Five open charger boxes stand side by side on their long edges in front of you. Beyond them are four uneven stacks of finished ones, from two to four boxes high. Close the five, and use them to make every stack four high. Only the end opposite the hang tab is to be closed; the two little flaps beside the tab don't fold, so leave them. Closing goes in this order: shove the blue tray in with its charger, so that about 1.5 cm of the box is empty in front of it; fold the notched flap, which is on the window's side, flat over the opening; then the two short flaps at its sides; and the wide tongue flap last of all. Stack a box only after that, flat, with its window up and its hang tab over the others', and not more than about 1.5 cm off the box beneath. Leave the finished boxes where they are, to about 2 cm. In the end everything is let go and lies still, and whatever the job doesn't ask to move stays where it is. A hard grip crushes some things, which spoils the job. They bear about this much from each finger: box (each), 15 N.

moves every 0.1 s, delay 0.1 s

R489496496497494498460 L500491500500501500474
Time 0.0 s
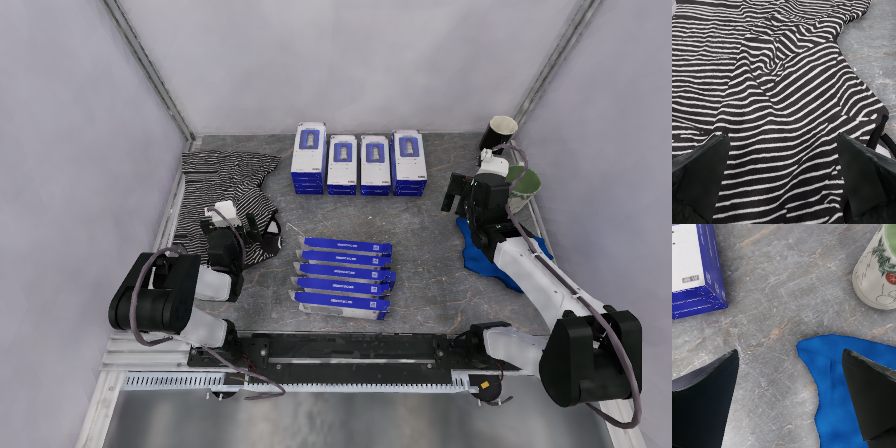C561 R584674370520549585597500477088 L424695366480523595598502520088

R478491493494487496460 L501483500500502500474
R457484482488476491464 L504465502500505500481
R441472476485466488491 L508449506500508500500
R433465467484460487494 L514445511498511500500
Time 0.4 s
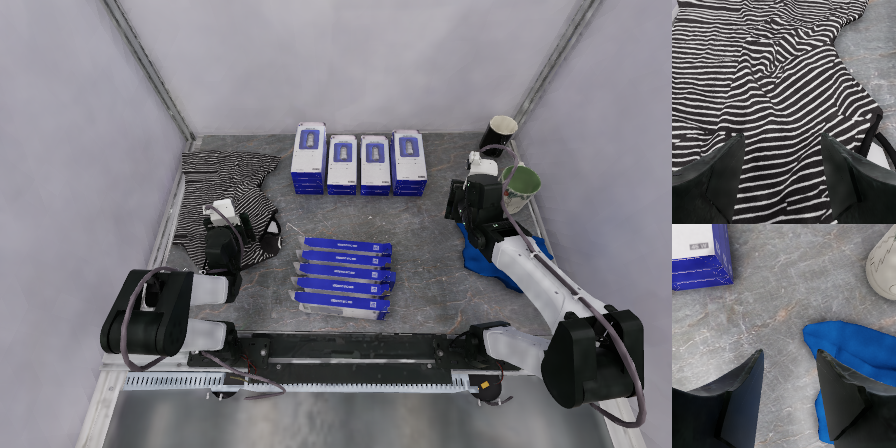C561 R577675366512557581599494489044 L425690366481522596598501519062

R435468458482459486500 L518451510494512500500
R440480448480459484500 L525467509490514501500
R442488443478460483500 L531475509488516501500
R445494441478460483500 L537475511489517501500
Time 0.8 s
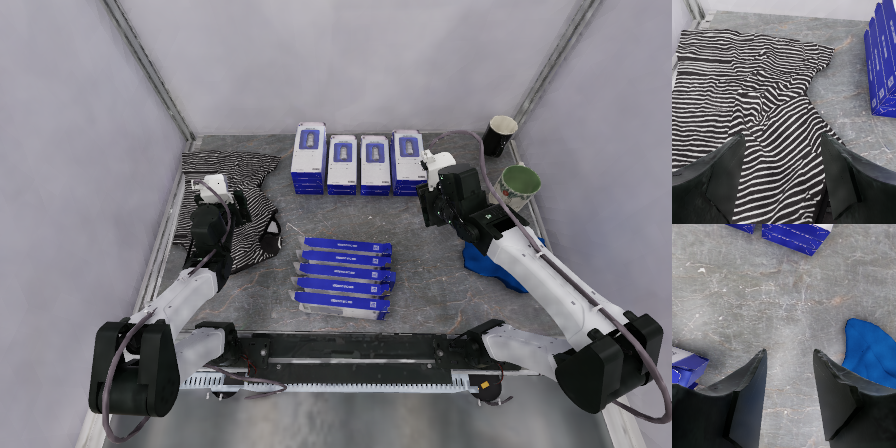C561 R555666356487568572593484533041 L428671371490520597599500511062

R447498440477462483500 L543471514492518501500
R450501438478463483500 L546472517494518500500
R451500437479463484500 L547477520493518500500
R453502436480464485500 L542484518494516501500
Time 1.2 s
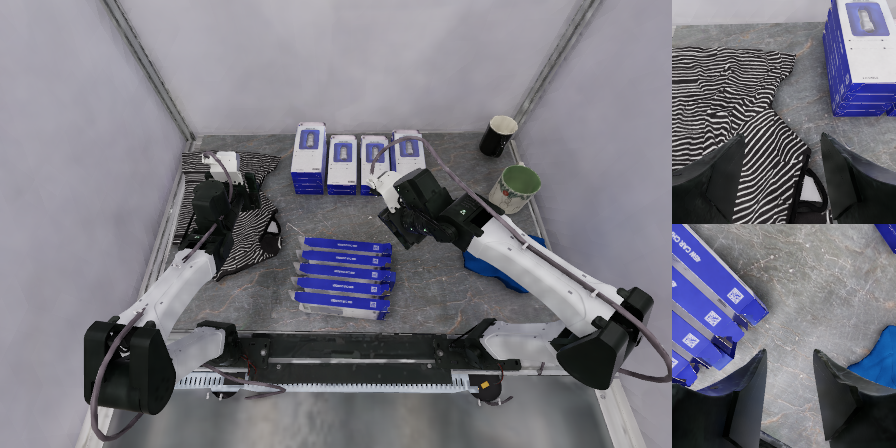C561 R535665339474584547569482570041 L440662376505526596600500495062

R456504436481465485500 L538485516496514501500
R458508436481467486500 L529488510498511501500
R459512436482468487500 L523489508499508500500
R468515445485474489500 L514490505500506500500
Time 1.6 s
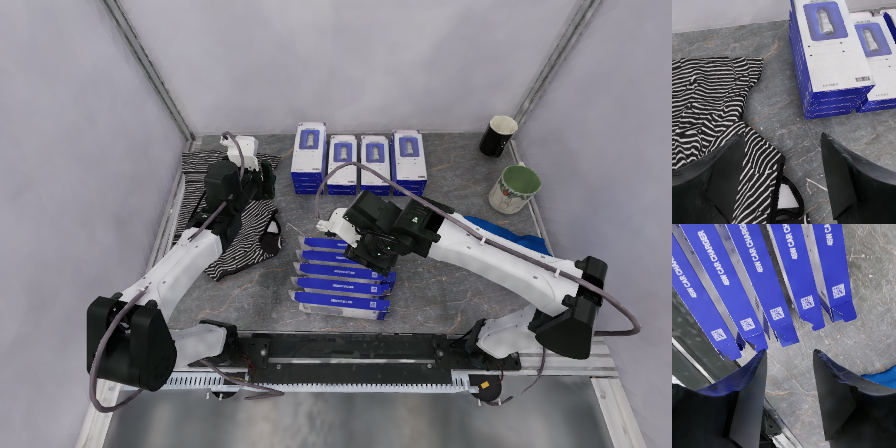C561 R519668320474594521536489593041 L450659381516532594599500483062

R475516453487479491500 L509490504501504500500
R486513467491487495500 L506490502502503500500
R490508478494491498500 L506489503502503500500
R495501489497496500500 L506489503502503500500
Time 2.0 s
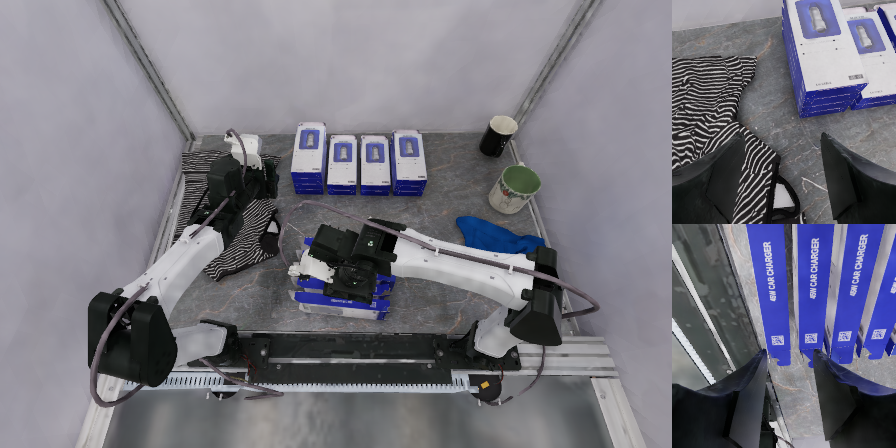C561 R511675306481598504514499599041 L452660381518533593598500482062

R497500494498497500500 L506488503503503500500
R498499497 L505489503503502500500
R498499497 L504494501
R498499497 L502496501
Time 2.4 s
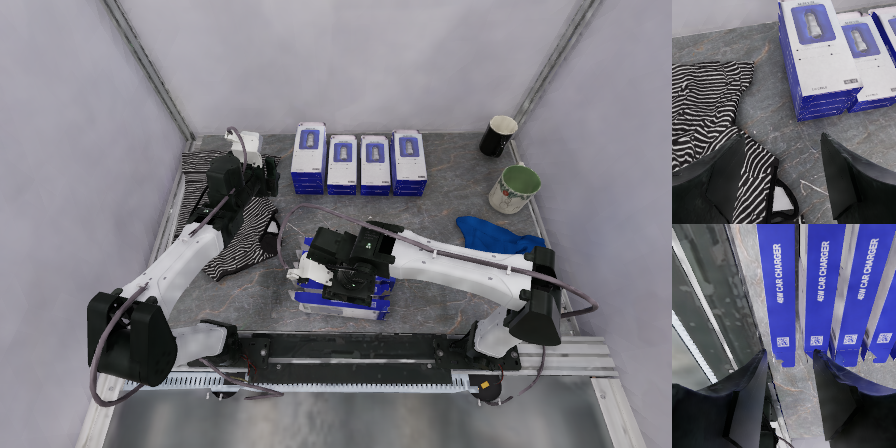C561 R510675305481598503513499599041 L453658382519532593598500480062

R498499497 L500497501
R498499497 L500497501
R499498498 L499497501
R499497499 L499498501
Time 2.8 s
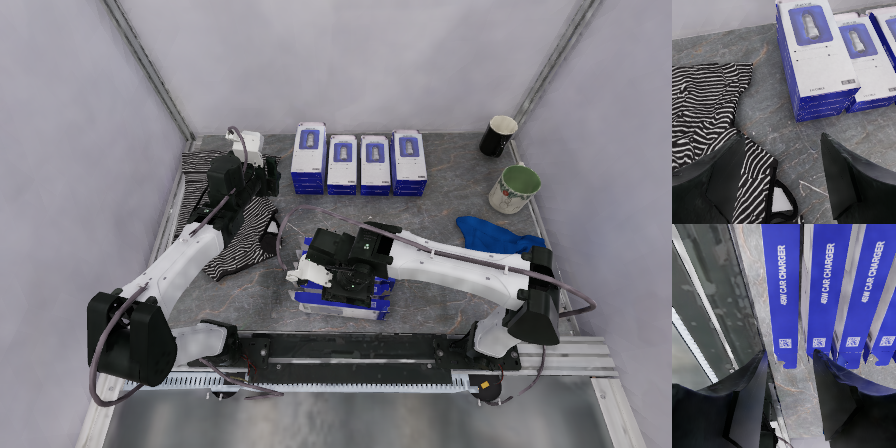C561 R510676304482598502512500599041 L453657382520532593598500479062

R500497500 L499498501
R500497500 L499498501
L499498501
L500498501
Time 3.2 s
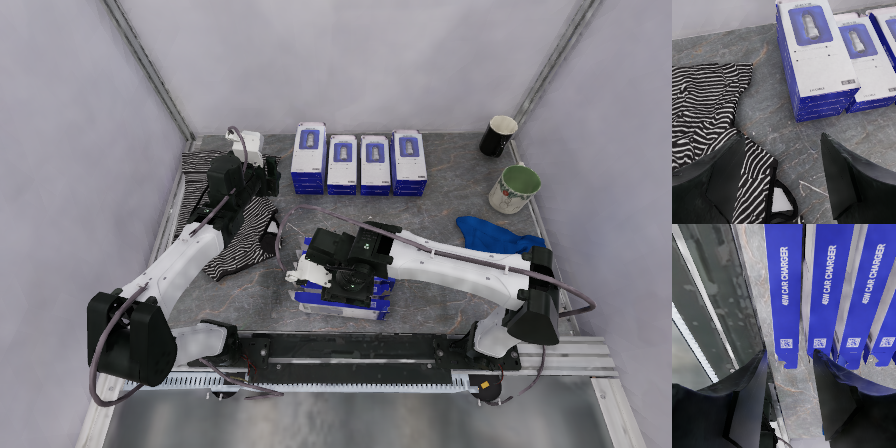C561 R510675304481598501511501599041 L453657382520532593598500479062

hold
hold
hold
hold
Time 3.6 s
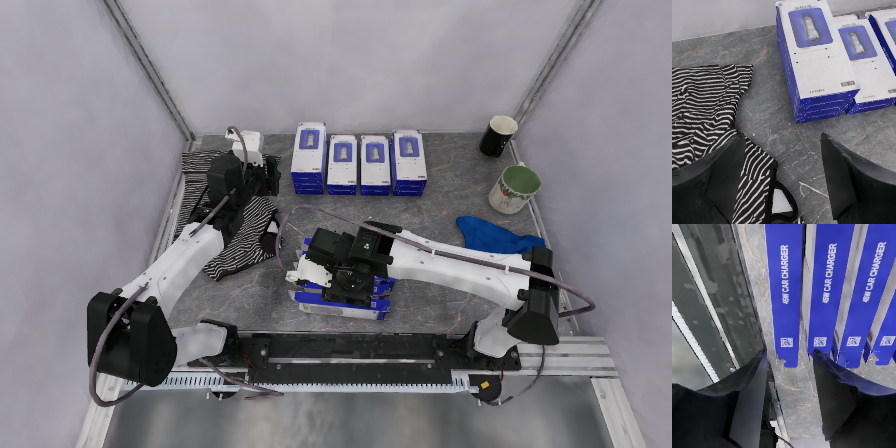C561 R510675304482598501511501599041 L453657382520531593598500479062

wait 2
R501510498
R503520495
R503527495
R503530496
R499522500501502503500
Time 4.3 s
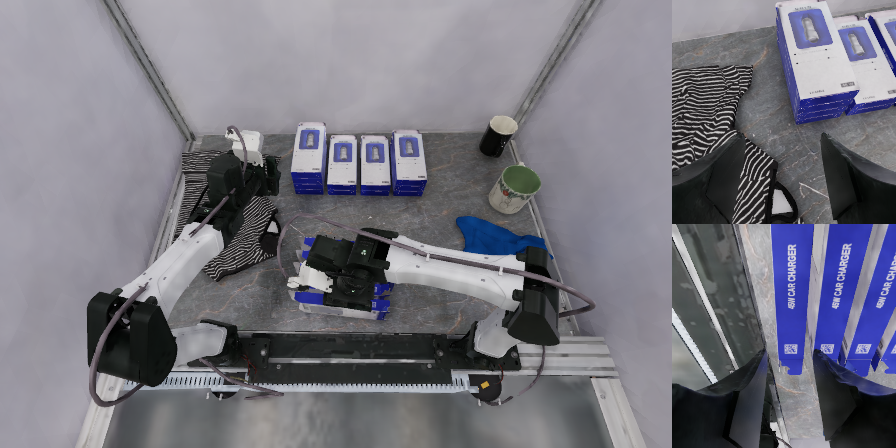C561 R511681302485599500510502599041 L453657382520531593598500479062

R497517502502502504500
R498513502501502504500
R499511501501502503500
R500507501501502502500
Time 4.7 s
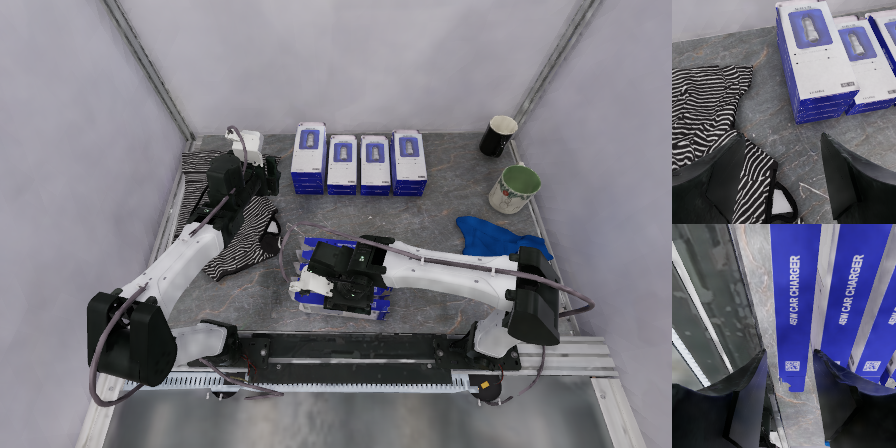C561 R510685302483599500510501599041 L453657382520531593598500479062

R501505501
R502504500
R502504500
R503504500
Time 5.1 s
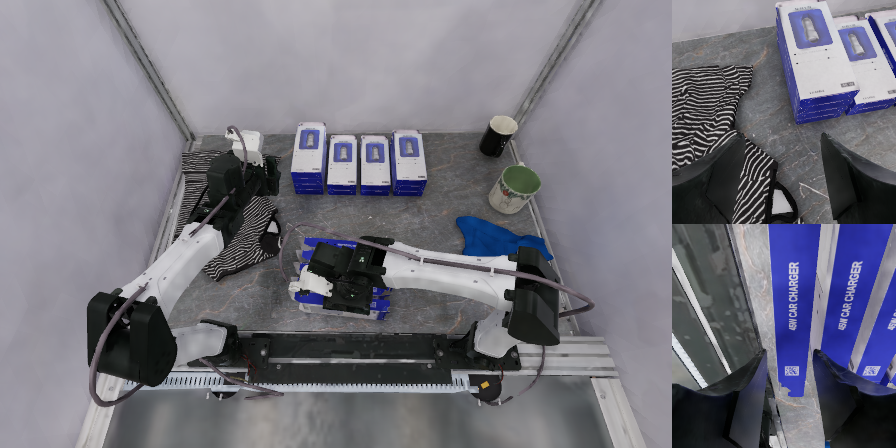C561 R510686303482598501510501599041 L453657382520531593598500479062

R503504500
R503503500
hold
R500498501
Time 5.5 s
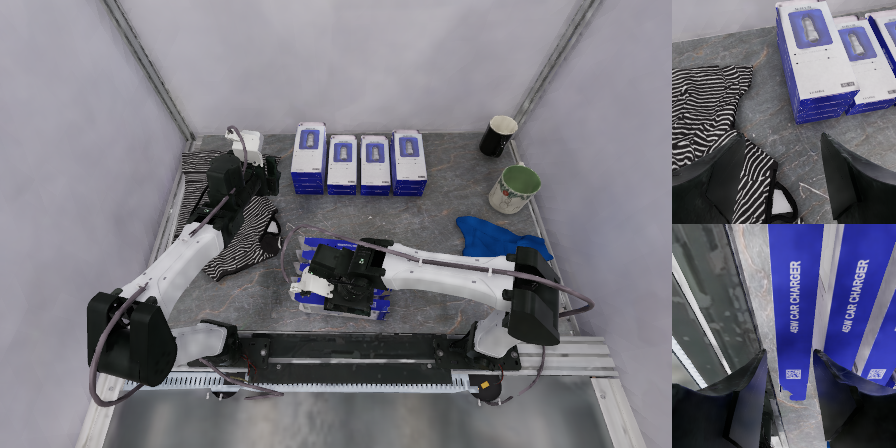C561 R511687302483599500511502599041 L453657382520531593598500479062

R499497502
R500498502
hold
hold
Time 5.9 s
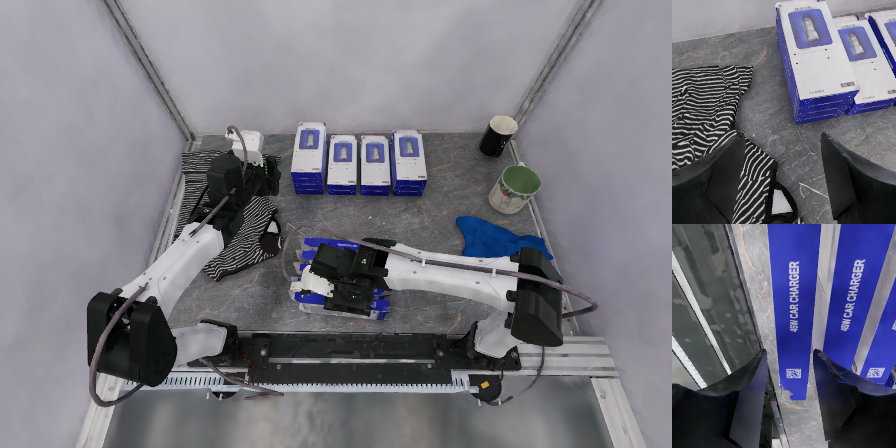C561 R510687302481598501512501599041 L453657382520531593598500479062

hold
R501503501
R502505501
R502508501
R501509500
R499510500
R498510500
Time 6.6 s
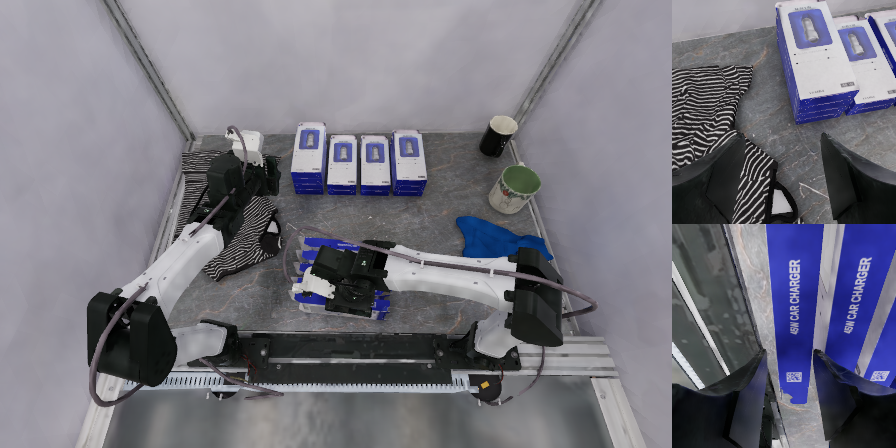C561 R511689302482598501512501599041 L453657382520531593598500479062

R498508500
R498505500
R498503501
R499503501
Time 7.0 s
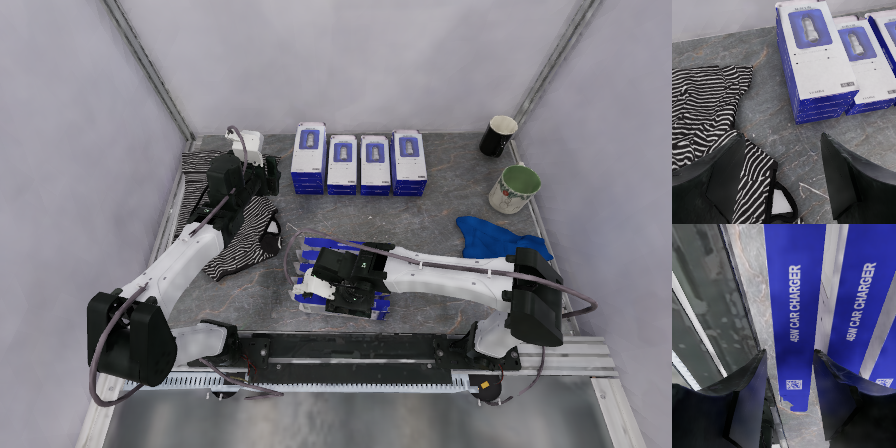C561 R511690302481598501512501599041 L453657382520531593598500479062

R500503500
R501503500
R500502500
hold
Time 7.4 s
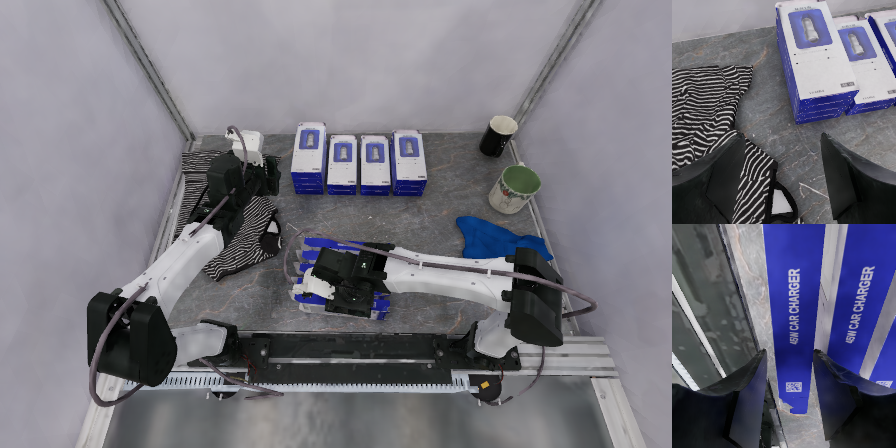C561 R511691302481598502512501599041 L453657382520531593598500479062

hold
R500506499
R500510497
R500515496
R500518496
R498516496
R497515496
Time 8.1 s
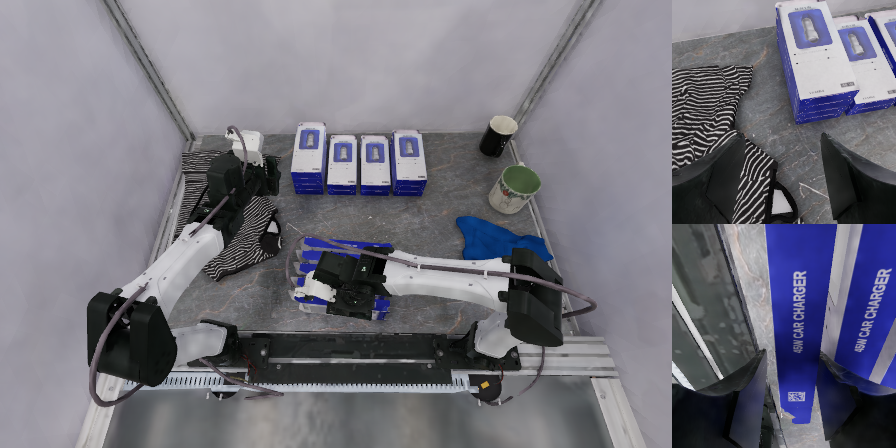C561 R511694302481598502511501599041 L453657382520531593598500479062

R497510497
R497507498
R498505498
R498504498
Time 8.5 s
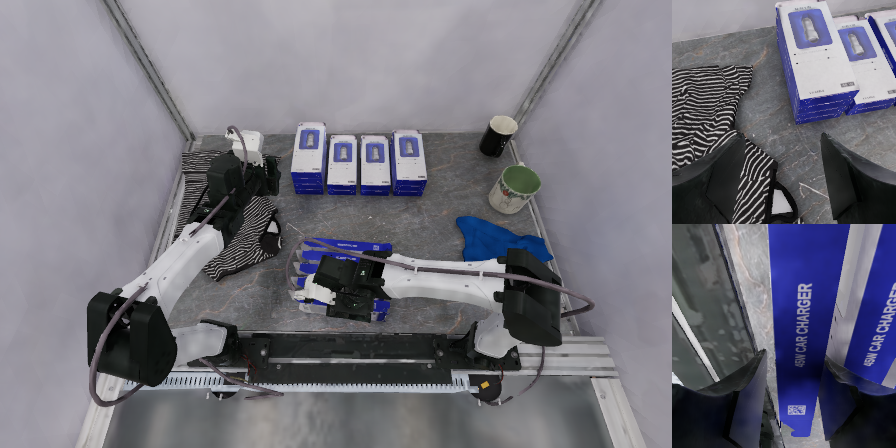C561 R511696301481598502511500599041 L453657382520531593598500479062

R499504498
R500504498
R500503499
R500502499
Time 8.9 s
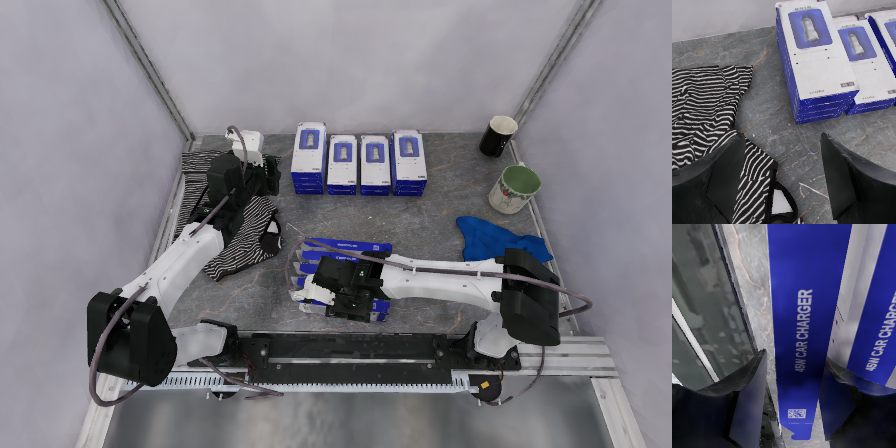C561 R511697301481598502511500599041 L453657382520531593598500479062

hold
hold
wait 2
R500500499500500500495 L500501500499500500495
R500500499500500501495 L499500500500500500495
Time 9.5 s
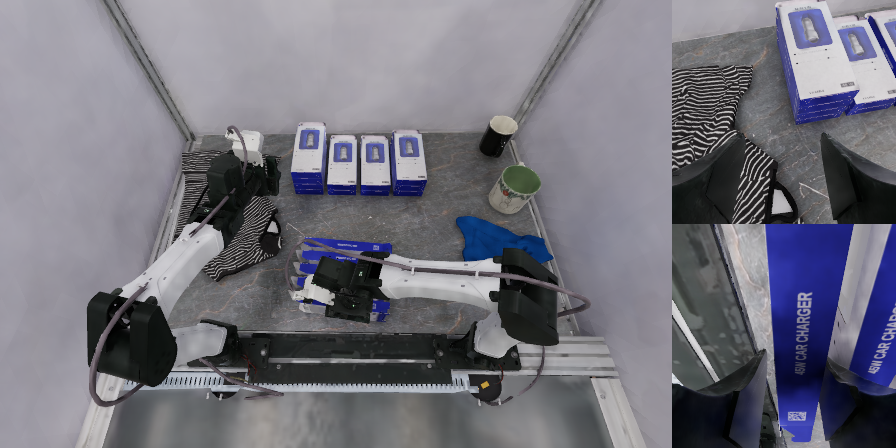C561 R511697301482598502512501599039 L453657382520531593598500479060

R500500500500500501491 L499500500500500500491
R500500500500500500491 L499501499500500500491
R500499500500500500491 L499501499499500500491
R500498500500500500491 L499501499499500500491
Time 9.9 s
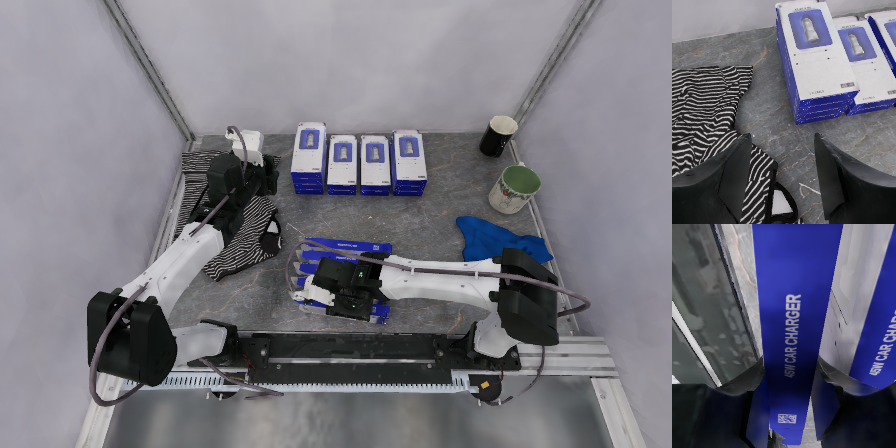C561 R511698301482598502512500599030 L453657382520531593598500479050

R500498500500500500495 L499501499500500500491
R500498500500500500495 L499501499500500500491
R500498500500500500495 L499501499499500500491
R500498500500500501505 L500501499499500500491
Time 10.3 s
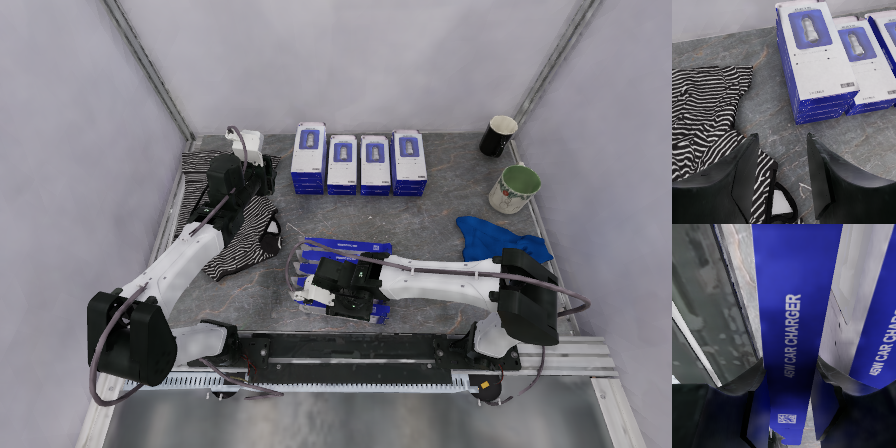C561 R511698301482598502512500599030 L453657382520531593598500479036

L500501499500500500491
L500500499500500500491
L500500500500500500491
L500500500500500500491
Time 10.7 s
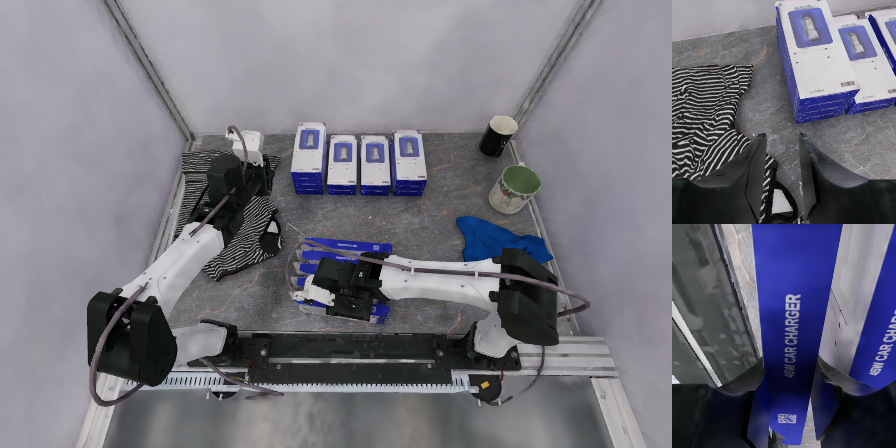C561 R511698301482598502512500599030 L453657382520531593598500479025

L500500500500500500491
L500500500500500500491
L500500500500500500492
L500500500500500500493
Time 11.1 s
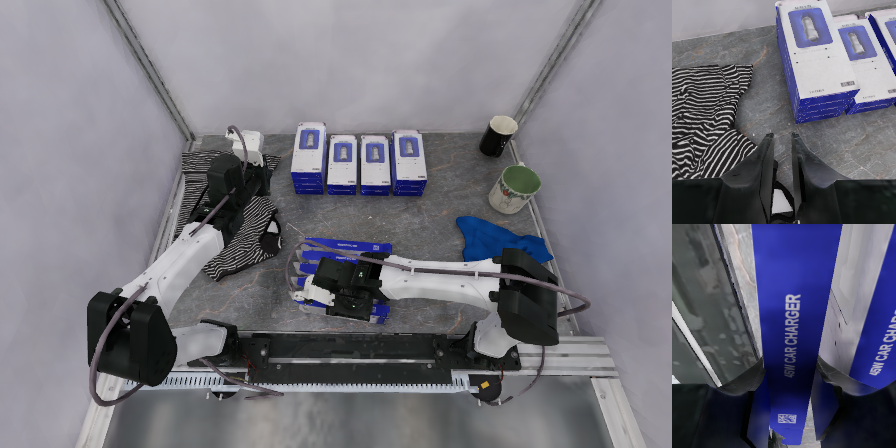C561 R511698301482598502512500599029 L453657382520531593598500479013

L500500500500500500495
L500500500500500500495
L500500500500500500495
hold
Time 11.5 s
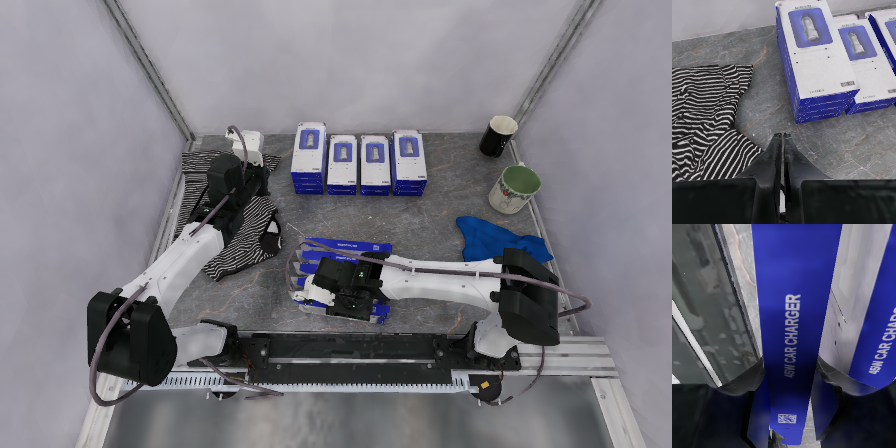C561 R511697301481598502512500599029 L453657382520531593598500479000

hold
hold
hold
L500500500500500500505
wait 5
R499488498
R499474496
R502448496500505500500
R502424496500510501500
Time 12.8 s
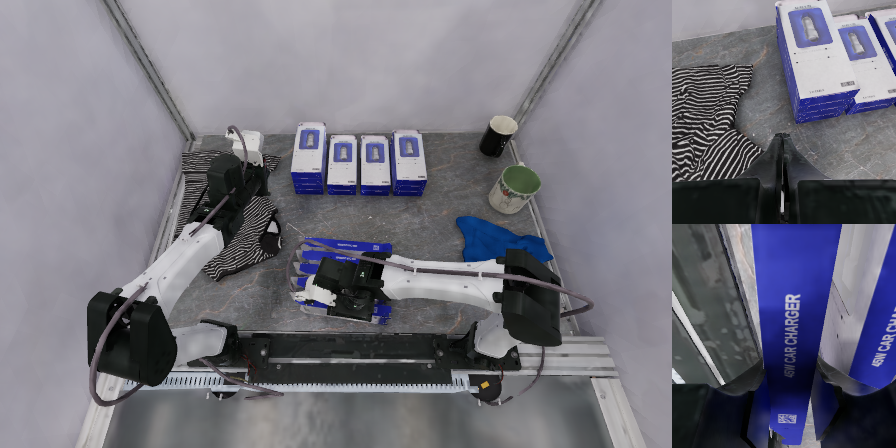C561 R511695300482598501512501599029 L453657382520531593598500479000

R514415505500526501500
R531420511499539498500
R549442519496552494500 L511499492500504500500
R557459528494561492500 L522499485500508500500
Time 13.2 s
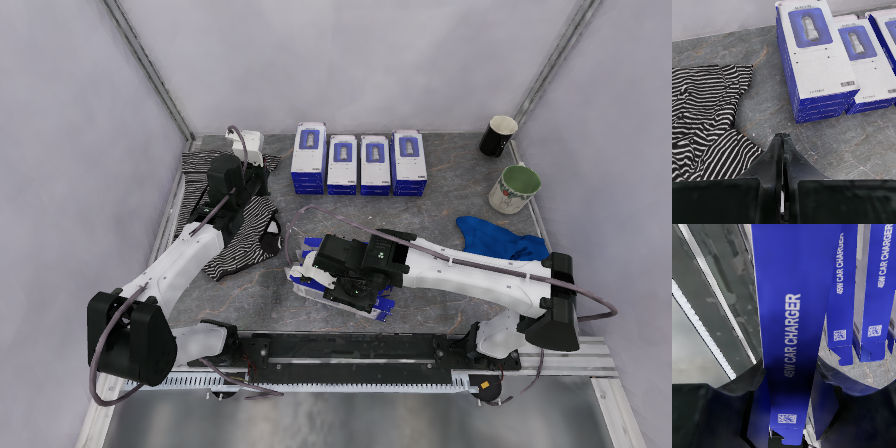C561 R511671301475597505532503595029 L453657382520531593598500479000

R558474533493566492500 L543499471499515500500
R554480533493567494500 L559499459499521500500
R550485533494566496500 L568502450498525501500
R547487534494566497500 L569507448497526501500
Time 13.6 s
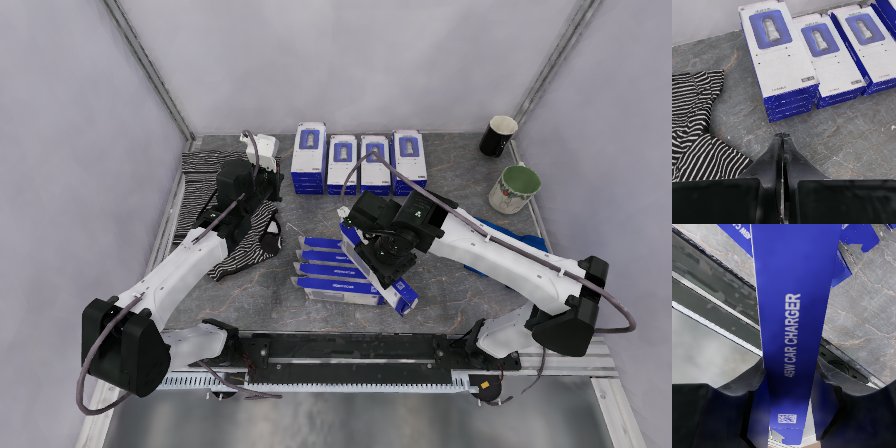C561 R529663312487599509586507550029 L470654373536530588593500462000

R545490535494565498500 L568510449497525502500
R544493536493565498500 L566512450497525503500
R543495536491564499500 L566512450497524503500
R541497536490563500500 L565511451498523503500
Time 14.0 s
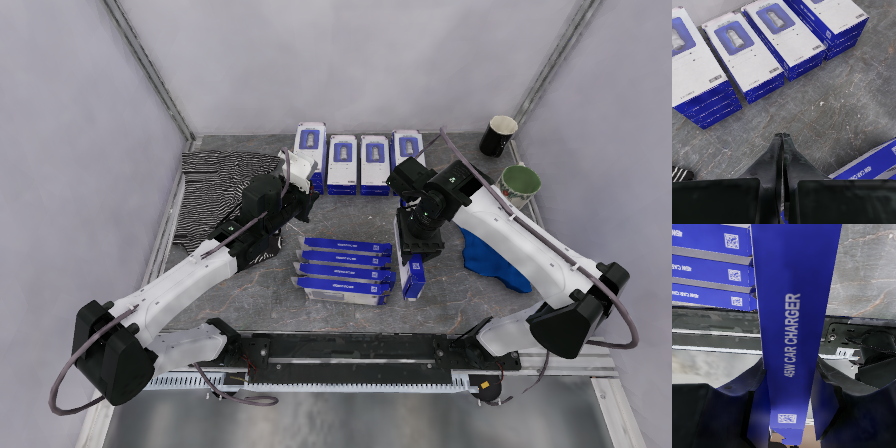C561 R541662322493599508600507495029 L490654360556531577581500441000

R538500537488563501500 L566510453498523503500
R535504538486562502500 L567509456498522503500
R529506534485554503500 L567504459499520502500
R524505530486547504500 L569500459500519500500
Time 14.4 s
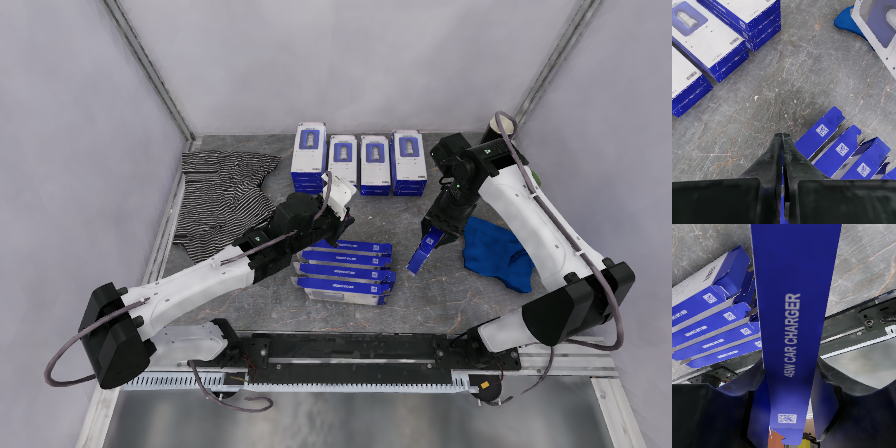C561 R555662335494600502572506431029 L514658342574536557561500421000

R515503522489535503500 L560499465501516499500
R510501516491526503500 L552499472501512499500
R505500509493516501500 L537496483502507498500
R504500504494510500500 L529493490502504497500
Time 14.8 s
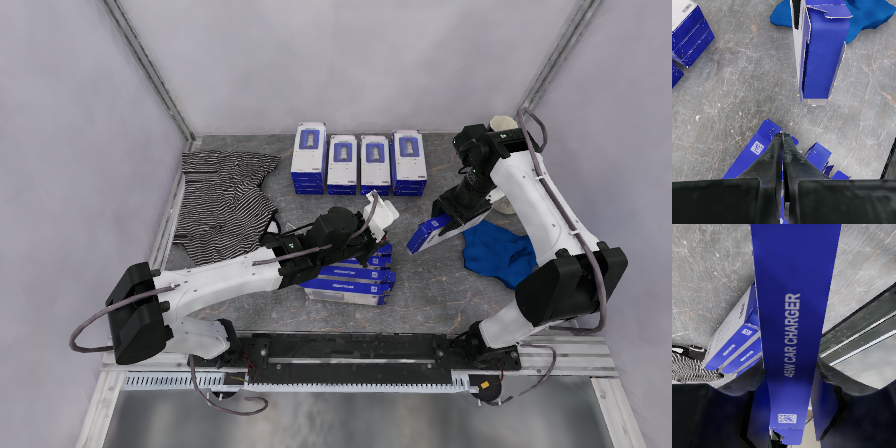C561 R559663341490600499551504414029 L529660331581539544547499412000

R503500502495506499500 L518492496502502496500
R503500501495504499500 L511492501502500496500
R504501501496503499500 L507493503502499497500
R504501501496502499500 L506493502502499497500
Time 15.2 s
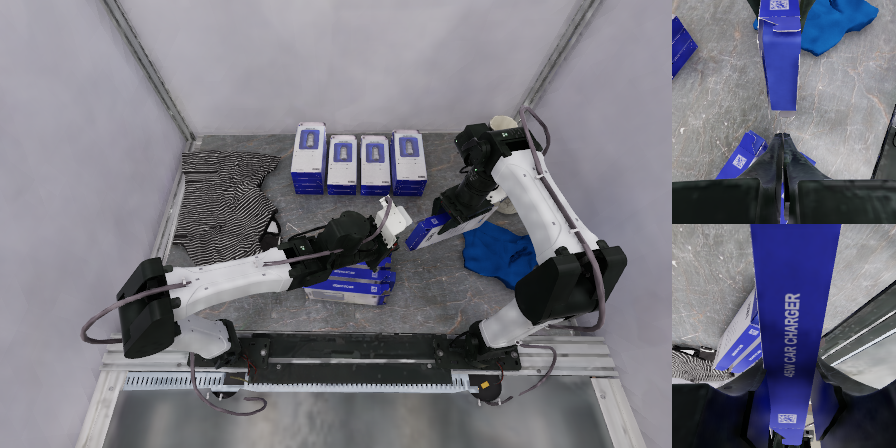C561 R559663342489599498546503411029 L534660329583538541544500410000

R504501501496502499500 L505493502502499497500
R503501500497501499500 L506494502501500497500
L505494502
L504496501
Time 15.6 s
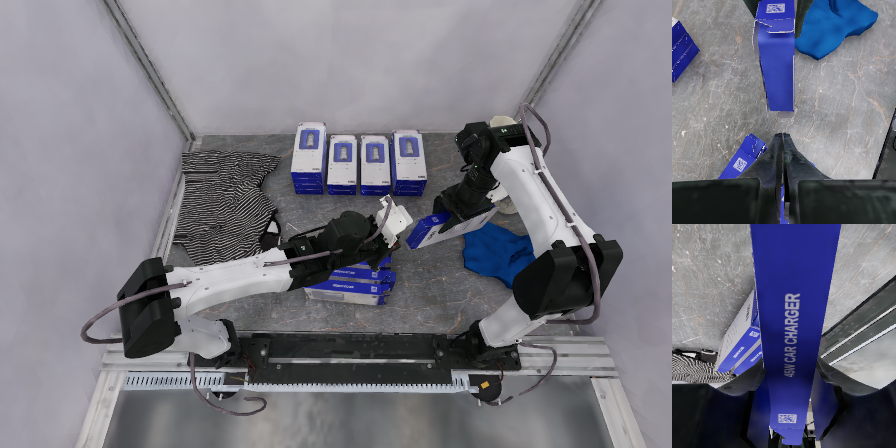C561 R559663342490599495545500411029 L535659329583536541544500410000

L502498500
L500499500
hold
hold
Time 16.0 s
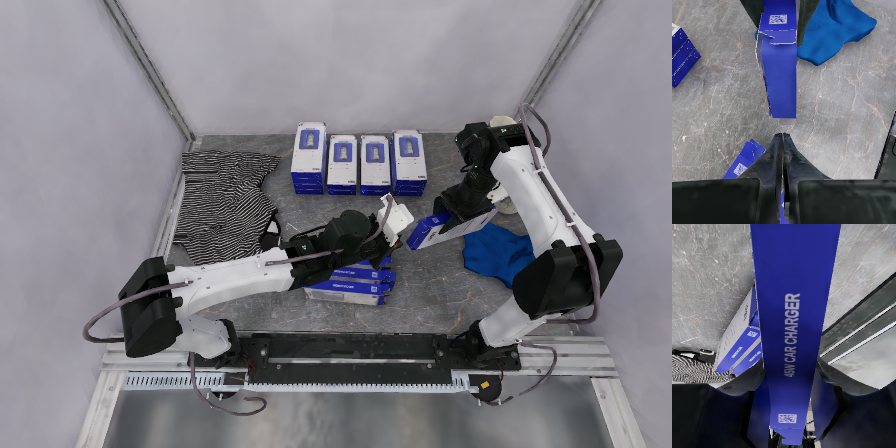C561 R560663342490599494545499411029 L535658329584535542545500410000

hold
L505500504
L511499508
L515500510
L514504509
L511506507
L511506507
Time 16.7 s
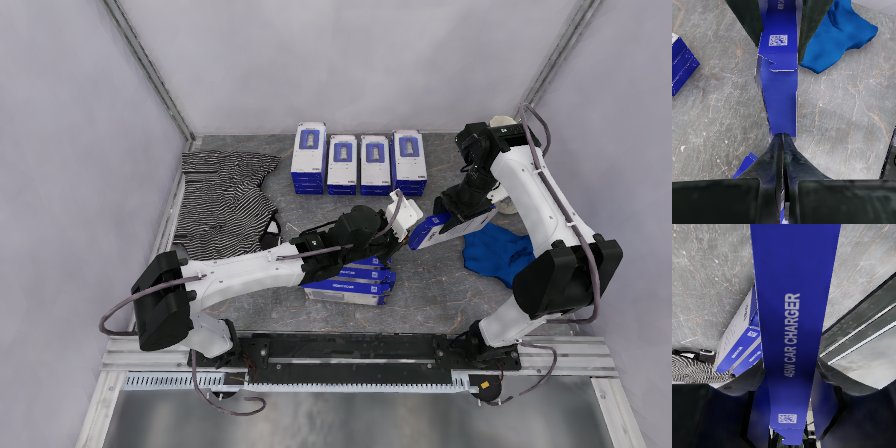C561 R560663342490599494545499411029 L540658332584535542545500410000

L511503507
L511502506
L511502506
L511502506
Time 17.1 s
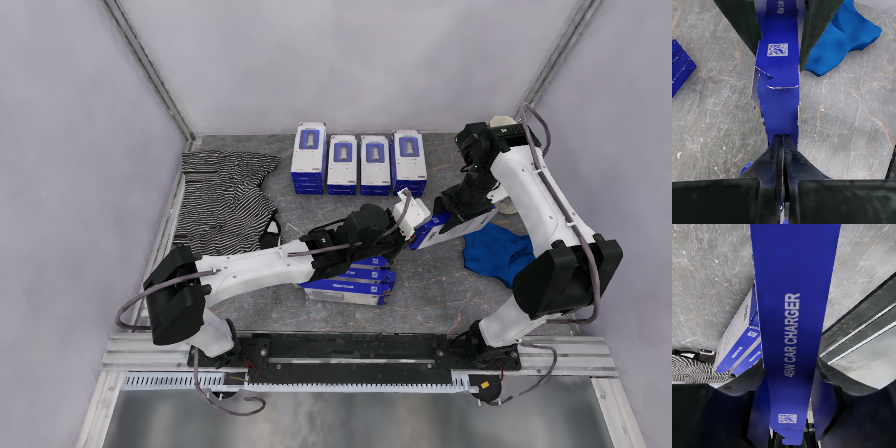C561 R560663342490599494545499411029 L543660333584536542545500410000

L512503507
L512503506
L508501505
L507501505
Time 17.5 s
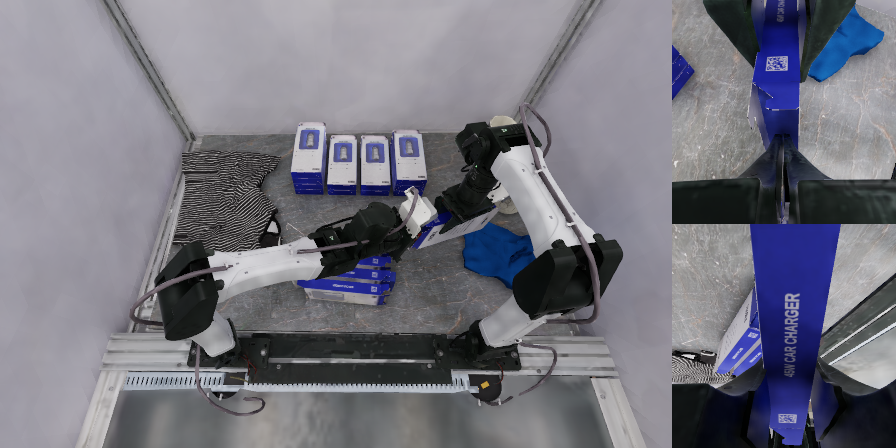C561 R560663342490599494545499410029 L547661335584536542545500410000

L507501505
L508502505
L509502505
L508502505
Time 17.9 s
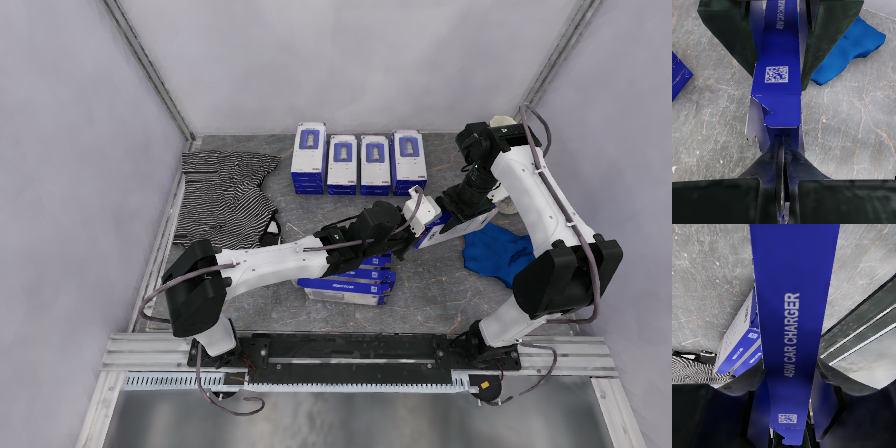C561 R560663342491599494545499410029 L549662336584536542545500410000

L506501504
L504500503
L502500502
L501499502
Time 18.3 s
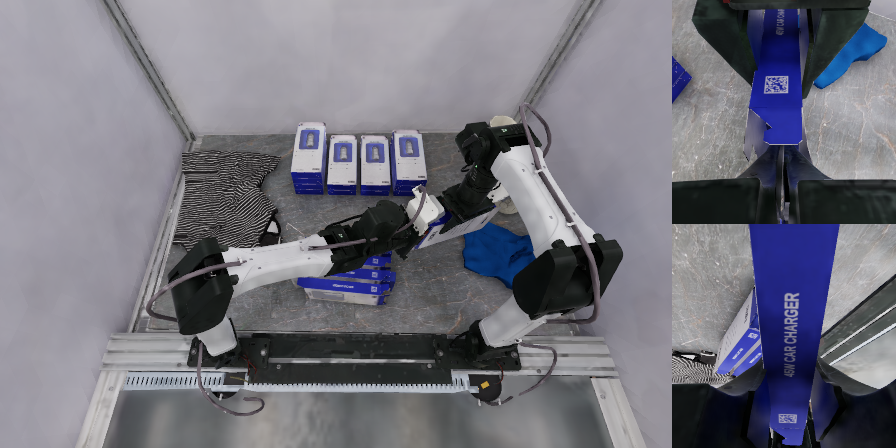C561 R560663342491599494545499411029 L551663337584536542545500410000

L501499502
L501499502
hold
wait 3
L488496495
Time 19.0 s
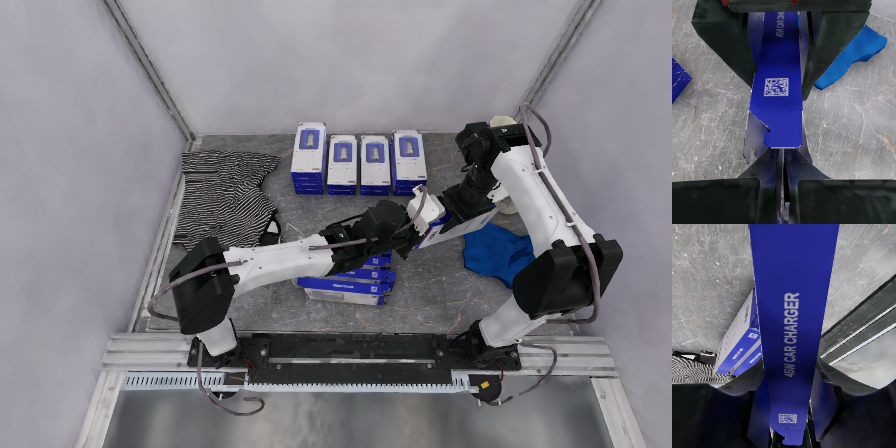C561 R560663342491599494545499411029 L551662337584535542545500411000

L476493490
L465490484
L457485480
L462485497
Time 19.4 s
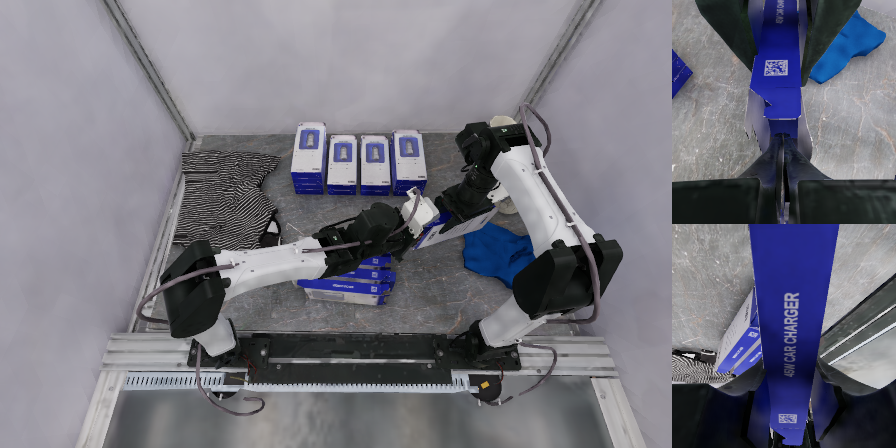C561 R560663342490599494545499410029 L547661335584535542545500411000

L469495513
L481512529499500504500
L491523534498501506500
L499522519499503506500
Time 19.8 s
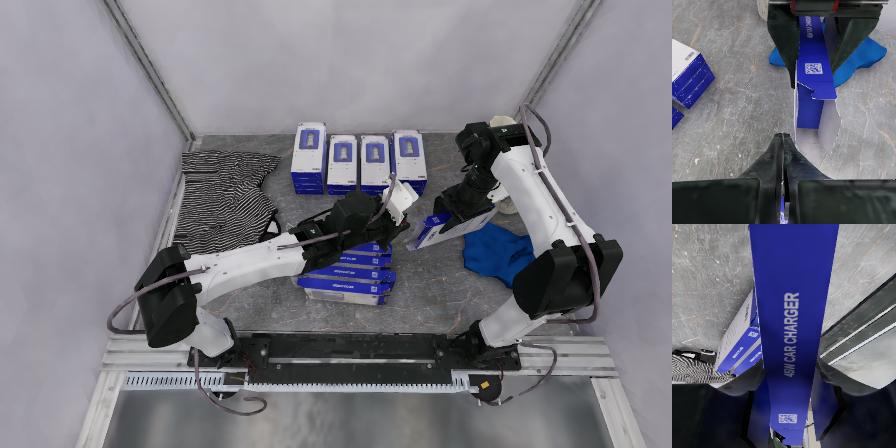C561 R560663342490599494545499410029 L539656342584531545548498412000

L507516506499504505500
L510508496500504503500
L511501487501503502500
L510502481501502502500
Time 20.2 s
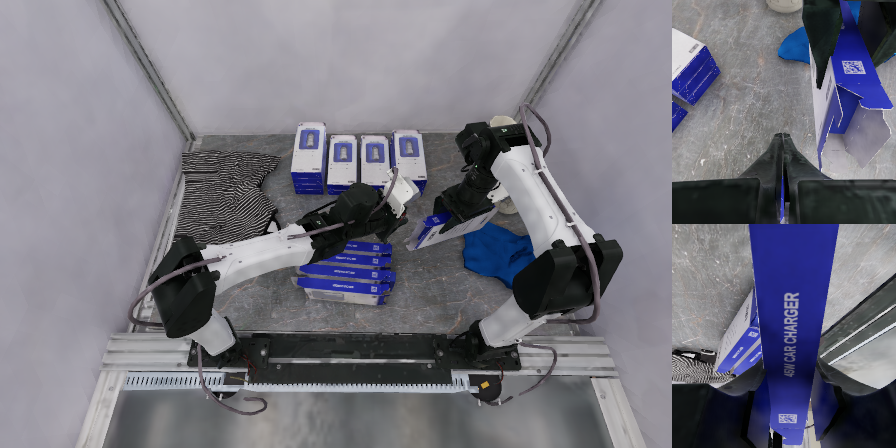C561 R560663342490599494545499410029 L541659346584533544547498412000

L508505476501502503500
L503505484
L500505490
L498504492500498502500
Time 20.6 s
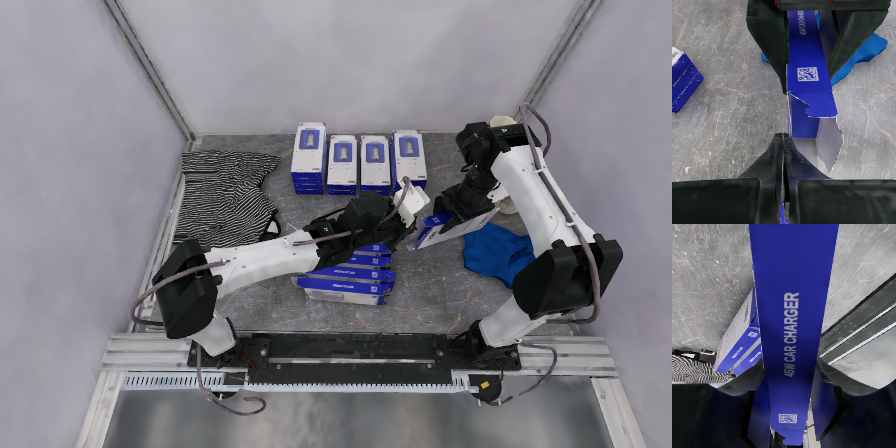C561 R560663342490599494545499411029 L545659340585533541544499410000

L500504490
L500504488
L501504487
L500504489
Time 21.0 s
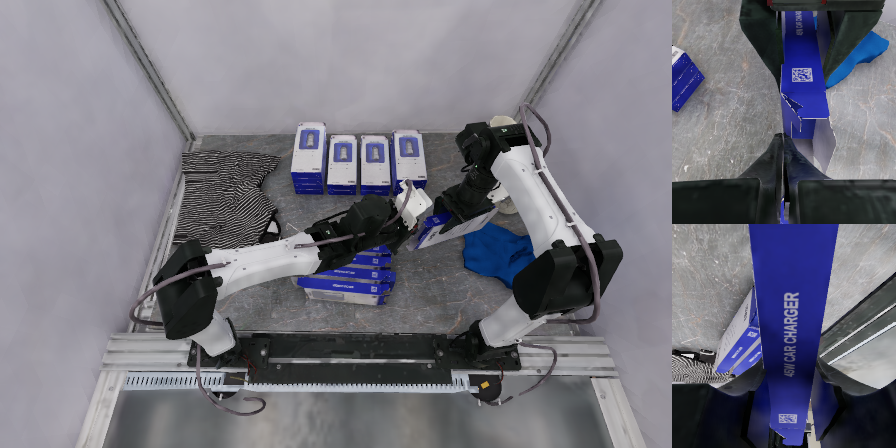C561 R560663342490599494545499411029 L546659338584533543545500411000

L500503493
L499504497
L498504500
L498504500
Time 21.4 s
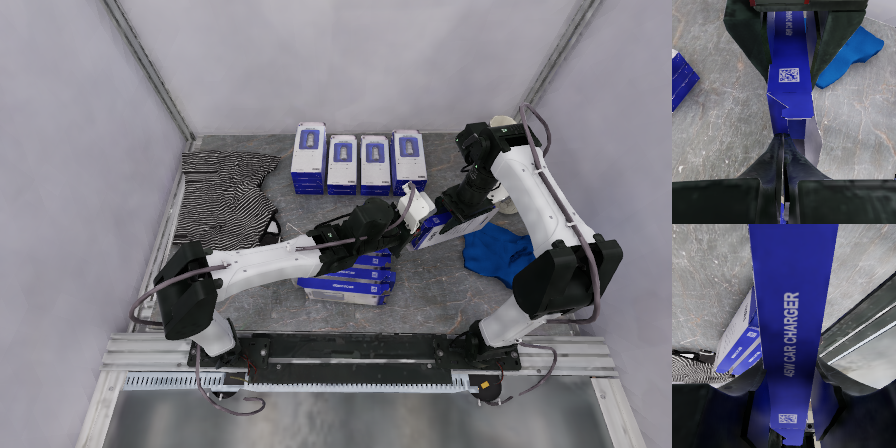C561 R560663342490599494545499411029 L546659337584533542545499411000

L498504500
L498504500
L498504500
L498503500
L498503500
L498503500
L498503500
L499503499
L499503499
L499503499
L499502500
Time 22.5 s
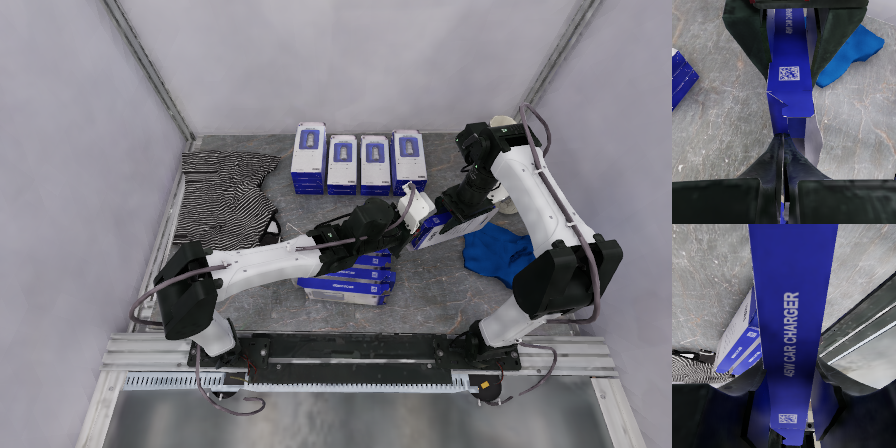C561 R560663342490599494545499411029 L546659337584534542545499411000

hold
hold
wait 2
L507502502
L515504504
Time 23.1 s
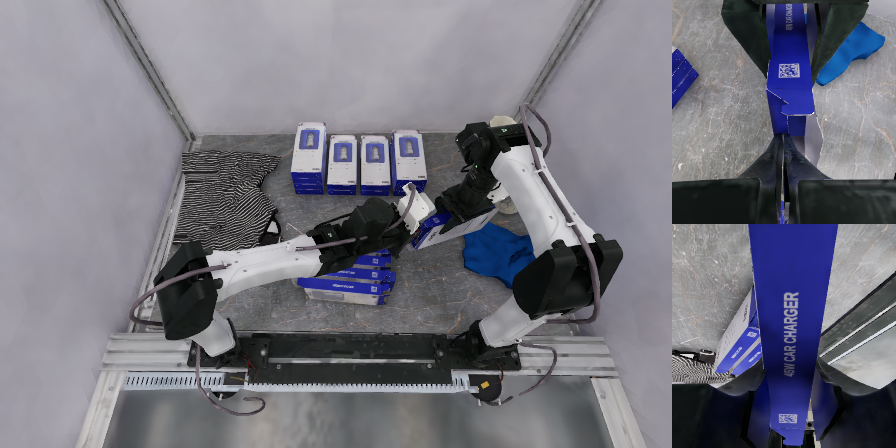C561 R560663342490599494545499411029 L546660337584535542545499411000

L514503504
L509501501
R495498497499500503500 L492493492
R495498496498500503500 L479487484
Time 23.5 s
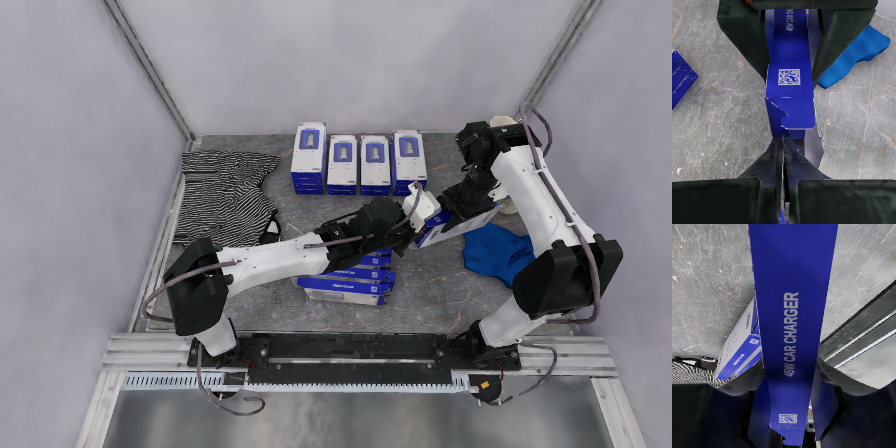C561 R561664343493600496545499411029 L549661338583536542545500411000

R495498496498500503500 L473484481
R498499497 L470473479502501496500
R502500499 L474461483503501494500
R504501500 L488454491504500491500
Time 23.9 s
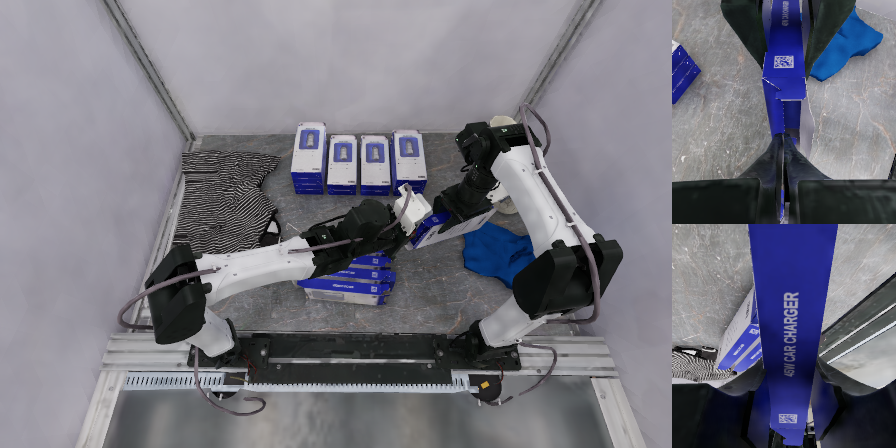C561 R559663342488599494545500410029 L543657335584534542545500411000

R504501501 L500450498505500490500
R504501501 L515452506505500489500
R503501501 L526448512506500488500
R503501501 L532467515504501491500
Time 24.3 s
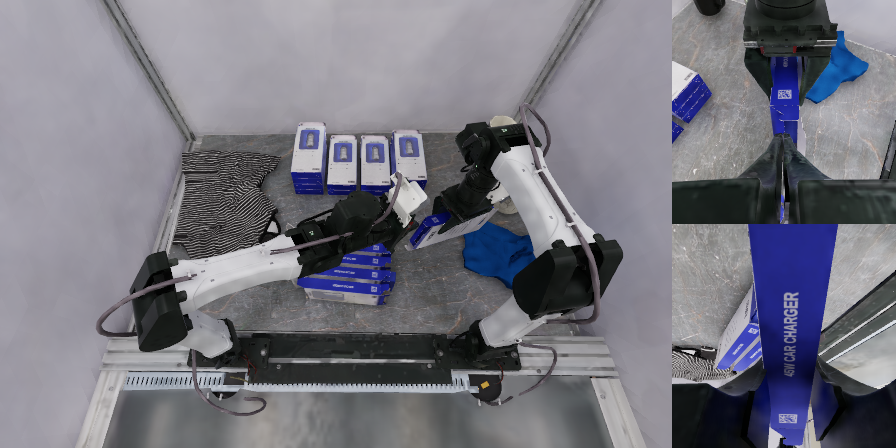C561 R559663342488599494544499410029 L543642335587523544545500411000

R503501501 L534488515503501495500
R502500501 L518512507500501500500
L503523499499500503500
L495513496
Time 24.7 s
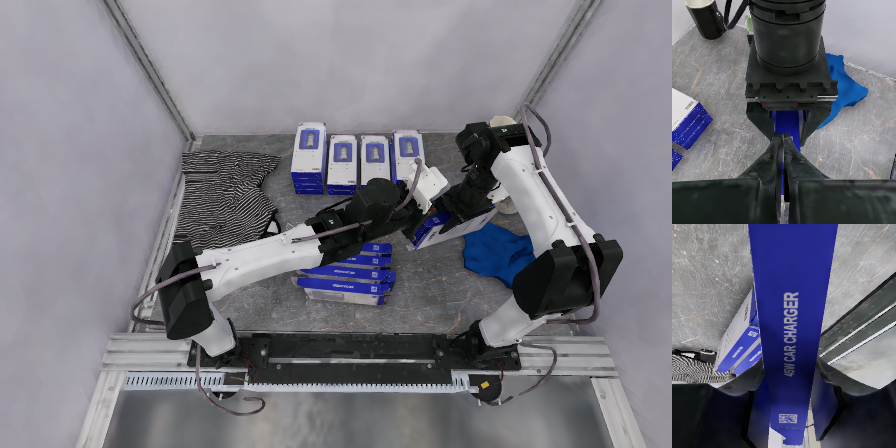C561 R560663342490599494544499410029 L552640339587521544545500411000

L491516493499500502500
L489514492499501502500
L488514491499501502500
L489509492
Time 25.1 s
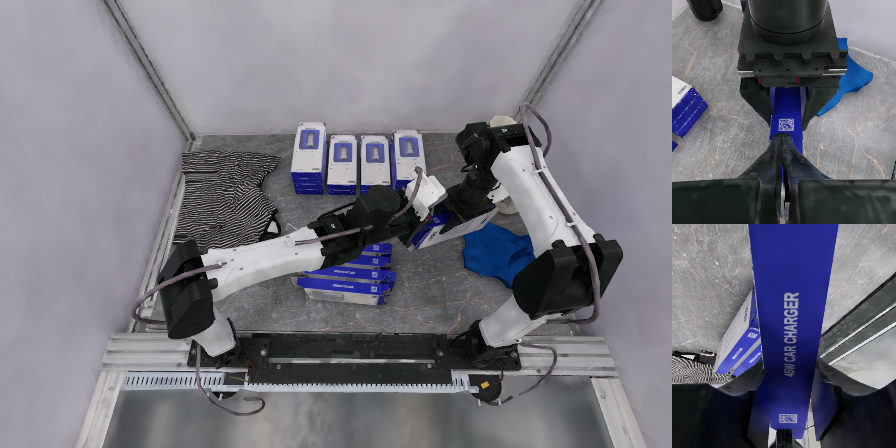C561 R560663342491599494544499410029 L550647338586526544545500411000

L490510492499500502500
L492508493
L493506493500500501500
L494506493
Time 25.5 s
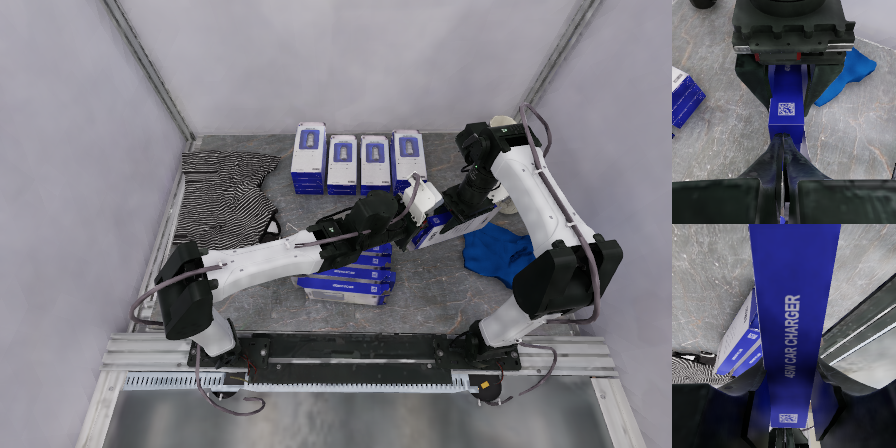C561 R560663342491599494544499410029 L549652337585529543545500411000

L494502494500501500500
L497498496
L500494498501501498500
L502493499
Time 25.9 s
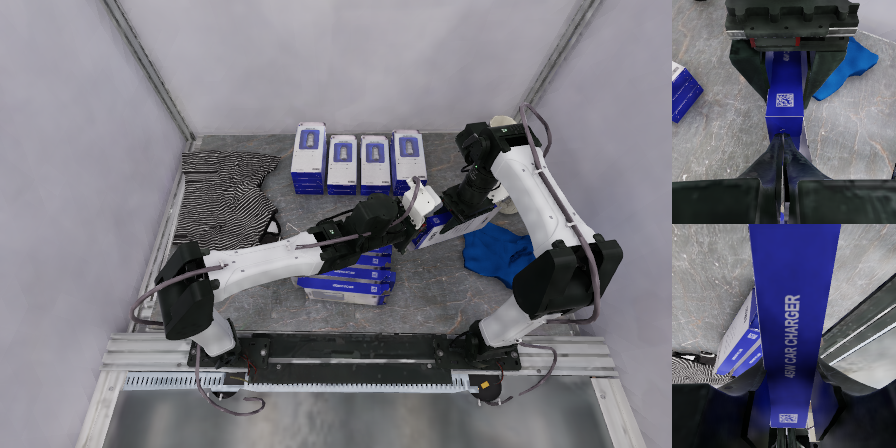C561 R560663342491599494544499410029 L549653337585530543545500411000

L502493499
L502493499
L502493499
L502493499
L502493499
L501494499
L501495499
L501496499
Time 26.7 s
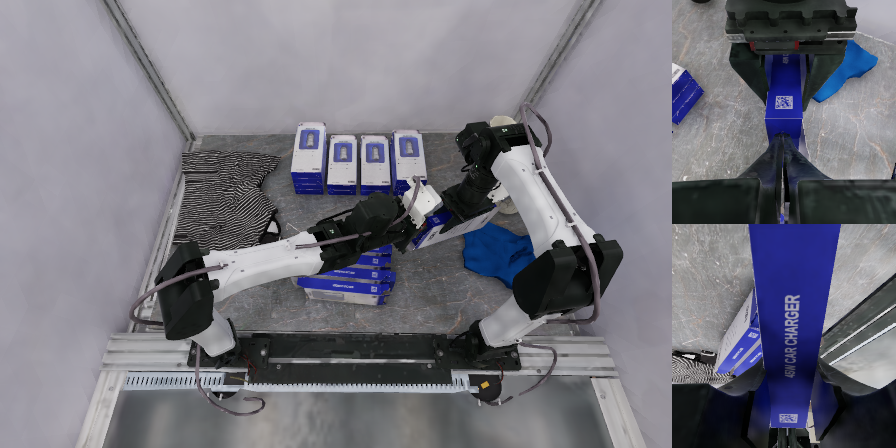C561 R560663342491599494544499410029 L549652337585530543545500411000

L501496499
L500496500
L500496500
L499497501
L499497500
L499498500
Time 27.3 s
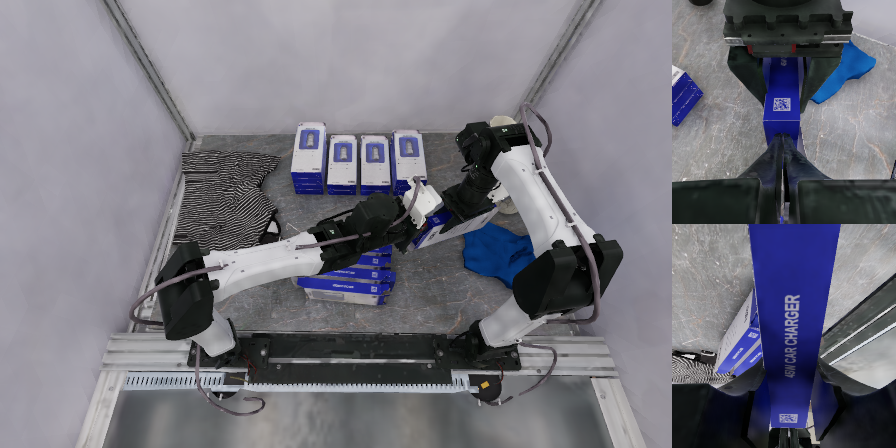C561 R560663342491599494544499410029 L549652337586529543545500411000

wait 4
L507501503
L514502506
L513505505
L509513504
L491516495498500503500
L478512489498500504500
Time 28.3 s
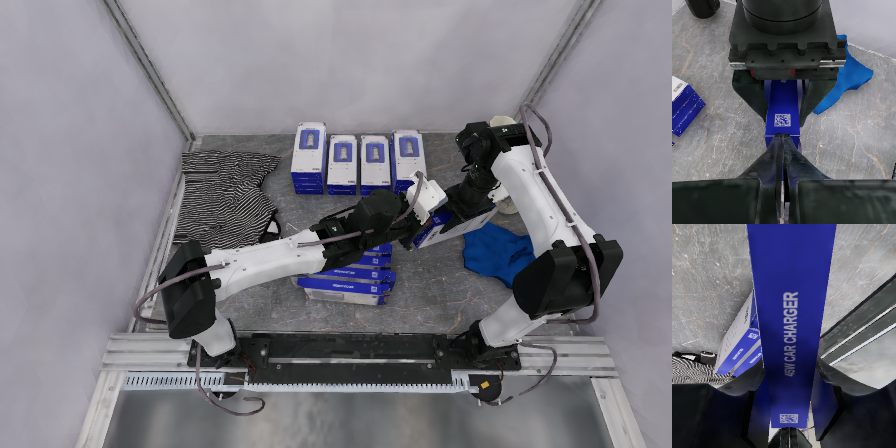C561 R560663342491599494544499410029 L551649338586526543545500411000

L473510486498500504500
L468516484497500505500
L468525483496500507500
L470539484495500510500
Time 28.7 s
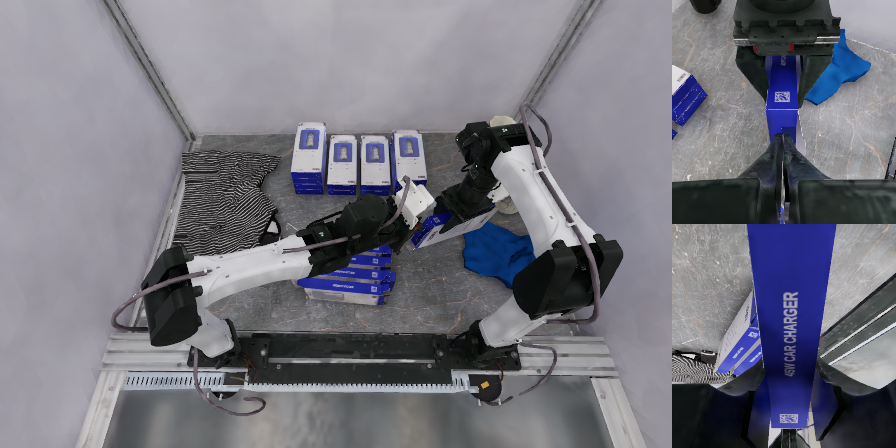C561 R560663342490599494544499410029 L543648334586526543545500411000

L478552487494500513500
L483559490493500515500
L487558492493500514500
L493562494493500514500
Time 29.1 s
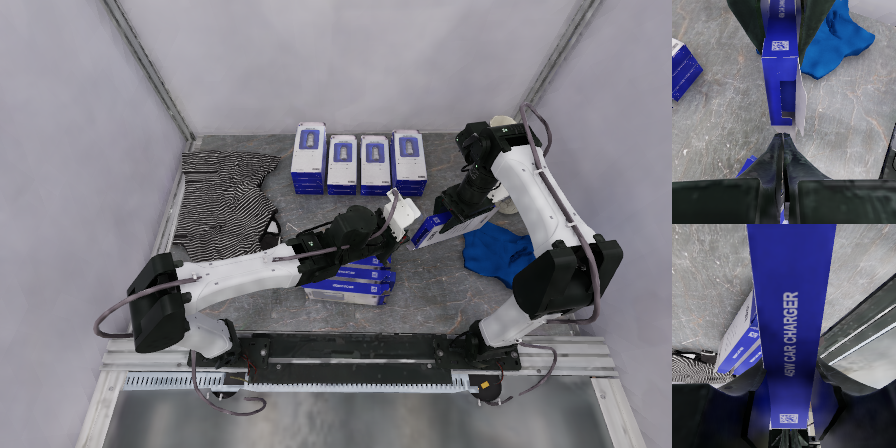C561 R560663342490599494544499410029 L539657331585533542545500411000

L499566497493500515500
L509560502494500513500
L517550506495500510500
L516519507498499503500
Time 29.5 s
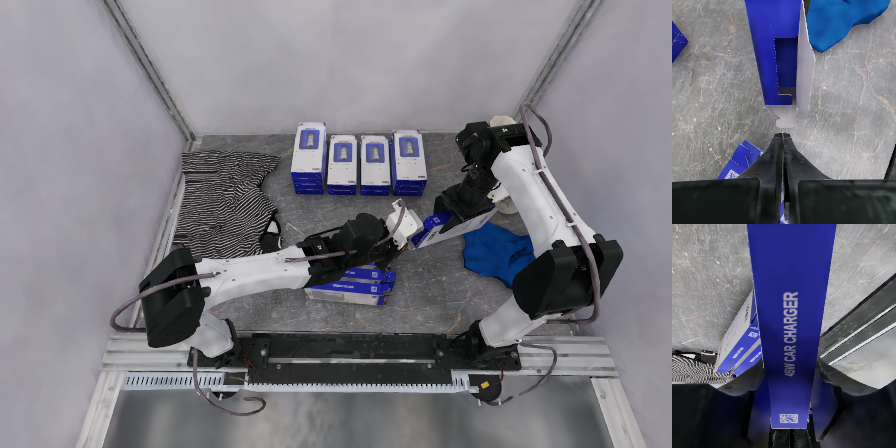C561 R560663342490599494544499410029 L539670331581543540544500410000

L515487507501499497500
L512471507503499494500
L510470507503499493500
L508483505502500496500
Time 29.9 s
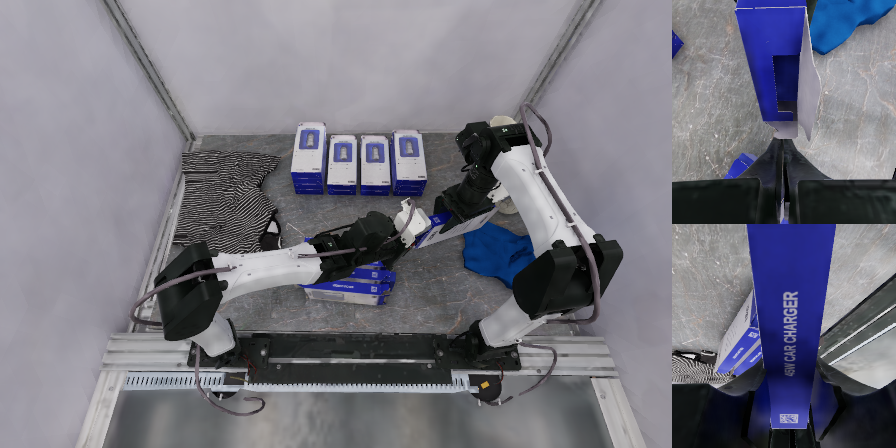C561 R560663342491599494544499410029 L543669333581542540544500410000

L506495504
L504500503
L503502503
L502504503
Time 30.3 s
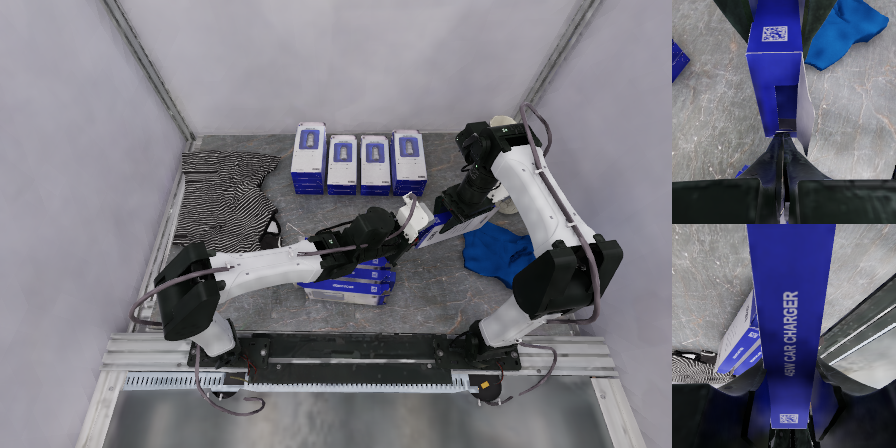C561 R560663342491599494544499410029 L545665334583539541544500410000

L501505503
L501506503
L501506503
L501506502
L501506502
L501506501
L501505500
L500503500
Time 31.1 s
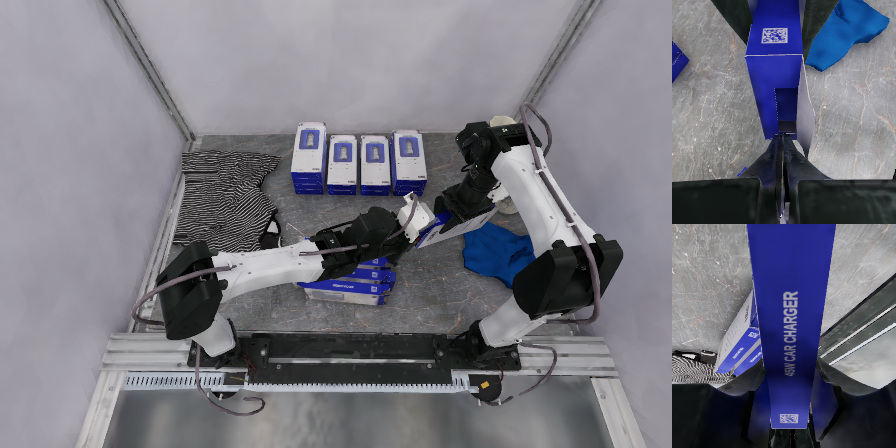C561 R560663342491599494544499410029 L546666334582539541544500410000

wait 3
L506502503
L511504508
L510504507
L506503504
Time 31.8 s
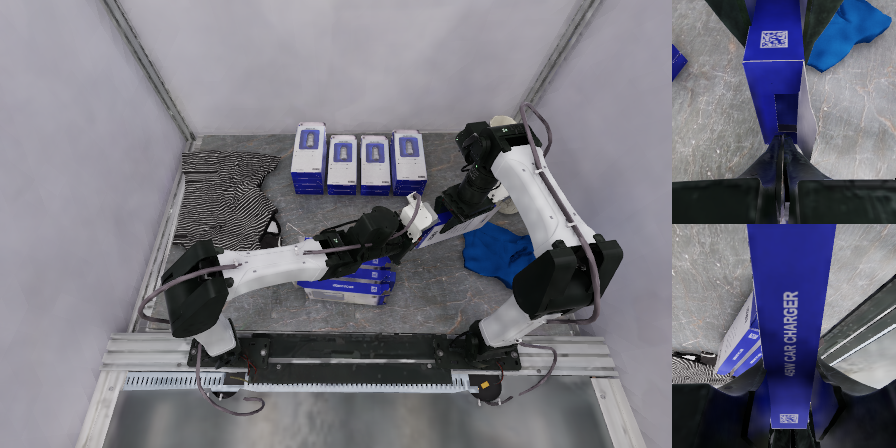C561 R561663342493600495544499410029 L548668335582540541544500410000

R496499498499500503500 L490493495
R495499498499500503500 L477486488
R495499498499500503500 L471483485500500498500
R497500499 L467478478
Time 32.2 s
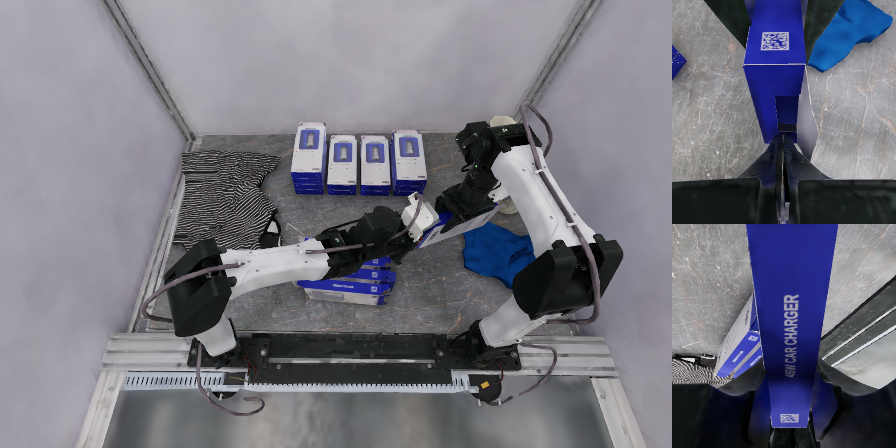C561 R560663342491599495544499410029 L546667335582539541544500410000

L468478474500500498500
R503502501 L486489468
R504502501 L503499463499500502500
R504502501 L510508468498499503500
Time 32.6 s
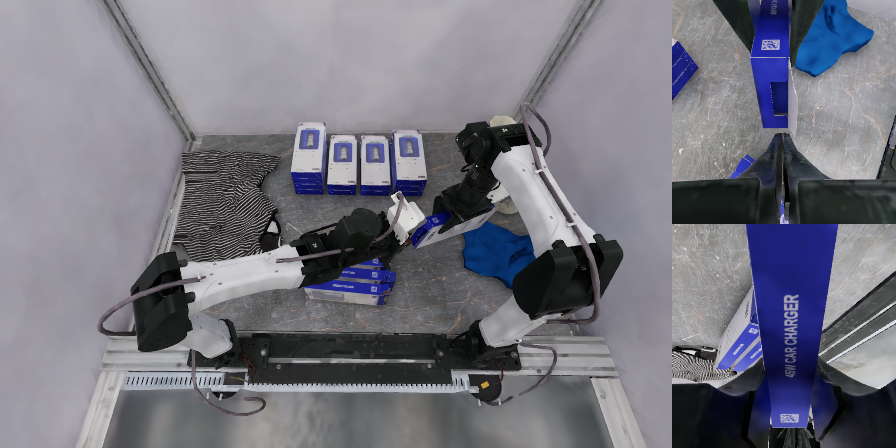C561 R559663342489599494544500410029 L541657328585533541544500410000

R503502501 L520512480498498503500
R503502501 L528512494498496502500
R502501501 L524510500498496502500
R502501501 L512508509499497501500
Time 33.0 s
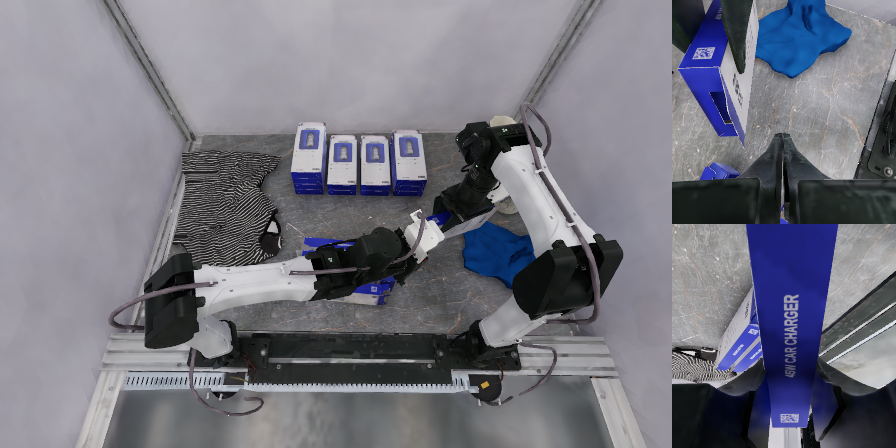C561 R559663342489599494544499410029 L549659321585535540543501410000

L500502514
L490496524
L483494530
L482495533
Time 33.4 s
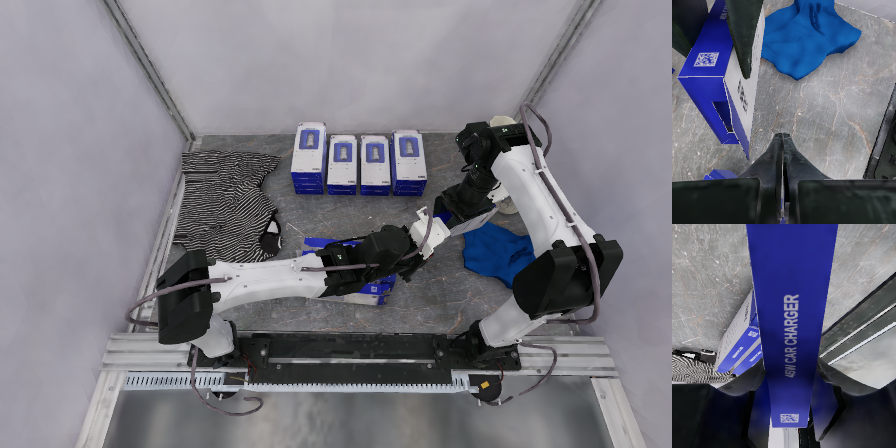C561 R560663342490599494544499410029 L549660327583536543546500411000

L484495530
L492496521501503499500
L499496515501503499500
R500500498 L510498509501503499500
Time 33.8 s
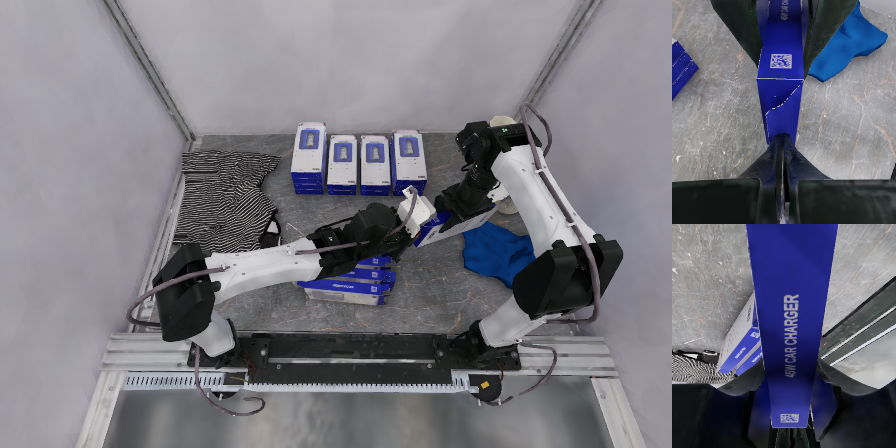C561 R560663343490599495544500410029 L545660337582536544548500412000

L519502506501504499500
R500500498 L514505503500503500500
R500500498 L506504500
R495499497498500504500 L492496493501502499500
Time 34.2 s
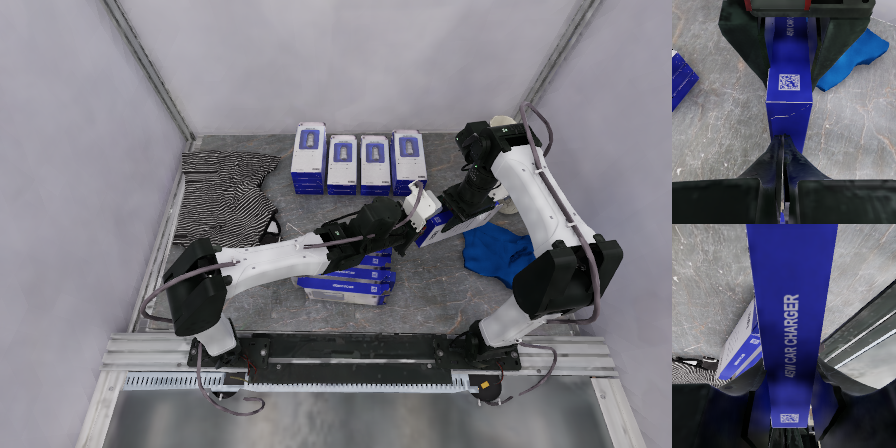C561 R561664343494600496544499410029 L549660338583535543546499411000

R495499497498500504500 L484492488
R494499496498500504500 L478489484
R495499497499500503500 L477488484
L479487486
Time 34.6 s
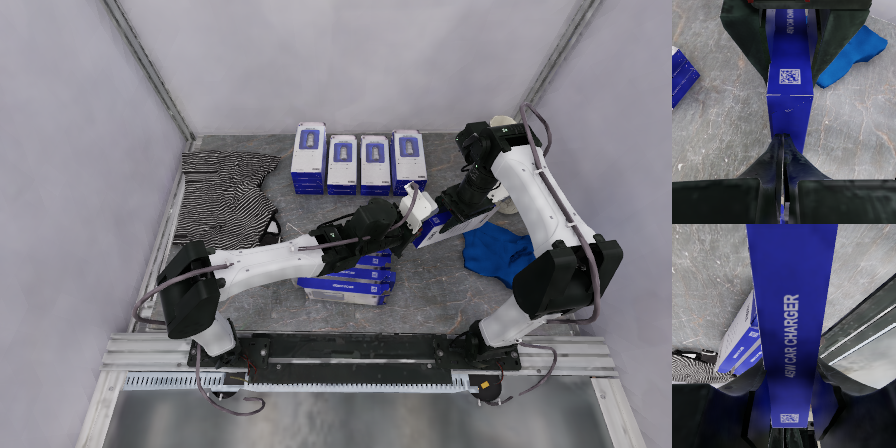C561 R560663342489599494544499410029 L546659337584534543546499411000

R503501502 L480492487
R504501503 L480500487
R504501503 L481504487499501503500
R503501502 L482505488499501503500
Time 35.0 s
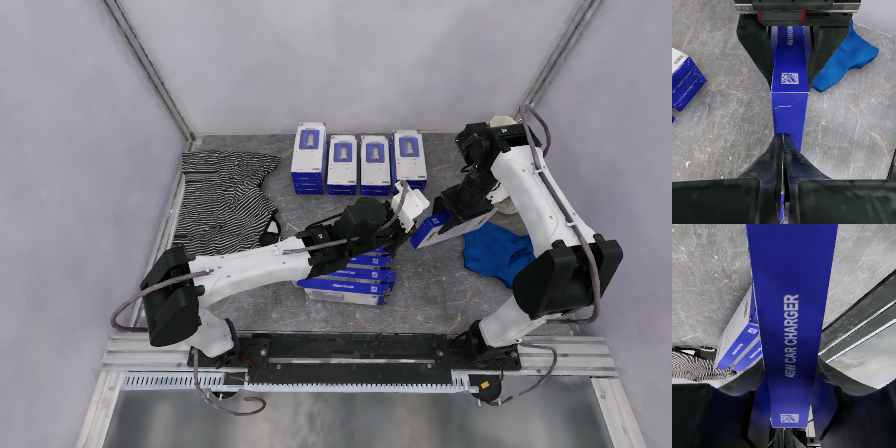C561 R559663341488599493544499410029 L543653335585531544546499411000

R503500502 L483504488499501503500
R502500502 L484503488499501503500
R502500503 L484503488499501503500
R501499502 L486505489499501503500
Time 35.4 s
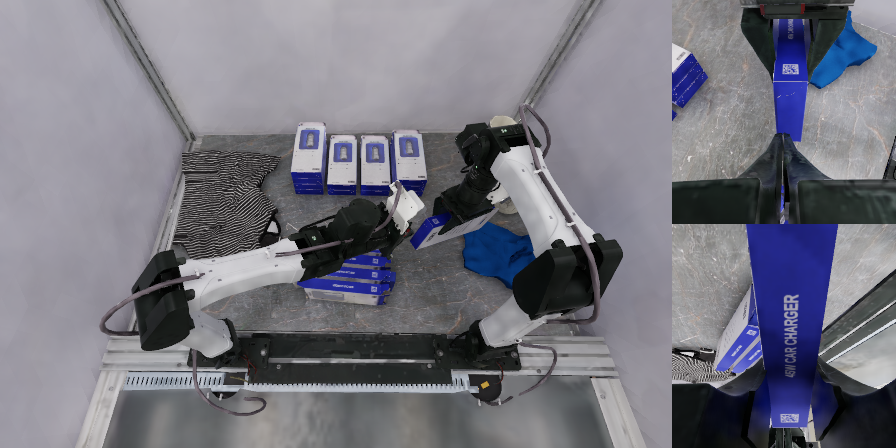C561 R560663341489599493544498410029 L540652334585530544546499411000

R501499502 L488507490499501503500
L490508491499501503500
L491509491499501504500
L491508492499501503500
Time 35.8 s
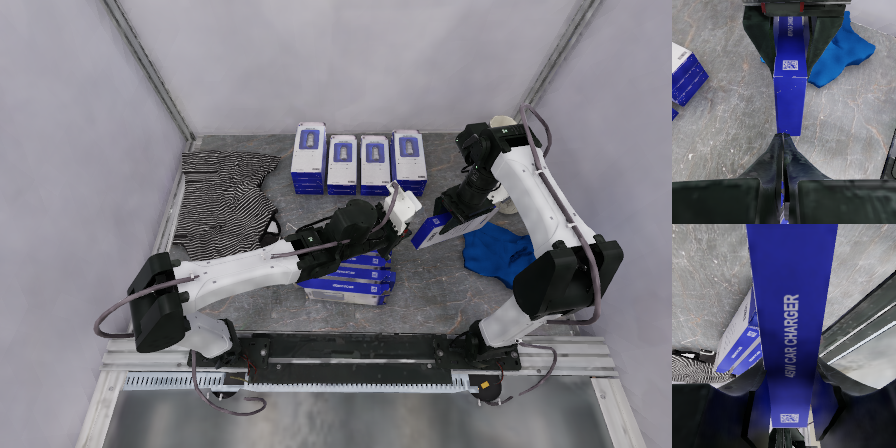C561 R560663341490599494544499410029 L540652333585530544546499411000

L491508492499501503500
L492506493499501503500
L495503496
L498502498
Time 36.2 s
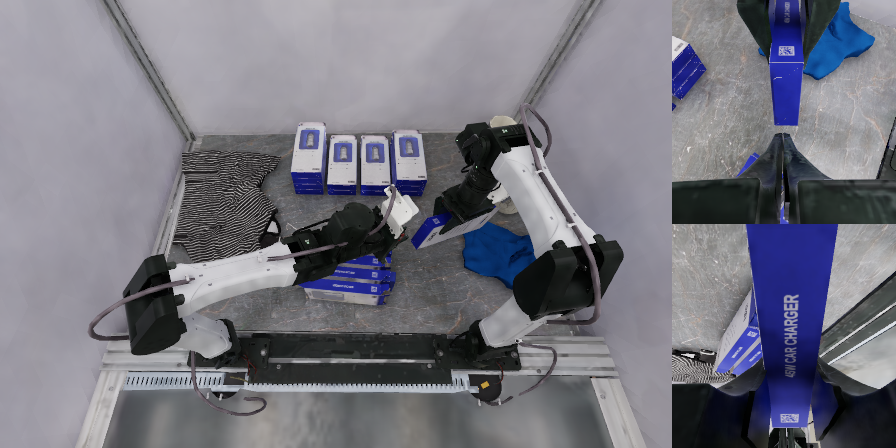C561 R560663342490599494544499410029 L538653331584532543545499411000

L499502500
hold
hold
hold
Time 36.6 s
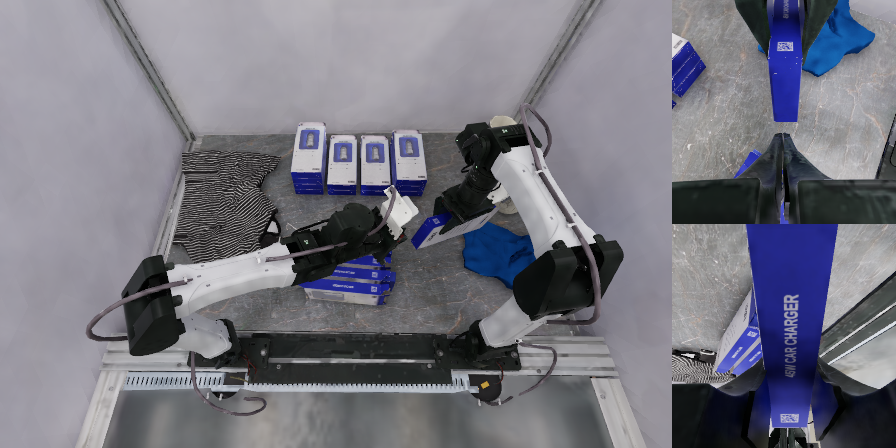C561 R560663342490599494544499410029 L537654331584533543545500411000

hold
R496499506505499504500 L499500504506500501540
R493498511510498509500 L498499508512501503540
R486496521520496517500 L496498515524502506540
R481495528528495524500 L496492521534503507540
R478493537534494530500 L495488526542503508536
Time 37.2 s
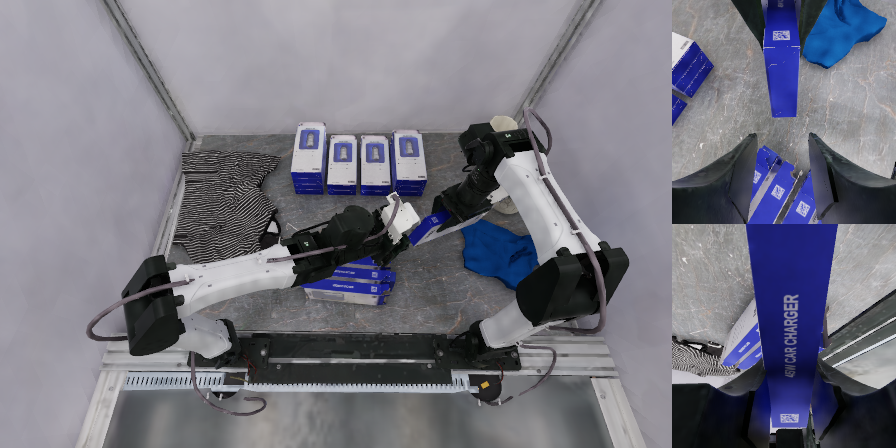C561 R558663344483599504545511412029 L536656332583534544542512410049

R474490544538493532500 L495484529546503508521
R471487549541492534500 L495480531548503507500
R470485552543491534500 L495478532549503507500
R473481548540491531500 L497478529545503506500
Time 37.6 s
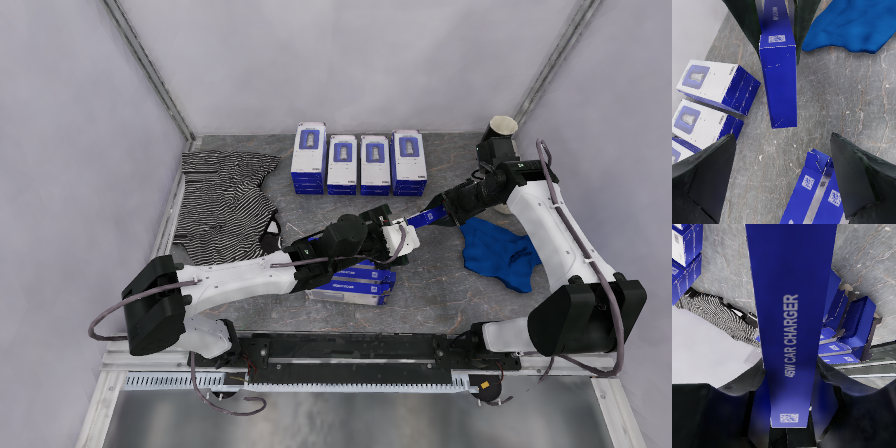C561 R553665351458586530540547421029 L534657337583526549532550420078

R476476545538492528500 L497480529541502505500
R481473538532493523500 L498483525534501504500
R485474530527494519500 L499489521529501504500
R490475521520496513500 L505494519519501502500
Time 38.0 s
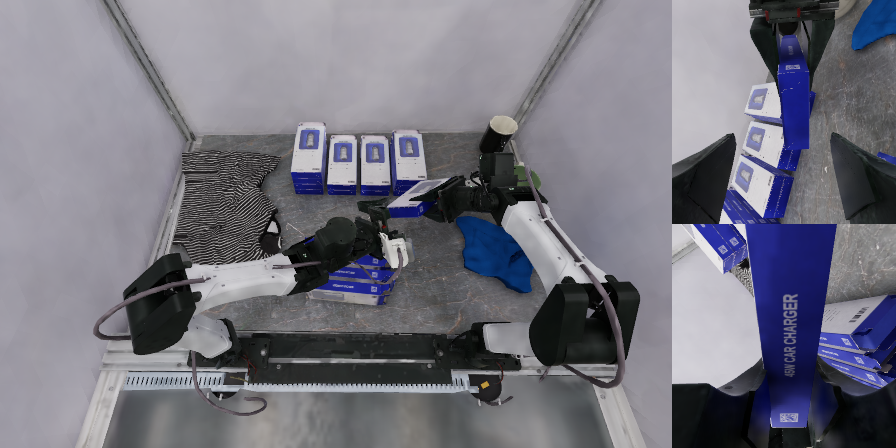C561 R547665360439563548530574440029 L532654344583512554525578443078

R494480514514497509500 L510497519512501500500
R497484509509498507500 L514501521506501499500
R498489505506498505500 L516500522504501498500
R498491504505498505500 L518494523503501496500
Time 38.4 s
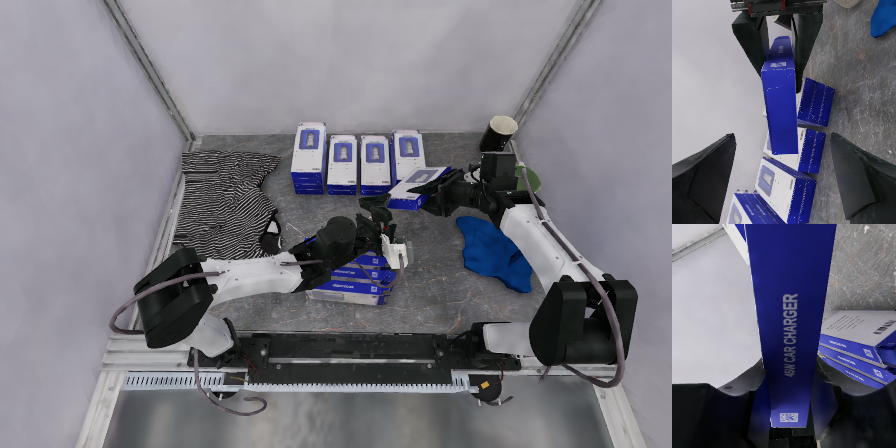C561 R546661364435554553526582448029 L533657348583511555521585451078

R499492503505498504500 L519490524503501494500
R499493503504498504500 L518491522503501494500
R500495502503499502500 L517493520502501495500
R499497501 L514493517502501496500
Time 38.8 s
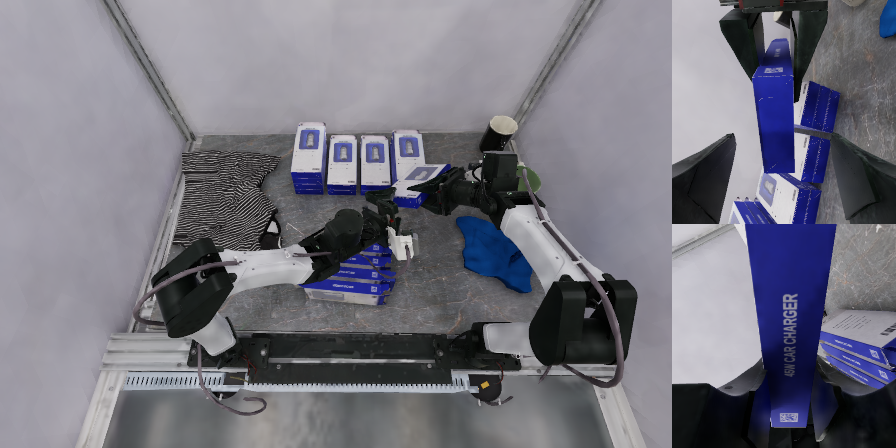C561 R545660365433550554524584451029 L536658354583510555521585452078

L512491514502501496500
L509490511502501496500
L508491509502501496500
L507492508501501496500
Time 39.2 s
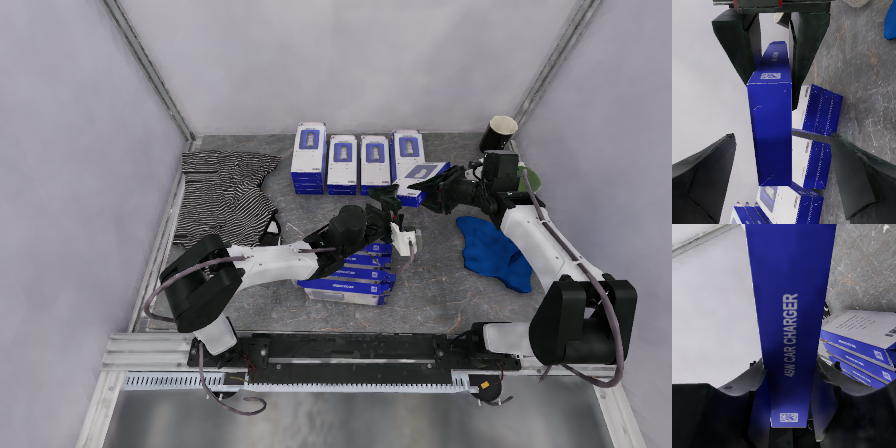C561 R545659365432549555523585452029 L538658356583510555522585452078

L507492508501501496500
L506492508501501496500
L506492508501501496500
L505494506501501496500
L504496503
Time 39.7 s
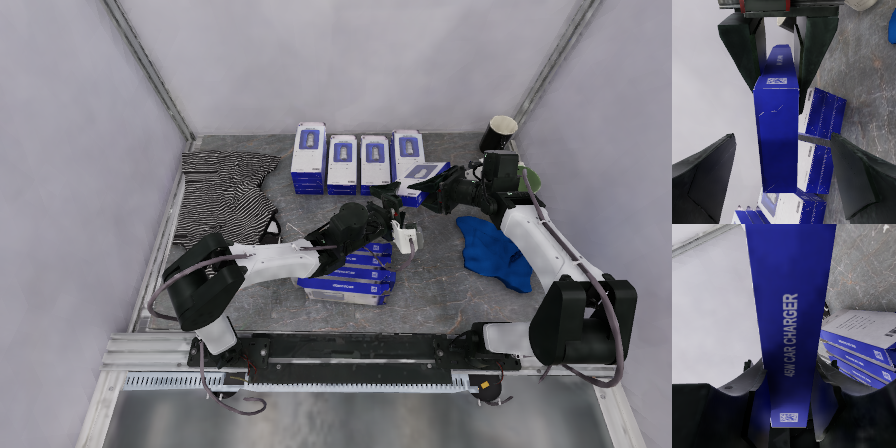C561 R545659365432549555523585452029 L539657357583508554523585453078

L502497500
L501498500
hold
hold
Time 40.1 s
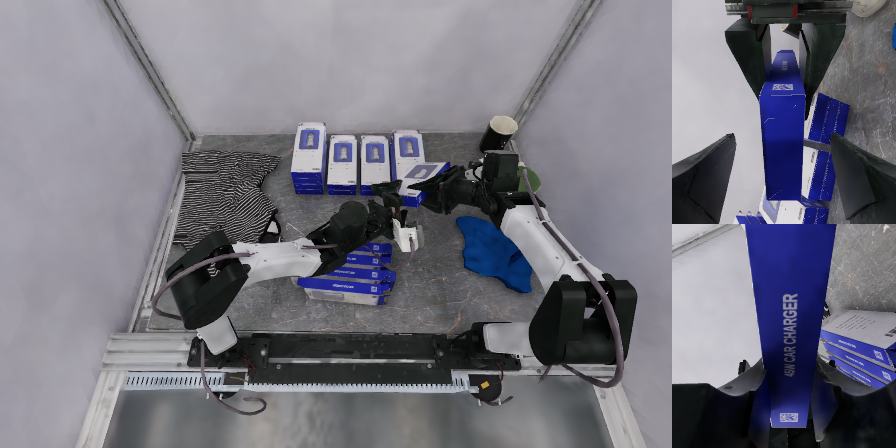C561 R545659365432549555523585452029 L540656357584506554524585454078

hold
hold
hold
L499502501500499501495
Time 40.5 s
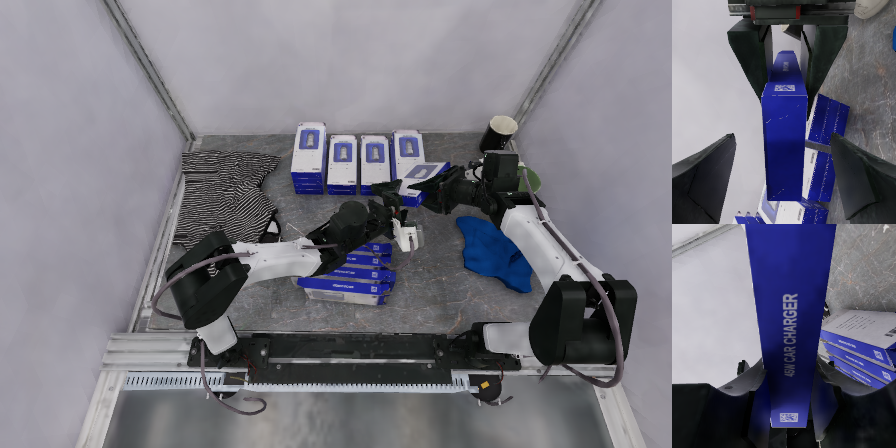C561 R545659365432549555523585452029 L540656358584505554524585453078

L499503501500499501495
L499503501500499501491
L499503501500499501491
L499503501500499501491
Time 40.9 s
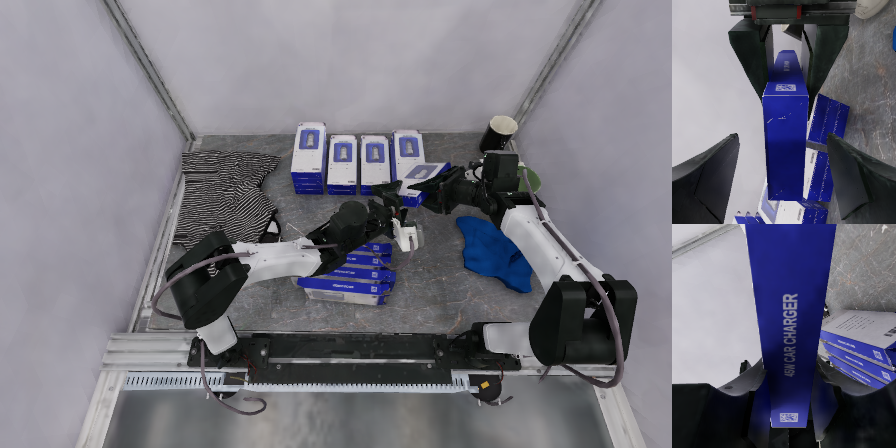C561 R545659365432549555523585452029 L540656358584505554524585453070

L499503501500499501491
L499503501500499501491
L499503501500499501491
L499502501500499501491
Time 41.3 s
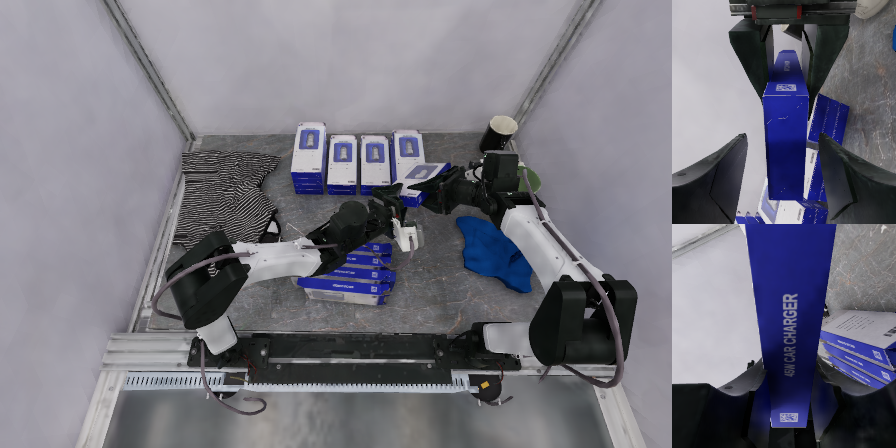C561 R545659365432549555523585452029 L540656358584506554524585453057

L499502501500500501491
L499501500500500501491
L499501500500500501491
L499501500500500500491
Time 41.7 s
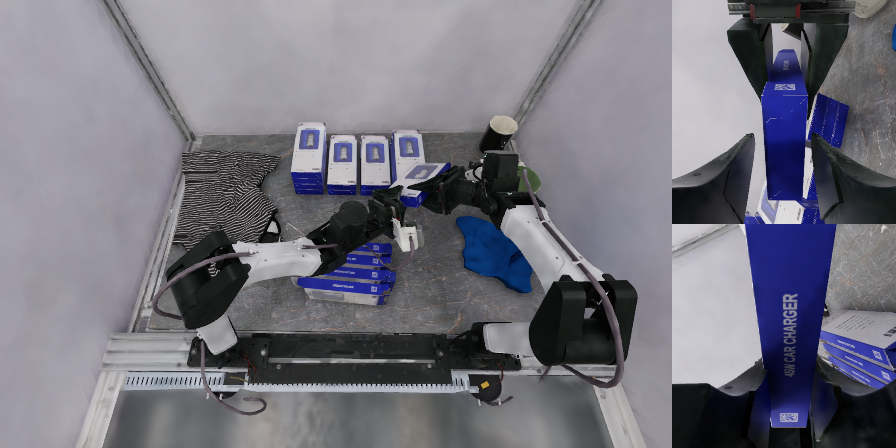C561 R545659365432549555523585452029 L540656358584506554524585453044

L500501500500500500491
L500501500500500500491
L500502500500500501491
L499501500500500500491
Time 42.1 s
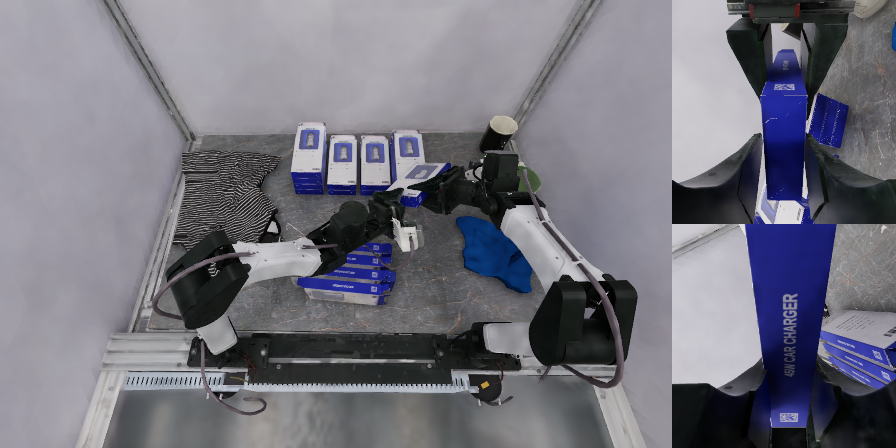C561 R545659365432549555523585452029 L540656358584506553524585453032

L499500500500500500491
L499499501500499500491
L499499501501499500495
R500500500500500500540 L499499501500499500495
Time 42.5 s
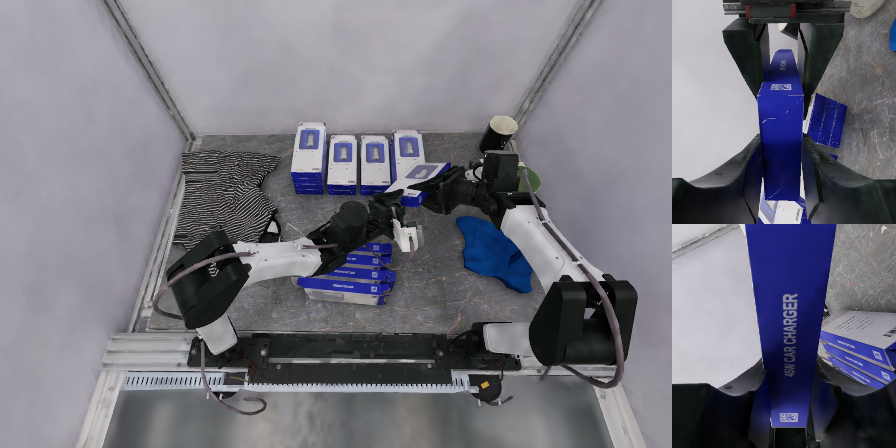C561 R545659365432549555523585452029 L540657357584506553524585453029

R500500500500500500540 L499499501500499500495
R500500500500500500534 L499499500500500500505
R500500500500500500506
hold
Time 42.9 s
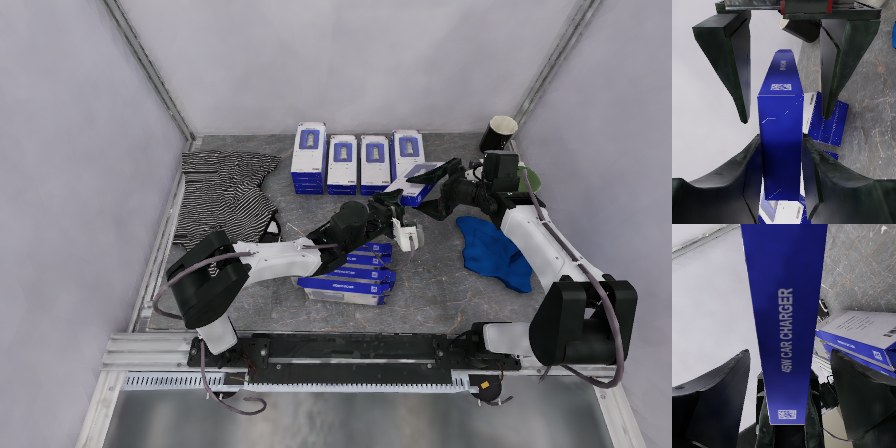C561 R545659365432549555523585452070 L540657358584506554524585453029

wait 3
R505497496
R510493491
R520486483503498494500
R530479476507497488500
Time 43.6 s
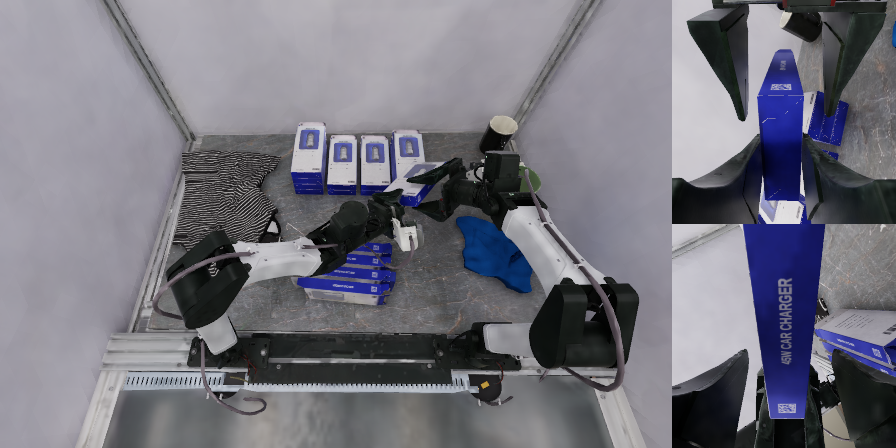C561 R546658364433550555523585452072 L540657358584506554524585453029

R539472469513494478500 L490498508502497503500
R544463465518492470500 L480497517504493507500
R544463465521490463500 L463495537508486513500
R544470465521490459500 L450490552510481517500
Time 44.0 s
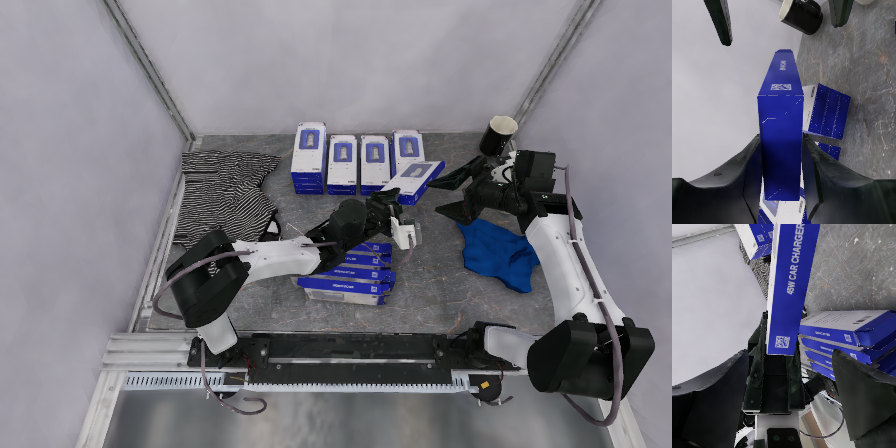C561 R558649356441554561540584465072 L537658361582510556522586454029

R537482470516491462500 L444486564513478519500
R533490476513493466500 L444482569514477520500
R525496484509495473500 L449488570514478521500
R521496490507497479500 L454501570513479522500
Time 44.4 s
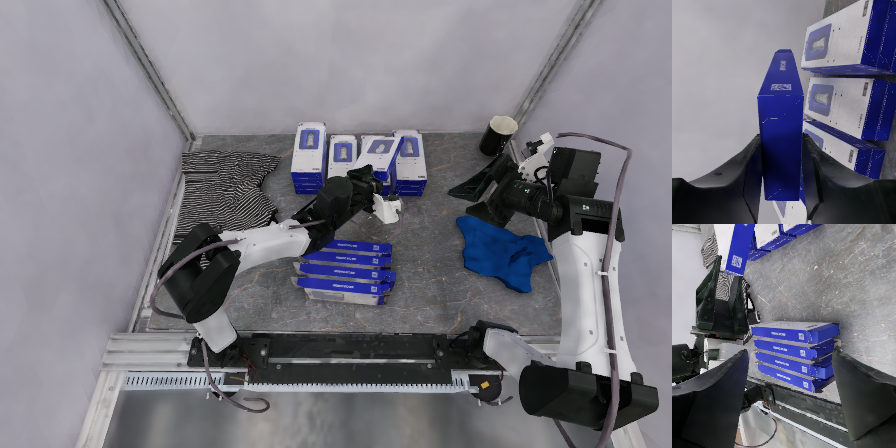C561 R567641347455558568569571485072 L520656380566516574514593468029

R515496496504498486500 L465525561509483521500
R512495500503500491500 L471542551506485519500
R509495503502501495500 L483546532504490514500
R507495504501501496500 L492536521506494507500
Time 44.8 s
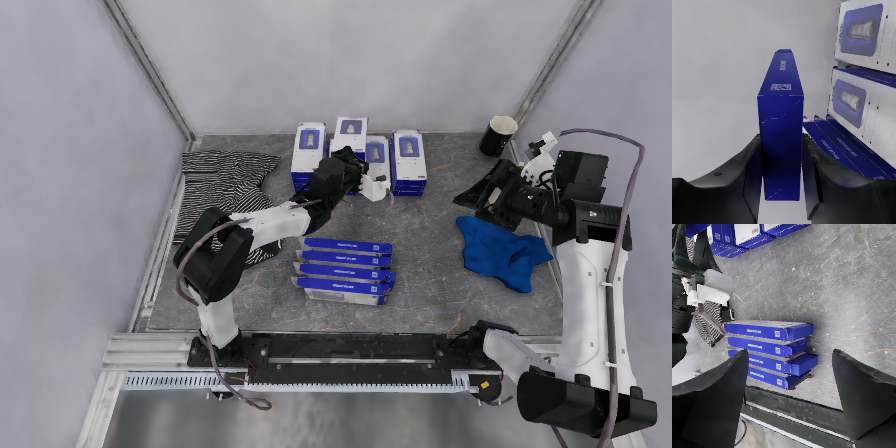C561 R570642344460561568578562490072 L507667400547524585497597474029

R507494504501501497500 L499521512507497502500
R506494504501502498500 L500515507507498499500
R505495504 L498512504506498498500
R504499504 L498513502504498499500
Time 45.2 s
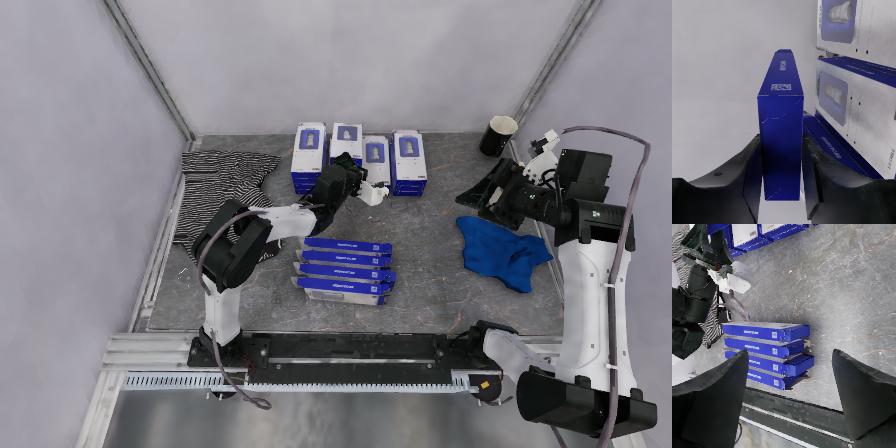C561 R571640344462561570579561491072 L507673402545522587495597478029

R502501503 L497510502503498499500
R501501503 L498506501
L498505501
L497506501
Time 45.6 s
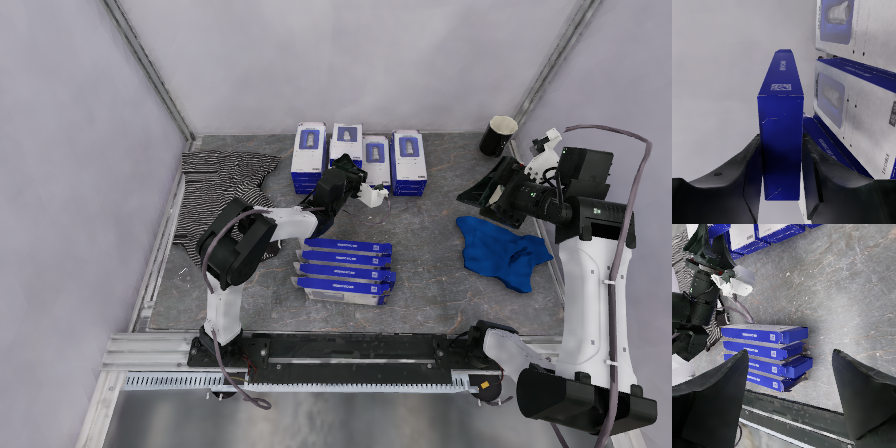C561 R572640345463561570579560489072 L507674402545520587496598480029

L497507500
L497508500
L498508500
L499505500
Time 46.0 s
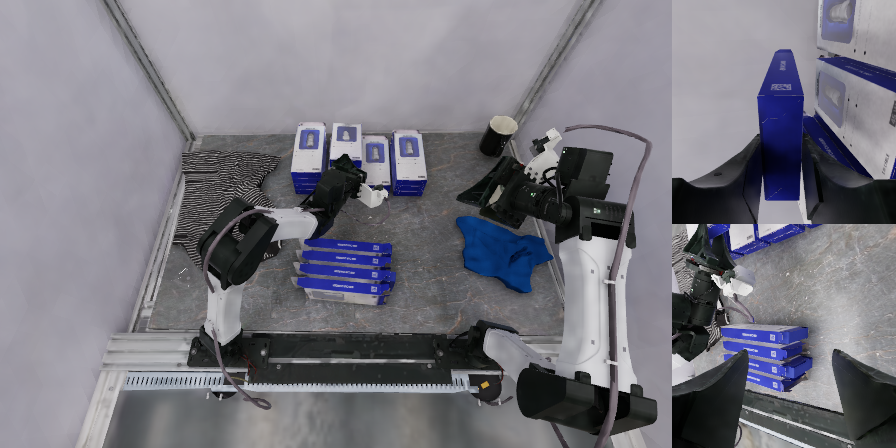C561 R572640345463561570579560489072 L507676402544519588497598480029

hold
L500498500
L500498500
hold
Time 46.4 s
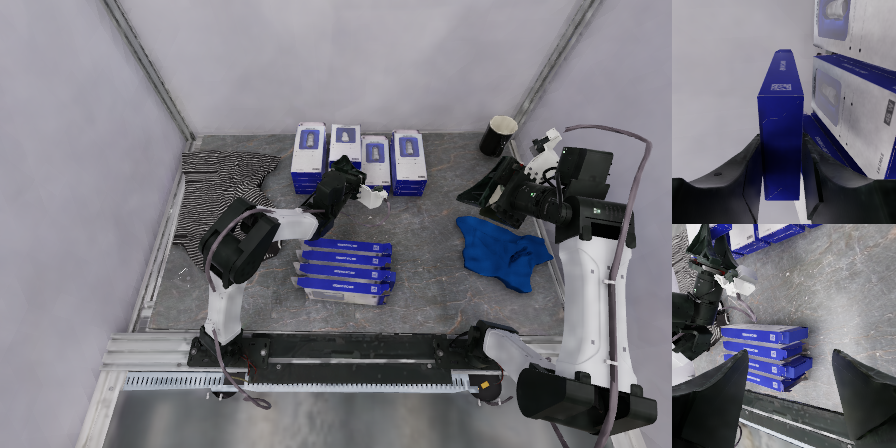C561 R572641345463561570579560489072 L506676403544519588497598481029

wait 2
L499504502498501500500
L497509503495501499500
L495514505493501499500
L494518506491501498500
L498518504491502498500
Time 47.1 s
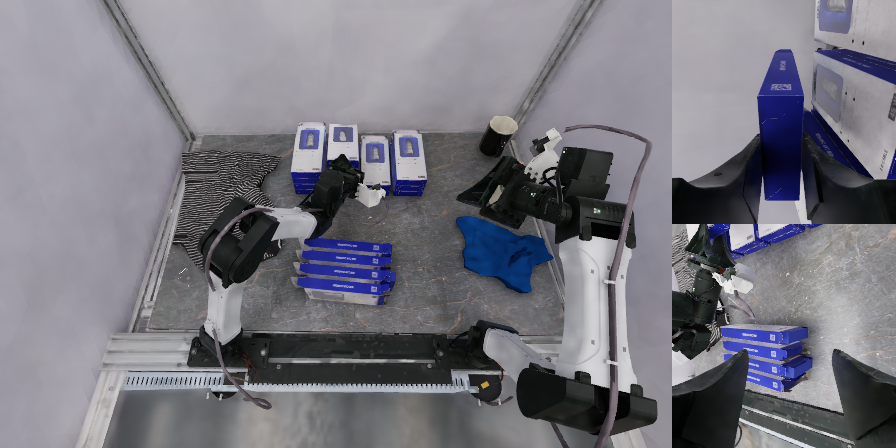C561 R572640345463561570579560489072 L504677404542519589497598480029

L501518502491502498500
L505513501493502498500
L506509500494502498500
L506506500496502498500
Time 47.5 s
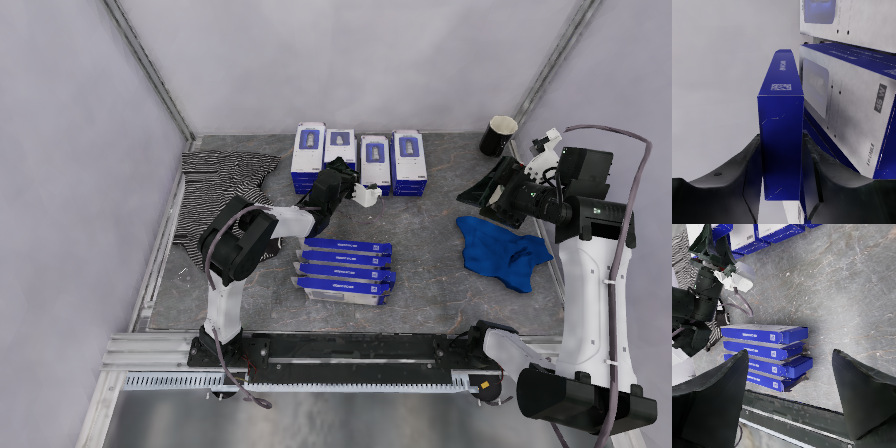C561 R572640345463561570579560489072 L502680405542524588498597475029

L506504501497502498500
L506503501497502498500
L506503501497502498500
L505501501497502499500
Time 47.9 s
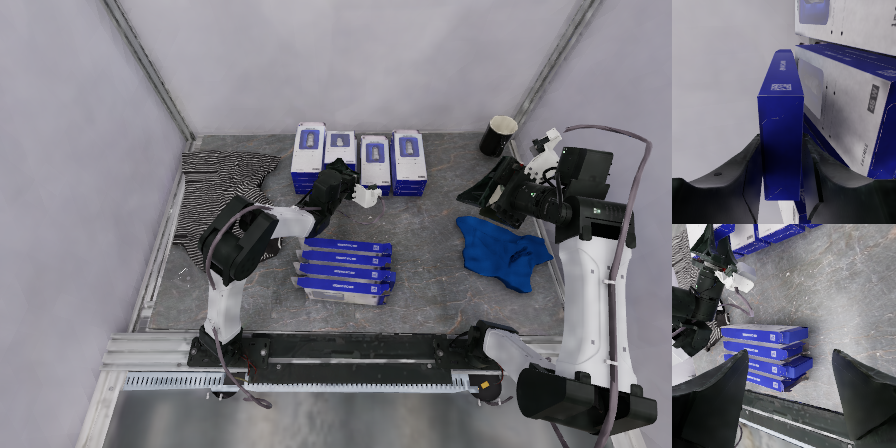C561 R572640345463561570579560489072 L503681404542525587498596474029

L504499501
L503500501
hold
hold
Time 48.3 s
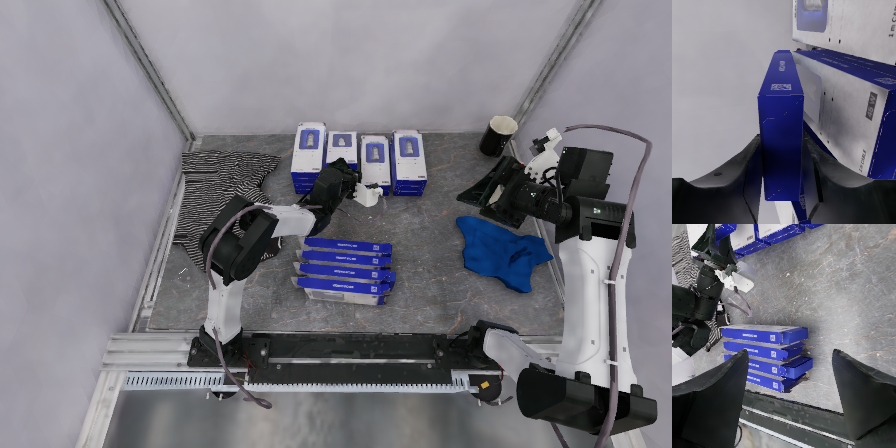C561 R572640345463561570579560489072 L504681405544526586499596472029

hold
hold
R500500499500499500495 L499501500497500500521
R500500499500499500495 L499501501494500500521
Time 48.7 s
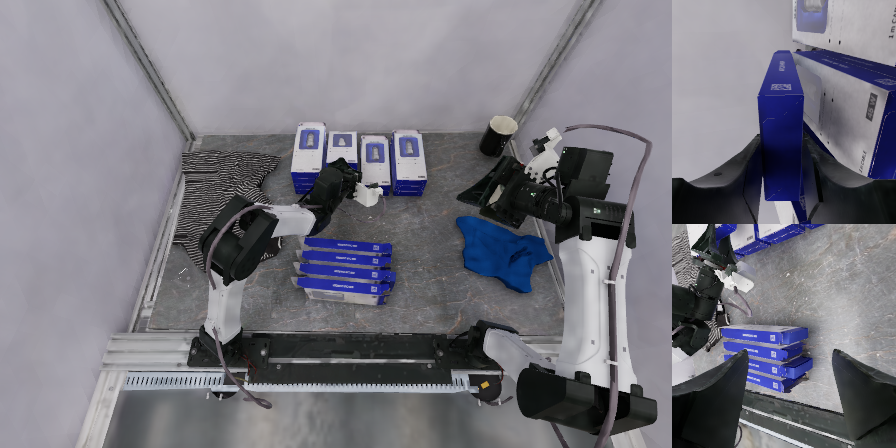C561 R572640345463561570579560489071 L504681405544526586499596471030

R500500499500499500491 L500503500491500500517
R500500499500500500491 L500503499489500500500
R500500499500500500491 L501504496488500500500
R500500499500500500491 L501504494487500500500
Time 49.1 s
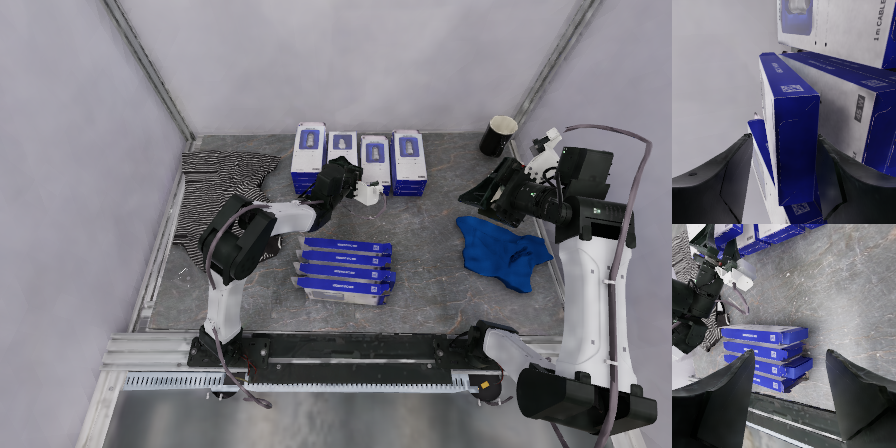C561 R572640345463561570579560489060 L504684405544534583498593463049

R500500499500500500491 L500503492487499500500
R500500499500500500491 L500500491487499500500
R500500499500500500491 L500497489490499500500
R500500499500500500491 L499494487493500499500
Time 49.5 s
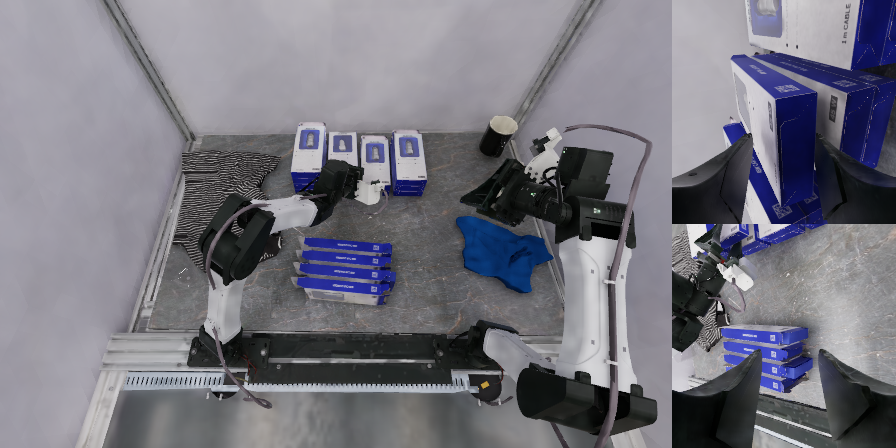C561 R572640345463561570579560489046 L505689403543548577497586449049

R500500499500500500494 L499491484497500499500
L500486483
L499482476
L498482471
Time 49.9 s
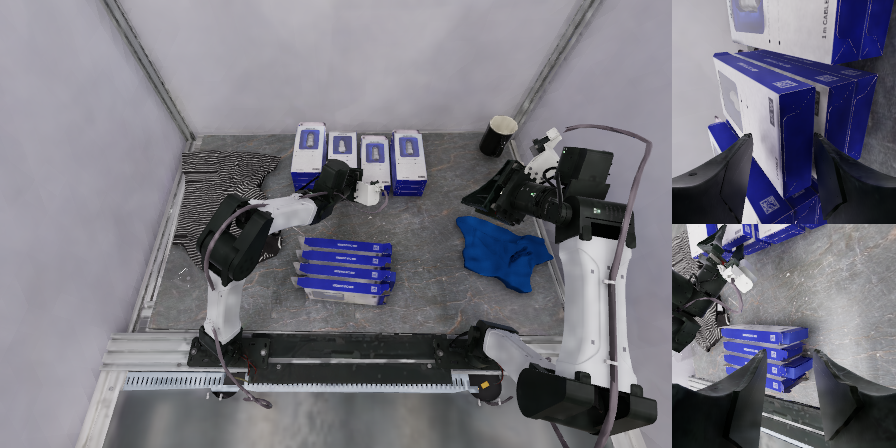C561 R572640345463561570579560489041 L504690401542551575497583445049

R491504495500493496500 L499469469502499497500
R482508490500486492500 L499456471502497495500
R465517481500473485500 L489439473500490486500
R453525473500463479500 L479429473497484478500
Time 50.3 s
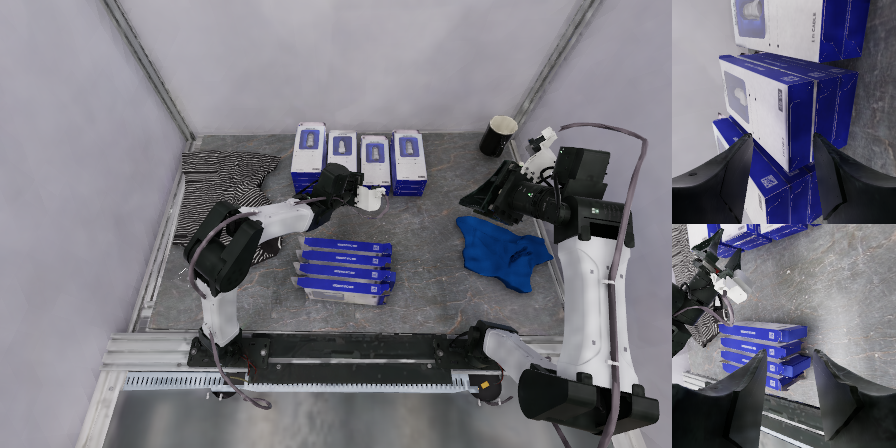C561 R569641344459562568581558496041 L505683394545550574500583444049

R449532468500458475500 L466434474493478470500
R451537467500458472500 L457444476491474465500
R455542469499459470500 L448466479488472462500
R457546471499459469500 L440482483486471461500
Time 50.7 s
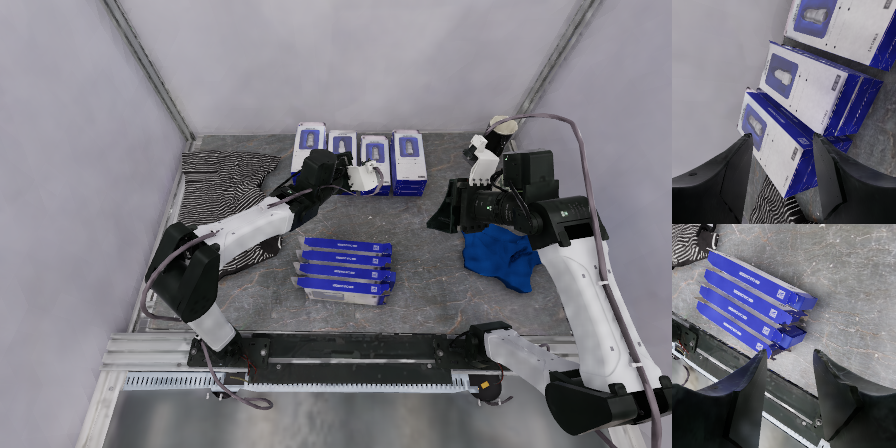C561 R549645334445568548583541538041 L499660388545538580533577445049

R459548473499460468500 L433493487485470459500
R460546474501460468500 L433496487486471458500
R460543475503459468500 L432499487488472457500
R460540477504458469500 L432502487489473456500
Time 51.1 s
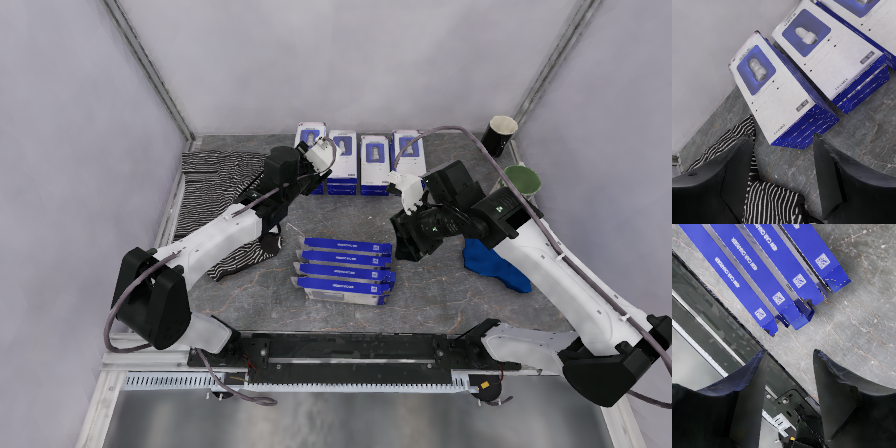C561 R532658324449583521564522573041 L478657385533535588573549453049

R460542478505458470500 L442504488492477460500
R460545477505457470500 L452504490494481465500
R469547481505464474500 L470502492497487473500
R478547486505470478500 L481501493499492479500
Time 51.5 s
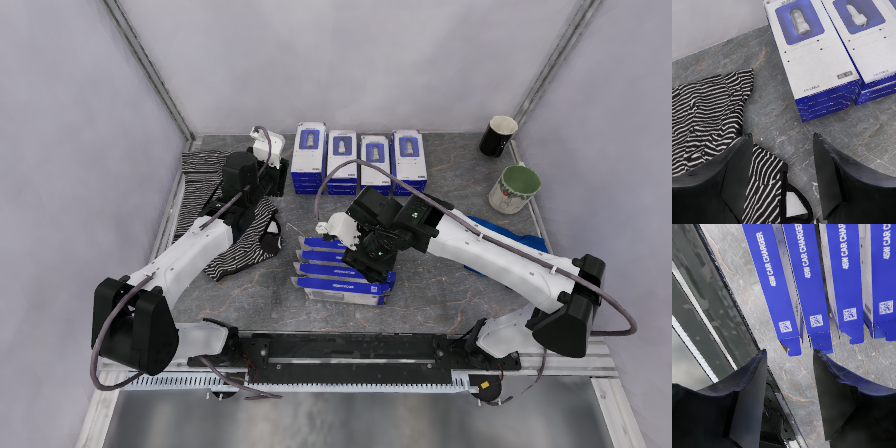C561 R515670315466594502528508596041 L457659383521535591595515473049

R494539495504482485500 L492498495501496486500
R501531502505491491500 L498496495503499492500
R504525505504496495500 L501494497504500496500
R507525502503498495500 L501494497504500498500
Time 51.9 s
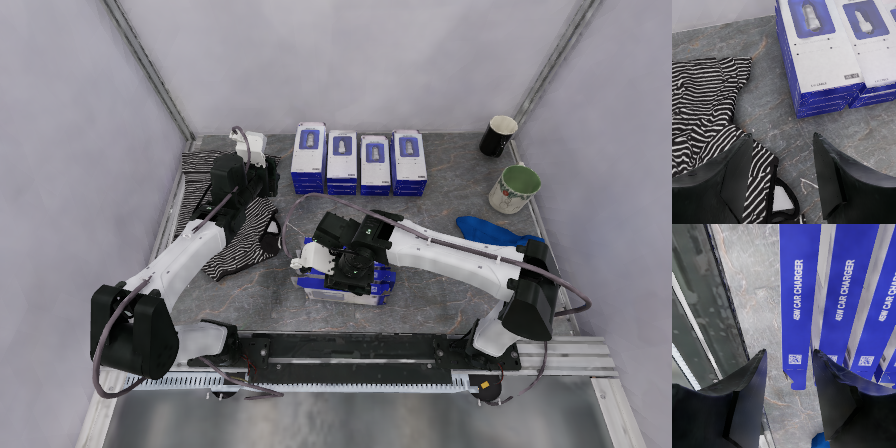C561 R509680312477597499509504600041 L454660382520535592598501478049

R508522501502499495500 L500495497504500499500
R508520500502499495500 L500495497504500499500
R508516500502500495500 L500495497504500500500
R509514499501500494500 L500495499
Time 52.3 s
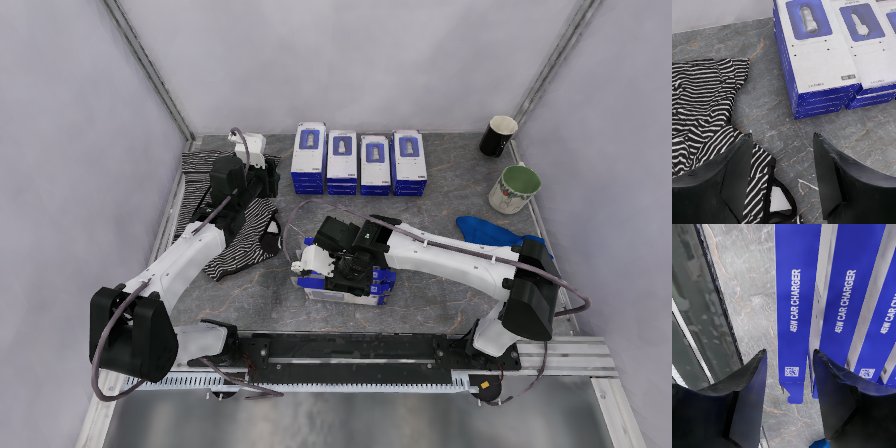C561 R509684312476597499508503600041 L454660382521533592598500478049

R509512499501500494500 L500497500
R510512499501500494500
R510512499501500494500 L500502500
R510512498501500494500 L500503500
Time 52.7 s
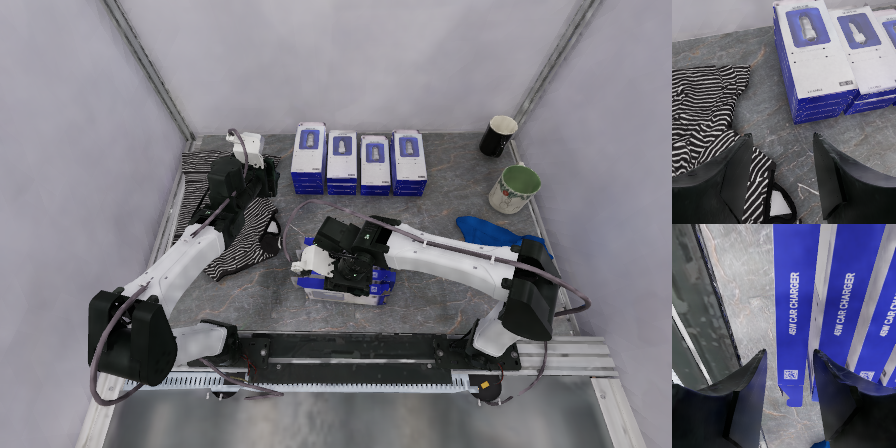C561 R509684312476597500508502600041 L454658382521530593598499478049

R509510498500500494500 L499503500
R507507499500500496500 L499502500
R504504500500500497500 L499502500
R504503499
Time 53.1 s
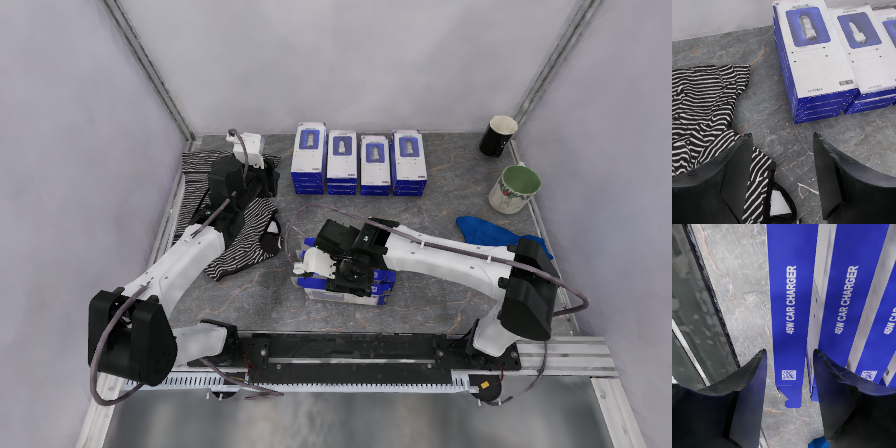C561 R511686313480598501509501600041 L454658382521530593598499478049

R502501498 L499502500
R502501498 L499502500
R502500498 L499502500
R502500498
R501500498
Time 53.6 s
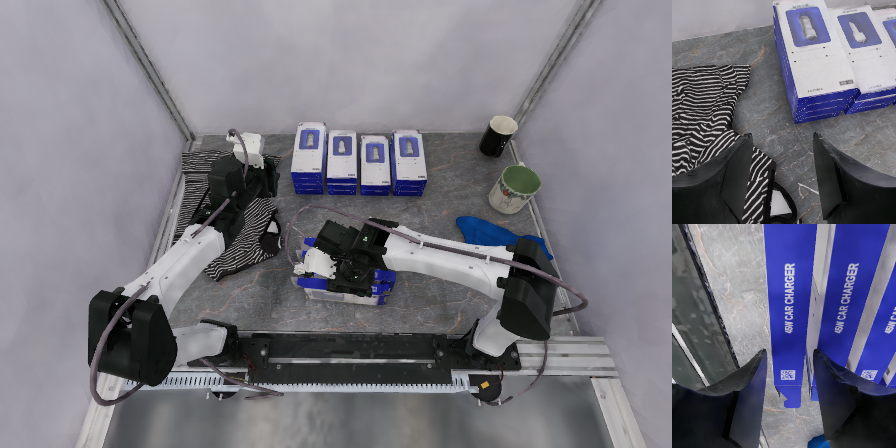C561 R511687313480598501509500600041 L454658382521530593598500478049

hold
hold
hold
hold
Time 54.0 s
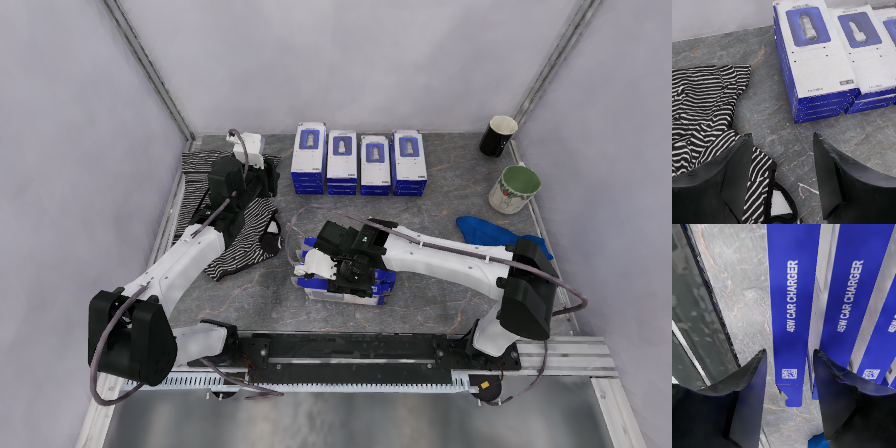C561 R512687312481598501508501600041 L454658382521530593598500478049

hold
R500502500
R501504499
R501507499
R499508500
R496509501
R494509501501499503500
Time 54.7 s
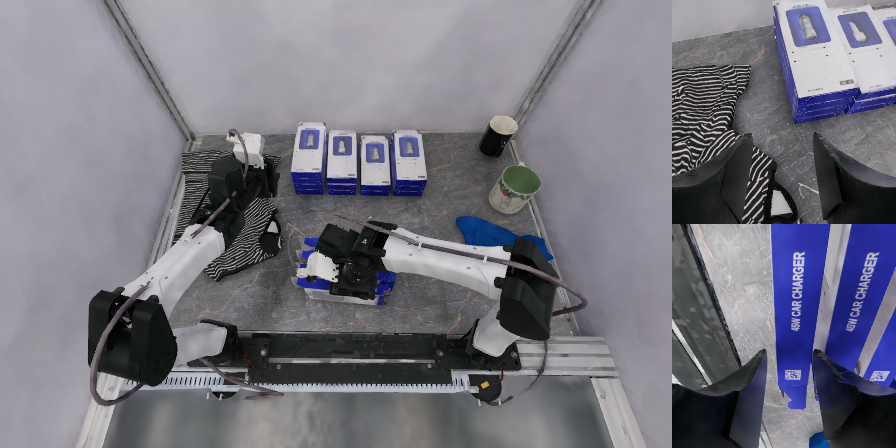C561 R513689312483599500508502600041 L454658382521530593598500478049

R494507502501499503500
R494504502501499503500
R493501503501499503500
R494501503501500503500
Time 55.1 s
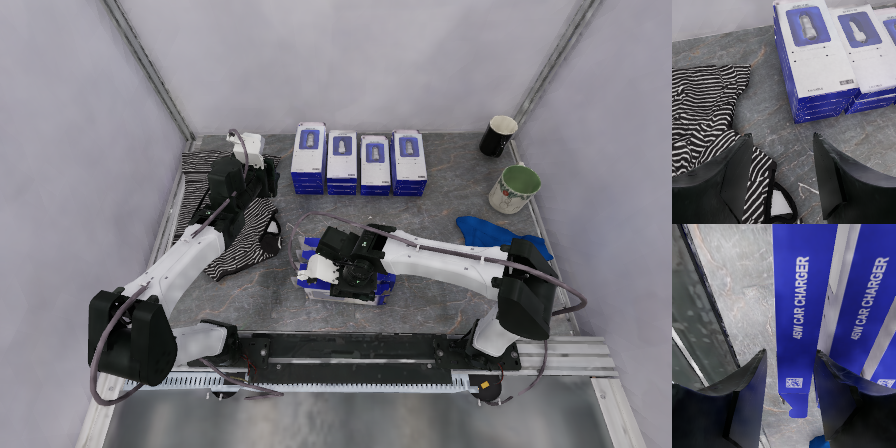C561 R513691311483599500508502600041 L454658382521530593598500478049

R494501502
R495500502
R496500502
R497500501
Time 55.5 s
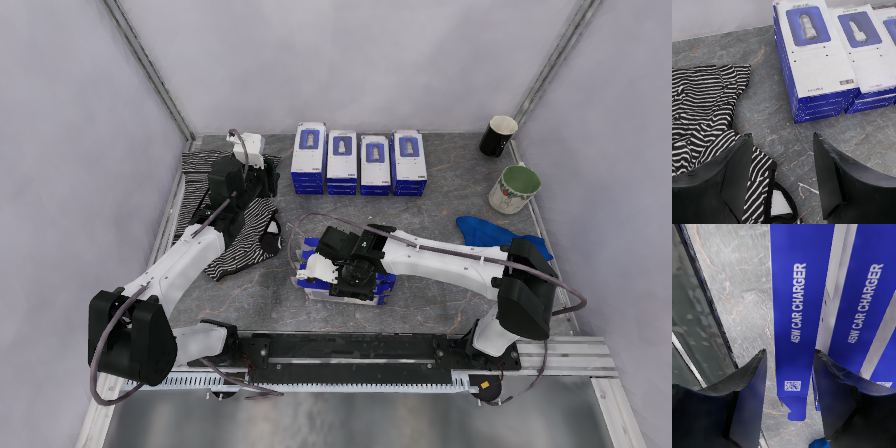C561 R512691312482598500508501600041 L454658382521531593598500478049

hold
hold
hold
hold
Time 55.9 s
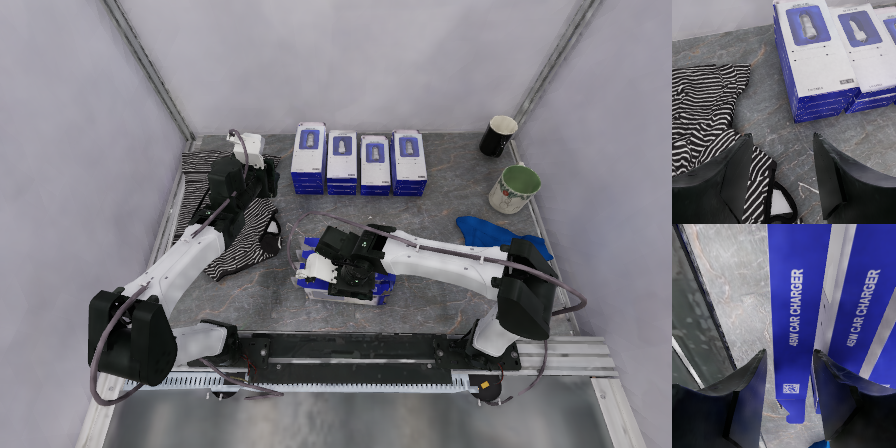C561 R512691312481598501508501600041 L454658382521531593598500478049

hold
R500505498
R500509497
R500513495
R499515495
R497513496
R496512497
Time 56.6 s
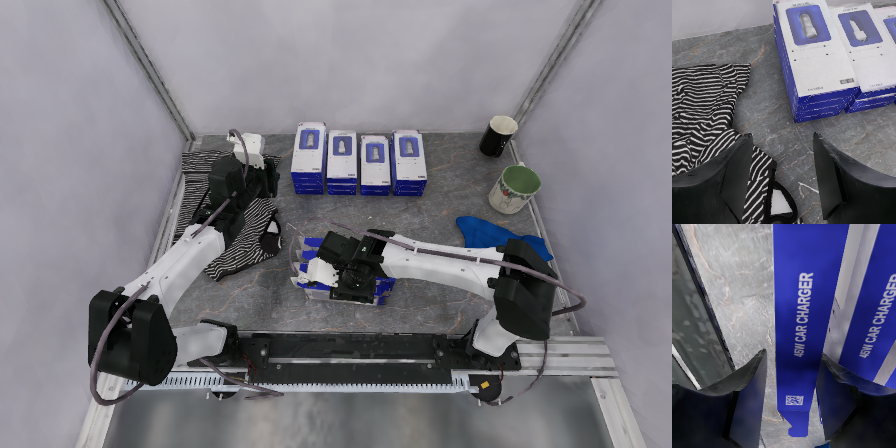C561 R513696311482598500507501600041 L454659382521531593598500478049

R496507498
R496503499
R497501499
R498500499
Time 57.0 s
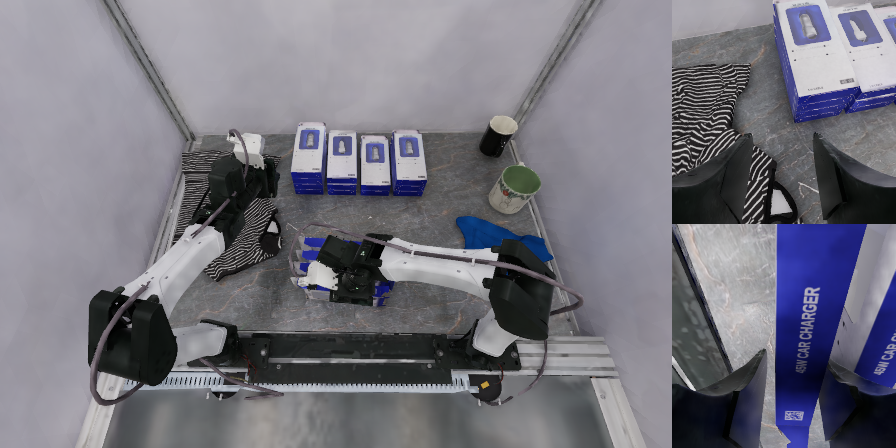C561 R512697310481598500506501600041 L454659382521531593598500478049

hold
hold
hold
hold
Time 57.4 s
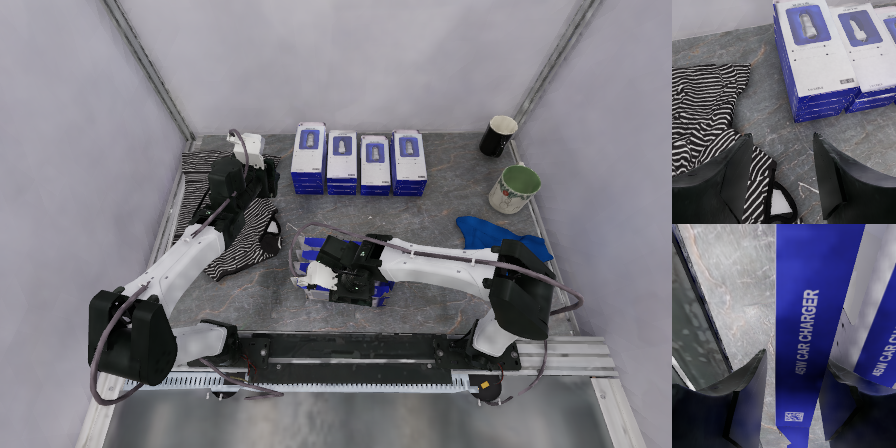C561 R512697310481598500507501600041 L454659382521531593598500478049

hold
hold
hold
R500500501500500500495 L500500500500500500495
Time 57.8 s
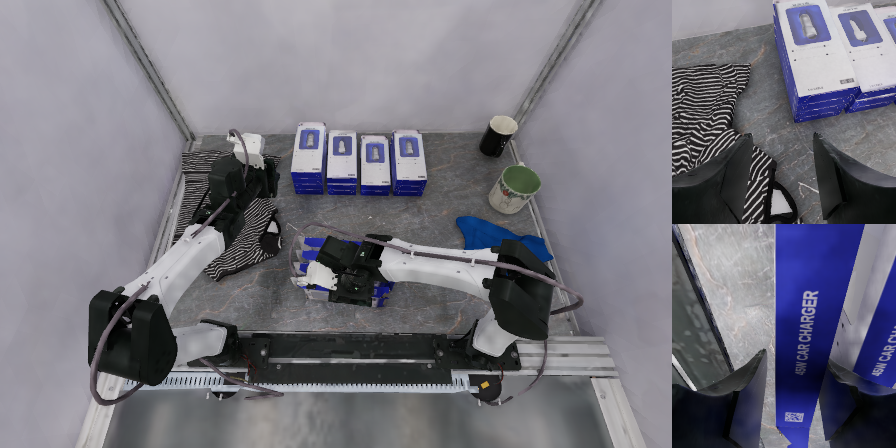C561 R512697310481598500508501600041 L454659382521531593598500478049

R500500501500499500495 L500500500500500500495
R500500501500499500491 L500500500500500500491
R500500501500499500491 L500500500500500500491
R500499501500499500491 L500500500500500500491
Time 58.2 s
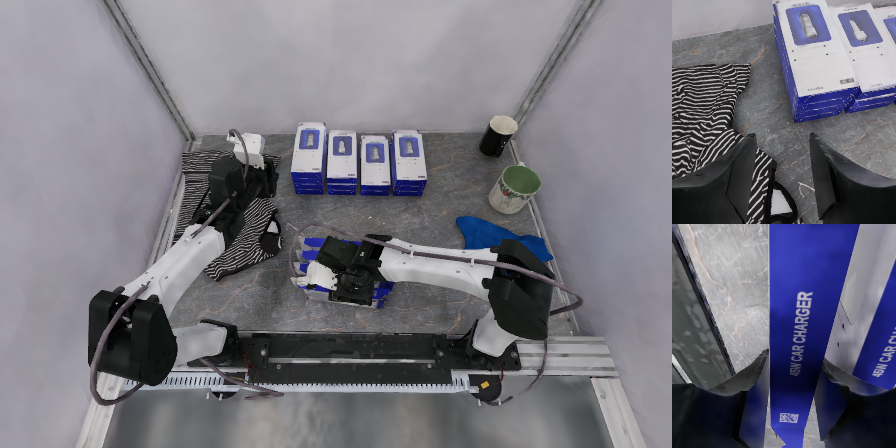C561 R512697310481598500508501600033 L454659382521531593598500478041

R500499501500499500491 L500500500500500500491
R500499501500500500495 L500500500500500500491
R500499500500500500495 L500500500500500500491
R500499500500499500495 L500500500500500500491
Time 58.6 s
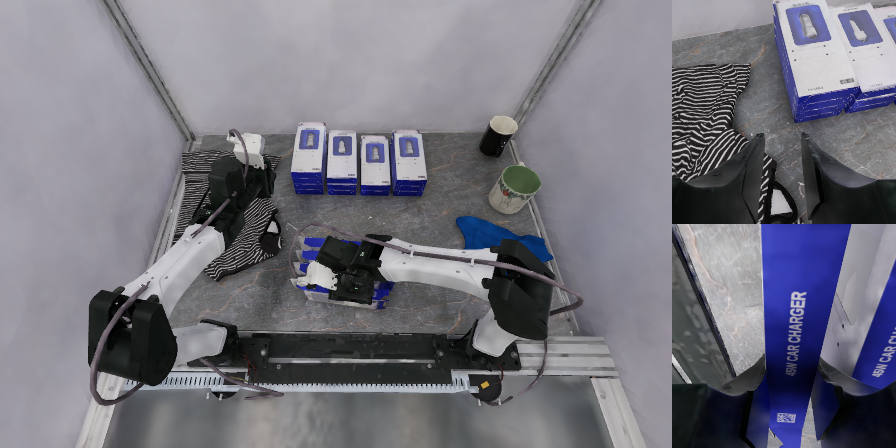C561 R512697310481598500508501600030 L454659382521531593598500478028

R500499500500500500505 L500500500500500500491
L500500500500500500491
L500500500500500500491
L500500500500500500491
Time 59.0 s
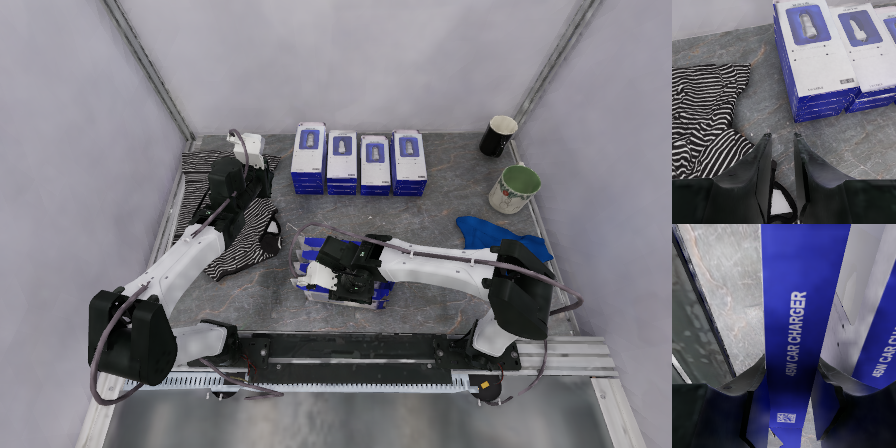C561 R512697310481598500508501600030 L454659382521531593598500478016

L500500500500500500493
L500500500500500500495
L500500500500500500495
L500500500500500500495
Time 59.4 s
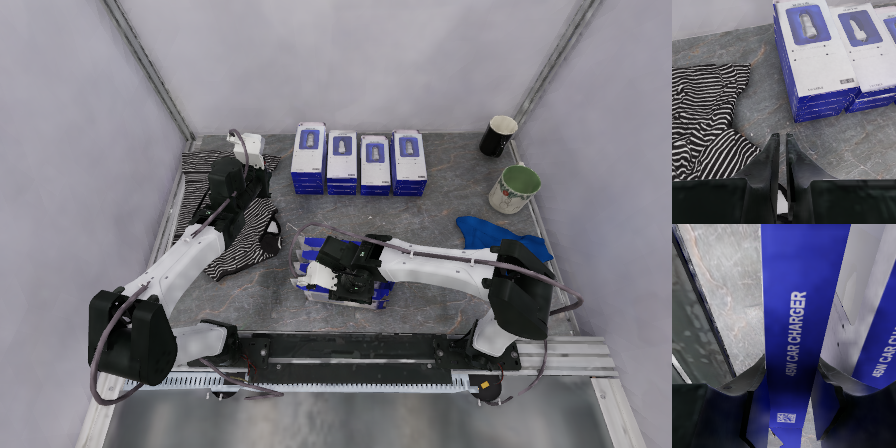C561 R512697310481598500508501600030 L454659382521531593598500478003

hold
hold
hold
L500500500500500500505
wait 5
R500486498
R500473496
R502447495500505500500
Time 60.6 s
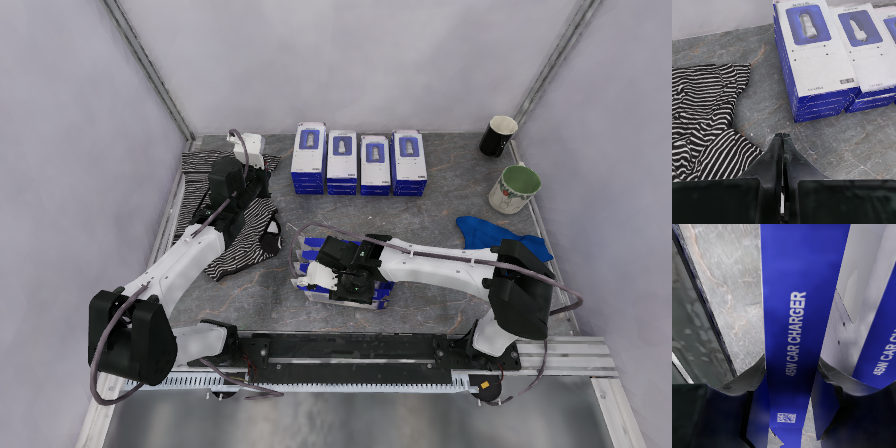C561 R512697310482598500508502600030 L454659382521531593598500478000

R504427495501510502500
R518418501500526501500
R534418506500541500500
R549436512498555498500 L512499493499504500500
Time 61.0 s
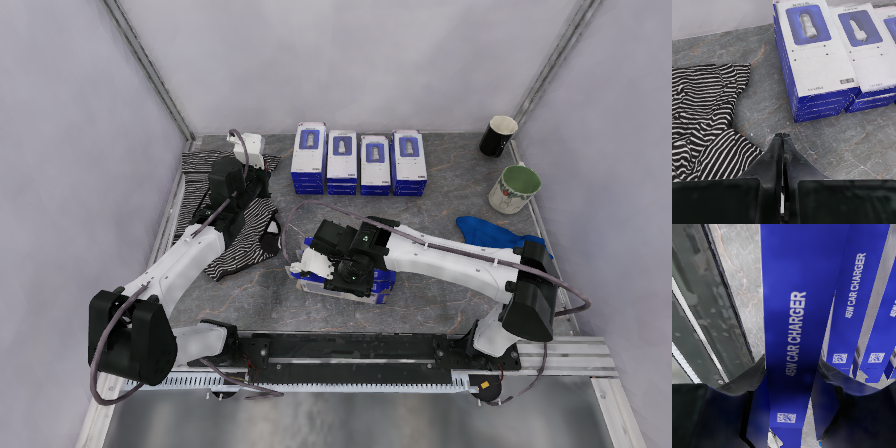C561 R511678310480598501517502599030 L454659382521531593598500478000

R557454519496564496500 L523498485499508500500
R558472523495568496500 L542497472499515500500
R554479524495569497500 L559494460500520500500
R549484525495569498500 L568489452501524500500
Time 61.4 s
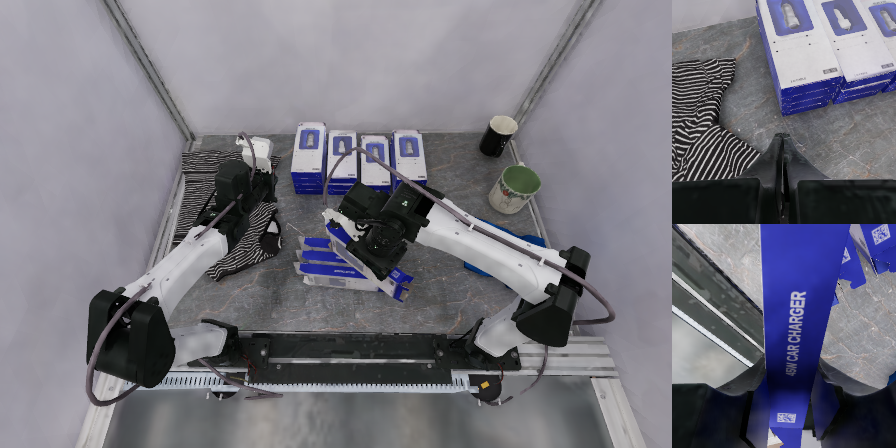C561 R525664316485599507568505574030 L461661378528534590596500471000

R546486526496569500500 L570486450502525499500
R544488527496569500500 L567489452501525500500
R543491527496568500500 L566493452500525500500
R541493527495567501500 L567494452499524501500
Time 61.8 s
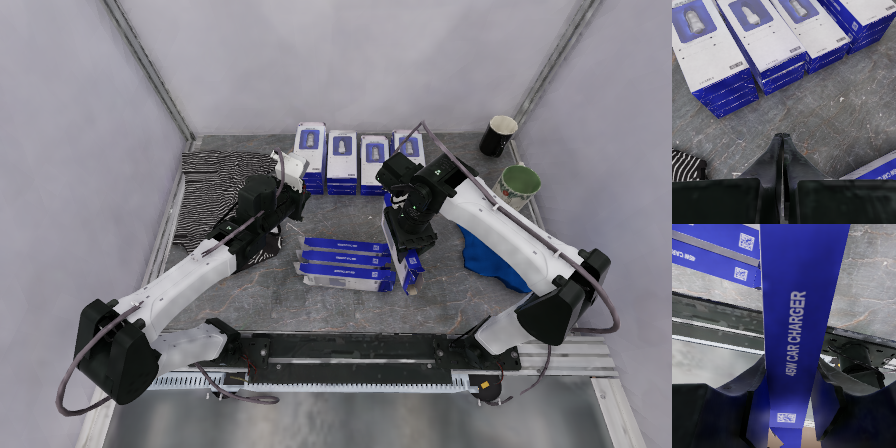C561 R539662324493600506599506516030 L484658363550533580585500447000

R540495527494567501500 L568491453500524500500
R538498528492567502500 L570488455501523499500
R535500529490566503500 L570485459501522498500
R528503526489558504500 L571483460501520498500
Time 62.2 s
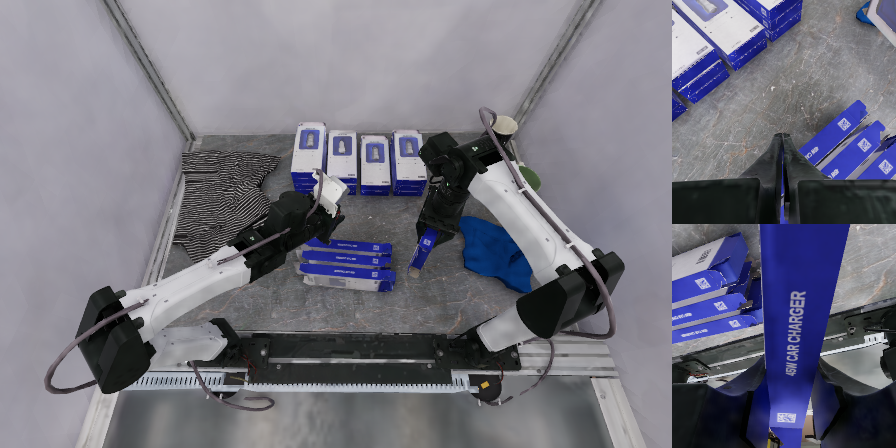C561 R552662333496600502587505452030 L505660347568537563568500426000

R521505523489550504500 L571481461502519497500
R513504516492538503500 L563481467502516497500
R509501511494529503500 L554483473502512496500
R505499506496519502500 L539482484502507496500
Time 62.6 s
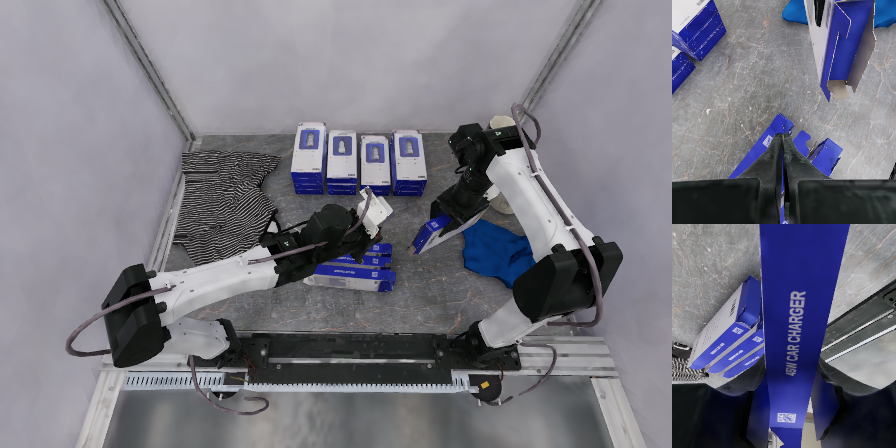C561 R559664341492600496556501417030 L526661334580539546550500414000

R503498504498512501500 L530481490502505495500
R502499502498508500500 L520478496502502494500
R502499501499505500500 L512478501503501494500
R503500501499504499500 L509479502502500494500
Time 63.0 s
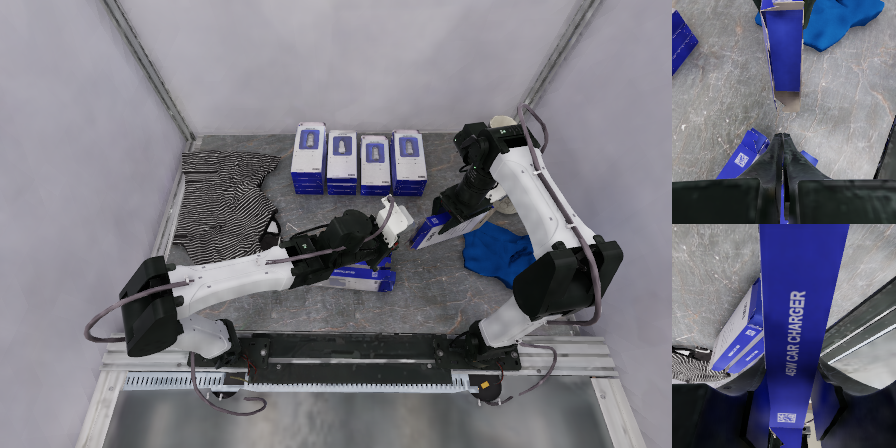C561 R559663342490599495548501412030 L534661329582540541545500410000

R503500501499504499500 L508479502502500494500
R503500500499504499500 L508479502502500494500
R503500500 L508479502502500494500
R502500500 L507481502502500495500
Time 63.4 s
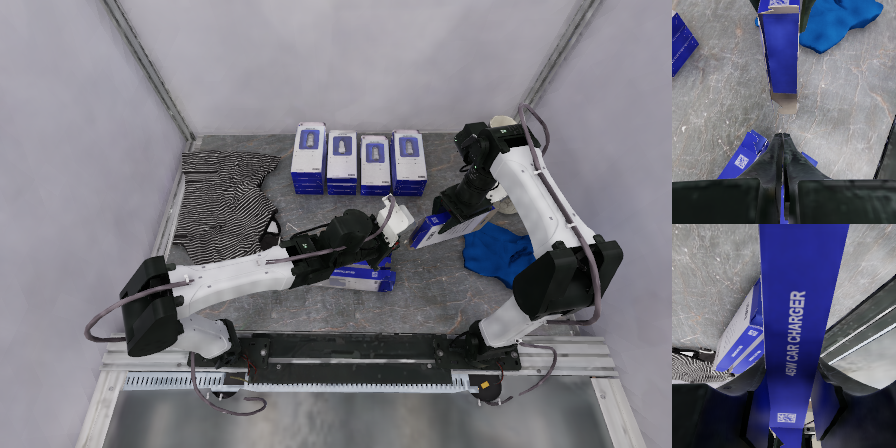C561 R559663342490599495545500411030 L534660330582539541545500410000

L505488501501500496500
L502495500
hold
hold
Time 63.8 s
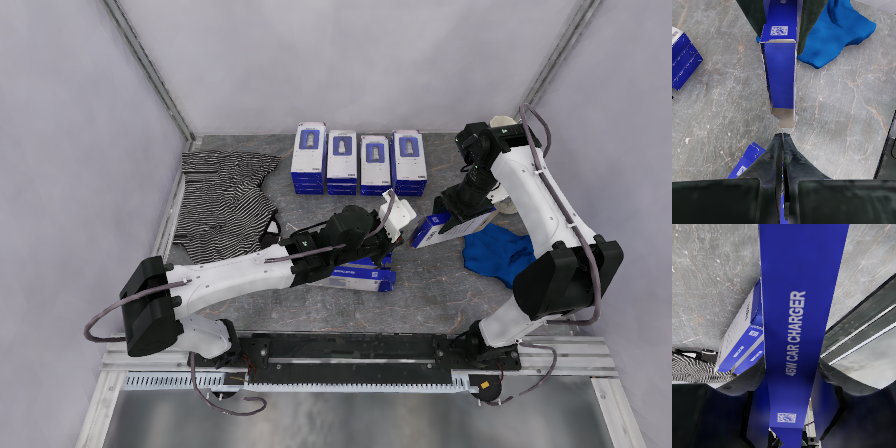C561 R559663342490599495544500410030 L536656330584535542545500410000

hold
hold
L500502499
L500502499
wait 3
L499502500
L502505506
L506508512
L510509514
L513507512
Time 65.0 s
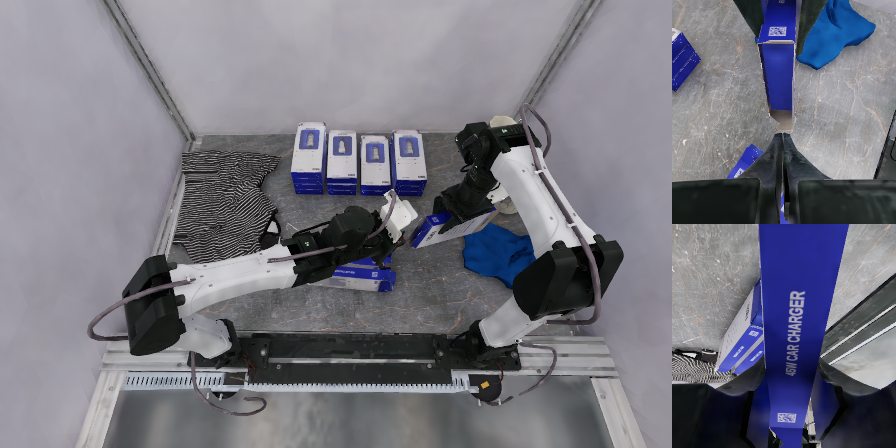C561 R559663342490599495544500410030 L537658331584536541545499410000

L514499511
L515493510502500498500
L515492509502500497500
L514494508
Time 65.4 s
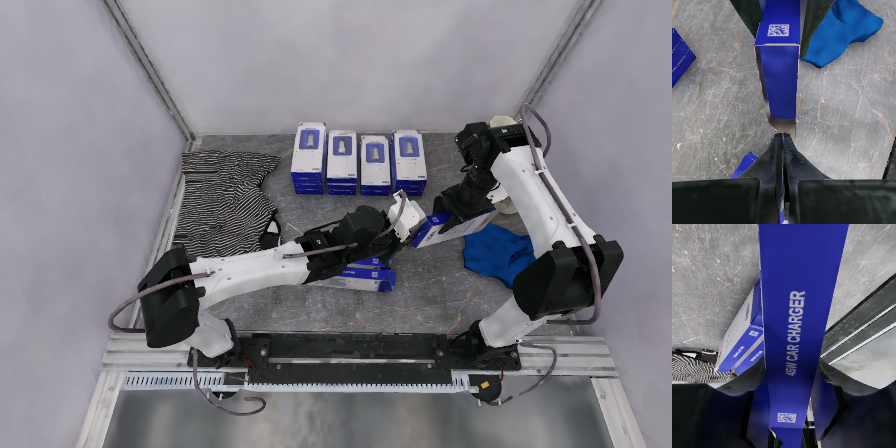C561 R559663342490599495544500410030 L541661333583537541545499411000

L512497508
L512497509
L513496509
L513495509
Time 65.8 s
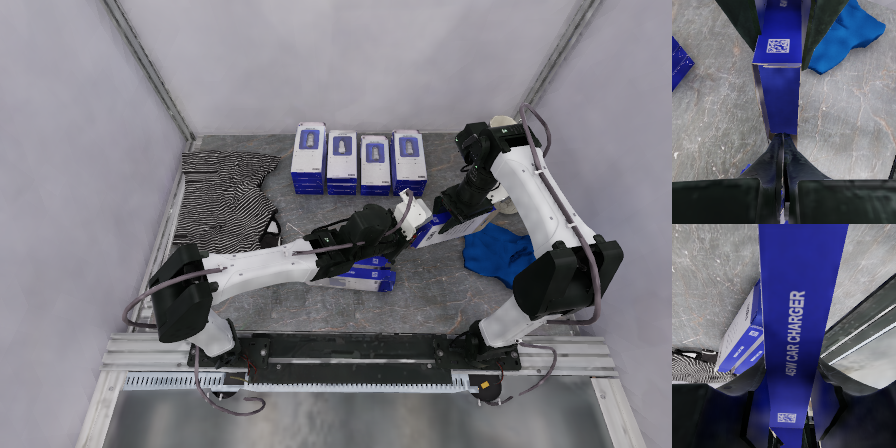C561 R559663342490599495544500410030 L544662334583537541545499411000

L510495508
L509495508
L508495507
L510495508
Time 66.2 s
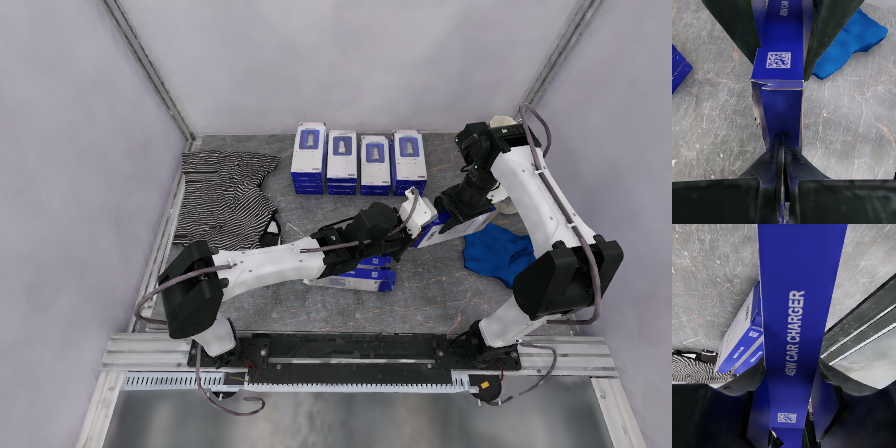C561 R560663342490599495544499410030 L547663336583537541545499411000

L510495508
L511495508
L508495507
L506494505
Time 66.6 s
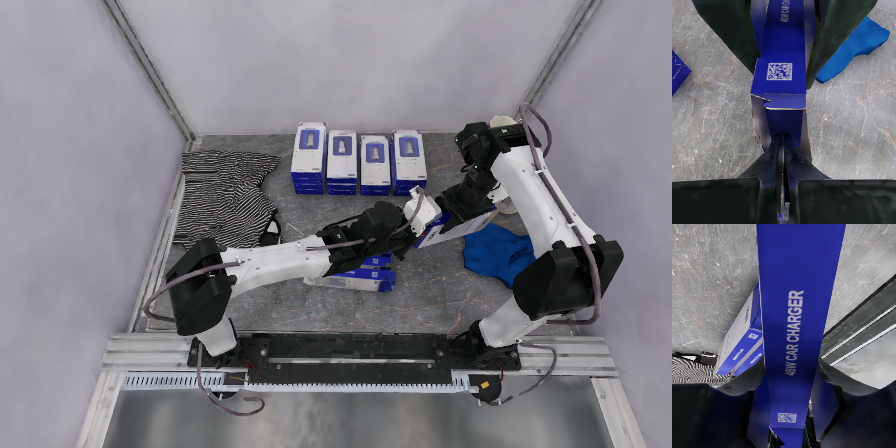C561 R560663342491599495544499410030 L549664337583537541545499411000

L504493504
L503493504
L503493504
L503493504
L503494504
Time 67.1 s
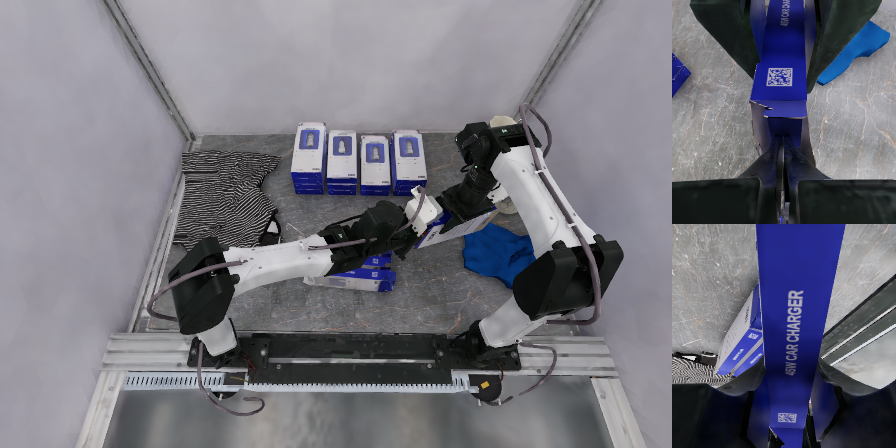C561 R560663342491599495544499410030 L550664337583537542545499411000

L502495503
L501496502
L501497501
L500498501
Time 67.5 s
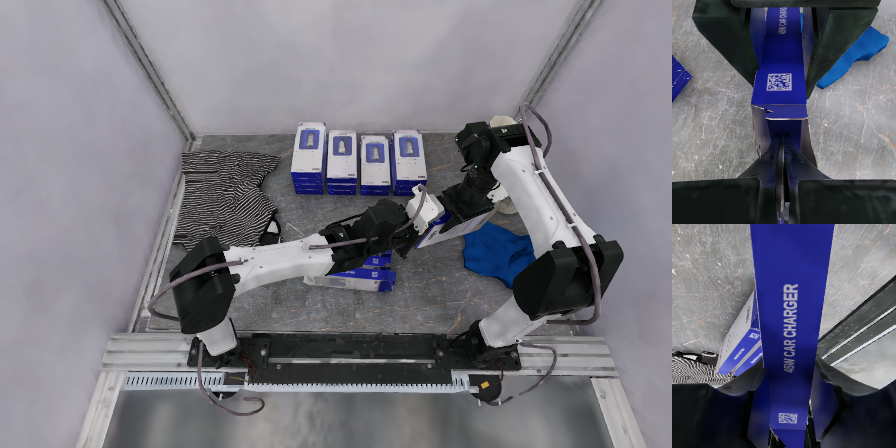C561 R560663342491599495544500410029 L551663338583536542545499411000

L500498501
L500498500
L501498500
L501498500
L500498501
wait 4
L488493494
L476488488
L465483484
R502501500 L457481480
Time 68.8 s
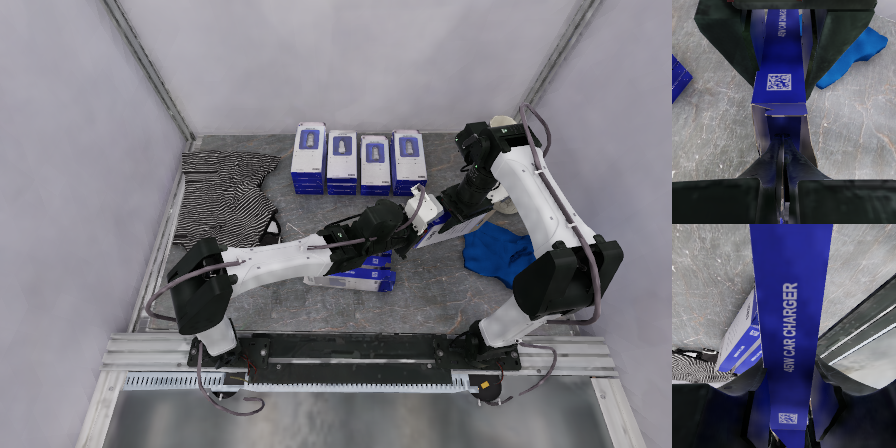C561 R559663342489599495544500410029 L549661337584535542545499411000

R504502501 L462489496
R504502501 L468506512498500504500
R504502501 L480525527497501508500
R504502501 L490535532496502509500
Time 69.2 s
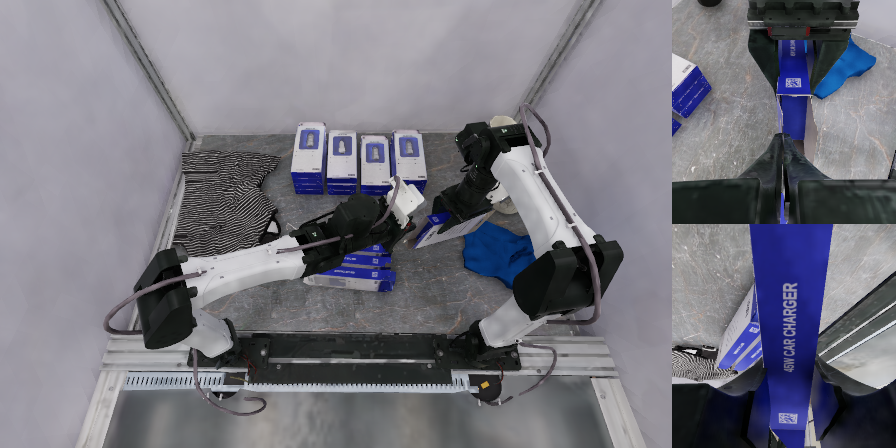C561 R559663342488599494544500410029 L541650338585527545547499412000

R503501501 L497534517496504509500
R503501501 L506527503496505507500
R502501501 L509517492497505505500
L511509483498504503500
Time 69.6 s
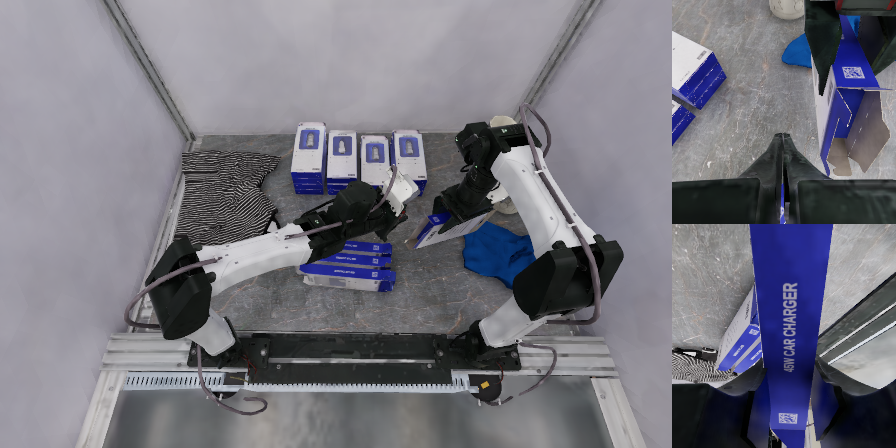C561 R559663342490599494544500410029 L540657347584531545548500412000

L510511478498503504500
L508513474497502504500
L503514482497501504500
L499513487497499504500
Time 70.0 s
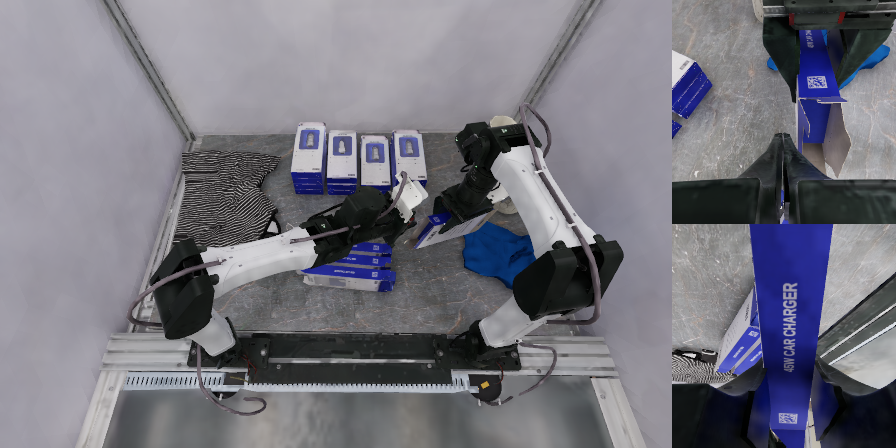C561 R560663342490599494544499410029 L545656340586531541543500410000

L498513490497498504500
L498513488497498504500
L499513486497499504500
L499512486497499504500
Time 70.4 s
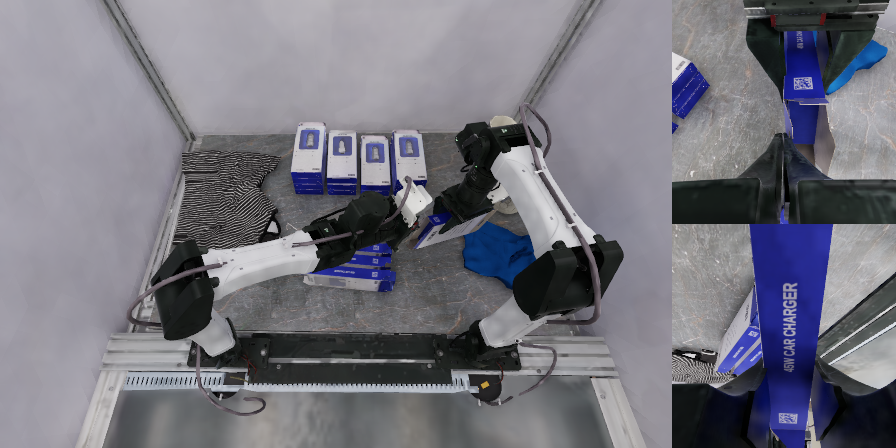C561 R560663342490599494544499410029 L546656339585531544545502411000

L498513487496500503500
L499513491496501503500
L499513495496501503500
L498513496496501503500
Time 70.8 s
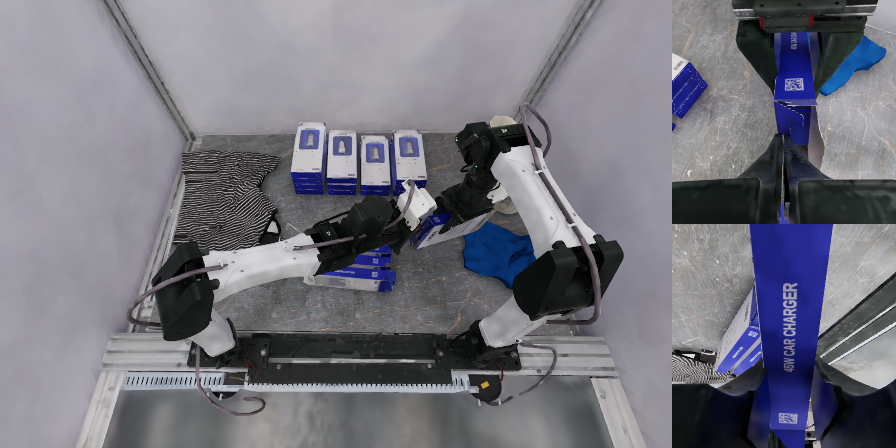C561 R560663342490599494544499410029 L546656338585531544546502411000

L497514496496501504500
L498513496496501504500
L498513495496501504500
L498514495496501504500
L497515495496501504500
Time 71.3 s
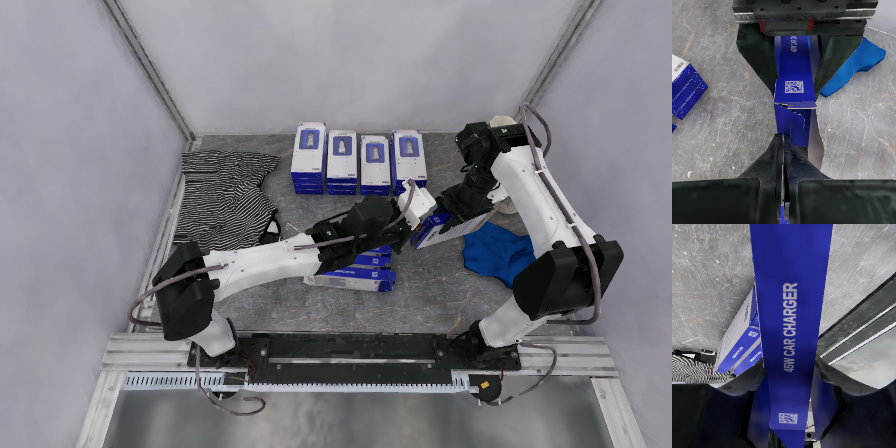C561 R560663342490599494544499410029 L547655338585530544546501411000

L496514496496501504500
L496514496496501504500
L497513496497501504500
L498511496498501503500
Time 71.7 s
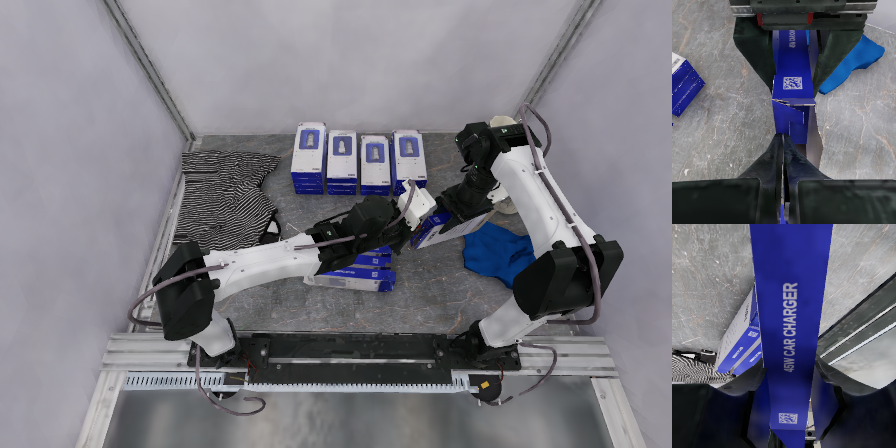C561 R560663342490599494544499410029 L546657337584533543545500411000

L498508497
L498505499
L498504500
L498503500
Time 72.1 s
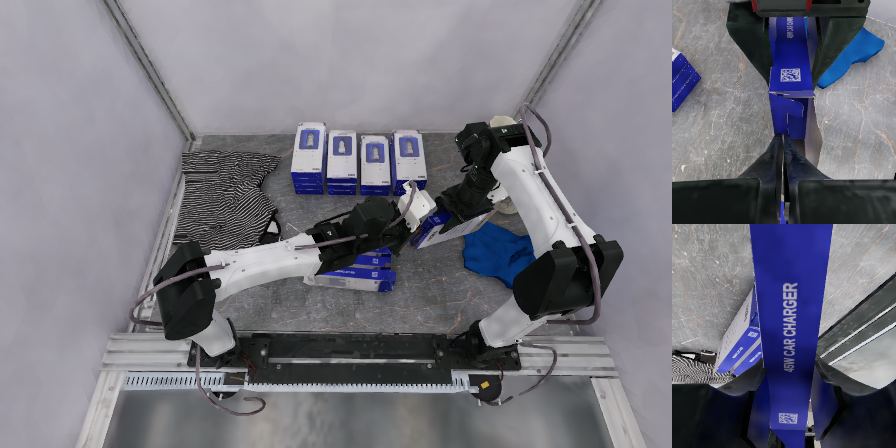C561 R560663342491599494544499410029 L546658337584534542545500411000

L499502500
hold
hold
hold
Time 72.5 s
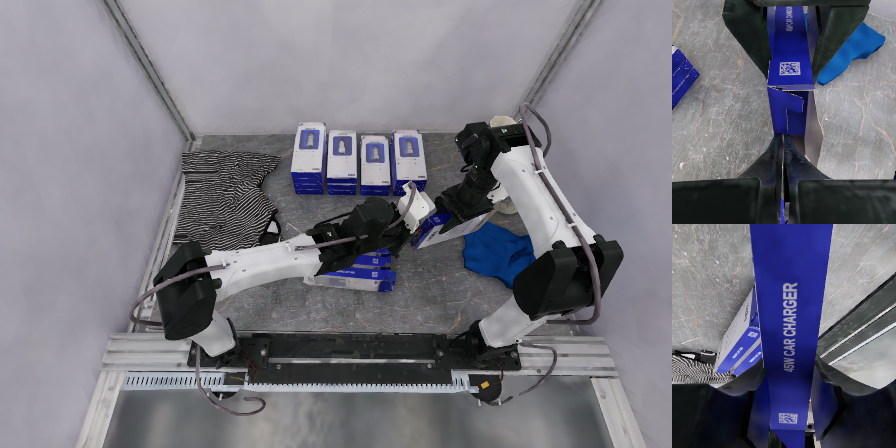C561 R560663342491599494544499410029 L546659337584535542545500410000

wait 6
L508501502
L515504504
L514503504
L512498503
R498499499 L496485495502499497500
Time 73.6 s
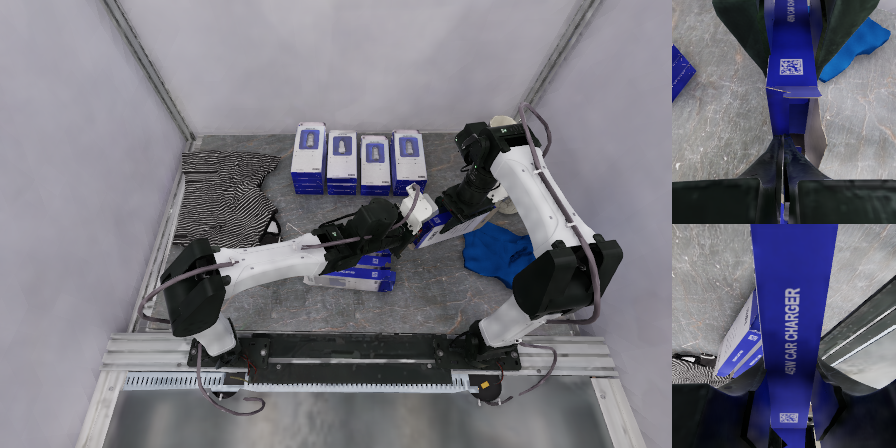C561 R560663342492600495544499410029 L547663337583537541545500411000

R497499498 L483475489502499496500
R497499498 L477472485502499496500
R499499498 L475459485503499494500
L478450487504499492500
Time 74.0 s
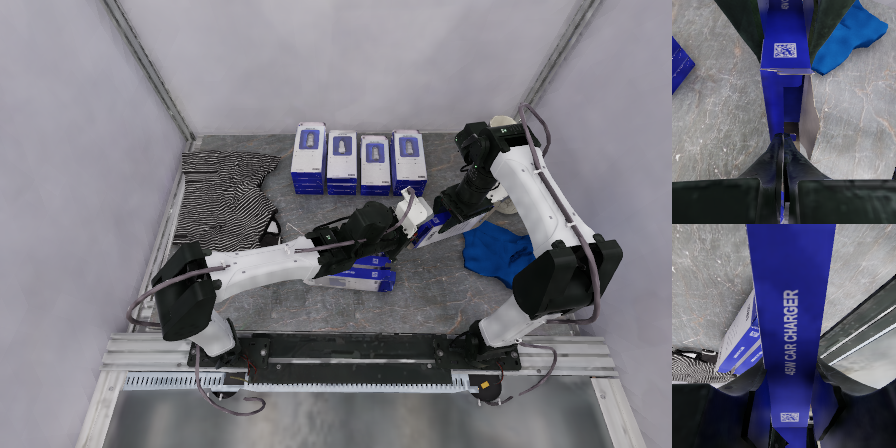C561 R559663342490599495544500410029 L544661335583537541544500410000

R502500499 L492446495505499490500
R502500499 L504446501505499490500
R503500499 L519448509505499490500
R502500499 L530445515506499488500
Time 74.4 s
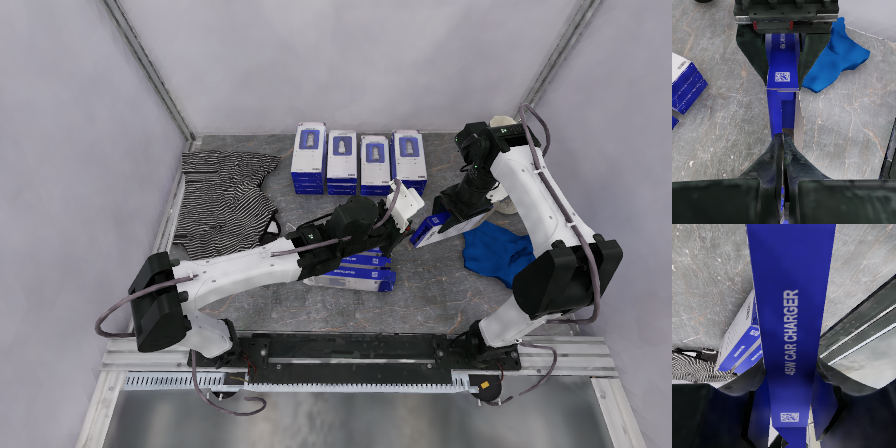C561 R559663342489599495544500410029 L541647333586527542544500410000

R502500499 L535464517504499491500
L536485517502499494500
L520506508500499499500
L504514501499499502500
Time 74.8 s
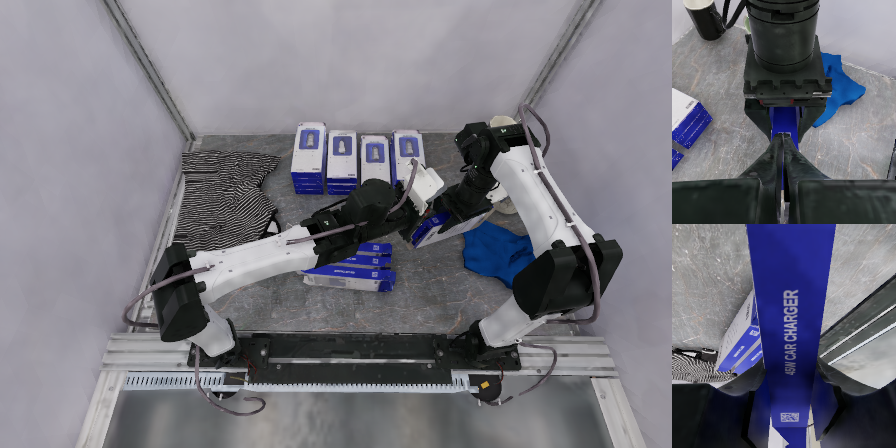C561 R559663342489599494544500410029 L551640338588520543544500410000

L496505497
L491507494499499501500
L489508493499499501500
L487508493499499502500
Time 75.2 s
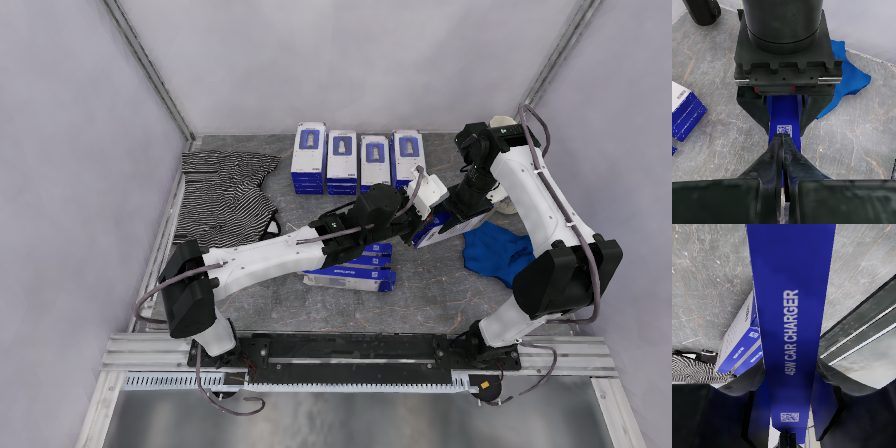C561 R560663342490599494544499410029 L551646338587525543544500410000

L489502493
L491505494499499502500
L493504495
L494502495499499501500
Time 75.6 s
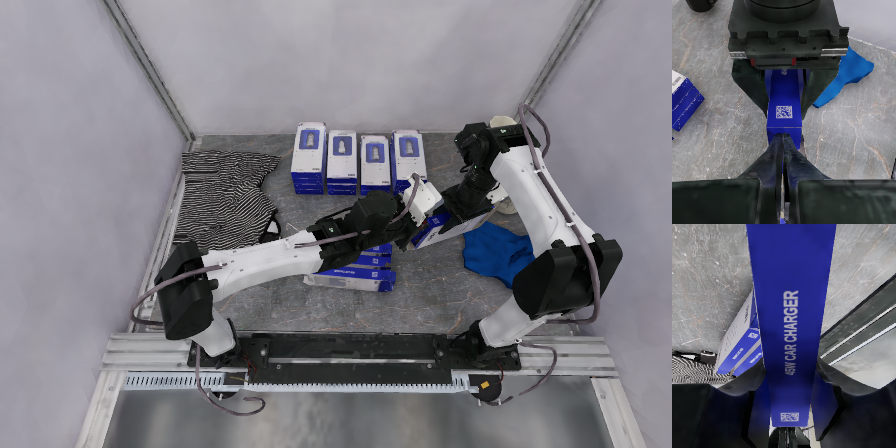C561 R560664342490599494544499410029 L549651337586528542544500410000

L494499495
L496495496
L498492498
L502487500
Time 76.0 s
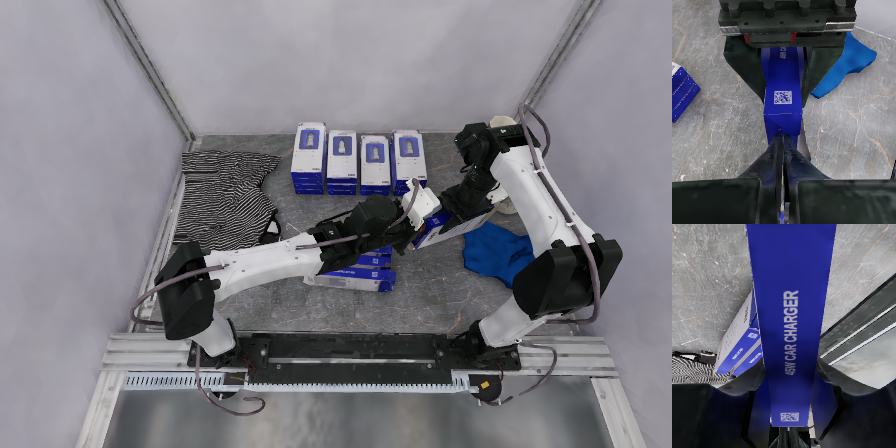C561 R560664342491599494544499410029 L548655336585531542544500410000

L504484501501499497500
L504484501501499497500
L504483501501499497500
L504484501501499497500
L503485501501499497500
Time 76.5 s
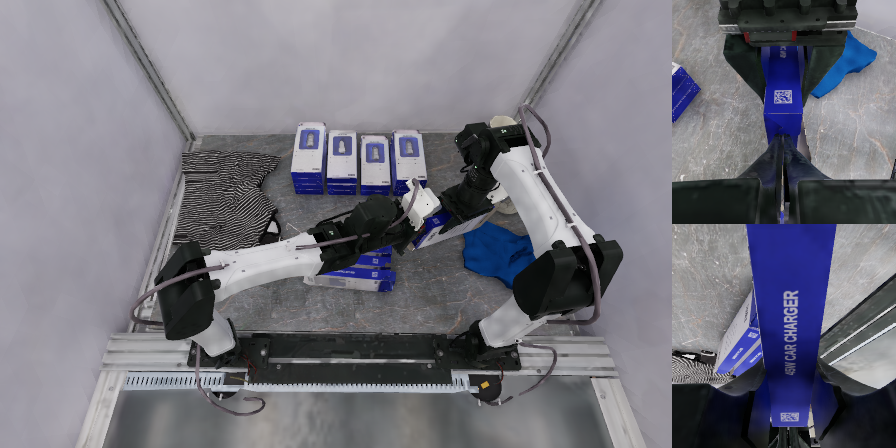C561 R560663342491599494544499410029 L548654336586531542544500410000

L503487501501499497500
L503487501501499497500
L503488501
L502490501
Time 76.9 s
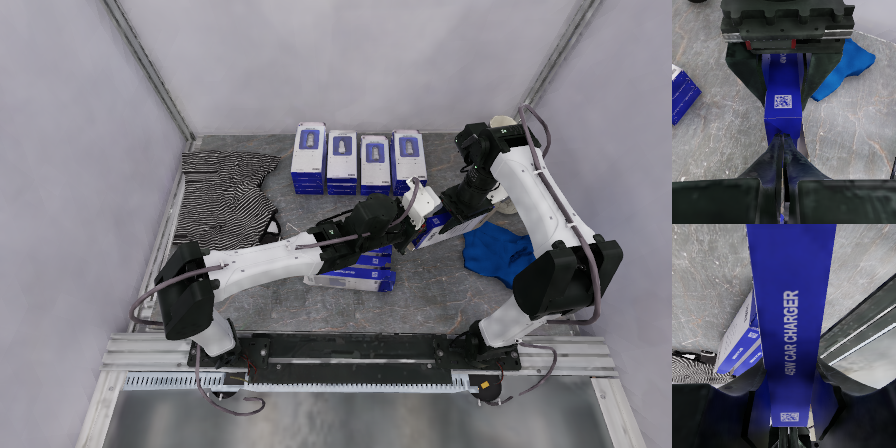C561 R560663342491599494544499410029 L549653337586529542544500410000

L500495500
hold
hold
hold
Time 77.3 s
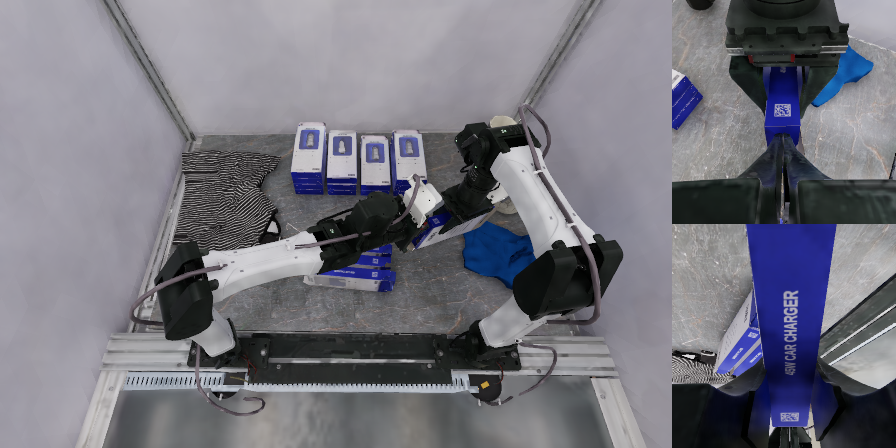C561 R560663342491599494544499410029 L549651337586528543545499410000

L506504503
L513509505
L512511504
L508513503500500502500
R497499500 L491507495
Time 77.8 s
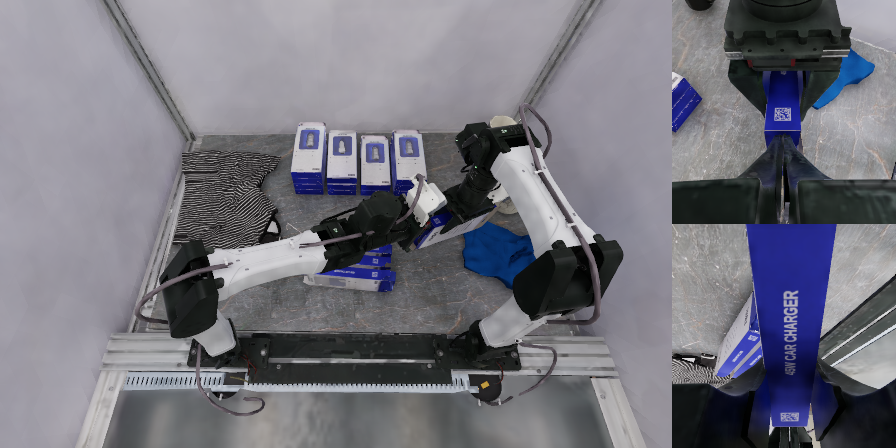C561 R561664342492600495544499410029 L551651338586528543545499411000

R496499499 L478502488
R496499499 L473501486
R498499500 L467508483498500504500
L467515483498500505500
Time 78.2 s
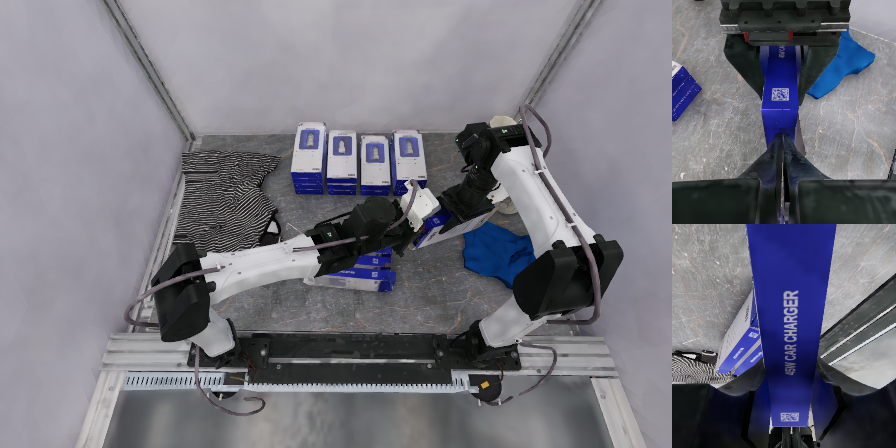C561 R560663342490599494544499410029 L547652335585529543545500411000

L469527484497500507500
L476542487495500510500
L482549491495500511500
L487547493495500511500
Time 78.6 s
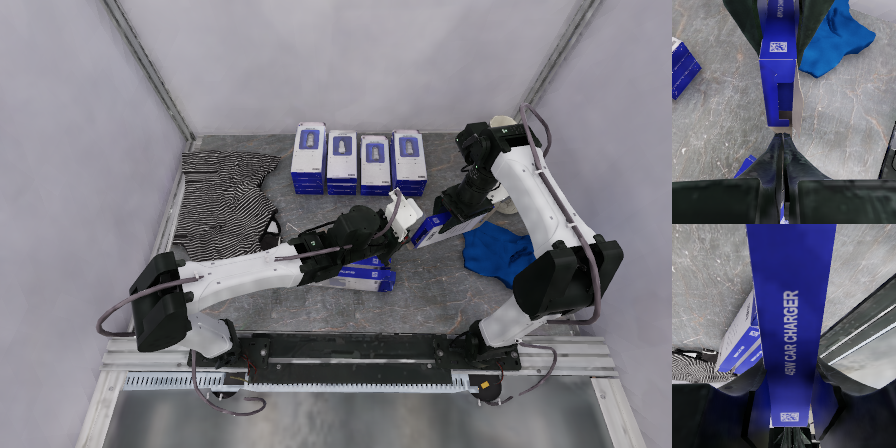C561 R560663342490599494544500410029 L539659331584535542545500411000

L493551496495500511500
L499553499495500511500
L510548504496500509500
L517540508497500506500
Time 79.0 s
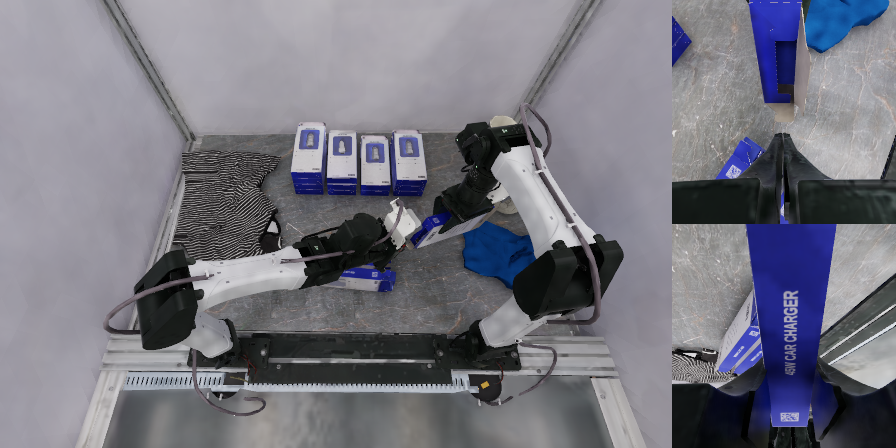C561 R560663342490599494544500410029 L538668330581543541545500411000

L517510509500500500500
L516478509503500493500
L515460509505500489500
L513458508505500489500
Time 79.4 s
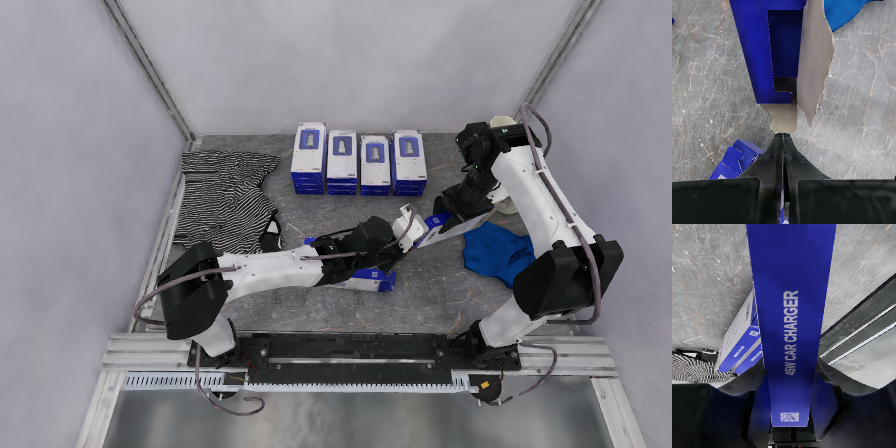C561 R560663342490599494544500410029 L542675332579547540545500411000

L510471507503501492500
L509480506503501494500
L506487505502500496500
L504492504502500497500
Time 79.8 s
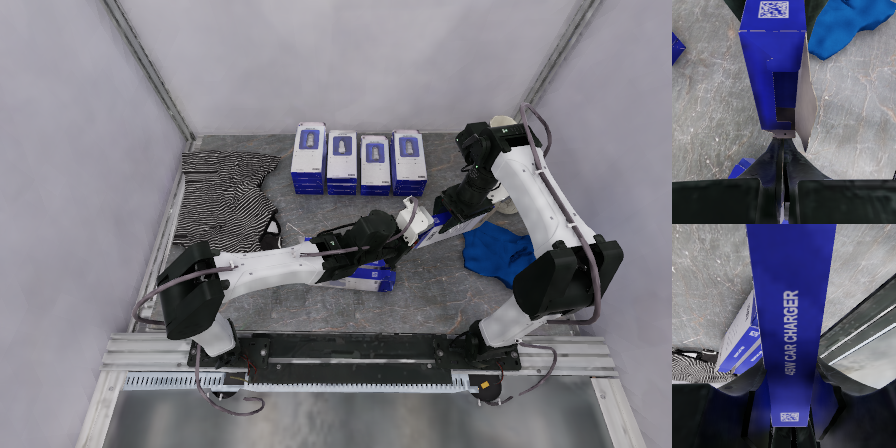C561 R560663342490599495544500410029 L544669333581542541545500411000

L503493504
L503494504
L503494503
L503494503
L503494503
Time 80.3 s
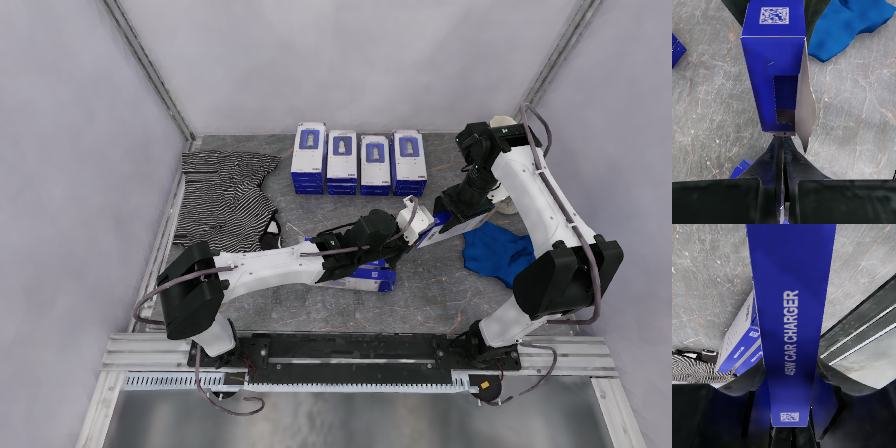C561 R560663342490599495544500410029 L545668334581542541545500411000

L502495503
L501497502
hold
hold
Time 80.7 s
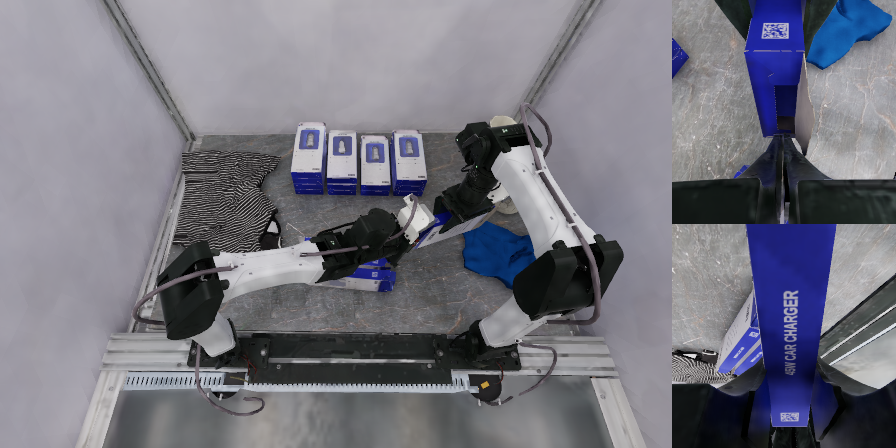C561 R560663342490599495544500410029 L545667334582539542545500411000

L500502500
L499502500
L499502499
L500502499
L500502499
L499502500
L499502500
L499502499
L506504504
L512505509
L511505509
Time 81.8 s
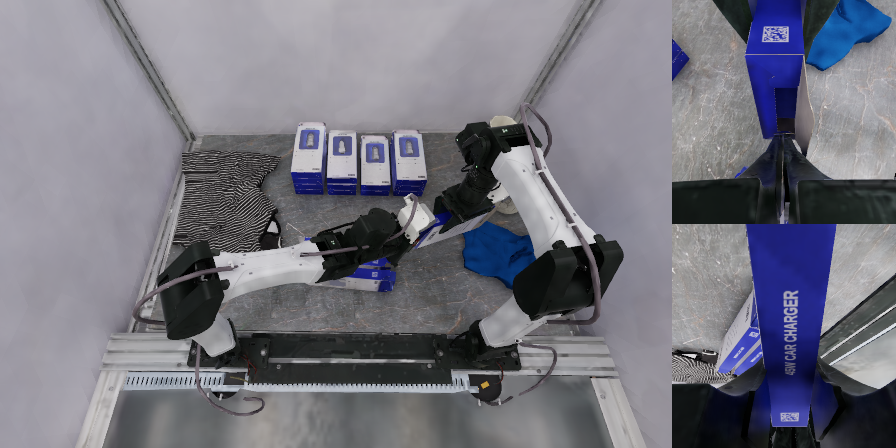C561 R560663342490599495544500410029 L546666334582539542545500411000

L506505505
R496499498499500503500 L489496496
R495499498499500503500 L476489490
R495499498499500503500 L470486486500500499500
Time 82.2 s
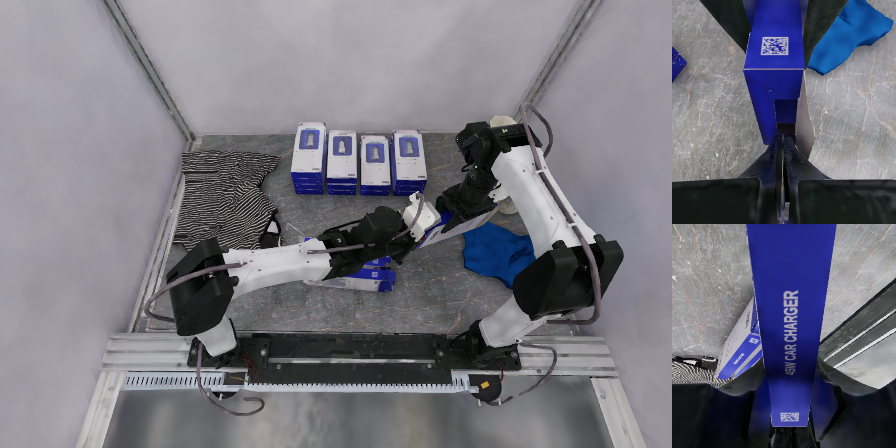C561 R561663342492600495544499410029 L548667335582539541545500411000

R497500498 L466482479
L468481476500500498500
R503501501 L487490470
R503501501 L504499465499500501500
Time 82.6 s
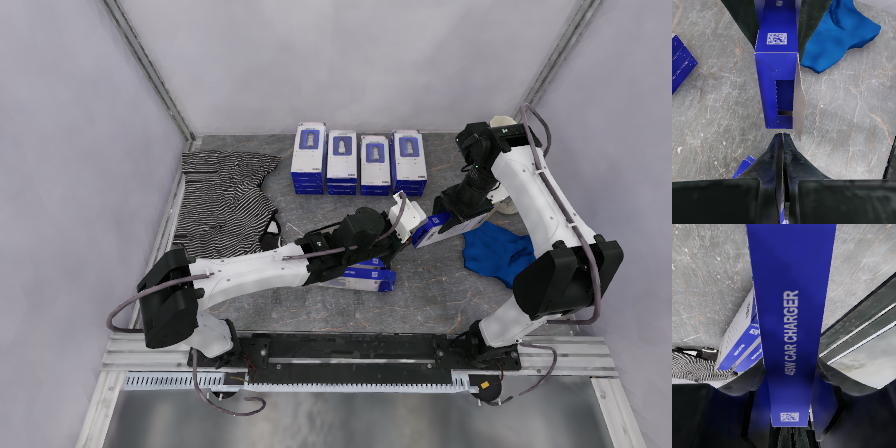C561 R559663342489599494544500410029 L540659331584535542545500411000

R503501501 L512507469
R503501501 L522511480498498502500
R503501501 L530512495498496502500
R503501500 L526510501498495501500
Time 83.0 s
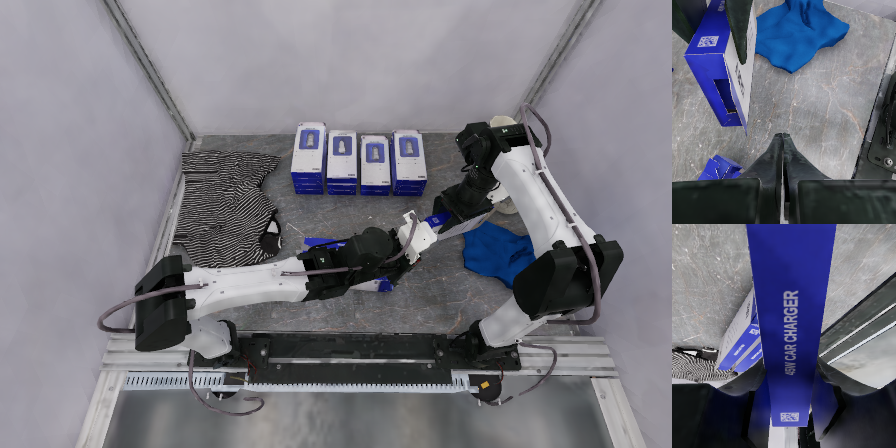C561 R559663342489599494544500410029 L546658320586534538541501409000

R502501500 L513508511499495500500
L500502516499497499500
L490495526499497498500
L484494532499498498500
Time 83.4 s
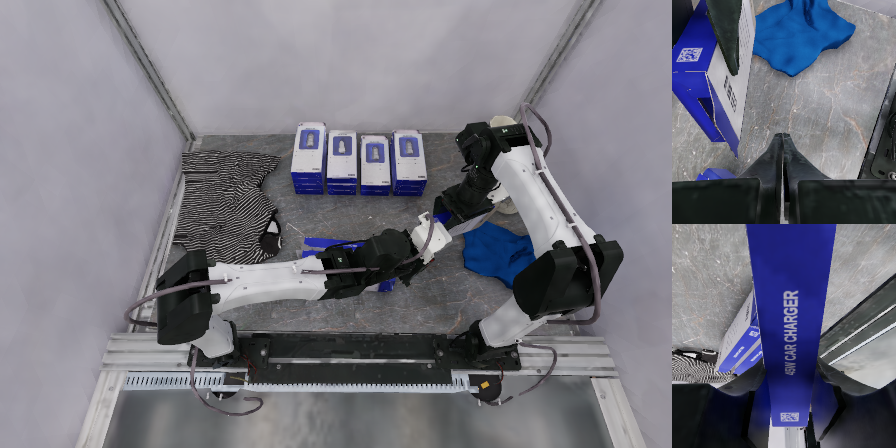C561 R560663342490599495544499410029 L550661322584537540543501410000

L483494535
L485494532
L494494522501502498500
L501495516501502498500
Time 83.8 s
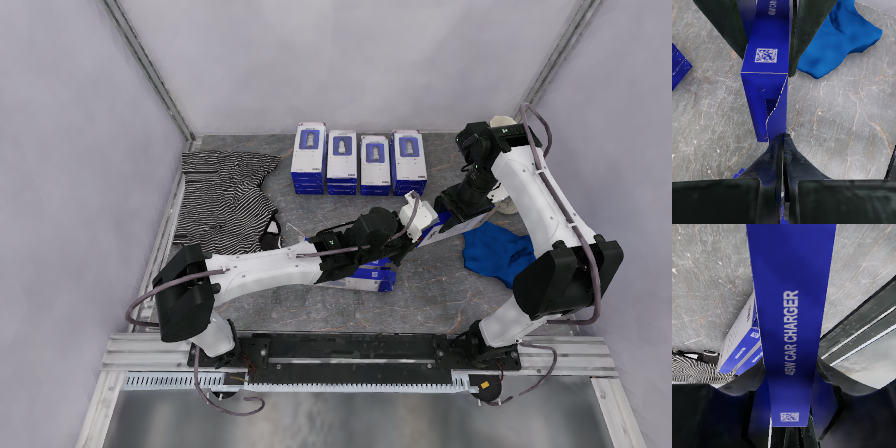C561 R560663342490599495544500410029 L546661334583537543546500411000

L512497510501502498500
L520502508501502498500
L515505505
L508504502
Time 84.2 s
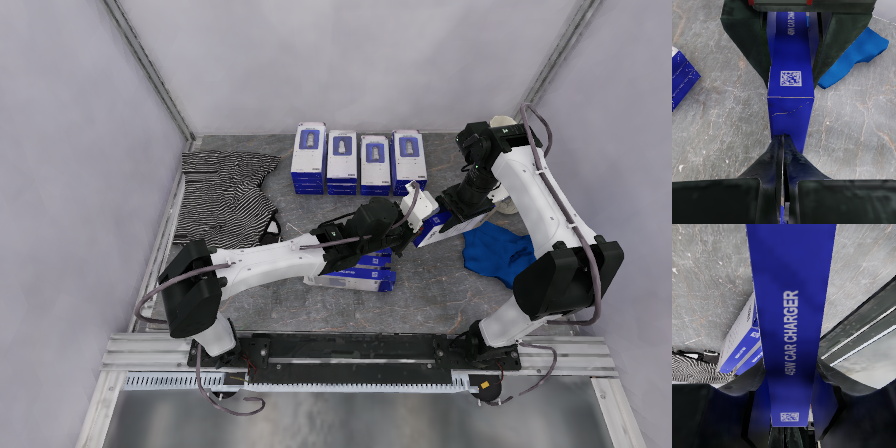C561 R560663342492600496544500410029 L548660338583535543546500411000

R496499498498499503500 L493496494
R496499498498499503500 L485491489
R496499498498499503500 L479488486
R496499498 L477488487
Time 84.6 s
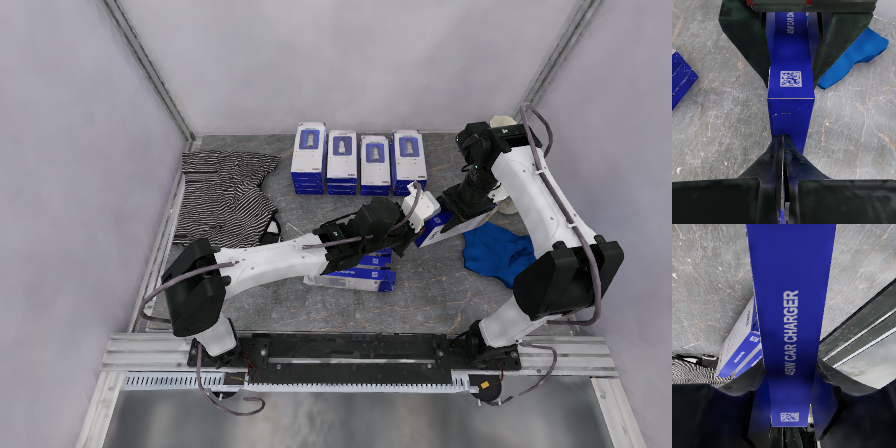C561 R560663342491600495544500410029 L548660337584535543546500411000

L478489488501500499500
R501501503 L480496488
R502501504 L481503488
R502501504 L483503489
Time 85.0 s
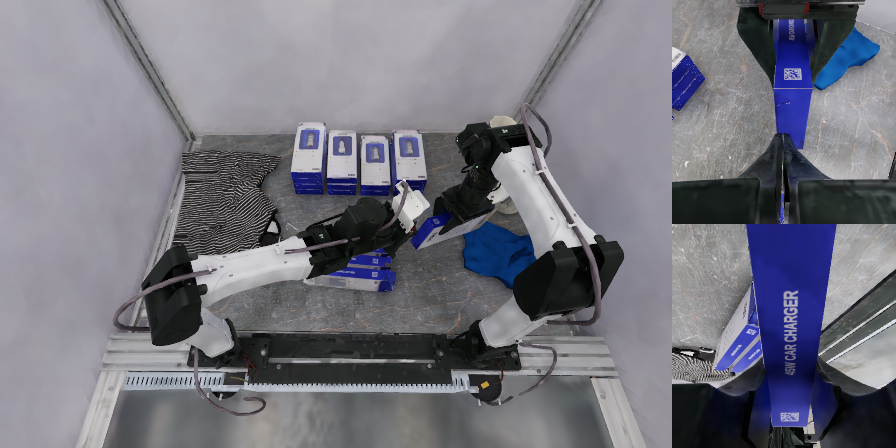C561 R559663341489599494545499410029 L543655335585531543546499411000

R502501504 L485502490
R502501503 L485502490
R501501503 L485503489
R501501503 L485504489
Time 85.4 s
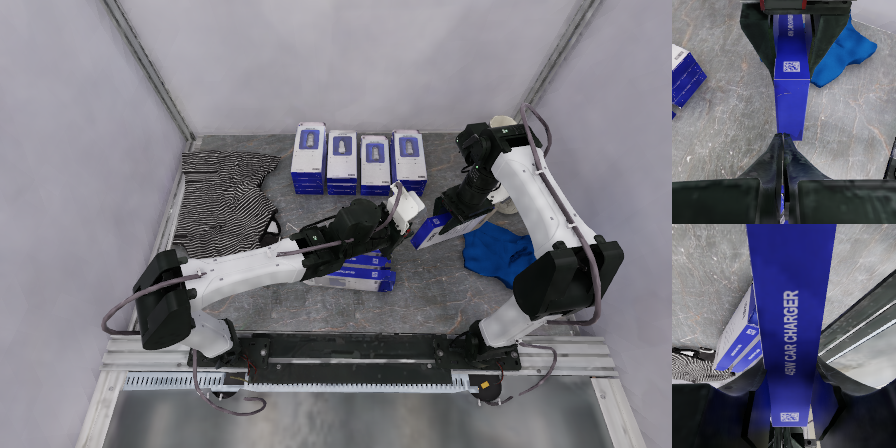C561 R559663341489599494545499410029 L541653334585531543546499411000

R501501503 L487505490
R501501503 L489506493
R501501503 L491508494
R500501503 L491509494
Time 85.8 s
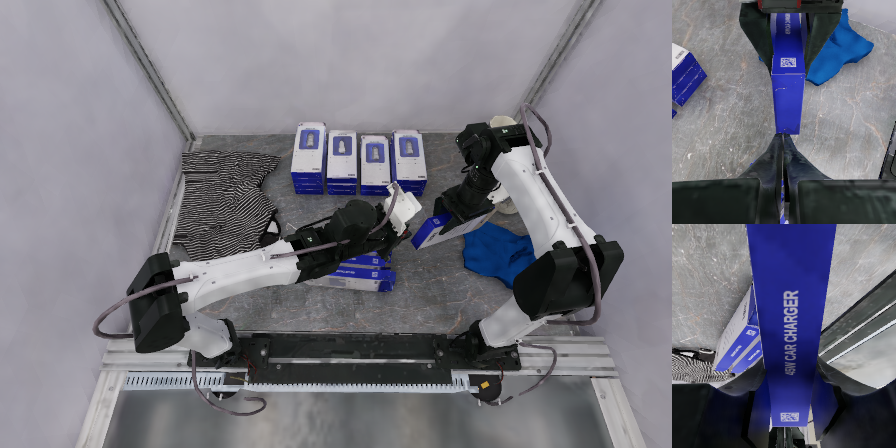C561 R560663341490599493545499411029 L539652333585531543545499411000

R500500503 L491509494
L491509494
L493506495
L496502498
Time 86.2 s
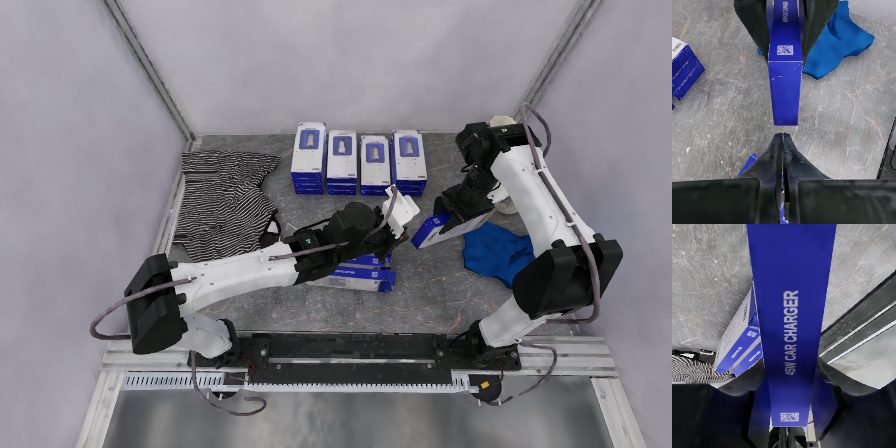C561 R560663342490599494545499411029 L538654331585533542545499411000

hold
hold
hold
hold
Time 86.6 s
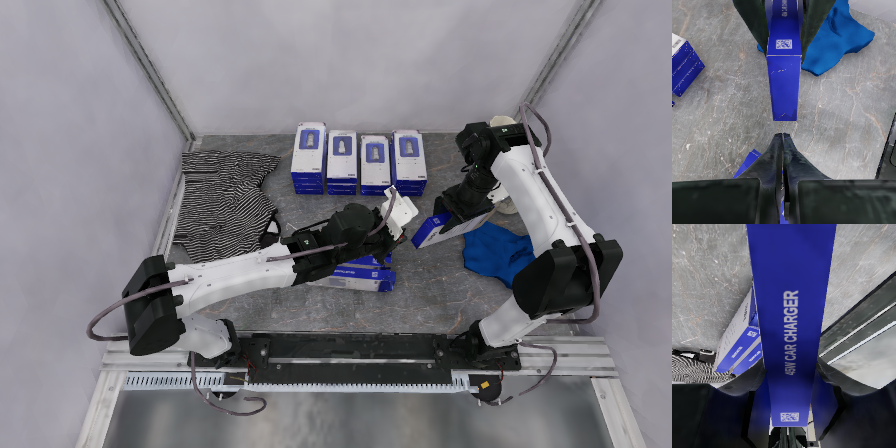C561 R560663342490599494545499411029 L537654331584533542545500411000

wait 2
R497499505505500505500 L499500504506501501540
R493498510511499509500 L498499508513501503540
R486497520521497517500 L496497515524502506540
R482494525529495524500 L496491521534503507540
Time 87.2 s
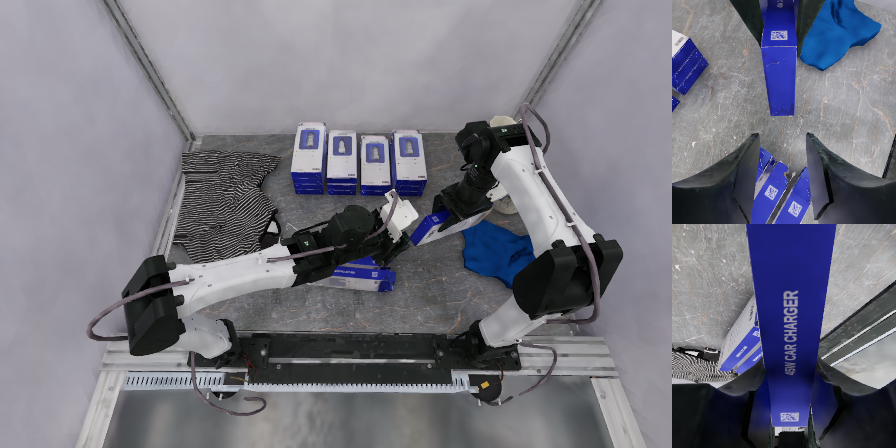C561 R559664344488599498545504411029 L536656332583535543544506410040

R478489531535494530500 L496486525541504507536
R475485538540493532500 L496483528545504508521
R472483543542492534500 L496480530548504508500
R470482545544491534500 L497478530549504507500
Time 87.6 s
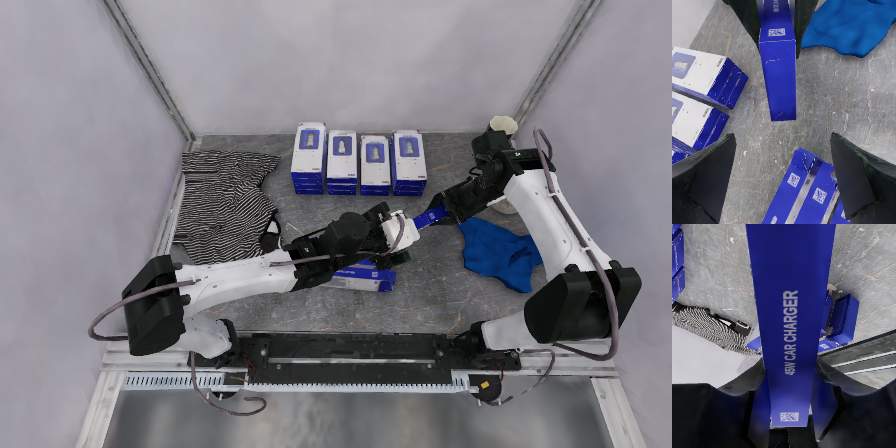C561 R555665350465591523542537417029 L534658336582529549536540416078

R472478542542491531500 L497479528545504506500
R475474538539492528500 L497481528541503506500
R481470531533493523500 L499484525534502505500
R486470524528495519500 L501489521529502504500
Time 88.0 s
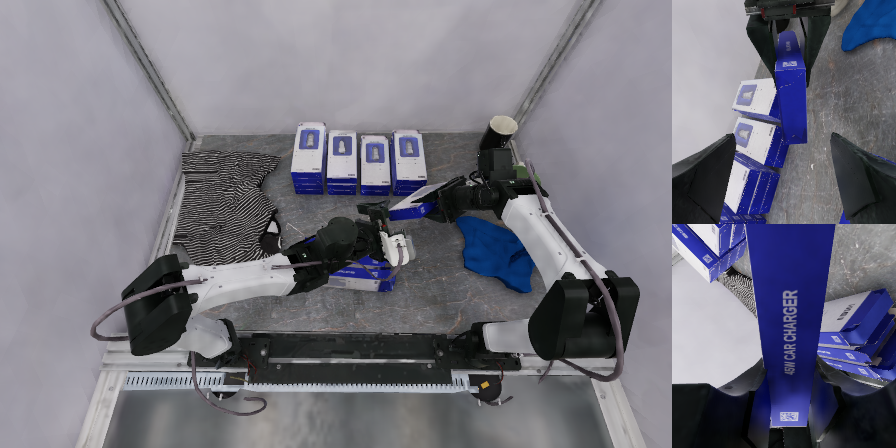C561 R548666361441567546531571437029 L531653344583513554527576441078

R491473515521496514500 L507496518519502502500
R494477508515497510500 L511500517512502501500
R496480503511497507500 L515502519506502499500
R498484500509498505500 L518501520503502498500
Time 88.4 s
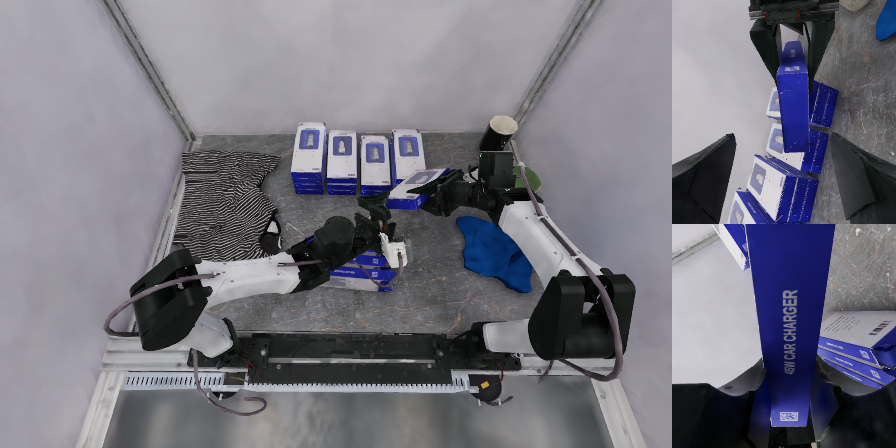C561 R546663365436557552526580446029 L532654348583509556523584452078

R498486498507498505500 L520497522503502497500
R499487498507498504500 L521493523503502496500
R499489498506498504500 L519493521502502495500
R499492499504499502500 L517494519502502496500
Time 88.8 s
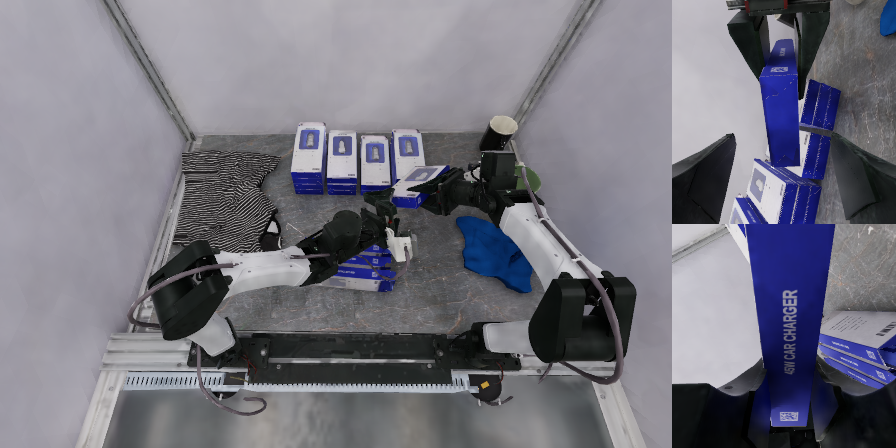C561 R546661365434553554524582449029 L535657353582510556522585453078

R499496499 L515494516502502496500
L513494513502503496500
L511493510501503496500
R500502500 L509493508501502496500
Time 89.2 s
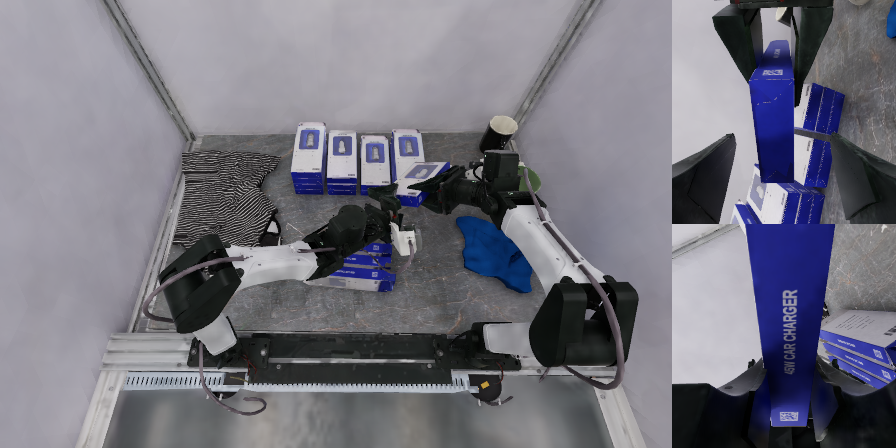C561 R545659365433550555523585452029 L537658356583510556522585453078

R500502500 L509492506501502496500
L509494506501502496500
L508494506501502496500
L508494506501502496500
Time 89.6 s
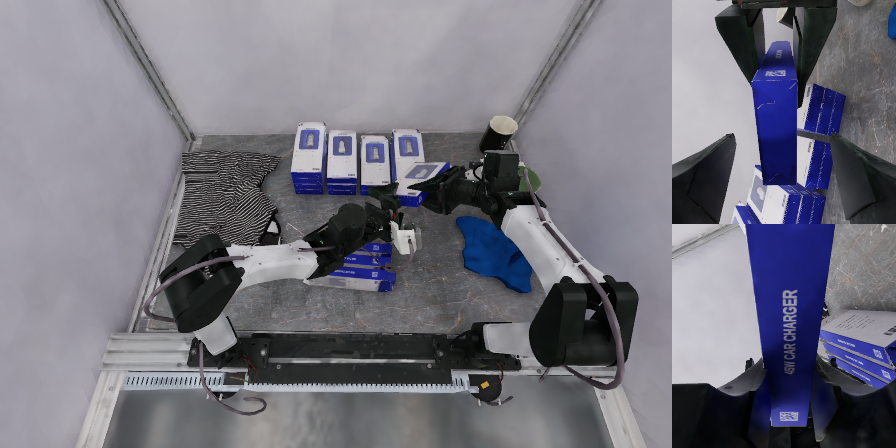C561 R545659365433550555523585452029 L538657356583509555522585453078

L506495505501501497500
L504496503
L502496501
L501498500
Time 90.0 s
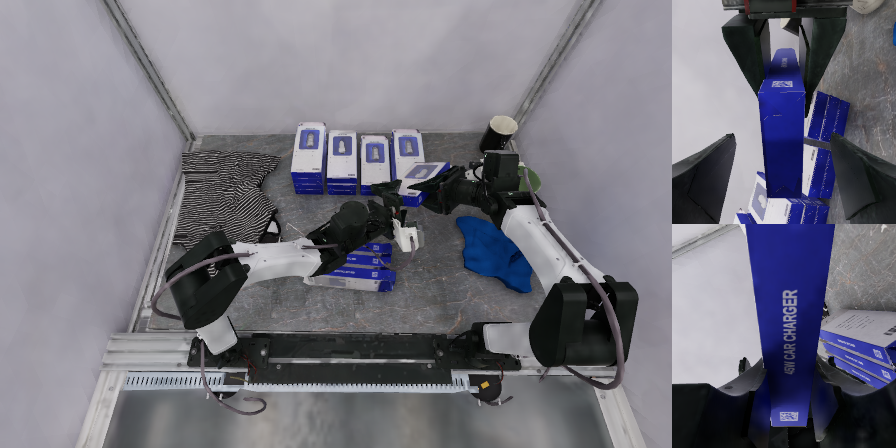C561 R545659365433550555523585452029 L540656358584506554524586454078

hold
hold
L499502500
hold
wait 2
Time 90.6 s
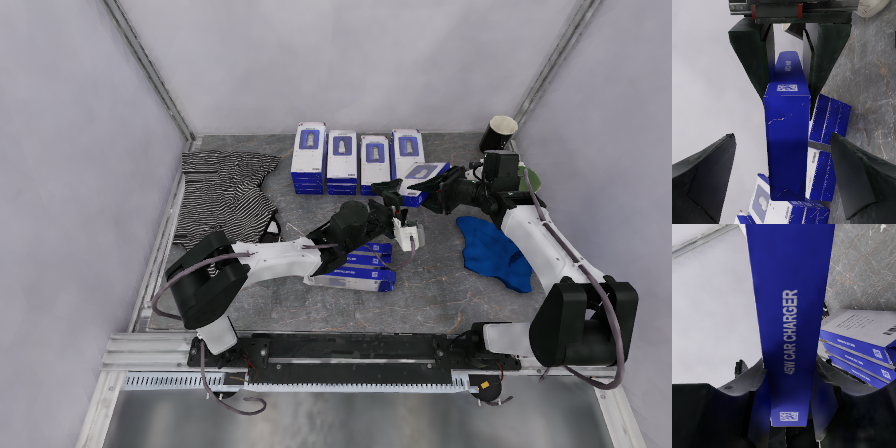C561 R545659364433550555523584452029 L540655358584505554524585454078

hold
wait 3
L500504500500500500495
L500505500500500500495
L500505500500500500491
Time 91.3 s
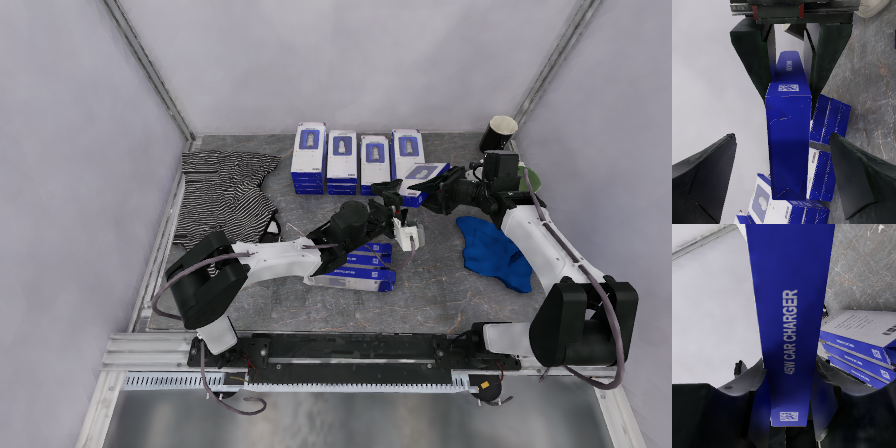C561 R546659364433550555523584451029 L540655358584505554524585454075

L500505500499500500491
L499505500499500500491
L499504500500500501491
L499504500500500501491
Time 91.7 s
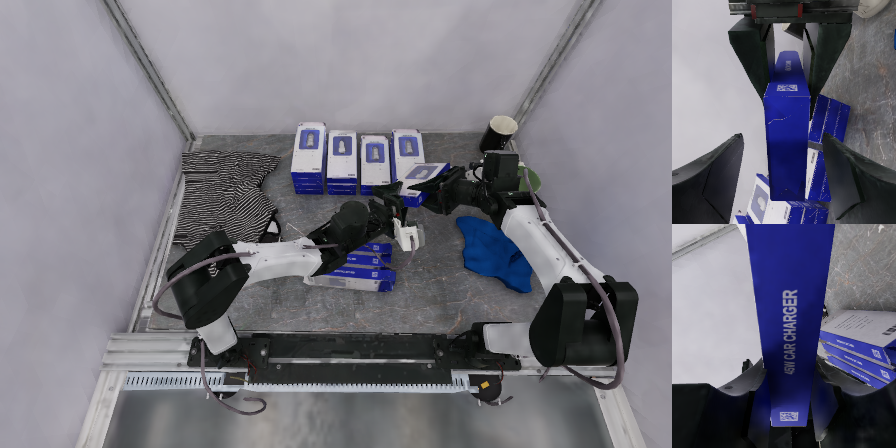C561 R546659364433550555523584451029 L540656358584505554525585453063

L500504499500500501491
L500504499500500501491
L499504499500500501491
L499503499500500501491
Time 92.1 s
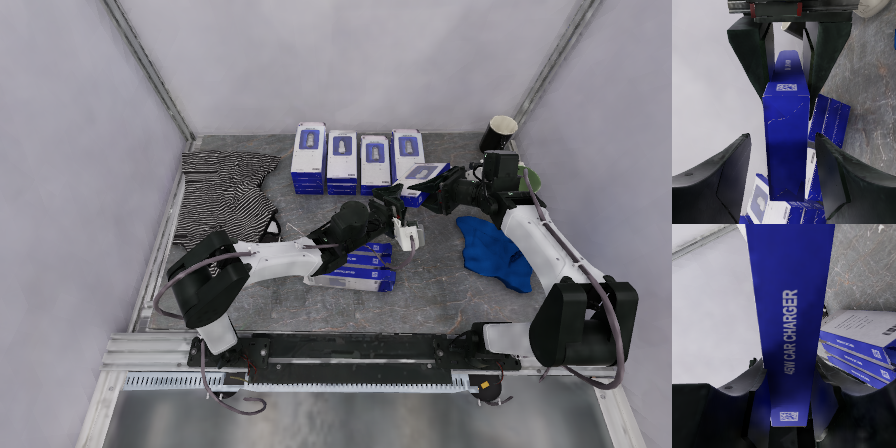C561 R546659364433550555523584451029 L540656358584505554525585453051

L499502499500500501491
L500501499500500500491
L500500499500500500491
L500500500500500500491
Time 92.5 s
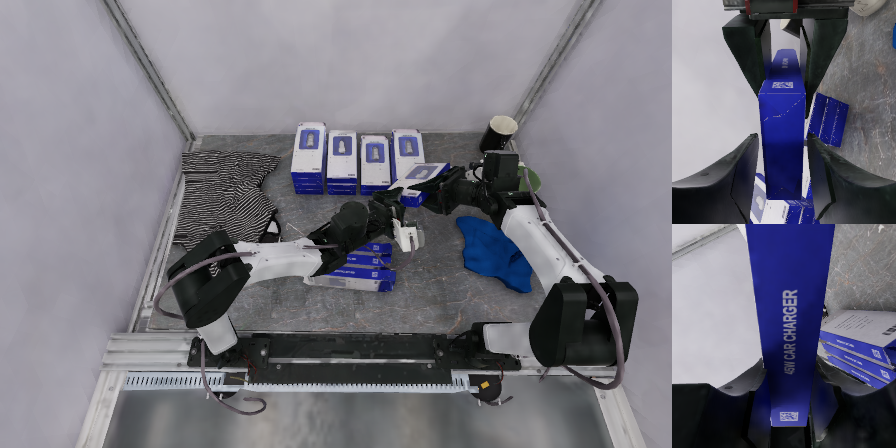C561 R546659364433550555523584451029 L540657358584506554524585453038

L500500500500500500491
L500499500500500500491
L500499500500500500491
L500499500500500500491
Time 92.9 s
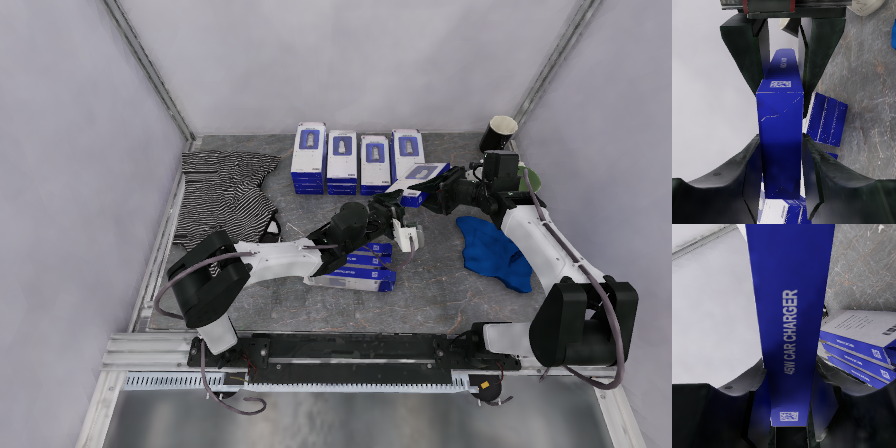C561 R546659364433550555523584451029 L540657358584506554524585453029

L500499500500500500495
R500500500500499500540 L500499500500500500495
R500500500500499500540 L500499500500500500495
R500500500501499500534 L500499500500500500505
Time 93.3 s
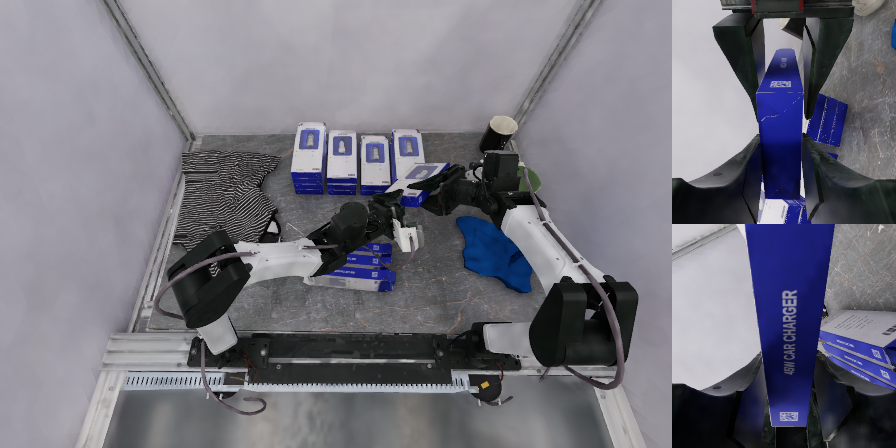C561 R546660365433551554523584451067 L540657358584506554524585453029

R500499500501499500506
R500498500
R499498499
R499498499
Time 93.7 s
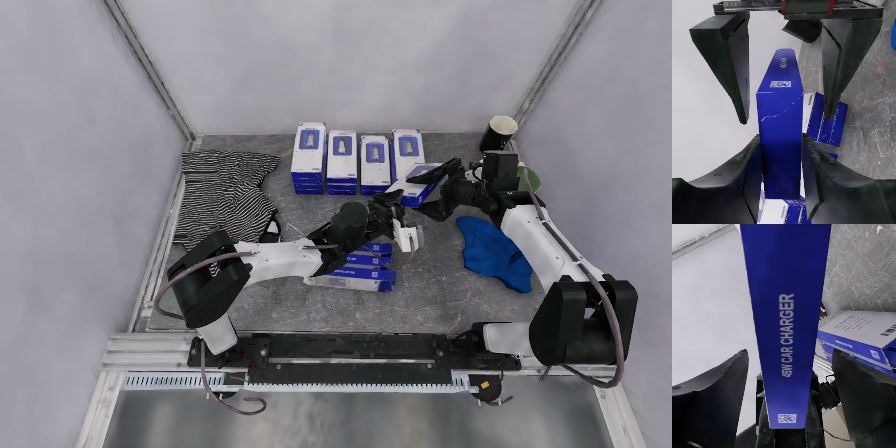C561 R546660365433551554524584451072 L540657358584506554524585453029

R499498500
R504494495
R510491491
R520484483504499495500
R530477475507498488500
R538467466514496478500 L492498508502496503500
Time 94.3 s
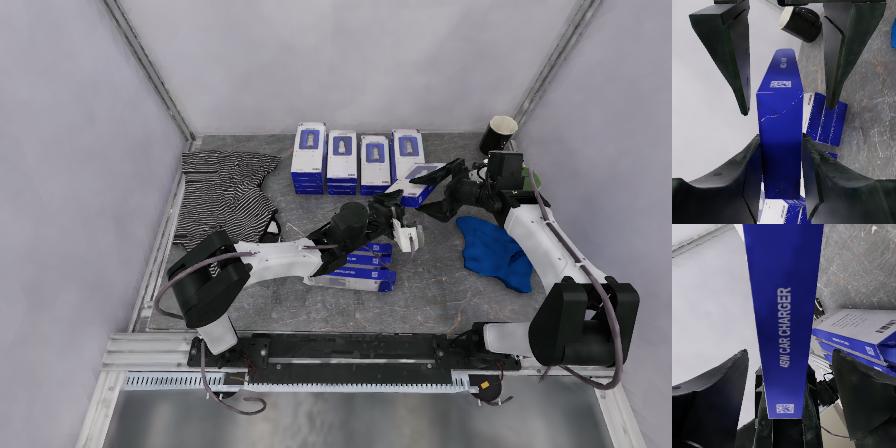C561 R549659363434552554526584452072 L540657358584506554524585453029

R543463459519493470500 L483497517504493506500
R544469457520492463500 L474494539508486513500
R544479457518492459500 L467489558512479518500
R537491463514493462500 L471484572515475521500
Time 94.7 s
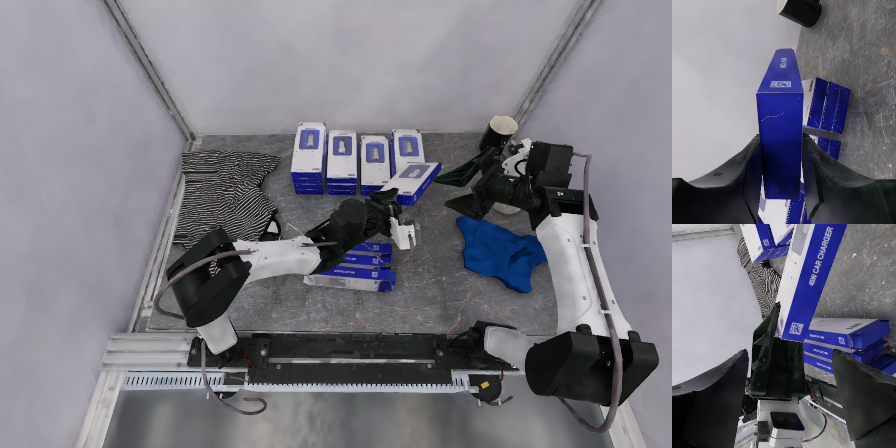C561 R561643355444553564549583474072 L536659363580511559520587456029

R533498469510495466500 L479488578515474523500
R526504477506497473500 L488508578513475526500
R521504483504498479500 L492523576511475528500
R515505489502500486500 L494535562509479524500
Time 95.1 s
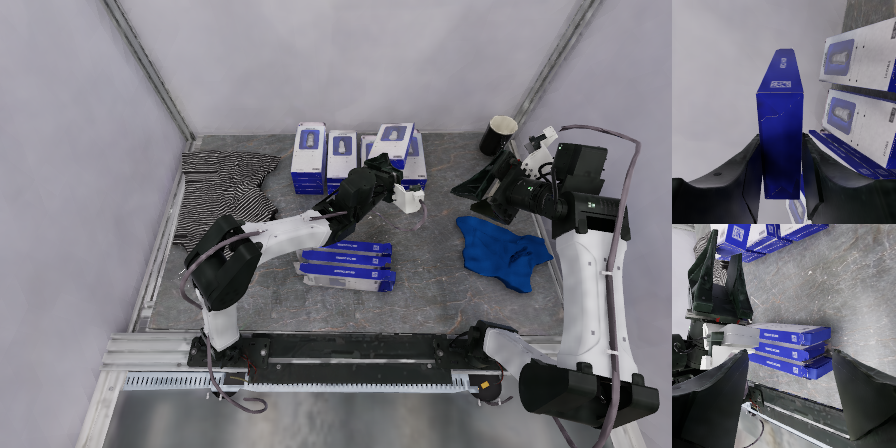C561 R568639347456558569573568489072 L532654386561514578512596474029

R511505493501501491500 L494538548507483519500
R508504495500502495500 L494536528505489513500
R507503496500503496500 L495529518505493507500
R506502496500503497500 L496518511506495502500
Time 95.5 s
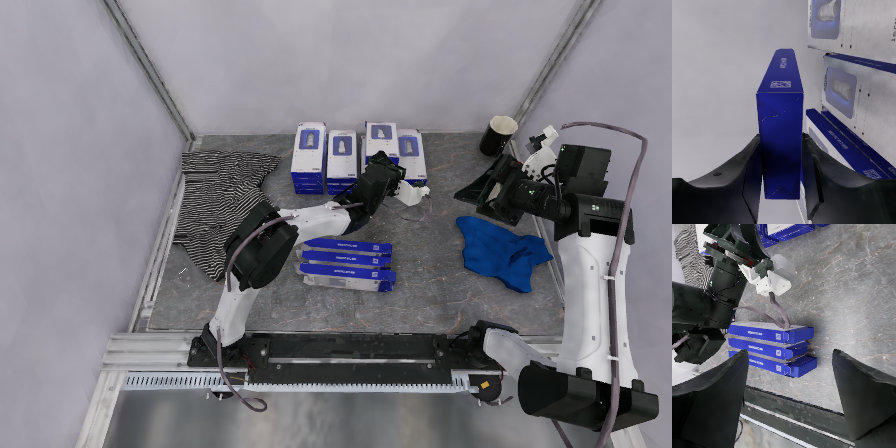C561 R570640346459560569578562493072 L531670399546523586495597477029

R506502497500504498500 L498510509507496499500
R505502497499503498500 L497505507506497498500
R504503498 L497505505504498498500
R502504499 L496503504503498499500
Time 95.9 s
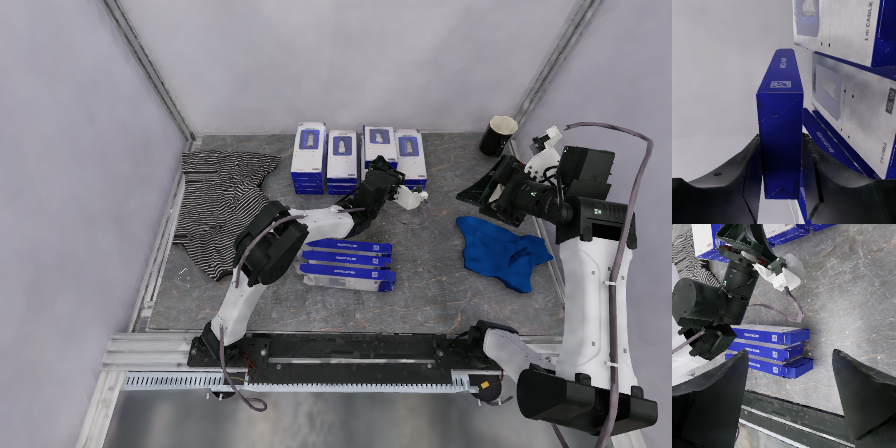C561 R571639345462560570580560491072 L532675401544521587495598480029

R501503500 L496502503503498499500
R500502501 L495503503502498500500
L495504503
L495505503
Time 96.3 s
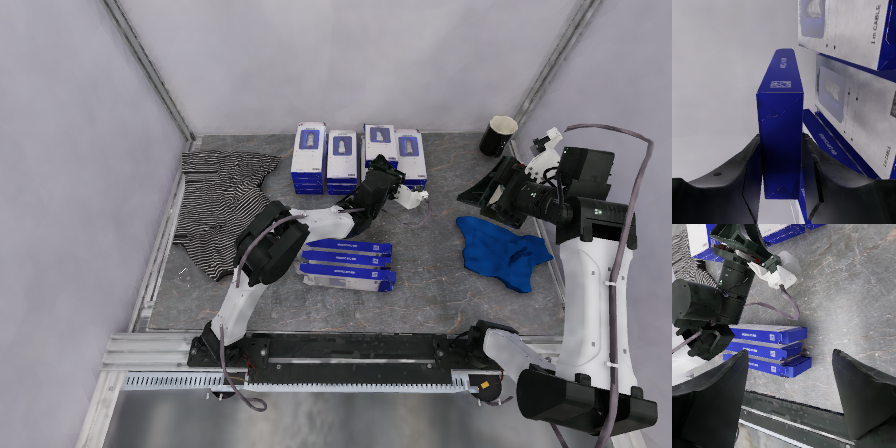C561 R572640345463561570580560490072 L532675401545519587496598481029

L495505503
L496505502
L497504502
hold
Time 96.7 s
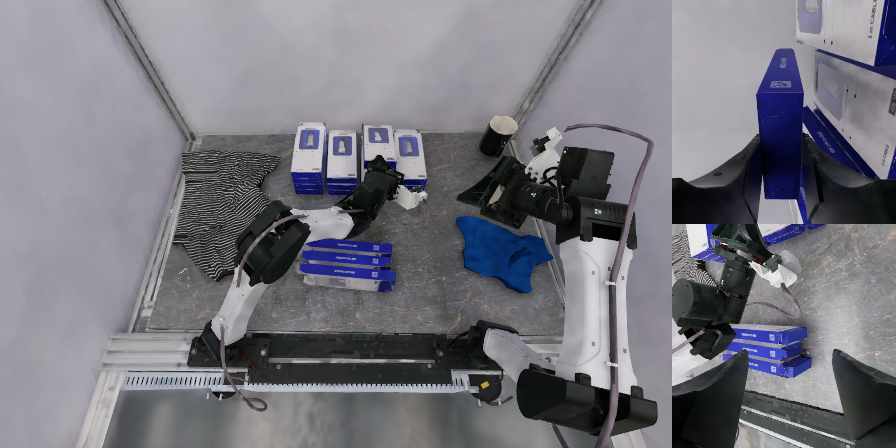C561 R572640345463561570580560490072 L531676402543519588495598481029

hold
L500498500
hold
hold
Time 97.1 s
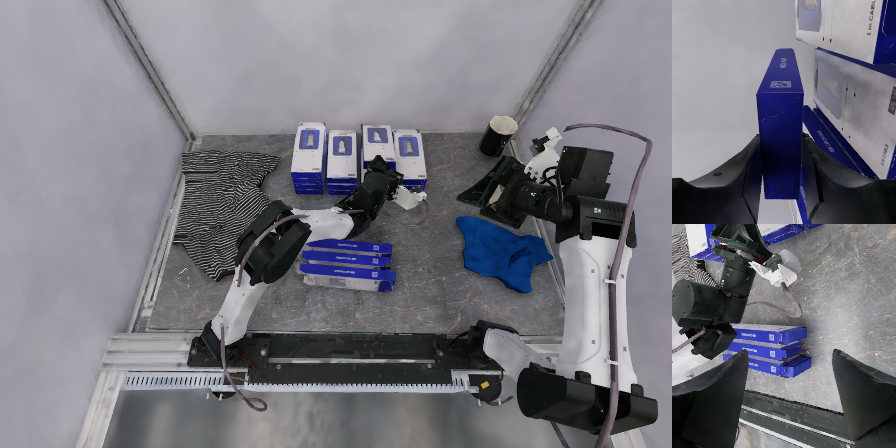C561 R572640345463562569580560490072 L530676402543518589495598482029

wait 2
L500504501498500499500
L500508502496500498500
L499512503493501497500
L500516503491501497500
L500517503491501498500
L503516501492502498500
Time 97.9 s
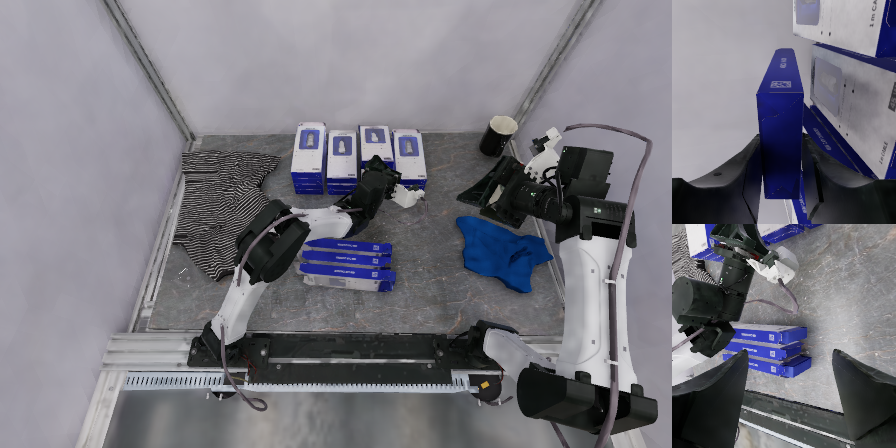C561 R572640345463562569580560490072 L528678403541521589497598478029

L506512500494502498500
L507507499495502498500
L506504500496502498500
L507502500497502498500
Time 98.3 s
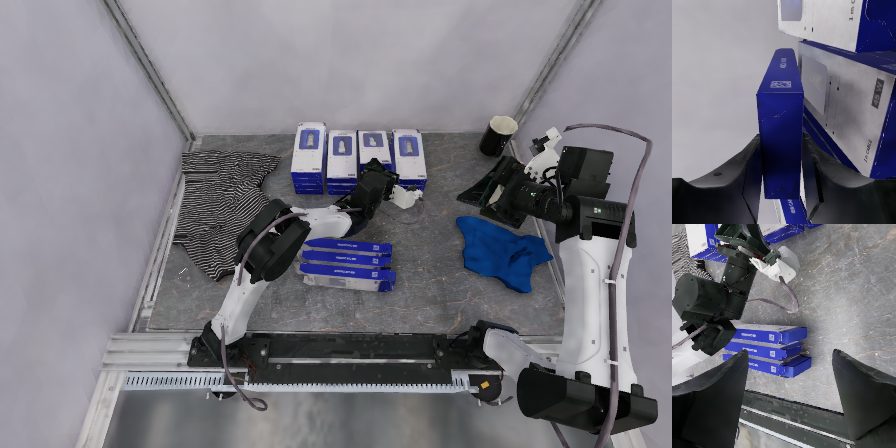C561 R572640345463562569580560490072 L528681403541523588498597476029

L507501500497502498500
L507500500497502498500
L506500500498502499500
L505499500
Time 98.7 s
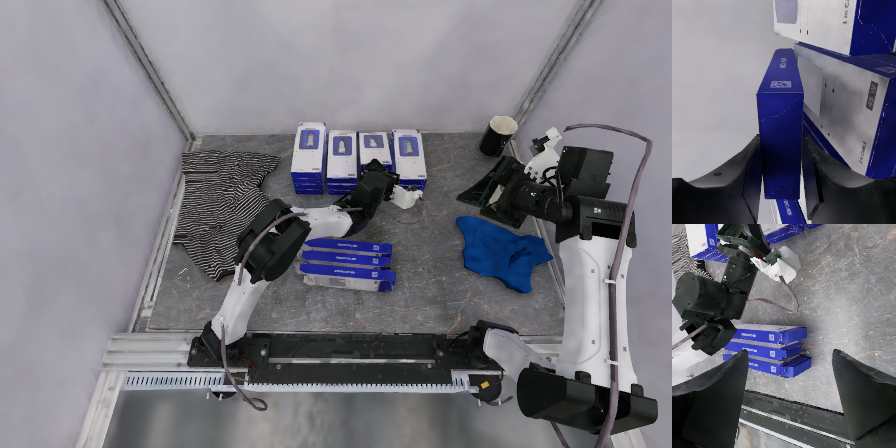C561 R572640345463562569580560490072 L529681403542524587498596474029

L503500500
hold
hold
hold
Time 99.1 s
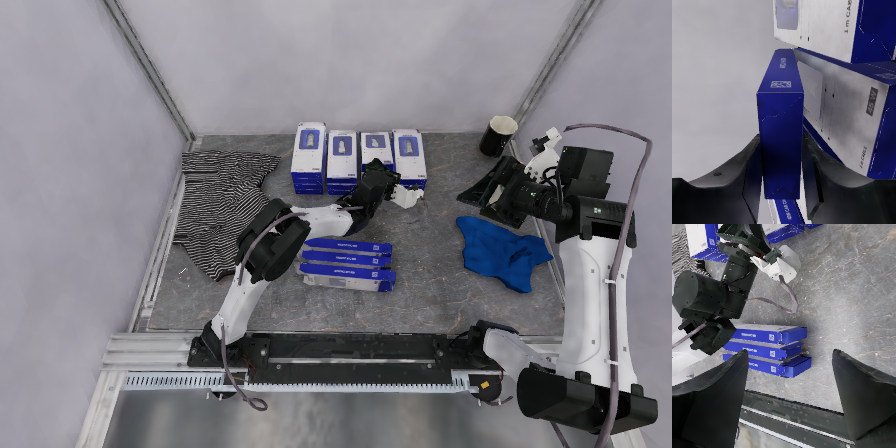C561 R572640345463562569580560490072 L529681404543525587499596473029

hold
R500500500501500501495 L500500500497500500521
R500500500501500501495 L500500501494500500521
R500500500501500500491 L501503500490500500517
R500500500501500500491 L501505498488500501500
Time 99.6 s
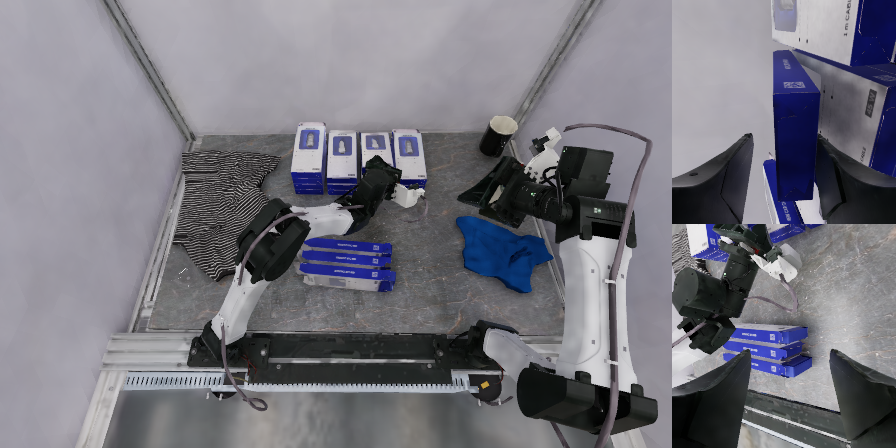C561 R571640345462561569579560490067 L530681404543527586499596471049

R501500500500500500491 L499509496486500501500
R500501500500500500491 L498512495485499501500
R500501499500500500491 L498512493484499501500
R501501500500500500491 L498510492484499501500
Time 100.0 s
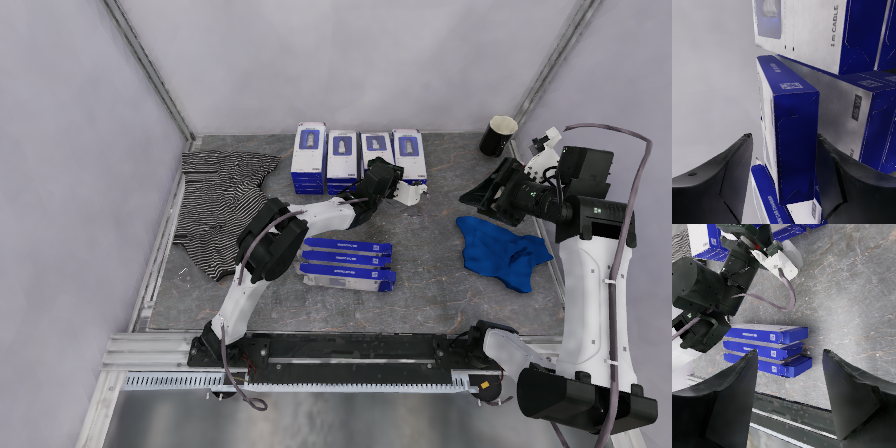C561 R571640345462561570579560490054 L532683403544537582498591460049

R500501499500500500491 L497509489487499501500
R501500499500500500491 L496509487490499502500
R501500500500501500494 L495508484494500502500
L496502482496500501500
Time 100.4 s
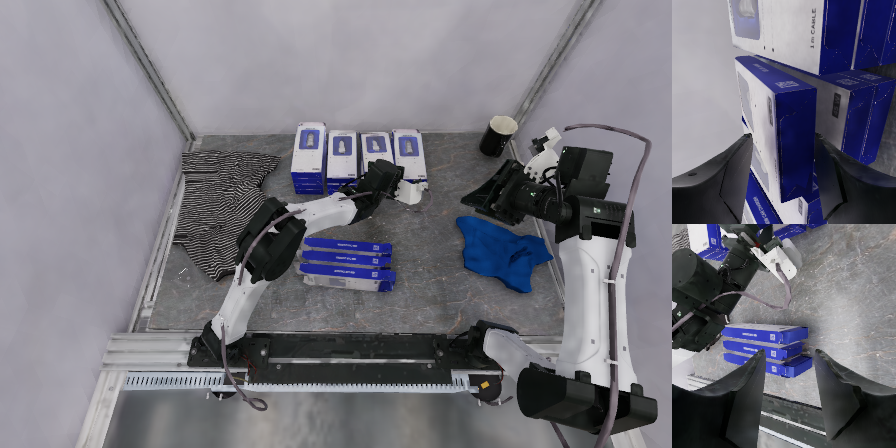C561 R571640345462561569579560490042 L531686401543546578498586450049

L495496477
L494490471
L495469469500499497500
L496448470502497494500
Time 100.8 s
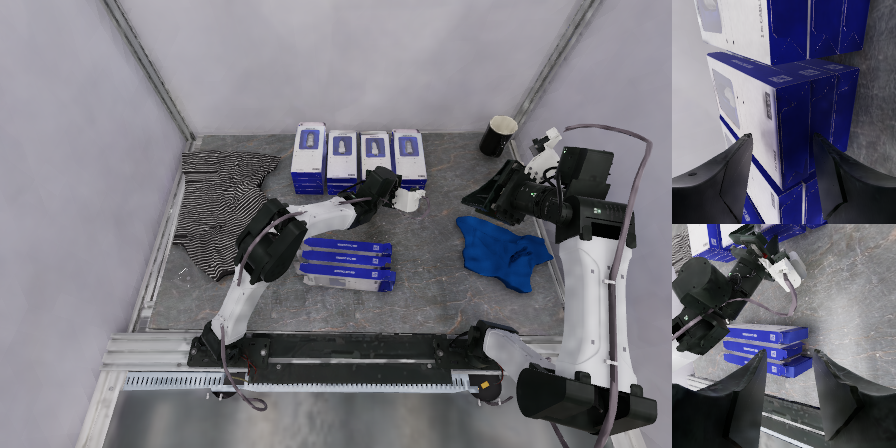C561 R571640345462561570579560490041 L530691396541552575496583445049

R491505496500493496500 L485427474501490484500
R483509493500486492500 L471419474498484477500
R466517487500473485500 L449427477494477469500
R454524481500463479500 L435438480491474464500
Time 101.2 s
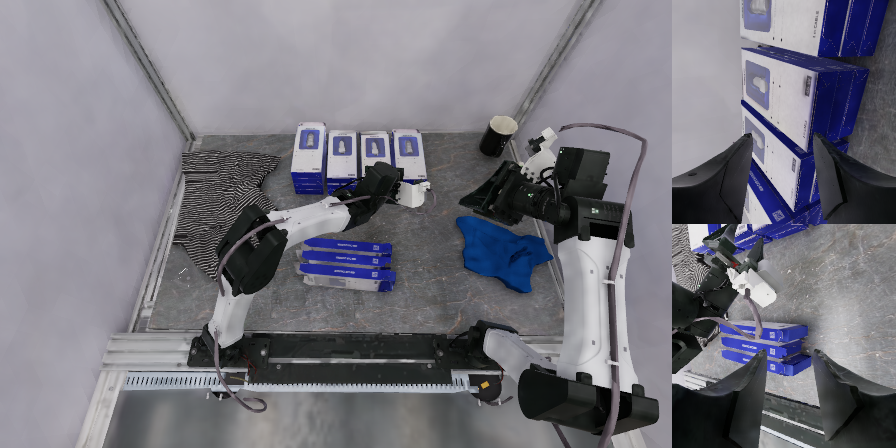C561 R569641344459561568581558496041 L529673389545545577512583445049

R449532478500458474500 L423458483489472461500
R452538477499456472500 L414472489488471461500
R455541478499457470500 L411484492488472461500
R457542478499457469500 L415487493490474461500
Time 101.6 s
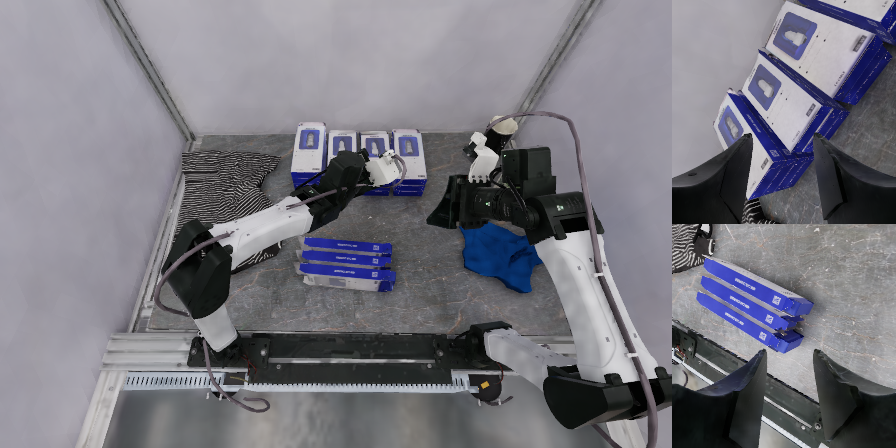C561 R550647338446569548584541535041 L508659385539539584552566446049

R458540479500456468500 L419490492493477461500
R459536480502456469500 L423491492494479462500
R459532483504456470500 L426495492495481463500
R459530484506455471500 L428498492495482464500
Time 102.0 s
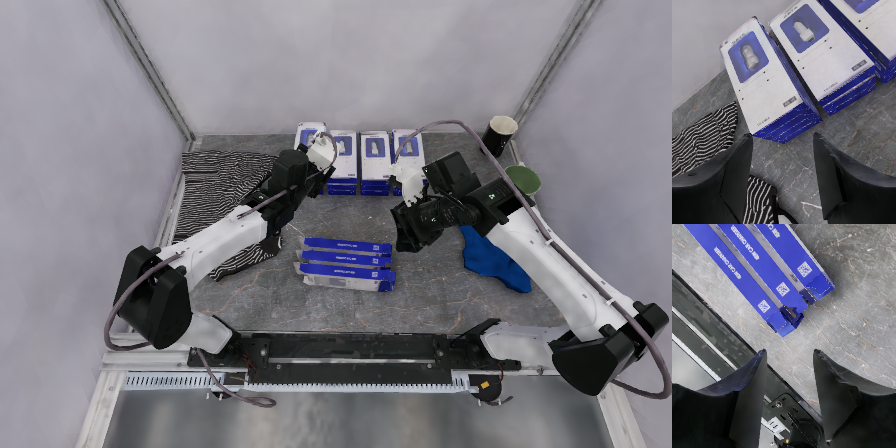C561 R533660330450584521567522571041 L479658384527536590583538460049

R458534484506455472500 L439501492497486469500
R459537484505454472500 L451503492497490474500
R468540487504461475500 L469502492499494480500
R476540490504467479500 L480501493500497485500
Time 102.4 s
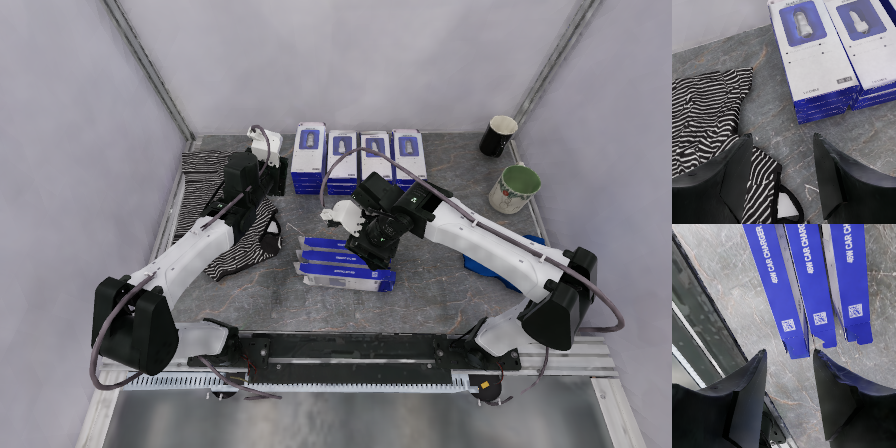C561 R517672323466594503530507595041 L457659383519534592597511477049

R491533496504479485500 L492500493501499490500
R498525501504488491500 L498498494502501494500
R502518504504494495500 L501497495502501497500
R504519502502496496500 L500497495502501498500
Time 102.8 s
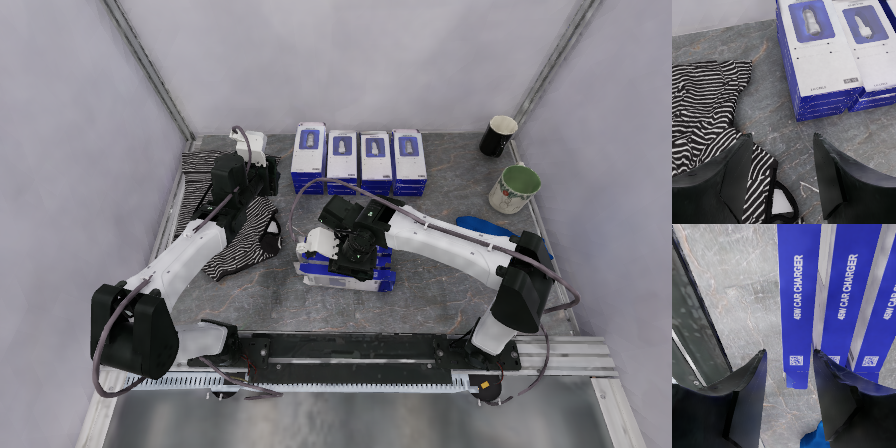C561 R511682321477597499510503599041 L454659383520534592598501479049

R504516500501497496500 L498497495
R503513500501497496500 L498497495
R503509500501497496500 L498497496
R504508500501497496500 L499498498
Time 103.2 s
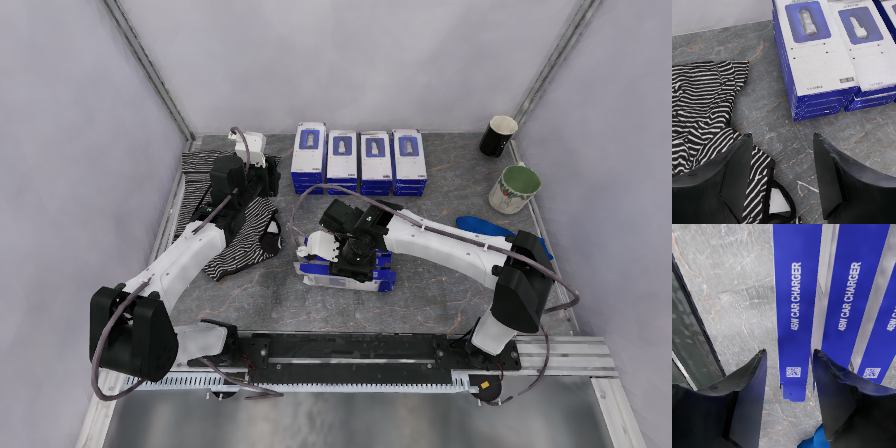C561 R511685321477597500509502600041 L454659382521533592598499478049

R505507499500497495500
R506506498500498495500
R506506498500498495500
R506506498500498495500
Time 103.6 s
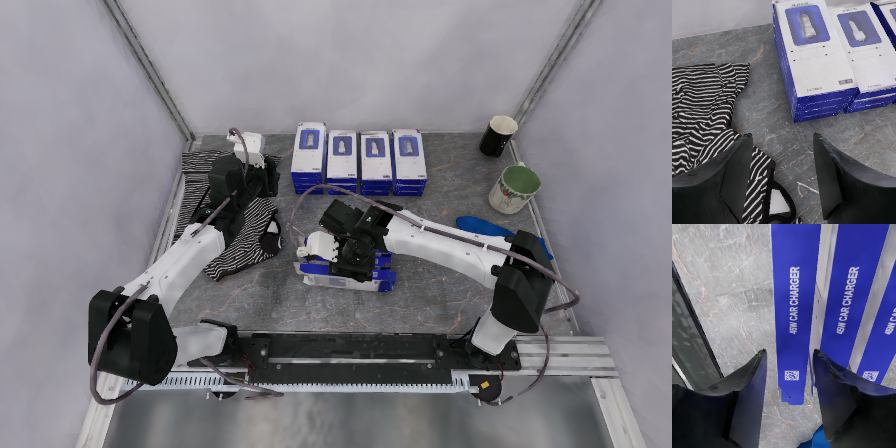C561 R511686322476597501509501600041 L454658382521531593598499478049

R506506498500498495500
R505505498499499495500
R505504497499499496500
R504501497
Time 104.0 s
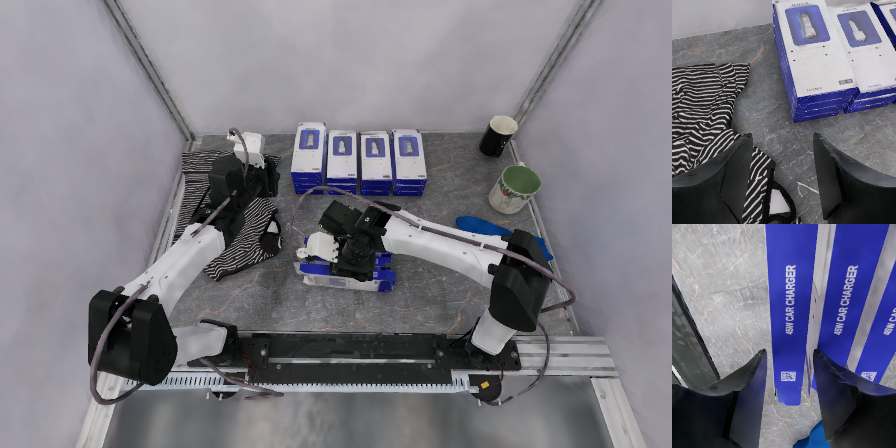C561 R512687322479598501508501600041 L454658382521531593598499478049

R502498498
R501498498
R499498499
R499498499
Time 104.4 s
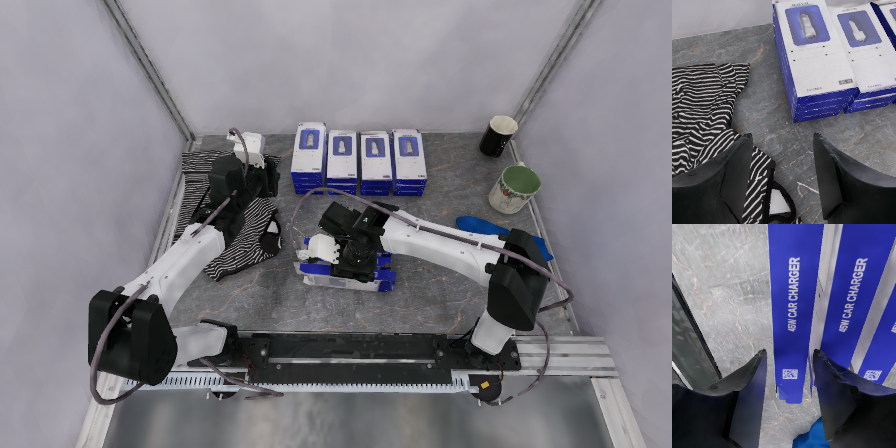C561 R513687322482598500508501600041 L454658382521531593598499478049

R498498500
R498498501
R499498501
R499498501
R499498501
R499498501
R499500501
R499501500
R499504500
R499507501
R499511500
R499514499
R499511500
R498507501
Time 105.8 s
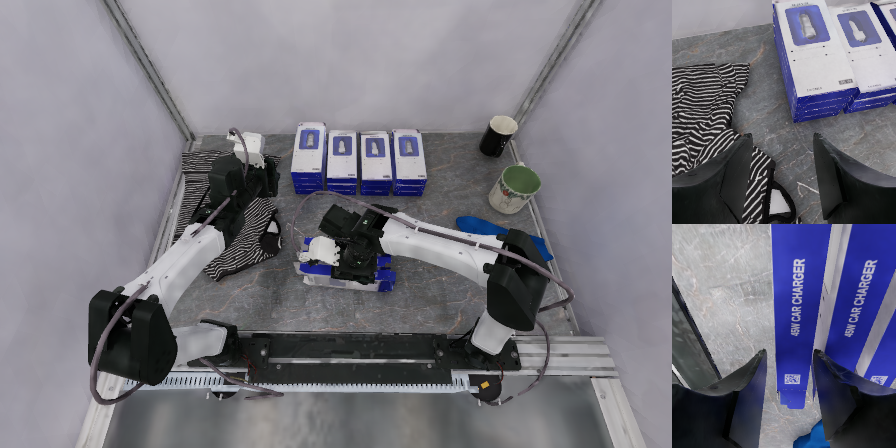C561 R514690321482598500508502600041 L454658382521531593598499478049

R497504501
R497504501
R498504500
R499504500
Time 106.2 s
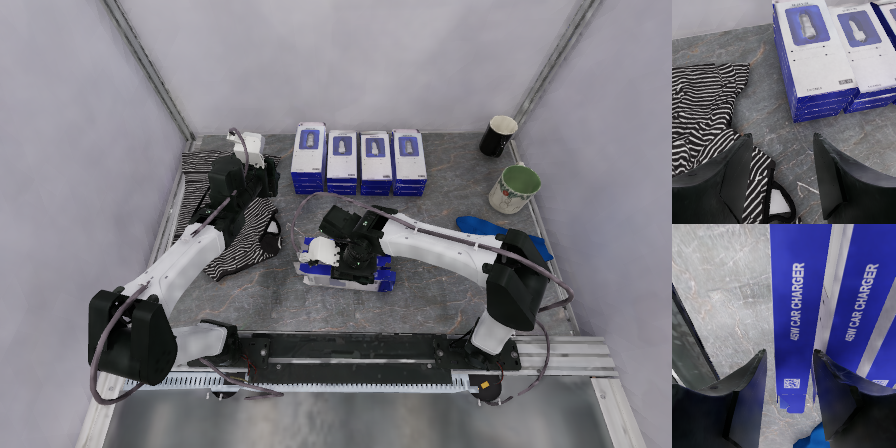C561 R513690322482598500508501600041 L454658382521531593598499478049

R499503500
hold
hold
hold
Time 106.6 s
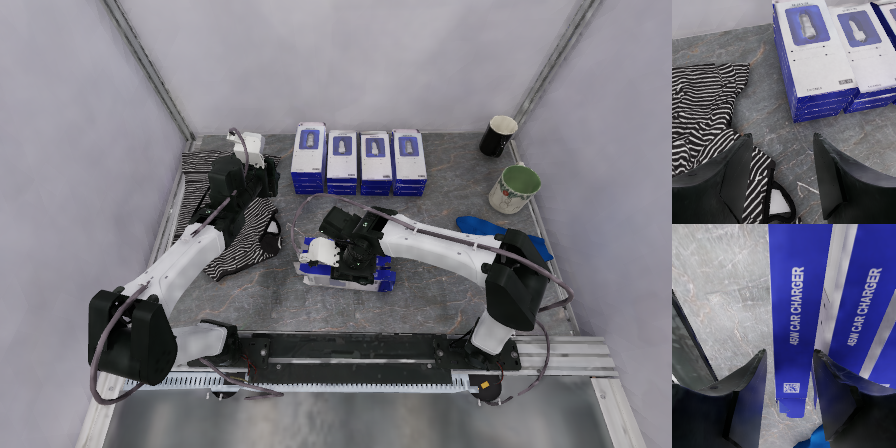C561 R513691322481598501508501600041 L454658382521531593598499478049

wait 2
R500505498
R500509497
R500514495
R500516495
R499514497
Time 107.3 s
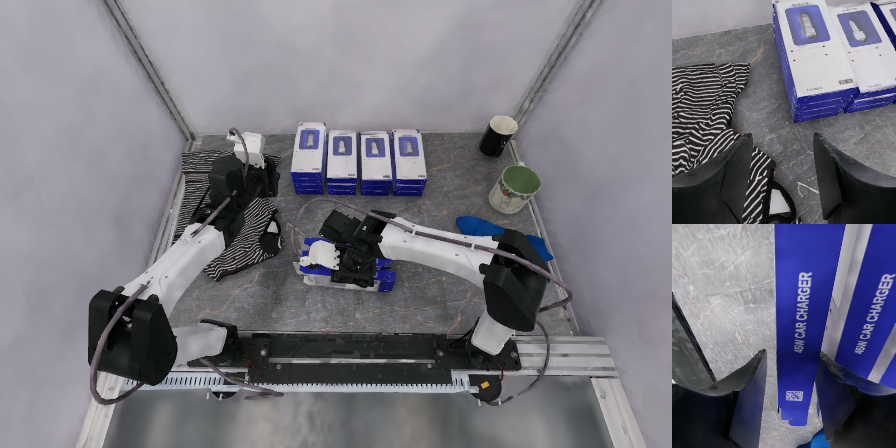C561 R513694320482598500506501600041 L454658382521531593598499478049

R498512498
R498508500
R498505500
R499503500
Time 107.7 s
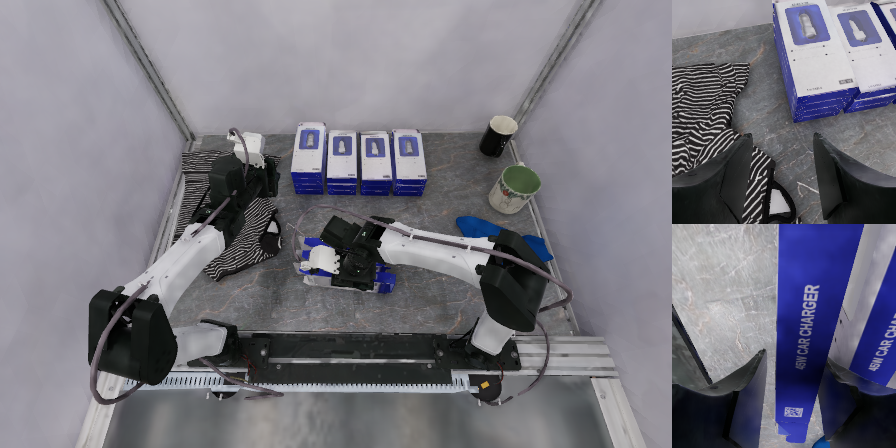C561 R513697320481598500506501600041 L454658382521532593598499478049

R500503500
R500503500
R501503500
R501503500
R501503499
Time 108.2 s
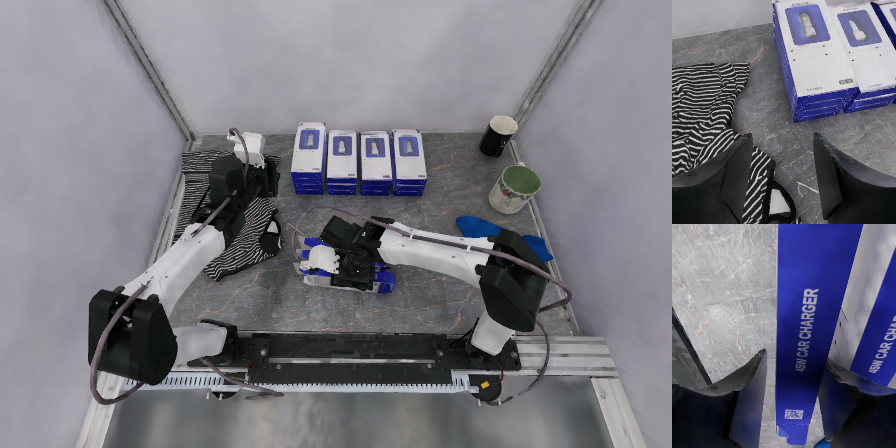C561 R513697320480598501507501600041 L454658382521532593598499478049

R501502500
hold
hold
hold
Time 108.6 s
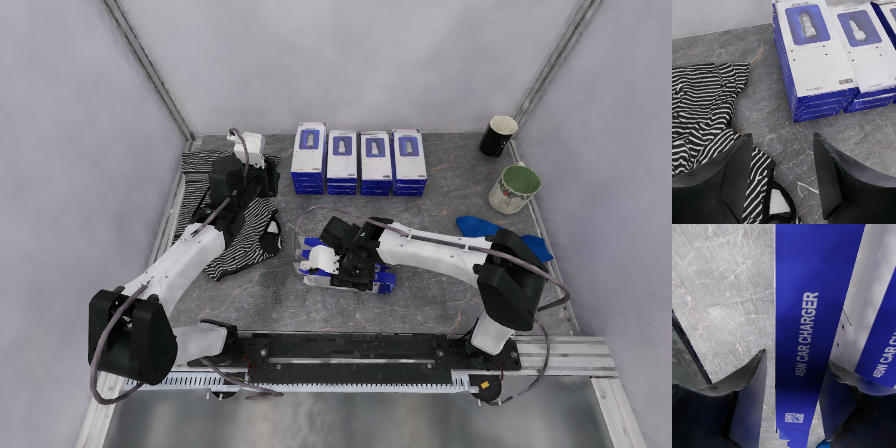C561 R513697320481598500507501600041 L454658382521532593598499478049

hold
R501499500500500500495 L499500499500500500495
R501499500500500500495 L500500499500500500495
R501499500500500500491 L499500499500500500491
R501499500500500500491 L500500499500500500491
R501499500500500500491 L500500499500500500491
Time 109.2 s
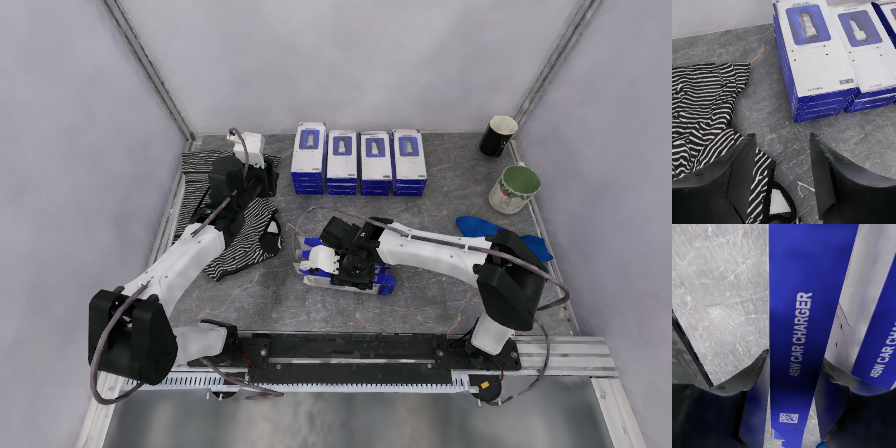C561 R513697320481598500507501600033 L454658382521532593598499478041

R500499500500500500491 L500500499500500500491
R500499499500500500491 L500500499500500500491
R500499499500500500495 L500500499500500500491
R501499500500500500495 L500500500500500500491
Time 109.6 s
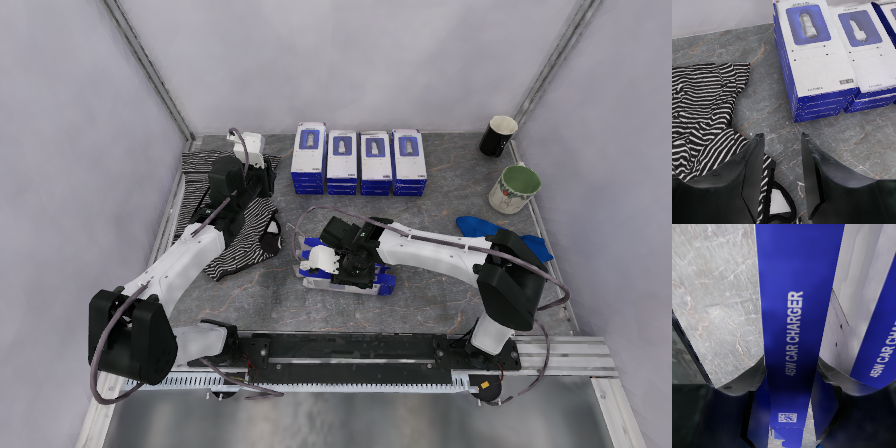C561 R513697320481598500507501600029 L454658382521532593598499478027

R501499500500500500495 L500500500500500500491
R500499500500500500505 L500500500500500500491
L500500500500500500491
L500500500500500500491
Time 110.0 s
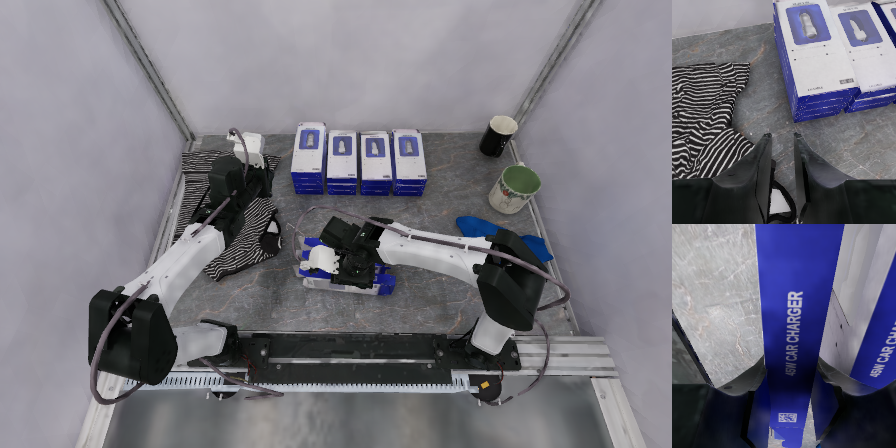C561 R513697320481598500507501600029 L454659382521532593598499478016

L500500500500500500493
L500500500500500500495
L500500500500500500495
L500500500500500500495
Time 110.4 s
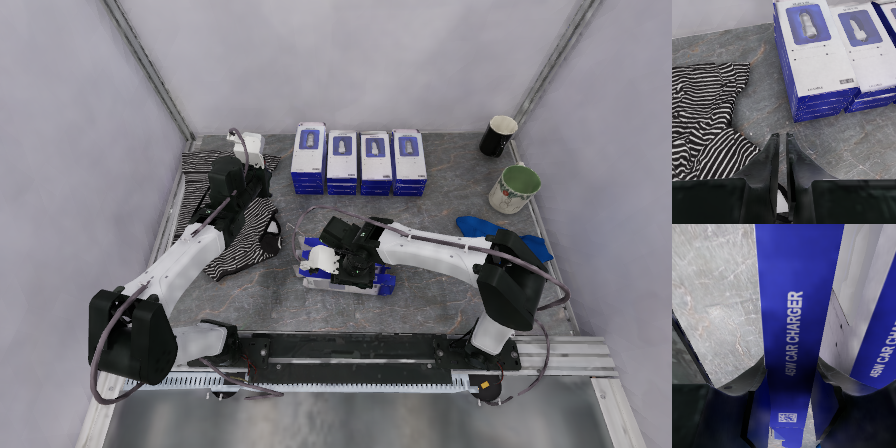C561 R513697320481598500507501600029 L454659382521532593598499478003

hold
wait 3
L500500500500500500505
hold
R500488496
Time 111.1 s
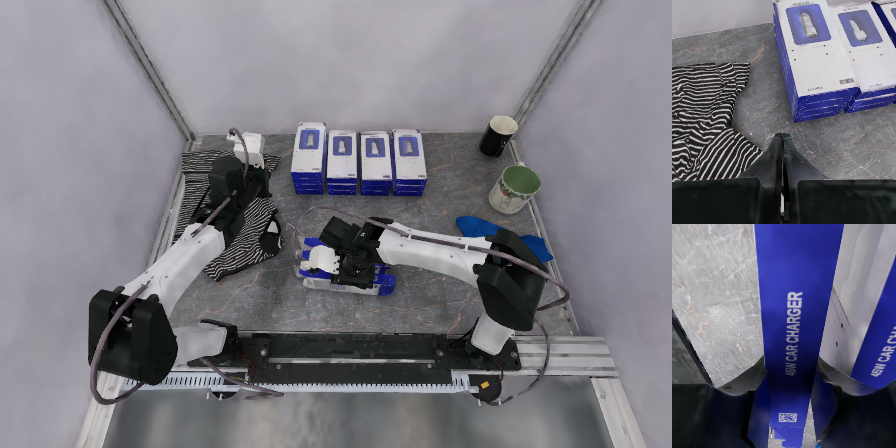C561 R513697320481598500507501600029 L454659382521532593598499478000

R499475491
R498453486
R494431483
R497413488502505504500
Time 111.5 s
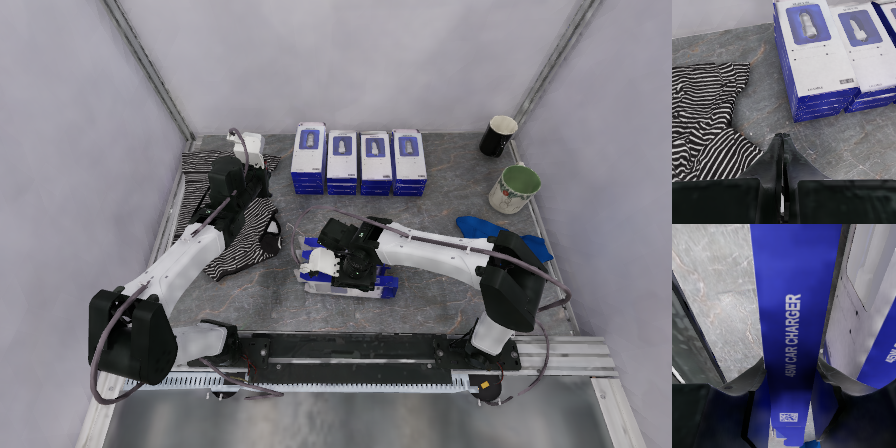C561 R513690316484599498506503600029 L454659382521532593598499478000

R506407492502511503500
R526425503500529500500
R542444510498545498500
R553467517495558496500 L511499492500504501500
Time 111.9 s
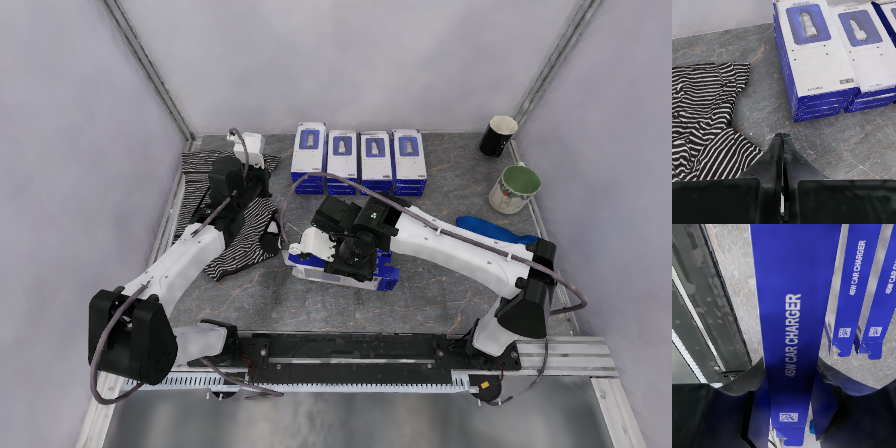C561 R512668315478598503518501598029 L454659382521532593598499478000

R553477522495564497500 L522499485500508501500
R547483523496566499500 L543497471500515501500
R542486523497566501500 L561493460501522501500
R541489523497566501500 L571490454501525500500
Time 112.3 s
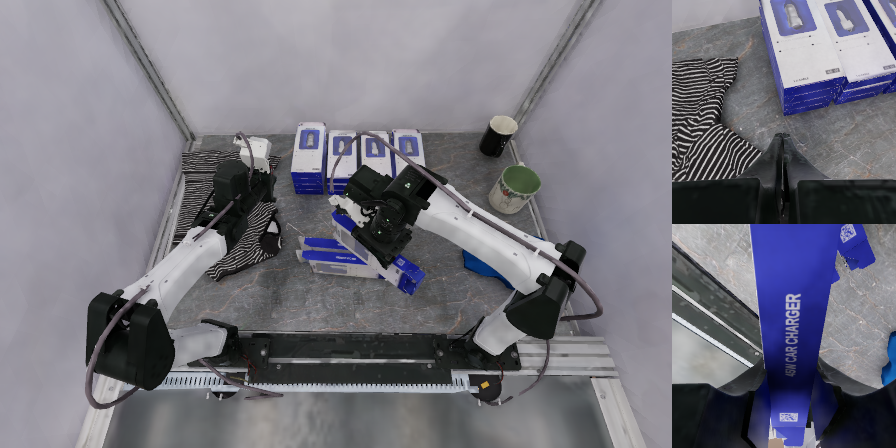C561 R527662322487599506571504570029 L460660377527533590596499472000

R540492522496566501500 L573492452500526500500
R540497521495566500500 L571495452499526501500
R540500520493565500500 L570498451499526501500
R540502519492565501500 L570497452499525501500
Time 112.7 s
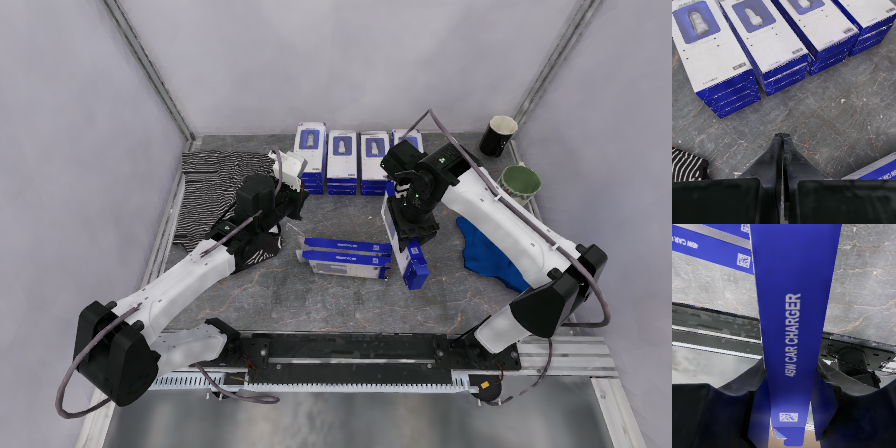C561 R539661329492599508599507513029 L483658363550533580585500448000

R539503519491565501500 L571493453500525501500
R536504518490565502500 L572491455500524500500
R533505517488564503500 L573489458501523500500
R526506514488556504500 L574488459501522499500
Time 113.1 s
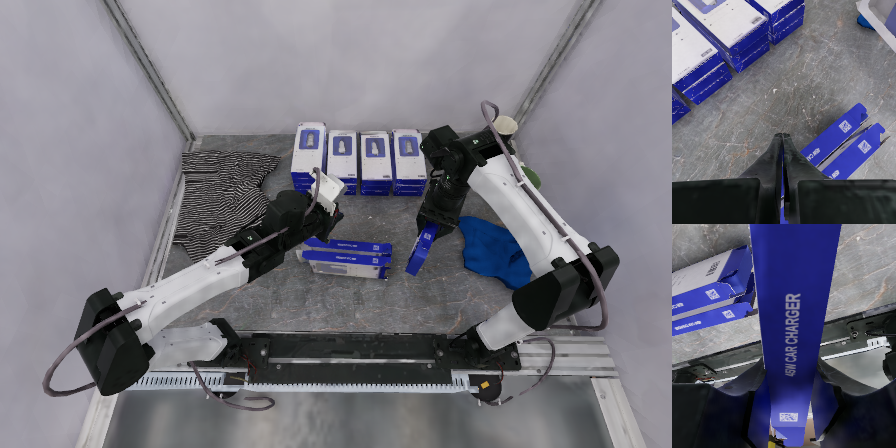C561 R552661337496600504587505450029 L505659348568536564569500427000

R521508512488548505500 L574488459501521499500
R512509509489536505500 L566487466501517498500
R508508506490527504500 L557486472502513497500
R503507503493517503500 L542486481502509497500
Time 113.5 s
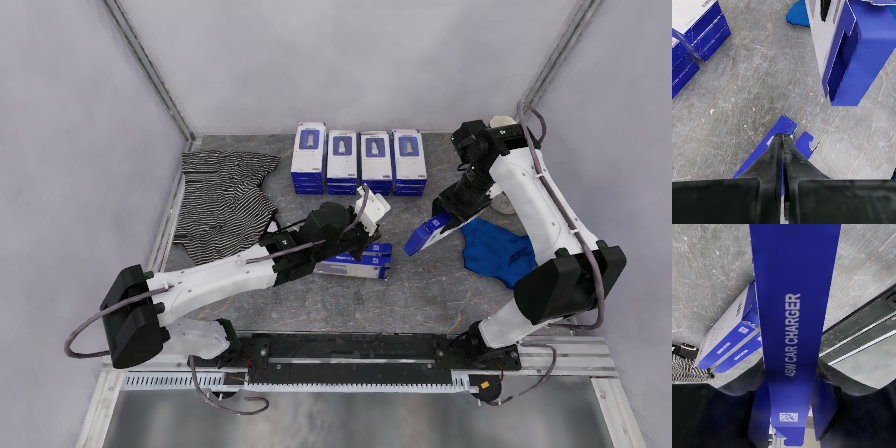C561 R559662341493600499555503416029 L526660335579538547551500414000

R501506500494510502500 L533485487502506496500
R500505499496505501500 L522483494502503496500
R501505499496504501500 L515483498502502495500
R501505499496503501500 L511484500502501496500
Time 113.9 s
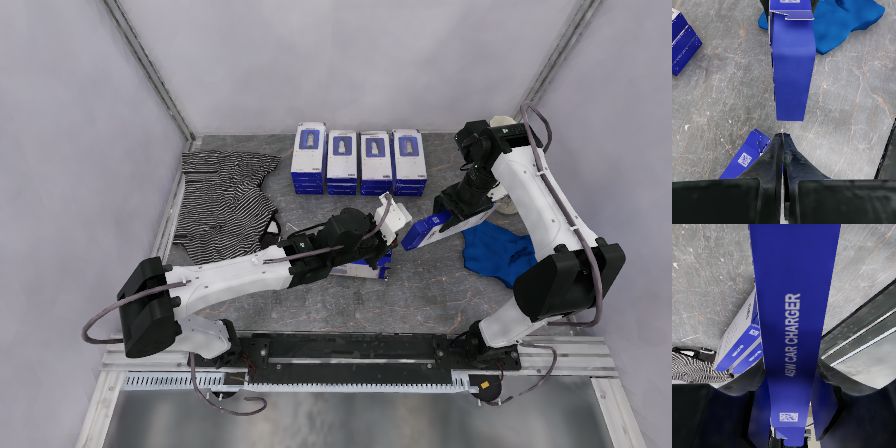C561 R559662342491600498547502412029 L533660330582539542545500411000

R502505498496502501500 L510485501502501496500
R502505498497502500500 L510485501502501496500
R501504498 L510486501502501496500
L508488500502501496500
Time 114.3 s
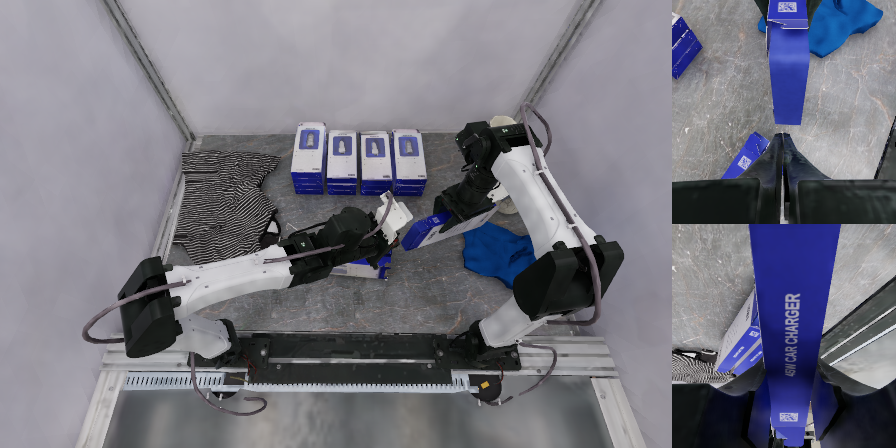C561 R560663342490599495545500411029 L534659330582538542545500411000

L506492499502501497500
L504495499
L502497500
L501498500
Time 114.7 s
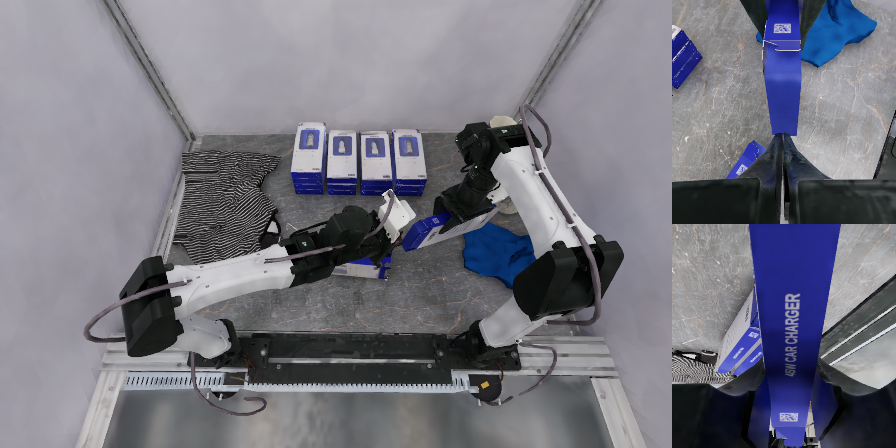C561 R560663342490599495544500410029 L536656330584536542545500411000

hold
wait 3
L504505503
L509509505
L513510507
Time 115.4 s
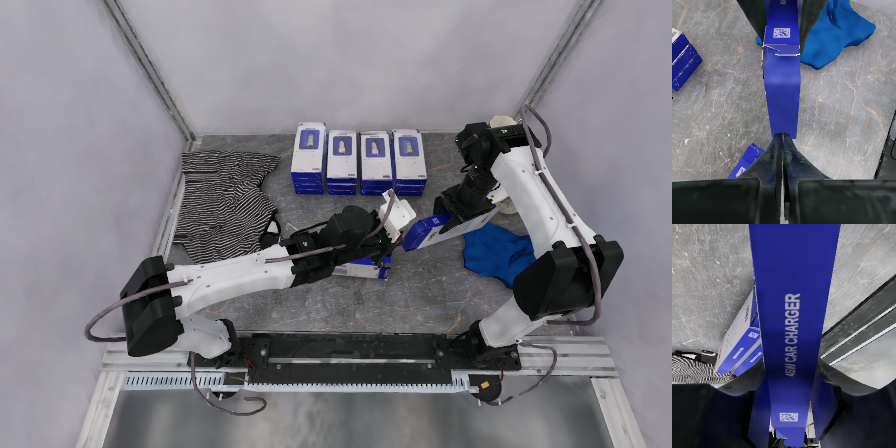C561 R560663342490599495544499410029 L536656330584535542545500410000

L514509508
L513504507
L513500507
L512500507
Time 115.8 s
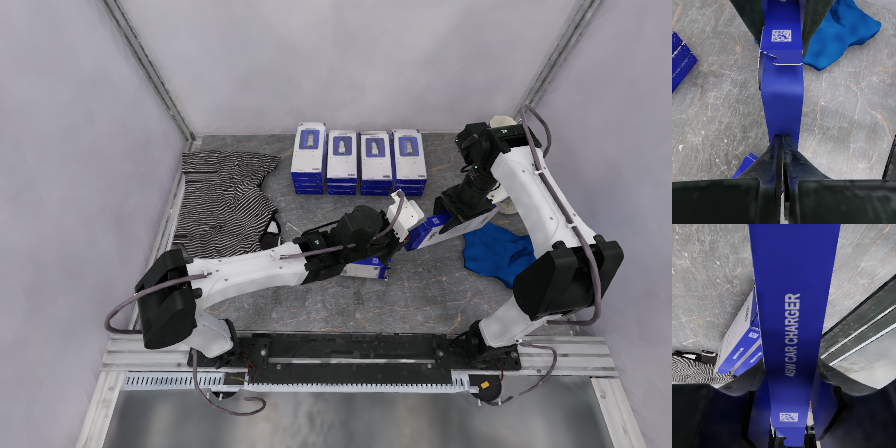C561 R560663342491599495544499410029 L540660332583536541545500410000

L512500507
L512500506
L512501506
L512501507
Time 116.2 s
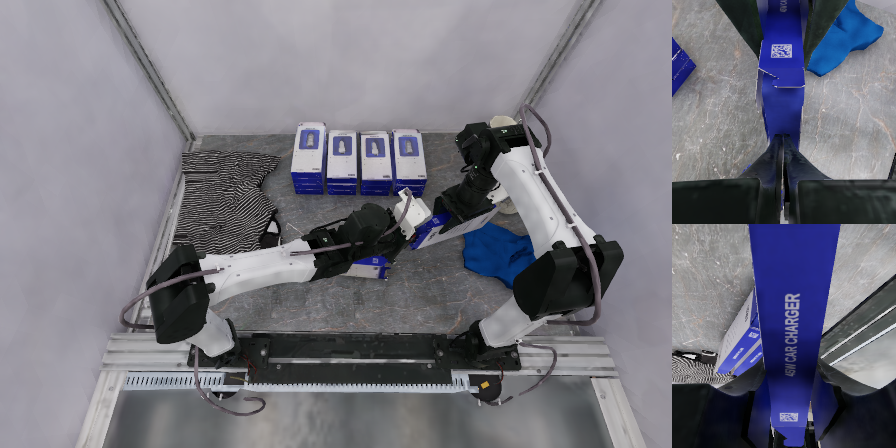C561 R560663342491599495544499410029 L544661334584536541545500410000

L512501507
L509500505
L508500505
L507500504
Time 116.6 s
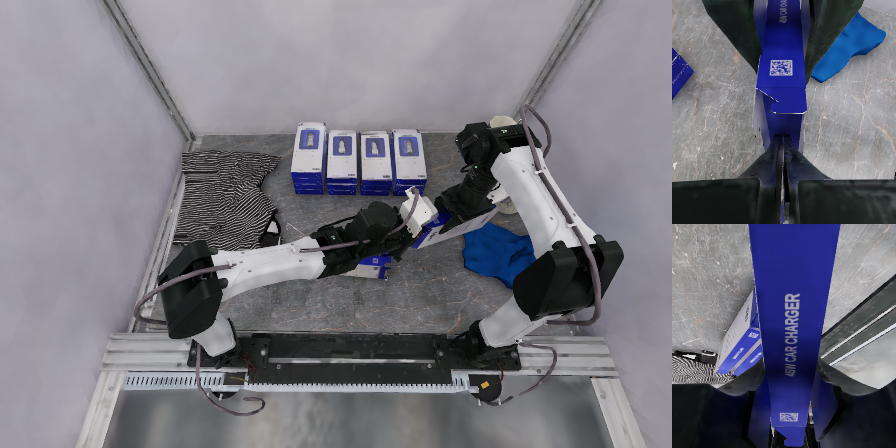C561 R560663342491599495544499410029 L547662336584536541545500410000

L508500505
L506500504
L507500504
L507500504
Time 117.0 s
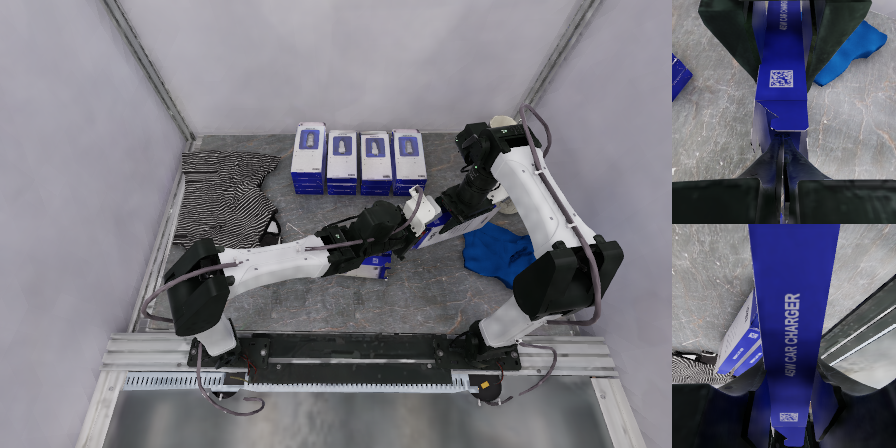C561 R560663342491599495544499410029 L549663337584536542545500410000

L506500504
L504500503
L502499502
hold
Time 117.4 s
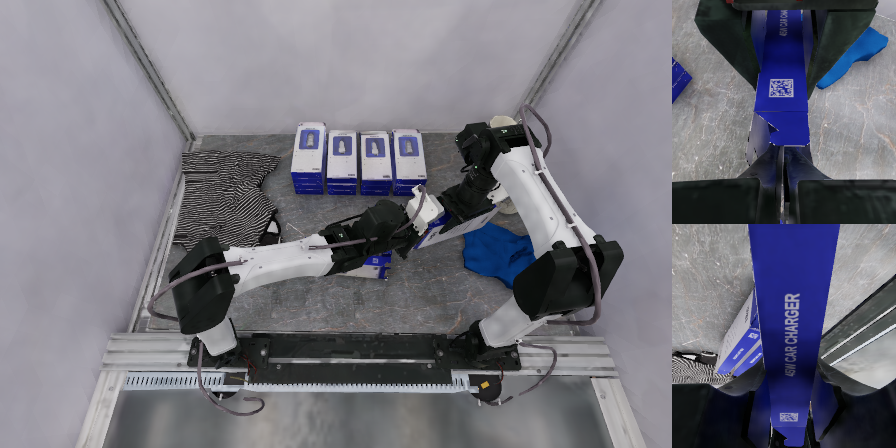C561 R560663342491599495544499410029 L551663337584536542545500410000

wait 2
L488496494
L476493487
L465490483
L457484479
L464483496
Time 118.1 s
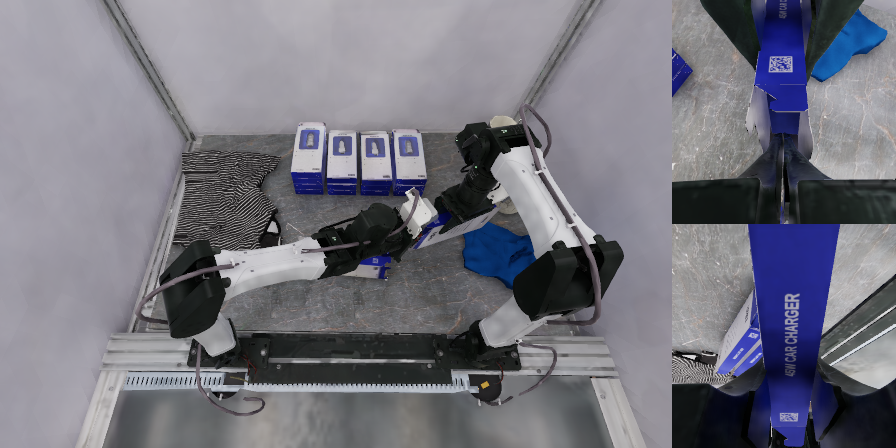C561 R560663342491599495544499410029 L546662335584535542545500410000

L470493512
L483511528498500504500
L491521536497500506500
L498520523497502505500
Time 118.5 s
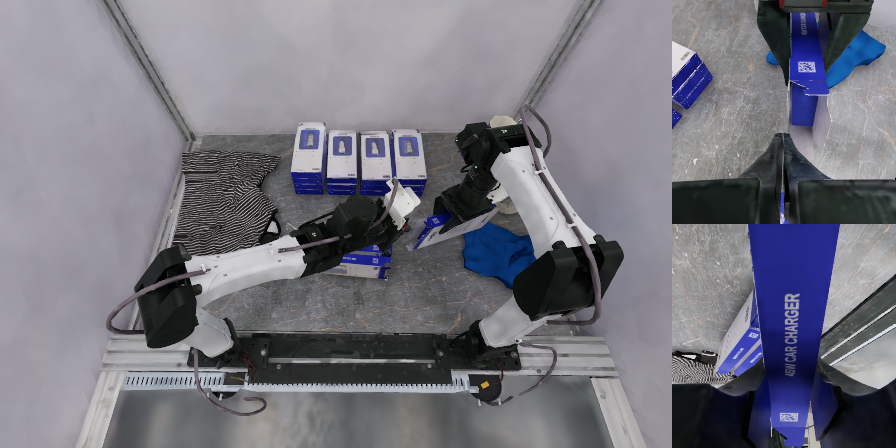C561 R560663342491599495544499410029 L539656342584531545547500412000

L506516507497503504500
L508510495498504503500
L510505486499503502500
L510504480499503502500
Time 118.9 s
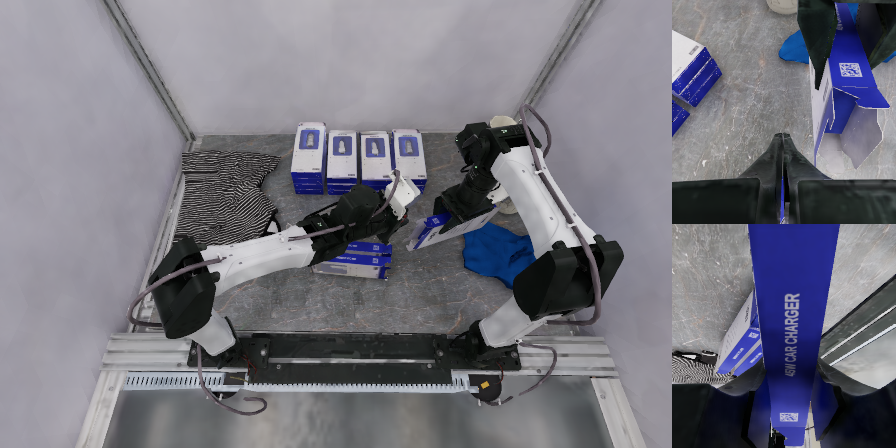C561 R560663342491599495544499410029 L541659345583533545547500412000

L508506476498502502500
L503505485
L499505491498499502500
L499505491498499502500
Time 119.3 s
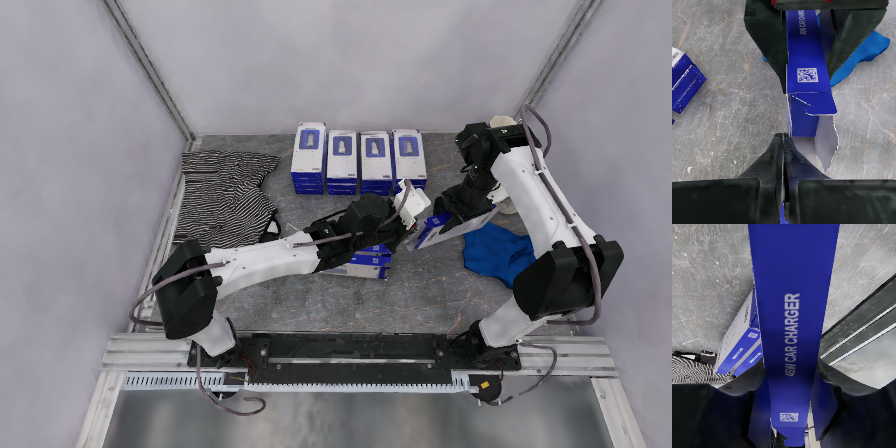C561 R560663342491599495544499410029 L545659339585533542544501410000

L500505489
L500505487498499501500
L501505486497499501500
L500504488497500501500
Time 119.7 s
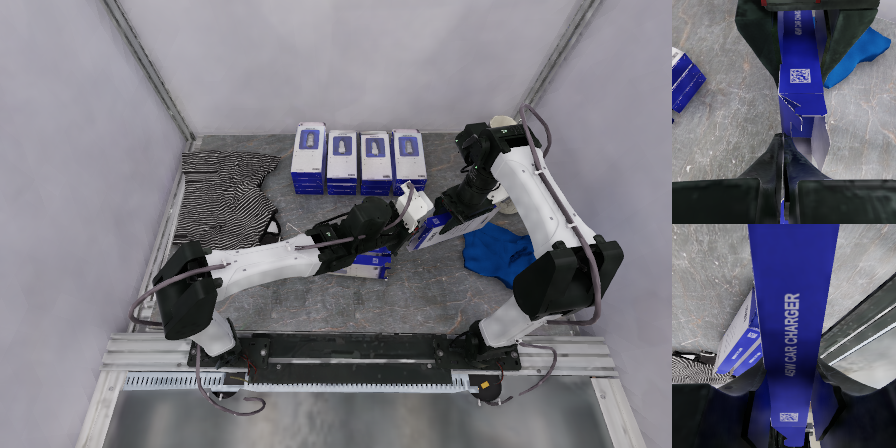C561 R560663342491599494544499410029 L546659338584533543545502411000

L499505493497500501500
L498505500
L497505502497499501500
L497505502497499501500
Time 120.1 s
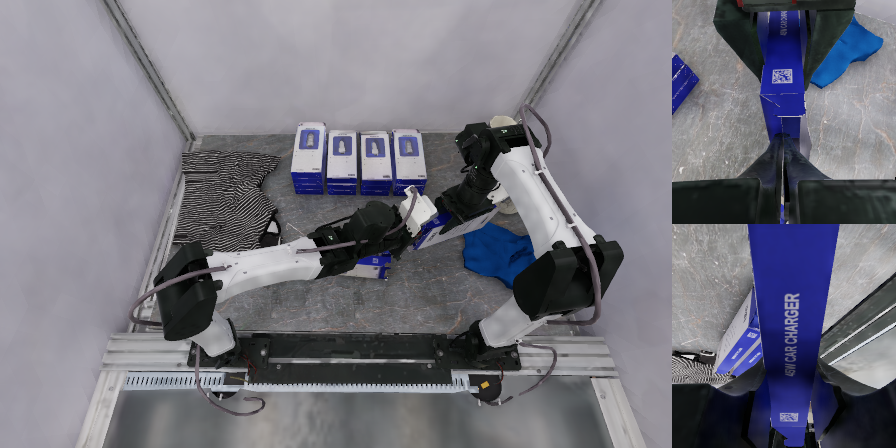C561 R560663342491599494544499410029 L547659336585533542544502410000

L498504500
L498504500
L498504500
L497505500
L498505499
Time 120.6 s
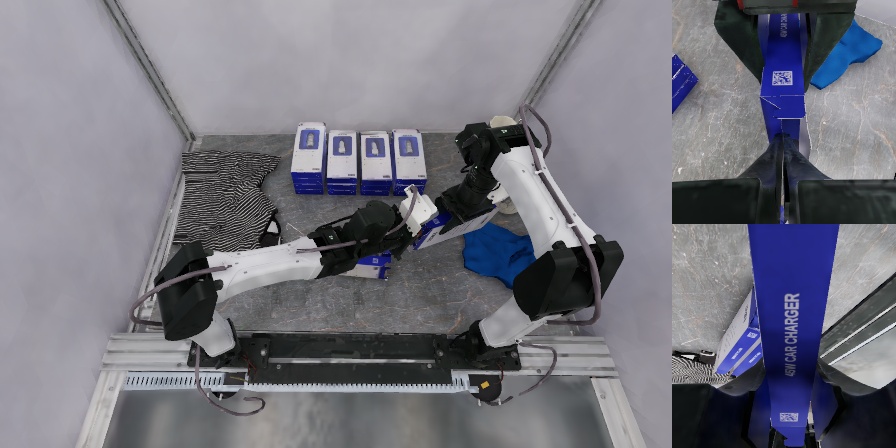C561 R560663342491599494544499410029 L547659336585533542544501410000

L498505499
L498504499
L498503499
L499502500
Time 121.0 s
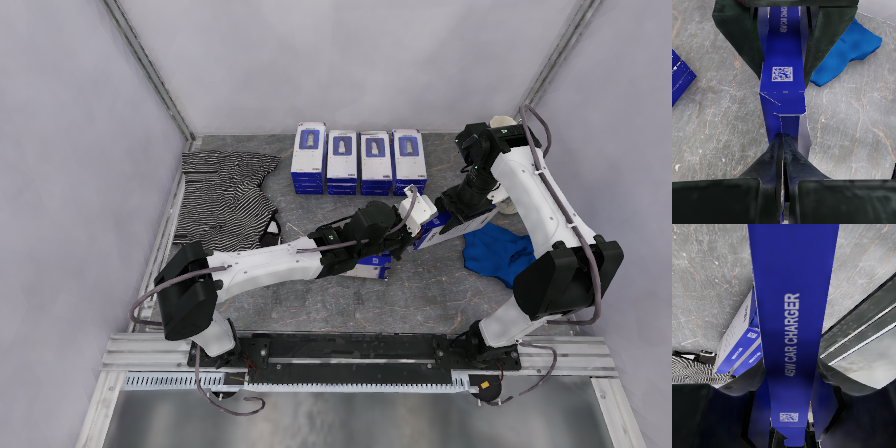C561 R560663342491599494544499410029 L547660335584534542545500410000

hold
hold
hold
L506502505
L513504509
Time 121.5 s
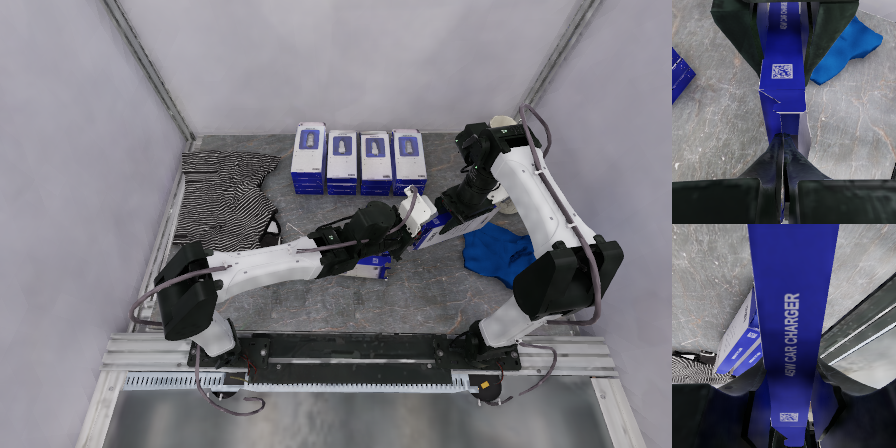C561 R560663342491599494544499410029 L547660335584535542545500410000

L512504509
L507501505
R497498497498500503500 L491493495
R496498496498500503500 L478488487
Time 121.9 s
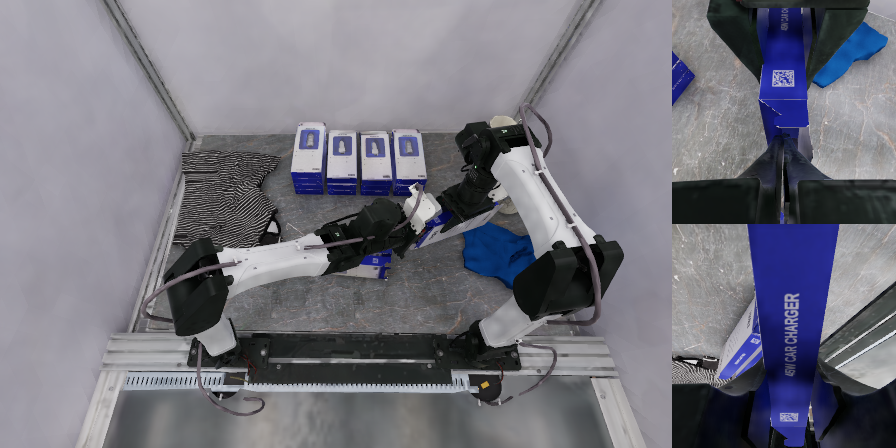C561 R561664343493600497544500410029 L549662337584536542545500411000

R496498496498499503500 L472485484
R498499497 L469474482502500496500
R502500499 L473462484504500494500
R504501501 L487453491505500491500
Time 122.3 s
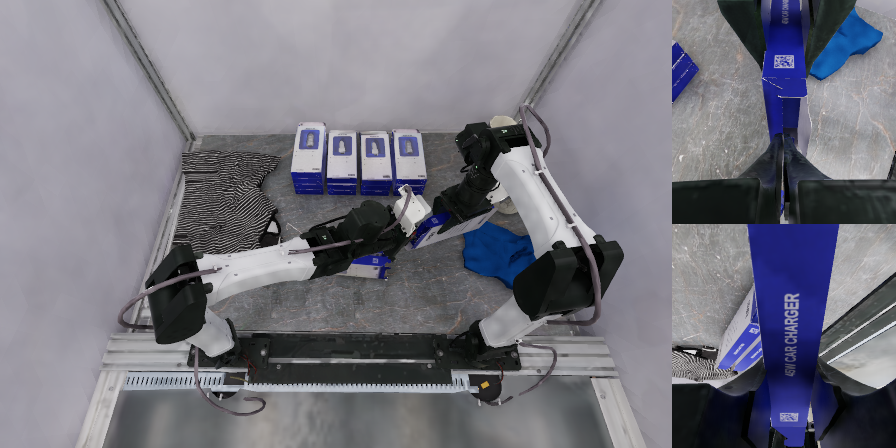C561 R559663342488599494544500410029 L543657334584534542545499411000

R504501502 L499449497506500490500
R504501502 L514451506506500489500
R504501502 L525448511506500488500
R503501502 L531465515505500491500
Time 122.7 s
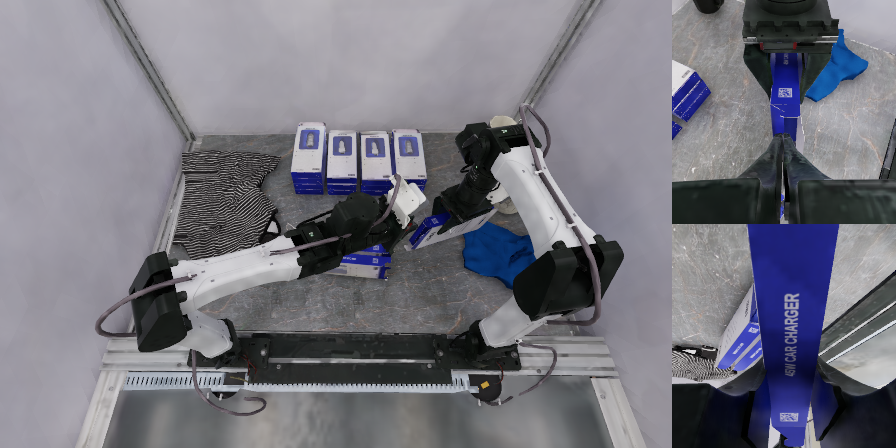C561 R559663341488599494544500410029 L543643334587524544545500411000

R503501502 L534485515503500495500
R502500502 L519510507500500500500
L504522499499500503500
L496514495
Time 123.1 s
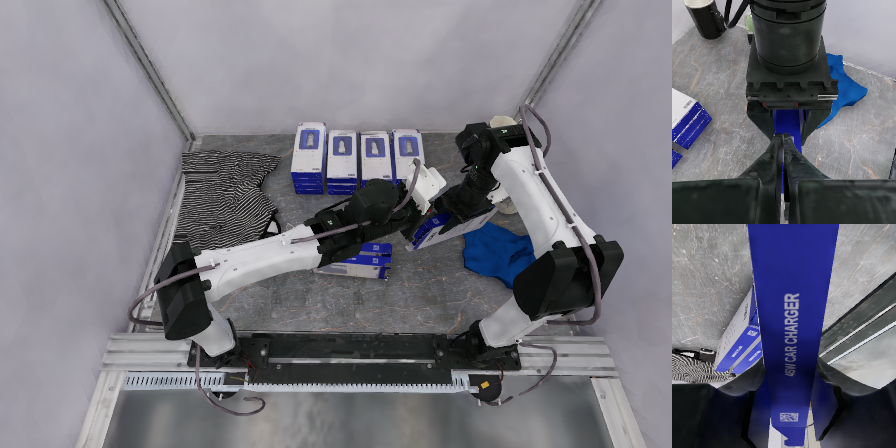C561 R560663341490599494545499411029 L551640339587521544545500411000

L491517493499500502500
L490515493499500502500
L488515492499500502500
L490509492
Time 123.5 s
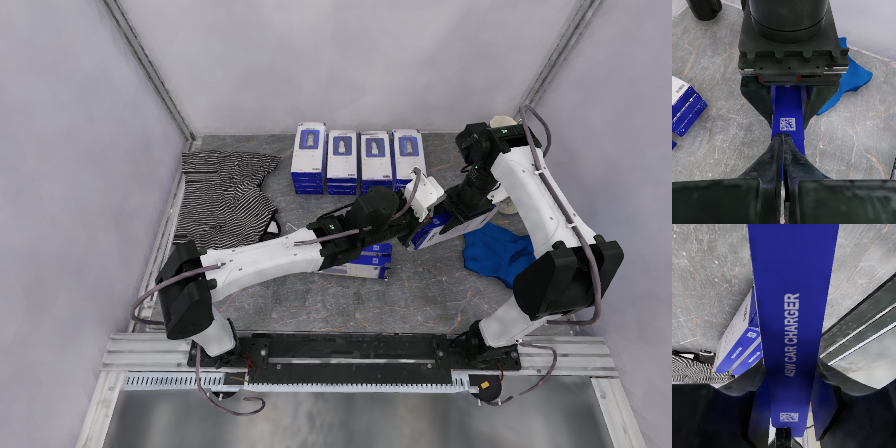C561 R560663342491599494545499411029 L550647338586525543545500411000

R498499501 L491510492500500502500
R498499501 L493508493500500502500
R498499501 L493505494
L493506495500500501500
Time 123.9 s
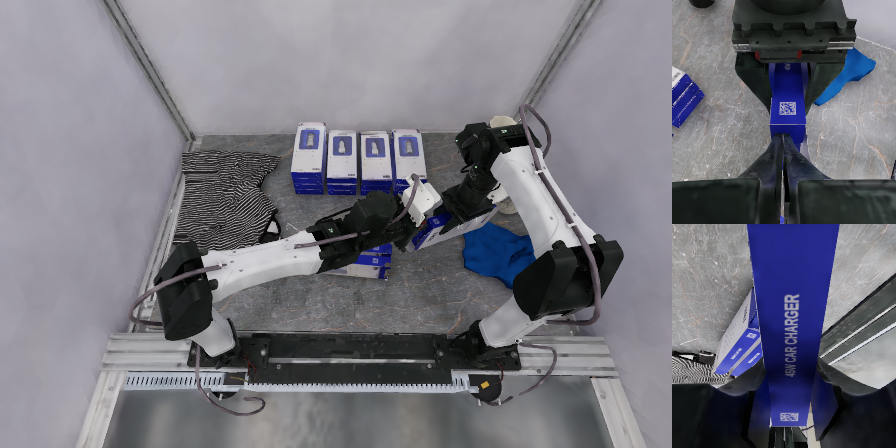C561 R560663342491599494545499411029 L549651337586528543545499411000

L493505495
L497499497
L500496498
L502494499502500498500
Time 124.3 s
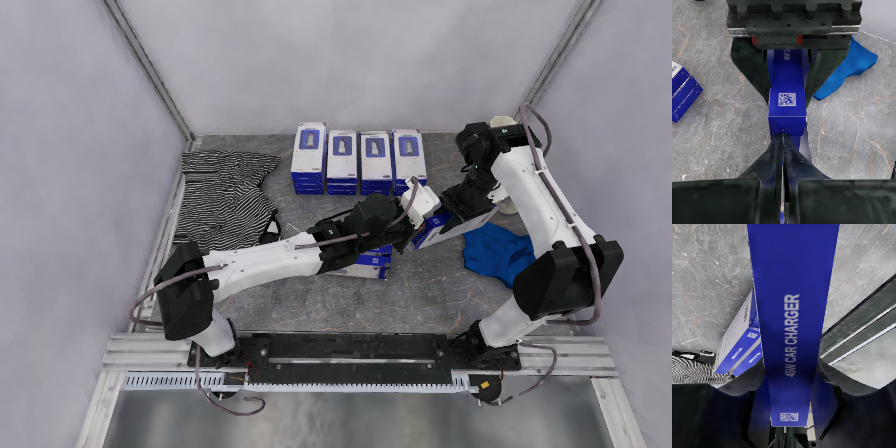C561 R560663342491599495545499411029 L548653337585530543545499411000

L502494499
L502493499
L502493499
L502493499
L502493499
L502493499
L502494499
L501494500
L501494500
L501496500
L500497499
L500498499
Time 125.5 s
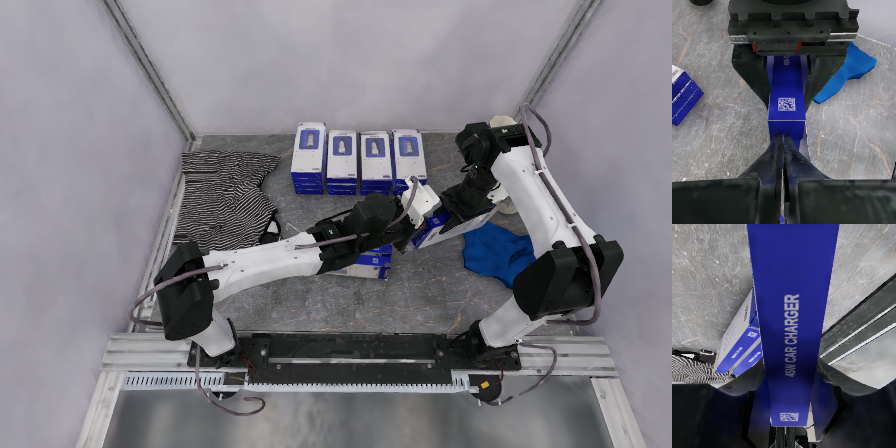C561 R560663342490599495545499411029 L549652337586528543545499411000

hold
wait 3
L506501502
L514502505
L513504504
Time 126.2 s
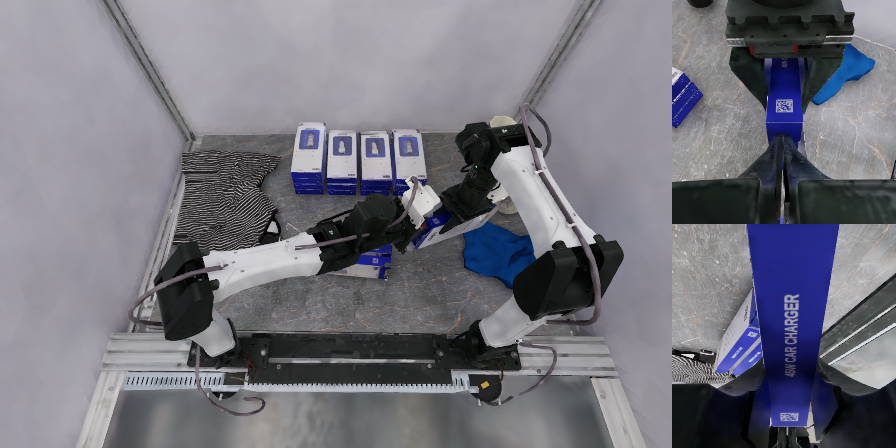C561 R560663342490599495545499411029 L549652337586528543545500411000

L510509503499500502500
L492508495
R498499498 L479504488
R498499498 L474503485498500502500
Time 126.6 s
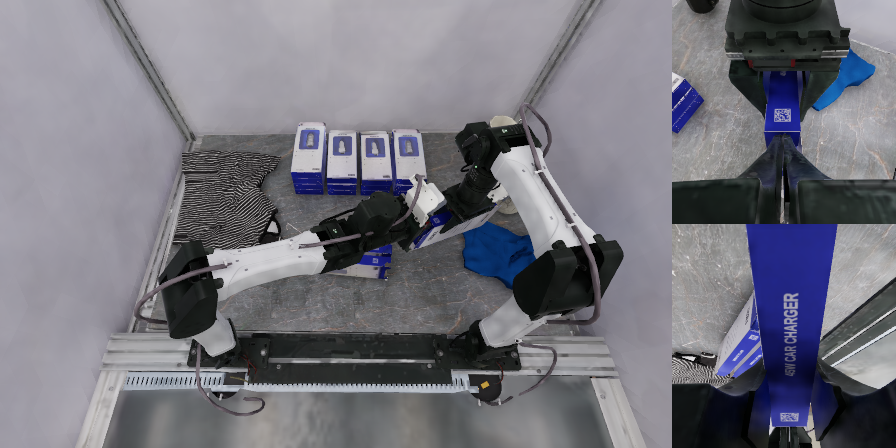C561 R560663342491599495545500411029 L550651337586527543545500411000

L468510482497500504500
L467519483496500506500
R502500499 L469532484495500509500
R502500499 L476547487493500512500
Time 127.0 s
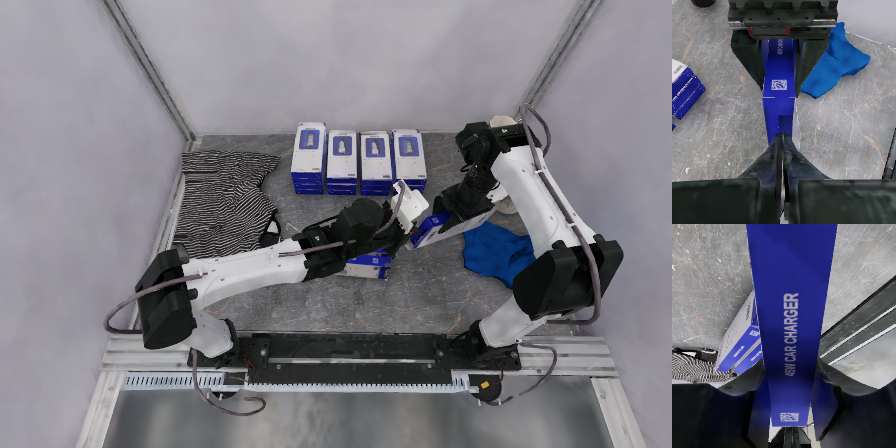C561 R559663342489599495545500411029 L542651333586528543545500411000

R502500499 L482554491493500514500
R502500499 L486553493493500513500
L492557496493500513500
L498561499493500513500
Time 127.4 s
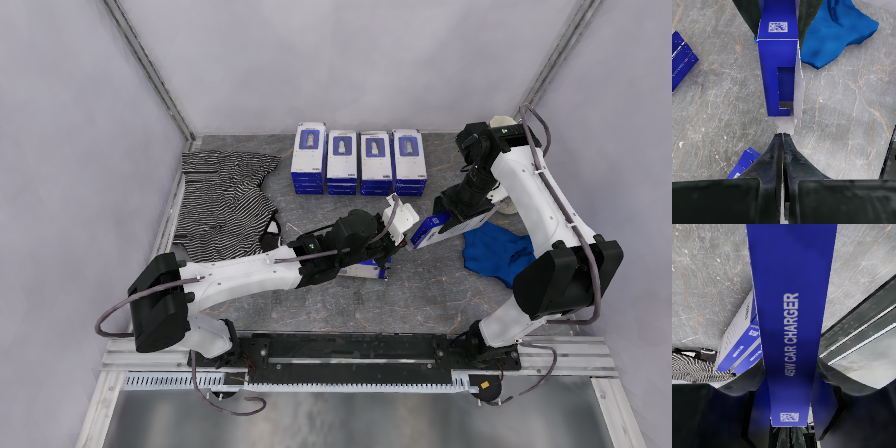C561 R559663342489599495545500411029 L538661330584536542545500410000

L509555504494500512500
L516545508495500509500
L516513508498500502500
L515481508502499495500
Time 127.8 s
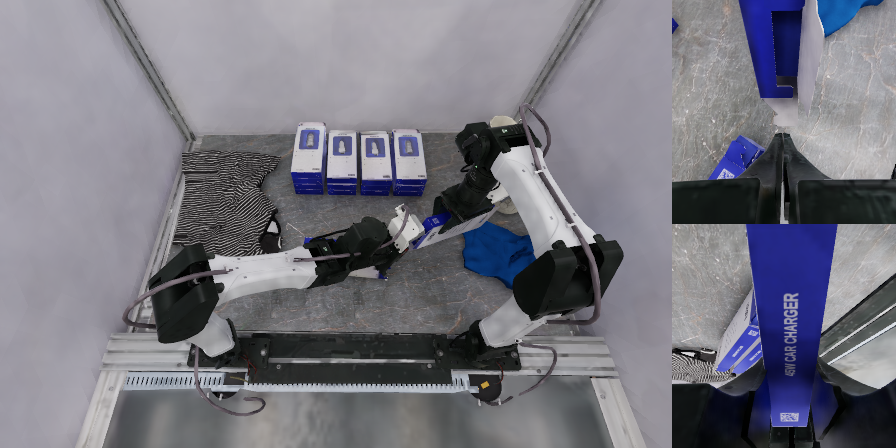C561 R559663342490599494545500411029 L540675331579547539544500410000

L512465508503499492500
L510465507503499492500
L508475506502500494500
L507486505501500497500
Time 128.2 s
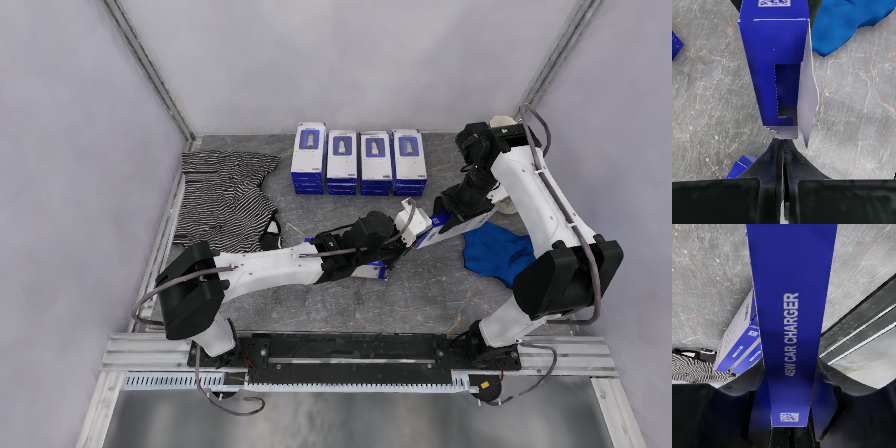C561 R560663342490599494545500411029 L544670333581542540545500411000

L504493504
L503495503
L501499503
L501500502
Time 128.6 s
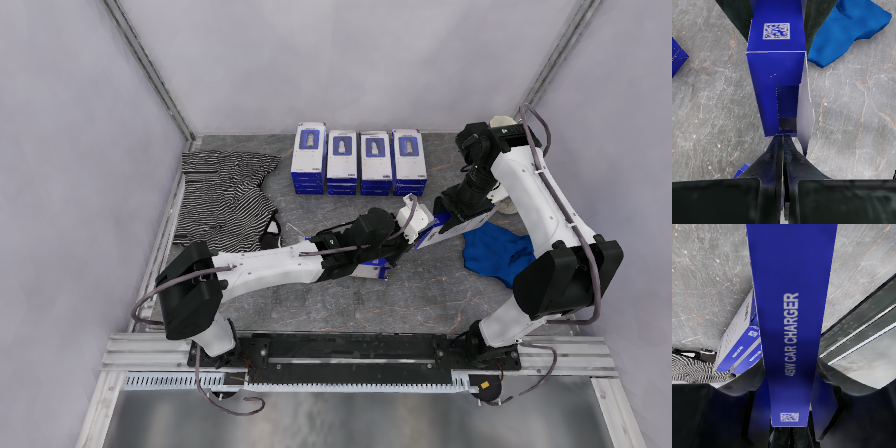C561 R560663342490599494545500411029 L545667334582540541545500411000

L501500502
L501500502
L501501502
L500502502
L500503501
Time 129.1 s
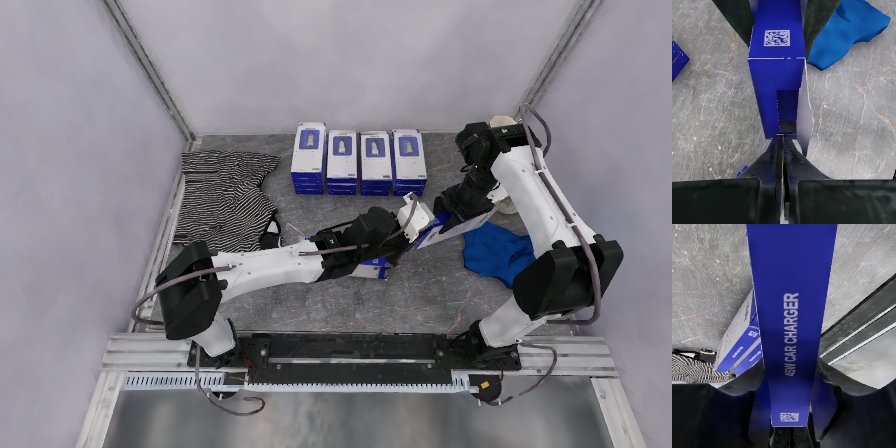C561 R560663342490599494545500411029 L545666334582539541545500411000

L500505500
L500505500
L500505500
L499505500
L499503499
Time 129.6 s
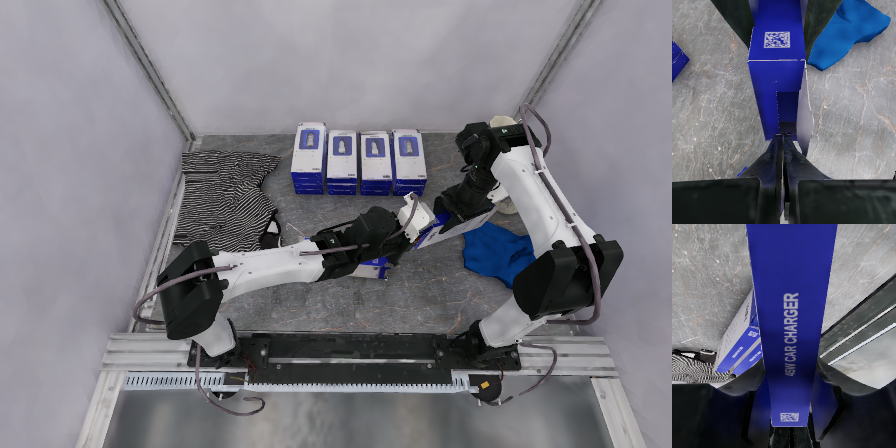C561 R560663342490599495545500411029 L546666334582539541545500411000

L499502499
hold
L505504503
L511506508
L511505507
L506503504
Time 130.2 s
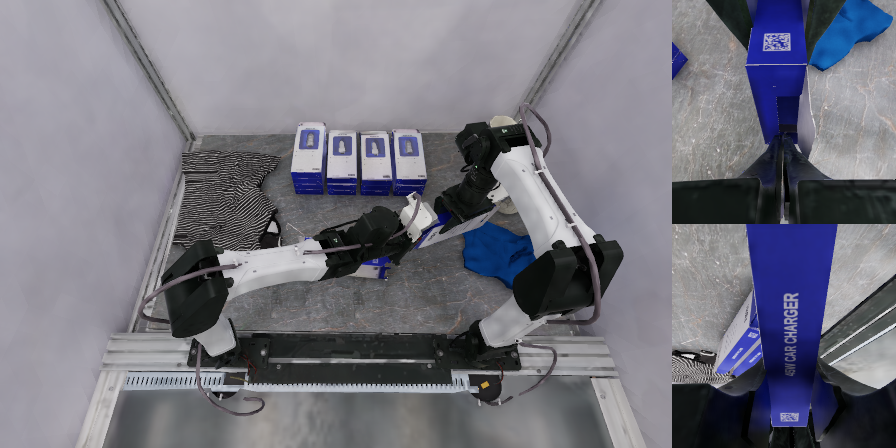C561 R560663342492600495545499411029 L547667335582540541545500411000

R496499498499501503500 L489495495
R495499498499501504500 L477488488501500498500
R495499498499500503500 L470485484
R497499498 L467479478501500497500
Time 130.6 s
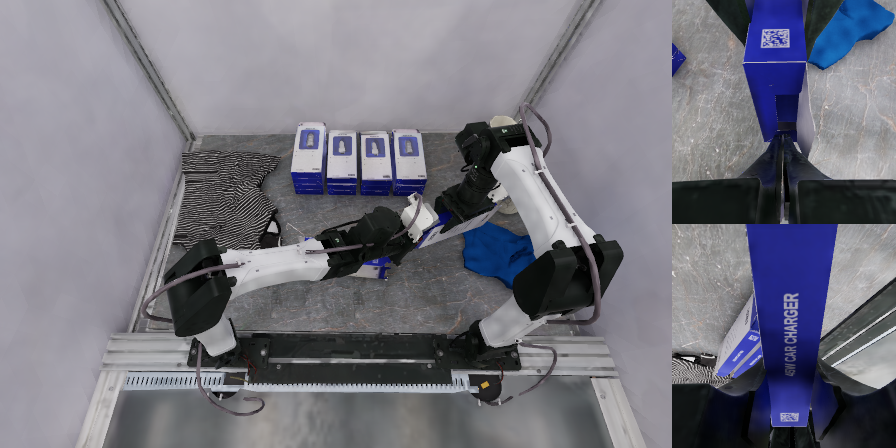C561 R560663342491599495545500411029 L546668334582541541545500410000

L472473476502500496500
R503501500 L490480471501499497500
R503501501 L507490465
R503501501 L513499470499499500500
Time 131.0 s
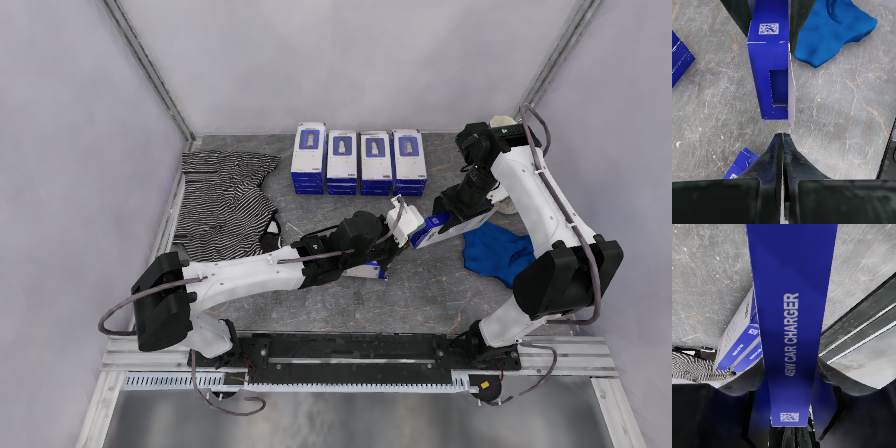C561 R559663342489599494545500411029 L540660328584536541544501410000

R503501501 L522503482
R503501501 L531503495500496499500
R502501501 L527503501500496498500
L514502510500496498500
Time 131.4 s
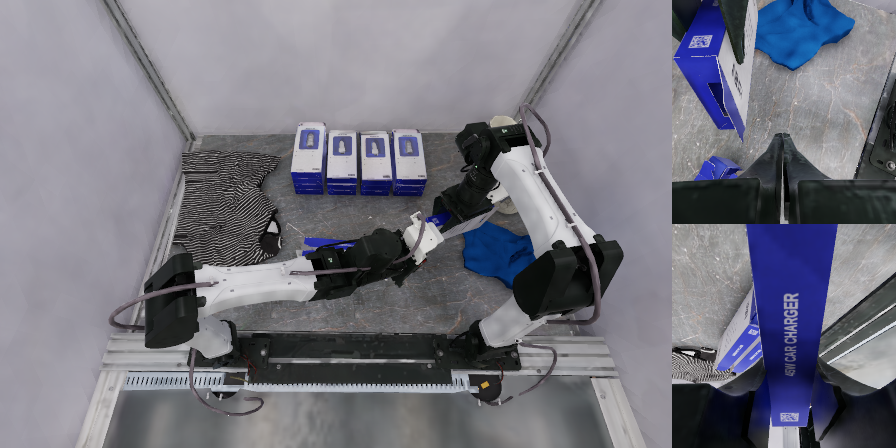C561 R559663342489599494545500411029 L548661321584538540542501409000

L503496516500498496500
L493487526500498495500
L487485532501498495500
L486486535501500495500
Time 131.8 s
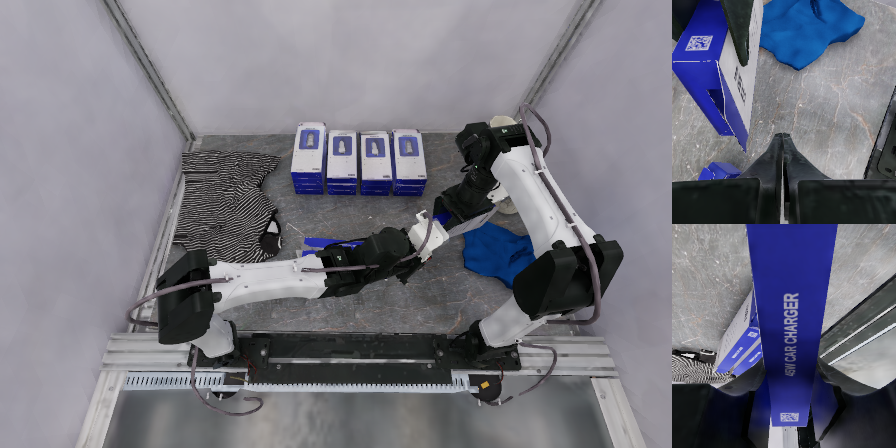C561 R560663342490599495545499411029 L548663327582539543546501411000

L488485532502502495500
L496486523502503495500
L503486517503502495500
L514488511503503495500
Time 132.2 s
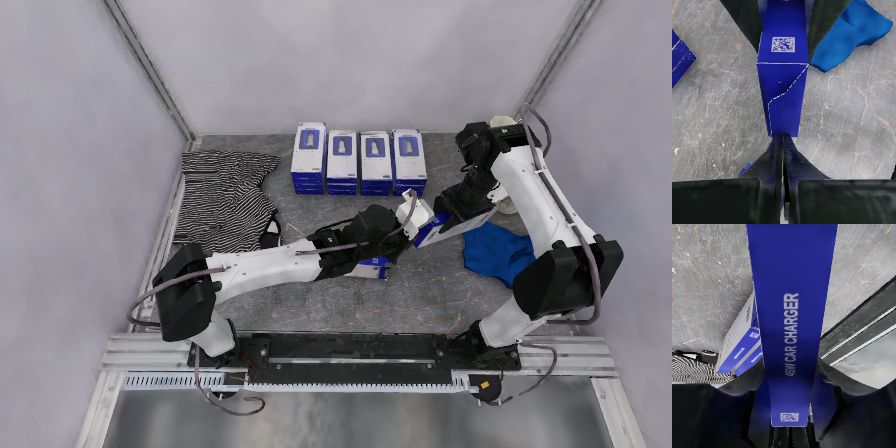C561 R560663342490599495544500410029 L544663335581539543547500412000

L522493508502503495500
L518497505502503496500
L510497502501502497500
R497499498499500503500 L495489494502502497500
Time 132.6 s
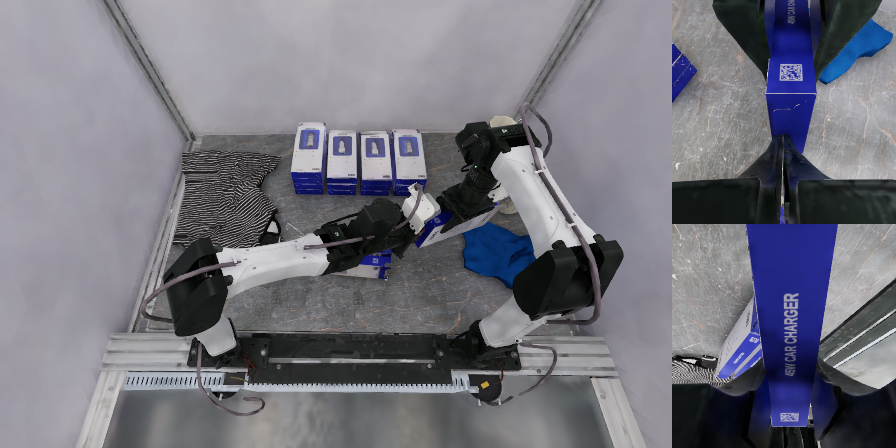C561 R561664343493600496544499410029 L548663338582537543546500411000

R496499497498500503500 L486484489502502496500
R496499497498500503500 L480481485502502496500
R496499498 L480481485502502496500
L482480486502501496500
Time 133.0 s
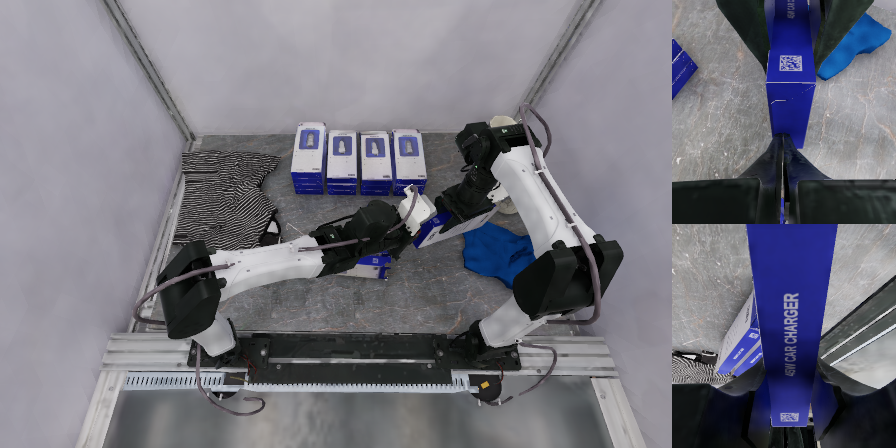C561 R560663342490599495544500410029 L545661336583536543546500411000

L484486488501501498500
R502501501 L483493488
R502501502 L485495489
R502501502 L485496489
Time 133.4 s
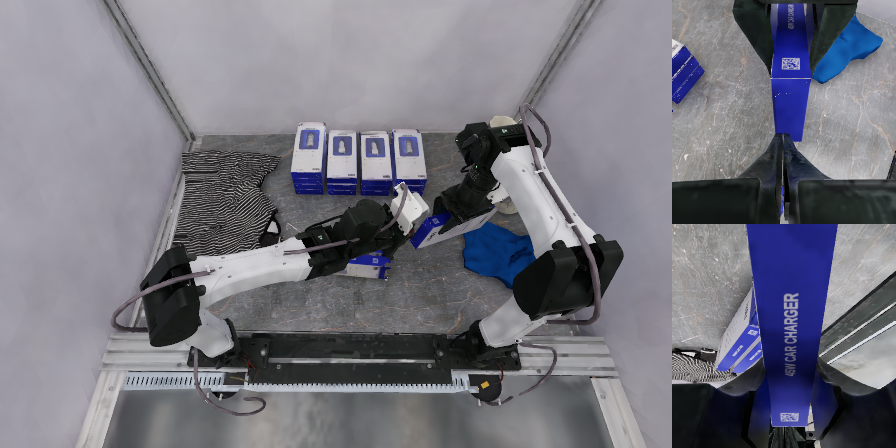C561 R559663342489599494544499410029 L542656335584534543546500411000

R502501502 L486496489500501499500
R502501501 L486497488
R501501501 L487497488
L490496490
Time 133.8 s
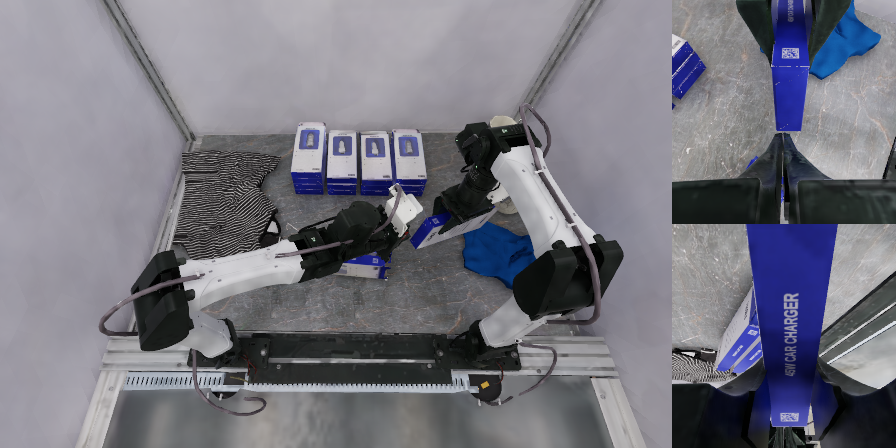C561 R559663342489599494544499410029 L539655333584534543546500411000

L492497492
L493499493
L494501493
L494500493
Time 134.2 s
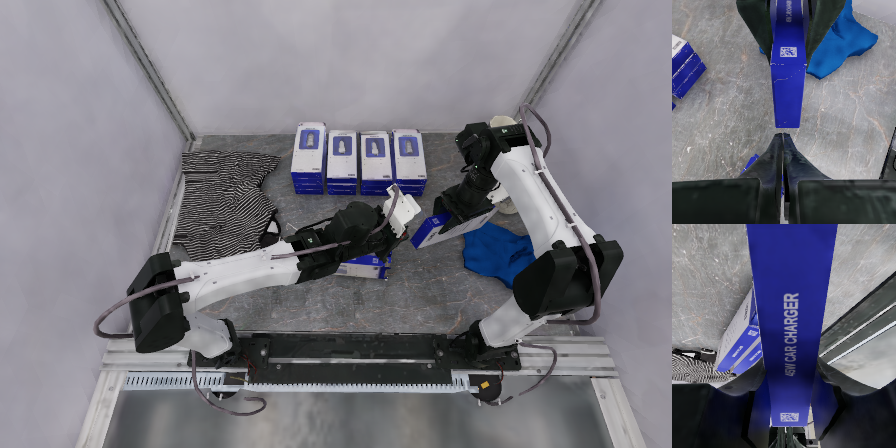C561 R559663342490599494544499410029 L539654333584533543546500411000

L494500494
L495499495
L497498497
L499499498
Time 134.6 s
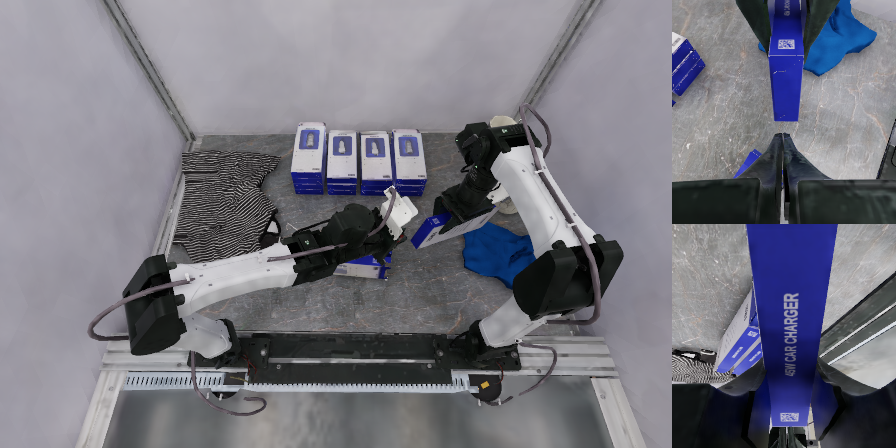C561 R560663342490599494544499410029 L537654331584533543546500411000

hold
hold
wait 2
R499496502506501504500 L499500503507501502540
R499492503513502507500 L498498505514502503540
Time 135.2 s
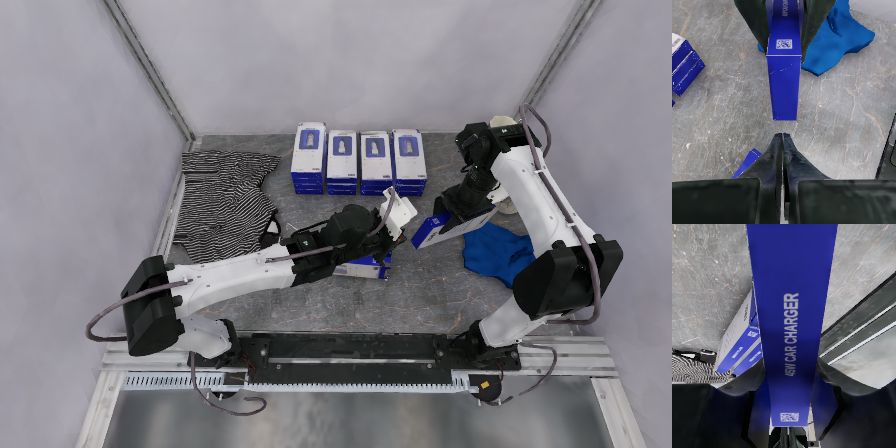C561 R560663342490599494544499410029 L537654331584533543545500411004

R495486506524503515500 L497495510526503505540
R494479508534503521500 L497487514537504505540
R488474515540501526500 L496479518545505505536
R482473525544498529500 L496473521549505505521
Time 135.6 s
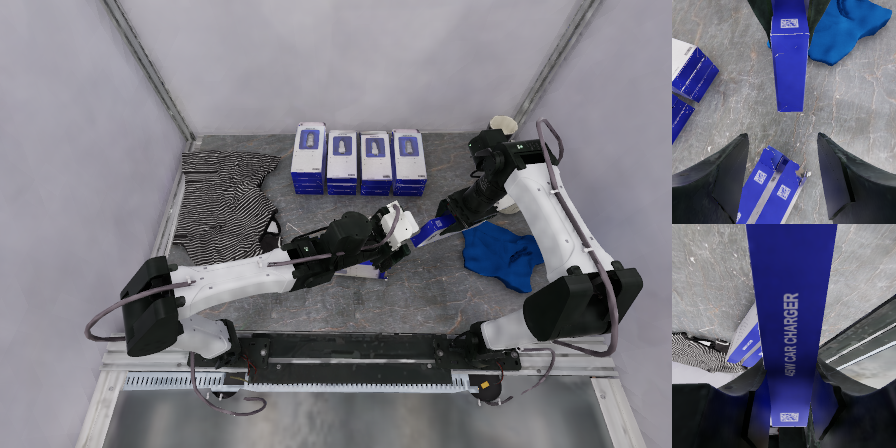C561 R560661341478596516539524411029 L535658332584530545538525411076

R474477536545494530500 L496470523551505504500
R471479543546491530500 L497468523552506504500
R470478544543489527500 L497469521549505503500
R472474542542489524500 L498469519545505503500
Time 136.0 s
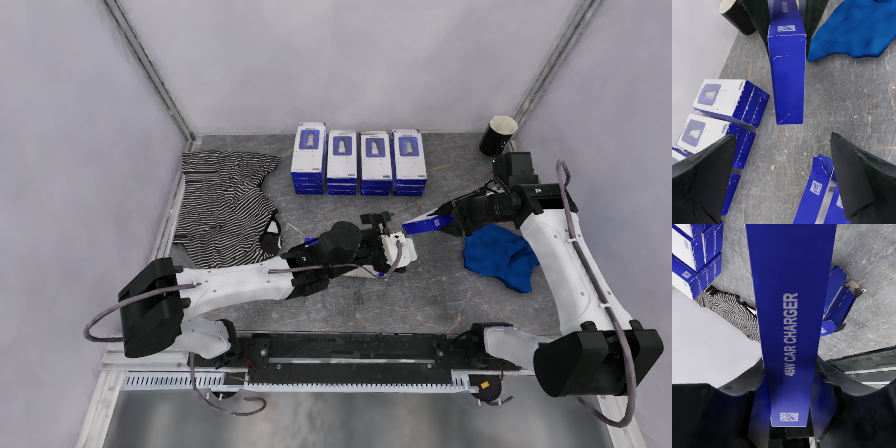C561 R555661346458581542532556424029 L534656335586519547528559424077

R477471536536491519500 L498472517538504501500
R482470528530492516500 L499477515531503501500
R488470519523494512500 L504486515521502500500
R492474512517496509500 L510493516514502500500
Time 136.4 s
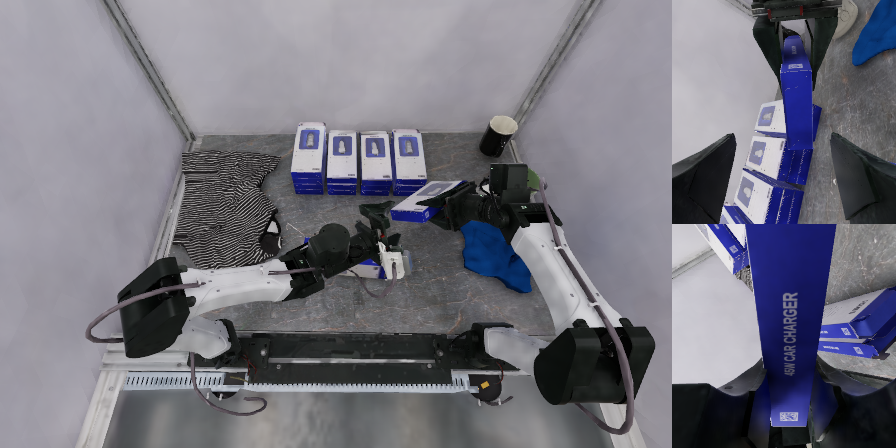C561 R550660354444561556527577442029 L533650339588505548523582447077

R495480506512497507500 L514500519508501500500
R497486503509498505500 L517502522505501500500
R497488501508498505500 L519495523504500498500
R498489501507498504500 L520489524504500496500
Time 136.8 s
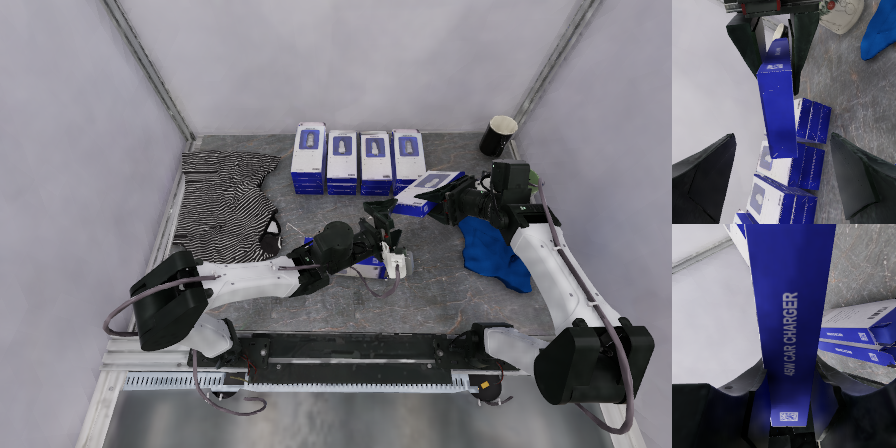C561 R549657356441555559525582448029 L535653343588506547520586452077

R498489501506499504500 L518489522503500495500
R499488502506499502500 L516492520503501496500
R499492501504499501500 L513493517502501496500
R500497501 L511492514502501497500
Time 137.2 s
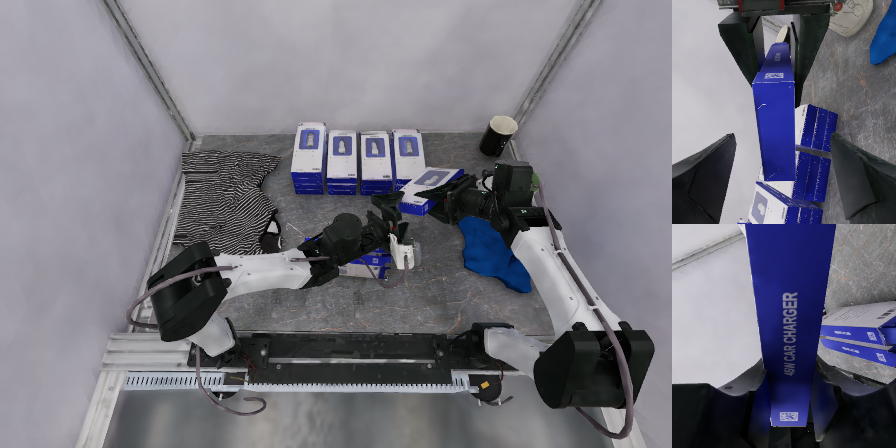C561 R548654357439551561523585452029 L539653347588505547520586453077

L509490511503500496500
R501502500 L507490509502500496500
R501502500 L505491509502500497500
R500502500 L505492509502500497500
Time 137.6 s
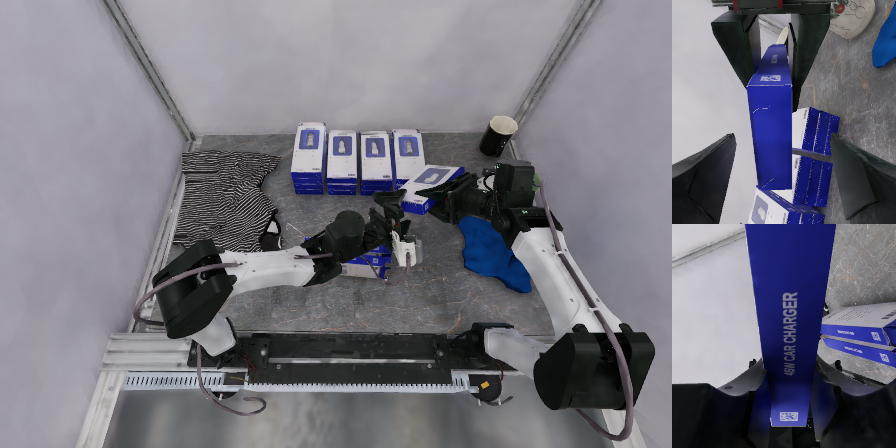C561 R548654357438549561522586454029 L540653348588504547521586453077

R501502500 L505492508502500497500
R500502500 L505492509502500497500
R500502500 L504493507
R500502500 L502495504
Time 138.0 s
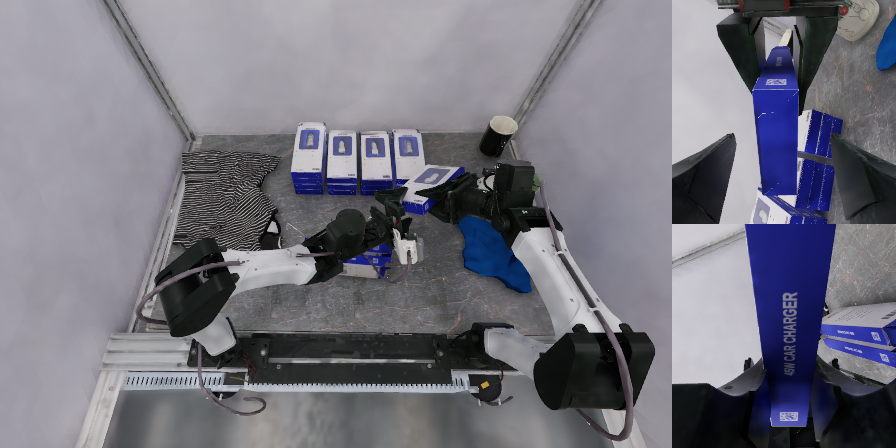C561 R548654357438549561522586454029 L541652350588502547522586454077

R500502500 L501497501
R500502500
R500502500
hold
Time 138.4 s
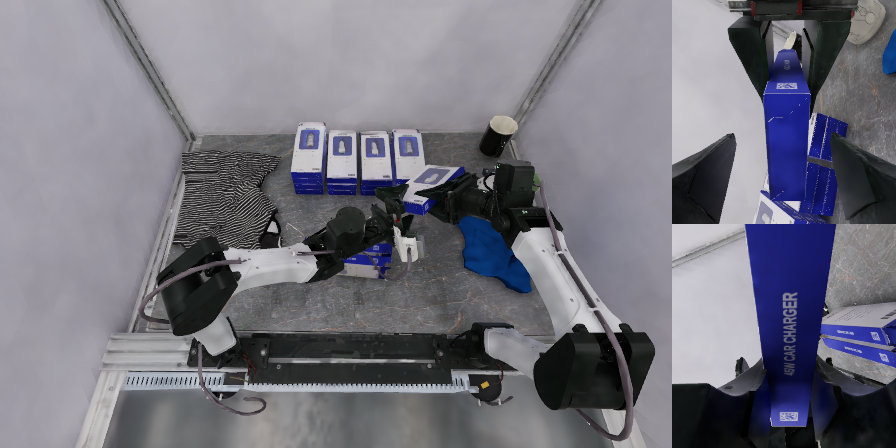C561 R548654356438549561523586454029 L542651350588501547523586455077

hold
hold
hold
hold
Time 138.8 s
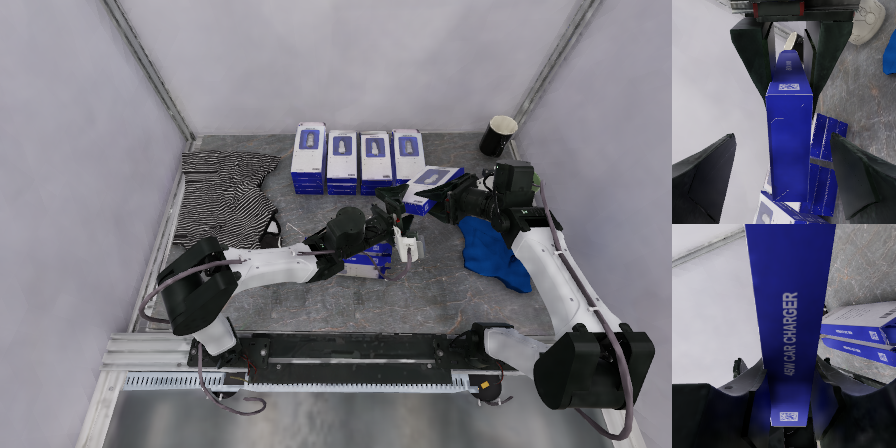C561 R548654356438550561523585453029 L542651350588501547523586455077

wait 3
L500503499500500501495
L500506498500500501495
L500505498500500501491
L500505498500500500491
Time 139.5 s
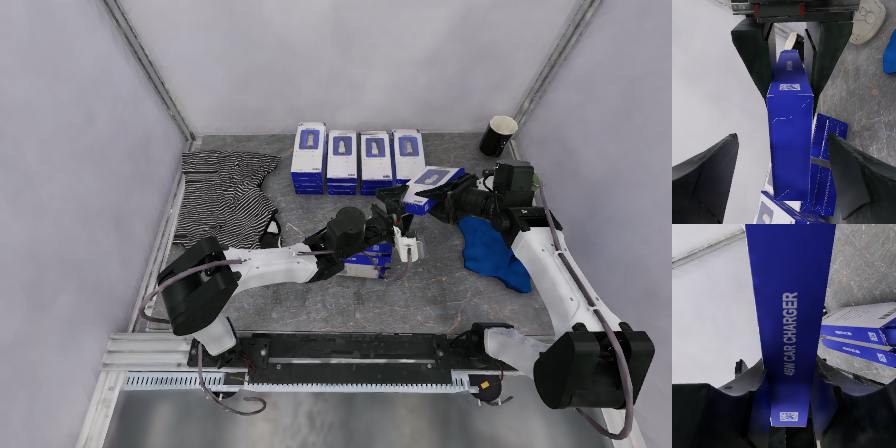C561 R548654357439550561523585453029 L542651350588501547523586455072

L499504498500500500491
L499504498500500500491
L499504498499500500491
L499505498499500501491
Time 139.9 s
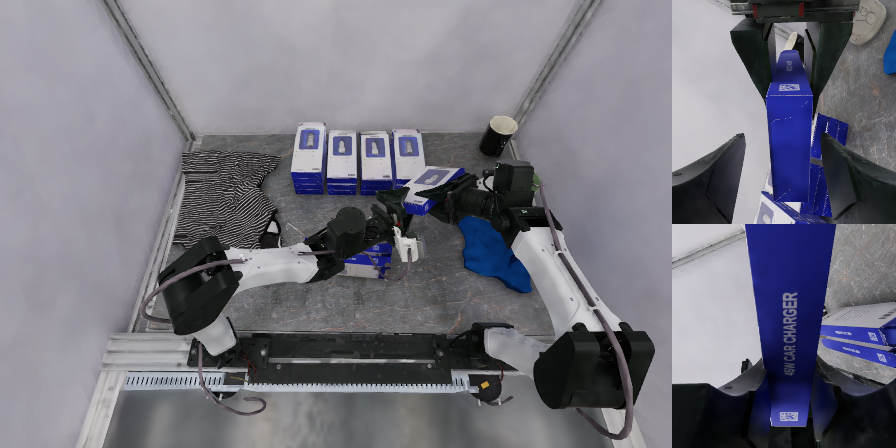C561 R548654357439550561523585453029 L542651351588500547523586455060

L499505498499500501491
L499505498499500501491
L499505498499500501491
L498505499499500501491
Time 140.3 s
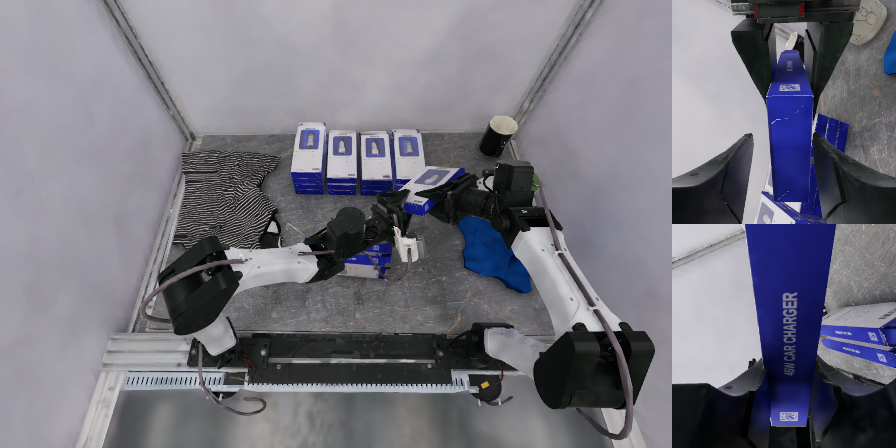C561 R548654357439550561523585453029 L542651351588500547523586455047

L498504500499500501491
L499502500500500500491
L500500499500500500491
L500500499500500500491
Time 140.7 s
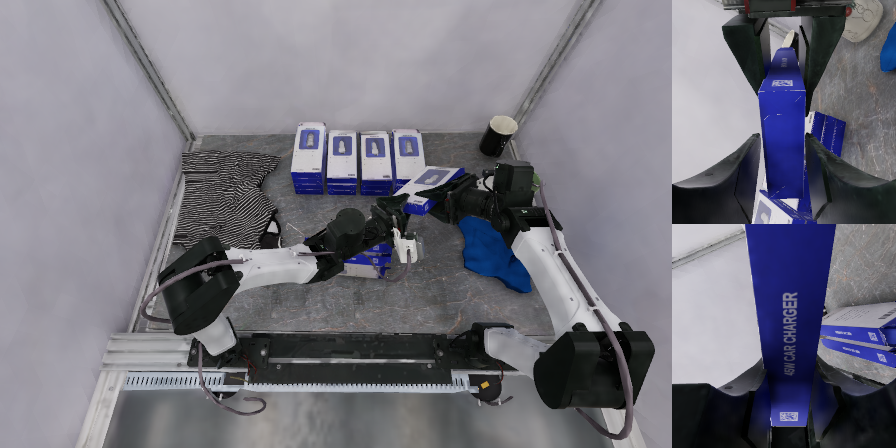C561 R548654357439550561523585453029 L542652350588501547522586455035

L500499500500500500491
L500499501500499499491
L500499501500499500495
R500500500500500500540 L500499500500499500495
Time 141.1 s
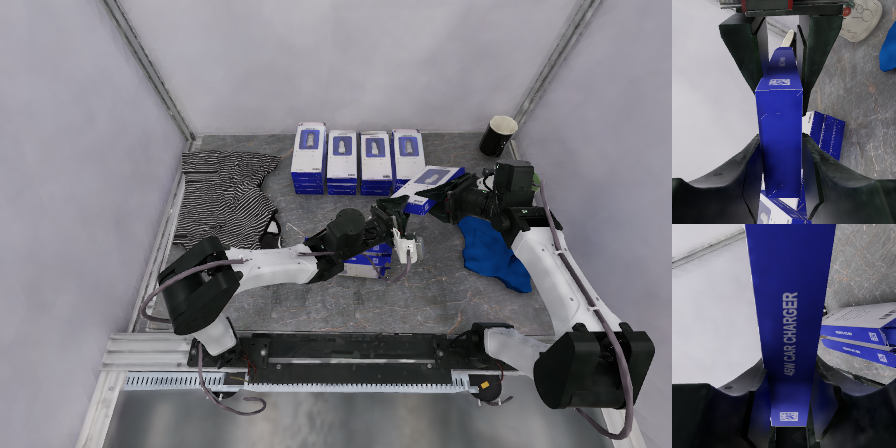C561 R548654357439550561523585453029 L542653350588501547522586455029

R500500500500500500540 L499499501500499500495
R500500500500500500534 L500499501500500499505
R500500500500500500506
hold
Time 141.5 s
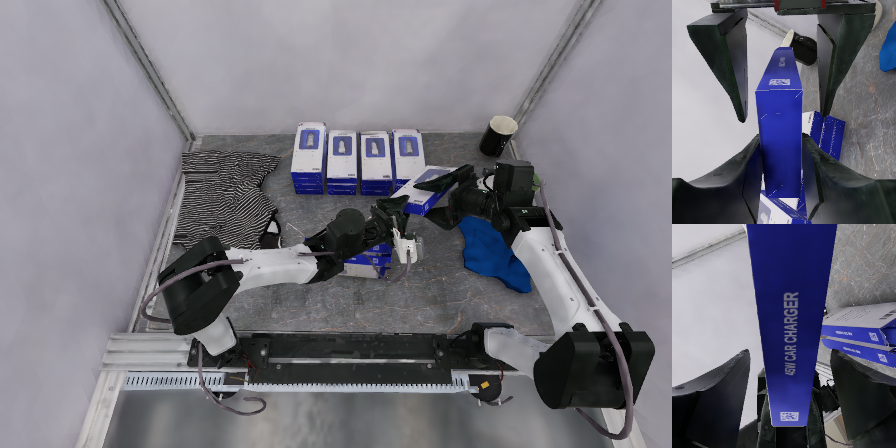C561 R548654357439550561523585453071 L542653350588501547522586455029

hold
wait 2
R505497495
R509493491
R519486482503498494500
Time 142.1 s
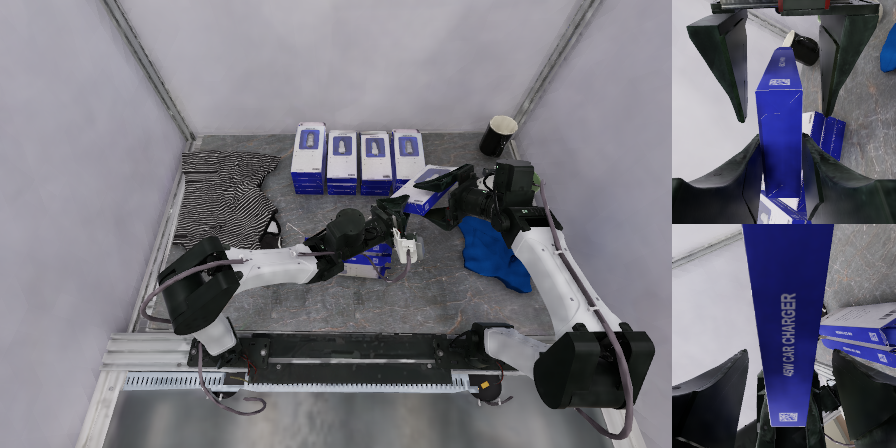C561 R548654357439550561523585453072 L542652350588501547523586455029

R527478473506496489500
R535469465512492479500 L490499509501496504500
R539468459515488471500 L480498517503492507500
R540474460515486465500 L466497535505485513500
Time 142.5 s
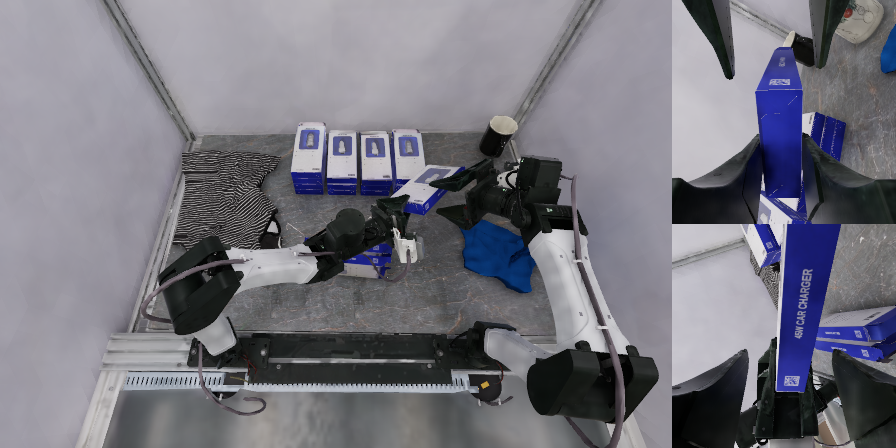C561 R558646353446552566534585461072 L541653351588501547523586455029

R539483462513485462500 L452493552508480518500
R531493468510485465500 L445487565510477520500
R527500474508487469500 L445478569512477520500
R520504480505490476500 L450476569513478520500
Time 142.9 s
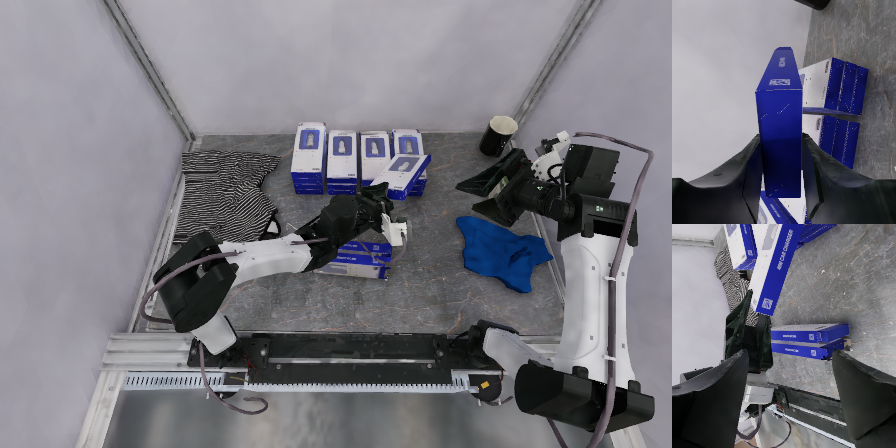C561 R569636346456556571565574482072 L529656366577512562517591462029

R516505485503493482500 L453483568512479520500
R510504489501496488500 L457498569510480522500
R506504492500498493500 L459514570507481523500
R504504493499500496500 L465526560505484521500
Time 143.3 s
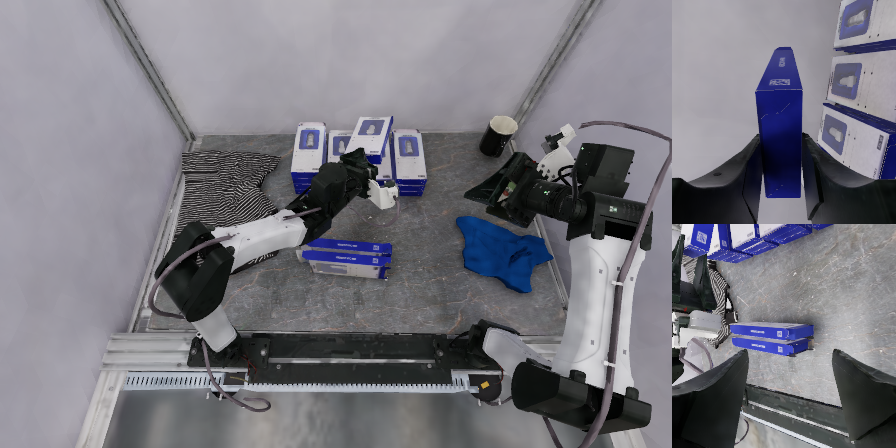C561 R573636343461559570578562491072 L515651388560514579510596476029

R503504494 L471529549505487517500
R503503495 L482528532505491512500
R502502495 L490522521506495508500
R502501496 L496512513507497504500
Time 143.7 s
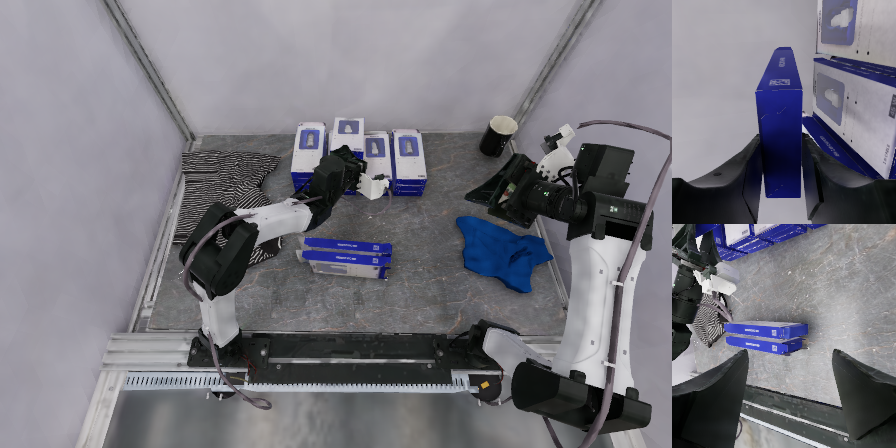C561 R574636343462561570579560491072 L507666402546524586496597475029

R501501496 L497506508507499501500
R500500497 L496504505506499500500
L495505504504499501500
L496502503503499501500
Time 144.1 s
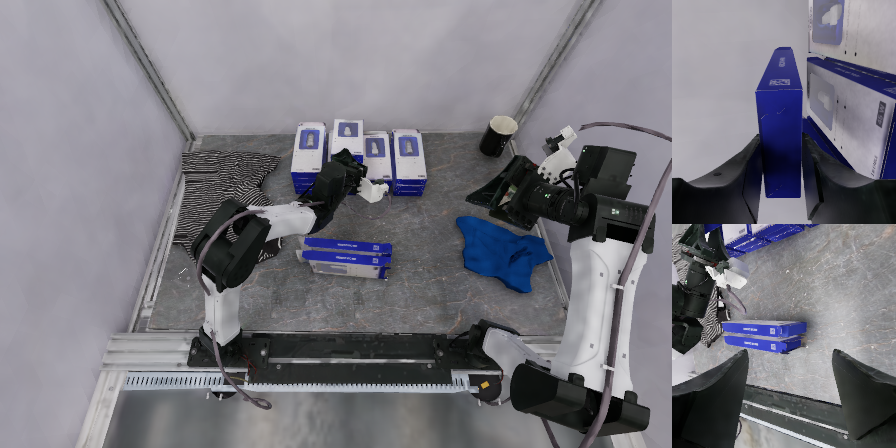C561 R574636341463561570579560490072 L507671403545521587496598479029

L496498503503499502500
R500502501 L496496503502499502500
R500502501 L496497503
R500502501 L495499502
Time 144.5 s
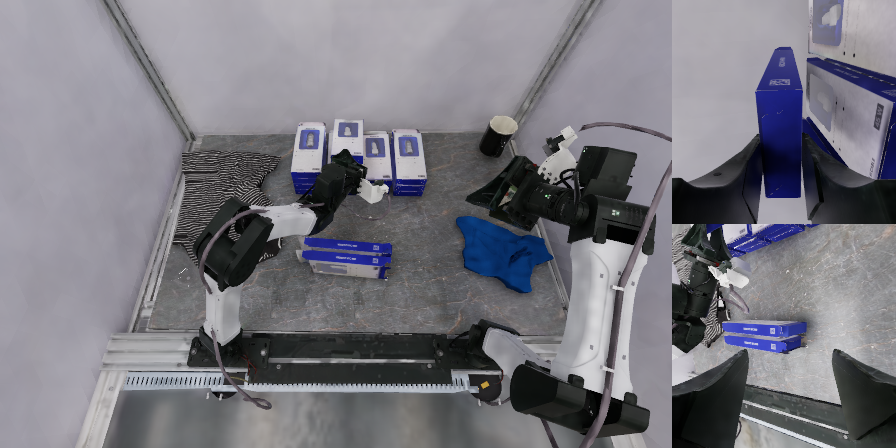C561 R574636341463561570580560490072 L507671404545519587496598480029

L495498502
L496498502
L497499502
hold
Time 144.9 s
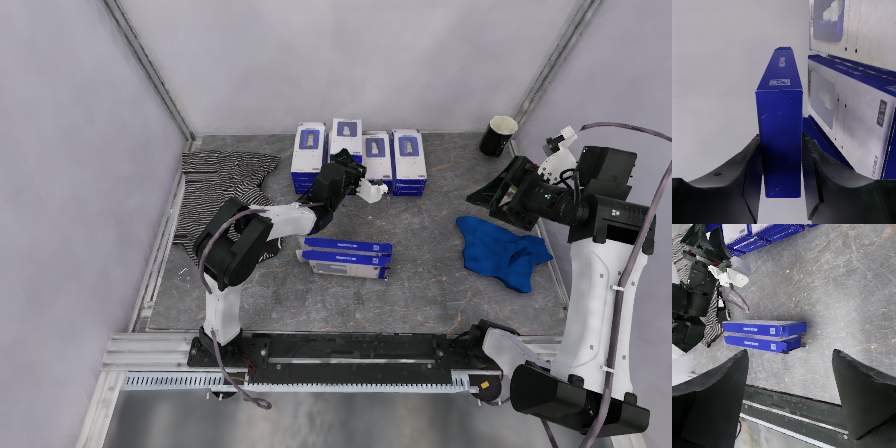C561 R574636341463561570580560490072 L506671404544519588495598481029

hold
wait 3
L498502500498500499500
L496504501496499498500
L495507501493499498500
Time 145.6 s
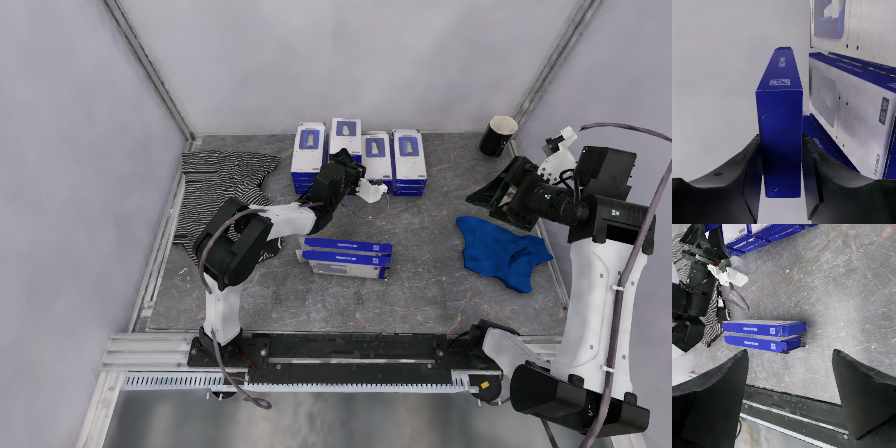C561 R574636341463561570579560490072 L506671404544520588494598481029

L494509500491499497500
L496506500492499496500
L498502500494500496500
L500496500496500496500
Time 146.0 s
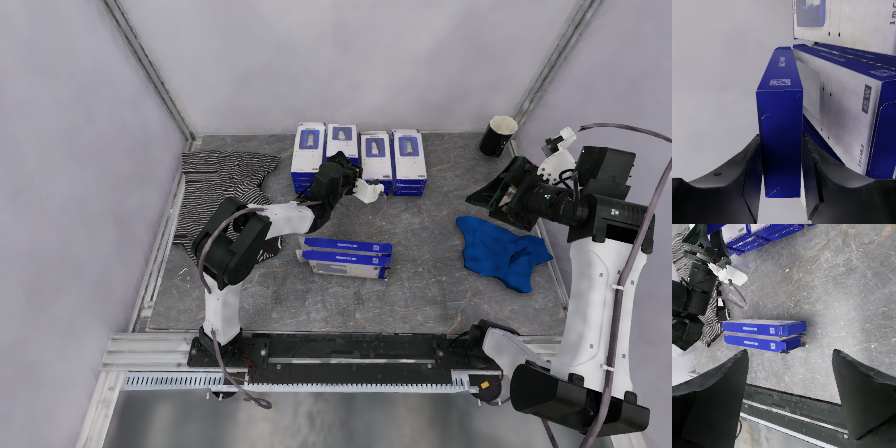C561 R574637341463561570579560490072 L503675405542525587494597475029

L501495499497500496500
L501496499497501497500
L501495499497501497500
L501496499497501497500
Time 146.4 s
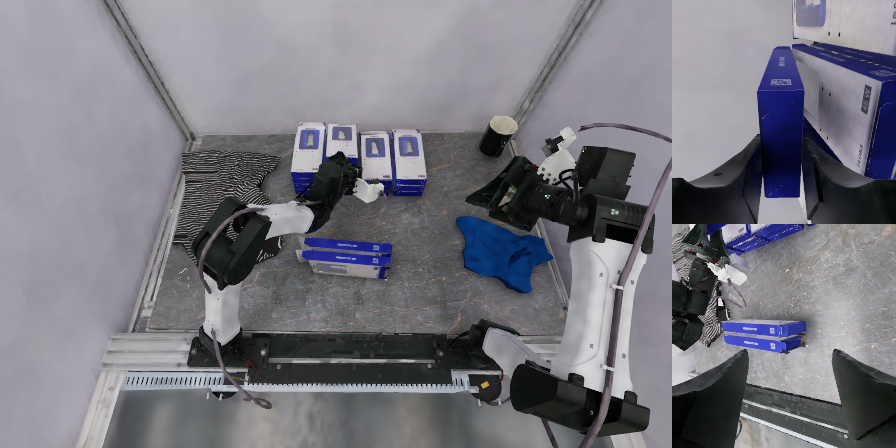C561 R574637341463561570579560490072 L503675405542525587496597474029

L501496499498501498500
L501496498
L502497498
L502498498
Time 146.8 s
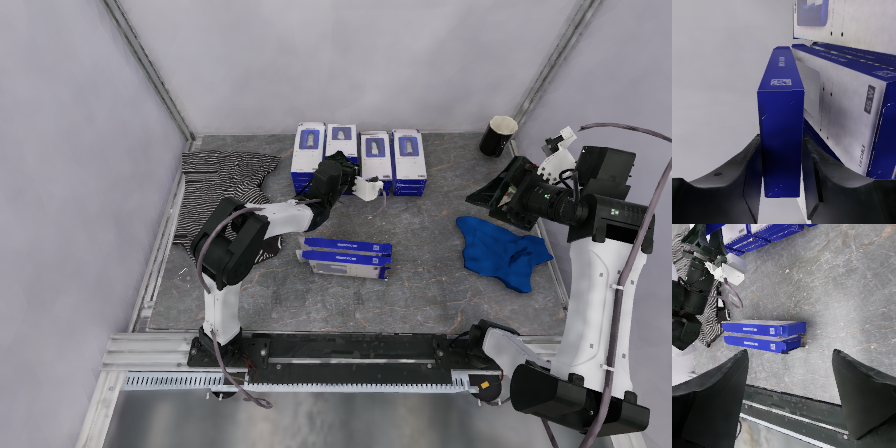C561 R574636342463561570579560490072 L503674405542526587497596472029

L502498499
L502499499
L502499500
L502499500
L502499499
L502499499
L502499500
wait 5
R500500500500500500495 L501499501497500500521
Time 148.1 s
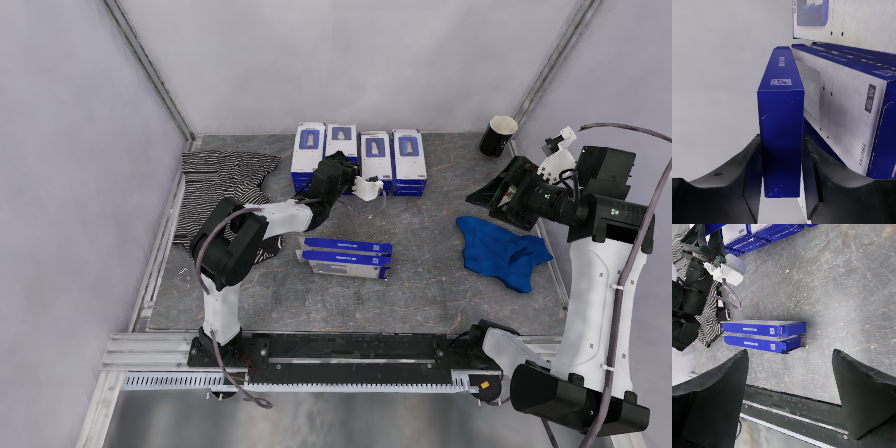C561 R574636342463561570579560490072 L503674405542527587497596472029

R500500500500500500495 L501499501494500500521
R500500500500500500491 L501501501491500500517
R500500500500500500491 L499503499489498499500
R500500500500500501491 L497505498487498499500
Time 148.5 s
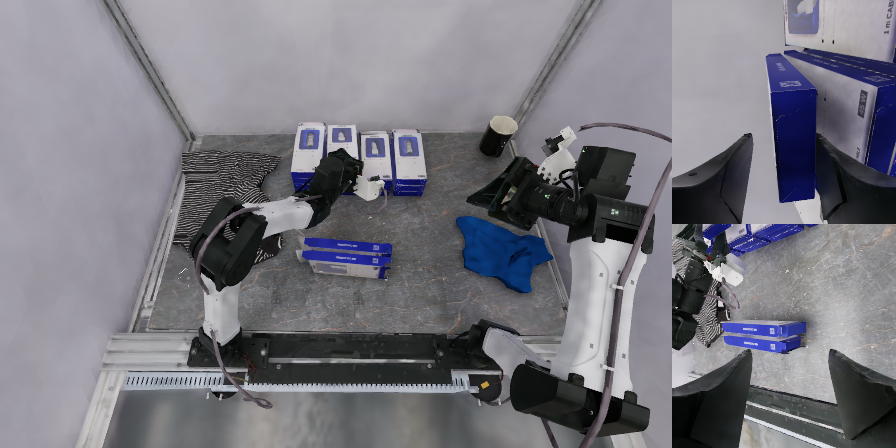C561 R574636342463561570579560490064 L504675405544532584496594466049

R500500500500500500491 L496506497486497500500
R500500500500500500491 L496505495486497500500
R500499500500500500491 L495504494486496500500
R500499500500500500491 L494504491489496500500
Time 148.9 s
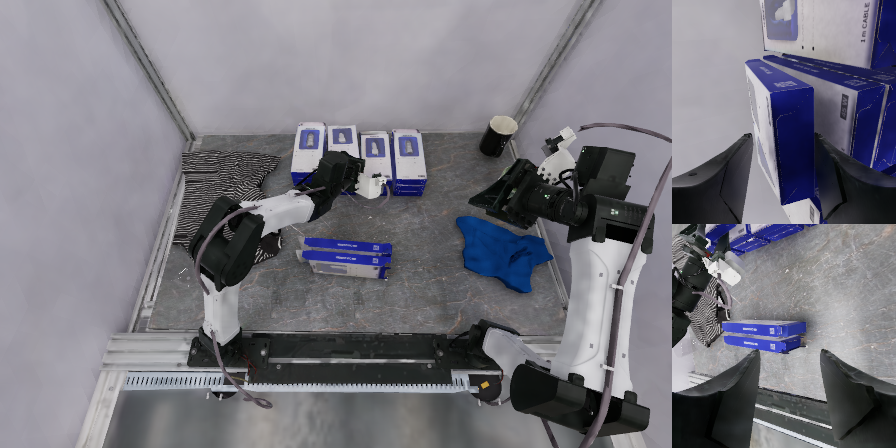C561 R574637341463561570579560490051 L505678404544543579495589454049

R500499500500500500491 L493503489492497500500
R500499500500500500494 L493501487495497499500
L494499486498497499500
L493499480499497499500
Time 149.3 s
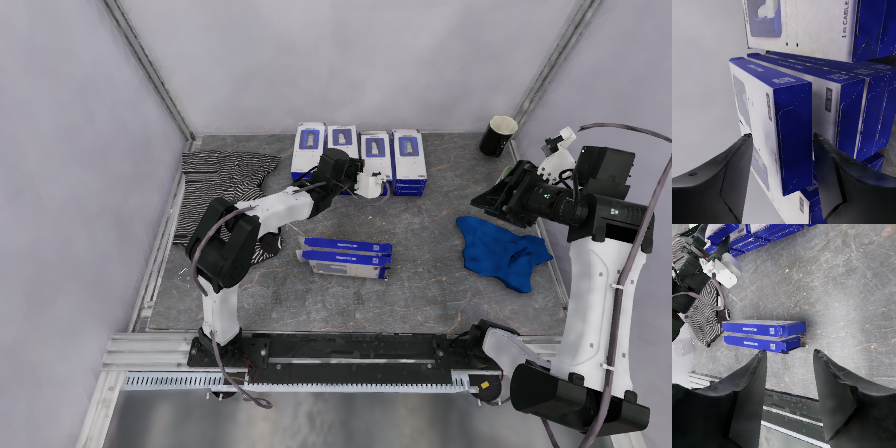C561 R574637342463561570579560490041 L504678401544549576496585448049

L493501475499497500500
R491504498501493497500 L494487473499495498500
R482508497501486493500 L494472475499493496500
R465518494501473486500 L483453477497485486500
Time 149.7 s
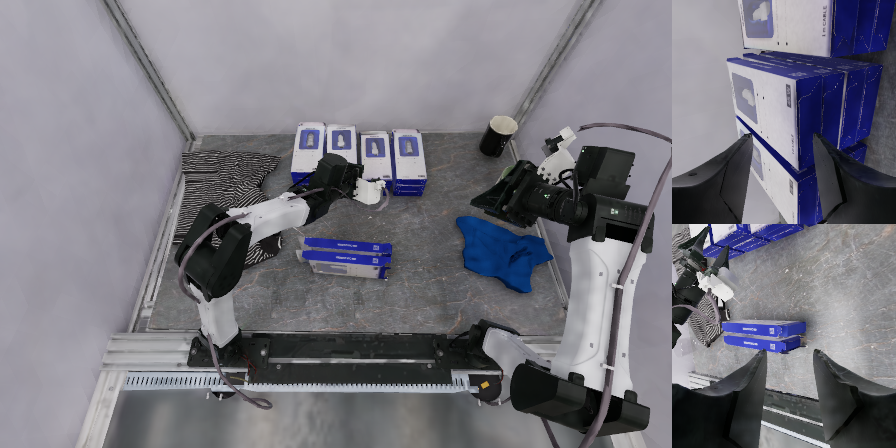C561 R574637342462561569580560491041 L505675394546549574497584446049

R452527492500463479500 L471444477495478477500
R448535490500457475500 L455450481492472468500
R450538490501456472500 L446462485490469463500
R454539490503457471500 L435485489487467461500
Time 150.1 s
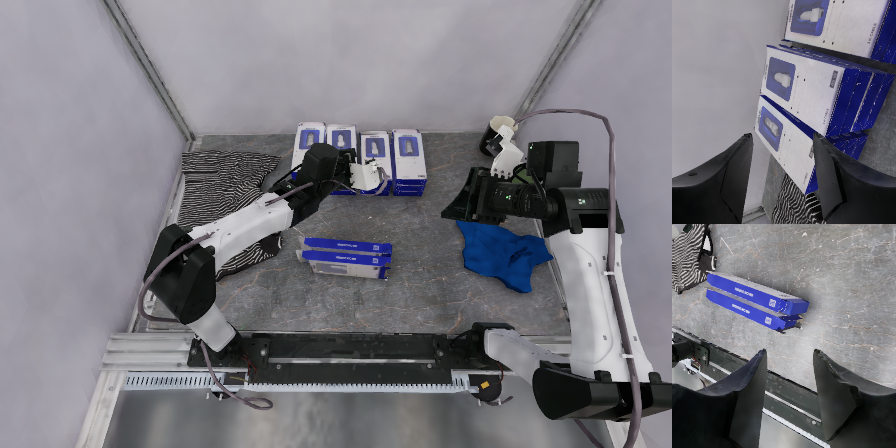C561 R557643339448568552585547524041 L500654387546538580524581447049

R455539490504456471500 L427504494484466460500
R456538491504456471500 L421517496484465458500
R456536493505456472500 L421519496486466457500
R456533494506455472500 L421520497488467456500
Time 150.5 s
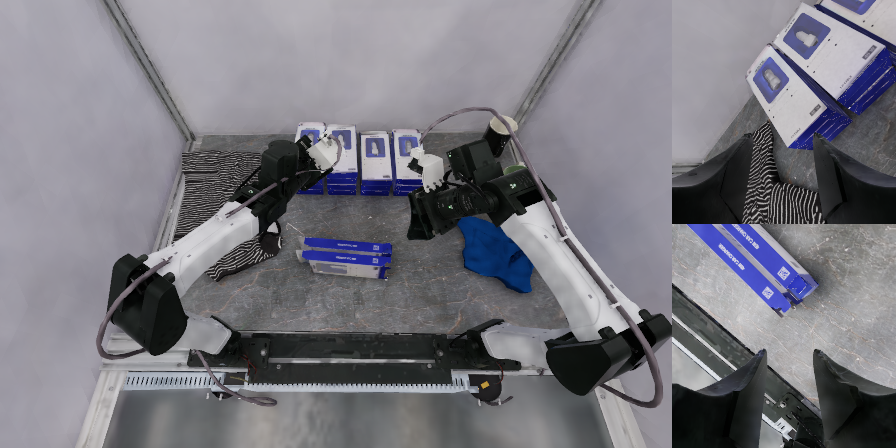C561 R540656335449582526573526563041 L478650384534534588567557452049

R456531494507454473500 L422518499491468455500
R457534493506454474500 L434518500494474460500
R457538493506454474500 L446519500495479465500
R467540494505460477500 L466516501497486474500
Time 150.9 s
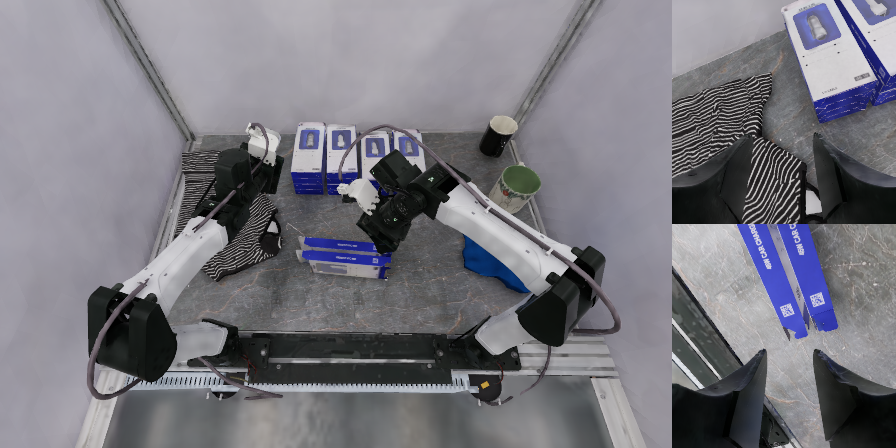C561 R522668333463593507541510591041 L453655383517532593595521476049

R475540495504466480500 L477513501498490480500
R492531498504479487500 L489509502500494487500
R500522502504488493500 L494507502500496492500
R503513503504494498500 L497505502501497496500
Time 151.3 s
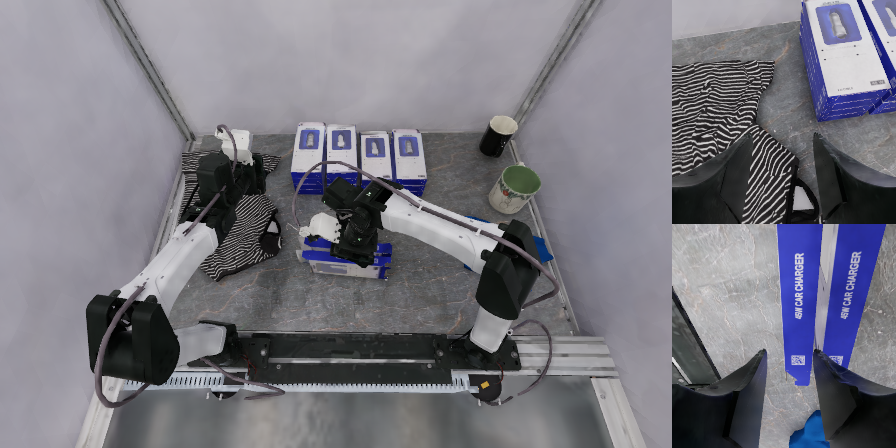C561 R513682330479598498511505599041 L446657383514532594599502484049

R504513500503496498500 L496505502501497498500
R504510499502497498500 L495505502501497499500
R503507499502498498500 L495506502501497499500
R503504499 L495506502500497500500
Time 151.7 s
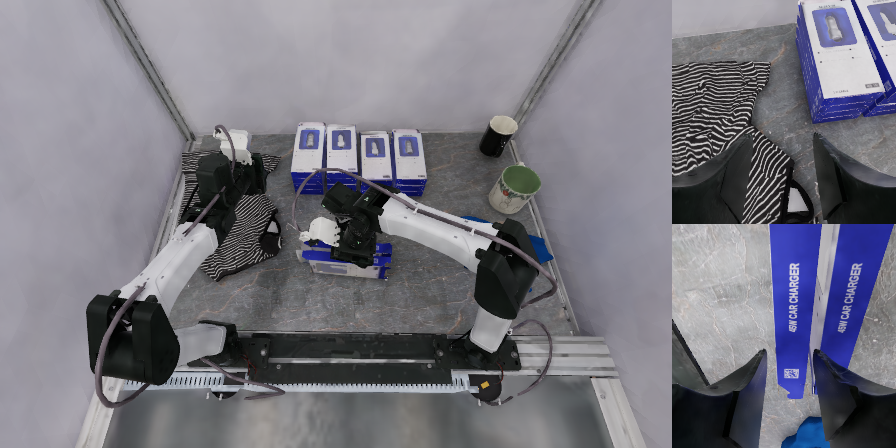C561 R513686331479598500509502600041 L446657383515532594599500484049

R505503497 L495503502500497500500
R505502496500498498500 L496502502
R506502495500498497500 L496502502
R506501495500498497500 L497503501
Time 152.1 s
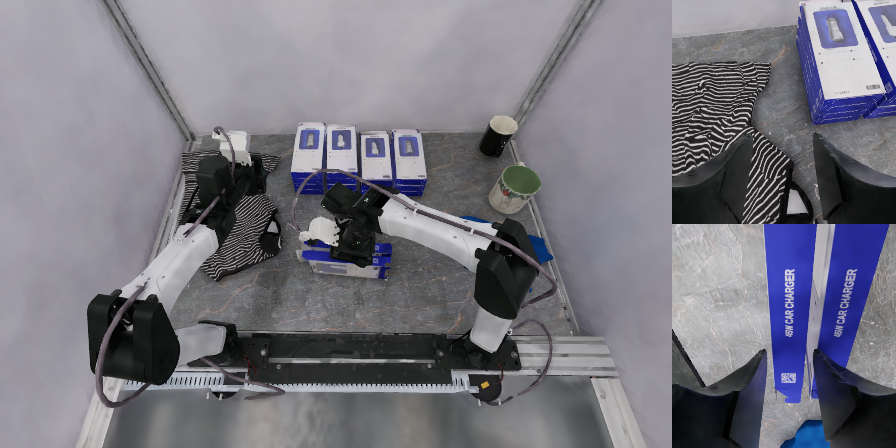C561 R512687332479598501509501600041 L446657383514530594599499485049

R506501495500498497500 L498504500
R506501496500498498500 L499504500
R505500497 L500504500
R504498498 L500504500
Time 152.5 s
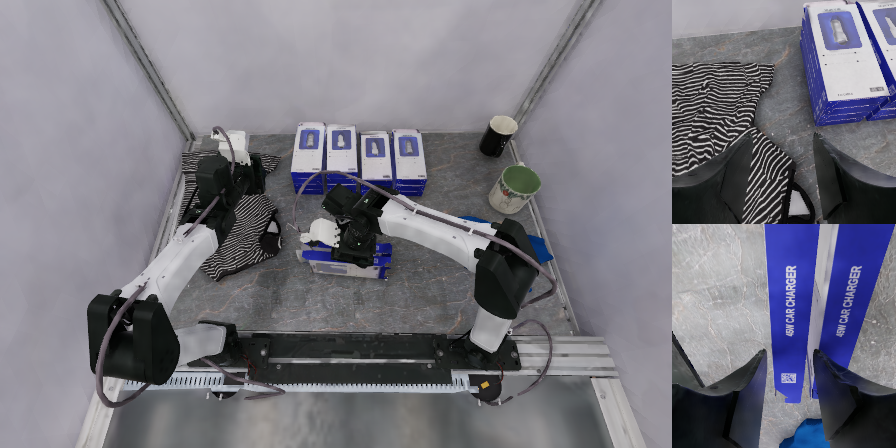C561 R513688332480598500508501600041 L445657383513530594599499486049

R503498498 L500504500
R503498498 L501504500
R503498498 L501503500
R503498498 L501502500
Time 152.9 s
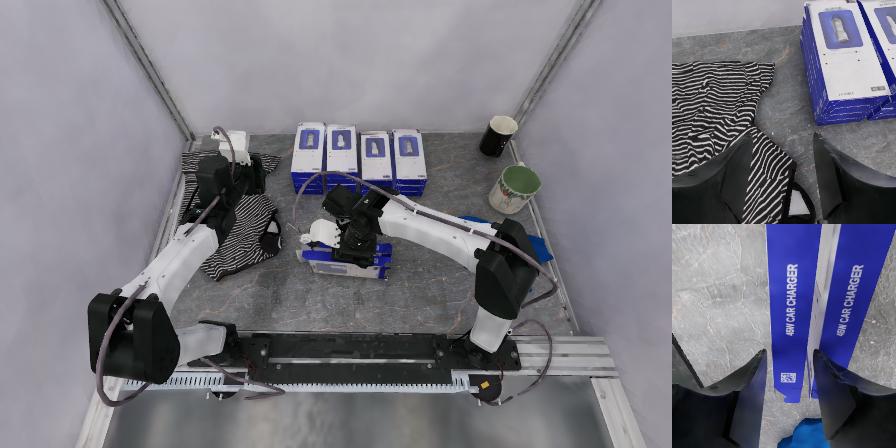C561 R513688332480598500507501600041 L445658383513531594599499487049

R502498498
R501498499
R498497500
R497497501
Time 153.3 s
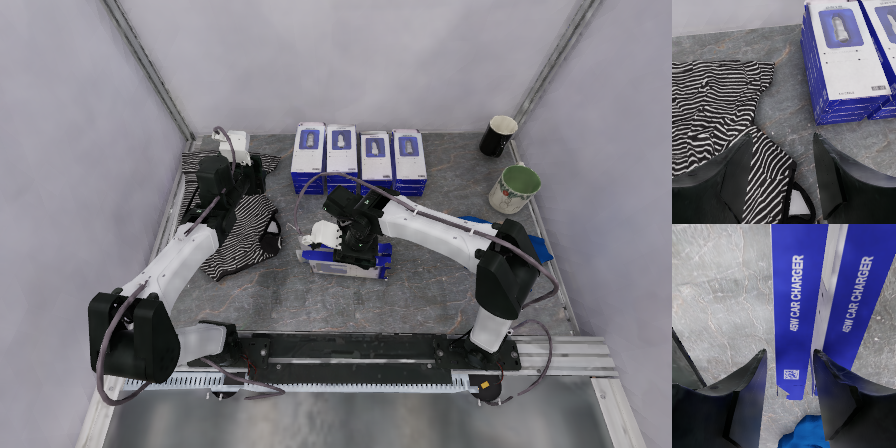C561 R515688331482598500507502600041 L445658384513531594599499487049

R497497501
R497497502
R498498502
R498498502
R497498501
R497500501
R497501501
R498504501
R497507501
R498511501
R498514500
R499513499
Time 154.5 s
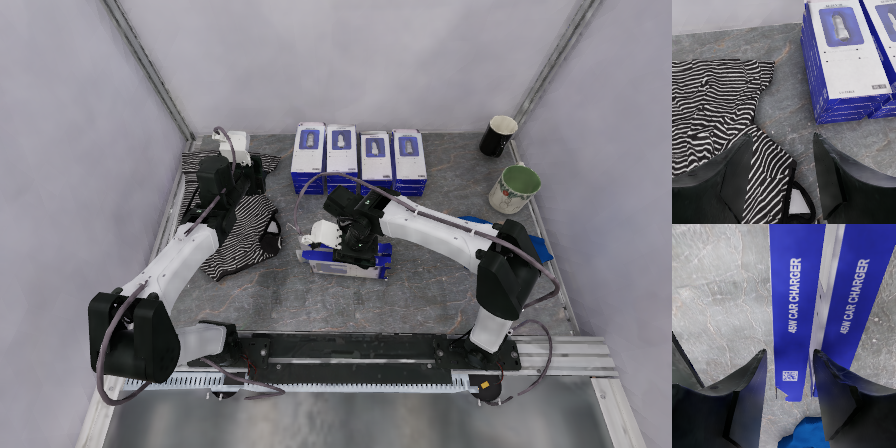C561 R514688331481598500507501600041 L445659383513532594599499487049

R498509500
R498506500
R498506500
R499506499
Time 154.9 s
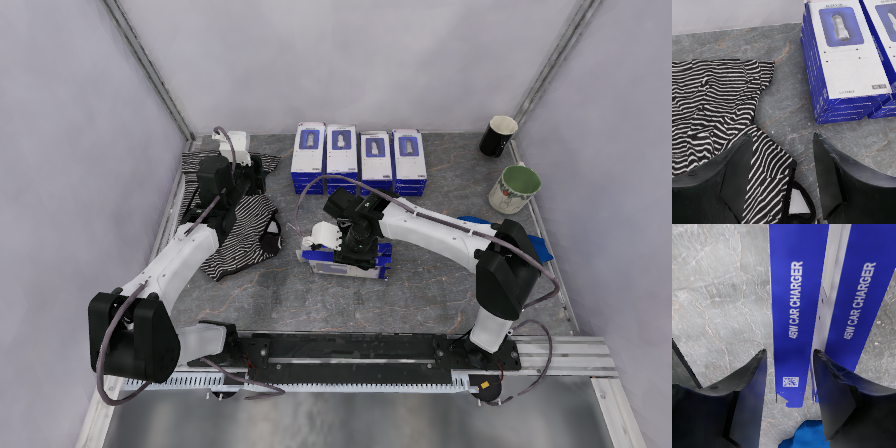C561 R514690331481598500507501600041 L445659383513532594599499487049

R499506499
R499505499
R499503499
R499502500
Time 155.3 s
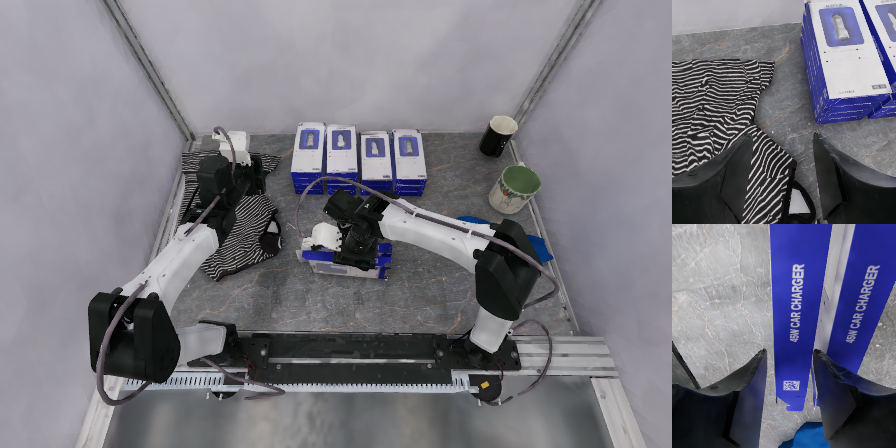C561 R514690331480598500507501600041 L445659383513532594599499487049

R500502500
R501502500
R501502499
R501502499
hold
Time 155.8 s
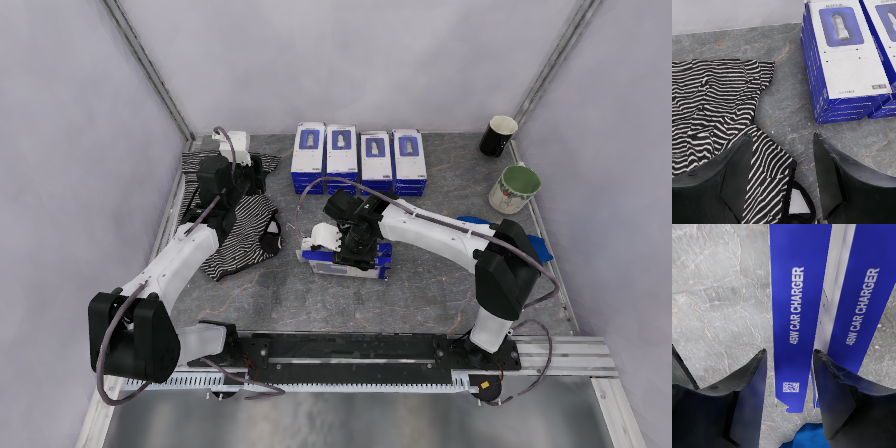C561 R514691331480598501507501600041 L445659383513532594599499487049

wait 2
R500505499
R500510498
R500514496
R499516496
R497514497
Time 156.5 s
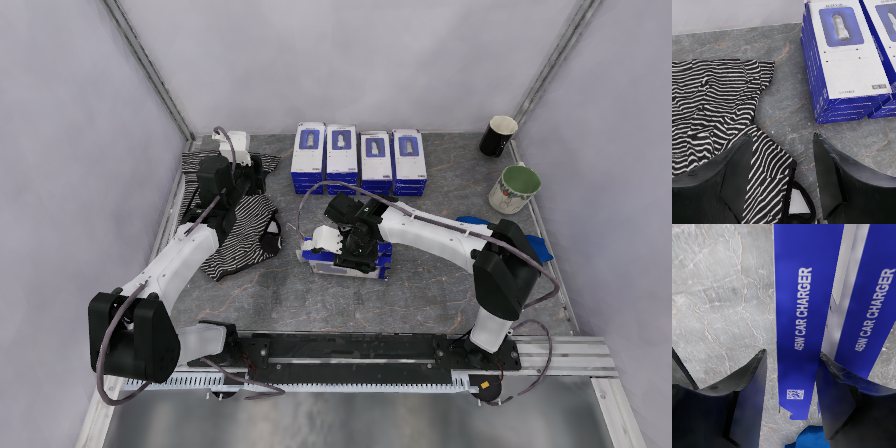C561 R515694330481598500508502600041 L445659383513532594599499487049

R496512498
R496508499
R497505500
R498503501
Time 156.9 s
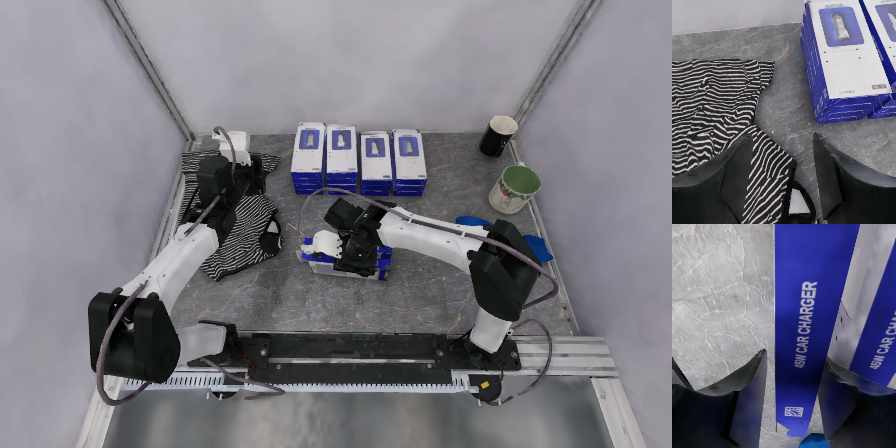C561 R514697329481598500507501600041 L445659383513532594599499487049

R499502501
R500502500
R500502500
R500502500
R500502500
R500502500
R500502500
R500502500
hold
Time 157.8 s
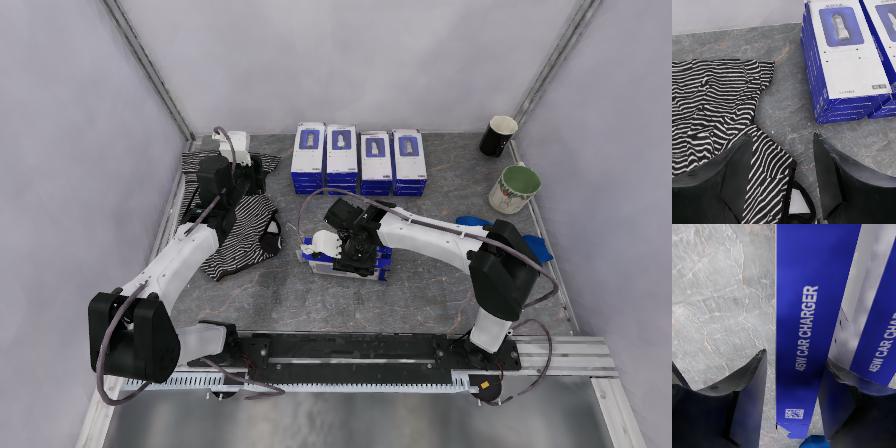C561 R514697329480598501508501600041 L445659383513532594599499487049

hold
hold
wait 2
R500500500500500499495 L500500500500500500495
R500500500500500499495 L500500500500500500495
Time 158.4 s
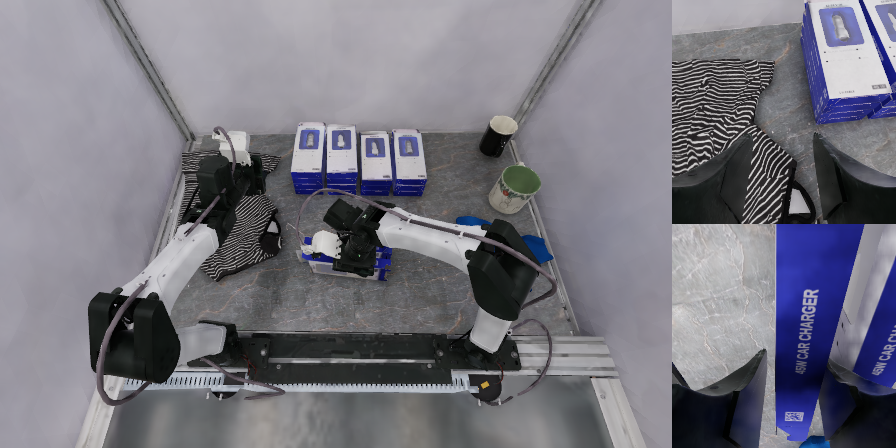C561 R514697329480598500507501600040 L445659383513532594599499487049

R500500500500500500491 L500500500500500500491
R500499500500501500491 L500500500500500500491
R500498500500501500491 L500500500500500500491
R500498500500501500491 L500500500500500500491
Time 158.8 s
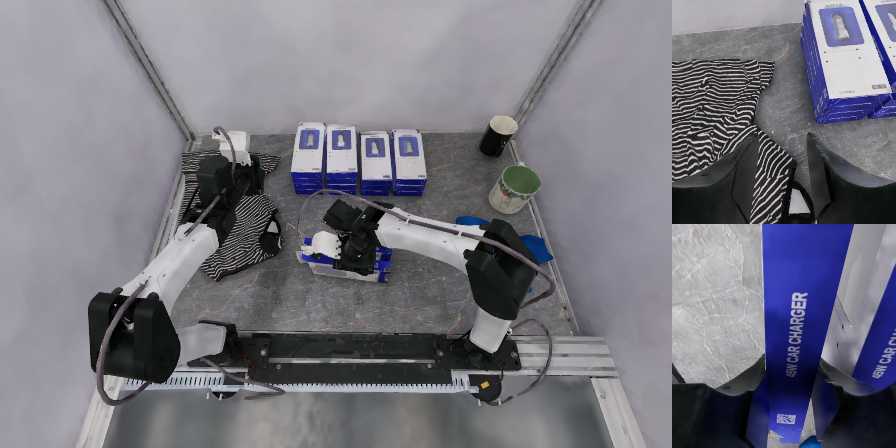C561 R514698329481598500508501600030 L445659383513532594599499487036

R500498500500500500495 L500500500500500500491
R500498501500500500495 L500500500500500500491
R500498501500500500495 L500500500500500500491
R500498501500500500505 L500499500500500500491
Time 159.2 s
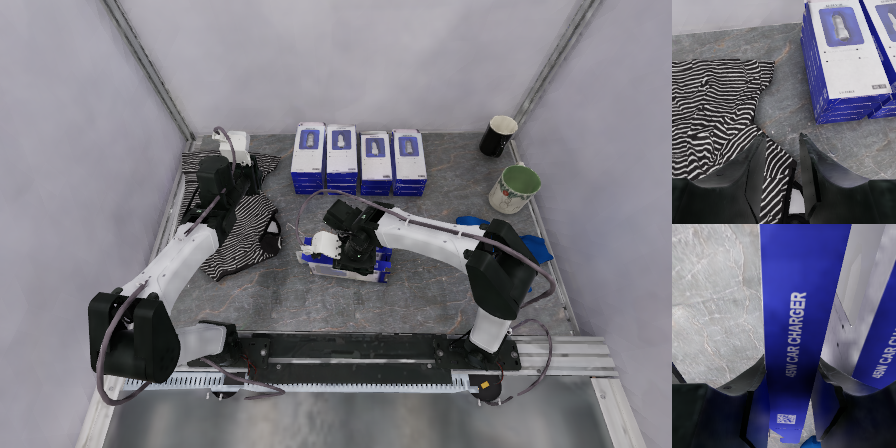C561 R514698329481598500508501600030 L445659383513532594599499487026

R500498500 L500499500500500500491
R500498501 L500499500500500500491
L500500500500500500491
R500498501 L500500500500500500493
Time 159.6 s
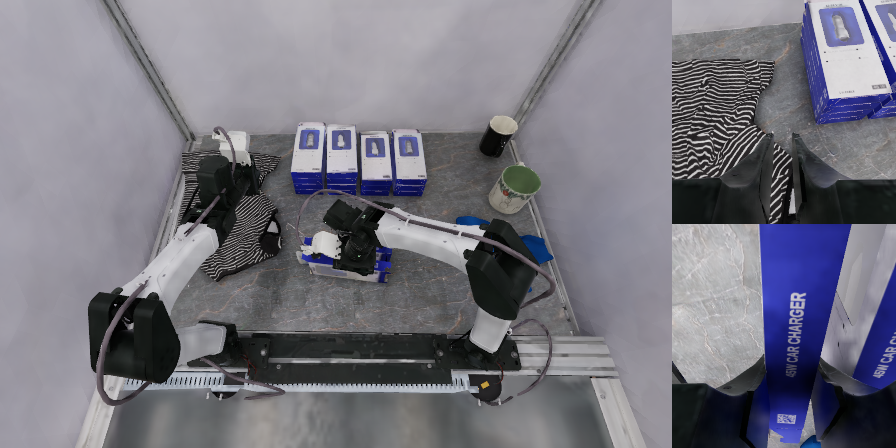C561 R514698329481598500508502600030 L445659383513532594599499487011

R499498501 L500500500500500500495
R498498501 L500500500500500500495
R498498501 L500500500500500500495
R498499501
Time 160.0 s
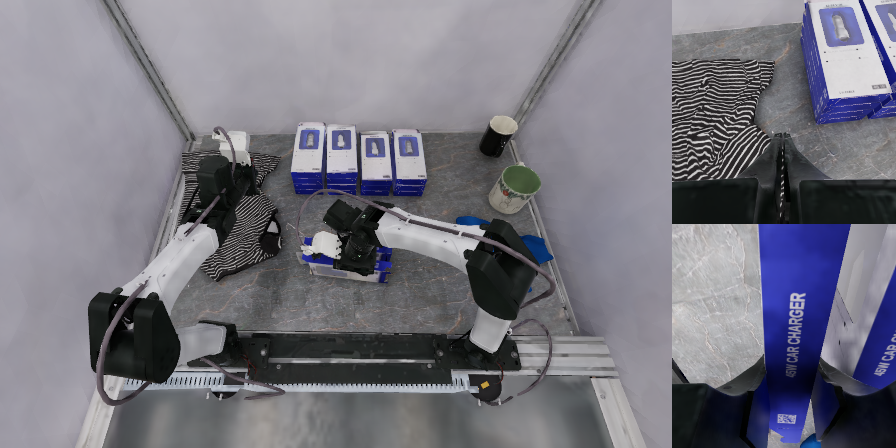C561 R514697329482598500508502600030 L445659383513532594599499487000

hold
hold
L500500500500500500505
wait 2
R499488496
R499476492
R499454485
R500435480
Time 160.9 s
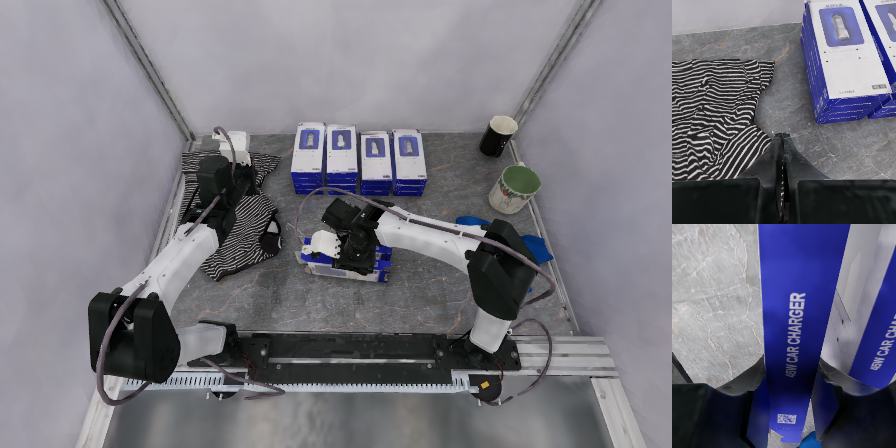C561 R513695328482598500508502600030 L445659383513532594599499487000

R507419482501506501500
R514410485500511500500
R532425494498529498500
R546445500495545496500
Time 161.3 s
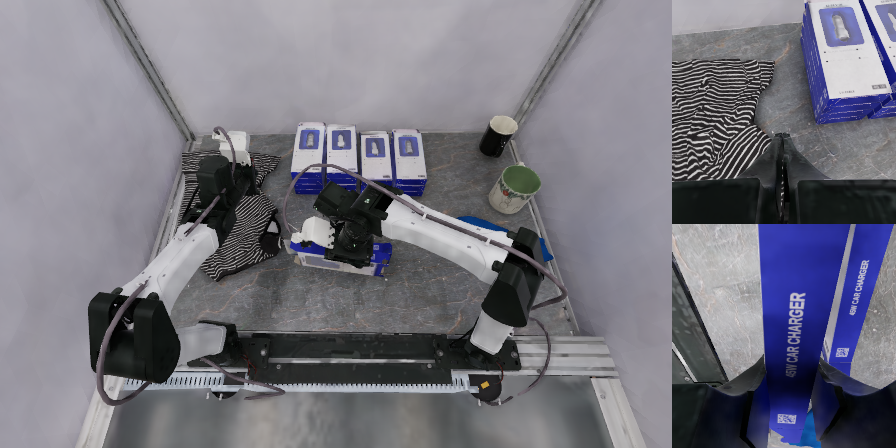C561 R509672326477597503511500599030 L445659383513532594599499487000

R559470504493558495500 L512499492500504500500
R561481509492565495500 L525499485500508500500
R555486510493566497500 L547498471500516501500
R550490509494566498500 L565496458500522501500
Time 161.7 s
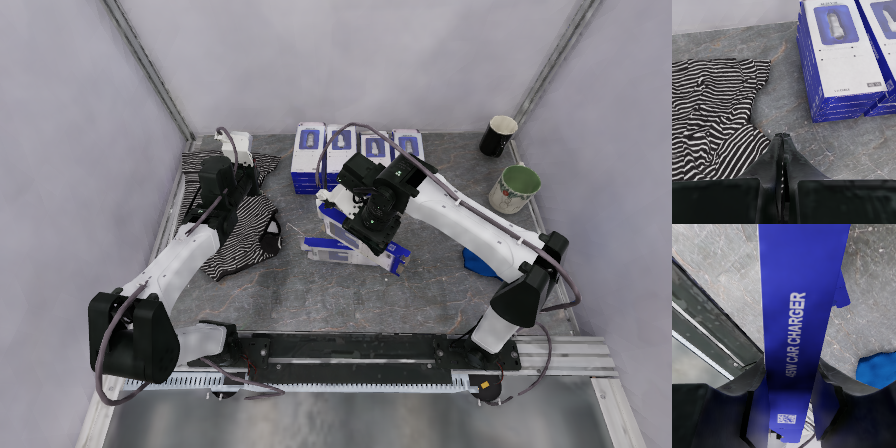C561 R523662329483598508559504581030 L448658382516532593599500483000

R548495508493567499500 L574498449499526501500
R547499507492567499500 L576501446498527501500
R547502506491567499500 L575507447497527502500
R545503506490566499500 L574510447496527503500
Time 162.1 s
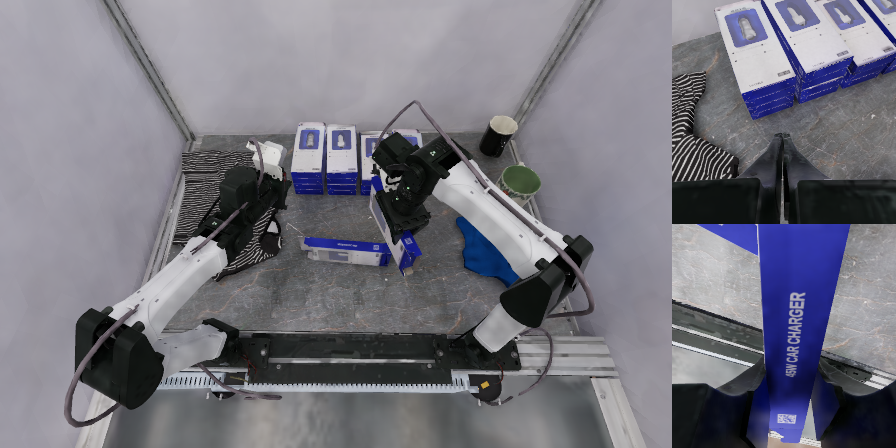C561 R537660335490599510597508521030 L476654367543530585589500455000

R543504506489566499500 L573510447496526503500
R542505505488565500500 L572507448497525503500
R540506503487565501500 L573504451498524502500
R538507501486565503500 L573501455499523502500
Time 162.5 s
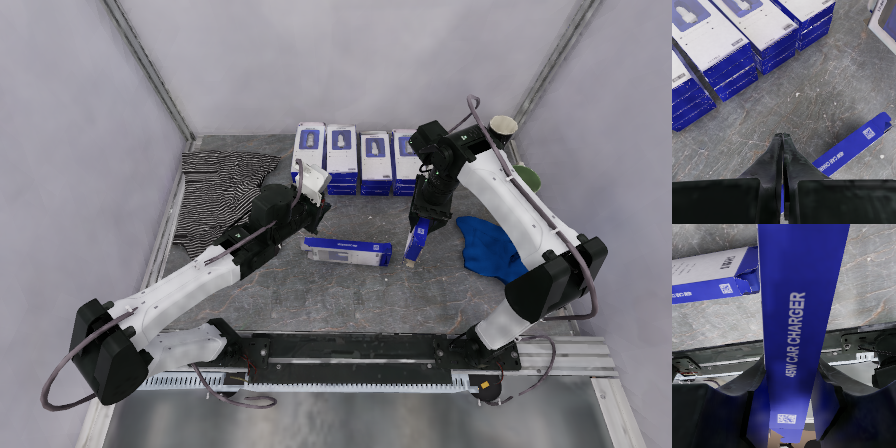C561 R548661340495600507594507466030 L497656352563533570574500433000

R530506499486557504500 L573498458500521501500
R524504497487549504500 L574496458500521500500
R514503494489537504500 L565495465500517499500
R510504492490528504500 L556494471501514499500
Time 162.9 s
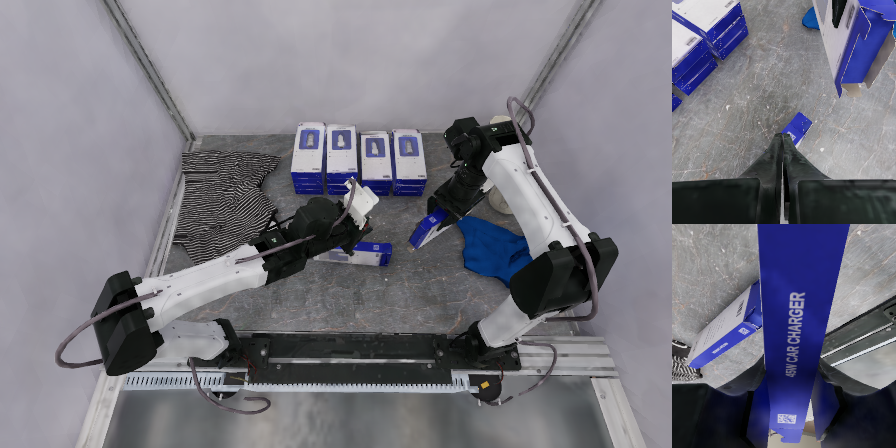C561 R558662344493600501561505421030 L521657337578537551555500416000

R505504490492517503500 L540494480501509498500
R503503489493510502500 L530492486502506497500
R502503488494506501500 L517492493502503497500
R502503488495504500500 L510491498502501497500
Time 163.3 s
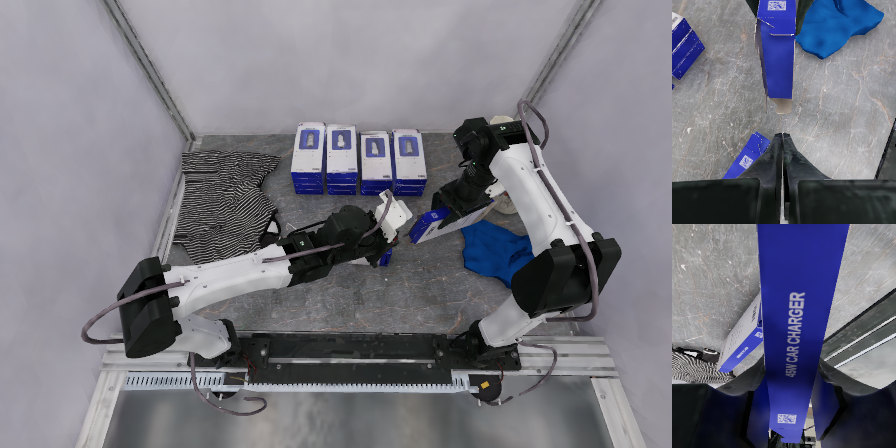C561 R559662345491600499547503412030 L534658330582538542545500411000

R503503488495503500500 L505491501502500496500
R503503488495502500500 L505491501502500496500
R503502489496502500500 L504492500501500497500
R503500492 L504493500501500497500
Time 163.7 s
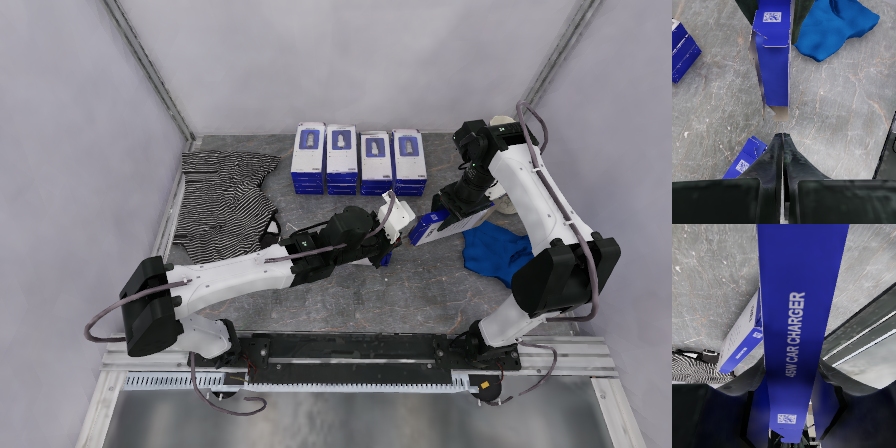C561 R559663343491599496546500411030 L535658330583538541545500411000

R502498495 L503494500
R501498498 L503495500
L502496500
L501498500
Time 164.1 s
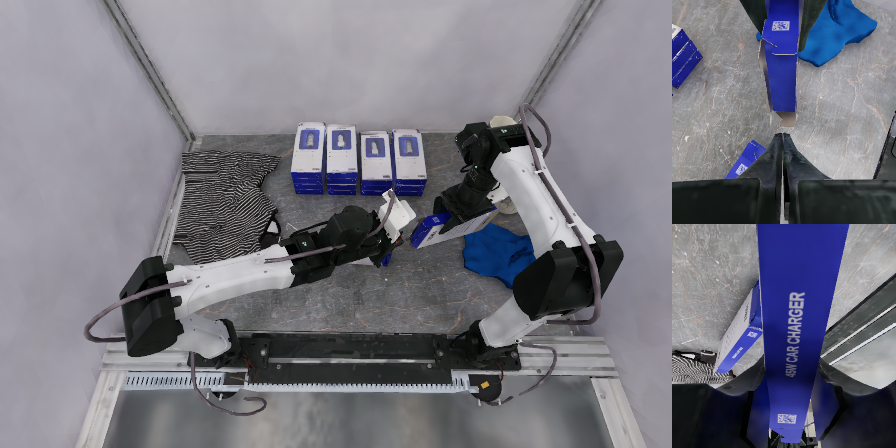C561 R560663342490599495544500410030 L536656330584535542545500411000

hold
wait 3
L504504504
L508507508
L512508510
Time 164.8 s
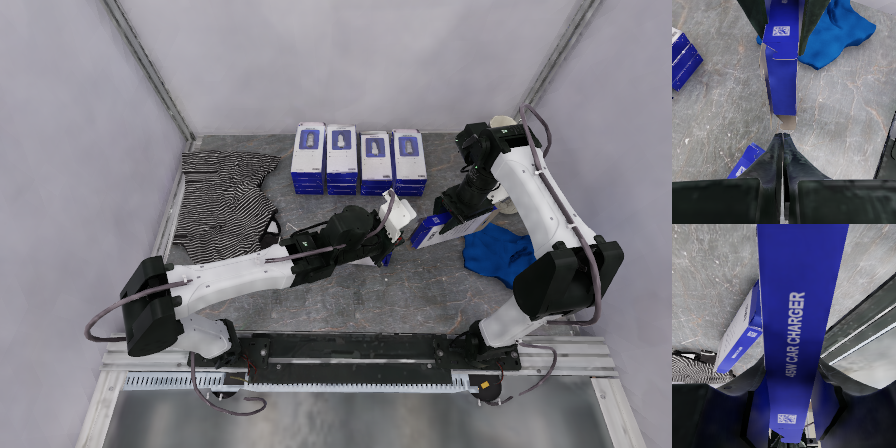C561 R560663342490599495544499410030 L536656330584535542545500411000

L513508510
L512505508
L512502507
L511501506
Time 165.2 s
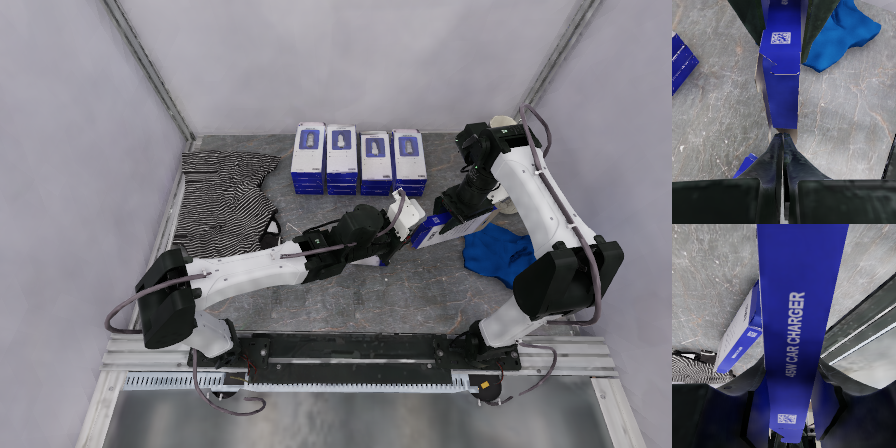C561 R560663342490599495544499410030 L541659333583536542545500411000

L511502506
L510502507
L510503507
L511504507
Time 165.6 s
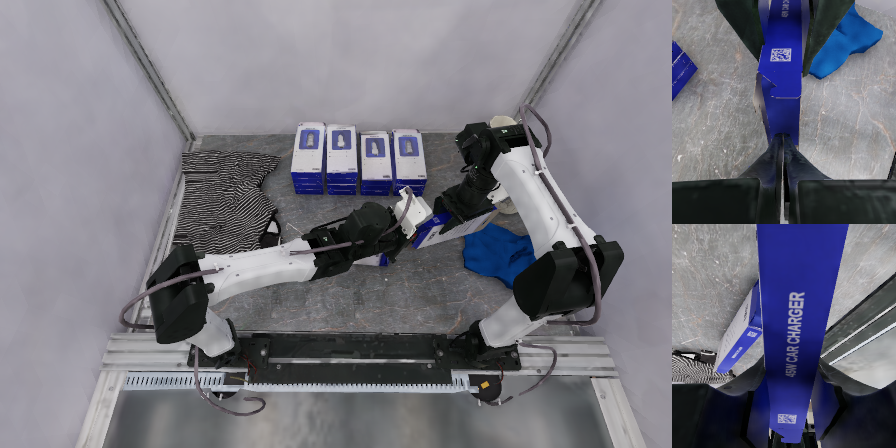C561 R560663342490599495544499410030 L544660334584536542545500411000

L510504506
L507503505
L506503504
L507503504
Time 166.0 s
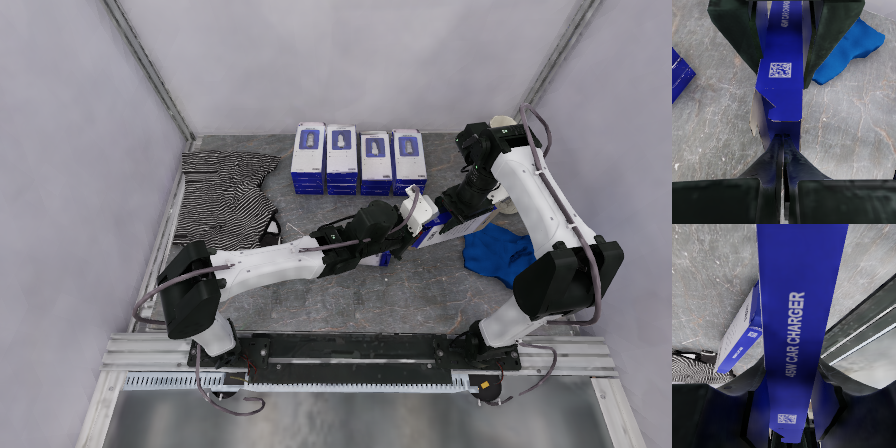C561 R560663342490599495544500410030 L547661336584535542545500411000

L508503505
L509504505
L508504505
L506503503
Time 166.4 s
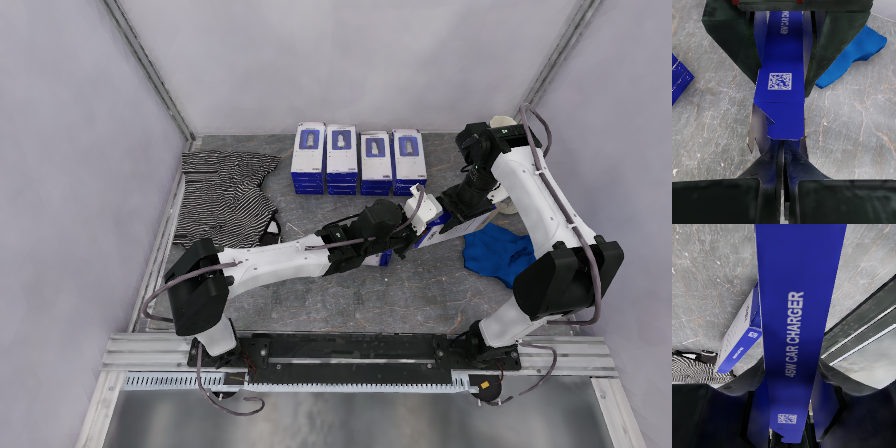C561 R560663342490599495544500410030 L550662337584536542545500411000

L503502502
hold
hold
hold
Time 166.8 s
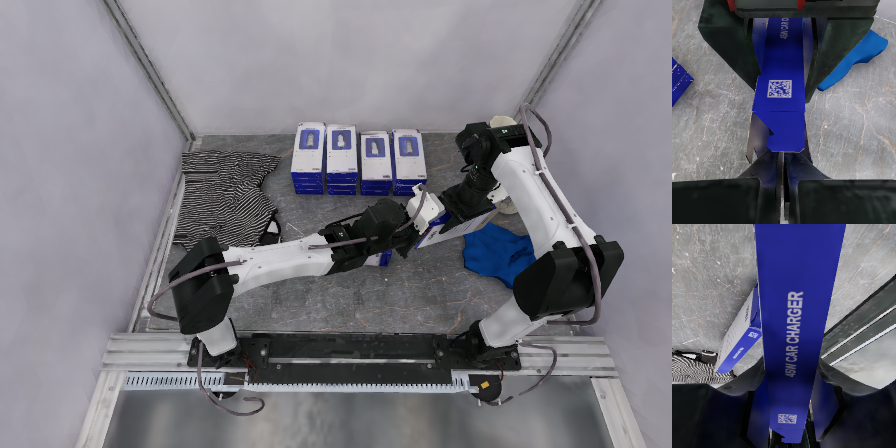C561 R560663342490599495544500410029 L551662338584535542545500411000

L488497495
L476493489
L464489484
L456483481
L463483498
L470492515
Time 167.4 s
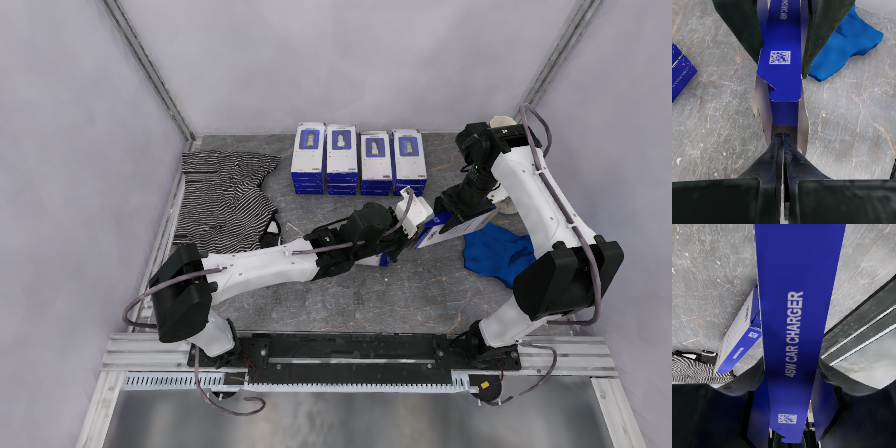C561 R560663342490599495544500410029 L544658334584533542545500411000

L484510529499500503500
L492520536498501505500
L500518522499503505500
L508512507499505503500
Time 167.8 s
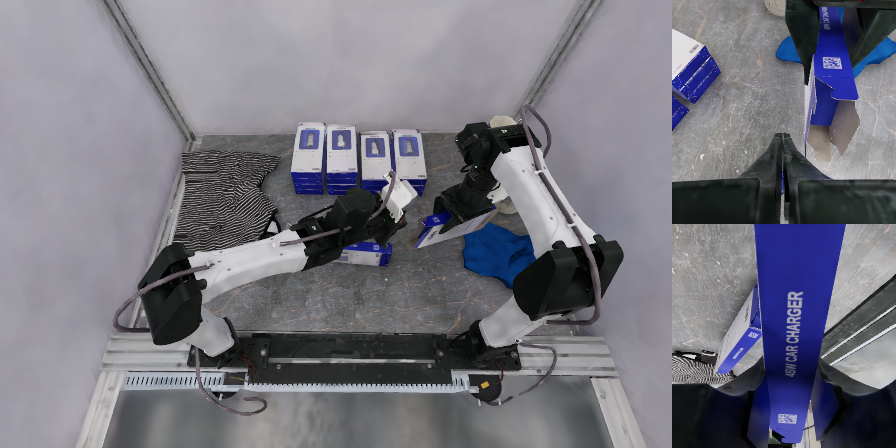C561 R560663342490599495544500410029 L539659345582534545549499413000

L511505495500505502500
L511499487501504501500
L511500482501503501500
L508502477501503501500
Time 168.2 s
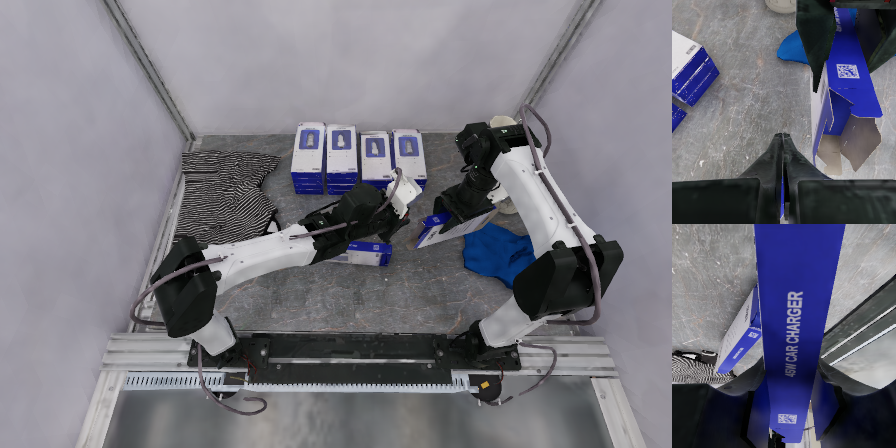C561 R560663342490599495544500410029 L542659344583534543547499412000

L504502485
L500502490
L499502492
L500502489
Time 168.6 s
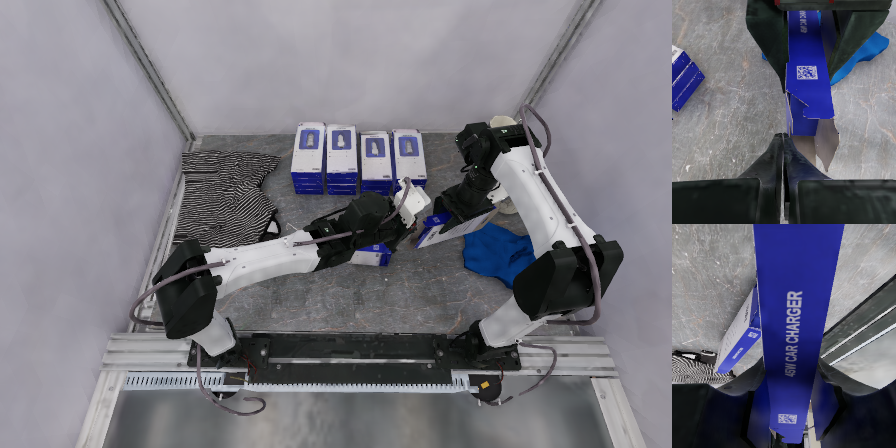C561 R560663342490599495544499410029 L545659340584534542545500410000

L500502488
L501502487
L500502489
L499502494
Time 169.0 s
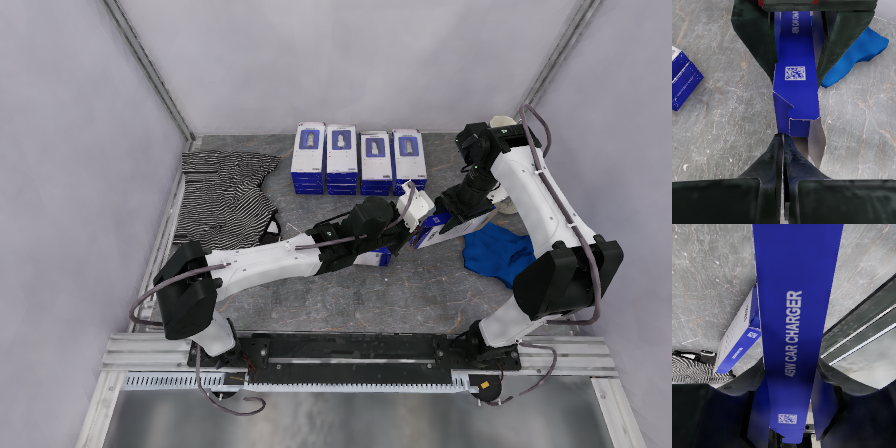C561 R560663342490599495544499410029 L546659337584534542545500411000

L499502499
L498502501
L498502501
L498502501
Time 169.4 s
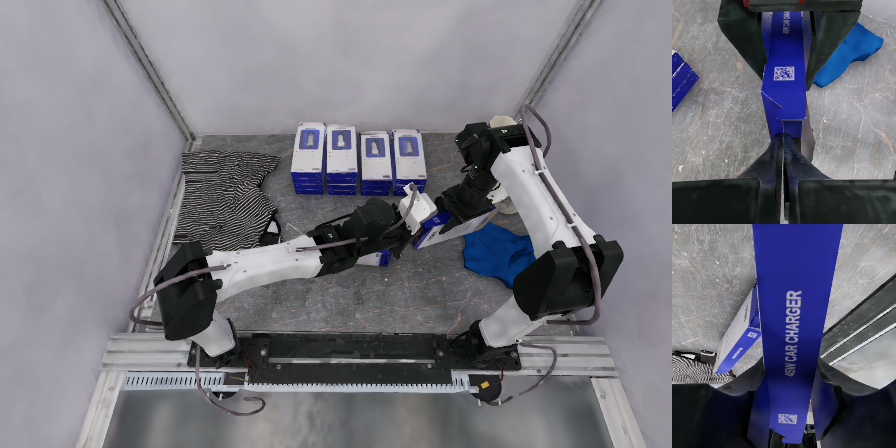C561 R560663342490599495544499410029 L547659336584534542544500410000

L498502501
L498502501
L498502501
L498502500
L498502500
L499502499
L499502499
L499502499
L498502500
L498502500
L506504503
L513507507
L512506507
L509502506
R498498498 L492493496
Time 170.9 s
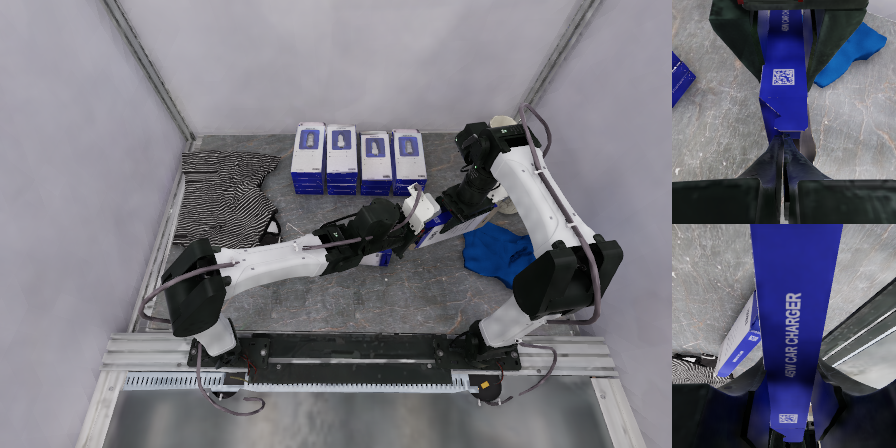C561 R560664343492600496544499410029 L549661337584535542544500410000

R497498497 L479485489
R497498497 L473482486
R499498497 L470470485502500496500
R502499498 L474460487503500494500
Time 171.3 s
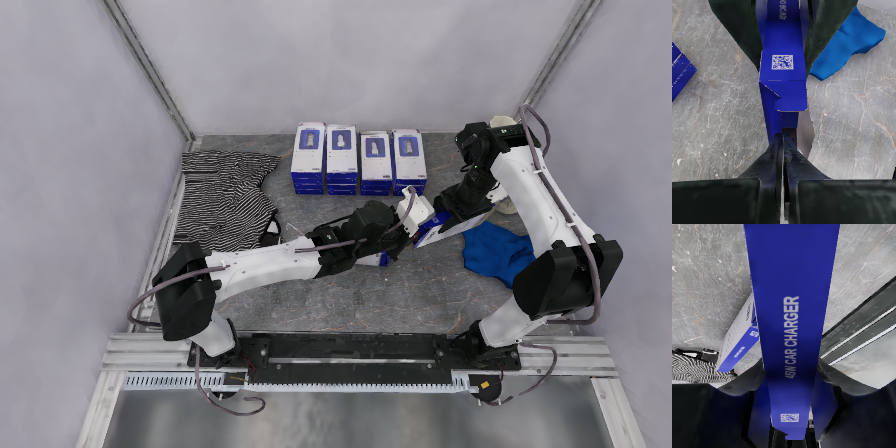C561 R559663342489599495544500410029 L543658335584534542544500410000

R503500499 L488454494504500492500
R503500500 L501451500504500491500
R503500500 L516453508504500491500
R502500500 L527450513505500489500
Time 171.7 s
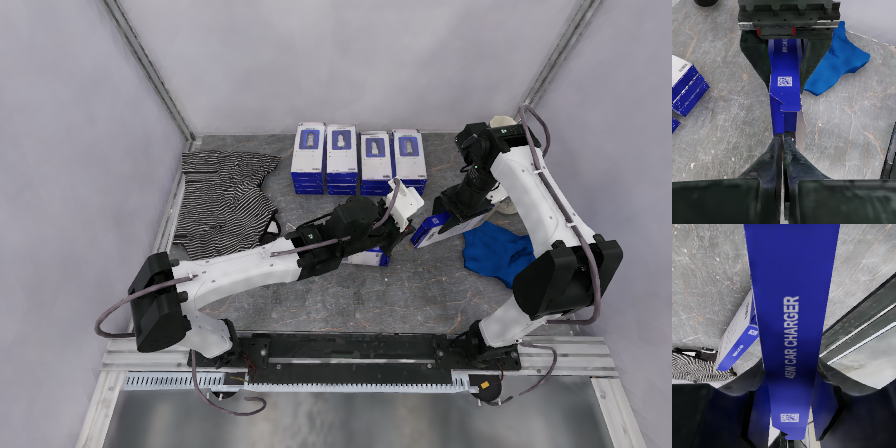C561 R559663342489599494544500410029 L541646334587526543545500410000

L533469516504500492500
L534491516502500496500
R502500501 L518513509499500501500
R502500500 L503522502498500504500
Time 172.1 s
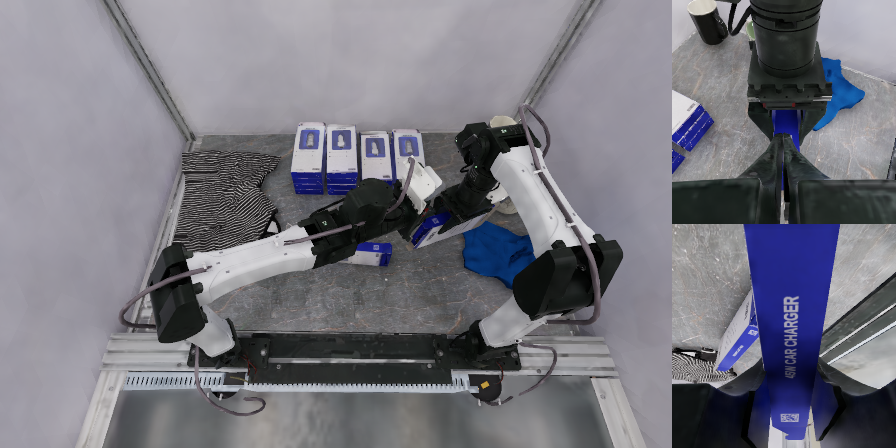C561 R559663342489599494544499410029 L551638338588518544545500411000

L495513498
L491517495499500503500
L489516494499500503500
L488516494499500503500
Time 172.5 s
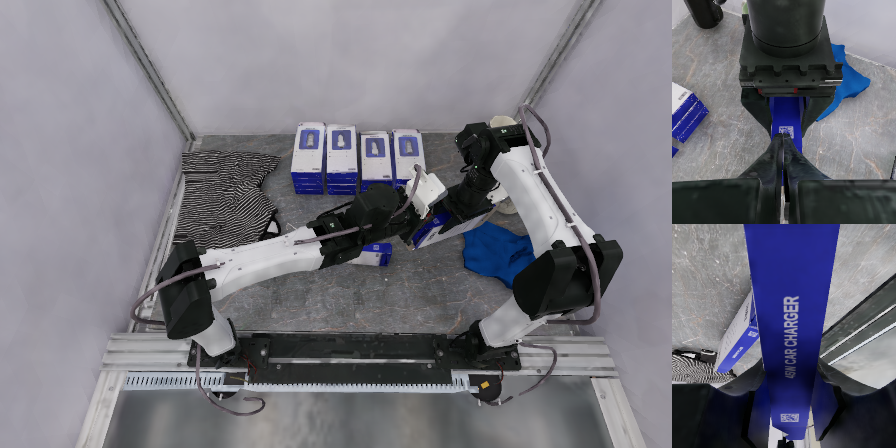C561 R560663342490599494544499410029 L551646338587524543545500411000

L489506495
L490508495499500503500
L492507496
L493506496499500502500
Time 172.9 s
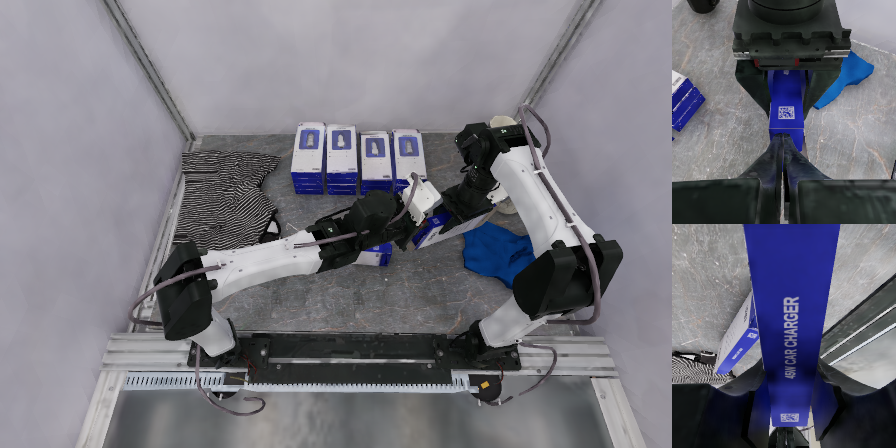C561 R560664342491599494544499410029 L549650338586527543545500411000

L493507496
L494504497
L497500498
L500496500
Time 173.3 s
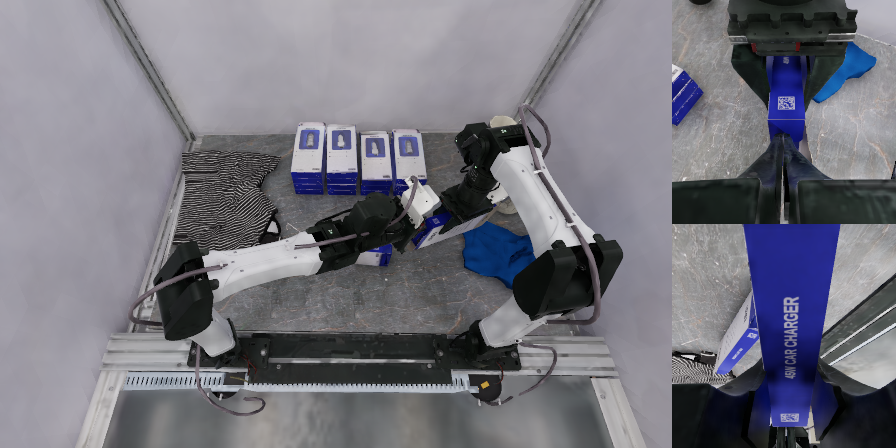C561 R560664342491599494544499410029 L548653337586529543545499411000

L502493501
L502493501
L502493501
L502494501
L502495501
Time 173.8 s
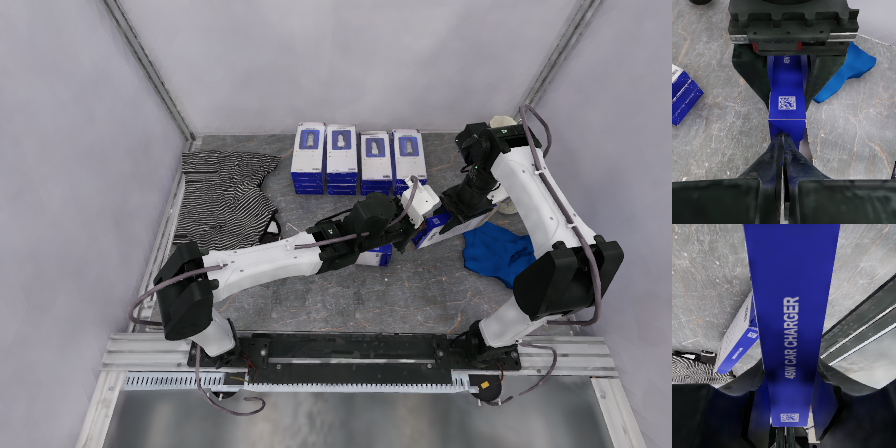C561 R560663342491599495544499410029 L548652337586529543545499411000

L501496500
hold
hold
L500502500
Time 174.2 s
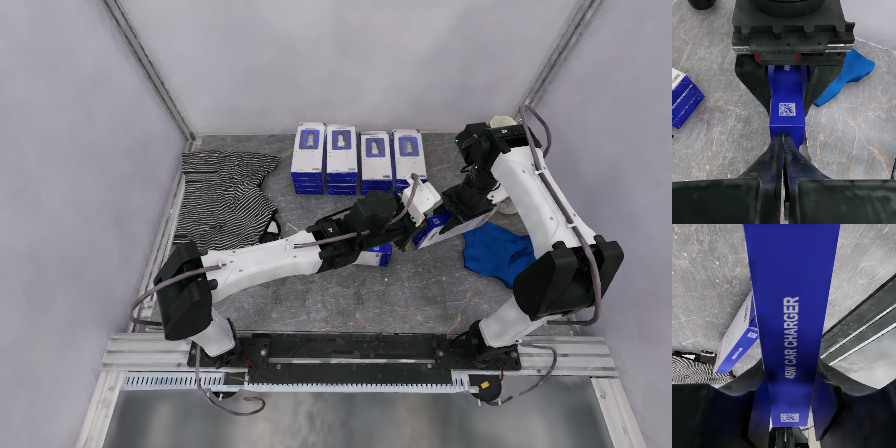C561 R560663342491599495544499410029 L549651337586528543545499411000

hold
hold
hold
L508504502
L516507503
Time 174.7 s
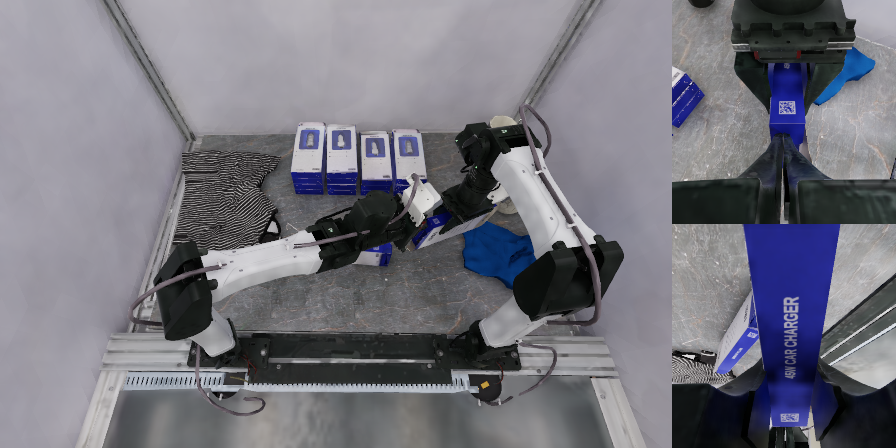C561 R560663342491599495544499410029 L549651337586529543545499411000

L514509502
L508508499
R495498498499500503500 L491503491
R495497498499499503500 L477499484
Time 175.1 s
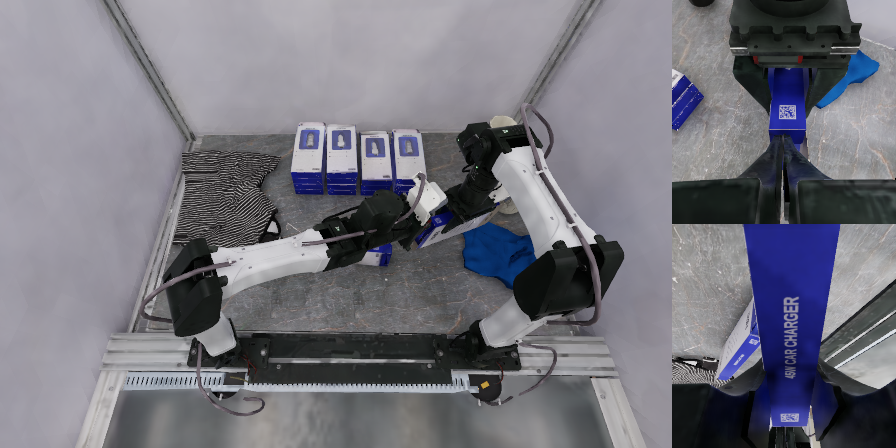C561 R562664343493600496544499410029 L551653339585529543546500411000

R495498498499499503500 L472498482
R498499499 L468502480499500502500
R502500500 L468507481499500503500
R504500501 L470517482498500505500
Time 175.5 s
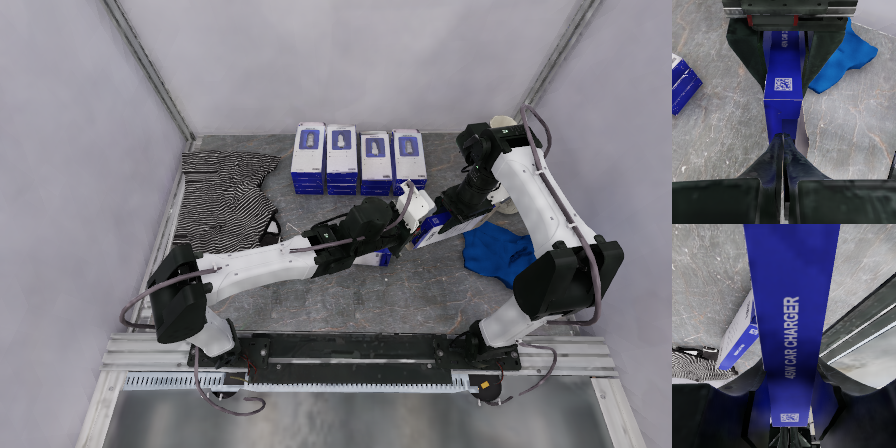C561 R559663342488599494544500410029 L545654335585531543545500411000

R504500502 L475534485496500508500
R504500502 L482542489496500509500
R504500502 L486541492496500509500
R503500502 L493544495496500509500
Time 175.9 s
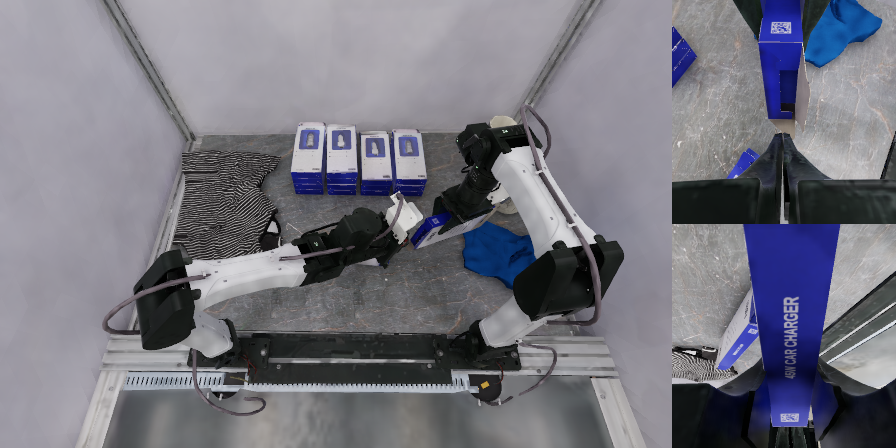C561 R559663341488599494544500410029 L539662331583538541545500411000

R503500502 L500547498496500509500
R502500502 L510543503497500507500
L517532507498500505500
L516500507501500498500
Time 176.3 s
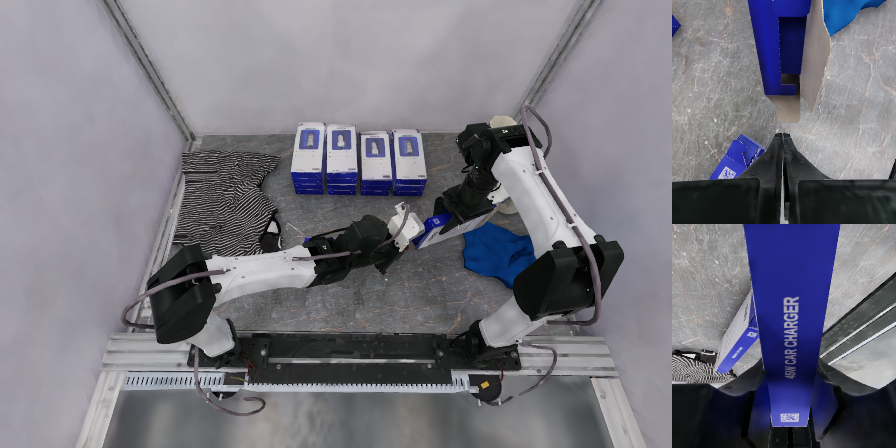C561 R560663342490599494544499410029 L539675331578548539545500411000

L516469507504500491500
L512455506506500488500
L510454506506500489500
L509464505505500491500
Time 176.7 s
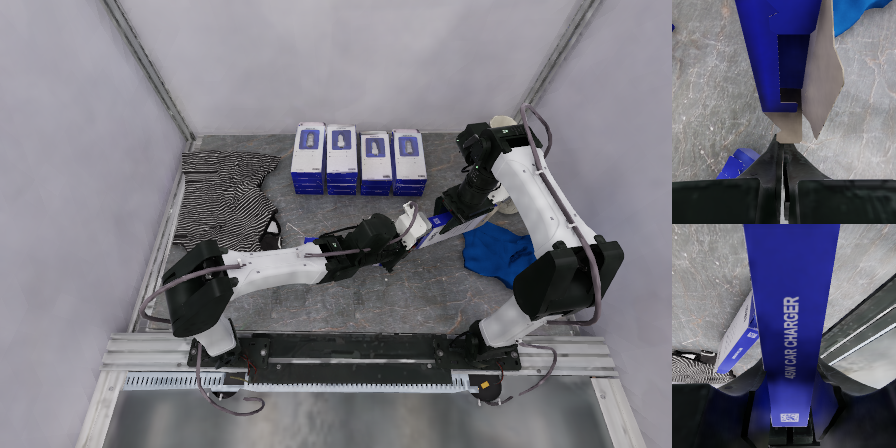C561 R560663342490599495544499410029 L543675333579547540545500411000

L508471505504500492500
L505479503503500494500
L502484502503500495500
L502485501503500496500
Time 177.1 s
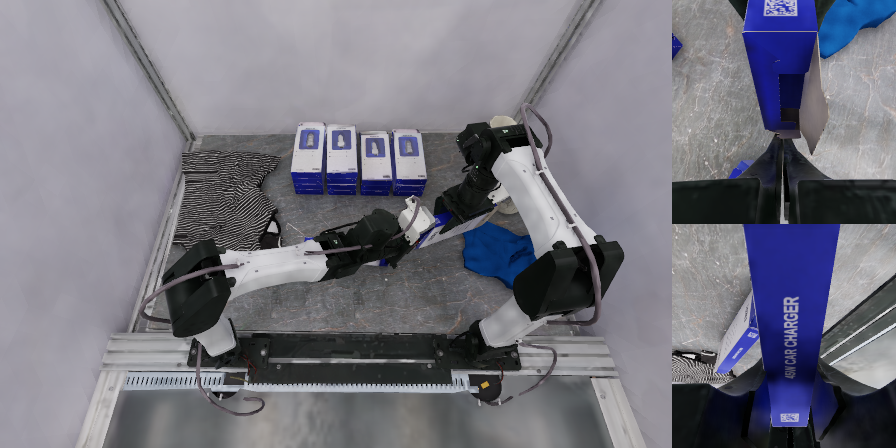C561 R560663342490599495544499410029 L545671334580544540545500411000

L502485501503500496500
L502485501503500496500
L502486501503500496500
L502486501502500496500
L501487501502501496500
L501488501502501497500
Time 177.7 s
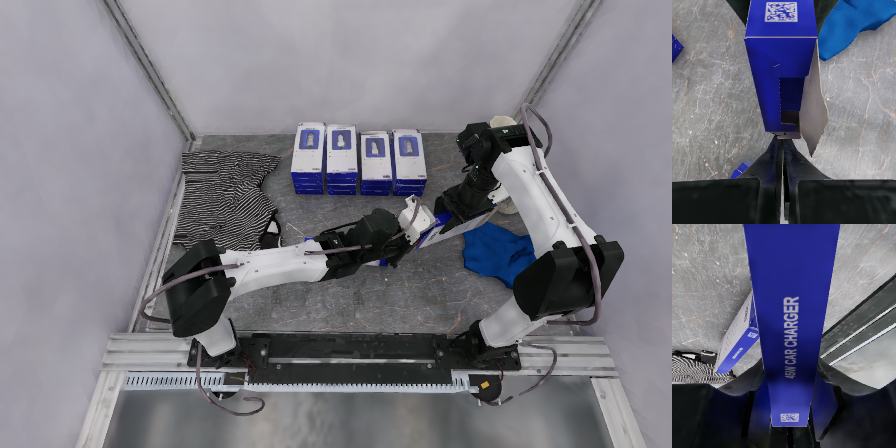C561 R560663342490599495544500410029 L545670334581543541545500411000

L501489501502501497500
L500492501
L499497501
L499501500
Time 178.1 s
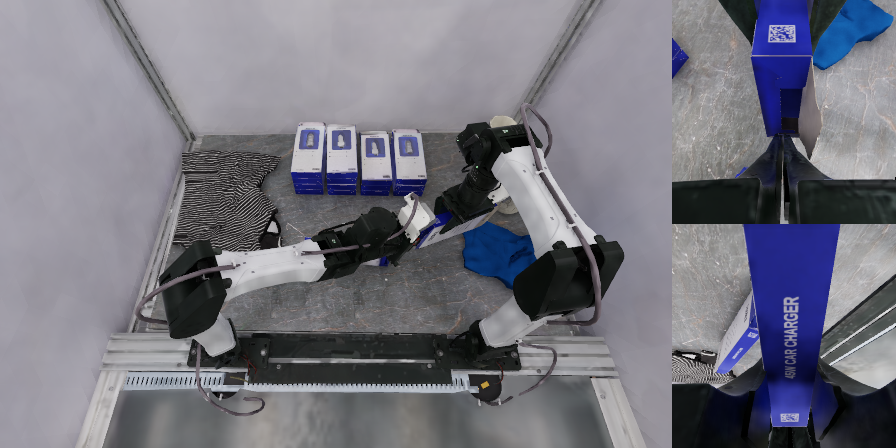C561 R560663342490599495544500410029 L546667335582539541545500411000

L499504500
L499504499
L499504499
L499504499
L499504499
L499504499
L499504498
L500504498
L506505502
L513507507
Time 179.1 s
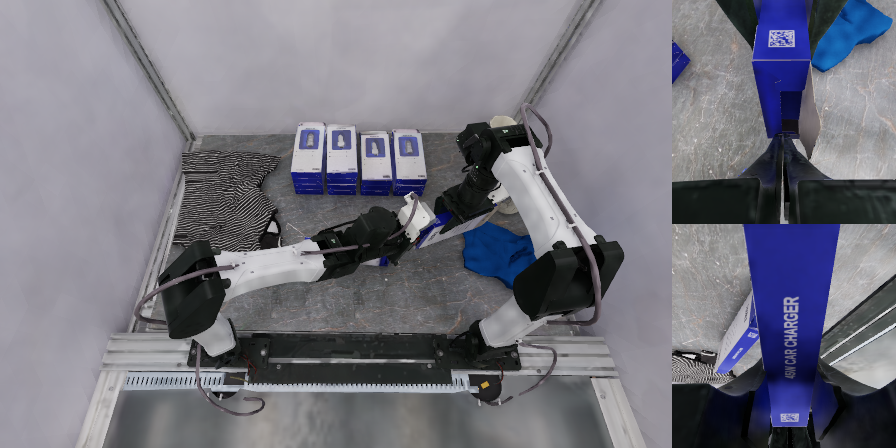C561 R560663342490599495544500410029 L546666335582539542545500411000

L513507506
L510510504
L492508495
R498499499 L479501488499500501500
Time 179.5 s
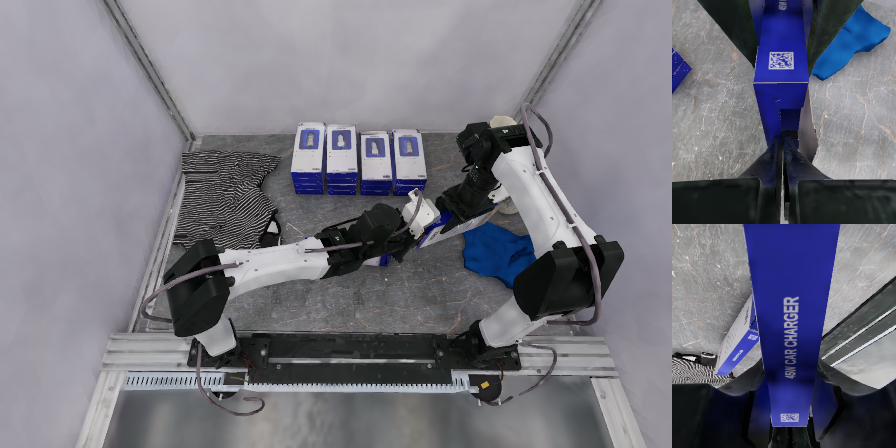C561 R561663342491600495544500410029 L548665336583537542545500411000

R498499499 L472498484
L469492478
L473487477500499499500
L492496470
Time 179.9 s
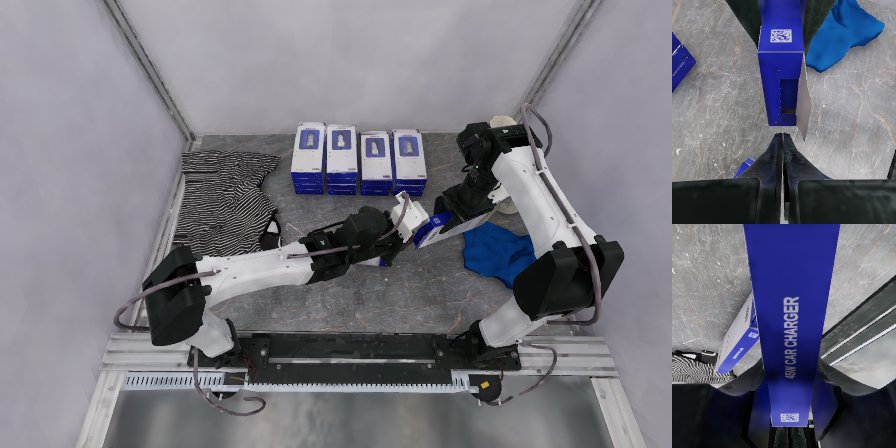C561 R560663342490599495544500410029 L541660332584535542545500411000

L509507465498499503500
L515514473498498504500
L524517486497497504500
L533517498498495503500
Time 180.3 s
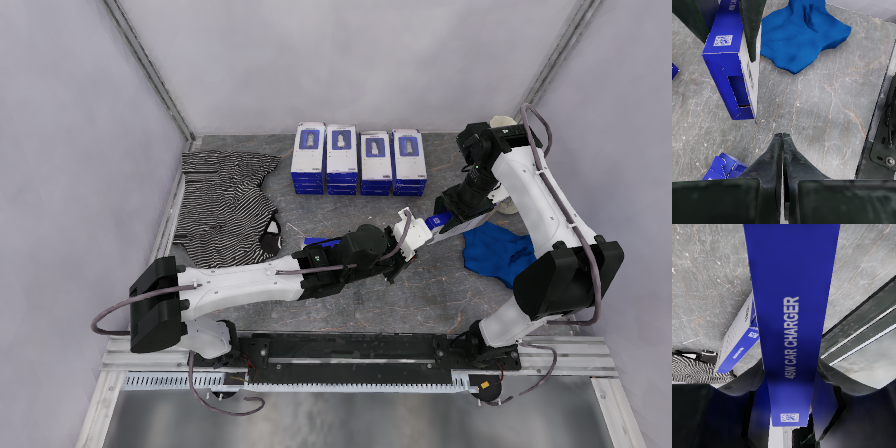C561 R560663342490599495544500410029 L543657320586533538540501408000

L530515503498494502500
L516515512498495502500
L504511518498496501500
L494503529499496499500
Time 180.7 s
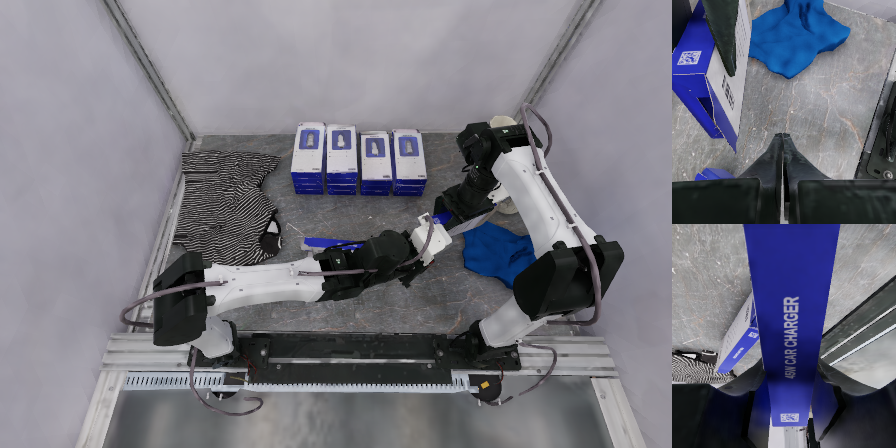C561 R560663342490599495544500410029 L550659320585535539542502409000

L487502535499497499500
L487503536
L489502533
L497503524
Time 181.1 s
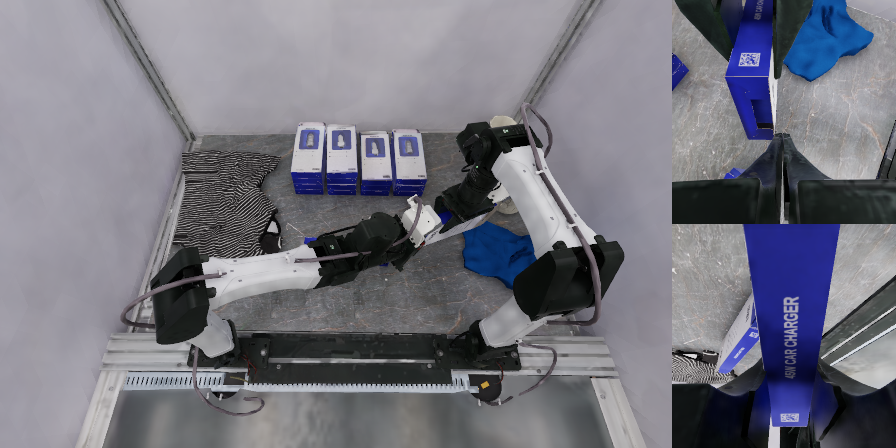C561 R560663342490599495544500410029 L547659331583535543546500411000

L504503518
L515505513
L523509510
L518513508
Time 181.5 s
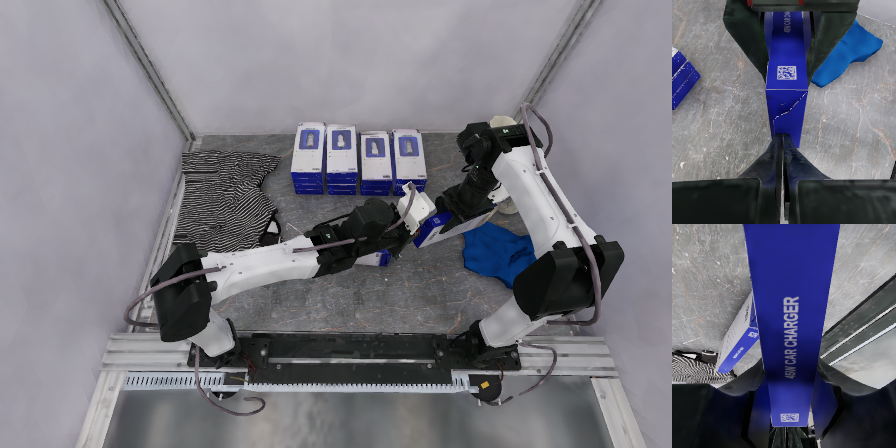C561 R560663342490599495544500410029 L547658336584534542545500411000

L510513505
L495504497
L487499492500500499500
L481496488
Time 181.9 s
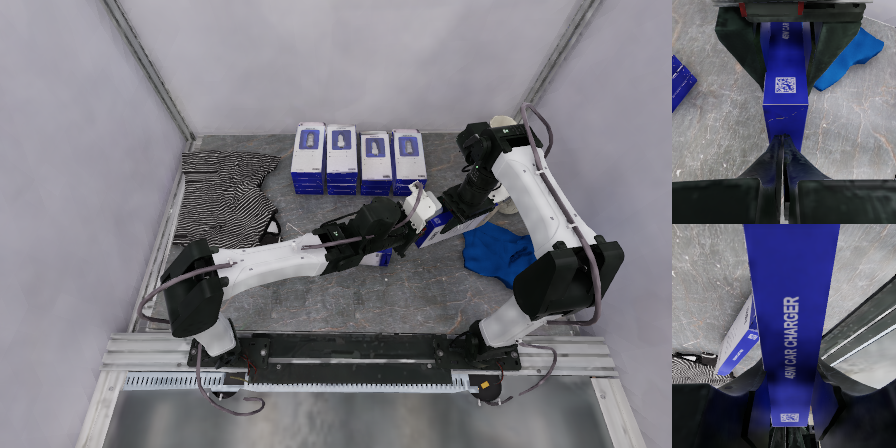C561 R560663342491599495544499410029 L549659337584535542545500411000

L480495488
L484493490
L486499492
L486507492
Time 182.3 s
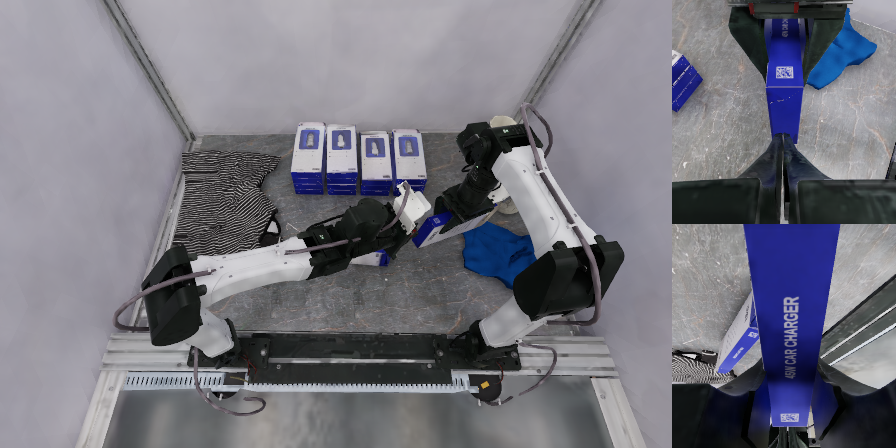C561 R560663342490599495544500410029 L544654334585531542545500411000

L487510493498499503500
L487510493498499503500
L488509493498499503500
L488510492498499503500
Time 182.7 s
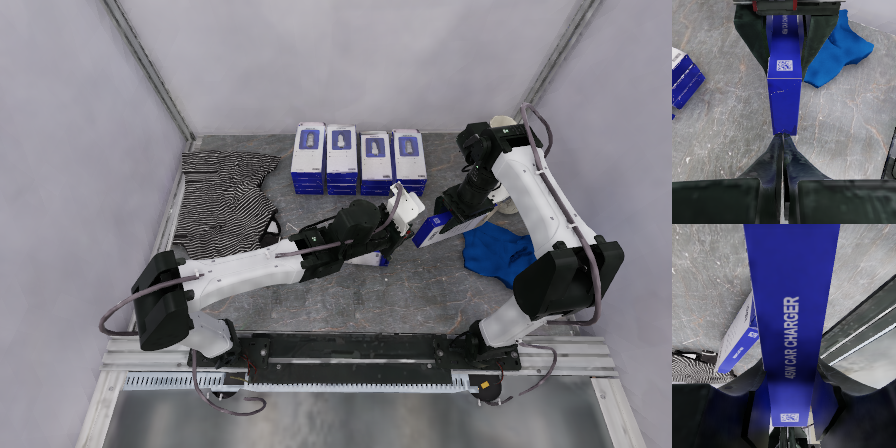C561 R560663342490599495544500410029 L541652333585530543545500411000

L489510493498499503500
L491512494498499503500
L494513495498499503500
L496515496498499504500
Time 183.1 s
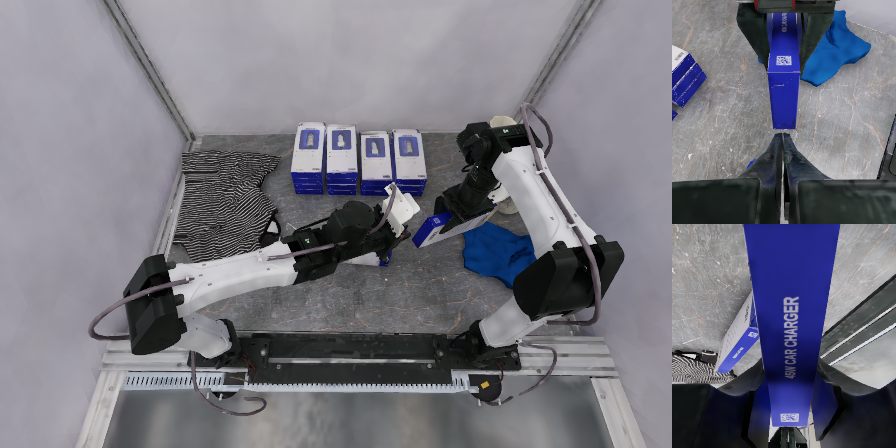C561 R560663342490599495544500410029 L539651332586529543545500410000

L496515497498499504500
L496514497498499504500
L496514498498499504500
L497513498498499503500
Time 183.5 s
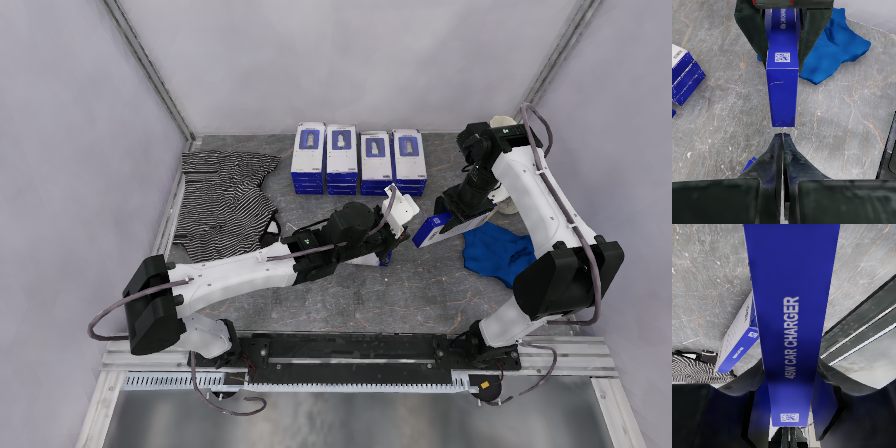C561 R560663342490599495544500410029 L538652331585530542544500410000

L498509498
L499505499
hold
hold
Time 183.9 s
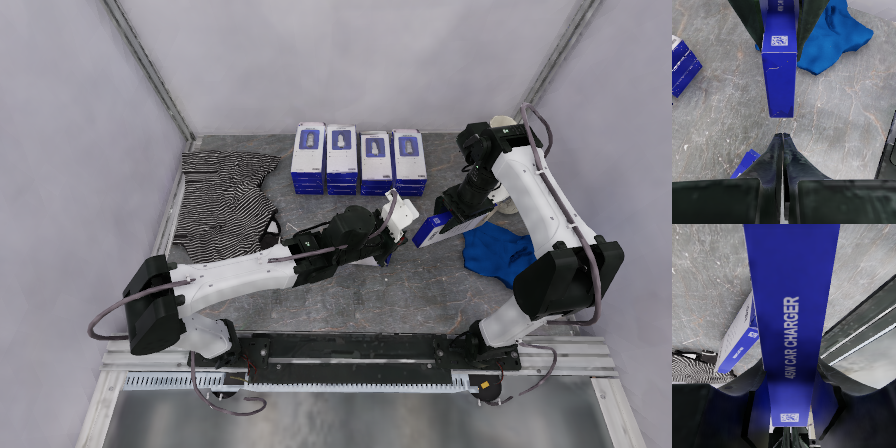C561 R560663342490599495544500410029 L538655330585533542544500410000

hold
R499497501505501504500 L499498503506501501540
R499493502511502508500 L498497506513502502540
R496487506523503515500 L496494510526503504540
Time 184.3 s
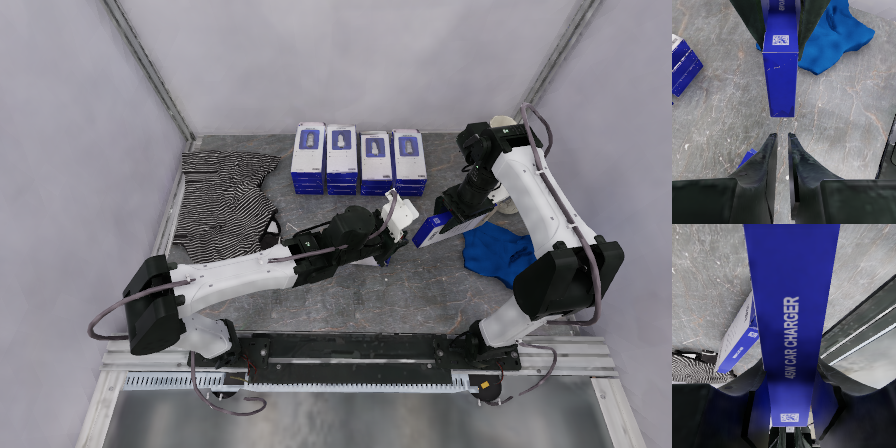C561 R560663342489599496544502410029 L537656331584534542544502410038

R493481509532503521500 L496487514537505505540
R489478518539502526500 L497480517545506505536
R484477528543499528500 L498473520550507505521
R477481538544494529500 L497471522552507505500
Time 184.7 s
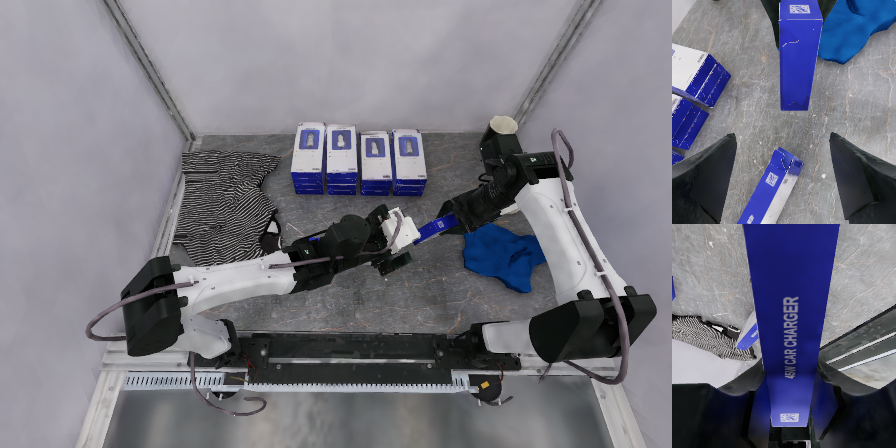C561 R559659340473594521538531413029 L535658333584529546538529412077

R473482546545491529500 L497469521553507505500
R472481547542489527500 L497469520549506504500
R474478545539489524500 L498469518546506503500
R480475539534491519500 L498472517538505502500
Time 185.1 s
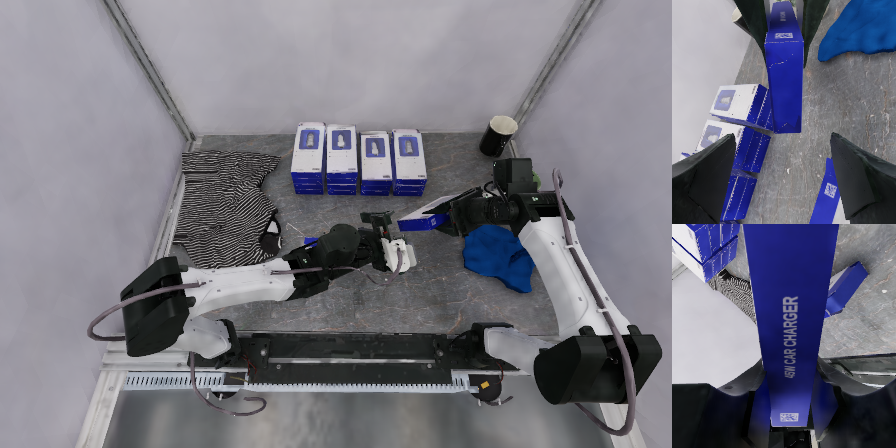C561 R552660347450574546531565430029 L534655337586516549527567431077

R484475531529493515500 L500477514532505501500
R491477522521496511500 L506485513522504500500
R495480515515498508500 L512493514515504500500
R497484510511499505500 L516500517509503500500
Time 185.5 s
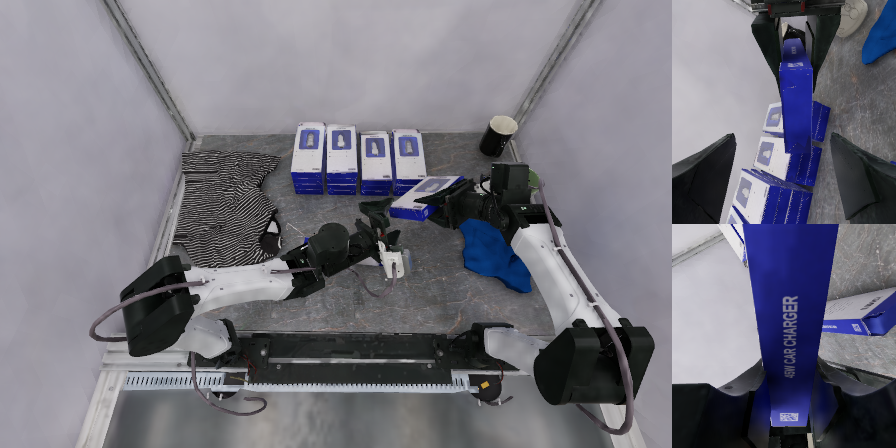C561 R548657355439556557525581447029 L533650341587503549524584451077

R499488507508499504500 L518501519505502500500
R499491505506499504500 L520495521505502498500
R499492504506499504500 L521488521505502496500
R500493504505500503500 L519489520504502496500
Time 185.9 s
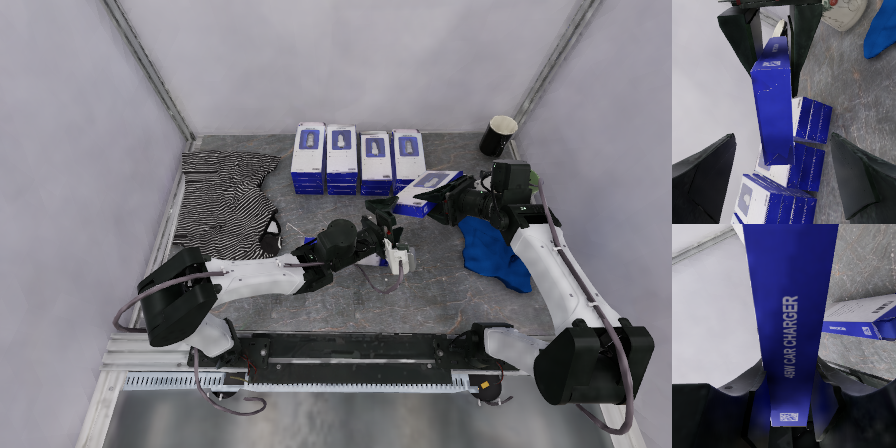C561 R547656356438553558524583450029 L536654345587506548521585452077

R501494504504500502500 L517492518504502497500
R501494503504500501500 L514492515504502497500
R501495502 L512492513504502497500
R500498500 L510491509503502497500
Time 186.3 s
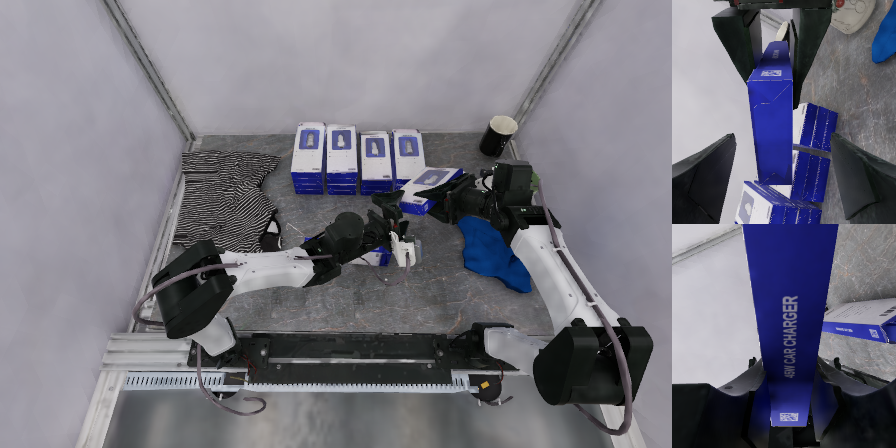C561 R548654357437549559522585453029 L540654349587505548521585453077

L508490508503502497500
R500502499 L507490507503502497500
R500503500 L507490506503502497500
R500503500 L506491506503502497500
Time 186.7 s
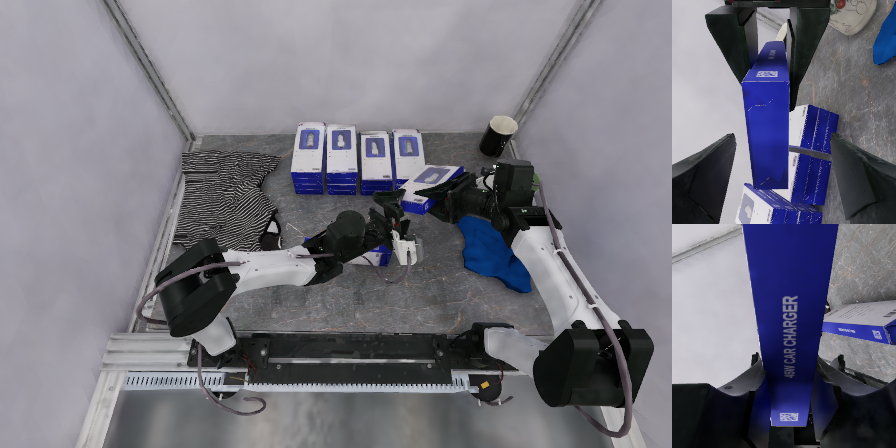C561 R548654357436548560522586454029 L540654349588505548521586453077

R500503500 L506491506503502497500
R500502500 L505492506503501498500
R500502500 L503495503
R500502500 L502497501
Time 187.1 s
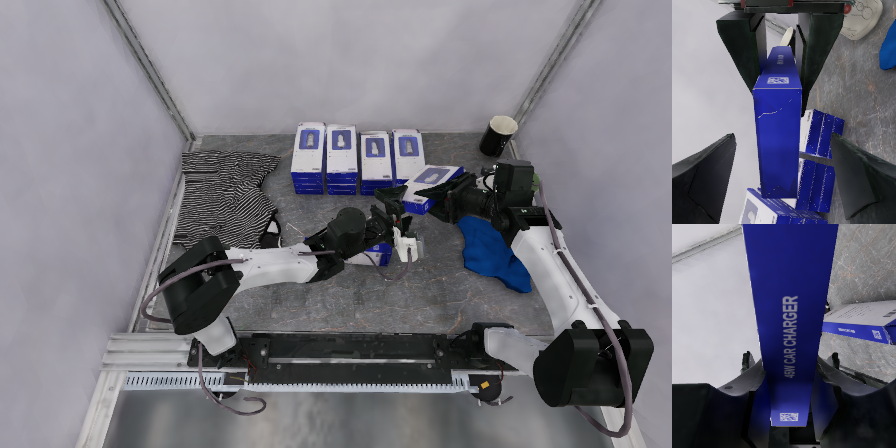C561 R548654357436548560522586454029 L542653351588502547523586454077

R500502500
R500502500
hold
R500502500
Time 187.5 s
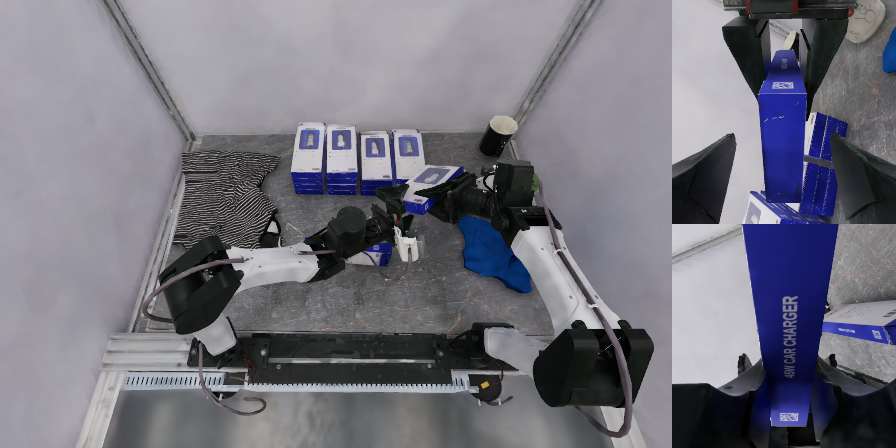C561 R548654357436548560522586454029 L542652351588501547523586455077

L499500499500500500495
L498499497500500500495
L498499497499500500491
L498499497499500500491
L498499497499500500491
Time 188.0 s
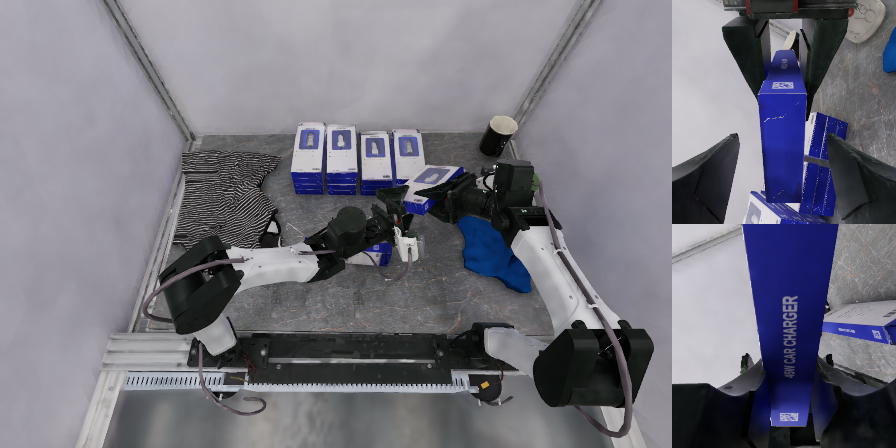C561 R548654357436548560522586454029 L542652351588501547523586455069

L498499498499500500491
L498499497499500500491
L498499497499500500491
L498500498499500500491
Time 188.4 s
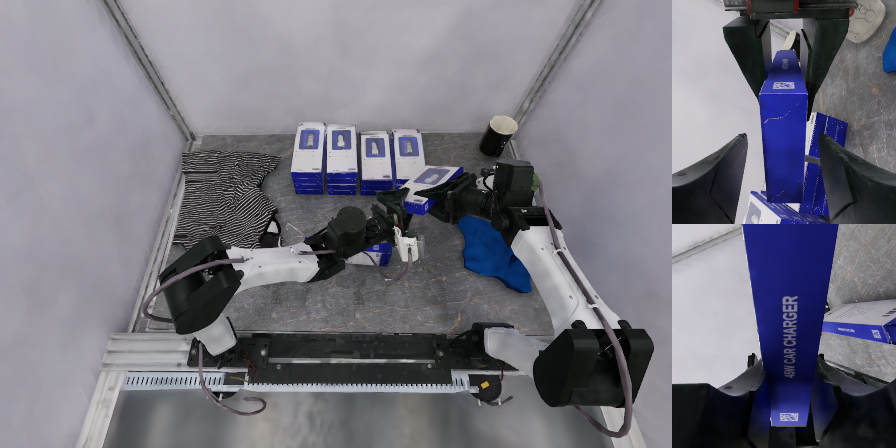C561 R548654357436549560522586454029 L542652351588501547523586455057

L498499498500500500491
L498500499499500500491
L498500498499500500491
L498500499499500500491
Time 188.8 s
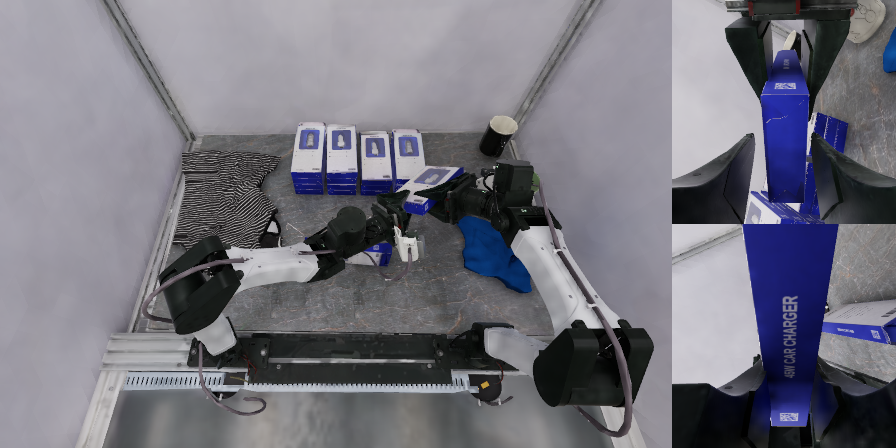C561 R548654357437549560522586453029 L542651351588501547523586455044

L498501499499500500491
L498502500500500500491
L499501500500499500491
L499499500501499500491
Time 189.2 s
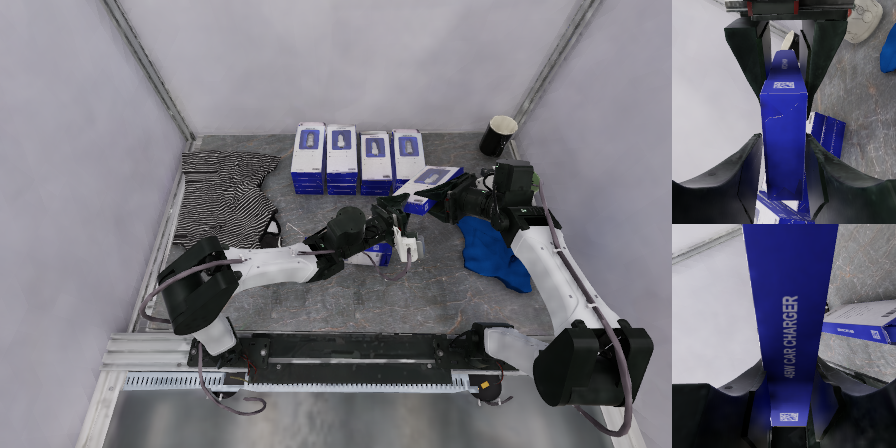C561 R548654357437549560522586453029 L542652350589502546522586454032

L499498500501499500491
L499497501501499499491
L499497502501499499495
R500500500500500500540 L499498501501499499495
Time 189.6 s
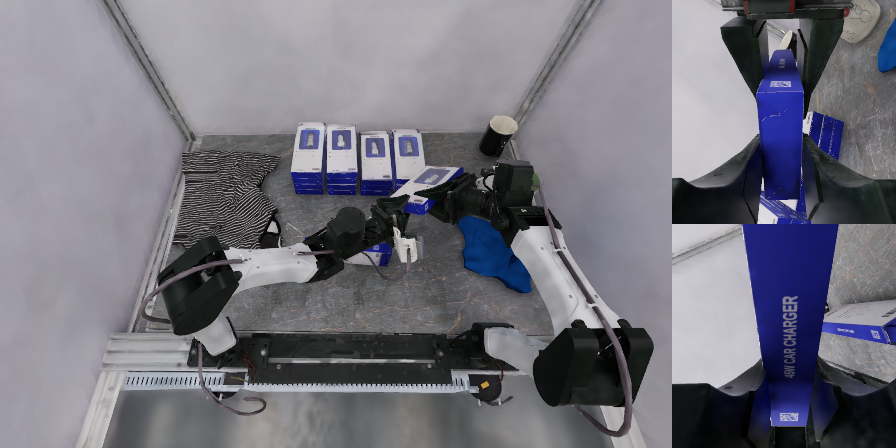C561 R548654357437549560522586453029 L542652350589502546522586454029

R500500500500500500540 L499498501501499499495
R500500500500500500534 L500497501501500499505
R500500500500500500506 L500497501
L501496500
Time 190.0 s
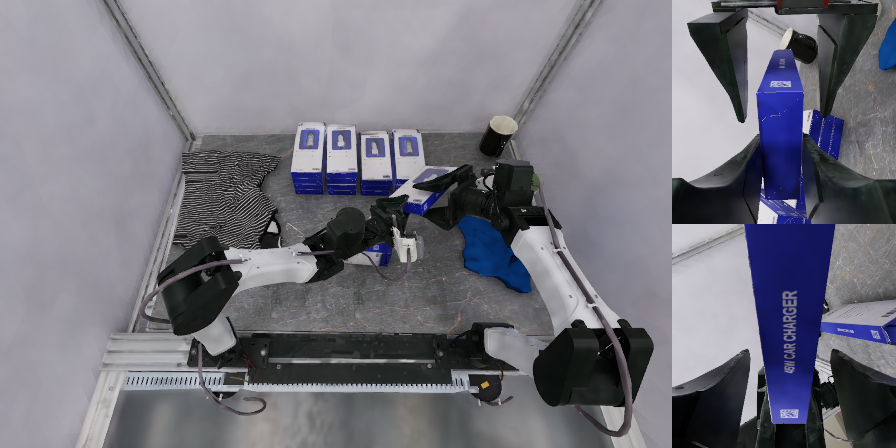C561 R548654357437549560522586453072 L541653351588502547522586454029

L501497499
L501498499
hold
R505496495
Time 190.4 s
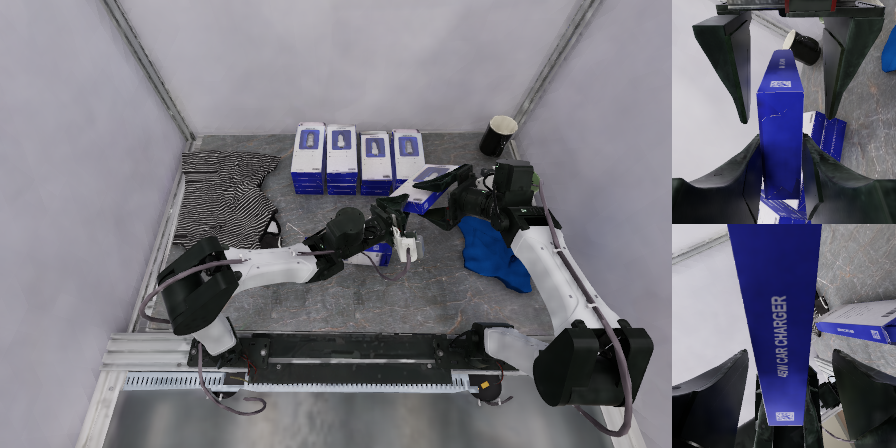C561 R548654357437549560522586453072 L541652351588501547523586455029

R510492491
R520485482503498494500
R528475474507496488500
R535462467514492478500 L492500510502496504500
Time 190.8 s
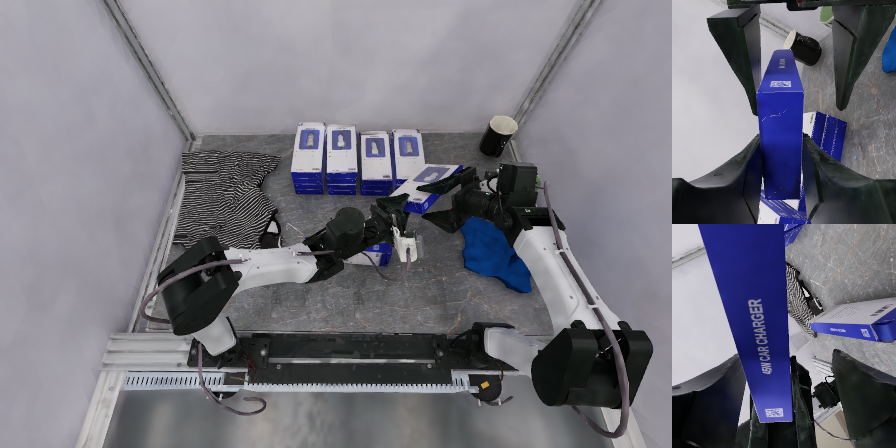C561 R552655355439553560524584451072 L541652351588501547523586455029

R539454463519488470500 L483498519503491508500
R540459464520485464500 L474497543506482515500
R540469465519485461500 L469496565508475521500
R534482471515486464500 L474497583509471524500
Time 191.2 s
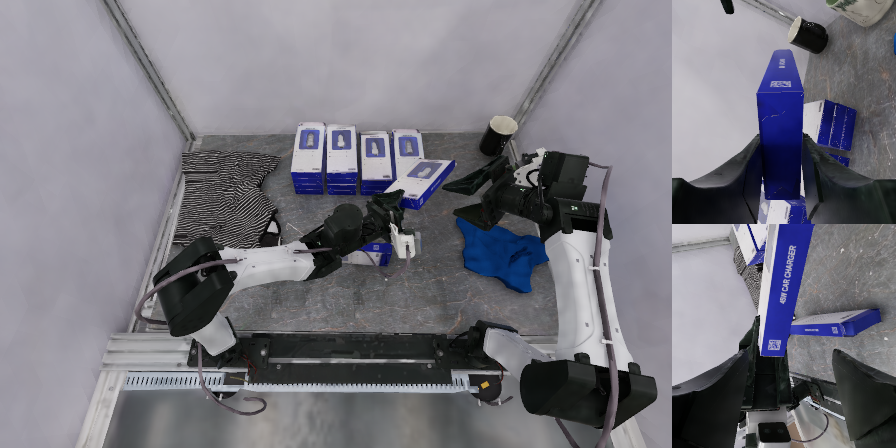C561 R564642349450555566549582469072 L538650356585504553521589460029

R529488476513488467500 L480503590508470526500
R521491482510491475500 L490526591505471529500
R516490487509493480500 L495545589502472531500
R510491491506496487500 L497556575501476528500
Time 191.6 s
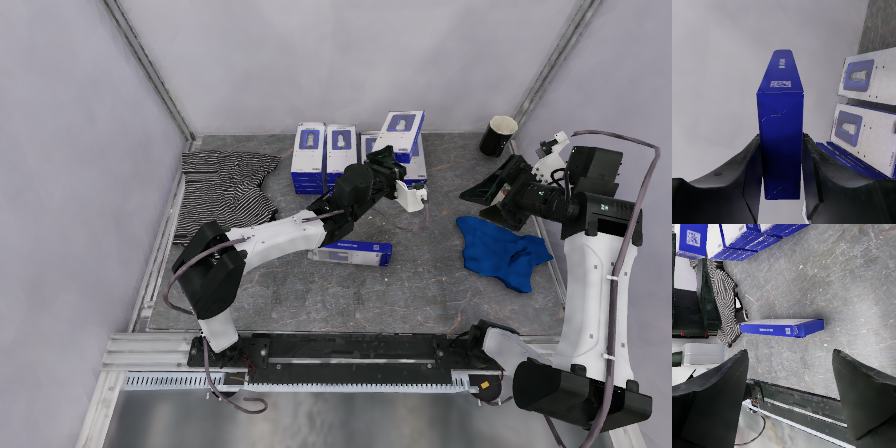C561 R572639344459561568573567484072 L533643382565507575515596477029

R506490493505498492500 L497558561501480523500
R504490495504499495500 L495557539500486517500
R503490496504500497500 L496553526500490512500
R503489496504500497500 L496544516500493507500
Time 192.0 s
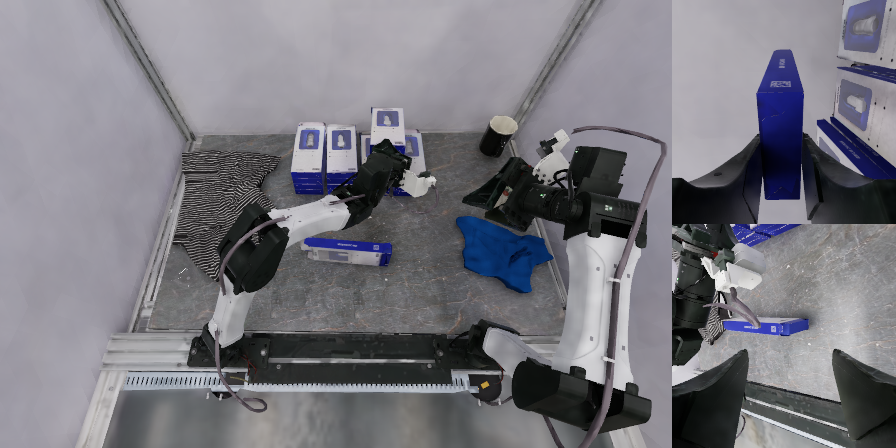C561 R574639342461563567578562488072 L533661399548519586497598480029

R503489497504501498500 L498535512501495503500
R502489497504501498500 L498527509501496501500
R501493498 L497525507500497501500
R500497499 L496523506499497502500
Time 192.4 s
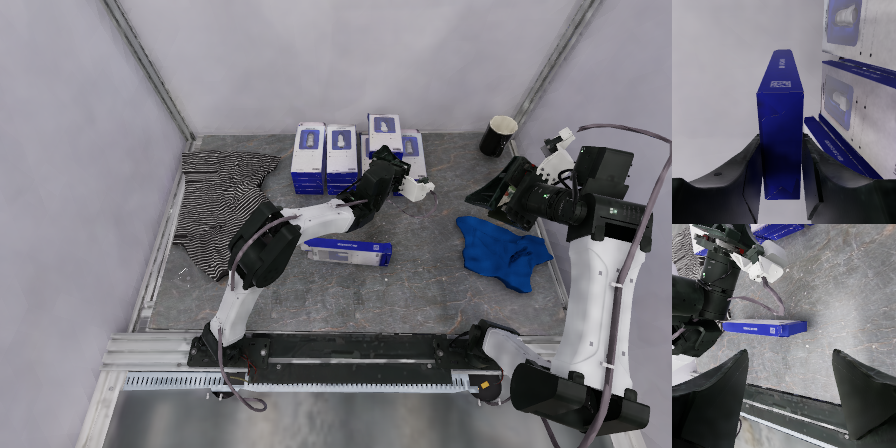C561 R574637342462561570579560490072 L534665401546518587497598482029

L496523505498498503500
R500502501 L496524505498498503500
L496525505498498503500
L496525505497498503500
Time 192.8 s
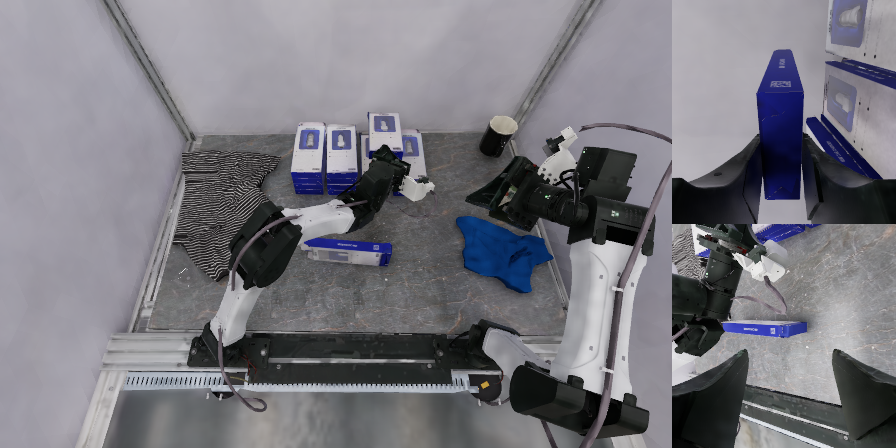C561 R574636341463561570579560490072 L534664401546516587498599483029

L497525505497498504500
L497523505497498504500
L497515503498498503500
L498505501
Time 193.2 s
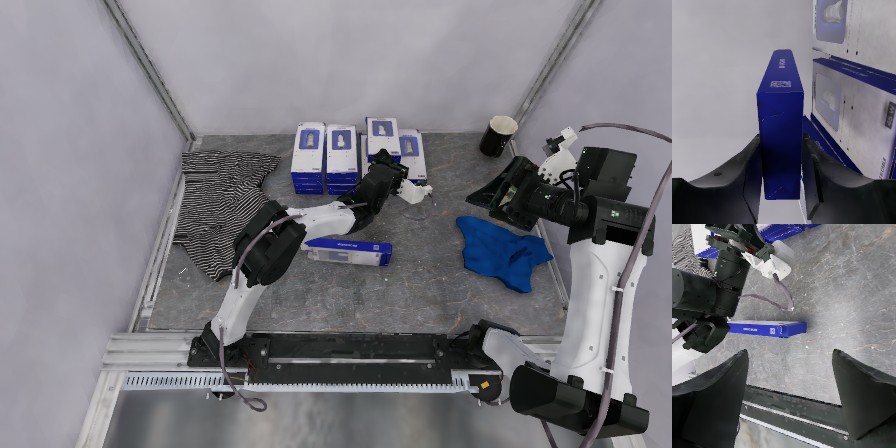C561 R574636341463561570579560490072 L533670402545519588496598481029

L499498500
L500497499
L501497499
L501497499
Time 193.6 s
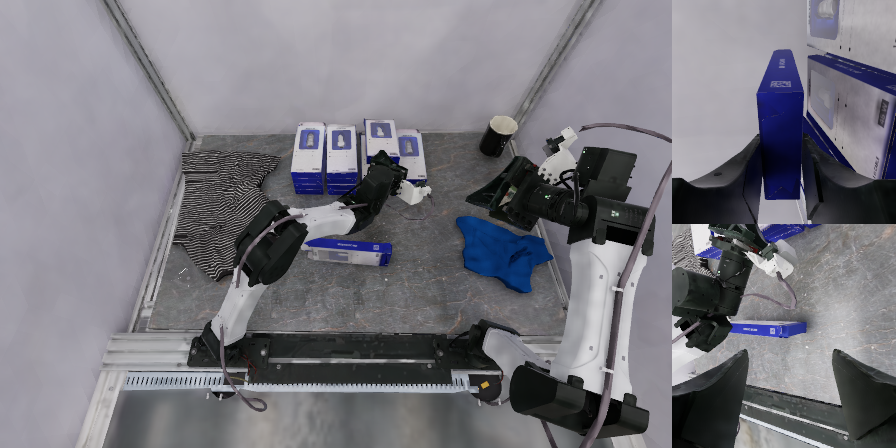C561 R574636341463561570579560490072 L532671403543520588495598481029

L501497499
L501497499
L501497499
L501497499
L501496499
L501496499
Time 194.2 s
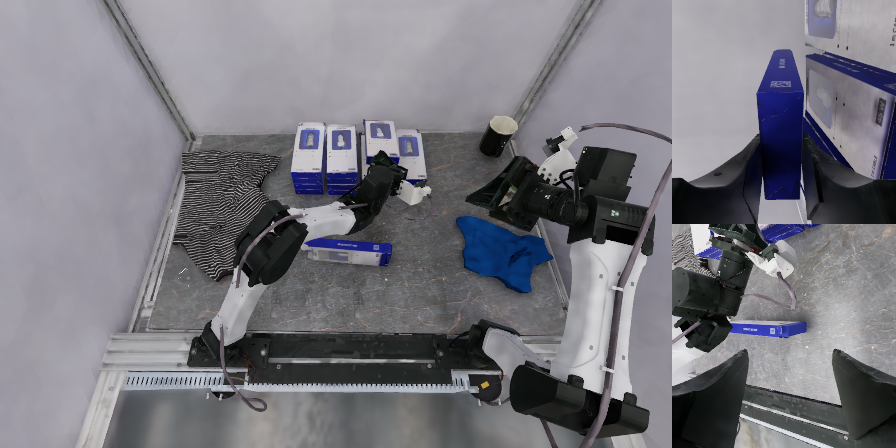C561 R574636341463561570579560490072 L532672402543520588495598480029

L501496499
L499498500498500498500
L496501501496500497500
L495503501494500496500
L494503501492500495500
L493501502493500494500
L494498502494500494500
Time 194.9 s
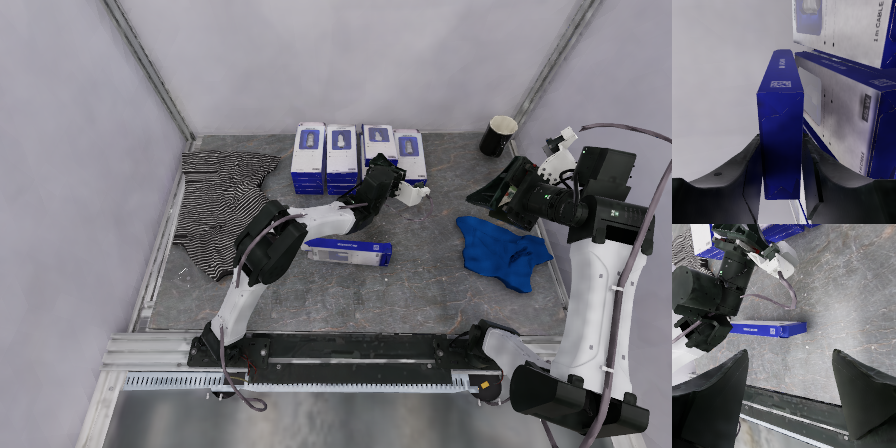C561 R574636341463561570579560490072 L531675402542525587495597475029

L496495501496501495500
L497496500497501496500
L497496500497501497500
L497496500497500497500
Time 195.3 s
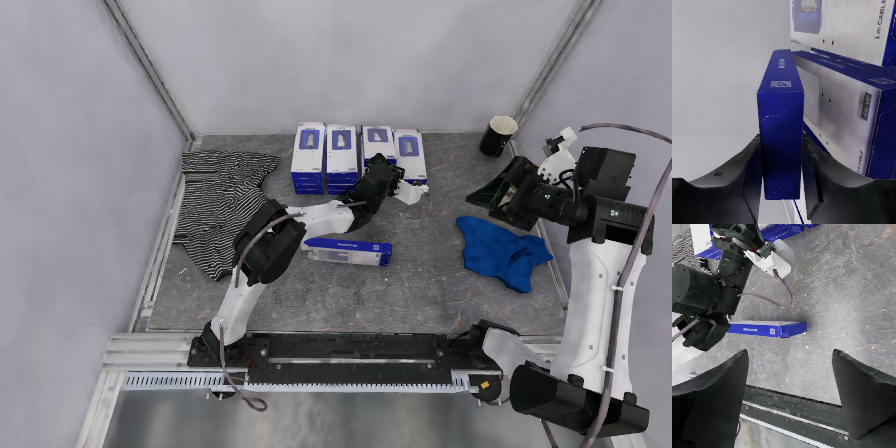C561 R574637342463561570579560490072 L531675403543525587497596474029

L497496500497500497500
L498497500498500498500
L499498500
hold
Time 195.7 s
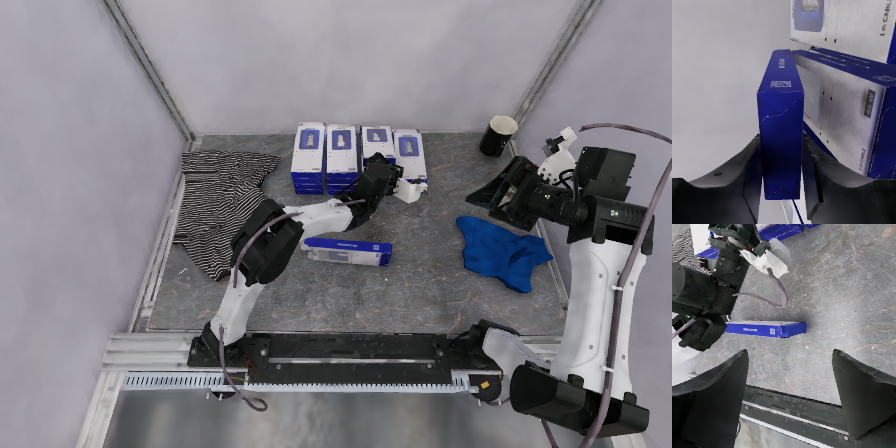C561 R574637342463561570579560490072 L530674403543526586499596472029

hold
hold
R500500500500500500495 L500499500497500500521
R500500500500500500495 L500499501494501500521
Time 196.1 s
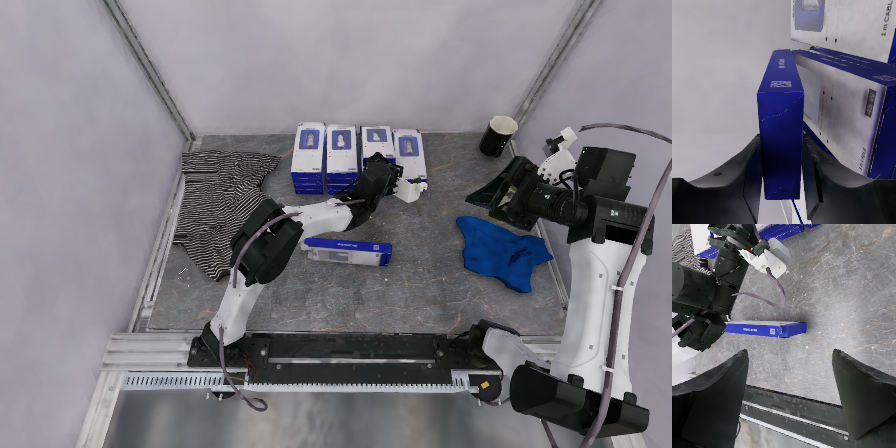C561 R574637342463561570579560490072 L530674403543527586499596471030

R500500500500500500491 L501501500491501500517
R500500500500500500491 L503498501490500498500
R500500500500500500491 L504497499489500498500
R500500500500500500491 L505500497488500498500
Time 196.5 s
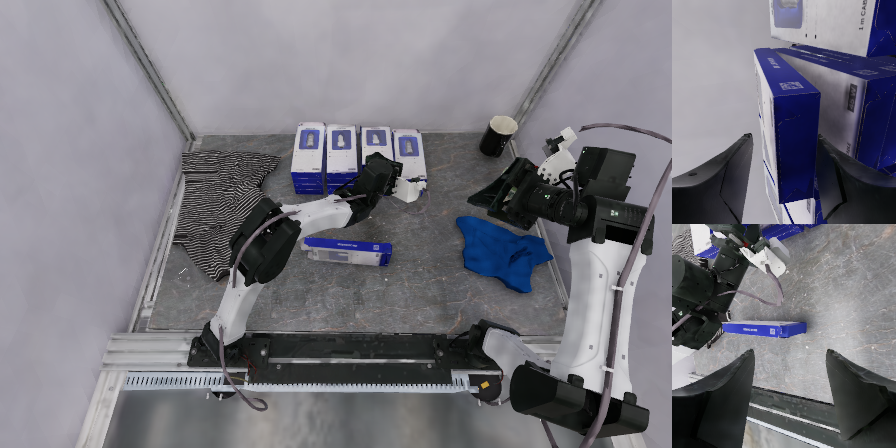C561 R574637342463561570579560490060 L530677403543536583498592461049

R500500500500500500492 L505503495487500499500
R500500500500500500494 L504505493487500499500
L503505491490500499500
L502506489492500500500
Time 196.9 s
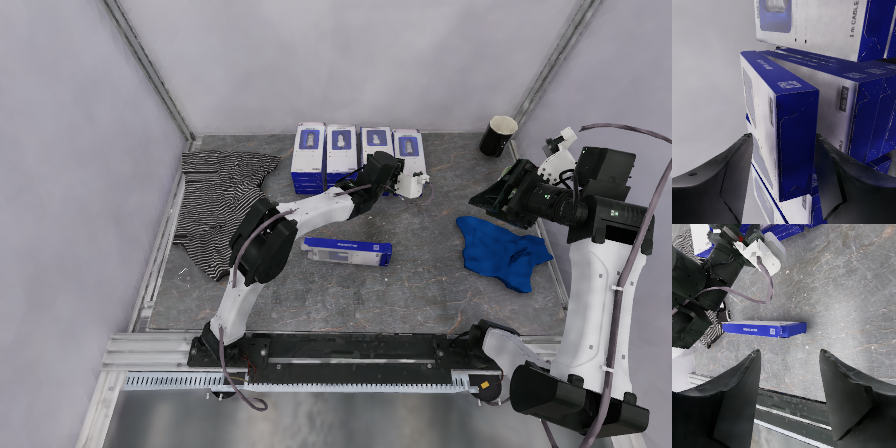C561 R574637342463561570579560490051 L530677401542546578499586449049

L502504487496501500500
L503499486
L503493481
L503492475
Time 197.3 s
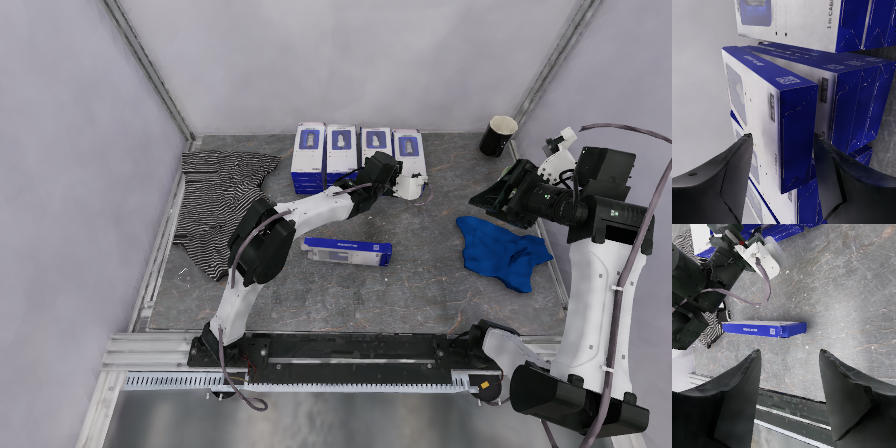C561 R574637342463561570579560490051 L528679398541550576499584445049

L504479472501499497500
L505466472501497494500
R491503500500493496500 L488449475499489484500
R482507499500486493500 L470440477497481475500
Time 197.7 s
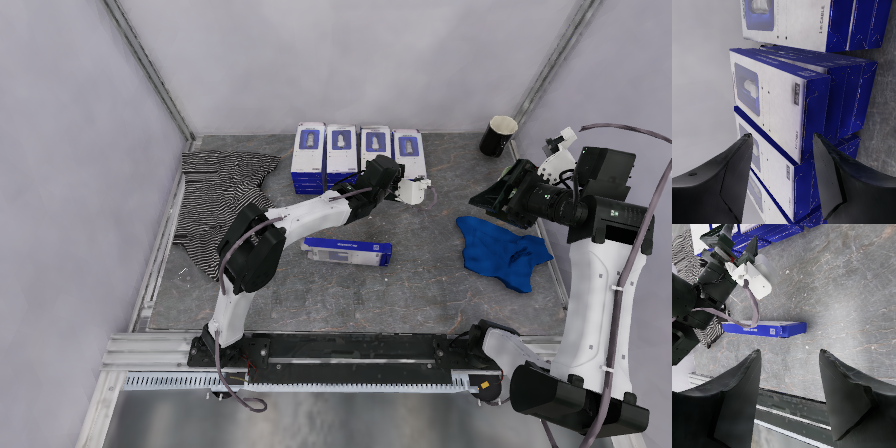C561 R574637342463561570579560490051 L530672391544549575502583445049

R466516499500473486500 L446447482494475467500
R456523498501464480500 L433459486492471462500
R451529498502458475500 L420480493491470461500
R452531498503456473500 L416494501491469461500
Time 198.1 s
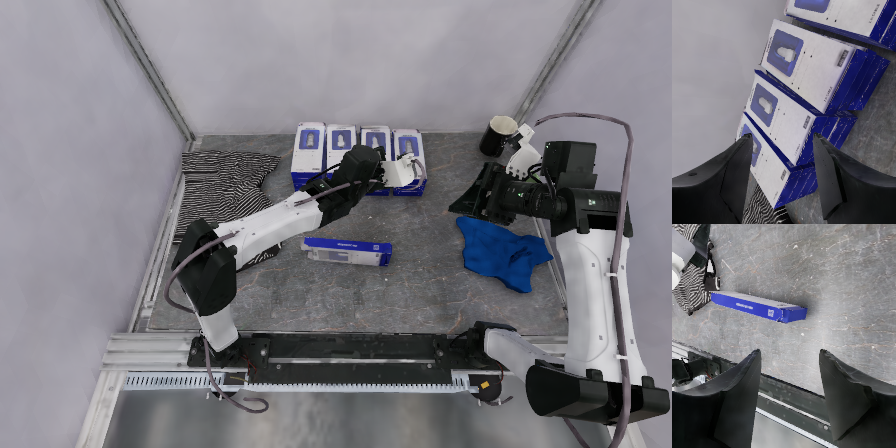C561 R562642341452567557585551512051 L515653383542540582538574445049

R455531500505456472500 L417503503492471462500
R456529502506456472500 L422505504494474463500
R456525503508455473500 L424507504495477464500
R456523503508455474500 L426508504496479465500
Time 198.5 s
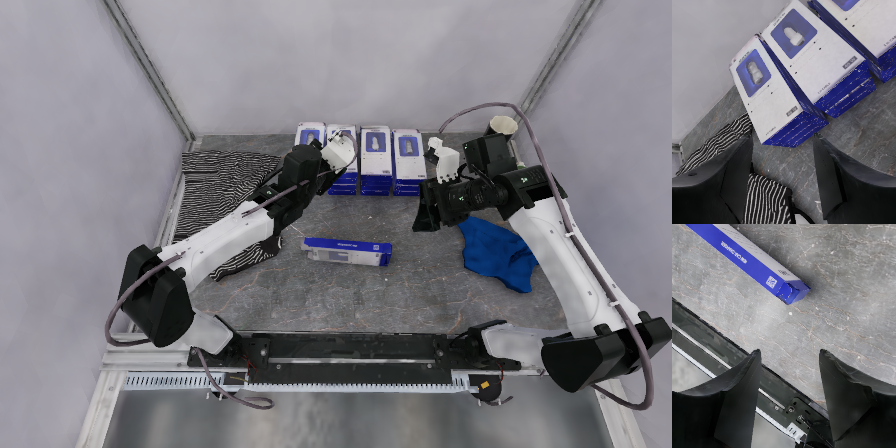C561 R544654340448580531579531552051 L484652383527536590576550458049

R458526502507455474500 L429511504497481466500
R458528501506454474500 L431514504497483467500
R459532501505454474500 L444516504498487472500
R459535501505453473500 L454515505499491476500
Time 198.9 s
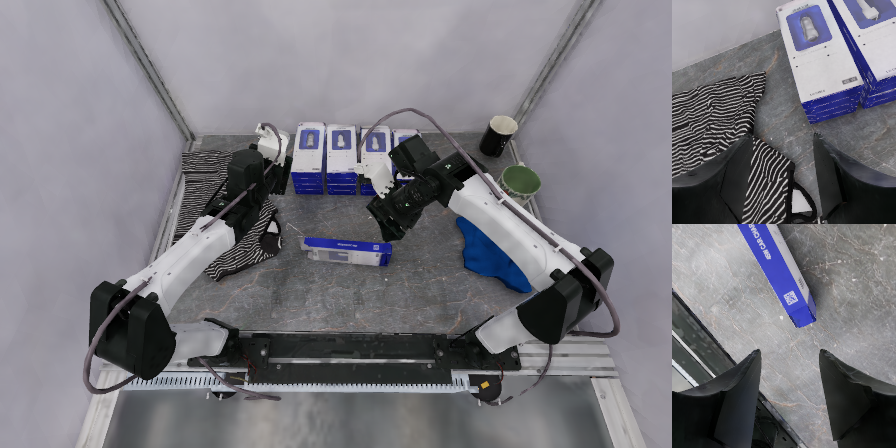C561 R527665340459590511551513585051 L456655382513533593596521479049

R469537502504460477500 L474512505500496482500
R479537502503466481500 L484510505500498486500
R495528502503479487500 L496506505501501492500
R503519504503488493500 L502504505502502495500
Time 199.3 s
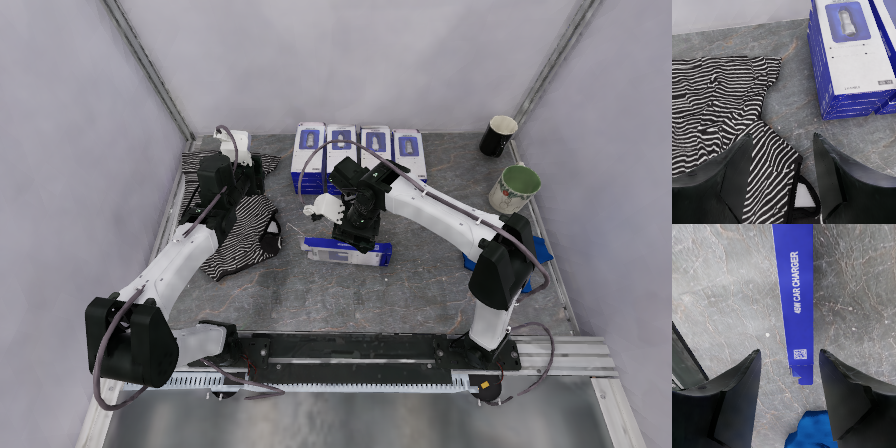C561 R513682339479598498513504599051 L443658382510533594599501489049

R505510504503494497500 L505503505502502498500
R504510502502496498500 L504504505
R505508500501497499500 L503504506
R504505500 L503504506
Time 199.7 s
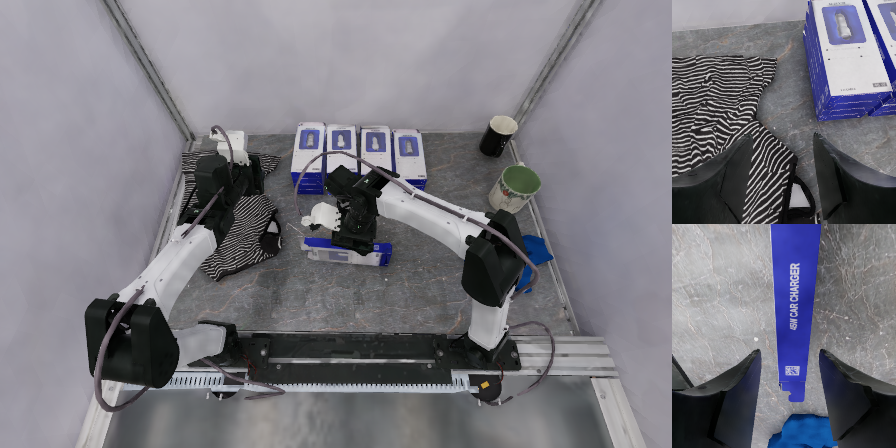C561 R513685341480598500509502600051 L444657382512533594599499488049

R504502499 L502505505
R504498499 L502506504
R504497499 L502507503
R505497498 L501507502
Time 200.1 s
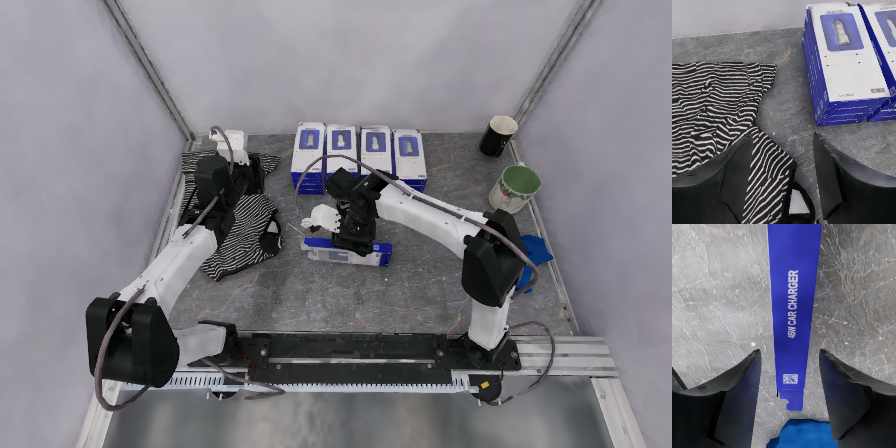C561 R513687341479598501509501600051 L444657383512530595599499488049

R505497498 L500505501
R505497498 L500502500
R505497497
R505497497
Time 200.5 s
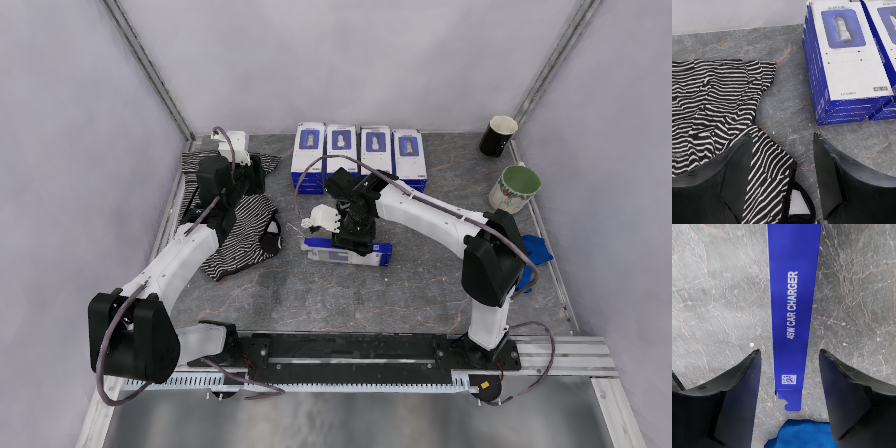C561 R513687341479598501507501600051 L444658384512531594599499488049

R505497498
R503497499
R502497499
R501497500
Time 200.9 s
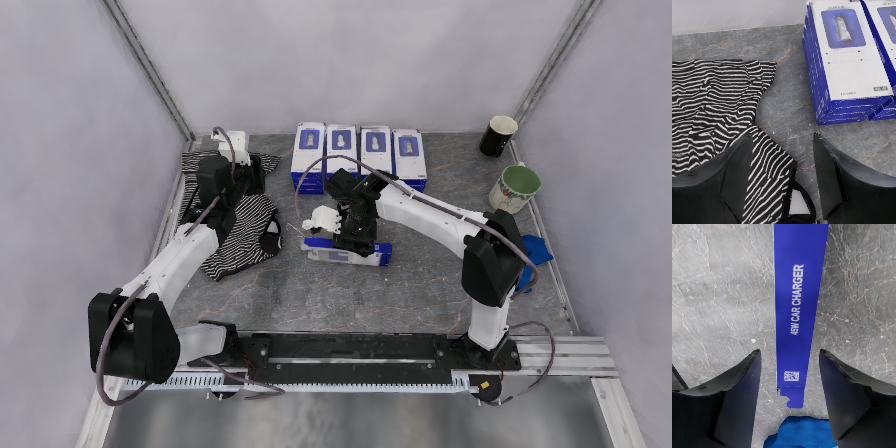C561 R514687340481598499507502600051 L444658384512531594599499488049

R500497501
R500497501
R500497501
R500498501
hold
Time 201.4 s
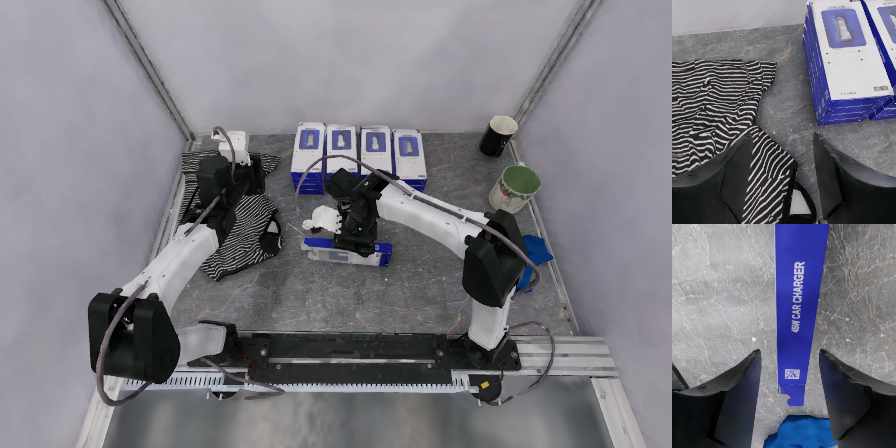C561 R514687340481598500507502600051 L444658384512531594599500488049

hold
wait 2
R501507501
R501512502
R501515502
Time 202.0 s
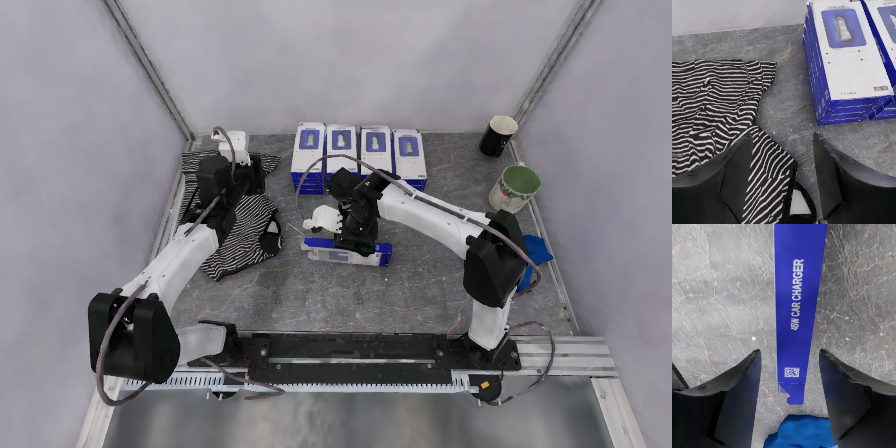C561 R515687340481598499507502600051 L444658384512531594599500488049

R498514503
R495513504
R494514504
R494515505
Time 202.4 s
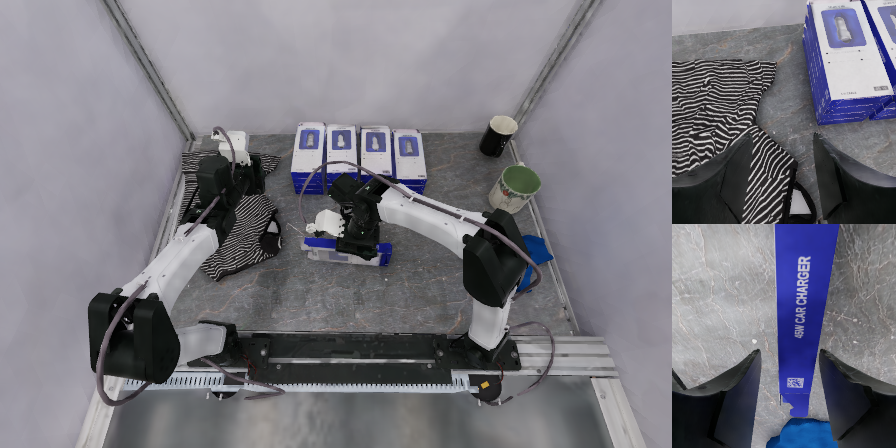C561 R516691340482598499508503600051 L444658383512531594599500488049

R494517504
R494516504
R495516504
R495512504
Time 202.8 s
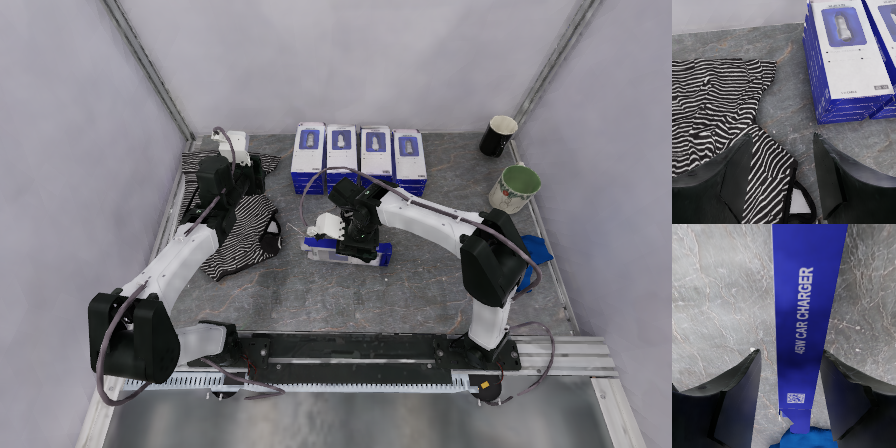C561 R516695340481598499508502600051 L444659383512532594599500488049

R495509504
R495507504
R496506504
R496507503
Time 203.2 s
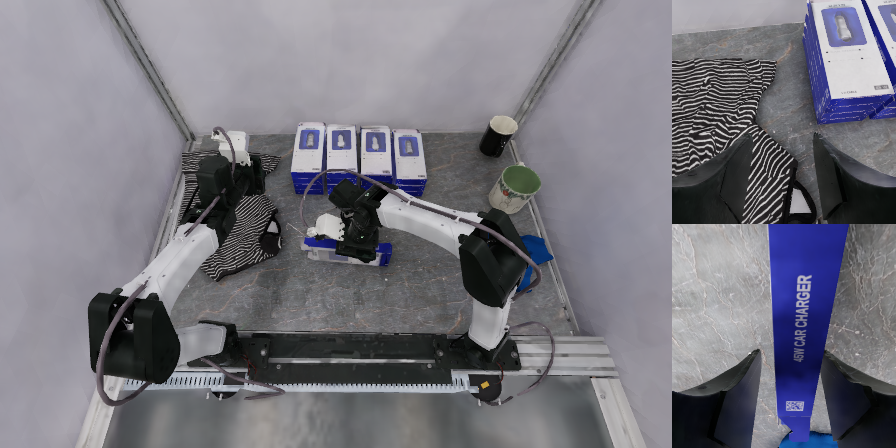C561 R516696340481598500508502600051 L444659383512532594599500488049

R496506503
R497506502
R498506501
R499506501
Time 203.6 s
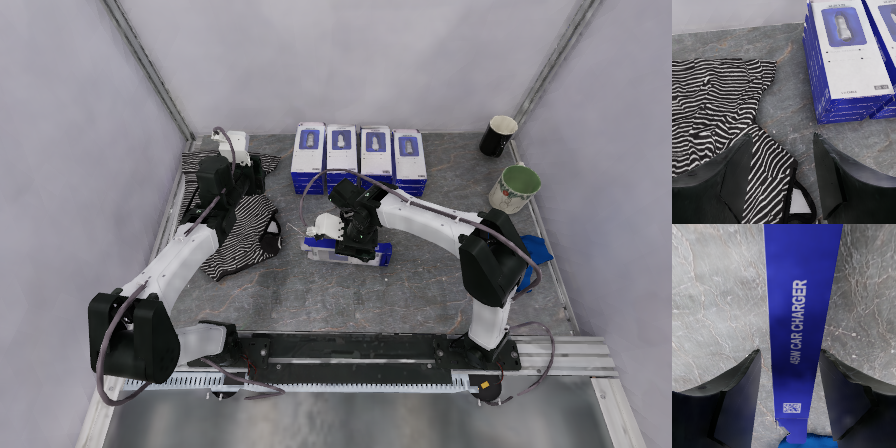C561 R515696341480598501508501600051 L444659383512532594599500488049

R500506500
R500504500
hold
hold
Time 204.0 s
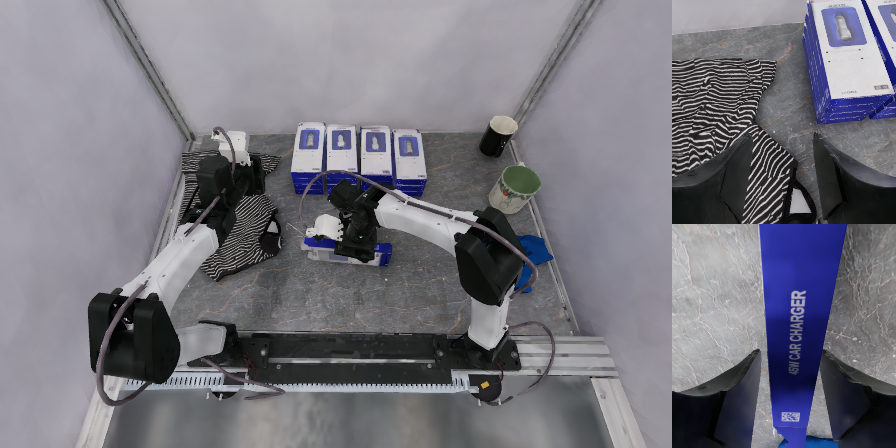C561 R515697341480598500507501600051 L444659383512532594599500488049

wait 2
R500499500500500500495 L500499500500500500495
R500499500500500500495 L500500500500500500495
R500499500500500500491 L500500500500500500491
R500499500500500500491 L500500500500500500491
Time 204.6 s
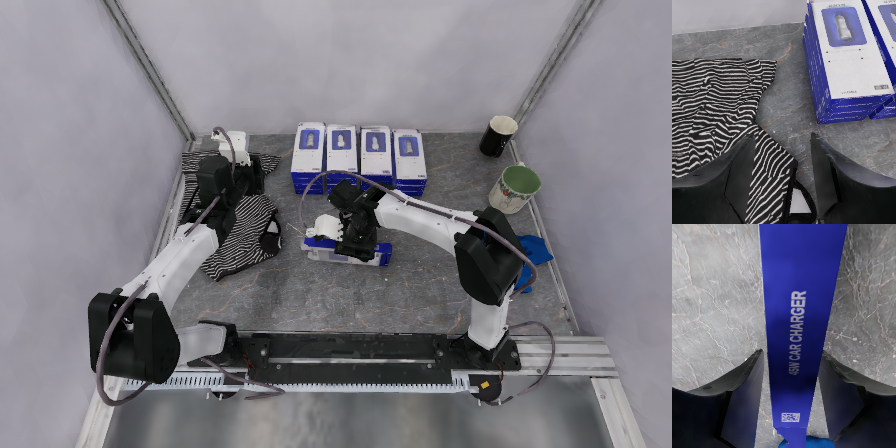C561 R515697341480598500507501600045 L444659383512532594599500488044

R500499500500500500491 L500500500500500500491
R500499500500500500491 L500499500500500500491
R500499500500500500491 L500500500500500500491
R500499500500500500491 L500499500500500500491
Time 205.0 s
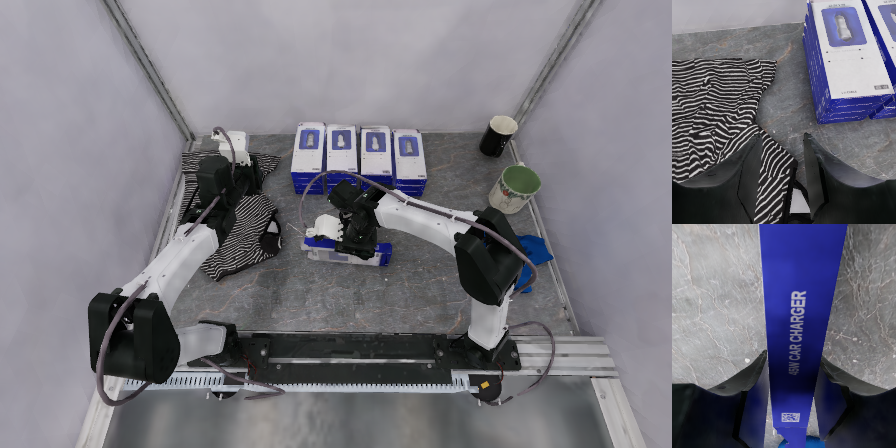C561 R515697341480598500507501600033 L444659383512532594599500488032

R500499500500500500491 L500499500500500500491
R500499500500500500491 L500499500500500500491
R500499500500500500495 L500499501501500500491
R500499500500500500495 L500499501501500500491
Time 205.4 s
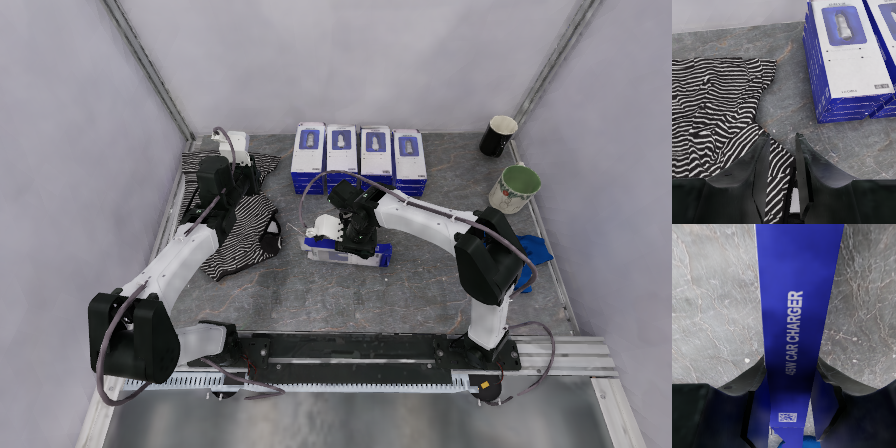C561 R515697341481598500507501600029 L444659383512532594599500488019

R500499500500500500495 L500499501501500500491
R500499500500500500505 L500499501501500500493
L500499501501500500495
L500499501501500500495
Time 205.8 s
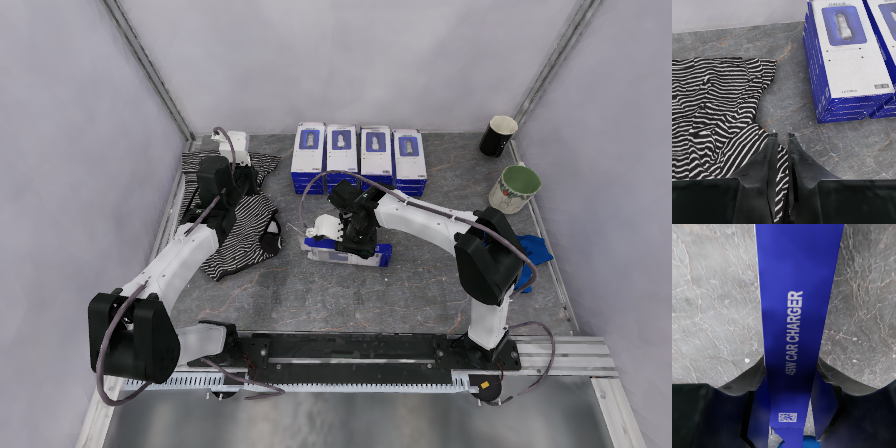C561 R515697341481598500507501600029 L444659383512532594599500488006

L500499501501500500495
hold
hold
hold
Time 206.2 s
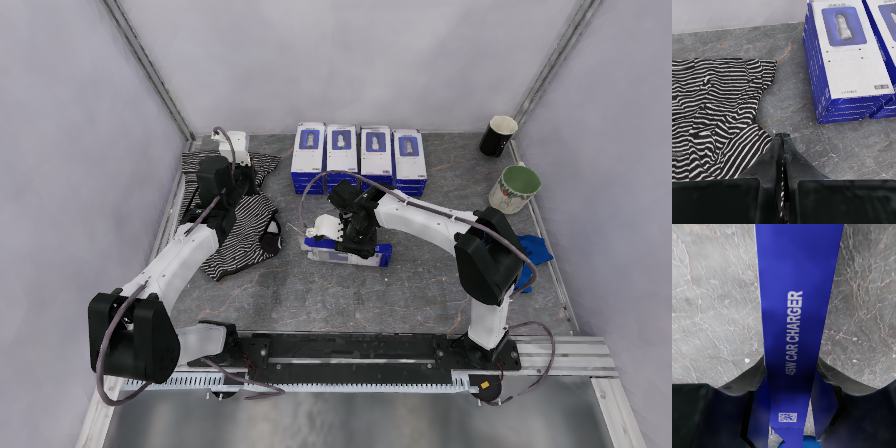C561 R515697341481598500507501600029 L444659383512532594599500488000

hold
L500501500500500500505
hold
R499487496 L500502499
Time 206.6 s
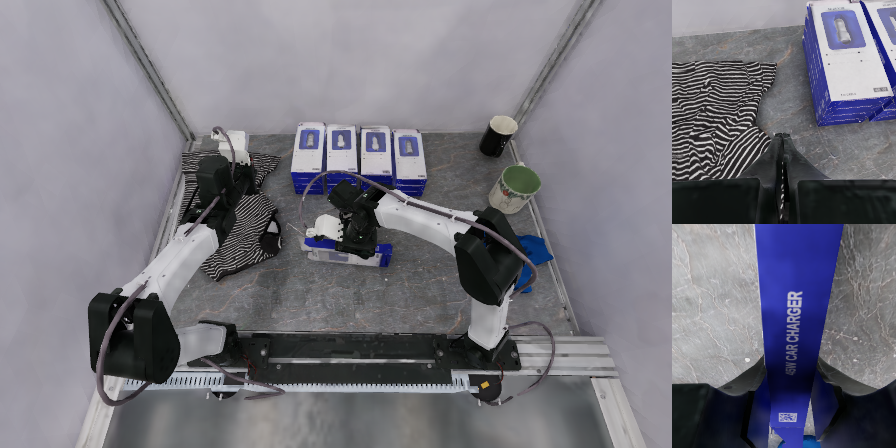C561 R515697341481598500507502600029 L444658384512531594599500488000

R498475491 L500502499
R497454485 L500502499
R497435480 L500502499
R501418480501506501500 L500502499
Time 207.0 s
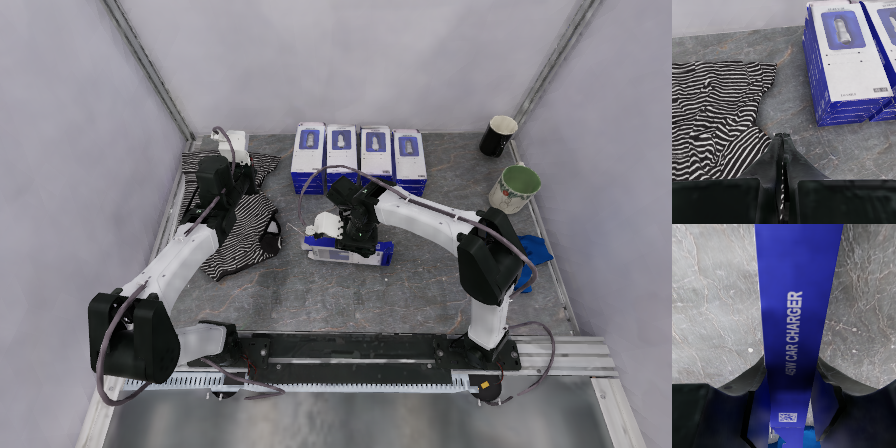C561 R515692340482598499507502600029 L444658384512531594599500488000

R507408481501511502500 L500502499
R524422487499530500500 L500502499
R540442490496545498500 L500502499
R551467493493558497500 L512502492499505500500
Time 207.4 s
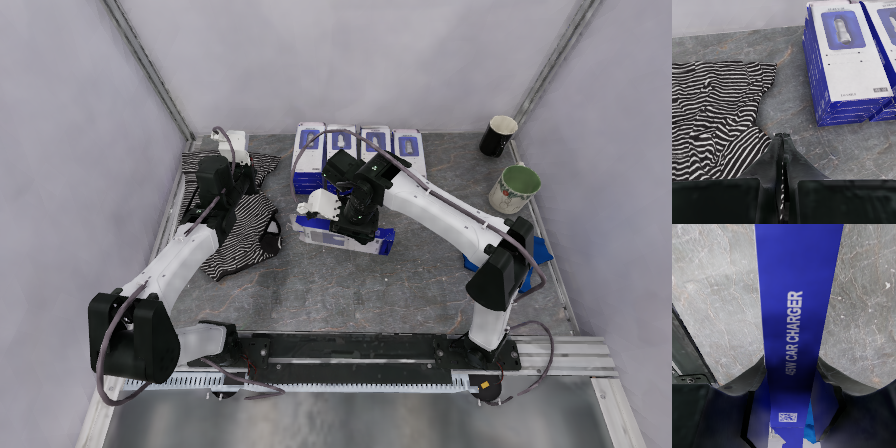C561 R514668338478597504519500598029 L444658384512531594599500488000

R553479499493565497500 L525501484499509500500
R547485501494567499500 L548500470499516501500
R543489500495568499500 L567496458499523501500
R541495498494568500500 L577492450499527501500
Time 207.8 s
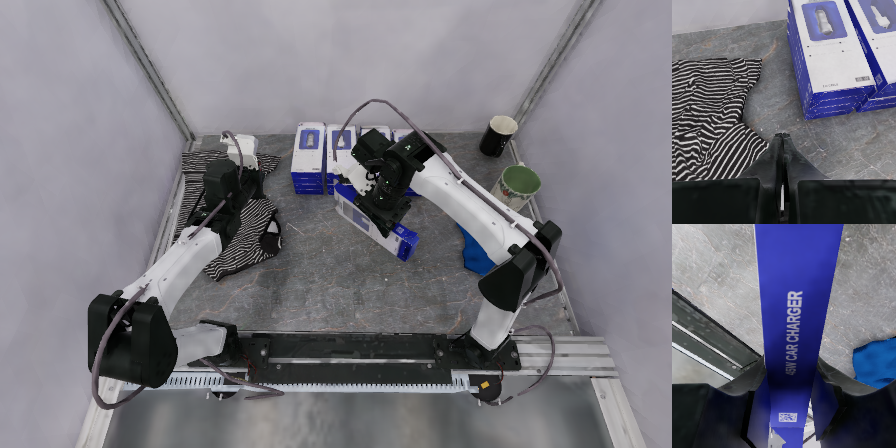C561 R528661340485599508570504571029 L453659380520532593598500479000

R541499498493568500500 L577493448498527501500
R540501498492568500500 L576500448497527501500
R538501499492567500500 L575504448496527502500
R536502498491567501500 L573504449496526502500
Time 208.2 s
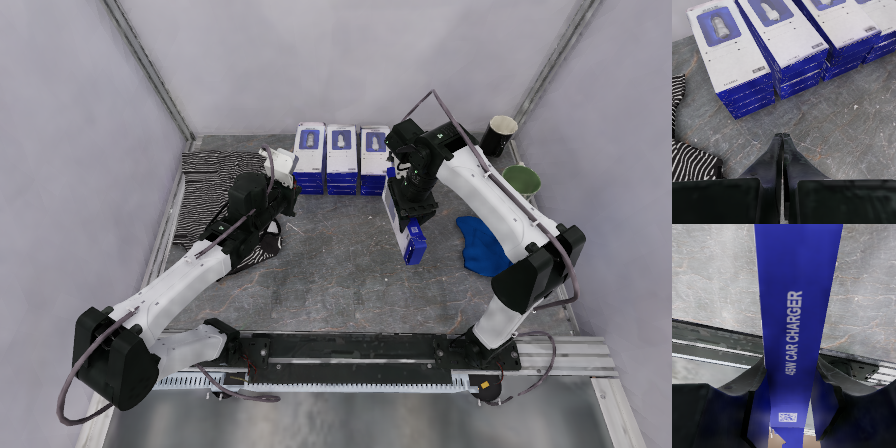C561 R541661341492599508599507514029 L479656365546530583587501451000

R535504496490566501500 L573502449497525502500
R534504495489566502500 L574499452497524502500
R531504494488566503500 L575496455498523501500
R525504493489558504500 L575492458499521500500
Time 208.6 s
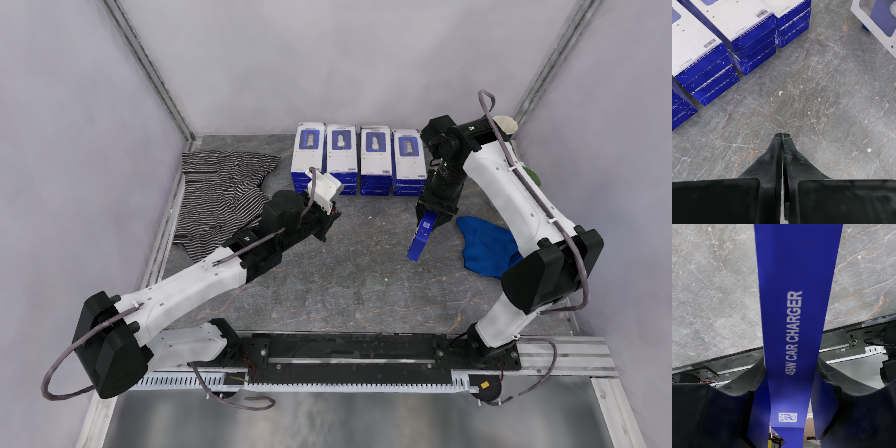C561 R553662343496600502587504452029 L503658348567534566570501428000

R518504492490551505500 L575491459499521500500
R510502491492538505500 L567489465499517499500
R505501491493529504500 L558488472500514498500
R501500492495518503500 L541488481500509497500
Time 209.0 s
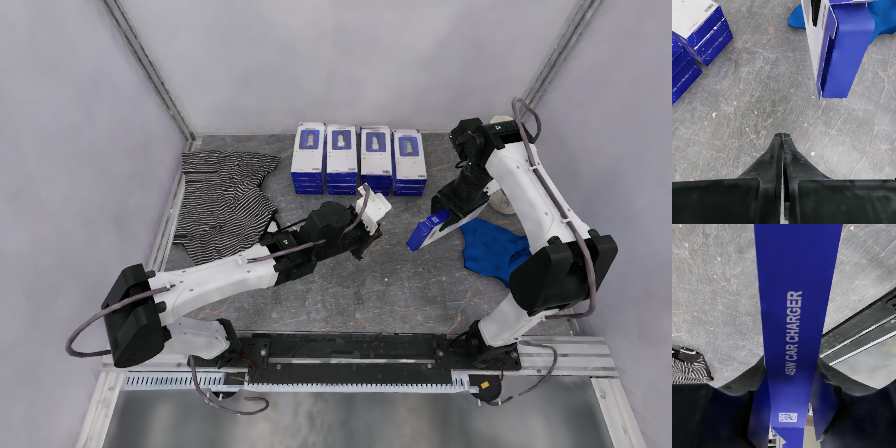C561 R560663344493600497556501417029 L526659335579537548551501414000

R499500491496511502500 L530488486500506497500
R499501490497506502500 L518487493501503496500
R499501490498504501500 L512485497501502496500
R500501490498504501500 L507485500501500496500
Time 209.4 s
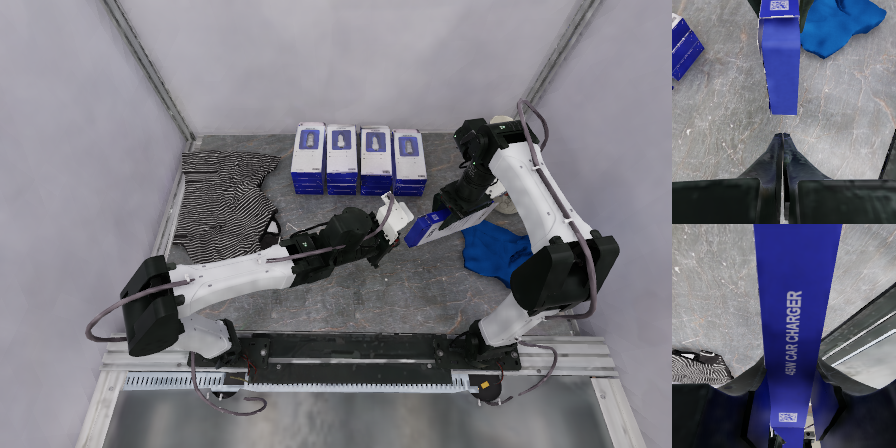C561 R560663344491600496547501412029 L534660331582538542545501411000

R500500491498503501500 L506486500501500497500
R500499493 L506486500501500497500
R500499496 L506487500501500497500
R500500497 L505489500
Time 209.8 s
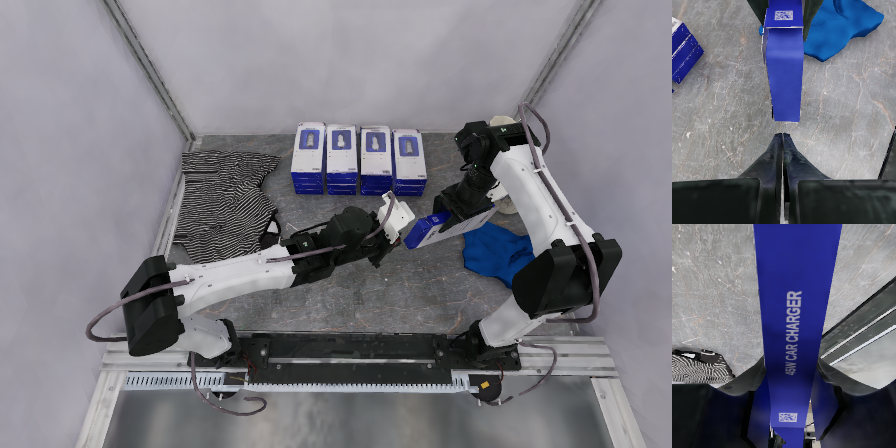C561 R560663343490599495545500411029 L535658331583537542545501411000

R500501498 L502495499
hold
hold
hold
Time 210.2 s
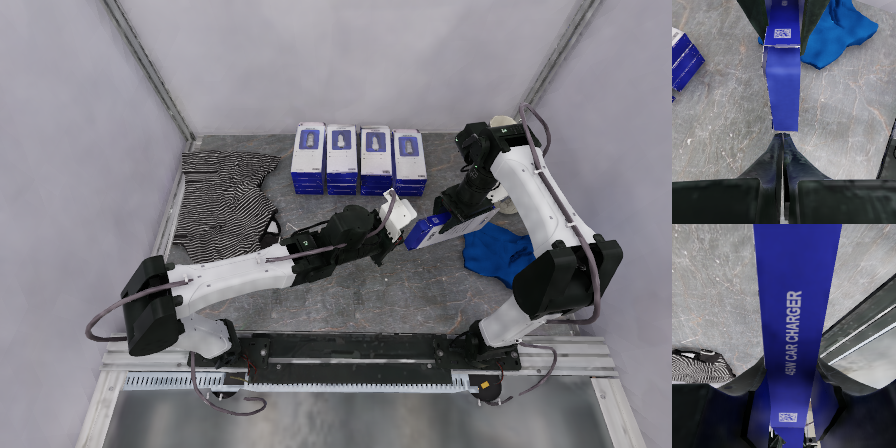C561 R560663342490599494545499411029 L536656331584535542545501411000

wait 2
L503504502
L507507504
L511508506
L513506507
L514501508
L514497508
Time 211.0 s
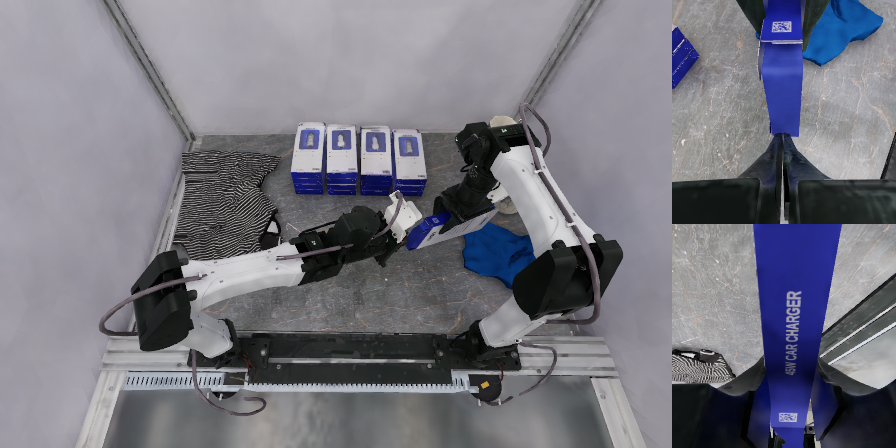C561 R560663342490599494545499411029 L539660332583538542545500411000

L514497507
L513498507
L512499507
L512499507
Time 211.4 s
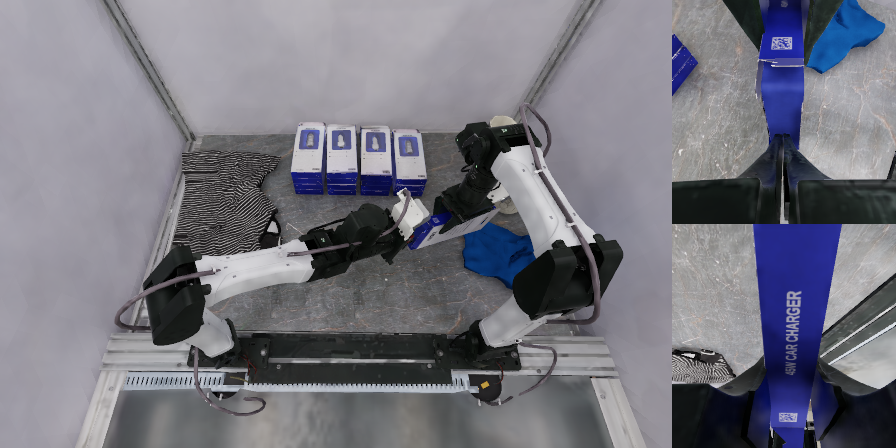C561 R560663342490599494545499410029 L543661334583537542545500411000

L513499507
L513499507
L510498505
L508498505
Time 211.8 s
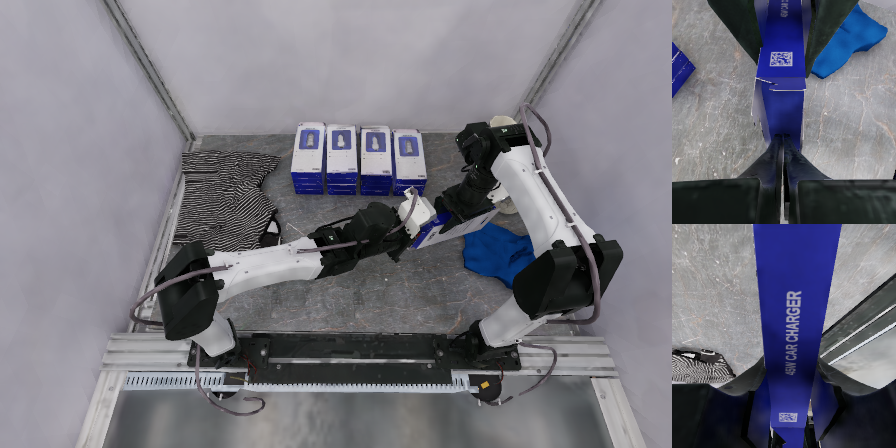C561 R560663342490599494545499410029 L546662335583537542545500411000

L508497505
L509498505
L510498506
L510498506
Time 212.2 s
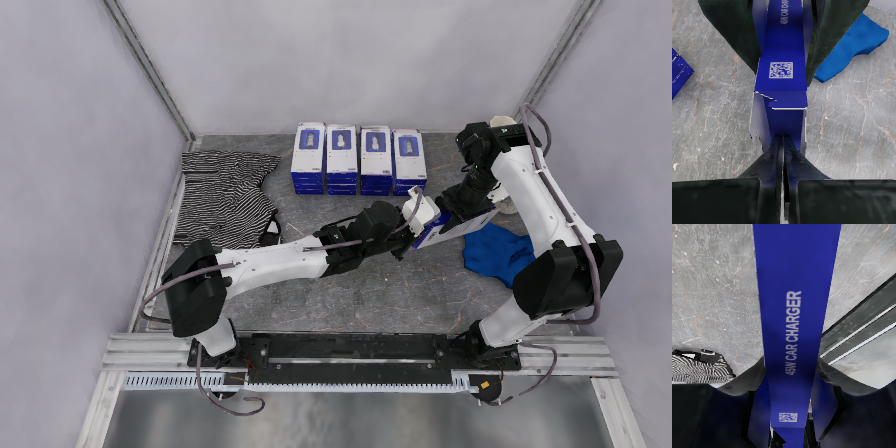C561 R560663342490599494545499410029 L548663336583537542545500411000

L508497504
L505497503
L503496502
L502495502
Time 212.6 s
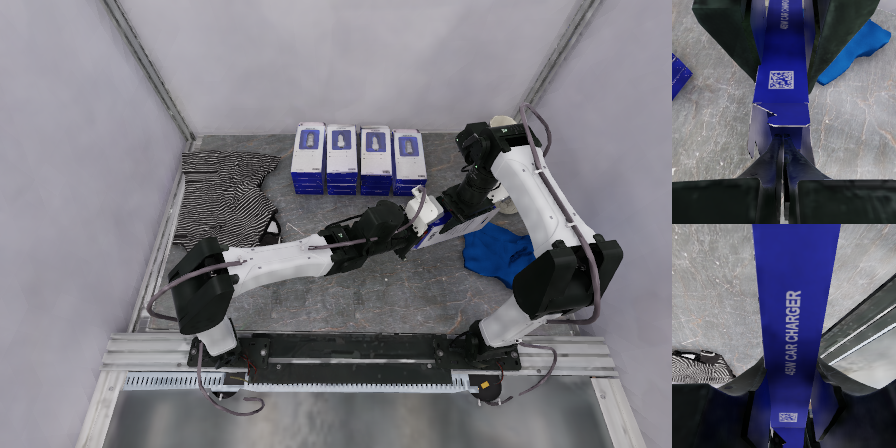C561 R560663342490599494545499410029 L550664337583537542545500411000

L502495502
L502495502
L502495502
L502495502
L502495502
L502495502
L502495502
L502495501
L501496501
L500498501
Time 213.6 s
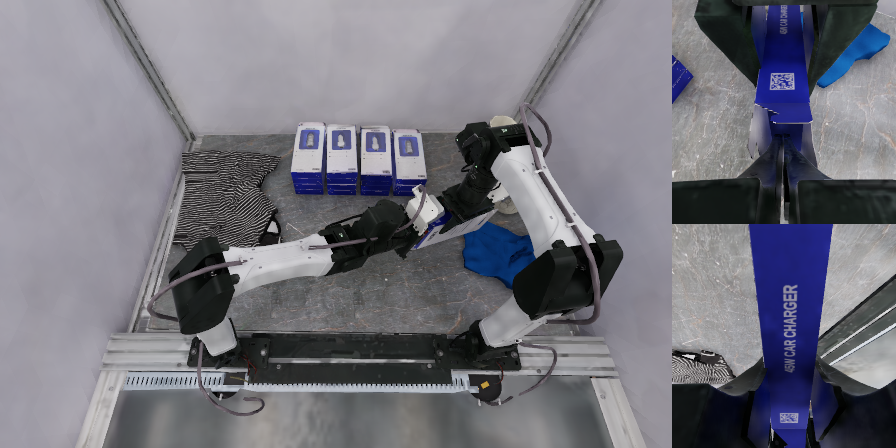C561 R560663342491599494545499410029 L550663338583536542545500411000

hold
hold
L489494493
L478488487
L467484482
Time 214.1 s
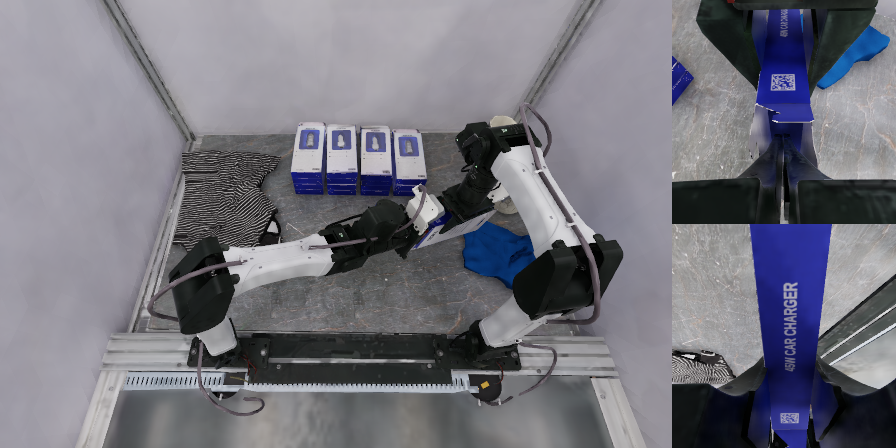C561 R560663342490599494545499410029 L550662337583535542545500411000

L457481478
L461489493
R502501501 L468504509497501504500
R502501501 L481525524496501508500
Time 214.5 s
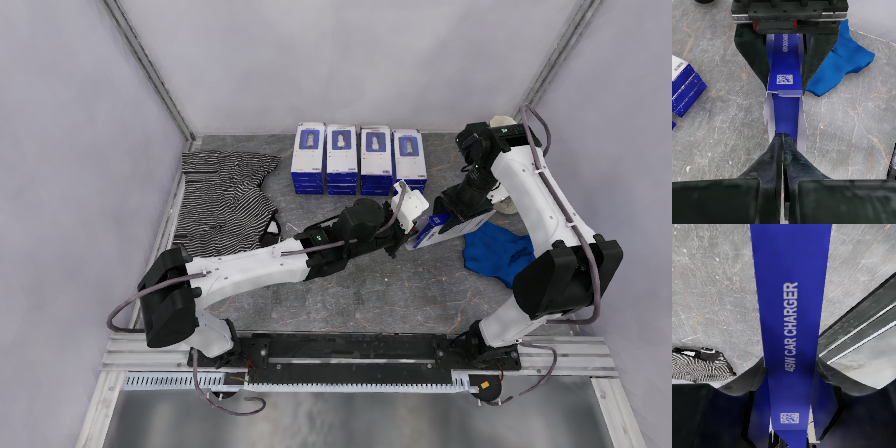C561 R559663342489599494545499410029 L543651335586527544545500411000

R502501501 L489536532495501509500
L495535519495503509500
L505528503496505508500
L508517492498505505500
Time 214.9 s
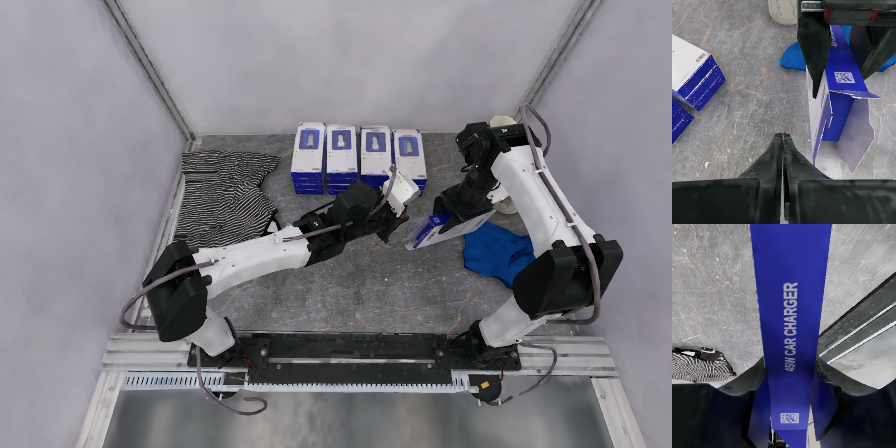C561 R559663342489599494545499410029 L540656345583531546549499413000

L510510483499505504500
L508512478498504505500
L507514474498503506500
L503514481498502506500
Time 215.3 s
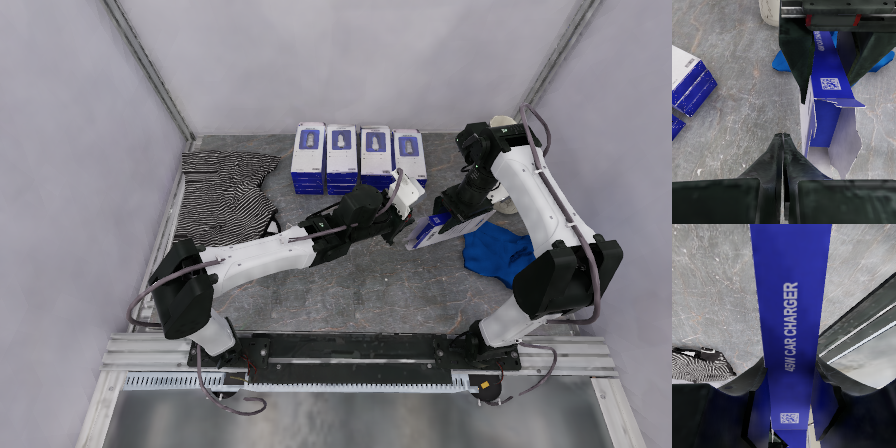C561 R559663342489599494545499410029 L544656341585530542545499411000

L499514487498500506500
L498514489498499505500
L499514487497500505500
L500514486497500505500
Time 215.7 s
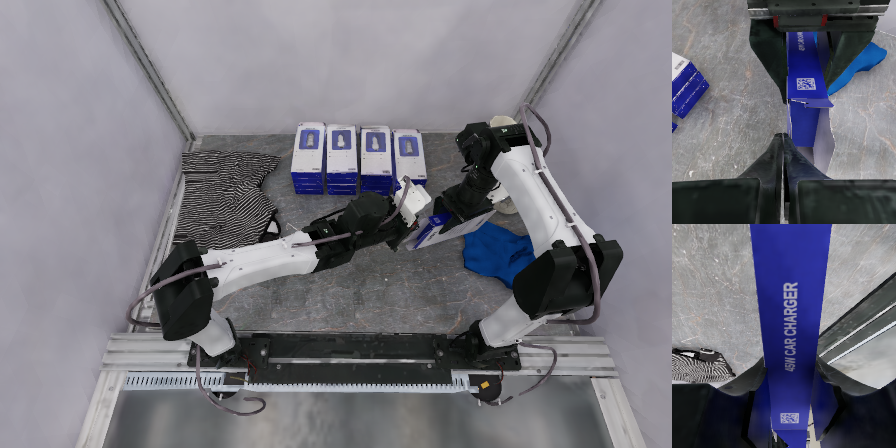C561 R560663342490599494545499411029 L545656339585530544546500411000

L500514485497501505500
L499513487497501505500
L499514491497501505500
L498514496497501505500
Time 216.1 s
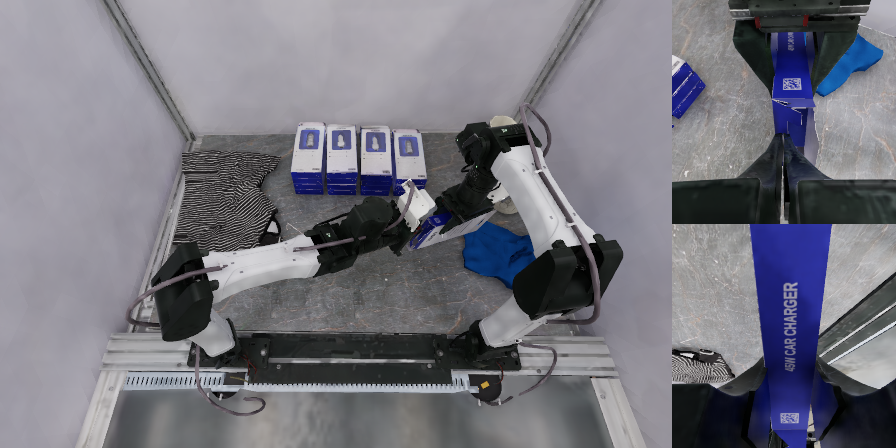C561 R560663342490599494545499411029 L547656337585530543545501411000

L497514498497500505500
L497514498497500505500
L496515497496500505500
L496515497496500505500
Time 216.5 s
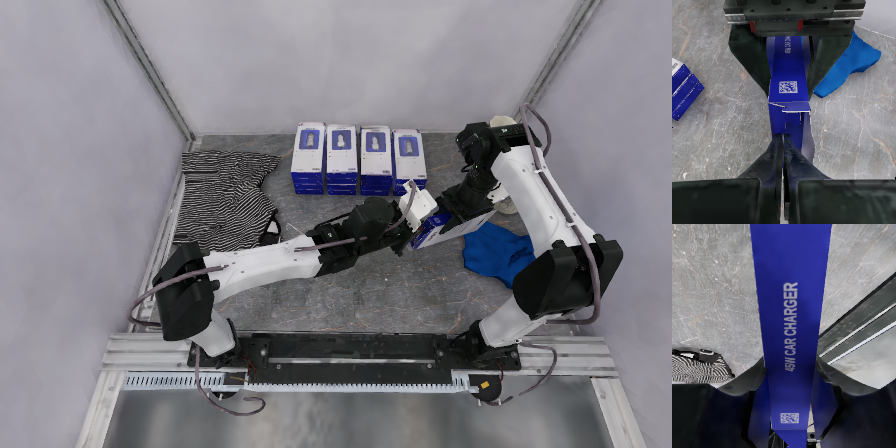C561 R560663342490599494545499411029 L547655337585530543545501411000

L496515497496500505500
L495515497497500505500
L495515497497500505500
L495514497497501505500
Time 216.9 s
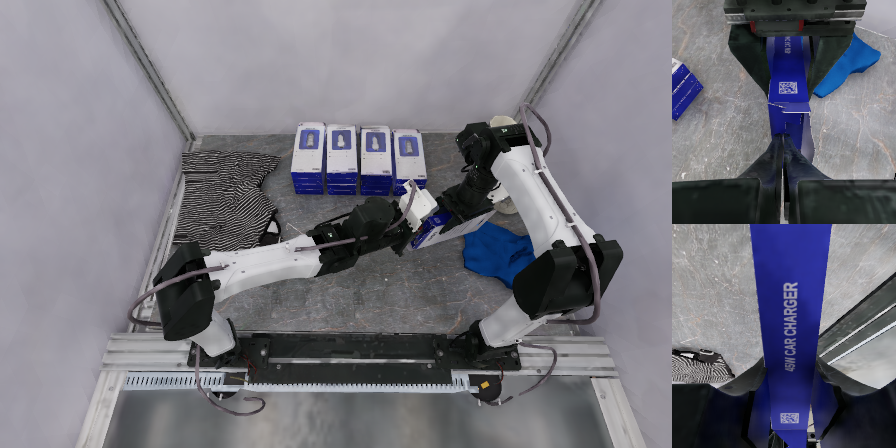C561 R560663342490599494545499411029 L547656337585530543545500411000

L495513497498500504500
L497510498498500503500
L498508498
L498506499
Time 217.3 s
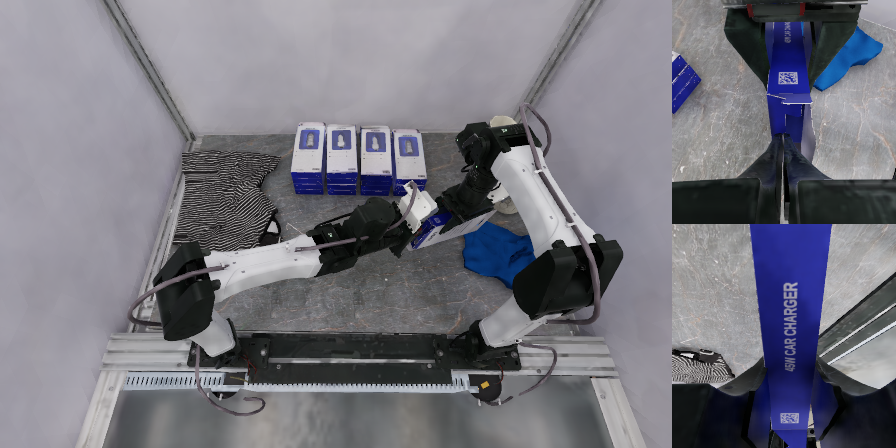C561 R560663342490599494545499411029 L547657336584533543545500411000

L498505499
L499504499
L499503500
hold
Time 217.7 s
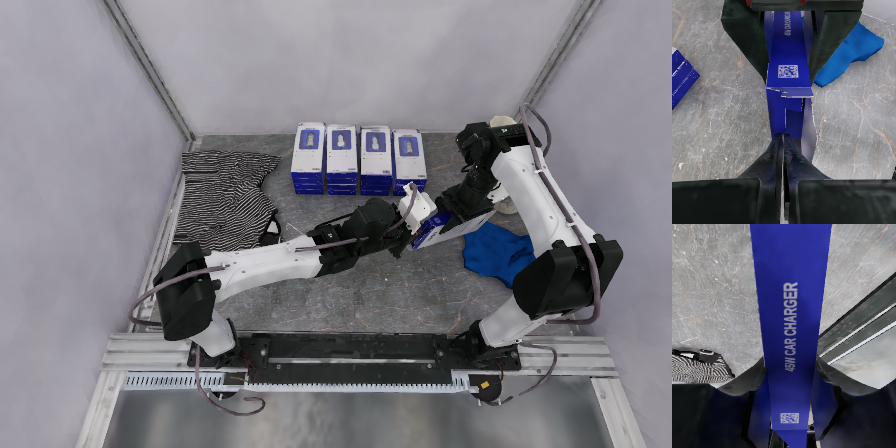C561 R560663342490599494545499411029 L546659336584535542545500411000

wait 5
L507502503
L514505506
L513504506
L511496505
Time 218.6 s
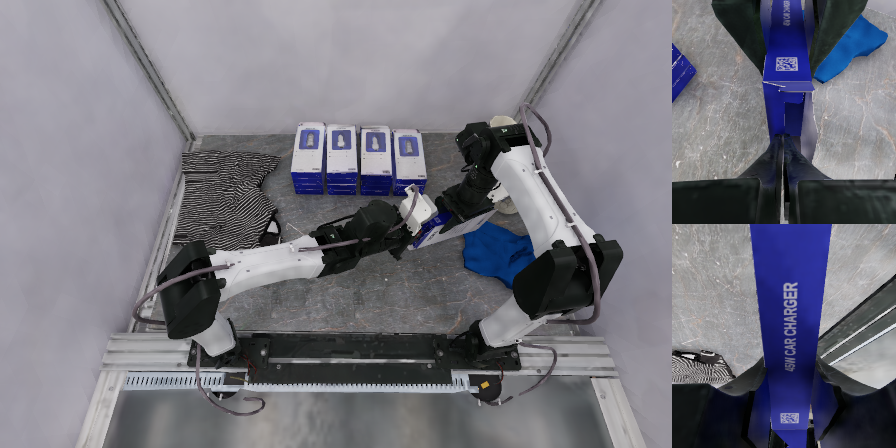C561 R560663342491600495545499411029 L547662336583537542545500411000

R497498497 L496480497502500496500
R496498496 L483471490503500496500
R496498497 L477469487503500496500
R497499497 L474457485503500494500
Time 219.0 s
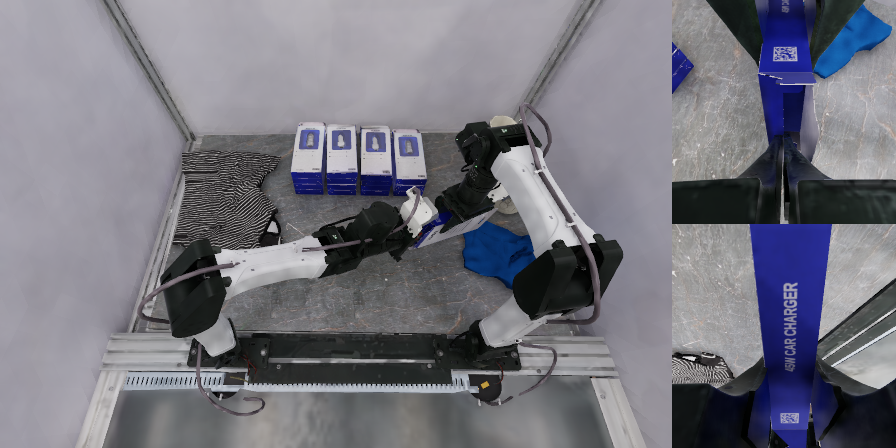C561 R560663342490599495545500411029 L546664336582538542545500411000

L479448486504501492500
R503500500 L494442493505501490500
R504500500 L506441499506501489500
R504501501 L521443507506501488500
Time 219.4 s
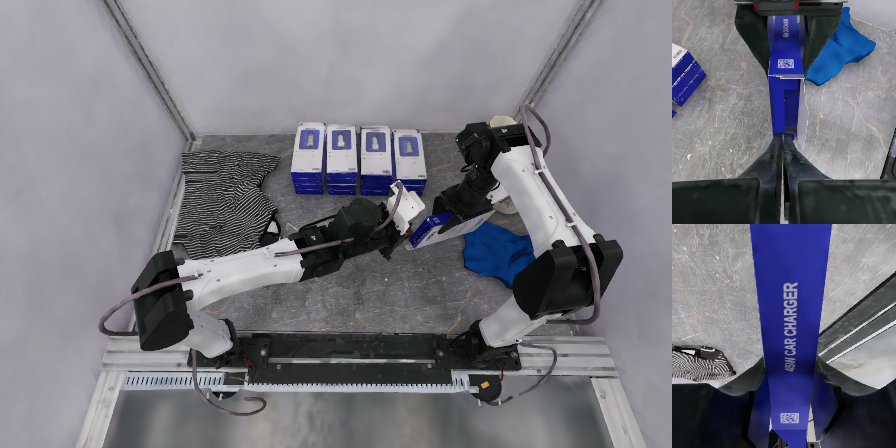C561 R559663342488599494545500411029 L541651333585531543545500411000

R503500501 L531440513507500486500
R502500501 L536460516505500490500
R502500501 L537480516504500493500
R502500501 L520499507501501498500
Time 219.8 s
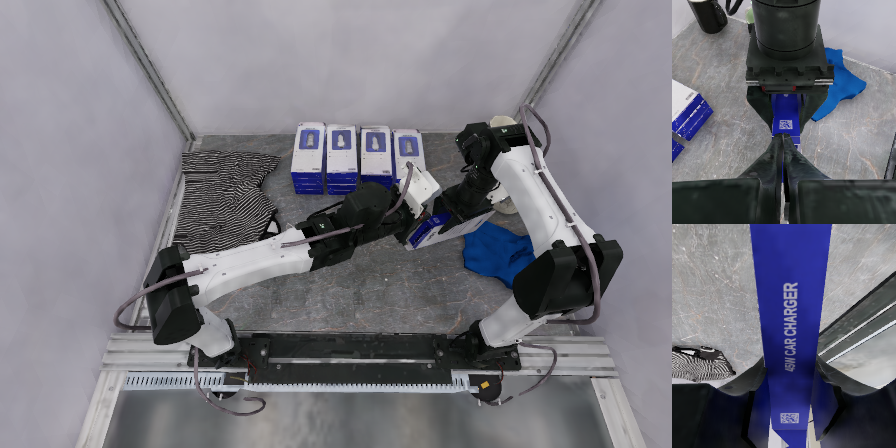C561 R559663342489599494545499411029 L549640337587521544545500411000

L504509498500501500500
L496500495
L491505493500500500500
L489503492500500501500
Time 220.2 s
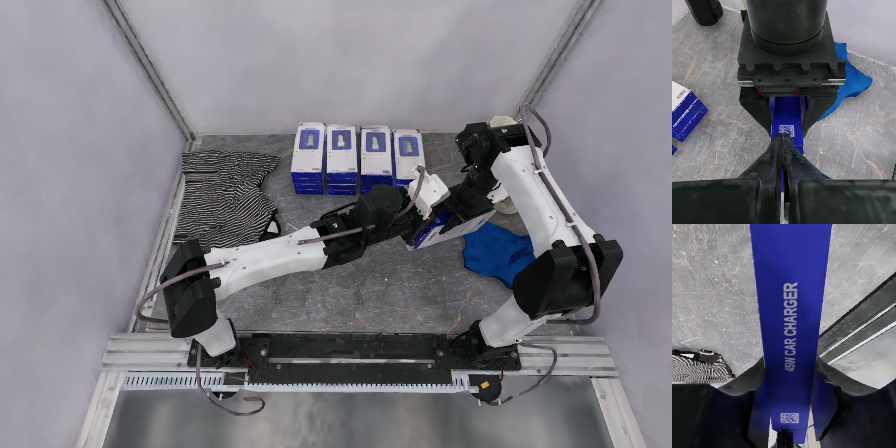C561 R560663342490599494545499411029 L552646339586524544545500411000

L487504491500500502500
L488505492
L491507492499501503500
L493504493
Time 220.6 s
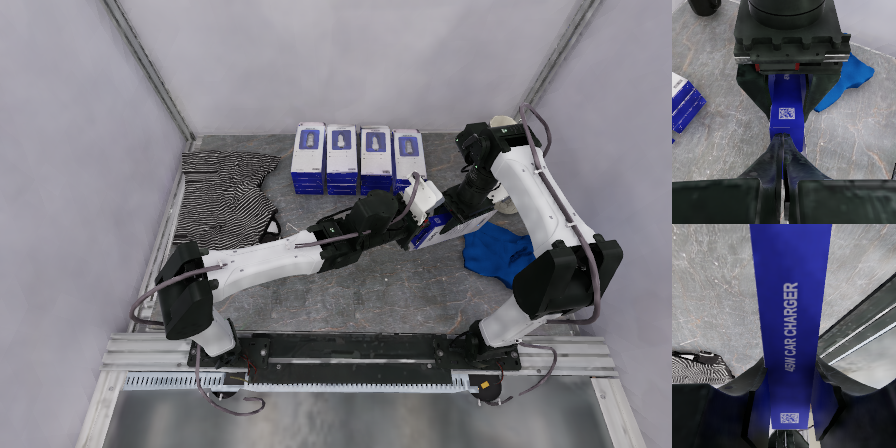C561 R560663342491599494545499411029 L550650338586527544545500411000

L494499493500501501500
L495497494
L496493495501500499500
L499489496
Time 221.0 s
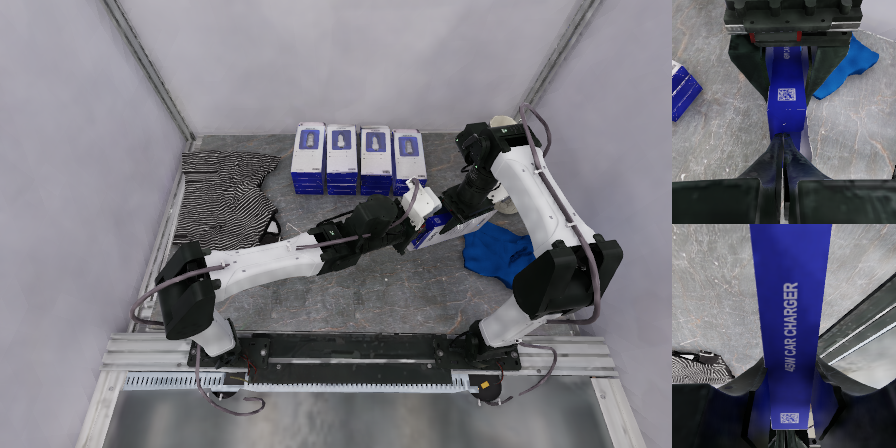C561 R560663342491599494545499411029 L548655337585531543545500411000

L503484498502500497500
L505482500502501497500
L505482500502500497500
L504482500502500497500
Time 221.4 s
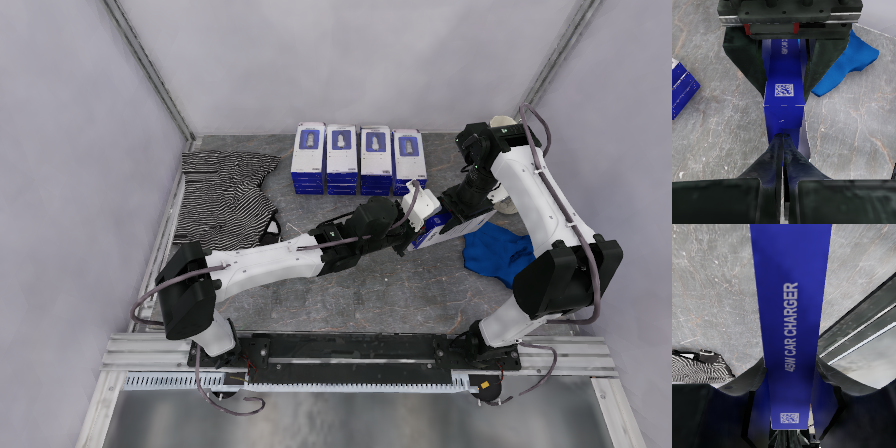C561 R560663342490599494545499411029 L548655336585531543545500411000

L504483500502500497500
L504484500502500497500
L504484500502500497500
L504484500502500497500
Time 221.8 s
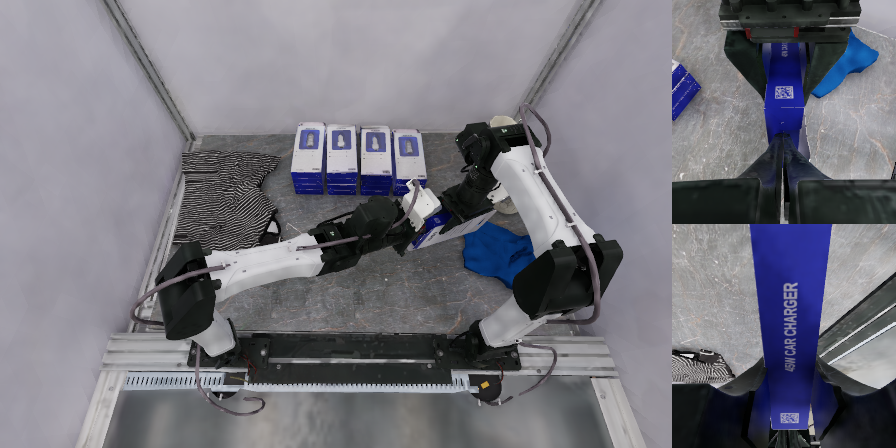C561 R560663342490599494545499411029 L548655336585531543545500411000

L503485500502500497500
L502490500
L500495500
L500497500
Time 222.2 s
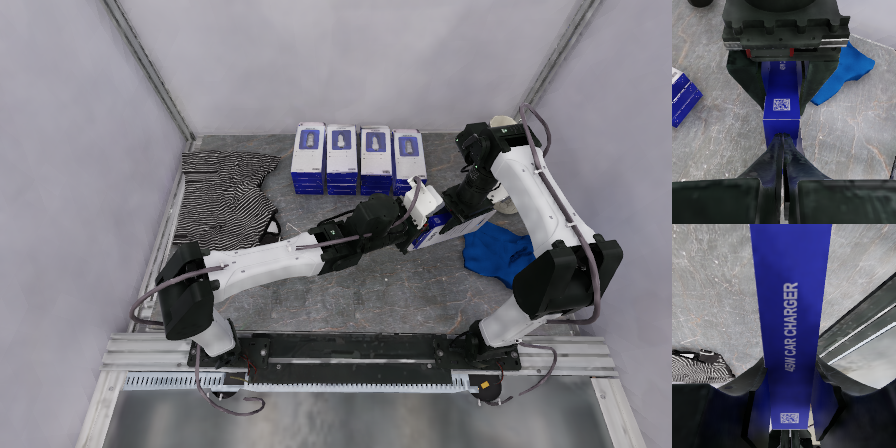C561 R560663342490599494545499411029 L550652336586529543545500411000

L500497500
L500497500
L500497500
L500498500
L500498500
L500498500
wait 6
L506501503
L513503507
L512505506499500500500
L508514504
L490513495498501503500
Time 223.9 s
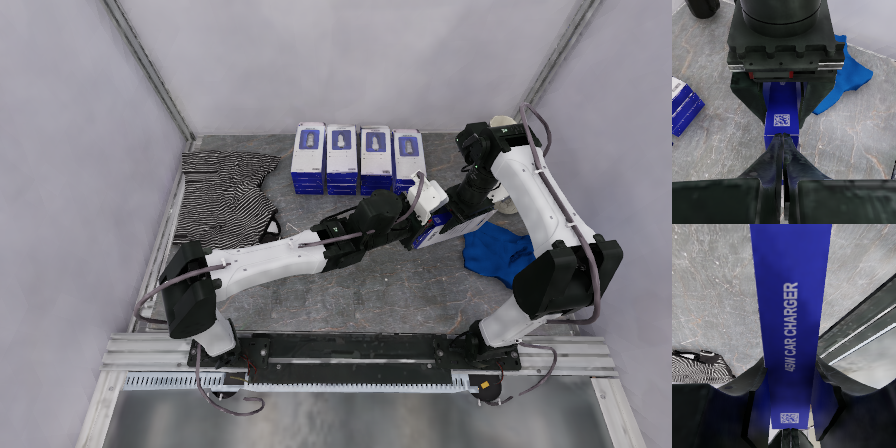C561 R560663342491599494545499411029 L552649338586526544545500411000

L477508489498501504500
L472507486498500504500
L466513484497500506500
L465523483496500507500
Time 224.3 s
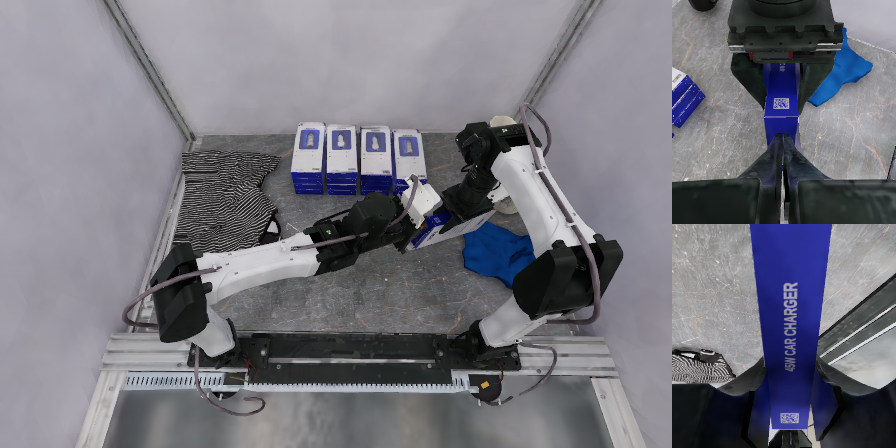C561 R560663342490599494545499411029 L547648335586527543545500411000

L467537484495500510500
L473553486493500513500
L479559489493500514500
L483557491493500514500
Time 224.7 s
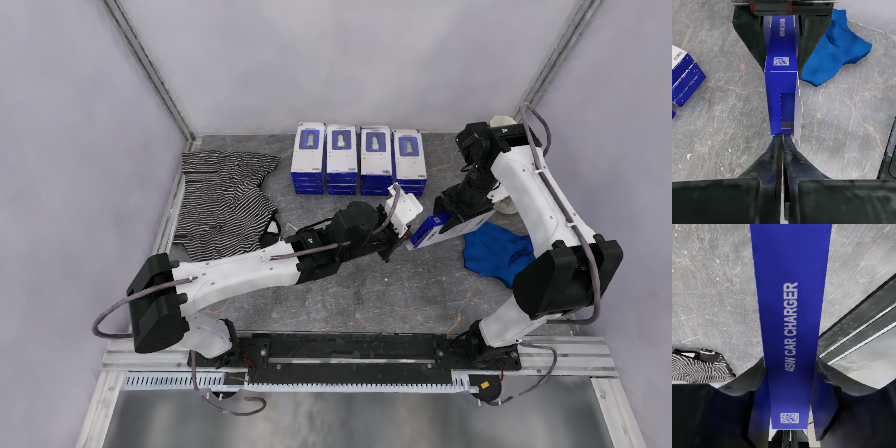C561 R560663342490599494545499411029 L539653331585531543545500411000

L489559494493500513500
L495559497494500513500
L506554503495500511500
L514549507495500509500
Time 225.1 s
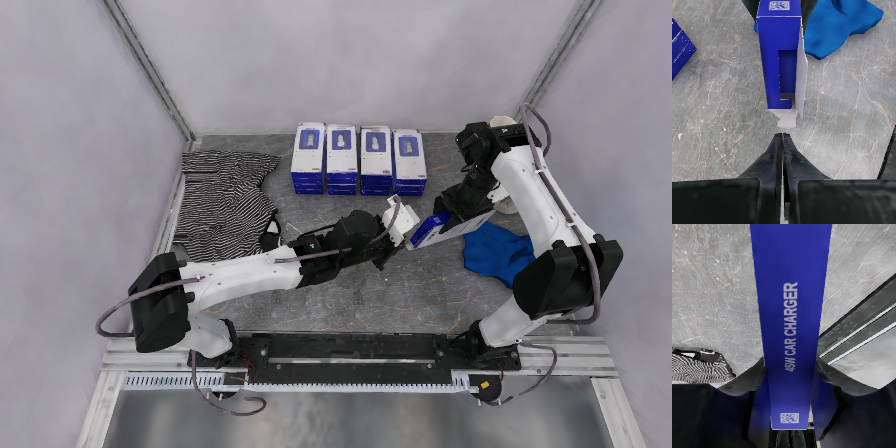C561 R560663342490599494545499411029 L538665330581542541545500411000

L515522508498500503500
L515491508501500497500
L513471508503500492500
L512469508504500492500
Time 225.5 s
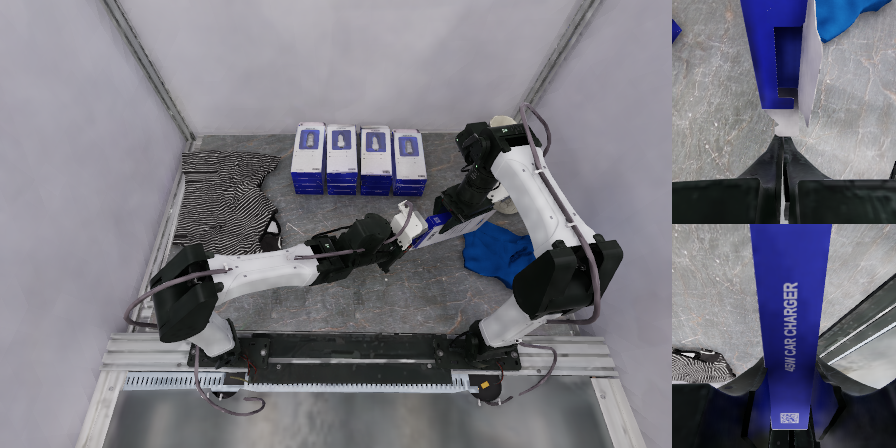C561 R560663342490599494545499411029 L541671332580545540545500411000

L509484506502500495500
L507496506
L504502504
L503505504
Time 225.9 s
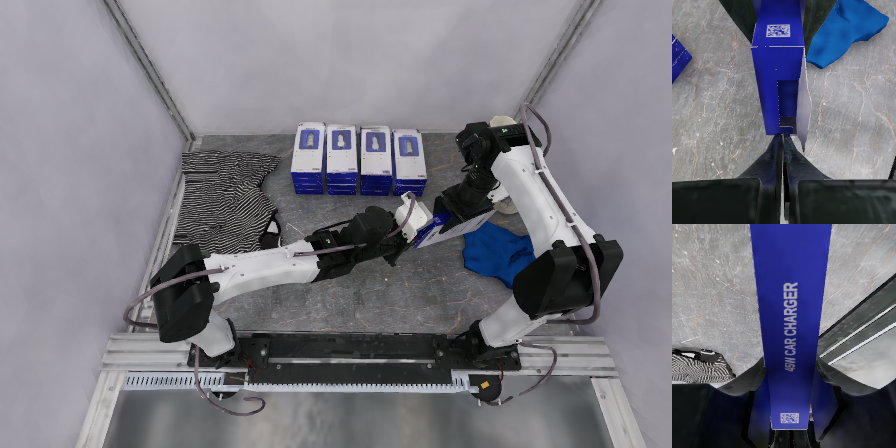C561 R560663342490599494545499411029 L544664333582539541545500411000

L502507503
L502507503
L502508503
L502508503
L502508503
L501507502
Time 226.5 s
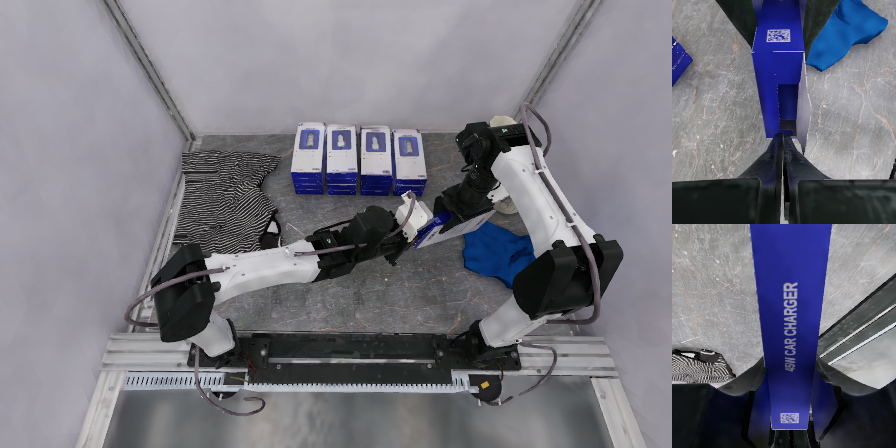C561 R560663342490599494545499411029 L544664334582539541545500411000

L500504501
hold
hold
hold
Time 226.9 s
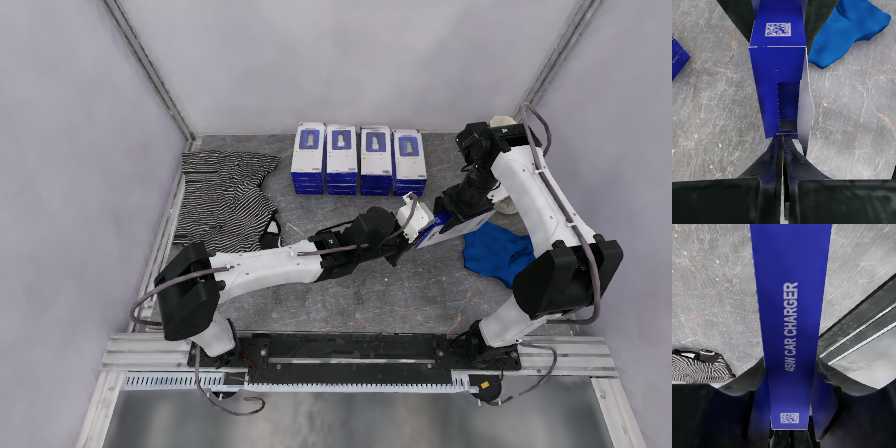C561 R560663342490599494545499411029 L545666334582540541545500411000

L506502504
L512506508
L511505507
L507504505
R496499498 L490494496
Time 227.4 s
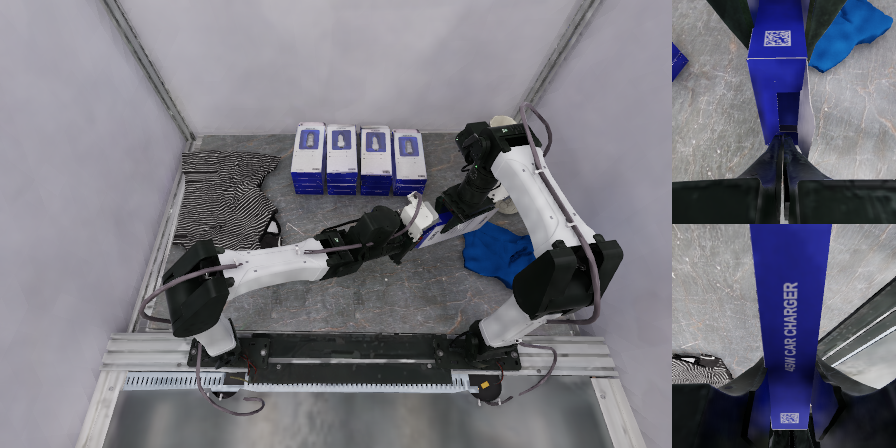C561 R561663342493600495545499411029 L547667335582540541545500411000

R495499498 L478486490
R495499498 L471483486501500499500
R497500499 L467478479
L469478475501500499500
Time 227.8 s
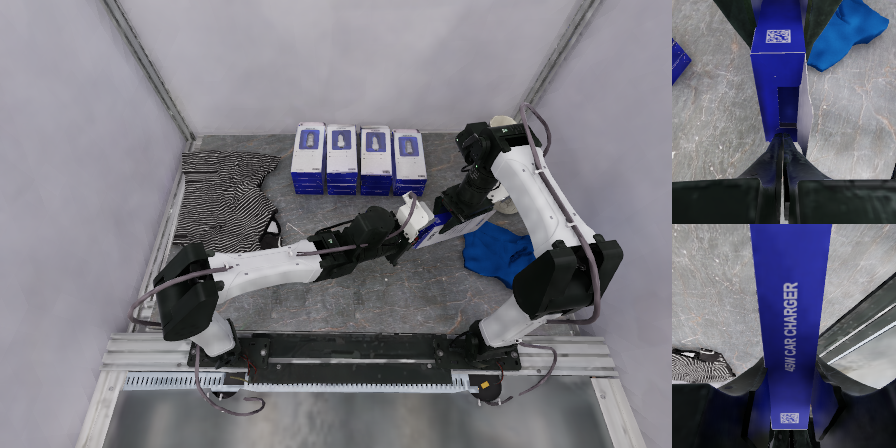C561 R559663342489599494545499411029 L544663333583538542545500411000

R503501501 L487489470
R503501501 L504501464499500502500
R503502502 L510510469498500504500
R503501501 L519515481498498504500
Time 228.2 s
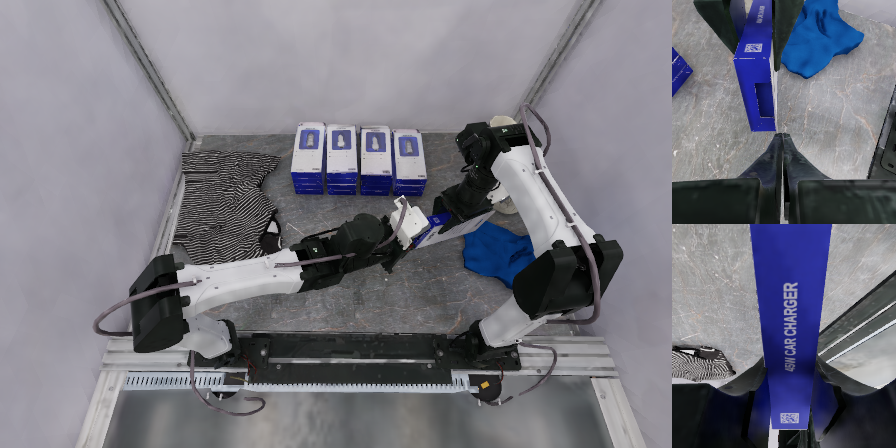C561 R559663342488599494545500411029 L542655324586532540543500409000

R502501501 L527516494498496503500
R502501501 L524514500498496503500
R502501501 L512509510499496501500
R502501501 L501501516
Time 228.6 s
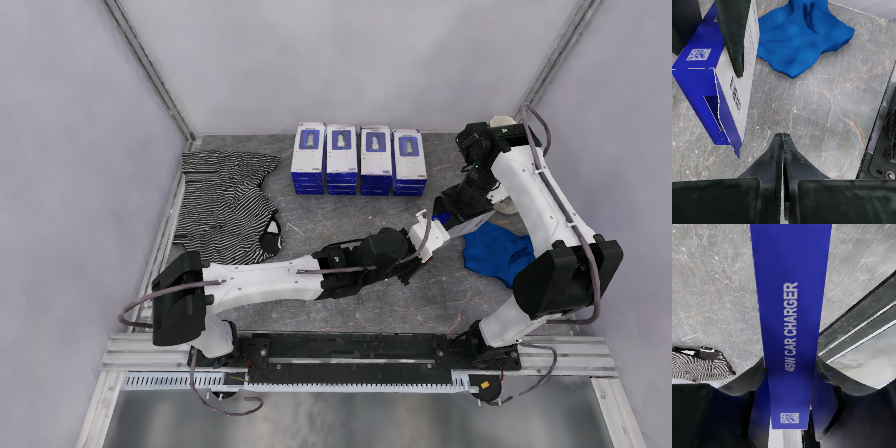C561 R559663342489599494545499411029 L550660321584536540543501410000

L490493526500498498500
L484492532
L482494535
L484493531
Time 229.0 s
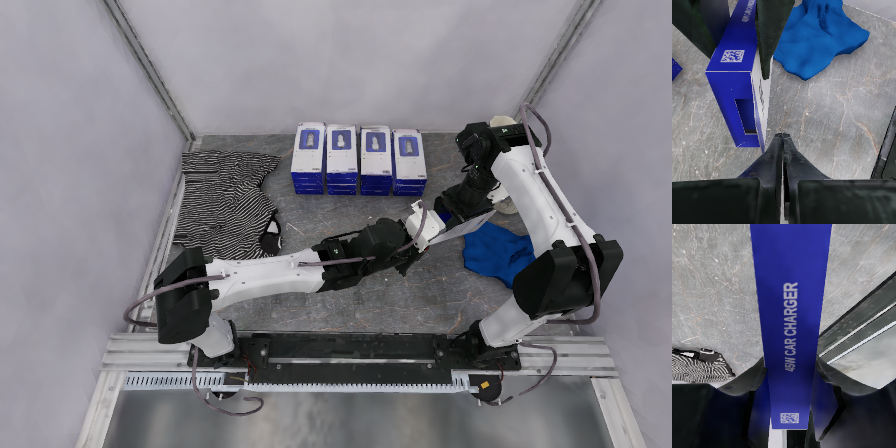C561 R560663342490599494545499411029 L548660329583536543546500411000

L493494521501503499500
L500495516502502499500
L510498510502503499500
L518504507501503500500
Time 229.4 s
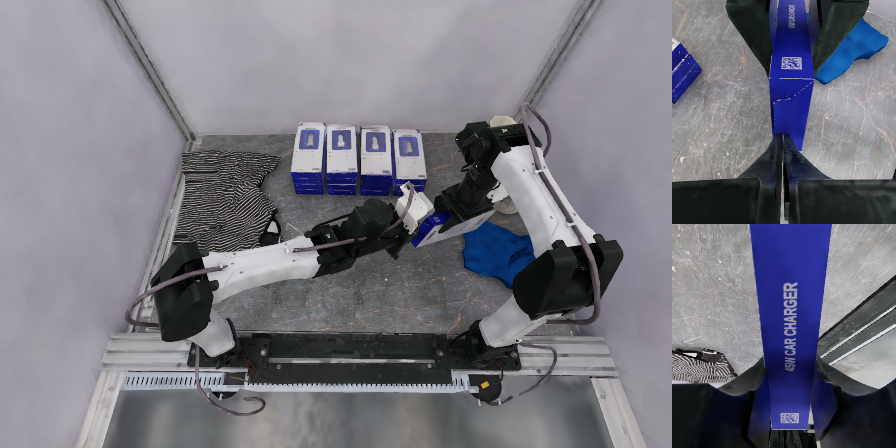C561 R560663342490599495544500410029 L546659337583534544547499412000

L513506504
L506505502
R495499496498500503500 L492496494
R494499496498500503500 L484491489501501500500
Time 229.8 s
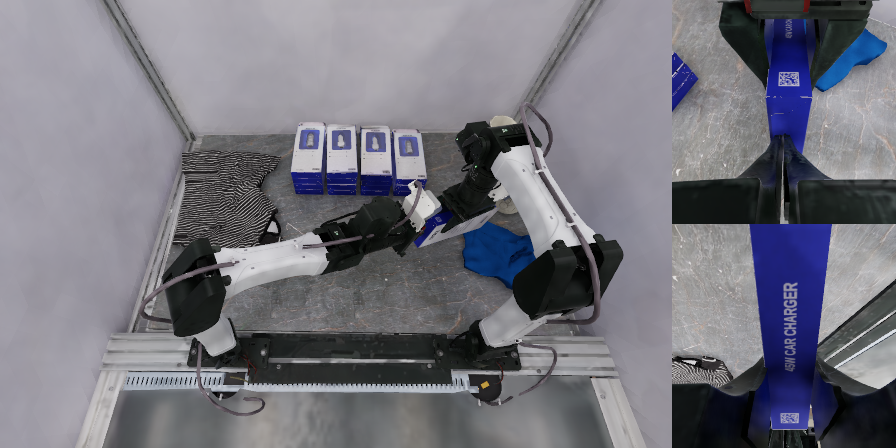C561 R561664343493600496544499410029 L549660338584535543546499411000

R495499496498500503500 L478487486
R496499497499500503500 L477487486
L477488487
R502501501 L479495488500501501500
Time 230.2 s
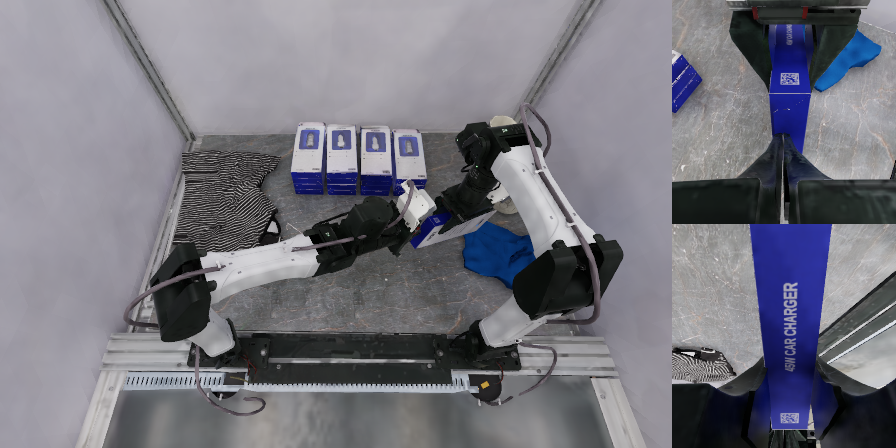C561 R559663342489599494544499410029 L546655336585531543546499411000

R503501502 L479503488499501503500
R503500503 L481505488499501504500
R503500503 L483503489499501504500
R502500502 L483503489499501504500
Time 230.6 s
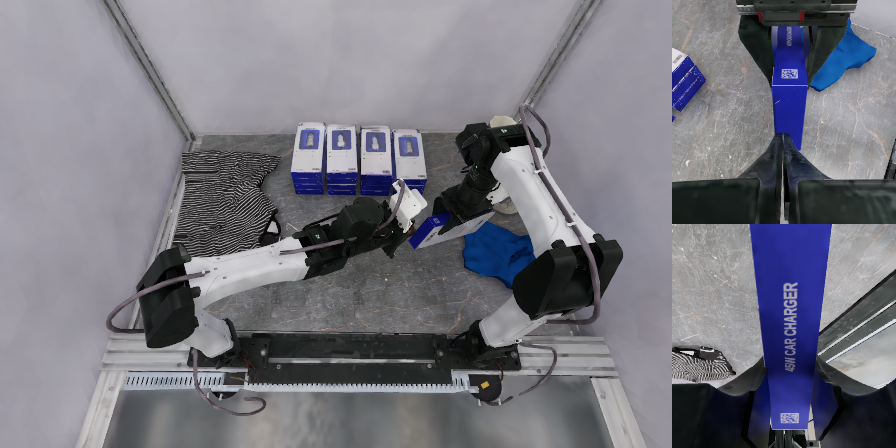C561 R559663341488599493544499410029 L542652335585530543546499411000

R502500502 L483503489499501504500
R502500502 L483505489499501504500
R502500502 L486506490499501504500
L488508491499501504500
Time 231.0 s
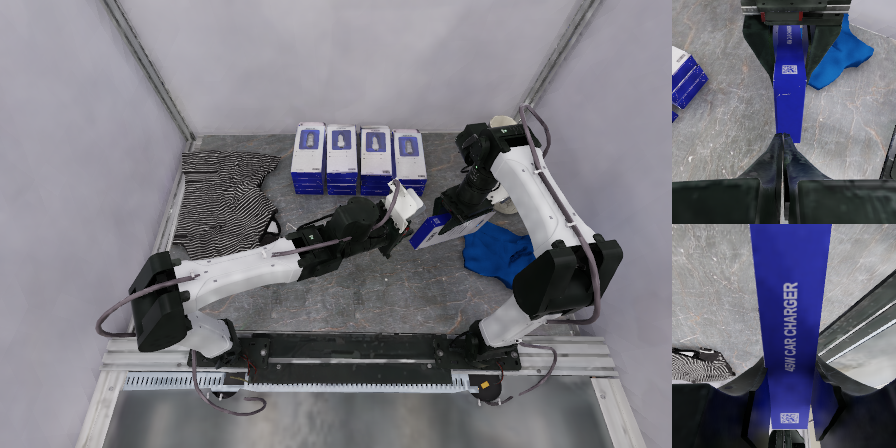C561 R559663341489599493544499410029 L540651333585530543546499411000

L490509492499501504500
L491510492499501504500
L491509492499501504500
L491508492499501504500
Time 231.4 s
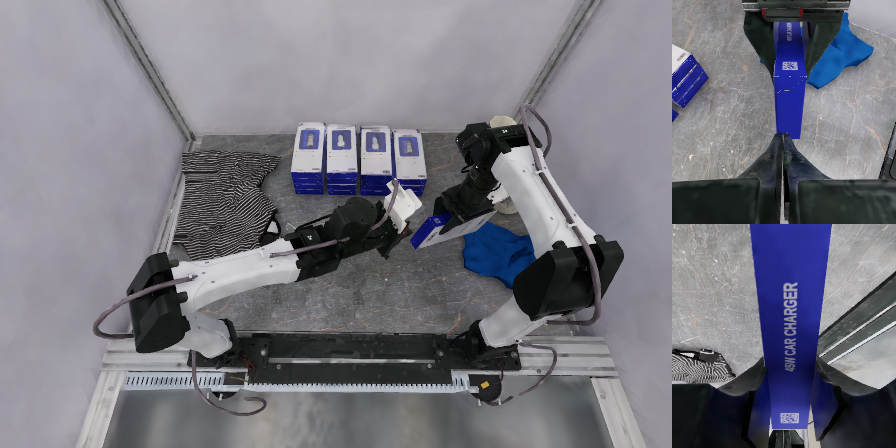C561 R560663341490599494545499410029 L539651333585530543546499411000

L492506494499500503500
L495503496
L497503499
L499503500
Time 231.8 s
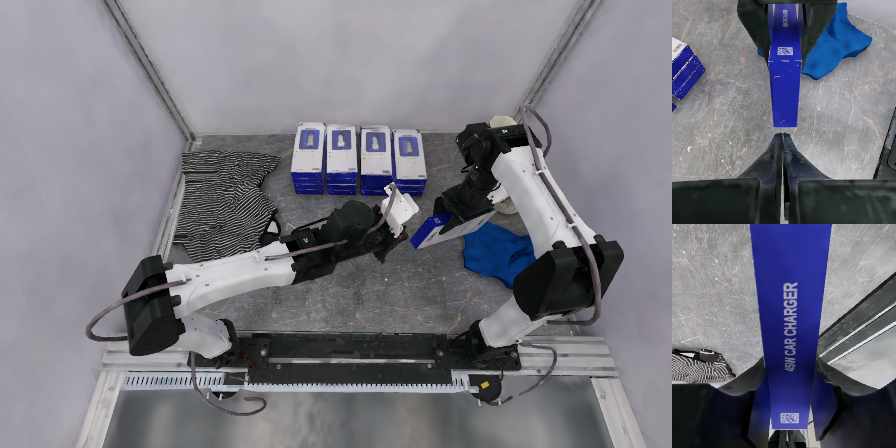C561 R560663341490599494545499410029 L537652331585532542545499411000

L500502501
hold
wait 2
R499496501506501503500 L500499503507501501540
R498492502512503506500 L499498506514502502540
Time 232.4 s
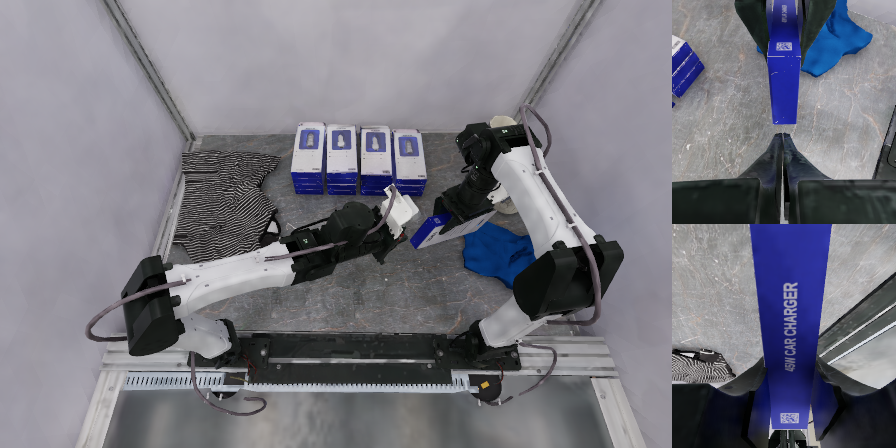C561 R560663341490599494545499410029 L537653331584533542545500411004

R496485506523504513500 L497496510526503505540
R493479512533505518500 L496490513536505505540
R488477522539504523500 L496483516544506505536
R482477531542501525500 L496477518548506504521
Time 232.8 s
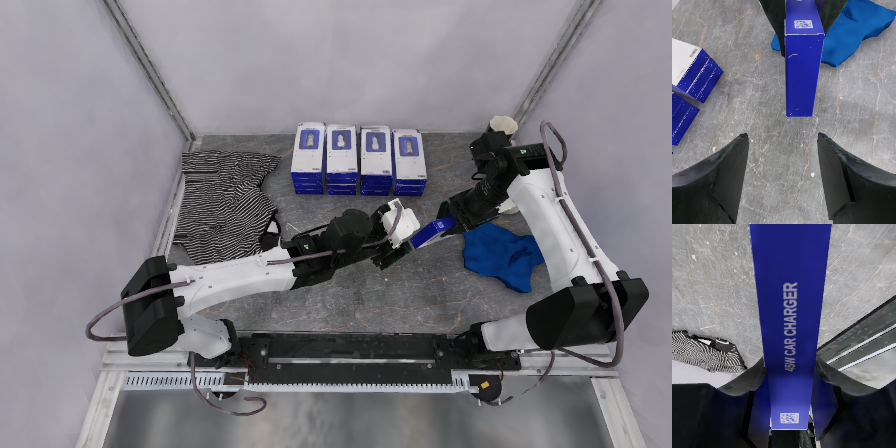C561 R560661339481597514540521411029 L535657332584532545540521411066

R476478542544497526500 L497473519550506503500
R472479550545494527500 L498471519551507503500
R472478551542492525500 L498471518548506502500
R473474550539492522500 L498470517544506502500
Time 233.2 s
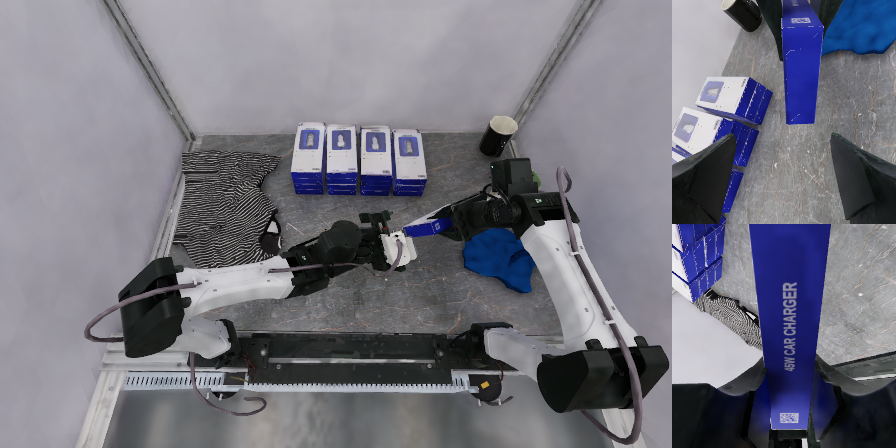C561 R555661344462581546533558425029 L533656336585519548529560425077

R478471544533493518500 L499473514537505501500
R483471536528494515500 L500479512530505500500
R488472526521495511500 L506487512520504499500
R492475519515496508500 L511494514512503499500
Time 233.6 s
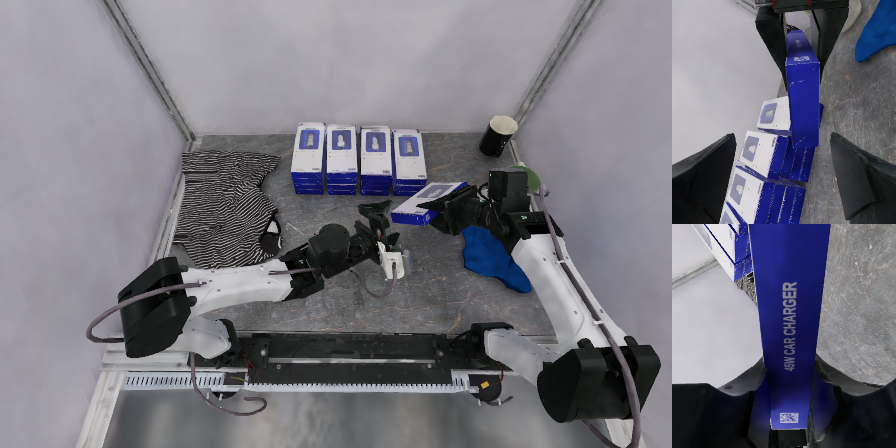C561 R550660352450562560527578443029 L532650339587506549523582449077

R495478514511498506500 L516500517507502499500
R496482511508498505500 L518501519504502499500
R497485509507499505500 L520494521503502497500
R497486508506499504500 L520490521503502495500
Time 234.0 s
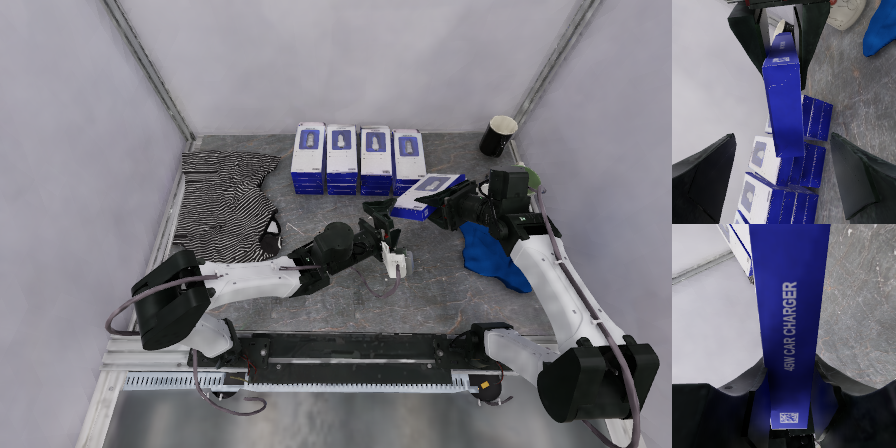C561 R549657354447556563526582449029 L535654343587506548520586453077

R498488507505499504500 L519489520503502495500
R499492506503499502500 L517492518502502495500
R500495504 L514492514502502496500
R500498503 L512492512501502496500
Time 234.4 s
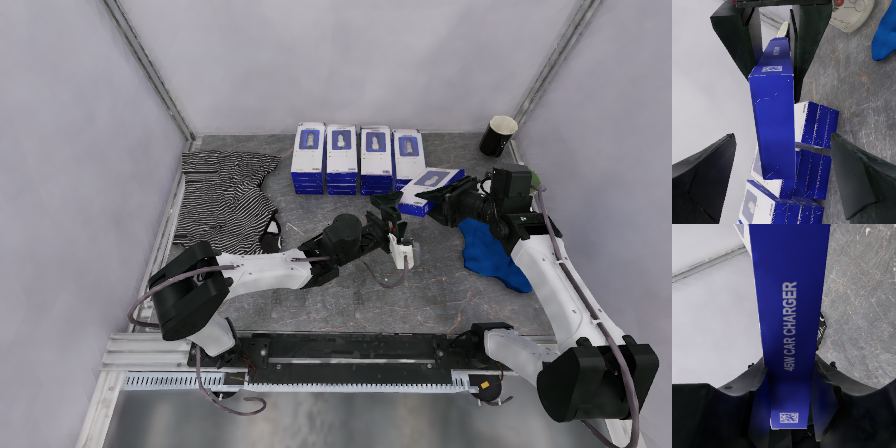C561 R548654356445552565523585452029 L539654348587505548520586454077

R500499502 L509491509501502496500
R500500502 L508491507501502496500
R500499502 L507492506501502496500
R500498501 L506492506501502496500
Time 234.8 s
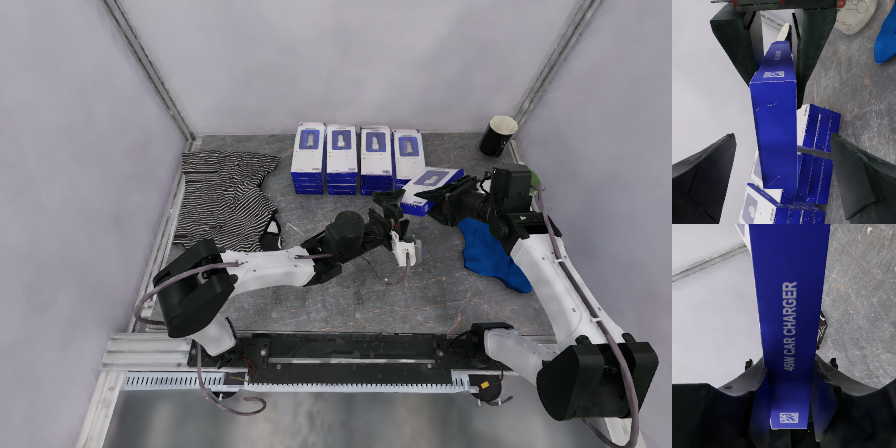C561 R548655356444552565523585452029 L540654349588505548521586454077

R501497501 L506492506501501496500
R501497501 L506492506501501496500
L505493506501501497500
L503495503
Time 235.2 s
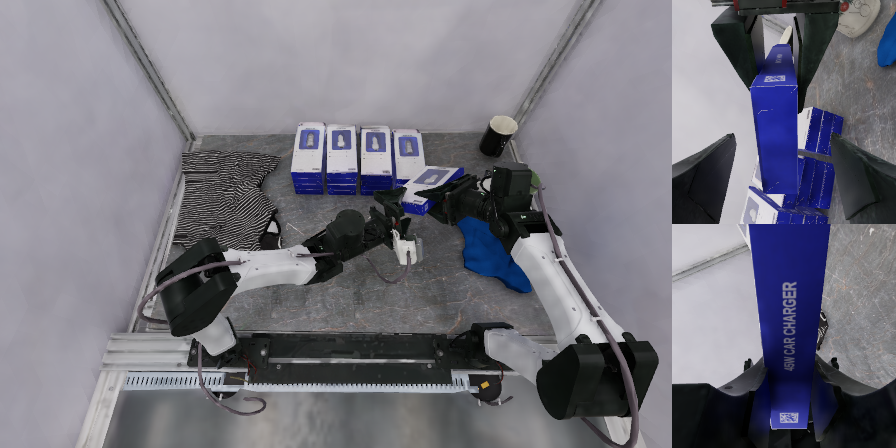C561 R548654357444551565523585453029 L541653350588503547522587455077

R501502499 L501497501
R500502499
R500502499
R500502499
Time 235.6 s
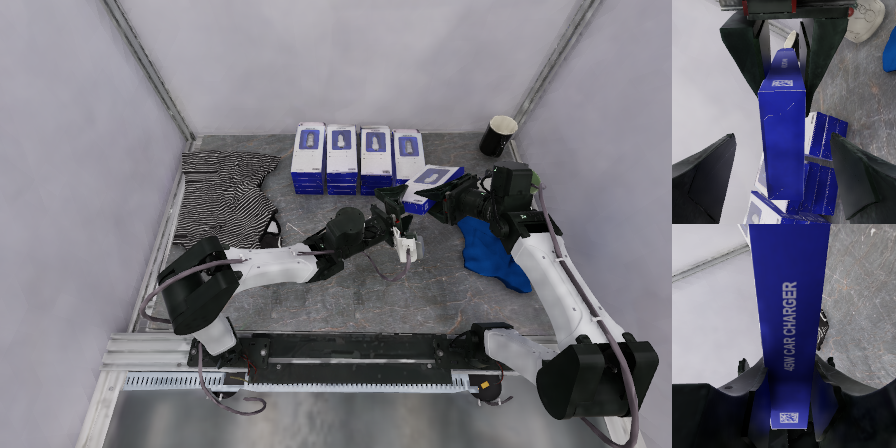C561 R548654357444551565523585453029 L542652351589501546523587455077

R500502499
R500502499 L500501499499500500495
L500500499499500500495
L500500499500500500491
L500500499500500500491
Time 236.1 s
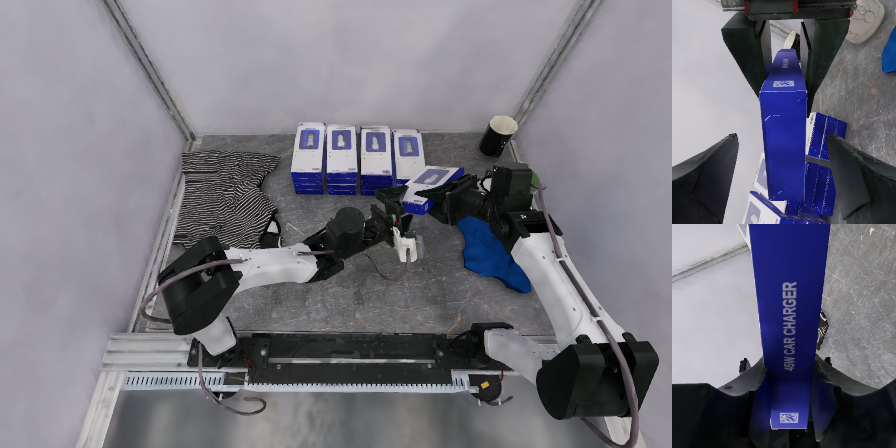C561 R548654356444551565523585452029 L542652351589501546523586455072

L500500499500500501491
L500500499500500501491
L500500499500500500491
L500500499500500500491
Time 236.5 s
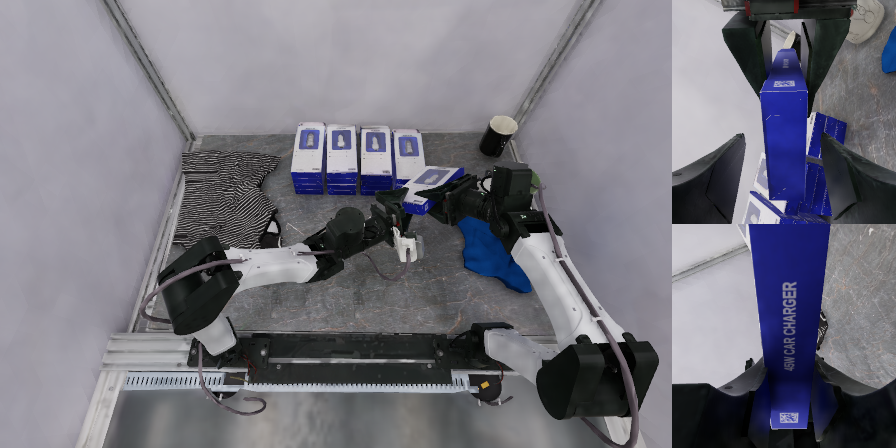C561 R548654356444552565523585452029 L542652351589501546523586455060

L500500499500500500491
L499500499500499501491
L499500499500499501491
L499500500500499500491
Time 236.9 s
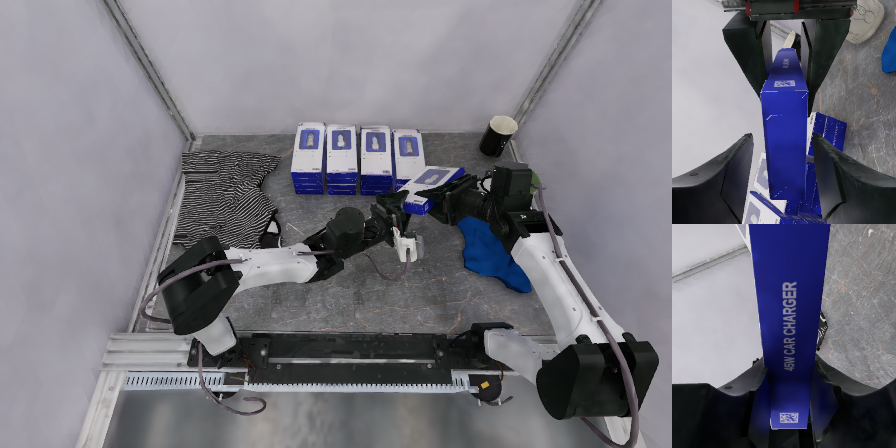C561 R548654357445552565523585452029 L542652351589501546523586455047

L498500501500499500491
L498500501500499500491
L499500500500499500491
L499500500500500500491
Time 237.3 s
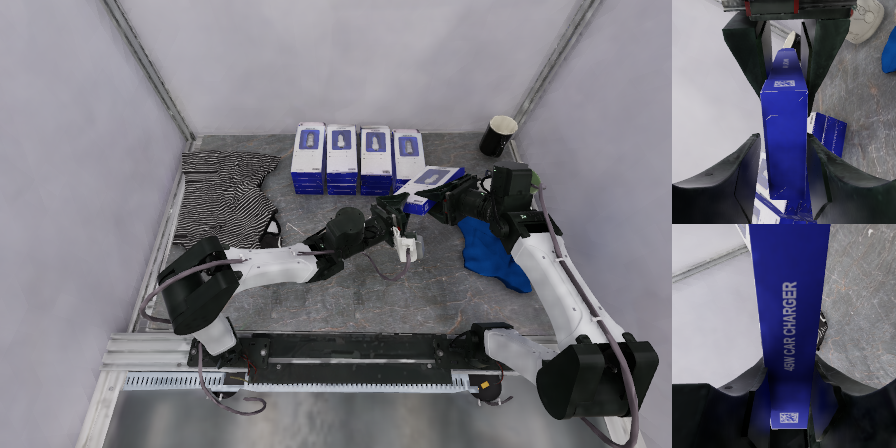C561 R548654357445552565523585452029 L542652351589501546523586455035

L499499501500500500491
L498497501501499500491
L500497499501500499491
L500497500501500499495
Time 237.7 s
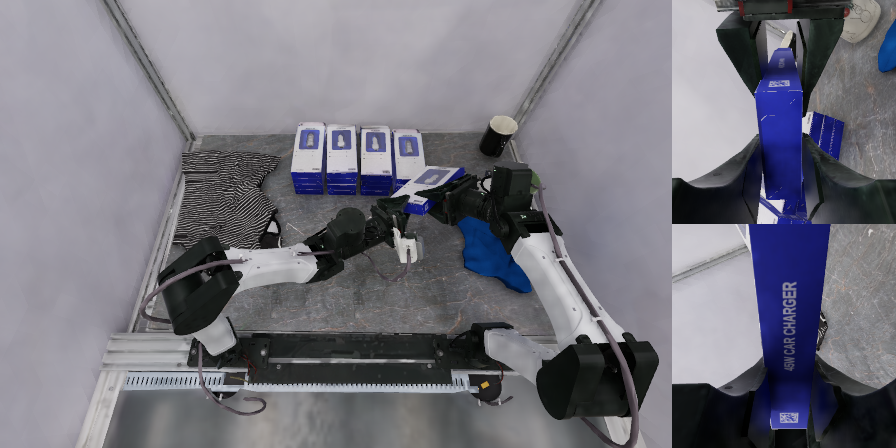C561 R548654357445552565523585452029 L542652350589502546522586454029

L499497501501500499495
R500500500500500500540 L499497501501500499495
R500500500500500500540 L500497500501500499505
R500500500500500500534 L500497499
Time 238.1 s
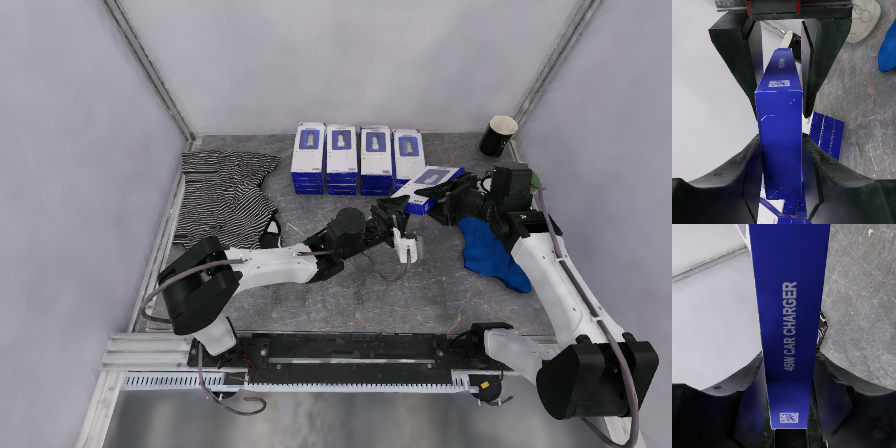C561 R548654357445552565523585452052 L542652350589502546522586454029

R500500500500500500506 L500497499
L500498499
L499498500
hold
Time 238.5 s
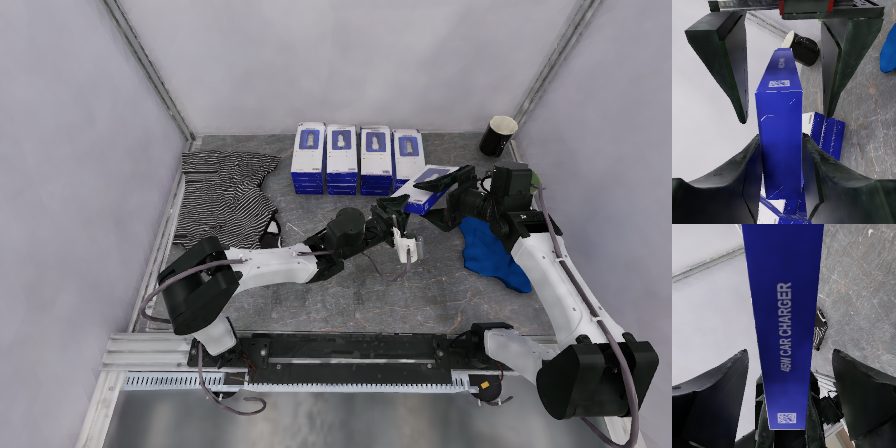C561 R548654357445552565523585452072 L542652350589501546523586454029

hold
R505497495
R509493490
R520483479504500496500
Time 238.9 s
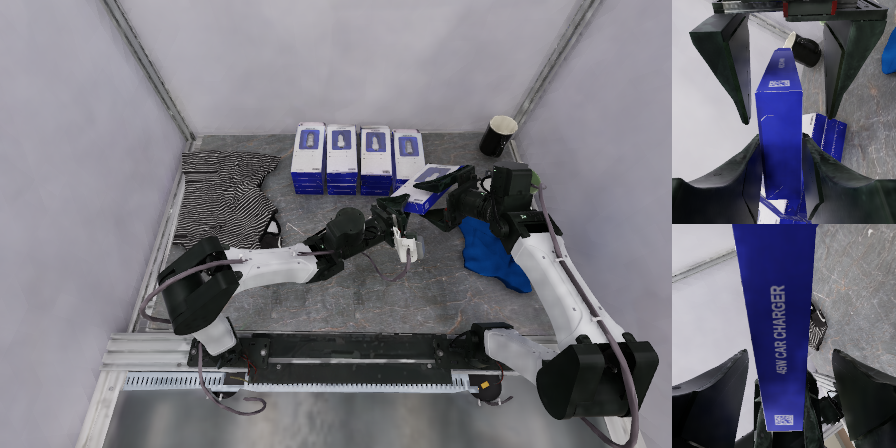C561 R549654356445552565524585452072 L542651350589501546523586455029

R530473470508500491500
R543461465513499484500
R552453463516498479500
R559454466516497475500 L495500512502494506500
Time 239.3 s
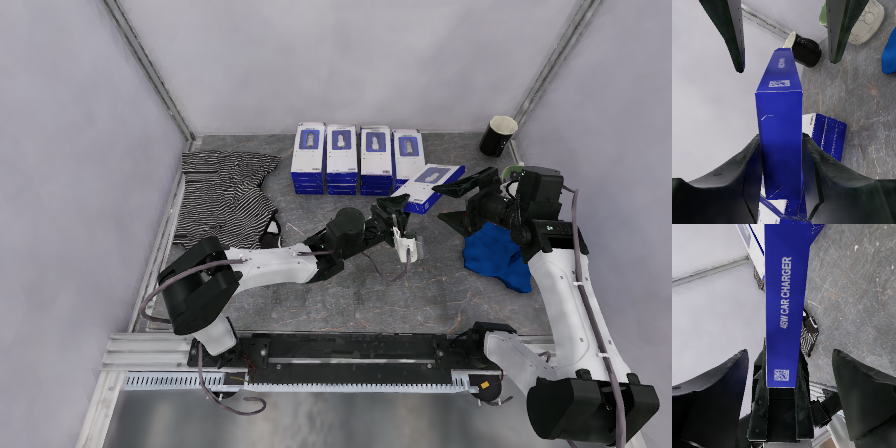C561 R560646350453550573530586459072 L542652350589501546523586455029

R561461467515496473500 L490498525504489510500
R550471471511493476500 L496494550507480517500
R540477477509491479500 L504489573509473522500
R523487484506489486500 L517492587510470525500
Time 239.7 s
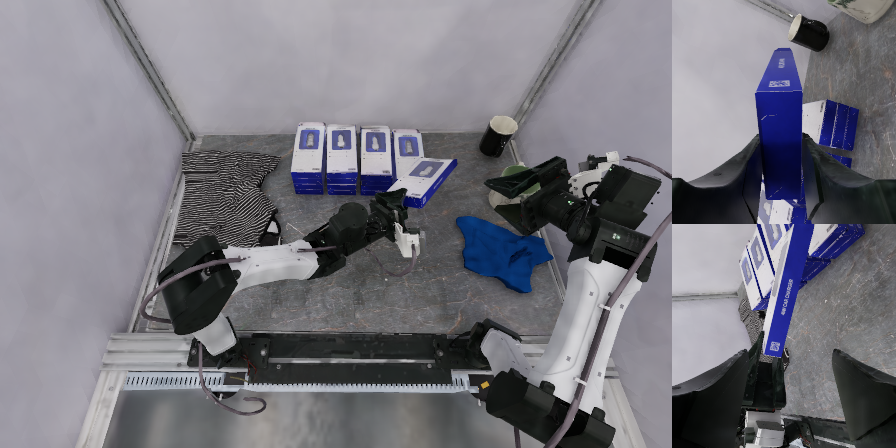C561 R582631343472547584552581472072 L541648357584504555521590462029

R514491488504490490500 L523514589507470529500
R503495491503491496500 L527537585503471532500
R497495494502493499500 L529545581502473531500
R495496496502495501500 L524550568501477527500
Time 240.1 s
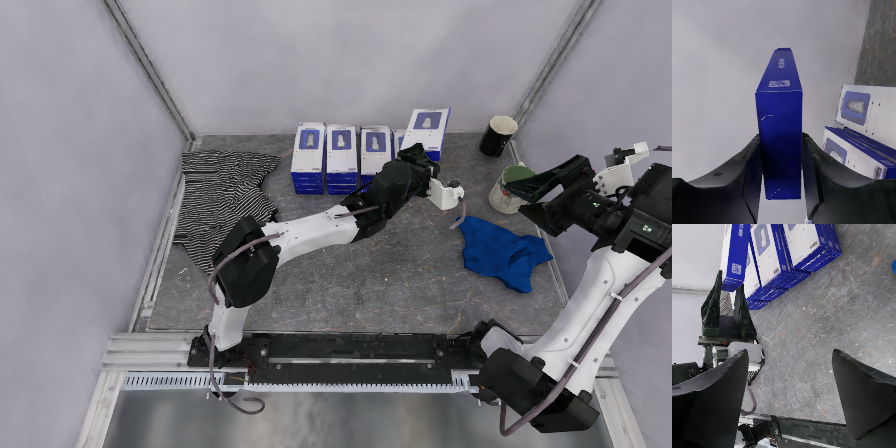C561 R589628341473547584563575478072 L552642383565507576514597479029

R495496498501496502500 L518553556500480524500
R496496498501497502500 L508557538499485519500
R496496499501498503500 L503558526498489515500
R497496499501499503500 L497555514497493511500
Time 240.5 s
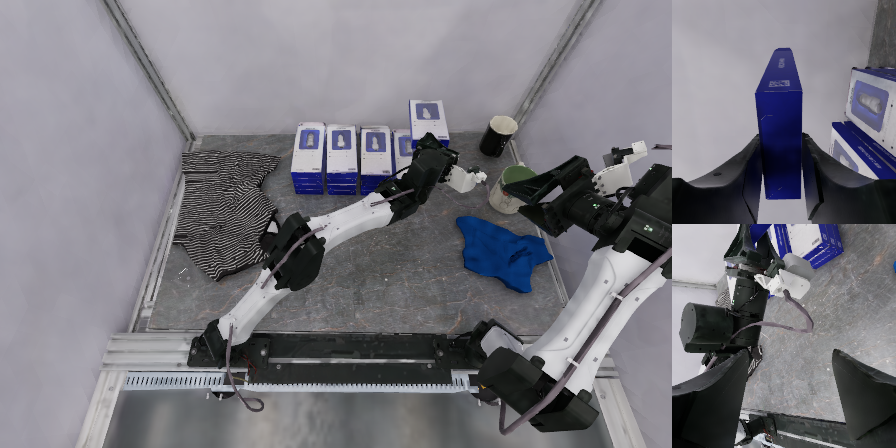C561 R588628340471546584564575481072 L560653399549514586501599483029

R499497500 L496545510498496507500
L496532508499497504500
L496527507499497503500
L497524506499498502500
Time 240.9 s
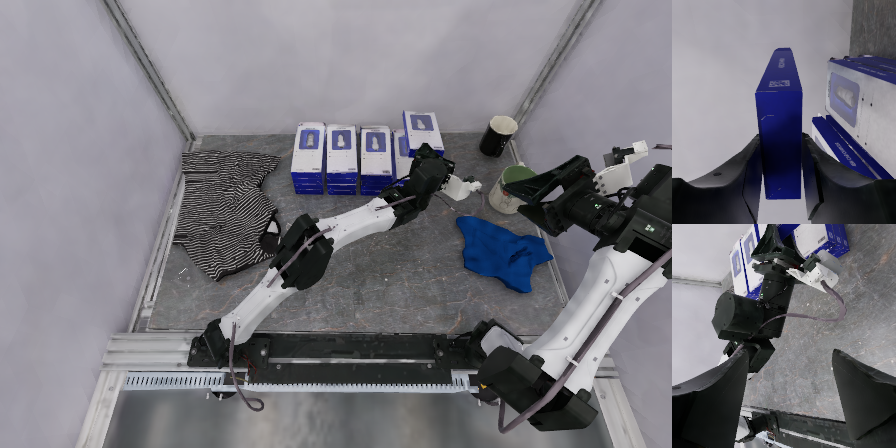C561 R588627340469545584563576482072 L560663400546518587495598482029

L497524506499498503500
L497525506498498503500
L497523506498498503500
L497523506498498503500
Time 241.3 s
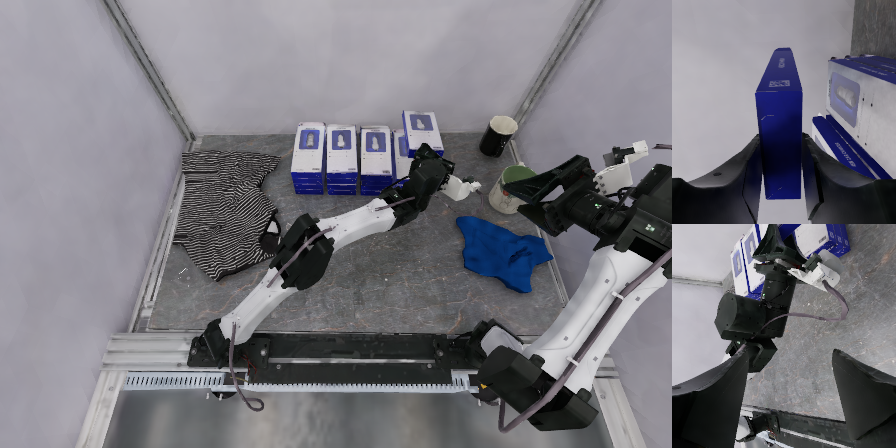C561 R587627340469545584562576482072 L560663400546517587496598483029

L497523506498498503500
L498521505498498503500
L498515503498499502500
L499505501
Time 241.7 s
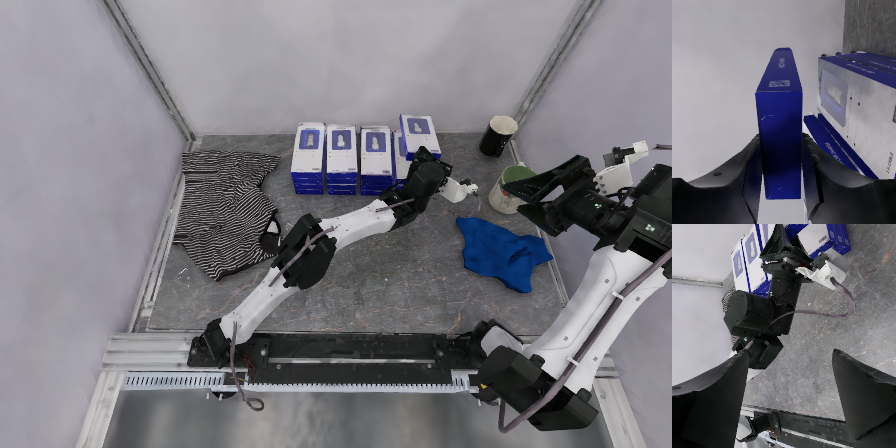C561 R587627340469545584562576482072 L559668402544519588494598482029

L500497499
L500495499
L500495499
L500495499
L500495499
L500495499
L500495499
L500496499
L500496499
L498500501498500499500
L495505503496500498500
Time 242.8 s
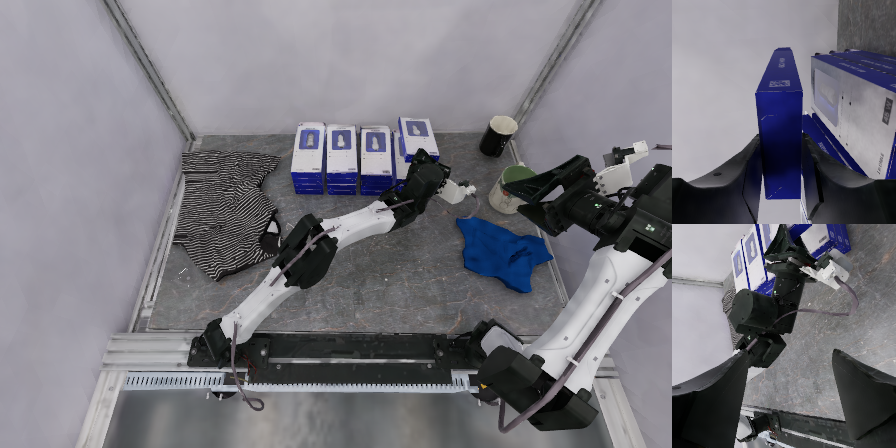C561 R587627340469545584562576482072 L559670402544520588493598481029

L493508505494500497500
L491511507492501497500
L492508506493501497500
L495504504494502497500
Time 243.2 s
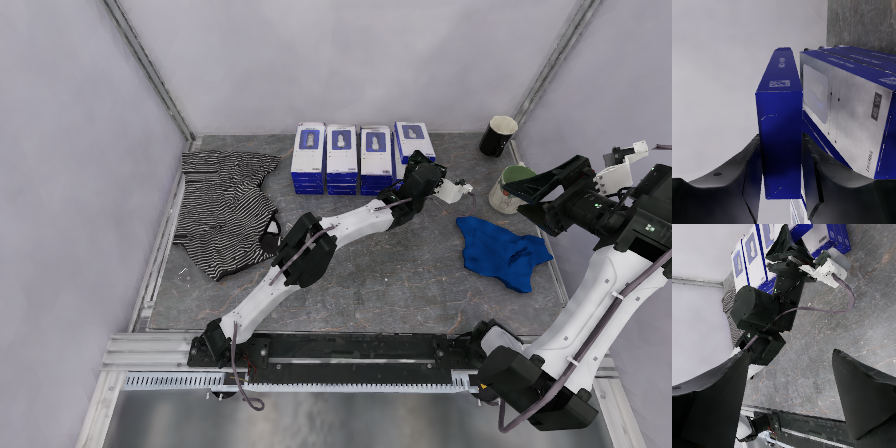C561 R587627340469545584562576482072 L557674404542524587495597476029

L498499500497502497500
L501496498498502498500
L502496497498502498500
L502496497
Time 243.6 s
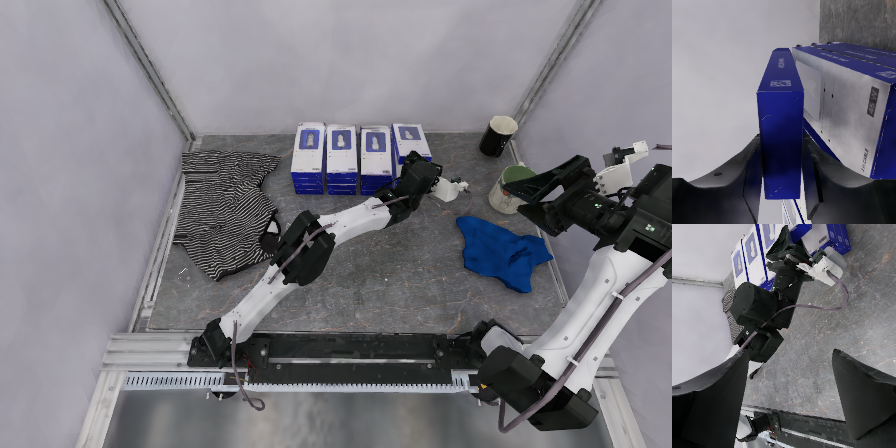C561 R587627340469545584562576482072 L555675405543526587496596473029

L502496497
L502496497
L502496498
L502496498
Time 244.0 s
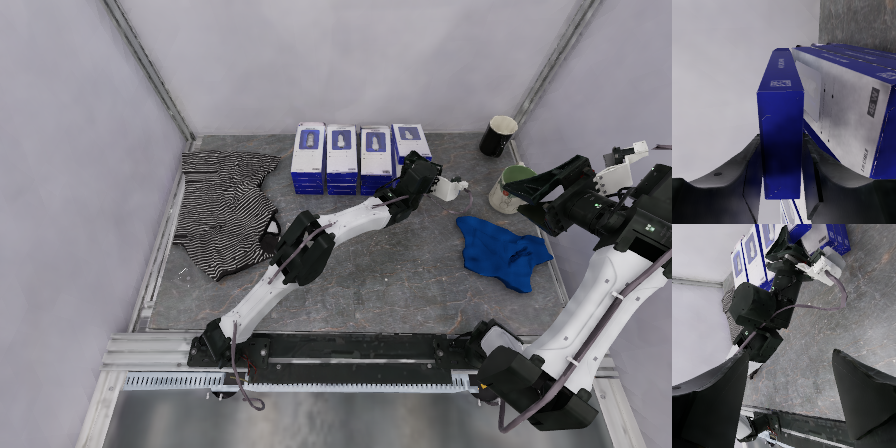C561 R588627340469545584562576482072 L556675405543526586498596472029

L501497498
L501498499
hold
hold
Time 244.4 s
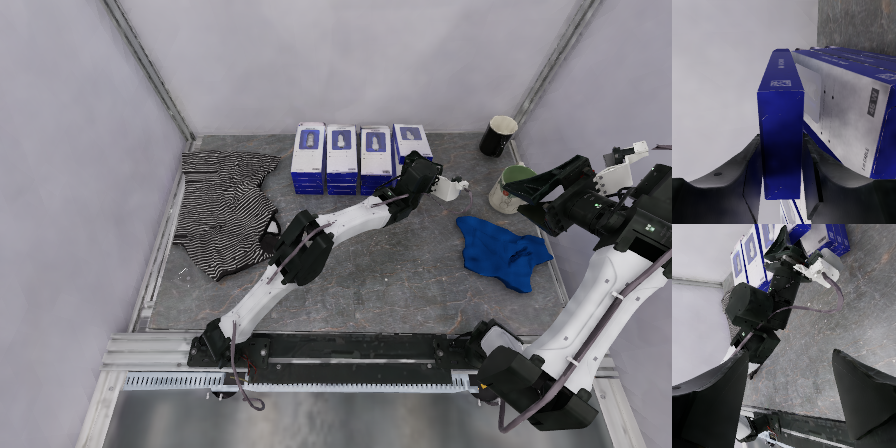C561 R588627340469545584562576482072 L556674404545527585497596471029

hold
L500499501498500501521
L500499502495500501521
L501501501491500501517
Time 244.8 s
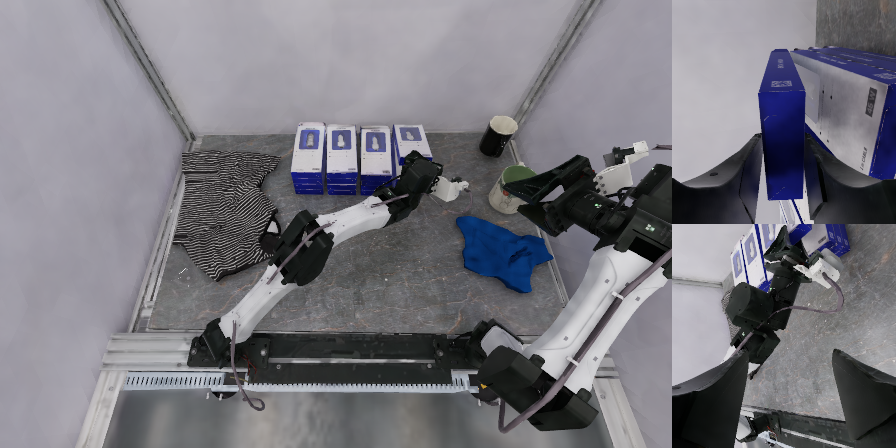C561 R588627340469545584562576482072 L556675404545529585496595470040

L502500501490499499500
L502509501488498499500
L502524499485498502500
L502535498483499504500
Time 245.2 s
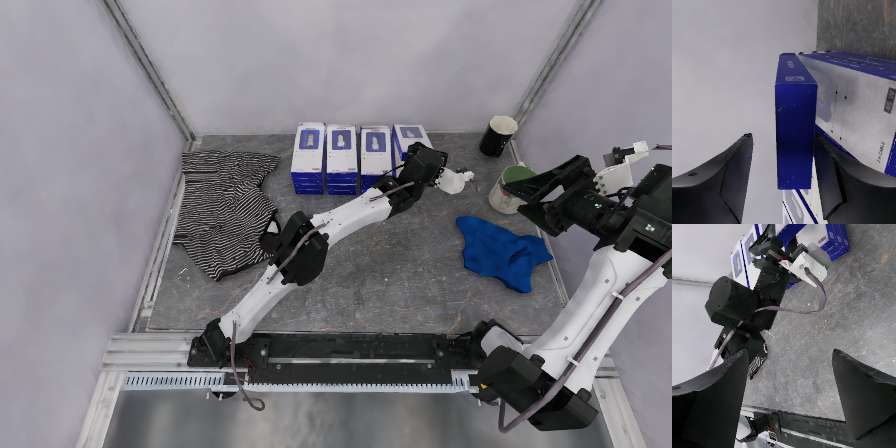C561 R588627340469545584562576482072 L557667403546532583500593464049

L501546496481499506500
L499553493483499507500
L497552490486499507500
L496548488489499507500
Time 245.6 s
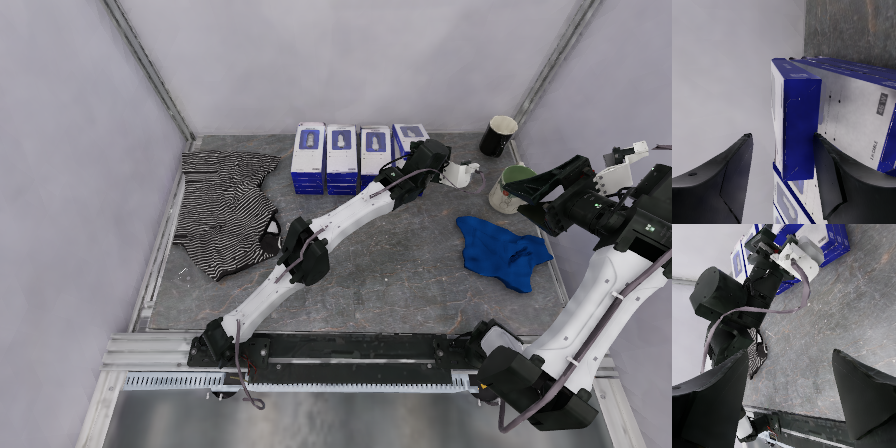C561 R588627340469545584562576482072 L558669402546543578500588452049

L497536486493499506500
L499509481
L499487478
L500471472504499495500
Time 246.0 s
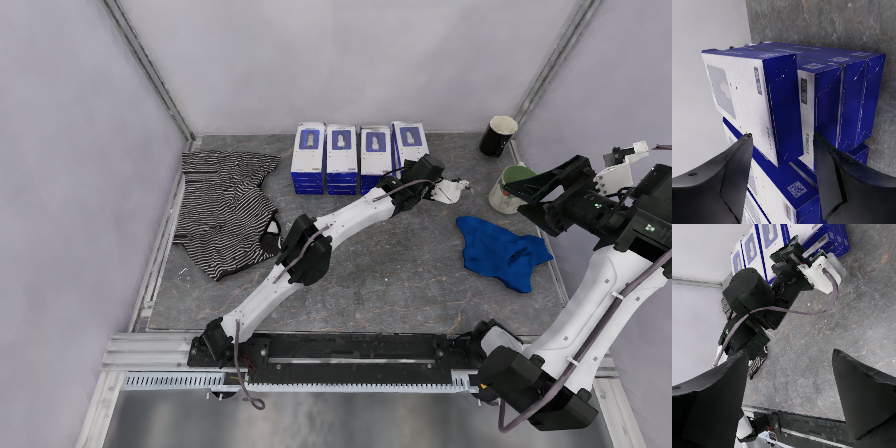C561 R588627340469545584562576482072 L555684398541555573492582443049

L500464467506499493500
L488468460506498494500
L476474456506497494500
L471481461505497495500
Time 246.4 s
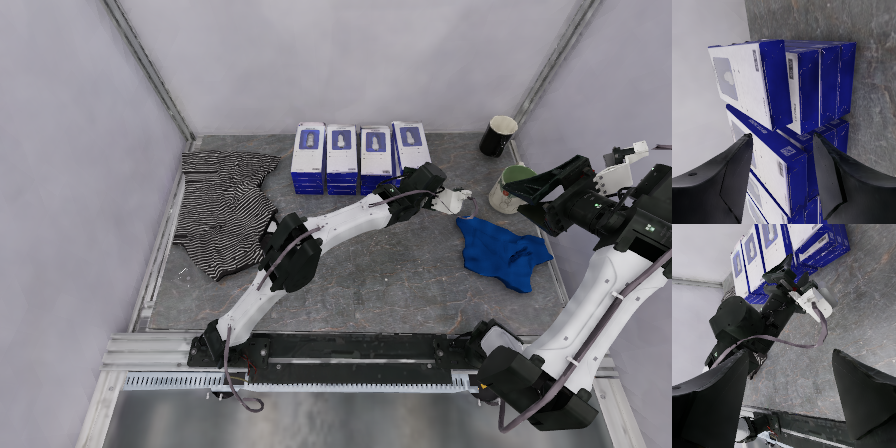C561 R588627340469545584562576482072 L551677385543555571491581443049

L474481469506496494500
L484484482506496494500
L488491489505496495500
L495497496504496497500
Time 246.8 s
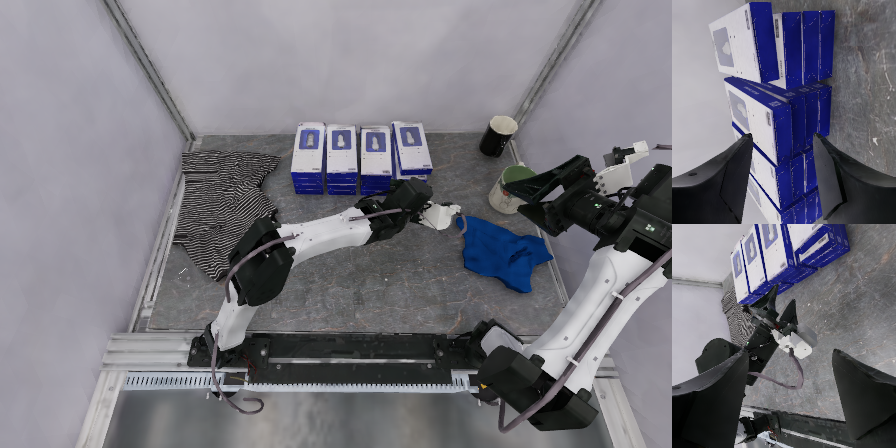C561 R588627340469545584562576482072 L542672374544553572493583444049

L499501499503497498500
L502500501503497498500
L502500501503497499500
L502501501503497499500
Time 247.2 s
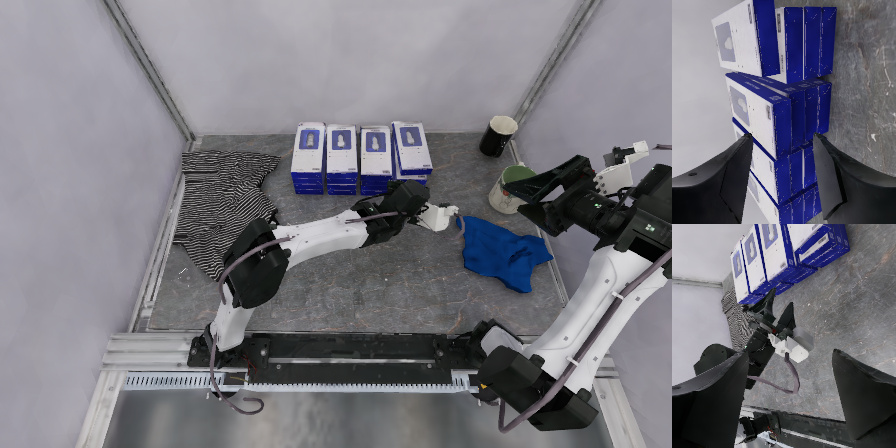C561 R588627340469545584562576482072 L541672373544552573495583444049

L502501501503498499500
L502501501503498499500
L501503501
L500503501
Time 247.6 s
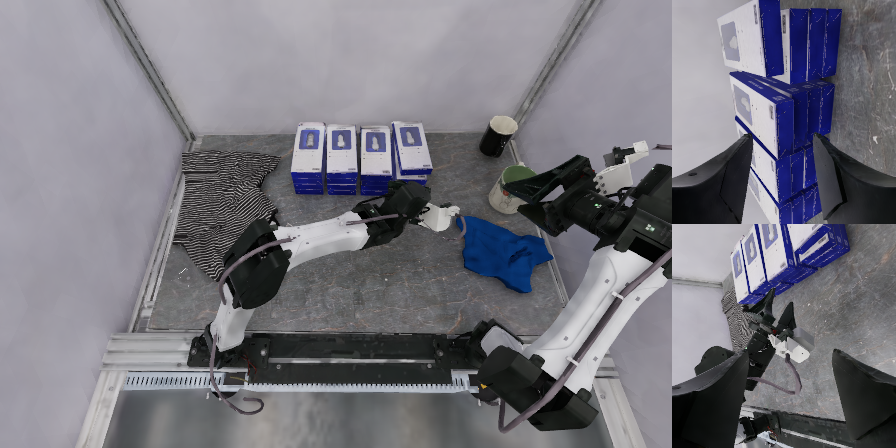C561 R588627340469545584562576482072 L542671373544549575497584446049

L500504501
L500506500
L500506500
L500506500
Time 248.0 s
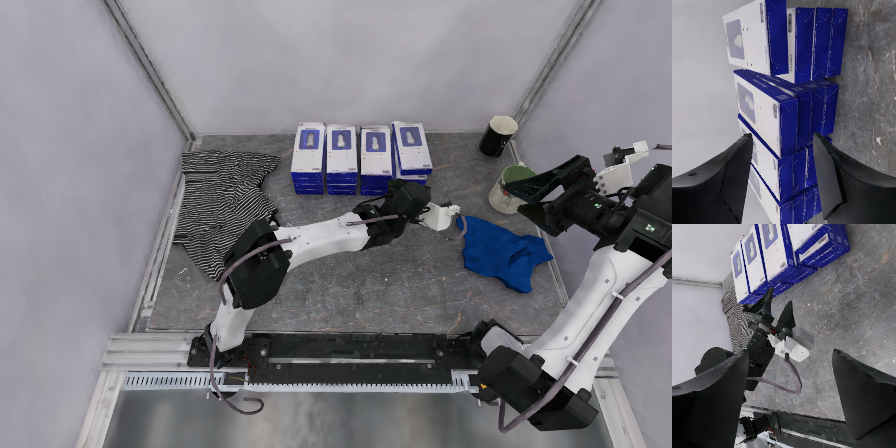C561 R588627340469545584562576482072 L542670373544548576498585448049

R498500510500499496495 L490502497499499502500
R496501520501498492495 L480499494499497502500
R490503545502496484491 L459493489499493501500
R488505566504495477491 L442478486500490499500
R490508582505497473491 L431466486502488496500
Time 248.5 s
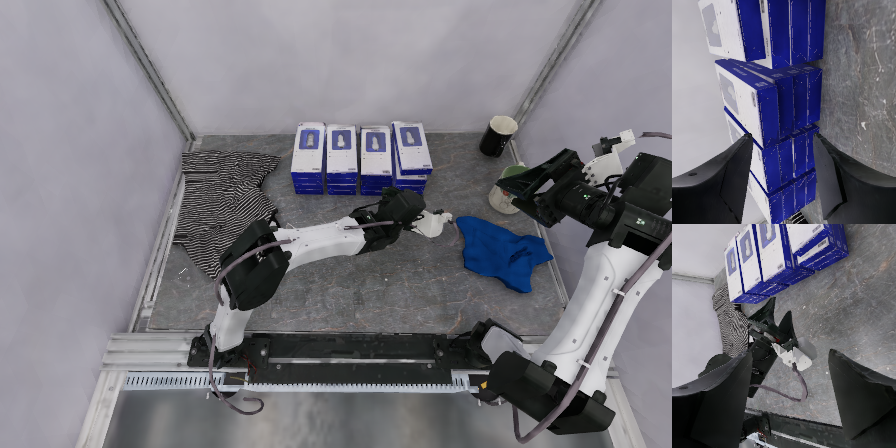C561 R584628346468548582569571486064 L535676370539553576494583445049

R496507588508500471491 L429462488503487495500
R499504590511502471491 L426472491502485496500
R499503589513502471491 L424484494501484498500
R497505588513501472491 L422492493500484500500
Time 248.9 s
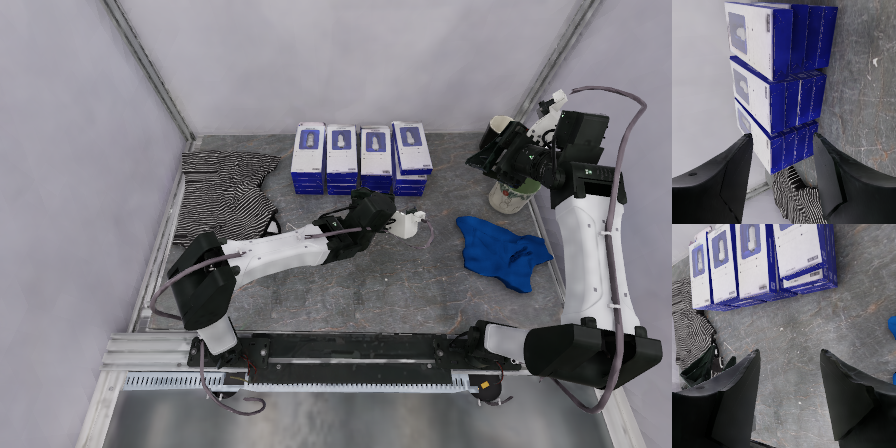C561 R578636370473555579584553492051 L515667364533549581504585447049

R494507586513500473491 L422495492500485501500
R491510585512498475491 L431494493500487501500
R490511584512498476491 L441495494500489500500
R489513583511498478491 L456497496499491501500
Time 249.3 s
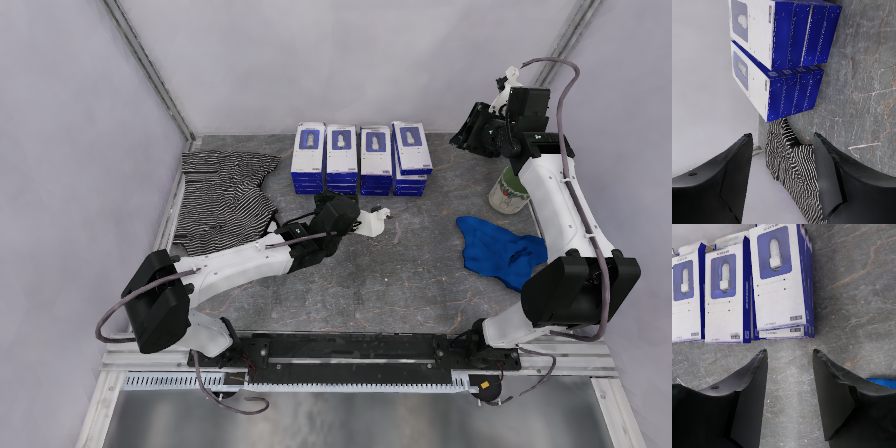C561 R574645395483556581594533497038 L494665362522548585512585449049

R487515581511497479491 L467501496498493502500
R486519579510497481491 L479502498498496502500
R486521577510497482491 L486503498498497502500
R486526574509498484491 L489503499498498502500
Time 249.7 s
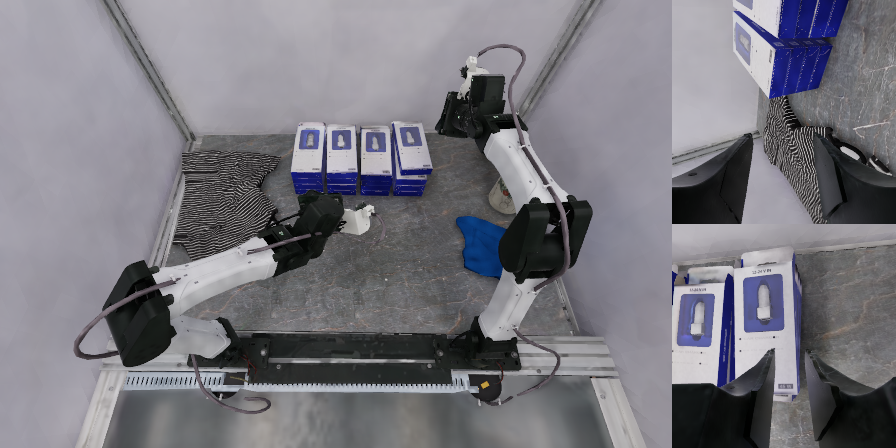C561 R570655419489555583599517503026 L486664361518547586515585450049

R486529572508498486491 L491501499498498502500
R488527561507498489491 L491501499498498502500
R489524551506499491492 L491501500
R492515534505499494493 L493500500
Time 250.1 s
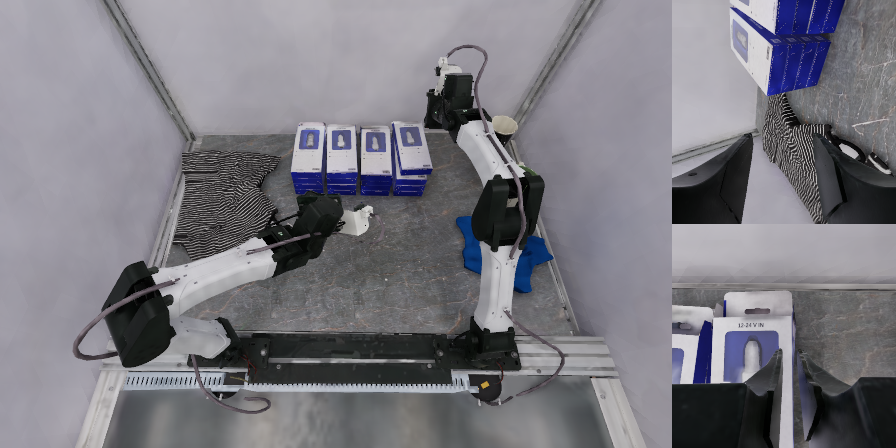C561 R567669440493553585600506505013 L485665361517548586515585449049

R492505525505499495495 L495499500
R493497514505499497495 L498498500
R493492508504499497500 L500498500
R492492504503499498500 L501498501
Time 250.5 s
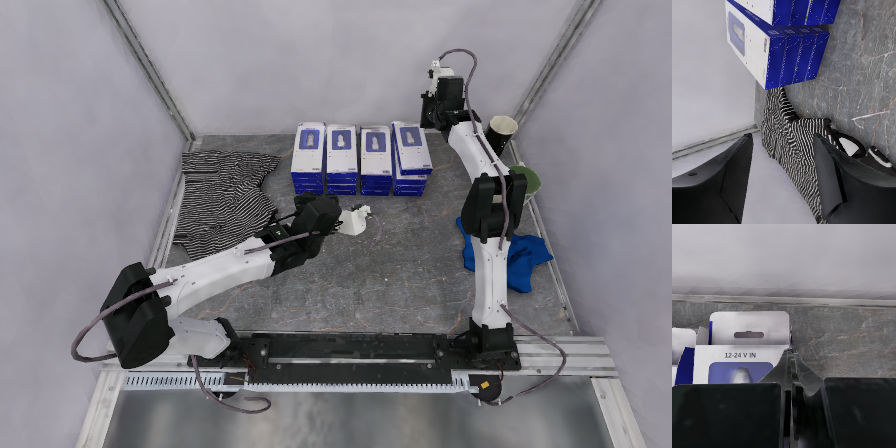C561 R567674447494552585600503506001 L483665361515550585514585448049

R493492504503500498500 L501498501
R492492504503500498500 L501498501
R492492504503500498500 L501498501
R493494503503499498500 L501498501
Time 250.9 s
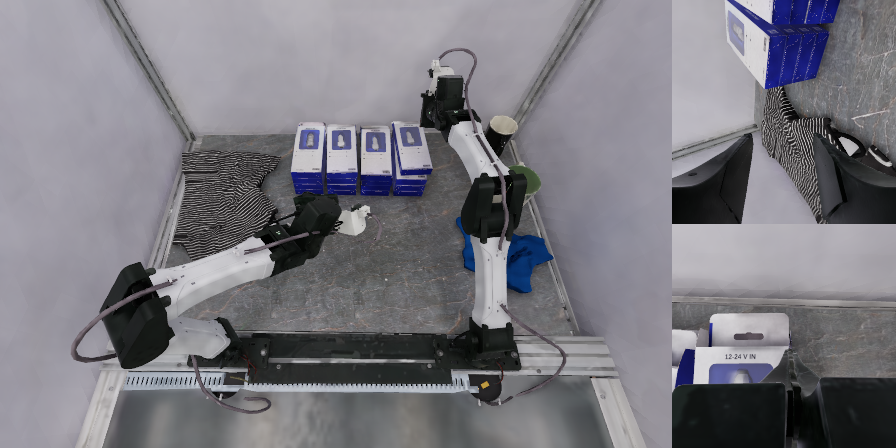C561 R566673447494551586600502505000 L483665361515550585514584448049

R495498502 L501498501
R499501502 L501498501
R502502501 L501498501
R502503501 L501498501
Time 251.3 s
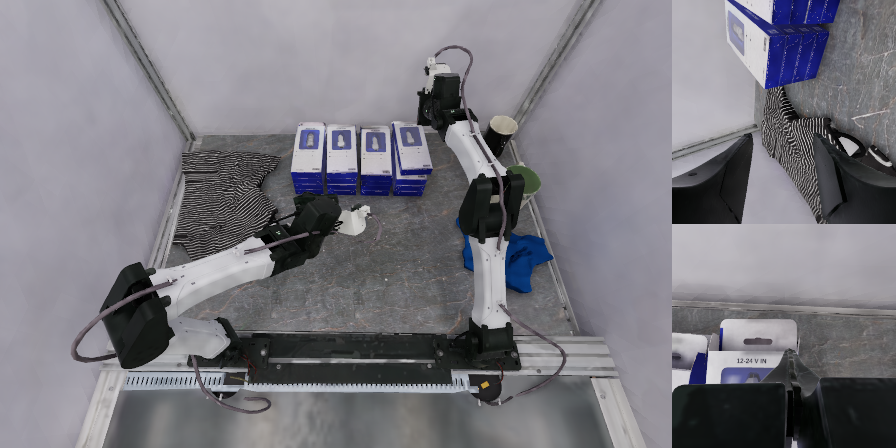C561 R564672448494549587600500507000 L483665361515550585514584448049

R502502500 L501498501
L501498501
L501498501
R499502499 L501498501
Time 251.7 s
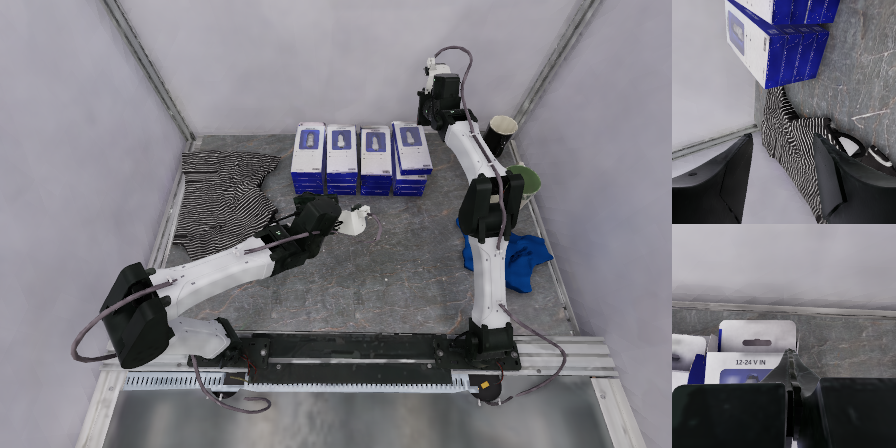C561 R564672448494549587600500507000 L483665361515550585514584448049

R499503499 L501498501
R499502499 L501498501
R500503499
R500503499
R500503499
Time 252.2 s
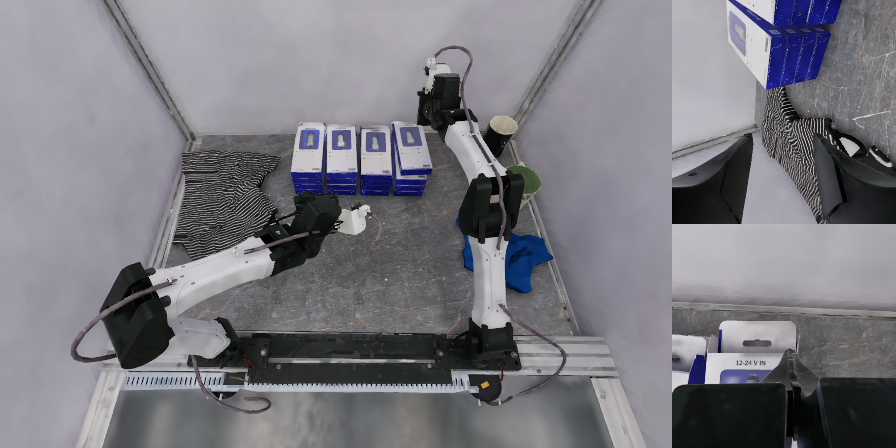C561 R564672448494548587600500507000 L483665361515549586514585449049

R500503499
R496507504
R493510510
R491514514
R491513514
R492507507
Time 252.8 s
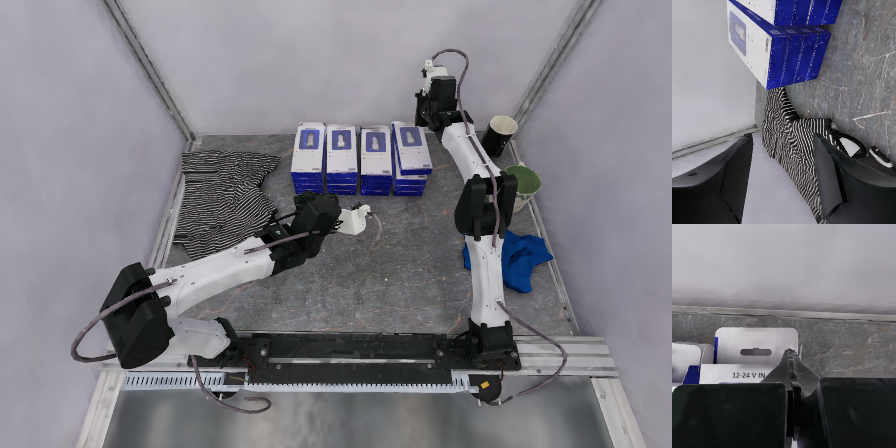C561 R563678452494549587600500507000 L483665361515549586514585449049

R494502504
R496498504
R498496503
R499500503
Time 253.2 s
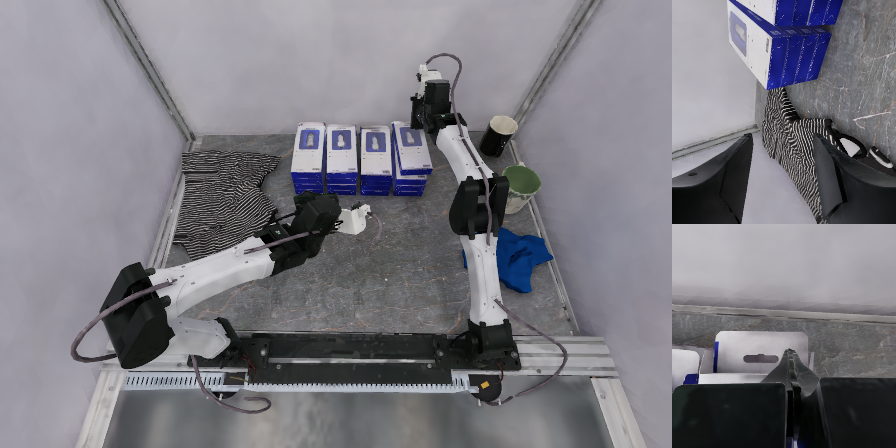C561 R561680454494549587600500507000 L483664361515549586515585449049

R499503501
hold
R499503501
R499505501
R499507501
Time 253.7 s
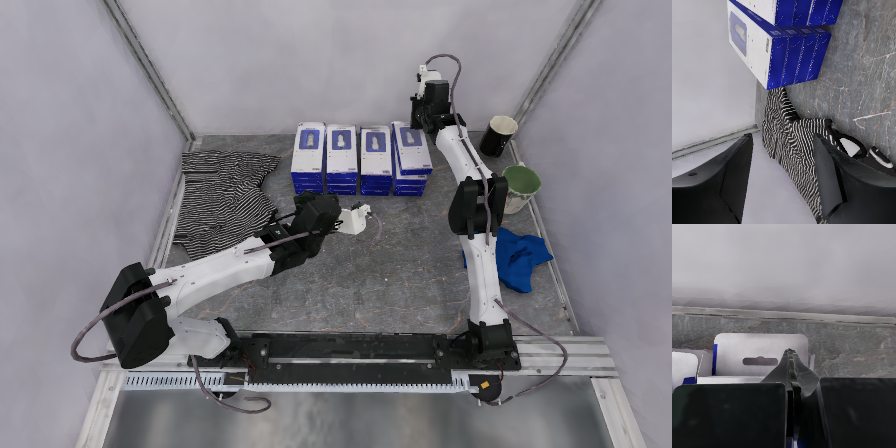C561 R561681454494549587600500507000 L483664361515549586515585449049

R499508500
R499507499
R499507498
R500506496497501500500
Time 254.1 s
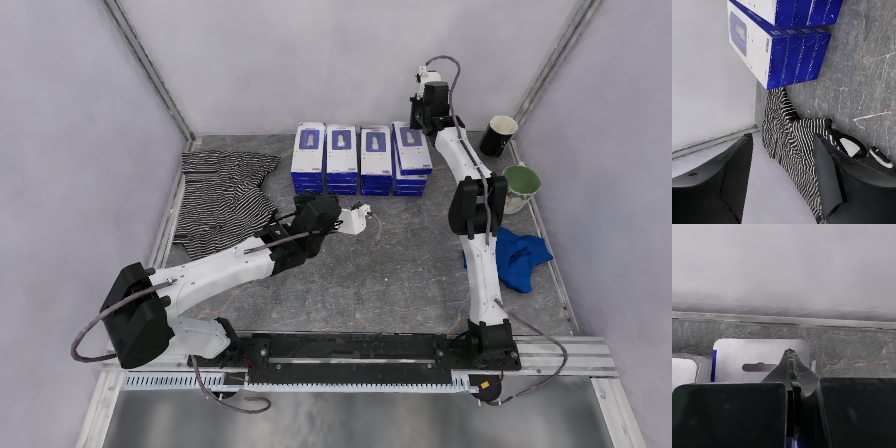C561 R561681455494547588600500507000 L483664361515549586515585449049

R500506496497501500500
R500506496497501500500
R500506496497501500500
R500506496497501500500
R499506496497500500500
R499506496497500500500
R500506496497500500500
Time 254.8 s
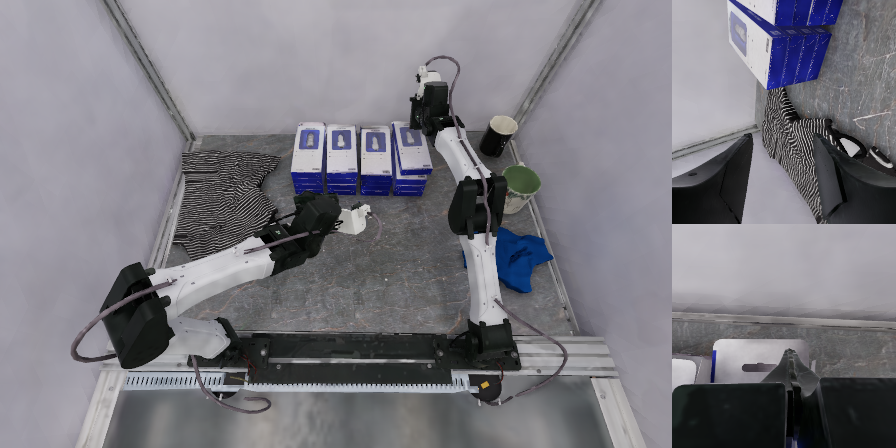C561 R561681455494547588600500506000 L483664361515549586515585449049

R499506496497500500500
R499506496497500500500
R499505497
R500506495
R500506494
R500506492
R500506490497499500500
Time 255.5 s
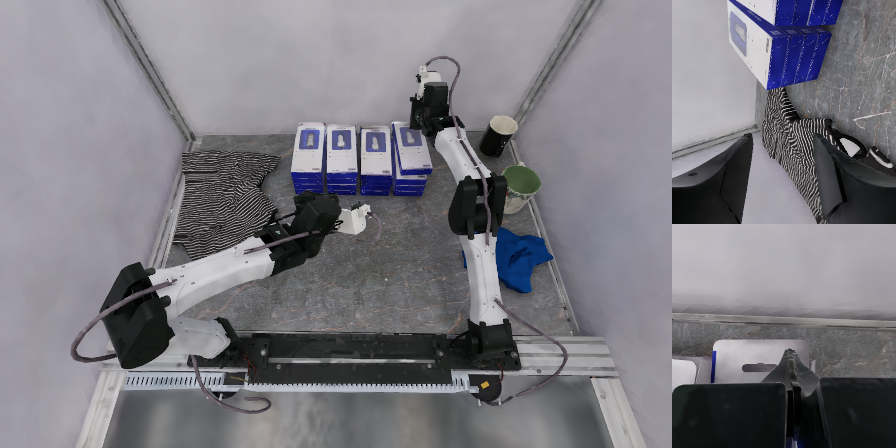C561 R561682455495546588600500506000 L483664361515549586515585449049

R500506488496499499500
R500506488496499499500
R501507488496499499500
R500507488496499499500
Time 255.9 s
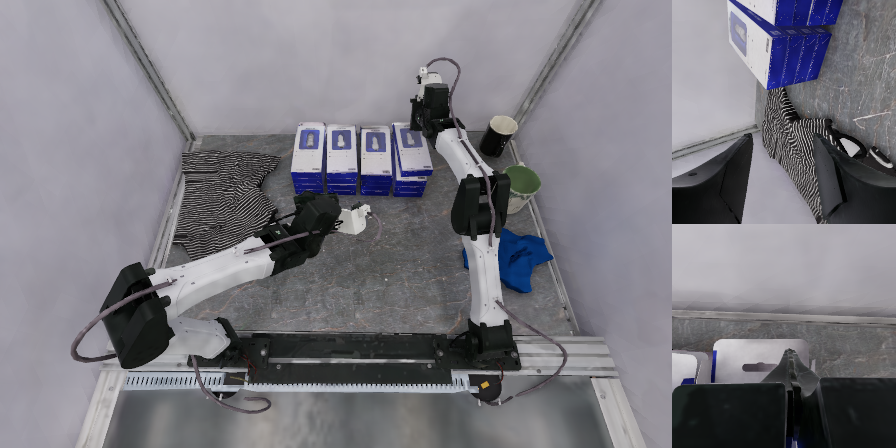C561 R561681454495546588600501506000 L483664361515549586515585449049

R501506488497499499500
R501507489497499499500
R501507490496499499500
R500507491496499499500
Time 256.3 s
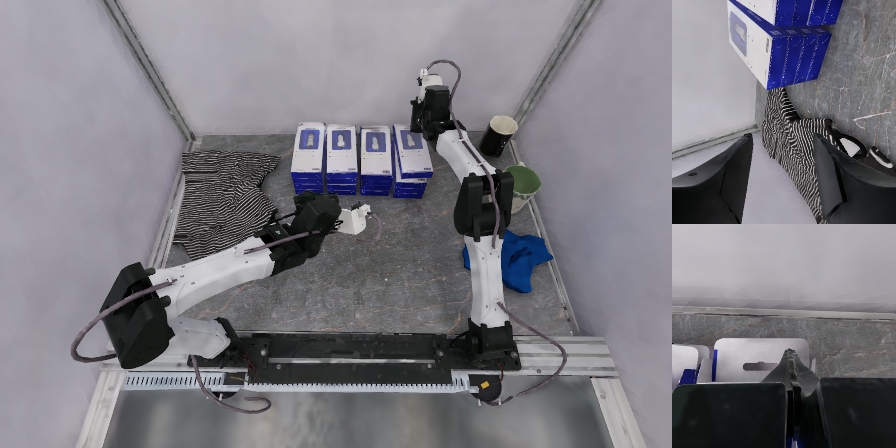C561 R562681452495546589600501506000 L483664361515549586515585449049

R500507493496499499500
R500507493496499499500
R501507493496499499500
R500507493496499499500
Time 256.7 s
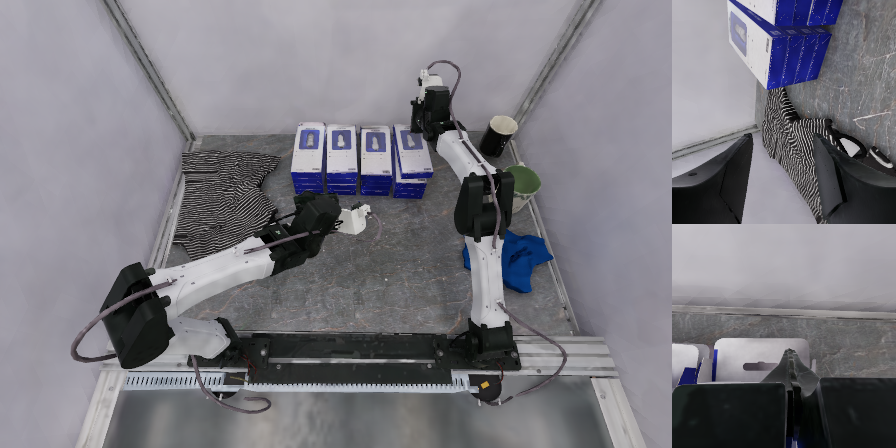C561 R562681451495546589600501506000 L483664361515549586515585449049

R500507493496499499500
R501507494496500499500
R501506496497500499500
R501505497
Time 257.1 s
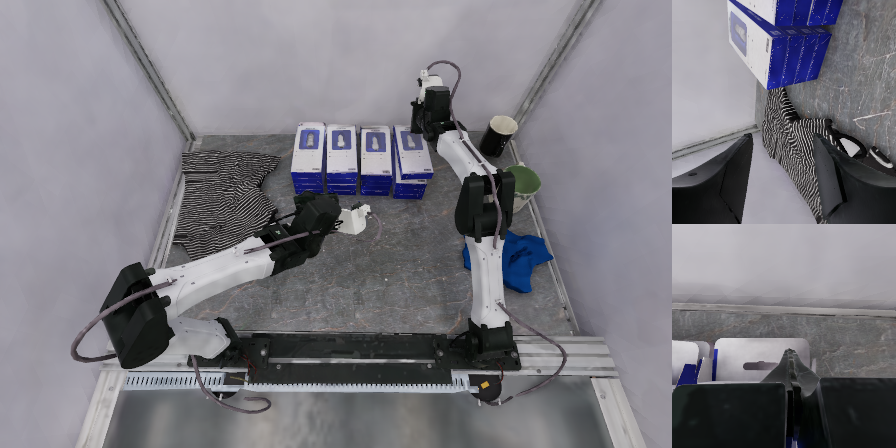C561 R562681451495547588600500506000 L483664361515549586515585449049

R501505497
R501505497
R500505497
R500505498
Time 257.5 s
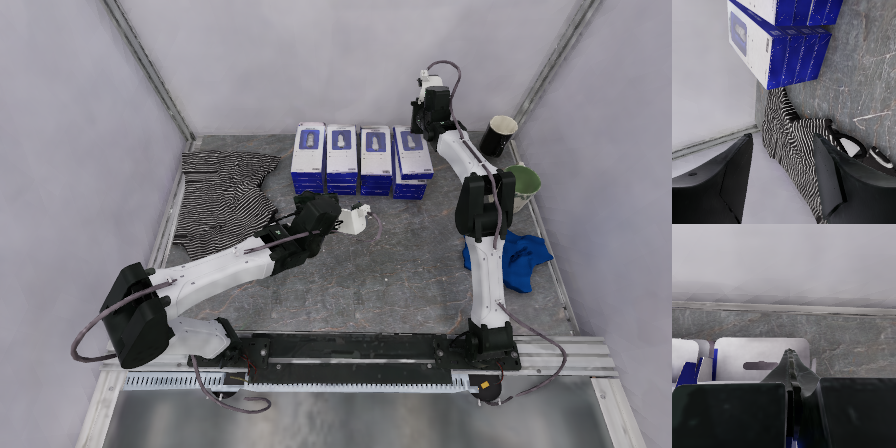C561 R562681450495547588600500506000 L483664361515549586515585449049

R500505499
R500504499
R500504499
R500504499
R500504499
R500504499
R500504499
R500504499
R500504499
R500504499
R500504499 L507509503500501499495
R500504499 L515518507499503498495
R500504499 L531534513498505496491
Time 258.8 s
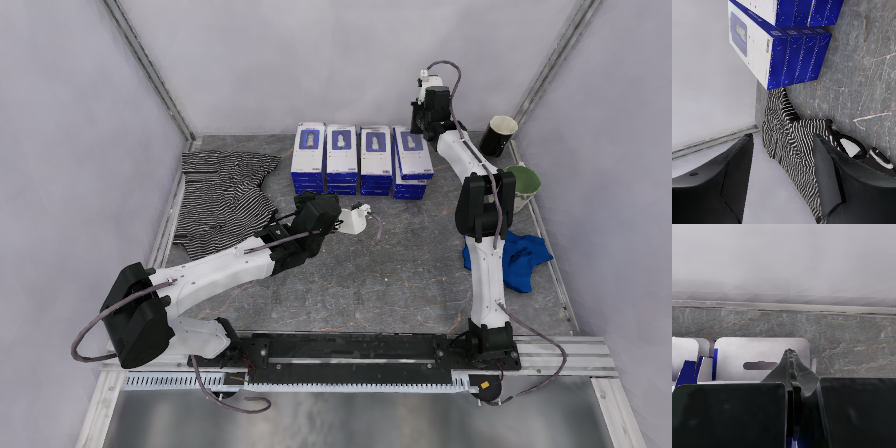C561 R562681450495547588600500506000 L484665361516549586515585449047

R500503499 L544548516496508495491
R500504499 L555552517496509494491
R500504499 L563547516497510492491
R500504499 L570534516498510489491
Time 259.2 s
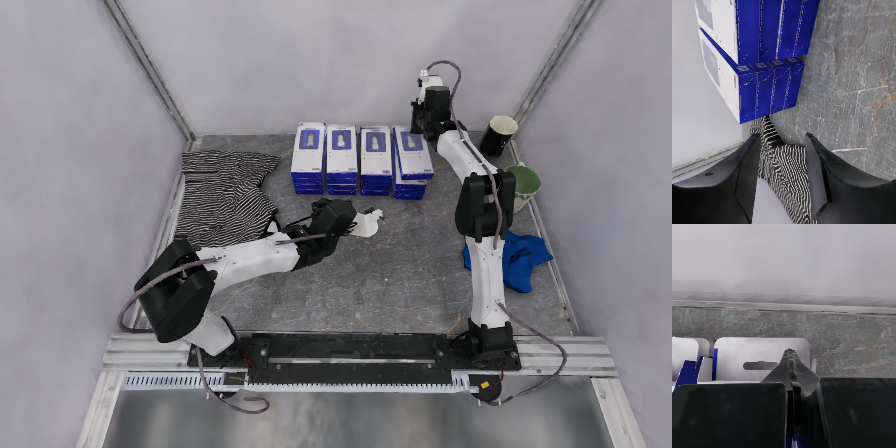C561 R562681450495547588600500506000 L495683367519554582511582444034

R500504499 L577526516499511486491
R500504499 L579522514498511486491
R500504499 L579523513497510487491
R500502500 L578524512496510488491
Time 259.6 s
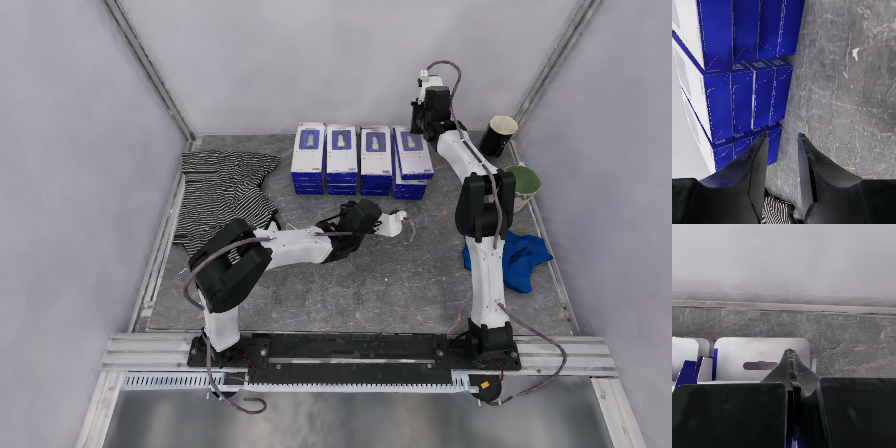C561 R562681450495547588600500506000 L514690373529553580513581442022

L578523511495510489491
R500500500 L577521512495510490491
L576520513494510491493
R500499500 L565519511494509493495
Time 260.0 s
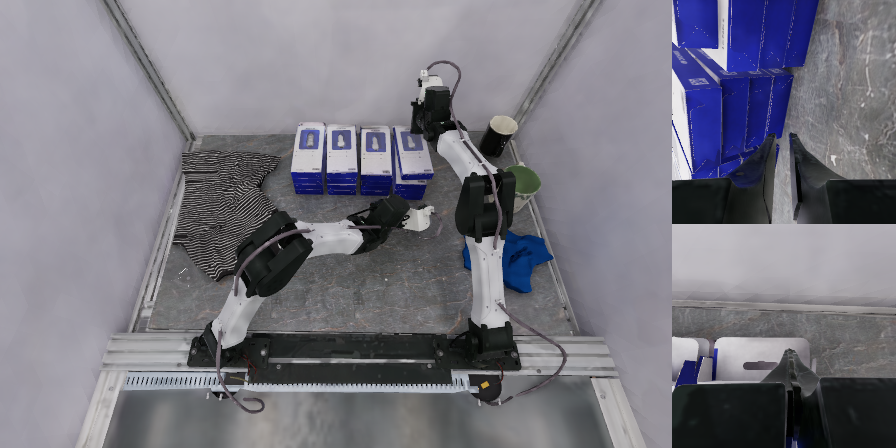C561 R562681450495547588600500506000 L537696381540550577516579441009

R500498500 L554520508493508496495
R500498500 L537520502492507499495
R500498501 L527518499492506500500
R500498501 L515517493493505501500
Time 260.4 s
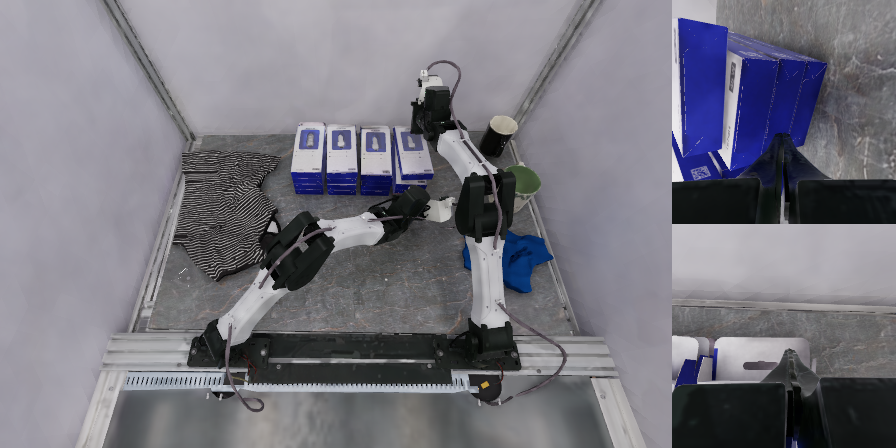C561 R562682450495548588600500506000 L553698388547548574518577439000

R500497501 L508515491494504501500
R500497502 L504515490494503501505
R500497503 L503514491495502501500
R500497503 L503513491495502501500
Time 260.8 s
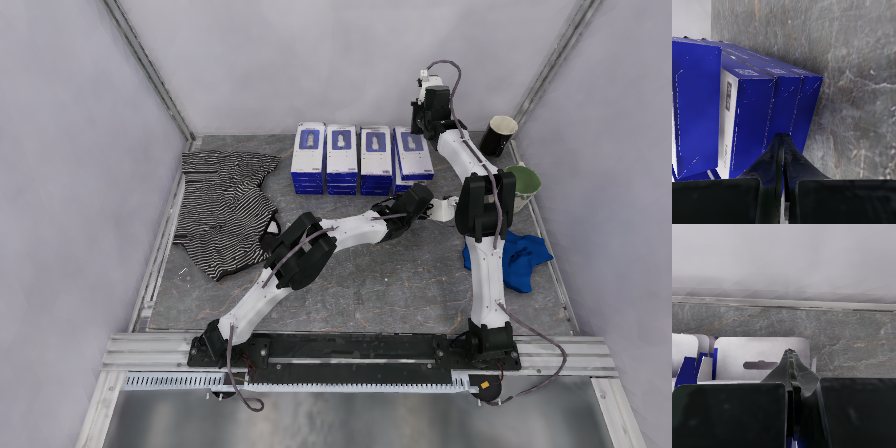C561 R562682449495549587600500506000 L555698388549549572516576437000

R500497503 L503512492495502501500
R500497504 L503511492496502501500
R500497504 L503509494497501500500
R500497505 L503505496
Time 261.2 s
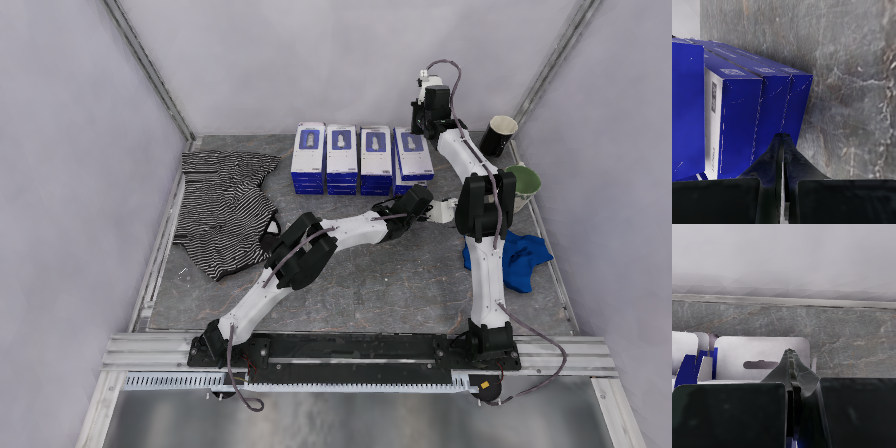C561 R562682449495550586600500506000 L555701387549552570515574435000

R500497505 L503501497
R500498504 L502498499
R500498504 L501498500
R500498504 L500498501
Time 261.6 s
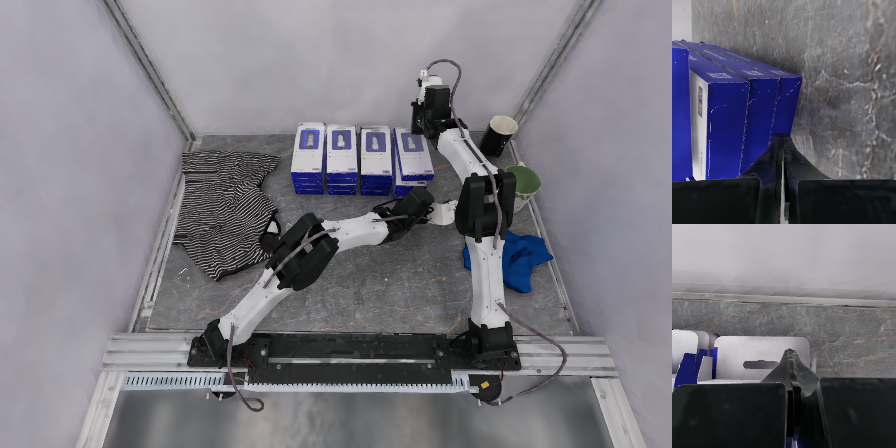C561 R562682449495551586600500506000 L556702386550553569515573434000

R500498504 L499498502
R500498504 L500498501
R500498504 L500498501
R500497503 L500498501
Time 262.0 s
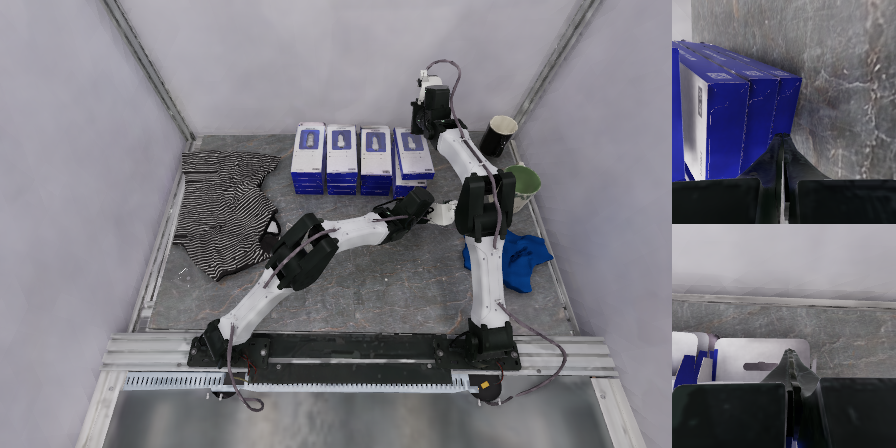C561 R562682449495550586600500506000 L556702386550553569515573434000

R500497502 L500498501
R500497501 L500498501
R500496501 L500498501
R500496501 L500498501
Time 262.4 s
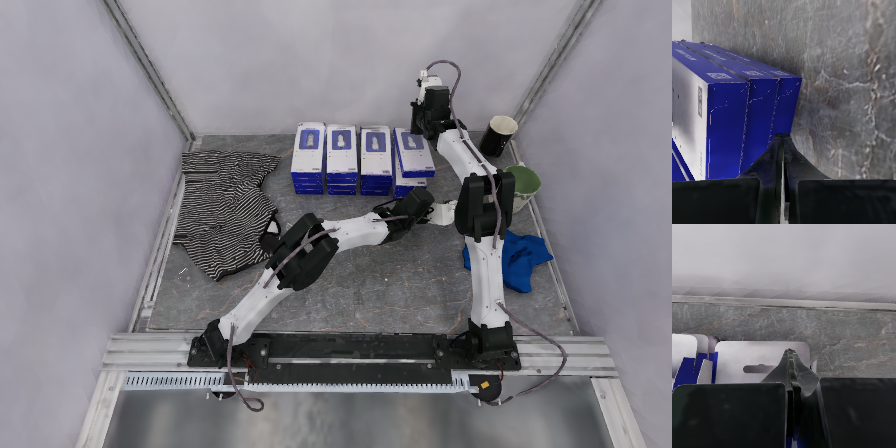C561 R562682450495550587600500506000 L556702386550552569515573434000

R500496501 L500498501
R500496501 L500498501
R500497501
R500496501
R500497500
R500497500
R500497500
R500497500
R500496500 L500501503
R500496500 L500503505
R500495500 L500505507
R500495500 L500509508
R500495500 L499510506
R500495500 L499511506
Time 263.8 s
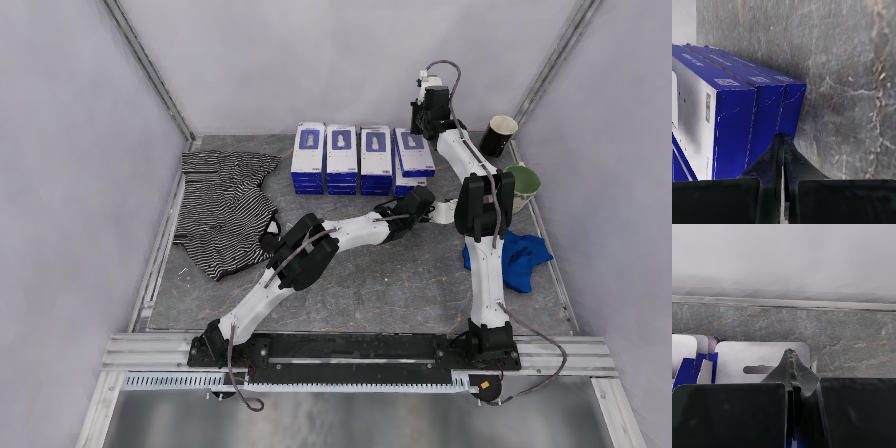C561 R562682450495550587600500506000 L557702386550551569516574434000

R500494500 L498509507
R500494500 L499508509
R500493500 L498508510
R500493500 L497508510
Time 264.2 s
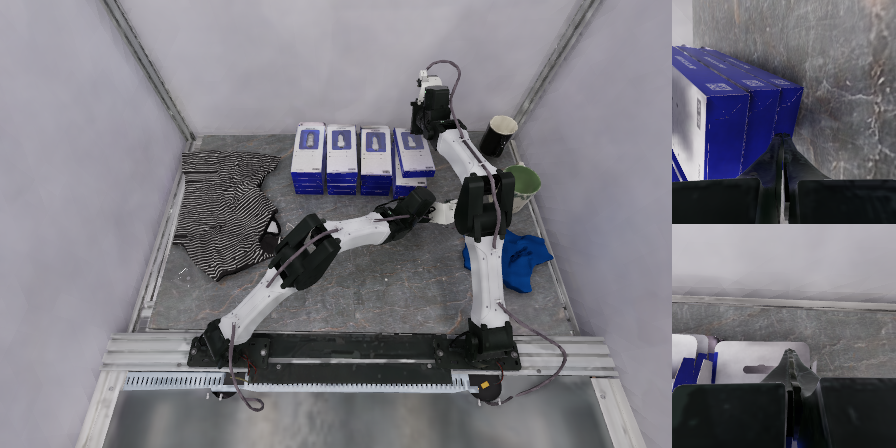C561 R562682450495550587600500506000 L558703387550551570516574434000

R500493501 L496508508
R500493501 L496507507
R500492501 L497506506
R500492502 L497506504
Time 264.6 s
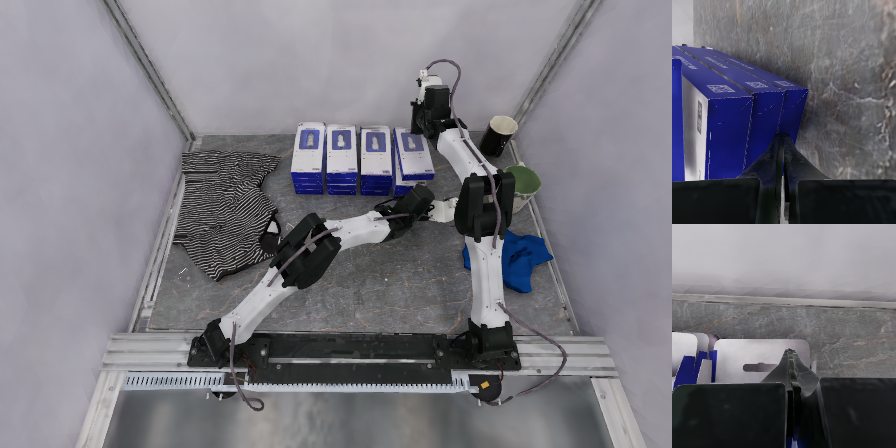C561 R562682449495551586600500506000 L557703389550551570516574434000

R500492502 L497507504
R500492502 L496508503
R500493503 L496508503
R500492503 L496507503
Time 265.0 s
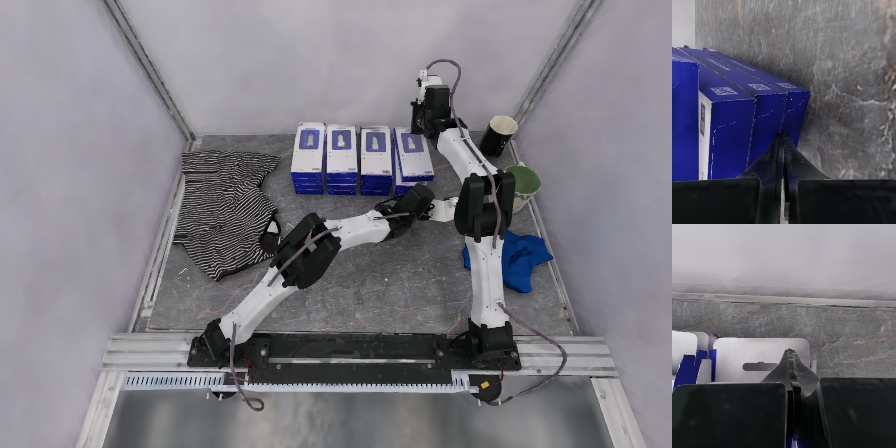C561 R562682449495551586600500506000 L558703389550551570516574434000

R500493503 L497505502
R500493503 L499503500
R499493503 L499502500
R499493503 L499502500
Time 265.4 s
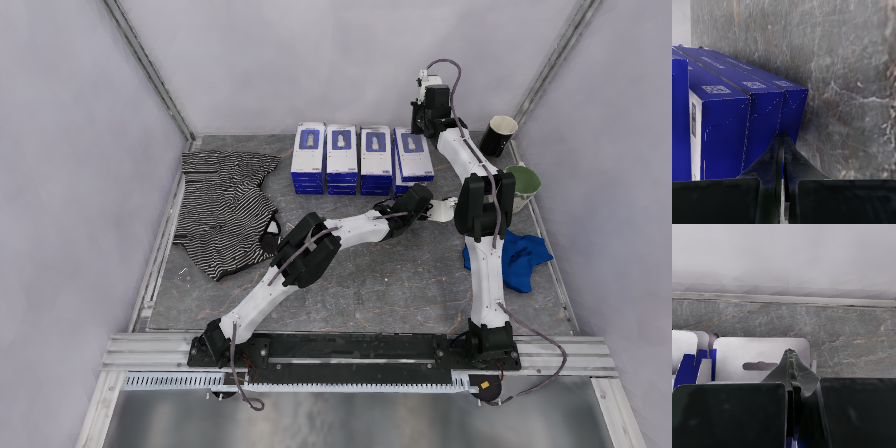C561 R562682449495551586600500506000 L557705390550552569515574434000

R499493503
R500493503
R500494503
R500493503
R499493503 L499500501
R499494503 L499500502
R500495503 L499500503
R500497502 L500500505
R500498501 L500500506
L500500506
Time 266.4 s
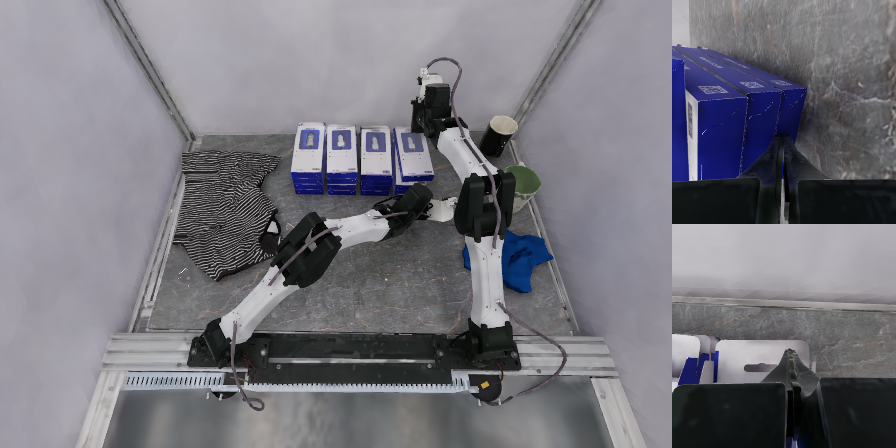C561 R562681450495550587600500506000 L557705391550552569515574434000

L499499506
L499499505
L500499505
L500499505
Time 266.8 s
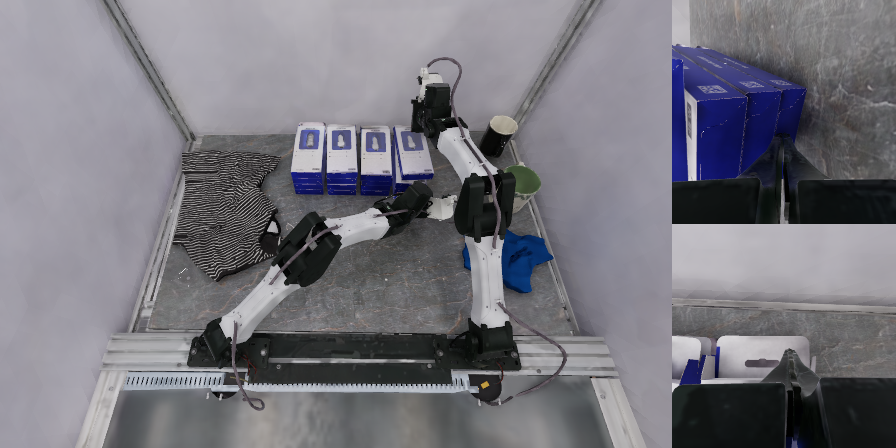C561 R562680450495549587600500506000 L557705392550552569515573434000

L500499504
L500500503
L499499502
L500499502
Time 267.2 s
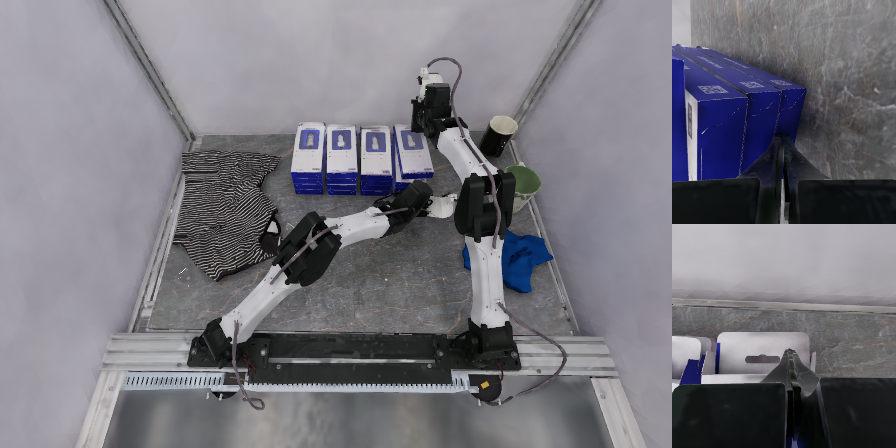C561 R562680450495549587600500506000 L557705393550552569515573434000

hold
hold
hold
hold
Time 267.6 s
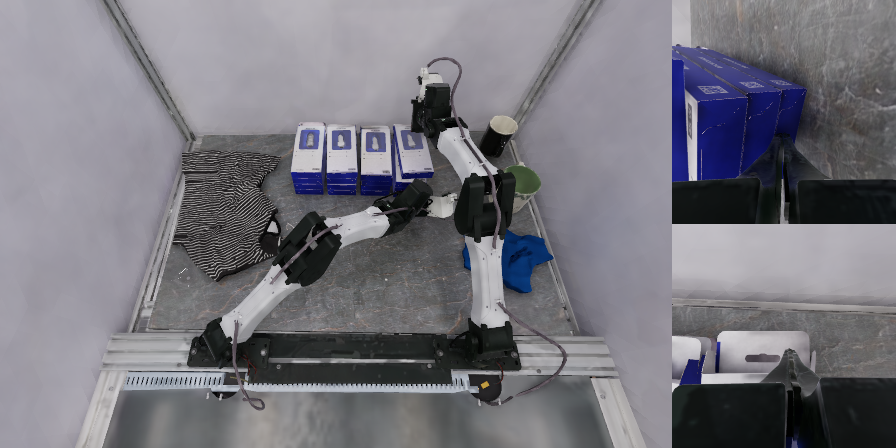C561 R562680450495549587600500506000 L557705393550552569515573434000

hold
R501501500
R503502500
R504504500
R505505500
R503506499
R503507498
R503506496
R503506494
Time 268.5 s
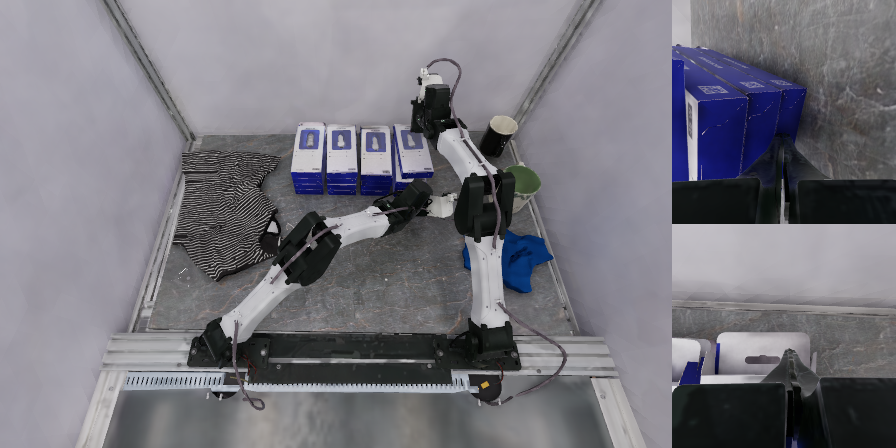C561 R561681451495548588600500506000 L557705393550552569515573434000

R503505491
R504505488496499499500
R504505486495499499500
R504505485495499499500
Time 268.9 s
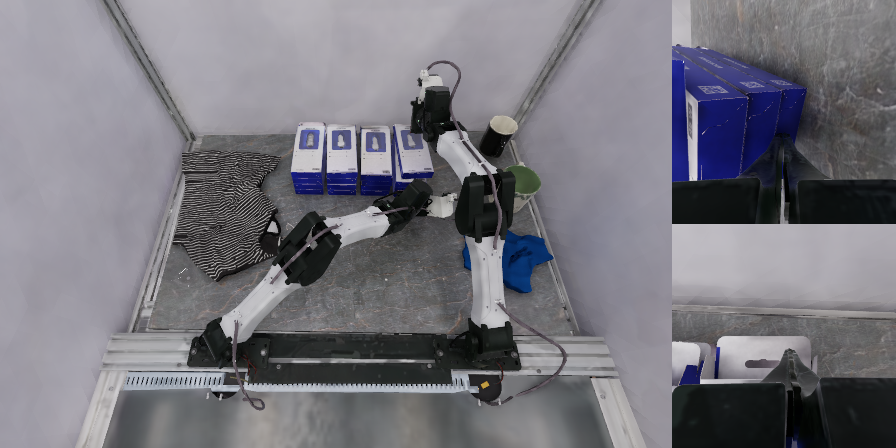C561 R561681451495545589600501506000 L557705393550552569515573434000

R504505486495499499500
R503505487495499499500
R504505488495500499500
R504506489495500499500
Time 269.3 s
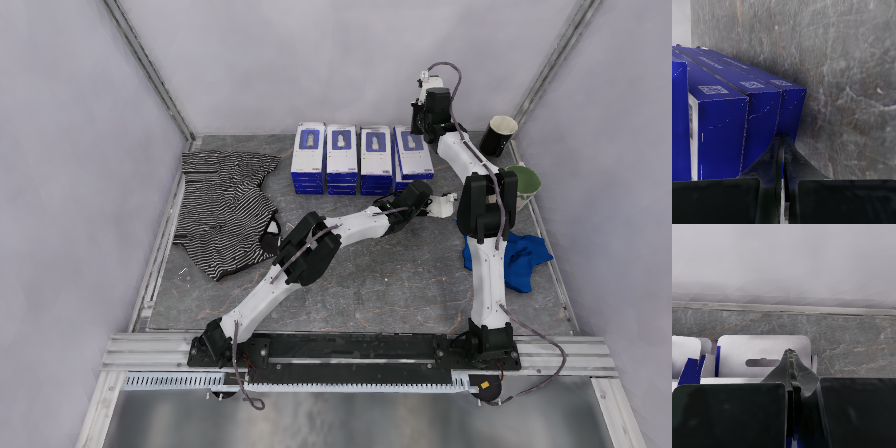C561 R561681450494545589600501506000 L557705393550552569515573434000

R504506489495500499500
R504505490495500499500
R504505490494500499500
R504506491495500499500
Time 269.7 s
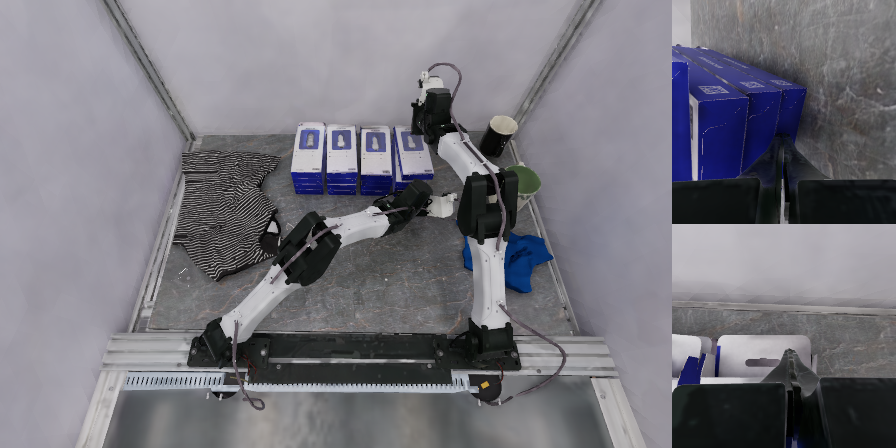C561 R562681449494545589600501506000 L557705393550552569515573434000

R503506492495500499500
R503506494496500499500
R503505496497500500500
R503505498
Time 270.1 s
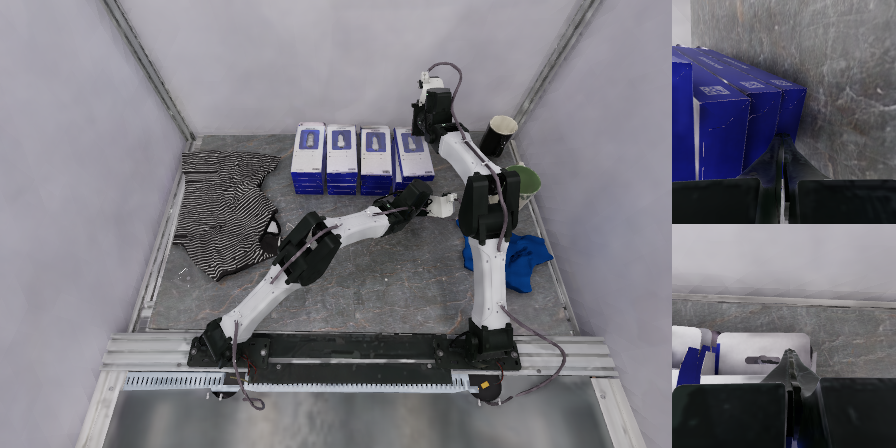C561 R562681447494548588600500506000 L557705393550552569515573434000

R502505499
R502505499
R502505499
R502505499
R502505499
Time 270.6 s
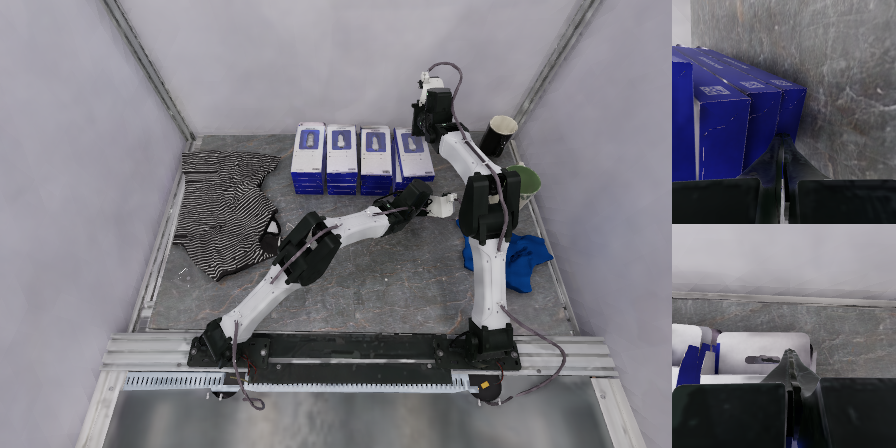C561 R562681447494548587600500507000 L557705393550552569515573434000

R502505499
R502505499
R502504499
R502504500
R501504500
R501504500
R501504500
R501504500
R501504500
R501504500
R501504500
R501503500
R501504500
R501503500
R500503500
R500500501 L499500496
R500497502 L499499492
R500491502 L495496482
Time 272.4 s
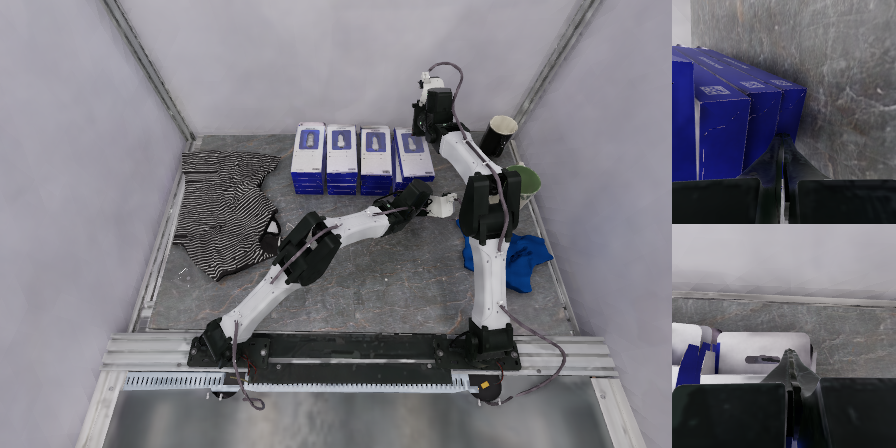C561 R562681447493549587600501507000 L557705393550552569515573434000

R500485503 L491492472
R499477501 L479484463500499500500
R498469500504499500500 L469470459501497498500
R500462486504496500500 L454464456502494496500
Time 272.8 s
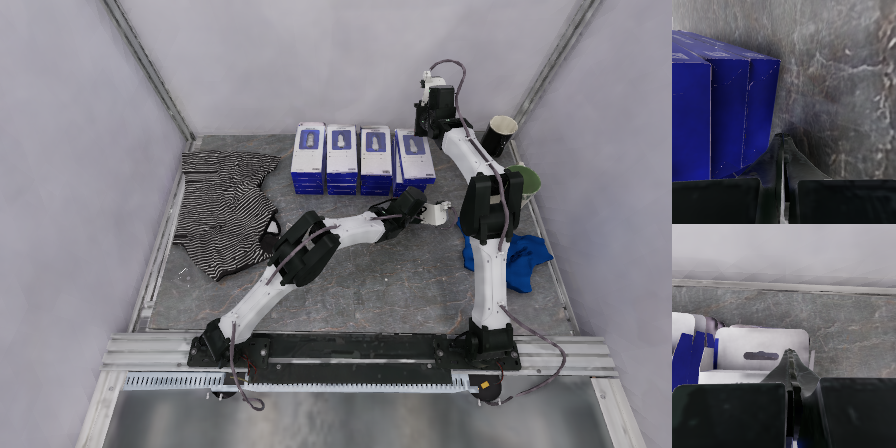C561 R563681445494554584600500506000 L551709388547556568512572432000

R503455471502492500500 L444458458503492494500
R507453455499488499500 L436453464504490493500
R509449451500484499500 L432450469505488492500
R508453454501481500500 L430451473505488492500
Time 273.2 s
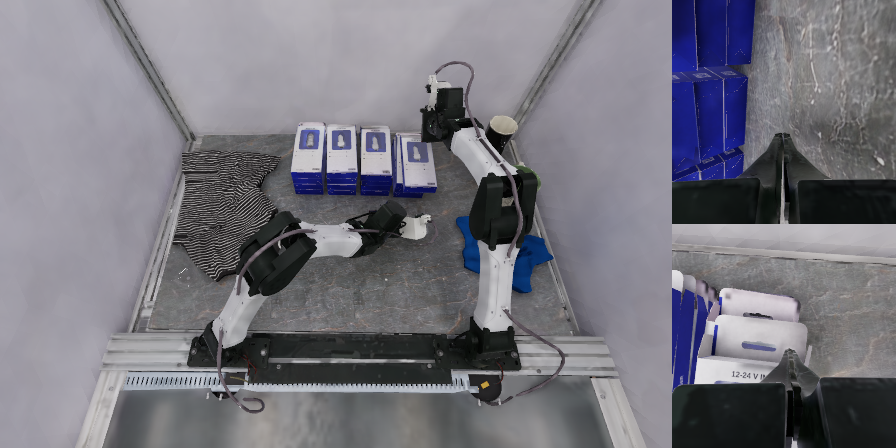C561 R568680433493563578600499510000 L532703374542558570513572432000

R505457456502478501500 L427457473504487493500
R503465460503477501500 L423459475503487494500
R502471461504477501500 L421461476503486495500
R497477471507479502500 L422460473502486496500
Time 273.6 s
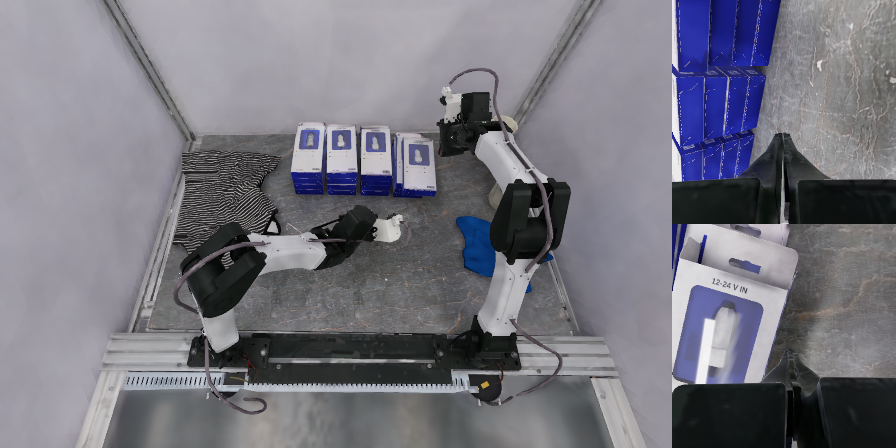C561 R576680415483573566597502523000 L510690366537554576523574436000

R494480481510482502500 L422461470500486498500
R489478497514486502500 L432469471498488500500
R487476507516489502500 L440478472497489502500
R486467518518492502500 L454493476495492504500
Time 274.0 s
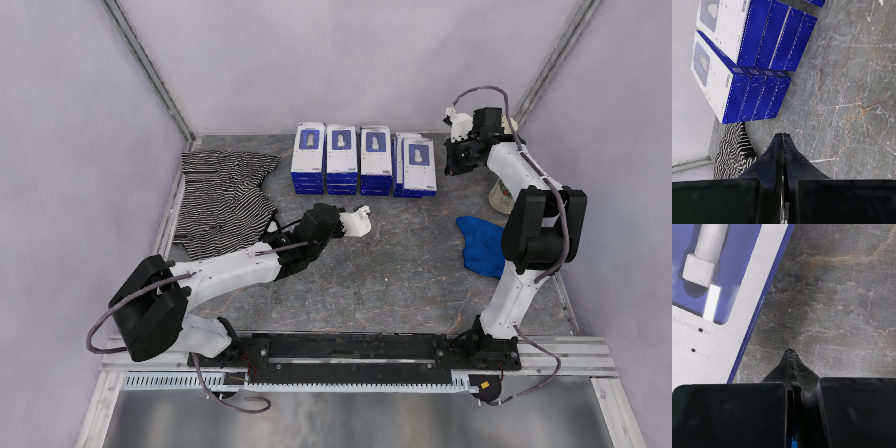C561 R578686402475580555594506534000 L490673361532547583535575444000

R488459524520494502500 L464505478494493506500
R488454527522495502500 L474513482493495506500
R489454527521495502500 L482516486494496505500
R489454527521495502500 L487515489495497503500
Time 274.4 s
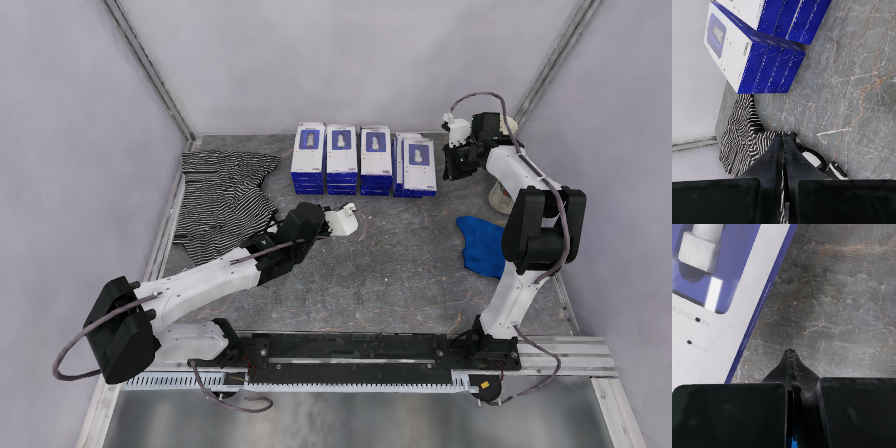C561 R578688400474580554593506535000 L483669357527548583536575445000

R489455526521495502500 L489512491497498502500
R490457526520496502500 L490511492497498502500
R491465523517497501500 L490510492498498502500
R493479519512498501500 L492508493498498501500
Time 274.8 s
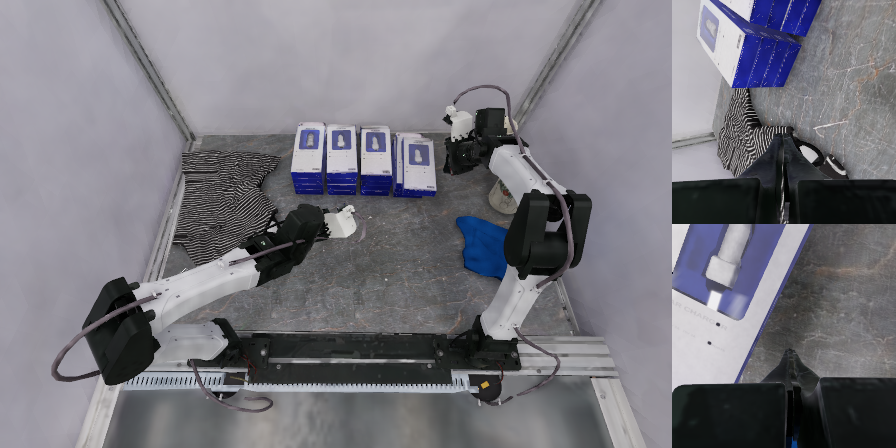C561 R577681403471574561592504538000 L481670356526551582535574443000

R496492514507499500500 L495504495
R499498510504500500500 L498501498
R499500507
R499502504
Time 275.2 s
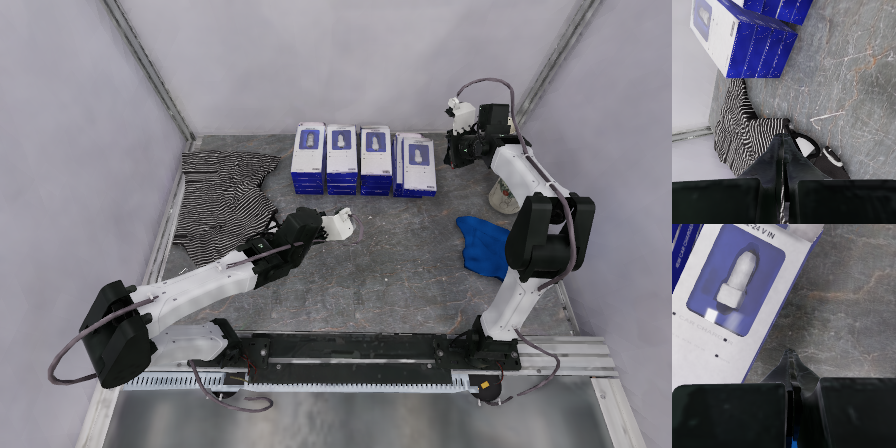C561 R576676406470568567592501539000 L479672355524552582536574443000

R499504502
R500505501
R500505501
R501505501
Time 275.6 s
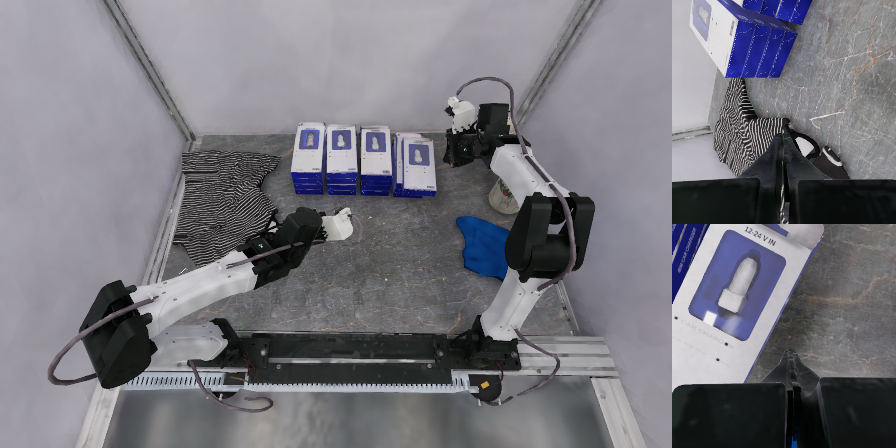C561 R576676407470567568592501540000 L479672355524552582536574443000

R501505501
R501504500
R501504500
R501502499
hold
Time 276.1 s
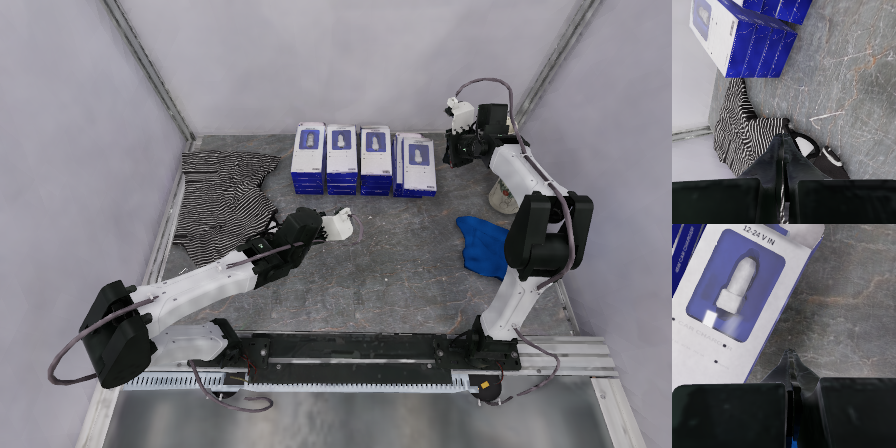C561 R576677407470568567592501540000 L479672355524552582536574443000

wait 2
R499505500 L501500500500500500540
R497509501 L501500500500500500540
R495515502 L501500500500500500540
R494520503 L500500500500500500522
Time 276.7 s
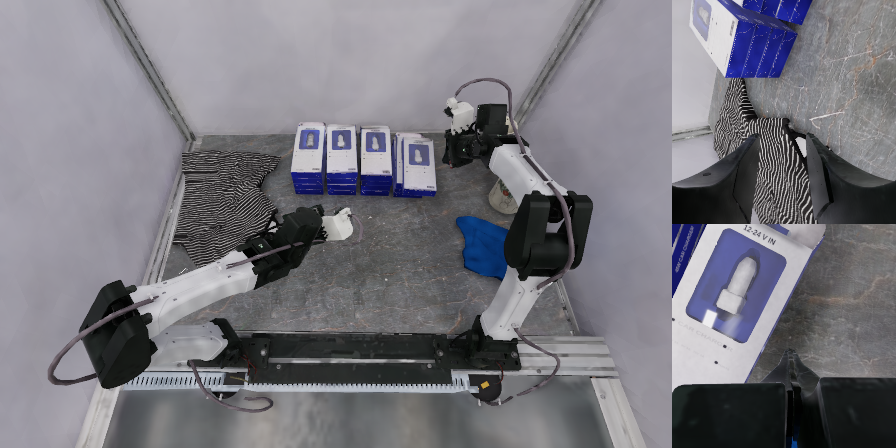C561 R575678408470568567592501540000 L479672355524552582536574443042

R493521502 L500500500500500500518
R493523500 L500500500500500500508
R491521498
R491518498
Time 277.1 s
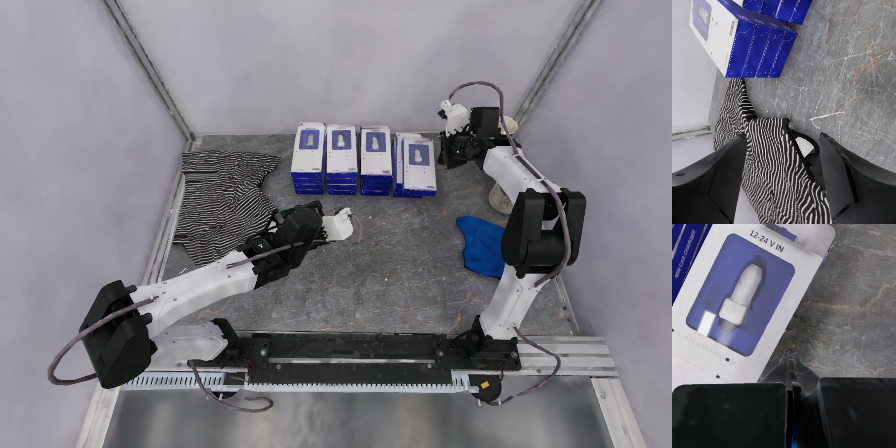C561 R573680409470567567591500541000 L479672355524552582536574443059

R490514498
R491512498
R494512497498502501500
R494513497497502501500
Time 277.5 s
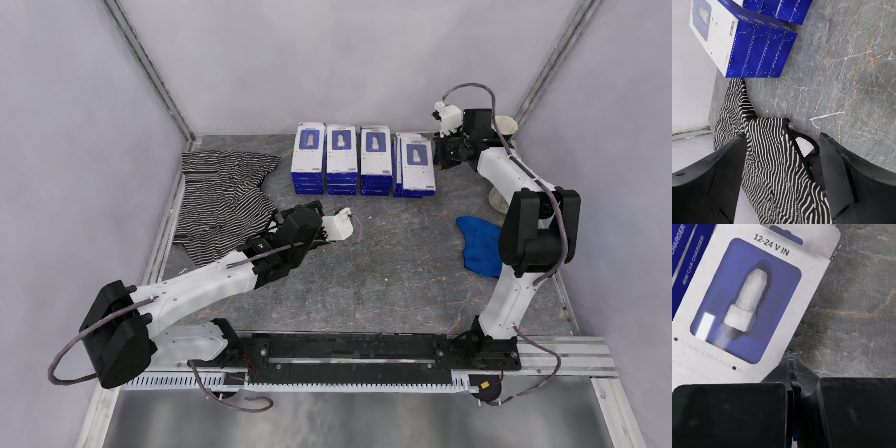C561 R570681410470567568591500541000 L479672355524552582536574443059

R494512497497502501500
R495512497497501500500
R494510498
R494508498
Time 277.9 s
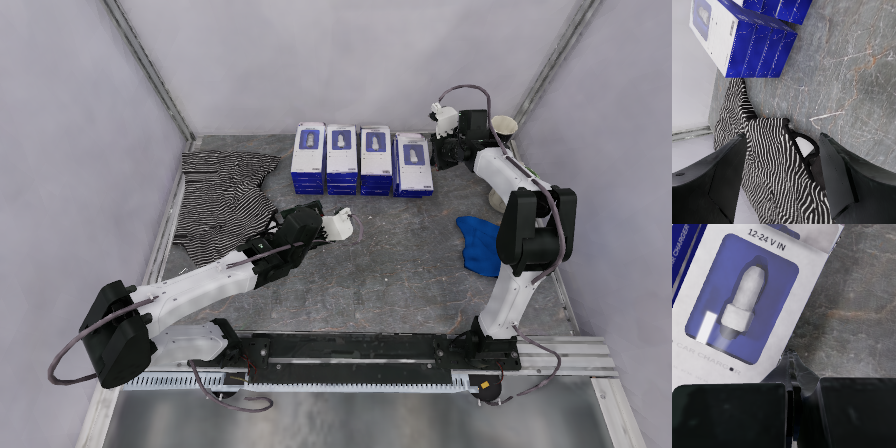C561 R568683410470568567591500541000 L479672355524552582536574443059

R495506499
R496504499
R498503499
R499503499
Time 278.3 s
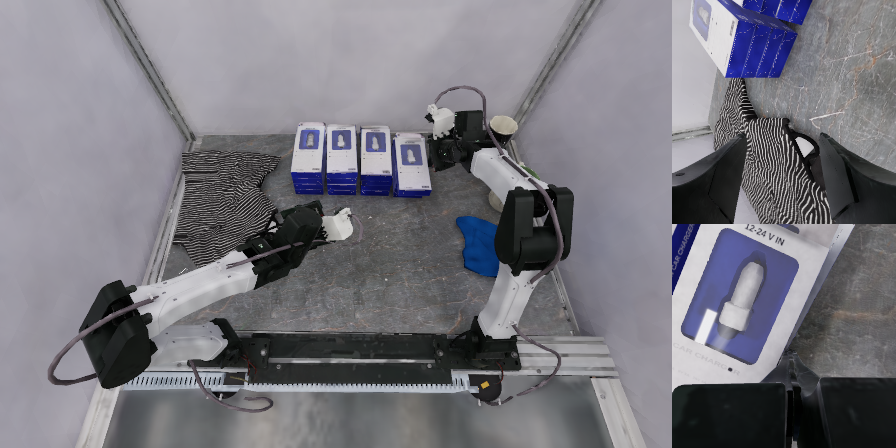C561 R566684410470569566591500541000 L479672355524552582536574443059

R499503499
R499503499
R499502499
R499502499
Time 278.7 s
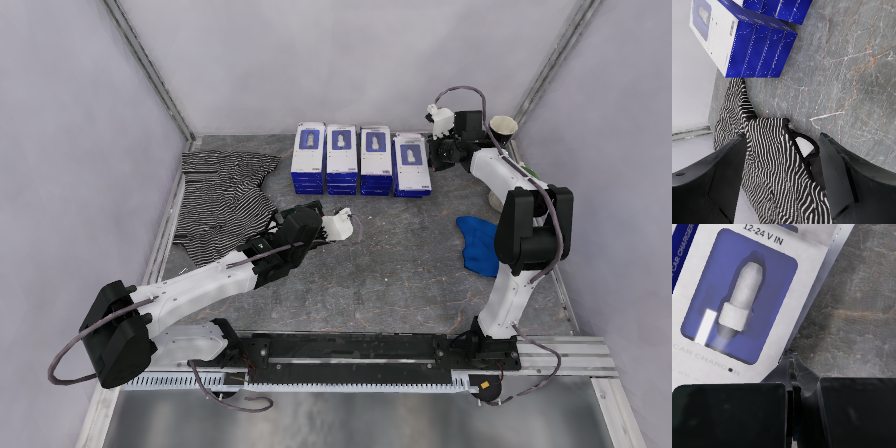C561 R566684410471569566591500540000 L479672355524552582536574443059

R500502499
R500503499
R501502499
R501502499
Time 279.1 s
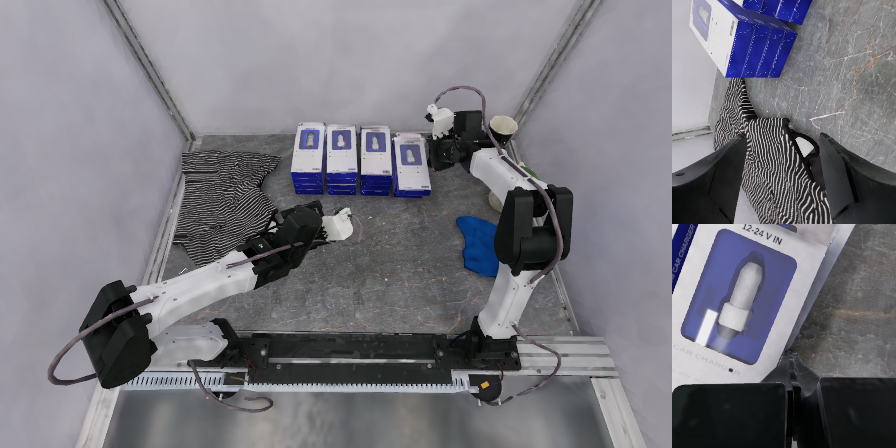C561 R566684410471568567592501540000 L479672355524552582536574443059

R500503499
R501503499
R501503499
R501503498
R501503498
R500502499
hold
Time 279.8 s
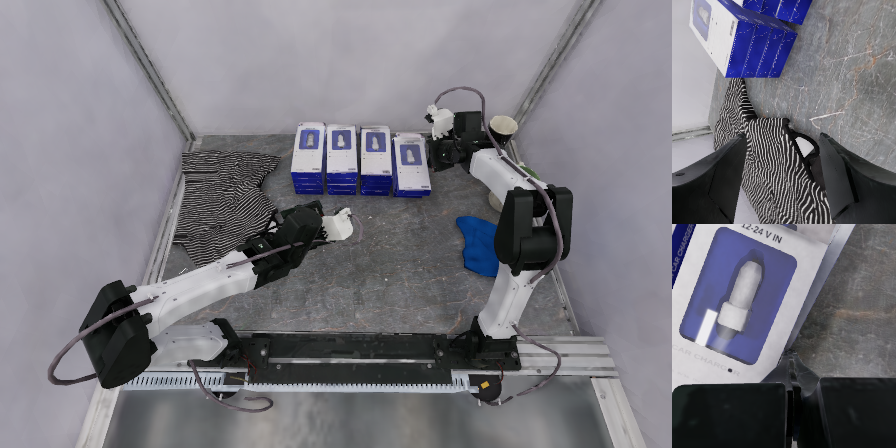C561 R566684409471569566592501540000 L479672355524552582536574443059

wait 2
R504499499
R507499498
R514498496
R519496493
R524494481501500500500
R525490470501501501500
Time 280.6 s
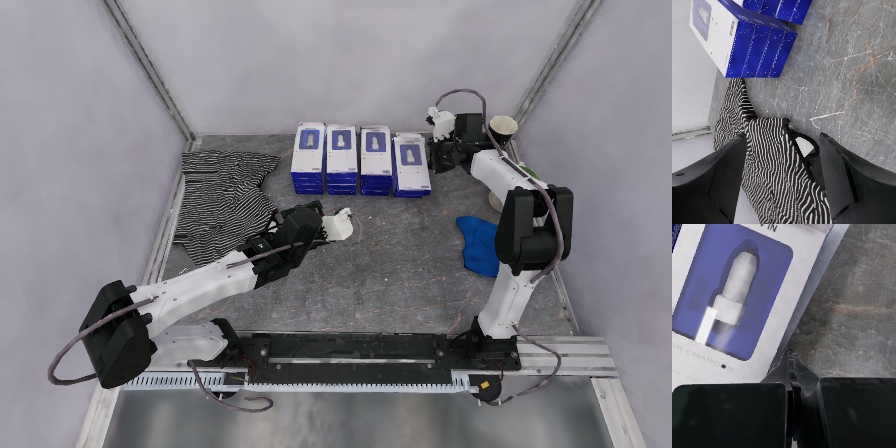C561 R568686408471570565592501539000 L479672355524552582536574443059

R521485453502502501500
R515472448506504501500
R508468446509507501500
R503471447509510500500
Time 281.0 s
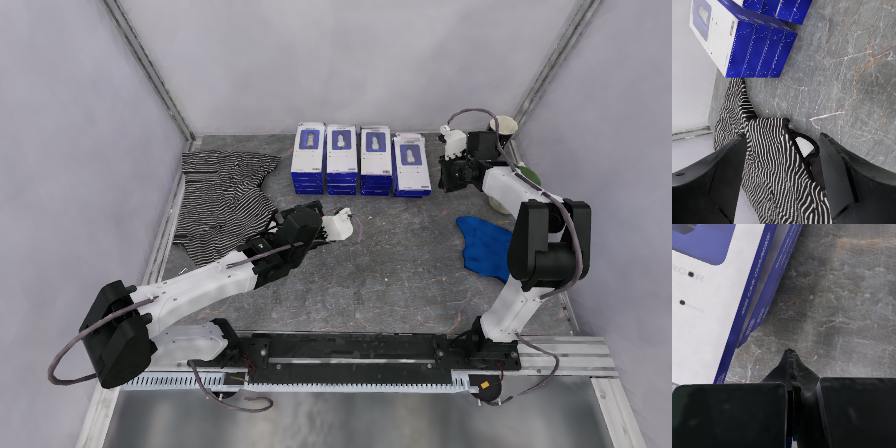C561 R575689390474573563593503535000 L479672355524552582536574443059

R493480451508516500500
R482489453506520500500
R464495468506522500500
R455497482505523500500
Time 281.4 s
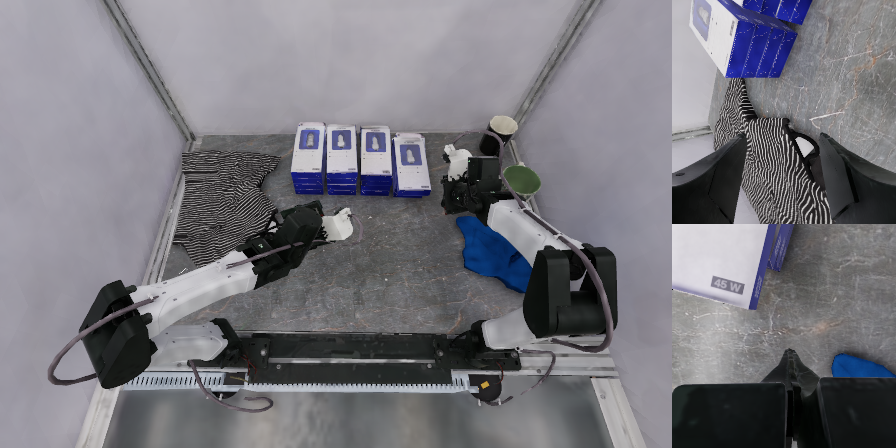C561 R571688374482572567597501525000 L479672355524552582536574443059

R461496502506522501500
R470496512505521501500
R484498517504518501500
R492494519504515500500
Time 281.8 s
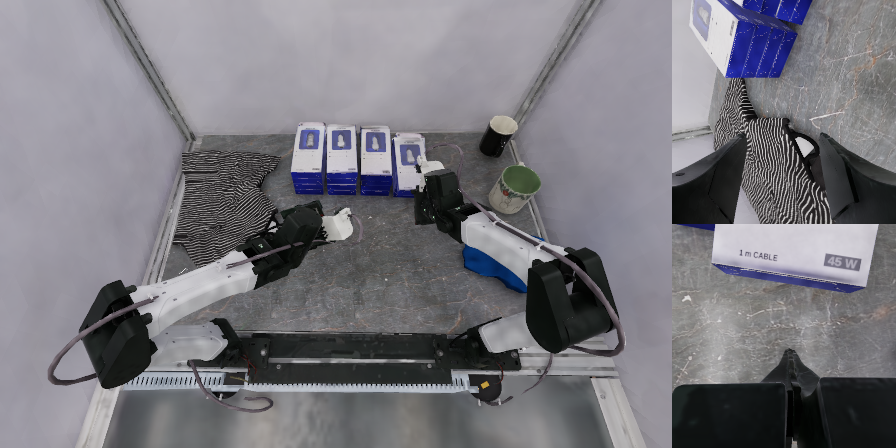C561 R555691370490572569599500514000 L479672355524552582536574443059

R496485518506511501500
R499480516507508501500
R499482513506505501500
R500484511506504501500
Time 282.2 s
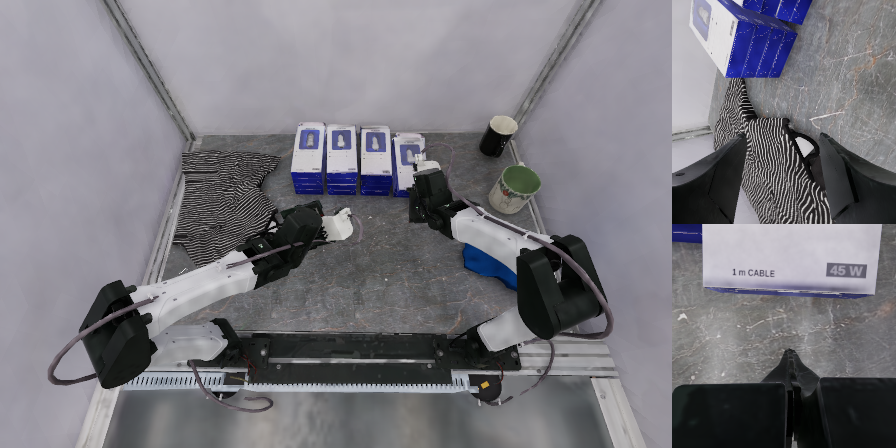C561 R554692372497572569600499505000 L479672355524552582536574443059

R499485510505503501500
R499485510505502501500
R499486509504502501500
R499490506503501501500
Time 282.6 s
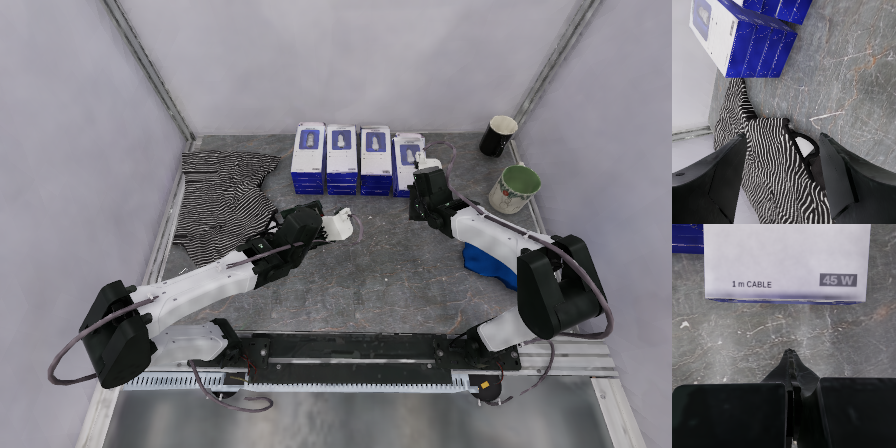C561 R554690374498570572600500502000 L479672355524552582536574443059

R500495502
hold
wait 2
R500501501500500500540
R499501503500500500540
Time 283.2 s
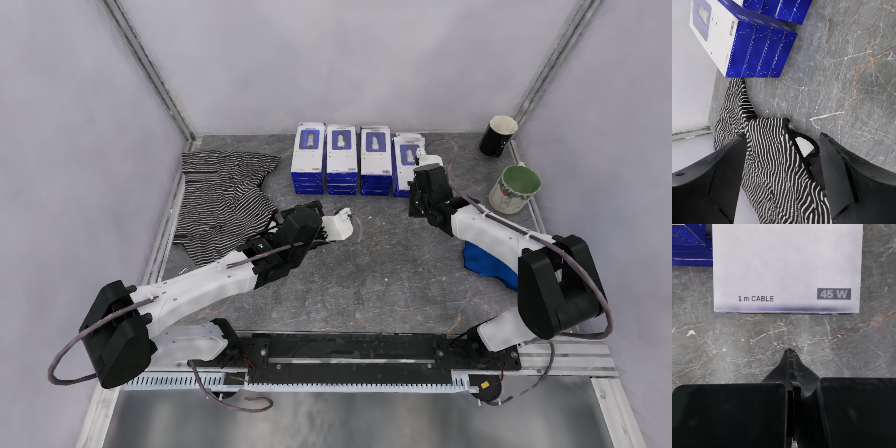C561 R554689375499569573600500502010 L479672355524552582536574443059

R498503505500500500540
R498504507500500500530
R497505510500500500525
R497506511500500500513
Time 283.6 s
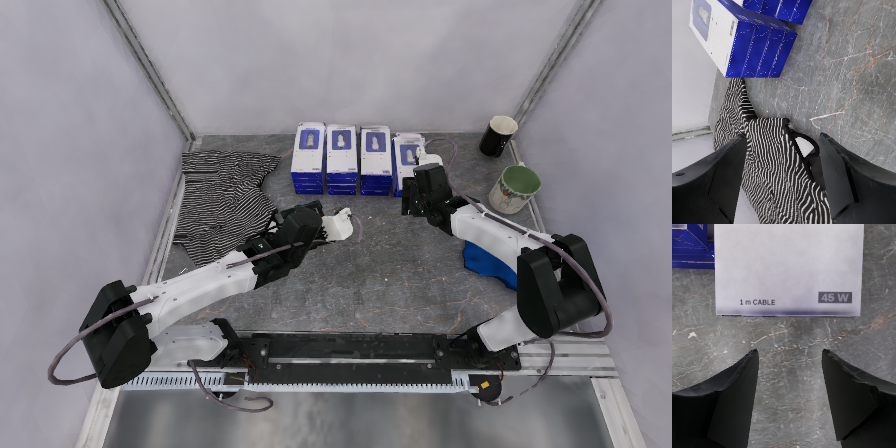C561 R554689376499568573600500502061 L479672355524552582536574443059

R498505512
R499503512
R500502512
R499502512
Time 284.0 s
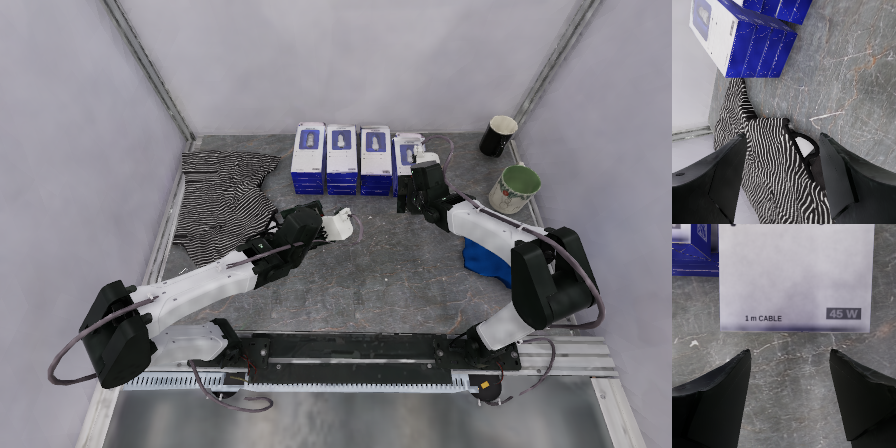C561 R552690379498568573600500502068 L479672355524552582536574443059

R500503513
R501504513
R502504514
R503504515
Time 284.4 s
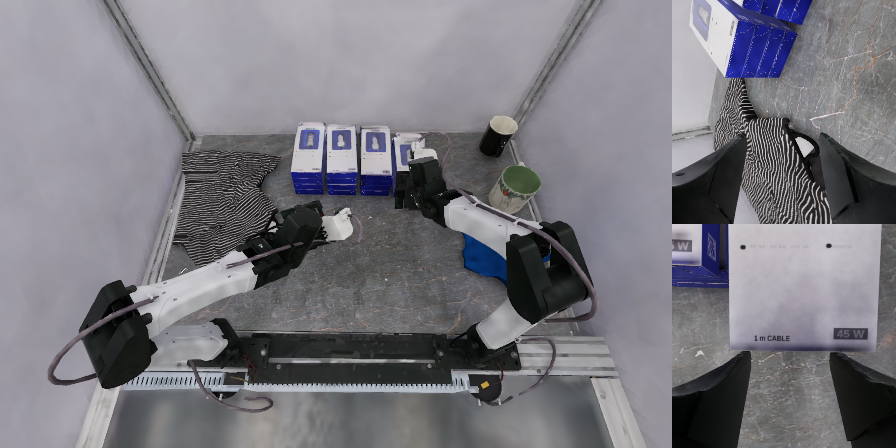C561 R551689382498568573600501502068 L479672355524552582536574443059

R504504515
R504504514
R504504511
R503504510
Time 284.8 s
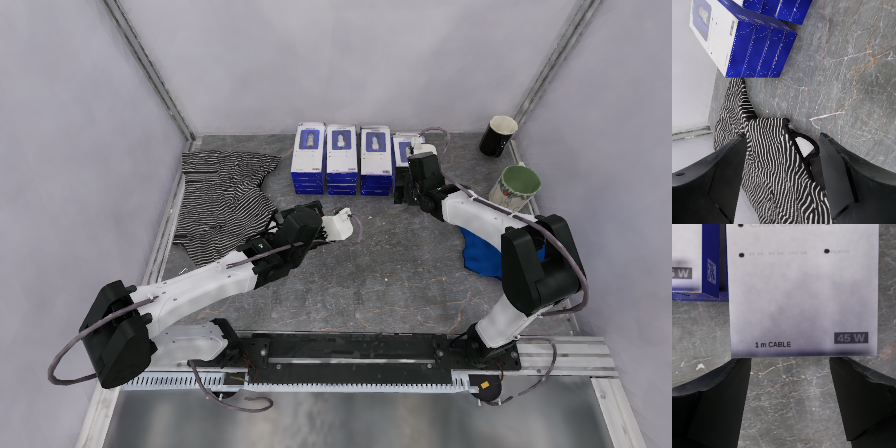C561 R551689386499567574600501501068 L479672355524552582536574443059

R503505510498498499500
R503505509498498499500
R503506508498498499500
R504506507497498499500
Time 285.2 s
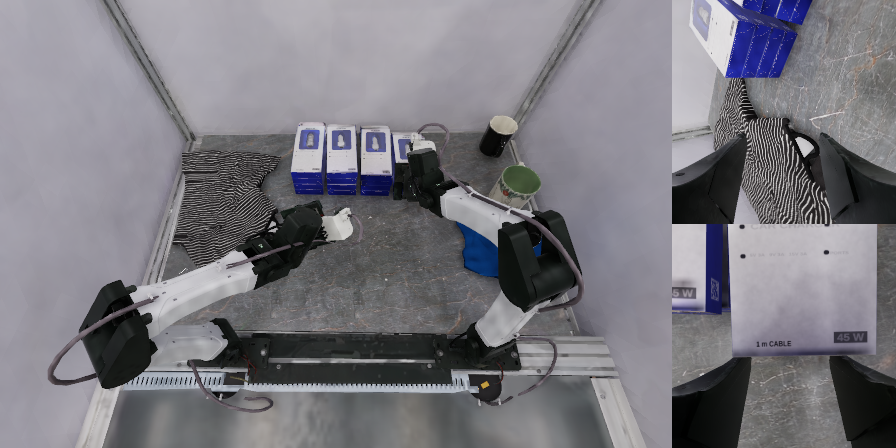C561 R551689388499567574600501500068 L479672355524552582536574443059

R504506505497498499500
R504506504497498499500
R504508500497498499500
R504509499497498499500
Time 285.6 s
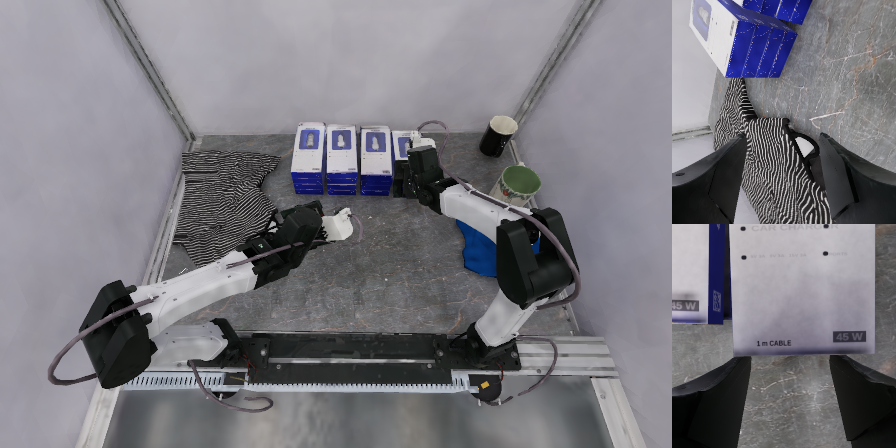C561 R551688390499566575600501500068 L479672355524552582536574443059

R504509499497498499500
R504509499497498499500
R504508499497498499500
R503506499497499499500
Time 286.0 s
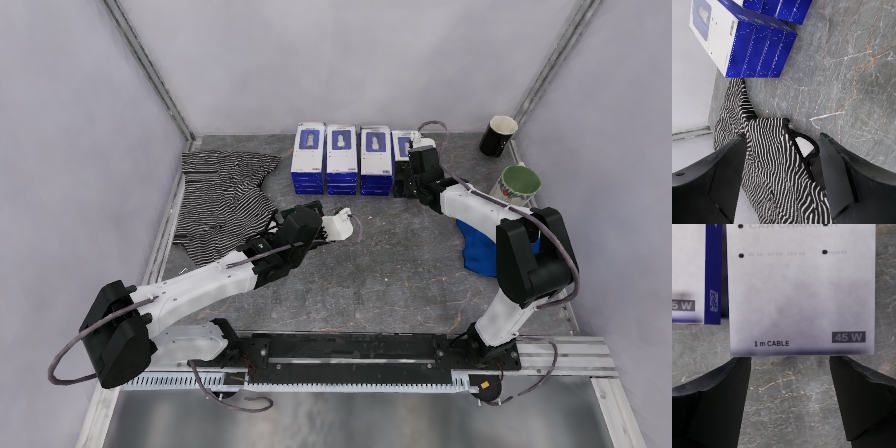C561 R552689390499567574600501501068 L479672355524552582536574443059

R501504498
R500501498
hold
hold
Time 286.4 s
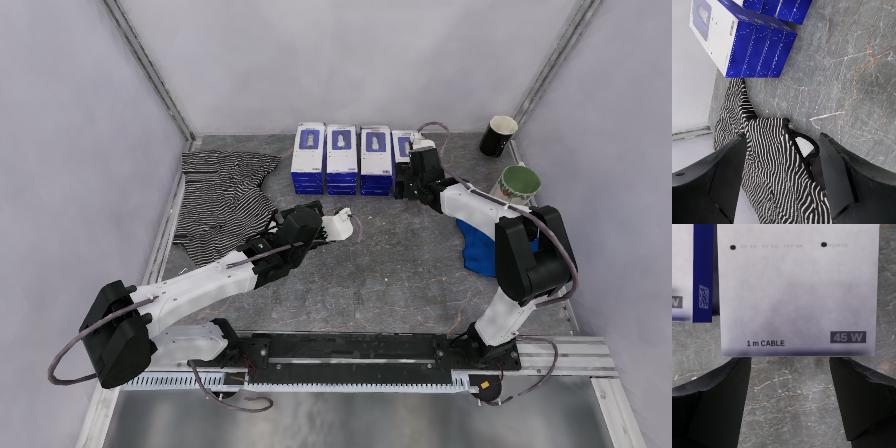C561 R552691390499569573600500502068 L479672355524552582536574443059

R499498501
hold
hold
hold
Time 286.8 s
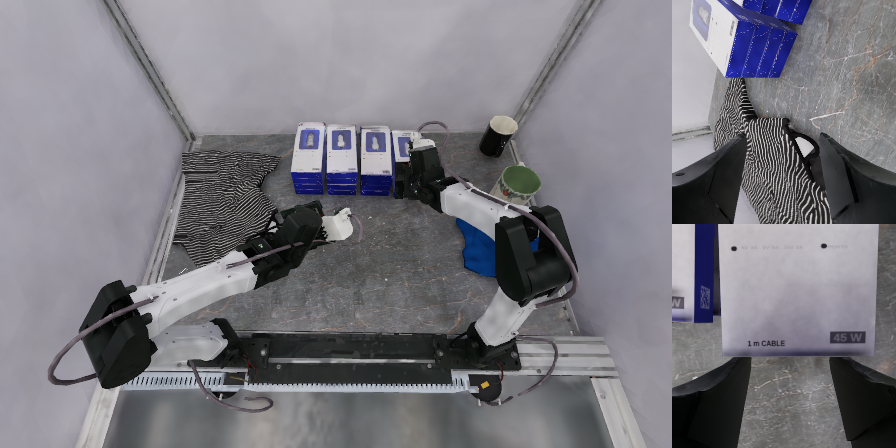C561 R552690390498569572600500502068 L479672355524552582536574443059

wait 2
R500500499500502500500
R500500499500504500500
R500500499500506500500
R500500500501508500500
R501500502501507500500
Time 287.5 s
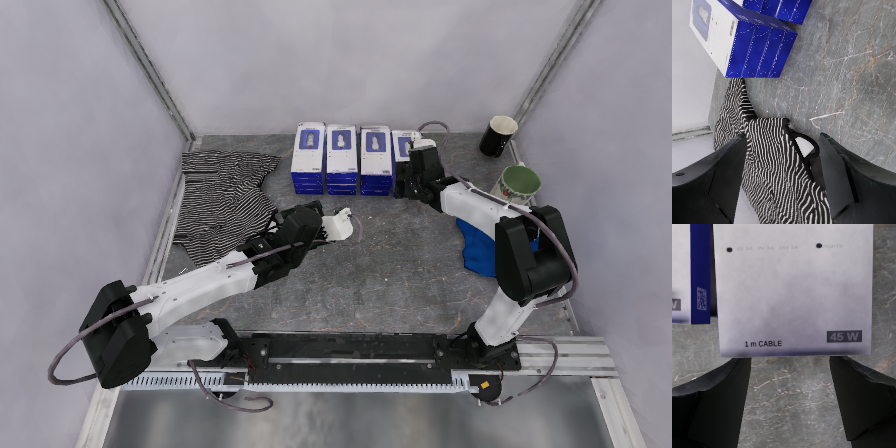C561 R553690390500569572600500500068 L479672355524552582536574443059

R500500503500505500500
R499500505500503500500
R499499506
R499500505
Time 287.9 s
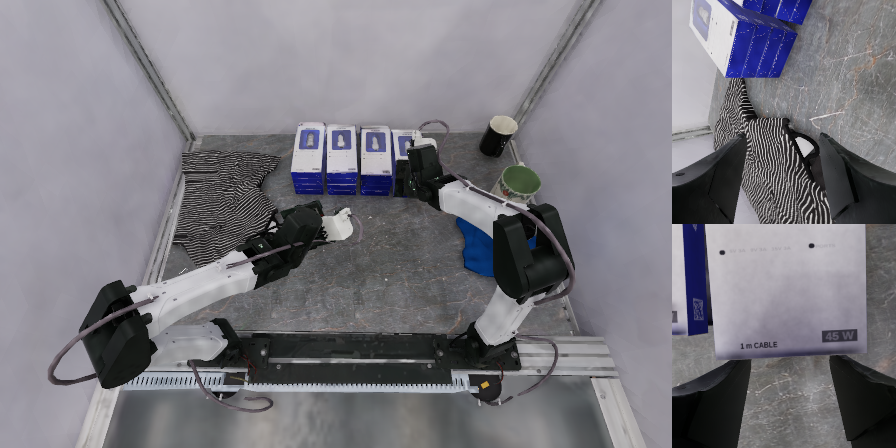C561 R553690391503569572600500496068 L479672355524552582536574443059

R499501505
R499500506
R499500506
R499500506
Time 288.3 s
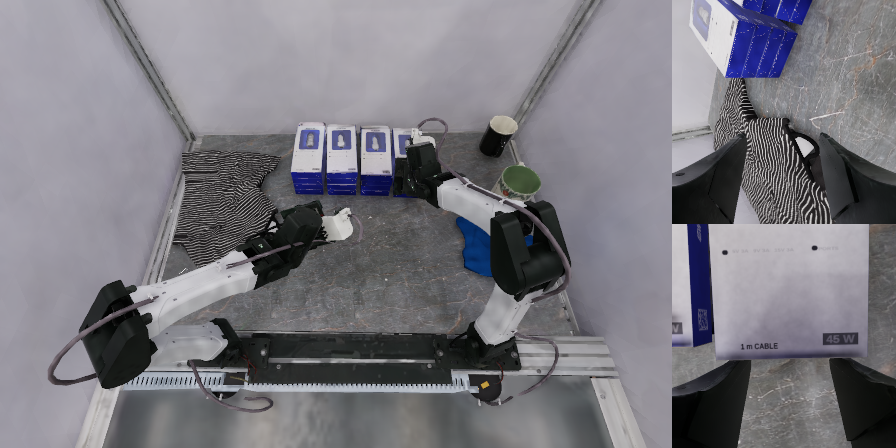C561 R552690393503569572600500496068 L479672355524552582536574443059

R499500505501500500500
R500500504
R500499504
R500499504
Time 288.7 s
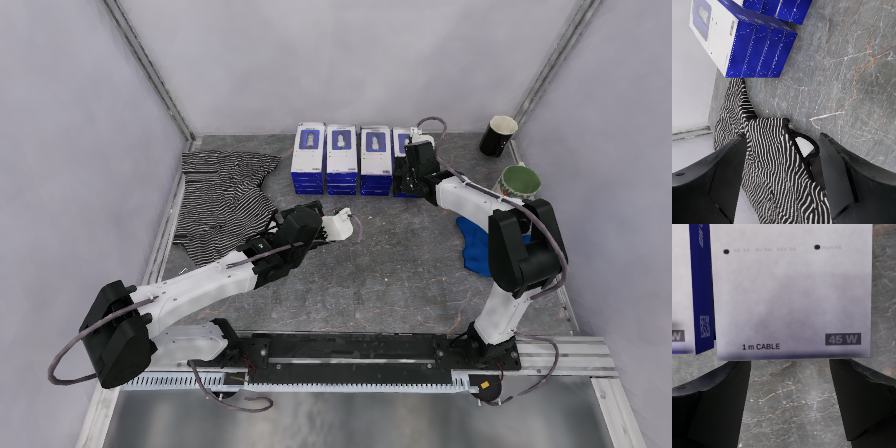C561 R552691394503569572600500496068 L479672355524552582536574443059

R500499504
R500499503
R500498503
R500498503
R500498503
R500498503
R500498503
R500498502
R500498502
R500498502
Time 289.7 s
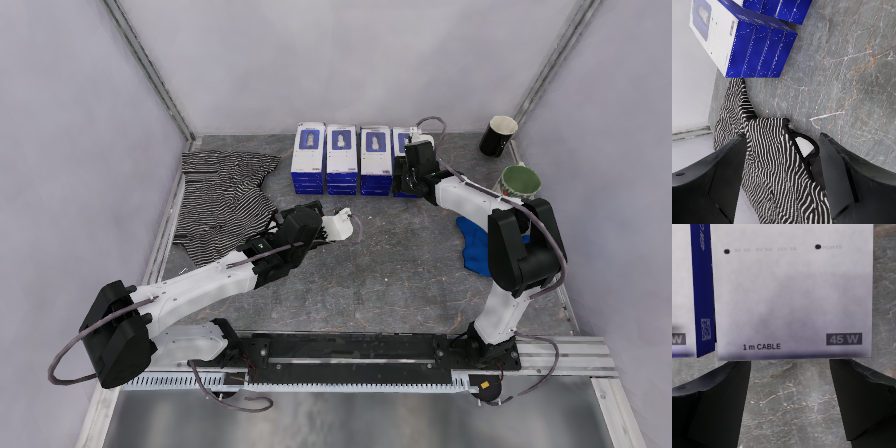C561 R552691394503569572600500496068 L479672355524552582536574443059

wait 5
R501501496
R501500493
R501501484
R501501474
R505496452511496500500
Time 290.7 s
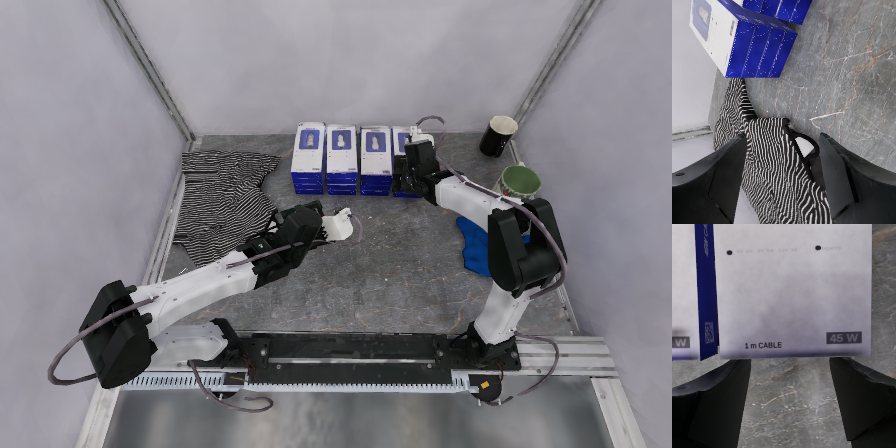C561 R552691394502569573600500496068 L479672355524552582536574443059

R508487434523491501500
R513475427536487503500
R512461437546484505500
R509456458547484506500
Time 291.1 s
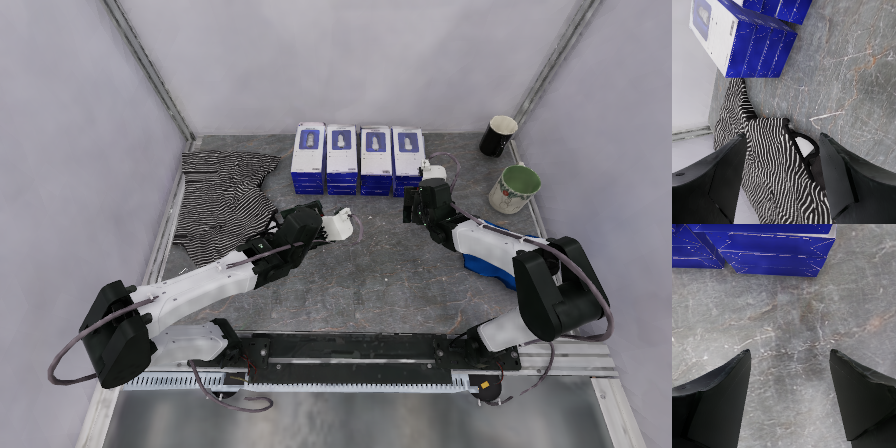C561 R558693372498557582600500503068 L479672355524552582536574443059

R506459469542484505500
R501464482533487504500
R502471486526489503500
R498479490517492502500
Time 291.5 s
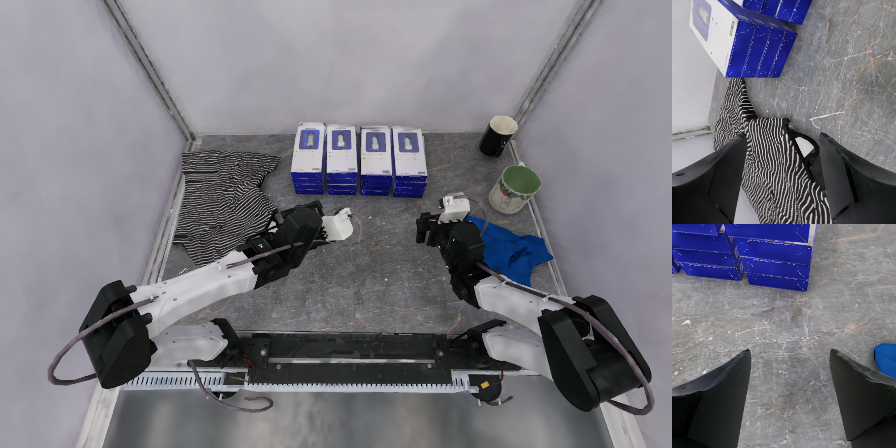C561 R562686362486525596599501514068 L479672355524552582536574443059

R496487492511493501500
R495493493506495501500
R496499492503496500500
R497505491500497500500
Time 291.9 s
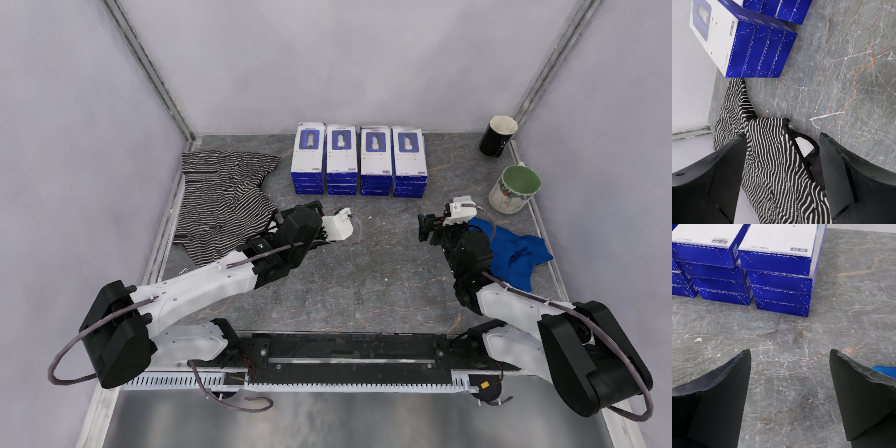C561 R562680362483512598598500517068 L479672355524552582536574443059

R498507491499497500500
R498507492499497500500
R497504495
R498502498
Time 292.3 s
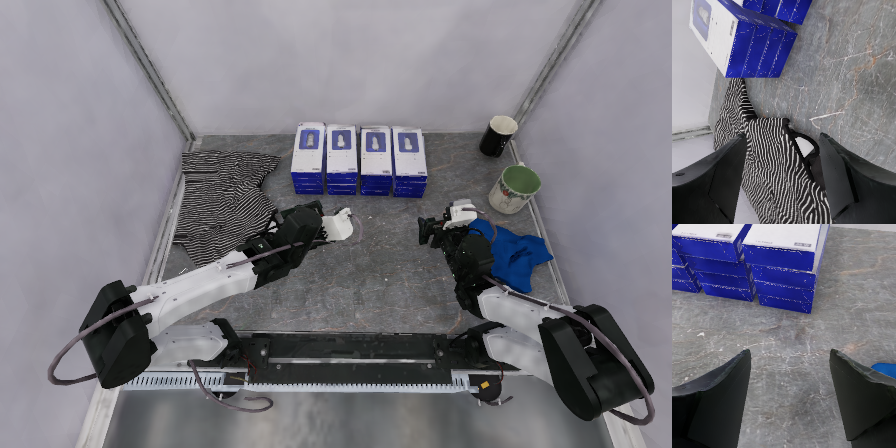C561 R562681360481512597598500520068 L479672355524552582536574443059

hold
hold
hold
hold
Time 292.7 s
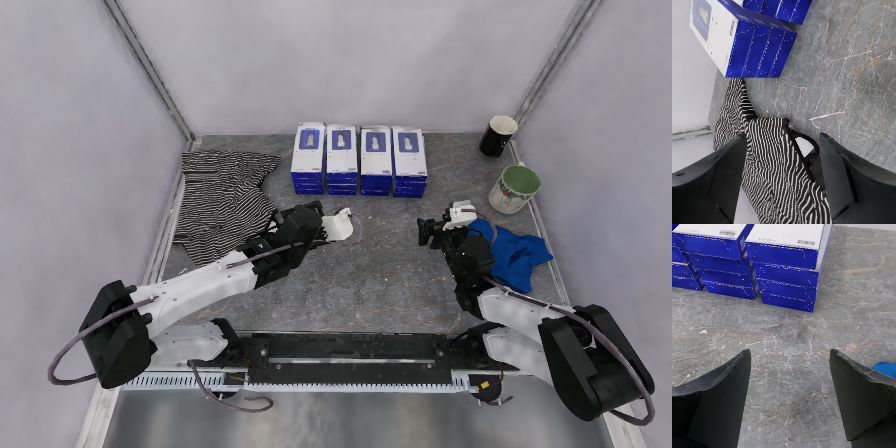C561 R561681360480512597598500520068 L479672355524552582536574443059

hold
hold
hold
hold
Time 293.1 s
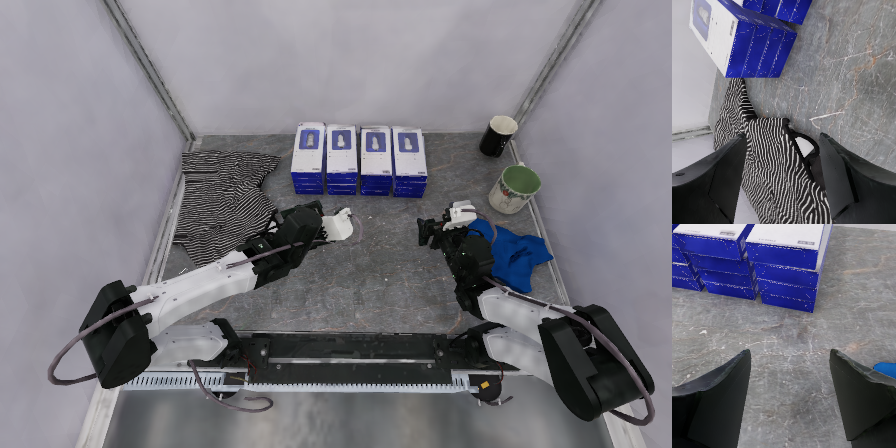C561 R561681360480512597598500520068 L479672355524552582536574443059

hold
hold
hold
hold
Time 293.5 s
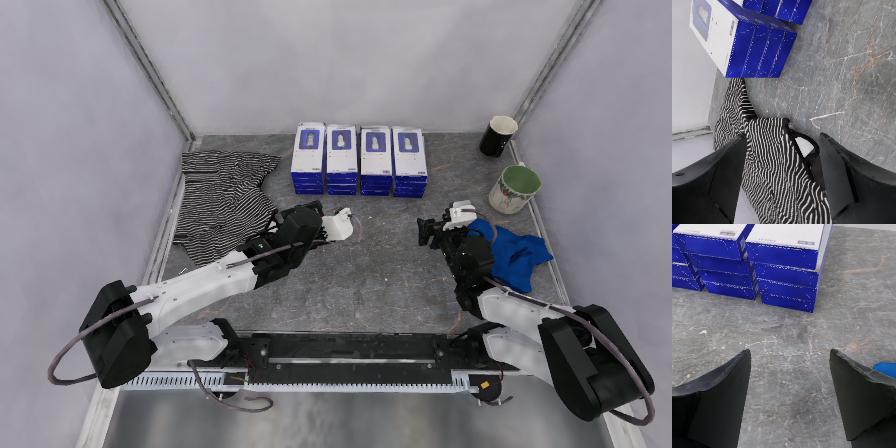C561 R561681360480512597598500520068 L479672355524552582536574443059

hold
hold
hold
hold
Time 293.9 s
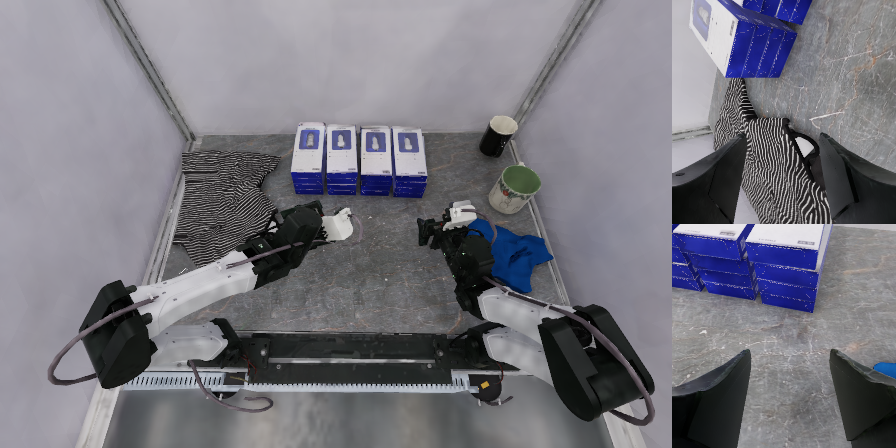C561 R561681360480512597598500520068 L479672355524552582536574443059

done
